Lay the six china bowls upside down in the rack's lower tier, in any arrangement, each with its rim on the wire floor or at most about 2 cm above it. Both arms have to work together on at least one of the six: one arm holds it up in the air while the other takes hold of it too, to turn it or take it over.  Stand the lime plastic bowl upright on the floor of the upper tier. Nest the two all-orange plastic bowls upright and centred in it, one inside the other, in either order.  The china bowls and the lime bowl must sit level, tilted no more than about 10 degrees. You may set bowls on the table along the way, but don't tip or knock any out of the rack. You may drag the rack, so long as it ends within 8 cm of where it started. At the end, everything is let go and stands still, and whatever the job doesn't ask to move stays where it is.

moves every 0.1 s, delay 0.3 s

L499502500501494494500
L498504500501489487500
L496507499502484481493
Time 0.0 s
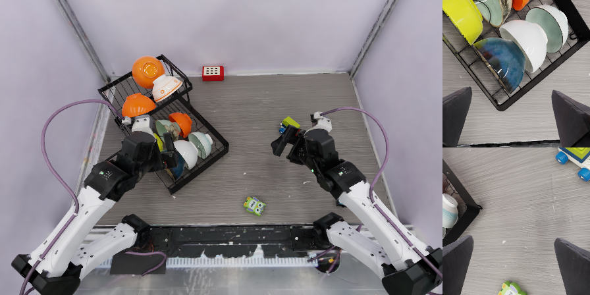C561 R545691360476553581589545497089 L448685347509564576598481505089

L495505501503480477493
L496502502505479475481
L497502503505480474486
L497502503505481474477
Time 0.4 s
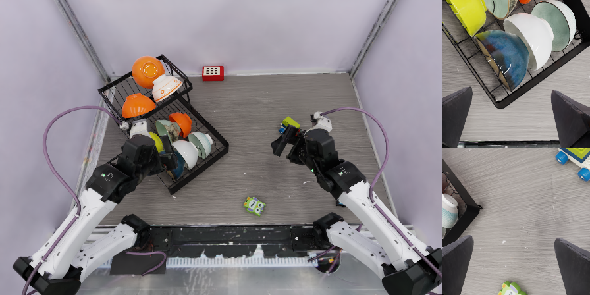C561 R545691360476553581589545497089 L446690346507566575596475514086

L498502503504482474486
L499500503504483474476
L499500504504483473485
L498501504504484473476
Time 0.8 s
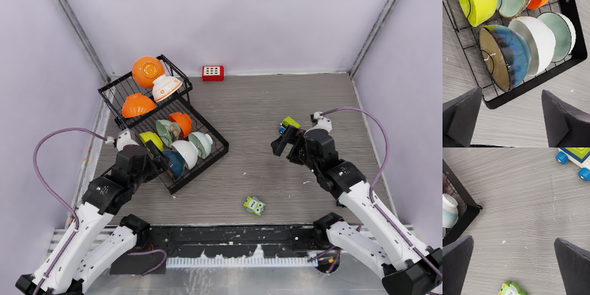C561 R545691360476553581589545497089 L443693344504563578584456531062

L498501503504484473485
L498500503504485473489
L499499503504486473500
L498499504504487473500
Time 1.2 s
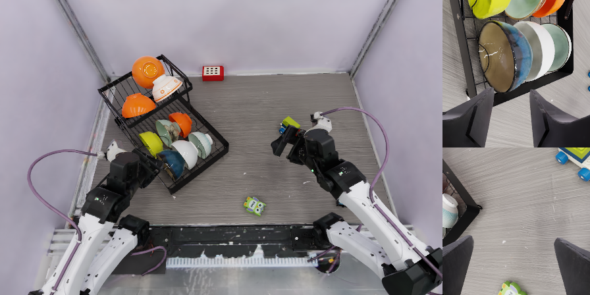C561 R545691360476553581589545497089 L440696344503561579566439544035

L499499504505488473500
L499499504505489473500
L500498505506489473500
L499497506506489473500
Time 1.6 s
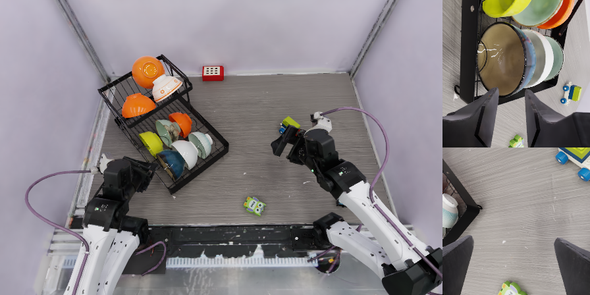C561 R545691360476553581589545497089 L436699344502560580543427554029

L498497508508490473500
L496497510509489474500
L495497512511489475500
L496496514513489476500
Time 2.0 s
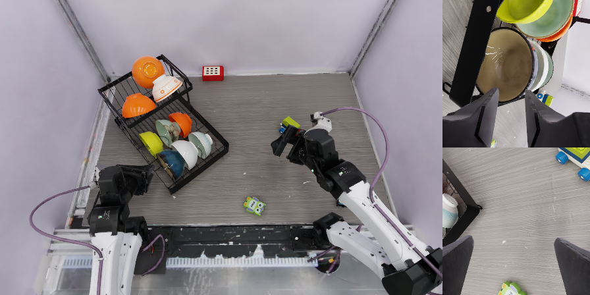C561 R545691360476553581589545497089 L433703344502558581515419557029

L494496516514488478500
L494495519517488482500
L495493521519488486500
L496490521519490491500
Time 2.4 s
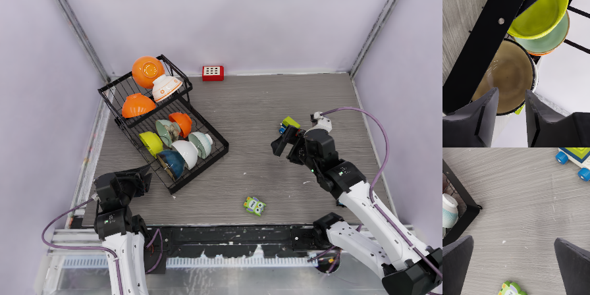C561 R545691360476553581589545497089 L429707346502554584488416554029

L499486518516493494500
L500483516512495497500
L498482512509496499500
L498486508507497499500
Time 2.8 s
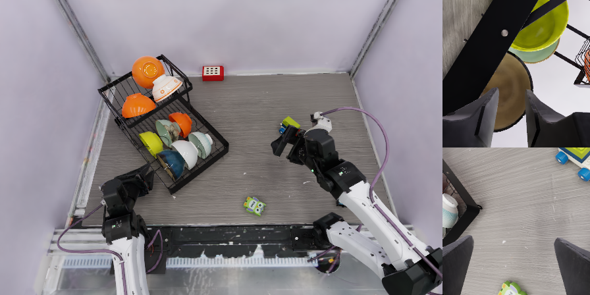C561 R545691360476553581589545497089 L429711349500544590472414543029

L496489506505497499500
L497490505505498500500
L498490504505498500500
L498491504504499500500
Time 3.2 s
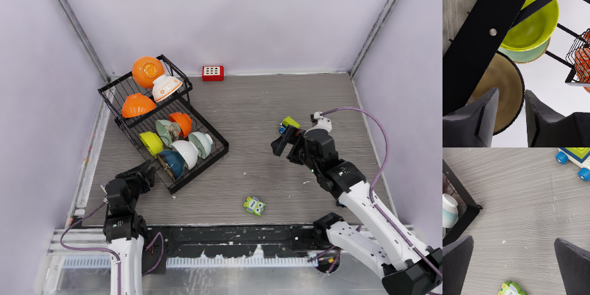C561 R545691360476553581589545497089 L429710352499540592470412538029

L499492503504499500500
L500494502
L500496501
hold
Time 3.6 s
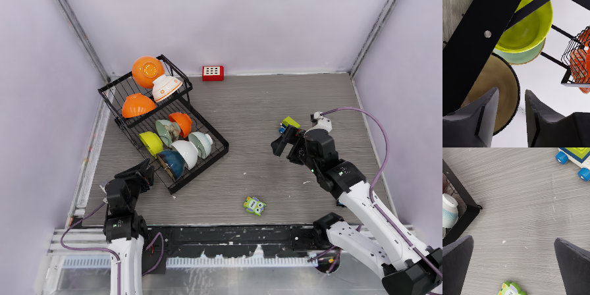C561 R545691360476553581589545497089 L428708352497538593469412535029

hold
hold
hold
hold
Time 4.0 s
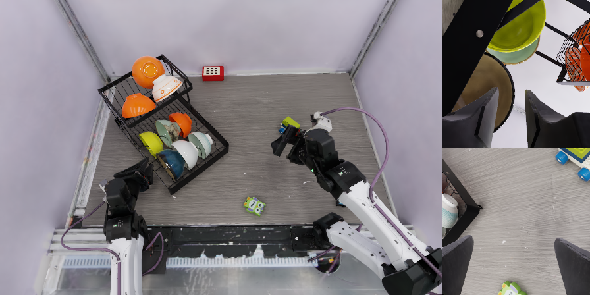C561 R545691360476554581589545497089 L428707353497536593469411533029

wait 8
L498498500499493504500
L496495501498486509500
L506489504501487512500
L505483507505487512500
L498481510507486511500
L493481516509487506500
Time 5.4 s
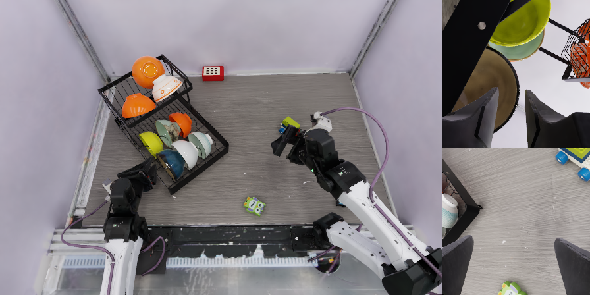C561 R545691360476554581589545497089 L433707353497536593473410534029

L493481518509490502500
L496484519507494500500
L499487515506497499500
L499492512504498499500
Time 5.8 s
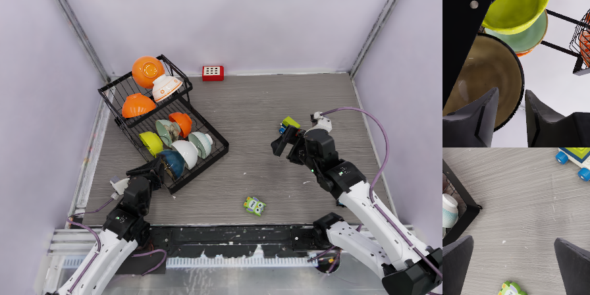C561 R545691360476554581589545497089 L438707354491535593482407533029

L498496510502498500500
L497501509
L497506508499498502500
L497507507498498502500
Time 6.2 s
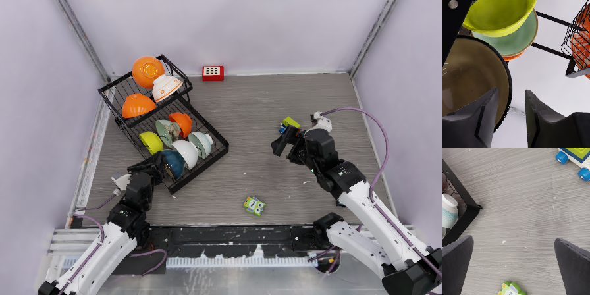C561 R545691360476554581589545497089 L438704358489531594481406529029

L497507506
L496505504
L496503503
L496502502
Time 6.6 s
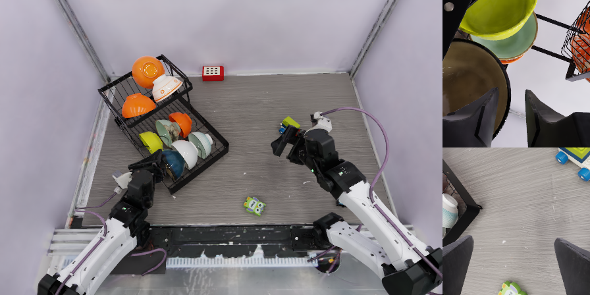C561 R545691360476554581589545497089 L438705360488532594481406530029

L497502501
L497503501
L497504501
L498504501
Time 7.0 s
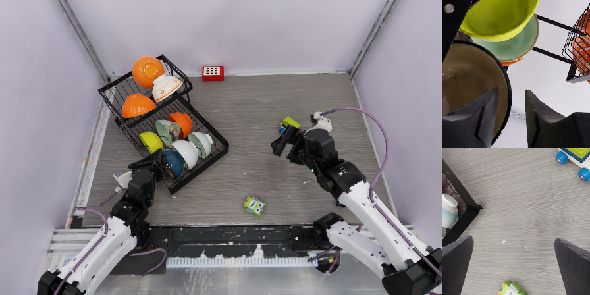C561 R545691360476554581589545497089 L438705360487532594481406530029

L499504500
hold
hold
hold
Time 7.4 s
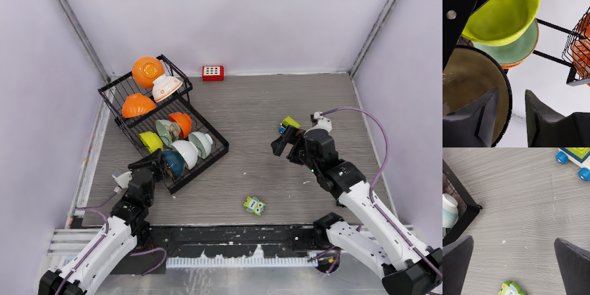C561 R545691360476554581589545497089 L437706361486533593481407530029

L501499500500501500470
L501499500500501500470
L501499500500501500480
L500499500500500500493
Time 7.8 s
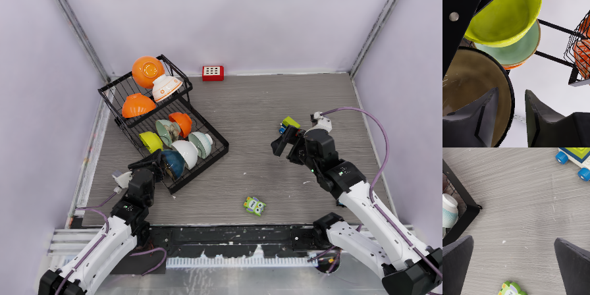C561 R545691360476554581589545497089 L437707361486533593482407530024

L500499500500500500493
L500499500500500500493
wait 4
L501497501503500497493
L502495502505500494493
L503496503506500493493
L503496503506499492493
L503495503505499492493
L504495503504498492493
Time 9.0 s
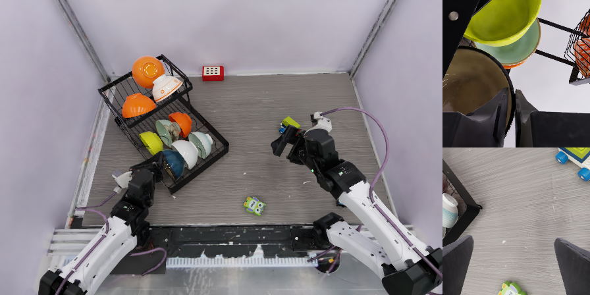C561 R545691360476554581589545497089 L437707361486533594482406530007

L505494504504499493493
L507493504504499493493
L509491503504499493493
L510489503504500494493
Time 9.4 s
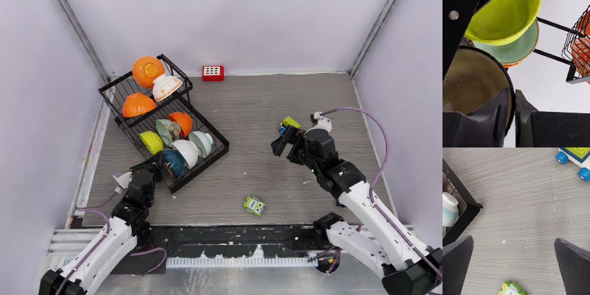C561 R545691360476554581589545497089 L437707361487531594480406528007

L509487503504500494493
L508486504503500494493
L507485504502500494493
L507484504502501494493
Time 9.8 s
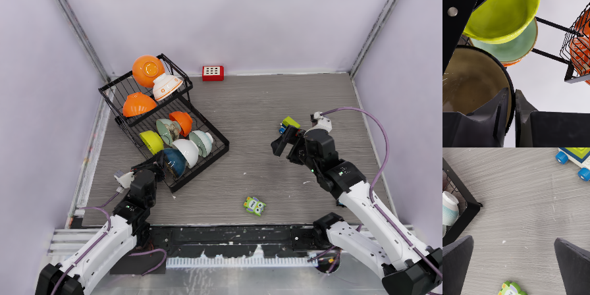C561 R545691360476554581589545497089 L438706361486530594480406527007

L506485503502501495493
L506485502502501495493
L504483501503501495493
L502482501503501495493
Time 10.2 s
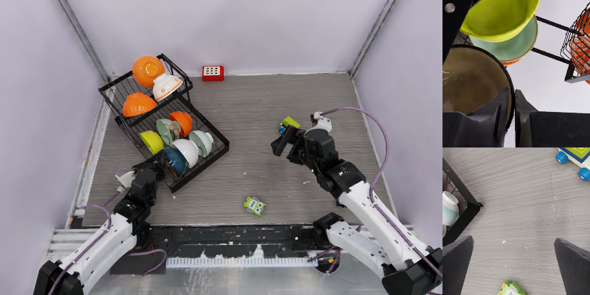C561 R545691360476554581589545497089 L439706362486531594480406528007

L499479500504501494493
L497477501505501494493
L499477502505501494493
L501476503506501494493
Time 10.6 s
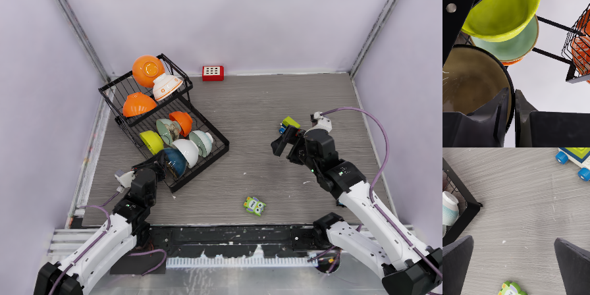C561 R545691360476554581589545497089 L439706361486532594480406529007

L503475504507500495493
L503474504507500495493
L503474505507500495494
L503474505507500495494
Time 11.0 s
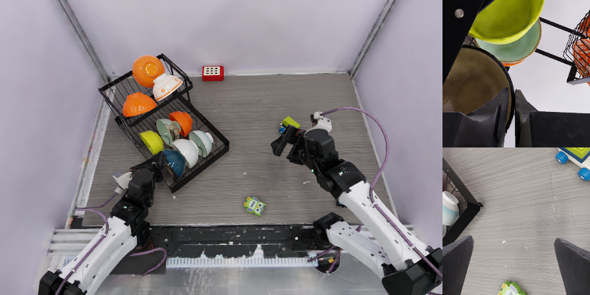C561 R545691360476554581589545497089 L438707360487534593479407531007

L503475505507500495494
L503475505508500495494
L503475505508500495494
L503476505508500495494
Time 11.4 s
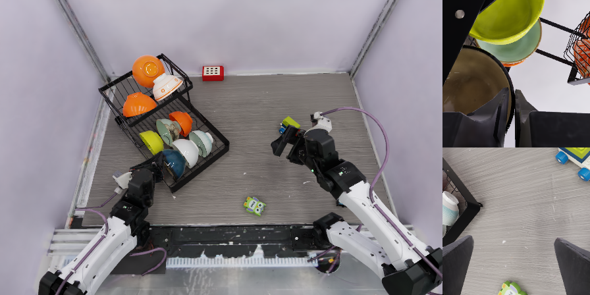C561 R545691360476554581589545497089 L437707360487534593479407531007

L503478505508500495494
L502480504507499495494
L501482504507499495494
L501482504507499495494
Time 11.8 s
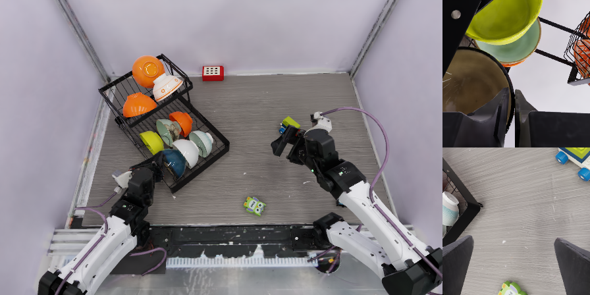C561 R545691360476554581589545497089 L438706361487535593480407532006

L502483504507499495494
L501483504507499496494
L501483504507499496494
L502483504506500495494
L502483504506500495494
L502483504506500496494
L501483504507500496494
L501483504507500497494
L502484504507500496494
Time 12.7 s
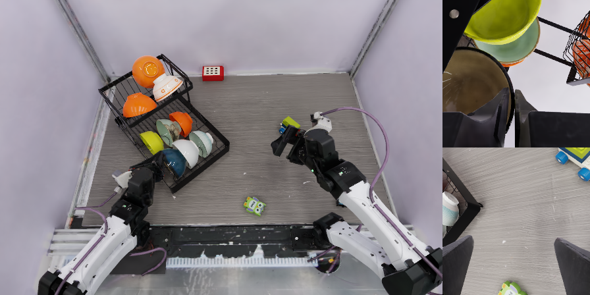C561 R545691360476554581589545497089 L438706361487535593479408532006

L503486504508500496494
L502488505508500496494
L502490505508500496494
L502493505509500496494
L503496505509500496494
L503498506509499496494
L502501506508499497494
L503502505506499498494
L503505504504499499494
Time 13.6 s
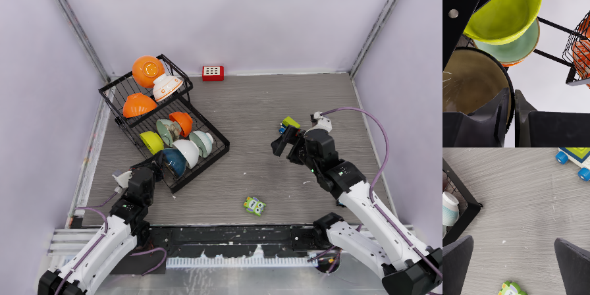C561 R545691360476554581589545497089 L438705361487535593478408531006

L502516501
L502514501499500503494
L502512500498500503494
L501511499498500503494
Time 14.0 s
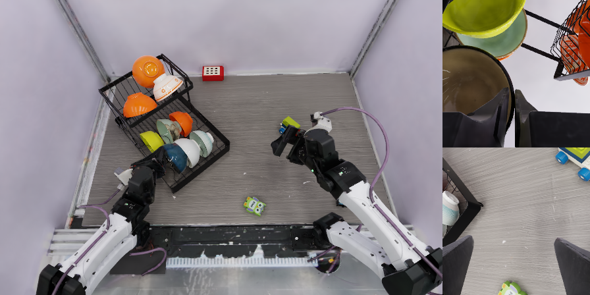C561 R545691360476554581589545497089 L439702363489529595473407525007

L501510498498500504494
L501510498497500504494
L500506497498500503494
L499502497499500503494
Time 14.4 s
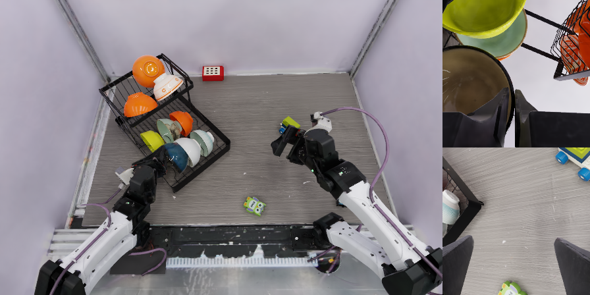C561 R545691360476554581589545497089 L440702364488529595473407525007

L499503497
L499504498
L499504499
L500504499
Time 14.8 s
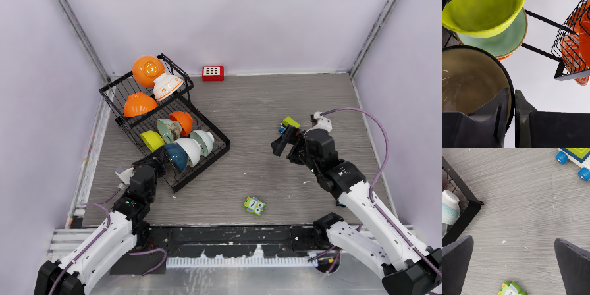C561 R545691360476554581589545497089 L440701363488530595474407526007

L500504499
L500504499
L499504499
L499504500
L500504500
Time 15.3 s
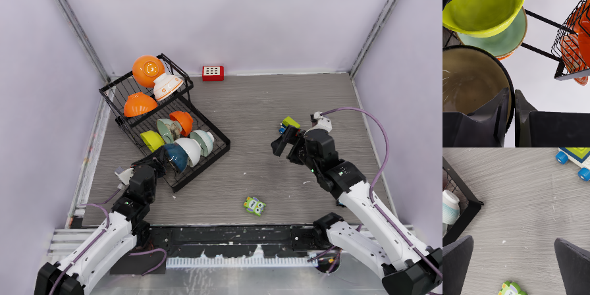C561 R545691360476554581589545497089 L440701363488530595474407526007

L500504500
L499504500
L499504500
L499504500
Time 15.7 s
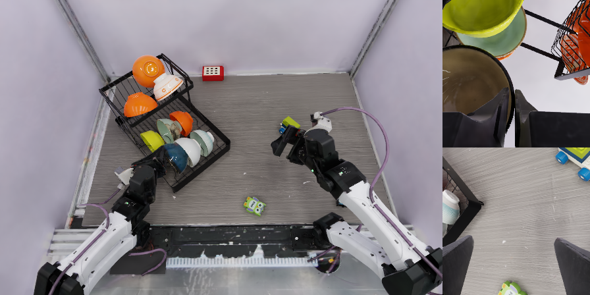C561 R545691360476554581589545497089 L440701363488530595475407526007

R492495502500502508500 L496511493497502501494
R484490503501504517500 L492516487494503502494
R475485504501505524500 L488512483494503502494
R468481504501505529500 L485510482493503502494
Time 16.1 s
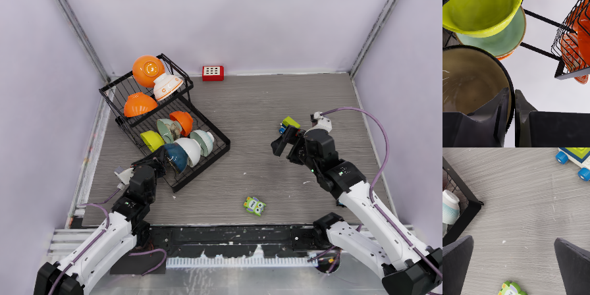C561 R545691360476554581589545497089 L440701363488529595476406526007

R465479504501505532500 L488516484488503505494
R465479504500505533500 L491522487484503508494
R467479504500505533500 L498526485478507508494
R467478504500504533500 L503525482476510506494
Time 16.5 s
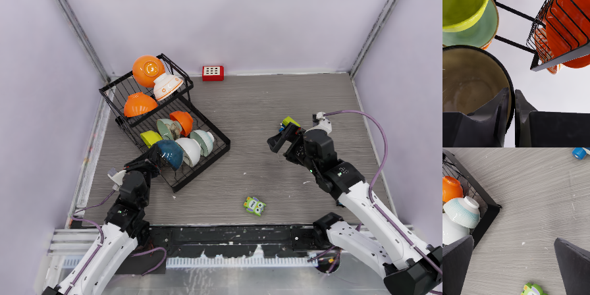C561 R540688361470549582580560493089 L436692360489517598469406513007

R469477503500504532500 L505514480476513504494
R471477503499503531500 L508506479477516503494
R478481503500502524500 L509513482478515503494
R480482503500502522500 L515512489480515503494
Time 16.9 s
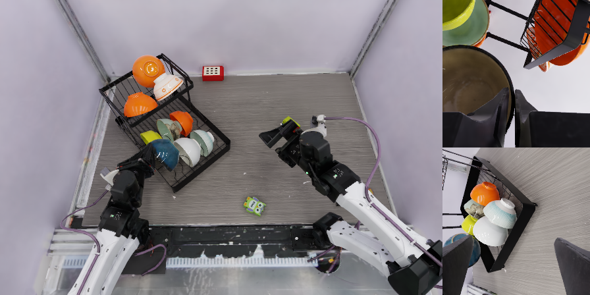C561 R531684361461540583560580489089 L434686358491520598469406516007

R480484501499501522500 L521514496480516503494
R482486500499500519500 L521518498480514503494
R484487500499500518500 L524511502484514504494
R485487500499500517500 L529507504488514506494
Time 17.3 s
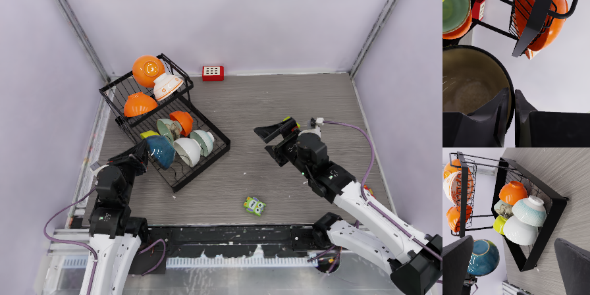C561 R525680361456533583541590486089 L433676355499522598470407520007

R483488499499500517500 L535502507490516507494
R486490499499500514500 L530505506491513507494
R486489500499500515500 L528502509495512508494
R488487501499501516500 L529501509498512509494
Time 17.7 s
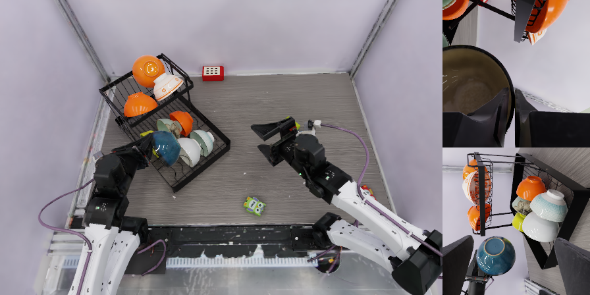C561 R521677361452527583527595484089 L440670358510525596474407527007

R486485501499501518500 L536498510500515510494
R489488500499501515500 L528503509498512510494
R490490500499501514500 L530504510498512510494
R491491501499501513500 L532505510499513511494
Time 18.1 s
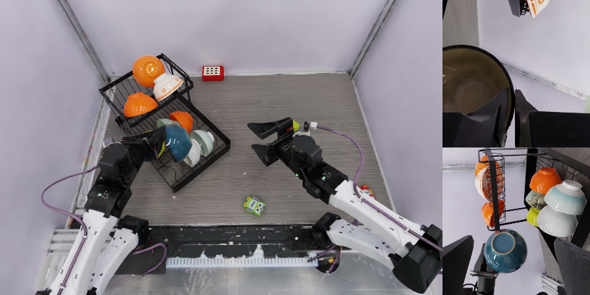C561 R517675361448523582515597482089 L450665361523524594480406528007

R489493501499500513500 L541504510499516511494
R492495501499501510500 L531506507499513510494
R495495501500501508500 L533507507499514510494
R498494500501501505500 L534508507499515510494
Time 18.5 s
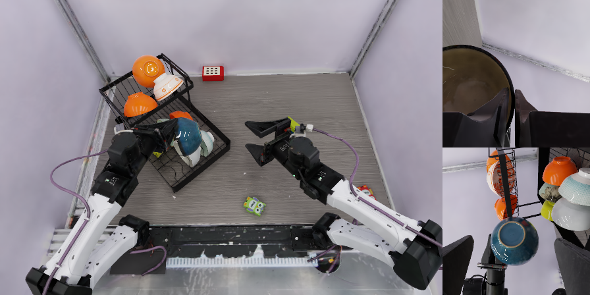C561 R514673360445519581504598480089 L460661365532522592488404527007

R500496501501501504500 L539506509499516510494
R500498501501501503500 L539507508499517510494
L532510505499515509494
L526510503499513509494
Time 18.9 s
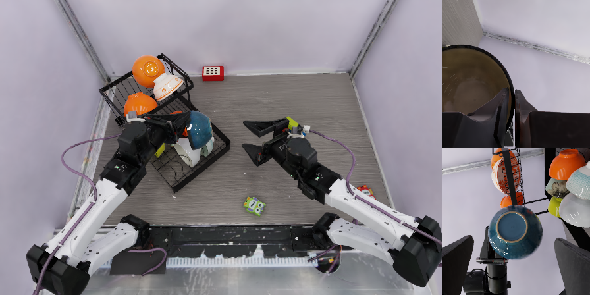C561 R512673360444517581498598478089 L470658370541519589495403523007

R500498500 L522511501498512508494
L520513500497510508494
L517515499496509508494
L515517498496508508494
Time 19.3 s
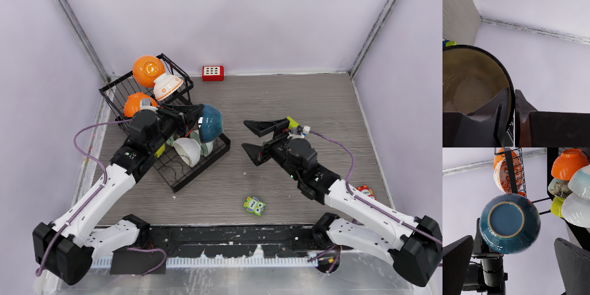C561 R512672361444515581496598479089 L479656373550517585500402520007

L514518499495508508494
L513519499495508508494
L513519499495508508494
L511519498495507508494
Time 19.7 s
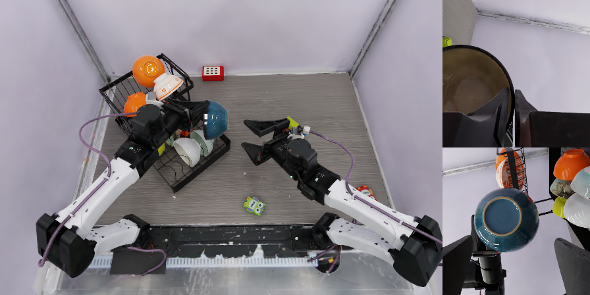C561 R512672361444515582495598479089 L483654375554515583502401517007

L508520497494506507494
L506520496494505507494
L505521495494504507494
L504521496494504507494
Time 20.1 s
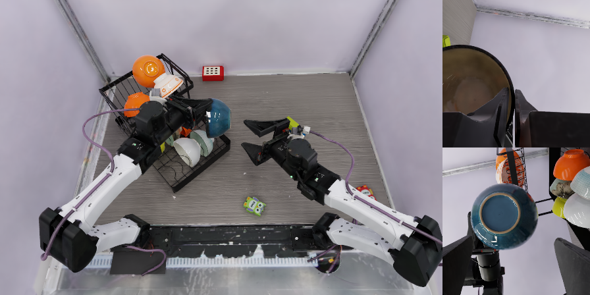C561 R512672361444515582495598479089 L485653376557515581503401516007

L504522496494504507494
L503521497493503507494
L502520497493502506494
L500518497493501505494
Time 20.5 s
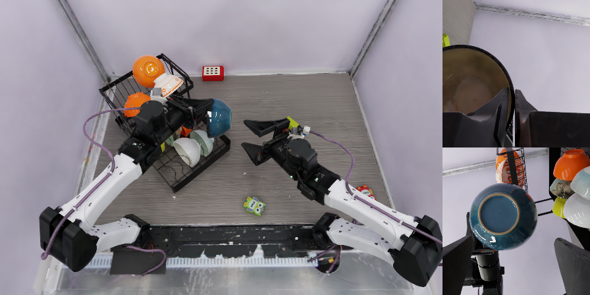C561 R512672361444515582495598479089 L486653375558514580504401515007

L499515497494501504494
L499512498495500503494
L499507498497500502494
L499503500
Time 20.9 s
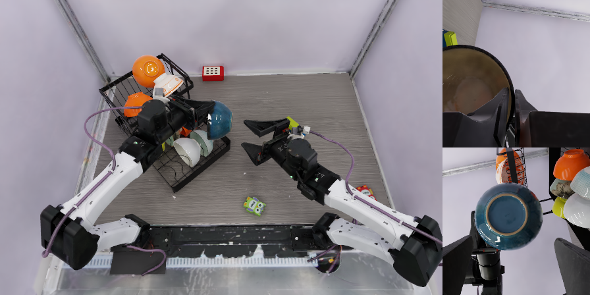C561 R512672361444515582495598479089 L487656375559519579508402517007

hold
L500497501
L500497501
L500497501
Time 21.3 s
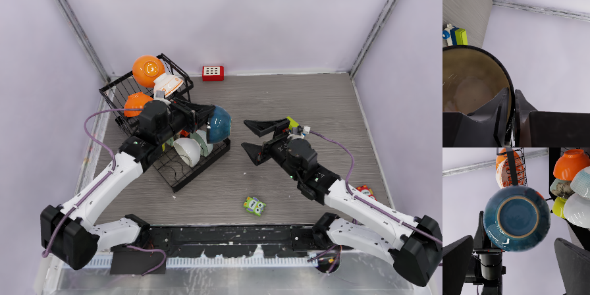C561 R512672361444515582495598479089 L487659374559524577511403522007

hold
hold
R492501507500500501500
R486501513501499502500
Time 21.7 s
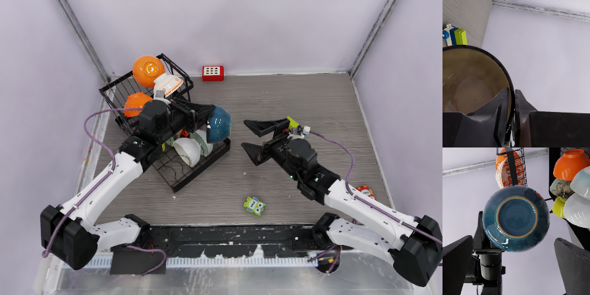C561 R512672361444515582495598479089 L487659375559523577510403521007

R485500514
R485495515503500504500
R486484513505500506500
R487481512505500506500
R487481511505500505500
R488476511505500506500
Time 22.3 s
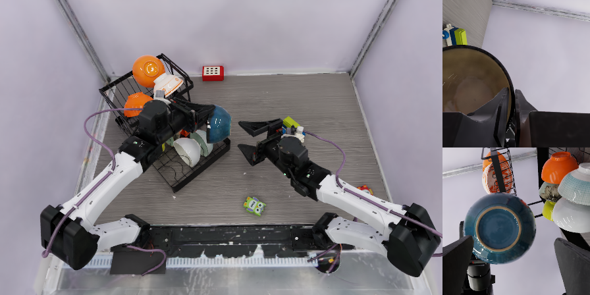C561 R509678364444520581499597475089 L487659375559523577510403521007

R488472511506500506500
R490473510506501506500
R491476509506501505500
R491478509505501505500
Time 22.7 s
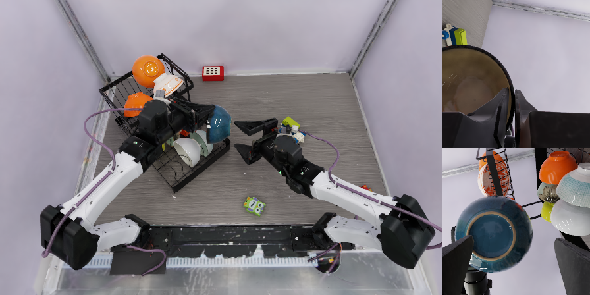C561 R506680366444521580499597474089 L487659375559523577510403521007

R489479510505500505500
R490478508505500504500
R491478506505499504500 L502500497
R492477504505499504500 L503499496
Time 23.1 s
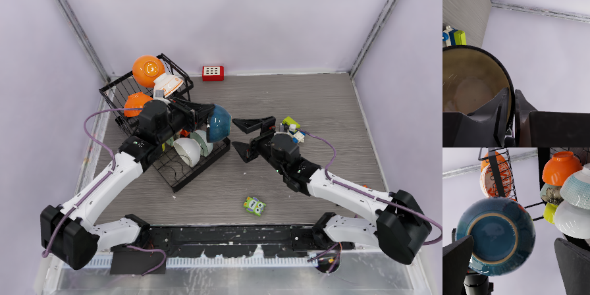C561 R504680367444520581498597475089 L486659375558523578510403521007

R492478503505498504500 L503500496
R492478503505498504500 L503500496
R492478503505498504500 L503500496
R492480502504498504500 L503501496
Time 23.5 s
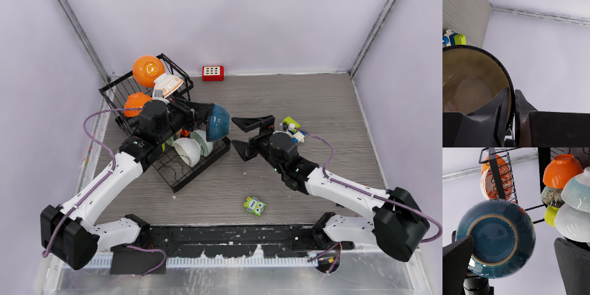C561 R504680368445520581498597475089 L486658376556523579510403520007

R493482500504497504500 L503502495499503499494
R494485498504497503500 L504504495498503500494
R494488497503496503500 L504505494498503500494
R494490496503496503500 L504506494497503500494
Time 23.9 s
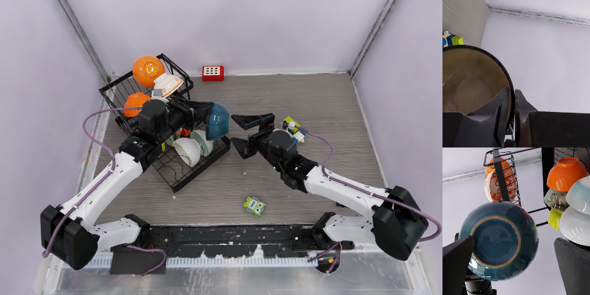C561 R503678370447518583496597476089 L485657376556521580509402519007

R494490496503496502500 L504506495497503500494
L499506499
R503507501 L494507504498496501494
R503507501 L495507504498496501494
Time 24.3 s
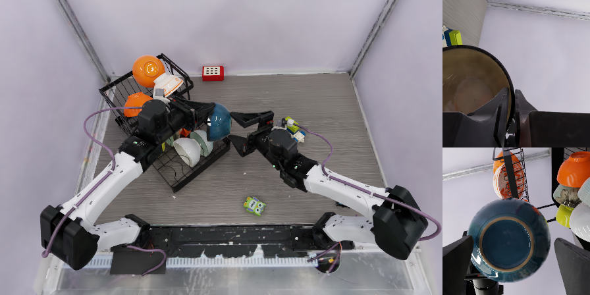C561 R501674369444514581494598479089 L487657374560520577509402518007

R503507501 L495507504498496501494
R503507501 L495507504498497501494
R503507501 L495506504498497501494
R503507501 L495506504498497501494
R503507501 L495506503498497501494
R503507501 L496505503499497501494
R503506501 L496504503
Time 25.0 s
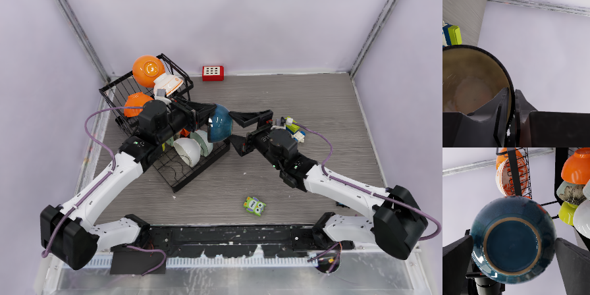C561 R501673369443513581494598480089 L488657374561520577509402519007

R503505500 L497503502
R502503501 L497501502
R502502501
R502501501 L500496500
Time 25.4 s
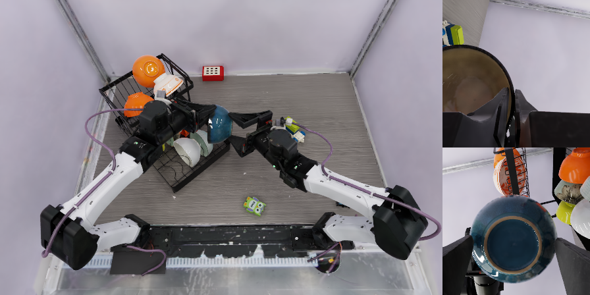C561 R501674369442514580495598480089 L487658374560522577509403521007

R502501501 L500496500
R502501501 L500496500
R502501501 L500495500
L500495500
L500495500
L500495500
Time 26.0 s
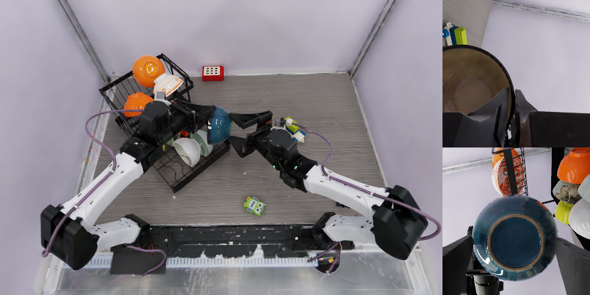C561 R501674369442514580495598479089 L487660374559524577510403522007

R501501500499501500460 L500495500
R501500500500501500460 L500495500
R501498500500501501460 L500496500
R498498499500499500460 L506496496500503498494
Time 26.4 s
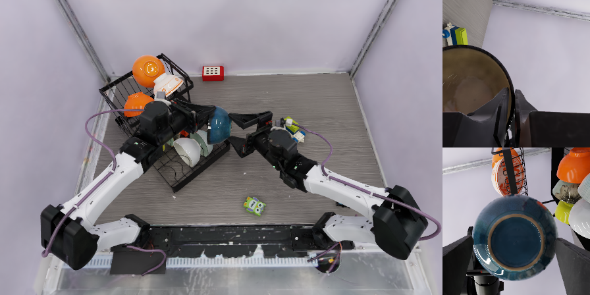C561 R501675369442515580495598479085 L487660374559523578510403522007

R498498498500498500460 L506496496500503498494
R498498498500499500460 L506496496500503499494
R498498498 L506496496500503499494
R498498499 L506496496500503499494
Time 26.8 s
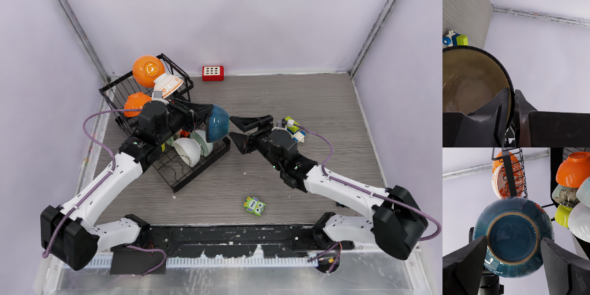C561 R502675369444515582494597478059 L485659376556523580511403521006

R498498499 L505496496500503499494
R498498499 L505496496500503499494
R498498499 L505496496500503499494
R498498499 L505496496500503499494
R498498499 L505496497500503499494
R498498500 L504496497
R498499500 L504497497
R498499500 L504497497
R498499500 L504498497
R498499500 L504498497
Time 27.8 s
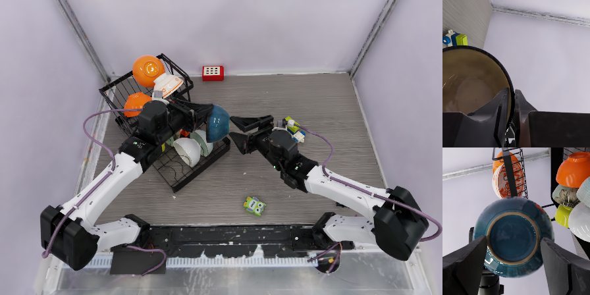C561 R502675369445515582494598479059 L485659376556523579511403521006

L504498497
L504499498
L504499498
L504499497
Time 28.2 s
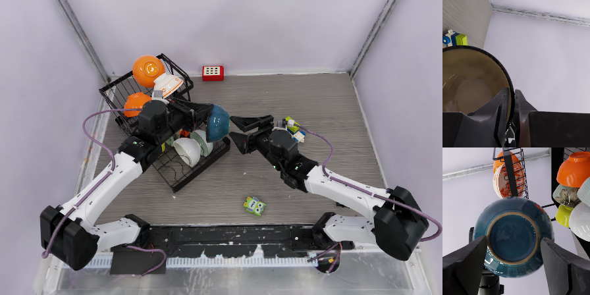C561 R502674369445515582494598479059 L485659376556523579511403521006

L504499497
L504499497
L504499498
L504499498
R498501500500499500528 L504499497
R498501500500499500528 L504499497
R498501500500499500527 L504500497
L495501506500497500494
L492502509501495500494
L492502509501495500494
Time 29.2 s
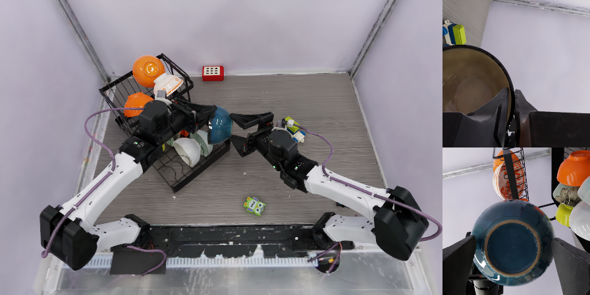C561 R502674369444515582494597479084 L488658373561523576511403521007

L492502508500495500494
L493502508500495500494
L493502507501496500494
L494502507501496500494
L495502506500496500494
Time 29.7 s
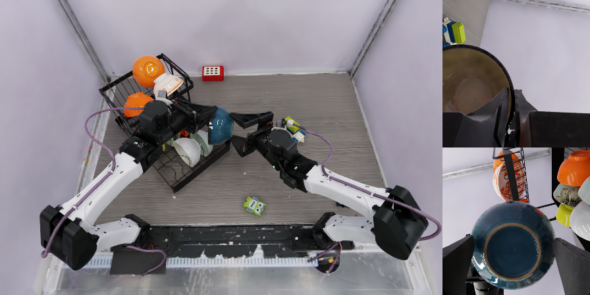C561 R502674369444515582494597478086 L488658373561523576511403521007

L495503505500496500494
R500502499 L495503505500496501494
R500502499 L495504505500497501494
R500503499 L496504504500497501494
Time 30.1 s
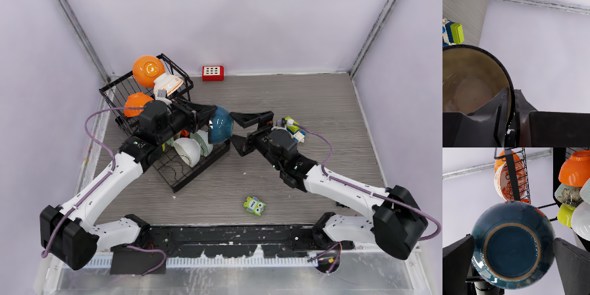C561 R502674369444514582493598479086 L488658373562522576510403520007

R500503499 L496504504500497501494
R501503499 L497504503
R501502499 L498503502
R501502500 L498503501
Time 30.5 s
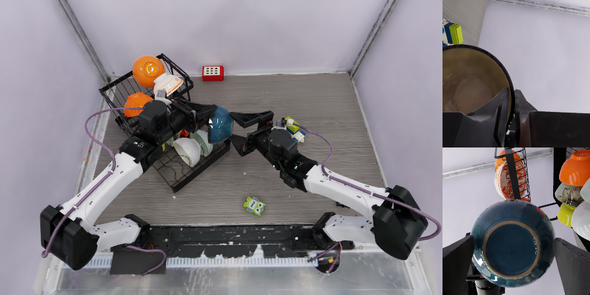C561 R502674369444514582493598479086 L488658374561521576509402520007

R502502501 L500503499
R502502500 L500503499
R502502501 L500503499
R502502501 L500502499
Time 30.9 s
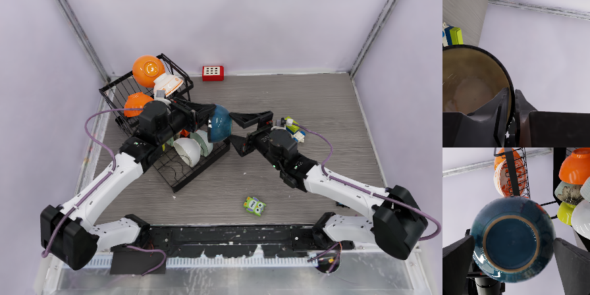C561 R501674369443514581494598479086 L487658374560521577509402520007

R502501501 L501503498
R502500501 L502502497
R502500501 L502502497
L501502497
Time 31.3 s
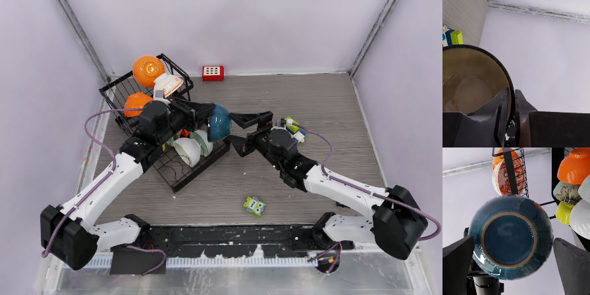C561 R501674369443515581494597478086 L487658375558521579509402520007

R504500499500500499500 L501502497
R506501497500499498500 L501502498
R509500496 L501502498
R511499495 L501502498
R512499495500498499500 L501502498
R512499495 L501502498
R514501494 L501502499
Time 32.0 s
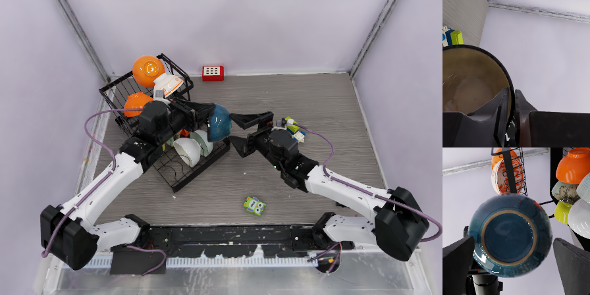C561 R502674368443515580496598479086 L487658375558521579509402520007

R514501491
R513502492
R512501493
R510502494
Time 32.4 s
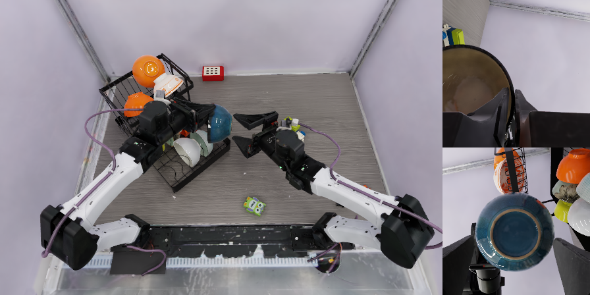C561 R505673367442515580496598479086 L487658374559522578509403520007

R510503494
R510502494
R510502495
R509502495
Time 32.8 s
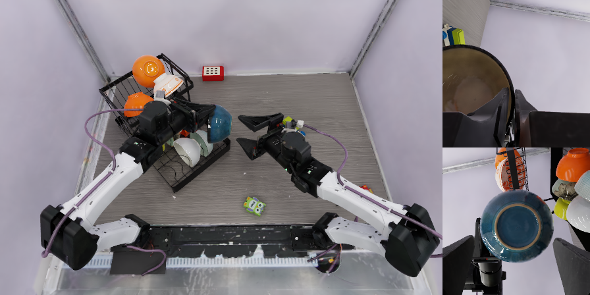C561 R508672365442515580496598479086 L487658374559522578509403520007

R506504497
R504504498
R503505500
R502504500
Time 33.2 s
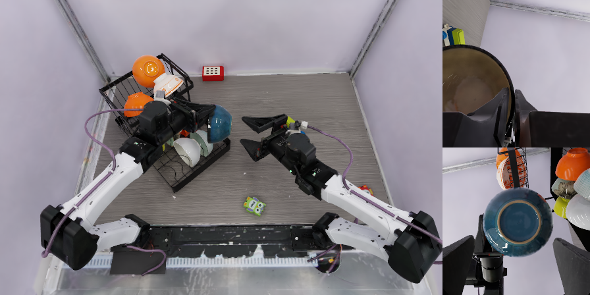C561 R511671363442514580496598479086 L487658374559522578509403520006

R502503500
R502503500
R502503500
R502502500
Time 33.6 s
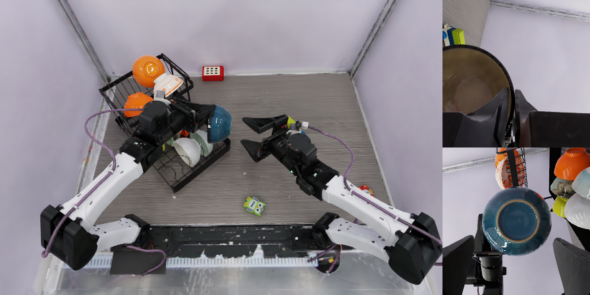C561 R511672363442515580496598479086 L487658374559522578509403520006

hold
hold
hold
hold
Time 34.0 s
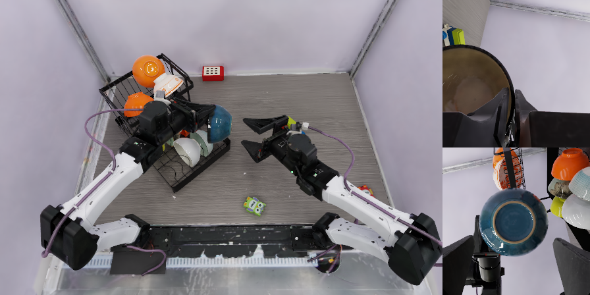C561 R512673363442516580497598478086 L487658374559522578509403520006

hold
R493499506501501501500
R487498511502501502500
R486498512502501503500
R484496513502501503500
R485489511504501504500
R485486511504502504500
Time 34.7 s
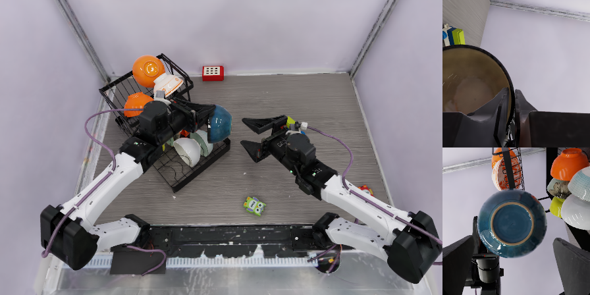C561 R511675364441517579498597477086 L487658374559522578509403520006

R486484512504502504500
R488480511504503505500
R488478511505502505500
R488479510504502505500
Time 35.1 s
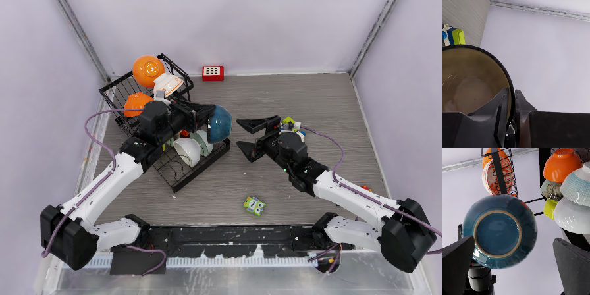C561 R507679366441520578499597475086 L487658374559522578509403520006

R488481510504502505500
R490482509504502504500
R491481506504501505500
R492481504503501505500
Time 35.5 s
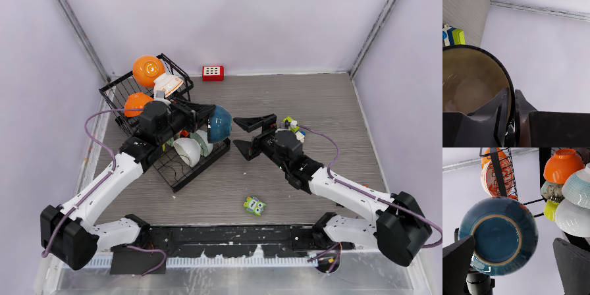C561 R505679368441519579499597476086 L487658375558522578509403520006

R492481504503501505500 L501500498
R492481504503501505500 L501500498
R492481504503501505500 L501499498
R493482503503500504500 L502499498
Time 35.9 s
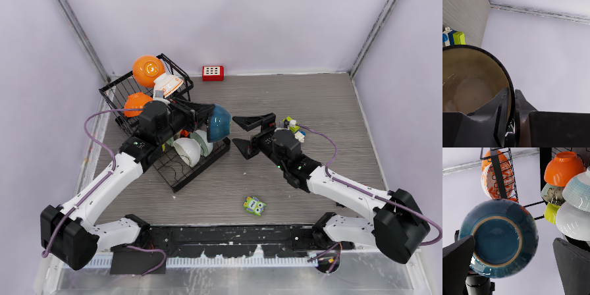C561 R504679369442519579499597476086 L486659375558522579510403520006

R495485501503499504500 L502499497
R499493500
hold
R501504500
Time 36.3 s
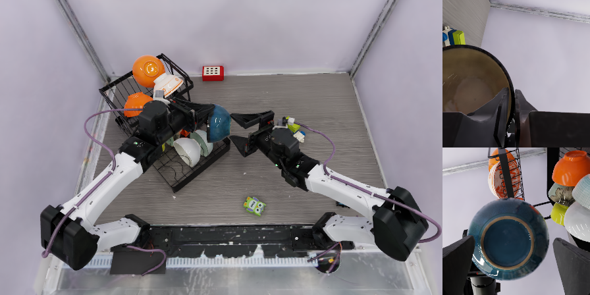C561 R502675370442515580496598479086 L486658375558522578510403520006

R501505500
R501505500
R502505500
R502505500
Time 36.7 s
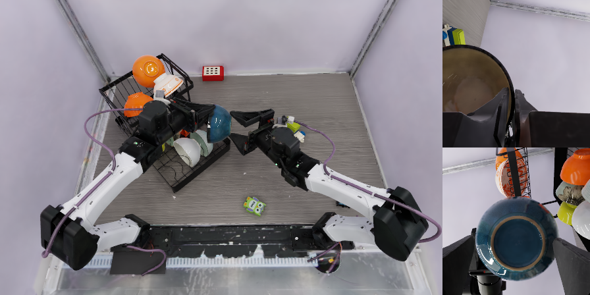C561 R502673370442513580494598480086 L487658375559522578510403520006

R501505500
R501505500
R501505500
R501505500
R500505499
R500505499499500499460
R500505499499500499460
R500502500500500500460
R499498499501500500460
R499498499501500500460
R499498499501500500460
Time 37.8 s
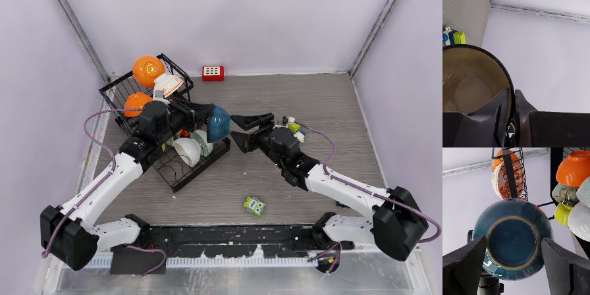C561 R503675370442515580495597478061 L486659375558522579510403520007

R499498499
R499498499
R499498499
R499498499
R499498499
R499498499
R499498499
R499498499
R499498499
R499498499
hold
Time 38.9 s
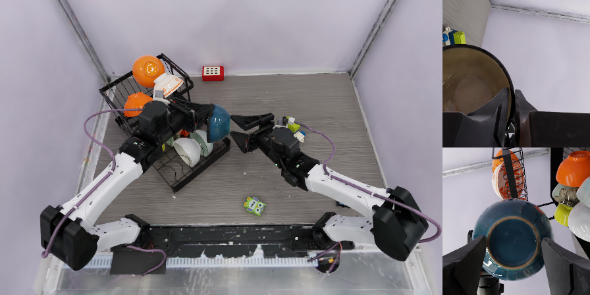C561 R503675370443515580495597478061 L486659375558522579510403520007

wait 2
L501500499500501500518
L501500499500501500518
L501500499500501500516
R501497501 L500504502
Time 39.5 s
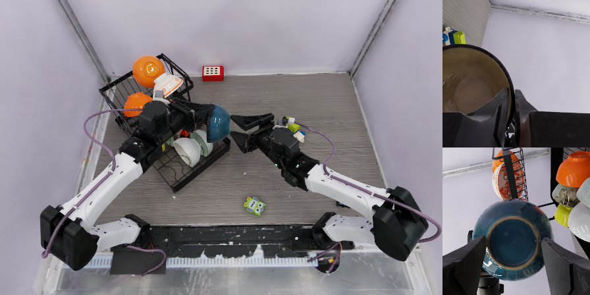C561 R503675370443515581495598478061 L486658375558522579510403520007

R501497502 L500505502
R501497502 L500505502
R501497502 L500505502
R501497501 L500504502
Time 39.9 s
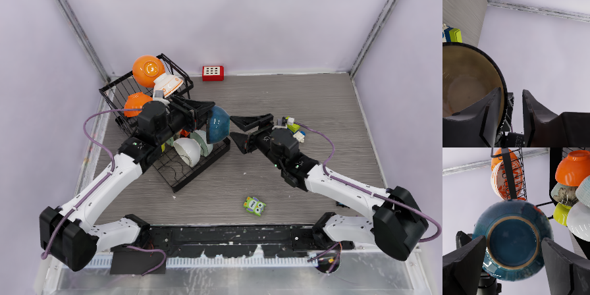C561 R502675370442515580496598479061 L486657374559521578508402520024

R501497501 L500504502
R501497501 L500504502
R501497501 L500504502
R501497501 L500504502
R501497501 L499503502
R500497501 L499502502
R500497501 L498501502
R500496500 L498501502
R500496501 L498501502
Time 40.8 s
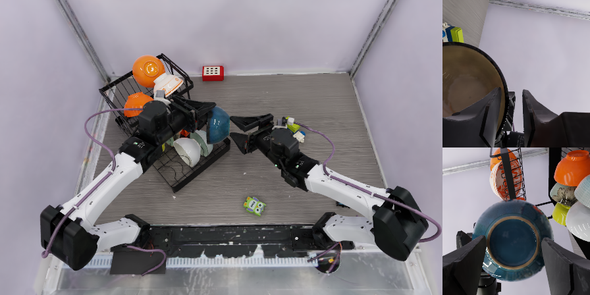C561 R502675370442515580497598479061 L487658374560521577509402520024

R500496501 L498501502
R501497501 L498501502
R501497501 L498501502
R500497501 L498501502
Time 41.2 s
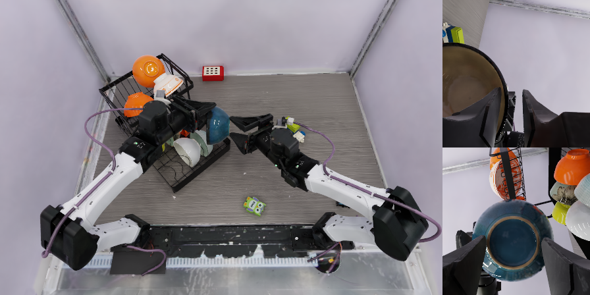C561 R502675369442516580497598478061 L487658374560521577509402520024

R500497501 L498501501
R500497501
R501497501
R501497501
R500497501
R500497501
R500497501 L490503498499503501500
R500497501 L480505495498506502500
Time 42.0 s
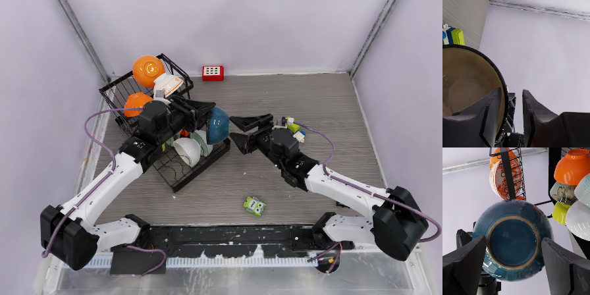C561 R502675369442516580497598478061 L487658375559522578509402520024

R500497500 L468505488497506502500
R499497500 L460503480497507501500
R499497500 L472503476497507501500
R501501503503499494490 L472511481497501502500
R502504506506499487490 L470523490495493503500
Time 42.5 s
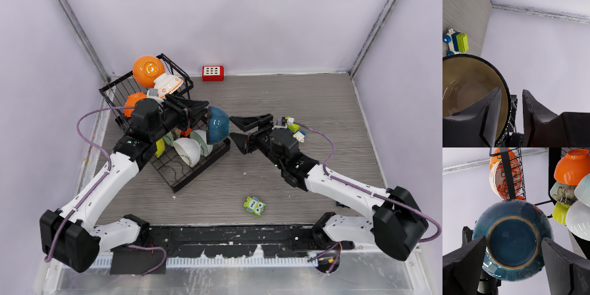C561 R502675369442516580497598478061 L480658376559522578510403520024

R502506506507498485490 L471529496493490503500
R503508510509498480490 L465534497494483503500
R504513511510497475490 L464536497495479503500
R505517513511497471490 L462544495495474504505
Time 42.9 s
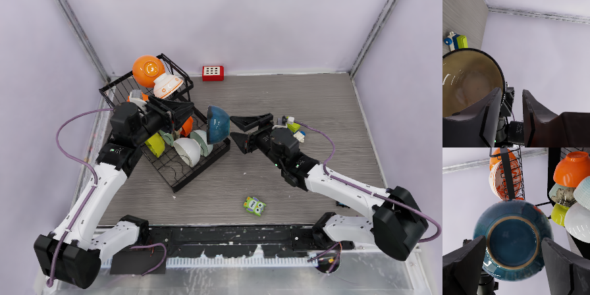C561 R502675370442515580499598481061 L470655371557520580510402517024

R506518514512496468490 L460546496496470504505
R507519514511495467490 L462549497496468503500
R508519514511495466490 L464552496495467502500
R509520514511494466490 L465551496497466501500
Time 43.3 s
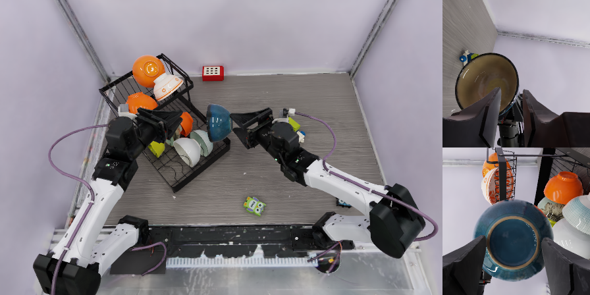C561 R504676374445517582517598491061 L461662369540522589510402519026

R510521514510493466490 L463547495499465501500
R510522514510493466490 L462545493502464500500
R510521515509493466490 L461543492504463499500
R510520514509492467490 L468539492504468499500
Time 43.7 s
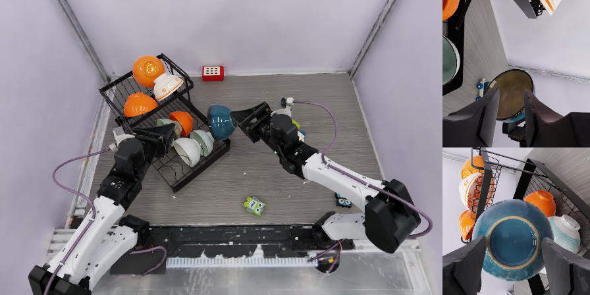C561 R506678380448521583542591503061 L453675366515526596510403524028

R510519514508491467490 L474538492503474499500
R512520514508491467490 L478529494504478499500
R512521513507491467490 L481525495503482498500
R512522513506490467490 L484523496502485499500
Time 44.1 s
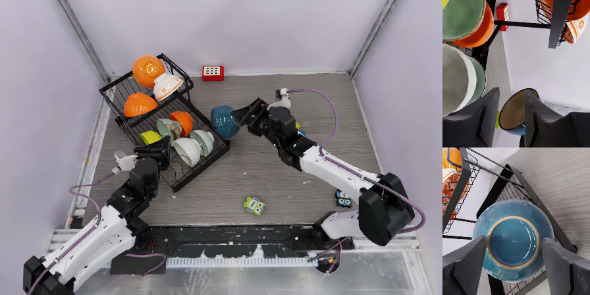C561 R509682385451526583564575514061 L448687362490523597506403524028

R512523512505489467490 L486522496502487499500
R512524513504489467490 L487522496502488499500
R512525512503488467490 L488523495502489499500
R512528511501487467490 L487521496504487497500
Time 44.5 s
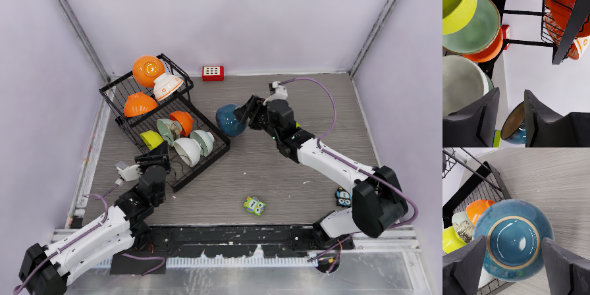C561 R511685391453532582580555524061 L445692361477520595503402521028

R512530510499486468490 L486519496506485495500
R511532510497486469490 L489524497508484494500
R510534511495486471490 L491528498510484493500
R507537509494487475490 L493527500510488493500
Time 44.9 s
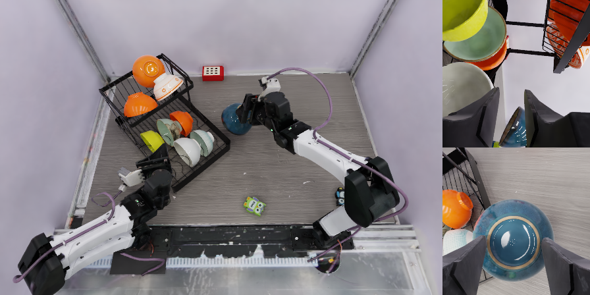C561 R513689396455539581589532533061 L443696360469517593500402518028

R506537506494488479490 L494518502510491492500
R506535502494490482490 L495504503511493489500
R505529499494491485490 L496496502511495489500
R505523497495493489490 L495499501507496493500
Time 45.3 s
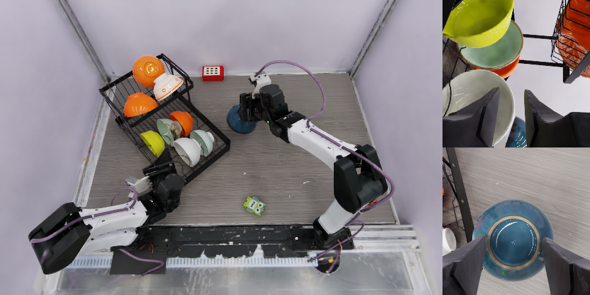C561 R514696402458549576590513542061 L443706361459514590499401515028

R504518496496495491490 L494503500503497497500
R505517495496496493490 L493505499
R504518494496496494490 L493508499498497503500
R504520494496496494490 L494511500497498504500
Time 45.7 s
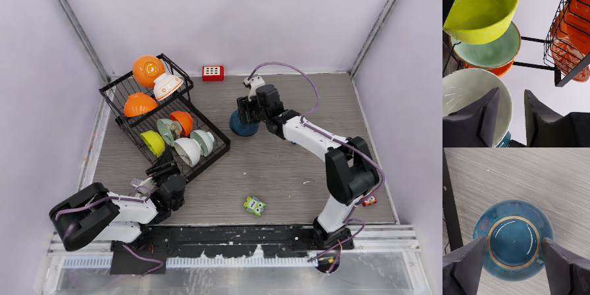C561 R515703404459555573589506546061 L445705363458510590489401506028

R504520494496497494490 L494511501496498505500
R505519494497497495490 L495509501497498504500
R505517494497497495490 L494507501497498504500
R505516494497497495490 L495507500498498503500
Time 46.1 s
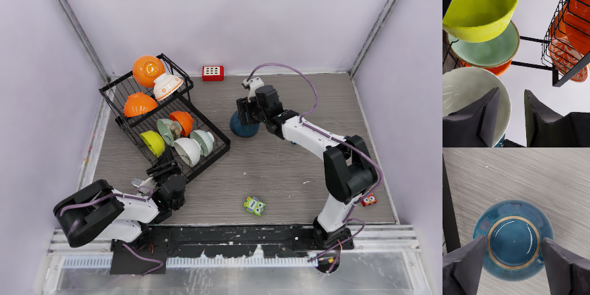C561 R515705404459556572588505547061 L445705363457509590488401505028

R506516493497497495490 L494507499498498503500
R506517492496497494490 L494507499498498503500
R506517492496497494490 L494506499498498503500
R506517491496497494490 L494505499498498503500
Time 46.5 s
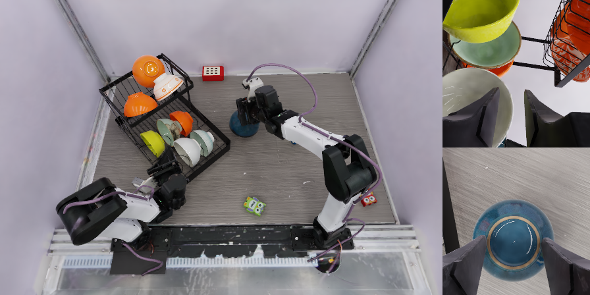C561 R514705405459556572588505547061 L445706363457509590489401505028

R505517491496497495490 L494505499498499502500
R505515491496498496490 L496505498498499502500
R504512493496499497490 L497505498
R502507495497499498490 L498504498
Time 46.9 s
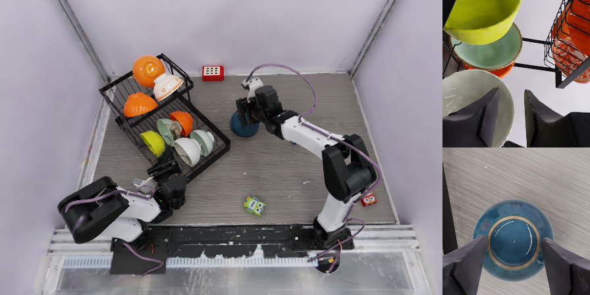C561 R515706405459556572588503548061 L445706364456509589490401505028

R501503497 L499503498
L499501498
hold
hold
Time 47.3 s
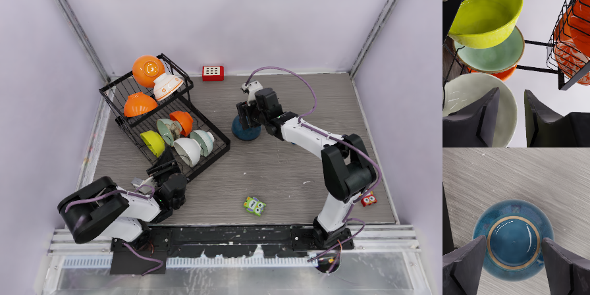C561 R516710403460560569587502549061 L444707364455510589492401507028

hold
R500498501
R499498501
R500498501
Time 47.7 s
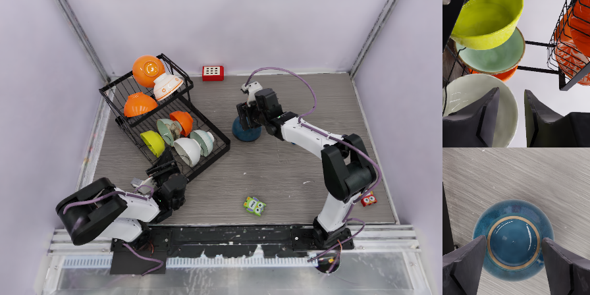C561 R516710403460561568587502549061 L443707363455510589492401507028

R499498501
R499498501
R499498501
R498505502503500500490 L506498505
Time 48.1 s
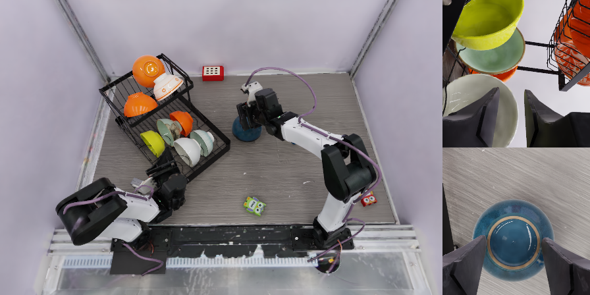C561 R516710403460561568587502549061 L443707363455510589492401507028

R497512503504499499490 L511496508501501499500
R497513504505498499490 L512496509
R499515503503499499490 L514494512502501498500
R499513503 L515491513503501497500
R499509503 L515491514503501497500
R498508503503499500490 L515491513503501497500
R499506502 L513491511502502498500
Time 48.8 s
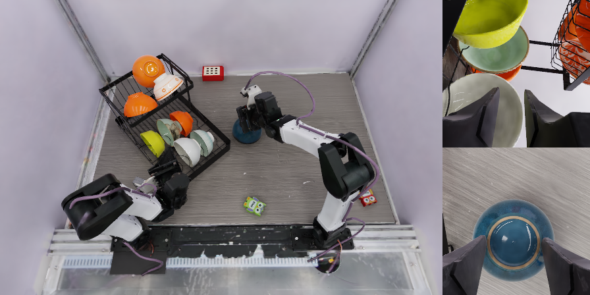C561 R516715402460561568587501550061 L445709365455511589493401509028

R498504502 L512492511502502498500
R498502502 L511492511
R498501502 L512494513
R498501502 L511494511
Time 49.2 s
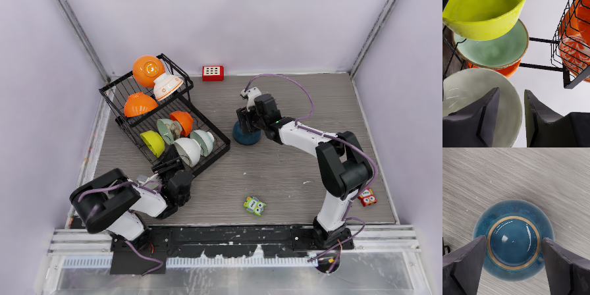C561 R516717403460561568586501550061 L447708367455510589492401508028

R498501501 L510494510
R499502501 L509493507
L509493507
L509494507
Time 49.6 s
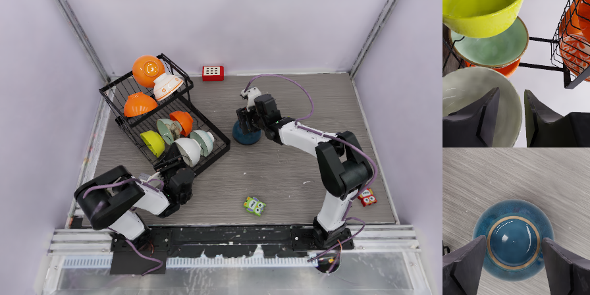C561 R516717403459560569586501550061 L448708368454510588492401507028

L509494507
L507495506
L504497503
L502499501
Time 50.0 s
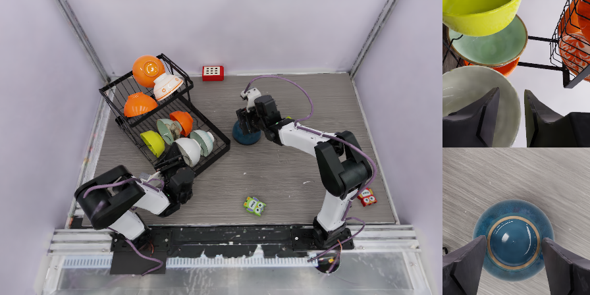C561 R516717403459559569586500551061 L449708369455510589492401507028

hold
hold
R500500499500501500514 L500500500500499500472
R500500499500501500514 L500500500500499500472
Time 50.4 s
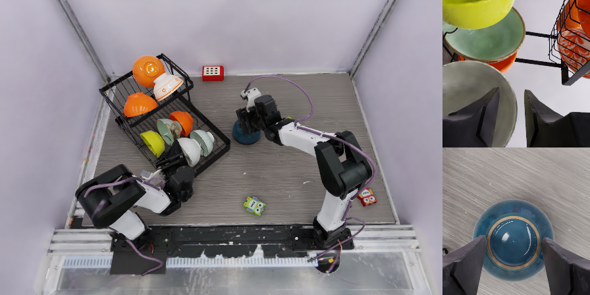C561 R516717403459559569586500551061 L450707370457510590491401506028

R500500500500501500514 L500500500500499500480
R502503497 L499502499499499501495
R503506495496500498500 L499502499499499502495
R503506494496500498500 L499502500499499502495
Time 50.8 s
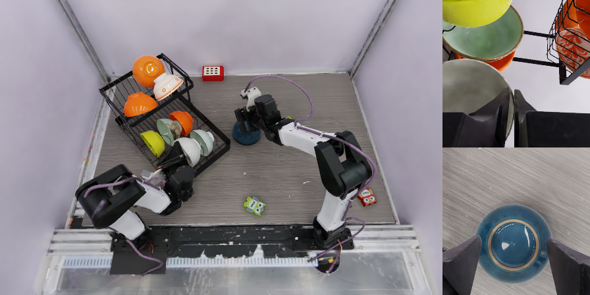C561 R515716404458557571586500551073 L451706370457509590490401505005

R503506494496500498500 L499502500
R503506495497500498500 L499502500
R502504496 L499502499
R501502498 L499502499
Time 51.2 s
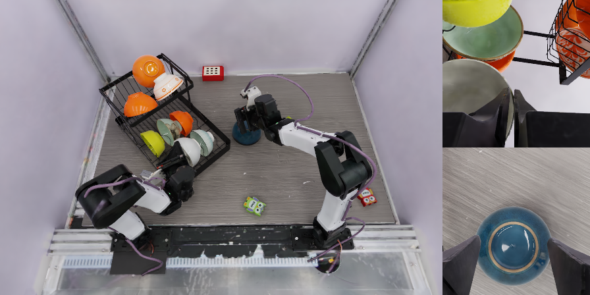C561 R515716404458557571586500551074 L451706370457509590490401505005

L499502500
L499502500
L499502500
L499502499
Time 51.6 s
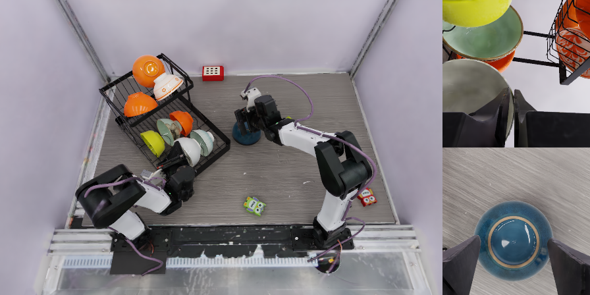C561 R516717403459559569586500551074 L451706370456509589490401505005

L499502499
L499502499
L499502499
L499502499
L499502499
L499502499
L499500500502500497495
L499498500505500494495
L499496499509500490495
L499494499512500486495
L498497497510501488495
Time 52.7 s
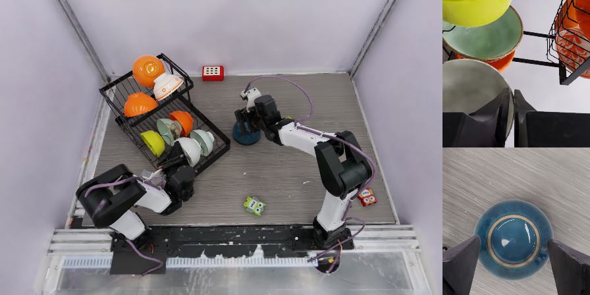C561 R516717403459560569586500551074 L451706370456509589490401505005

L497500497507502491495
L498499497504502493495
L500498497503502495495
L503496499503502496495
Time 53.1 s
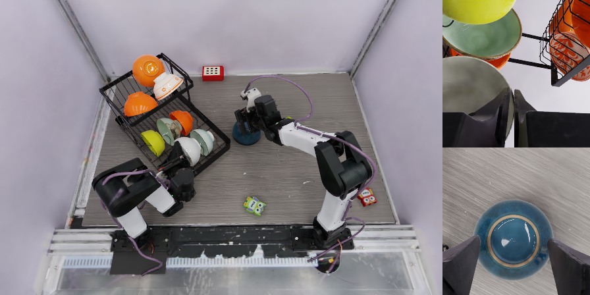C561 R516717403459560569586500551074 L451706370455506589482402497005

L506495500503502495495
L506493501503502495495
L508492503503502495495
L509491504503502496495
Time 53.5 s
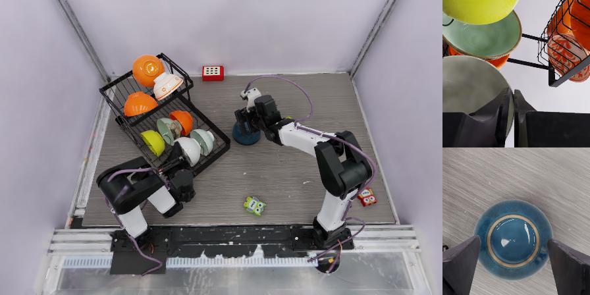C561 R516717403459560569586500551074 L450707370455505589480402496005

L510490505503502496495
L509490505502502496496
L509489505502503496496
L507487503502503496496
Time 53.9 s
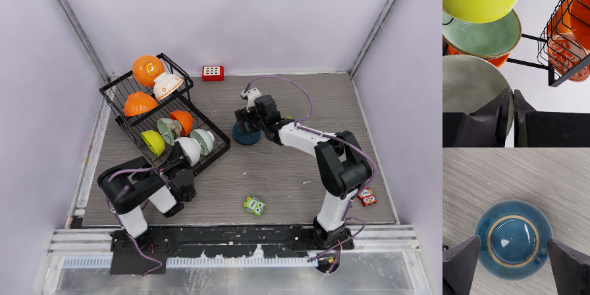C561 R516717403459559570586500551074 L451706370454505589481402495005

L506484502503504495496
L506482502504504494496
L505479501505504493496
L504478501506503492496
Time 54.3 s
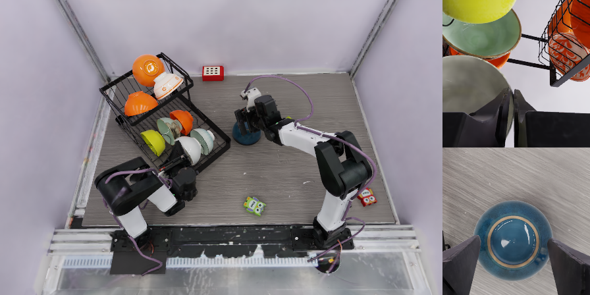C561 R516717403459559570586500551074 L451706371453506588483402497005

L502477500507503491496
L499477499507503490496
L497476497508502489496
L498476497509502488496
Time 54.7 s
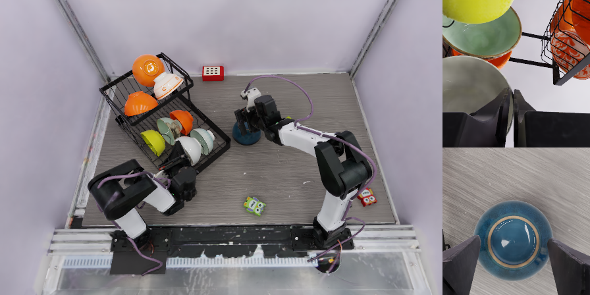C561 R516717403459559570586500551074 L451706371454507589486401500004

L498477498509501488497
L498477499510500487497
L498477499510500487497
L498477499510500487497
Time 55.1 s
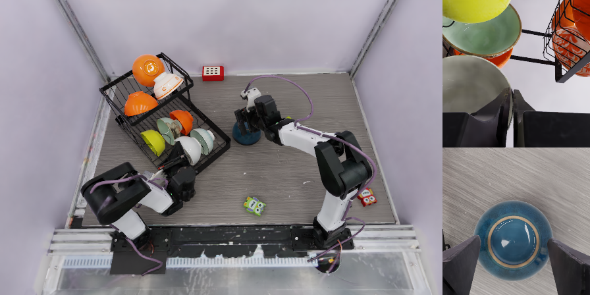C561 R516717403459559570586500551074 L452706370456508589488401502003

L498477499510500487497
L498478499510500487497
L498478500510499487497
L498479501510499488497
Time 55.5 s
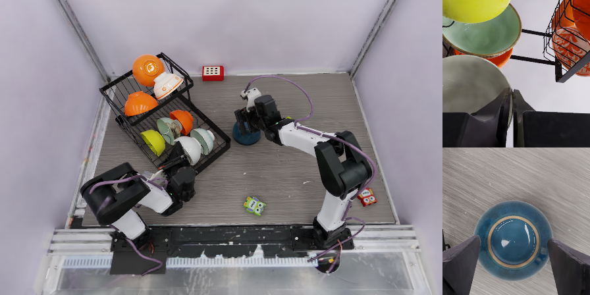C561 R516717403459559570586500551074 L451706370457508590488401503003

L498479501510498488497
L498480501509498489497
L498481501509498489497
L498481501509498489497
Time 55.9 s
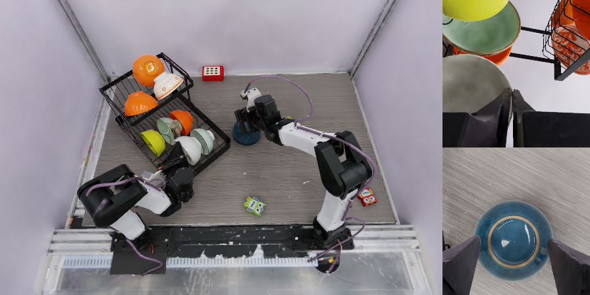C561 R516717403459559570586500551074 L452705369458508591487401503003

L498481501509498489497
L498481501509498489497
L498482502508498490497
L499482502508498490497
L499484502507498491497
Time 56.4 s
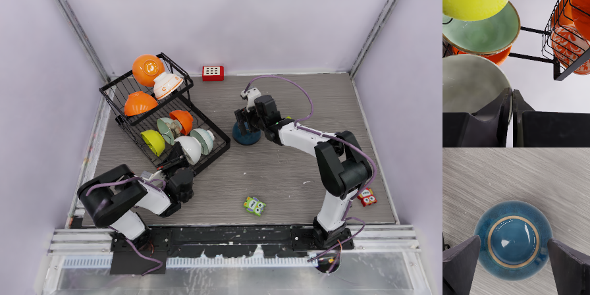C561 R516717403459559570586500551074 L451705369458508591486401502003

L501487501506499493498
L501488501505499494498
L502488502505500494498
L502488502505500494498
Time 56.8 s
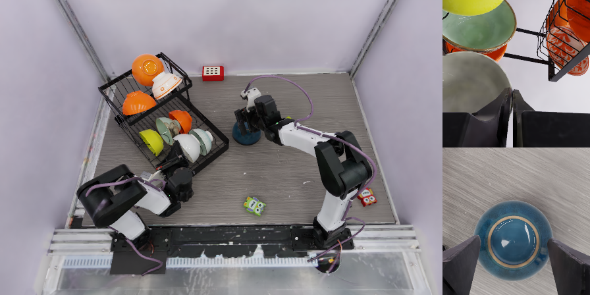C561 R516717403459559570586500551074 L451703369457507590483401499003

L502489502505500494498
L502489502505500494498
L502489502505500494498
L502489502505500494498
L502489502505500494498
L502489502505500494498
L502489501505500494498
L502490501505500494498
L502491501504501494498
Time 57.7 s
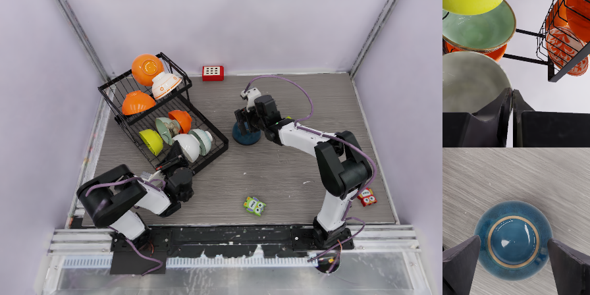C561 R516717403459559570586500551074 L450703369457507590483401499003

L502491501504501495498
L502492500504501495498
L502492500504501495498
L504518498493505509498
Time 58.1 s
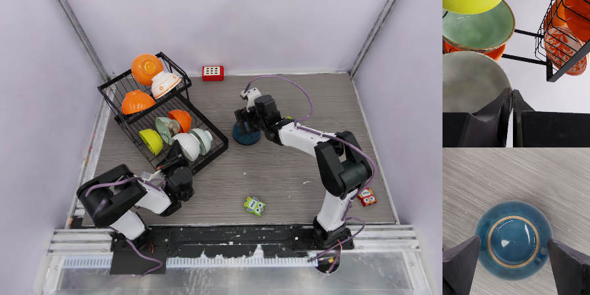C561 R516717403459559570586500551074 L450702370456506590482402498003

L506541498484506521498
L506545499482506524498
L506541499483506522498
L506528500487505517498
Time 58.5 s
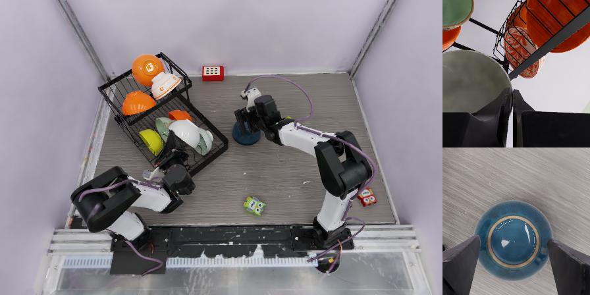C561 R516717403459559570586500551074 L449689370452500588459412477003

L505517501491503512498
L503512500493501508498
L501510500495500506498
L499507500496499504498
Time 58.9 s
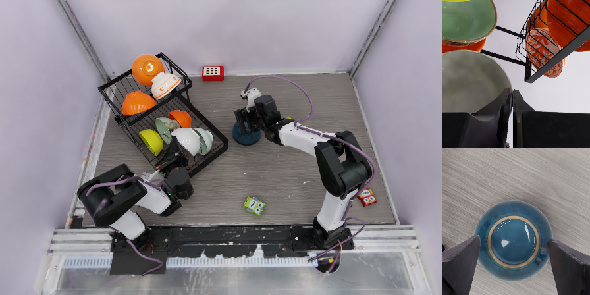C561 R516717403459559570586500551074 L450697370456502590470405488003

L498502500
hold
L499497500
L499496500502499498498
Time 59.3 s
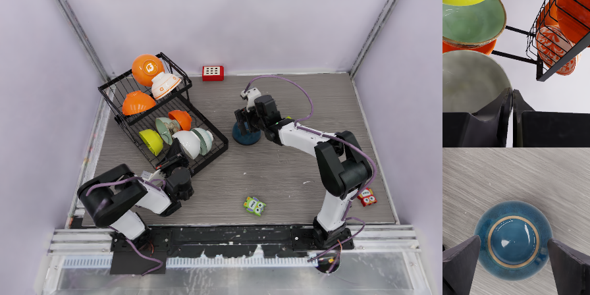C561 R516717403459559570586500551074 L451700370457505590477403494003

L500496500502499497498
L500496500502499497498
R503495494498500499500 L499496500502499498498
R506489489497500499500 L499496501
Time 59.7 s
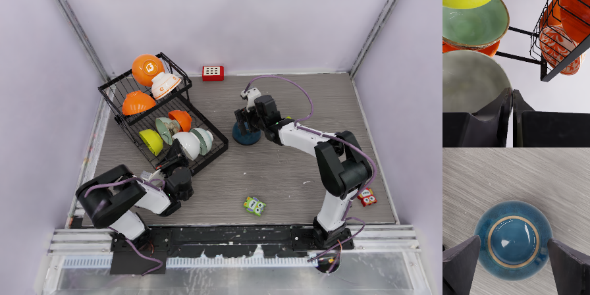C561 R516717403459559570586500551074 L451701370457505590479402496003

R507476485497504504500 L499496501
R506466483497508510500 L500497501
R503466482497512516500 L496498497497500503498
R502473480495514519500 L493500493493501507498
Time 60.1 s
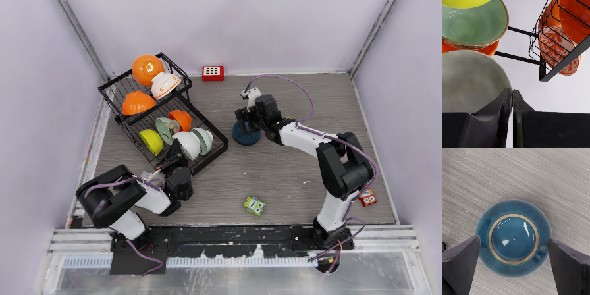C561 R516715402459559570586500551074 L451701370457505590478403495003

R500486479493516521506 L492495489489503513498
R499492481491516522506 L494493486486506517498
R498494484492516522506 L502490489486511521498
R497491488493515522500 L512486494487515524498
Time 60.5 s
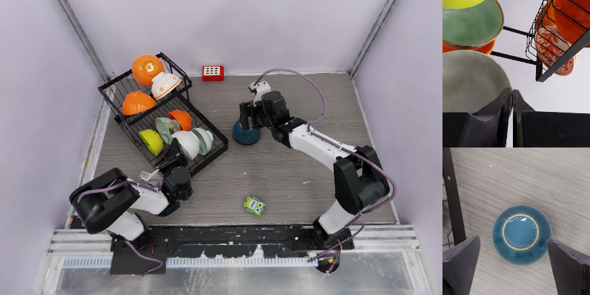C561 R517701398457551575589511544074 L450698369457505590477403495003

R497492492495513519500 L518490499488516524498
R496491493496512520500 L528488504490519520498
R496491494496512520500 L533486508492522516498
R497493494496511518500 L533486508493521512498
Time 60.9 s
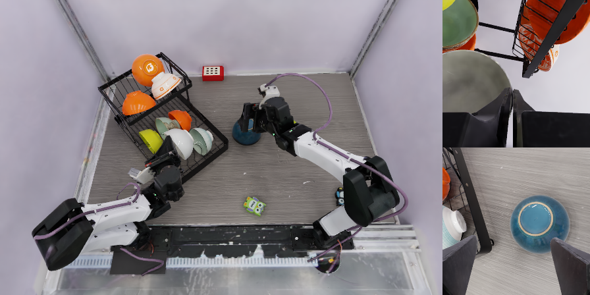C561 R517698392458548577590530531080 L447687365461505592484401498003

R496490494496512520500 L530484510495519507498
R496488493495513522500 L527484510496517505498
R496487491494513524505 L524488510496515504498
R496486490494513526505 L522490509496513503498
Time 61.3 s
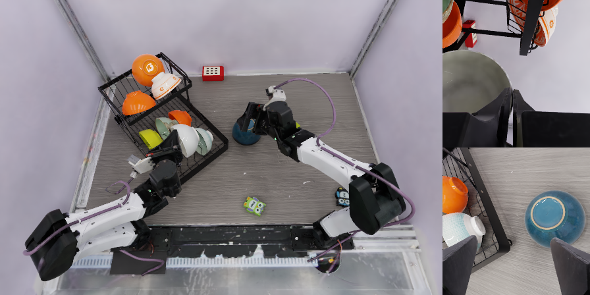C561 R516695389457544579586546522080 L454680367476505597493400504003

R496486491494513527500 L521494508496512503498
R497487491493513527500 L520497508496512503498
R497487491493513527500 L519498507496511502498
R497486491493512528500 L519498507496511502498
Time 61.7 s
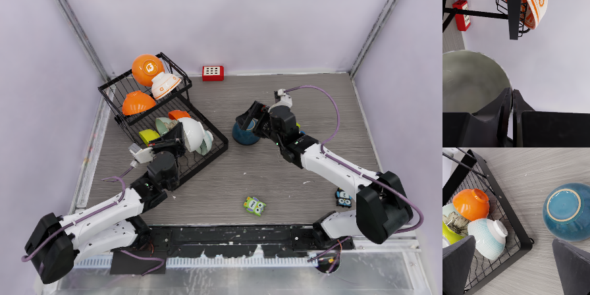C561 R515691385457538582577563511084 L459674370486506599494400505003

R498486491493512528500 L522496507496513501498
R498486492493512528500 L524495507495514500498
R499486492493511527500 L532494508494519500498
R499487492493510527500 L539492508492523499498
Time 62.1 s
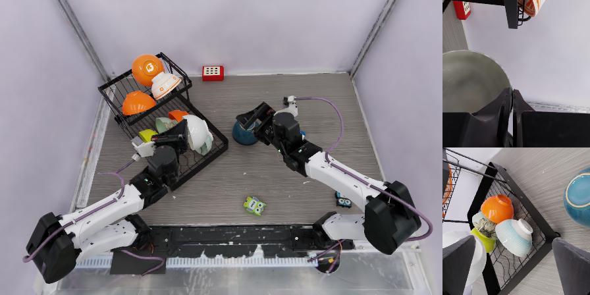C561 R514686381456532584560580500084 L463672372493509599495400508003

R500488492492509526500 L544488512492526499498
R500489493493508525500 L543485513492525499498
R500493496494507520500 L535488510494521499498
R501495497494506517500 L531491507494519499498
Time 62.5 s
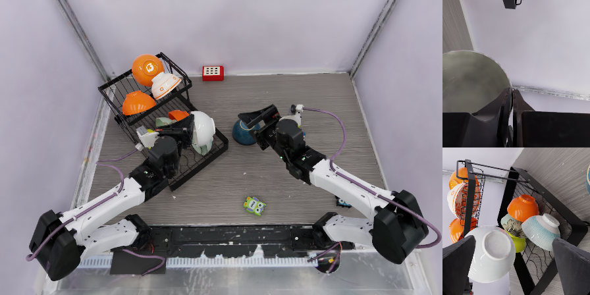C561 R514681376456526586538592492084 L470669375507513599497401513003

R501497498494506515500 L527493504495517499498
R501497498495505514500 L525492505495516500498
R501499498495504513500 L523491505496514499498
R501501500496504510500 L518492503497512499498
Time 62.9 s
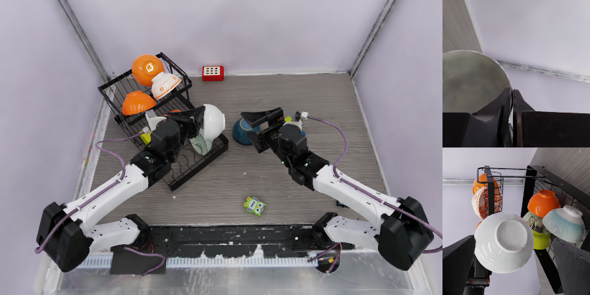C561 R514677374456521587520597486084 L478665379523518596499402519003

R500499497495504512500 L519491504498512500498
R500496494495504514500 L519489506498513500498
R500498495496503512500 L516490506499511500498
R501501499497503508500 L512492503500509500498
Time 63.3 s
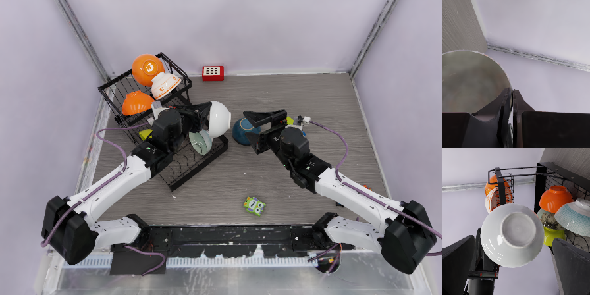C561 R514675372456519588508598483084 L483663381532522592500403523003

R501505504497503504500 L508497498500506500498
R500508504497502502500 L506498498500505501498
R499509504497501501500 L505496499501504500498
R499509504 L505495499501504500498
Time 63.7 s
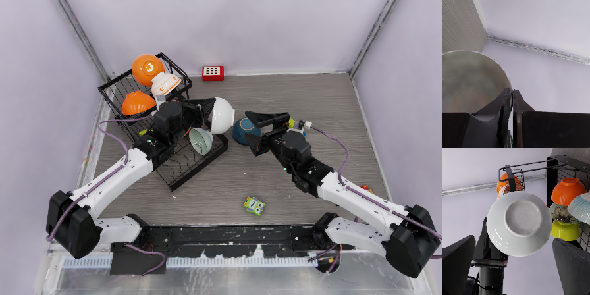C561 R514673369455516588497598481085 L486662384538524589501403525003

R499509504 L504495500501503500498
R499508504 L503496500
R500507503
R501503502
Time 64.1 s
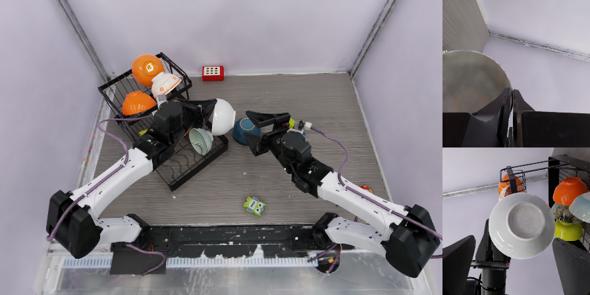C561 R514673370456516588495598480085 L487662383541524588502403526003

hold
hold
hold
R494499506501498502500
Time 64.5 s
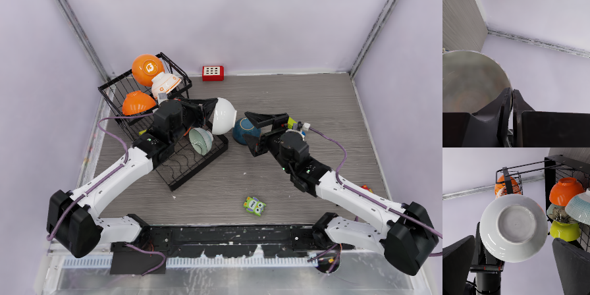C561 R514675370456518588496598479085 L488661383542524588502403525003

R489499512502496504500
R489499512502496503500
R487496511502496503500
R486490508502497504500
R486488509503497504500
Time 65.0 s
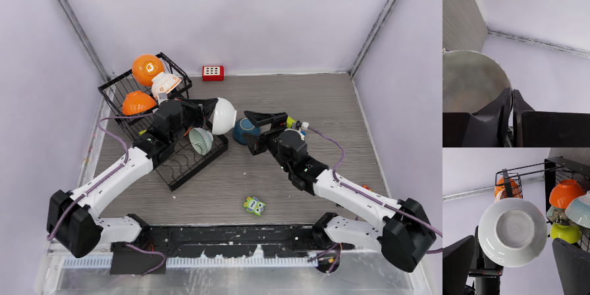C561 R513677373456518588496597478085 L488661383542524588502403525003

R486487510502498503500
R488482509504498504500
R489478506504498504500
R490479505504498504500
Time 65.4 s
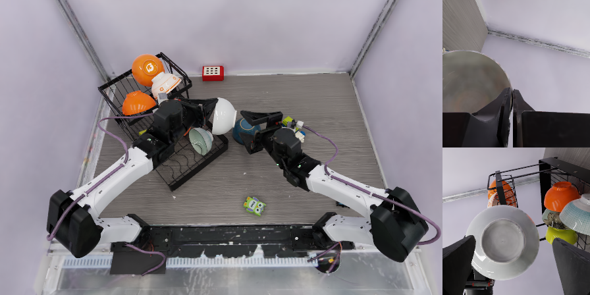C561 R510681376456520587496597476085 L488661383542524588502403525003

R489482505503498503500
R488483506503498503500
R489484505503497503500
R490483503503497503500
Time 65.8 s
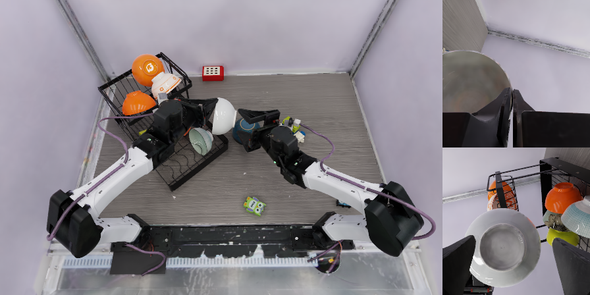C561 R509680378456519587496597477085 L488661383542524588502403525003

R492481501503497503500
R493480501503498503500
R493481501503498503500
R493483500503498503500
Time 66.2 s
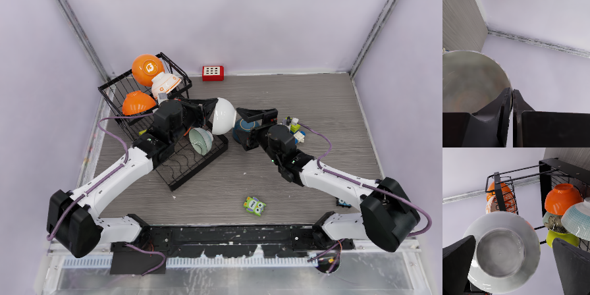C561 R508681379456520587496597476085 L488661383542524588502403525003

R494486500502498503500
R495492499
R497497498
R498500498
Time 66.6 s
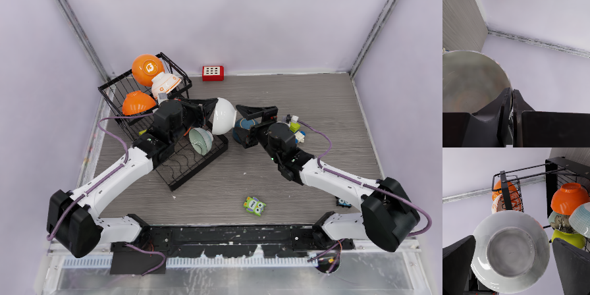C561 R507678380455517588494597478085 L488661383542524588502403525003

R499501499
hold
hold
R500501500500500499460
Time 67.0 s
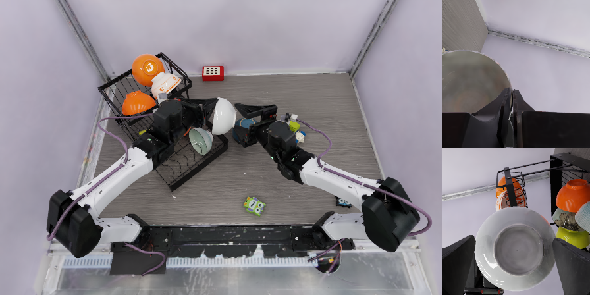C561 R506676379453516587493598479085 L488661383542524588502403525003

R500501500500500499460
R500501500500500499460
R498497498501499500460 L503502498
R499497499501499500460 L502502498
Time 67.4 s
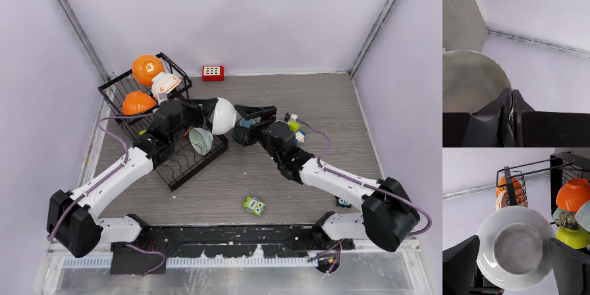C561 R506677379454516587493597478064 L487661383541523588502403525003

R499497499501499500460 L502502498
R499497499 L502502498
R499497499 L502502498
R499497499 L502502498
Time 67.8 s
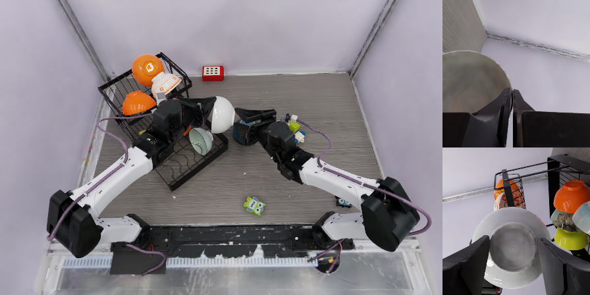C561 R506677380454517587493597478053 L487660384540523589501403525003

R499497499 L502502498
R499497499 L502502498
R499497499 L502502498
R499497499 L502502498
R499497499 L502502498
R499498499 L502502498
R499497499 L502502498
R499498499 L502502498
R499498499 L502502498
R499498499 L502502499
R499498499 L502502499500502500518
R499498499 L502501499500502500518
R499498499 L502501499500502500516
R501497501 L498502502
R501497501 L497502502
R501497501 L497501502
R501497501 L497501502
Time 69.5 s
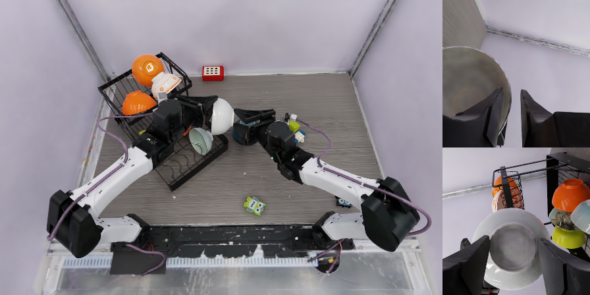C561 R506677379453517587495597478053 L488660383543523587502403525019

R501497501 L497501502
R501497501 L497501502
R501497501 L497501502
R502498501 L497501503
R503498502 L497501503
R504499503 L497501503
R504499503 L497501503
R504499503 L497501502
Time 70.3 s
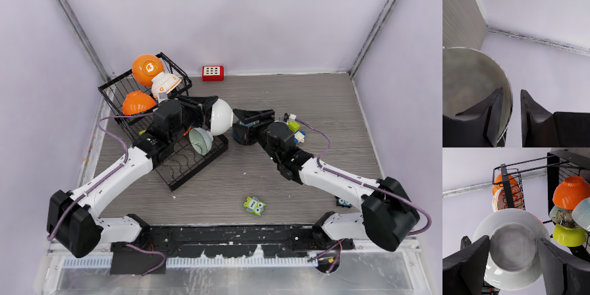C561 R505677378452517586495597478053 L488661383543523587502403525019

R503499502 L497501502
R503499502 L497501502
R503499502 L498501501
R503499502
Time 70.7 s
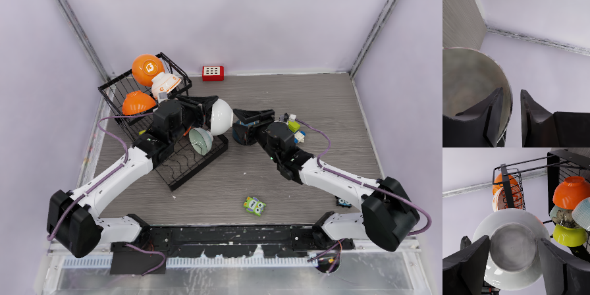C561 R505677378452517586495597478053 L488661383543523587502403524019

R502499501
hold
hold
hold
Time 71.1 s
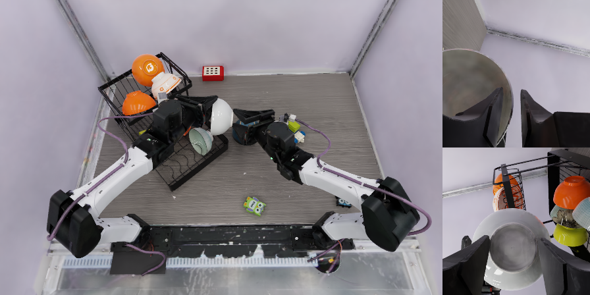C561 R505677379452517586494597478053 L488661383543523588502403524019

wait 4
R502502507504500492490 L491502499499502501500
R504504514508499485490 L482504498499504502500
R506505524512499478490 L472504490498505502500
R506507530513499473490 L466502481497506502500
R504512532513498471490 L464500479499502503500
R503514531512497470490 L462500482501496504500
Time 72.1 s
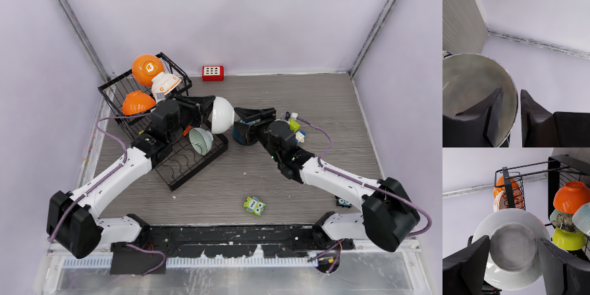C561 R507676381454516588498598482053 L484662384541524588502403525019

R500512523510496476490 L471505489501495504500
R500511524510495476490 L472518493499490506506
R500510525510495476490 L470528495499485508506
R500509523509495479490 L472529497499485508505
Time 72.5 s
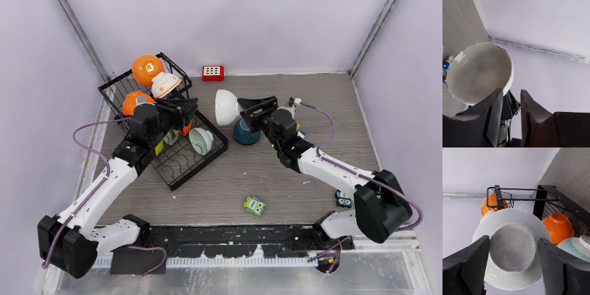C561 R511676391461515591521597493053 L472660380539522590502403523019

R502510525509496479490 L472530496500482508500
R502510525509495478490 L475530497502481508500
R501510525508495479490 L479530497502482507500
R502510527508495478490 L484532496502482507500
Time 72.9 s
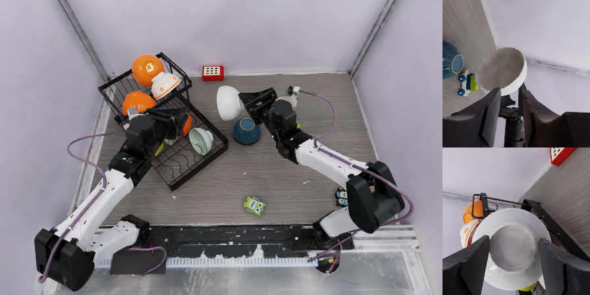C561 R513677398464515592539592500053 L464668377526526593505403525025

R503511528508496477490 L486530498502482506500
R502511526508495478490 L490526498503484505500
R503514528507495476490 L492530500502485504500
R505517530507495474490 L494532502501485503500
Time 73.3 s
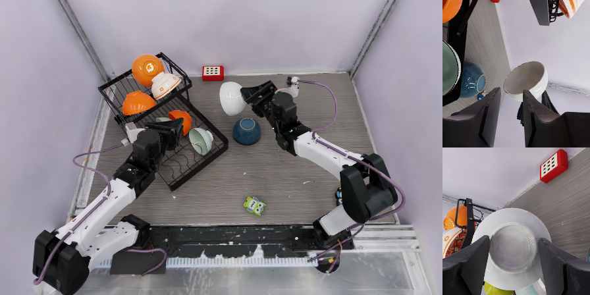C561 R516678406466515593554584507053 L459681375510529595510405528025

R503516526506495478490 L496526503501488502500
R505521527504495475490 L498521503501489501500
R507525528503494472490 L498514505502490500500
R508528532501493469490 L501513506502491500500
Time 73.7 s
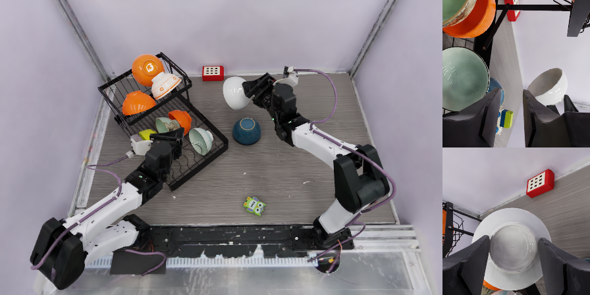C561 R519678414468514594569571513053 L458693374496531595515406531025

R511534531498492466490 L502516506500493500500
R511541527494491465490 L504515507501493500500
R511546523491490465490 L505514508501494500500
R510549520489488466490 L509515511501495500500
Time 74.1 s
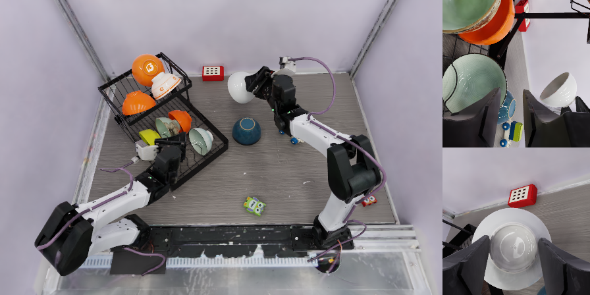C561 R522680424471515594583554517053 L458700374488531594516407533025

R510551518488488466490 L511515514500497500500
R510552517488487468490 L509507512
R509551517488487470490 L508497509502498497500
R508552514488487474490 L506487507504498496500
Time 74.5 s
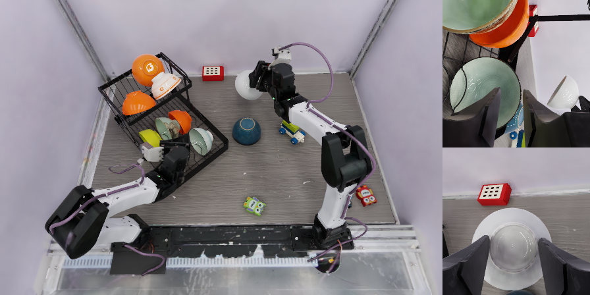C561 R526685433472525593593530520053 L459707377484533593518408536025

R506550511489489478490 L505485506504498496500
R504547507490490481490 L505487505503499496500
R502542504491491485490 L505488505503499497500
R500537501493492489490 L505490504502499497500
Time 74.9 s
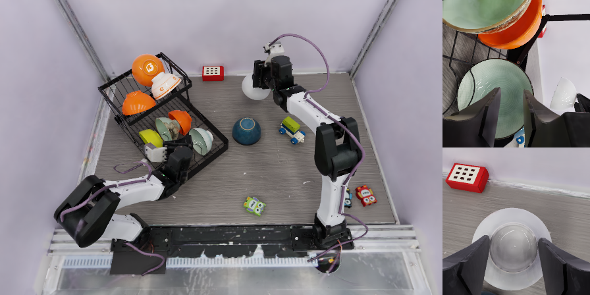C561 R529692440474537589596508525053 L460710378483534592519409537025

R499533499494493492490 L503494502
R499531498495494494490
R498532498495494495490 L499503499
R498534498495495496490 L498504499
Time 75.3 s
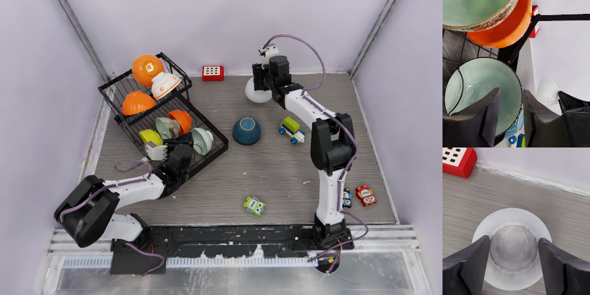C561 R530699442475543586596498529053 L461707379483532593516408535025

R498535498494495496490 L499504499
R498534498495495497490 L499504499
R498531497495495497490 L499504499
R497528497496496497490 L499503499
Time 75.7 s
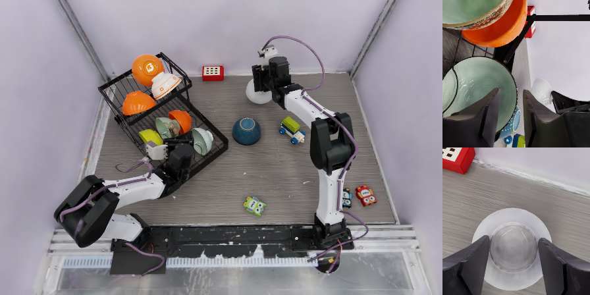C561 R531701443475545586595497530053 L462706380483531593514407534025

R497527497496496497490
R497527497496496497490
R497527496495496497490
R497526495495496497490
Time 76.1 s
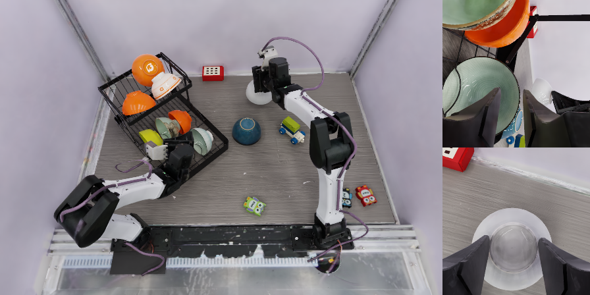C561 R531702443475545586595497530053 L461707379482532593515407535025

R498521495496497498490
R499512496497498499490
R499502498
R500496500
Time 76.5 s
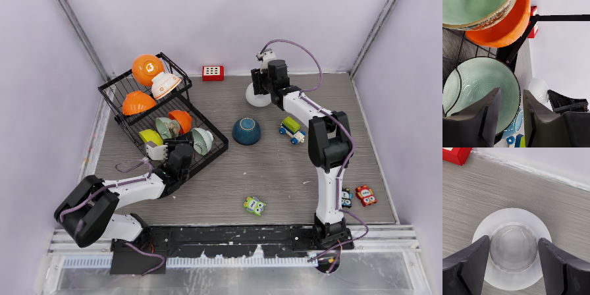C561 R530707443473548584595496532053 L461707379482532593515408535025

R500496501
R501496501
R501496501
R501496501
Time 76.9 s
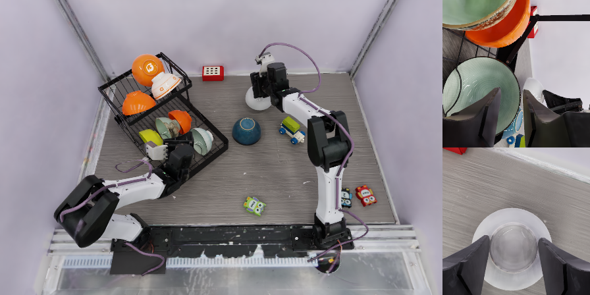C561 R530710442473550582594496534053 L461707379482532593515408535025

R501496501
R501496501
R501496501
R501496501
R500496501
R499496500
R499496500
R498503501502497500490 L503500504497499504500
R497510502503494500490 L506500508494497508500
R497514502502494500490 L511500513494497507500
R498518501501495500490 L513498515497497505500
R499524499499497499490 L511500512499497503500
R499529497498498499490 L509500510500498502500
R499529496498498498490 L508496509
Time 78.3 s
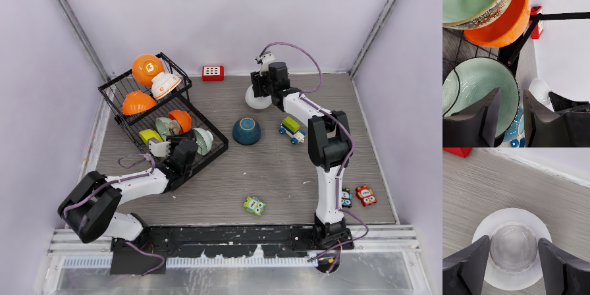C561 R530709443470548583593496536053 L463707382480535591519410539025

R499526495498498498490 L508494509
R499522496 L508495509
R499518497 L508496510502498500500
R499518497 L509496511
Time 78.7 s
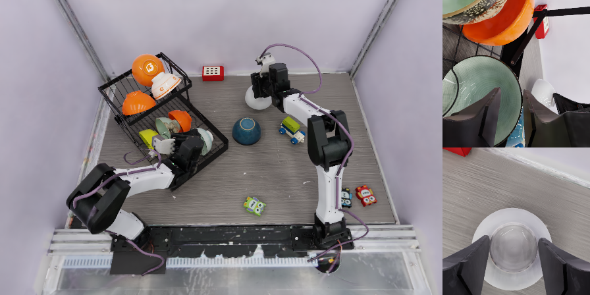C561 R530711443469548582593496537053 L466710384479537590521411541025

R499518497 L507495509
R499518497 L506493507502498499500
R499513498 L504492505502498499500
R499505499 L504492504
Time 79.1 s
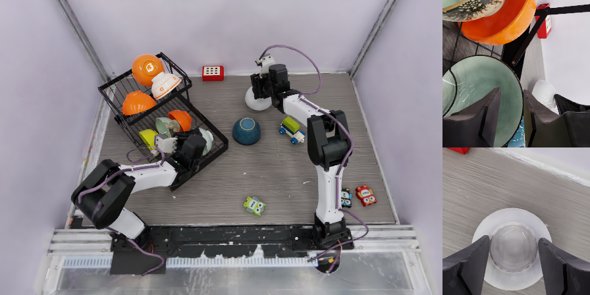C561 R530713443469548582592495538053 L467711386478538590522412542025

R499498500 L503493503
R499494501 L503494503
R500495501 L503495503
R500496500 L501497502
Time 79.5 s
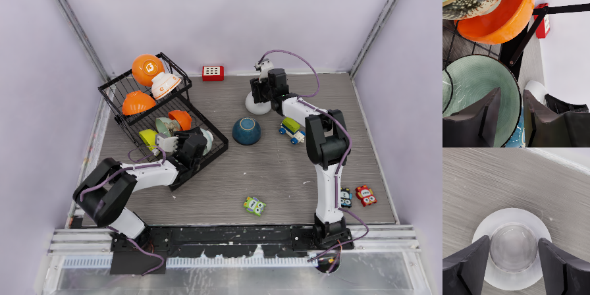C561 R530718442469550581592495539053 L467711387478538590521412542025

R500497500
R500497500
R500497500
R500497500
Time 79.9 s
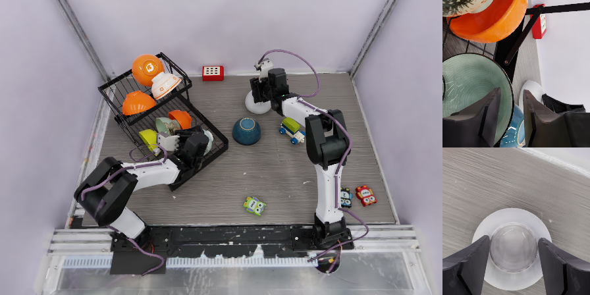C561 R530717442468549581592495539053 L468709388477537590520411541025

R500497500
R500497500
R501497500500501501518 L501499500501501500474
R500497500500501501518 L501500500501501500474
R500497500500501501517 L500499500501501500483
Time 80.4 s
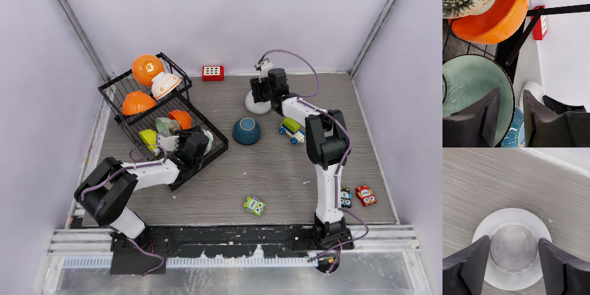C561 R530717442468549581592495539053 L468709388477537590520411541025

hold
R501500498
R501500498
R501500498
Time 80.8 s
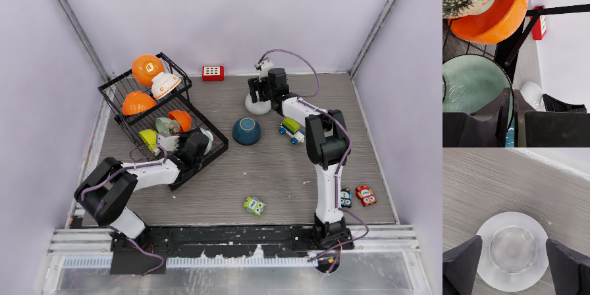C561 R530717443468548582592495539070 L468709388477536590520411541004

R501500498
R501500498
R501500498
R501500498
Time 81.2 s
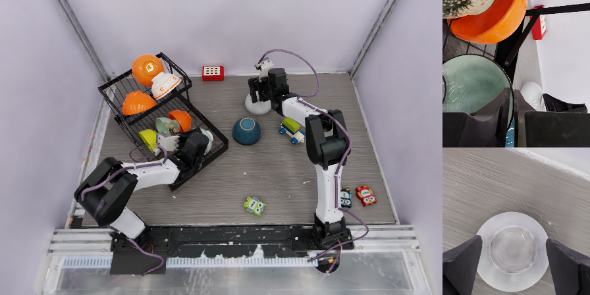C561 R530717443468548582592495539070 L468709388477536590521411541004

hold
hold
hold
hold
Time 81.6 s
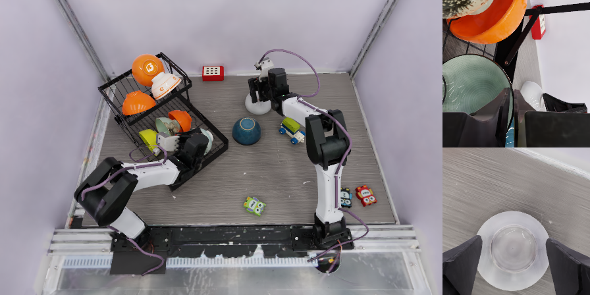C561 R530717442468549581592496539070 L468709388477535591521411540004

hold
L501498499502500497496
L500496499504500494496
L499495498506500492496
L498494498508500491496
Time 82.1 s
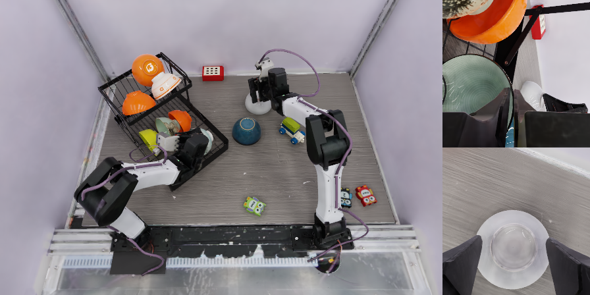C561 R530716442468549581592496539070 L468709387477535591521411540004

L498492498509500489496
L498491498510500488496
L497489499511500487496
L496487499513500486496
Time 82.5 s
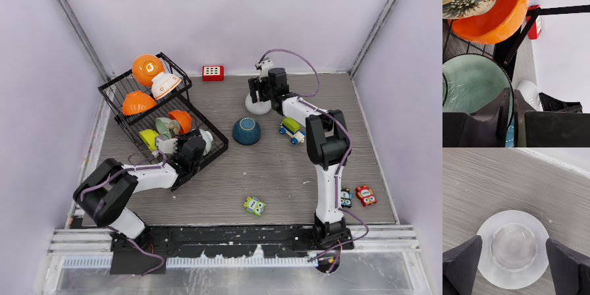C561 R530716442468549581592496539070 L467709386479532592518408536004

L495487499513500485496
L495486499514499485496
L495486499514498484496
L494486500514498484496
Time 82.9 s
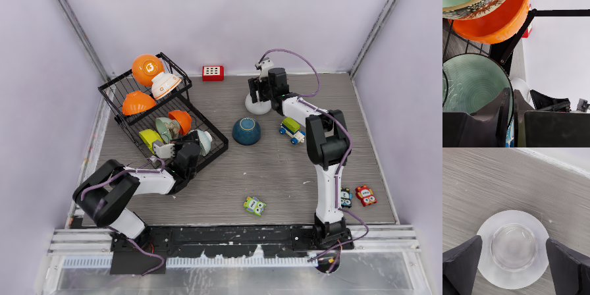C561 R530716442468549581592496539070 L466709384482527595511405529004

L493484500515498483496
L493483499515498483496
L494487499513498484496
L494492498511498486496
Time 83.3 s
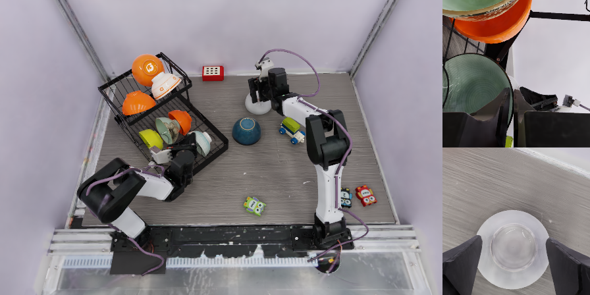C561 R530716442468549581592496539070 L464710382485520597502402521004

L500491502508498489496
L505489505506498492496
L508485508504499494496
L509482510504498495496
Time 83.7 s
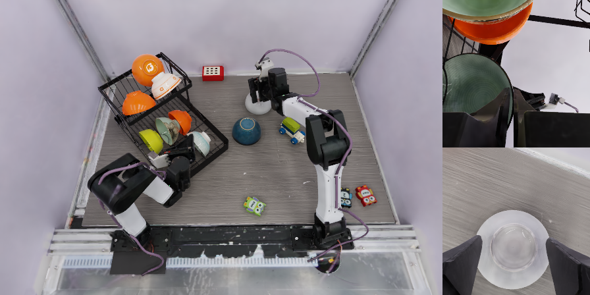C561 R530716442468549581592496539070 L462710380486513598493401512004

L509478509503498495496
L506474507503499495496
L503472503504499494496
L501471501505499493496
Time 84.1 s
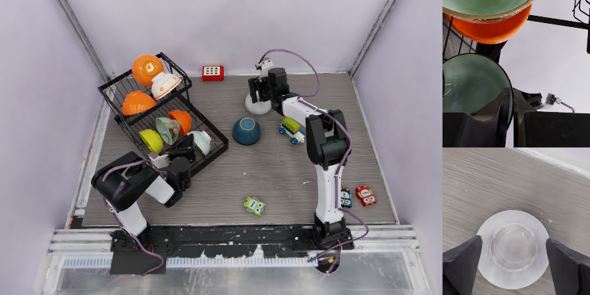C561 R530716442468549581592496539070 L463709381486513598492401511004

L501477502505499494496
L502481502505498494496
L501481503505498494496
L501481503505498494496
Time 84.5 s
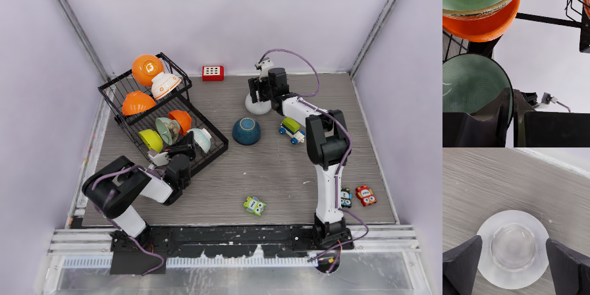C561 R530716442468549581592496539070 L463706381486513598492401512004

L501481503505498494496
L501481503505498494496
L502481503505498494496
L502482503506498494496
L501482503506498494496
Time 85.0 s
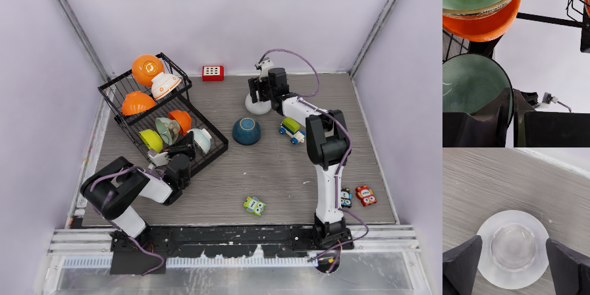C561 R530716442468549581592496539070 L463706381486513598492401512004

L500485503505498495496
L499491502503499497496
hold
L501510499497501502496
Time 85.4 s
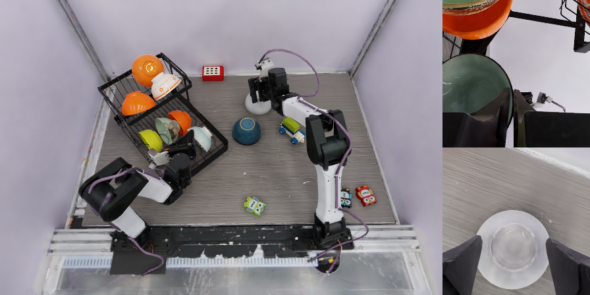C561 R530716442468549581592496539070 L463702382485510598488401509004

L501511499497501503496
L501511499497501503496
L501511499497501503496
L501511499497501503496
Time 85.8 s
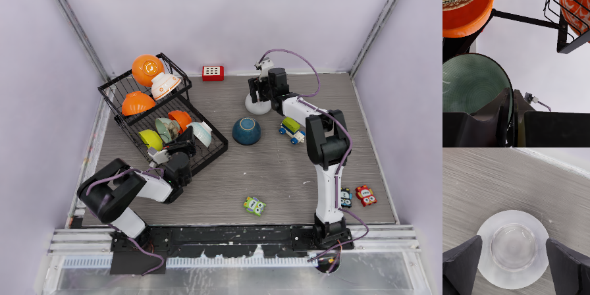C561 R530716442468549581592496539070 L463698382484507599484401504004

L501509499497501503496
L500507499498501502496
L500505499
L500505499
R502494494499499499500 L500505499
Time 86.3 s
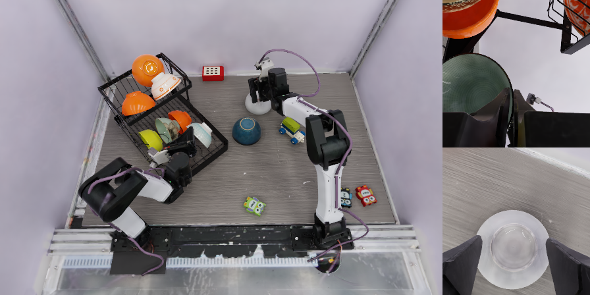C561 R530716442468549581592496539070 L463700382484508598485401505004

R503488488 L500505499
R503477482499501502500 L500504499
R502468476499503506500 L500502500
R498466470498507513500
R493470465497509518500
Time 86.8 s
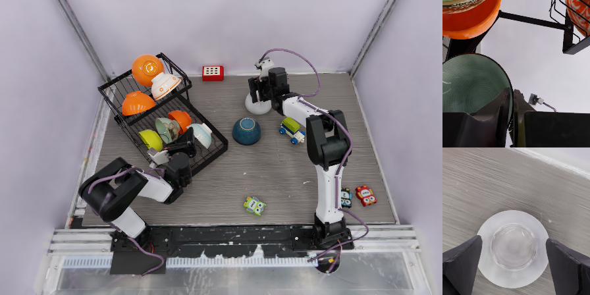C561 R530715441468549581592496539070 L463701382484509598486401506004

R492483470495509517500
R486487469495509520500
R483487468495510522500
R487494473495509518500
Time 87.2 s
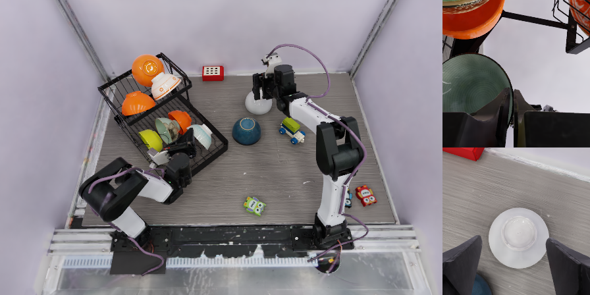C561 R531702434467544584594505534070 L463701382485509598486401507004

R486488473496510520505 L497499496496501504496
R484483474497511523505 L494499491493503507496
R484487467496512526505 L497487488491508512496
R482485465495512527500 L501476486492512516496
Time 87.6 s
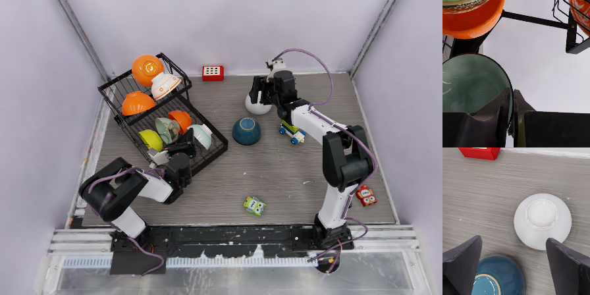C561 R527698424466542584594522527070 L463702382485510598486401508004

R481483467495512528500 L505469492495512516496
R482484470495512529500 L508467498498511515496
R488491480496509522500 L508478503498508511496
R489494479495509522500 L508483504499506509496
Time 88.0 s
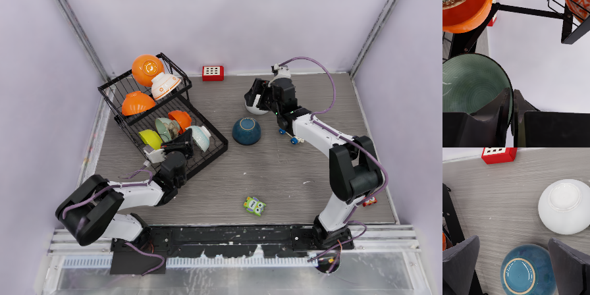C561 R523693414465538586589543518075 L463695378492513599494401513004

R489494478494509522500 L506483503500505508496
R486493471493510525500 L507480503501506508496
R484488468493509527500 L508473503502507507496
R485487469493510529500 L511471503502511509496
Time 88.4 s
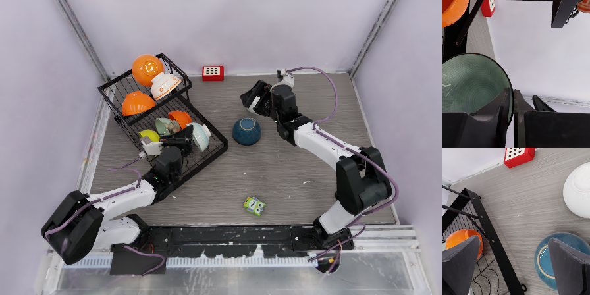C561 R519688407463533587578562510075 L465690378498515599506401515004

R487489471493510529500 L515472502502515512496
R488492471492510529500 L520469501502520514496
R488492472491509529500 L524465500502523513496
R489492472491508528500 L525459500502526509496
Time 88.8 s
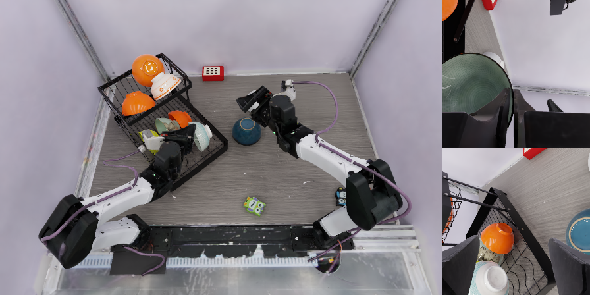C561 R514683396461528588561579502075 L468687378505517598516403516004

R490492472491508527500 L525454500502527504496
R491493472492507526500 L521455501501526499496
R491496473491506524500 L520457500500526496496
R493498478492506521500 L519461499497526494496
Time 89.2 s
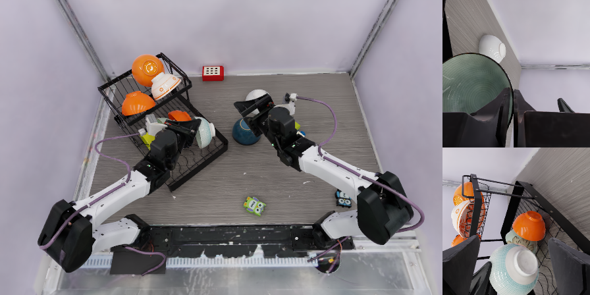C561 R510679386459523588538592493075 L474680379522520595529405513004

R496500484492506518500 L519467499495525494496
R498505492494505512500 L516475497496520495496
R500507494494505509500 L514477496496517494496
R499509495495504507500 L511478497497514494496
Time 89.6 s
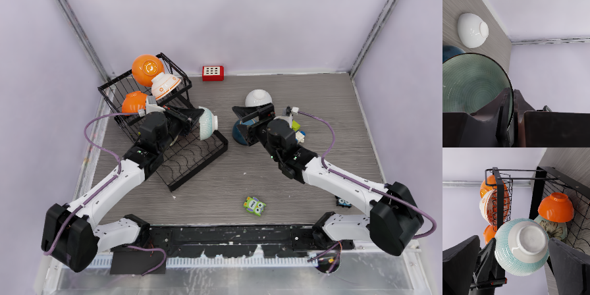C561 R506674377457518588516598487075 L477670381542521588528404509004

R498509493495503507500 L507476501498511494496
R499509495496502505500 L505476502500508494496
R499510496496502504500 L504479500501505495496
R498509495496502503500 L503482499501504496496
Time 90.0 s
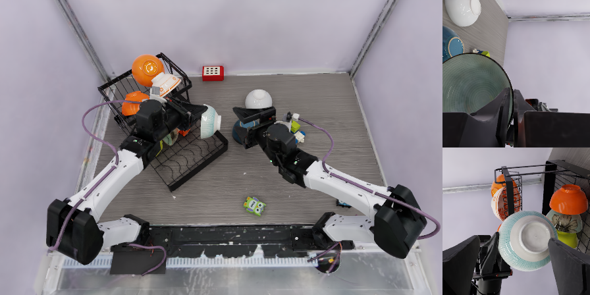C561 R506673374457517589505599484075 L480667381556524580527404510004

R497510493496501503500 L502483500502502496496
R496510491496501503500 L501482501502501497496
R498512493496501502500 L500482502503501497496
R498513496496502501500 L500484502503500497496
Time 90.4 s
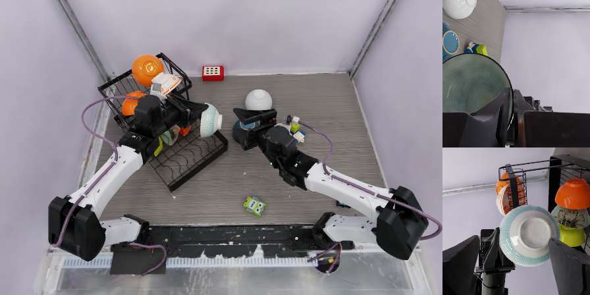C561 R505671373456516589499598482075 L481666381560525576526404511004

R500514499497502499500 L500489501502500498496
R500514501497502499500 L500496501
R500515501497501498500 L500497501
R500514501497501498500 L500497500
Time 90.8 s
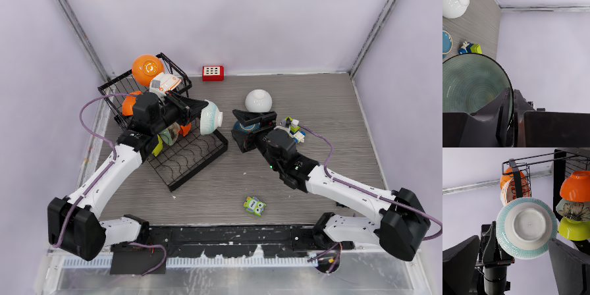C561 R504670370455515588495598481075 L481662381561523576524403510004

R499513501498501498500 L500498501
R499510501 L500498501
R498508501 L500498501
R498506501 L500498501
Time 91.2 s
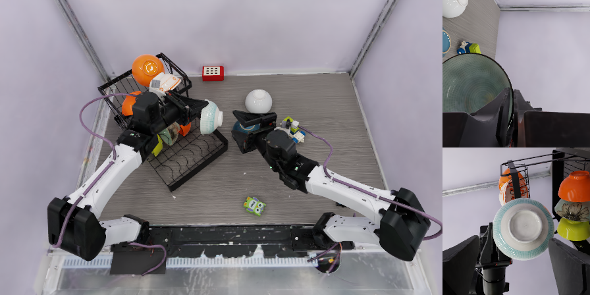C561 R505672370456515588495598480075 L481662381561522576523403510004

R499504501 L500498501
L500498501
hold
hold
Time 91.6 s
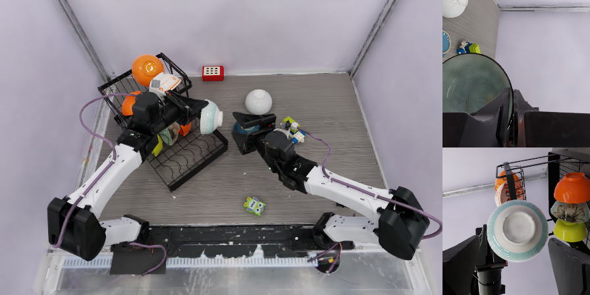C561 R505674371457517589496598479075 L481662381561522576523403510004

hold
hold
hold
R492501507
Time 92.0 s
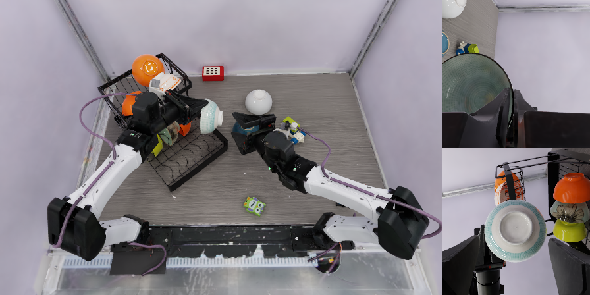C561 R505674371457517589496598479075 L481661382561521576523403509004

R486501512
R486500513
R485491513502500503500
R487479512504500505500
R486476512505500506500
R487479511504500505500
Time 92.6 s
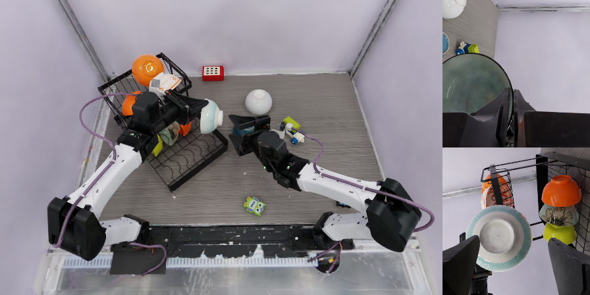C561 R502681373458522588500597476075 L481661382561521576523403509004

R490481509503500504500
R490481508503500504500
R490481508503500503500
R490482509503500503500
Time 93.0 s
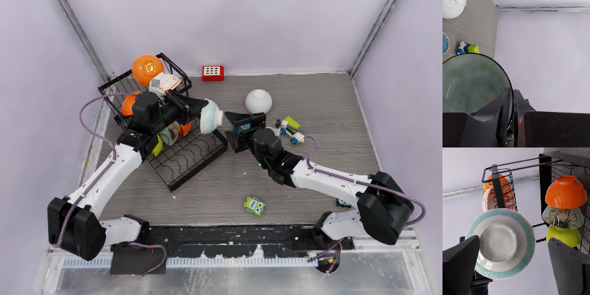C561 R499680376457521588499597477075 L481661382561521576523403509004

R490483508503500503500
R492483505503499503500 L502500498
R493483503503499503500 L503500497
R494482502503499503500 L503500497
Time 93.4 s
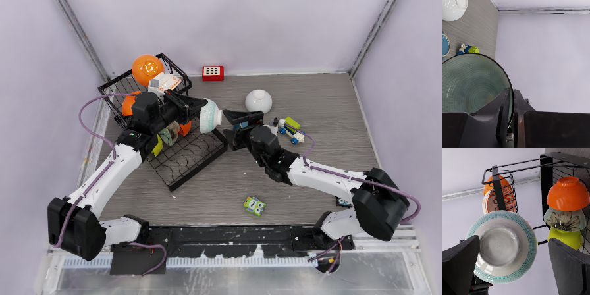C561 R497680377458520588498597477075 L480661382560522577523403509004

R494482502502499503500 L503500497
R494482502502499503500 L503500497
R494482502503499503500 L503500497
R495487501502499502500 L502500498
R497495499
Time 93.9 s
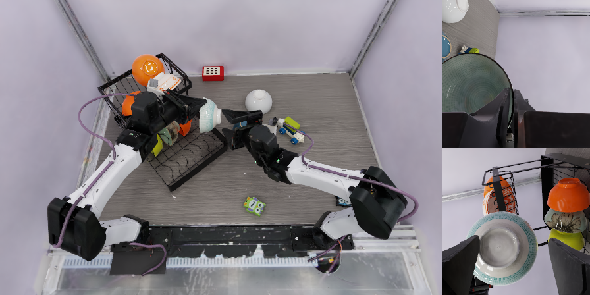C561 R496680378458520589498597477075 L480661382559522578523403509004

R498499499
hold
R500500500500499500460
R500501500500499500460
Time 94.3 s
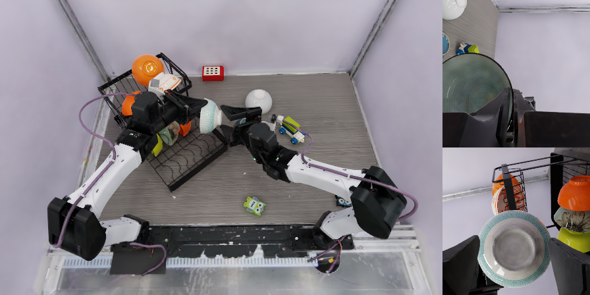C561 R495676379457517589495598479075 L481661382561521577523403509004

R500501500500499499460
R501500500500500500460 L499502500
R501500500500500500460
R501500500500500500460 L499502500
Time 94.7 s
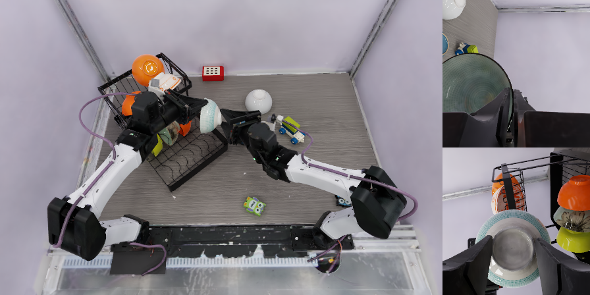C561 R495676379457517589496598479047 L481661382561521577523403509004

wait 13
L500501500500500500518
L500501500500500500518
L500502500500500500516
R501497501 L499502500
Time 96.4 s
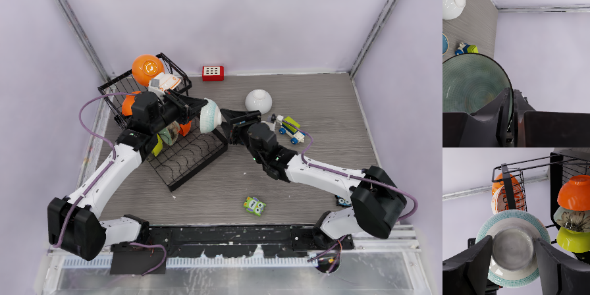C561 R495676379457517589496598479047 L481661382561521577523403509004

R501496501 L499504500
R501496501 L500504500
R501496501 L500504500
R501496501 L500504500
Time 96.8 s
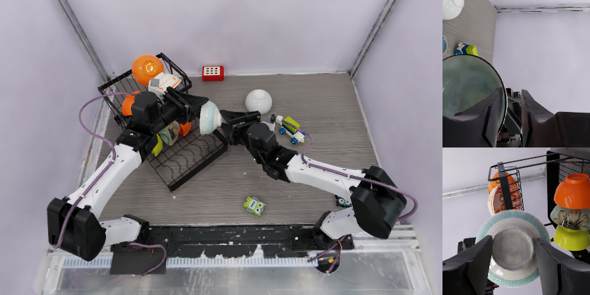C561 R495677378457519588497597478047 L481660382561520577522403508021

R501496501 L500503500
R500496501 L499504500
R500496501 L500503500
R500496500 L500503500
R500497501
R501498501
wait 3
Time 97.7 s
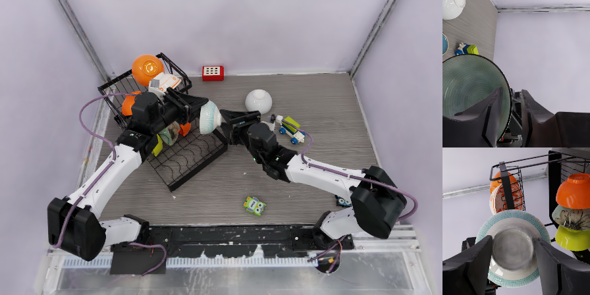C561 R495676378456518588496598479047 L481661382561521577523403508021

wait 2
R504507498502498492490 L490503499499503501500
R507513496504497483490 L480504497498506501500
R511517493505495477490 L467503492498506501509
R514516492506494474490 L458503485498505501509
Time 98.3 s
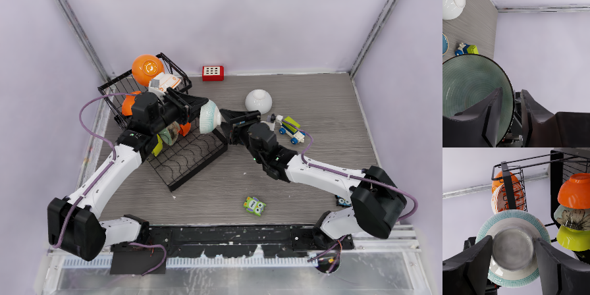C561 R495676378456517588496598479047 L481661382561521577523403508021

R512514492504494478490 L470501482498506501507
R512515491504493477490 L472508481495505508512
R512518490504492476490 L471518485491503514511
R511519490503493479490 L473522489489501515508
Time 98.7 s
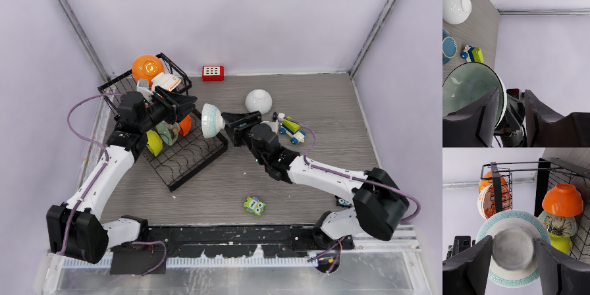C561 R498679378458519589513598485047 L470661382561520577522403509029

R514519490503493478490 L469510493490499519512
R515518491503493477490 L471500494491499522511
R515518490503492477490 L469493498491498525518
R515517490503492477490 L466498502489496527511
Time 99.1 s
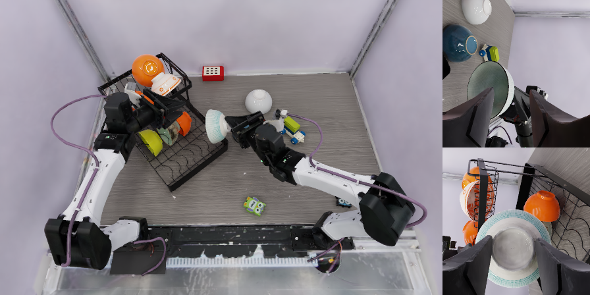C561 R501682377458522588532594492047 L462664379558531576531406514041

R514519490503491477490 L467508502486496528513
R514520489502490477490 L467513501484495529507
R515521489502490476490 L466512500484495529500
R515521489502490476490 L466510499485495529500
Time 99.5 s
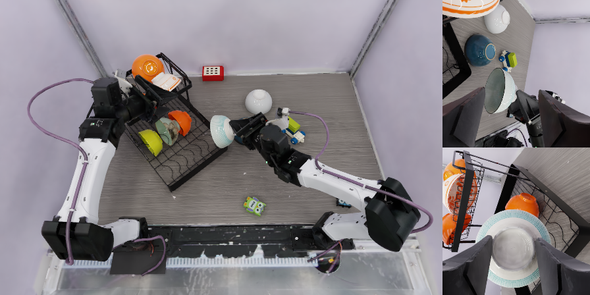C561 R506684375458525587549587499047 L455657380548543576549415517060

R516521488503488475490 L470507500487496526500
R517523488503488474490 L475506500489497523500
R519524488503487472490 L481506499490498519500
R519524488503486471490 L485506498491499516500
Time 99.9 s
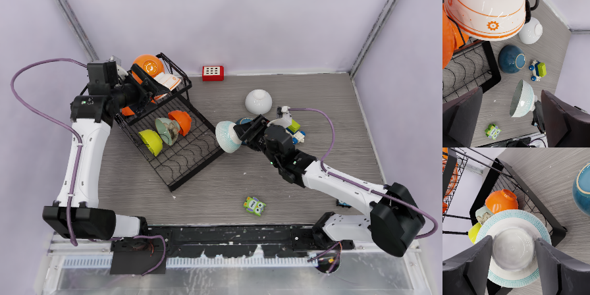C561 R510687374458529586565576507047 L447656383531560574567431527065

R520524488503485471490 L485506498491499515500
R520524487503484471490 L484506498491499515500
R520525487503484472490 L479507498490498520500
R520525486502483472490 L474509498488497524500
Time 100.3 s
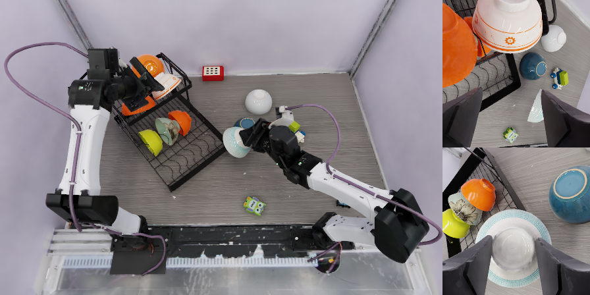C561 R515691373457534584579559517047 L442656385519568571577445533065

R520526487502482472490 L471509501489497526500
R520526487502482472490 L470508504489497526500
R519527488502482474490 L469510507490497527500
R518528488501483475490 L468510509491496528500
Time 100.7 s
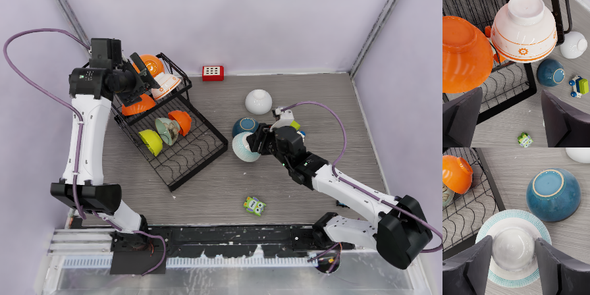C561 R521695371456539581588537530047 L438655388506573568584459536065

R517529489501484477490 L471514507491497525500
R514529489500485480490 L475514505492497520500
R511527490500486483490 L479512503493497516500
R507523491499489488490 L485507500495498511500
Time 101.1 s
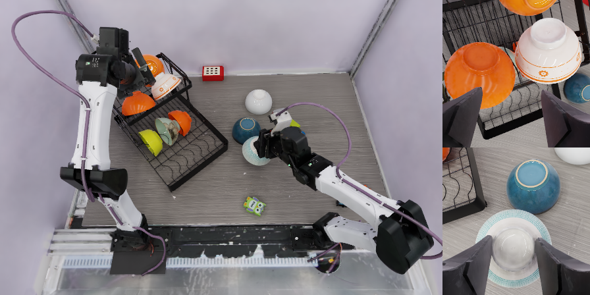C561 R527700370456545578589515542047 L431657392487576564590481540065

R504520492498492492490 L490504498496499508500
R501517493497494496490 L493502496496500505500
R500515495497496498490 L495501496497500504500
R499514496498497499490 L496502496497500503500
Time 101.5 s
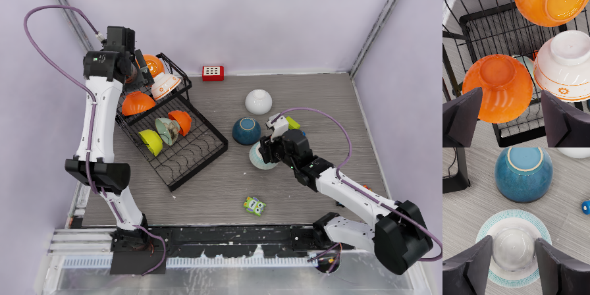C561 R531707369456550574586501551047 L427660394476576561590494543065

R498514497498497499490 L496503496497499503500
R498515497497497499490 L497503496497500502500
R498512497497497499490 L498502497497500502500
R498509497497497499490 L499502498
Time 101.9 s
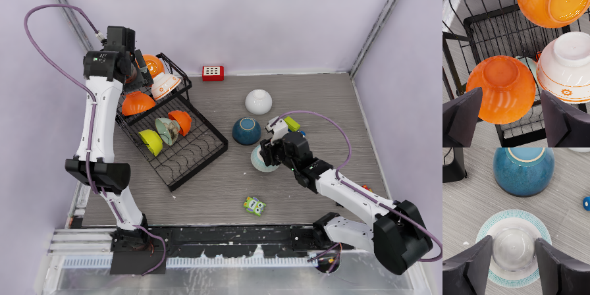C561 R532710368456552573585499552047 L426660394474575560590497543065

R498508497498497499490
R498507497498498499490
R498507497497498499490
R498507497497498499490
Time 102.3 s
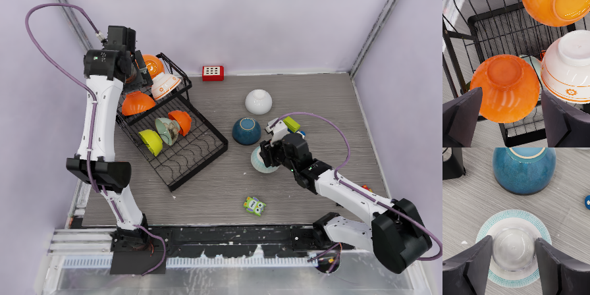C561 R532711368456552573585499552047 L425660394473576559590499543065

R498507497497498499490
R499506497498498499490
R499503497
R500502498
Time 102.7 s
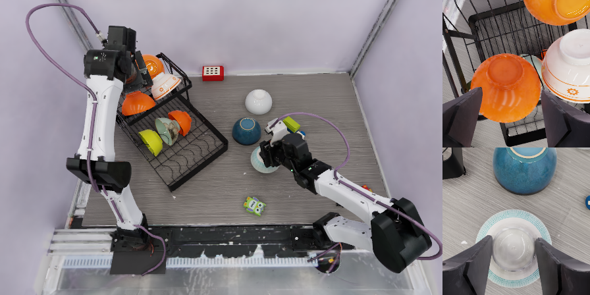C561 R531712368455552573585499553047 L425660393473577558590500543065

R500502498
R501502499
R501502499
R501502499
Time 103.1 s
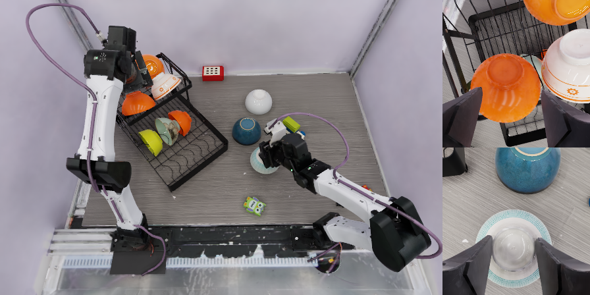C561 R531712368454553572584499554047 L425660393473577558590500543065

R501502499
R501502499
R501502499
hold
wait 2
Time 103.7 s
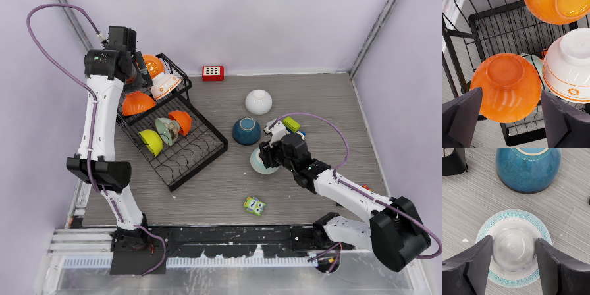C561 R531713368454553571584499554047 L425661393473577558590500543065

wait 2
R499506502500501501490 L494502508502500503500
R498511504500501502490 L489505514503501506500
R498512504 L487505515503501507500
R498510504501501503490 L487503514504500506500
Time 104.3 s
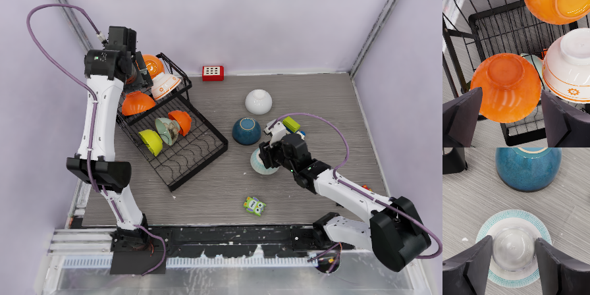C561 R531713367455554571584499554047 L425661393473577558590500543065

R497504505502501504490 L488500512505500504500
R496502506503501504490 L490502510505499503500
R496501505502501504490 L490500508505499502500
R496498505503501504490 L491499507504499501500
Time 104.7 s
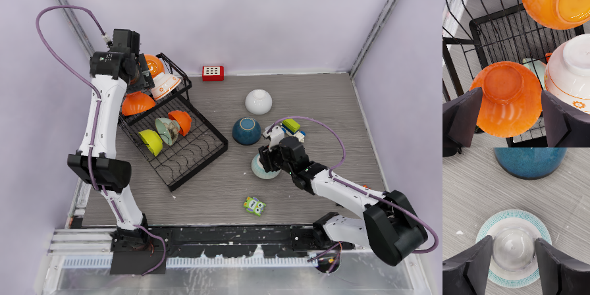C561 R532720366456558569584499554047 L424665397471576558591505541065

R497497504502501503490 L492501505503499500500
R498497504501501503490 L492503504
R498497503 L492505502501498500500
R498497503 L494502501
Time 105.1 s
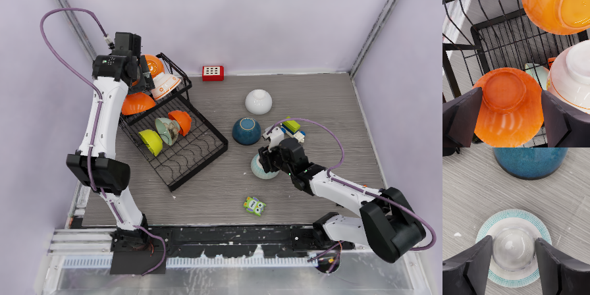C561 R532721367456557569584500554047 L423667398469575559591506540066

R498496503 L494501499
R498497503 L494501499
R498497503 L495501498
R498496503 L495500498
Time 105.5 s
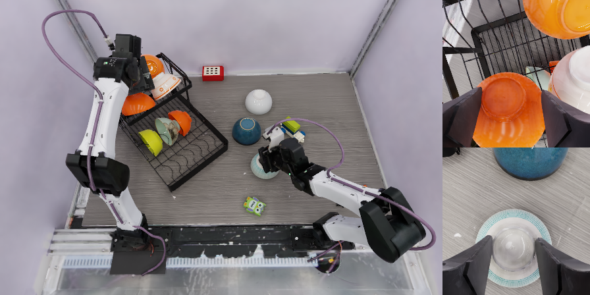C561 R532721367455556570584500554047 L423669399468574559591507541066

R498497502 L495500498
R499497501 L495500498
R499497501 L497500498
R499497501 L499500498
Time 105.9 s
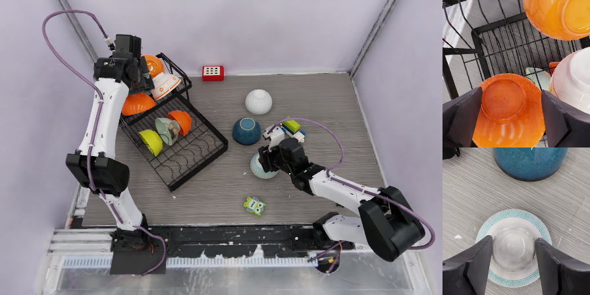C561 R531721367455556570585501553047 L422669399468574559591507541066

R499497501 L501499498
R499497501 L501499498
R499497501 L500499498
R499498501 L500499498
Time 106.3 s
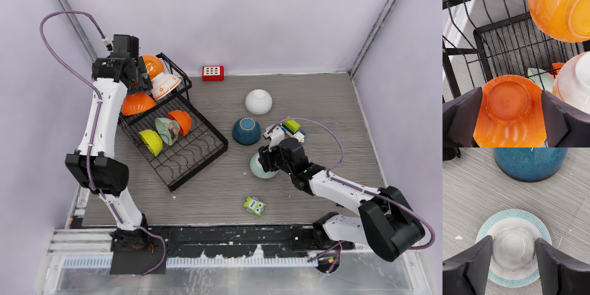C561 R531721367455556570585502553047 L421669399467574559591506542066

R499498501
R499498501
R500498501
R500498501
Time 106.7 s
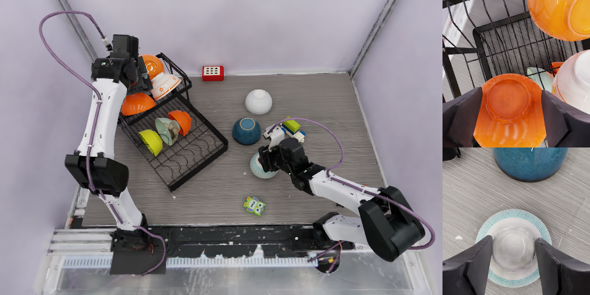C561 R531721367455556570585502553047 L421669399468574559591506542066

R500498501
R499498501
R500498501501500500515 L500500501500500500460
R500498501501500500515 L500500501500500500460
R500498501501500500514 L500500501500500500460
L502502500499501499460
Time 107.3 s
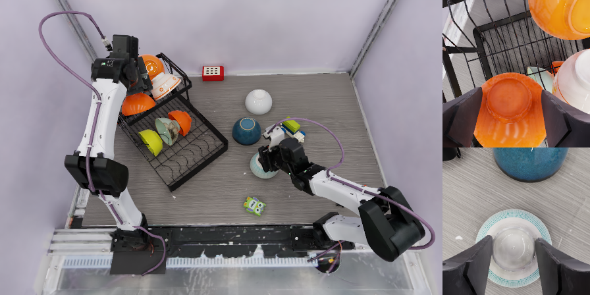C561 R531721367455556570585502553047 L421669398468574559591506542061

R502503497 L502502500499501499460
R502504497 L503502500499501499460
R502504497 L502502500
R502504497 L502502500
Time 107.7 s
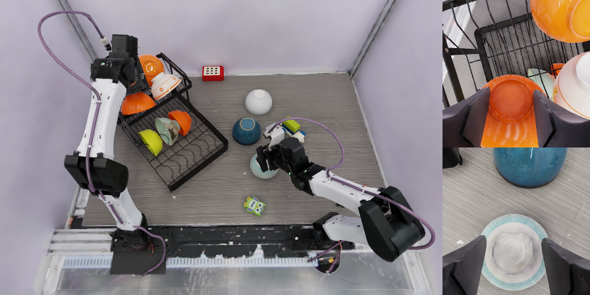C561 R531720368454553571585501553061 L421668399467573559590506542048

R503505497 L502502499
R503504498 L502502500
R502503498 L502502500
R501502499 L502502500
L501502499
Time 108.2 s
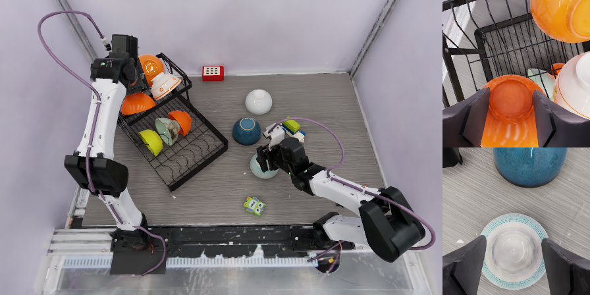C561 R531720368454554571585501553061 L421668399467573559590506542048

hold
hold
L501501500
L502501500
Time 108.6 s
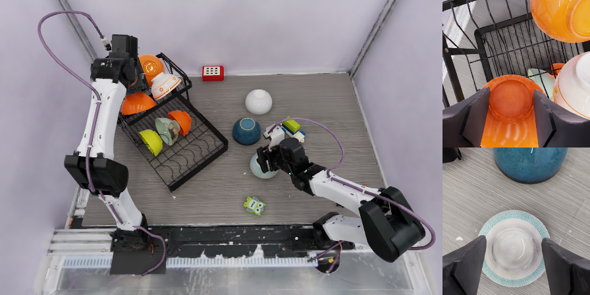C561 R531721367455555570585502553061 L421668399467573559590506542048

L501502500
L501501500
hold
R505498492497500498500 L501497498498501500490
R510496483494500496500 L500492497
R509485483494503501500 L498489499499500502490
R507476486496506506500 L495487501502498503490
R501476491496510513500 L494485502505498506490
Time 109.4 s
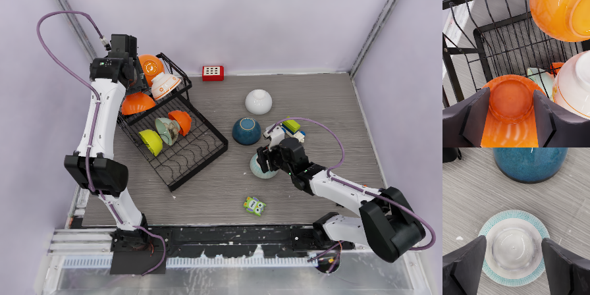C561 R531720367455556570585501553061 L421668398469574559591505542048

R497479493496514518500 L493482503507498507490
R494482495495516522493 L492474504511497511490
R492483497495517524493 L491466505515497514490
R490485498495516526492 L491464503516497514490
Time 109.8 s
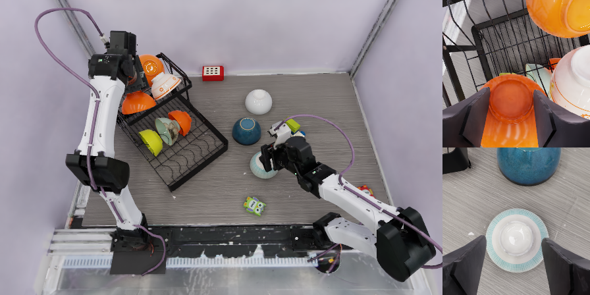C561 R533711364454552572586507550061 L422667398470576558591504541048

R489485500495516527500 L491462502517497513490
R488486501496516527495 L490461503517496511490
R488487501496515528500 L490462506517496511490
R489489501496514528495 L490464508517496510490
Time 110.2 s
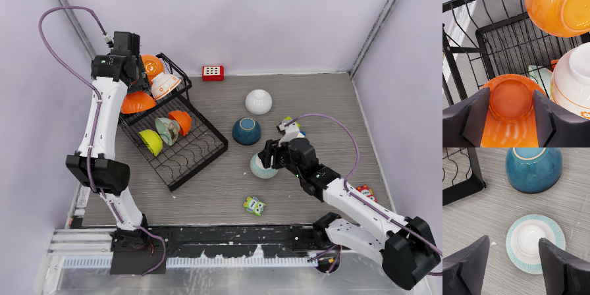C561 R531705363453545576588527538053 L422665397467573560592509539048

R490490502496514528500 L490465508517495510490
R490490502496513528495 L492462504517496510490
R489489502496513529500 L494457501518496510490
R491489502496512529495 L506454493519500506490
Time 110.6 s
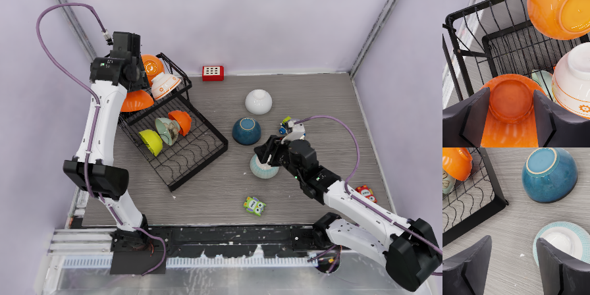C561 R527699363453536580583549527048 L422661397464568564591512539048

R492490503496512529500 L515452486519502501490
R495494502496509522500 L513458488517502499490
R495494502497508522500 L519460489518501493490
R494495502496508522500 L524465490518501487490
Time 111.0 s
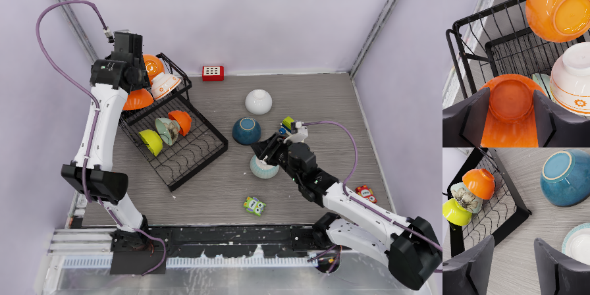C561 R523694364453527584571569518043 L424657395463563569592513537048

R495498502496507519500 L524472493516500486490
R494498502496506521495 L531474492517501482490
R495497503496507523495 L533474493518500478490
R494496502495507526495 L539478494518500473490
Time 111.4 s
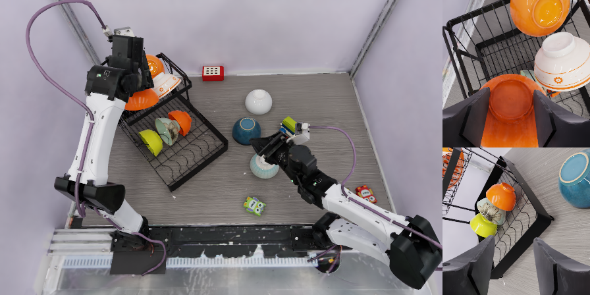C561 R521689364453519586556582512042 L431650390471559576594504533048

R493494502495506528500 L542477497519499470490
R494492502495506528500 L542479501520498467490
R495493502496505528500 L542481504519498466490
R495493501496505528500 L542484506519497465490
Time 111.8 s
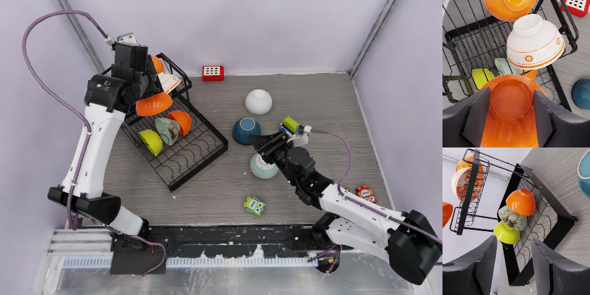C561 R518686365454512588539592508037 L441649385485559579595486529048

R496493501496505528500 L543483507519497464490
R497491501496504528500 L543483508518497464490
R499489501496504529500 L542481508518497463490
R499495501496503526500 L540479509517497462490
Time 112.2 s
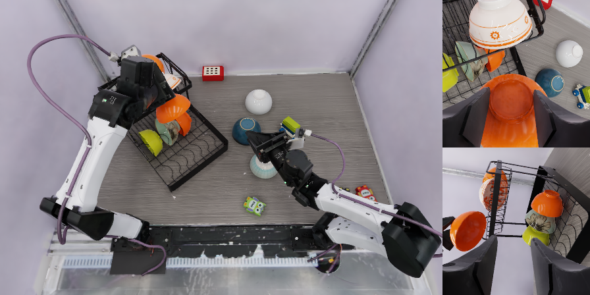C561 R516682365455504589515599504037 L453653381501557582588460527048

R497502500495502522500 L539479508516497461490
R498508499495501515500 L537478507515497461490
R501509498496501510500 L536476507514498461490
R504508498498501506500 L534475506513498462490
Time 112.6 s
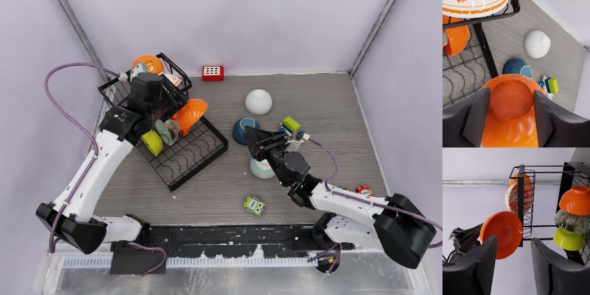C561 R514677366457495590491600501037 L464659380515553583573437527048

R504511498498501503500 L532474506512498463490
R503513498 L530476505510499464490
R502515498497501500500 L527476504509499466490
R502514498 L519472505510498472490
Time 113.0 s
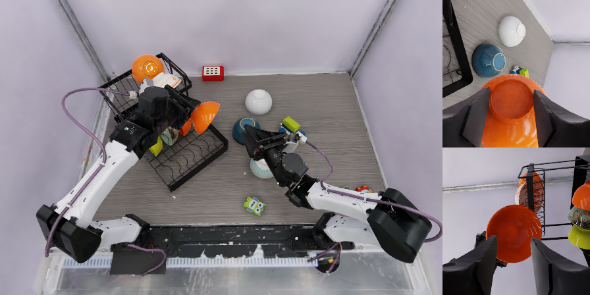C561 R513676366458492590481598500037 L473665378528547583553420528048

R500509499 L517470504510498474490
R500503500 L516468504510498476490
L514470504509498477490
L512471504509499480490
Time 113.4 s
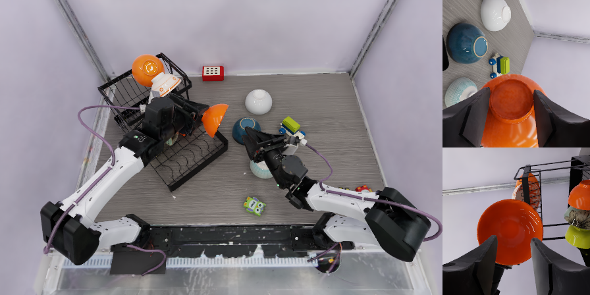C561 R513679366459494591481598498037 L480669378538543582534411531048

L510472504509498482490
L509474504509498483490
L509476504509498484490
L508477503508499485490
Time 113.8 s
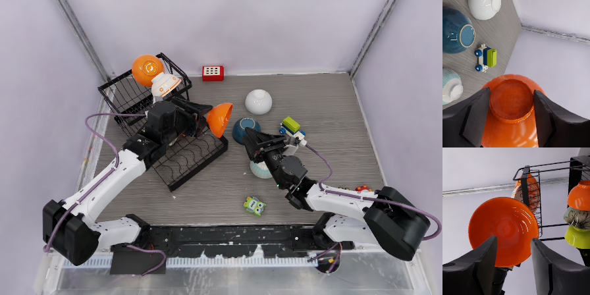C561 R513680366459494591480598497037 L483670377544539581521408533048

L507475504509498486490
L505473505510498488490
L504473506510498490490
L503473506511498492490
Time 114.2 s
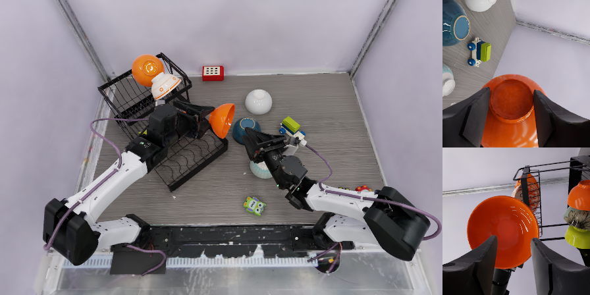C561 R513680366459494591480598497037 L485671377547538580514408536048

L502474506511497493490
L501475506510497493490
L501475506510497494490
L501476505510497494490
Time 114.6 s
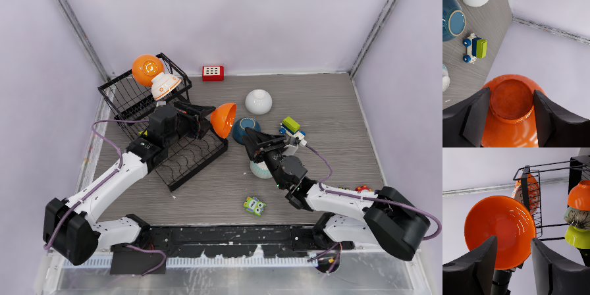C561 R513680366459494591480598497037 L486671377549536579510407536048

L500478505509497495490
L499481505508497496490
L498483504506498496490
L498487503505499497490
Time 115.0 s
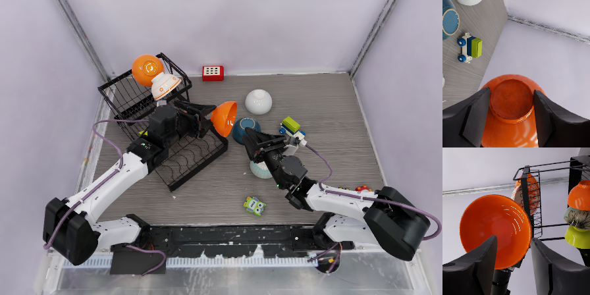C561 R513680366459494591480598497037 L486669377550533580508406533048

L499493501503500498490
hold
L499503501
L499504501
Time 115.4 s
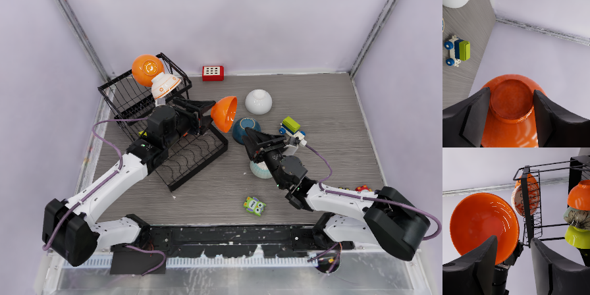C561 R513680366459494591480598497037 L486664378549526583504404527048

L499503500
L500503500
L501503500
L501503499
L500503500
L500503500
L500503500
R491497506500502501500 L500503500
R483494512501503501500 L500503500
R483493512501503501500 L500503500
R484486514503503503500 L500503500
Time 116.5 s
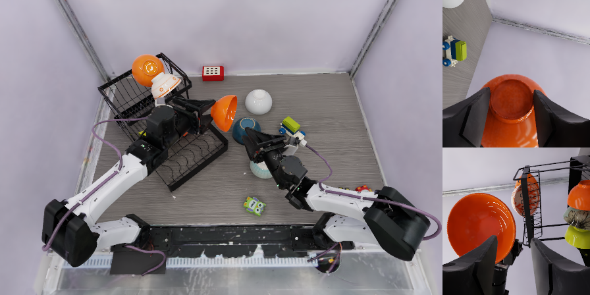C561 R513680366459494591480598497037 L486664378549524583504404526048

R488481513504504504500 L500503500
R487482513504503504500 L500502500
R487484511503503503500
R491486510503502503500
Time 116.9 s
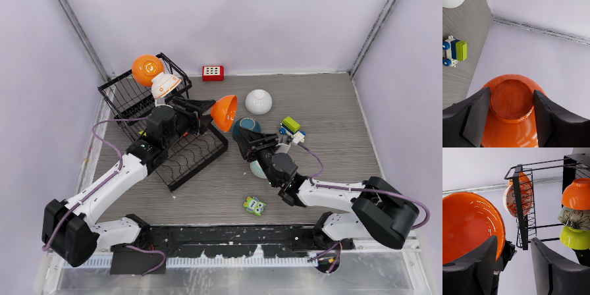C561 R507682368459497591483598495037 L486664378549525583504404526048

R495487507503502503500
R495488507503502503500
R495489507503502502500
R493487508503502503500
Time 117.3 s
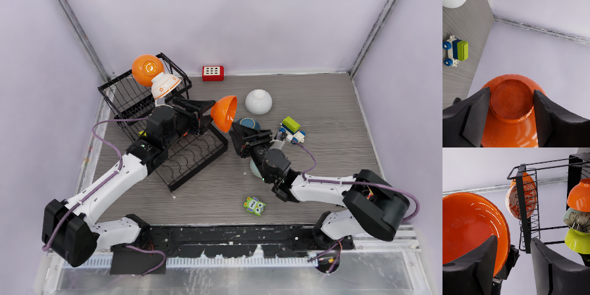C561 R503680371460496591482598496037 L486664378549525583504404527048

R492486508503502503500
R494487506503502503500
R497488505503502502500
R500489504503502502500
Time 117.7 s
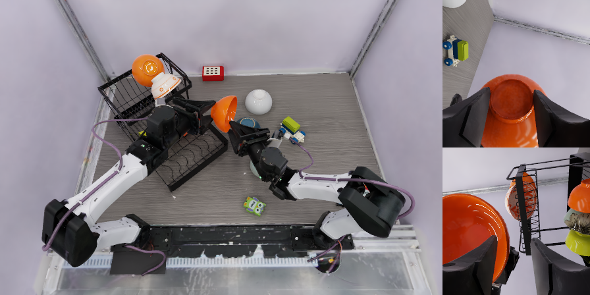C561 R501680372460497592482598496037 L486664378549525583504404527048

R501489504503502502500
R501489503503502502500
R501489504503502502500
R501490503502501502500
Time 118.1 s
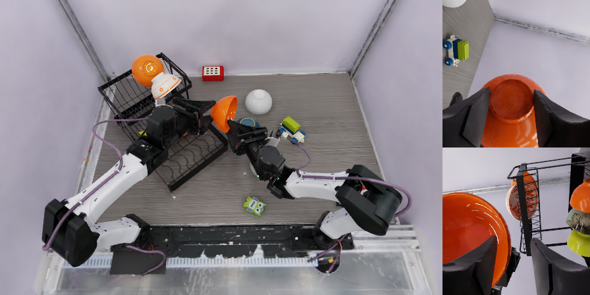C561 R500680373460496592481598496037 L486664378549526583504404527048

R501494502
R501498501
hold
hold
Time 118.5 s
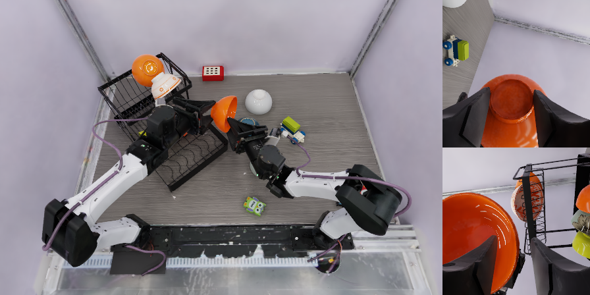C561 R500677373461494592480598498037 L486664378549526583504404527048

R501500501500500500464
R500500500500500500464
R500500500500500500475
R500497499 L499502500
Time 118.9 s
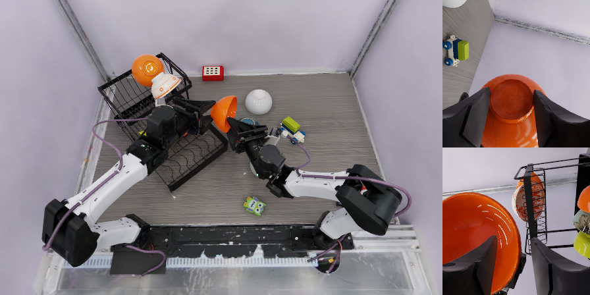C561 R500677373461494592479598498031 L486664378549526583504404527048

R501497500 L499502500
R500497500 L499502500
R500497499 L499502500
R500498499 L499502500
R500498500 L499502500
R501497500 L500502500
R500498500
R500498499 L500502500
R500498499 L500502500
R500498500 L500502500
R501498500
R501498500
R500498500 L500502500
R500498500
R500498500
R500498500 L500502500499500501518
R500498500 L500502500499500501518
R500498499 L500502500499500501517
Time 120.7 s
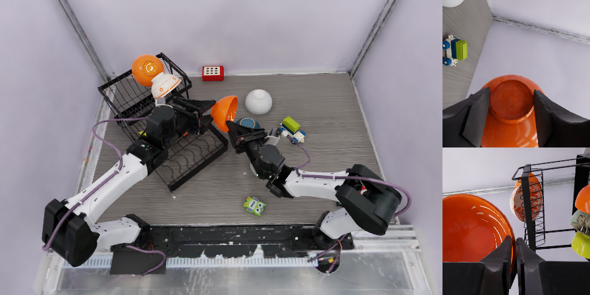C561 R500678374461495592480598497005 L486664378550525583504404526048

hold
R500503500 L500498500
R500502500 L501498500
R500502500 L501498500
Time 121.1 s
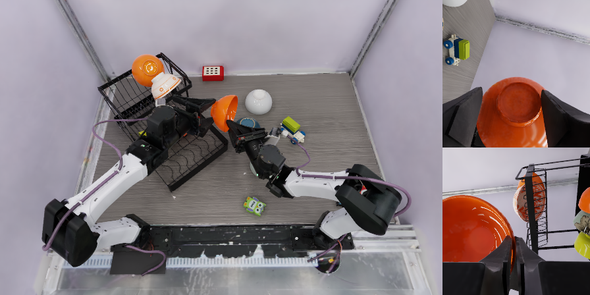C561 R500676374461493592479598499005 L486665377550526583504404528065

R499503500 L500498500
R500503500 L500498500
R500502500 L500498500
R500503500 L500498500
R500503500 L500498500
R500503500 L500498501
R500502500 L500498500
R500502500 L501498500
R500502500 L500498500
R500502500 L500498501
R500502500 L500498501
R500502500 L500498500
R500502500
R497507501500499490496 L490501492499501501500
R494510503501498482496 L480504483496503502500
R494510503501498480496 L470500473497503502486
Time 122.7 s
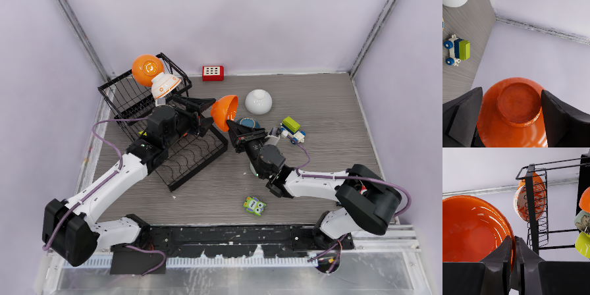C561 R500676374461493592479598499005 L486665378549526583505404528065

R494504503502497483496 L465496465499504501486
R495499501503497486496 L467499461500505501489
R494495502504497485496 L467511466501504502481
R494492503505496483496 L465521473503502503482
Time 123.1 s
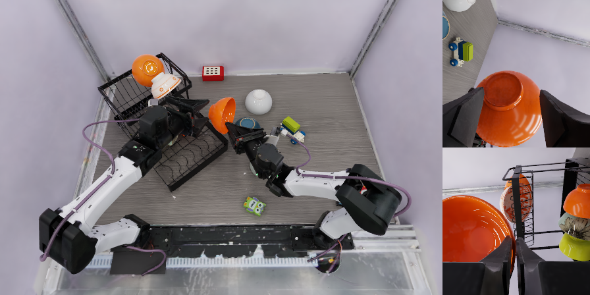C561 R499681374460499592490599497005 L480662375548527584505404528057

R494489505506496482496 L467527479504501503486
R495489505506495481496 L469531482504501504486
R495491504506495480496 L471531485506501504487
R495492503506494480496 L473531487506501504490
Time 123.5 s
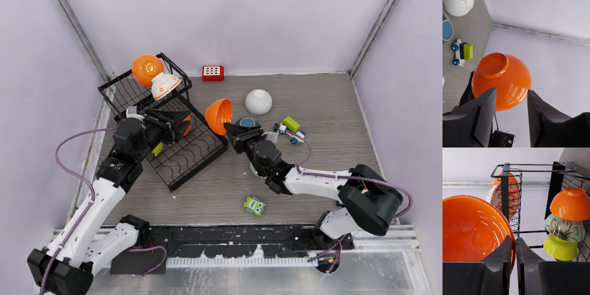C561 R498682375458503591504600498005 L467660366546522586505403522034

R495492503506494480496 L473531489508501504500
R496492503507494479496 L473527490510502504500
R496491503507494480496 L474525490511502504500
R497490503507493480496 L474524492511502505500
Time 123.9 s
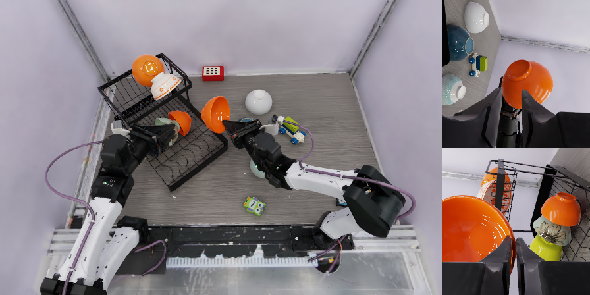C561 R497680377456507590520598502005 L454670363539521590508402519021

R498490503507493480496 L475523493511502506500
R498489503507493480496 L475521495512502506500
R498487502507494483496 L474521497511501506500
R498486502507494485496 L474521499510500506500
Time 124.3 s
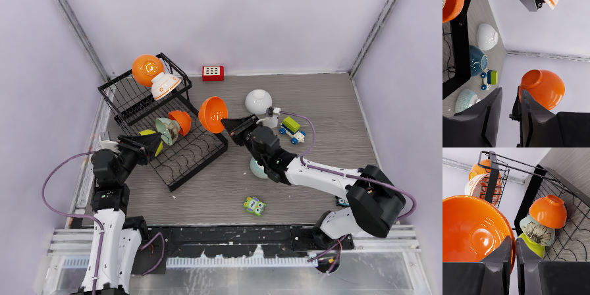C561 R496680378454512588536593507005 L442678361531517593511402514021

R499486503507495487496 L473521502509499506500
R500487502506496490496 L482517501508501505500
R500486502506495490496 L483517502507500505500
R499487503506495489496 L483517503507500505500
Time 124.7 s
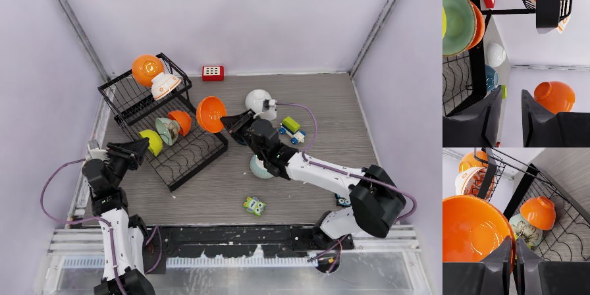C561 R495679380452515586550586512005 L430686362523512597514401509021

R499485503506494488496 L482518505506499504500
R499485503506494488496 L485520505504499503500
R499488503506494487496 L490516505505500503500
R500492502506493486496 L493511505507500505500
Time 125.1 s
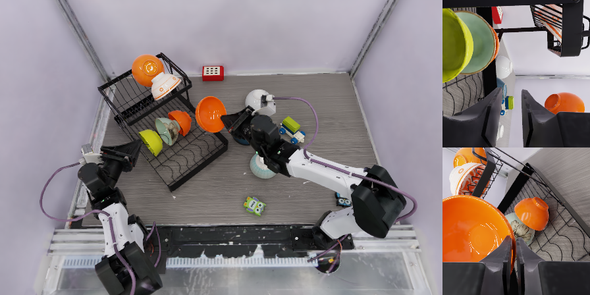C561 R495677381450518585557581517005 L422692364518511598516402508021

R500495502506491481496 L492511511507498505500
R500497502507489477496 L492515516506497504500
R500496503507488474496 L500514518505498503500
R501497504508486473496 L510510518504500502500
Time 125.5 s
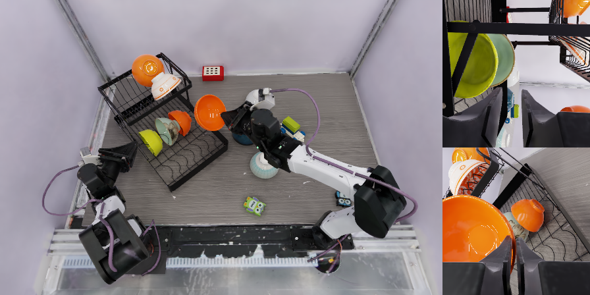C561 R495675381448520583564574522005 L416700367514513598514402511021

R501499504507485472496 L513498511506501503500
R502502504507484471496 L508490505507501503500
R502502504506484471496 L502489501506499502500
R502501503506483471496 L502492499504500500500
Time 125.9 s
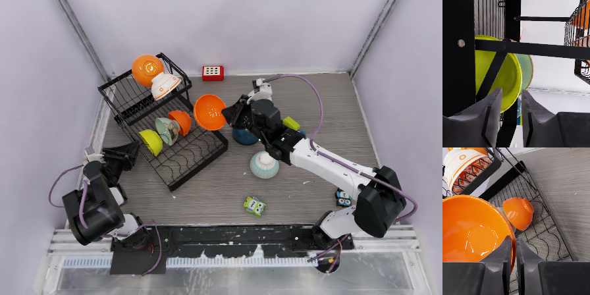C561 R496671383445524580574558533005 L416709373513516598514402514021

R502500503506483472496 L503494499503501499500
R503499504506482473496 L504495498
R503498504505482474496 L504495498
R504497505505482475496 L504498498
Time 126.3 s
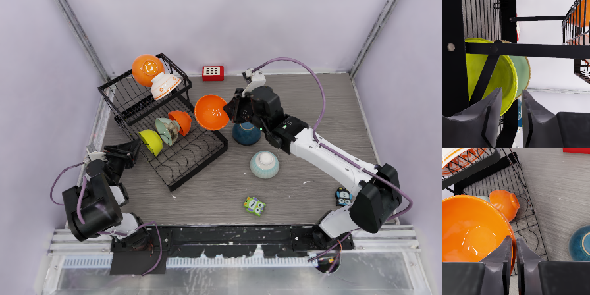C561 R497669385442533575581537546005 L416707374512513598516402511021

R504497503505481476496 L504501498
R504499501504481476496 L504503497
R503504499502484481496 L504503498
R501504499501488485496 L503503498
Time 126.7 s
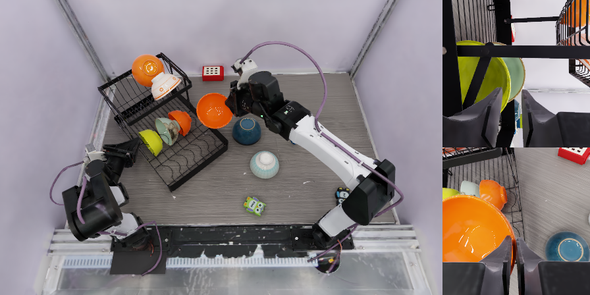C561 R497665387440541569579517559005 L416705374512510599516402508021

R501505500501490489496 L502502499
R500501502501492491496 L501502499
R499497504502492493496 L501502499
R498496504502493494496 L501502499
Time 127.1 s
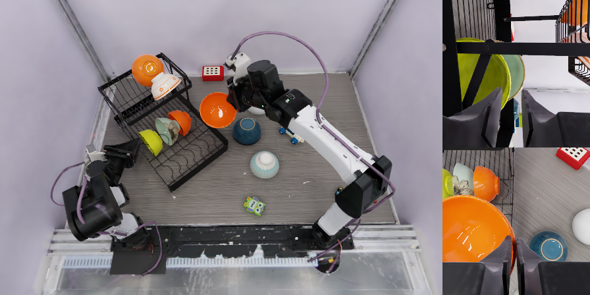C561 R498663387439548563573503568005 L417705374512510599516402508021

R498498503501494496496
R498501502501495497496
R498503501500496497496
R498502501500497498496
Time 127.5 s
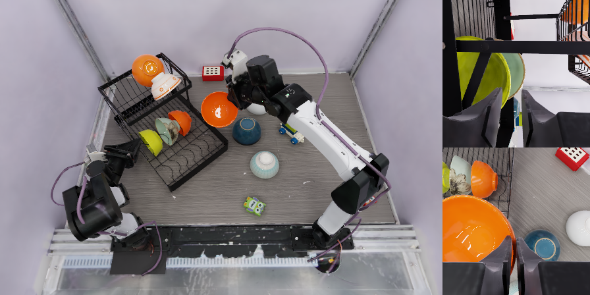C561 R498662388439550561570498572005 L417706374513510599516402508021

R498502501500497498496
R497501502500497499496
R497500502
R498500501
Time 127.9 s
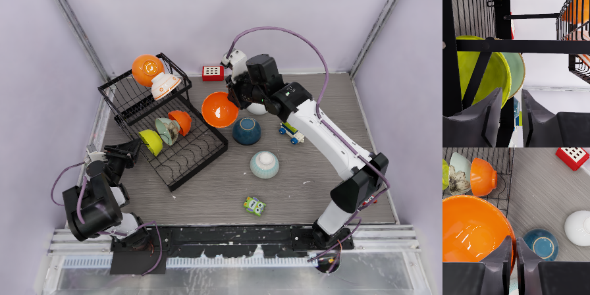C561 R498662388439552560569497572005 L417706373513510599515402508021

hold
hold
hold
hold
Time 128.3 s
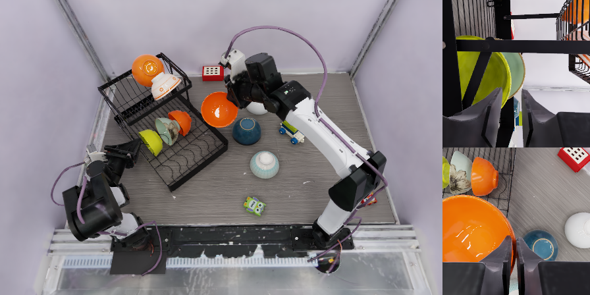C561 R498662389438552559567497574005 L417706373513510599515402508021

hold
L500501506500499501500
L500502512501500502500
L499501512
L498496515503498503500
L497486517506497505500
L499483518508497505500
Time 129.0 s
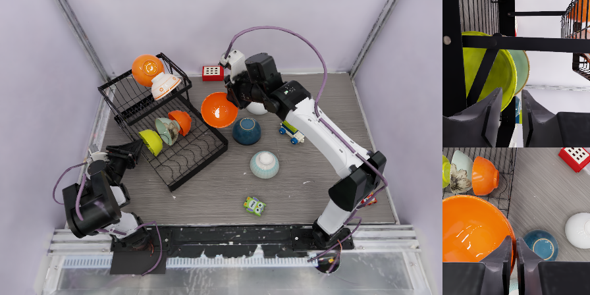C561 R497662389438552558567497574005 L418709374515514598513402512021

L497485516507497505500
L497487514506497504500
L498486514506498503500
L500486515506499503500
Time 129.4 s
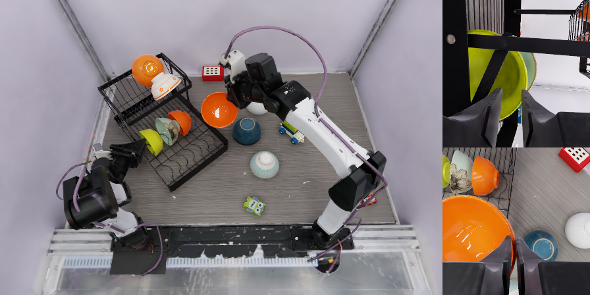C561 R497662389438552558567497574005 L420711376516516598514402514021

L500487514506499503500
L498487512506498503500
L496487510506498503500
L494487509506497502500
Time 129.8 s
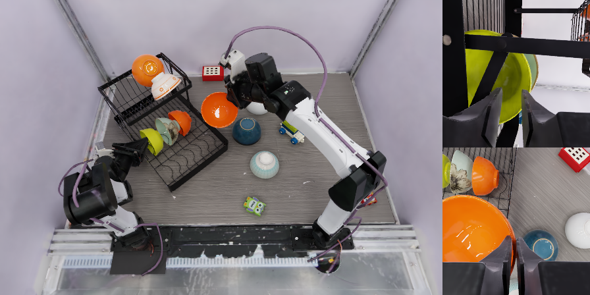C561 R497662389438552558567497574005 L422711378516516597514402514021

L494487509506497502500
L494487509505497502500
L494487509505498502500
L494487508505498502500
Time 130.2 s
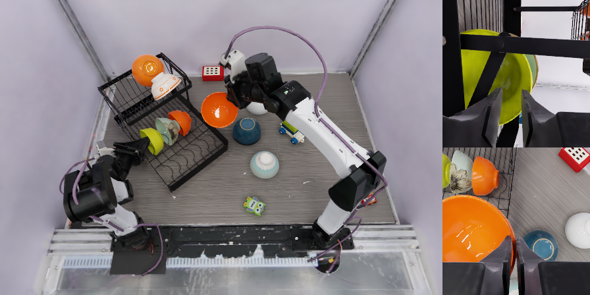C561 R497662389438552558567497574005 L422711378517515597515402513021

L495488507505498502500
L498490505504499501500
L500491502503501501500
L502492501503501501500
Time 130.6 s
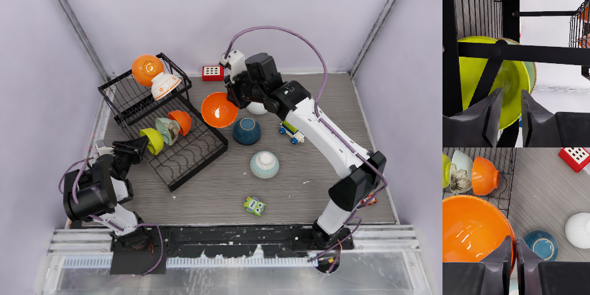C561 R497662389438552558567497574005 L421710379514514598516402512020

L503493500503502501500
L503493500503502500500
L502493500503502501500
L502493500503502501500
L502493500503502501500
L502494500503502501500
L502494500503502501500
L502494500
L502494500
L502494500
L502495500
L501495500
L501497500
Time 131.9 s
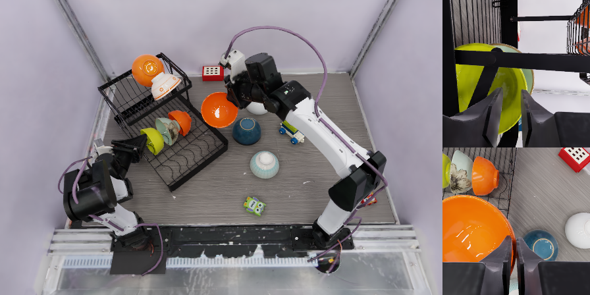C561 R497662389438552558567497574005 L420709380513513598516402511020

L499505499497498498500
L497519497491496496500
L496522497490496496500
L500500500500500500500
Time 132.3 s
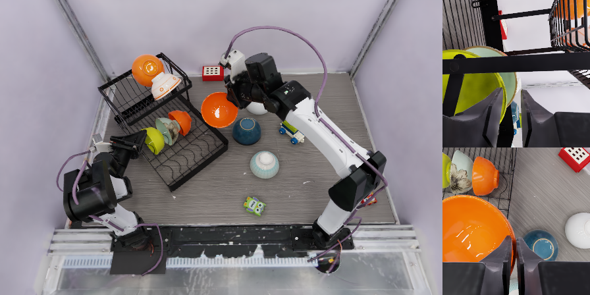C561 R497662389438552558567497574005 L422703381517504598520402500020

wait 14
L494506495495497497500
L490510491492495495500
L489511490491494495500
L488517488488493494500
L487526488485493492500
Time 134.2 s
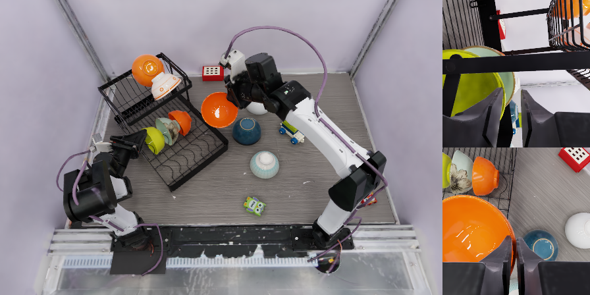C561 R497662389438552558567497574005 L422702381517503598520402500020

L487530488483493491500
L487530488484493492500
L490529490485494492500
L490525490487494493500
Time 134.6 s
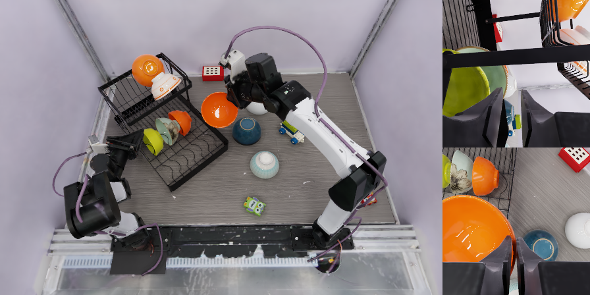C561 R497662389438552558567497574005 L420699378514503599519402500020

L488522490488494494500
L489520491490494495500
L492520493490495495500
L496523495490497495500
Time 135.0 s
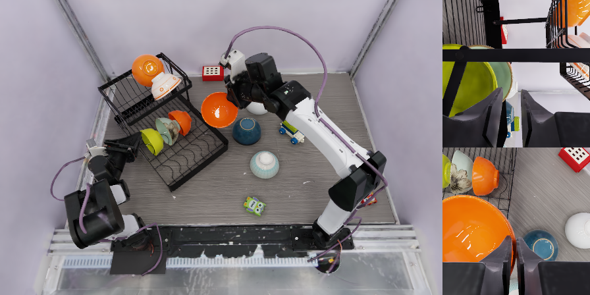C561 R497662389438552558567497574005 L418700377511508599516401506020

L496524495490497495500
L496522496491497495500
L496522496491498495500
L496520496492498496500
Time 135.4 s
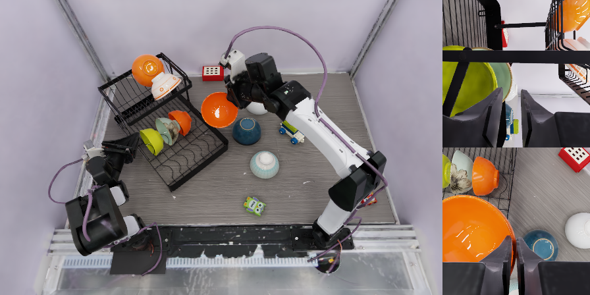C561 R497662389438552558567497574005 L416700376509508599515401507020

L497515497493498497500
L499510498496499498500
L500504499
hold
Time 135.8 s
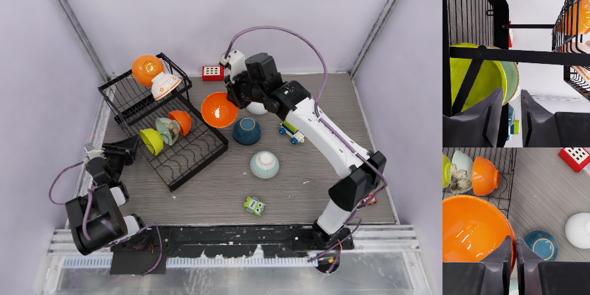C561 R497662389438552558567497574005 L415703375507513599512402512020

L500498501
L500498501
L500498501
L500497501
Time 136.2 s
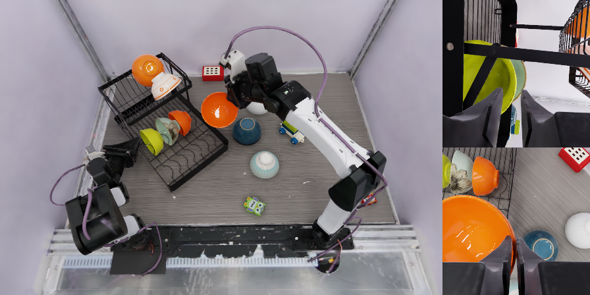C561 R497662389438552558567497574005 L415706374507517598510402516020

L500496501
L500496501
L500496501
L500497501
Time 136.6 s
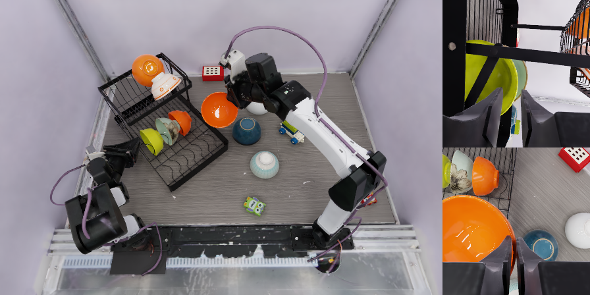C561 R497662389438552558567497574005 L415706374507517598510402516020

hold
hold
hold
hold
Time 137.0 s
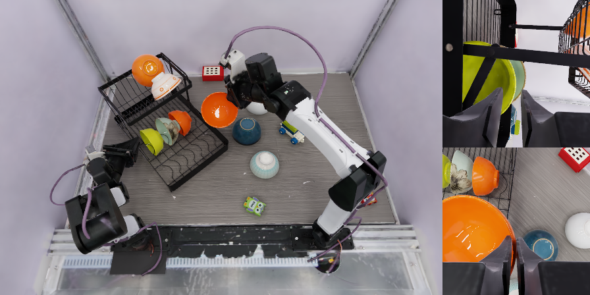C561 R497662389438552558567497574005 L415706375507516599511402515020

L503499506
L504498512500498500500
L503497512
L505494514
L503491514503498501500
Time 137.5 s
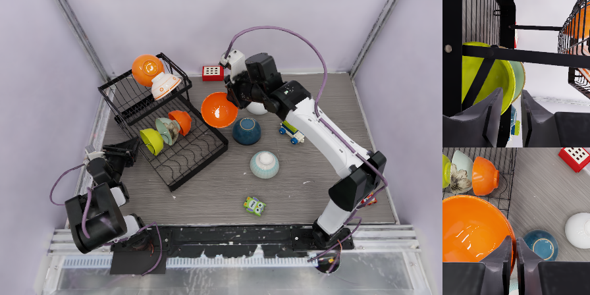C561 R497662389438552558567497574005 L415706375506516599511402515020

L504491515503499501500
L504492514503500501500
L504492512503500501500
L505492511503501501500
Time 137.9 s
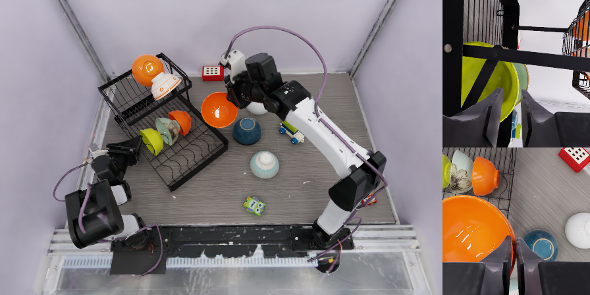C561 R497662389438552558567497574005 L417707377505518598510402517020

L507493511
L506492510
L503491509
L501491507
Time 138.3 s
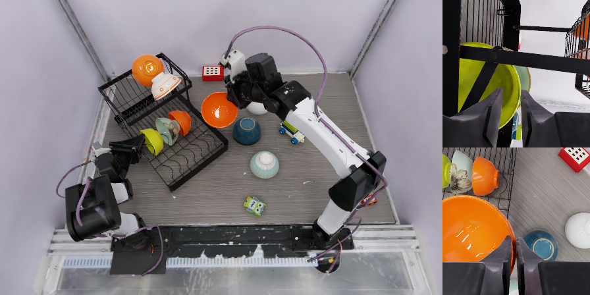C561 R497662389438552558567497574005 L419708379505518598511402518020

L500491506
L501491506
L501491505
L501492505
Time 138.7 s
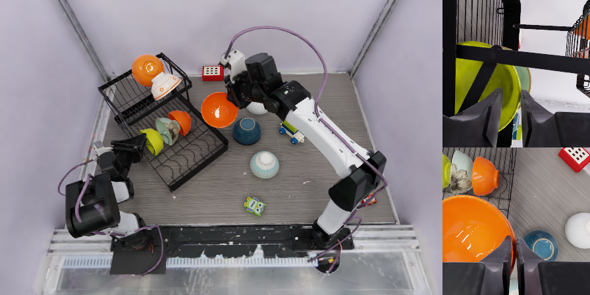C561 R497662389438552558567497574005 L420708380506518598511402517020

L501495503
L501497501
hold
L500500500500501499479
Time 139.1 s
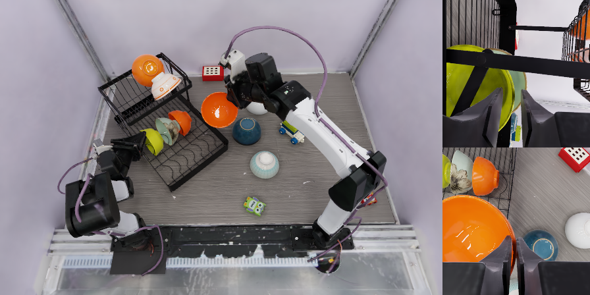C561 R497662389438552558567497574005 L420707381506516599511402516020

L500500500500500499479
L500500500500500500487
hold
hold
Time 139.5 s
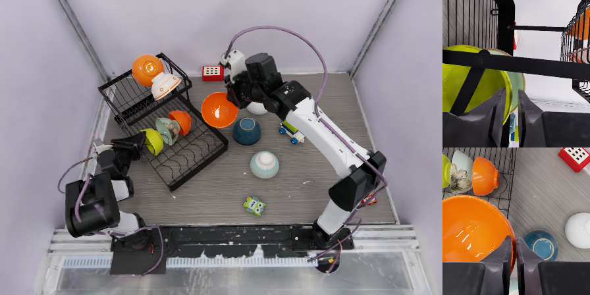C561 R497662389438552558567497574005 L420706382506516599511402515008

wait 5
L500499500502500499497
L500498501504500497497
L500498501505500496497
L500498500505500495497
L500498499504499496497
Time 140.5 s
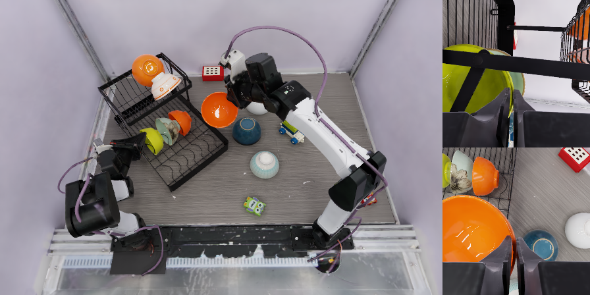C561 R498662389438552558567497574005 L420706382506515599511402515003

L501499498503499496497
L501498497503499495497
L502497497504499495497
L504500497502500495497
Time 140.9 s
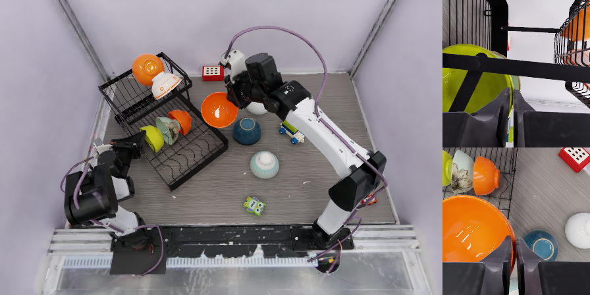C561 R498662389438552558567497574005 L420705383506511599507401510003

L505502497501500495497
L506501497500500496497
L506501497
L505501497
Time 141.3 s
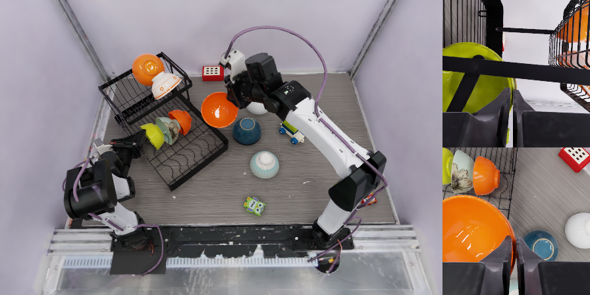C561 R498662389438552558567497574005 L420705384506508599504400508003

L505501498
L504499498
L505498498
L504497498
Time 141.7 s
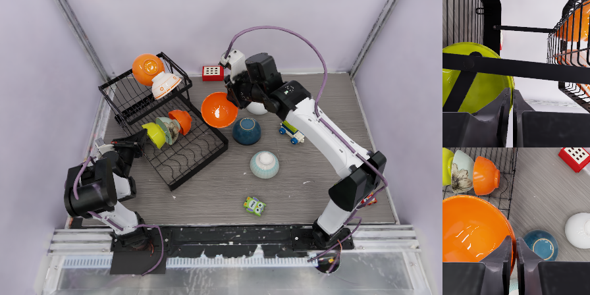C561 R498662389438552558567497574005 L421704384506507600502400507003

L503496498
L501496498
L501496498
L500493498
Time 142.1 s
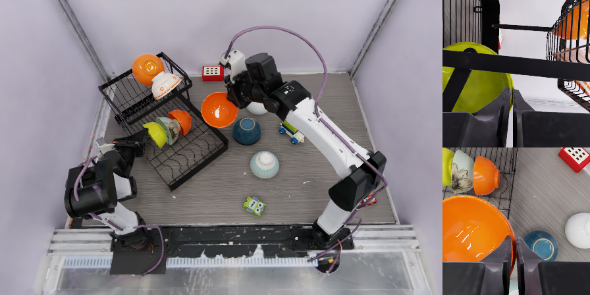C561 R498662389438552558567497574005 L422704384507507600503400507003

L500490498
L499492499
L499495500
hold
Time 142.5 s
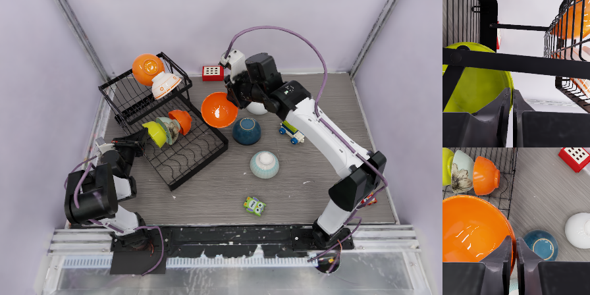C561 R498662389438552558567497574005 L422702384506507600503400507003

L499503499
hold
hold
hold
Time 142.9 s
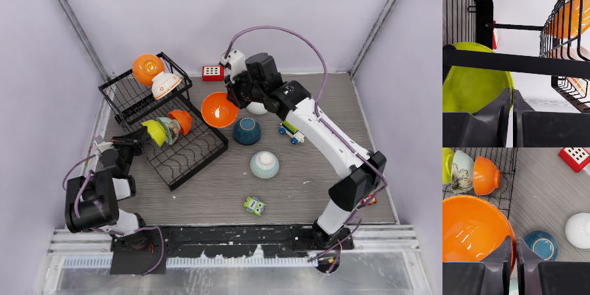C561 R498662389438552558567497574005 L422700384506507600503400507003

L499498500
hold
hold
hold
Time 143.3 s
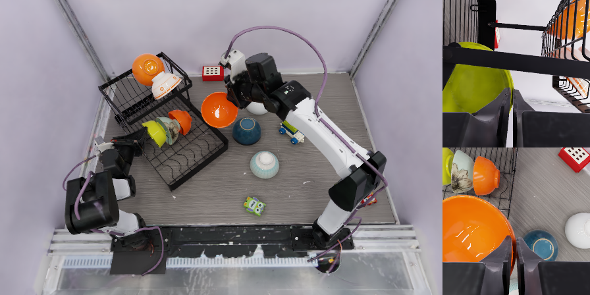C561 R498662389438552558567497574005 L422701384507508599501400508003

L500500496498501503497
L500501492494501505498
L501502486491501511497
L500505482489501517497
L504513476483501519498
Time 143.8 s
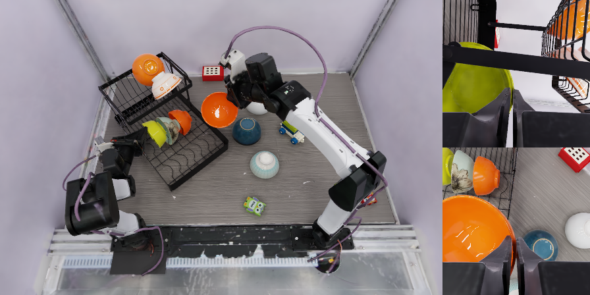C561 R498662389438552558567497574005 L422700383507509599501400509003

L508522470476499518498
L516513467473497519498
L524501464471495521498
L530487470472496523498
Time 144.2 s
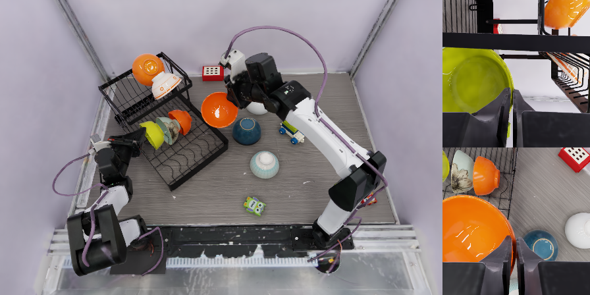C561 R498662389438552558567497574005 L423694378506512599514402511003

L527482475473494524498
L522482484474494528498
L518485490475494531498
L510490494477495534498
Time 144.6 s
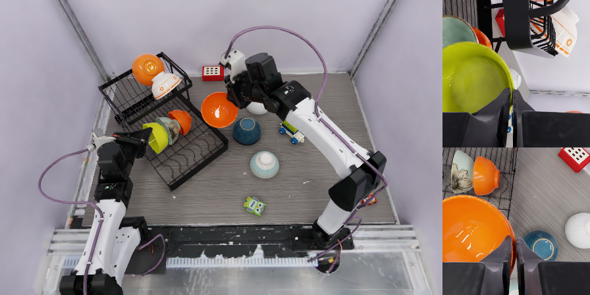C561 R498662389438552558567497574005 L435679370504522597530407520003

L502492496479495535498
L495496498481495534498
L493497499481497533498
L491497499483498530498
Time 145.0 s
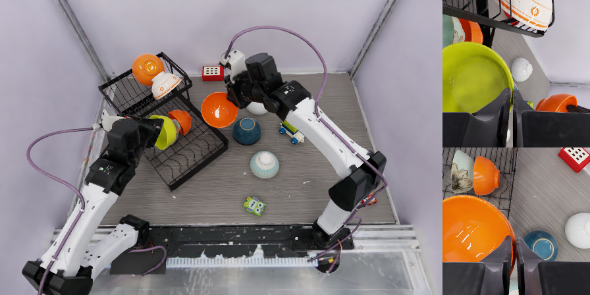C561 R498662389438552558567497574005 L447665368500537593549419533003

L490499498484499528498
L488502497483499528498
L487502497481500529498
L489501501484500526498
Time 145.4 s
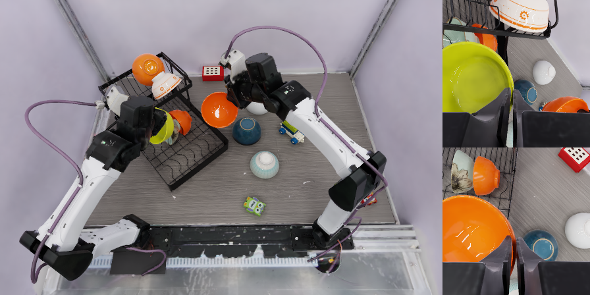C561 R498662389438552558567497574005 L449658370489547587565437542003

L491501503486500522498
L491506500488500520498
L490506499489501518498
L489507498488501519498
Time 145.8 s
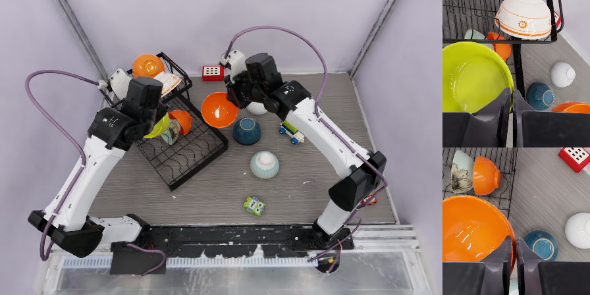C561 R498662389438552558567497574005 L448653372480554582574454548003

L487508497487502520498
L485506501485504524498
L482506503483507528498
L479501513483510531498
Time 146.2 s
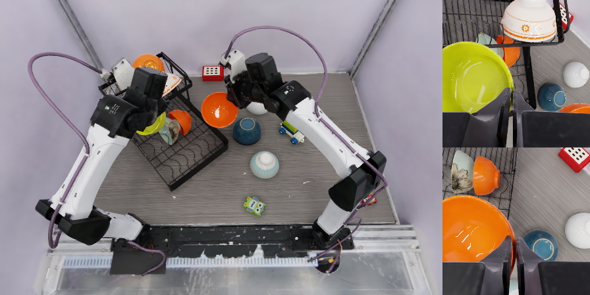C561 R498662389438552558567497574005 L448650373476557579579464550003

L478499521484513532498
L474501530485515532498
L474504535485519530498
L481508526487517524498
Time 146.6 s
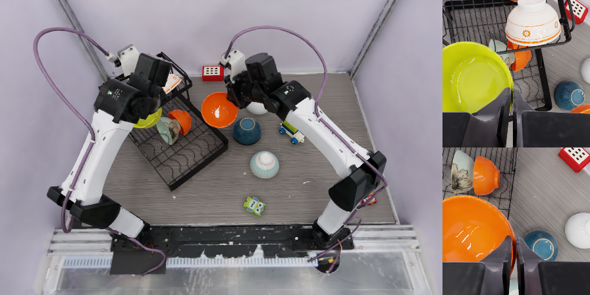C561 R498662389438552558567497574005 L447647376472559576587482546003

L482512528488516519498
L483514532489515514498
L484512534491512511498
L483514535493509508498
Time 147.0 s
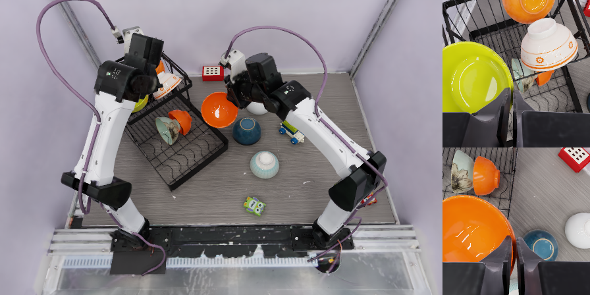C561 R498662389438552558567497574005 L439646385467559574593505537003

L488518531493507507498
L491516525494506505498
L492513522496504503498
L494512518497503502498
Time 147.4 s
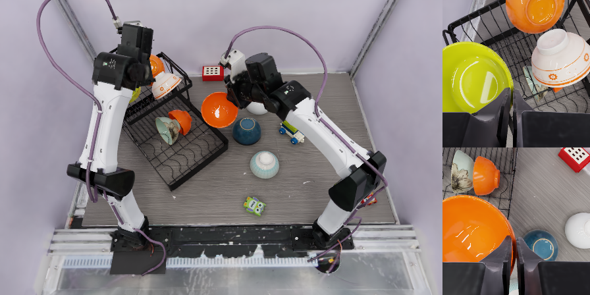C561 R498662389438552558567497574005 L433648393469562572595514529003

L495512516497502502498
L495513517497502502498
L495515518497502501498
L493520520497501501498
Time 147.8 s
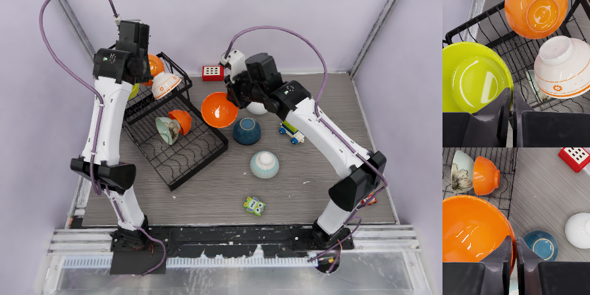C561 R498662389438552558567497574005 L431650397470564571595516526003

L493522521497500500498
L493523519497500501498
L495526516495500501498
L497528513495501502498
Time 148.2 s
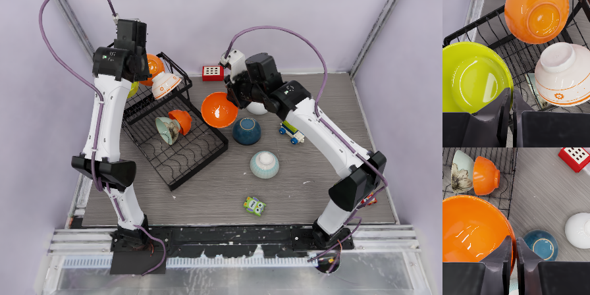C561 R498662389438552558567497574005 L429652400470564571595515527003

L497526511495501502498
L497526509495501502498
L496519507497501502498
L495517506
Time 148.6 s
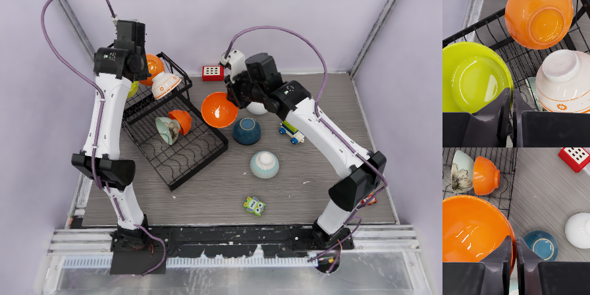C561 R498662389438552558567497574005 L428656403470565570595514528003

L495515505
L495508503
L496501501
L496498500
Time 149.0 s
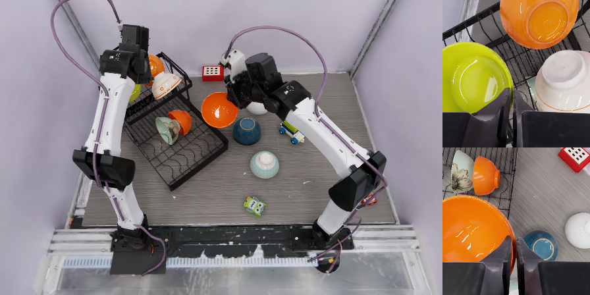C561 R498662389438552558567497574005 L428662405470568567595516527003

L496499499
L496501499
L496501499
L498501499
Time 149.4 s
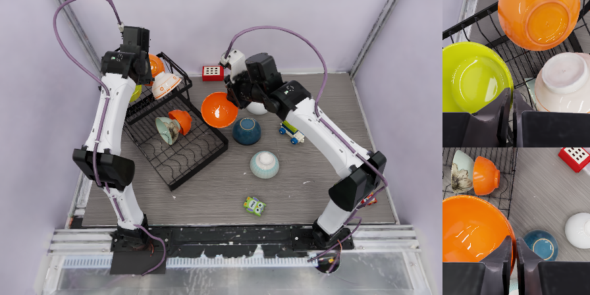C561 R498662389438552558567497574005 L427663405470567567595515527003

hold
hold
hold
hold
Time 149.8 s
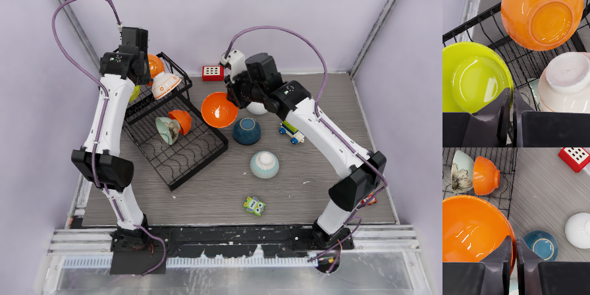C561 R498662389438552558567497574005 L426663405469567568595517526003

hold
L501508503500499499498
L502515506501498499498
L502515507
L502515506
L502510506503498499498
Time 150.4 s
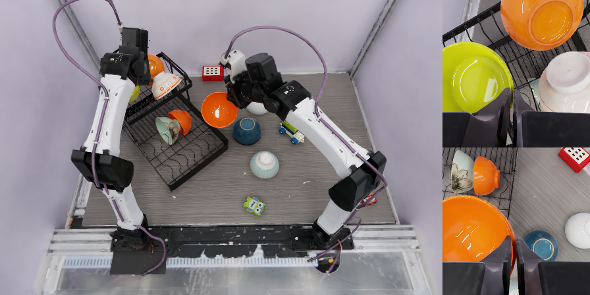C561 R498662389438552558567497574005 L426664405469567567595517526003

L501511504503498499498
L501507503503498499498
L501505502502498499498
L501504502502498499498
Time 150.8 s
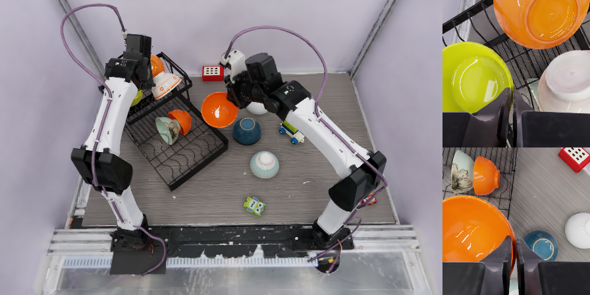C561 R498662389438552558567497574005 L427670406469568566595518526003

L500506501
L500508499500498499498
L500507499
L500503500
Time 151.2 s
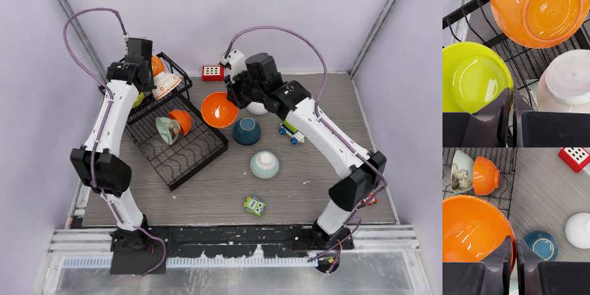C561 R498662389438552558567497574005 L427672406469568567595518526003

L500502501
L500502501
L500502501
L500502501
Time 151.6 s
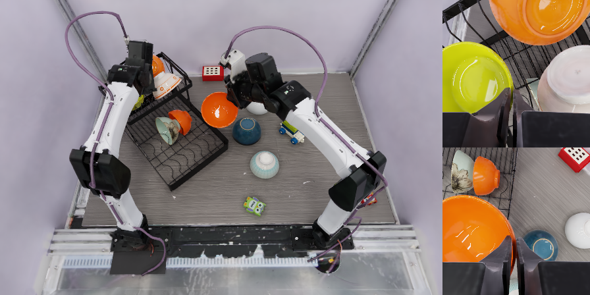C561 R498662389438552558567497574005 L427674405469568566595518526003

L500502501
L500502501
hold
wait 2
L500501500499499501514
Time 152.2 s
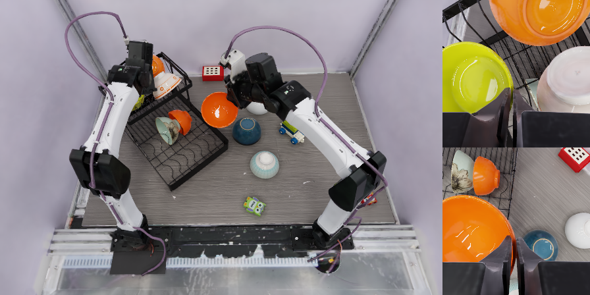C561 R498662389438552558567497574005 L427674405469568567595517527003

L500501500499500501511
L499501500499500501510
hold
hold
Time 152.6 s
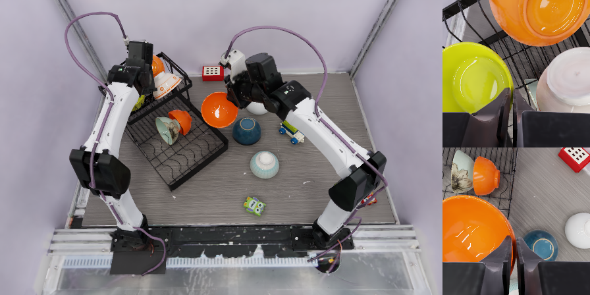C561 R498662389438552558567497574005 L427674405469568567595516527008

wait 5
L501494497498500501500
L501488494496500501500
L502480488495500501500
L503478481494499501500
L511474478495502500506
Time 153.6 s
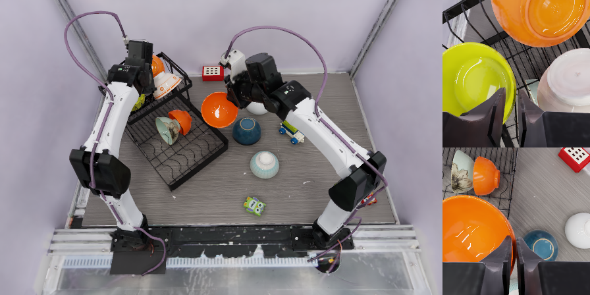C561 R498662389438552558567497574005 L426673406469568567595516528014

L520470478497505500506
L525476481499507499508
L526484483500508499500
L520496486499507499500
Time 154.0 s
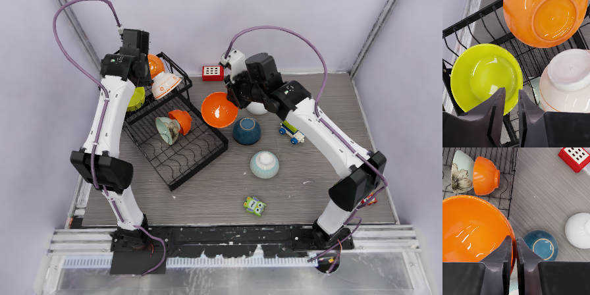C561 R498662389438552558567497574005 L427662403469567567595517528016

L516497487499506499500
L513496487500506499500
L514495486501507498500
L517494485501509498505
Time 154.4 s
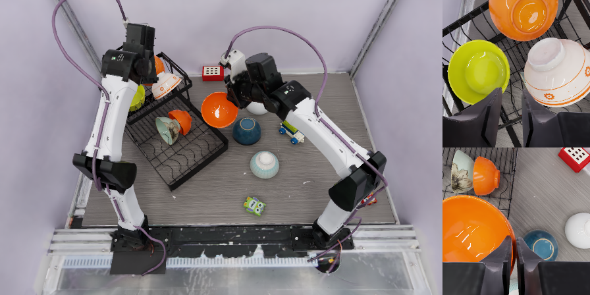C561 R498662389438552558567497574005 L434656401473566570596516522022

L520491486503511498505
L530488487506516497509
L538488487508520497506
L543488485508523496500
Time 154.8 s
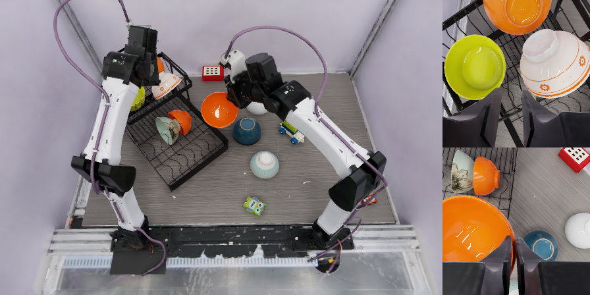C561 R498662389438552558567497574005 L436656398475566571597516519024

L545488484509524496500
L546489483510526496500
L548491482510527497500
L551491481511529497500
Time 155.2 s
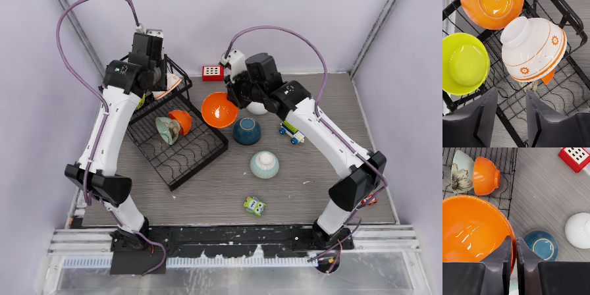C561 R498662389438552558567497574005 L444655394487564576599515505031

L553491480512530497500
L540492486510523498500
L539492484511523498500
L541492483512525498500
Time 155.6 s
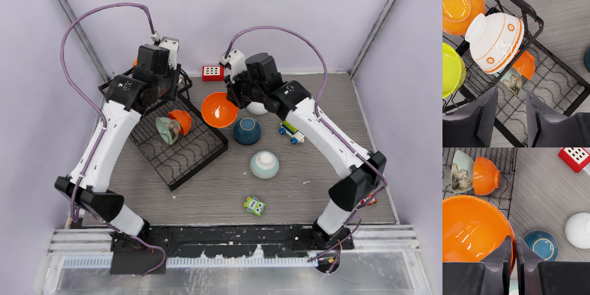C561 R498662389438552558567497574005 L456654387505559580598514483031

L546497477512528499500
L549494474513530499500
L544493476513527499500
L538496478512524499500
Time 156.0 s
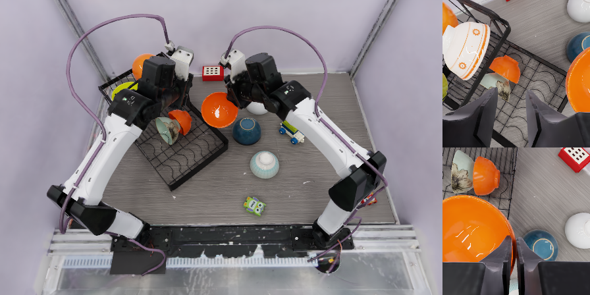C561 R498662389438552558567497574005 L465655382521554582592517465031

L532498482510521500500
L527498485509518500500
L523497488508515499500
L521498488506513499500
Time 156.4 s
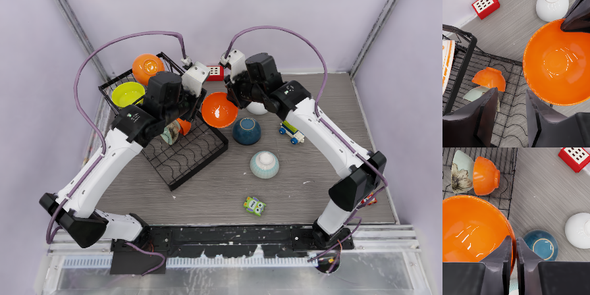C561 R498662389438552558567497574005 L476656375538548579582522447031

L519497488506512498500
L518496489506512498500
L520497487507513498500
L522496486508515499500
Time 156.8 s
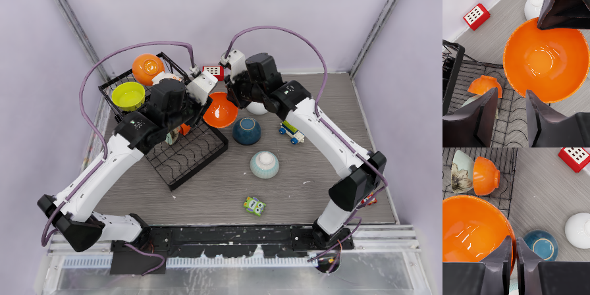C561 R498662389438552558567497574005 L480657372545545577576526440031

L524497484508516499500
L525497483509517499500
L523498484508515499500
L521497485508514499500
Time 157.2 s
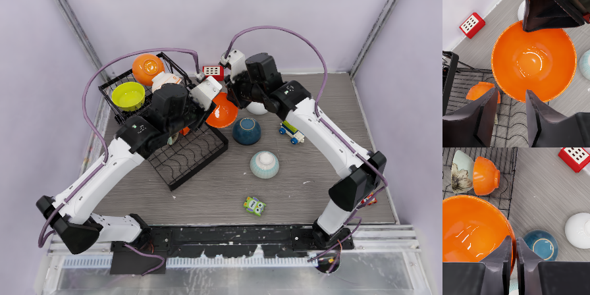C561 R498662389438552558567497574005 L483657370550543575571530436031

L521496485508514499500
L521496485509515499500
L523498483509516499500
L524498482510516500500
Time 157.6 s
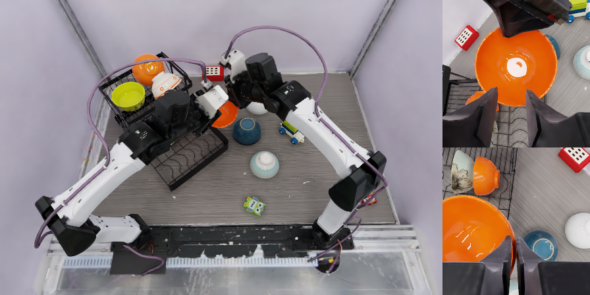C561 R498662389438552558567497574005 L487658367556540572564534431031

L523498482509516499500
L519497485508513499500
L516497486507512498500
L515496487506511498500
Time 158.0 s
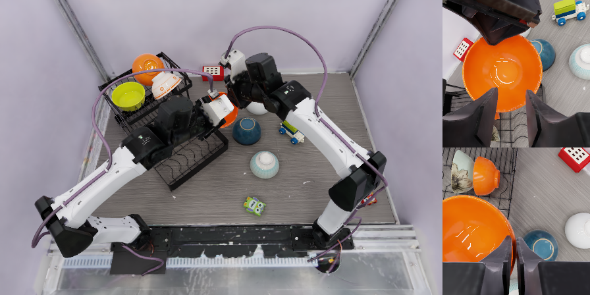C561 R498662389438552558567497574005 L492659364562538568556540427031

L515498486506511498500
L516498486505511498500
L515500485505511499500
L514499486505510498500
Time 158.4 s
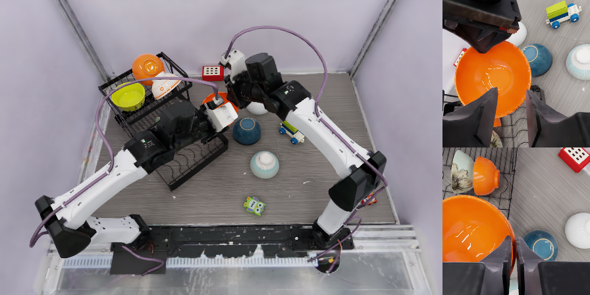C561 R498662389438552558567497574005 L494659362566536566550544426031

L511498488504508498500
L509498490503507497500
L508496492502506497500
L508496492502506497500
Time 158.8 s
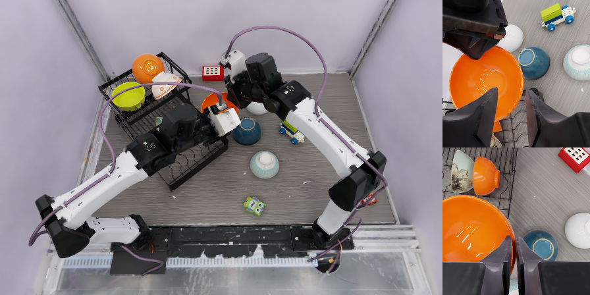C561 R498662389438552558567497574005 L496660360569535564546547424031

L507497492502506497500
L507497493502505498500
L505498495501504498500
L503498498
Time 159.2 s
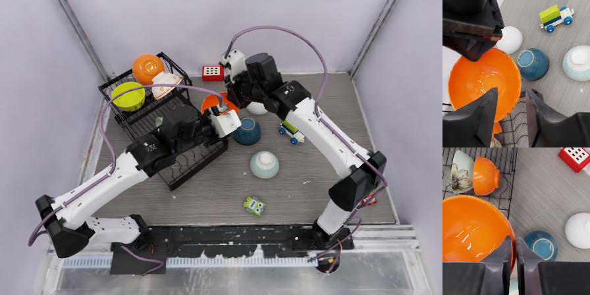C561 R498662389438552558567497574005 L497660359570534563545547424031

hold
hold
L498502501
L498501501
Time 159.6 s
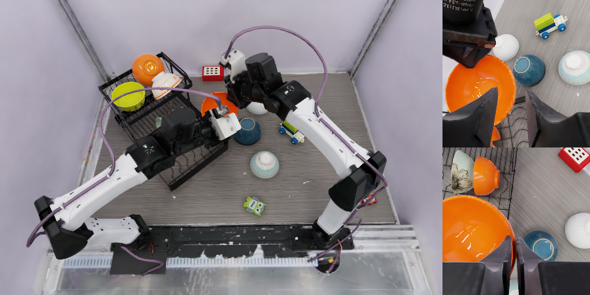C561 R498662389438552558567497574005 L499659357574531560542547423031

L498501501
L498501501
L498501501
L498501501
L499501501
hold
L503507508501499500500
L507513514
L507513514
L508514516
L507513515
L507513514
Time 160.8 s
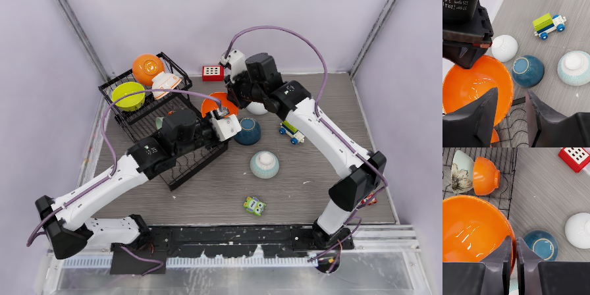C561 R498662389438552558567497574005 L500661358574531560542547423031

L507512512
L507509510
L506507508
L505508508
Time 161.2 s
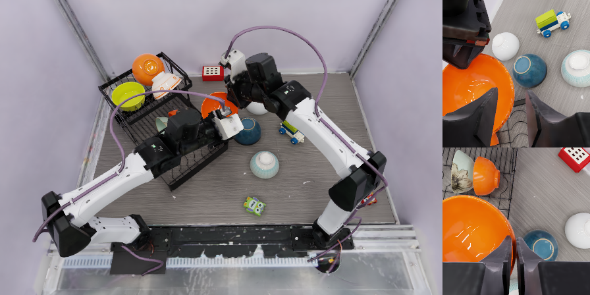C561 R498662389438552558567497574005 L500665361573531561543548424031

L504510507
L503512508500501501500
L504511507
L504507506
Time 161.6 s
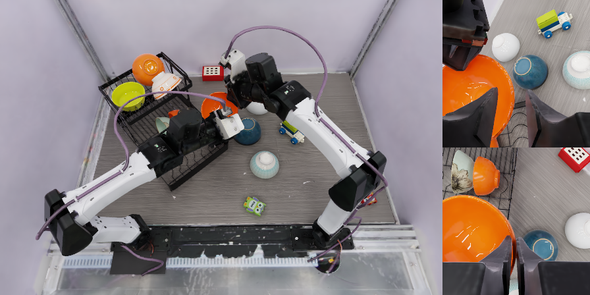C561 R498662389438552558567497574005 L501667363573530561544548424031

L504505504
L503504503
L503504503
L503504503
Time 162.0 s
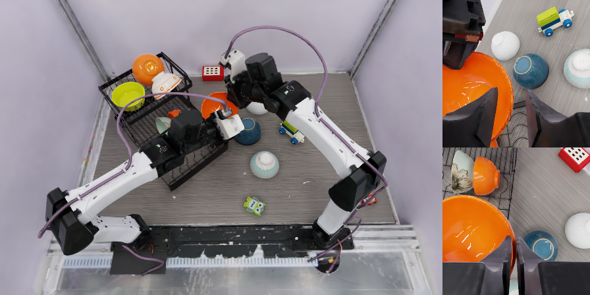C561 R498662389438552558567497574005 L501669364573531561543548424031

L503504503
L502503502
hold
hold
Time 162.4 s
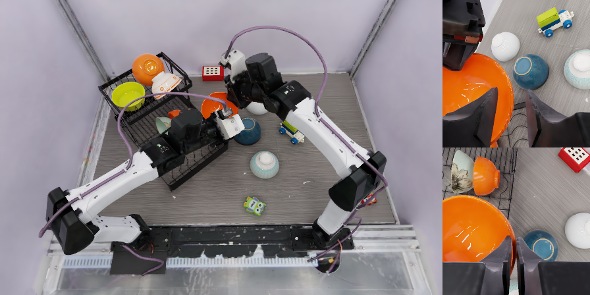C561 R498662389438552558567497574005 L501669364573531561543548424031

hold
L500499500500500500468
L500499500500500500468
L499499500500500500479
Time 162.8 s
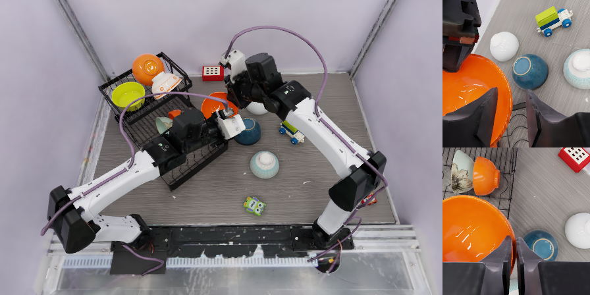C561 R498662389438552558567497574005 L502670365573531560542548423031

L500500499499500500495
L500500499499500500495
L500500499499500500495
hold
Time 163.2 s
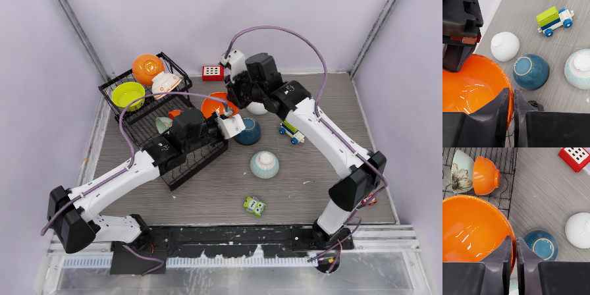C561 R498662389438552558567497574005 L502670365573531560542549424005

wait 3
R500500500501500500518
R500500500501500500518
R500500500501500500516
R501502499 L500497500
R502503499 L501496501
R502504498 L501495501
R501504498 L501495501
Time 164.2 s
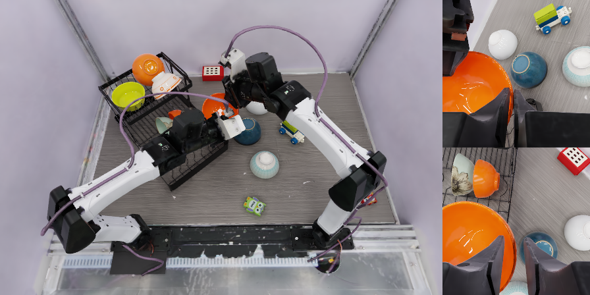C561 R497661389437551559567496574021 L501671364573533560541548423004

R501503499 L501495502
L501495502
L501495502
L501495501
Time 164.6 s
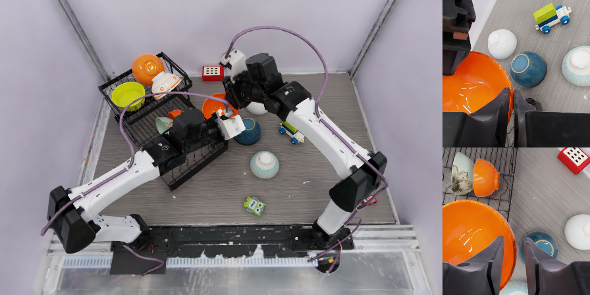C561 R497662389437551559567496574021 L501671364573533559541548422004

L500496501
L500497501
L500498502
L500498501
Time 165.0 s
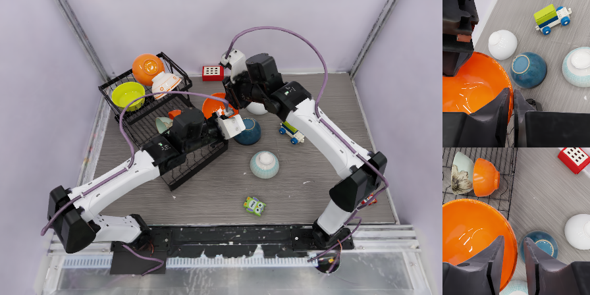C561 R497662389437551559567497574021 L502670365573533560542548423004

L500498501
L500498501
hold
hold
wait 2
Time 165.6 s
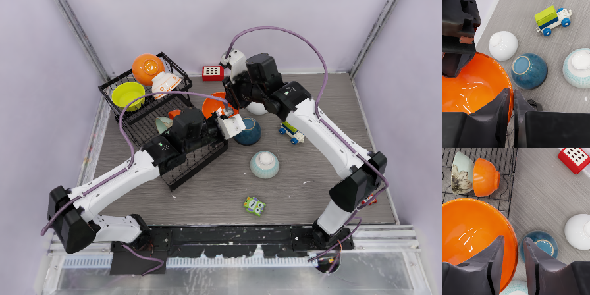C561 R497662389437551559567496574021 L502670365573532560542548423004

R504494495497500498500 L490501504495494500496
R508486491496500497500 L480502508490487499496
R510479498498499499500 L474498512488483498496
R510480507500498500500 L470498514487480499496
R513494515499498499509 L473500511489484500496
R513504518497497498509 L479503508491487501496
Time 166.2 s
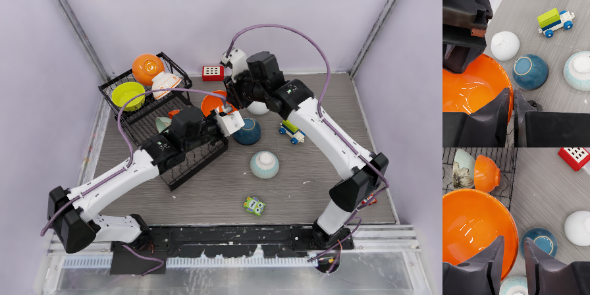C561 R499658387438552558567496574021 L501668366572531562547545424004

R515507524497497499520 L482509505491490503496
R518504529497497501514 L483512504491491503496
R512502523498497501510 L486512503492493503496
R508500518497502508512 L483511504492491503496
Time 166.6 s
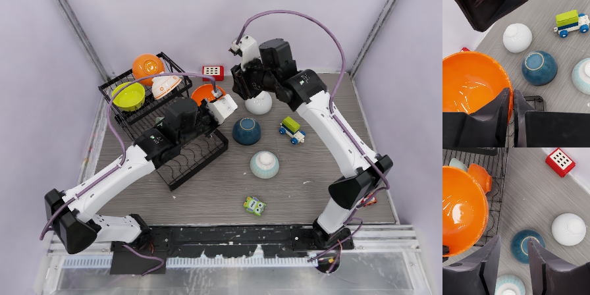C561 R505652391438550561568495573031 L495663370563532570559538429004

R502500512497507513511 L481511504491490503496
R500504506495511519517 L474509507489484503496
R502504502494516523510 L466508509487480503496
R504498497495518526514 L460506512486476503496
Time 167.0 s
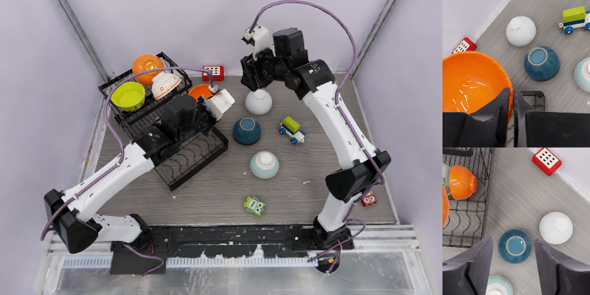C561 R512651399440550562570496571049 L492663371559535573564535432004

R502491495497520528509 L455504513485473502496
R500491494497520529506 L453504513485472503496
R498495494496521529500 L452505512485471503496
R497499493494520529500 L450505511486471504496
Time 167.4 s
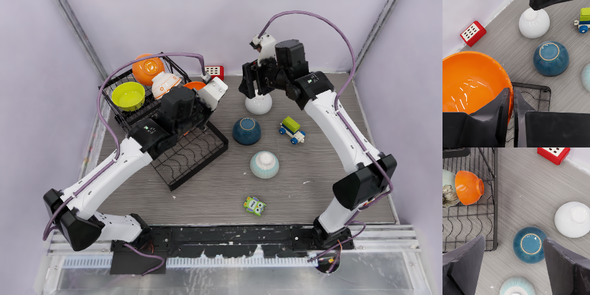C561 R513658397440547565578514561066 L486659375547539579576529441004

R495500492494519529500 L448506510487471505496
R492500489494518529500 L450504511488473505496
R492499489494517528500 L452502511490475505496
R492498488494517528500 L458504510491479504496
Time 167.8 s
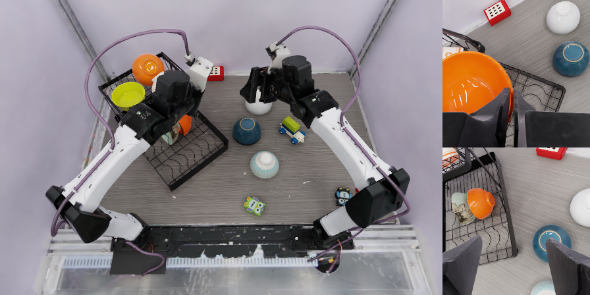C561 R516660393444539573582535544070 L475654381527544586589522460004

R493498489494517529500 L462507508492482504496
R494500488493517529500 L462509507492483504496
R495501488493516529500 L461508508493483504496
R496500490494515527500 L456506512494481503496
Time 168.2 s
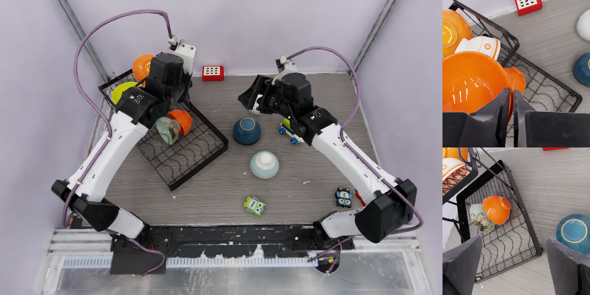C561 R515664387447534578578556529070 L464650387508547588596520480004

R496499491494513526500 L452506515495480503496
R496498493495512523500 L454506515495481502496
R496499493495511521500 L454509516495482502496
R497500493496510520500 L455511516496483502496
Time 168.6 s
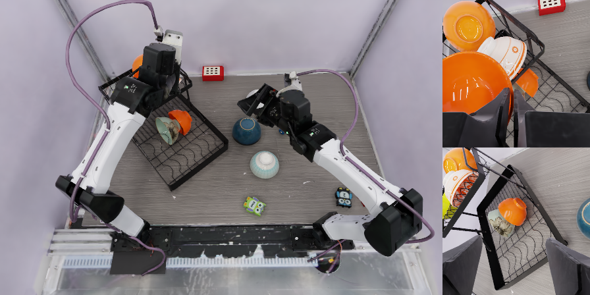C561 R514667382451530582566574513070 L455648393495548587598519495004

R498502492495510520500 L454512517496483502496
R499501496497508516500 L465511511496487502496
R498501495497507516500 L466514513497487502496
R498503494497507516500 L468519512498488501496
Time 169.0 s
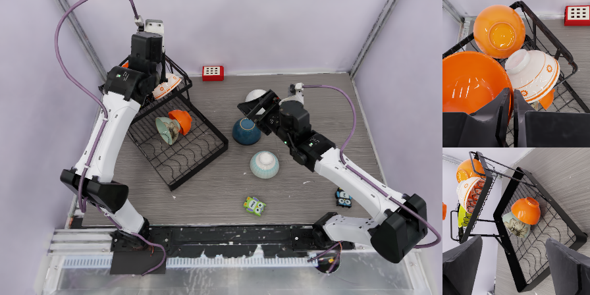C561 R513668378453526584554584504070 L442647400481548586598517512004

R497506491496507516500 L466521514499488501496
R497503493497505513500 L472520511498489501496
R498502494497506514500 L481526507496493502496
R499503494497506514500 L489529504495495502496
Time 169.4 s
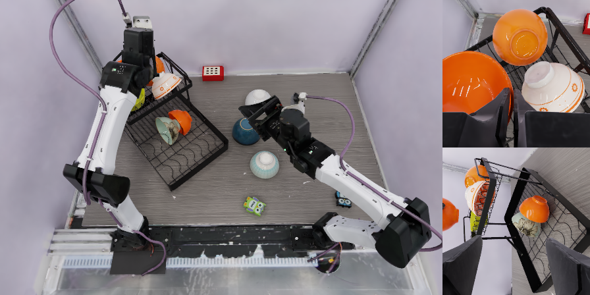C561 R513669375455524586543590497070 L433649405472548584596516523004

R499506492496506514500 L490531501495496502496
R499505493496505512500 L490527499495496502496
R499503495496506513500 L490518497497497502496
R499503495497506514500 L491510495498497502496
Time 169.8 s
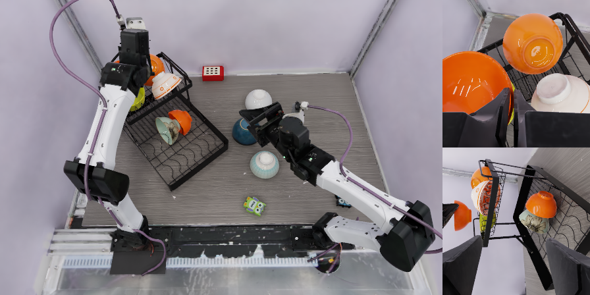C561 R513671372455523586534594492070 L429653408468548582595516528004

R499505494496506514500 L492507494498497502496
R500506495497505513500 L492506493498497502496
R500503496497505512500 L492506492497497502496
R500503497498504509500 L492506492497498502496
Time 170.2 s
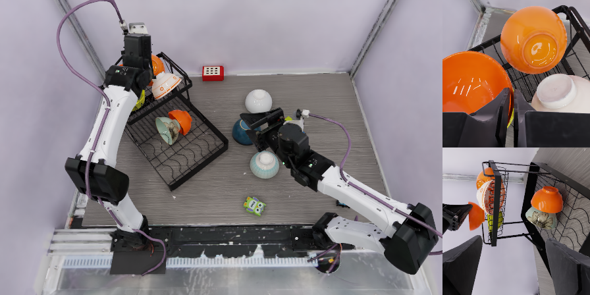C561 R513672370456522587524596488070 L428657410467549581594517529004

R499504497498503507500 L492505492497498502496
R499504498499502505500 L493504492498498502496
R499504499499502504500 L496500494
R499504500500502503500 L498499495
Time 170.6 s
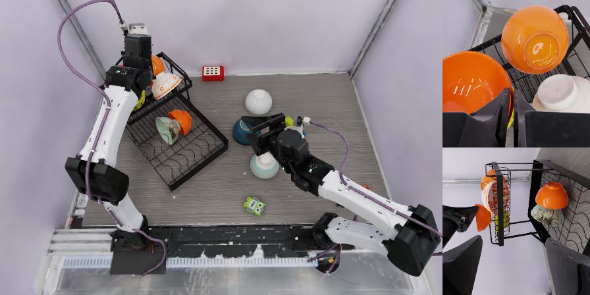C561 R513673368457521588516598484070 L427658410466549580594517529004

R498503501500502503500 L500499497
R499503501
R499503501 L501502499
R499504501 L501502500
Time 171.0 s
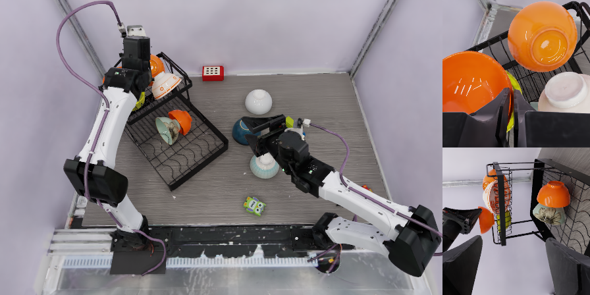C561 R513673367457521588513598484070 L426659408464549579593518531004

R499503501 L501502500
R499502501 L501501500
R499502501 L502501501
R499503501
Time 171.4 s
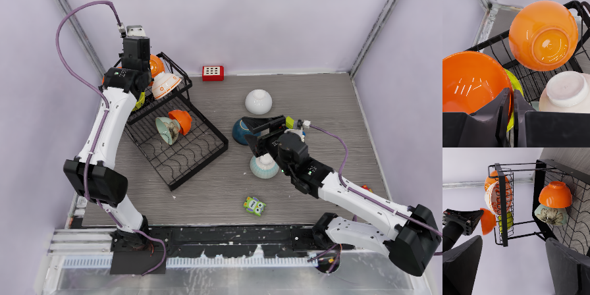C561 R513673367458519588511598484070 L426659408463549579593519531004

R499504501
R499503500
R500502500
hold
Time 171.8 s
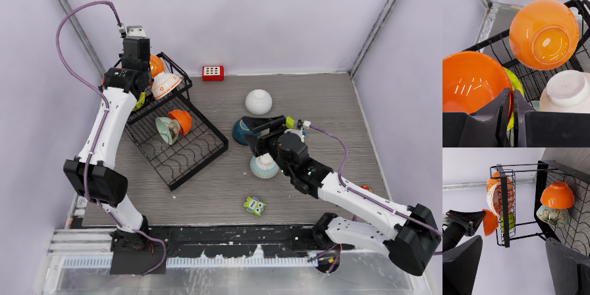C561 R513673367458519589510598484070 L426659408463549579593519531004

hold
L501507503501501499496
L502514505502501499496
L502521505
L503519505503501498496
L503509505505501498496
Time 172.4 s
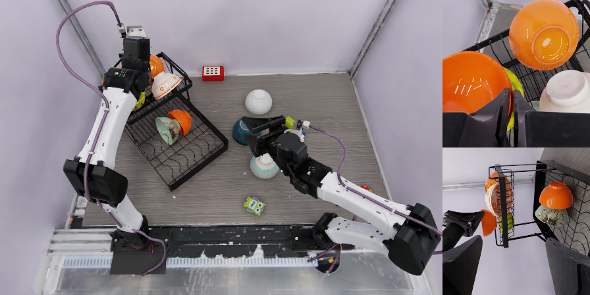C561 R513674367458519589510598484070 L426660408463550579593519531004

L503501505507501498496
L502495504507501498496
L502496503506501498496
L502498502505501498496
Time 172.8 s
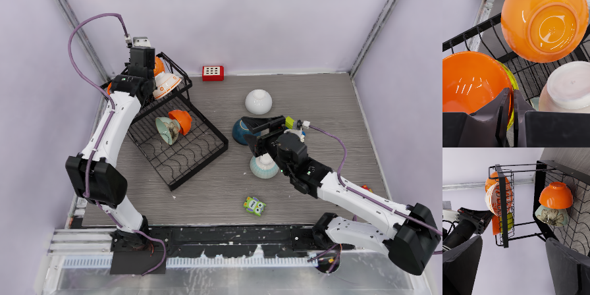C561 R513674367458519589510598484070 L426669408463553577593521530004

L502501501504501498496
L502503500503501498496
L502501501503501498496
L502498502504501498496
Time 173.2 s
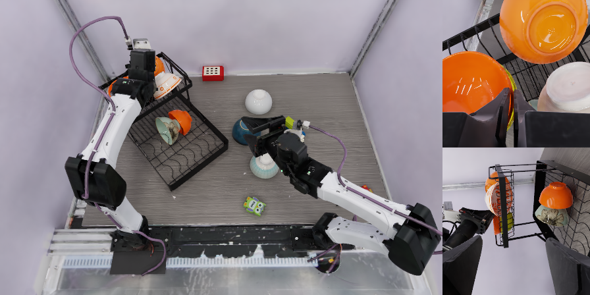C561 R513674367458519589510598484070 L426671408463551578593520531004

L502496501504501498496
L502496501503501498496
L502496501503501499496
L502496501503501499496
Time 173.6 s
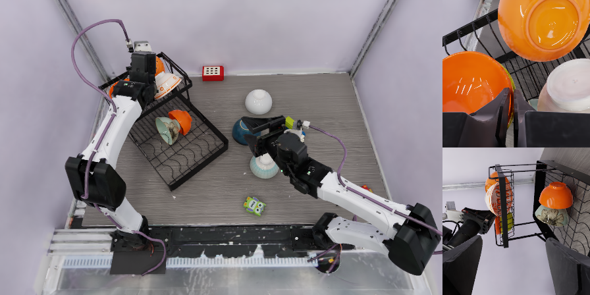C561 R513674367458519589510598484070 L426672408463551578593520531004

L502496501503501499496
L502496501
L501497501
hold
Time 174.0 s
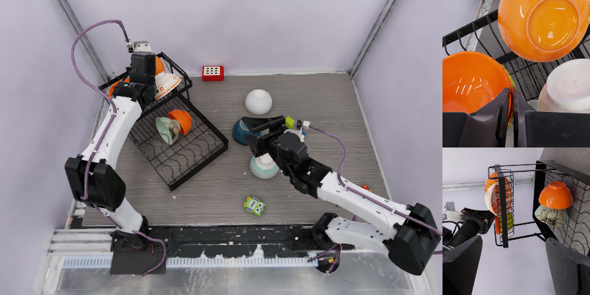C561 R513674367458520589511598483070 L426672408463551578593520531004

hold
hold
L500501500499500500514
L500501500499500500511
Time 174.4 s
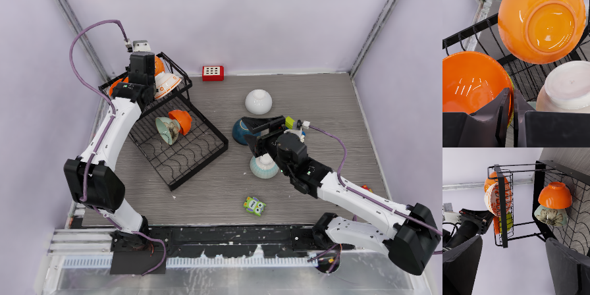C561 R513674367458520589511598483070 L426671408464549579593518531004

L500501500499500500510
hold
hold
hold
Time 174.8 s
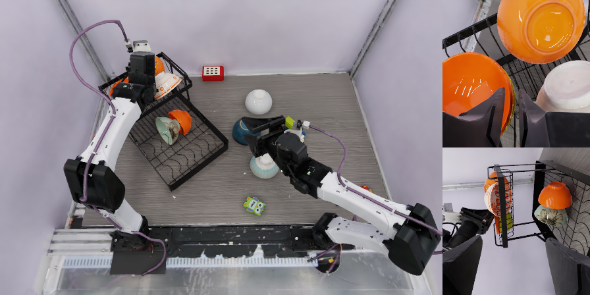C561 R513674367458520589511598483070 L426671408465549580594518530015

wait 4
L500494498498500500500
L500487497496499501500
L503480494497499501500
L505481490496499501500
L508485484497496498500
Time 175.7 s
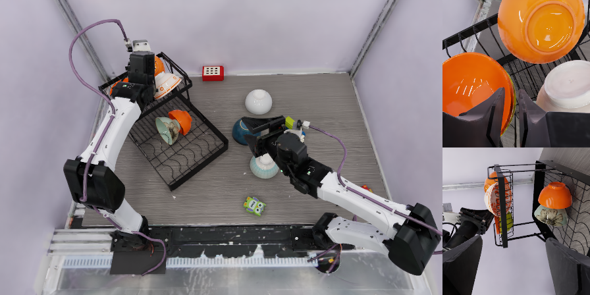C561 R513674367458520589511598483070 L426669408465549580594518530015

L514483481500495495500
L521489477505492489507
L523495473508490483507
L523503468511488479509
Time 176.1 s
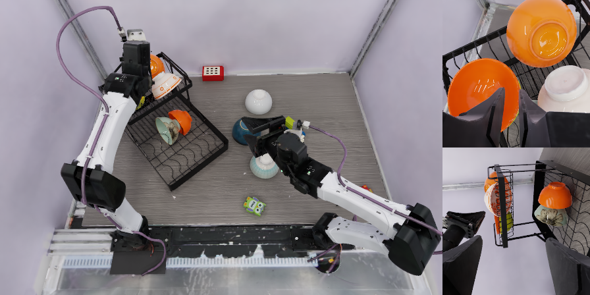C561 R513674367458520589511598483070 L427659406465548580594516531015

L521507465513486476505
L520513468514485474506
L520515474515485473500
L518519481516485472500
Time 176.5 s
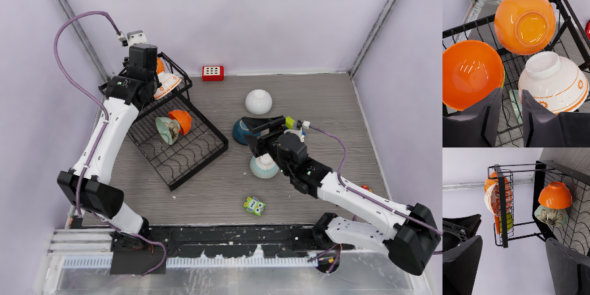C561 R513674367458520589511598483070 L435657399468548582593501536023

L516520484517485472500
L512520488520486473500
L509518491523487474500
L502519495526488476500
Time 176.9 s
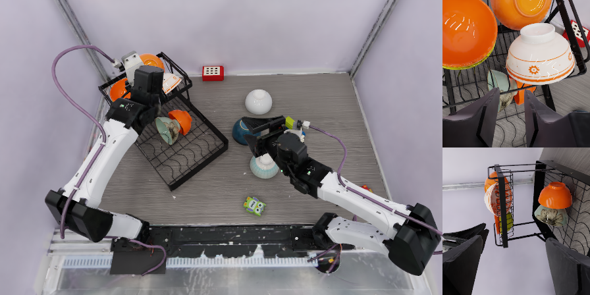C561 R513674367458520589511598483070 L441662389470546583587477544027

L498518497528489477500
L493519499529490478500
L491518500530491478500
L487518502529492478500
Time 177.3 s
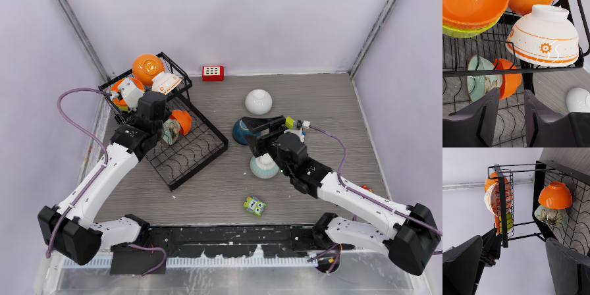C561 R513674367458520589511598483070 L442671383471539587575452546027

L483518503529492477500
L479519505524493478500
L480522506521494478500
L486515506516497482500
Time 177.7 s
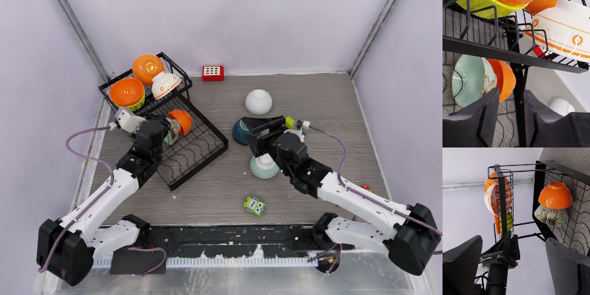C561 R513674367458520589511598483070 L440682381470524592563432538027

L489520510510498482500
L492523512505499483500
L492526512502499484500
L496523507501500488500
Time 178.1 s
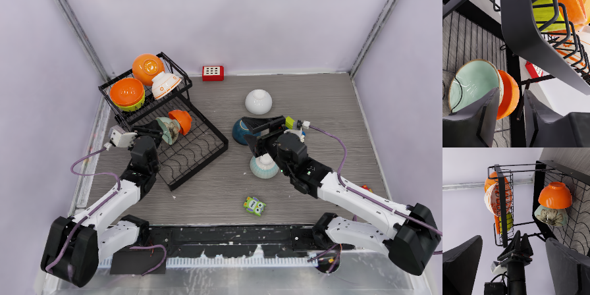C561 R513674367458520589511598483070 L432691381465515593548418532027

L499519508500501489500
L501514510500501491500
L500514512499500492500
L501510511499500493500
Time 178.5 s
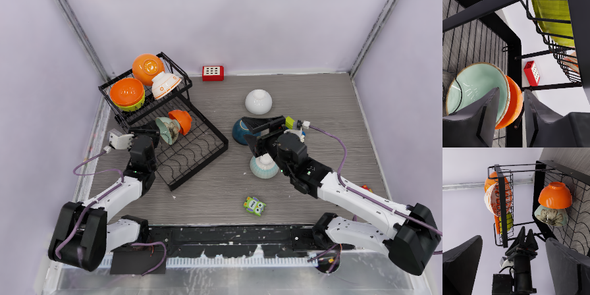C561 R513674367458520589511598483070 L429697385465518592537413532027

L503502511501500494500
L503498510503500496500
L503502510502500497500
L504504509
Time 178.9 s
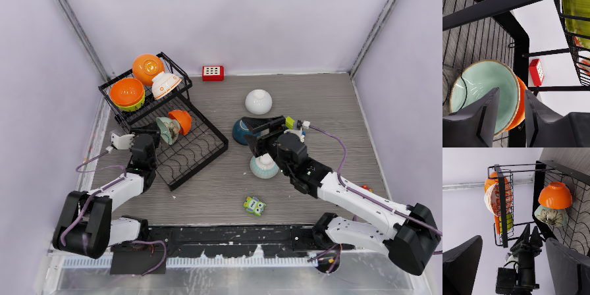C561 R513674367458520589511598483070 L428702388466524591532412535027

L504503510
L504499509502500498500
L503497507503500498500
L503496504503500498500
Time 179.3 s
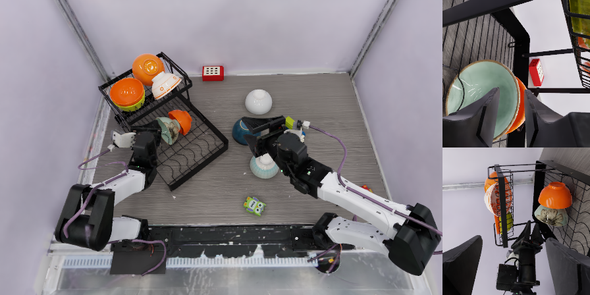C561 R513674367458520589511598483070 L429703390467525591531412536027

L502497503502500498500
L502499502
L501499502
L502500502
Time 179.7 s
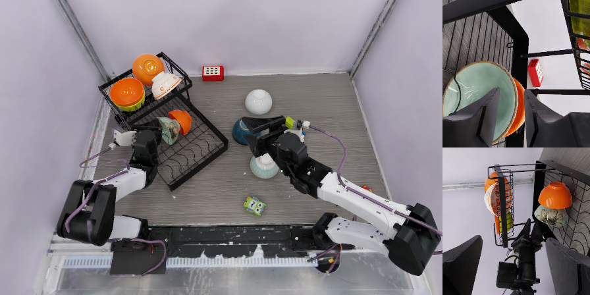C561 R513674367458520589511598483070 L429703391467524591531412535027

L501500502
hold
L501498500
L501498500
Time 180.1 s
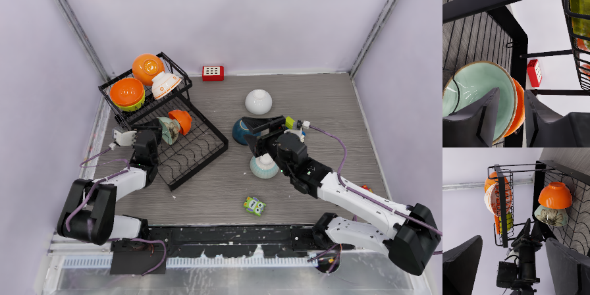C561 R513674367458520589511598483070 L429703392467524591530411535027

hold
hold
L504501505501501499500
L507502510
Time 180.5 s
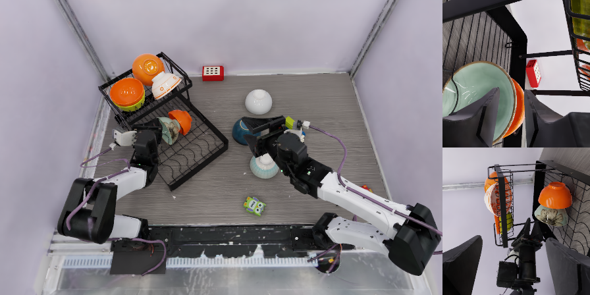C561 R513674367458520589511598483070 L429703392467524591529411534027

L509503513502501499500
L509504511
L508503507
L506502506
L506502506
L506505506500500500500
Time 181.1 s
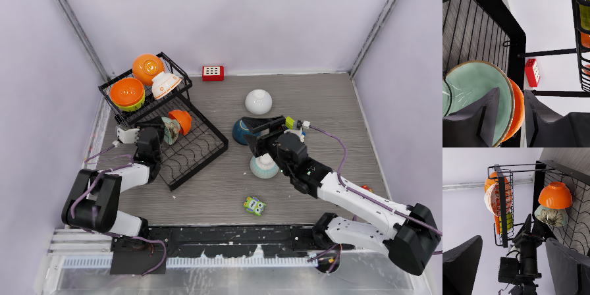C561 R513674367458520589511598483070 L431704395468524592529410533027

L505506505
L503504503
L501503501
hold
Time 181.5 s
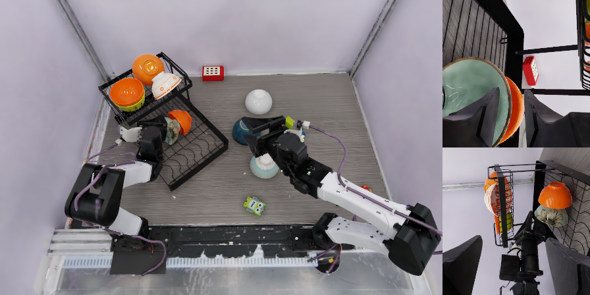C561 R513674367458520589511598483070 L434705397469523592529410532027

hold
L499502499
L499503499
L499503499
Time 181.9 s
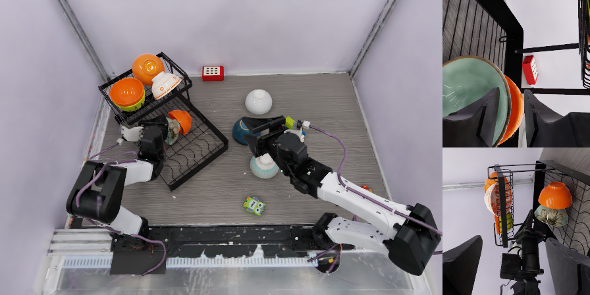C561 R513674367458520589511598483070 L434705398470523593529410532027

L499503499
hold
hold
hold
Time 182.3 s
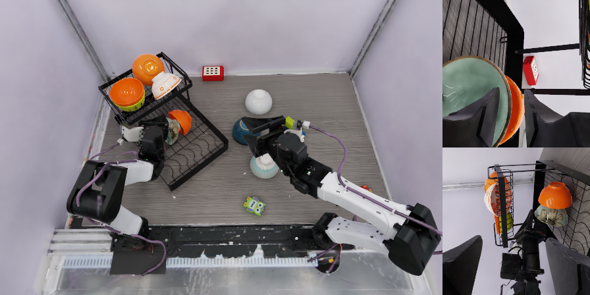C561 R513674367458520589511598483070 L434706398469523592529410532027

L500500500500501500472
L500500500500501500472
L500501500500501500481
L500500500500500500495
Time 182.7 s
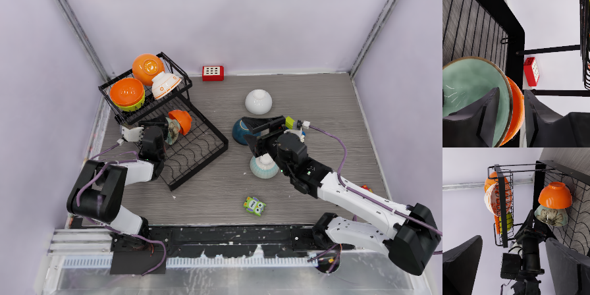C561 R513674367458520589511598483070 L434706398468523592529410532023

L500500500500500500495
L500500500500500500495
hold
hold
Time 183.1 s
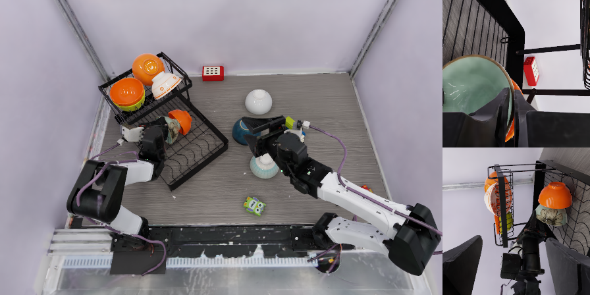C561 R513674367458520589511598483070 L434706398468523592529410532005

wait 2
L499498499502501498495
L498496499505501495495
L497496498507501493495
L497495497509501491495
L496493497510501489495
L496492497511501487495
L495491497512501486495
L494490496513501485495
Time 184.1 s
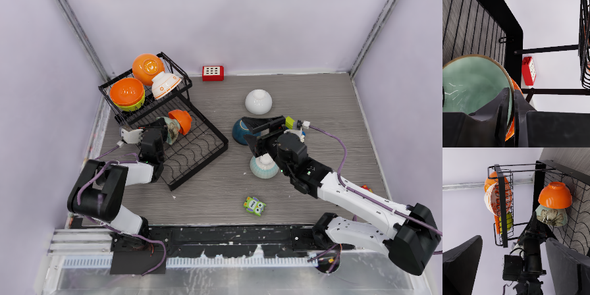C561 R513674367458520589511598483070 L434706397469521593526408529005

L492490495514501485495
L491491494513500486495
L491491495512500487495
L492491495511500488495
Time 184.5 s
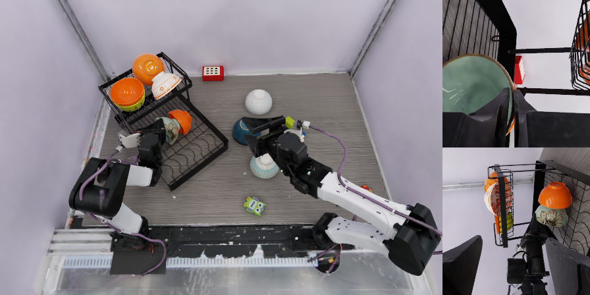C561 R513674367458520589511598483070 L433706396472516594517404522005

L494492497509499490495
L496493499507499491495
L499491501506499493495
L501489503504499494495
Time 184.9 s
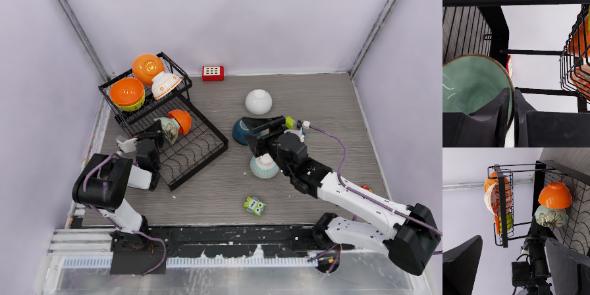C561 R513674367458520589511598483070 L431706394473512596507401514005

L501487503504500496495
L502485504504500496495
L501482504503500496495
L501480504503500496495
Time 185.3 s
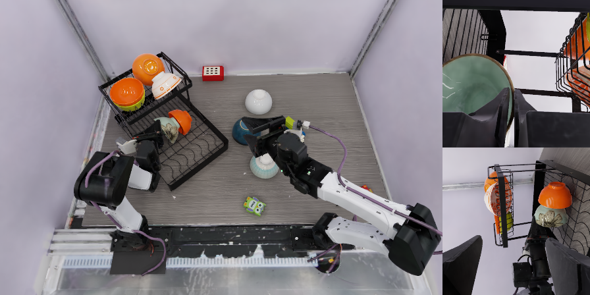C561 R513674367458520589511598483070 L431706394473510596504401512005

L501476503504500497495
L500472502506500497495
L500471503508500496495
L500471504508500496495
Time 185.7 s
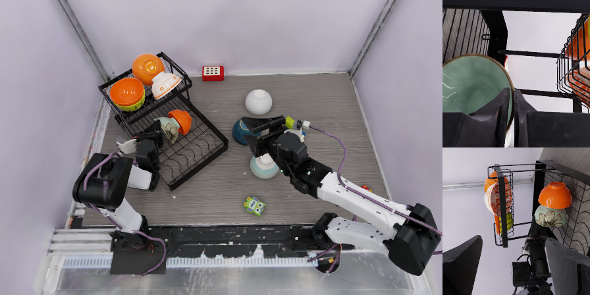C561 R513674367458520589511598483070 L431706394473513595504401514005

L500473504508500496495
L500474504508500496495
L500473504509500496495
L501472505510500496495
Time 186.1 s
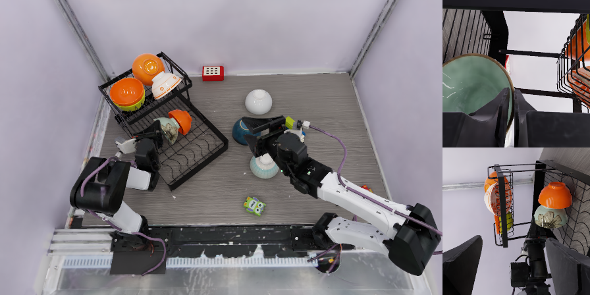C561 R513674367458520589511598483070 L430706394473514595504401516005

L501474504509500496495
L501480503507500497495
L499485502506500498495
L499486502506500498495
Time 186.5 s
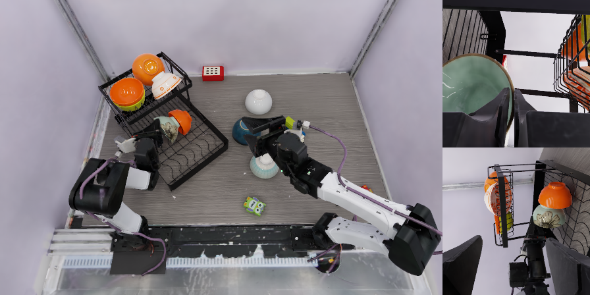C561 R513674367458520589511598483070 L431704394473513595503401514005

L500486501505500498495
L500486501505500498495
L500486501505500498495
L500486501505500499495
L500487502505500499495
L500487502505500499495
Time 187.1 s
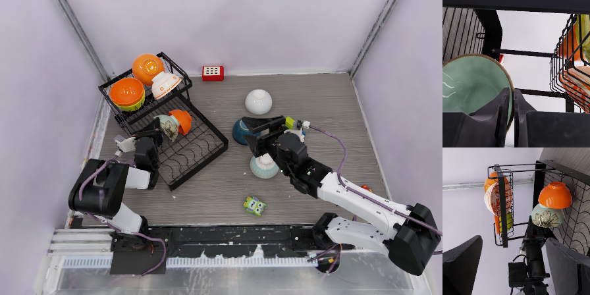C561 R513674367458520589511598483070 L431703394473512596502401513005

L500487502505500499495
L500487502505500499495
L500487501505500499495
L500487502505500499495
L500488501505499499495
L500503500
L501531499490500503495
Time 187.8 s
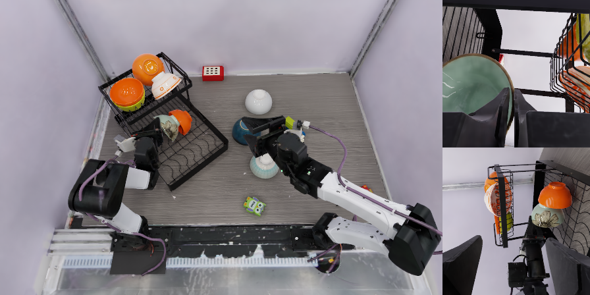C561 R513674367458520589511598483070 L431701395473510596501401511005

L500545499484500504495
L500546499484500504495
L501540497485500504495
L500532496488500504495
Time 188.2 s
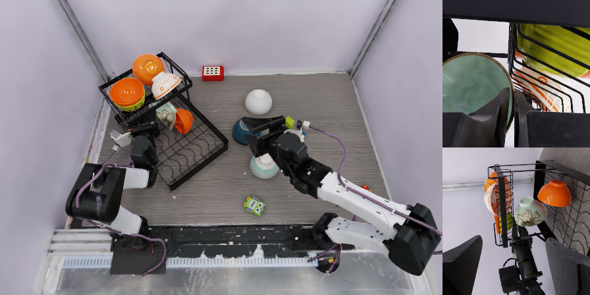C561 R513674367458520589511598483070 L430688395472495596497400494005

L500530496488501504495
L501529496489501504495
L501528497489501504495
L502528498489501504495
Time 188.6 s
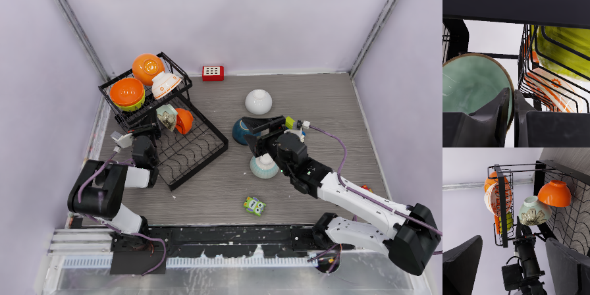C561 R513674367458520589511598483070 L430692396472498596497400497005

L502526499489501504495
L502525499489501504495
L503524500489502504495
L503522500490502503495
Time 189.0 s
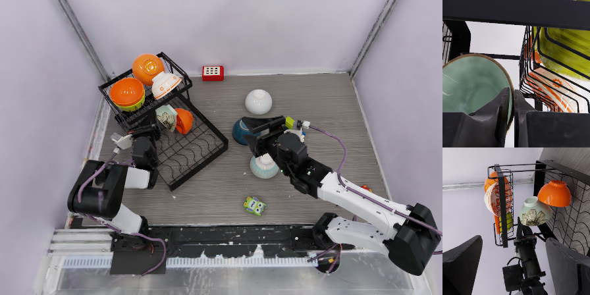C561 R513674367458520589511598483070 L430692395471499596497400498005

L503521500491502503495
L504520500491502503495
L504519500492502503495
L504519500492502503495
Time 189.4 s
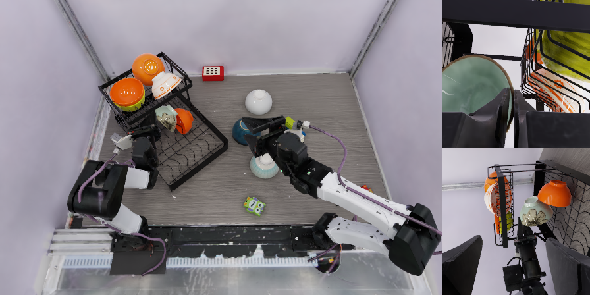C561 R513674367458520589511598483070 L429693395471500596497400499005

L505518500492502503495
L505518500492502503495
R491499504499500506506 L503513499493502502495
R482497508498501512506 L501507499494502502495
R476500511496501515510 L500503497495502502495
R473503510496501515506 L499498495497501501495
R481496507498501513500 L498497492
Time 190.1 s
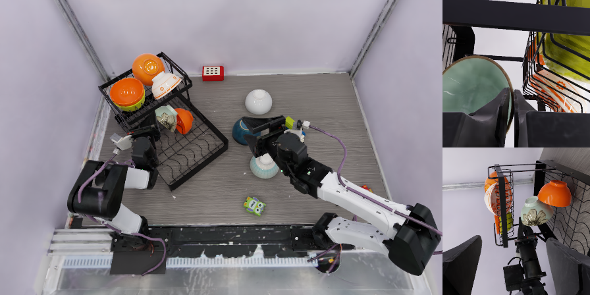C561 R512674368458519589510598483073 L429694395470501596497400500005

R490488505500502510500 L498496489
R496485504501503508500 L495479489507500498495
R498487504501503506500 L492453492516498497495
R498488504501502505500 L493455489515499500495
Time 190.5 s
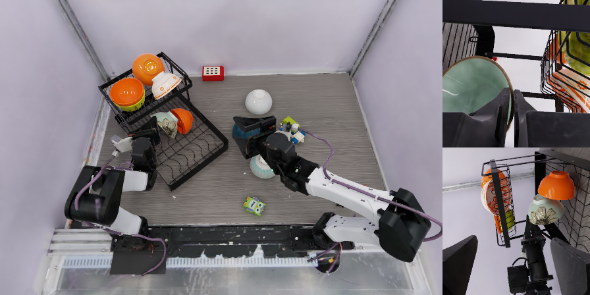C561 R506678369455521587503597478080 L429702392473514595502401515005

R498488504502502505500 L494457487513499503495
R498489503502502504500 L496461485509501508495
R498491503501502503500 L498465483505502513495
R499495502 L507462481503506516495
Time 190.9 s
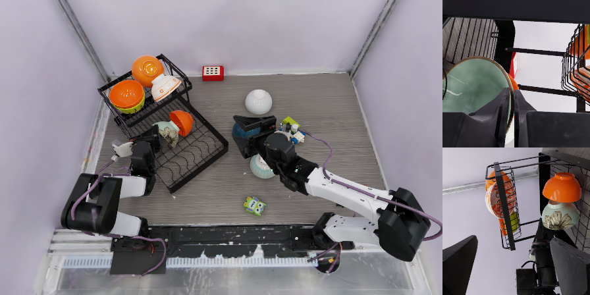C561 R506678370455520587500597478080 L430706388475519595506403521005

R500499502 L514458480502510517495
R501502500 L523449485504513511495
R500503500 L531439492508514505495
R500503499 L537430500510516500495
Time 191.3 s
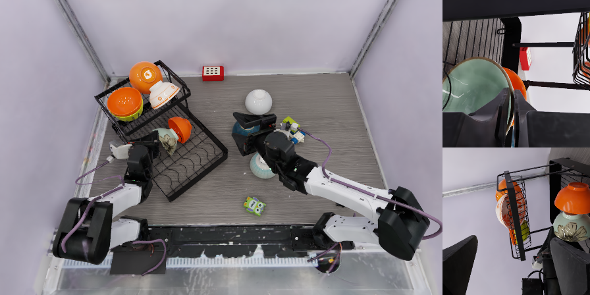C561 R505674370456517588496598479080 L431705381479524595522407529005

R500503499 L532431506514513497495
R500503499 L530431509517512496495
R500503499 L525434510520511494495
R500503499 L535424511520515492494
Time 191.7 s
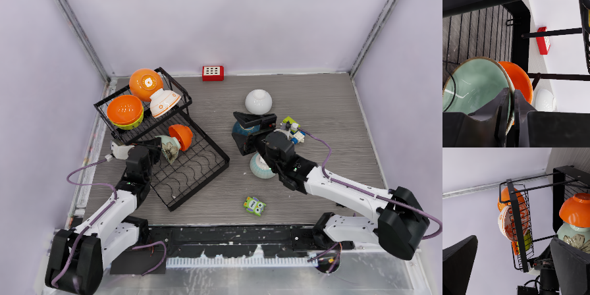C561 R505674371457517589495598479080 L435704375484533593534413537006

R500503499 L534424511521514492494
R500503499 L534425511521514492494
R500503500 L531427511522513491494
R500503500 L528428512523512491494
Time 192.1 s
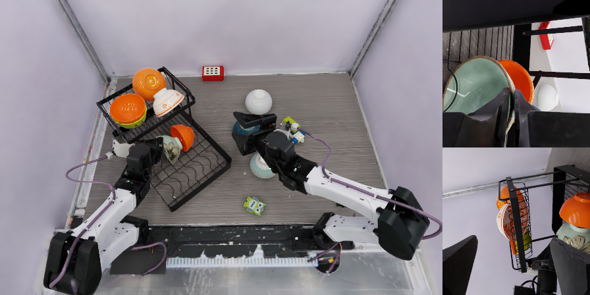C561 R505674371457517589495598479080 L437704374486536592536415539006

R500503500 L527428512523512491494
R500502500 L527428512523511491494
R500502500 L526429512523511491494
R500502500 L523431512523510491494
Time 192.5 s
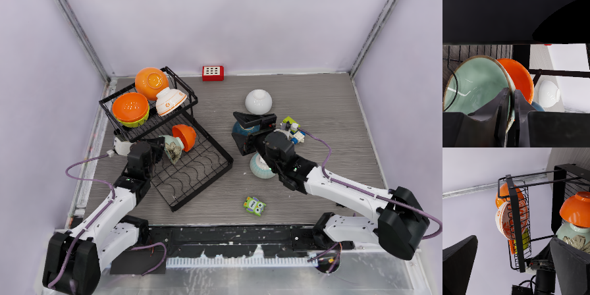C561 R505674371457517589495598479080 L438703374488537592537416539006

L528425513523511489494
L528423513521510488495
L519427515521505488495
L511431517522501487495
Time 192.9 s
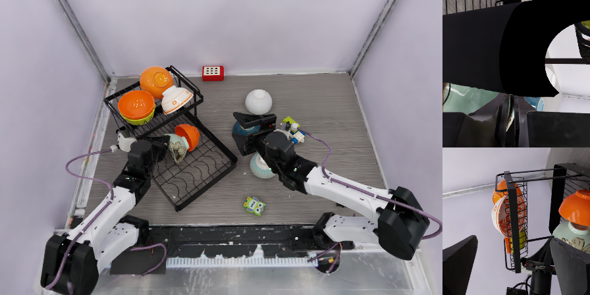C561 R505675371457517588496598479080 L445699374499537593541415534005

L503434520522496487496
L506445518516498489500
L513440520515500489500
L520434522514503488500
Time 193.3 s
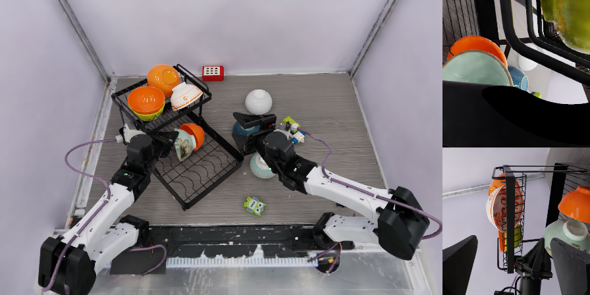C561 R505675371457518588496598478080 L454691373516534593541412525003

L523431524514505488497
L523433525513506488497
L517441525512503490497
L515451524510503491497
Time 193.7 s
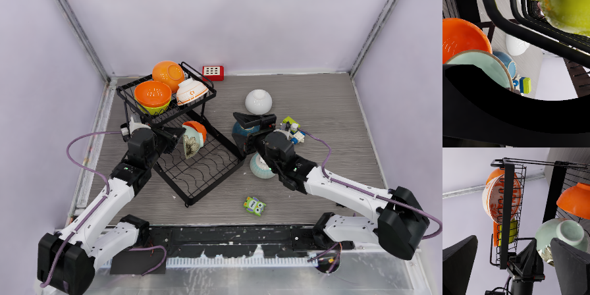C561 R505675371457518588496598478080 L462684373528534590539410522003

L511461523508501493497
L508462523508500493497
L506463523509499493497
L503465523510497493497
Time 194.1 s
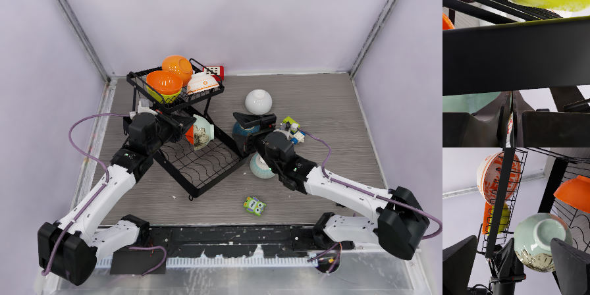C561 R505675371457518588496598478080 L471673375543532584536408516003

L500469523510495493497
L498477525508494494497
L495485526506492495497
L493495529503491496497
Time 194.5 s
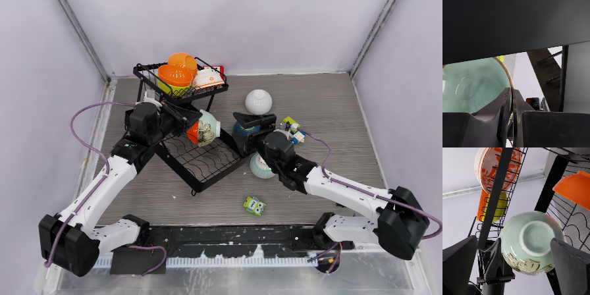C561 R505675371457518588496598478080 L477666375553530579535407512003

L493496530502490497497
L492496529502490497497
L490498527502489497497
L488499526503488497497
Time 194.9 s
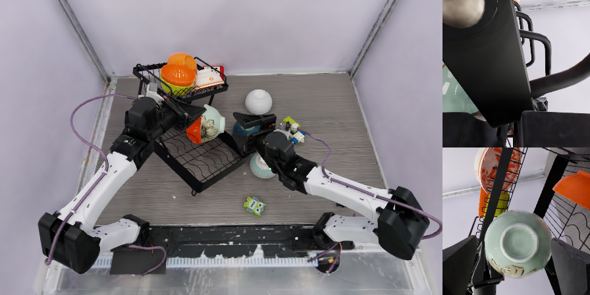C561 R505675371457518588496598478080 L480661375558526577533406507003

L486499525503488497497
L486499525503488497497
L486499525503488497497
L487499525503488497497
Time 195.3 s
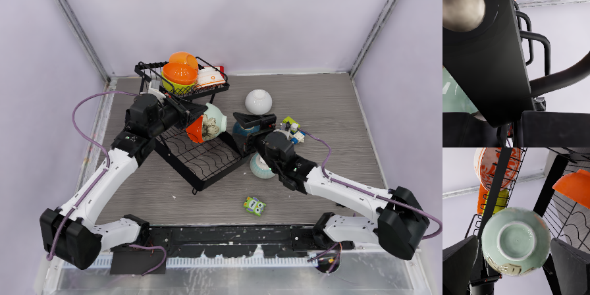C561 R505675371457518588496598478080 L481660376560526576533406507003

L488500523503488497497
L487501520502489498497
L486502517501489499497
L486504513500490500497
L487506511500491501497
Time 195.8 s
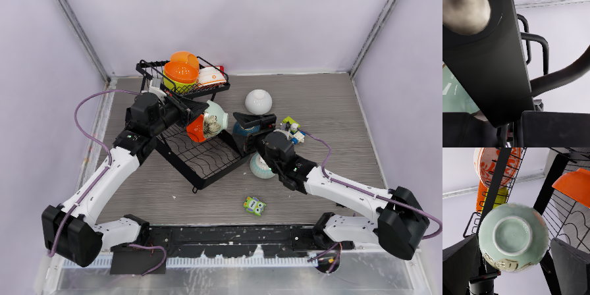C561 R505675371457518588496598478080 L482659378560523576531405505003

L489507508499493501497
L492508505498495502497
L494509502497496502497
L496509500497498502497
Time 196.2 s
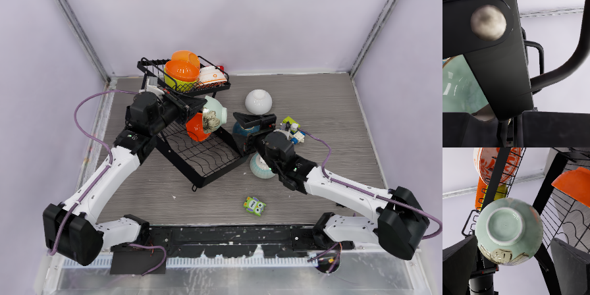C561 R505675371457518588496598478080 L480658381557520580528404504003

L498509498497499502497
L500509497497500502497
L501509497497501502497
L502508497497501502497
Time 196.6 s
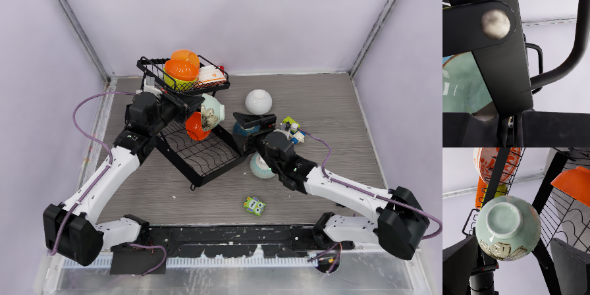C561 R505675371457518588496598478080 L478658382553519583528404504003

L502508497497502502497
L502508497497502502497
L502507498497502501497
L503506498498502501497
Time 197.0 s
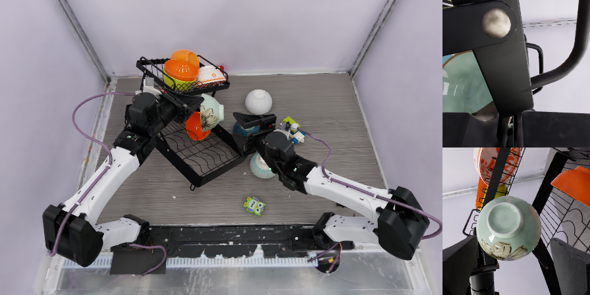C561 R505675371457518588496598478080 L478658382552519583528404505003

L503505498
L503505498
L503504499
L503505499
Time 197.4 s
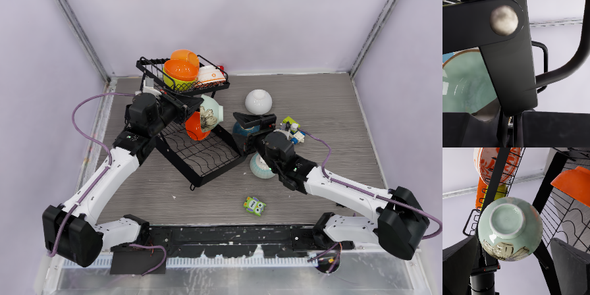C561 R505675371457518588496598478080 L478658382552521583529404506003

L503504499
L503503499
L502502499
L502501500
hold
L501498500
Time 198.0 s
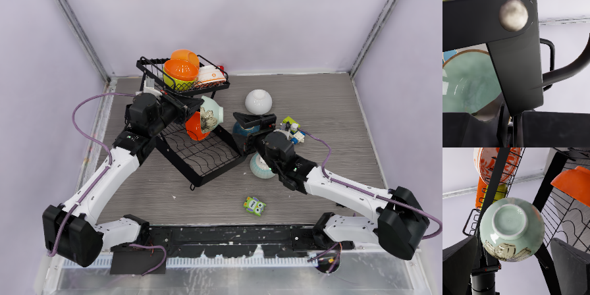C561 R505675371457518588496598478080 L478659382552522582530405506003

L501488500503500498497
L500481499506500497497
L502476499507500496497
L503475498508501496497
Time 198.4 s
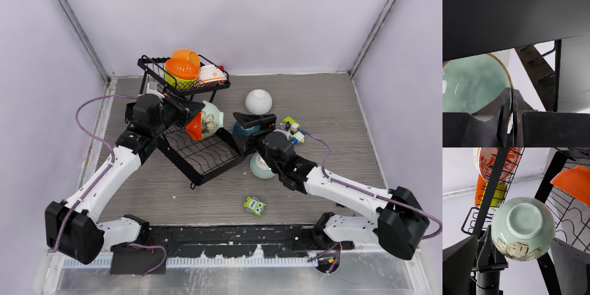C561 R505675371457518588496598478080 L478665382552528581532406512003

L500500500500500500497
hold
hold
hold
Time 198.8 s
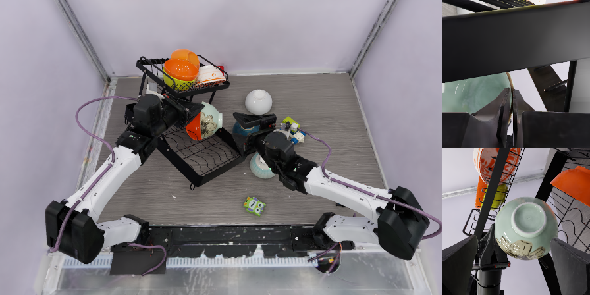C561 R505675371457518588496598478080 L477666382551530581533406514003

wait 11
L499500498
L498501497
L496501495501500499497
L495502493
L494503492
L494502493
L495502493502502499497
L495502492502502498497
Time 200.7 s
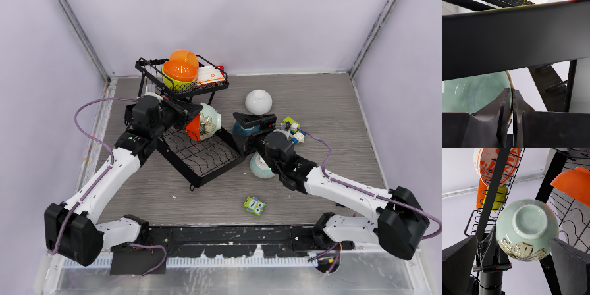C561 R505675371457518588496598478080 L476667381550530581532406514003

L495502491502502498497
L496503490502503498497
L496502490502503498497
L497502490502503498497
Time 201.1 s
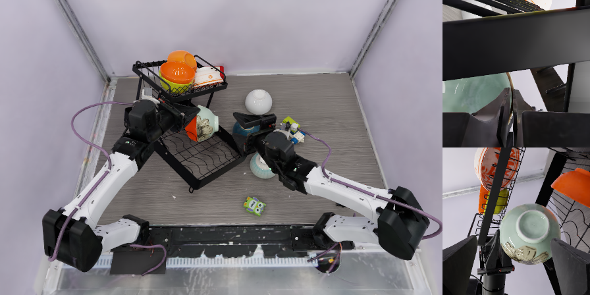C561 R505675371457518588496598478080 L474668379549529582532406514003

L497502490502503498497
L497502490502503498497
L497502490503504498497
L498502490503504498497
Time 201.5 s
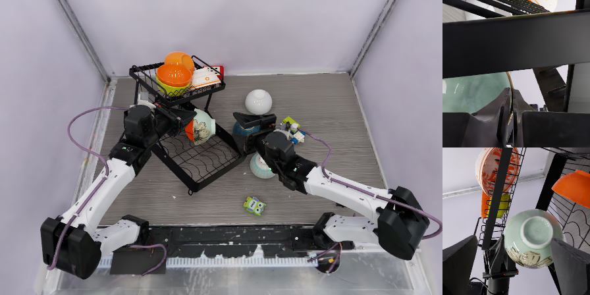C561 R505675371457518588496598478080 L471669377549528583531406514003

L498502490503504498497
L498501491503504498497
L499501491503504498497
L499501491503504498497
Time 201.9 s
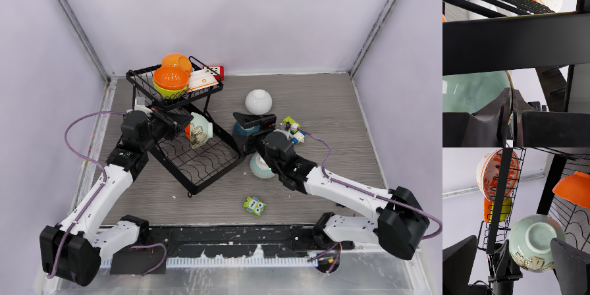C561 R505675371457518588496598478080 L469671374549527583530406513003

L499501491504504498497
L499501490504505498497
L499500490504505498497
L499500491504505498497
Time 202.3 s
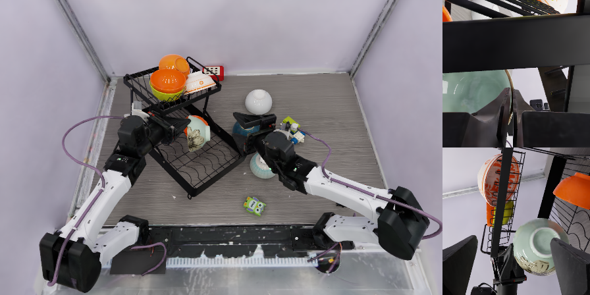C561 R505675371457518588496598478080 L466673372549526583529405513003

L502497493504505498497
L502497493504505498497
L502496493505505498497
L503496494505505498497
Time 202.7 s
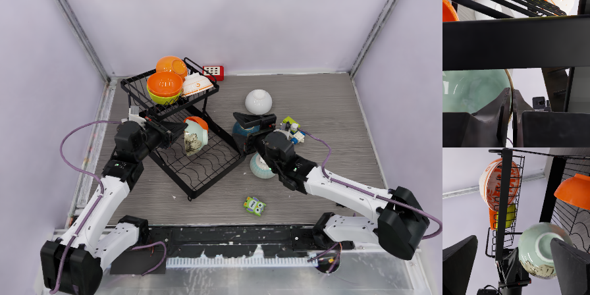C561 R505675371457518588496598478080 L464675370549526583528405513003

L502496494505504498497
L502495494505504499497
L502494495505504499497
L503492496505504499497
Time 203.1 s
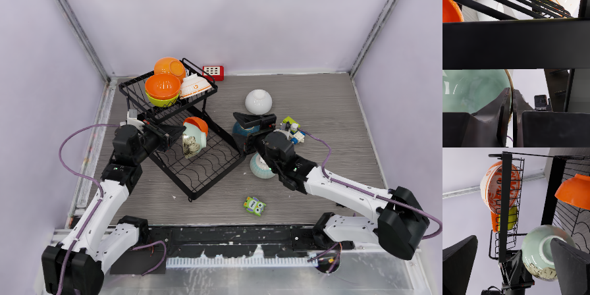C561 R505675371457518588496598478080 L463677368549525583527405513003

L504490497505504499497
L505490498505504499497
L505490498505504499497
L505490498505504499497
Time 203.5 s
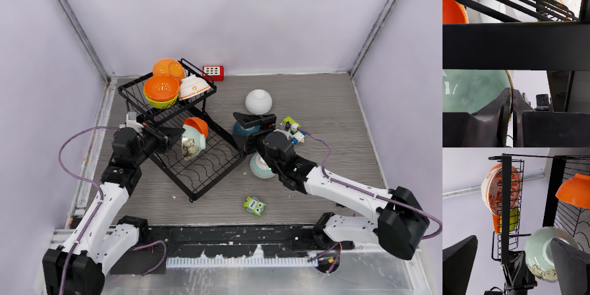C561 R505675371457518588496598478080 L462678367549526583527405513003

L505490498505504499497
L505490498505504499497
L504490499505503499497
L502490500505502499497
L501491501505501500497
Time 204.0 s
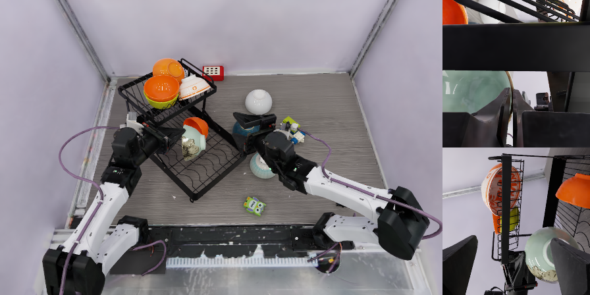C561 R505675371457518588496598478080 L462678367551525582527405513003

L500492502504500500497
L499493502503499500497
L499495502
L499496502
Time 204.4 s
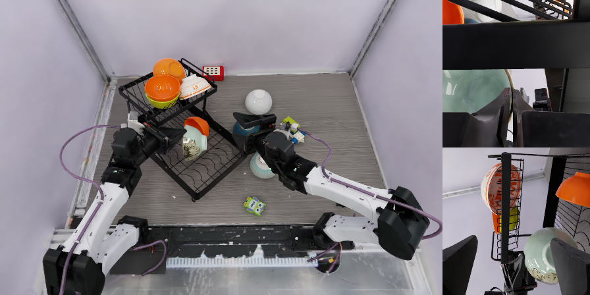C561 R505675371457518588496598478080 L463677366553523581526404510003

L499496502
L498496502
L498496502
L498496502
L499496502
L499496502
L499496502
L498496502
L499497501
L499497501
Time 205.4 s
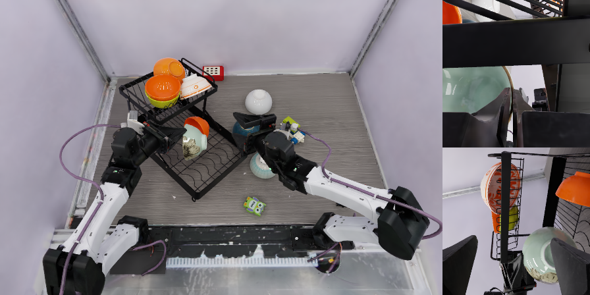C561 R505675371457518588496598478080 L463676367553522582527404509003

L500497501
L500498501
L500498500
L500498500
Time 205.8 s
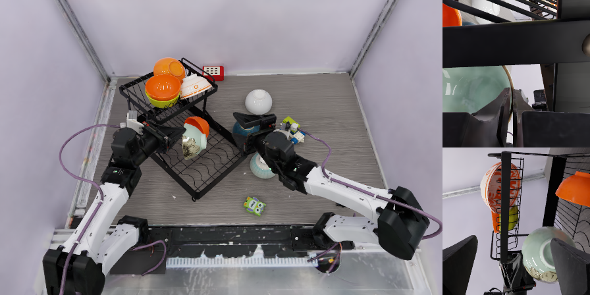C561 R505675371457518588496598478080 L463676367552522582527404509003

L500498500
L501498500
L500498500
L500498500
L500498501
L500498500
L499499499
L498501498
L498502496501501499497
L497504495
L497507493
L497513493
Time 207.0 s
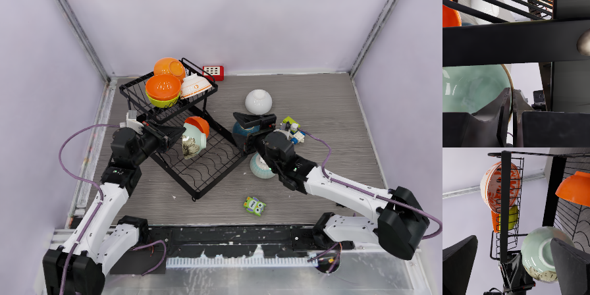C561 R505675371457518588496598478080 L463676367552521583527404508003

L496527493493502500497
L496528492494502500497
L495530491494501500497
L495529491494501500497
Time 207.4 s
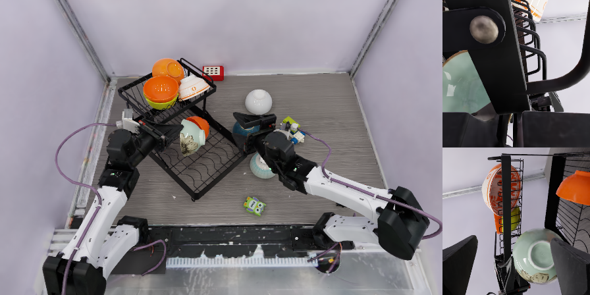C561 R505675371457518588496598478080 L462671366552515584525403502003

L496528491495502500497
L497528490495502500497
L497528490495502500497
L497527490496503500497
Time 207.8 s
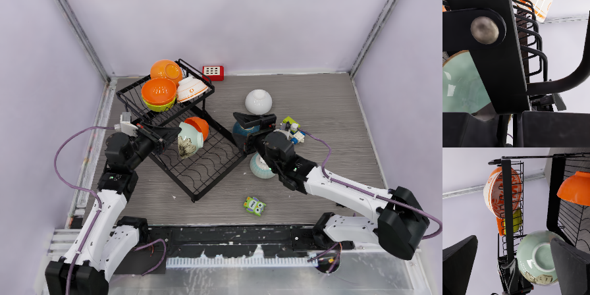C561 R505675371457518588496598478080 L460673365552515584524403502003

L497526490496503500497
L498526490496503500497
L498526490497503500497
L497532491494502500497
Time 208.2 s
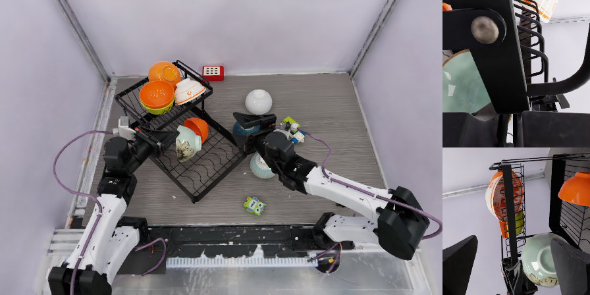C561 R505675371457518588496598478080 L458675363551515585524403503003

L496550491487502500497
L497563491481503500497
L497567491479503500497
L497565491479503500497
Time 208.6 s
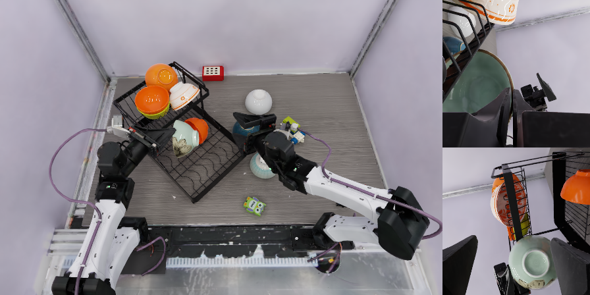C561 R505675371457518588496598478080 L457667361552501586523403487003

L497563491480502500497
L498563491480502500497
L498564491479502499497
L497565492479502499497
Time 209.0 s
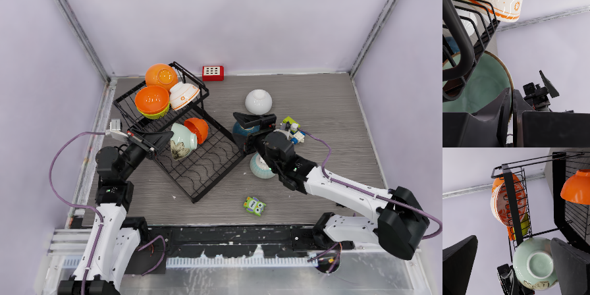C561 R505675371457518588496598478080 L455670359552500585523404486003

L496567493478502499497
L497567493478502499497
L498567492478502499497
L499566492478502499497
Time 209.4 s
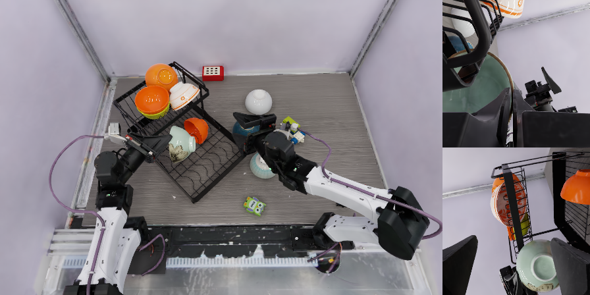C561 R505675371457518588496598478080 L453672357552499585523404485003

L499563493478502499497
L499563494478502498497
L499563494478502498497
L500565495478502498497
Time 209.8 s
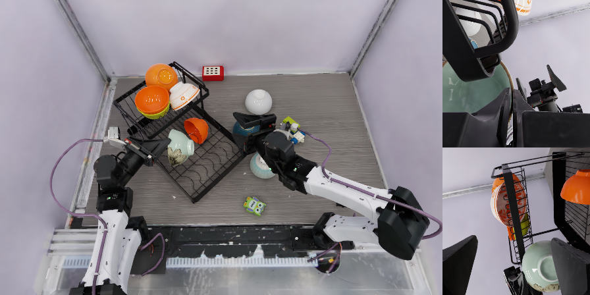C561 R505675371457518588496598478080 L452675356552499585524404484003

L500565495477502498497
L500564494478501498497
L500562495478501497497
L500561495477501497497
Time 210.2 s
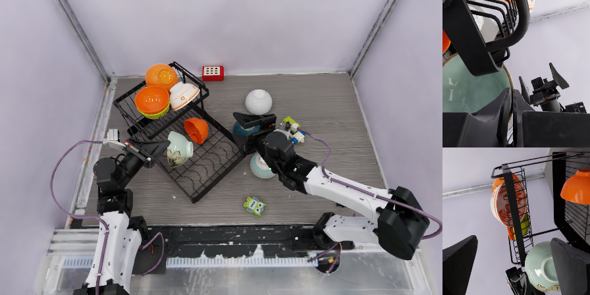C561 R505675371457518588496598478080 L452677355553499585524404484003

L500558496477501497497
L500557496477501497497
L501557496477501497497
L501557496477501497497
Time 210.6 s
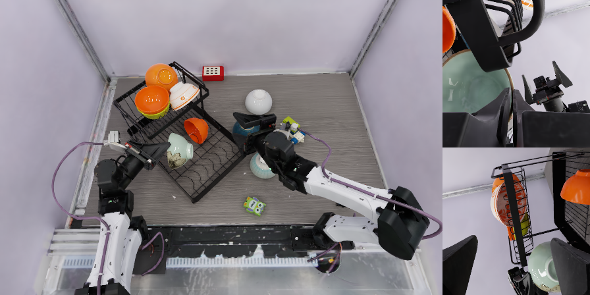C561 R505675371457518588496598478080 L451678355553499585524404483003

L501554496478501497497
L501544496481501497497
L501531496485500498497
L501520496489500499497
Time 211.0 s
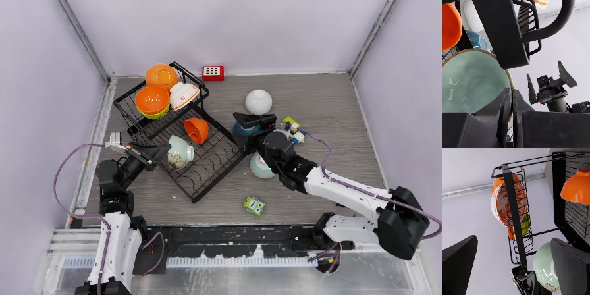C561 R505675371457518588496598478080 L451683355553502585524404488003

L501512496493500499497
L501509497495500499497
L501505498497500499497
L501504499
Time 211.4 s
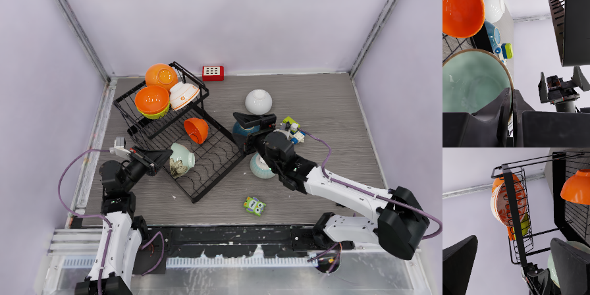C561 R505675371457518588496598478080 L451691355553511584522403499003

hold
hold
hold
L499498501
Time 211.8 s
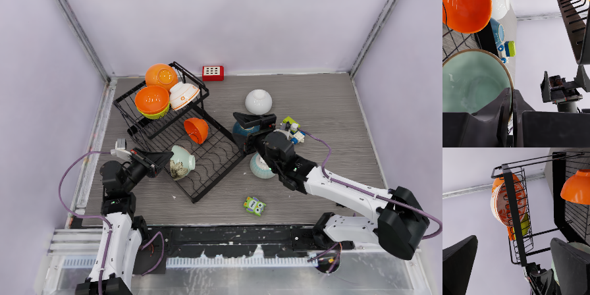C561 R505675371457518588496598478080 L451692354553514584522402502003

L499498501
L499498501
L500498501
L500498501
hold
L499498501
R506501499 L505501502497496500497
R511502499500498500500 L512505503494493500497
R516502498 L518502497494491500497
R520503497 L519500492493489501497
R521507496 L514485492501486502497
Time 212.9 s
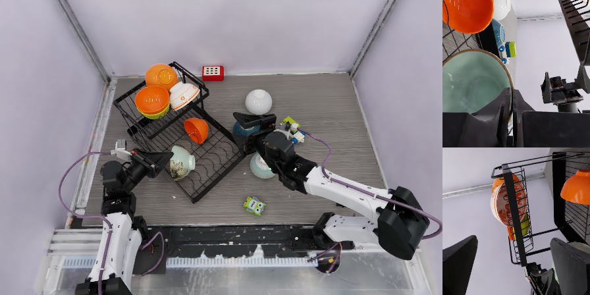C561 R505675371457518588496598478080 L452693354552515584522402503003

R520511496499499497500 L511473494507484504497
R514514496498499496500 L502473501508485503497
R508515495498499496500 L499466507512484507497
R503516495497499496500 L497460511517482510497
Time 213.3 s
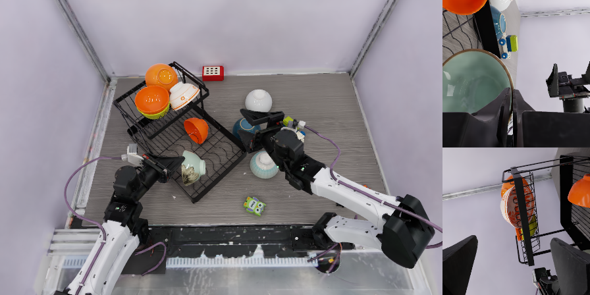C561 R511672372456514589493598481080 L462693349552517584524403505003

R502516495497499496500 L508455512519487514497
R503516496497499496500 L518451511519494515497
R503515496497499497500 L517449522516496511497
R503513496498500497500 L516446528513498507497
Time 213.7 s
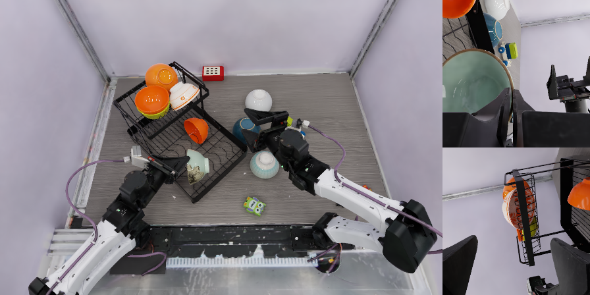C561 R513671372456514589493598481080 L467689348544515588531405500003

R502508498 L518445531508502501497
R501503499 L521445530505505498497
L520447532502507495497
L522451530500509494497
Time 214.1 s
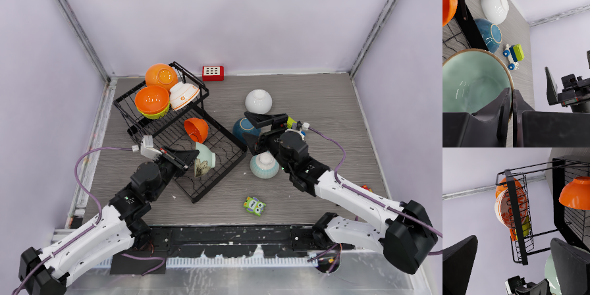C561 R513675371456517588495598479080 L474683353542517589546411495003

L521452530499510492497
L519456528497510491497
L515465518498509492497
R501498501 L513470514497509492497
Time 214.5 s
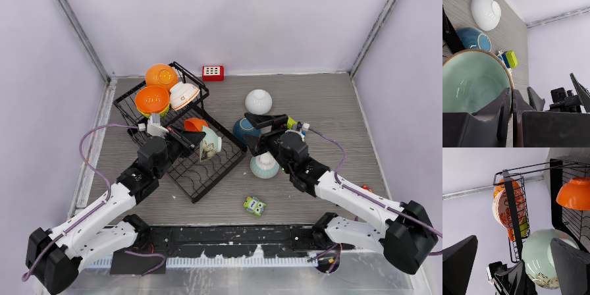C561 R513675370456517588496598479080 L479674364545520587546411497003

R501498501 L512473510497508492497
R501498501 L511472512497508492497
L510472512498506493497
R501498501 L507475507499505494497
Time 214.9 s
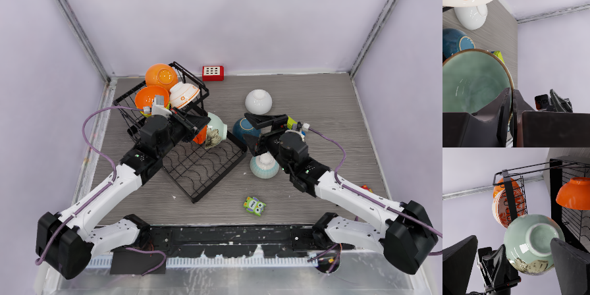C561 R513676370456517588496598479080 L483669372551522583540408500003

R501498501 L506476505500504495497
L504478504500504495497
L503478506501503495497
L503478507501503495497
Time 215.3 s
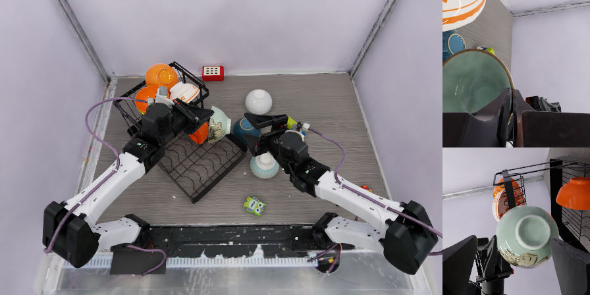C561 R514676370456517588496598479080 L485666376555524580536407503003

L503477507501503495497
L504476507501503495497
L503477504502503495497
L502479501502502496497
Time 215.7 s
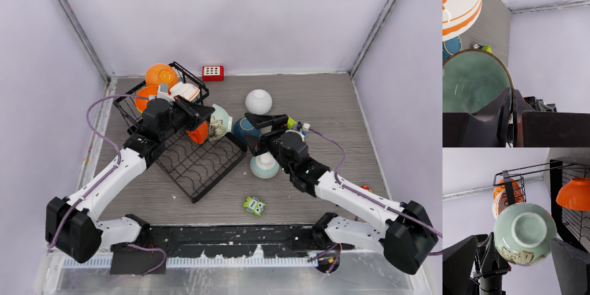C561 R514676370456517588496598479080 L486665378557525578534406505003

L501481499503502497497
L500480499503502497497
L500480499503501497497
L500480500503501497497
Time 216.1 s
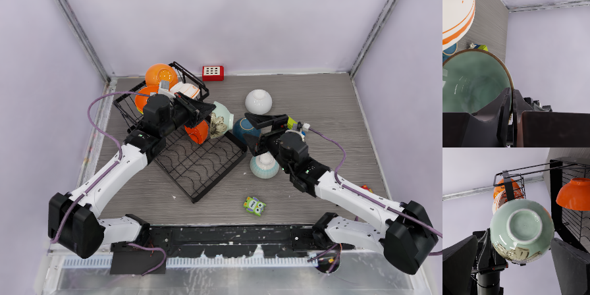C561 R514676370456517588496598479080 L487664380559525577532406506003

L500482500504501498497
L500487499503501498497
L499494499
L500497499
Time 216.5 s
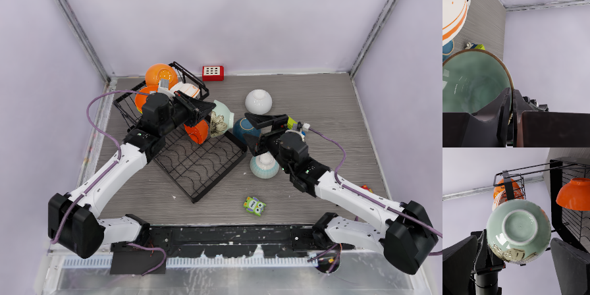C561 R514676370456517588496598479080 L487662380560524577531405505003

L500497499
L499498499
L500498499
L499498499
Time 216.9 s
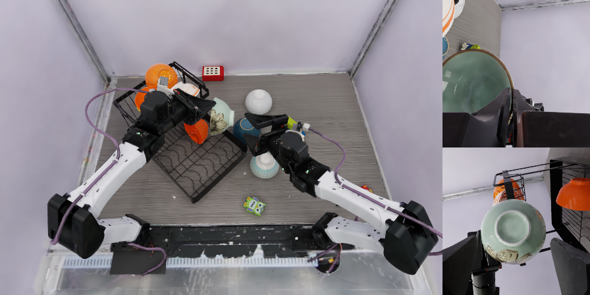C561 R514676370456517588496598479080 L487660380560522577530405504003

L499498499
L500498499
hold
hold
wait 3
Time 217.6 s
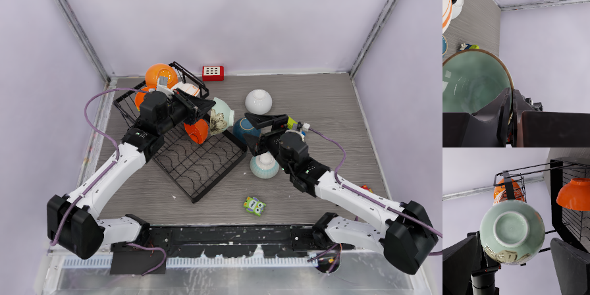C561 R514675371456517588496598479080 L487659380561522577530405503003

hold
hold
L500502500
L500503500
L500503500
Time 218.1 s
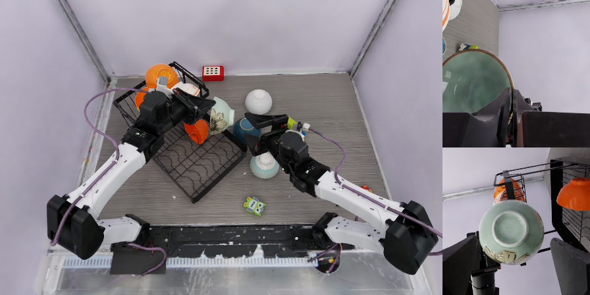C561 R514675371456517588496598479080 L487659380561521577530405502003

R491498506 L500503500
R484496510 L499503501
R480495513500500501500 L499503501
R480498513 L500503500
R483500510 L500503500
R486500509
R487499508
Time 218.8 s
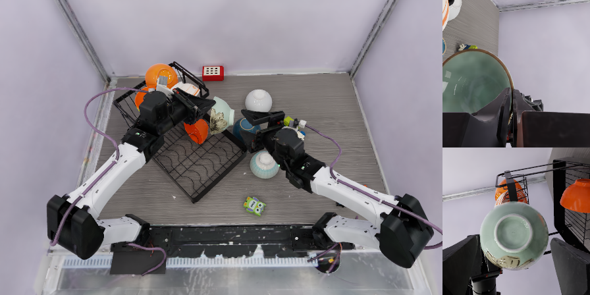C561 R510674373457517588496598479080 L487659380561521577530405502003

R488500507
R489501506
R489503506
R489504506
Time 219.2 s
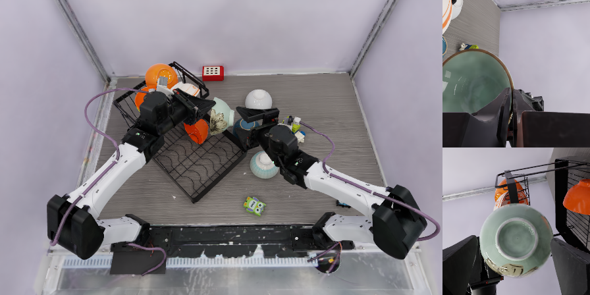C561 R507674376457517589496598480080 L487659380561521577530405503003

R491502504
R493501502
R495501501
R495500501
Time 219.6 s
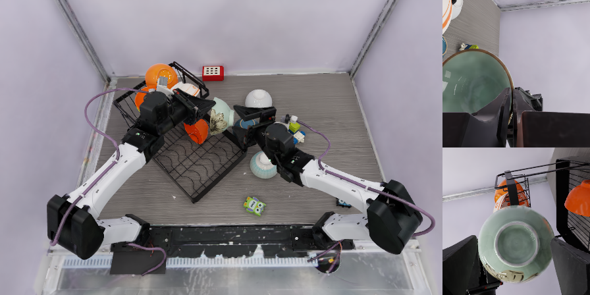C561 R505675377457517589496598480080 L487659380561521577530405503003

R495501501
R496502501
R497502500
hold
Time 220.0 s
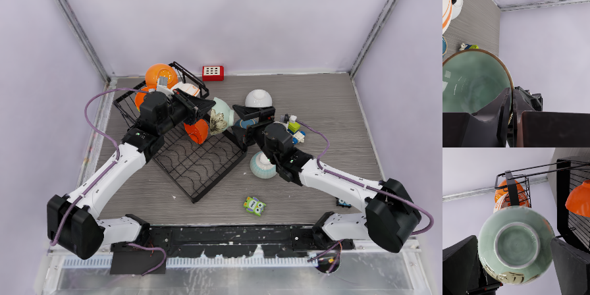C561 R504675378457516589496598480080 L487659380561521577530405503003

hold
R500500500500499500460
R500500500500499500460
R500500500500499500460
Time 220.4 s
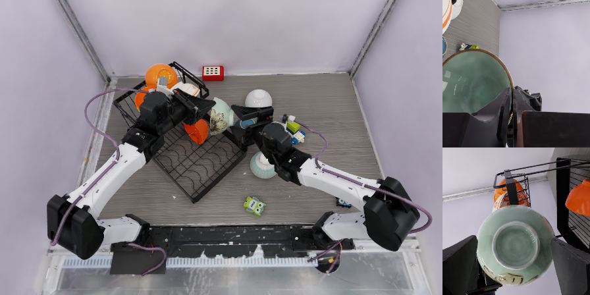C561 R504675378456517588495598479080 L487659380561521577530405503003

R498497499500498501460 L500502499
R498497499500498501460 L500502499
R499497499500498501460 L501502499
R498497499 L501502499
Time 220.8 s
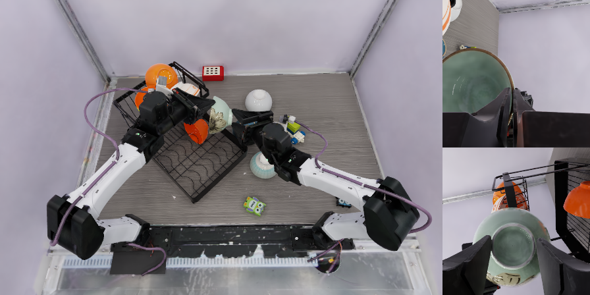C561 R504676378458518589496598479049 L487659380560520577529404502003

R498498499 L501502499
R497498498 L500502499
R498498499 L501502499
R499498499 L501502499
R499498499 L501502499
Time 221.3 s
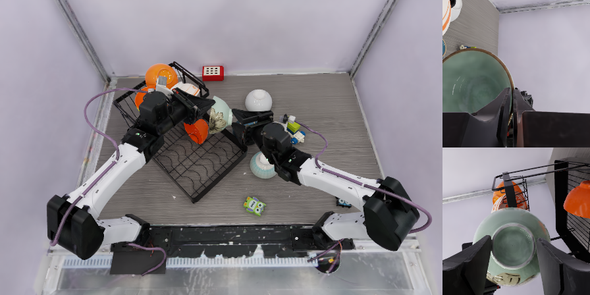C561 R504676378457518589496598479049 L487659380560520577529404502003

R499498499 L500502499
R499498499
R499498499 L501502499
R499498499 L501502499
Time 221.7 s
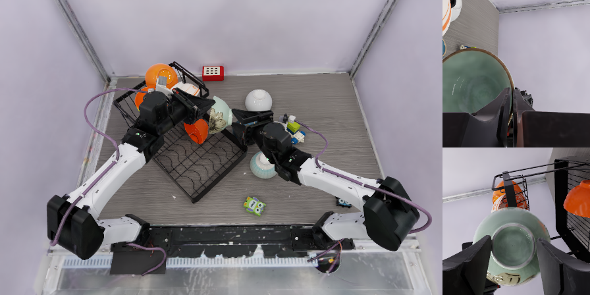C561 R504676378457518588496598478049 L486659380560520578529404502003

R499498499 L501502499
R499498499
R499498499
R499498499 L500502500499500501518
R499498499 L500501500499500501518
R499498499 L500501500499500501516
R502496502 L499501501
R504495504502504500490 L498501502
R505495504502504500490 L498501502
R504495504502503500490 L498501502
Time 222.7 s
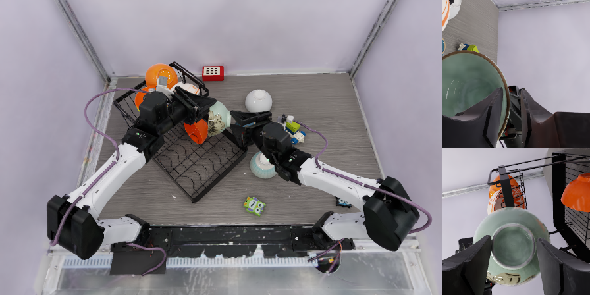C561 R503677377454519587497597477049 L487659380561521577529404502020

R504496504502503500490 L498502502
R504497503502503500490 L499501502
R503497502 L499501502
R502497502
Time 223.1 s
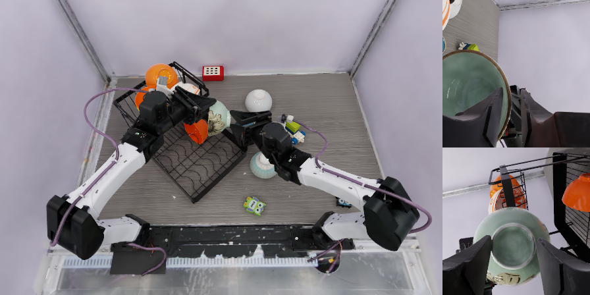C561 R503676377454519587497597477049 L487659380561521576529404503020

R501497501
R500497500
R499498499
R499499499
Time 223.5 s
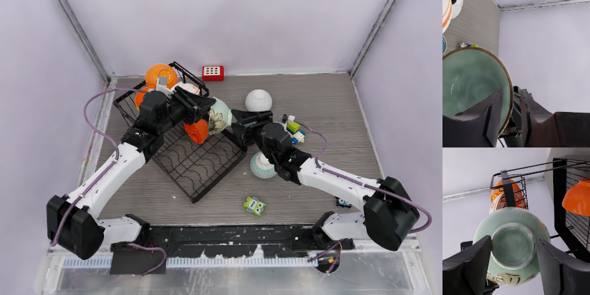C561 R504676378457518588497597478049 L487659380560522577530405504020

hold
hold
hold
hold
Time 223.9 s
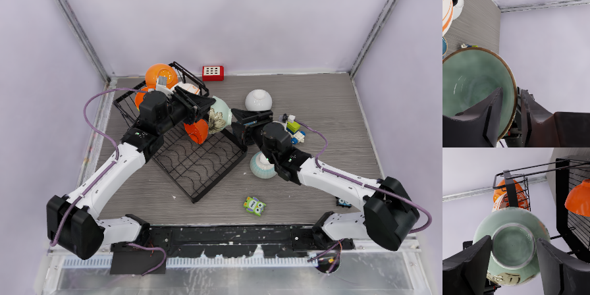C561 R504675378456517588496598479049 L486659380560522577530405504020

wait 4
R503504499500499497490 L491502499500502500500
R505506499500499493490 L481504499499504501500
R507507499501499491490 L473503491498504501500
R509507498501499490490 L467501481497504501500
R510506498501499490490 L469505466496505506500
R510507497500499490490 L470512457496507510500
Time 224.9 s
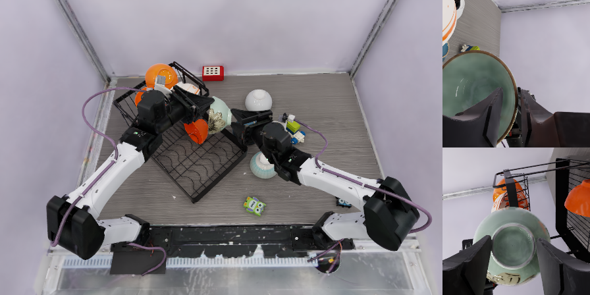C561 R503675378456517588498598480049 L484659381560522577530405503020

R510508498499499491490 L474521461495506513500
R512513497499498486490 L481533463494507517506
R515518496500497481490 L487541464494508521506
R521518495501496476490 L494545464494509524507
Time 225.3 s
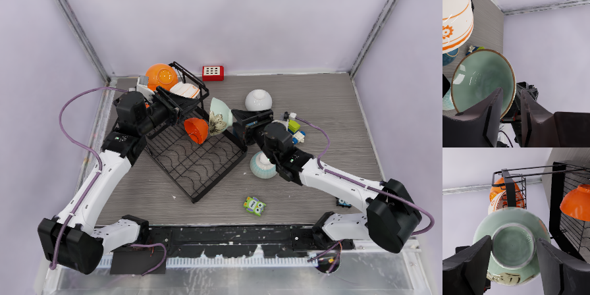C561 R505675377457517588505599484049 L473655375559522578534406501020

R525518494502496472490 L496546464495510526500
R528518493502495470490 L499545466496510527500
R529519492502494469490 L501545467496511527500
R529519492501493468490 L500543469497511527500
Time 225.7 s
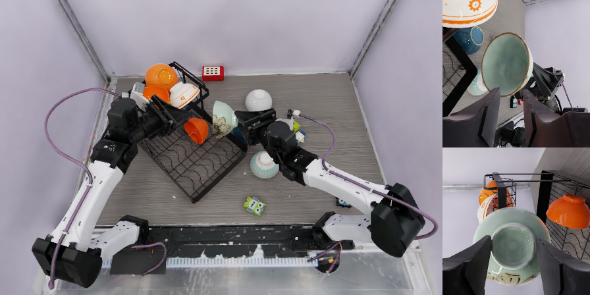C561 R509676377459520589519597487049 L469661367558533574550413499026

R530518492501493468490 L499541470498511527500
R530517492501492468490 L499537472499511526500
R530514492501492469490 L499534473499511524500
R530511492501491469490 L498532474500511524500
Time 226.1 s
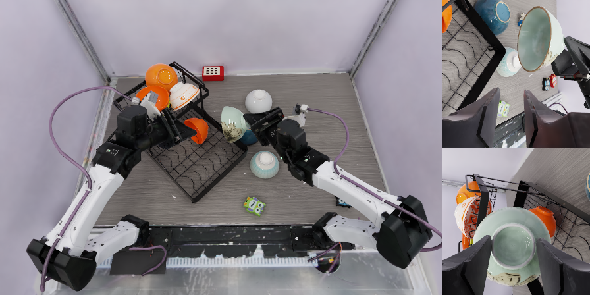C561 R517678376463526589544590493049 L472671358557548567569428493027

R530509491501490470490 L497532476500511524500
R530509490501489470490 L497532476500512524500
R531510490501489470490 L496533477499513524500
R531510489500489469490 L497532478499513523500
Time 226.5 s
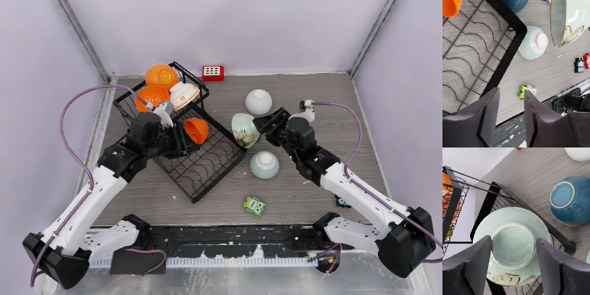C561 R526680376466532589567575498049 L474679350554559560581444482027

R530510489499488469490 L497529478498513521500
R530509489499488470490 L497524482499511517500
R531508489499488471490 L497519485498508514500
R531507489498489472490 L496515488499506512500
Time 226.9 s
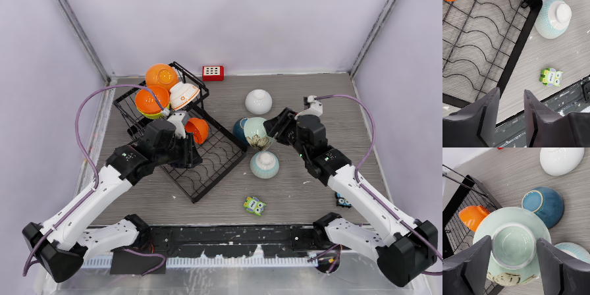C561 R535681375469537588583555506049 L475686344549569553587462469027

R531506489498489473490 L496514488498505511500
R530505489498488473490 L495512489499505510500
R531506488497487472490 L495511490499505509500
R530506489496487474490 L494513489499507511500
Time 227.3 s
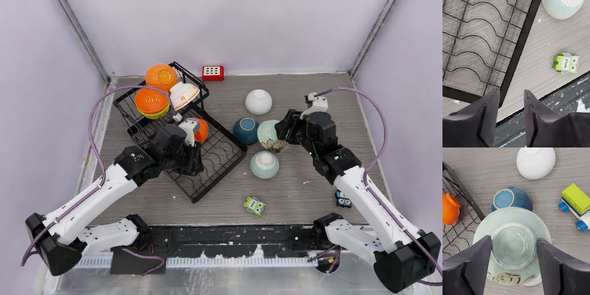C561 R544680374473541587594532514049 L476691340545575548588472461027

R528504490496488476490 L494516487499509513500
R518505490496490483490 L495521483499513517500
R509506490495492489490 L495524480498516519500
R501507491495494494490 L496528479498518519500
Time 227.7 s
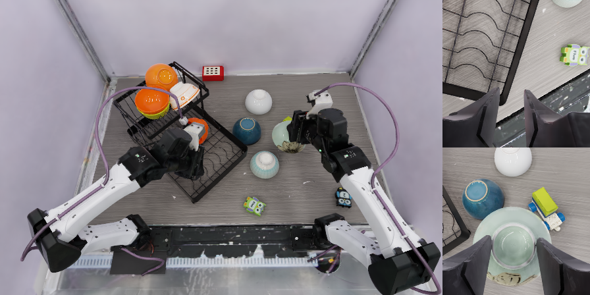C561 R554679373477546586597509521049 L477693338543578546587479455027

R500506492495495497490 L496531479497518519500
R499505493496496498490 L496534482498515516500
R500505494496497499490 L495537485497512514500
R499504494496498499490 L492537488497508512500
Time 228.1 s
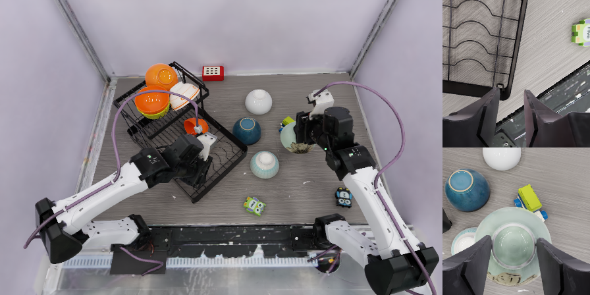C561 R558679373479548585597498525049 L478699333538584539580491441027

R500503496497499500490 L494531492498505508500
R501502498 L496525494499503505500
R501502499 L496521495500502504500
R501502500 L495519496499501503500
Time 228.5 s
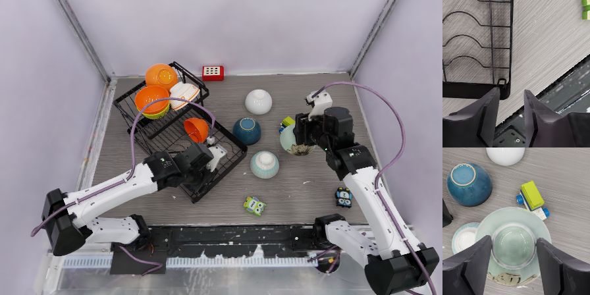C561 R557680371477551583596498528049 L478707329532589532573498432027

L494519496499500503500
L493519496499500503500
L493519495498500503500
L493518496498499503500
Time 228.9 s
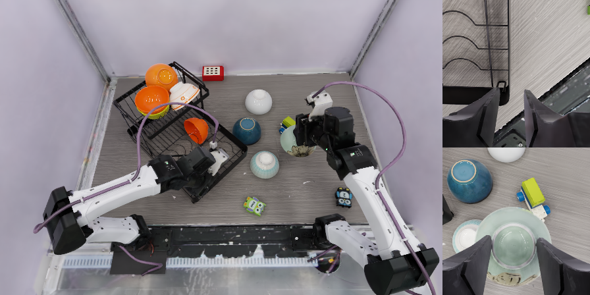C561 R557680371476552582596498529049 L478711329532589532571500430027

L494514496499499503500
L494512496499499503500
L493511496498499503500
L493511495498499503500
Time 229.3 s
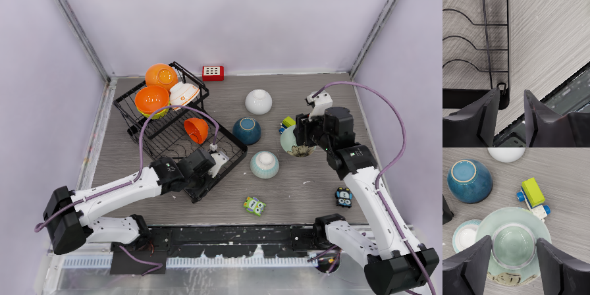C561 R557680371476552582596498529049 L478714329531589532571500429027

L493511495498499503500
L493509495498499503500
L496505497
L498502498
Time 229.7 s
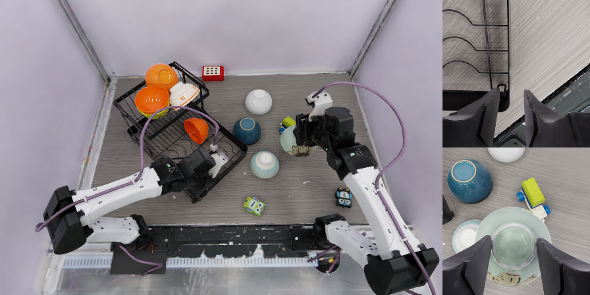C561 R557680371476552582596498529049 L478715328531590532571500430027

L499501499
hold
hold
hold
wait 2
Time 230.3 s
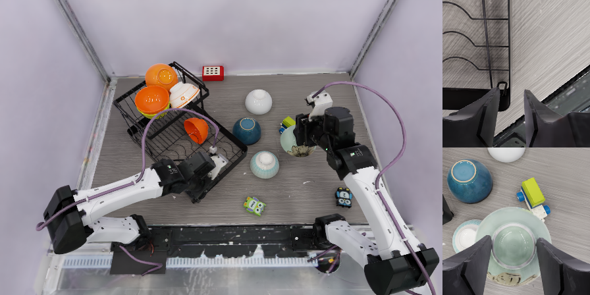C561 R557680371476552582596498529049 L477717328529591531571501430027

L499507500
L499513500501500499500
L500518500
L502513502
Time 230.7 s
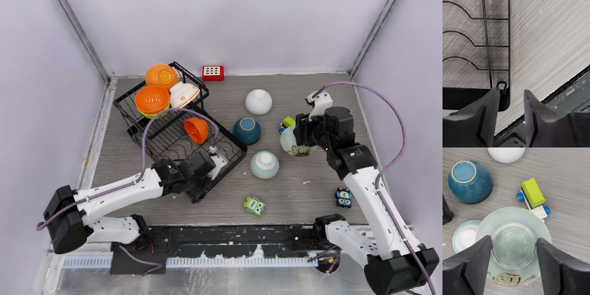C561 R557680371476551582596498529049 L477717328529591531571501430027

L506507504502501497500
L507504505502501496500
L505506504
L503508502501501499500
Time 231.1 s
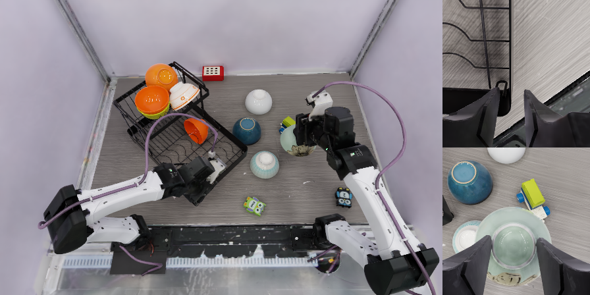C561 R557680371476551582596498529049 L475722326527592530571501430027

L502508502
L503508502
L503505502
L503502503
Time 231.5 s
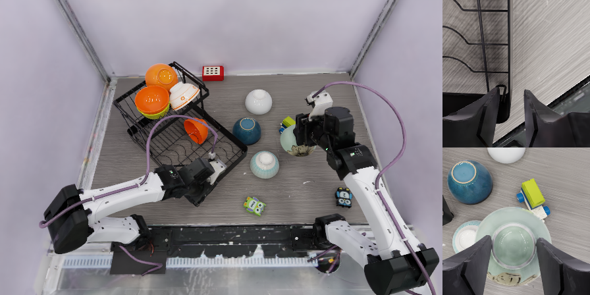C561 R557680371476551582596498529049 L475724327528591530572501430027

L503501502
L502501502
L502500502
L502500502
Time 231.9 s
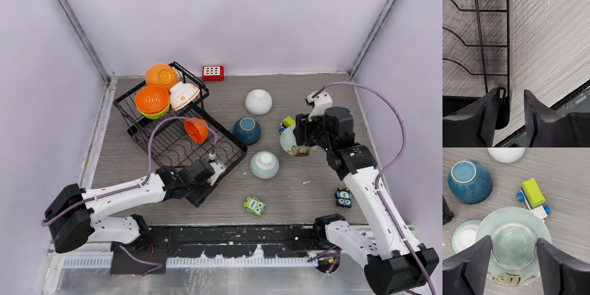C561 R557680371476552582596498529049 L475726327528591530572501430027

L502500502
L502500502
L501500501
L501500501
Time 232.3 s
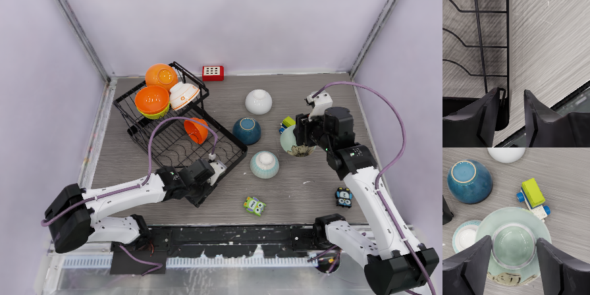C561 R557680371476552582596498529049 L475726327528591530572501430027

hold
hold
L500500500499500500472
L500499500499500500472
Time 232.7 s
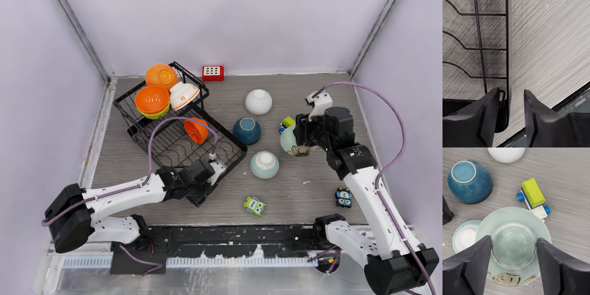C561 R557680371476552582596498529049 L475726327529591531571501430027

L500499500499500500481
L500500498499499500495
L499500498499499500495
L499500499499499500495
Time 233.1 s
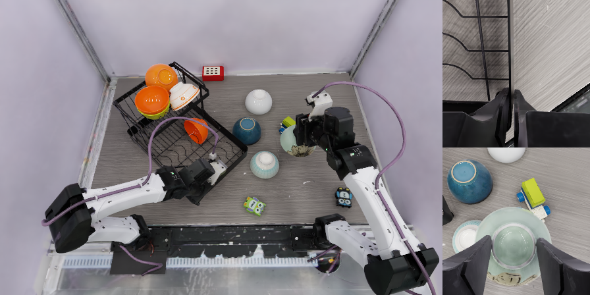C561 R557680371476552582596498529049 L476726328529590531571502429005

L499500499
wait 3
L498500500
L496500501499500501495
L494500501
L493500502499502501495
L492500503
L490500504501503501496
L489500504501502502496
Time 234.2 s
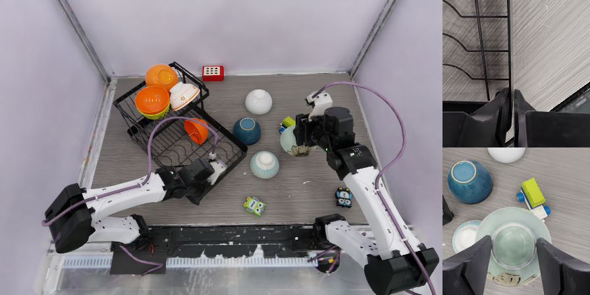C561 R557680371476552582596498529049 L476726327530591530571500429005

L489500505502502503496
L488500505503502503497
L487500506504501504497
L487500506504501504497
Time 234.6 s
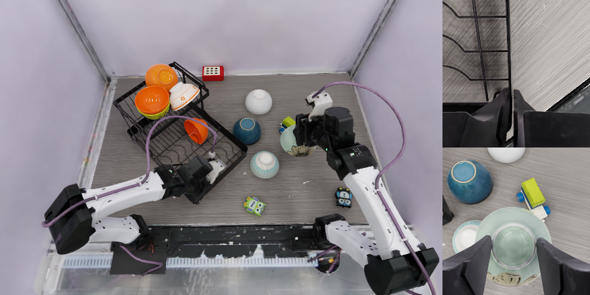C561 R557680371476552582596498529049 L476726327532591527570497429004

L486500507504501504497
L486500507504501504497
L486500508504501504497
L486500508504501504497
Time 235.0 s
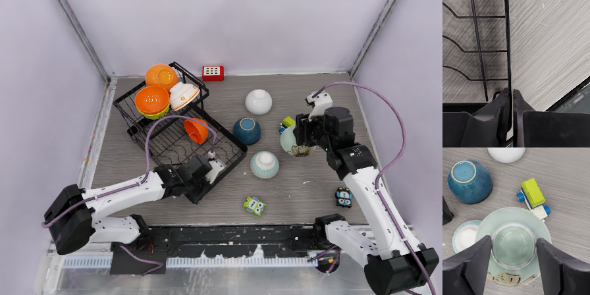C561 R557680371476552582596498529049 L476726327533591526570496428003

L486500508504501504497
L486500509504502504497
L485500510505502503497
L483500511505503503497
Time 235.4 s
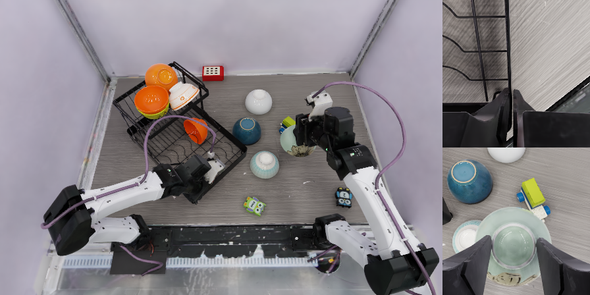C561 R557680371476552582596498529049 L475726327533591526569496428003

L482500512505503503497
L482500513505503503497
L483500513505503503497
L484500514505503503497
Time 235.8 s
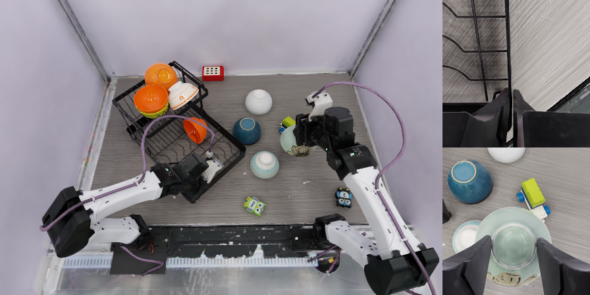C561 R557680371476552582596498529049 L473726328533591525568496427003

L484500514505503503497
L484500514505503503497
L484500514505503503497
L484499514505503503497
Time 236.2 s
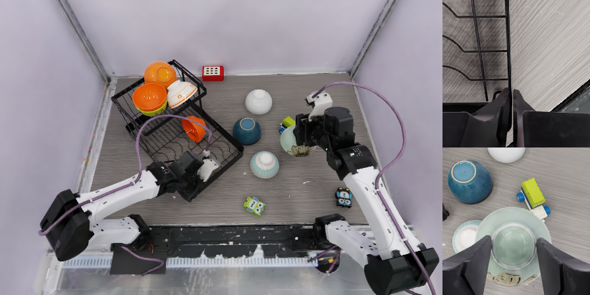C561 R557680371476552582596498529049 L470726329533591524567496426003

L484499514505503502497
L484500514505503503497
L484499514505503502497
L485499514505503502497
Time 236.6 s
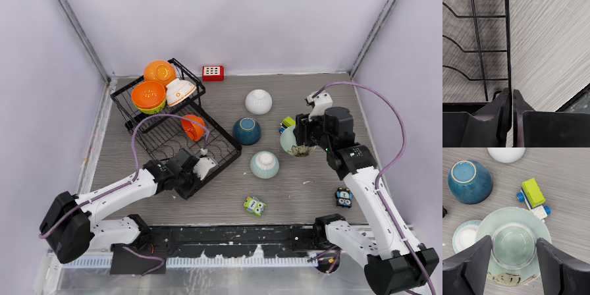C561 R557680371476552582596498529049 L467726331533591524565496424003

L485499514505503502497
L488499512505502502497
L488499512505502502497
L488499513505501502497
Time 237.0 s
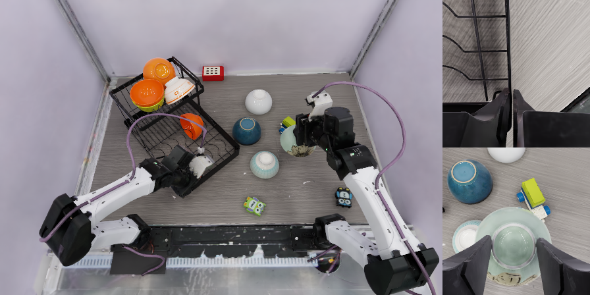C561 R557680371476552582596498529049 L464726332534591523564496423003

L488499513505501502497
L490499511505501502497
L492499510505500502497
L493499510505500502497
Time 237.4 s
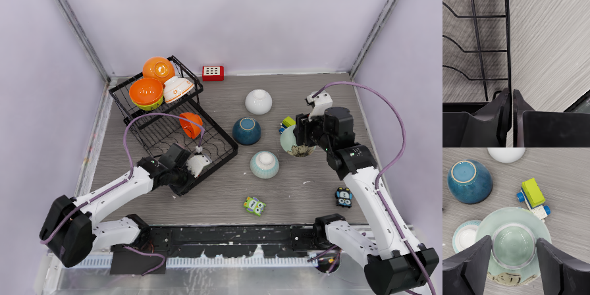C561 R557680371476552582596498529049 L463726333534591522563496422003

L493499510505500502497
L494499510505500502497
L494499509505500502497
L495499509505500502497
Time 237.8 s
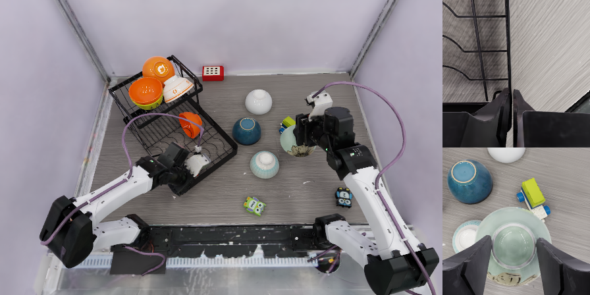C561 R557680371476552582596498529049 L462726334534591522562496422003

L496499508505499502497
L497499508505499502497
L497499507504499502497
L497499507504499502497
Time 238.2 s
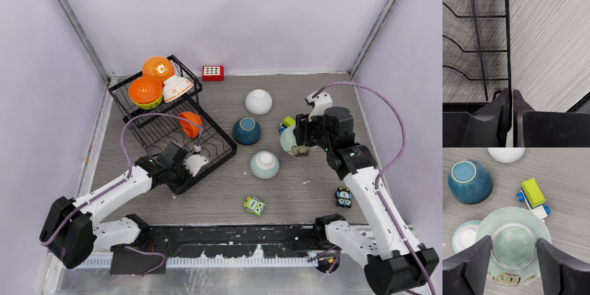C561 R557680371476552582596498529049 L461726334534591522562496421003

L497499507504499502497
L497499507504499502497
L498499507504499502497
L498499507504499502497
L498499507504499502497
L498499507504499502497
L498500507504499502497
L498500507503499501497
L498499506503499501497
L499499506503499501497
L499500506503499501497
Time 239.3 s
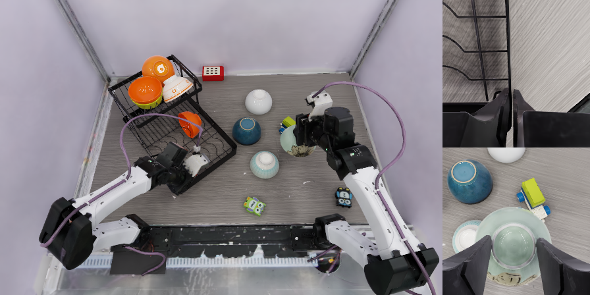C561 R557680371476552582596498529049 L461726334534591523562497421003

L499499506503499501497
L498500506503499501497
L499500506503499501497
L499500506503499501497
L499500505
L499500505
L499500505
L499500505
L499500505
L499500505502499501523
L499500505502499501523
L500499503501500500520
L508500492495502496500
L510500489493503494500
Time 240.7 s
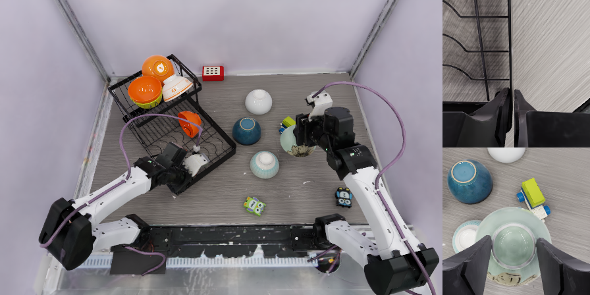C561 R557680371476552582596498529049 L459726336531591528563502422015

L510500488493503494500
L510500488493503494500
L510500488493503494500
L510500488493503494500
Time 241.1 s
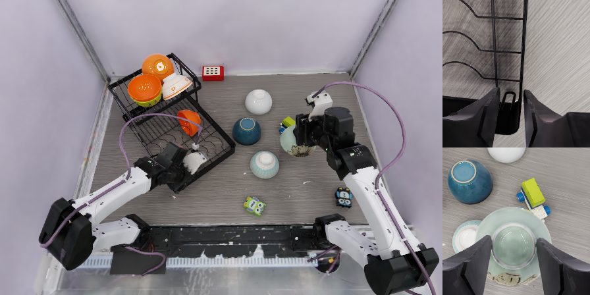C561 R557680371476552582596498529049 L458726339527591532564508424026

L510500488493503495500
L509500489494503495500
L509500489494503496500
L508499489495503496500
L506499491496502497500
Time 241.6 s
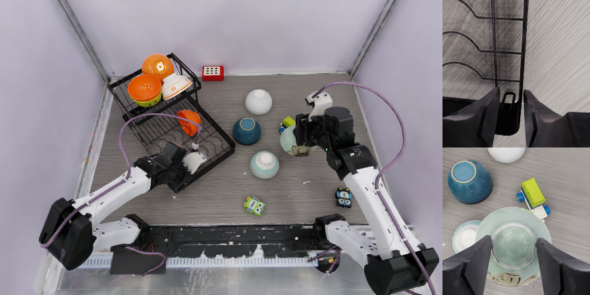C561 R557681371476552582596498529049 L458726339528591532564507424026

L503500492496501499500
L500501494497500500500
L499501495
L498502496
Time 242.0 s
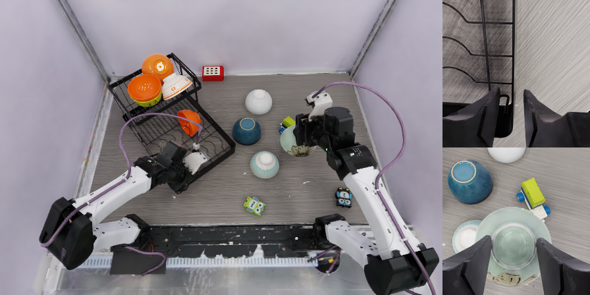C561 R557681371476552582596498529049 L460726338532590529563503422026

L498502497
L499501498
hold
hold
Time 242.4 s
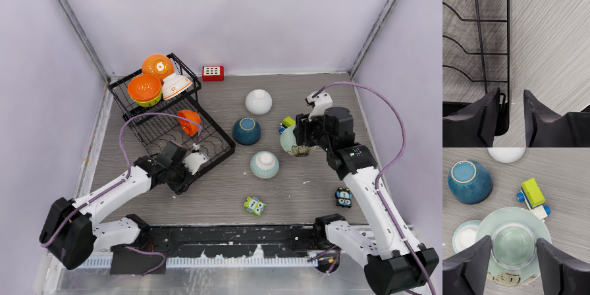C561 R557681371476552582596498529049 L460726337532591527563501422026

hold
hold
hold
L496491497499500502500
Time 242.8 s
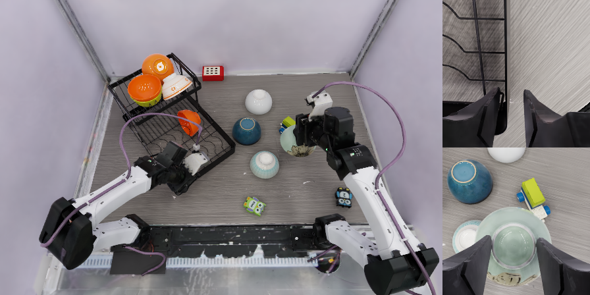C561 R557681371476552582596498529049 L460726336532591526563500422026

L493482492497500503500
L494469500501495502500
L497460510506489500500
L497466514509486499500
L496475514509484499500
L494486512508483499500
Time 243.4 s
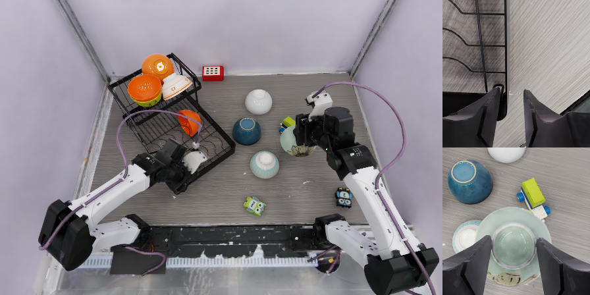C561 R557681371476552582596498529049 L460721336531591526564501423026

L494489512508483499500
L495489516511480498500
L496488520513478497500
L497488523515475495500
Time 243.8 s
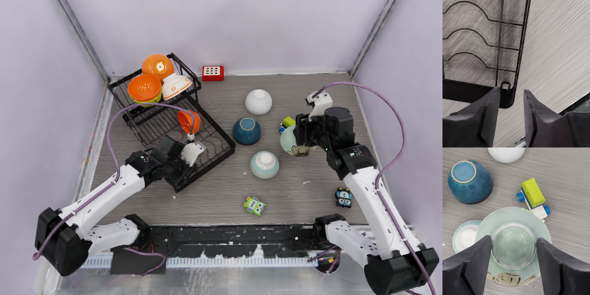C561 R557681371476552582596498529049 L460714339529588537573505432026

L496490526516473494500
L495493526517472493500
L494495526517472493500
L494495526517471491500
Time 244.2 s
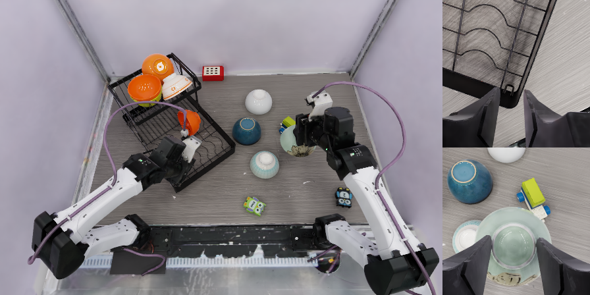C561 R557681371476552582596498529049 L459711342523584549584508446026

L494493528518471490500
L494493528518471489500
L494493528518472488500
L494493528518472487500
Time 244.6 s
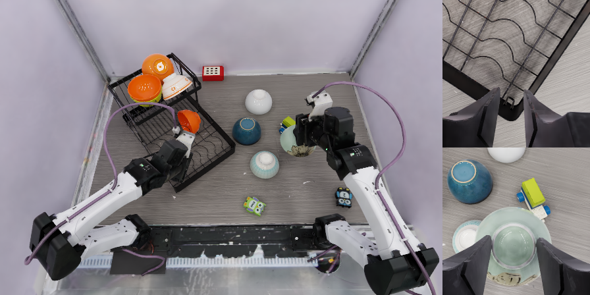C561 R557681371476552582596498529049 L459710347514576563594509468026

L493493528518472487500
L493493527518473486500
L493494527518473486500
L492495527518474485500
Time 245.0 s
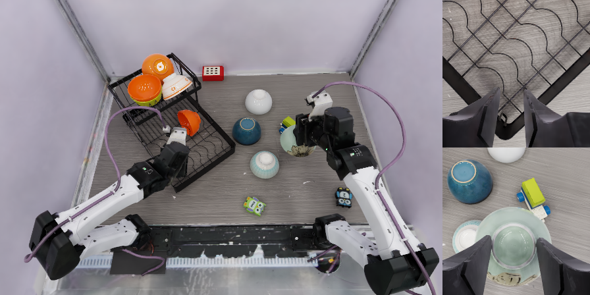C561 R557681371476552582596498529049 L458709353505567574600502492026

L492495527518474484500
L491494527518475483500
L490493527519475483500
L488493528519475483500
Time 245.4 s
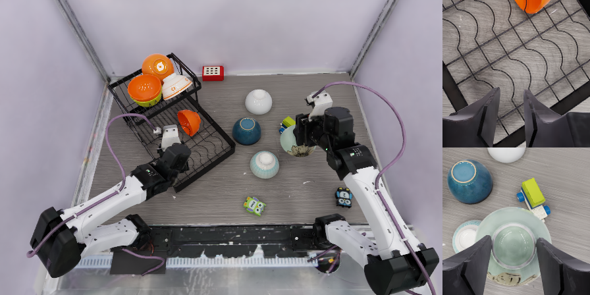C561 R557681371476552582596498529049 L457709359495557582599490513026

L487493527518476483500
L486492527518477482500
L484491526518477482500
L483491526519478481500
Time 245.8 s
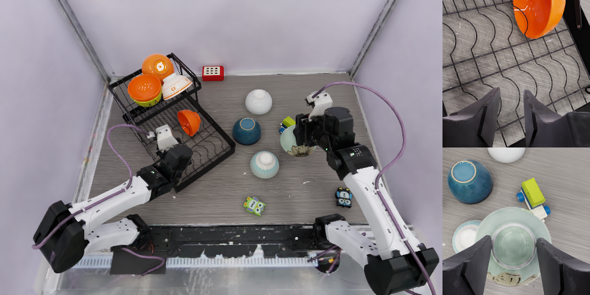C561 R557681371476552582596498529049 L457709364487547587592473528026

L483491526519478480500
L482490527520478479500
L482489527520479478500
L482489526521480477500
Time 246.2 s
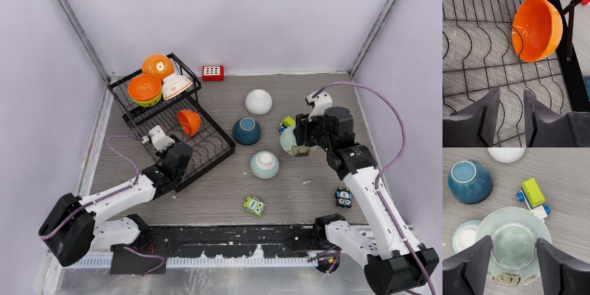C561 R557681371476552582596498529049 L455708371479538590581455538026

L481489525521481477500
L481488525522482477500
L480487525522483477500
L480487525522483477500
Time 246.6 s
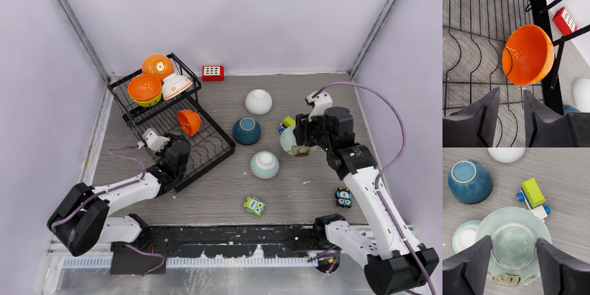C561 R557681371476552582596498529049 L453707378472530591564436541026

L480486524522484477500
L481489524521485478500
L481490524521486478500
L483492525519487480500
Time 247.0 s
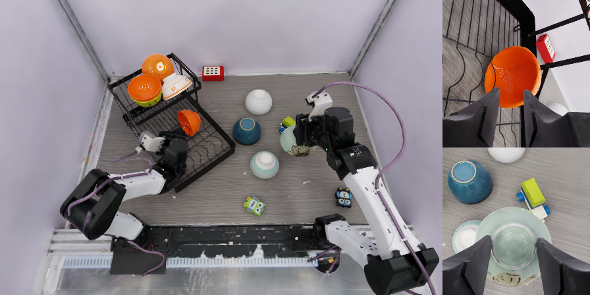C561 R557681371476552582596498529049 L450707385465522591545419537026

L486490525518489482500
L489487525517490485500
L490484519514492488500
L491486515511493492500
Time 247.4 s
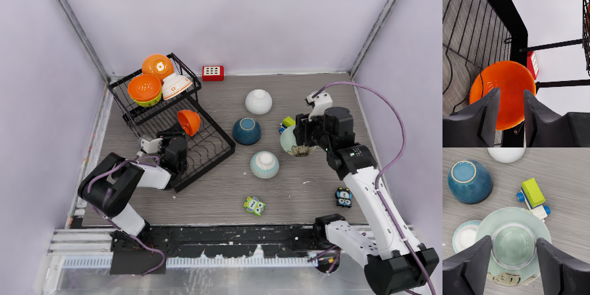C561 R557681371476552582596498529049 L447709392460517590527408530026

L492488511508494495500
L493492511506494497500
L493496511504495498500
L493497510504495498500
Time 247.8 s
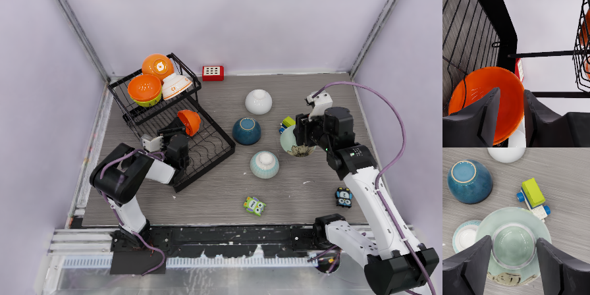C561 R557681371476552582596498529049 L448708397458513590517404522026

L493497510503495498500
L492497509503495499500
L491497507503495499500
L489497504502495500500
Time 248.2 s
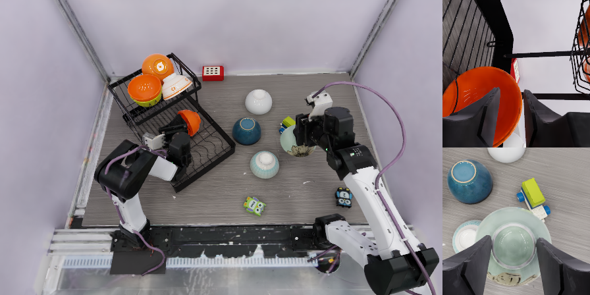C561 R557681371476552582596498529049 L449708400457512590515403520026

L489497502502495500500
L488495502503495500500
L488495502503495500500
L490496502502496500500
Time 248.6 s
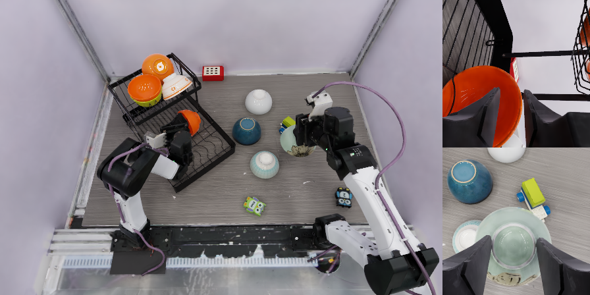C561 R557681371476552582596498529049 L450708401457512590514403520026

L493498501501497500500
L498498501
L500499500
hold
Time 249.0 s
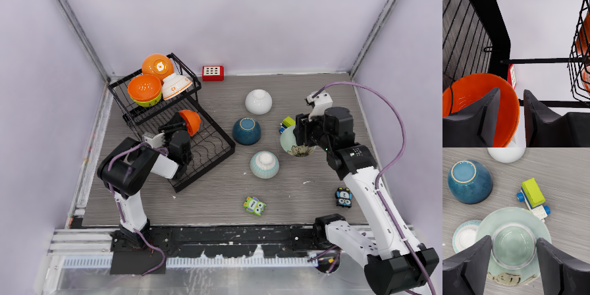C561 R557681371476552582596498529049 L447708401454510588513402518026

hold
hold
L506503505499502501500
L510505509
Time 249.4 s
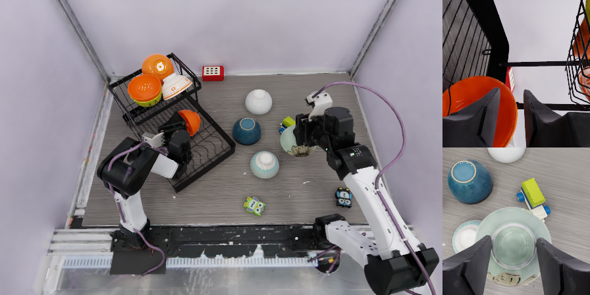C561 R557681371476552582596498529049 L447707402453510588513402517026

L511505510
L511506509
L510505507
L510504508
L509504507
L510504506
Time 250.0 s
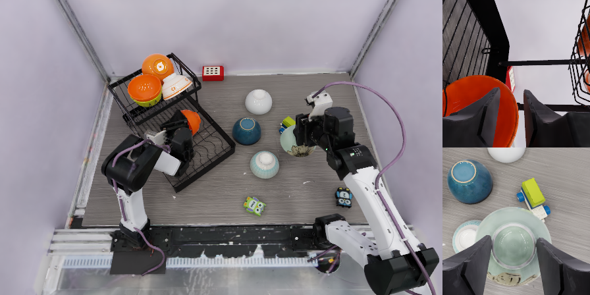C561 R557681371476552582596498529049 L448708405453509588513402517026

L510504505
L510505505
L509505503498502501500
L508506500498502501500
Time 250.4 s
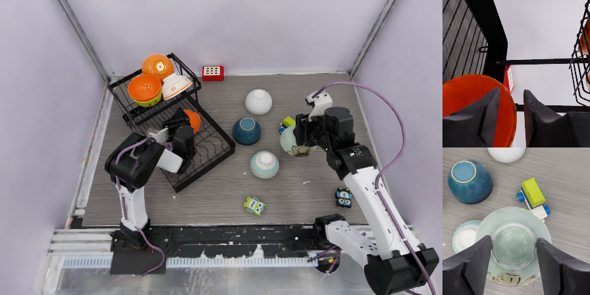C561 R557681371476552582596498529049 L449708407453509588512402517026

L507506499498502501500
L507506499498502501500
L507506499498502501500
L507505498498502501500
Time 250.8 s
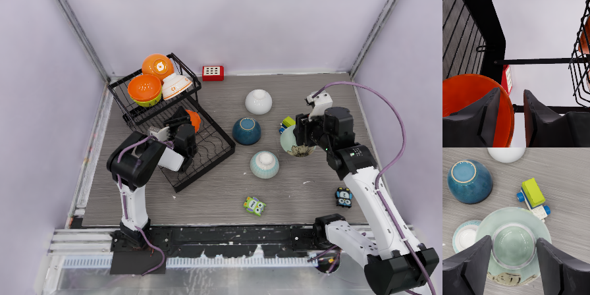C561 R557681371476552582596498529049 L450708409453509588512402516026

L507504499498502501500
L505503499
L503503500
L501502500
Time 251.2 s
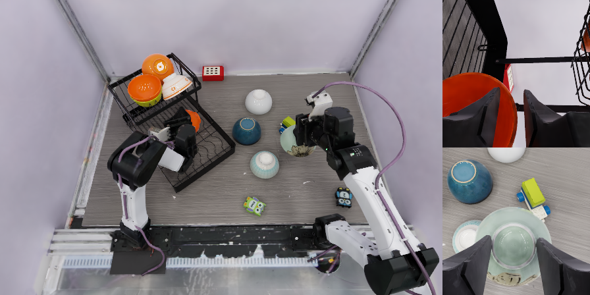C561 R557681371476552582596498529049 L451709408453509588513402517026

hold
hold
hold
L501499500500501500473
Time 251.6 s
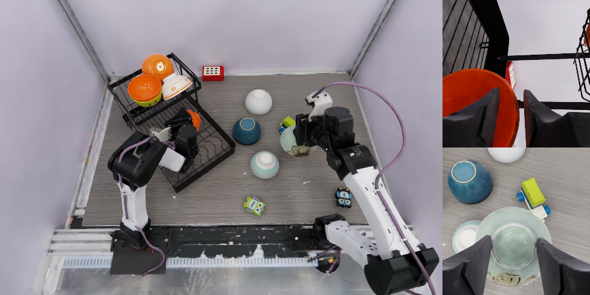C561 R557681371476552582596498529049 L452709408454510588513403518026

L501499500500501500473
L501499500501501499483
L502501499500501500487
L502501500500501500487
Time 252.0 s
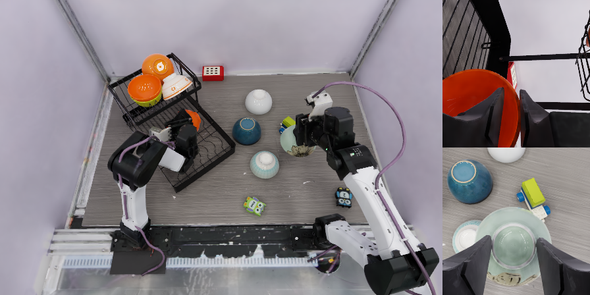C561 R557681371476552582596498529049 L451709408453510588514403518015

L501501499500501500487
L501501500
L501501499
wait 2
L501500499502501497490
L500499499504501494490
L499499499507501492490
L498499498509501489490
L497500498509500488490
L496501498508500488490
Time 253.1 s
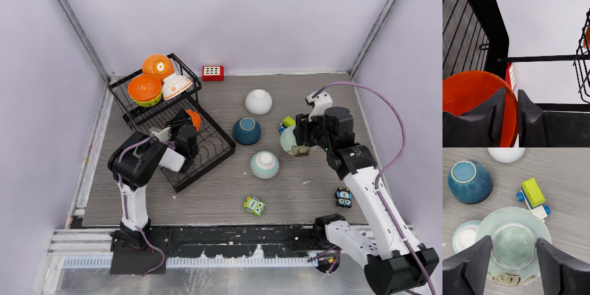C561 R557681371476552582596498529049 L451709408453509588513402517013

L497501499507500489490
L497501500506500490490
L498500501505500491490
L500498503505500491490
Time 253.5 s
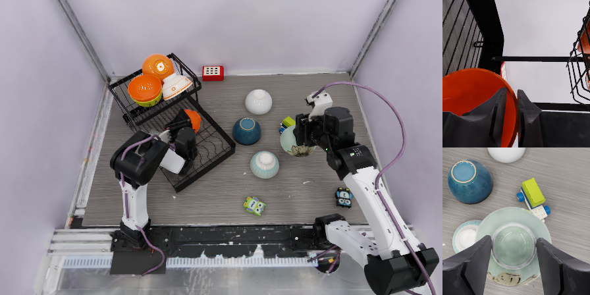C561 R557681371476552582596498529049 L451709407454507589506401511012

L501497504505500492490
L502496505505500493490
L504494506504500494490
L505493507503500495490
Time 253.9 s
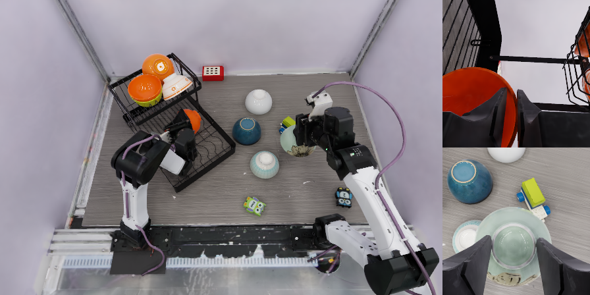C561 R557681371476552582596498529049 L451709407454506589502400508011

L506492508503500495490
L507491509503500495490
L506489507502500495490
L505488506502500496490
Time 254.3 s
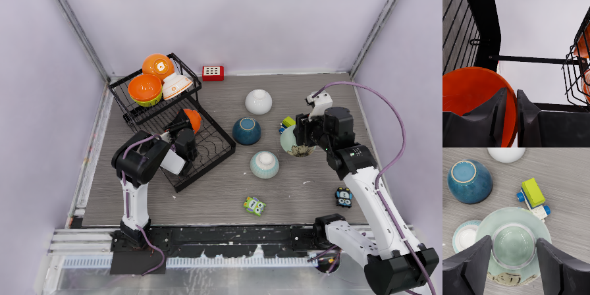C561 R557681371476552582596498529049 L451708407454506589500400507011

L503484504503500495490
L501480503503500495490
L501480503504500495490
L501481503504500495490
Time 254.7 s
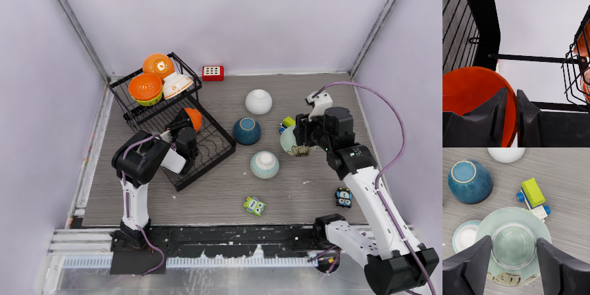C561 R557681371476552582596498529049 L452708408454506589500400507011

L500482503505499495490
L499482503505499496491
L499482503505499496491
L499482503505499496491
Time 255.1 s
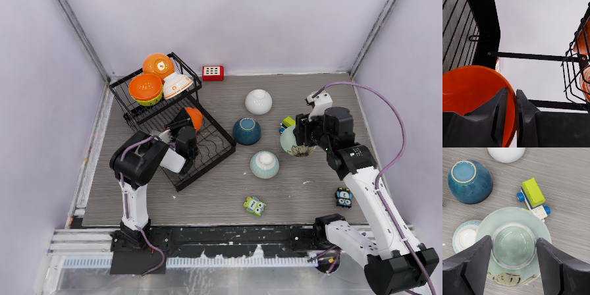C561 R557681371476552582596498529049 L452708408455507589500400508010

L499483503505499496491
L498485502504498496491
L497490501503498497491
L496496500
L496501499
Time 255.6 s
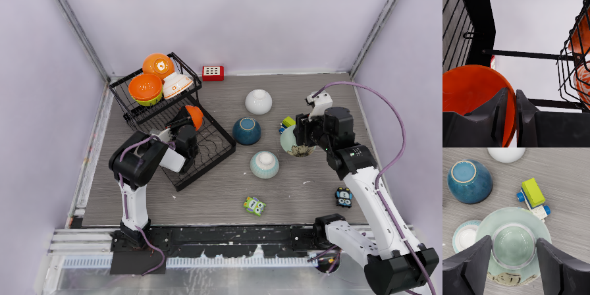C561 R557681371476552582596498529049 L453705409456506590498400506009

L496503499
L497503499
L497503499
L497503499
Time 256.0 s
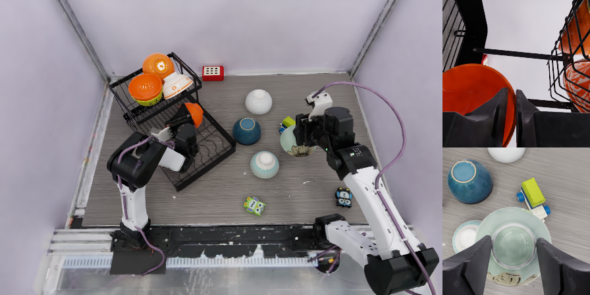C561 R557681371476552582596498529049 L453703409456505590495400503009

L497503499
L498503499
L498503499
L499502499
L499503500
L500502500
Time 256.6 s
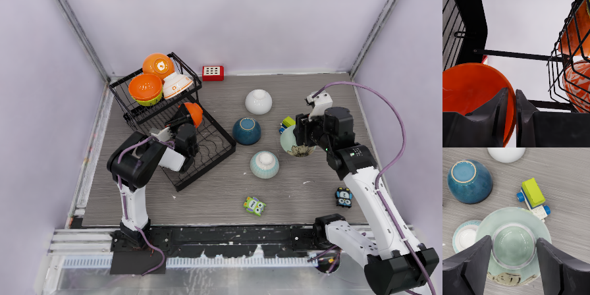C561 R557681371476552582596498529049 L453703409456505590495400503009

L500502500
L500502499
L500502500
L500502500
L500502500
L500502500
L498498494497499503492
L496494489494497505492
L496493476488495506492
L497489466484493507492
L512479460483500511492
L523475459482507514492
L525480465482511519492
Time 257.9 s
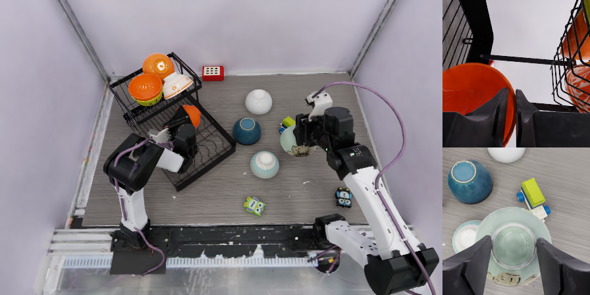C561 R557681371476552582596498529049 L451702406453509588498400509009

L523482470482514522492
L519483477484515525492
L519480481486517526492
L519477485490516521492
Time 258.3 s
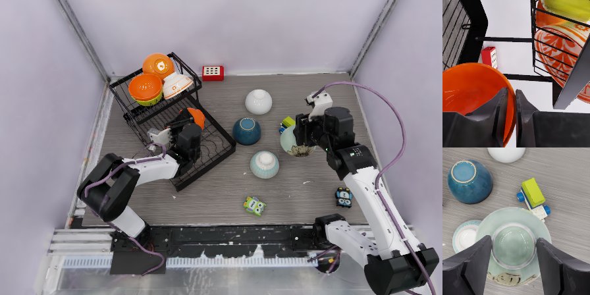C561 R557681371476552582596498529049 L458691395458514590507402519008

L518475488493515517492
L515478491495513514492
L513481492495512513492
L513483492495513513492
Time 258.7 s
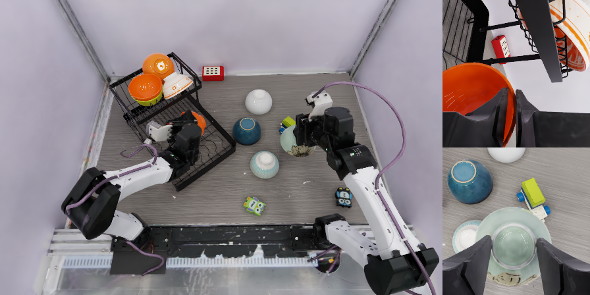C561 R557681371476552582596498529049 L462686390466517593527407527008

L514482491495514514492
L516479489494517517492
L518476486494521519492
L519470485494524521492
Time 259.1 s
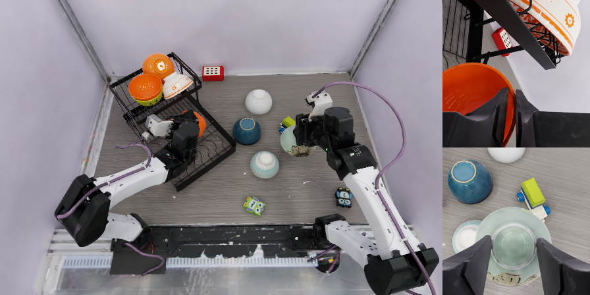C561 R557681371476552582596498529049 L465682388473518595539412527008

L519467483494526522492
L517465484495527522492
L514466484496528522492
L510468485497528521492
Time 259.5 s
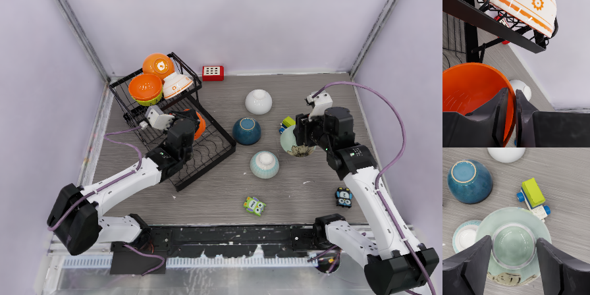C561 R557681371476552582596498529049 L468676385486520597555420524008

L507468486498528521492
L505465488500528520492
L505463489502529520492
L503464491505529520492
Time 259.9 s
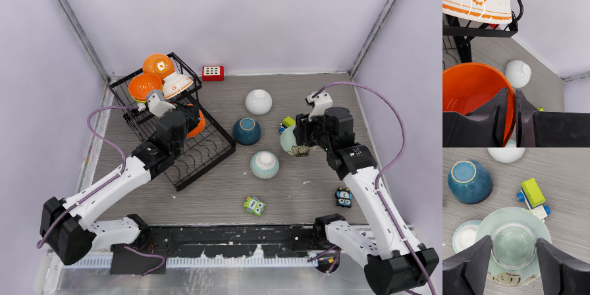C561 R557681371476552582596498529049 L472666381506522597571431511008

L501465492507529520492
L499467493509528520492
L498468494511528519492
L497470497512527520492
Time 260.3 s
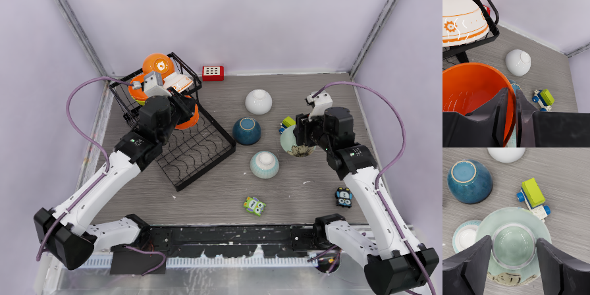C561 R557681371476552582596498529049 L471657381523523595582443494008

L497474499513527520492
L496479502513526521492
L495482503514526521492
L492485504514527521492
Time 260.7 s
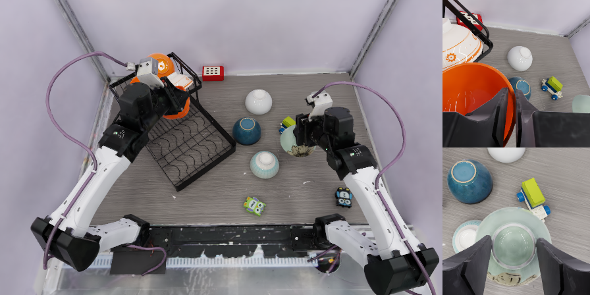C561 R557681371476552582596498529049 L467650381538521590587458474008

L490485505514527521492
L486487508514527521492
L484489510513527520492
L480493513512525518492
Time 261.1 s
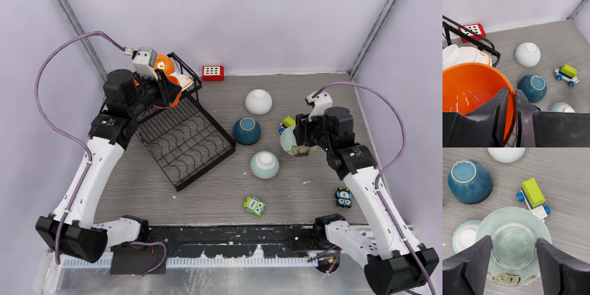C561 R557681371476552582596498529049 L462647385550522584586476455008

L477497516510522517492
L481498512509519513492
L485502511507517511492
L489505507507516509492
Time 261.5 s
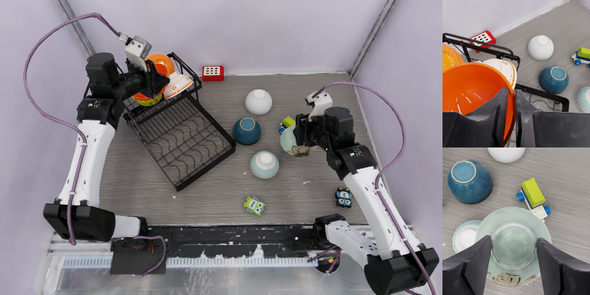C561 R557681371476552582596498529049 L453646392560525576579495439008

L490504507506514507492
L491503506506512506492
L494500503505510504492
L498499500505509503492
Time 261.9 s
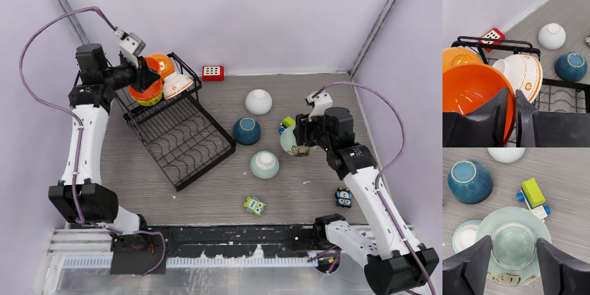C561 R557681371476552582596498529049 L446649398565529571573505431008

L501498497504508501492
L502498497504507500492
L502501498503506500492
L501504499502505500492
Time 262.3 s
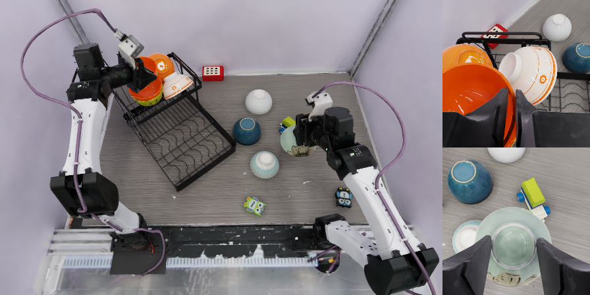C561 R557681371476552582596498529049 L442653401567531568569509428008

L501507500502505500492
L501505500502504500492
L501502500502504499492
L502499499503505499492
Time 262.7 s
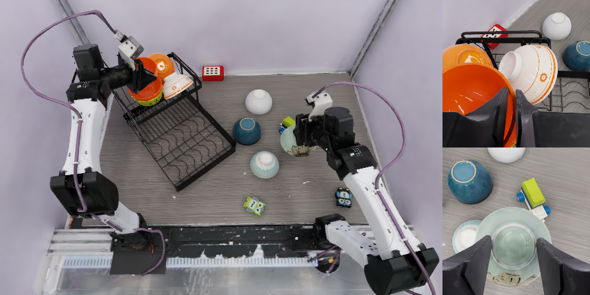C561 R557681371476552582596498529049 L442654400567531567568510427008

L502497499503505499492
L502497499503505499492
L502497499503504499492
L502498499502504500492
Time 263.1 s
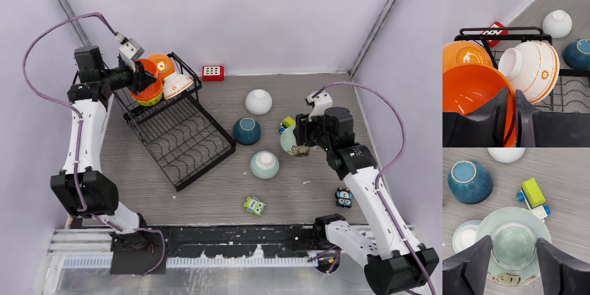C561 R557681371476552582596498529049 L442655401567531567568510427008

L502499499502503500492
hold
hold
hold
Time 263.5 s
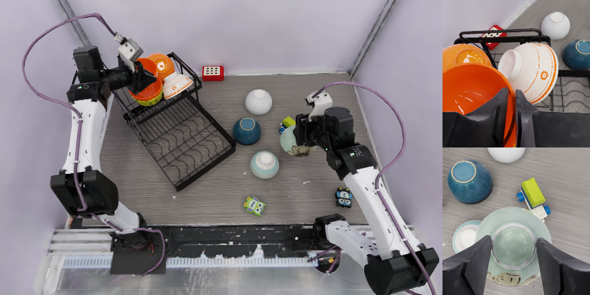C561 R557681371476552582596498529049 L442655400569529566566511426008

hold
hold
L497508499500498500492
L494515499500497501492
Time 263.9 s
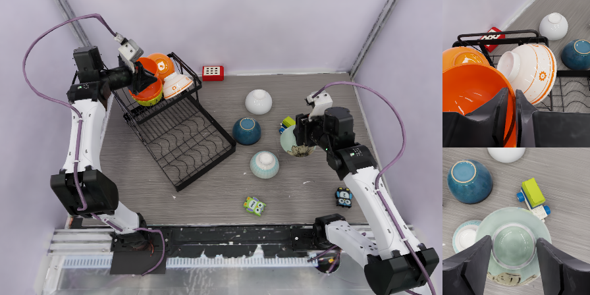C561 R557681371476552582596498529049 L442655400571529565565512425008

L495521498
L496513497502498501492
L498504498505498502492
L498497498507499502492
L498493498507499502492
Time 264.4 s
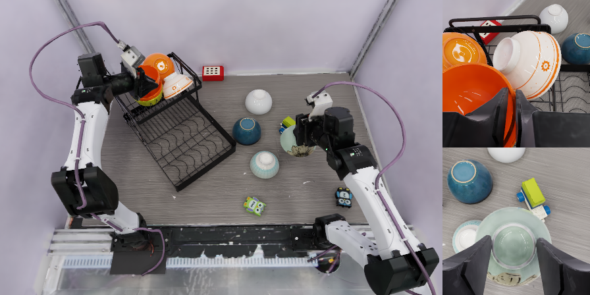C561 R557681371476552582596498529049 L441663400570531564565508425008

L498494498505499501492
L499495497504499501492
L500498496503499501492
L500500496
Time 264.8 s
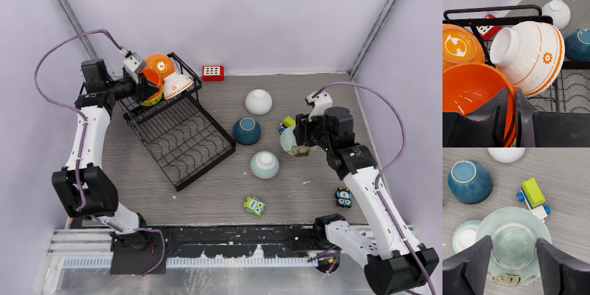C561 R557681371476552582596498529049 L441667400570531565565509425008

L500499496
L499498497
L499497497
L499497497
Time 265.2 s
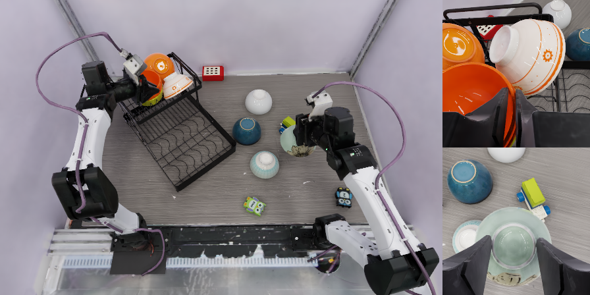C561 R557681371476552582596498529049 L441668400570529565565511425008

L499497497
L499497497
L499497497
L499497498
L499497499
hold
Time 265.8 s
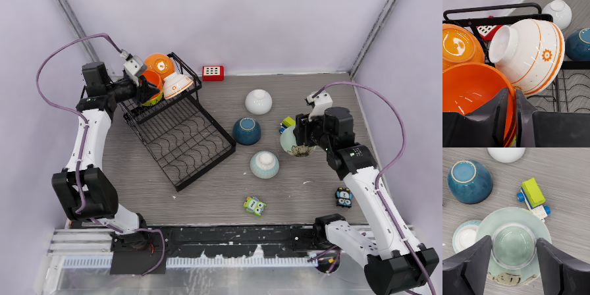C561 R557681371476552582596498529049 L441668400570529565565511425008

hold
hold
hold
hold
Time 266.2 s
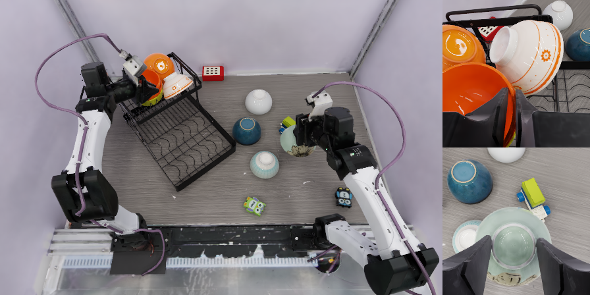C561 R557681371476552582596498529049 L441667399569529566566512426008

hold
L499501498
L498502498
L497502497
L496502496
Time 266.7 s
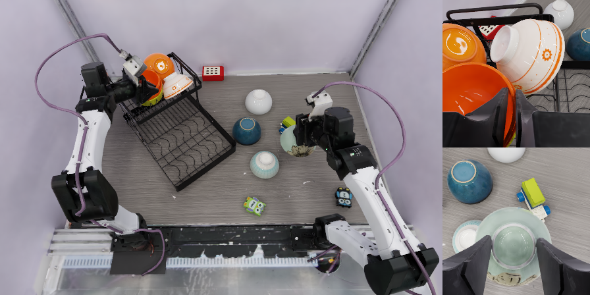C561 R557681371476552582596498529049 L441667399569529566566512426008

L495502495
L494503494
L494503494
L495502493
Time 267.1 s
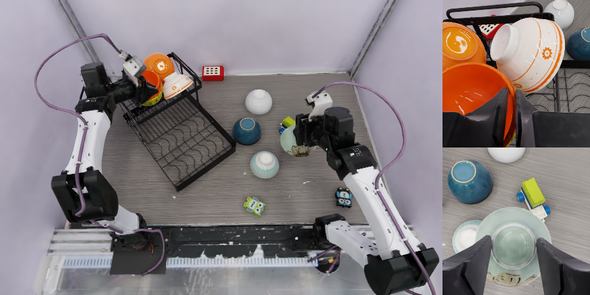C561 R557681371476552582596498529049 L440667399569530566566512426008

L495503493
L495503493
L495503492
L495503492498502499492
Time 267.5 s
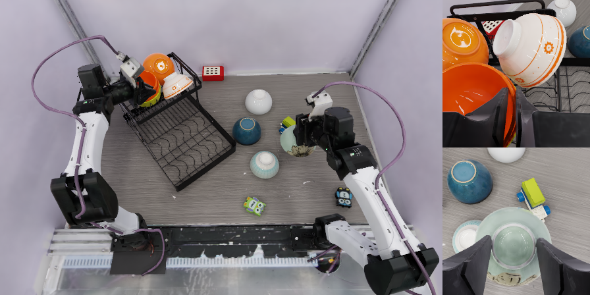C561 R557681371476552582596498529049 L438667398568530567567513427008

L495504491498502499492
L494504491498502499492
L493504492
L493504493
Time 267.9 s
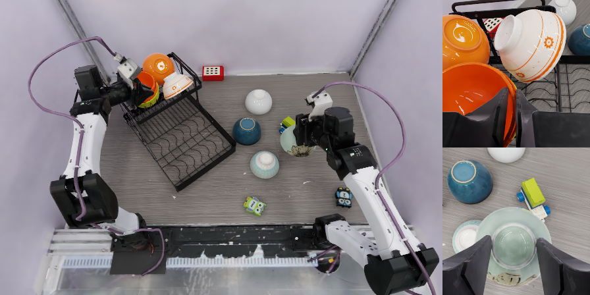C561 R557681371476552582596498529049 L437667397568530567567513427008

L495504494
L497504496
L499504497
L499504498
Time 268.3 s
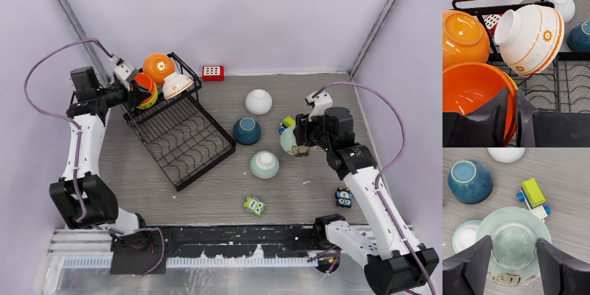C561 R557681371476552582596498529049 L435667395568530567566513426008

L499504498
L499504498
L500504498
L500504499
L500504499
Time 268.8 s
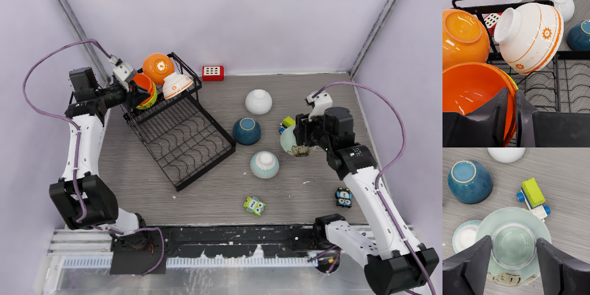C561 R557681371476552582596498529049 L434667395568530567566513426008

L500503499
L501503500
L501503500
L501503500
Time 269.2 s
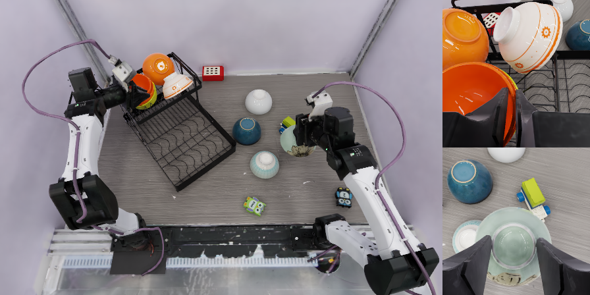C561 R557681371476552582596498529049 L434667394569529566566513426008

L501503500
L501503500
L501503500
L501503500
L500503500
L500502501
L499501501
L499501501
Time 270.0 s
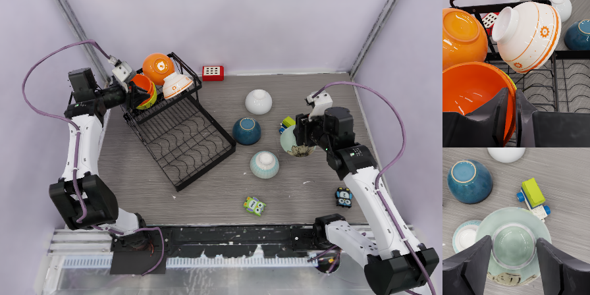C561 R557681371476552582596498529049 L435667394570529566565512425008

L499501501
L499501501
L499501501
L499501501
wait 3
L500501503
L502500505
L503500506
L503500507
L504500508
L505500509
L506501510
L506501510
L506503509
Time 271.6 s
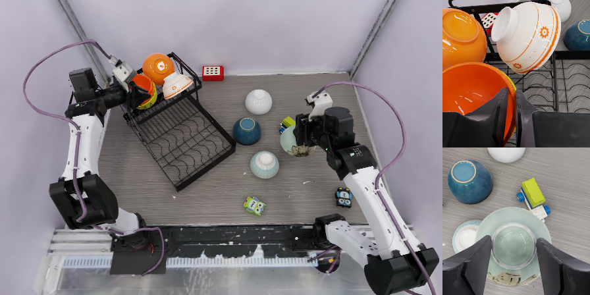C561 R557681371476552582596498529049 L435667394570529565565512425008

L506504508
L504504506
L503504505
L501504505
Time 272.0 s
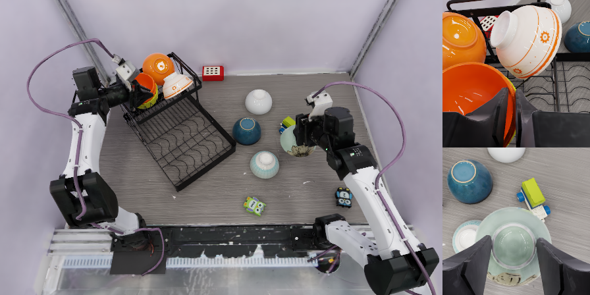C561 R557681371476552582596498529049 L437668396570529565565512425008

L502503504
L502503504
L502503504
L501503504
L500503503
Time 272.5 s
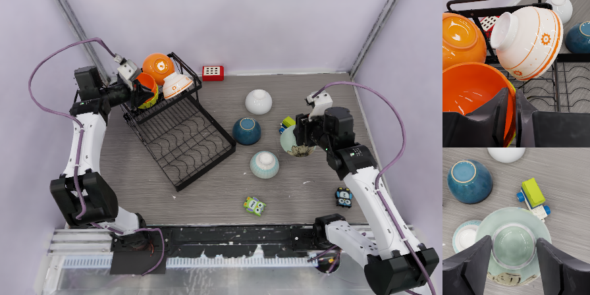C561 R557681371476552582596498529049 L437668396569530566565512425008

L499503502
L499503501
L499503501
L499503501
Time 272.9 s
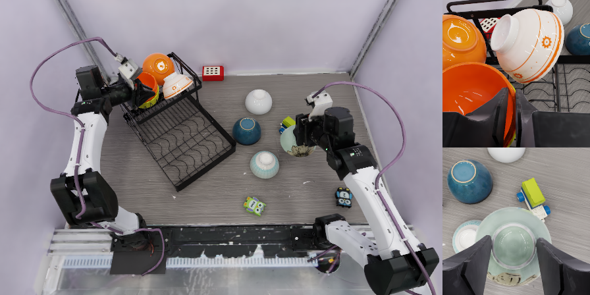C561 R557681371476552582596498529049 L438668397569529566566512425008

L499503500
L499503500
L499503500
L499503500
L499503500
L499502500
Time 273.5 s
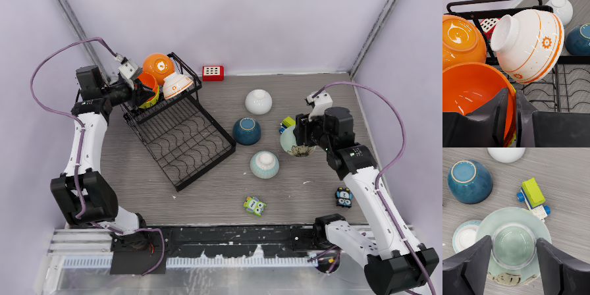C561 R557681371476552582596498529049 L438668397570529566566512425008

L498503499
L497503499
L496503498
L496503497
L496503496
L495503495
L494503494
L493503493
L492503493
L491503492
L489503491
L488503491498498500492
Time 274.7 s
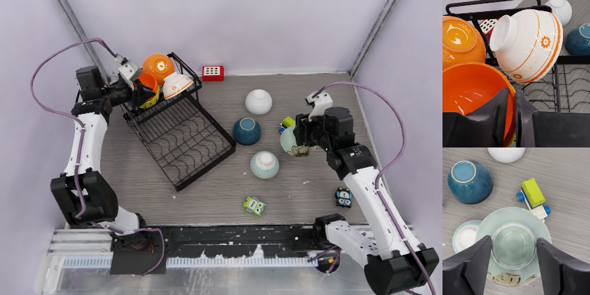C561 R557681371476552582596498529049 L438668397570528565565513425008

L488503491497497500492
L489503492497497500492
L489503493497496501492
L490503493497496501492
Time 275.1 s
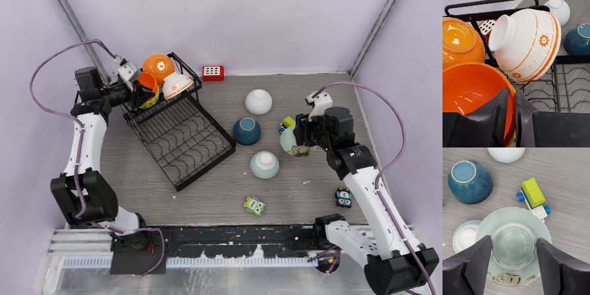C561 R557681371476552582596498529049 L438668397572527564563513424008

L490503493497496501492
L490504493497496501492
L491503495497496501492
L492502496497497500492
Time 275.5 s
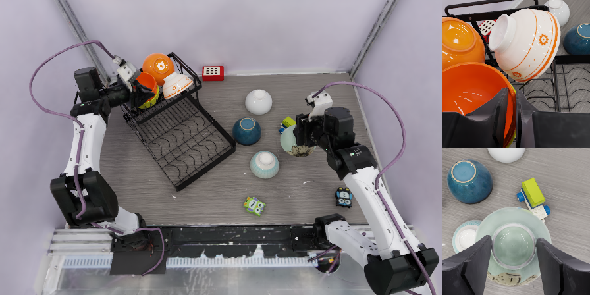C561 R557681371476552582596498529049 L437668396572527564563514424008

L494503497497497500492
L495503498497497500492
L498503500498498500492
L500503502
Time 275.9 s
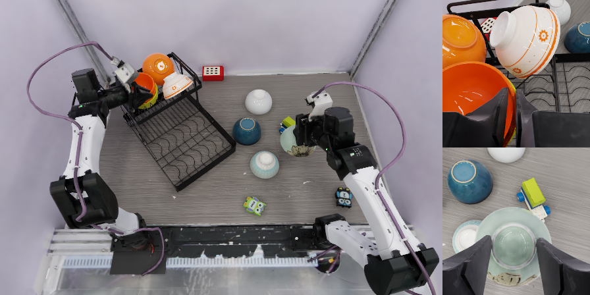C561 R557681371476552582596498529049 L436668395571527565564514424008

L500503502
L500503502
L500503502
L500503502
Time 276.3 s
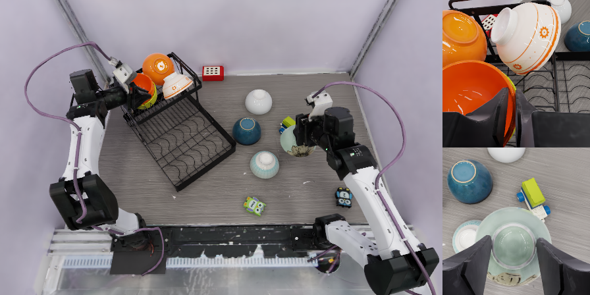C561 R557681371476552582596498529049 L435668394570528566565513425008

L500503502
L500503502
L500503502
L500503502
L501502503
L503502504
L504502505
L506501507
L507501507
L509501508
L510501509
L511500509
L510500509
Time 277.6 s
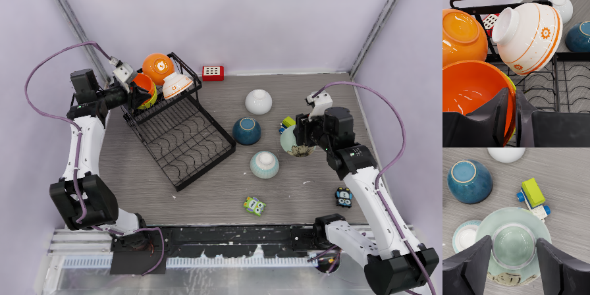C561 R557681371476552582596498529049 L435668395569528567566512426008

L509501508
L508501507
L508501506
L508500506500503499492
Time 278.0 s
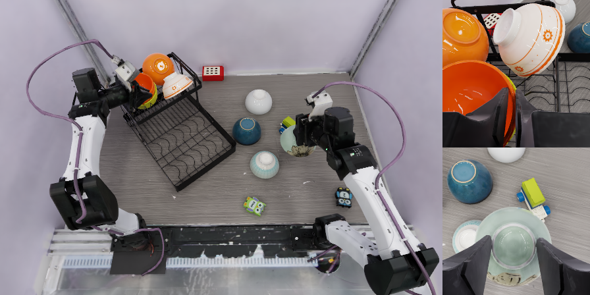C561 R557681371476552582596498529049 L436668396567530568568512427008

L508500506500503499492
L508500506500503499492
L508501506500503499492
L508500506500503499492
L508500506500503499492
L508500506500503499492
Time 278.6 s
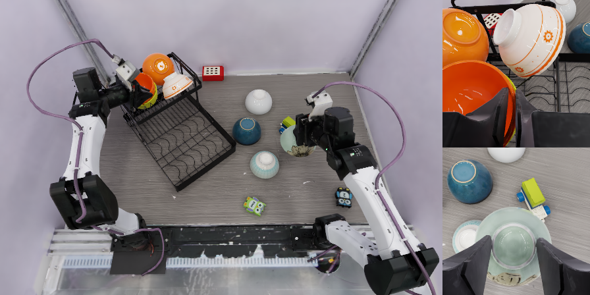C561 R557681371476552582596498529049 L436668396567530568568512427008

L508500505501503499492
L508500505501503499492
L508500505501503499492
L509500505501503499492
L509500505501503499492
L509499505501503499492
L508499505501503499492
L508499505501503499492
L508499505501503499492
L508498505501503499492
L509498505501503499492
L509498505501503499492
L509497505501503499492
L508497505501503499492
L508497505501503499492
L508497505501503499492
L508497505501503499492
L508497505501504499492
L509497505501504499492
L509497504501504499492
L509497504501504499492
L509497504501504499492
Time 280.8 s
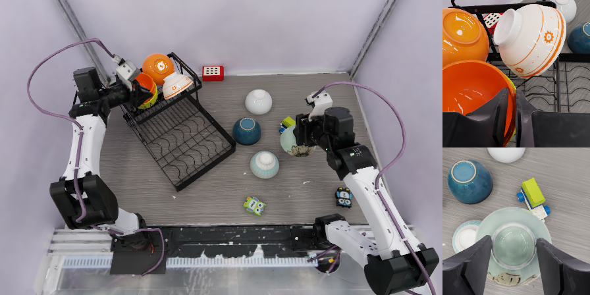C561 R557681371476552582596498529049 L436668396567530568568512428008

L509497504501504499492
L509497504501504499492
L509497504501504499492
L509497504501504499492
L509497504501504499492
L509497504501504499492
L508496503501504499492
L508496503501504499492
L507495503501504499492
L507495502502504499492
L506494502502504499492
L506494501502504499492
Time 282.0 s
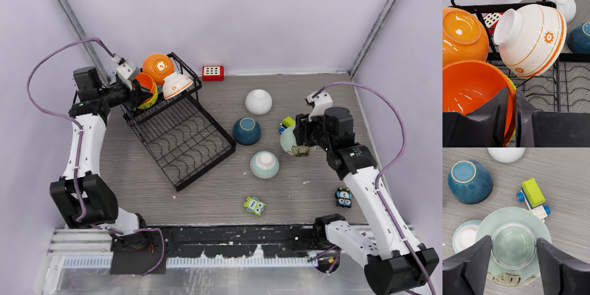C561 R557681371476552582596498529049 L436668396567531568568511428008

L505493501502504499492
L505493500502504499492
L504492500502504499492
L503491500502504499492
L503490500503504499492
L502489500503504499492
L502489500503504499492
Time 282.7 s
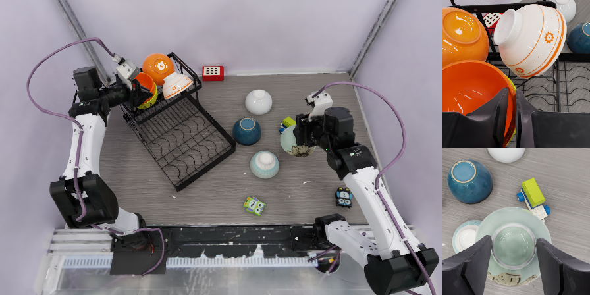C561 R557681371476552582596498529049 L436668396567531567568511427008

L502489500503504499492
L502489500503504499492
L502489500504504499492
L502489500504504499492
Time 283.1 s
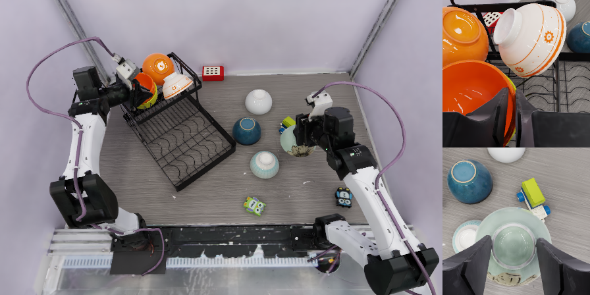C561 R557681371476552582596498529049 L436668396567531567568511427008

L502490500504504499492
L503490499503503499492
L503491500503503500492
L503491500504502500492
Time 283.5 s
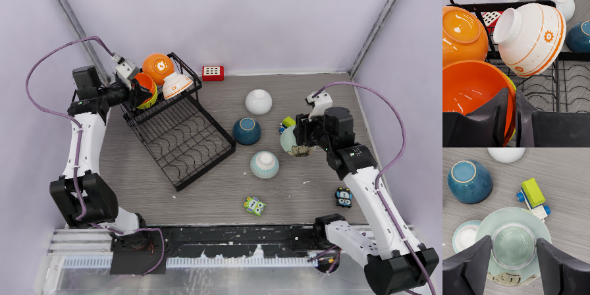C561 R557681371476552582596498529049 L436668396568532567568510427008

L504492500504502500492
L503492500504502500492
L503492500504502500492
L503493501504502500492
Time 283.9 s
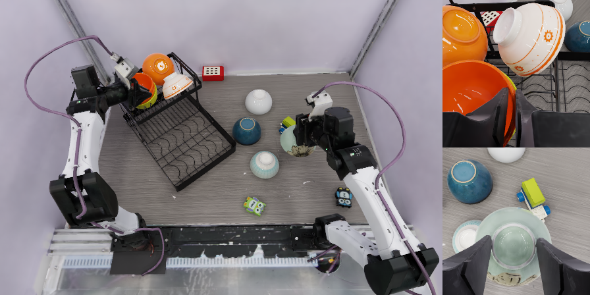C561 R557681371476552582596498529049 L435667396568532566567509426008

L503493501504502500492
L503493500504502500492
L503493501504502500492
L503493501504502500492
L503493500504502500492
L503494500503502500492
L503494500503501500492
L502495499
L502496499
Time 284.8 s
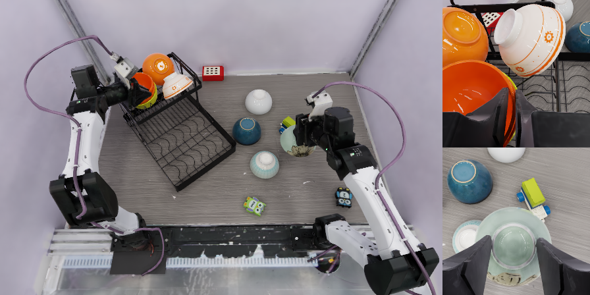C561 R557681371476552582596498529049 L435667396568531566567510426008

L502497499
L502498498
L502499498
L502499498
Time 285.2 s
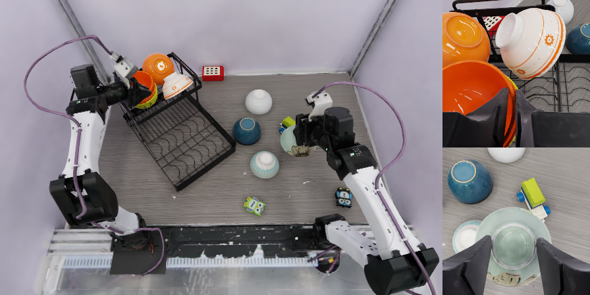C561 R557681371476552582596498529049 L435666396569530566567511426008

L501500498
L501502499
L500503499
L500503499
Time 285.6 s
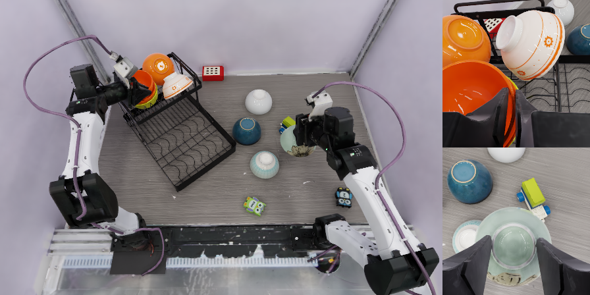C561 R557681371476552582596498529049 L436665396569529567566512426008

hold
hold
hold
L501502500
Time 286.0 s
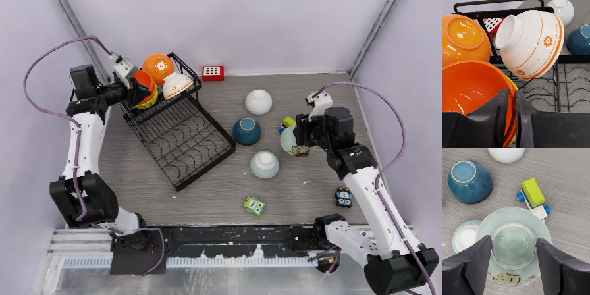C561 R557681371476552582596498529049 L436666396569529567566512426008

L501503499
L502504499
L502505499
L502504499
L503503499
L502501500
L502501500
L502500501
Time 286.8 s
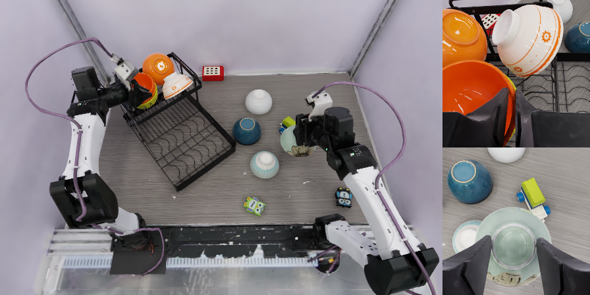C561 R557681371476552582596498529049 L436667395569530566566511426008

L502500501
L502501501
L502500501
L502501501
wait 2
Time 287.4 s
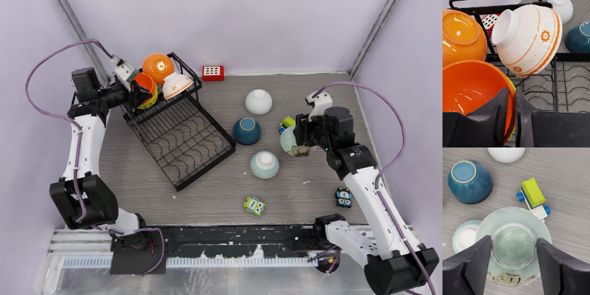C561 R557681371476552582596498529049 L436667395569529567567512426008

L501500500500501500514
L500500500500501500511
L500500500500501500510
hold
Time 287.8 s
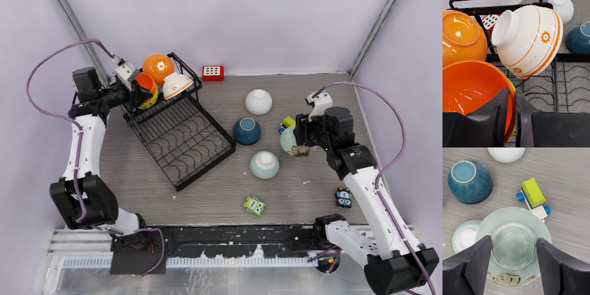C561 R557681371476552582596498529049 L436667395568529567567512427008

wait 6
L501494498498500500500
L502487496497500499500
L501480492497501499500
L501479489497501500500
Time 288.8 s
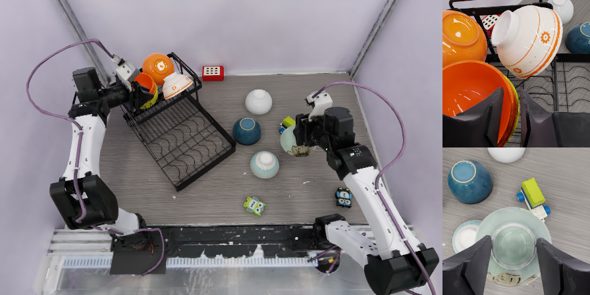C561 R557681371476552582596498529049 L436667395568529567567512426019

L495481486496499500508
L488483485495497500508
L488483489497489504519
L490481493499482507514
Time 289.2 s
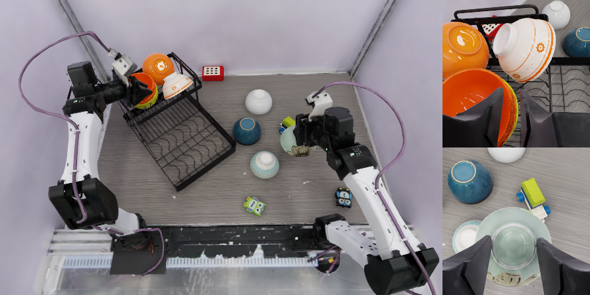C561 R557681371476552582596498529049 L437660394569529566566512426019

L506487497501475509532
L520490499501470509523
L530499500500473505519
L527509503498476501500
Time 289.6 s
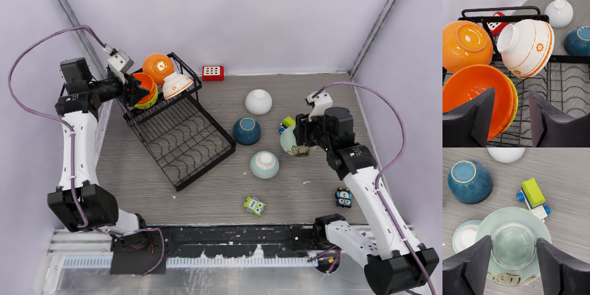C561 R557681371476552582596498529049 L435656391563533570570514430041

L521516508496478497500
L512515510497482497500
L517513507498486495500
L521510505499489494500
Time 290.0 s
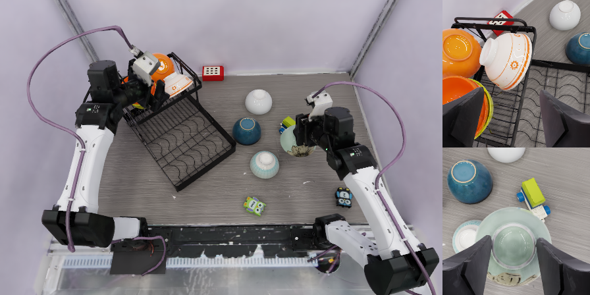C561 R557681371476552582596498529049 L450654388552537577577519439062

L530512502498491492500
L525508502499493493500
L525509503500494492500
L526512504501495492500
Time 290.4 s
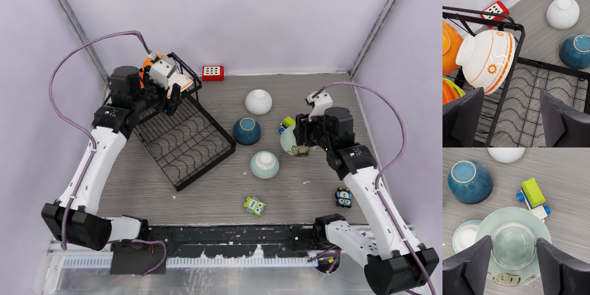C561 R557681371476552582596498529049 L459661387548541578581514443062

L533517503501498491500
L529513504501498492500
L528512506503499491500
L529514507503501490500
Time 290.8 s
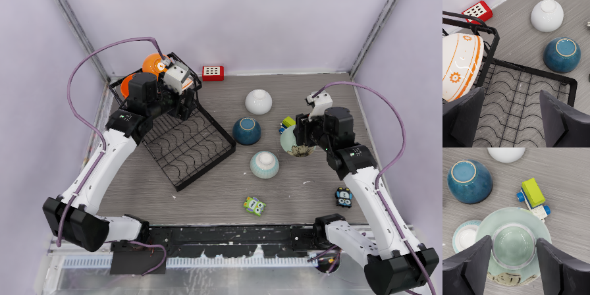C561 R557681371476552582596498529049 L469665385551541576581508442062

L535521505503503490500
L527516506503502492500
L529515503504504491500
L530515500506505490500
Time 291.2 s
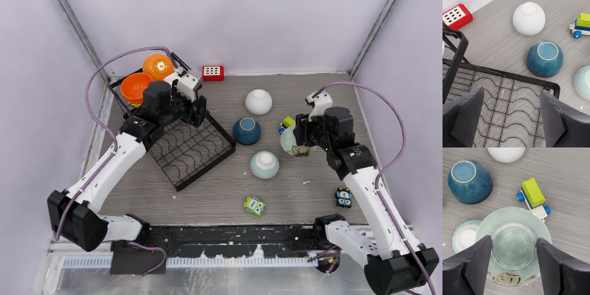C561 R557681371476552582596498529049 L479671383557538573578503438062

L535519496506507490500
L529515498505506492500
L527514497505505492500
L526514496505504491500
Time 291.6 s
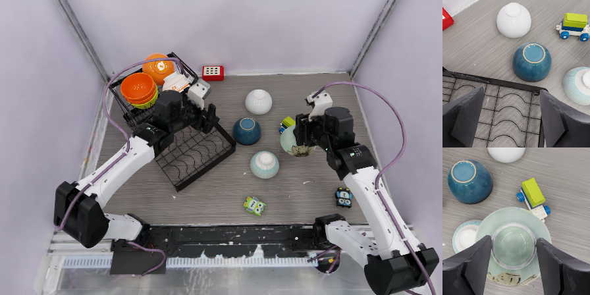C561 R557681371476552582596498529049 L487678381563535569574500433062

L529520491505505492500
L529526488503506493500
L526526488502505494500
L521519491502503494500
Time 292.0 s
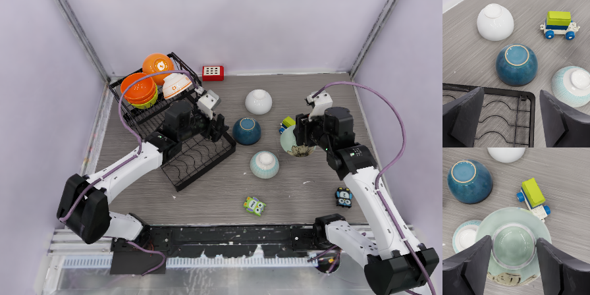C561 R557681371476552582596498529049 L495686378570531564568499427062

L519512493503501493500
L518506494505501492500
L518504495506500491500
L516506495505499492500
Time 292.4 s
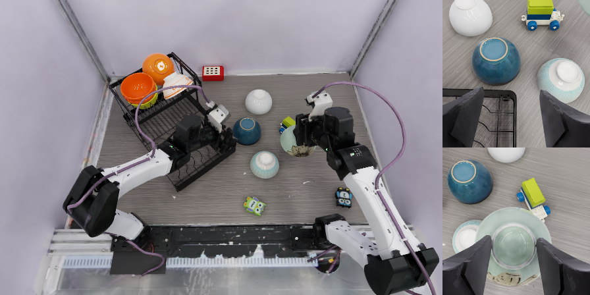C561 R557681371476552582596498529049 L502696373575531558562497422062

L515508495504499493500
L512508497503498494500
L510507498503497494500
L510504499503496494500
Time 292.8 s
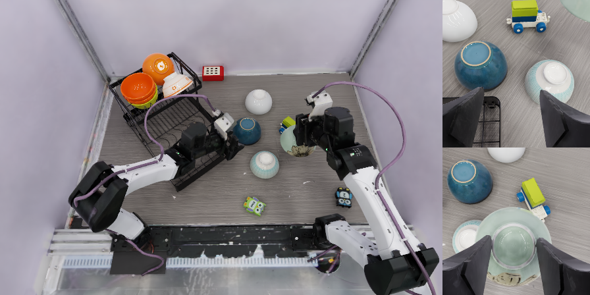C561 R557681371476552582596498529049 L508699369579526555557497418062

L510502499504495493500
L514505497505496492500
L517509495505496491500
L520515493504496492500
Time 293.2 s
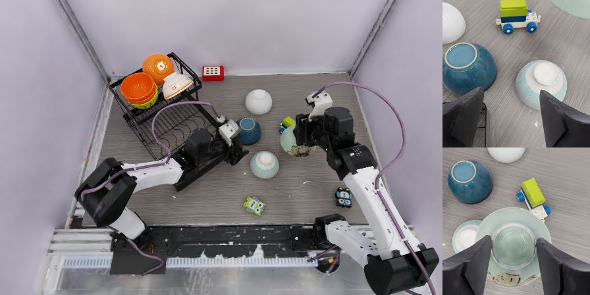C561 R557681371476552582596498529049 L512702366582524553555497416062

L520515493504496492500
L517509496504495492500
L513504499504494492500
L508500502503494492500
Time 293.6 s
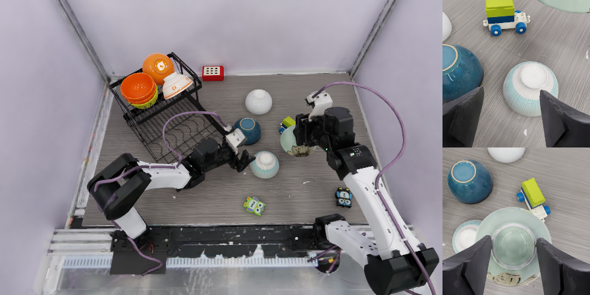C561 R557681371476552582596498529049 L519708362583520551553498415062

L506499503503494493500
L504500504502494494500
L504501503502495495500
L504501503501495495500
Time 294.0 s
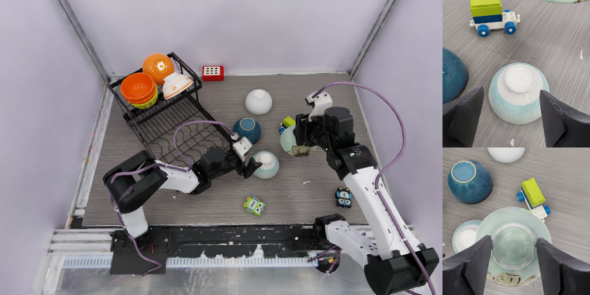C561 R557681371476552582596498529049 L524712360584517551552499414062

L504501504501495496500
L504500504502495496500
L504499505502495495500
L503495506502495495500
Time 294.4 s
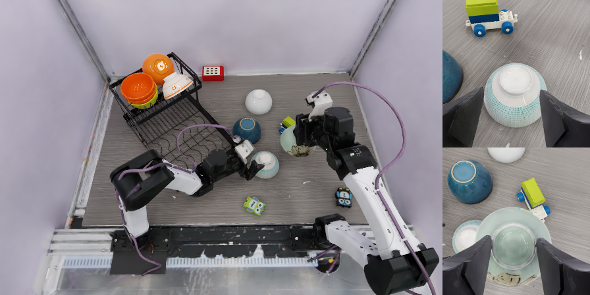C561 R557681371476552582596498529049 L526715359585516551552499414062

L502492507502495495500
L501489507502495495500
L501488507502495494500
L501488507502495494500
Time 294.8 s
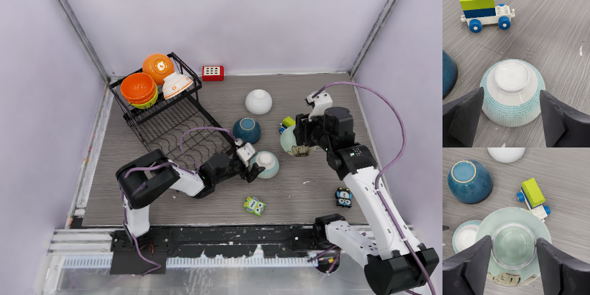C561 R557681371476552582596498529049 L527718358584517551552499414062

L501488507502495495500
L501491506501496495500
L501494505501497497500
L500497503
hold
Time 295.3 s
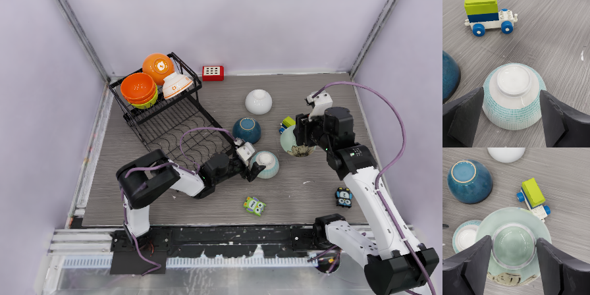C561 R557681371476552582596498529049 L527716359584514553553499415062

hold
hold
L500502499
L500502499
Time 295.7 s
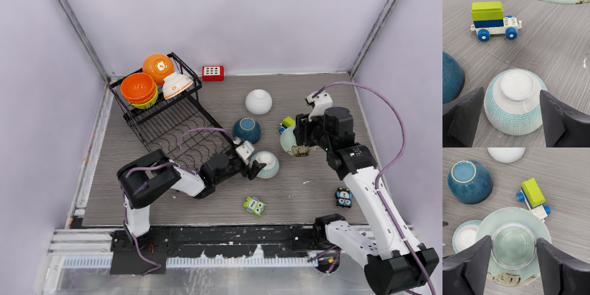C561 R557681371476552582596498529049 L527715360583512555556499417062

L500502499
L500502499
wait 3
L507507502500500500500
L513511504
L513511504501499499500
L512509503
L509502504501499498500
L510498506502499497500
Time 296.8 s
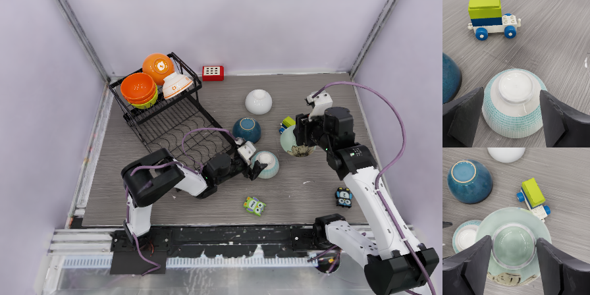C561 R557681371476552582596498529049 L530718361583513554555498417062

L509498506502499497500
L508500506
L507502505
L507500506
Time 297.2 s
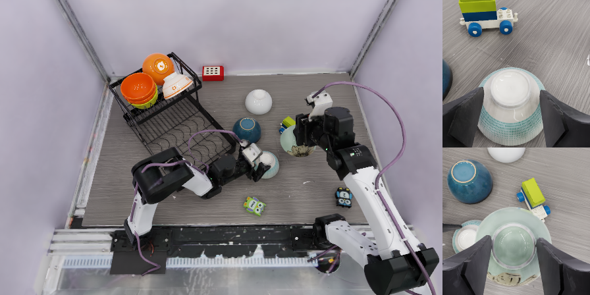C561 R557681371476552582596498529049 L533721361583514554555499416062

L507498506
L505496505
L503497503
L501496502
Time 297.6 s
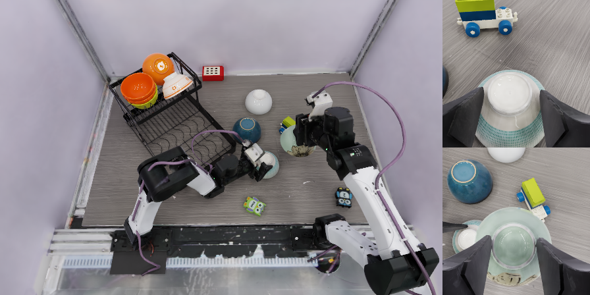C561 R557681371476552582596498529049 L535723362583513554555499416062

L501496501
L501496501
L501496501
L500497502
L500497502
L500498501
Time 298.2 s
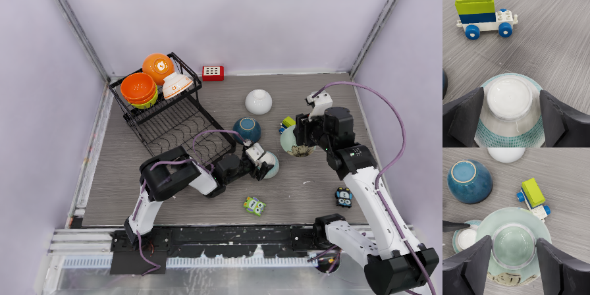C561 R557681371476552582596498529049 L536723363583513554555499416062

hold
L500500501500500500460
L500500500499500501460
L500500500499500501460
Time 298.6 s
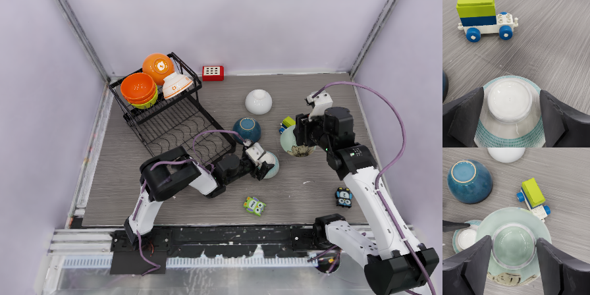C561 R557681371476552582596498529049 L536722363583511555555499417062

L500500500499500501460
L500500500499500501460
L500500500500500501460
hold
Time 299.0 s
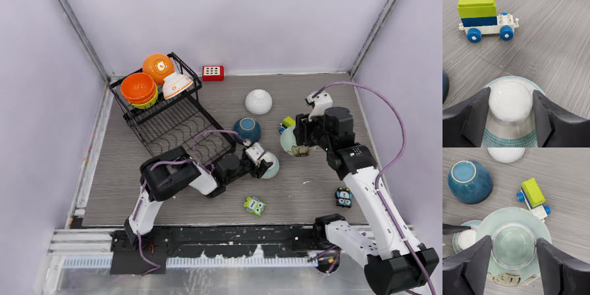C561 R557681371476552582596498529049 L536722363583511555556499417047

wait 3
L498497499499500502490
L498493499498500503490
L496485500499499503490
L496476502
L491457512504493498490
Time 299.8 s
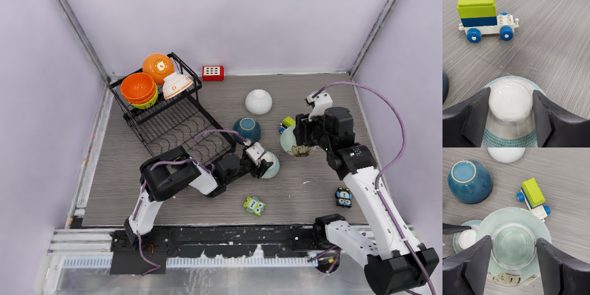C561 R557681371476552582596498529049 L536722364583512555556499417047

L486439522508488493490
L480423533511482487490
L485431529511485486490
L481430533511483484490
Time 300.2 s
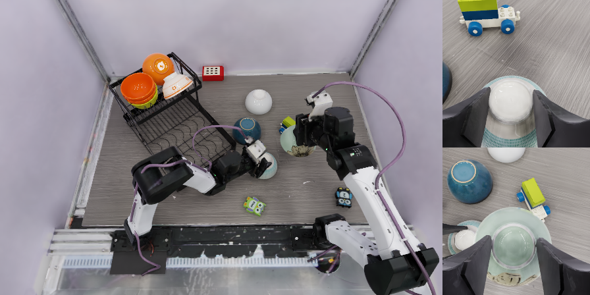C561 R557681371476552582596498529049 L534720363581519556557499418047

L477438534507480481490
L472439537504477478490
L468440537500474477490
L466443535498473478490
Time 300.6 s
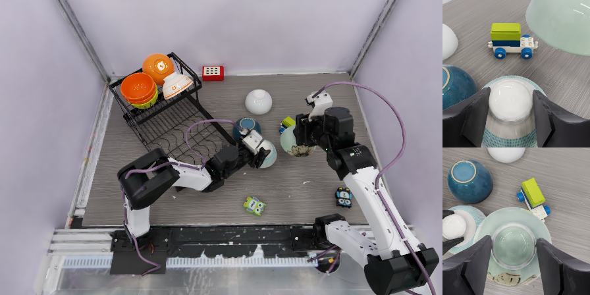C561 R557681371476552582596498529049 L531707369574510567567500426047

L459450533497471484490
L454460532496470490490
L448470530496470497490
L445477529496470502490
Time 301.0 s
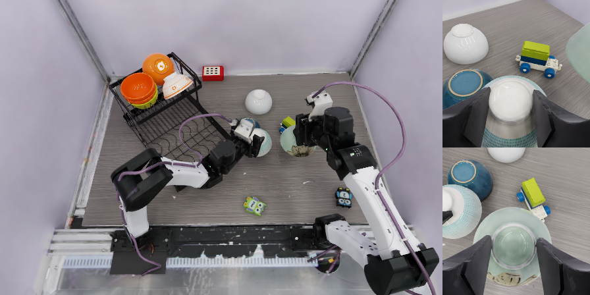C561 R557681371476552582596498529049 L524699377558505581581490442047

L443482526496471506490
L442484524497471507490
L441486522497472508490
L440486521498472509490
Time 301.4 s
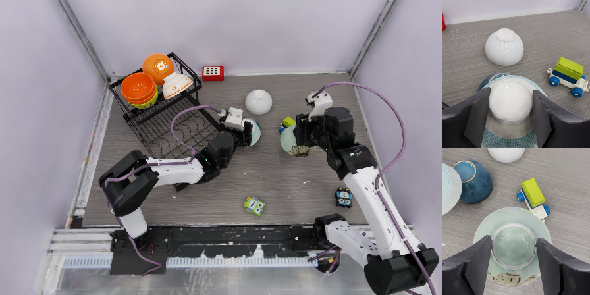C561 R557681371476552582596498529049 L512693384536510593593489466047

L440487519498472509490
L440486518499471509490
L439486516500471508490
L438486516501470508490
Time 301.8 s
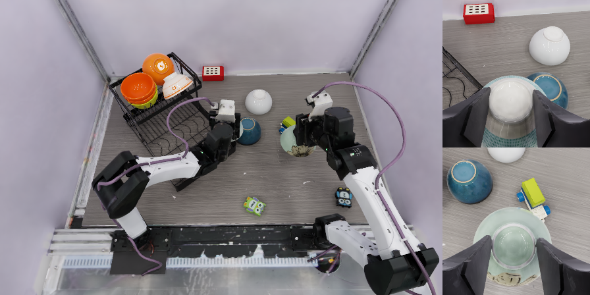C561 R557681371476552582596498529049 L497693390511518598599499489047

L445488514502473505490
L452489513503476504490
L463493511504481502490
L470496510503484501490
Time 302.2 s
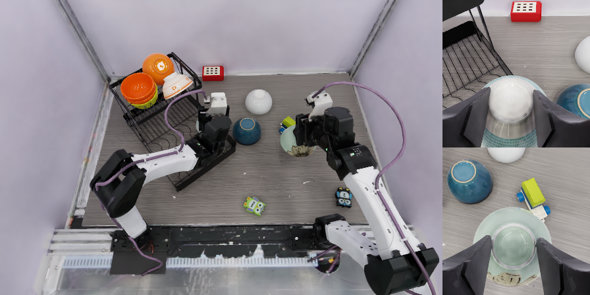C561 R557681371476552582596498529049 L483692394486520597599510513047

L473499510503485500490
L473500510504484499490
L472502511505483499490
L471504511505482498490
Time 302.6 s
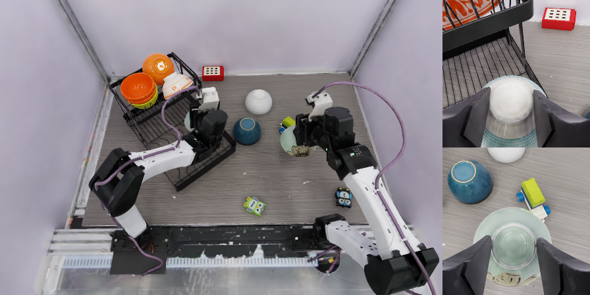C561 R557681371476552582596498529049 L473691396470518594595513528047

L471504513507482496490
L472503514510482494490
L474506515512482492490
L476508515512483491490
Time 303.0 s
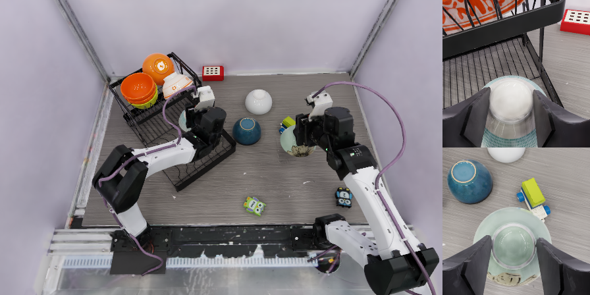C561 R557681371476552582596498529049 L467693398460517590591514538047

L479511514511485491490
L483507510510488492490
L487505507508491494490
L490505505507493495490
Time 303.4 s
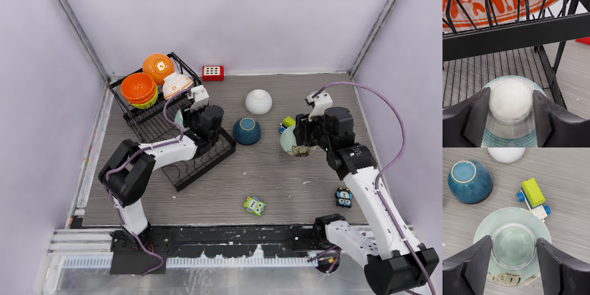C561 R557681371476552582596498529049 L462696402449513585586508550047

L491507504505494497490
L491511503503495498490
L490513503502495499490
L489514502502495499490
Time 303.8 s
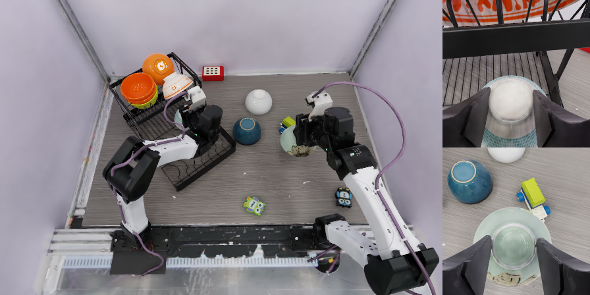C561 R557681371476552582596498529049 L460698404446512583584502554047

L489513502502495499490
L489511501501495500490
L489510500501495500490
L488508499501495500490
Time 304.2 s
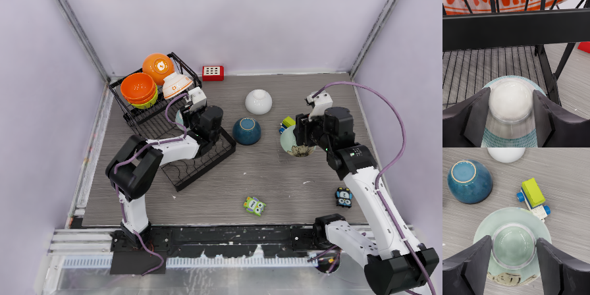C561 R557681371476552582596498529049 L461700405446511583584501555047

L488507499501495500490
L489507499501495500490
L489507499501495500490
L489507499501496500490
L492506499
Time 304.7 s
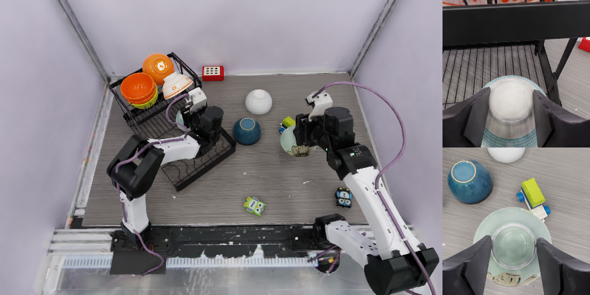C561 R557681371476552582596498529049 L461700405445511583584501555047

L496503500
L500499500
L502498501
L502499500
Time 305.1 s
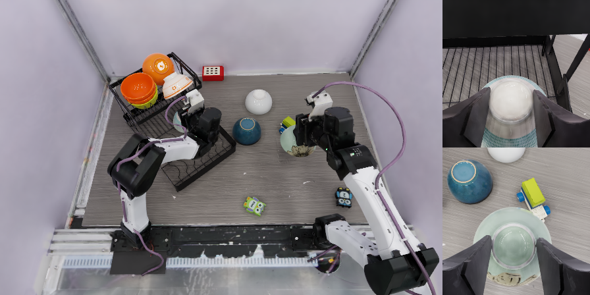C561 R557681371476552582596498529049 L458703405442511581581501558047

L502499500
hold
hold
hold
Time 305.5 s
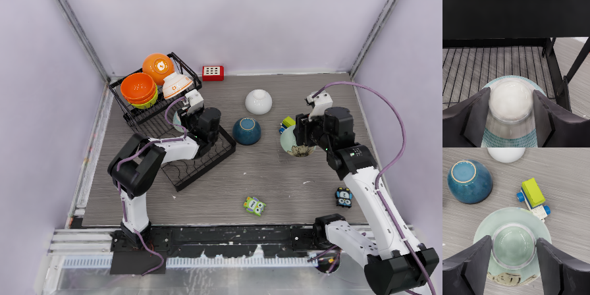C561 R557681371476552582596498529049 L458702405442510581581500559047

hold
L504508502500501499490
L506517504501502497490
L506517505501502497490
L506520505501502497490
L505518504501502497490
L506517503501502497490
L505518503501502498490
L505515502501502498490
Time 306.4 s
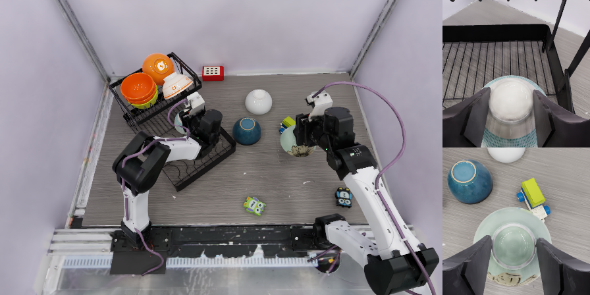C561 R557681371476552582596498529049 L458707406442511580581500559047

L504513502
L503511501
L503511501500502499490
L503512501
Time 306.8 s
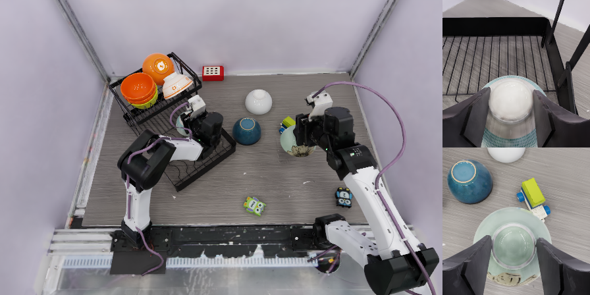C561 R557681371476552582596498529049 L459711406442511580581499559047

L503512501
L503509500
L503506500
L503504500
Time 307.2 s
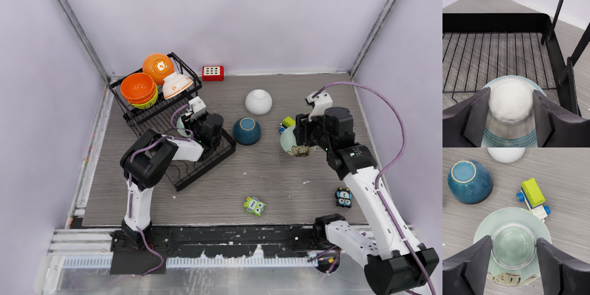C561 R557681371476552582596498529049 L459714406442511580581499559047

L502503500
L502504500
L502504500
L502503500
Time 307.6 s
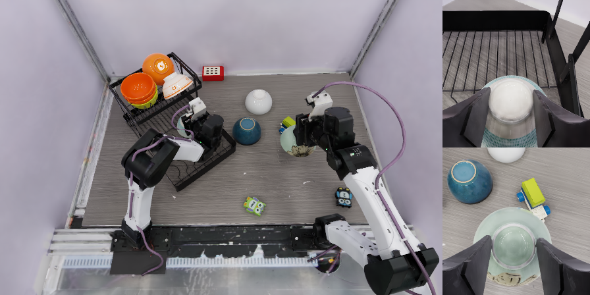C561 R557681371476552582596498529049 L459715406442511580581499559047

L503502501
L502501501
hold
hold
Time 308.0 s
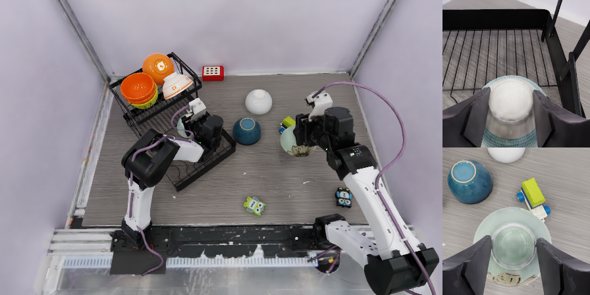C561 R557681371476552582596498529049 L459715406442511581581499558047

hold
L501501500500500500514
L501501500499500500514
L501501500499500500514
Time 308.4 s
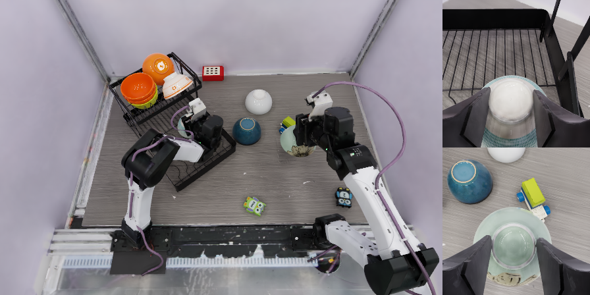C561 R557681371476552582596498529049 L459715406443511581582498558047

L500502499
L500502499
L500502499
hold
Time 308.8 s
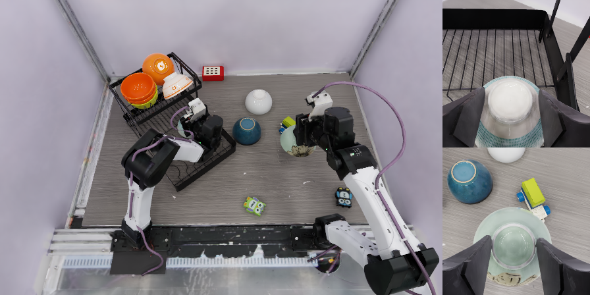C561 R557681371476552582596498529049 L460715407443511581582497558059

hold
hold
hold
L501498501
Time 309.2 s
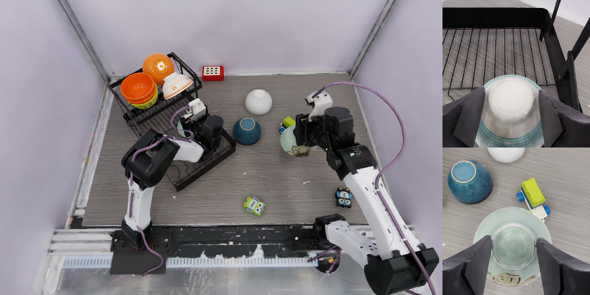C561 R557681371476552582596498529049 L459716406443512581582498558059

L501497501
L501497501
L501498501
L501498501
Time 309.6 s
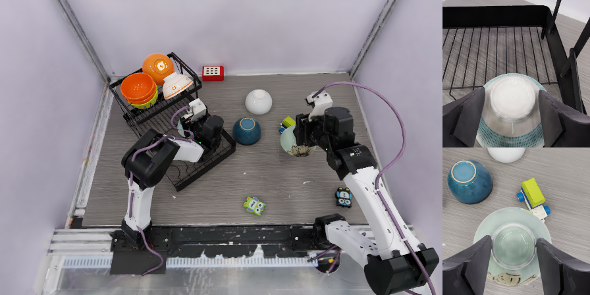C561 R557681371476552582596498529049 L459716406443512581582500558059

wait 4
L502494493500499501500
L503488485499498502500
L508482485499500501500
L511475486500502500500
L515472492500505499500
L519474497500508500500
L530479503499514500505
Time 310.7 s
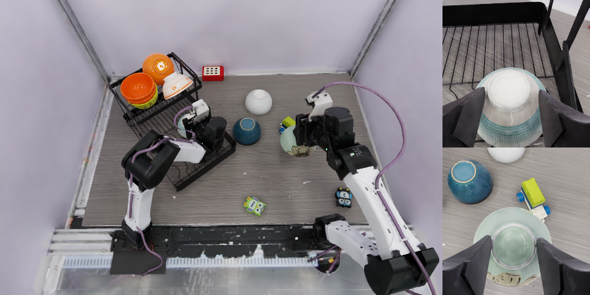C561 R557681371476552582596498529049 L462715404445513582583502556060

L539483507498520500505
L535486507498519501500
L538486511499521500505
L541487513499522500505
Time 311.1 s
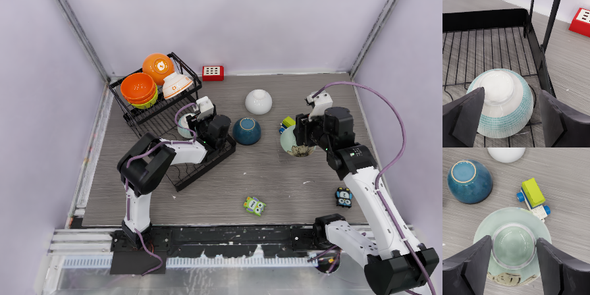C561 R557681371476552582596498529049 L469709404452514587587500549062

L536487513500519499500
L533490513501518499500
L529497512501516500500
L527501512501515500500
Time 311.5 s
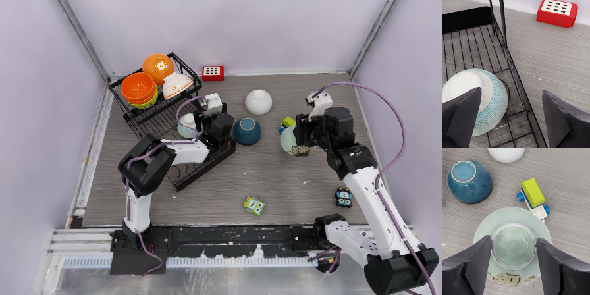C561 R557681371476552582596498529049 L480707407469517594595501531068

L526501513501514500500
L528501514501516500505
L530500515502517500505
L537500519502522500500
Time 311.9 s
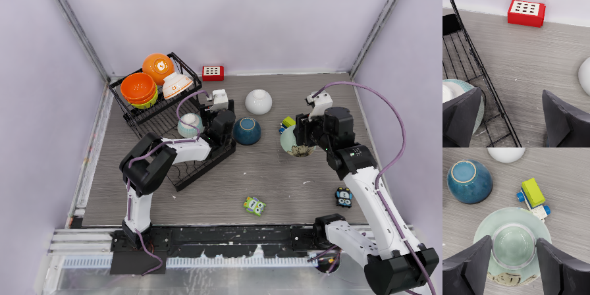C561 R557681371476552582596498529049 L488706409483517597599499517068

L543502521503525500500
L534501517503521500500
L533501520503521500500
L533501522504522499500
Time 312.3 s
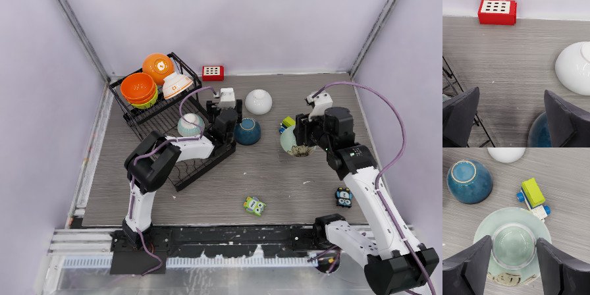C561 R557681371476552582596498529049 L497707412500518598600499500072

L528497521505518499500
L529501523505519499500
L530503523505520500500
L525499520505516499500
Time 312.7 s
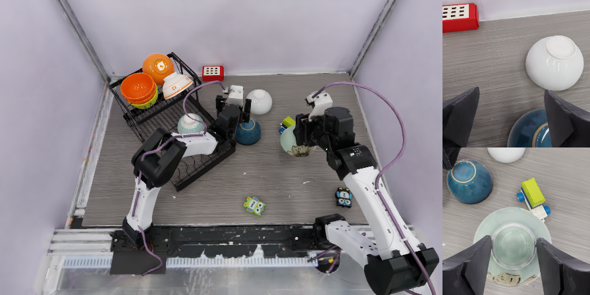C561 R557681371476552582596498529049 L508709417520519596598498480072

L522500520506515499500
L519501517505514500500
L521498519506513499500
L517499518506512499500
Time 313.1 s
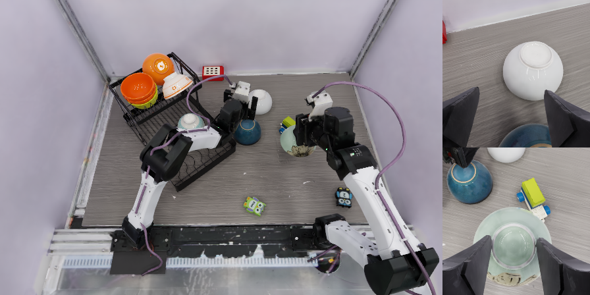C561 R557681371476552582596498529049 L517712422535518592593498464072

L510500514505509500500
L507500512504507500500
L505499512504505500500
L504498513505504500500
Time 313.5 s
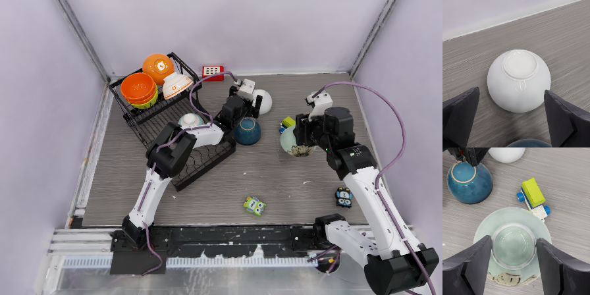C561 R557681371476552582596498529049 L523713426546515587589497454072

L503501513504504500500
L501503513504503501500
L501503513503503501500
L499502512503502501500
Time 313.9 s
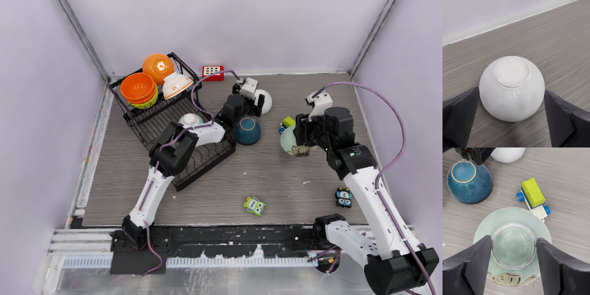C561 R557681371476552582596498529049 L527713428551514585586497449072

L497501509503502501500
L495501508
L494502507
L494502507
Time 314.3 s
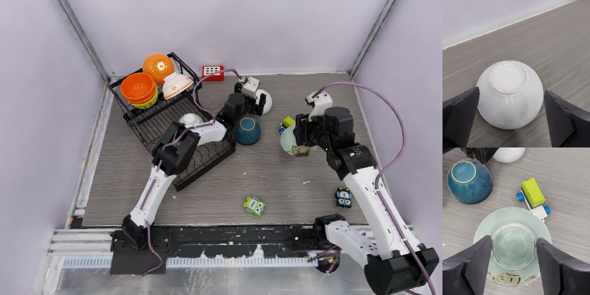C561 R557681371476552582596498529049 L529714430553512584585498447072

L494502507
L494502507
L496499505
L499496502
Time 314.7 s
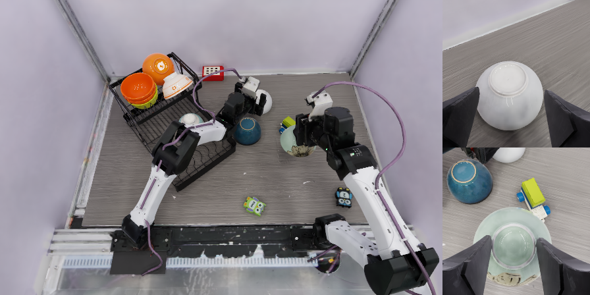C561 R557681371476552582596498529049 L529714430554512583584498446072

L502493500
L503493499
L503494499
L502495499
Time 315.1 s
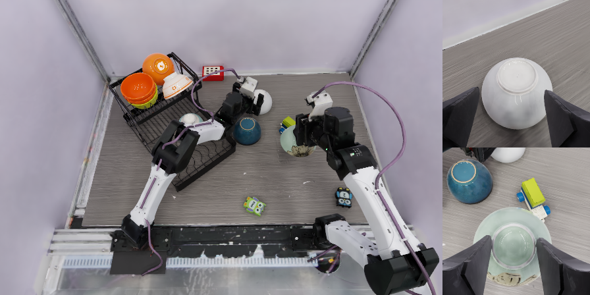C561 R557681371476552582596498529049 L526716432553513583584500446072

L502497499
L501498499
hold
hold
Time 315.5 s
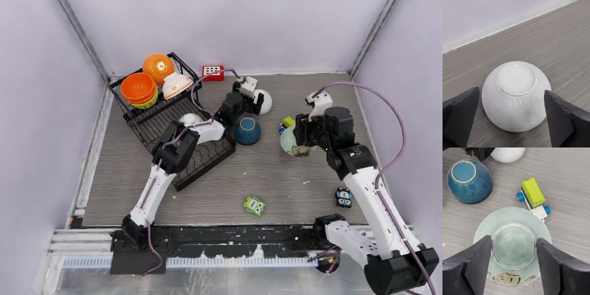C561 R557681371476552582596498529049 L527715432554512584584500446072

L506503505500502500500
L512506509501504500500
L514508510501504500500
L512519508499503502500
L508525506497502503500
L507523506497502503500
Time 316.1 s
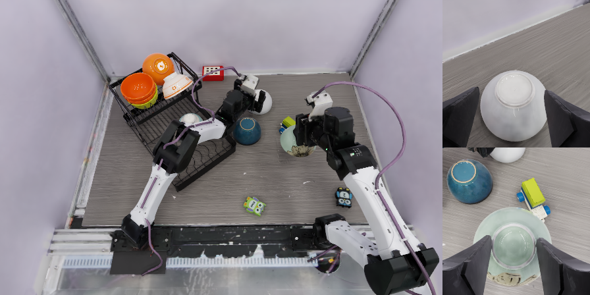C561 R557681371476552582596498529049 L529712434555507583583500445072

L505521505496501504500
L505520504496501504500
L504520504496501504500
L504521505497501503500
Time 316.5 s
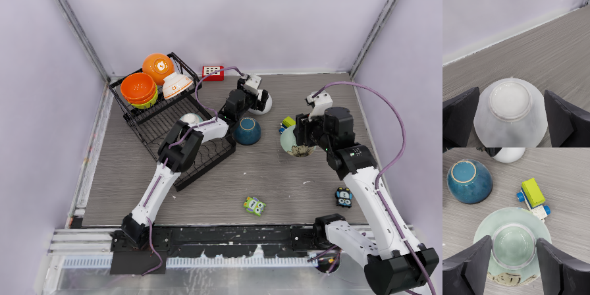C561 R557681371476552582596498529049 L532714437557506582582500443072

L504522505496501504500
L502522502496500504500
L500520500496500504500
L499518499496500504500
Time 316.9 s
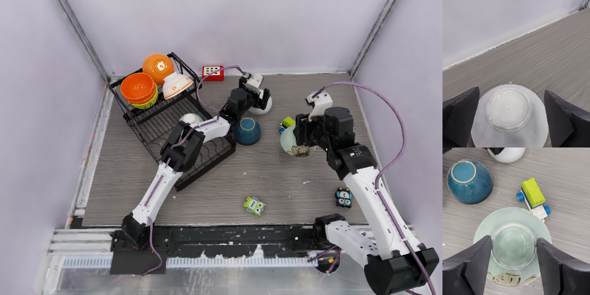C561 R557681371476552582596498529049 L534714439558504582582500442072

L499517499496500504500
L499517499496500504500
L499517499496500504500
L499516499496500503500
L499513499497500502500
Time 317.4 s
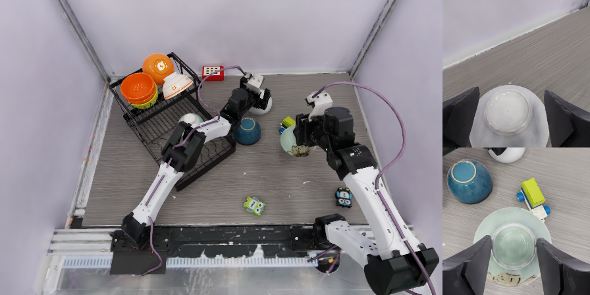C561 R557681371476552582596498529049 L535715439558505582582500442072

L499507499
hold
L500497500
L500497500
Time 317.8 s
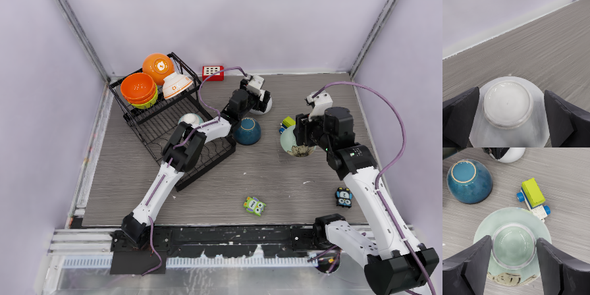C561 R557681371476552582596498529049 L534720439558510581582501442072

L500497500
L500497500
L500497500
L500497500
L500497500
L500497500
L500497500
L500497500500500500460
L500498500500500500460
L500498500500500500460
L500499499500500500460
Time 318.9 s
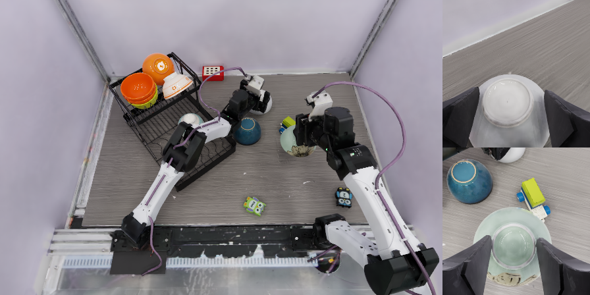C561 R557681371476552582596498529049 L534720439557510581582501442068

L500499499500500500460
L500500499500500500460
hold
hold
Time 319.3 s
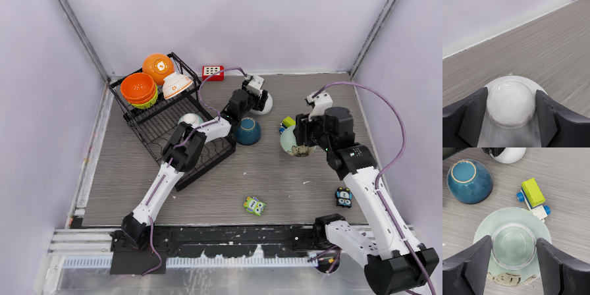C561 R557681371476552582596498529049 L534720439557509581582501442053

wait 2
L499495499499500501490
L499490499
L497481500498498501490
L495472500499497500490
L482455500501489500490
L470439500503482499490
L457428496505475499490
L466430499508479497490
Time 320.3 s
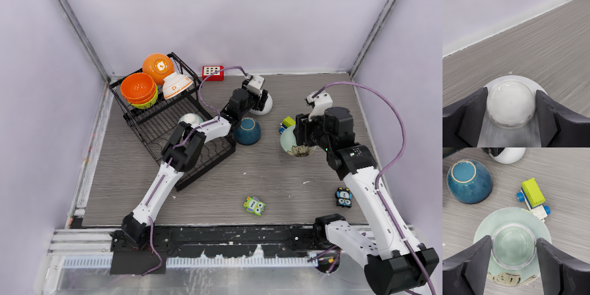C561 R557681371476552582596498529049 L534720439557512581582501442053

L465424494510477496490
L466431489509477496490
L461442482507475498490
L467446484506478497490
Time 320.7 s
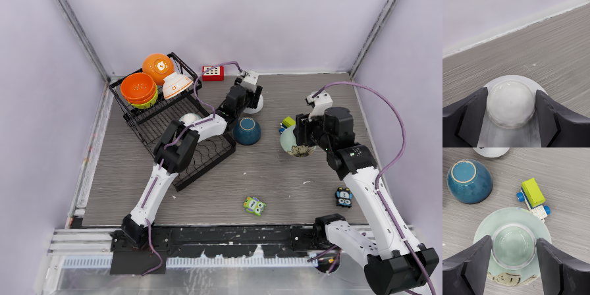C561 R557681371476552582596498529049 L523712437542517589590504457053

L466448483505477496490
L463451481503476494490
L467459482502479494490
L466461478501477493490
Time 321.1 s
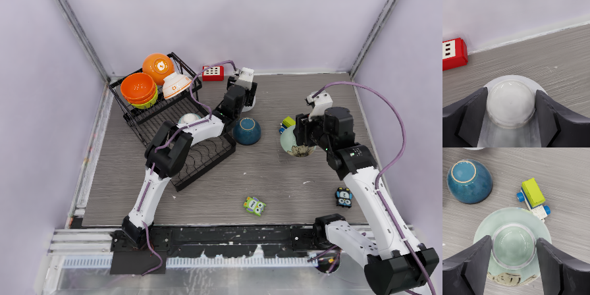C561 R557681371476552582596498529049 L514704433524516596597507475053

L465462475501475492490
L472468477501479493490
L474468476501480493490
L475467477502481493490
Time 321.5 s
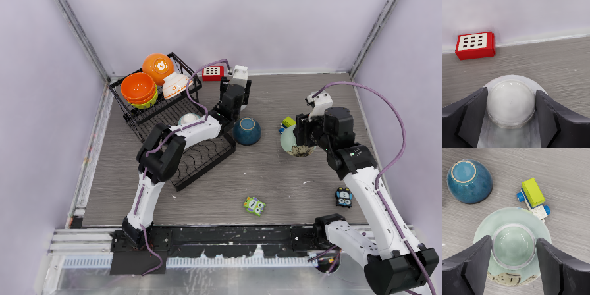C561 R557681371476552582596498529049 L505698428506518598599507493053

L475470477502482493490
L476471479502484494490
L479473481503485494490
L480476482502485495490
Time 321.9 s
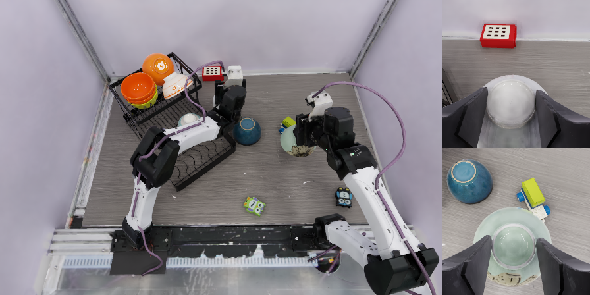C561 R557681371476552582596498529049 L498694422491520598600505508053

L481479482502486496490
L481481482502486496490
L481479483503487496490
L480479483503487497490
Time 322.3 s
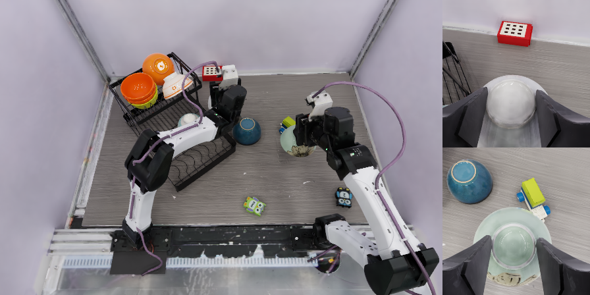C561 R557681371476552582596498529049 L493690418481521596598502519053

L474480479503484498490
L468482475502480499490
L465483473502479499490
L463483473503478500490
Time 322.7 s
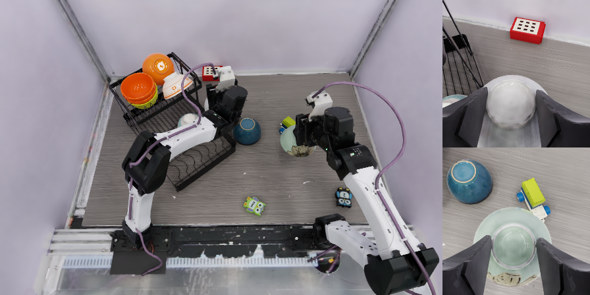C561 R557681371476552582596498529049 L490689414473522594596501527053

L467483476504481500490
L470483480505483501490
L474484482505485501490
L475485484505486502490
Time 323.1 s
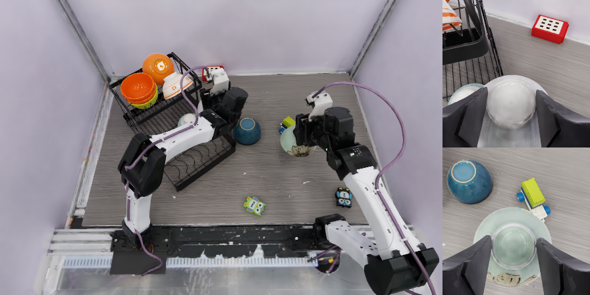C561 R557681371476552582596498529049 L482689409460524589591502541053

L474488484505486503490
L472488485505486503490
L472487487506486503490
L472486489507486502490
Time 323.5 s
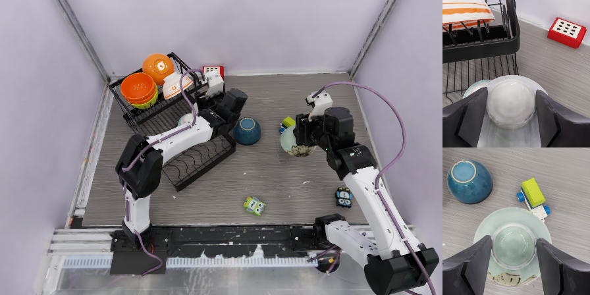C561 R557681371476552582596498529049 L477689406452523585587502549053

L470487491509486502490
L468487492510486502490
L463492496510486504490
L463491501511487503490
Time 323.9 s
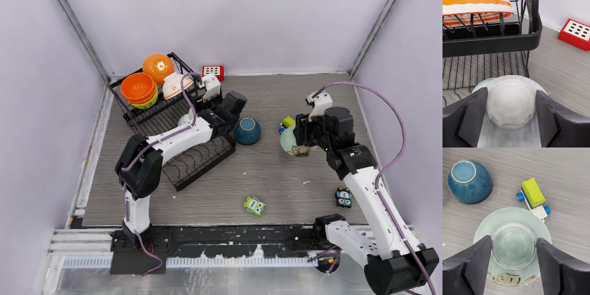C561 R557681371476552582596498529049 L474690404447522582584501554053

L465491503512488503490
L472487503511489502490
L480485502510491502490
L485483502508492501490
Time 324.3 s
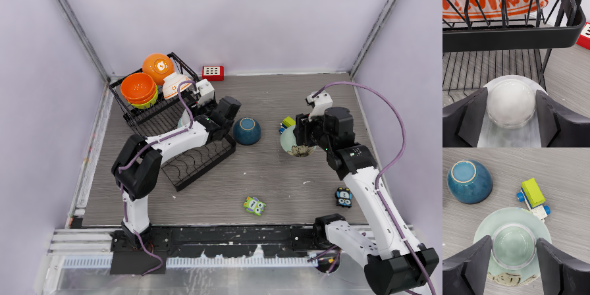C561 R557681371476552582596498529049 L467695403442519579581503559053

L486487500506492501490
L485491500505492502490
L484494499504492502490
L484497499503492503490
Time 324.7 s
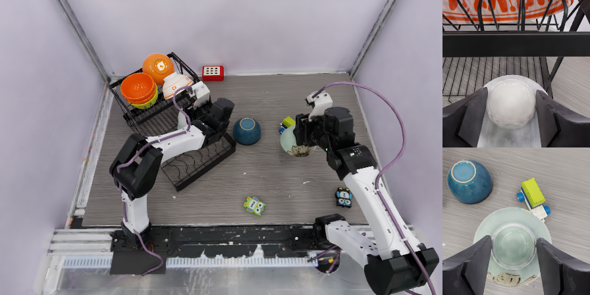C561 R557681371476552582596498529049 L463696405440515578579500561053

L485498499503493503490
L487497499502493503490
L488497498502493503490
L489495499502493503490
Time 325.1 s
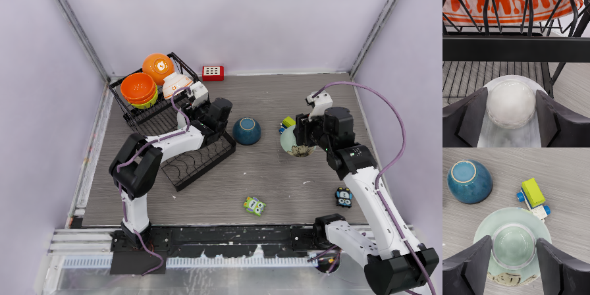C561 R557681371476552582596498529049 L462696405439515578579499562053

L490495498502494503490
L490495498502494503490
L490495498502494503490
L490496498502494503490
L492497498501495502490
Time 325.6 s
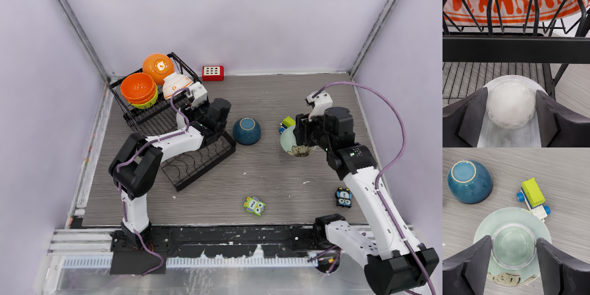C561 R557681371476552582596498529049 L461697405439514578578499562053

L496499499500497502490
L499501499
L501502500
L502503500
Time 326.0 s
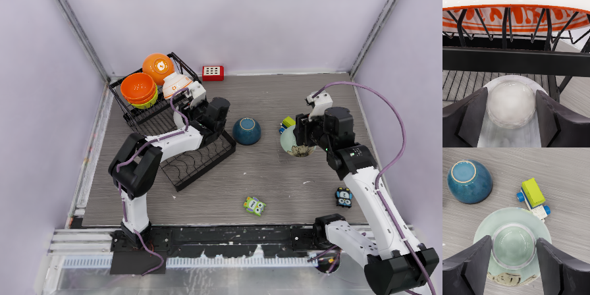C561 R557681371476552582596498529049 L459695405435511575575499566053

L502503501
L502503501
L502502501
hold
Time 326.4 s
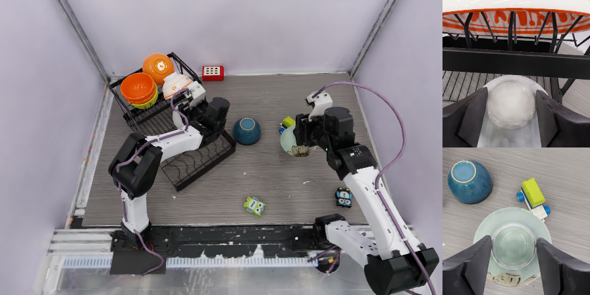C561 R557681371476552582596498529049 L458695405434511574574499567053

hold
L502499501
L502498501
L502504504501502499490
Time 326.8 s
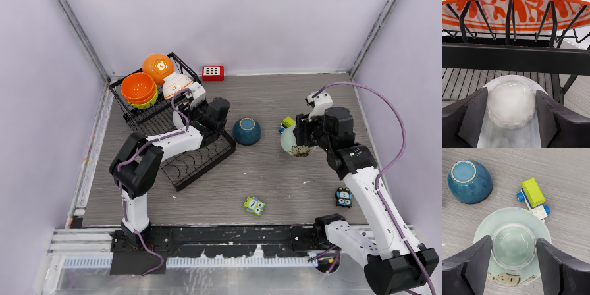C561 R557681371476552582596498529049 L458696405434511574574501567053

L502509507501503498490
L501515507501502498490
L499522506
L498527504
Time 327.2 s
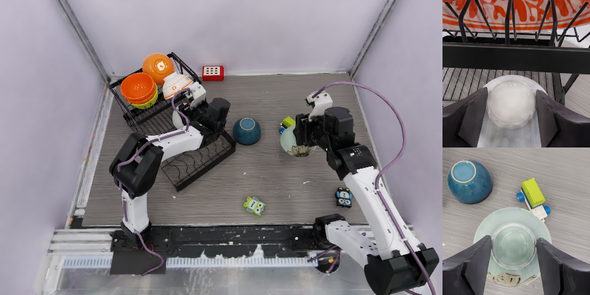C561 R557681371476552582596498529049 L458696405434511574575501567053

L499527503
L501523503
L502517503
L501514503501501498490
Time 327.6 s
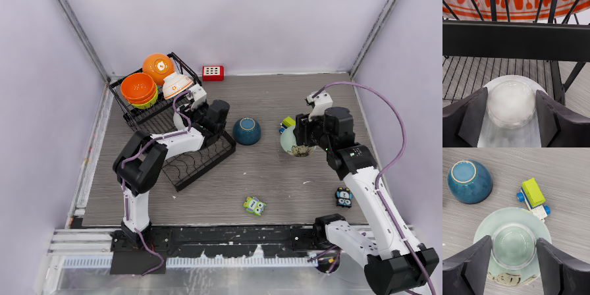C561 R557681371476552582596498529049 L458701406434511574575502566053

L501513502
L500514501500501499490
L500514501
L500514501
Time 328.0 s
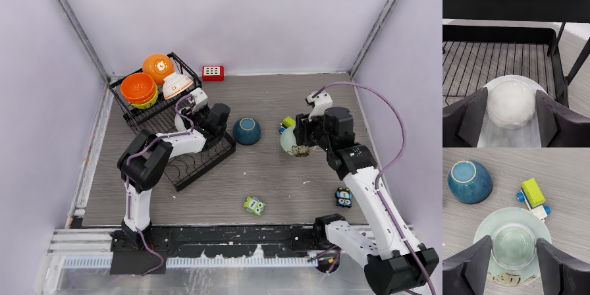C561 R557681371476552582596498529049 L459705407434511574575502566053

L500512500
L500510500
L499508500
L499506500
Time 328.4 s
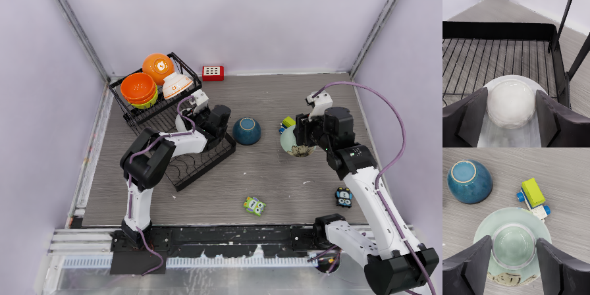C561 R557681371476552582596498529049 L459708407434511574575503566053

L499505500
L499506499
L499505499
L500503500
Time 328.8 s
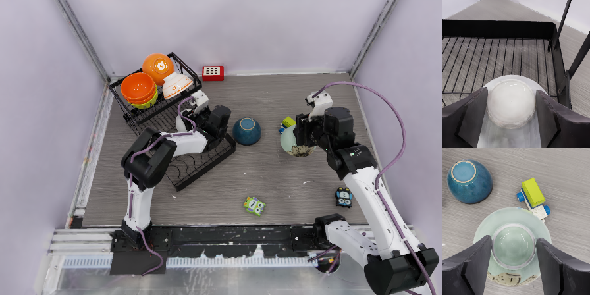C561 R557681371476552582596498529049 L459709407434511574575502566053

hold
hold
hold
hold
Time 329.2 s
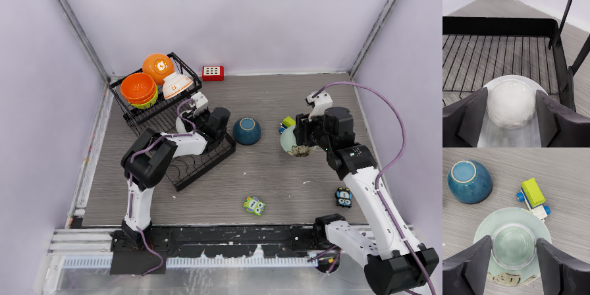C561 R557681371476552582596498529049 L459710407434512575575502566053

L499500500499500500517
L500500500499500500517
L500500500499500500517
hold
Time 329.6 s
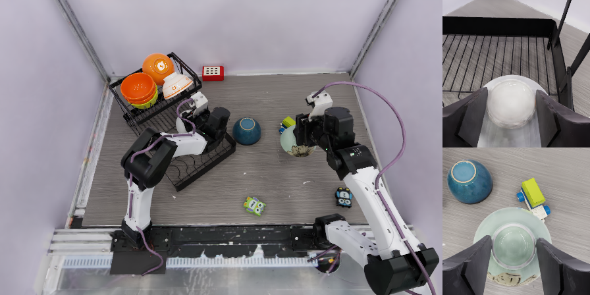C561 R557681371476552582596498529049 L459710407435512575575501566053

hold
hold
hold
L501498501
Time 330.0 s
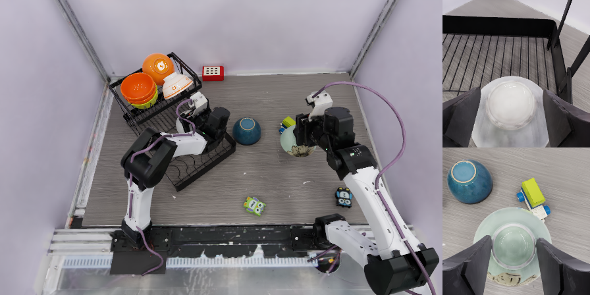C561 R557681371476552582596498529049 L459710407435512575575500566069

L501497501
L501498501
hold
hold
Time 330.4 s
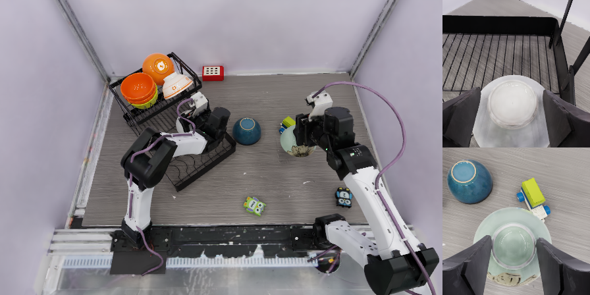C561 R557681371476552582596498529049 L459711407434512575575502566069

L502494494500500500500
L504490488499499501500
L507484480497500501500
L509477474496500501500
L514466473497502498500
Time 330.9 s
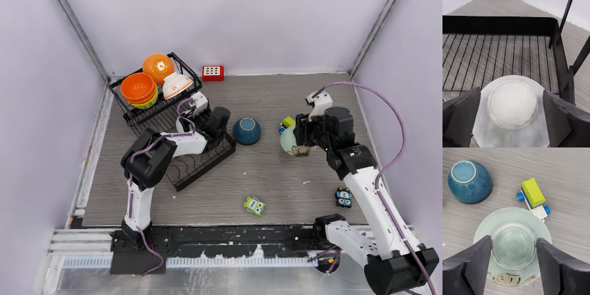C561 R557681371476552582596498529049 L459711407434513574575503566069

L516460475497503495500
L511465481498503495500
L507472485498503496500
R488499505501499500490 L504484487496503497500
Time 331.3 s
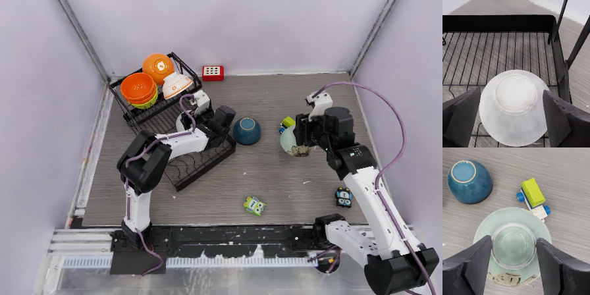C561 R557681371476552582596498529049 L462705403436517575576504565069

R476497509502498500490 L505489489496503498500
R463497512502495501490 L506490490496504498496
R455495514503494502490 L506490489496504498500
R455490516504494502490 L505489489496504497500
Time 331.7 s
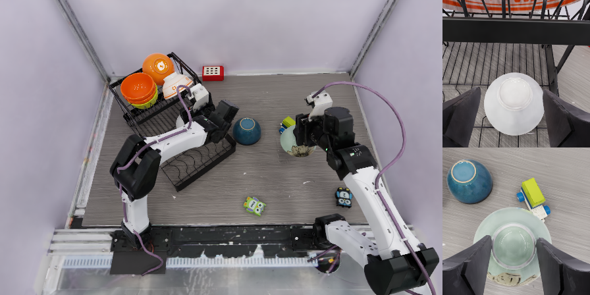C561 R556681371476552582596498529049 L464696400438520576577500564069

R467484515505497503490 L506489491497504497500
R466483515506497503490 L506488489495504496500
R465484513505496503490 L505487486493505495500
R460487512504495502490 L505485485491506494500
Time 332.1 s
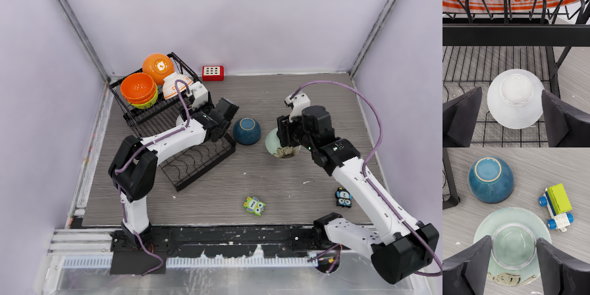C561 R542685372468555577592498540049 L464694399440525576578501562066

R458490511503494502490 L504475481488507490500
R462490511503495502490 L503467479484509486500
R466489511504496502490 L500459480482509483500
R468487511504497503490 L496458480480509482500
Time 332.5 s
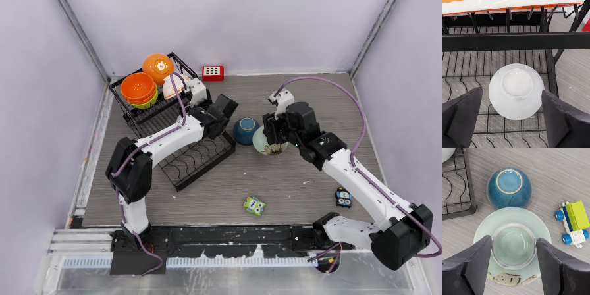C561 R531684374462554575589498546049 L465691397444533576581500559066

R478486510504499503490 L492475483483506488500
R476486510504498503490 L490481490485506490500
R472487511504498503490 L491483496487507491500
R469487511504497503490 L493478503490507490500
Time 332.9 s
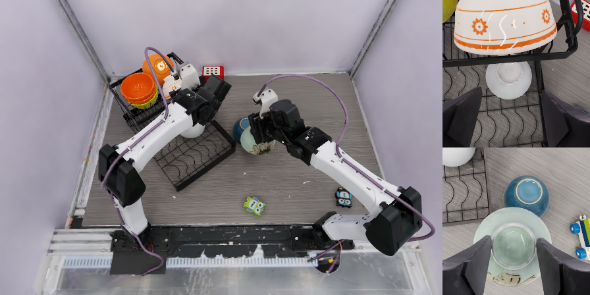C561 R521685375457555572585498553049 L467676394458550575584491553066

R462490510504495503490 L488477514493507491500
R459491510504494503490 L486488520492508493500
R458490510504494503490 L486497523492509495500
R459491510503494503490 L484500528493509495500
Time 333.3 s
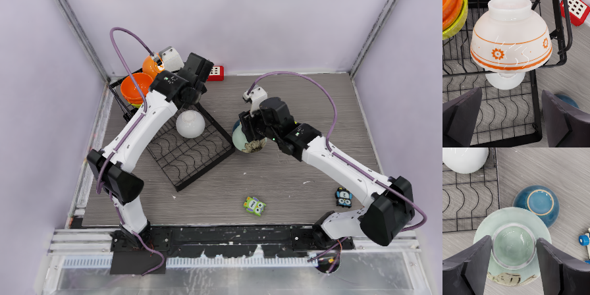C561 R514685377454555570583498556049 L462664395468560573583481552066

R462491509503495503490 L483501530494509495500
R469490507503496503490 L488504528495509495500
R473490505503496503490 L492508525495509496500
R477491504503497503490 L499513517495509498500
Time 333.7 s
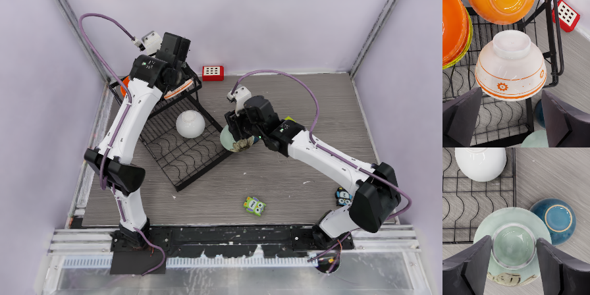C561 R503687379449555566579498562049 L455659402475565572582475551066

R478490505503497503490 L503512513496508499500
R477491505504497504490 L503511512497507500500
R476491505503496503490 L501510513498505500500
R475492505503496504490 L500509511499504501500
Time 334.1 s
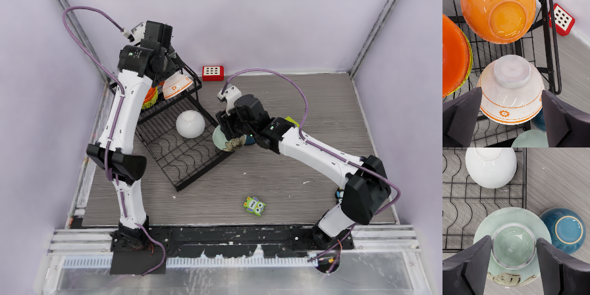C561 R496687380447555565576498564049 L450659409482568571582471549066

R474492505503495503490 L501509509499503501500
R471494505504495504490 L503507507499503502500
R467497505504493504490 L504507507499503502500
R464502505504493504490 L503507507499503502500
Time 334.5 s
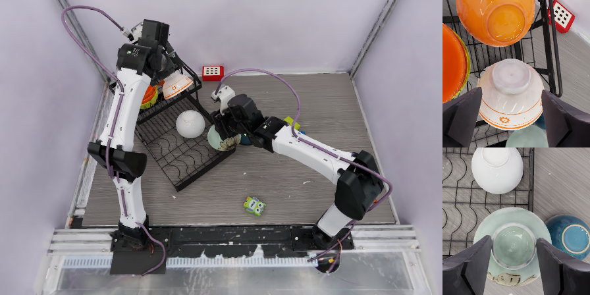C561 R491689381446555564575498566049 L449660411484569570583471548066

R465505505504493504490 L503507506499503502500
R469504505505493504490 L503506505500503501500
R473501504505494504490 L502504504
R480494504505495504490 L502502504
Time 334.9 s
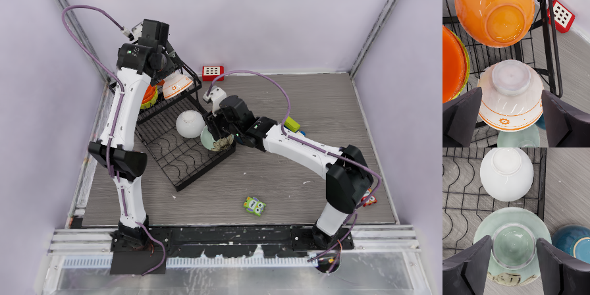C561 R484692382443554561573498569049 L449660411484569570583471547066

R485494503504496503490 L501498502
R489496501504497503490 L500493502
R491498501503497502490 L500494500
R492501500503497502490 L499496499
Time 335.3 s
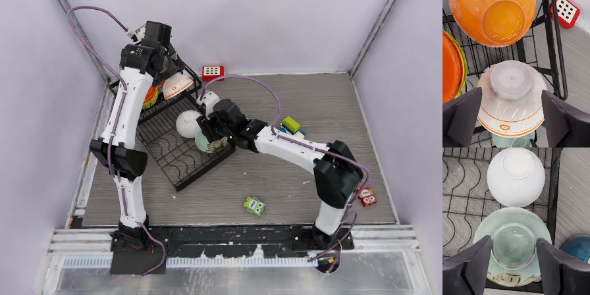C561 R479697383441554560570498571049 L450663412485571569585473546066

R493506499502497501490 L499496498
R495510498 L499497497
R496513497 L499495497
R497513496 L499495497
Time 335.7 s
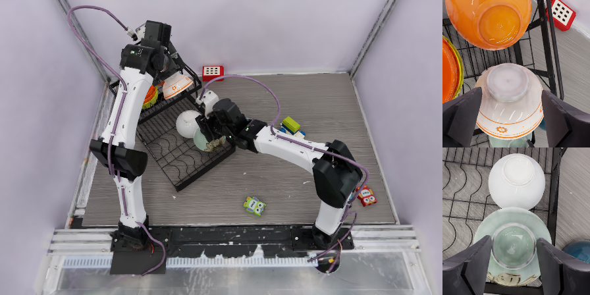C561 R478696384439551561570498572049 L450663413486570570585472545066

R497509497 L499496498
R496506497 L499497499
R496504497
R496505497
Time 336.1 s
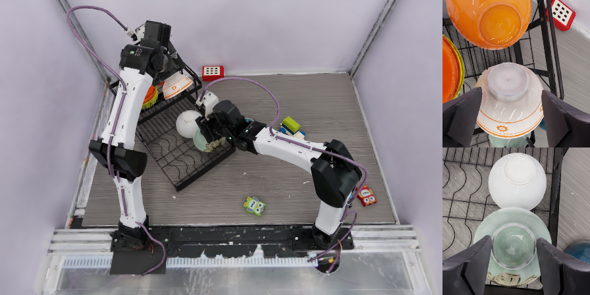C561 R478698384439551560570498572049 L450662412486569571585472545066

R496505497
R497505497
R497505497
R498502498
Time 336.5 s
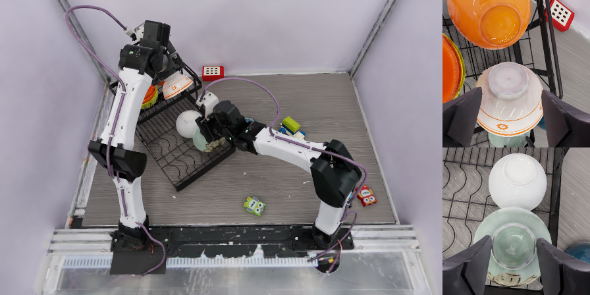C561 R478698384438550561569498572049 L450662412486569571585472545066

hold
L500503500
L500504499
L500505500
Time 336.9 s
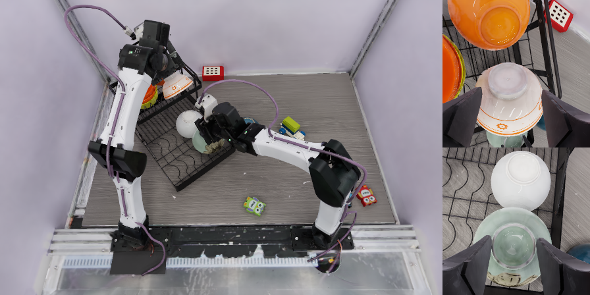C561 R477699383438551559568498573049 L450661412486568571585471544066

L500504500
L500504500
R500507499 L500506502498500501500
R500516498501498500490 L499507503
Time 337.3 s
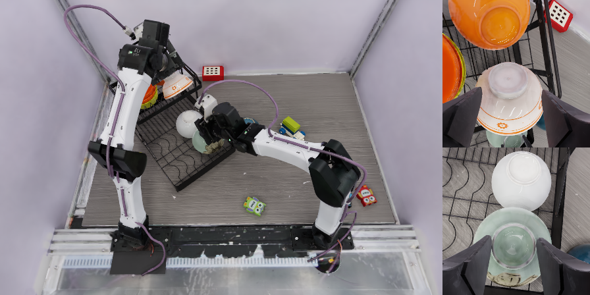C561 R477699383437551559568498573049 L450661412486569571585471545066

R501525497 L499509505497501501500
R503533497 L498511506497501501500
R504531499 L498512507497502501500
R503525501501500500490 L499513506497502502500
R503515503 L499511506497503502500
R501504504 L501511507498502502500
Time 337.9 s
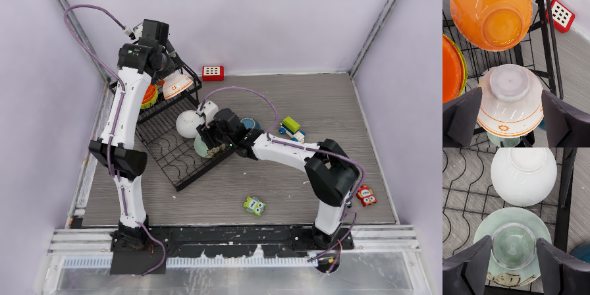C561 R478707382437552558567497574049 L449661413485569570584472545066

R502502503 L501511508498502502500
R503502503 L501511510500502501500
R503503502 L502510511
R503503502 L502510511
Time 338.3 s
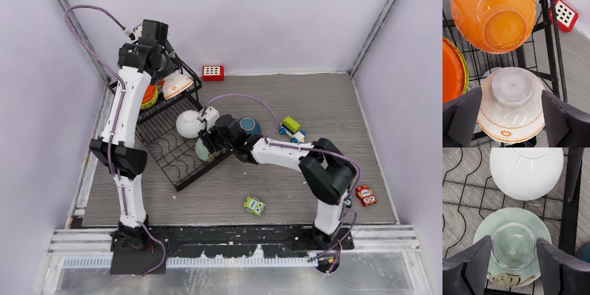C561 R478712381437551558566497575049 L448663414485570569585473546066

R503503502 L503509509
R503503502 L503510508
R503503502 L503511506500502501500
R502503501 L502505505
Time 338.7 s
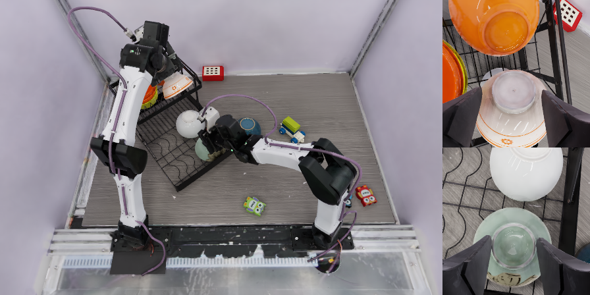C561 R478712381436550559566497575049 L448666415485571569585473546066

R501503500 L501498501
R501503500 L501498501
R501503500 L501496500
R501503499 L501496499
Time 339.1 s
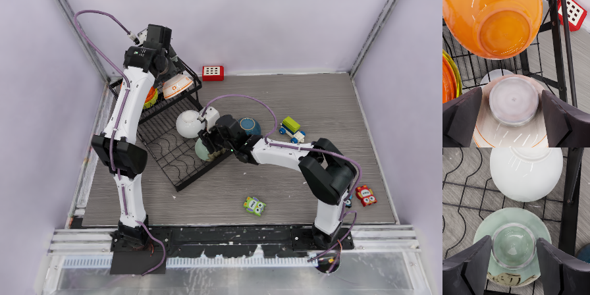C561 R478712381436550559566497575049 L449670416485572567585474547066

R501503499 L501496499
R501503499 L501496499
R501503499 L501496499
R501502499 L500496499
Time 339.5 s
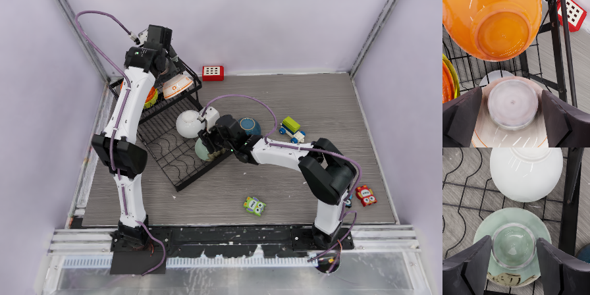C561 R478712381436550559566497575049 L449671417485572568585474546066

R501502499 L501497499
R501503499 L500498500
R501502499
R501502499
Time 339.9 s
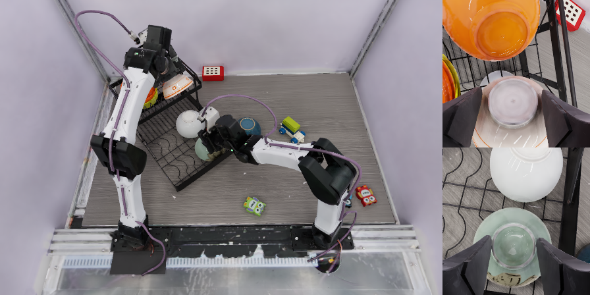C561 R478712381436550559566497575049 L449670417486571568586475545066

R501502499
R501502499499500499517 L500500501500499500460
R501502499499500499517 L500500501500499500460
R501502499499500499517 L500501500499499500460
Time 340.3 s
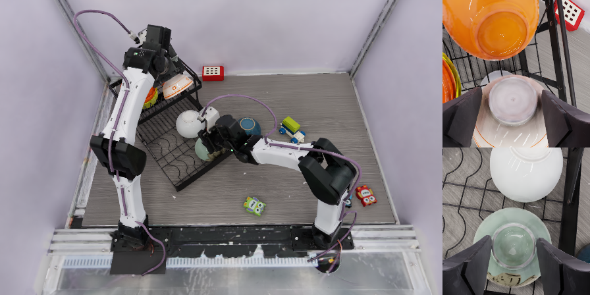C561 R478712381436550559566497575049 L449669416486571569586474544066

R501502499 L502503497498500500460
R501502499 L501503498498500500460
R501502499 L501503498498500500460
R501502499 L500503498
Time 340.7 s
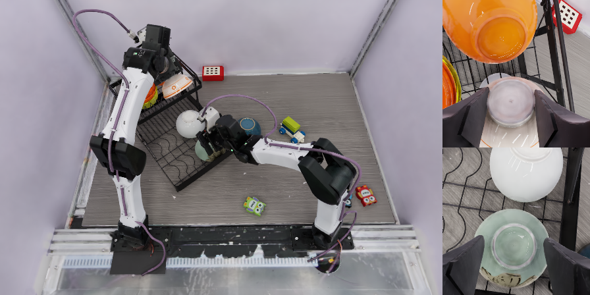C561 R478712381436550559566497575065 L448669417486570570586474544050

R501502499 L500503498
L500503499
L499503500
L500503500
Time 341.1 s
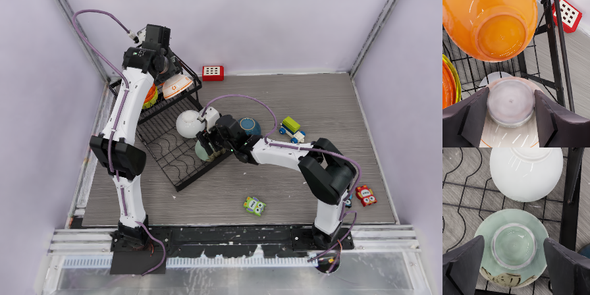C561 R478712381436550559566497575065 L449669417486571569586473544050

L499503500
L500503500
L500503500
L500503500
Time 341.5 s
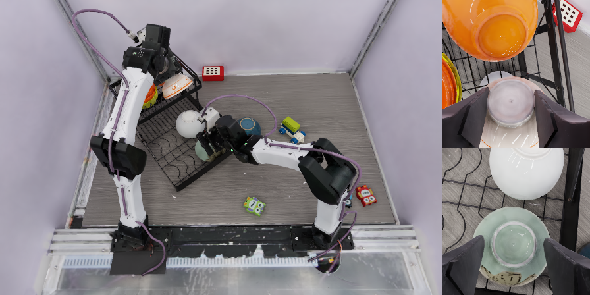C561 R478713381437551558566497575065 L449669417486571569586474545050

L500503500
L499503500
L500503500
L500503500
L500503500
R505492496499500499500 L500495499
R510485492 L500488498
R517475491499502499500 L501482497502500500490
R522461492500503501500 L500477496505500499490
R527456497502505503500 L500471494508499498490
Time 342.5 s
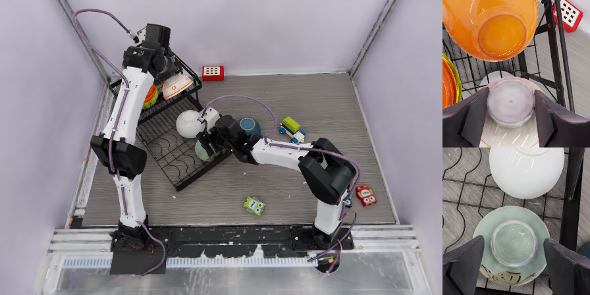C561 R479713381437552558566497575065 L449669417486572568586474545050

R532460503502506504500 L501464492510499498490
R530475505501506503505 L503450496517503498490
R527489503499506501505 L506435501524507499490
R518496499498504500500 L506434502525507499490
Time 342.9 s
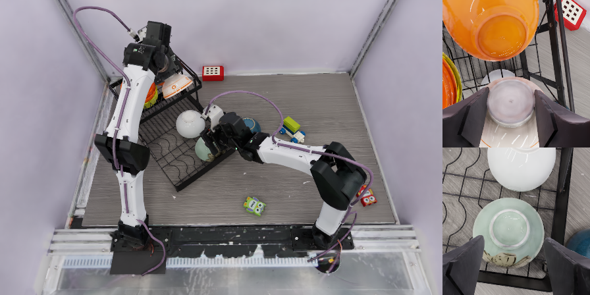C561 R484706379438553559567497574065 L449668417485573567586476545050

R515496498499503501500 L509424504530510499490
R516492499499504502500 L513419506535512498490
R519491502500505502500 L518418500536510495490
R516488502500504503500 L518426500532508494490
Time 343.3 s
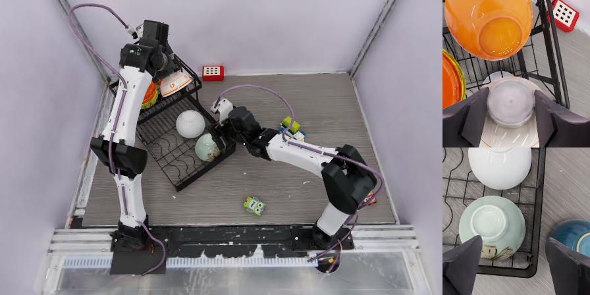C561 R490703382442553562571496570069 L448663416487568572588474541050

R516489502500504503500 L521420494533505490490
R512490499500503503500 L517431497528503490490
R515492500500503503500 L519445485521498486490
R517493501500504503500 L522452475516494482490
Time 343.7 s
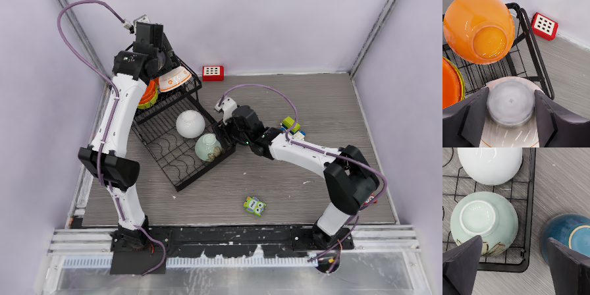C561 R494704383444554563573497568069 L450653414492556582591470529050

R517492502500504503500 L521458472513491480490
R523493507500506503507 L521460470511491480490
R529495512499507503507 L517463470510491481490
R533499514499508503506 L512470475508491484490
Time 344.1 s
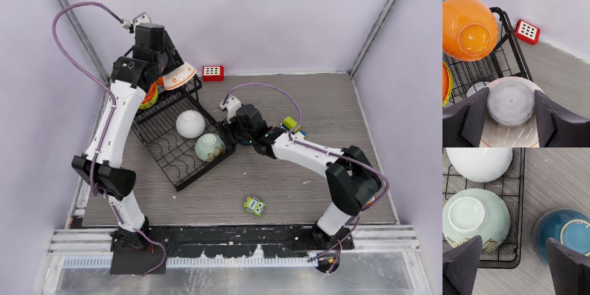C561 R498704385446554564575497566069 L456648409496550586589462526050

R532501514499508503500 L510476479507491487490
R526503512499507503500 L505480481506490489490
R520502512500506504500 L502484482506489490490
R516504513500505504500 L500490479506488494490
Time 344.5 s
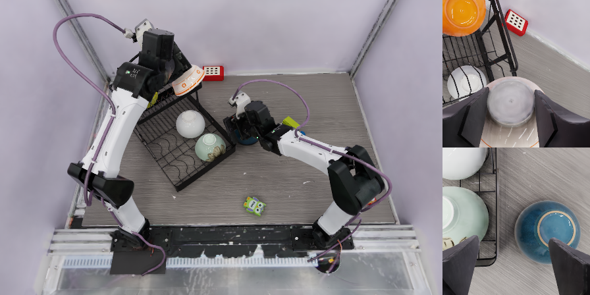C561 R507706390452556568580497559076 L462645401496550586583453531050

R515510515500505503500 L499494475506487497490
R508509511500503503500 L496500473506487502490
R503508506500502503500 L493505474506487505490
R499502501501500503500 L489511476506487508490
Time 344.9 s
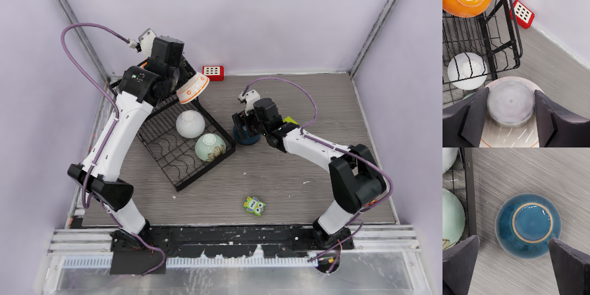C561 R514708394457557570584498554076 L465649396491554583580454538050

R497498500501500503500 L487515479506488510490
R497498500501500503500 L488509484507489509490
R498498500501500503500 L489506488508491507490
R498498500501500503500 L490503491508492505490
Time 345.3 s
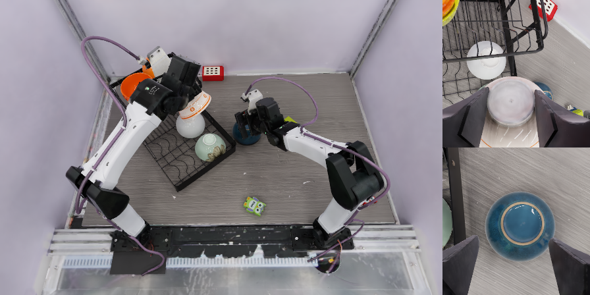C561 R516711397458558570586498552076 L465659387480557580582466545050

R499499499 L489502492508493504490
R499497500 L490498494509493503490
R500497501 L488497495511492504490
R500496501 L486498495512491505490
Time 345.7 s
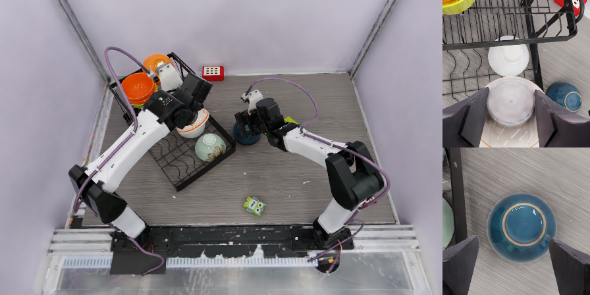C561 R516711396457557571585500552076 L464668382470557576585479549050

R501497500 L480505496514489510490
R501497500 L476510497516487513490
R501498500 L473513501519486516490
R501498500 L472513504521485517490
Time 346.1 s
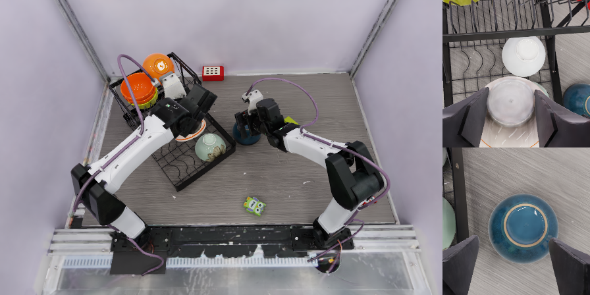C561 R515711396457556571585501552076 L461675379462556574585489552050

R501498500 L472508510525486516490
R500498500 L473505515527487516490
R500498500 L475506519528489513490
R500498500 L475504522527490510490
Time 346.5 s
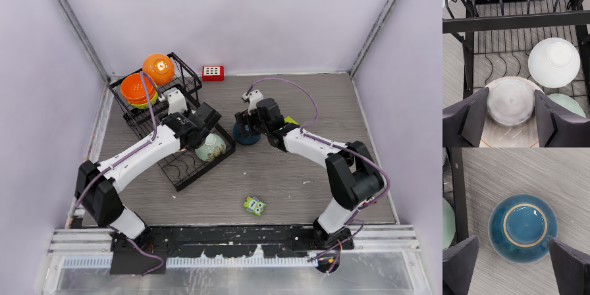C561 R515711397457556571586501552076 L453687376446545572581504558050

R500498500 L477500522525492505490
R500498500 L479493520523493502490
R500498500 L483489519521494499490
R500498500 L487487517519494497490
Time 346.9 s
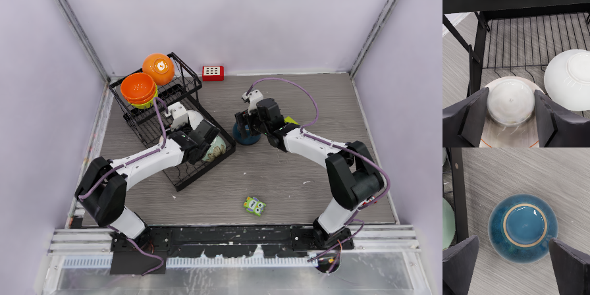C561 R515711397457556571586501552076 L447699379438527573578511562050

L488487515517495496490
L491487510514495497490
L491493506511495498490
L492494505509495498490
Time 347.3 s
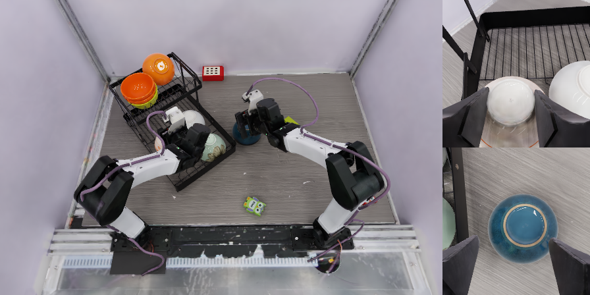C561 R515711397457556571586501552076 L442704383437519575577508563050

L490496504508495498490
L489497503507495498490
L489498502507495498490
L491498503507496497490
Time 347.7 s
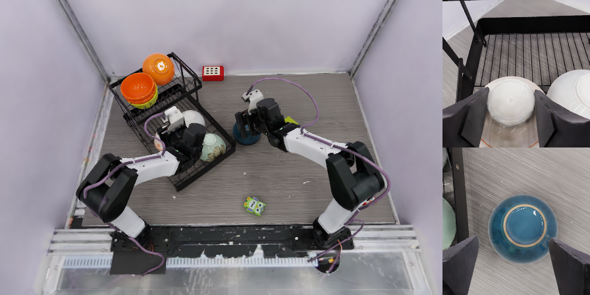C561 R515710397457556571586501552076 L441705385436516575577506564050

L492498503507496497490
L493497502506496497490
L495494502506497497490
L496493501506497497490
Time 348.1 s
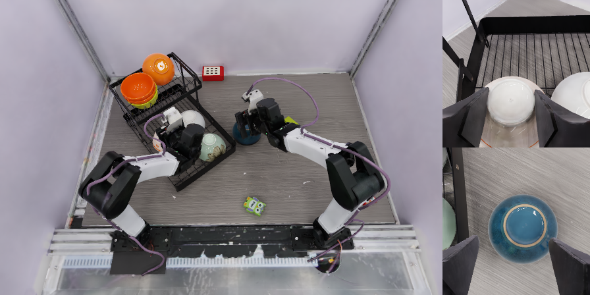C561 R515710397457556571586501552076 L439707386435515574576506565050

L496492501507497497490
L496492501507497497490
L496492501507497497490
L496493500506497497490
L497494500505497498490
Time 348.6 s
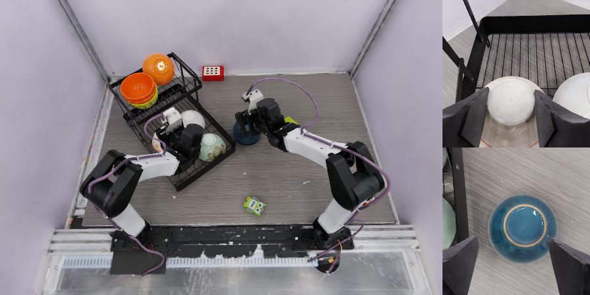C561 R515710397457556571586501552076 L439707386434515574575507566050

L497495499503498498490
L498496499502499499490
L499498499
L500498499
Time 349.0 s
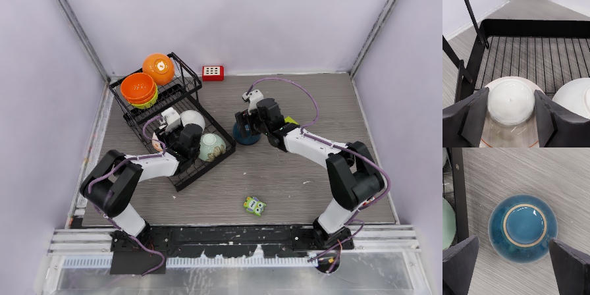C561 R516710396457556571586501552076 L438706387433513574574503567050

L500497500
L501497500
L501497500
L501498500
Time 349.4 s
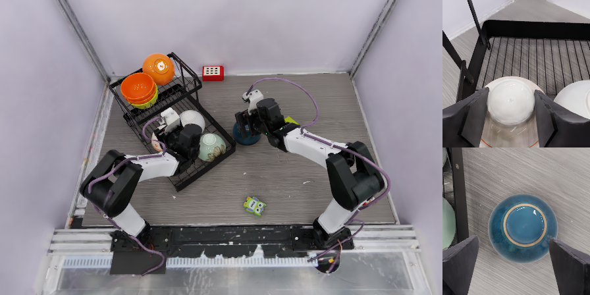C561 R516711396457556571586501552076 L437706386433513573574502568050

hold
hold
hold
hold
R502506508 L499505504502501500490
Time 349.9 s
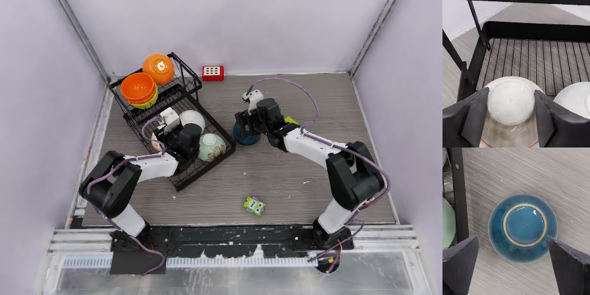C561 R516711396457556571586501552076 L437705386433512573574501568050

R505512514501501500500 L497509508504501500490
R505512515 L497509508504501499490
R501517516 L498516508
R496519515501500500500 L500518505
R494518514 L501520504
R494513512 L501518503498502501490
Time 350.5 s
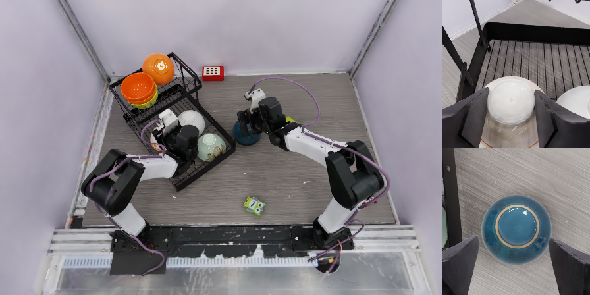C561 R518711399458556572587501550076 L436707387432510573573499568050

R495510511 L502516503498502501490
R495507511 L502514503498503501490
R495509511501499501500 L502516502498503501490
R496511510 L501519502497503502490
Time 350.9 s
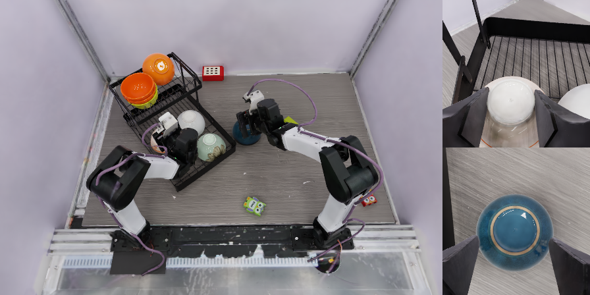C561 R517716400459557571587500550076 L435710387432510572573498569050

R496512509 L501519502497503502490
R496512508 L501517502497502501490
R496510507 L501513503497502501490
R496508507 L502510503498502500490
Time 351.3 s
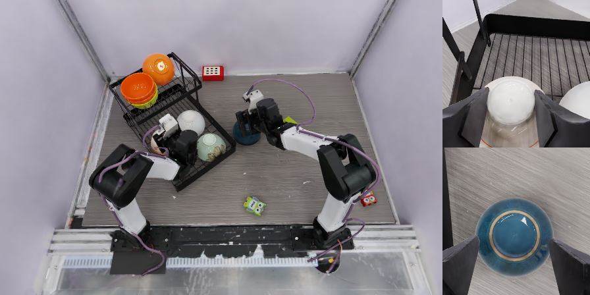C561 R517717402459556572587501549076 L435712387432510572573498569050

R496507506 L502510503498503500490
R496507506 L502510503498503500490
R497507505 L502510503498503500490
R499504503 L503509503498503500490
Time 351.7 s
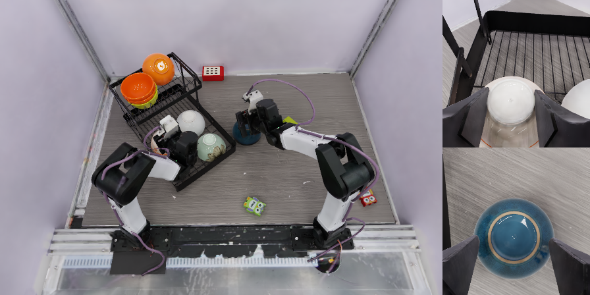C561 R516718402459556572587501549076 L435714386432510572573499569050

R499500502 L502509503498502500490
R499498501 L502506502
L501503501
L501503501
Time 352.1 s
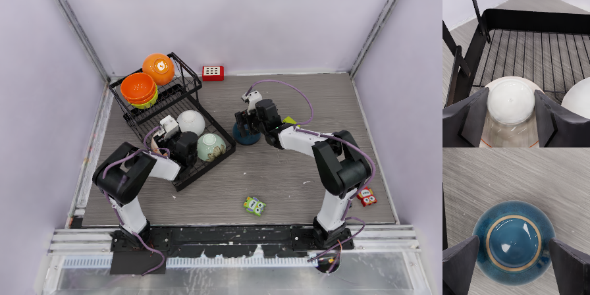C561 R516720403458556572587501550076 L435715387432510573573500568050

L501503501
L501503501
L501503500
L501503500
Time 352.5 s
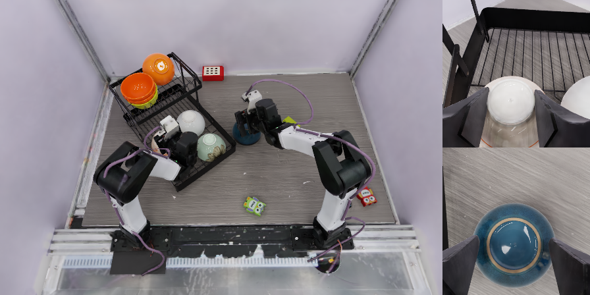C561 R516719404458555572586501550076 L435716387433510573573500568050

L501503500
L500502500
L500502500
L500502500
L500502500
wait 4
R501501499499500499460 L500502500499501501517
R501501499499500499460 L501502500499501501517
R501502499499500499460 L500502500499501501516
R502505497498500499460
R502505497498500499460 L499498498
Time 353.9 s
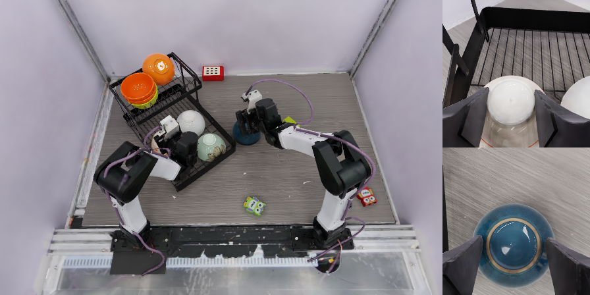C561 R515718404457555572586501550064 L435716387433511573574500568057

R502505497498500499460 L499498498
R502505497 L499499498
R501505497 L499498498
R501505497 L499498498
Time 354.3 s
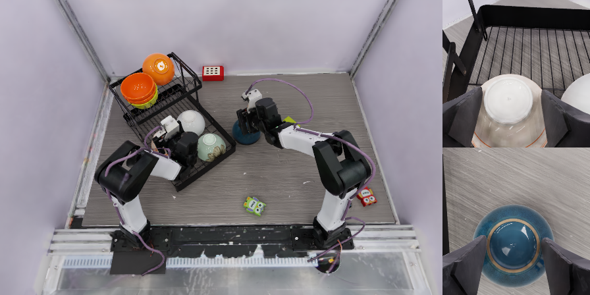C561 R515718404457554572586501550060 L435717387433511574574500567065

R501505497 L499498498
R502505497 L499498499
R502505497 L500498499
R501504497 L500498500
R501504497 L500497500
R501504497 L500497500
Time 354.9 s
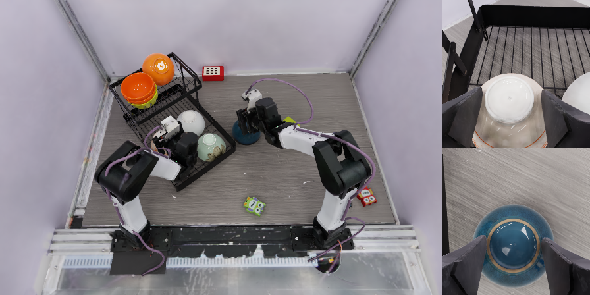C561 R515718404457554572586501550060 L435717387433511574574502567065

R502504497 L500497500
R502504497 L500498500
R501504497 L500498500
R501504497 L500498500
R501504497 L500498500
R502504498 L500498500
R502499496498500499490 L500498500
R503495495497500498490 L500498500
R502489495497500498490 L500498500
R502482496 L500498500
R501475499500500500490 L500498500
R500466503503501502490 L499498500
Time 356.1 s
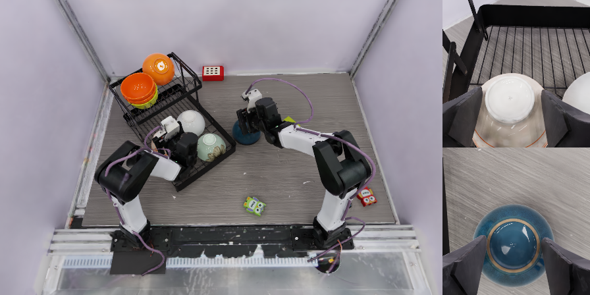C561 R515718404458556571586501550060 L435717387434511574574502567065

R498466506506501503490 L499498500
R496467508508501504490 L499498500
R494466512510501505490
R494466514510501506490
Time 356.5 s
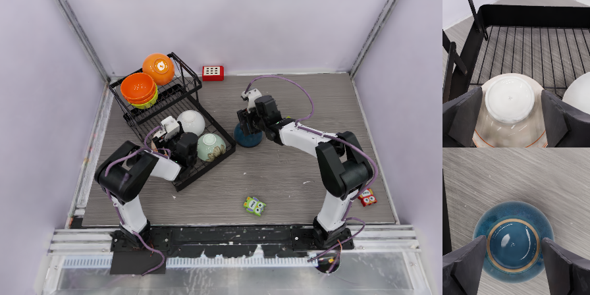C561 R517718401460563567586501550060 L435717387434511574574502567065

R494466514511501506490
R493466514511501506490
R493467514511500506490
R493467515511501506490
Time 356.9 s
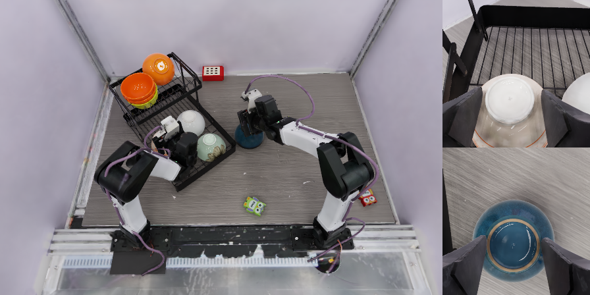C561 R518718400461565566586501550060 L435717387434511574574501567065

R493467516511501506490
R491469516511500506490
R492473516510500506490
R493480514509500505490
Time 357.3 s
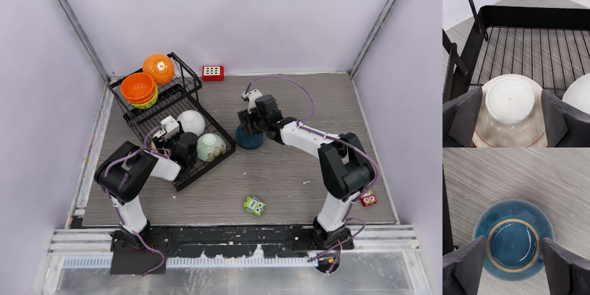C561 R518718400461565565586501550060 L435716387433511574574501567065

R495487511507500504490
R496493507504500502490
R497496504
R498499502
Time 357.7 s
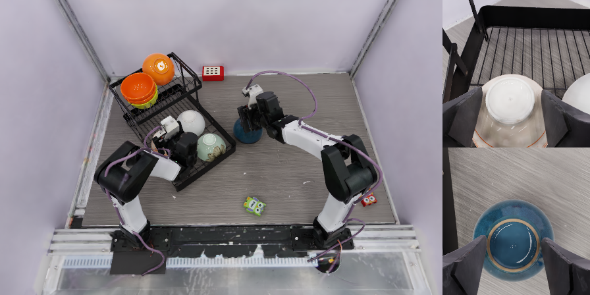C561 R517712402459559569586501550060 L435716387433511574574501567065

hold
R501502501
R501503500
R501503499
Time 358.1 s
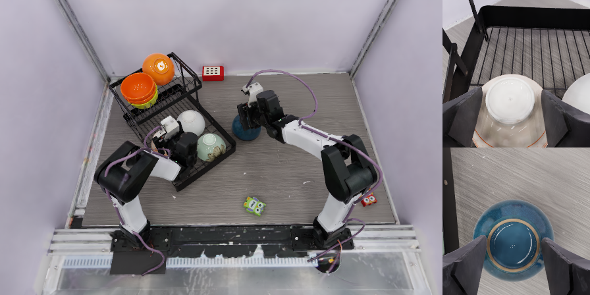C561 R516710404458556571586501550060 L435716387433511574574501567065

R500503499
R500503499
R501503499
R501503500
R501503500
R500503499 L502497493498498501500
R500503499 L503494486497497501500
R500503500 L506488483496497502500
R501503500 L512483484496499502500
R501503500 L514483488495500503500
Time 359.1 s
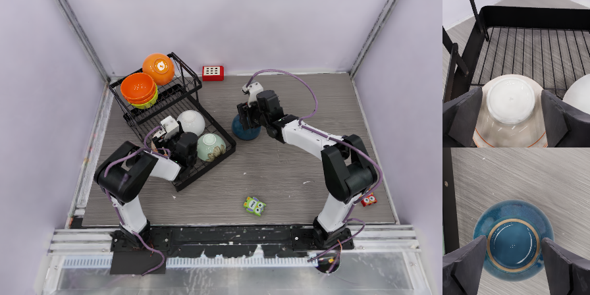C561 R516709404458556571586501550060 L435716386433511573574501568065

R501503499 L512485489493500504500
R500503499 L511484487488502507500
R500503499 L510483485484503510500
R501503499 L514475488484505510505
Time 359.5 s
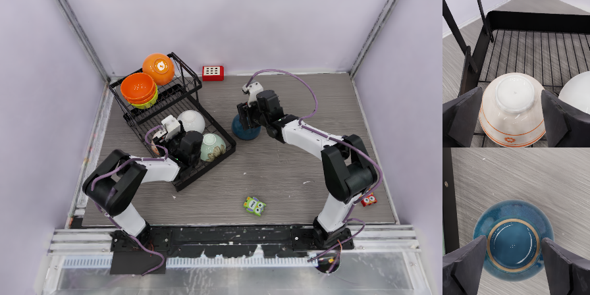C561 R516709404458556571586501550060 L438710383432512573573501568065

R501503500 L516469491486506509505
R501503500 L513477494488505507500
R500503499 L510482495490505505500
R500503499 L510486497492504504500
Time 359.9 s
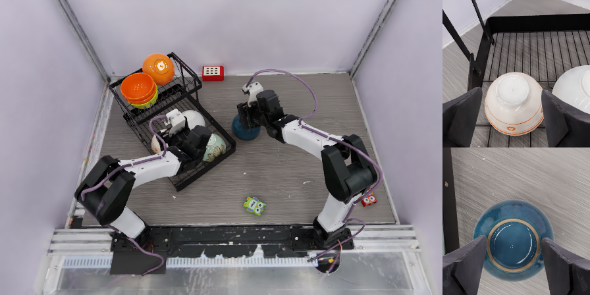C561 R516709404458556571586501550060 L443702381434515574575510565068

R500503499 L511488498492505504500
R501503500 L513486499492505503500
R501503500 L512486499490506504500
R501502500 L511485498487507506500
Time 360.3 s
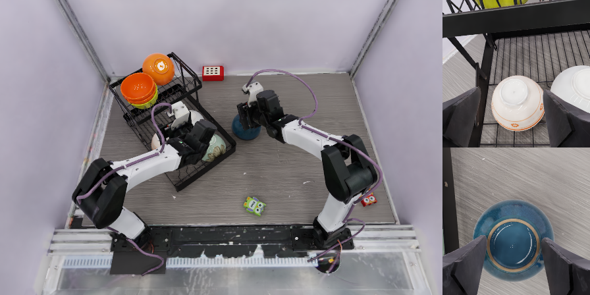C561 R516709404458556572586501550060 L445695381436517575576516562070

R500501499 L513480499482510509500
L516475499477513512500
L518470505477517512500
L519470510479519512500
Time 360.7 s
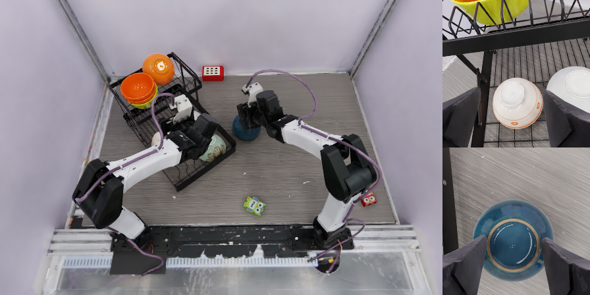C561 R516710404458557571586501550060 L448689381438520576578520559070

L519475514480521512500
R503492496498499498490 L517475520481524511500
R506484492496499495490 L516473526483527510500
R503469493500496491490 L509478528484526509500
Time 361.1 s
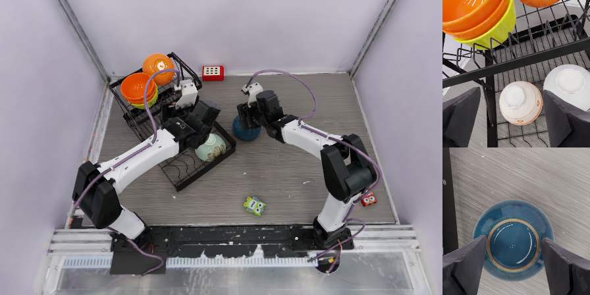C561 R516710404458557571586501550060 L452677384446527580583531545070

R499455495506493488490 L507482528487525508500
R499452497510492487490 L509486525490522506500
R492448493511490487490 L509489524492520504500
R486447491512489488490 L508489524493518503500
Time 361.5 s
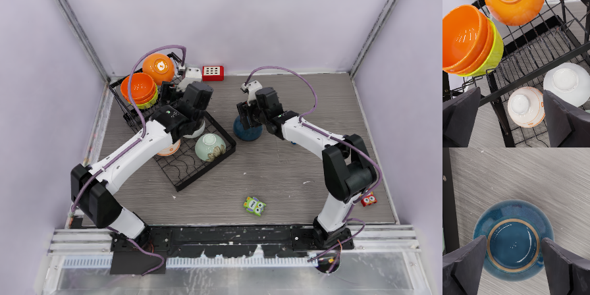C561 R516708403460561569586498551060 L454668389461535585588542524070

R484452489510490490490 L506491527493518504500
R484458488508492493490 L506494528492519506500
R485465485505494496490 L503498531489523510500
R485469483502496497490 L501500534487526513500
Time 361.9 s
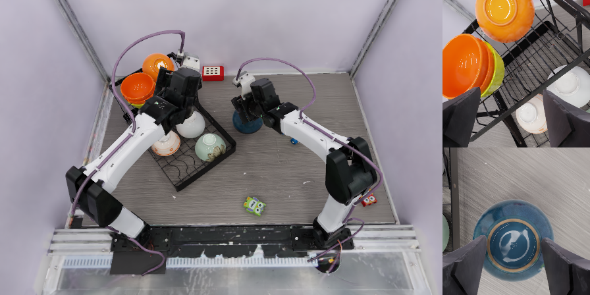C561 R513697404460559570580485558060 L453663395473539588589545508070

R478471478498498501490 L497502535487525513500
R471472474495499505490 L496505535487523513500
R473478476493500506490 L499508527489520511500
R470487476492500507490 L499512528489519511500
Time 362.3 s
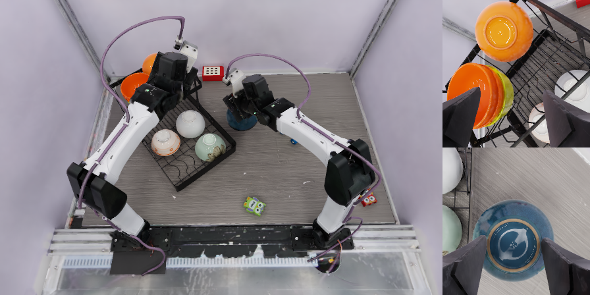C561 R506689401458559569575480563060 L450659403483543589585551491070

R467496477491499506490 L498515528488519511500
R470502480491499505490 L498512527490517509500
R471505482492498503490 L497515528490514508500
R475505484493498503490 L498517526491513507500
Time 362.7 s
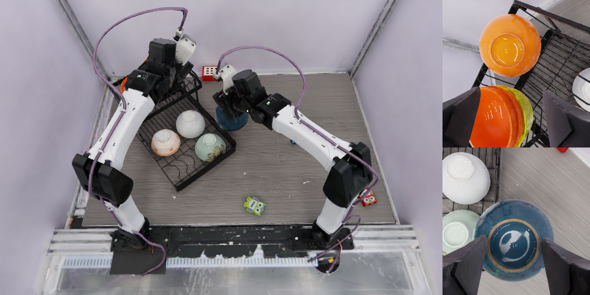C561 R497680394452557567575487565060 L446659411491550586577558475070

R479503487495498503490 L501514519493511505500
R481503488496498502490 L503512512495508503500
R483504488496498502490 L505509505496506501500
R484504489496498502490 L506505504498505500500
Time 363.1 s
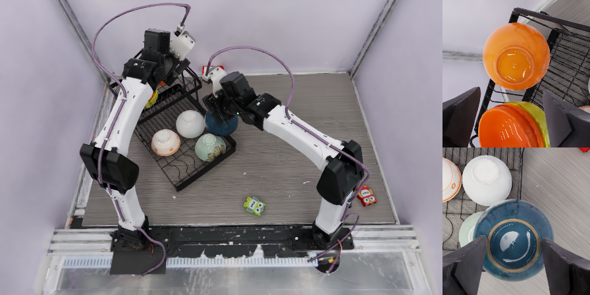C561 R489680390449560562574493567060 L443661419494555583570562464070

R483507489496498502490 L506504505498505499500
R481508488496497502490 L506504505498504499500
R478513486496496502490 L505504505498503499500
R477515486497496502490 L503505504
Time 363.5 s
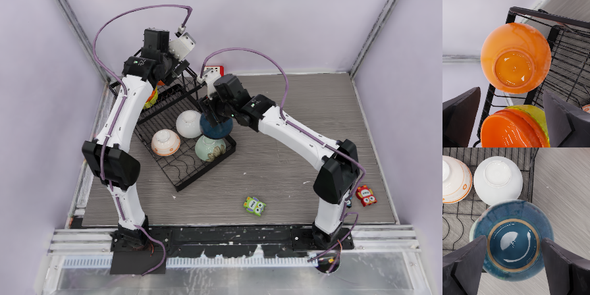C561 R485681388448561560573495569060 L443663420496557582567563460070

R479515488497496503490 L501505501
R483511491498497503490 L499502500
R488513494498498503490 L498499500
R492516495 L499497500
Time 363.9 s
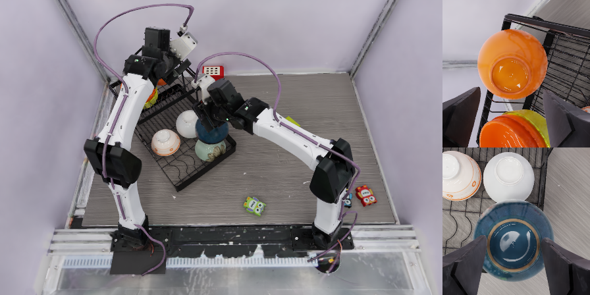C561 R480685385447563557571497570060 L444664421499558581566561457070

R494519494 L499497500
R495521493498498500490 L500497500
R495520493498498500490
R494517494498498501490
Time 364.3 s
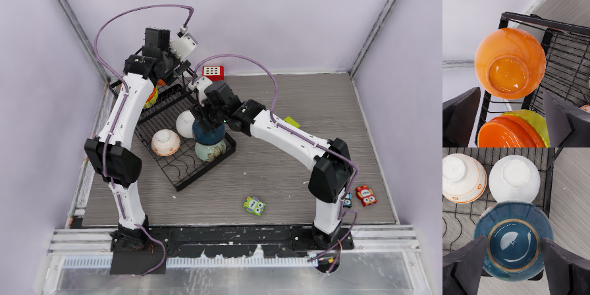C561 R478686384445562557571498571060 L444664421499559581566561456070

R494516494
R494514494
R494513494
R495510494
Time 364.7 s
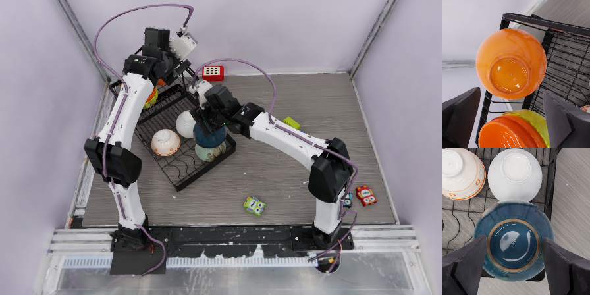C561 R478689384446563556571498571060 L444664421499559581566561456070

R494509494
R495510493
R495510493498498501490
R496509493
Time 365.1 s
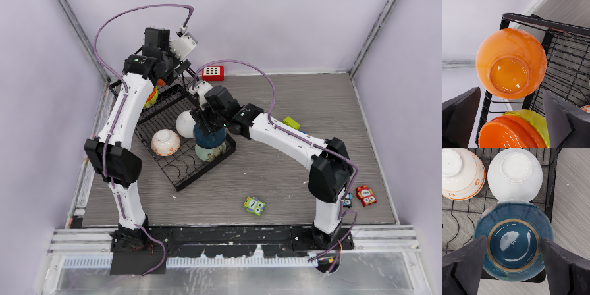C561 R478690384446562556571498571060 L444664421499559581566561456070

R497505495
R497500499
R499498501
R500498501
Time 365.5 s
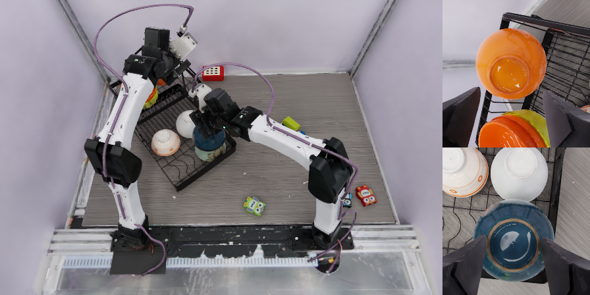C561 R477693383445563554570499572060 L444664421499559581566561456070

hold
hold
hold
R498503502502500502490 L499504503496498504500
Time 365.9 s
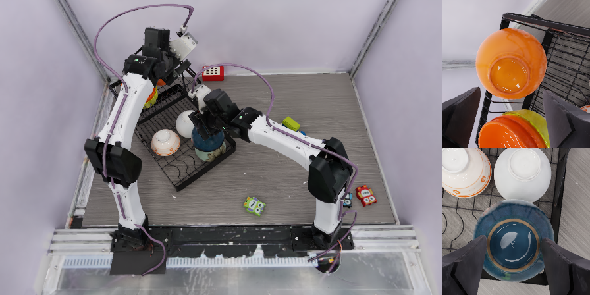C561 R477693382444563554569500572060 L444664421499559581566561456070

R494507503505500505490 L497508507492496508500
R497518501504500505490 L497513516493496507500
R500521498503500504490 L497524518493497506500
R500511498503500503490 L498528511493499505500
R499501501504500504490 L496521507495499504500
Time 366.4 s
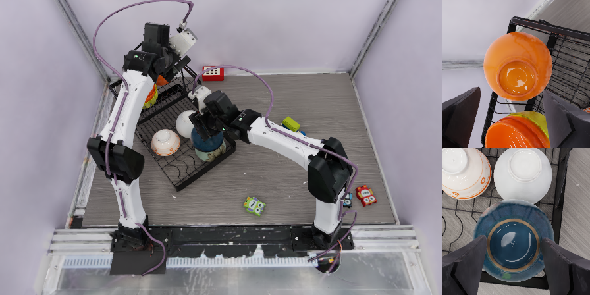C561 R476696383443562554569500572060 L444661424497558581566562458070

R497496503505500505490 L495512505497499503500
R498497503504500505490 L494509505498499502500
R500498502503500503490 L495509504
R501496502503500503490 L495511503498499502500
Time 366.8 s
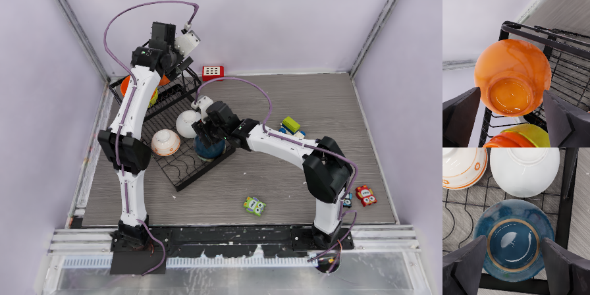C561 R477705382444562554569500572060 L444668428494563578565562455070

R501495502503500503490 L495510502498499502500
R502498502 L495509502498499502500
R503498501502500501490 L495509502498499502500
R503498502 L495509502
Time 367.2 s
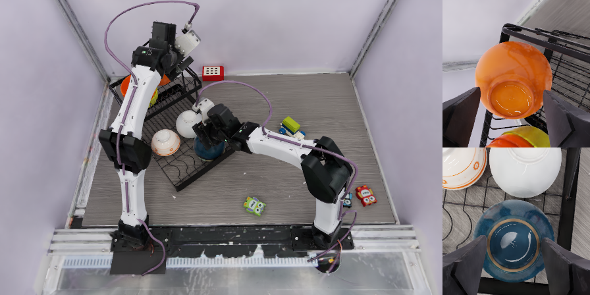C561 R477707381443561555569500572060 L444668429494562578564562455070

R502495502 L495509502
R502495502 L496509501
R503495502 L498508501
R503495502 L500505501
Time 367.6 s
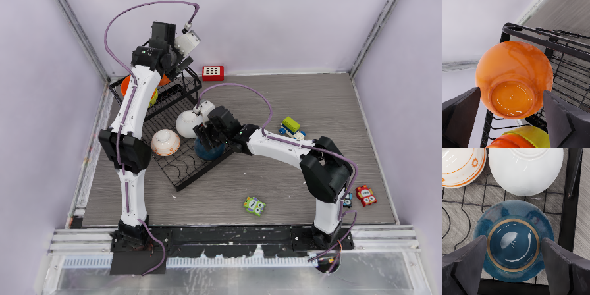C561 R478709381443561555569500572060 L444668429494562578564562455070

R503495502
R503495502
R502495501
R502495500
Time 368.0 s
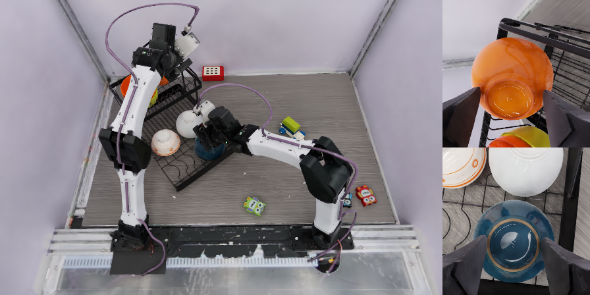C561 R478709381443561555569500572060 L443670429492564577563562454070

R502495500
R502496500
R501496500
R501496500
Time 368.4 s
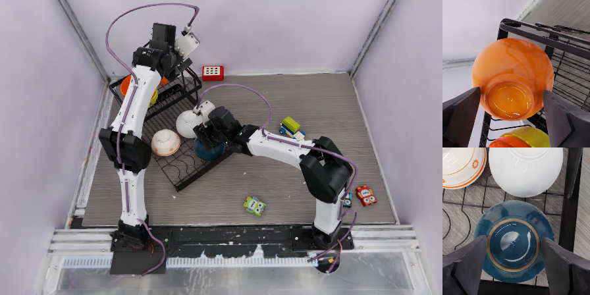C561 R478709381442560555569500572060 L442670429492564577563563454070

R500496500
R500496500
R500497500
hold
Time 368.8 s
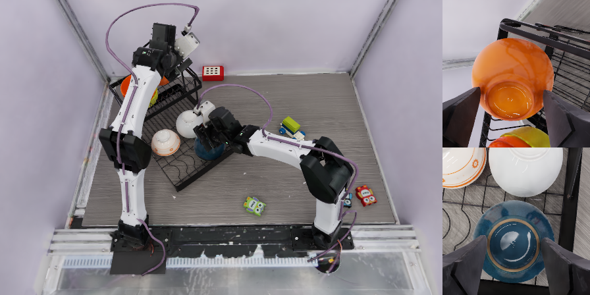C561 R478709381442560555569500572060 L442670429492564577563563454070

hold
R500500500499500500515 L501500500500500500460
R500500500499500500515 L501499500500500500460
R500500500499500500515 L501500499499500500460
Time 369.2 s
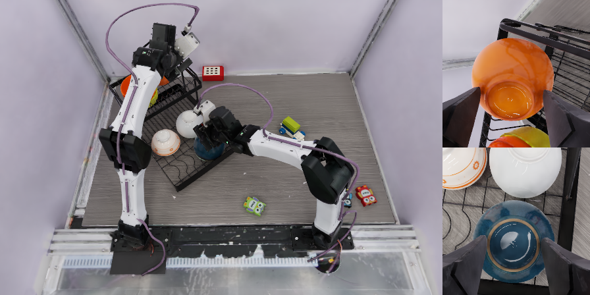C561 R478708381442559556569500572060 L442670429492564577563563454070

R500503500 L499501496498499500460
R501509499497500498500 L499501496498499500460
R501511499497500498500 L499501496498499500460
R501511499497500498500 L499501496
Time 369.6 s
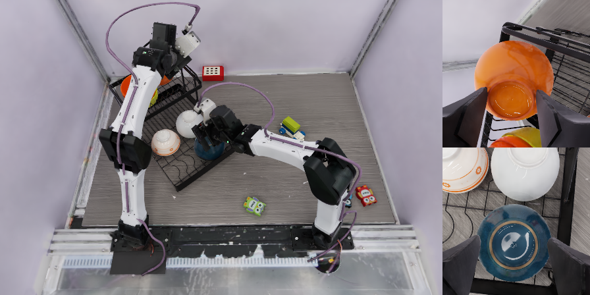C561 R477706381441557556569500573074 L443669429493562578563563455054

R502511499497501497500 L499501496
R502511499498501497500 L499501496
R502511499498501497500 L499501496
R502512499498501497500 L499501496
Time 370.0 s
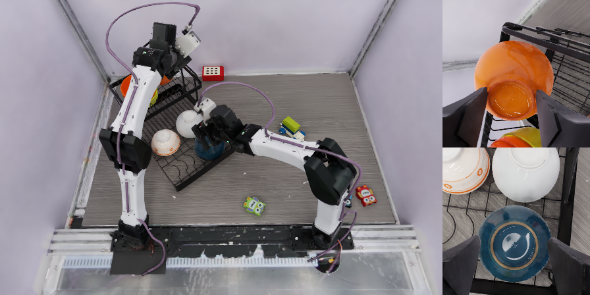C561 R477705381440557556569500573074 L443669429493562578563563455054

R502511499498500498500 L499501496
R501507499 L498501496
R501502499 L498501497
L498501497
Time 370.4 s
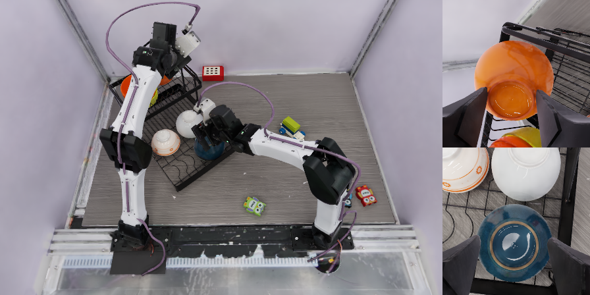C561 R477707381441559555569500573074 L443669429493563578563563455054

L499501497
L499501497
L499501497
L498501497
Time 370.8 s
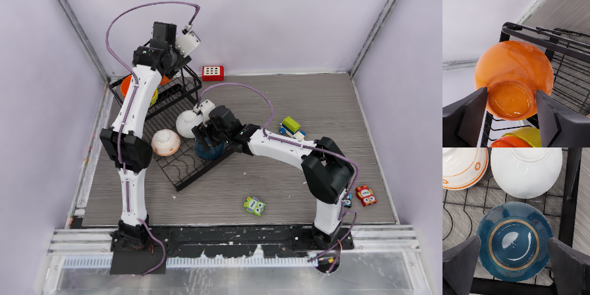C561 R477708381441559555569500573074 L443669429493563578563563455054

L498501497
R507494495499500498500 L499494497
R512487489498500496500 L500486496
R524474485499502496500 L501477494503500500490
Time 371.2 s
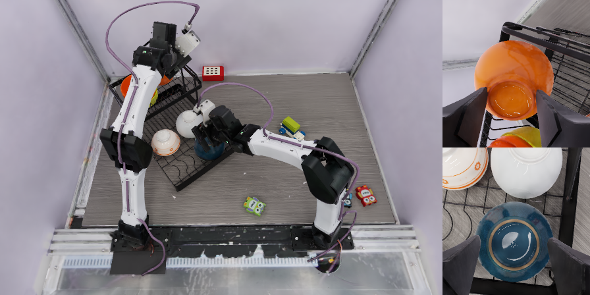C561 R477708381441559555569500573074 L443669429493563577564563455054

R532458483500504498500 L501470494507500500490
R537450486503505501500 L503457498515503502490
R540456489504507502500 L505440502522505503490
R536475492502507500500 L506434503524506503490
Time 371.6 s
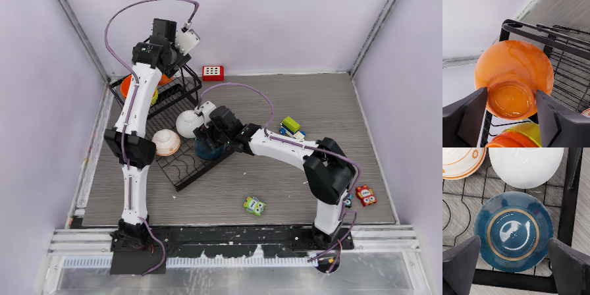C561 R480707379444563553569500573074 L443668428492565575564561454054

R531490494500507498500 L507423503529509508490
R520498495499505498500 L507428507528508506490
R520497496499505498500 L509424505531512510490
R516495496500504499500 L509428508529510506490
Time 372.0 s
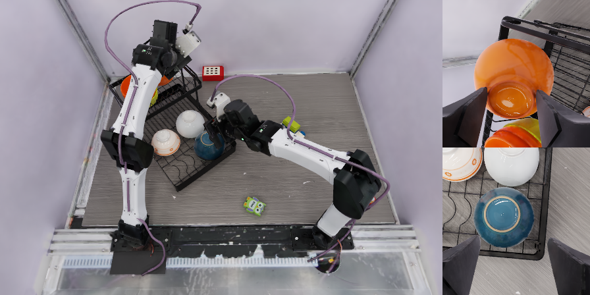C561 R490693377443558559572500570074 L443666427492563577562564454054

R517491497501504500500 L511423505531511509490
R514492497501503500500 L510426505529508505490
R516492497501504500500 L512421502532510508490
R513494497500503499500 L511427501529508505490
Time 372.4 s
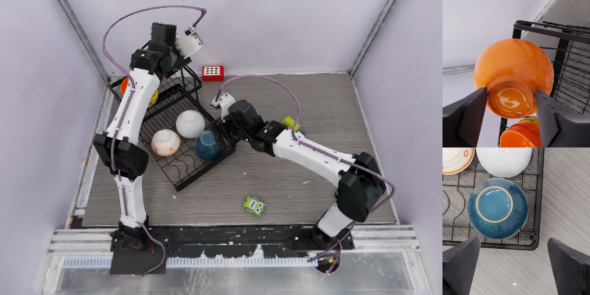C561 R494693376446560559573499568074 L444661426493556582552572455054

R514495496500504499500 L514433488524507501490
R516494497500504499500 L519437476521505496490
R515494497501504500500 L519443473518504494490
R518493497501504500500 L521445466514503491490
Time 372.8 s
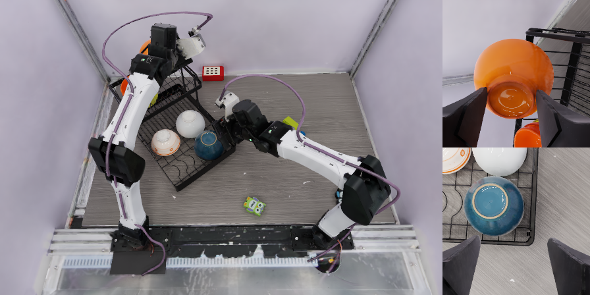C561 R496692376446559560574500567074 L446656425495549587544580458054

R518493497501505500500 L521447463510500488490
R515493497501504500500 L515455468507499489490
R519493496500505499500 L514454473508499489490
R524494495500506499500 L512453479510500490490
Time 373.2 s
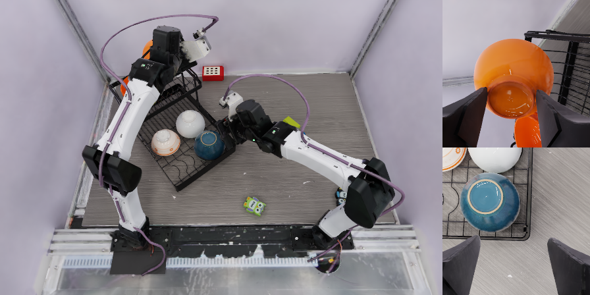C561 R499691375448559561576500565074 L451651417498546589544580459054

R537494493499508499500 L509457481509499490490
R547494492499510499500 L510461482508499490490
R540494493500509499500 L509466487508499491490
R540494492500509499500 L509476485504497490490
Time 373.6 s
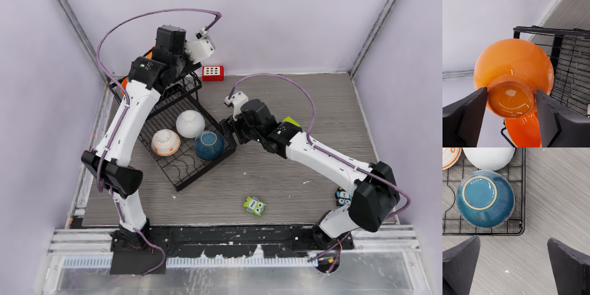C561 R503690375449559563578500563074 L455647409499550586549575456054

R540496492500509499500 L510485481500496489490
R544498492499509499500 L511489479498495488490
R547496493500510499500 L517492476496494483490
R543494493500510500500 L521493474495493479490
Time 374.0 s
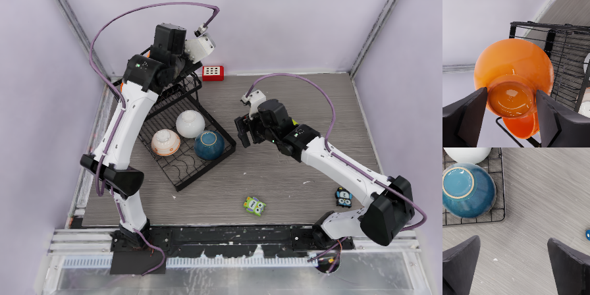C561 R515687374454558567583500556074 L456644403500553585555571456054

R537498491500508499500 L523494474495491476490
R534500491499506499500 L525498473494491474490
R536502491499507499500 L526502473493490473490
R539502491499507499500 L527504474493490472490
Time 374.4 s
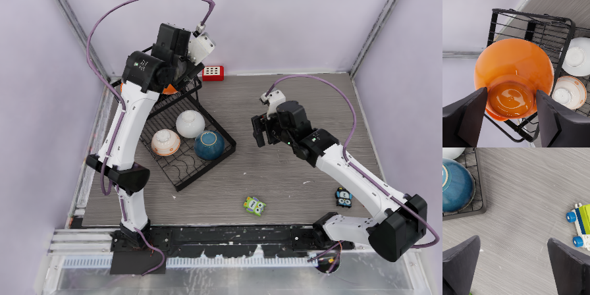C561 R529685373461557573588500547074 L460644395500560580566560454054

R543501490499507500500 L526505477493490473490
R544500489499507500500 L526505480494491474490
R537501490499505499500 L522500483496493477490
R530503490499504499500 L520499480497492477490
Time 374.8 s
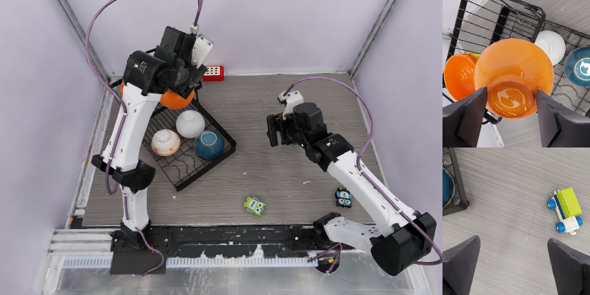C561 R541684373469556577593500537074 L464648386503569572582540459054

R526505491499503499500 L519498476497491476490
R517506492 L514507475497491479490
R509505493 L512511480499492481490
R499504495498497498500 L512507490502494484490
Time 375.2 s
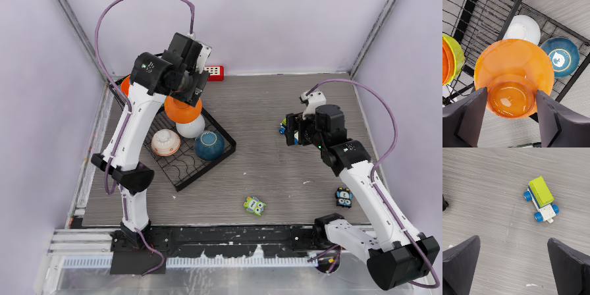C561 R554682372477554581596501527074 L467656380504578562591524465054

R496505495498496498500 L511506496504496487490
R497505495498496498500 L510506501505498489490
R497504496498497498500 L508508501505499491490
R497503497499497499500 L507504502506500491490
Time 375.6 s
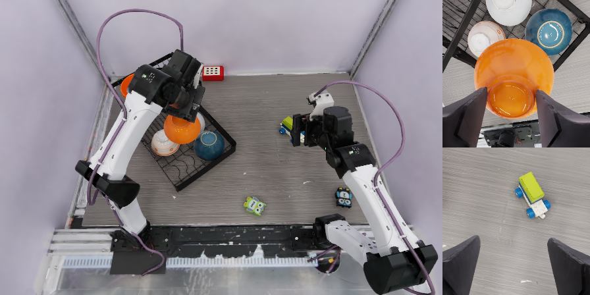C561 R558683371480554581597502523074 L465665370502585552596514474054

R498502498 L508500506508500490490
R498501499 L508499508509500490490
L505507508509498491490
L502515509509497491490
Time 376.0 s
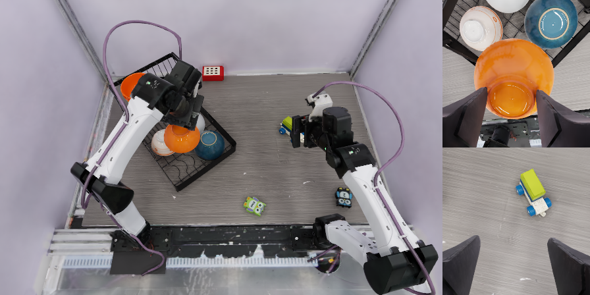C561 R558683370478556580597501525074 L464672366500588548596513477054

L499523508508496491490
L498526508508495491490
L499527509508496491490
L504516512509497491490
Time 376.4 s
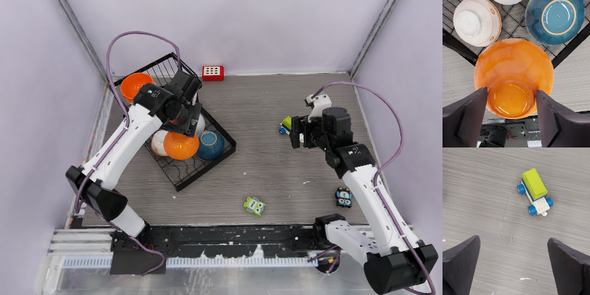C561 R558684370478556580596501527074 L462680364498589545597512480054

L507516513510498489490
L510515515511498488490
L509517513511498487490
L510514513511499488490
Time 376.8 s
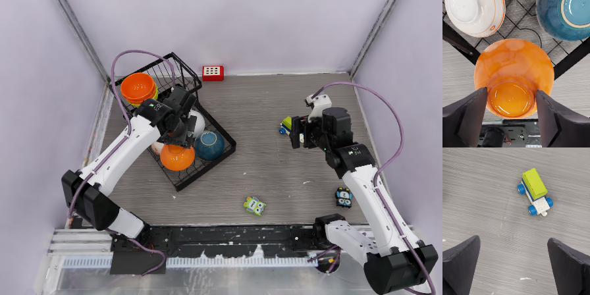C561 R558684370478556580596501527074 L458691361495591542598512485054

L512506516511499488490
L513502516511501489490
L513500516510501490490
L512500514510502491490
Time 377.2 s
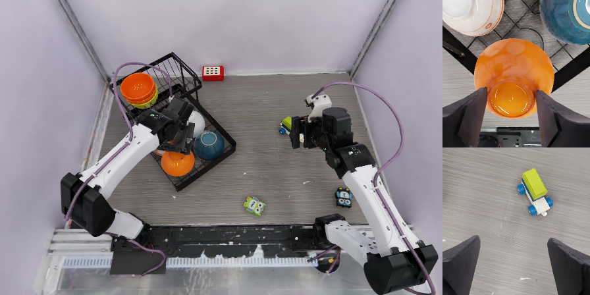C561 R558684370478556580596501527074 L456700360496591542599510489054

L511499512509502492490
L510498512509502492490
L510498511509502492490
L510498511509502492490
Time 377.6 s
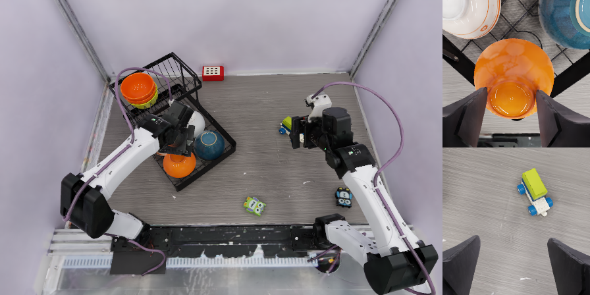C561 R558684370478556580596501527074 L456704360497590543599508490054

L510496511508502492490
L511493513508502492490
L511492513508502492490
L511491513509502492490
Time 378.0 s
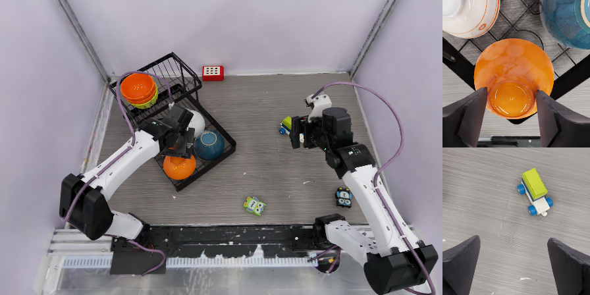C561 R558684370478556580596501527074 L456707359497590543599508490054

L511492513508502493490
L510492512508502493490
L509491512508502494490
L508492511507502495490
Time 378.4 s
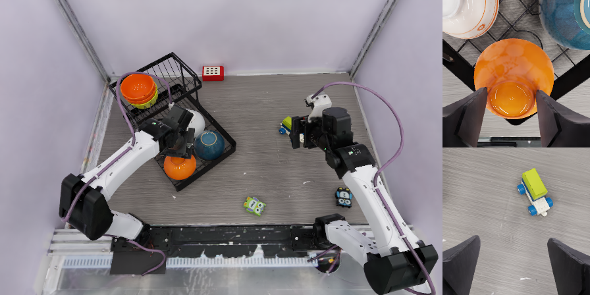C561 R558684370478556580596501527074 L456707359498590544599507490054

L506494509505501496490
L505497507503501498490
L502500504
L501501502
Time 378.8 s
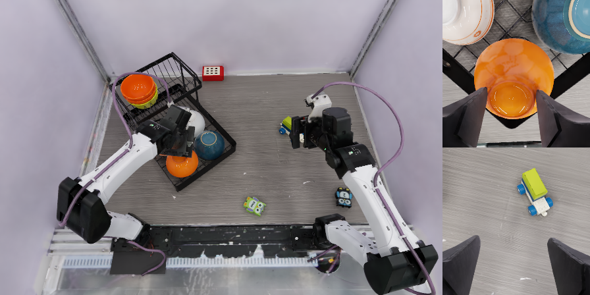C561 R558684370478556580596501527074 L458705361502588548599503490054

hold
L499502499
L499502499
L499502499
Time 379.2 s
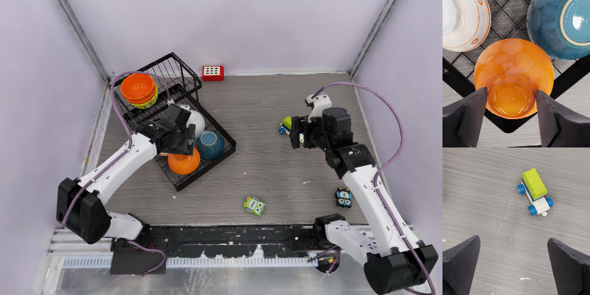C561 R558684370478556580596501527074 L459704363504586550599501490054

L499502499
L499502499
L499502499
L500502499
L499502499
L499508499498501502490
L499513498497503502490
L499518498497503502490
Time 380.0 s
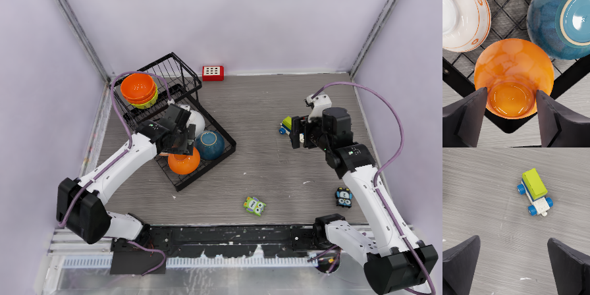C561 R558684370478556580596501527074 L459704363504586550599501489054

L500520500498502502490
L501518502
L502515503
L502512502
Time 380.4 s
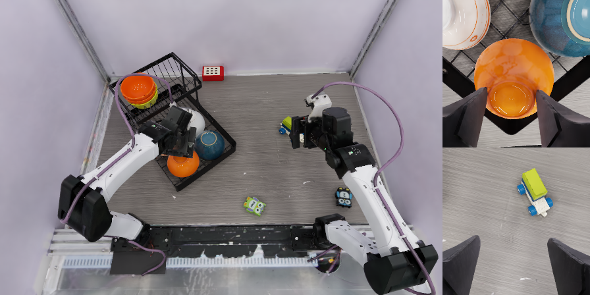C561 R558684370478556580596501527074 L458708361503588547599504488054

L502508503
L502505502
L502504502501500499490
L501505500
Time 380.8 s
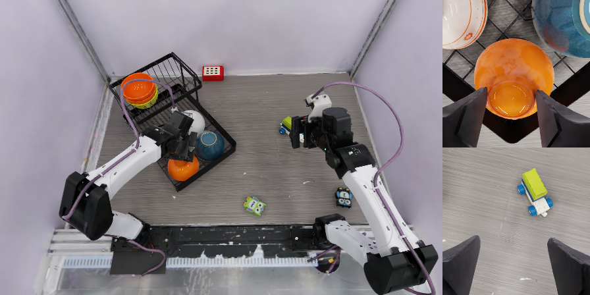C561 R558684370478556580596501527074 L458714360502589545599505487054

L501506499
L501507499
L501505499
L500503498
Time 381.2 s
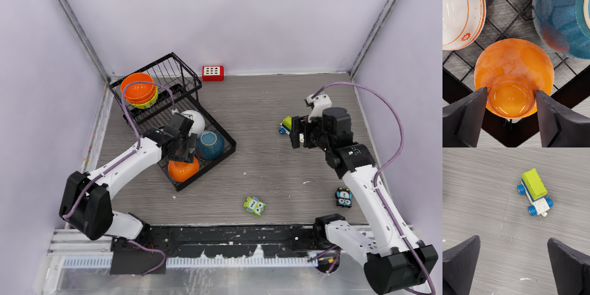C561 R558684370478556580596501527074 L458716360502589546599504487054

L500503497
L500503497
L500503497
L500503498
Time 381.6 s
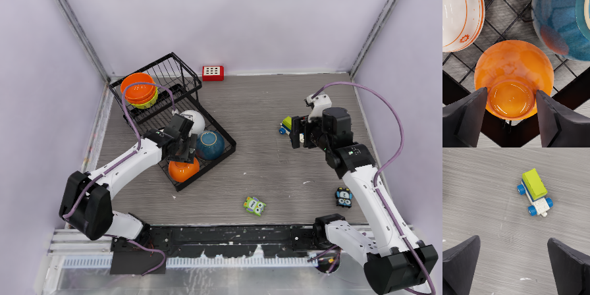C561 R558684370478556580596501527074 L458717361502589546599504487054

L499503498
L499503498
L499503498
L500503497
L499503498
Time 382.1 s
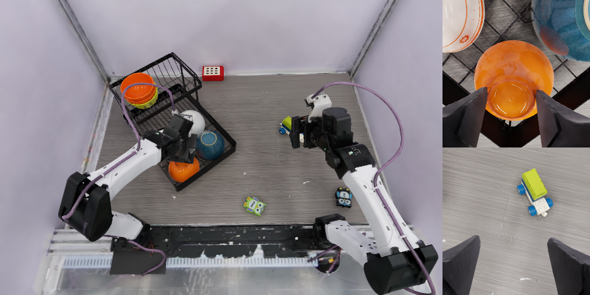C561 R558684370478556580596501527074 L458717361503588547599504487054

L499503498
L499503498
L499503497
L499503497498500501518
L499503498498500501518
L499503498498500501517
hold
L499498499
L499498499
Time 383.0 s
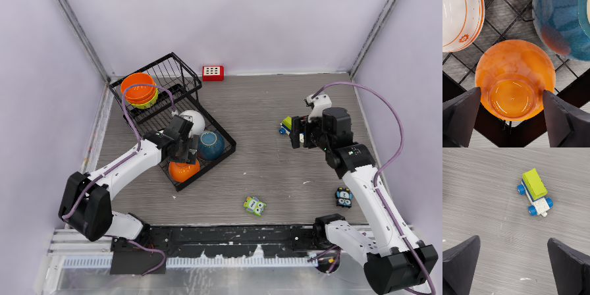C561 R558684370478556580596501527074 L458718360503588547599504487070

L499498499
L499498499
L499498499
L500498499
L500498499
L500498500
L499498501
L500498501
L501498502
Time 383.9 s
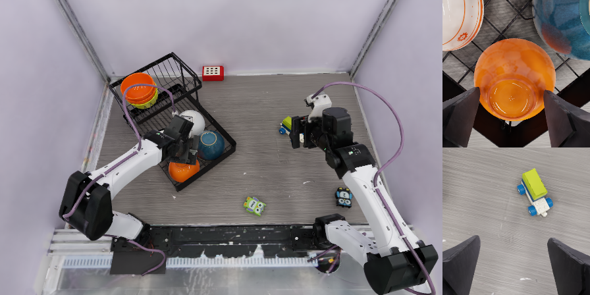C561 R558684370478556580596501527074 L458718360502589546599504487071

L501498502
L501498502
L501498502
L501499502
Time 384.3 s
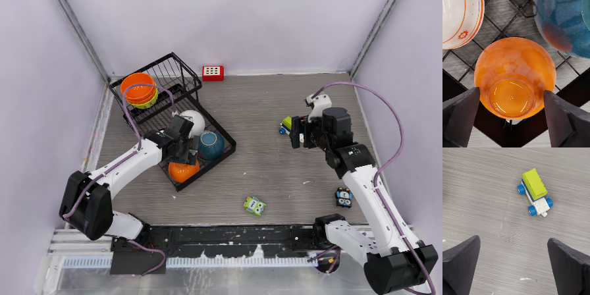C561 R558684370478556580596501527074 L457718360502589545599504487071

L501499502
L499491497500499500500
L497483491499499501500
L495469488500500501500
L495457487502500501500
L489443486509501499500
L483436485515502497500
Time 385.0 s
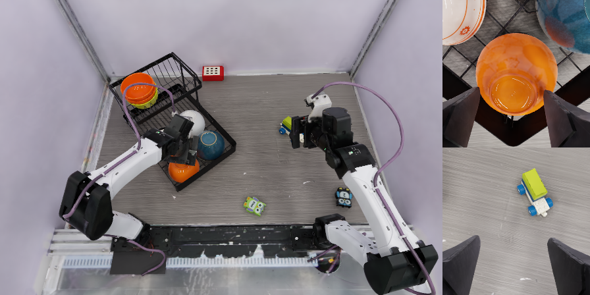C561 R558684370478556580596501527074 L457716358501590543599505487071

L474442483517502496500
L470448485518502496500
L473461490515501498500
L477473494511501499500
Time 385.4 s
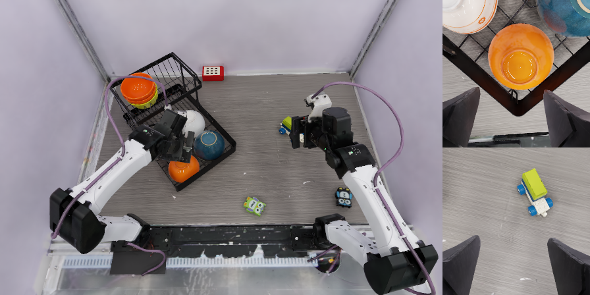C561 R558684370478556580596501527074 L454701355504587549599504486071

L485483497507501500500
L489488500506501500500
L493488500506502499500
L495487500506502498500
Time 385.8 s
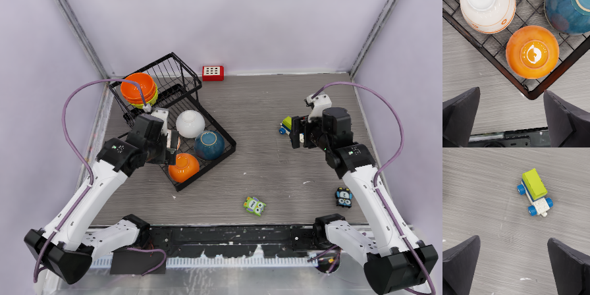C561 R558684370478556580596501527074 L446689350506579562599502487071

L494486499507503498500
L493485498507504498500
L488480497510504497500
L483475495512504497500
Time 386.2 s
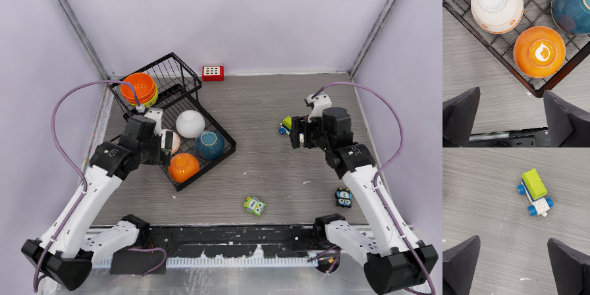C561 R558684370478556580596501527074 L443687349506577564599503487071

L481474495513503497500
L482475495512503497500
L491482499508504498500
L499488502506504499500
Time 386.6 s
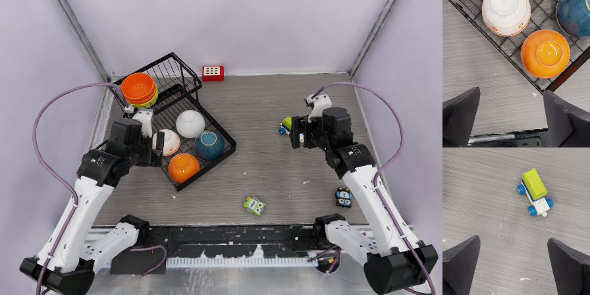C561 R558684370478556580596501527074 L438682347506572569599502488071

L506493504504505499500
L506494504503505499500
L506494504503504499500
L506494504503504499500
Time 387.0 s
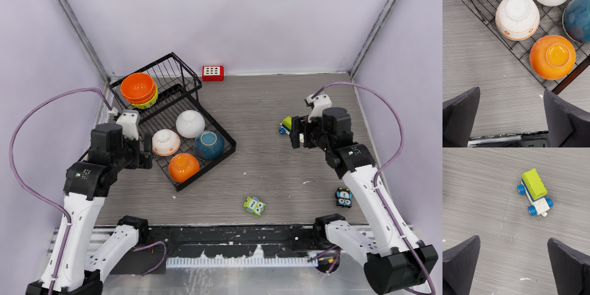C561 R558684370478556580596501527074 L433678345506567574599502490071

L505494505503503499500
L504494505503502499500
L503494505503501499500
L502495505503500499500
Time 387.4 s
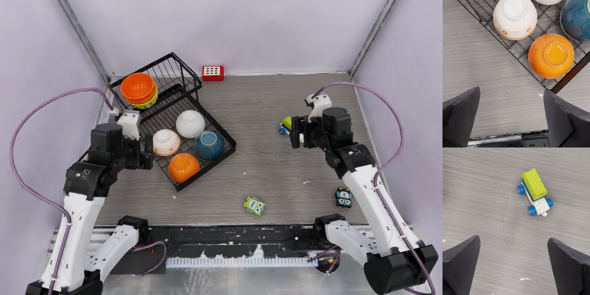C561 R558684370478556580596501527074 L433678345508567574599502488071

L501496504
L501497503
hold
hold
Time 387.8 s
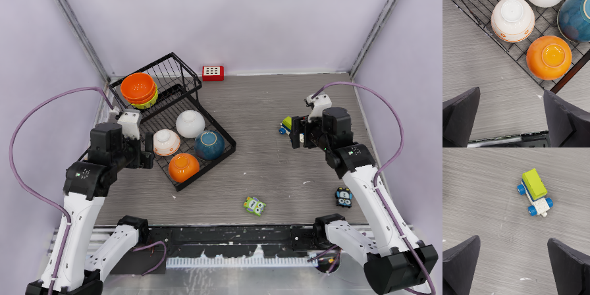C561 R558684370478556580596501527074 L434677346510566575599501486071

hold
hold
hold
hold
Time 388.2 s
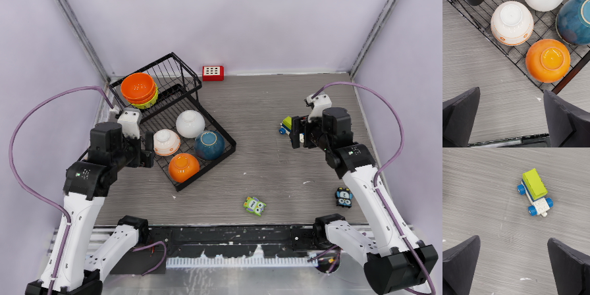C561 R558684370478556580596501527074 L434676347510565576599501486071

hold
hold
hold
hold
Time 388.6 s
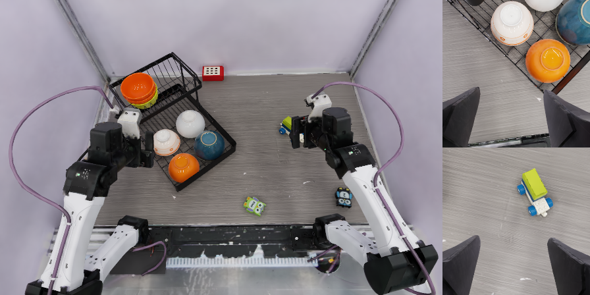C561 R557684370478556580596501527074 L434676347510565576599501486071

hold
hold
hold
hold
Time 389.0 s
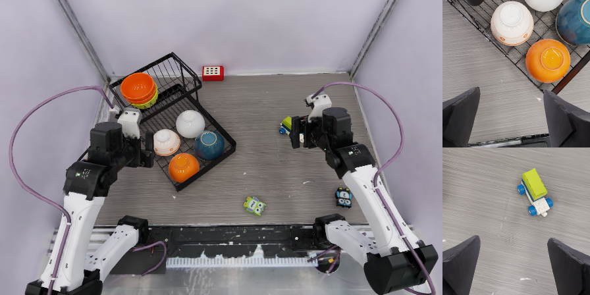C561 R557684370478556580596501527074 L434676347510565576599501486071

hold
hold
hold
hold
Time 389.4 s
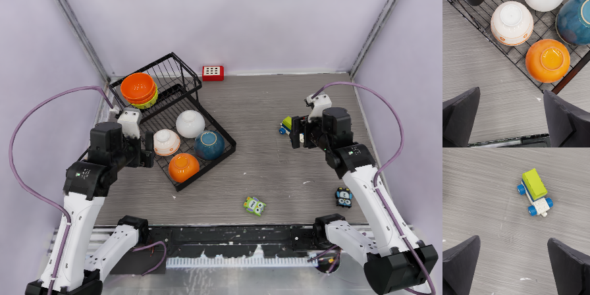C561 R557684370478556580596501527074 L434676347510565576599501486071

done
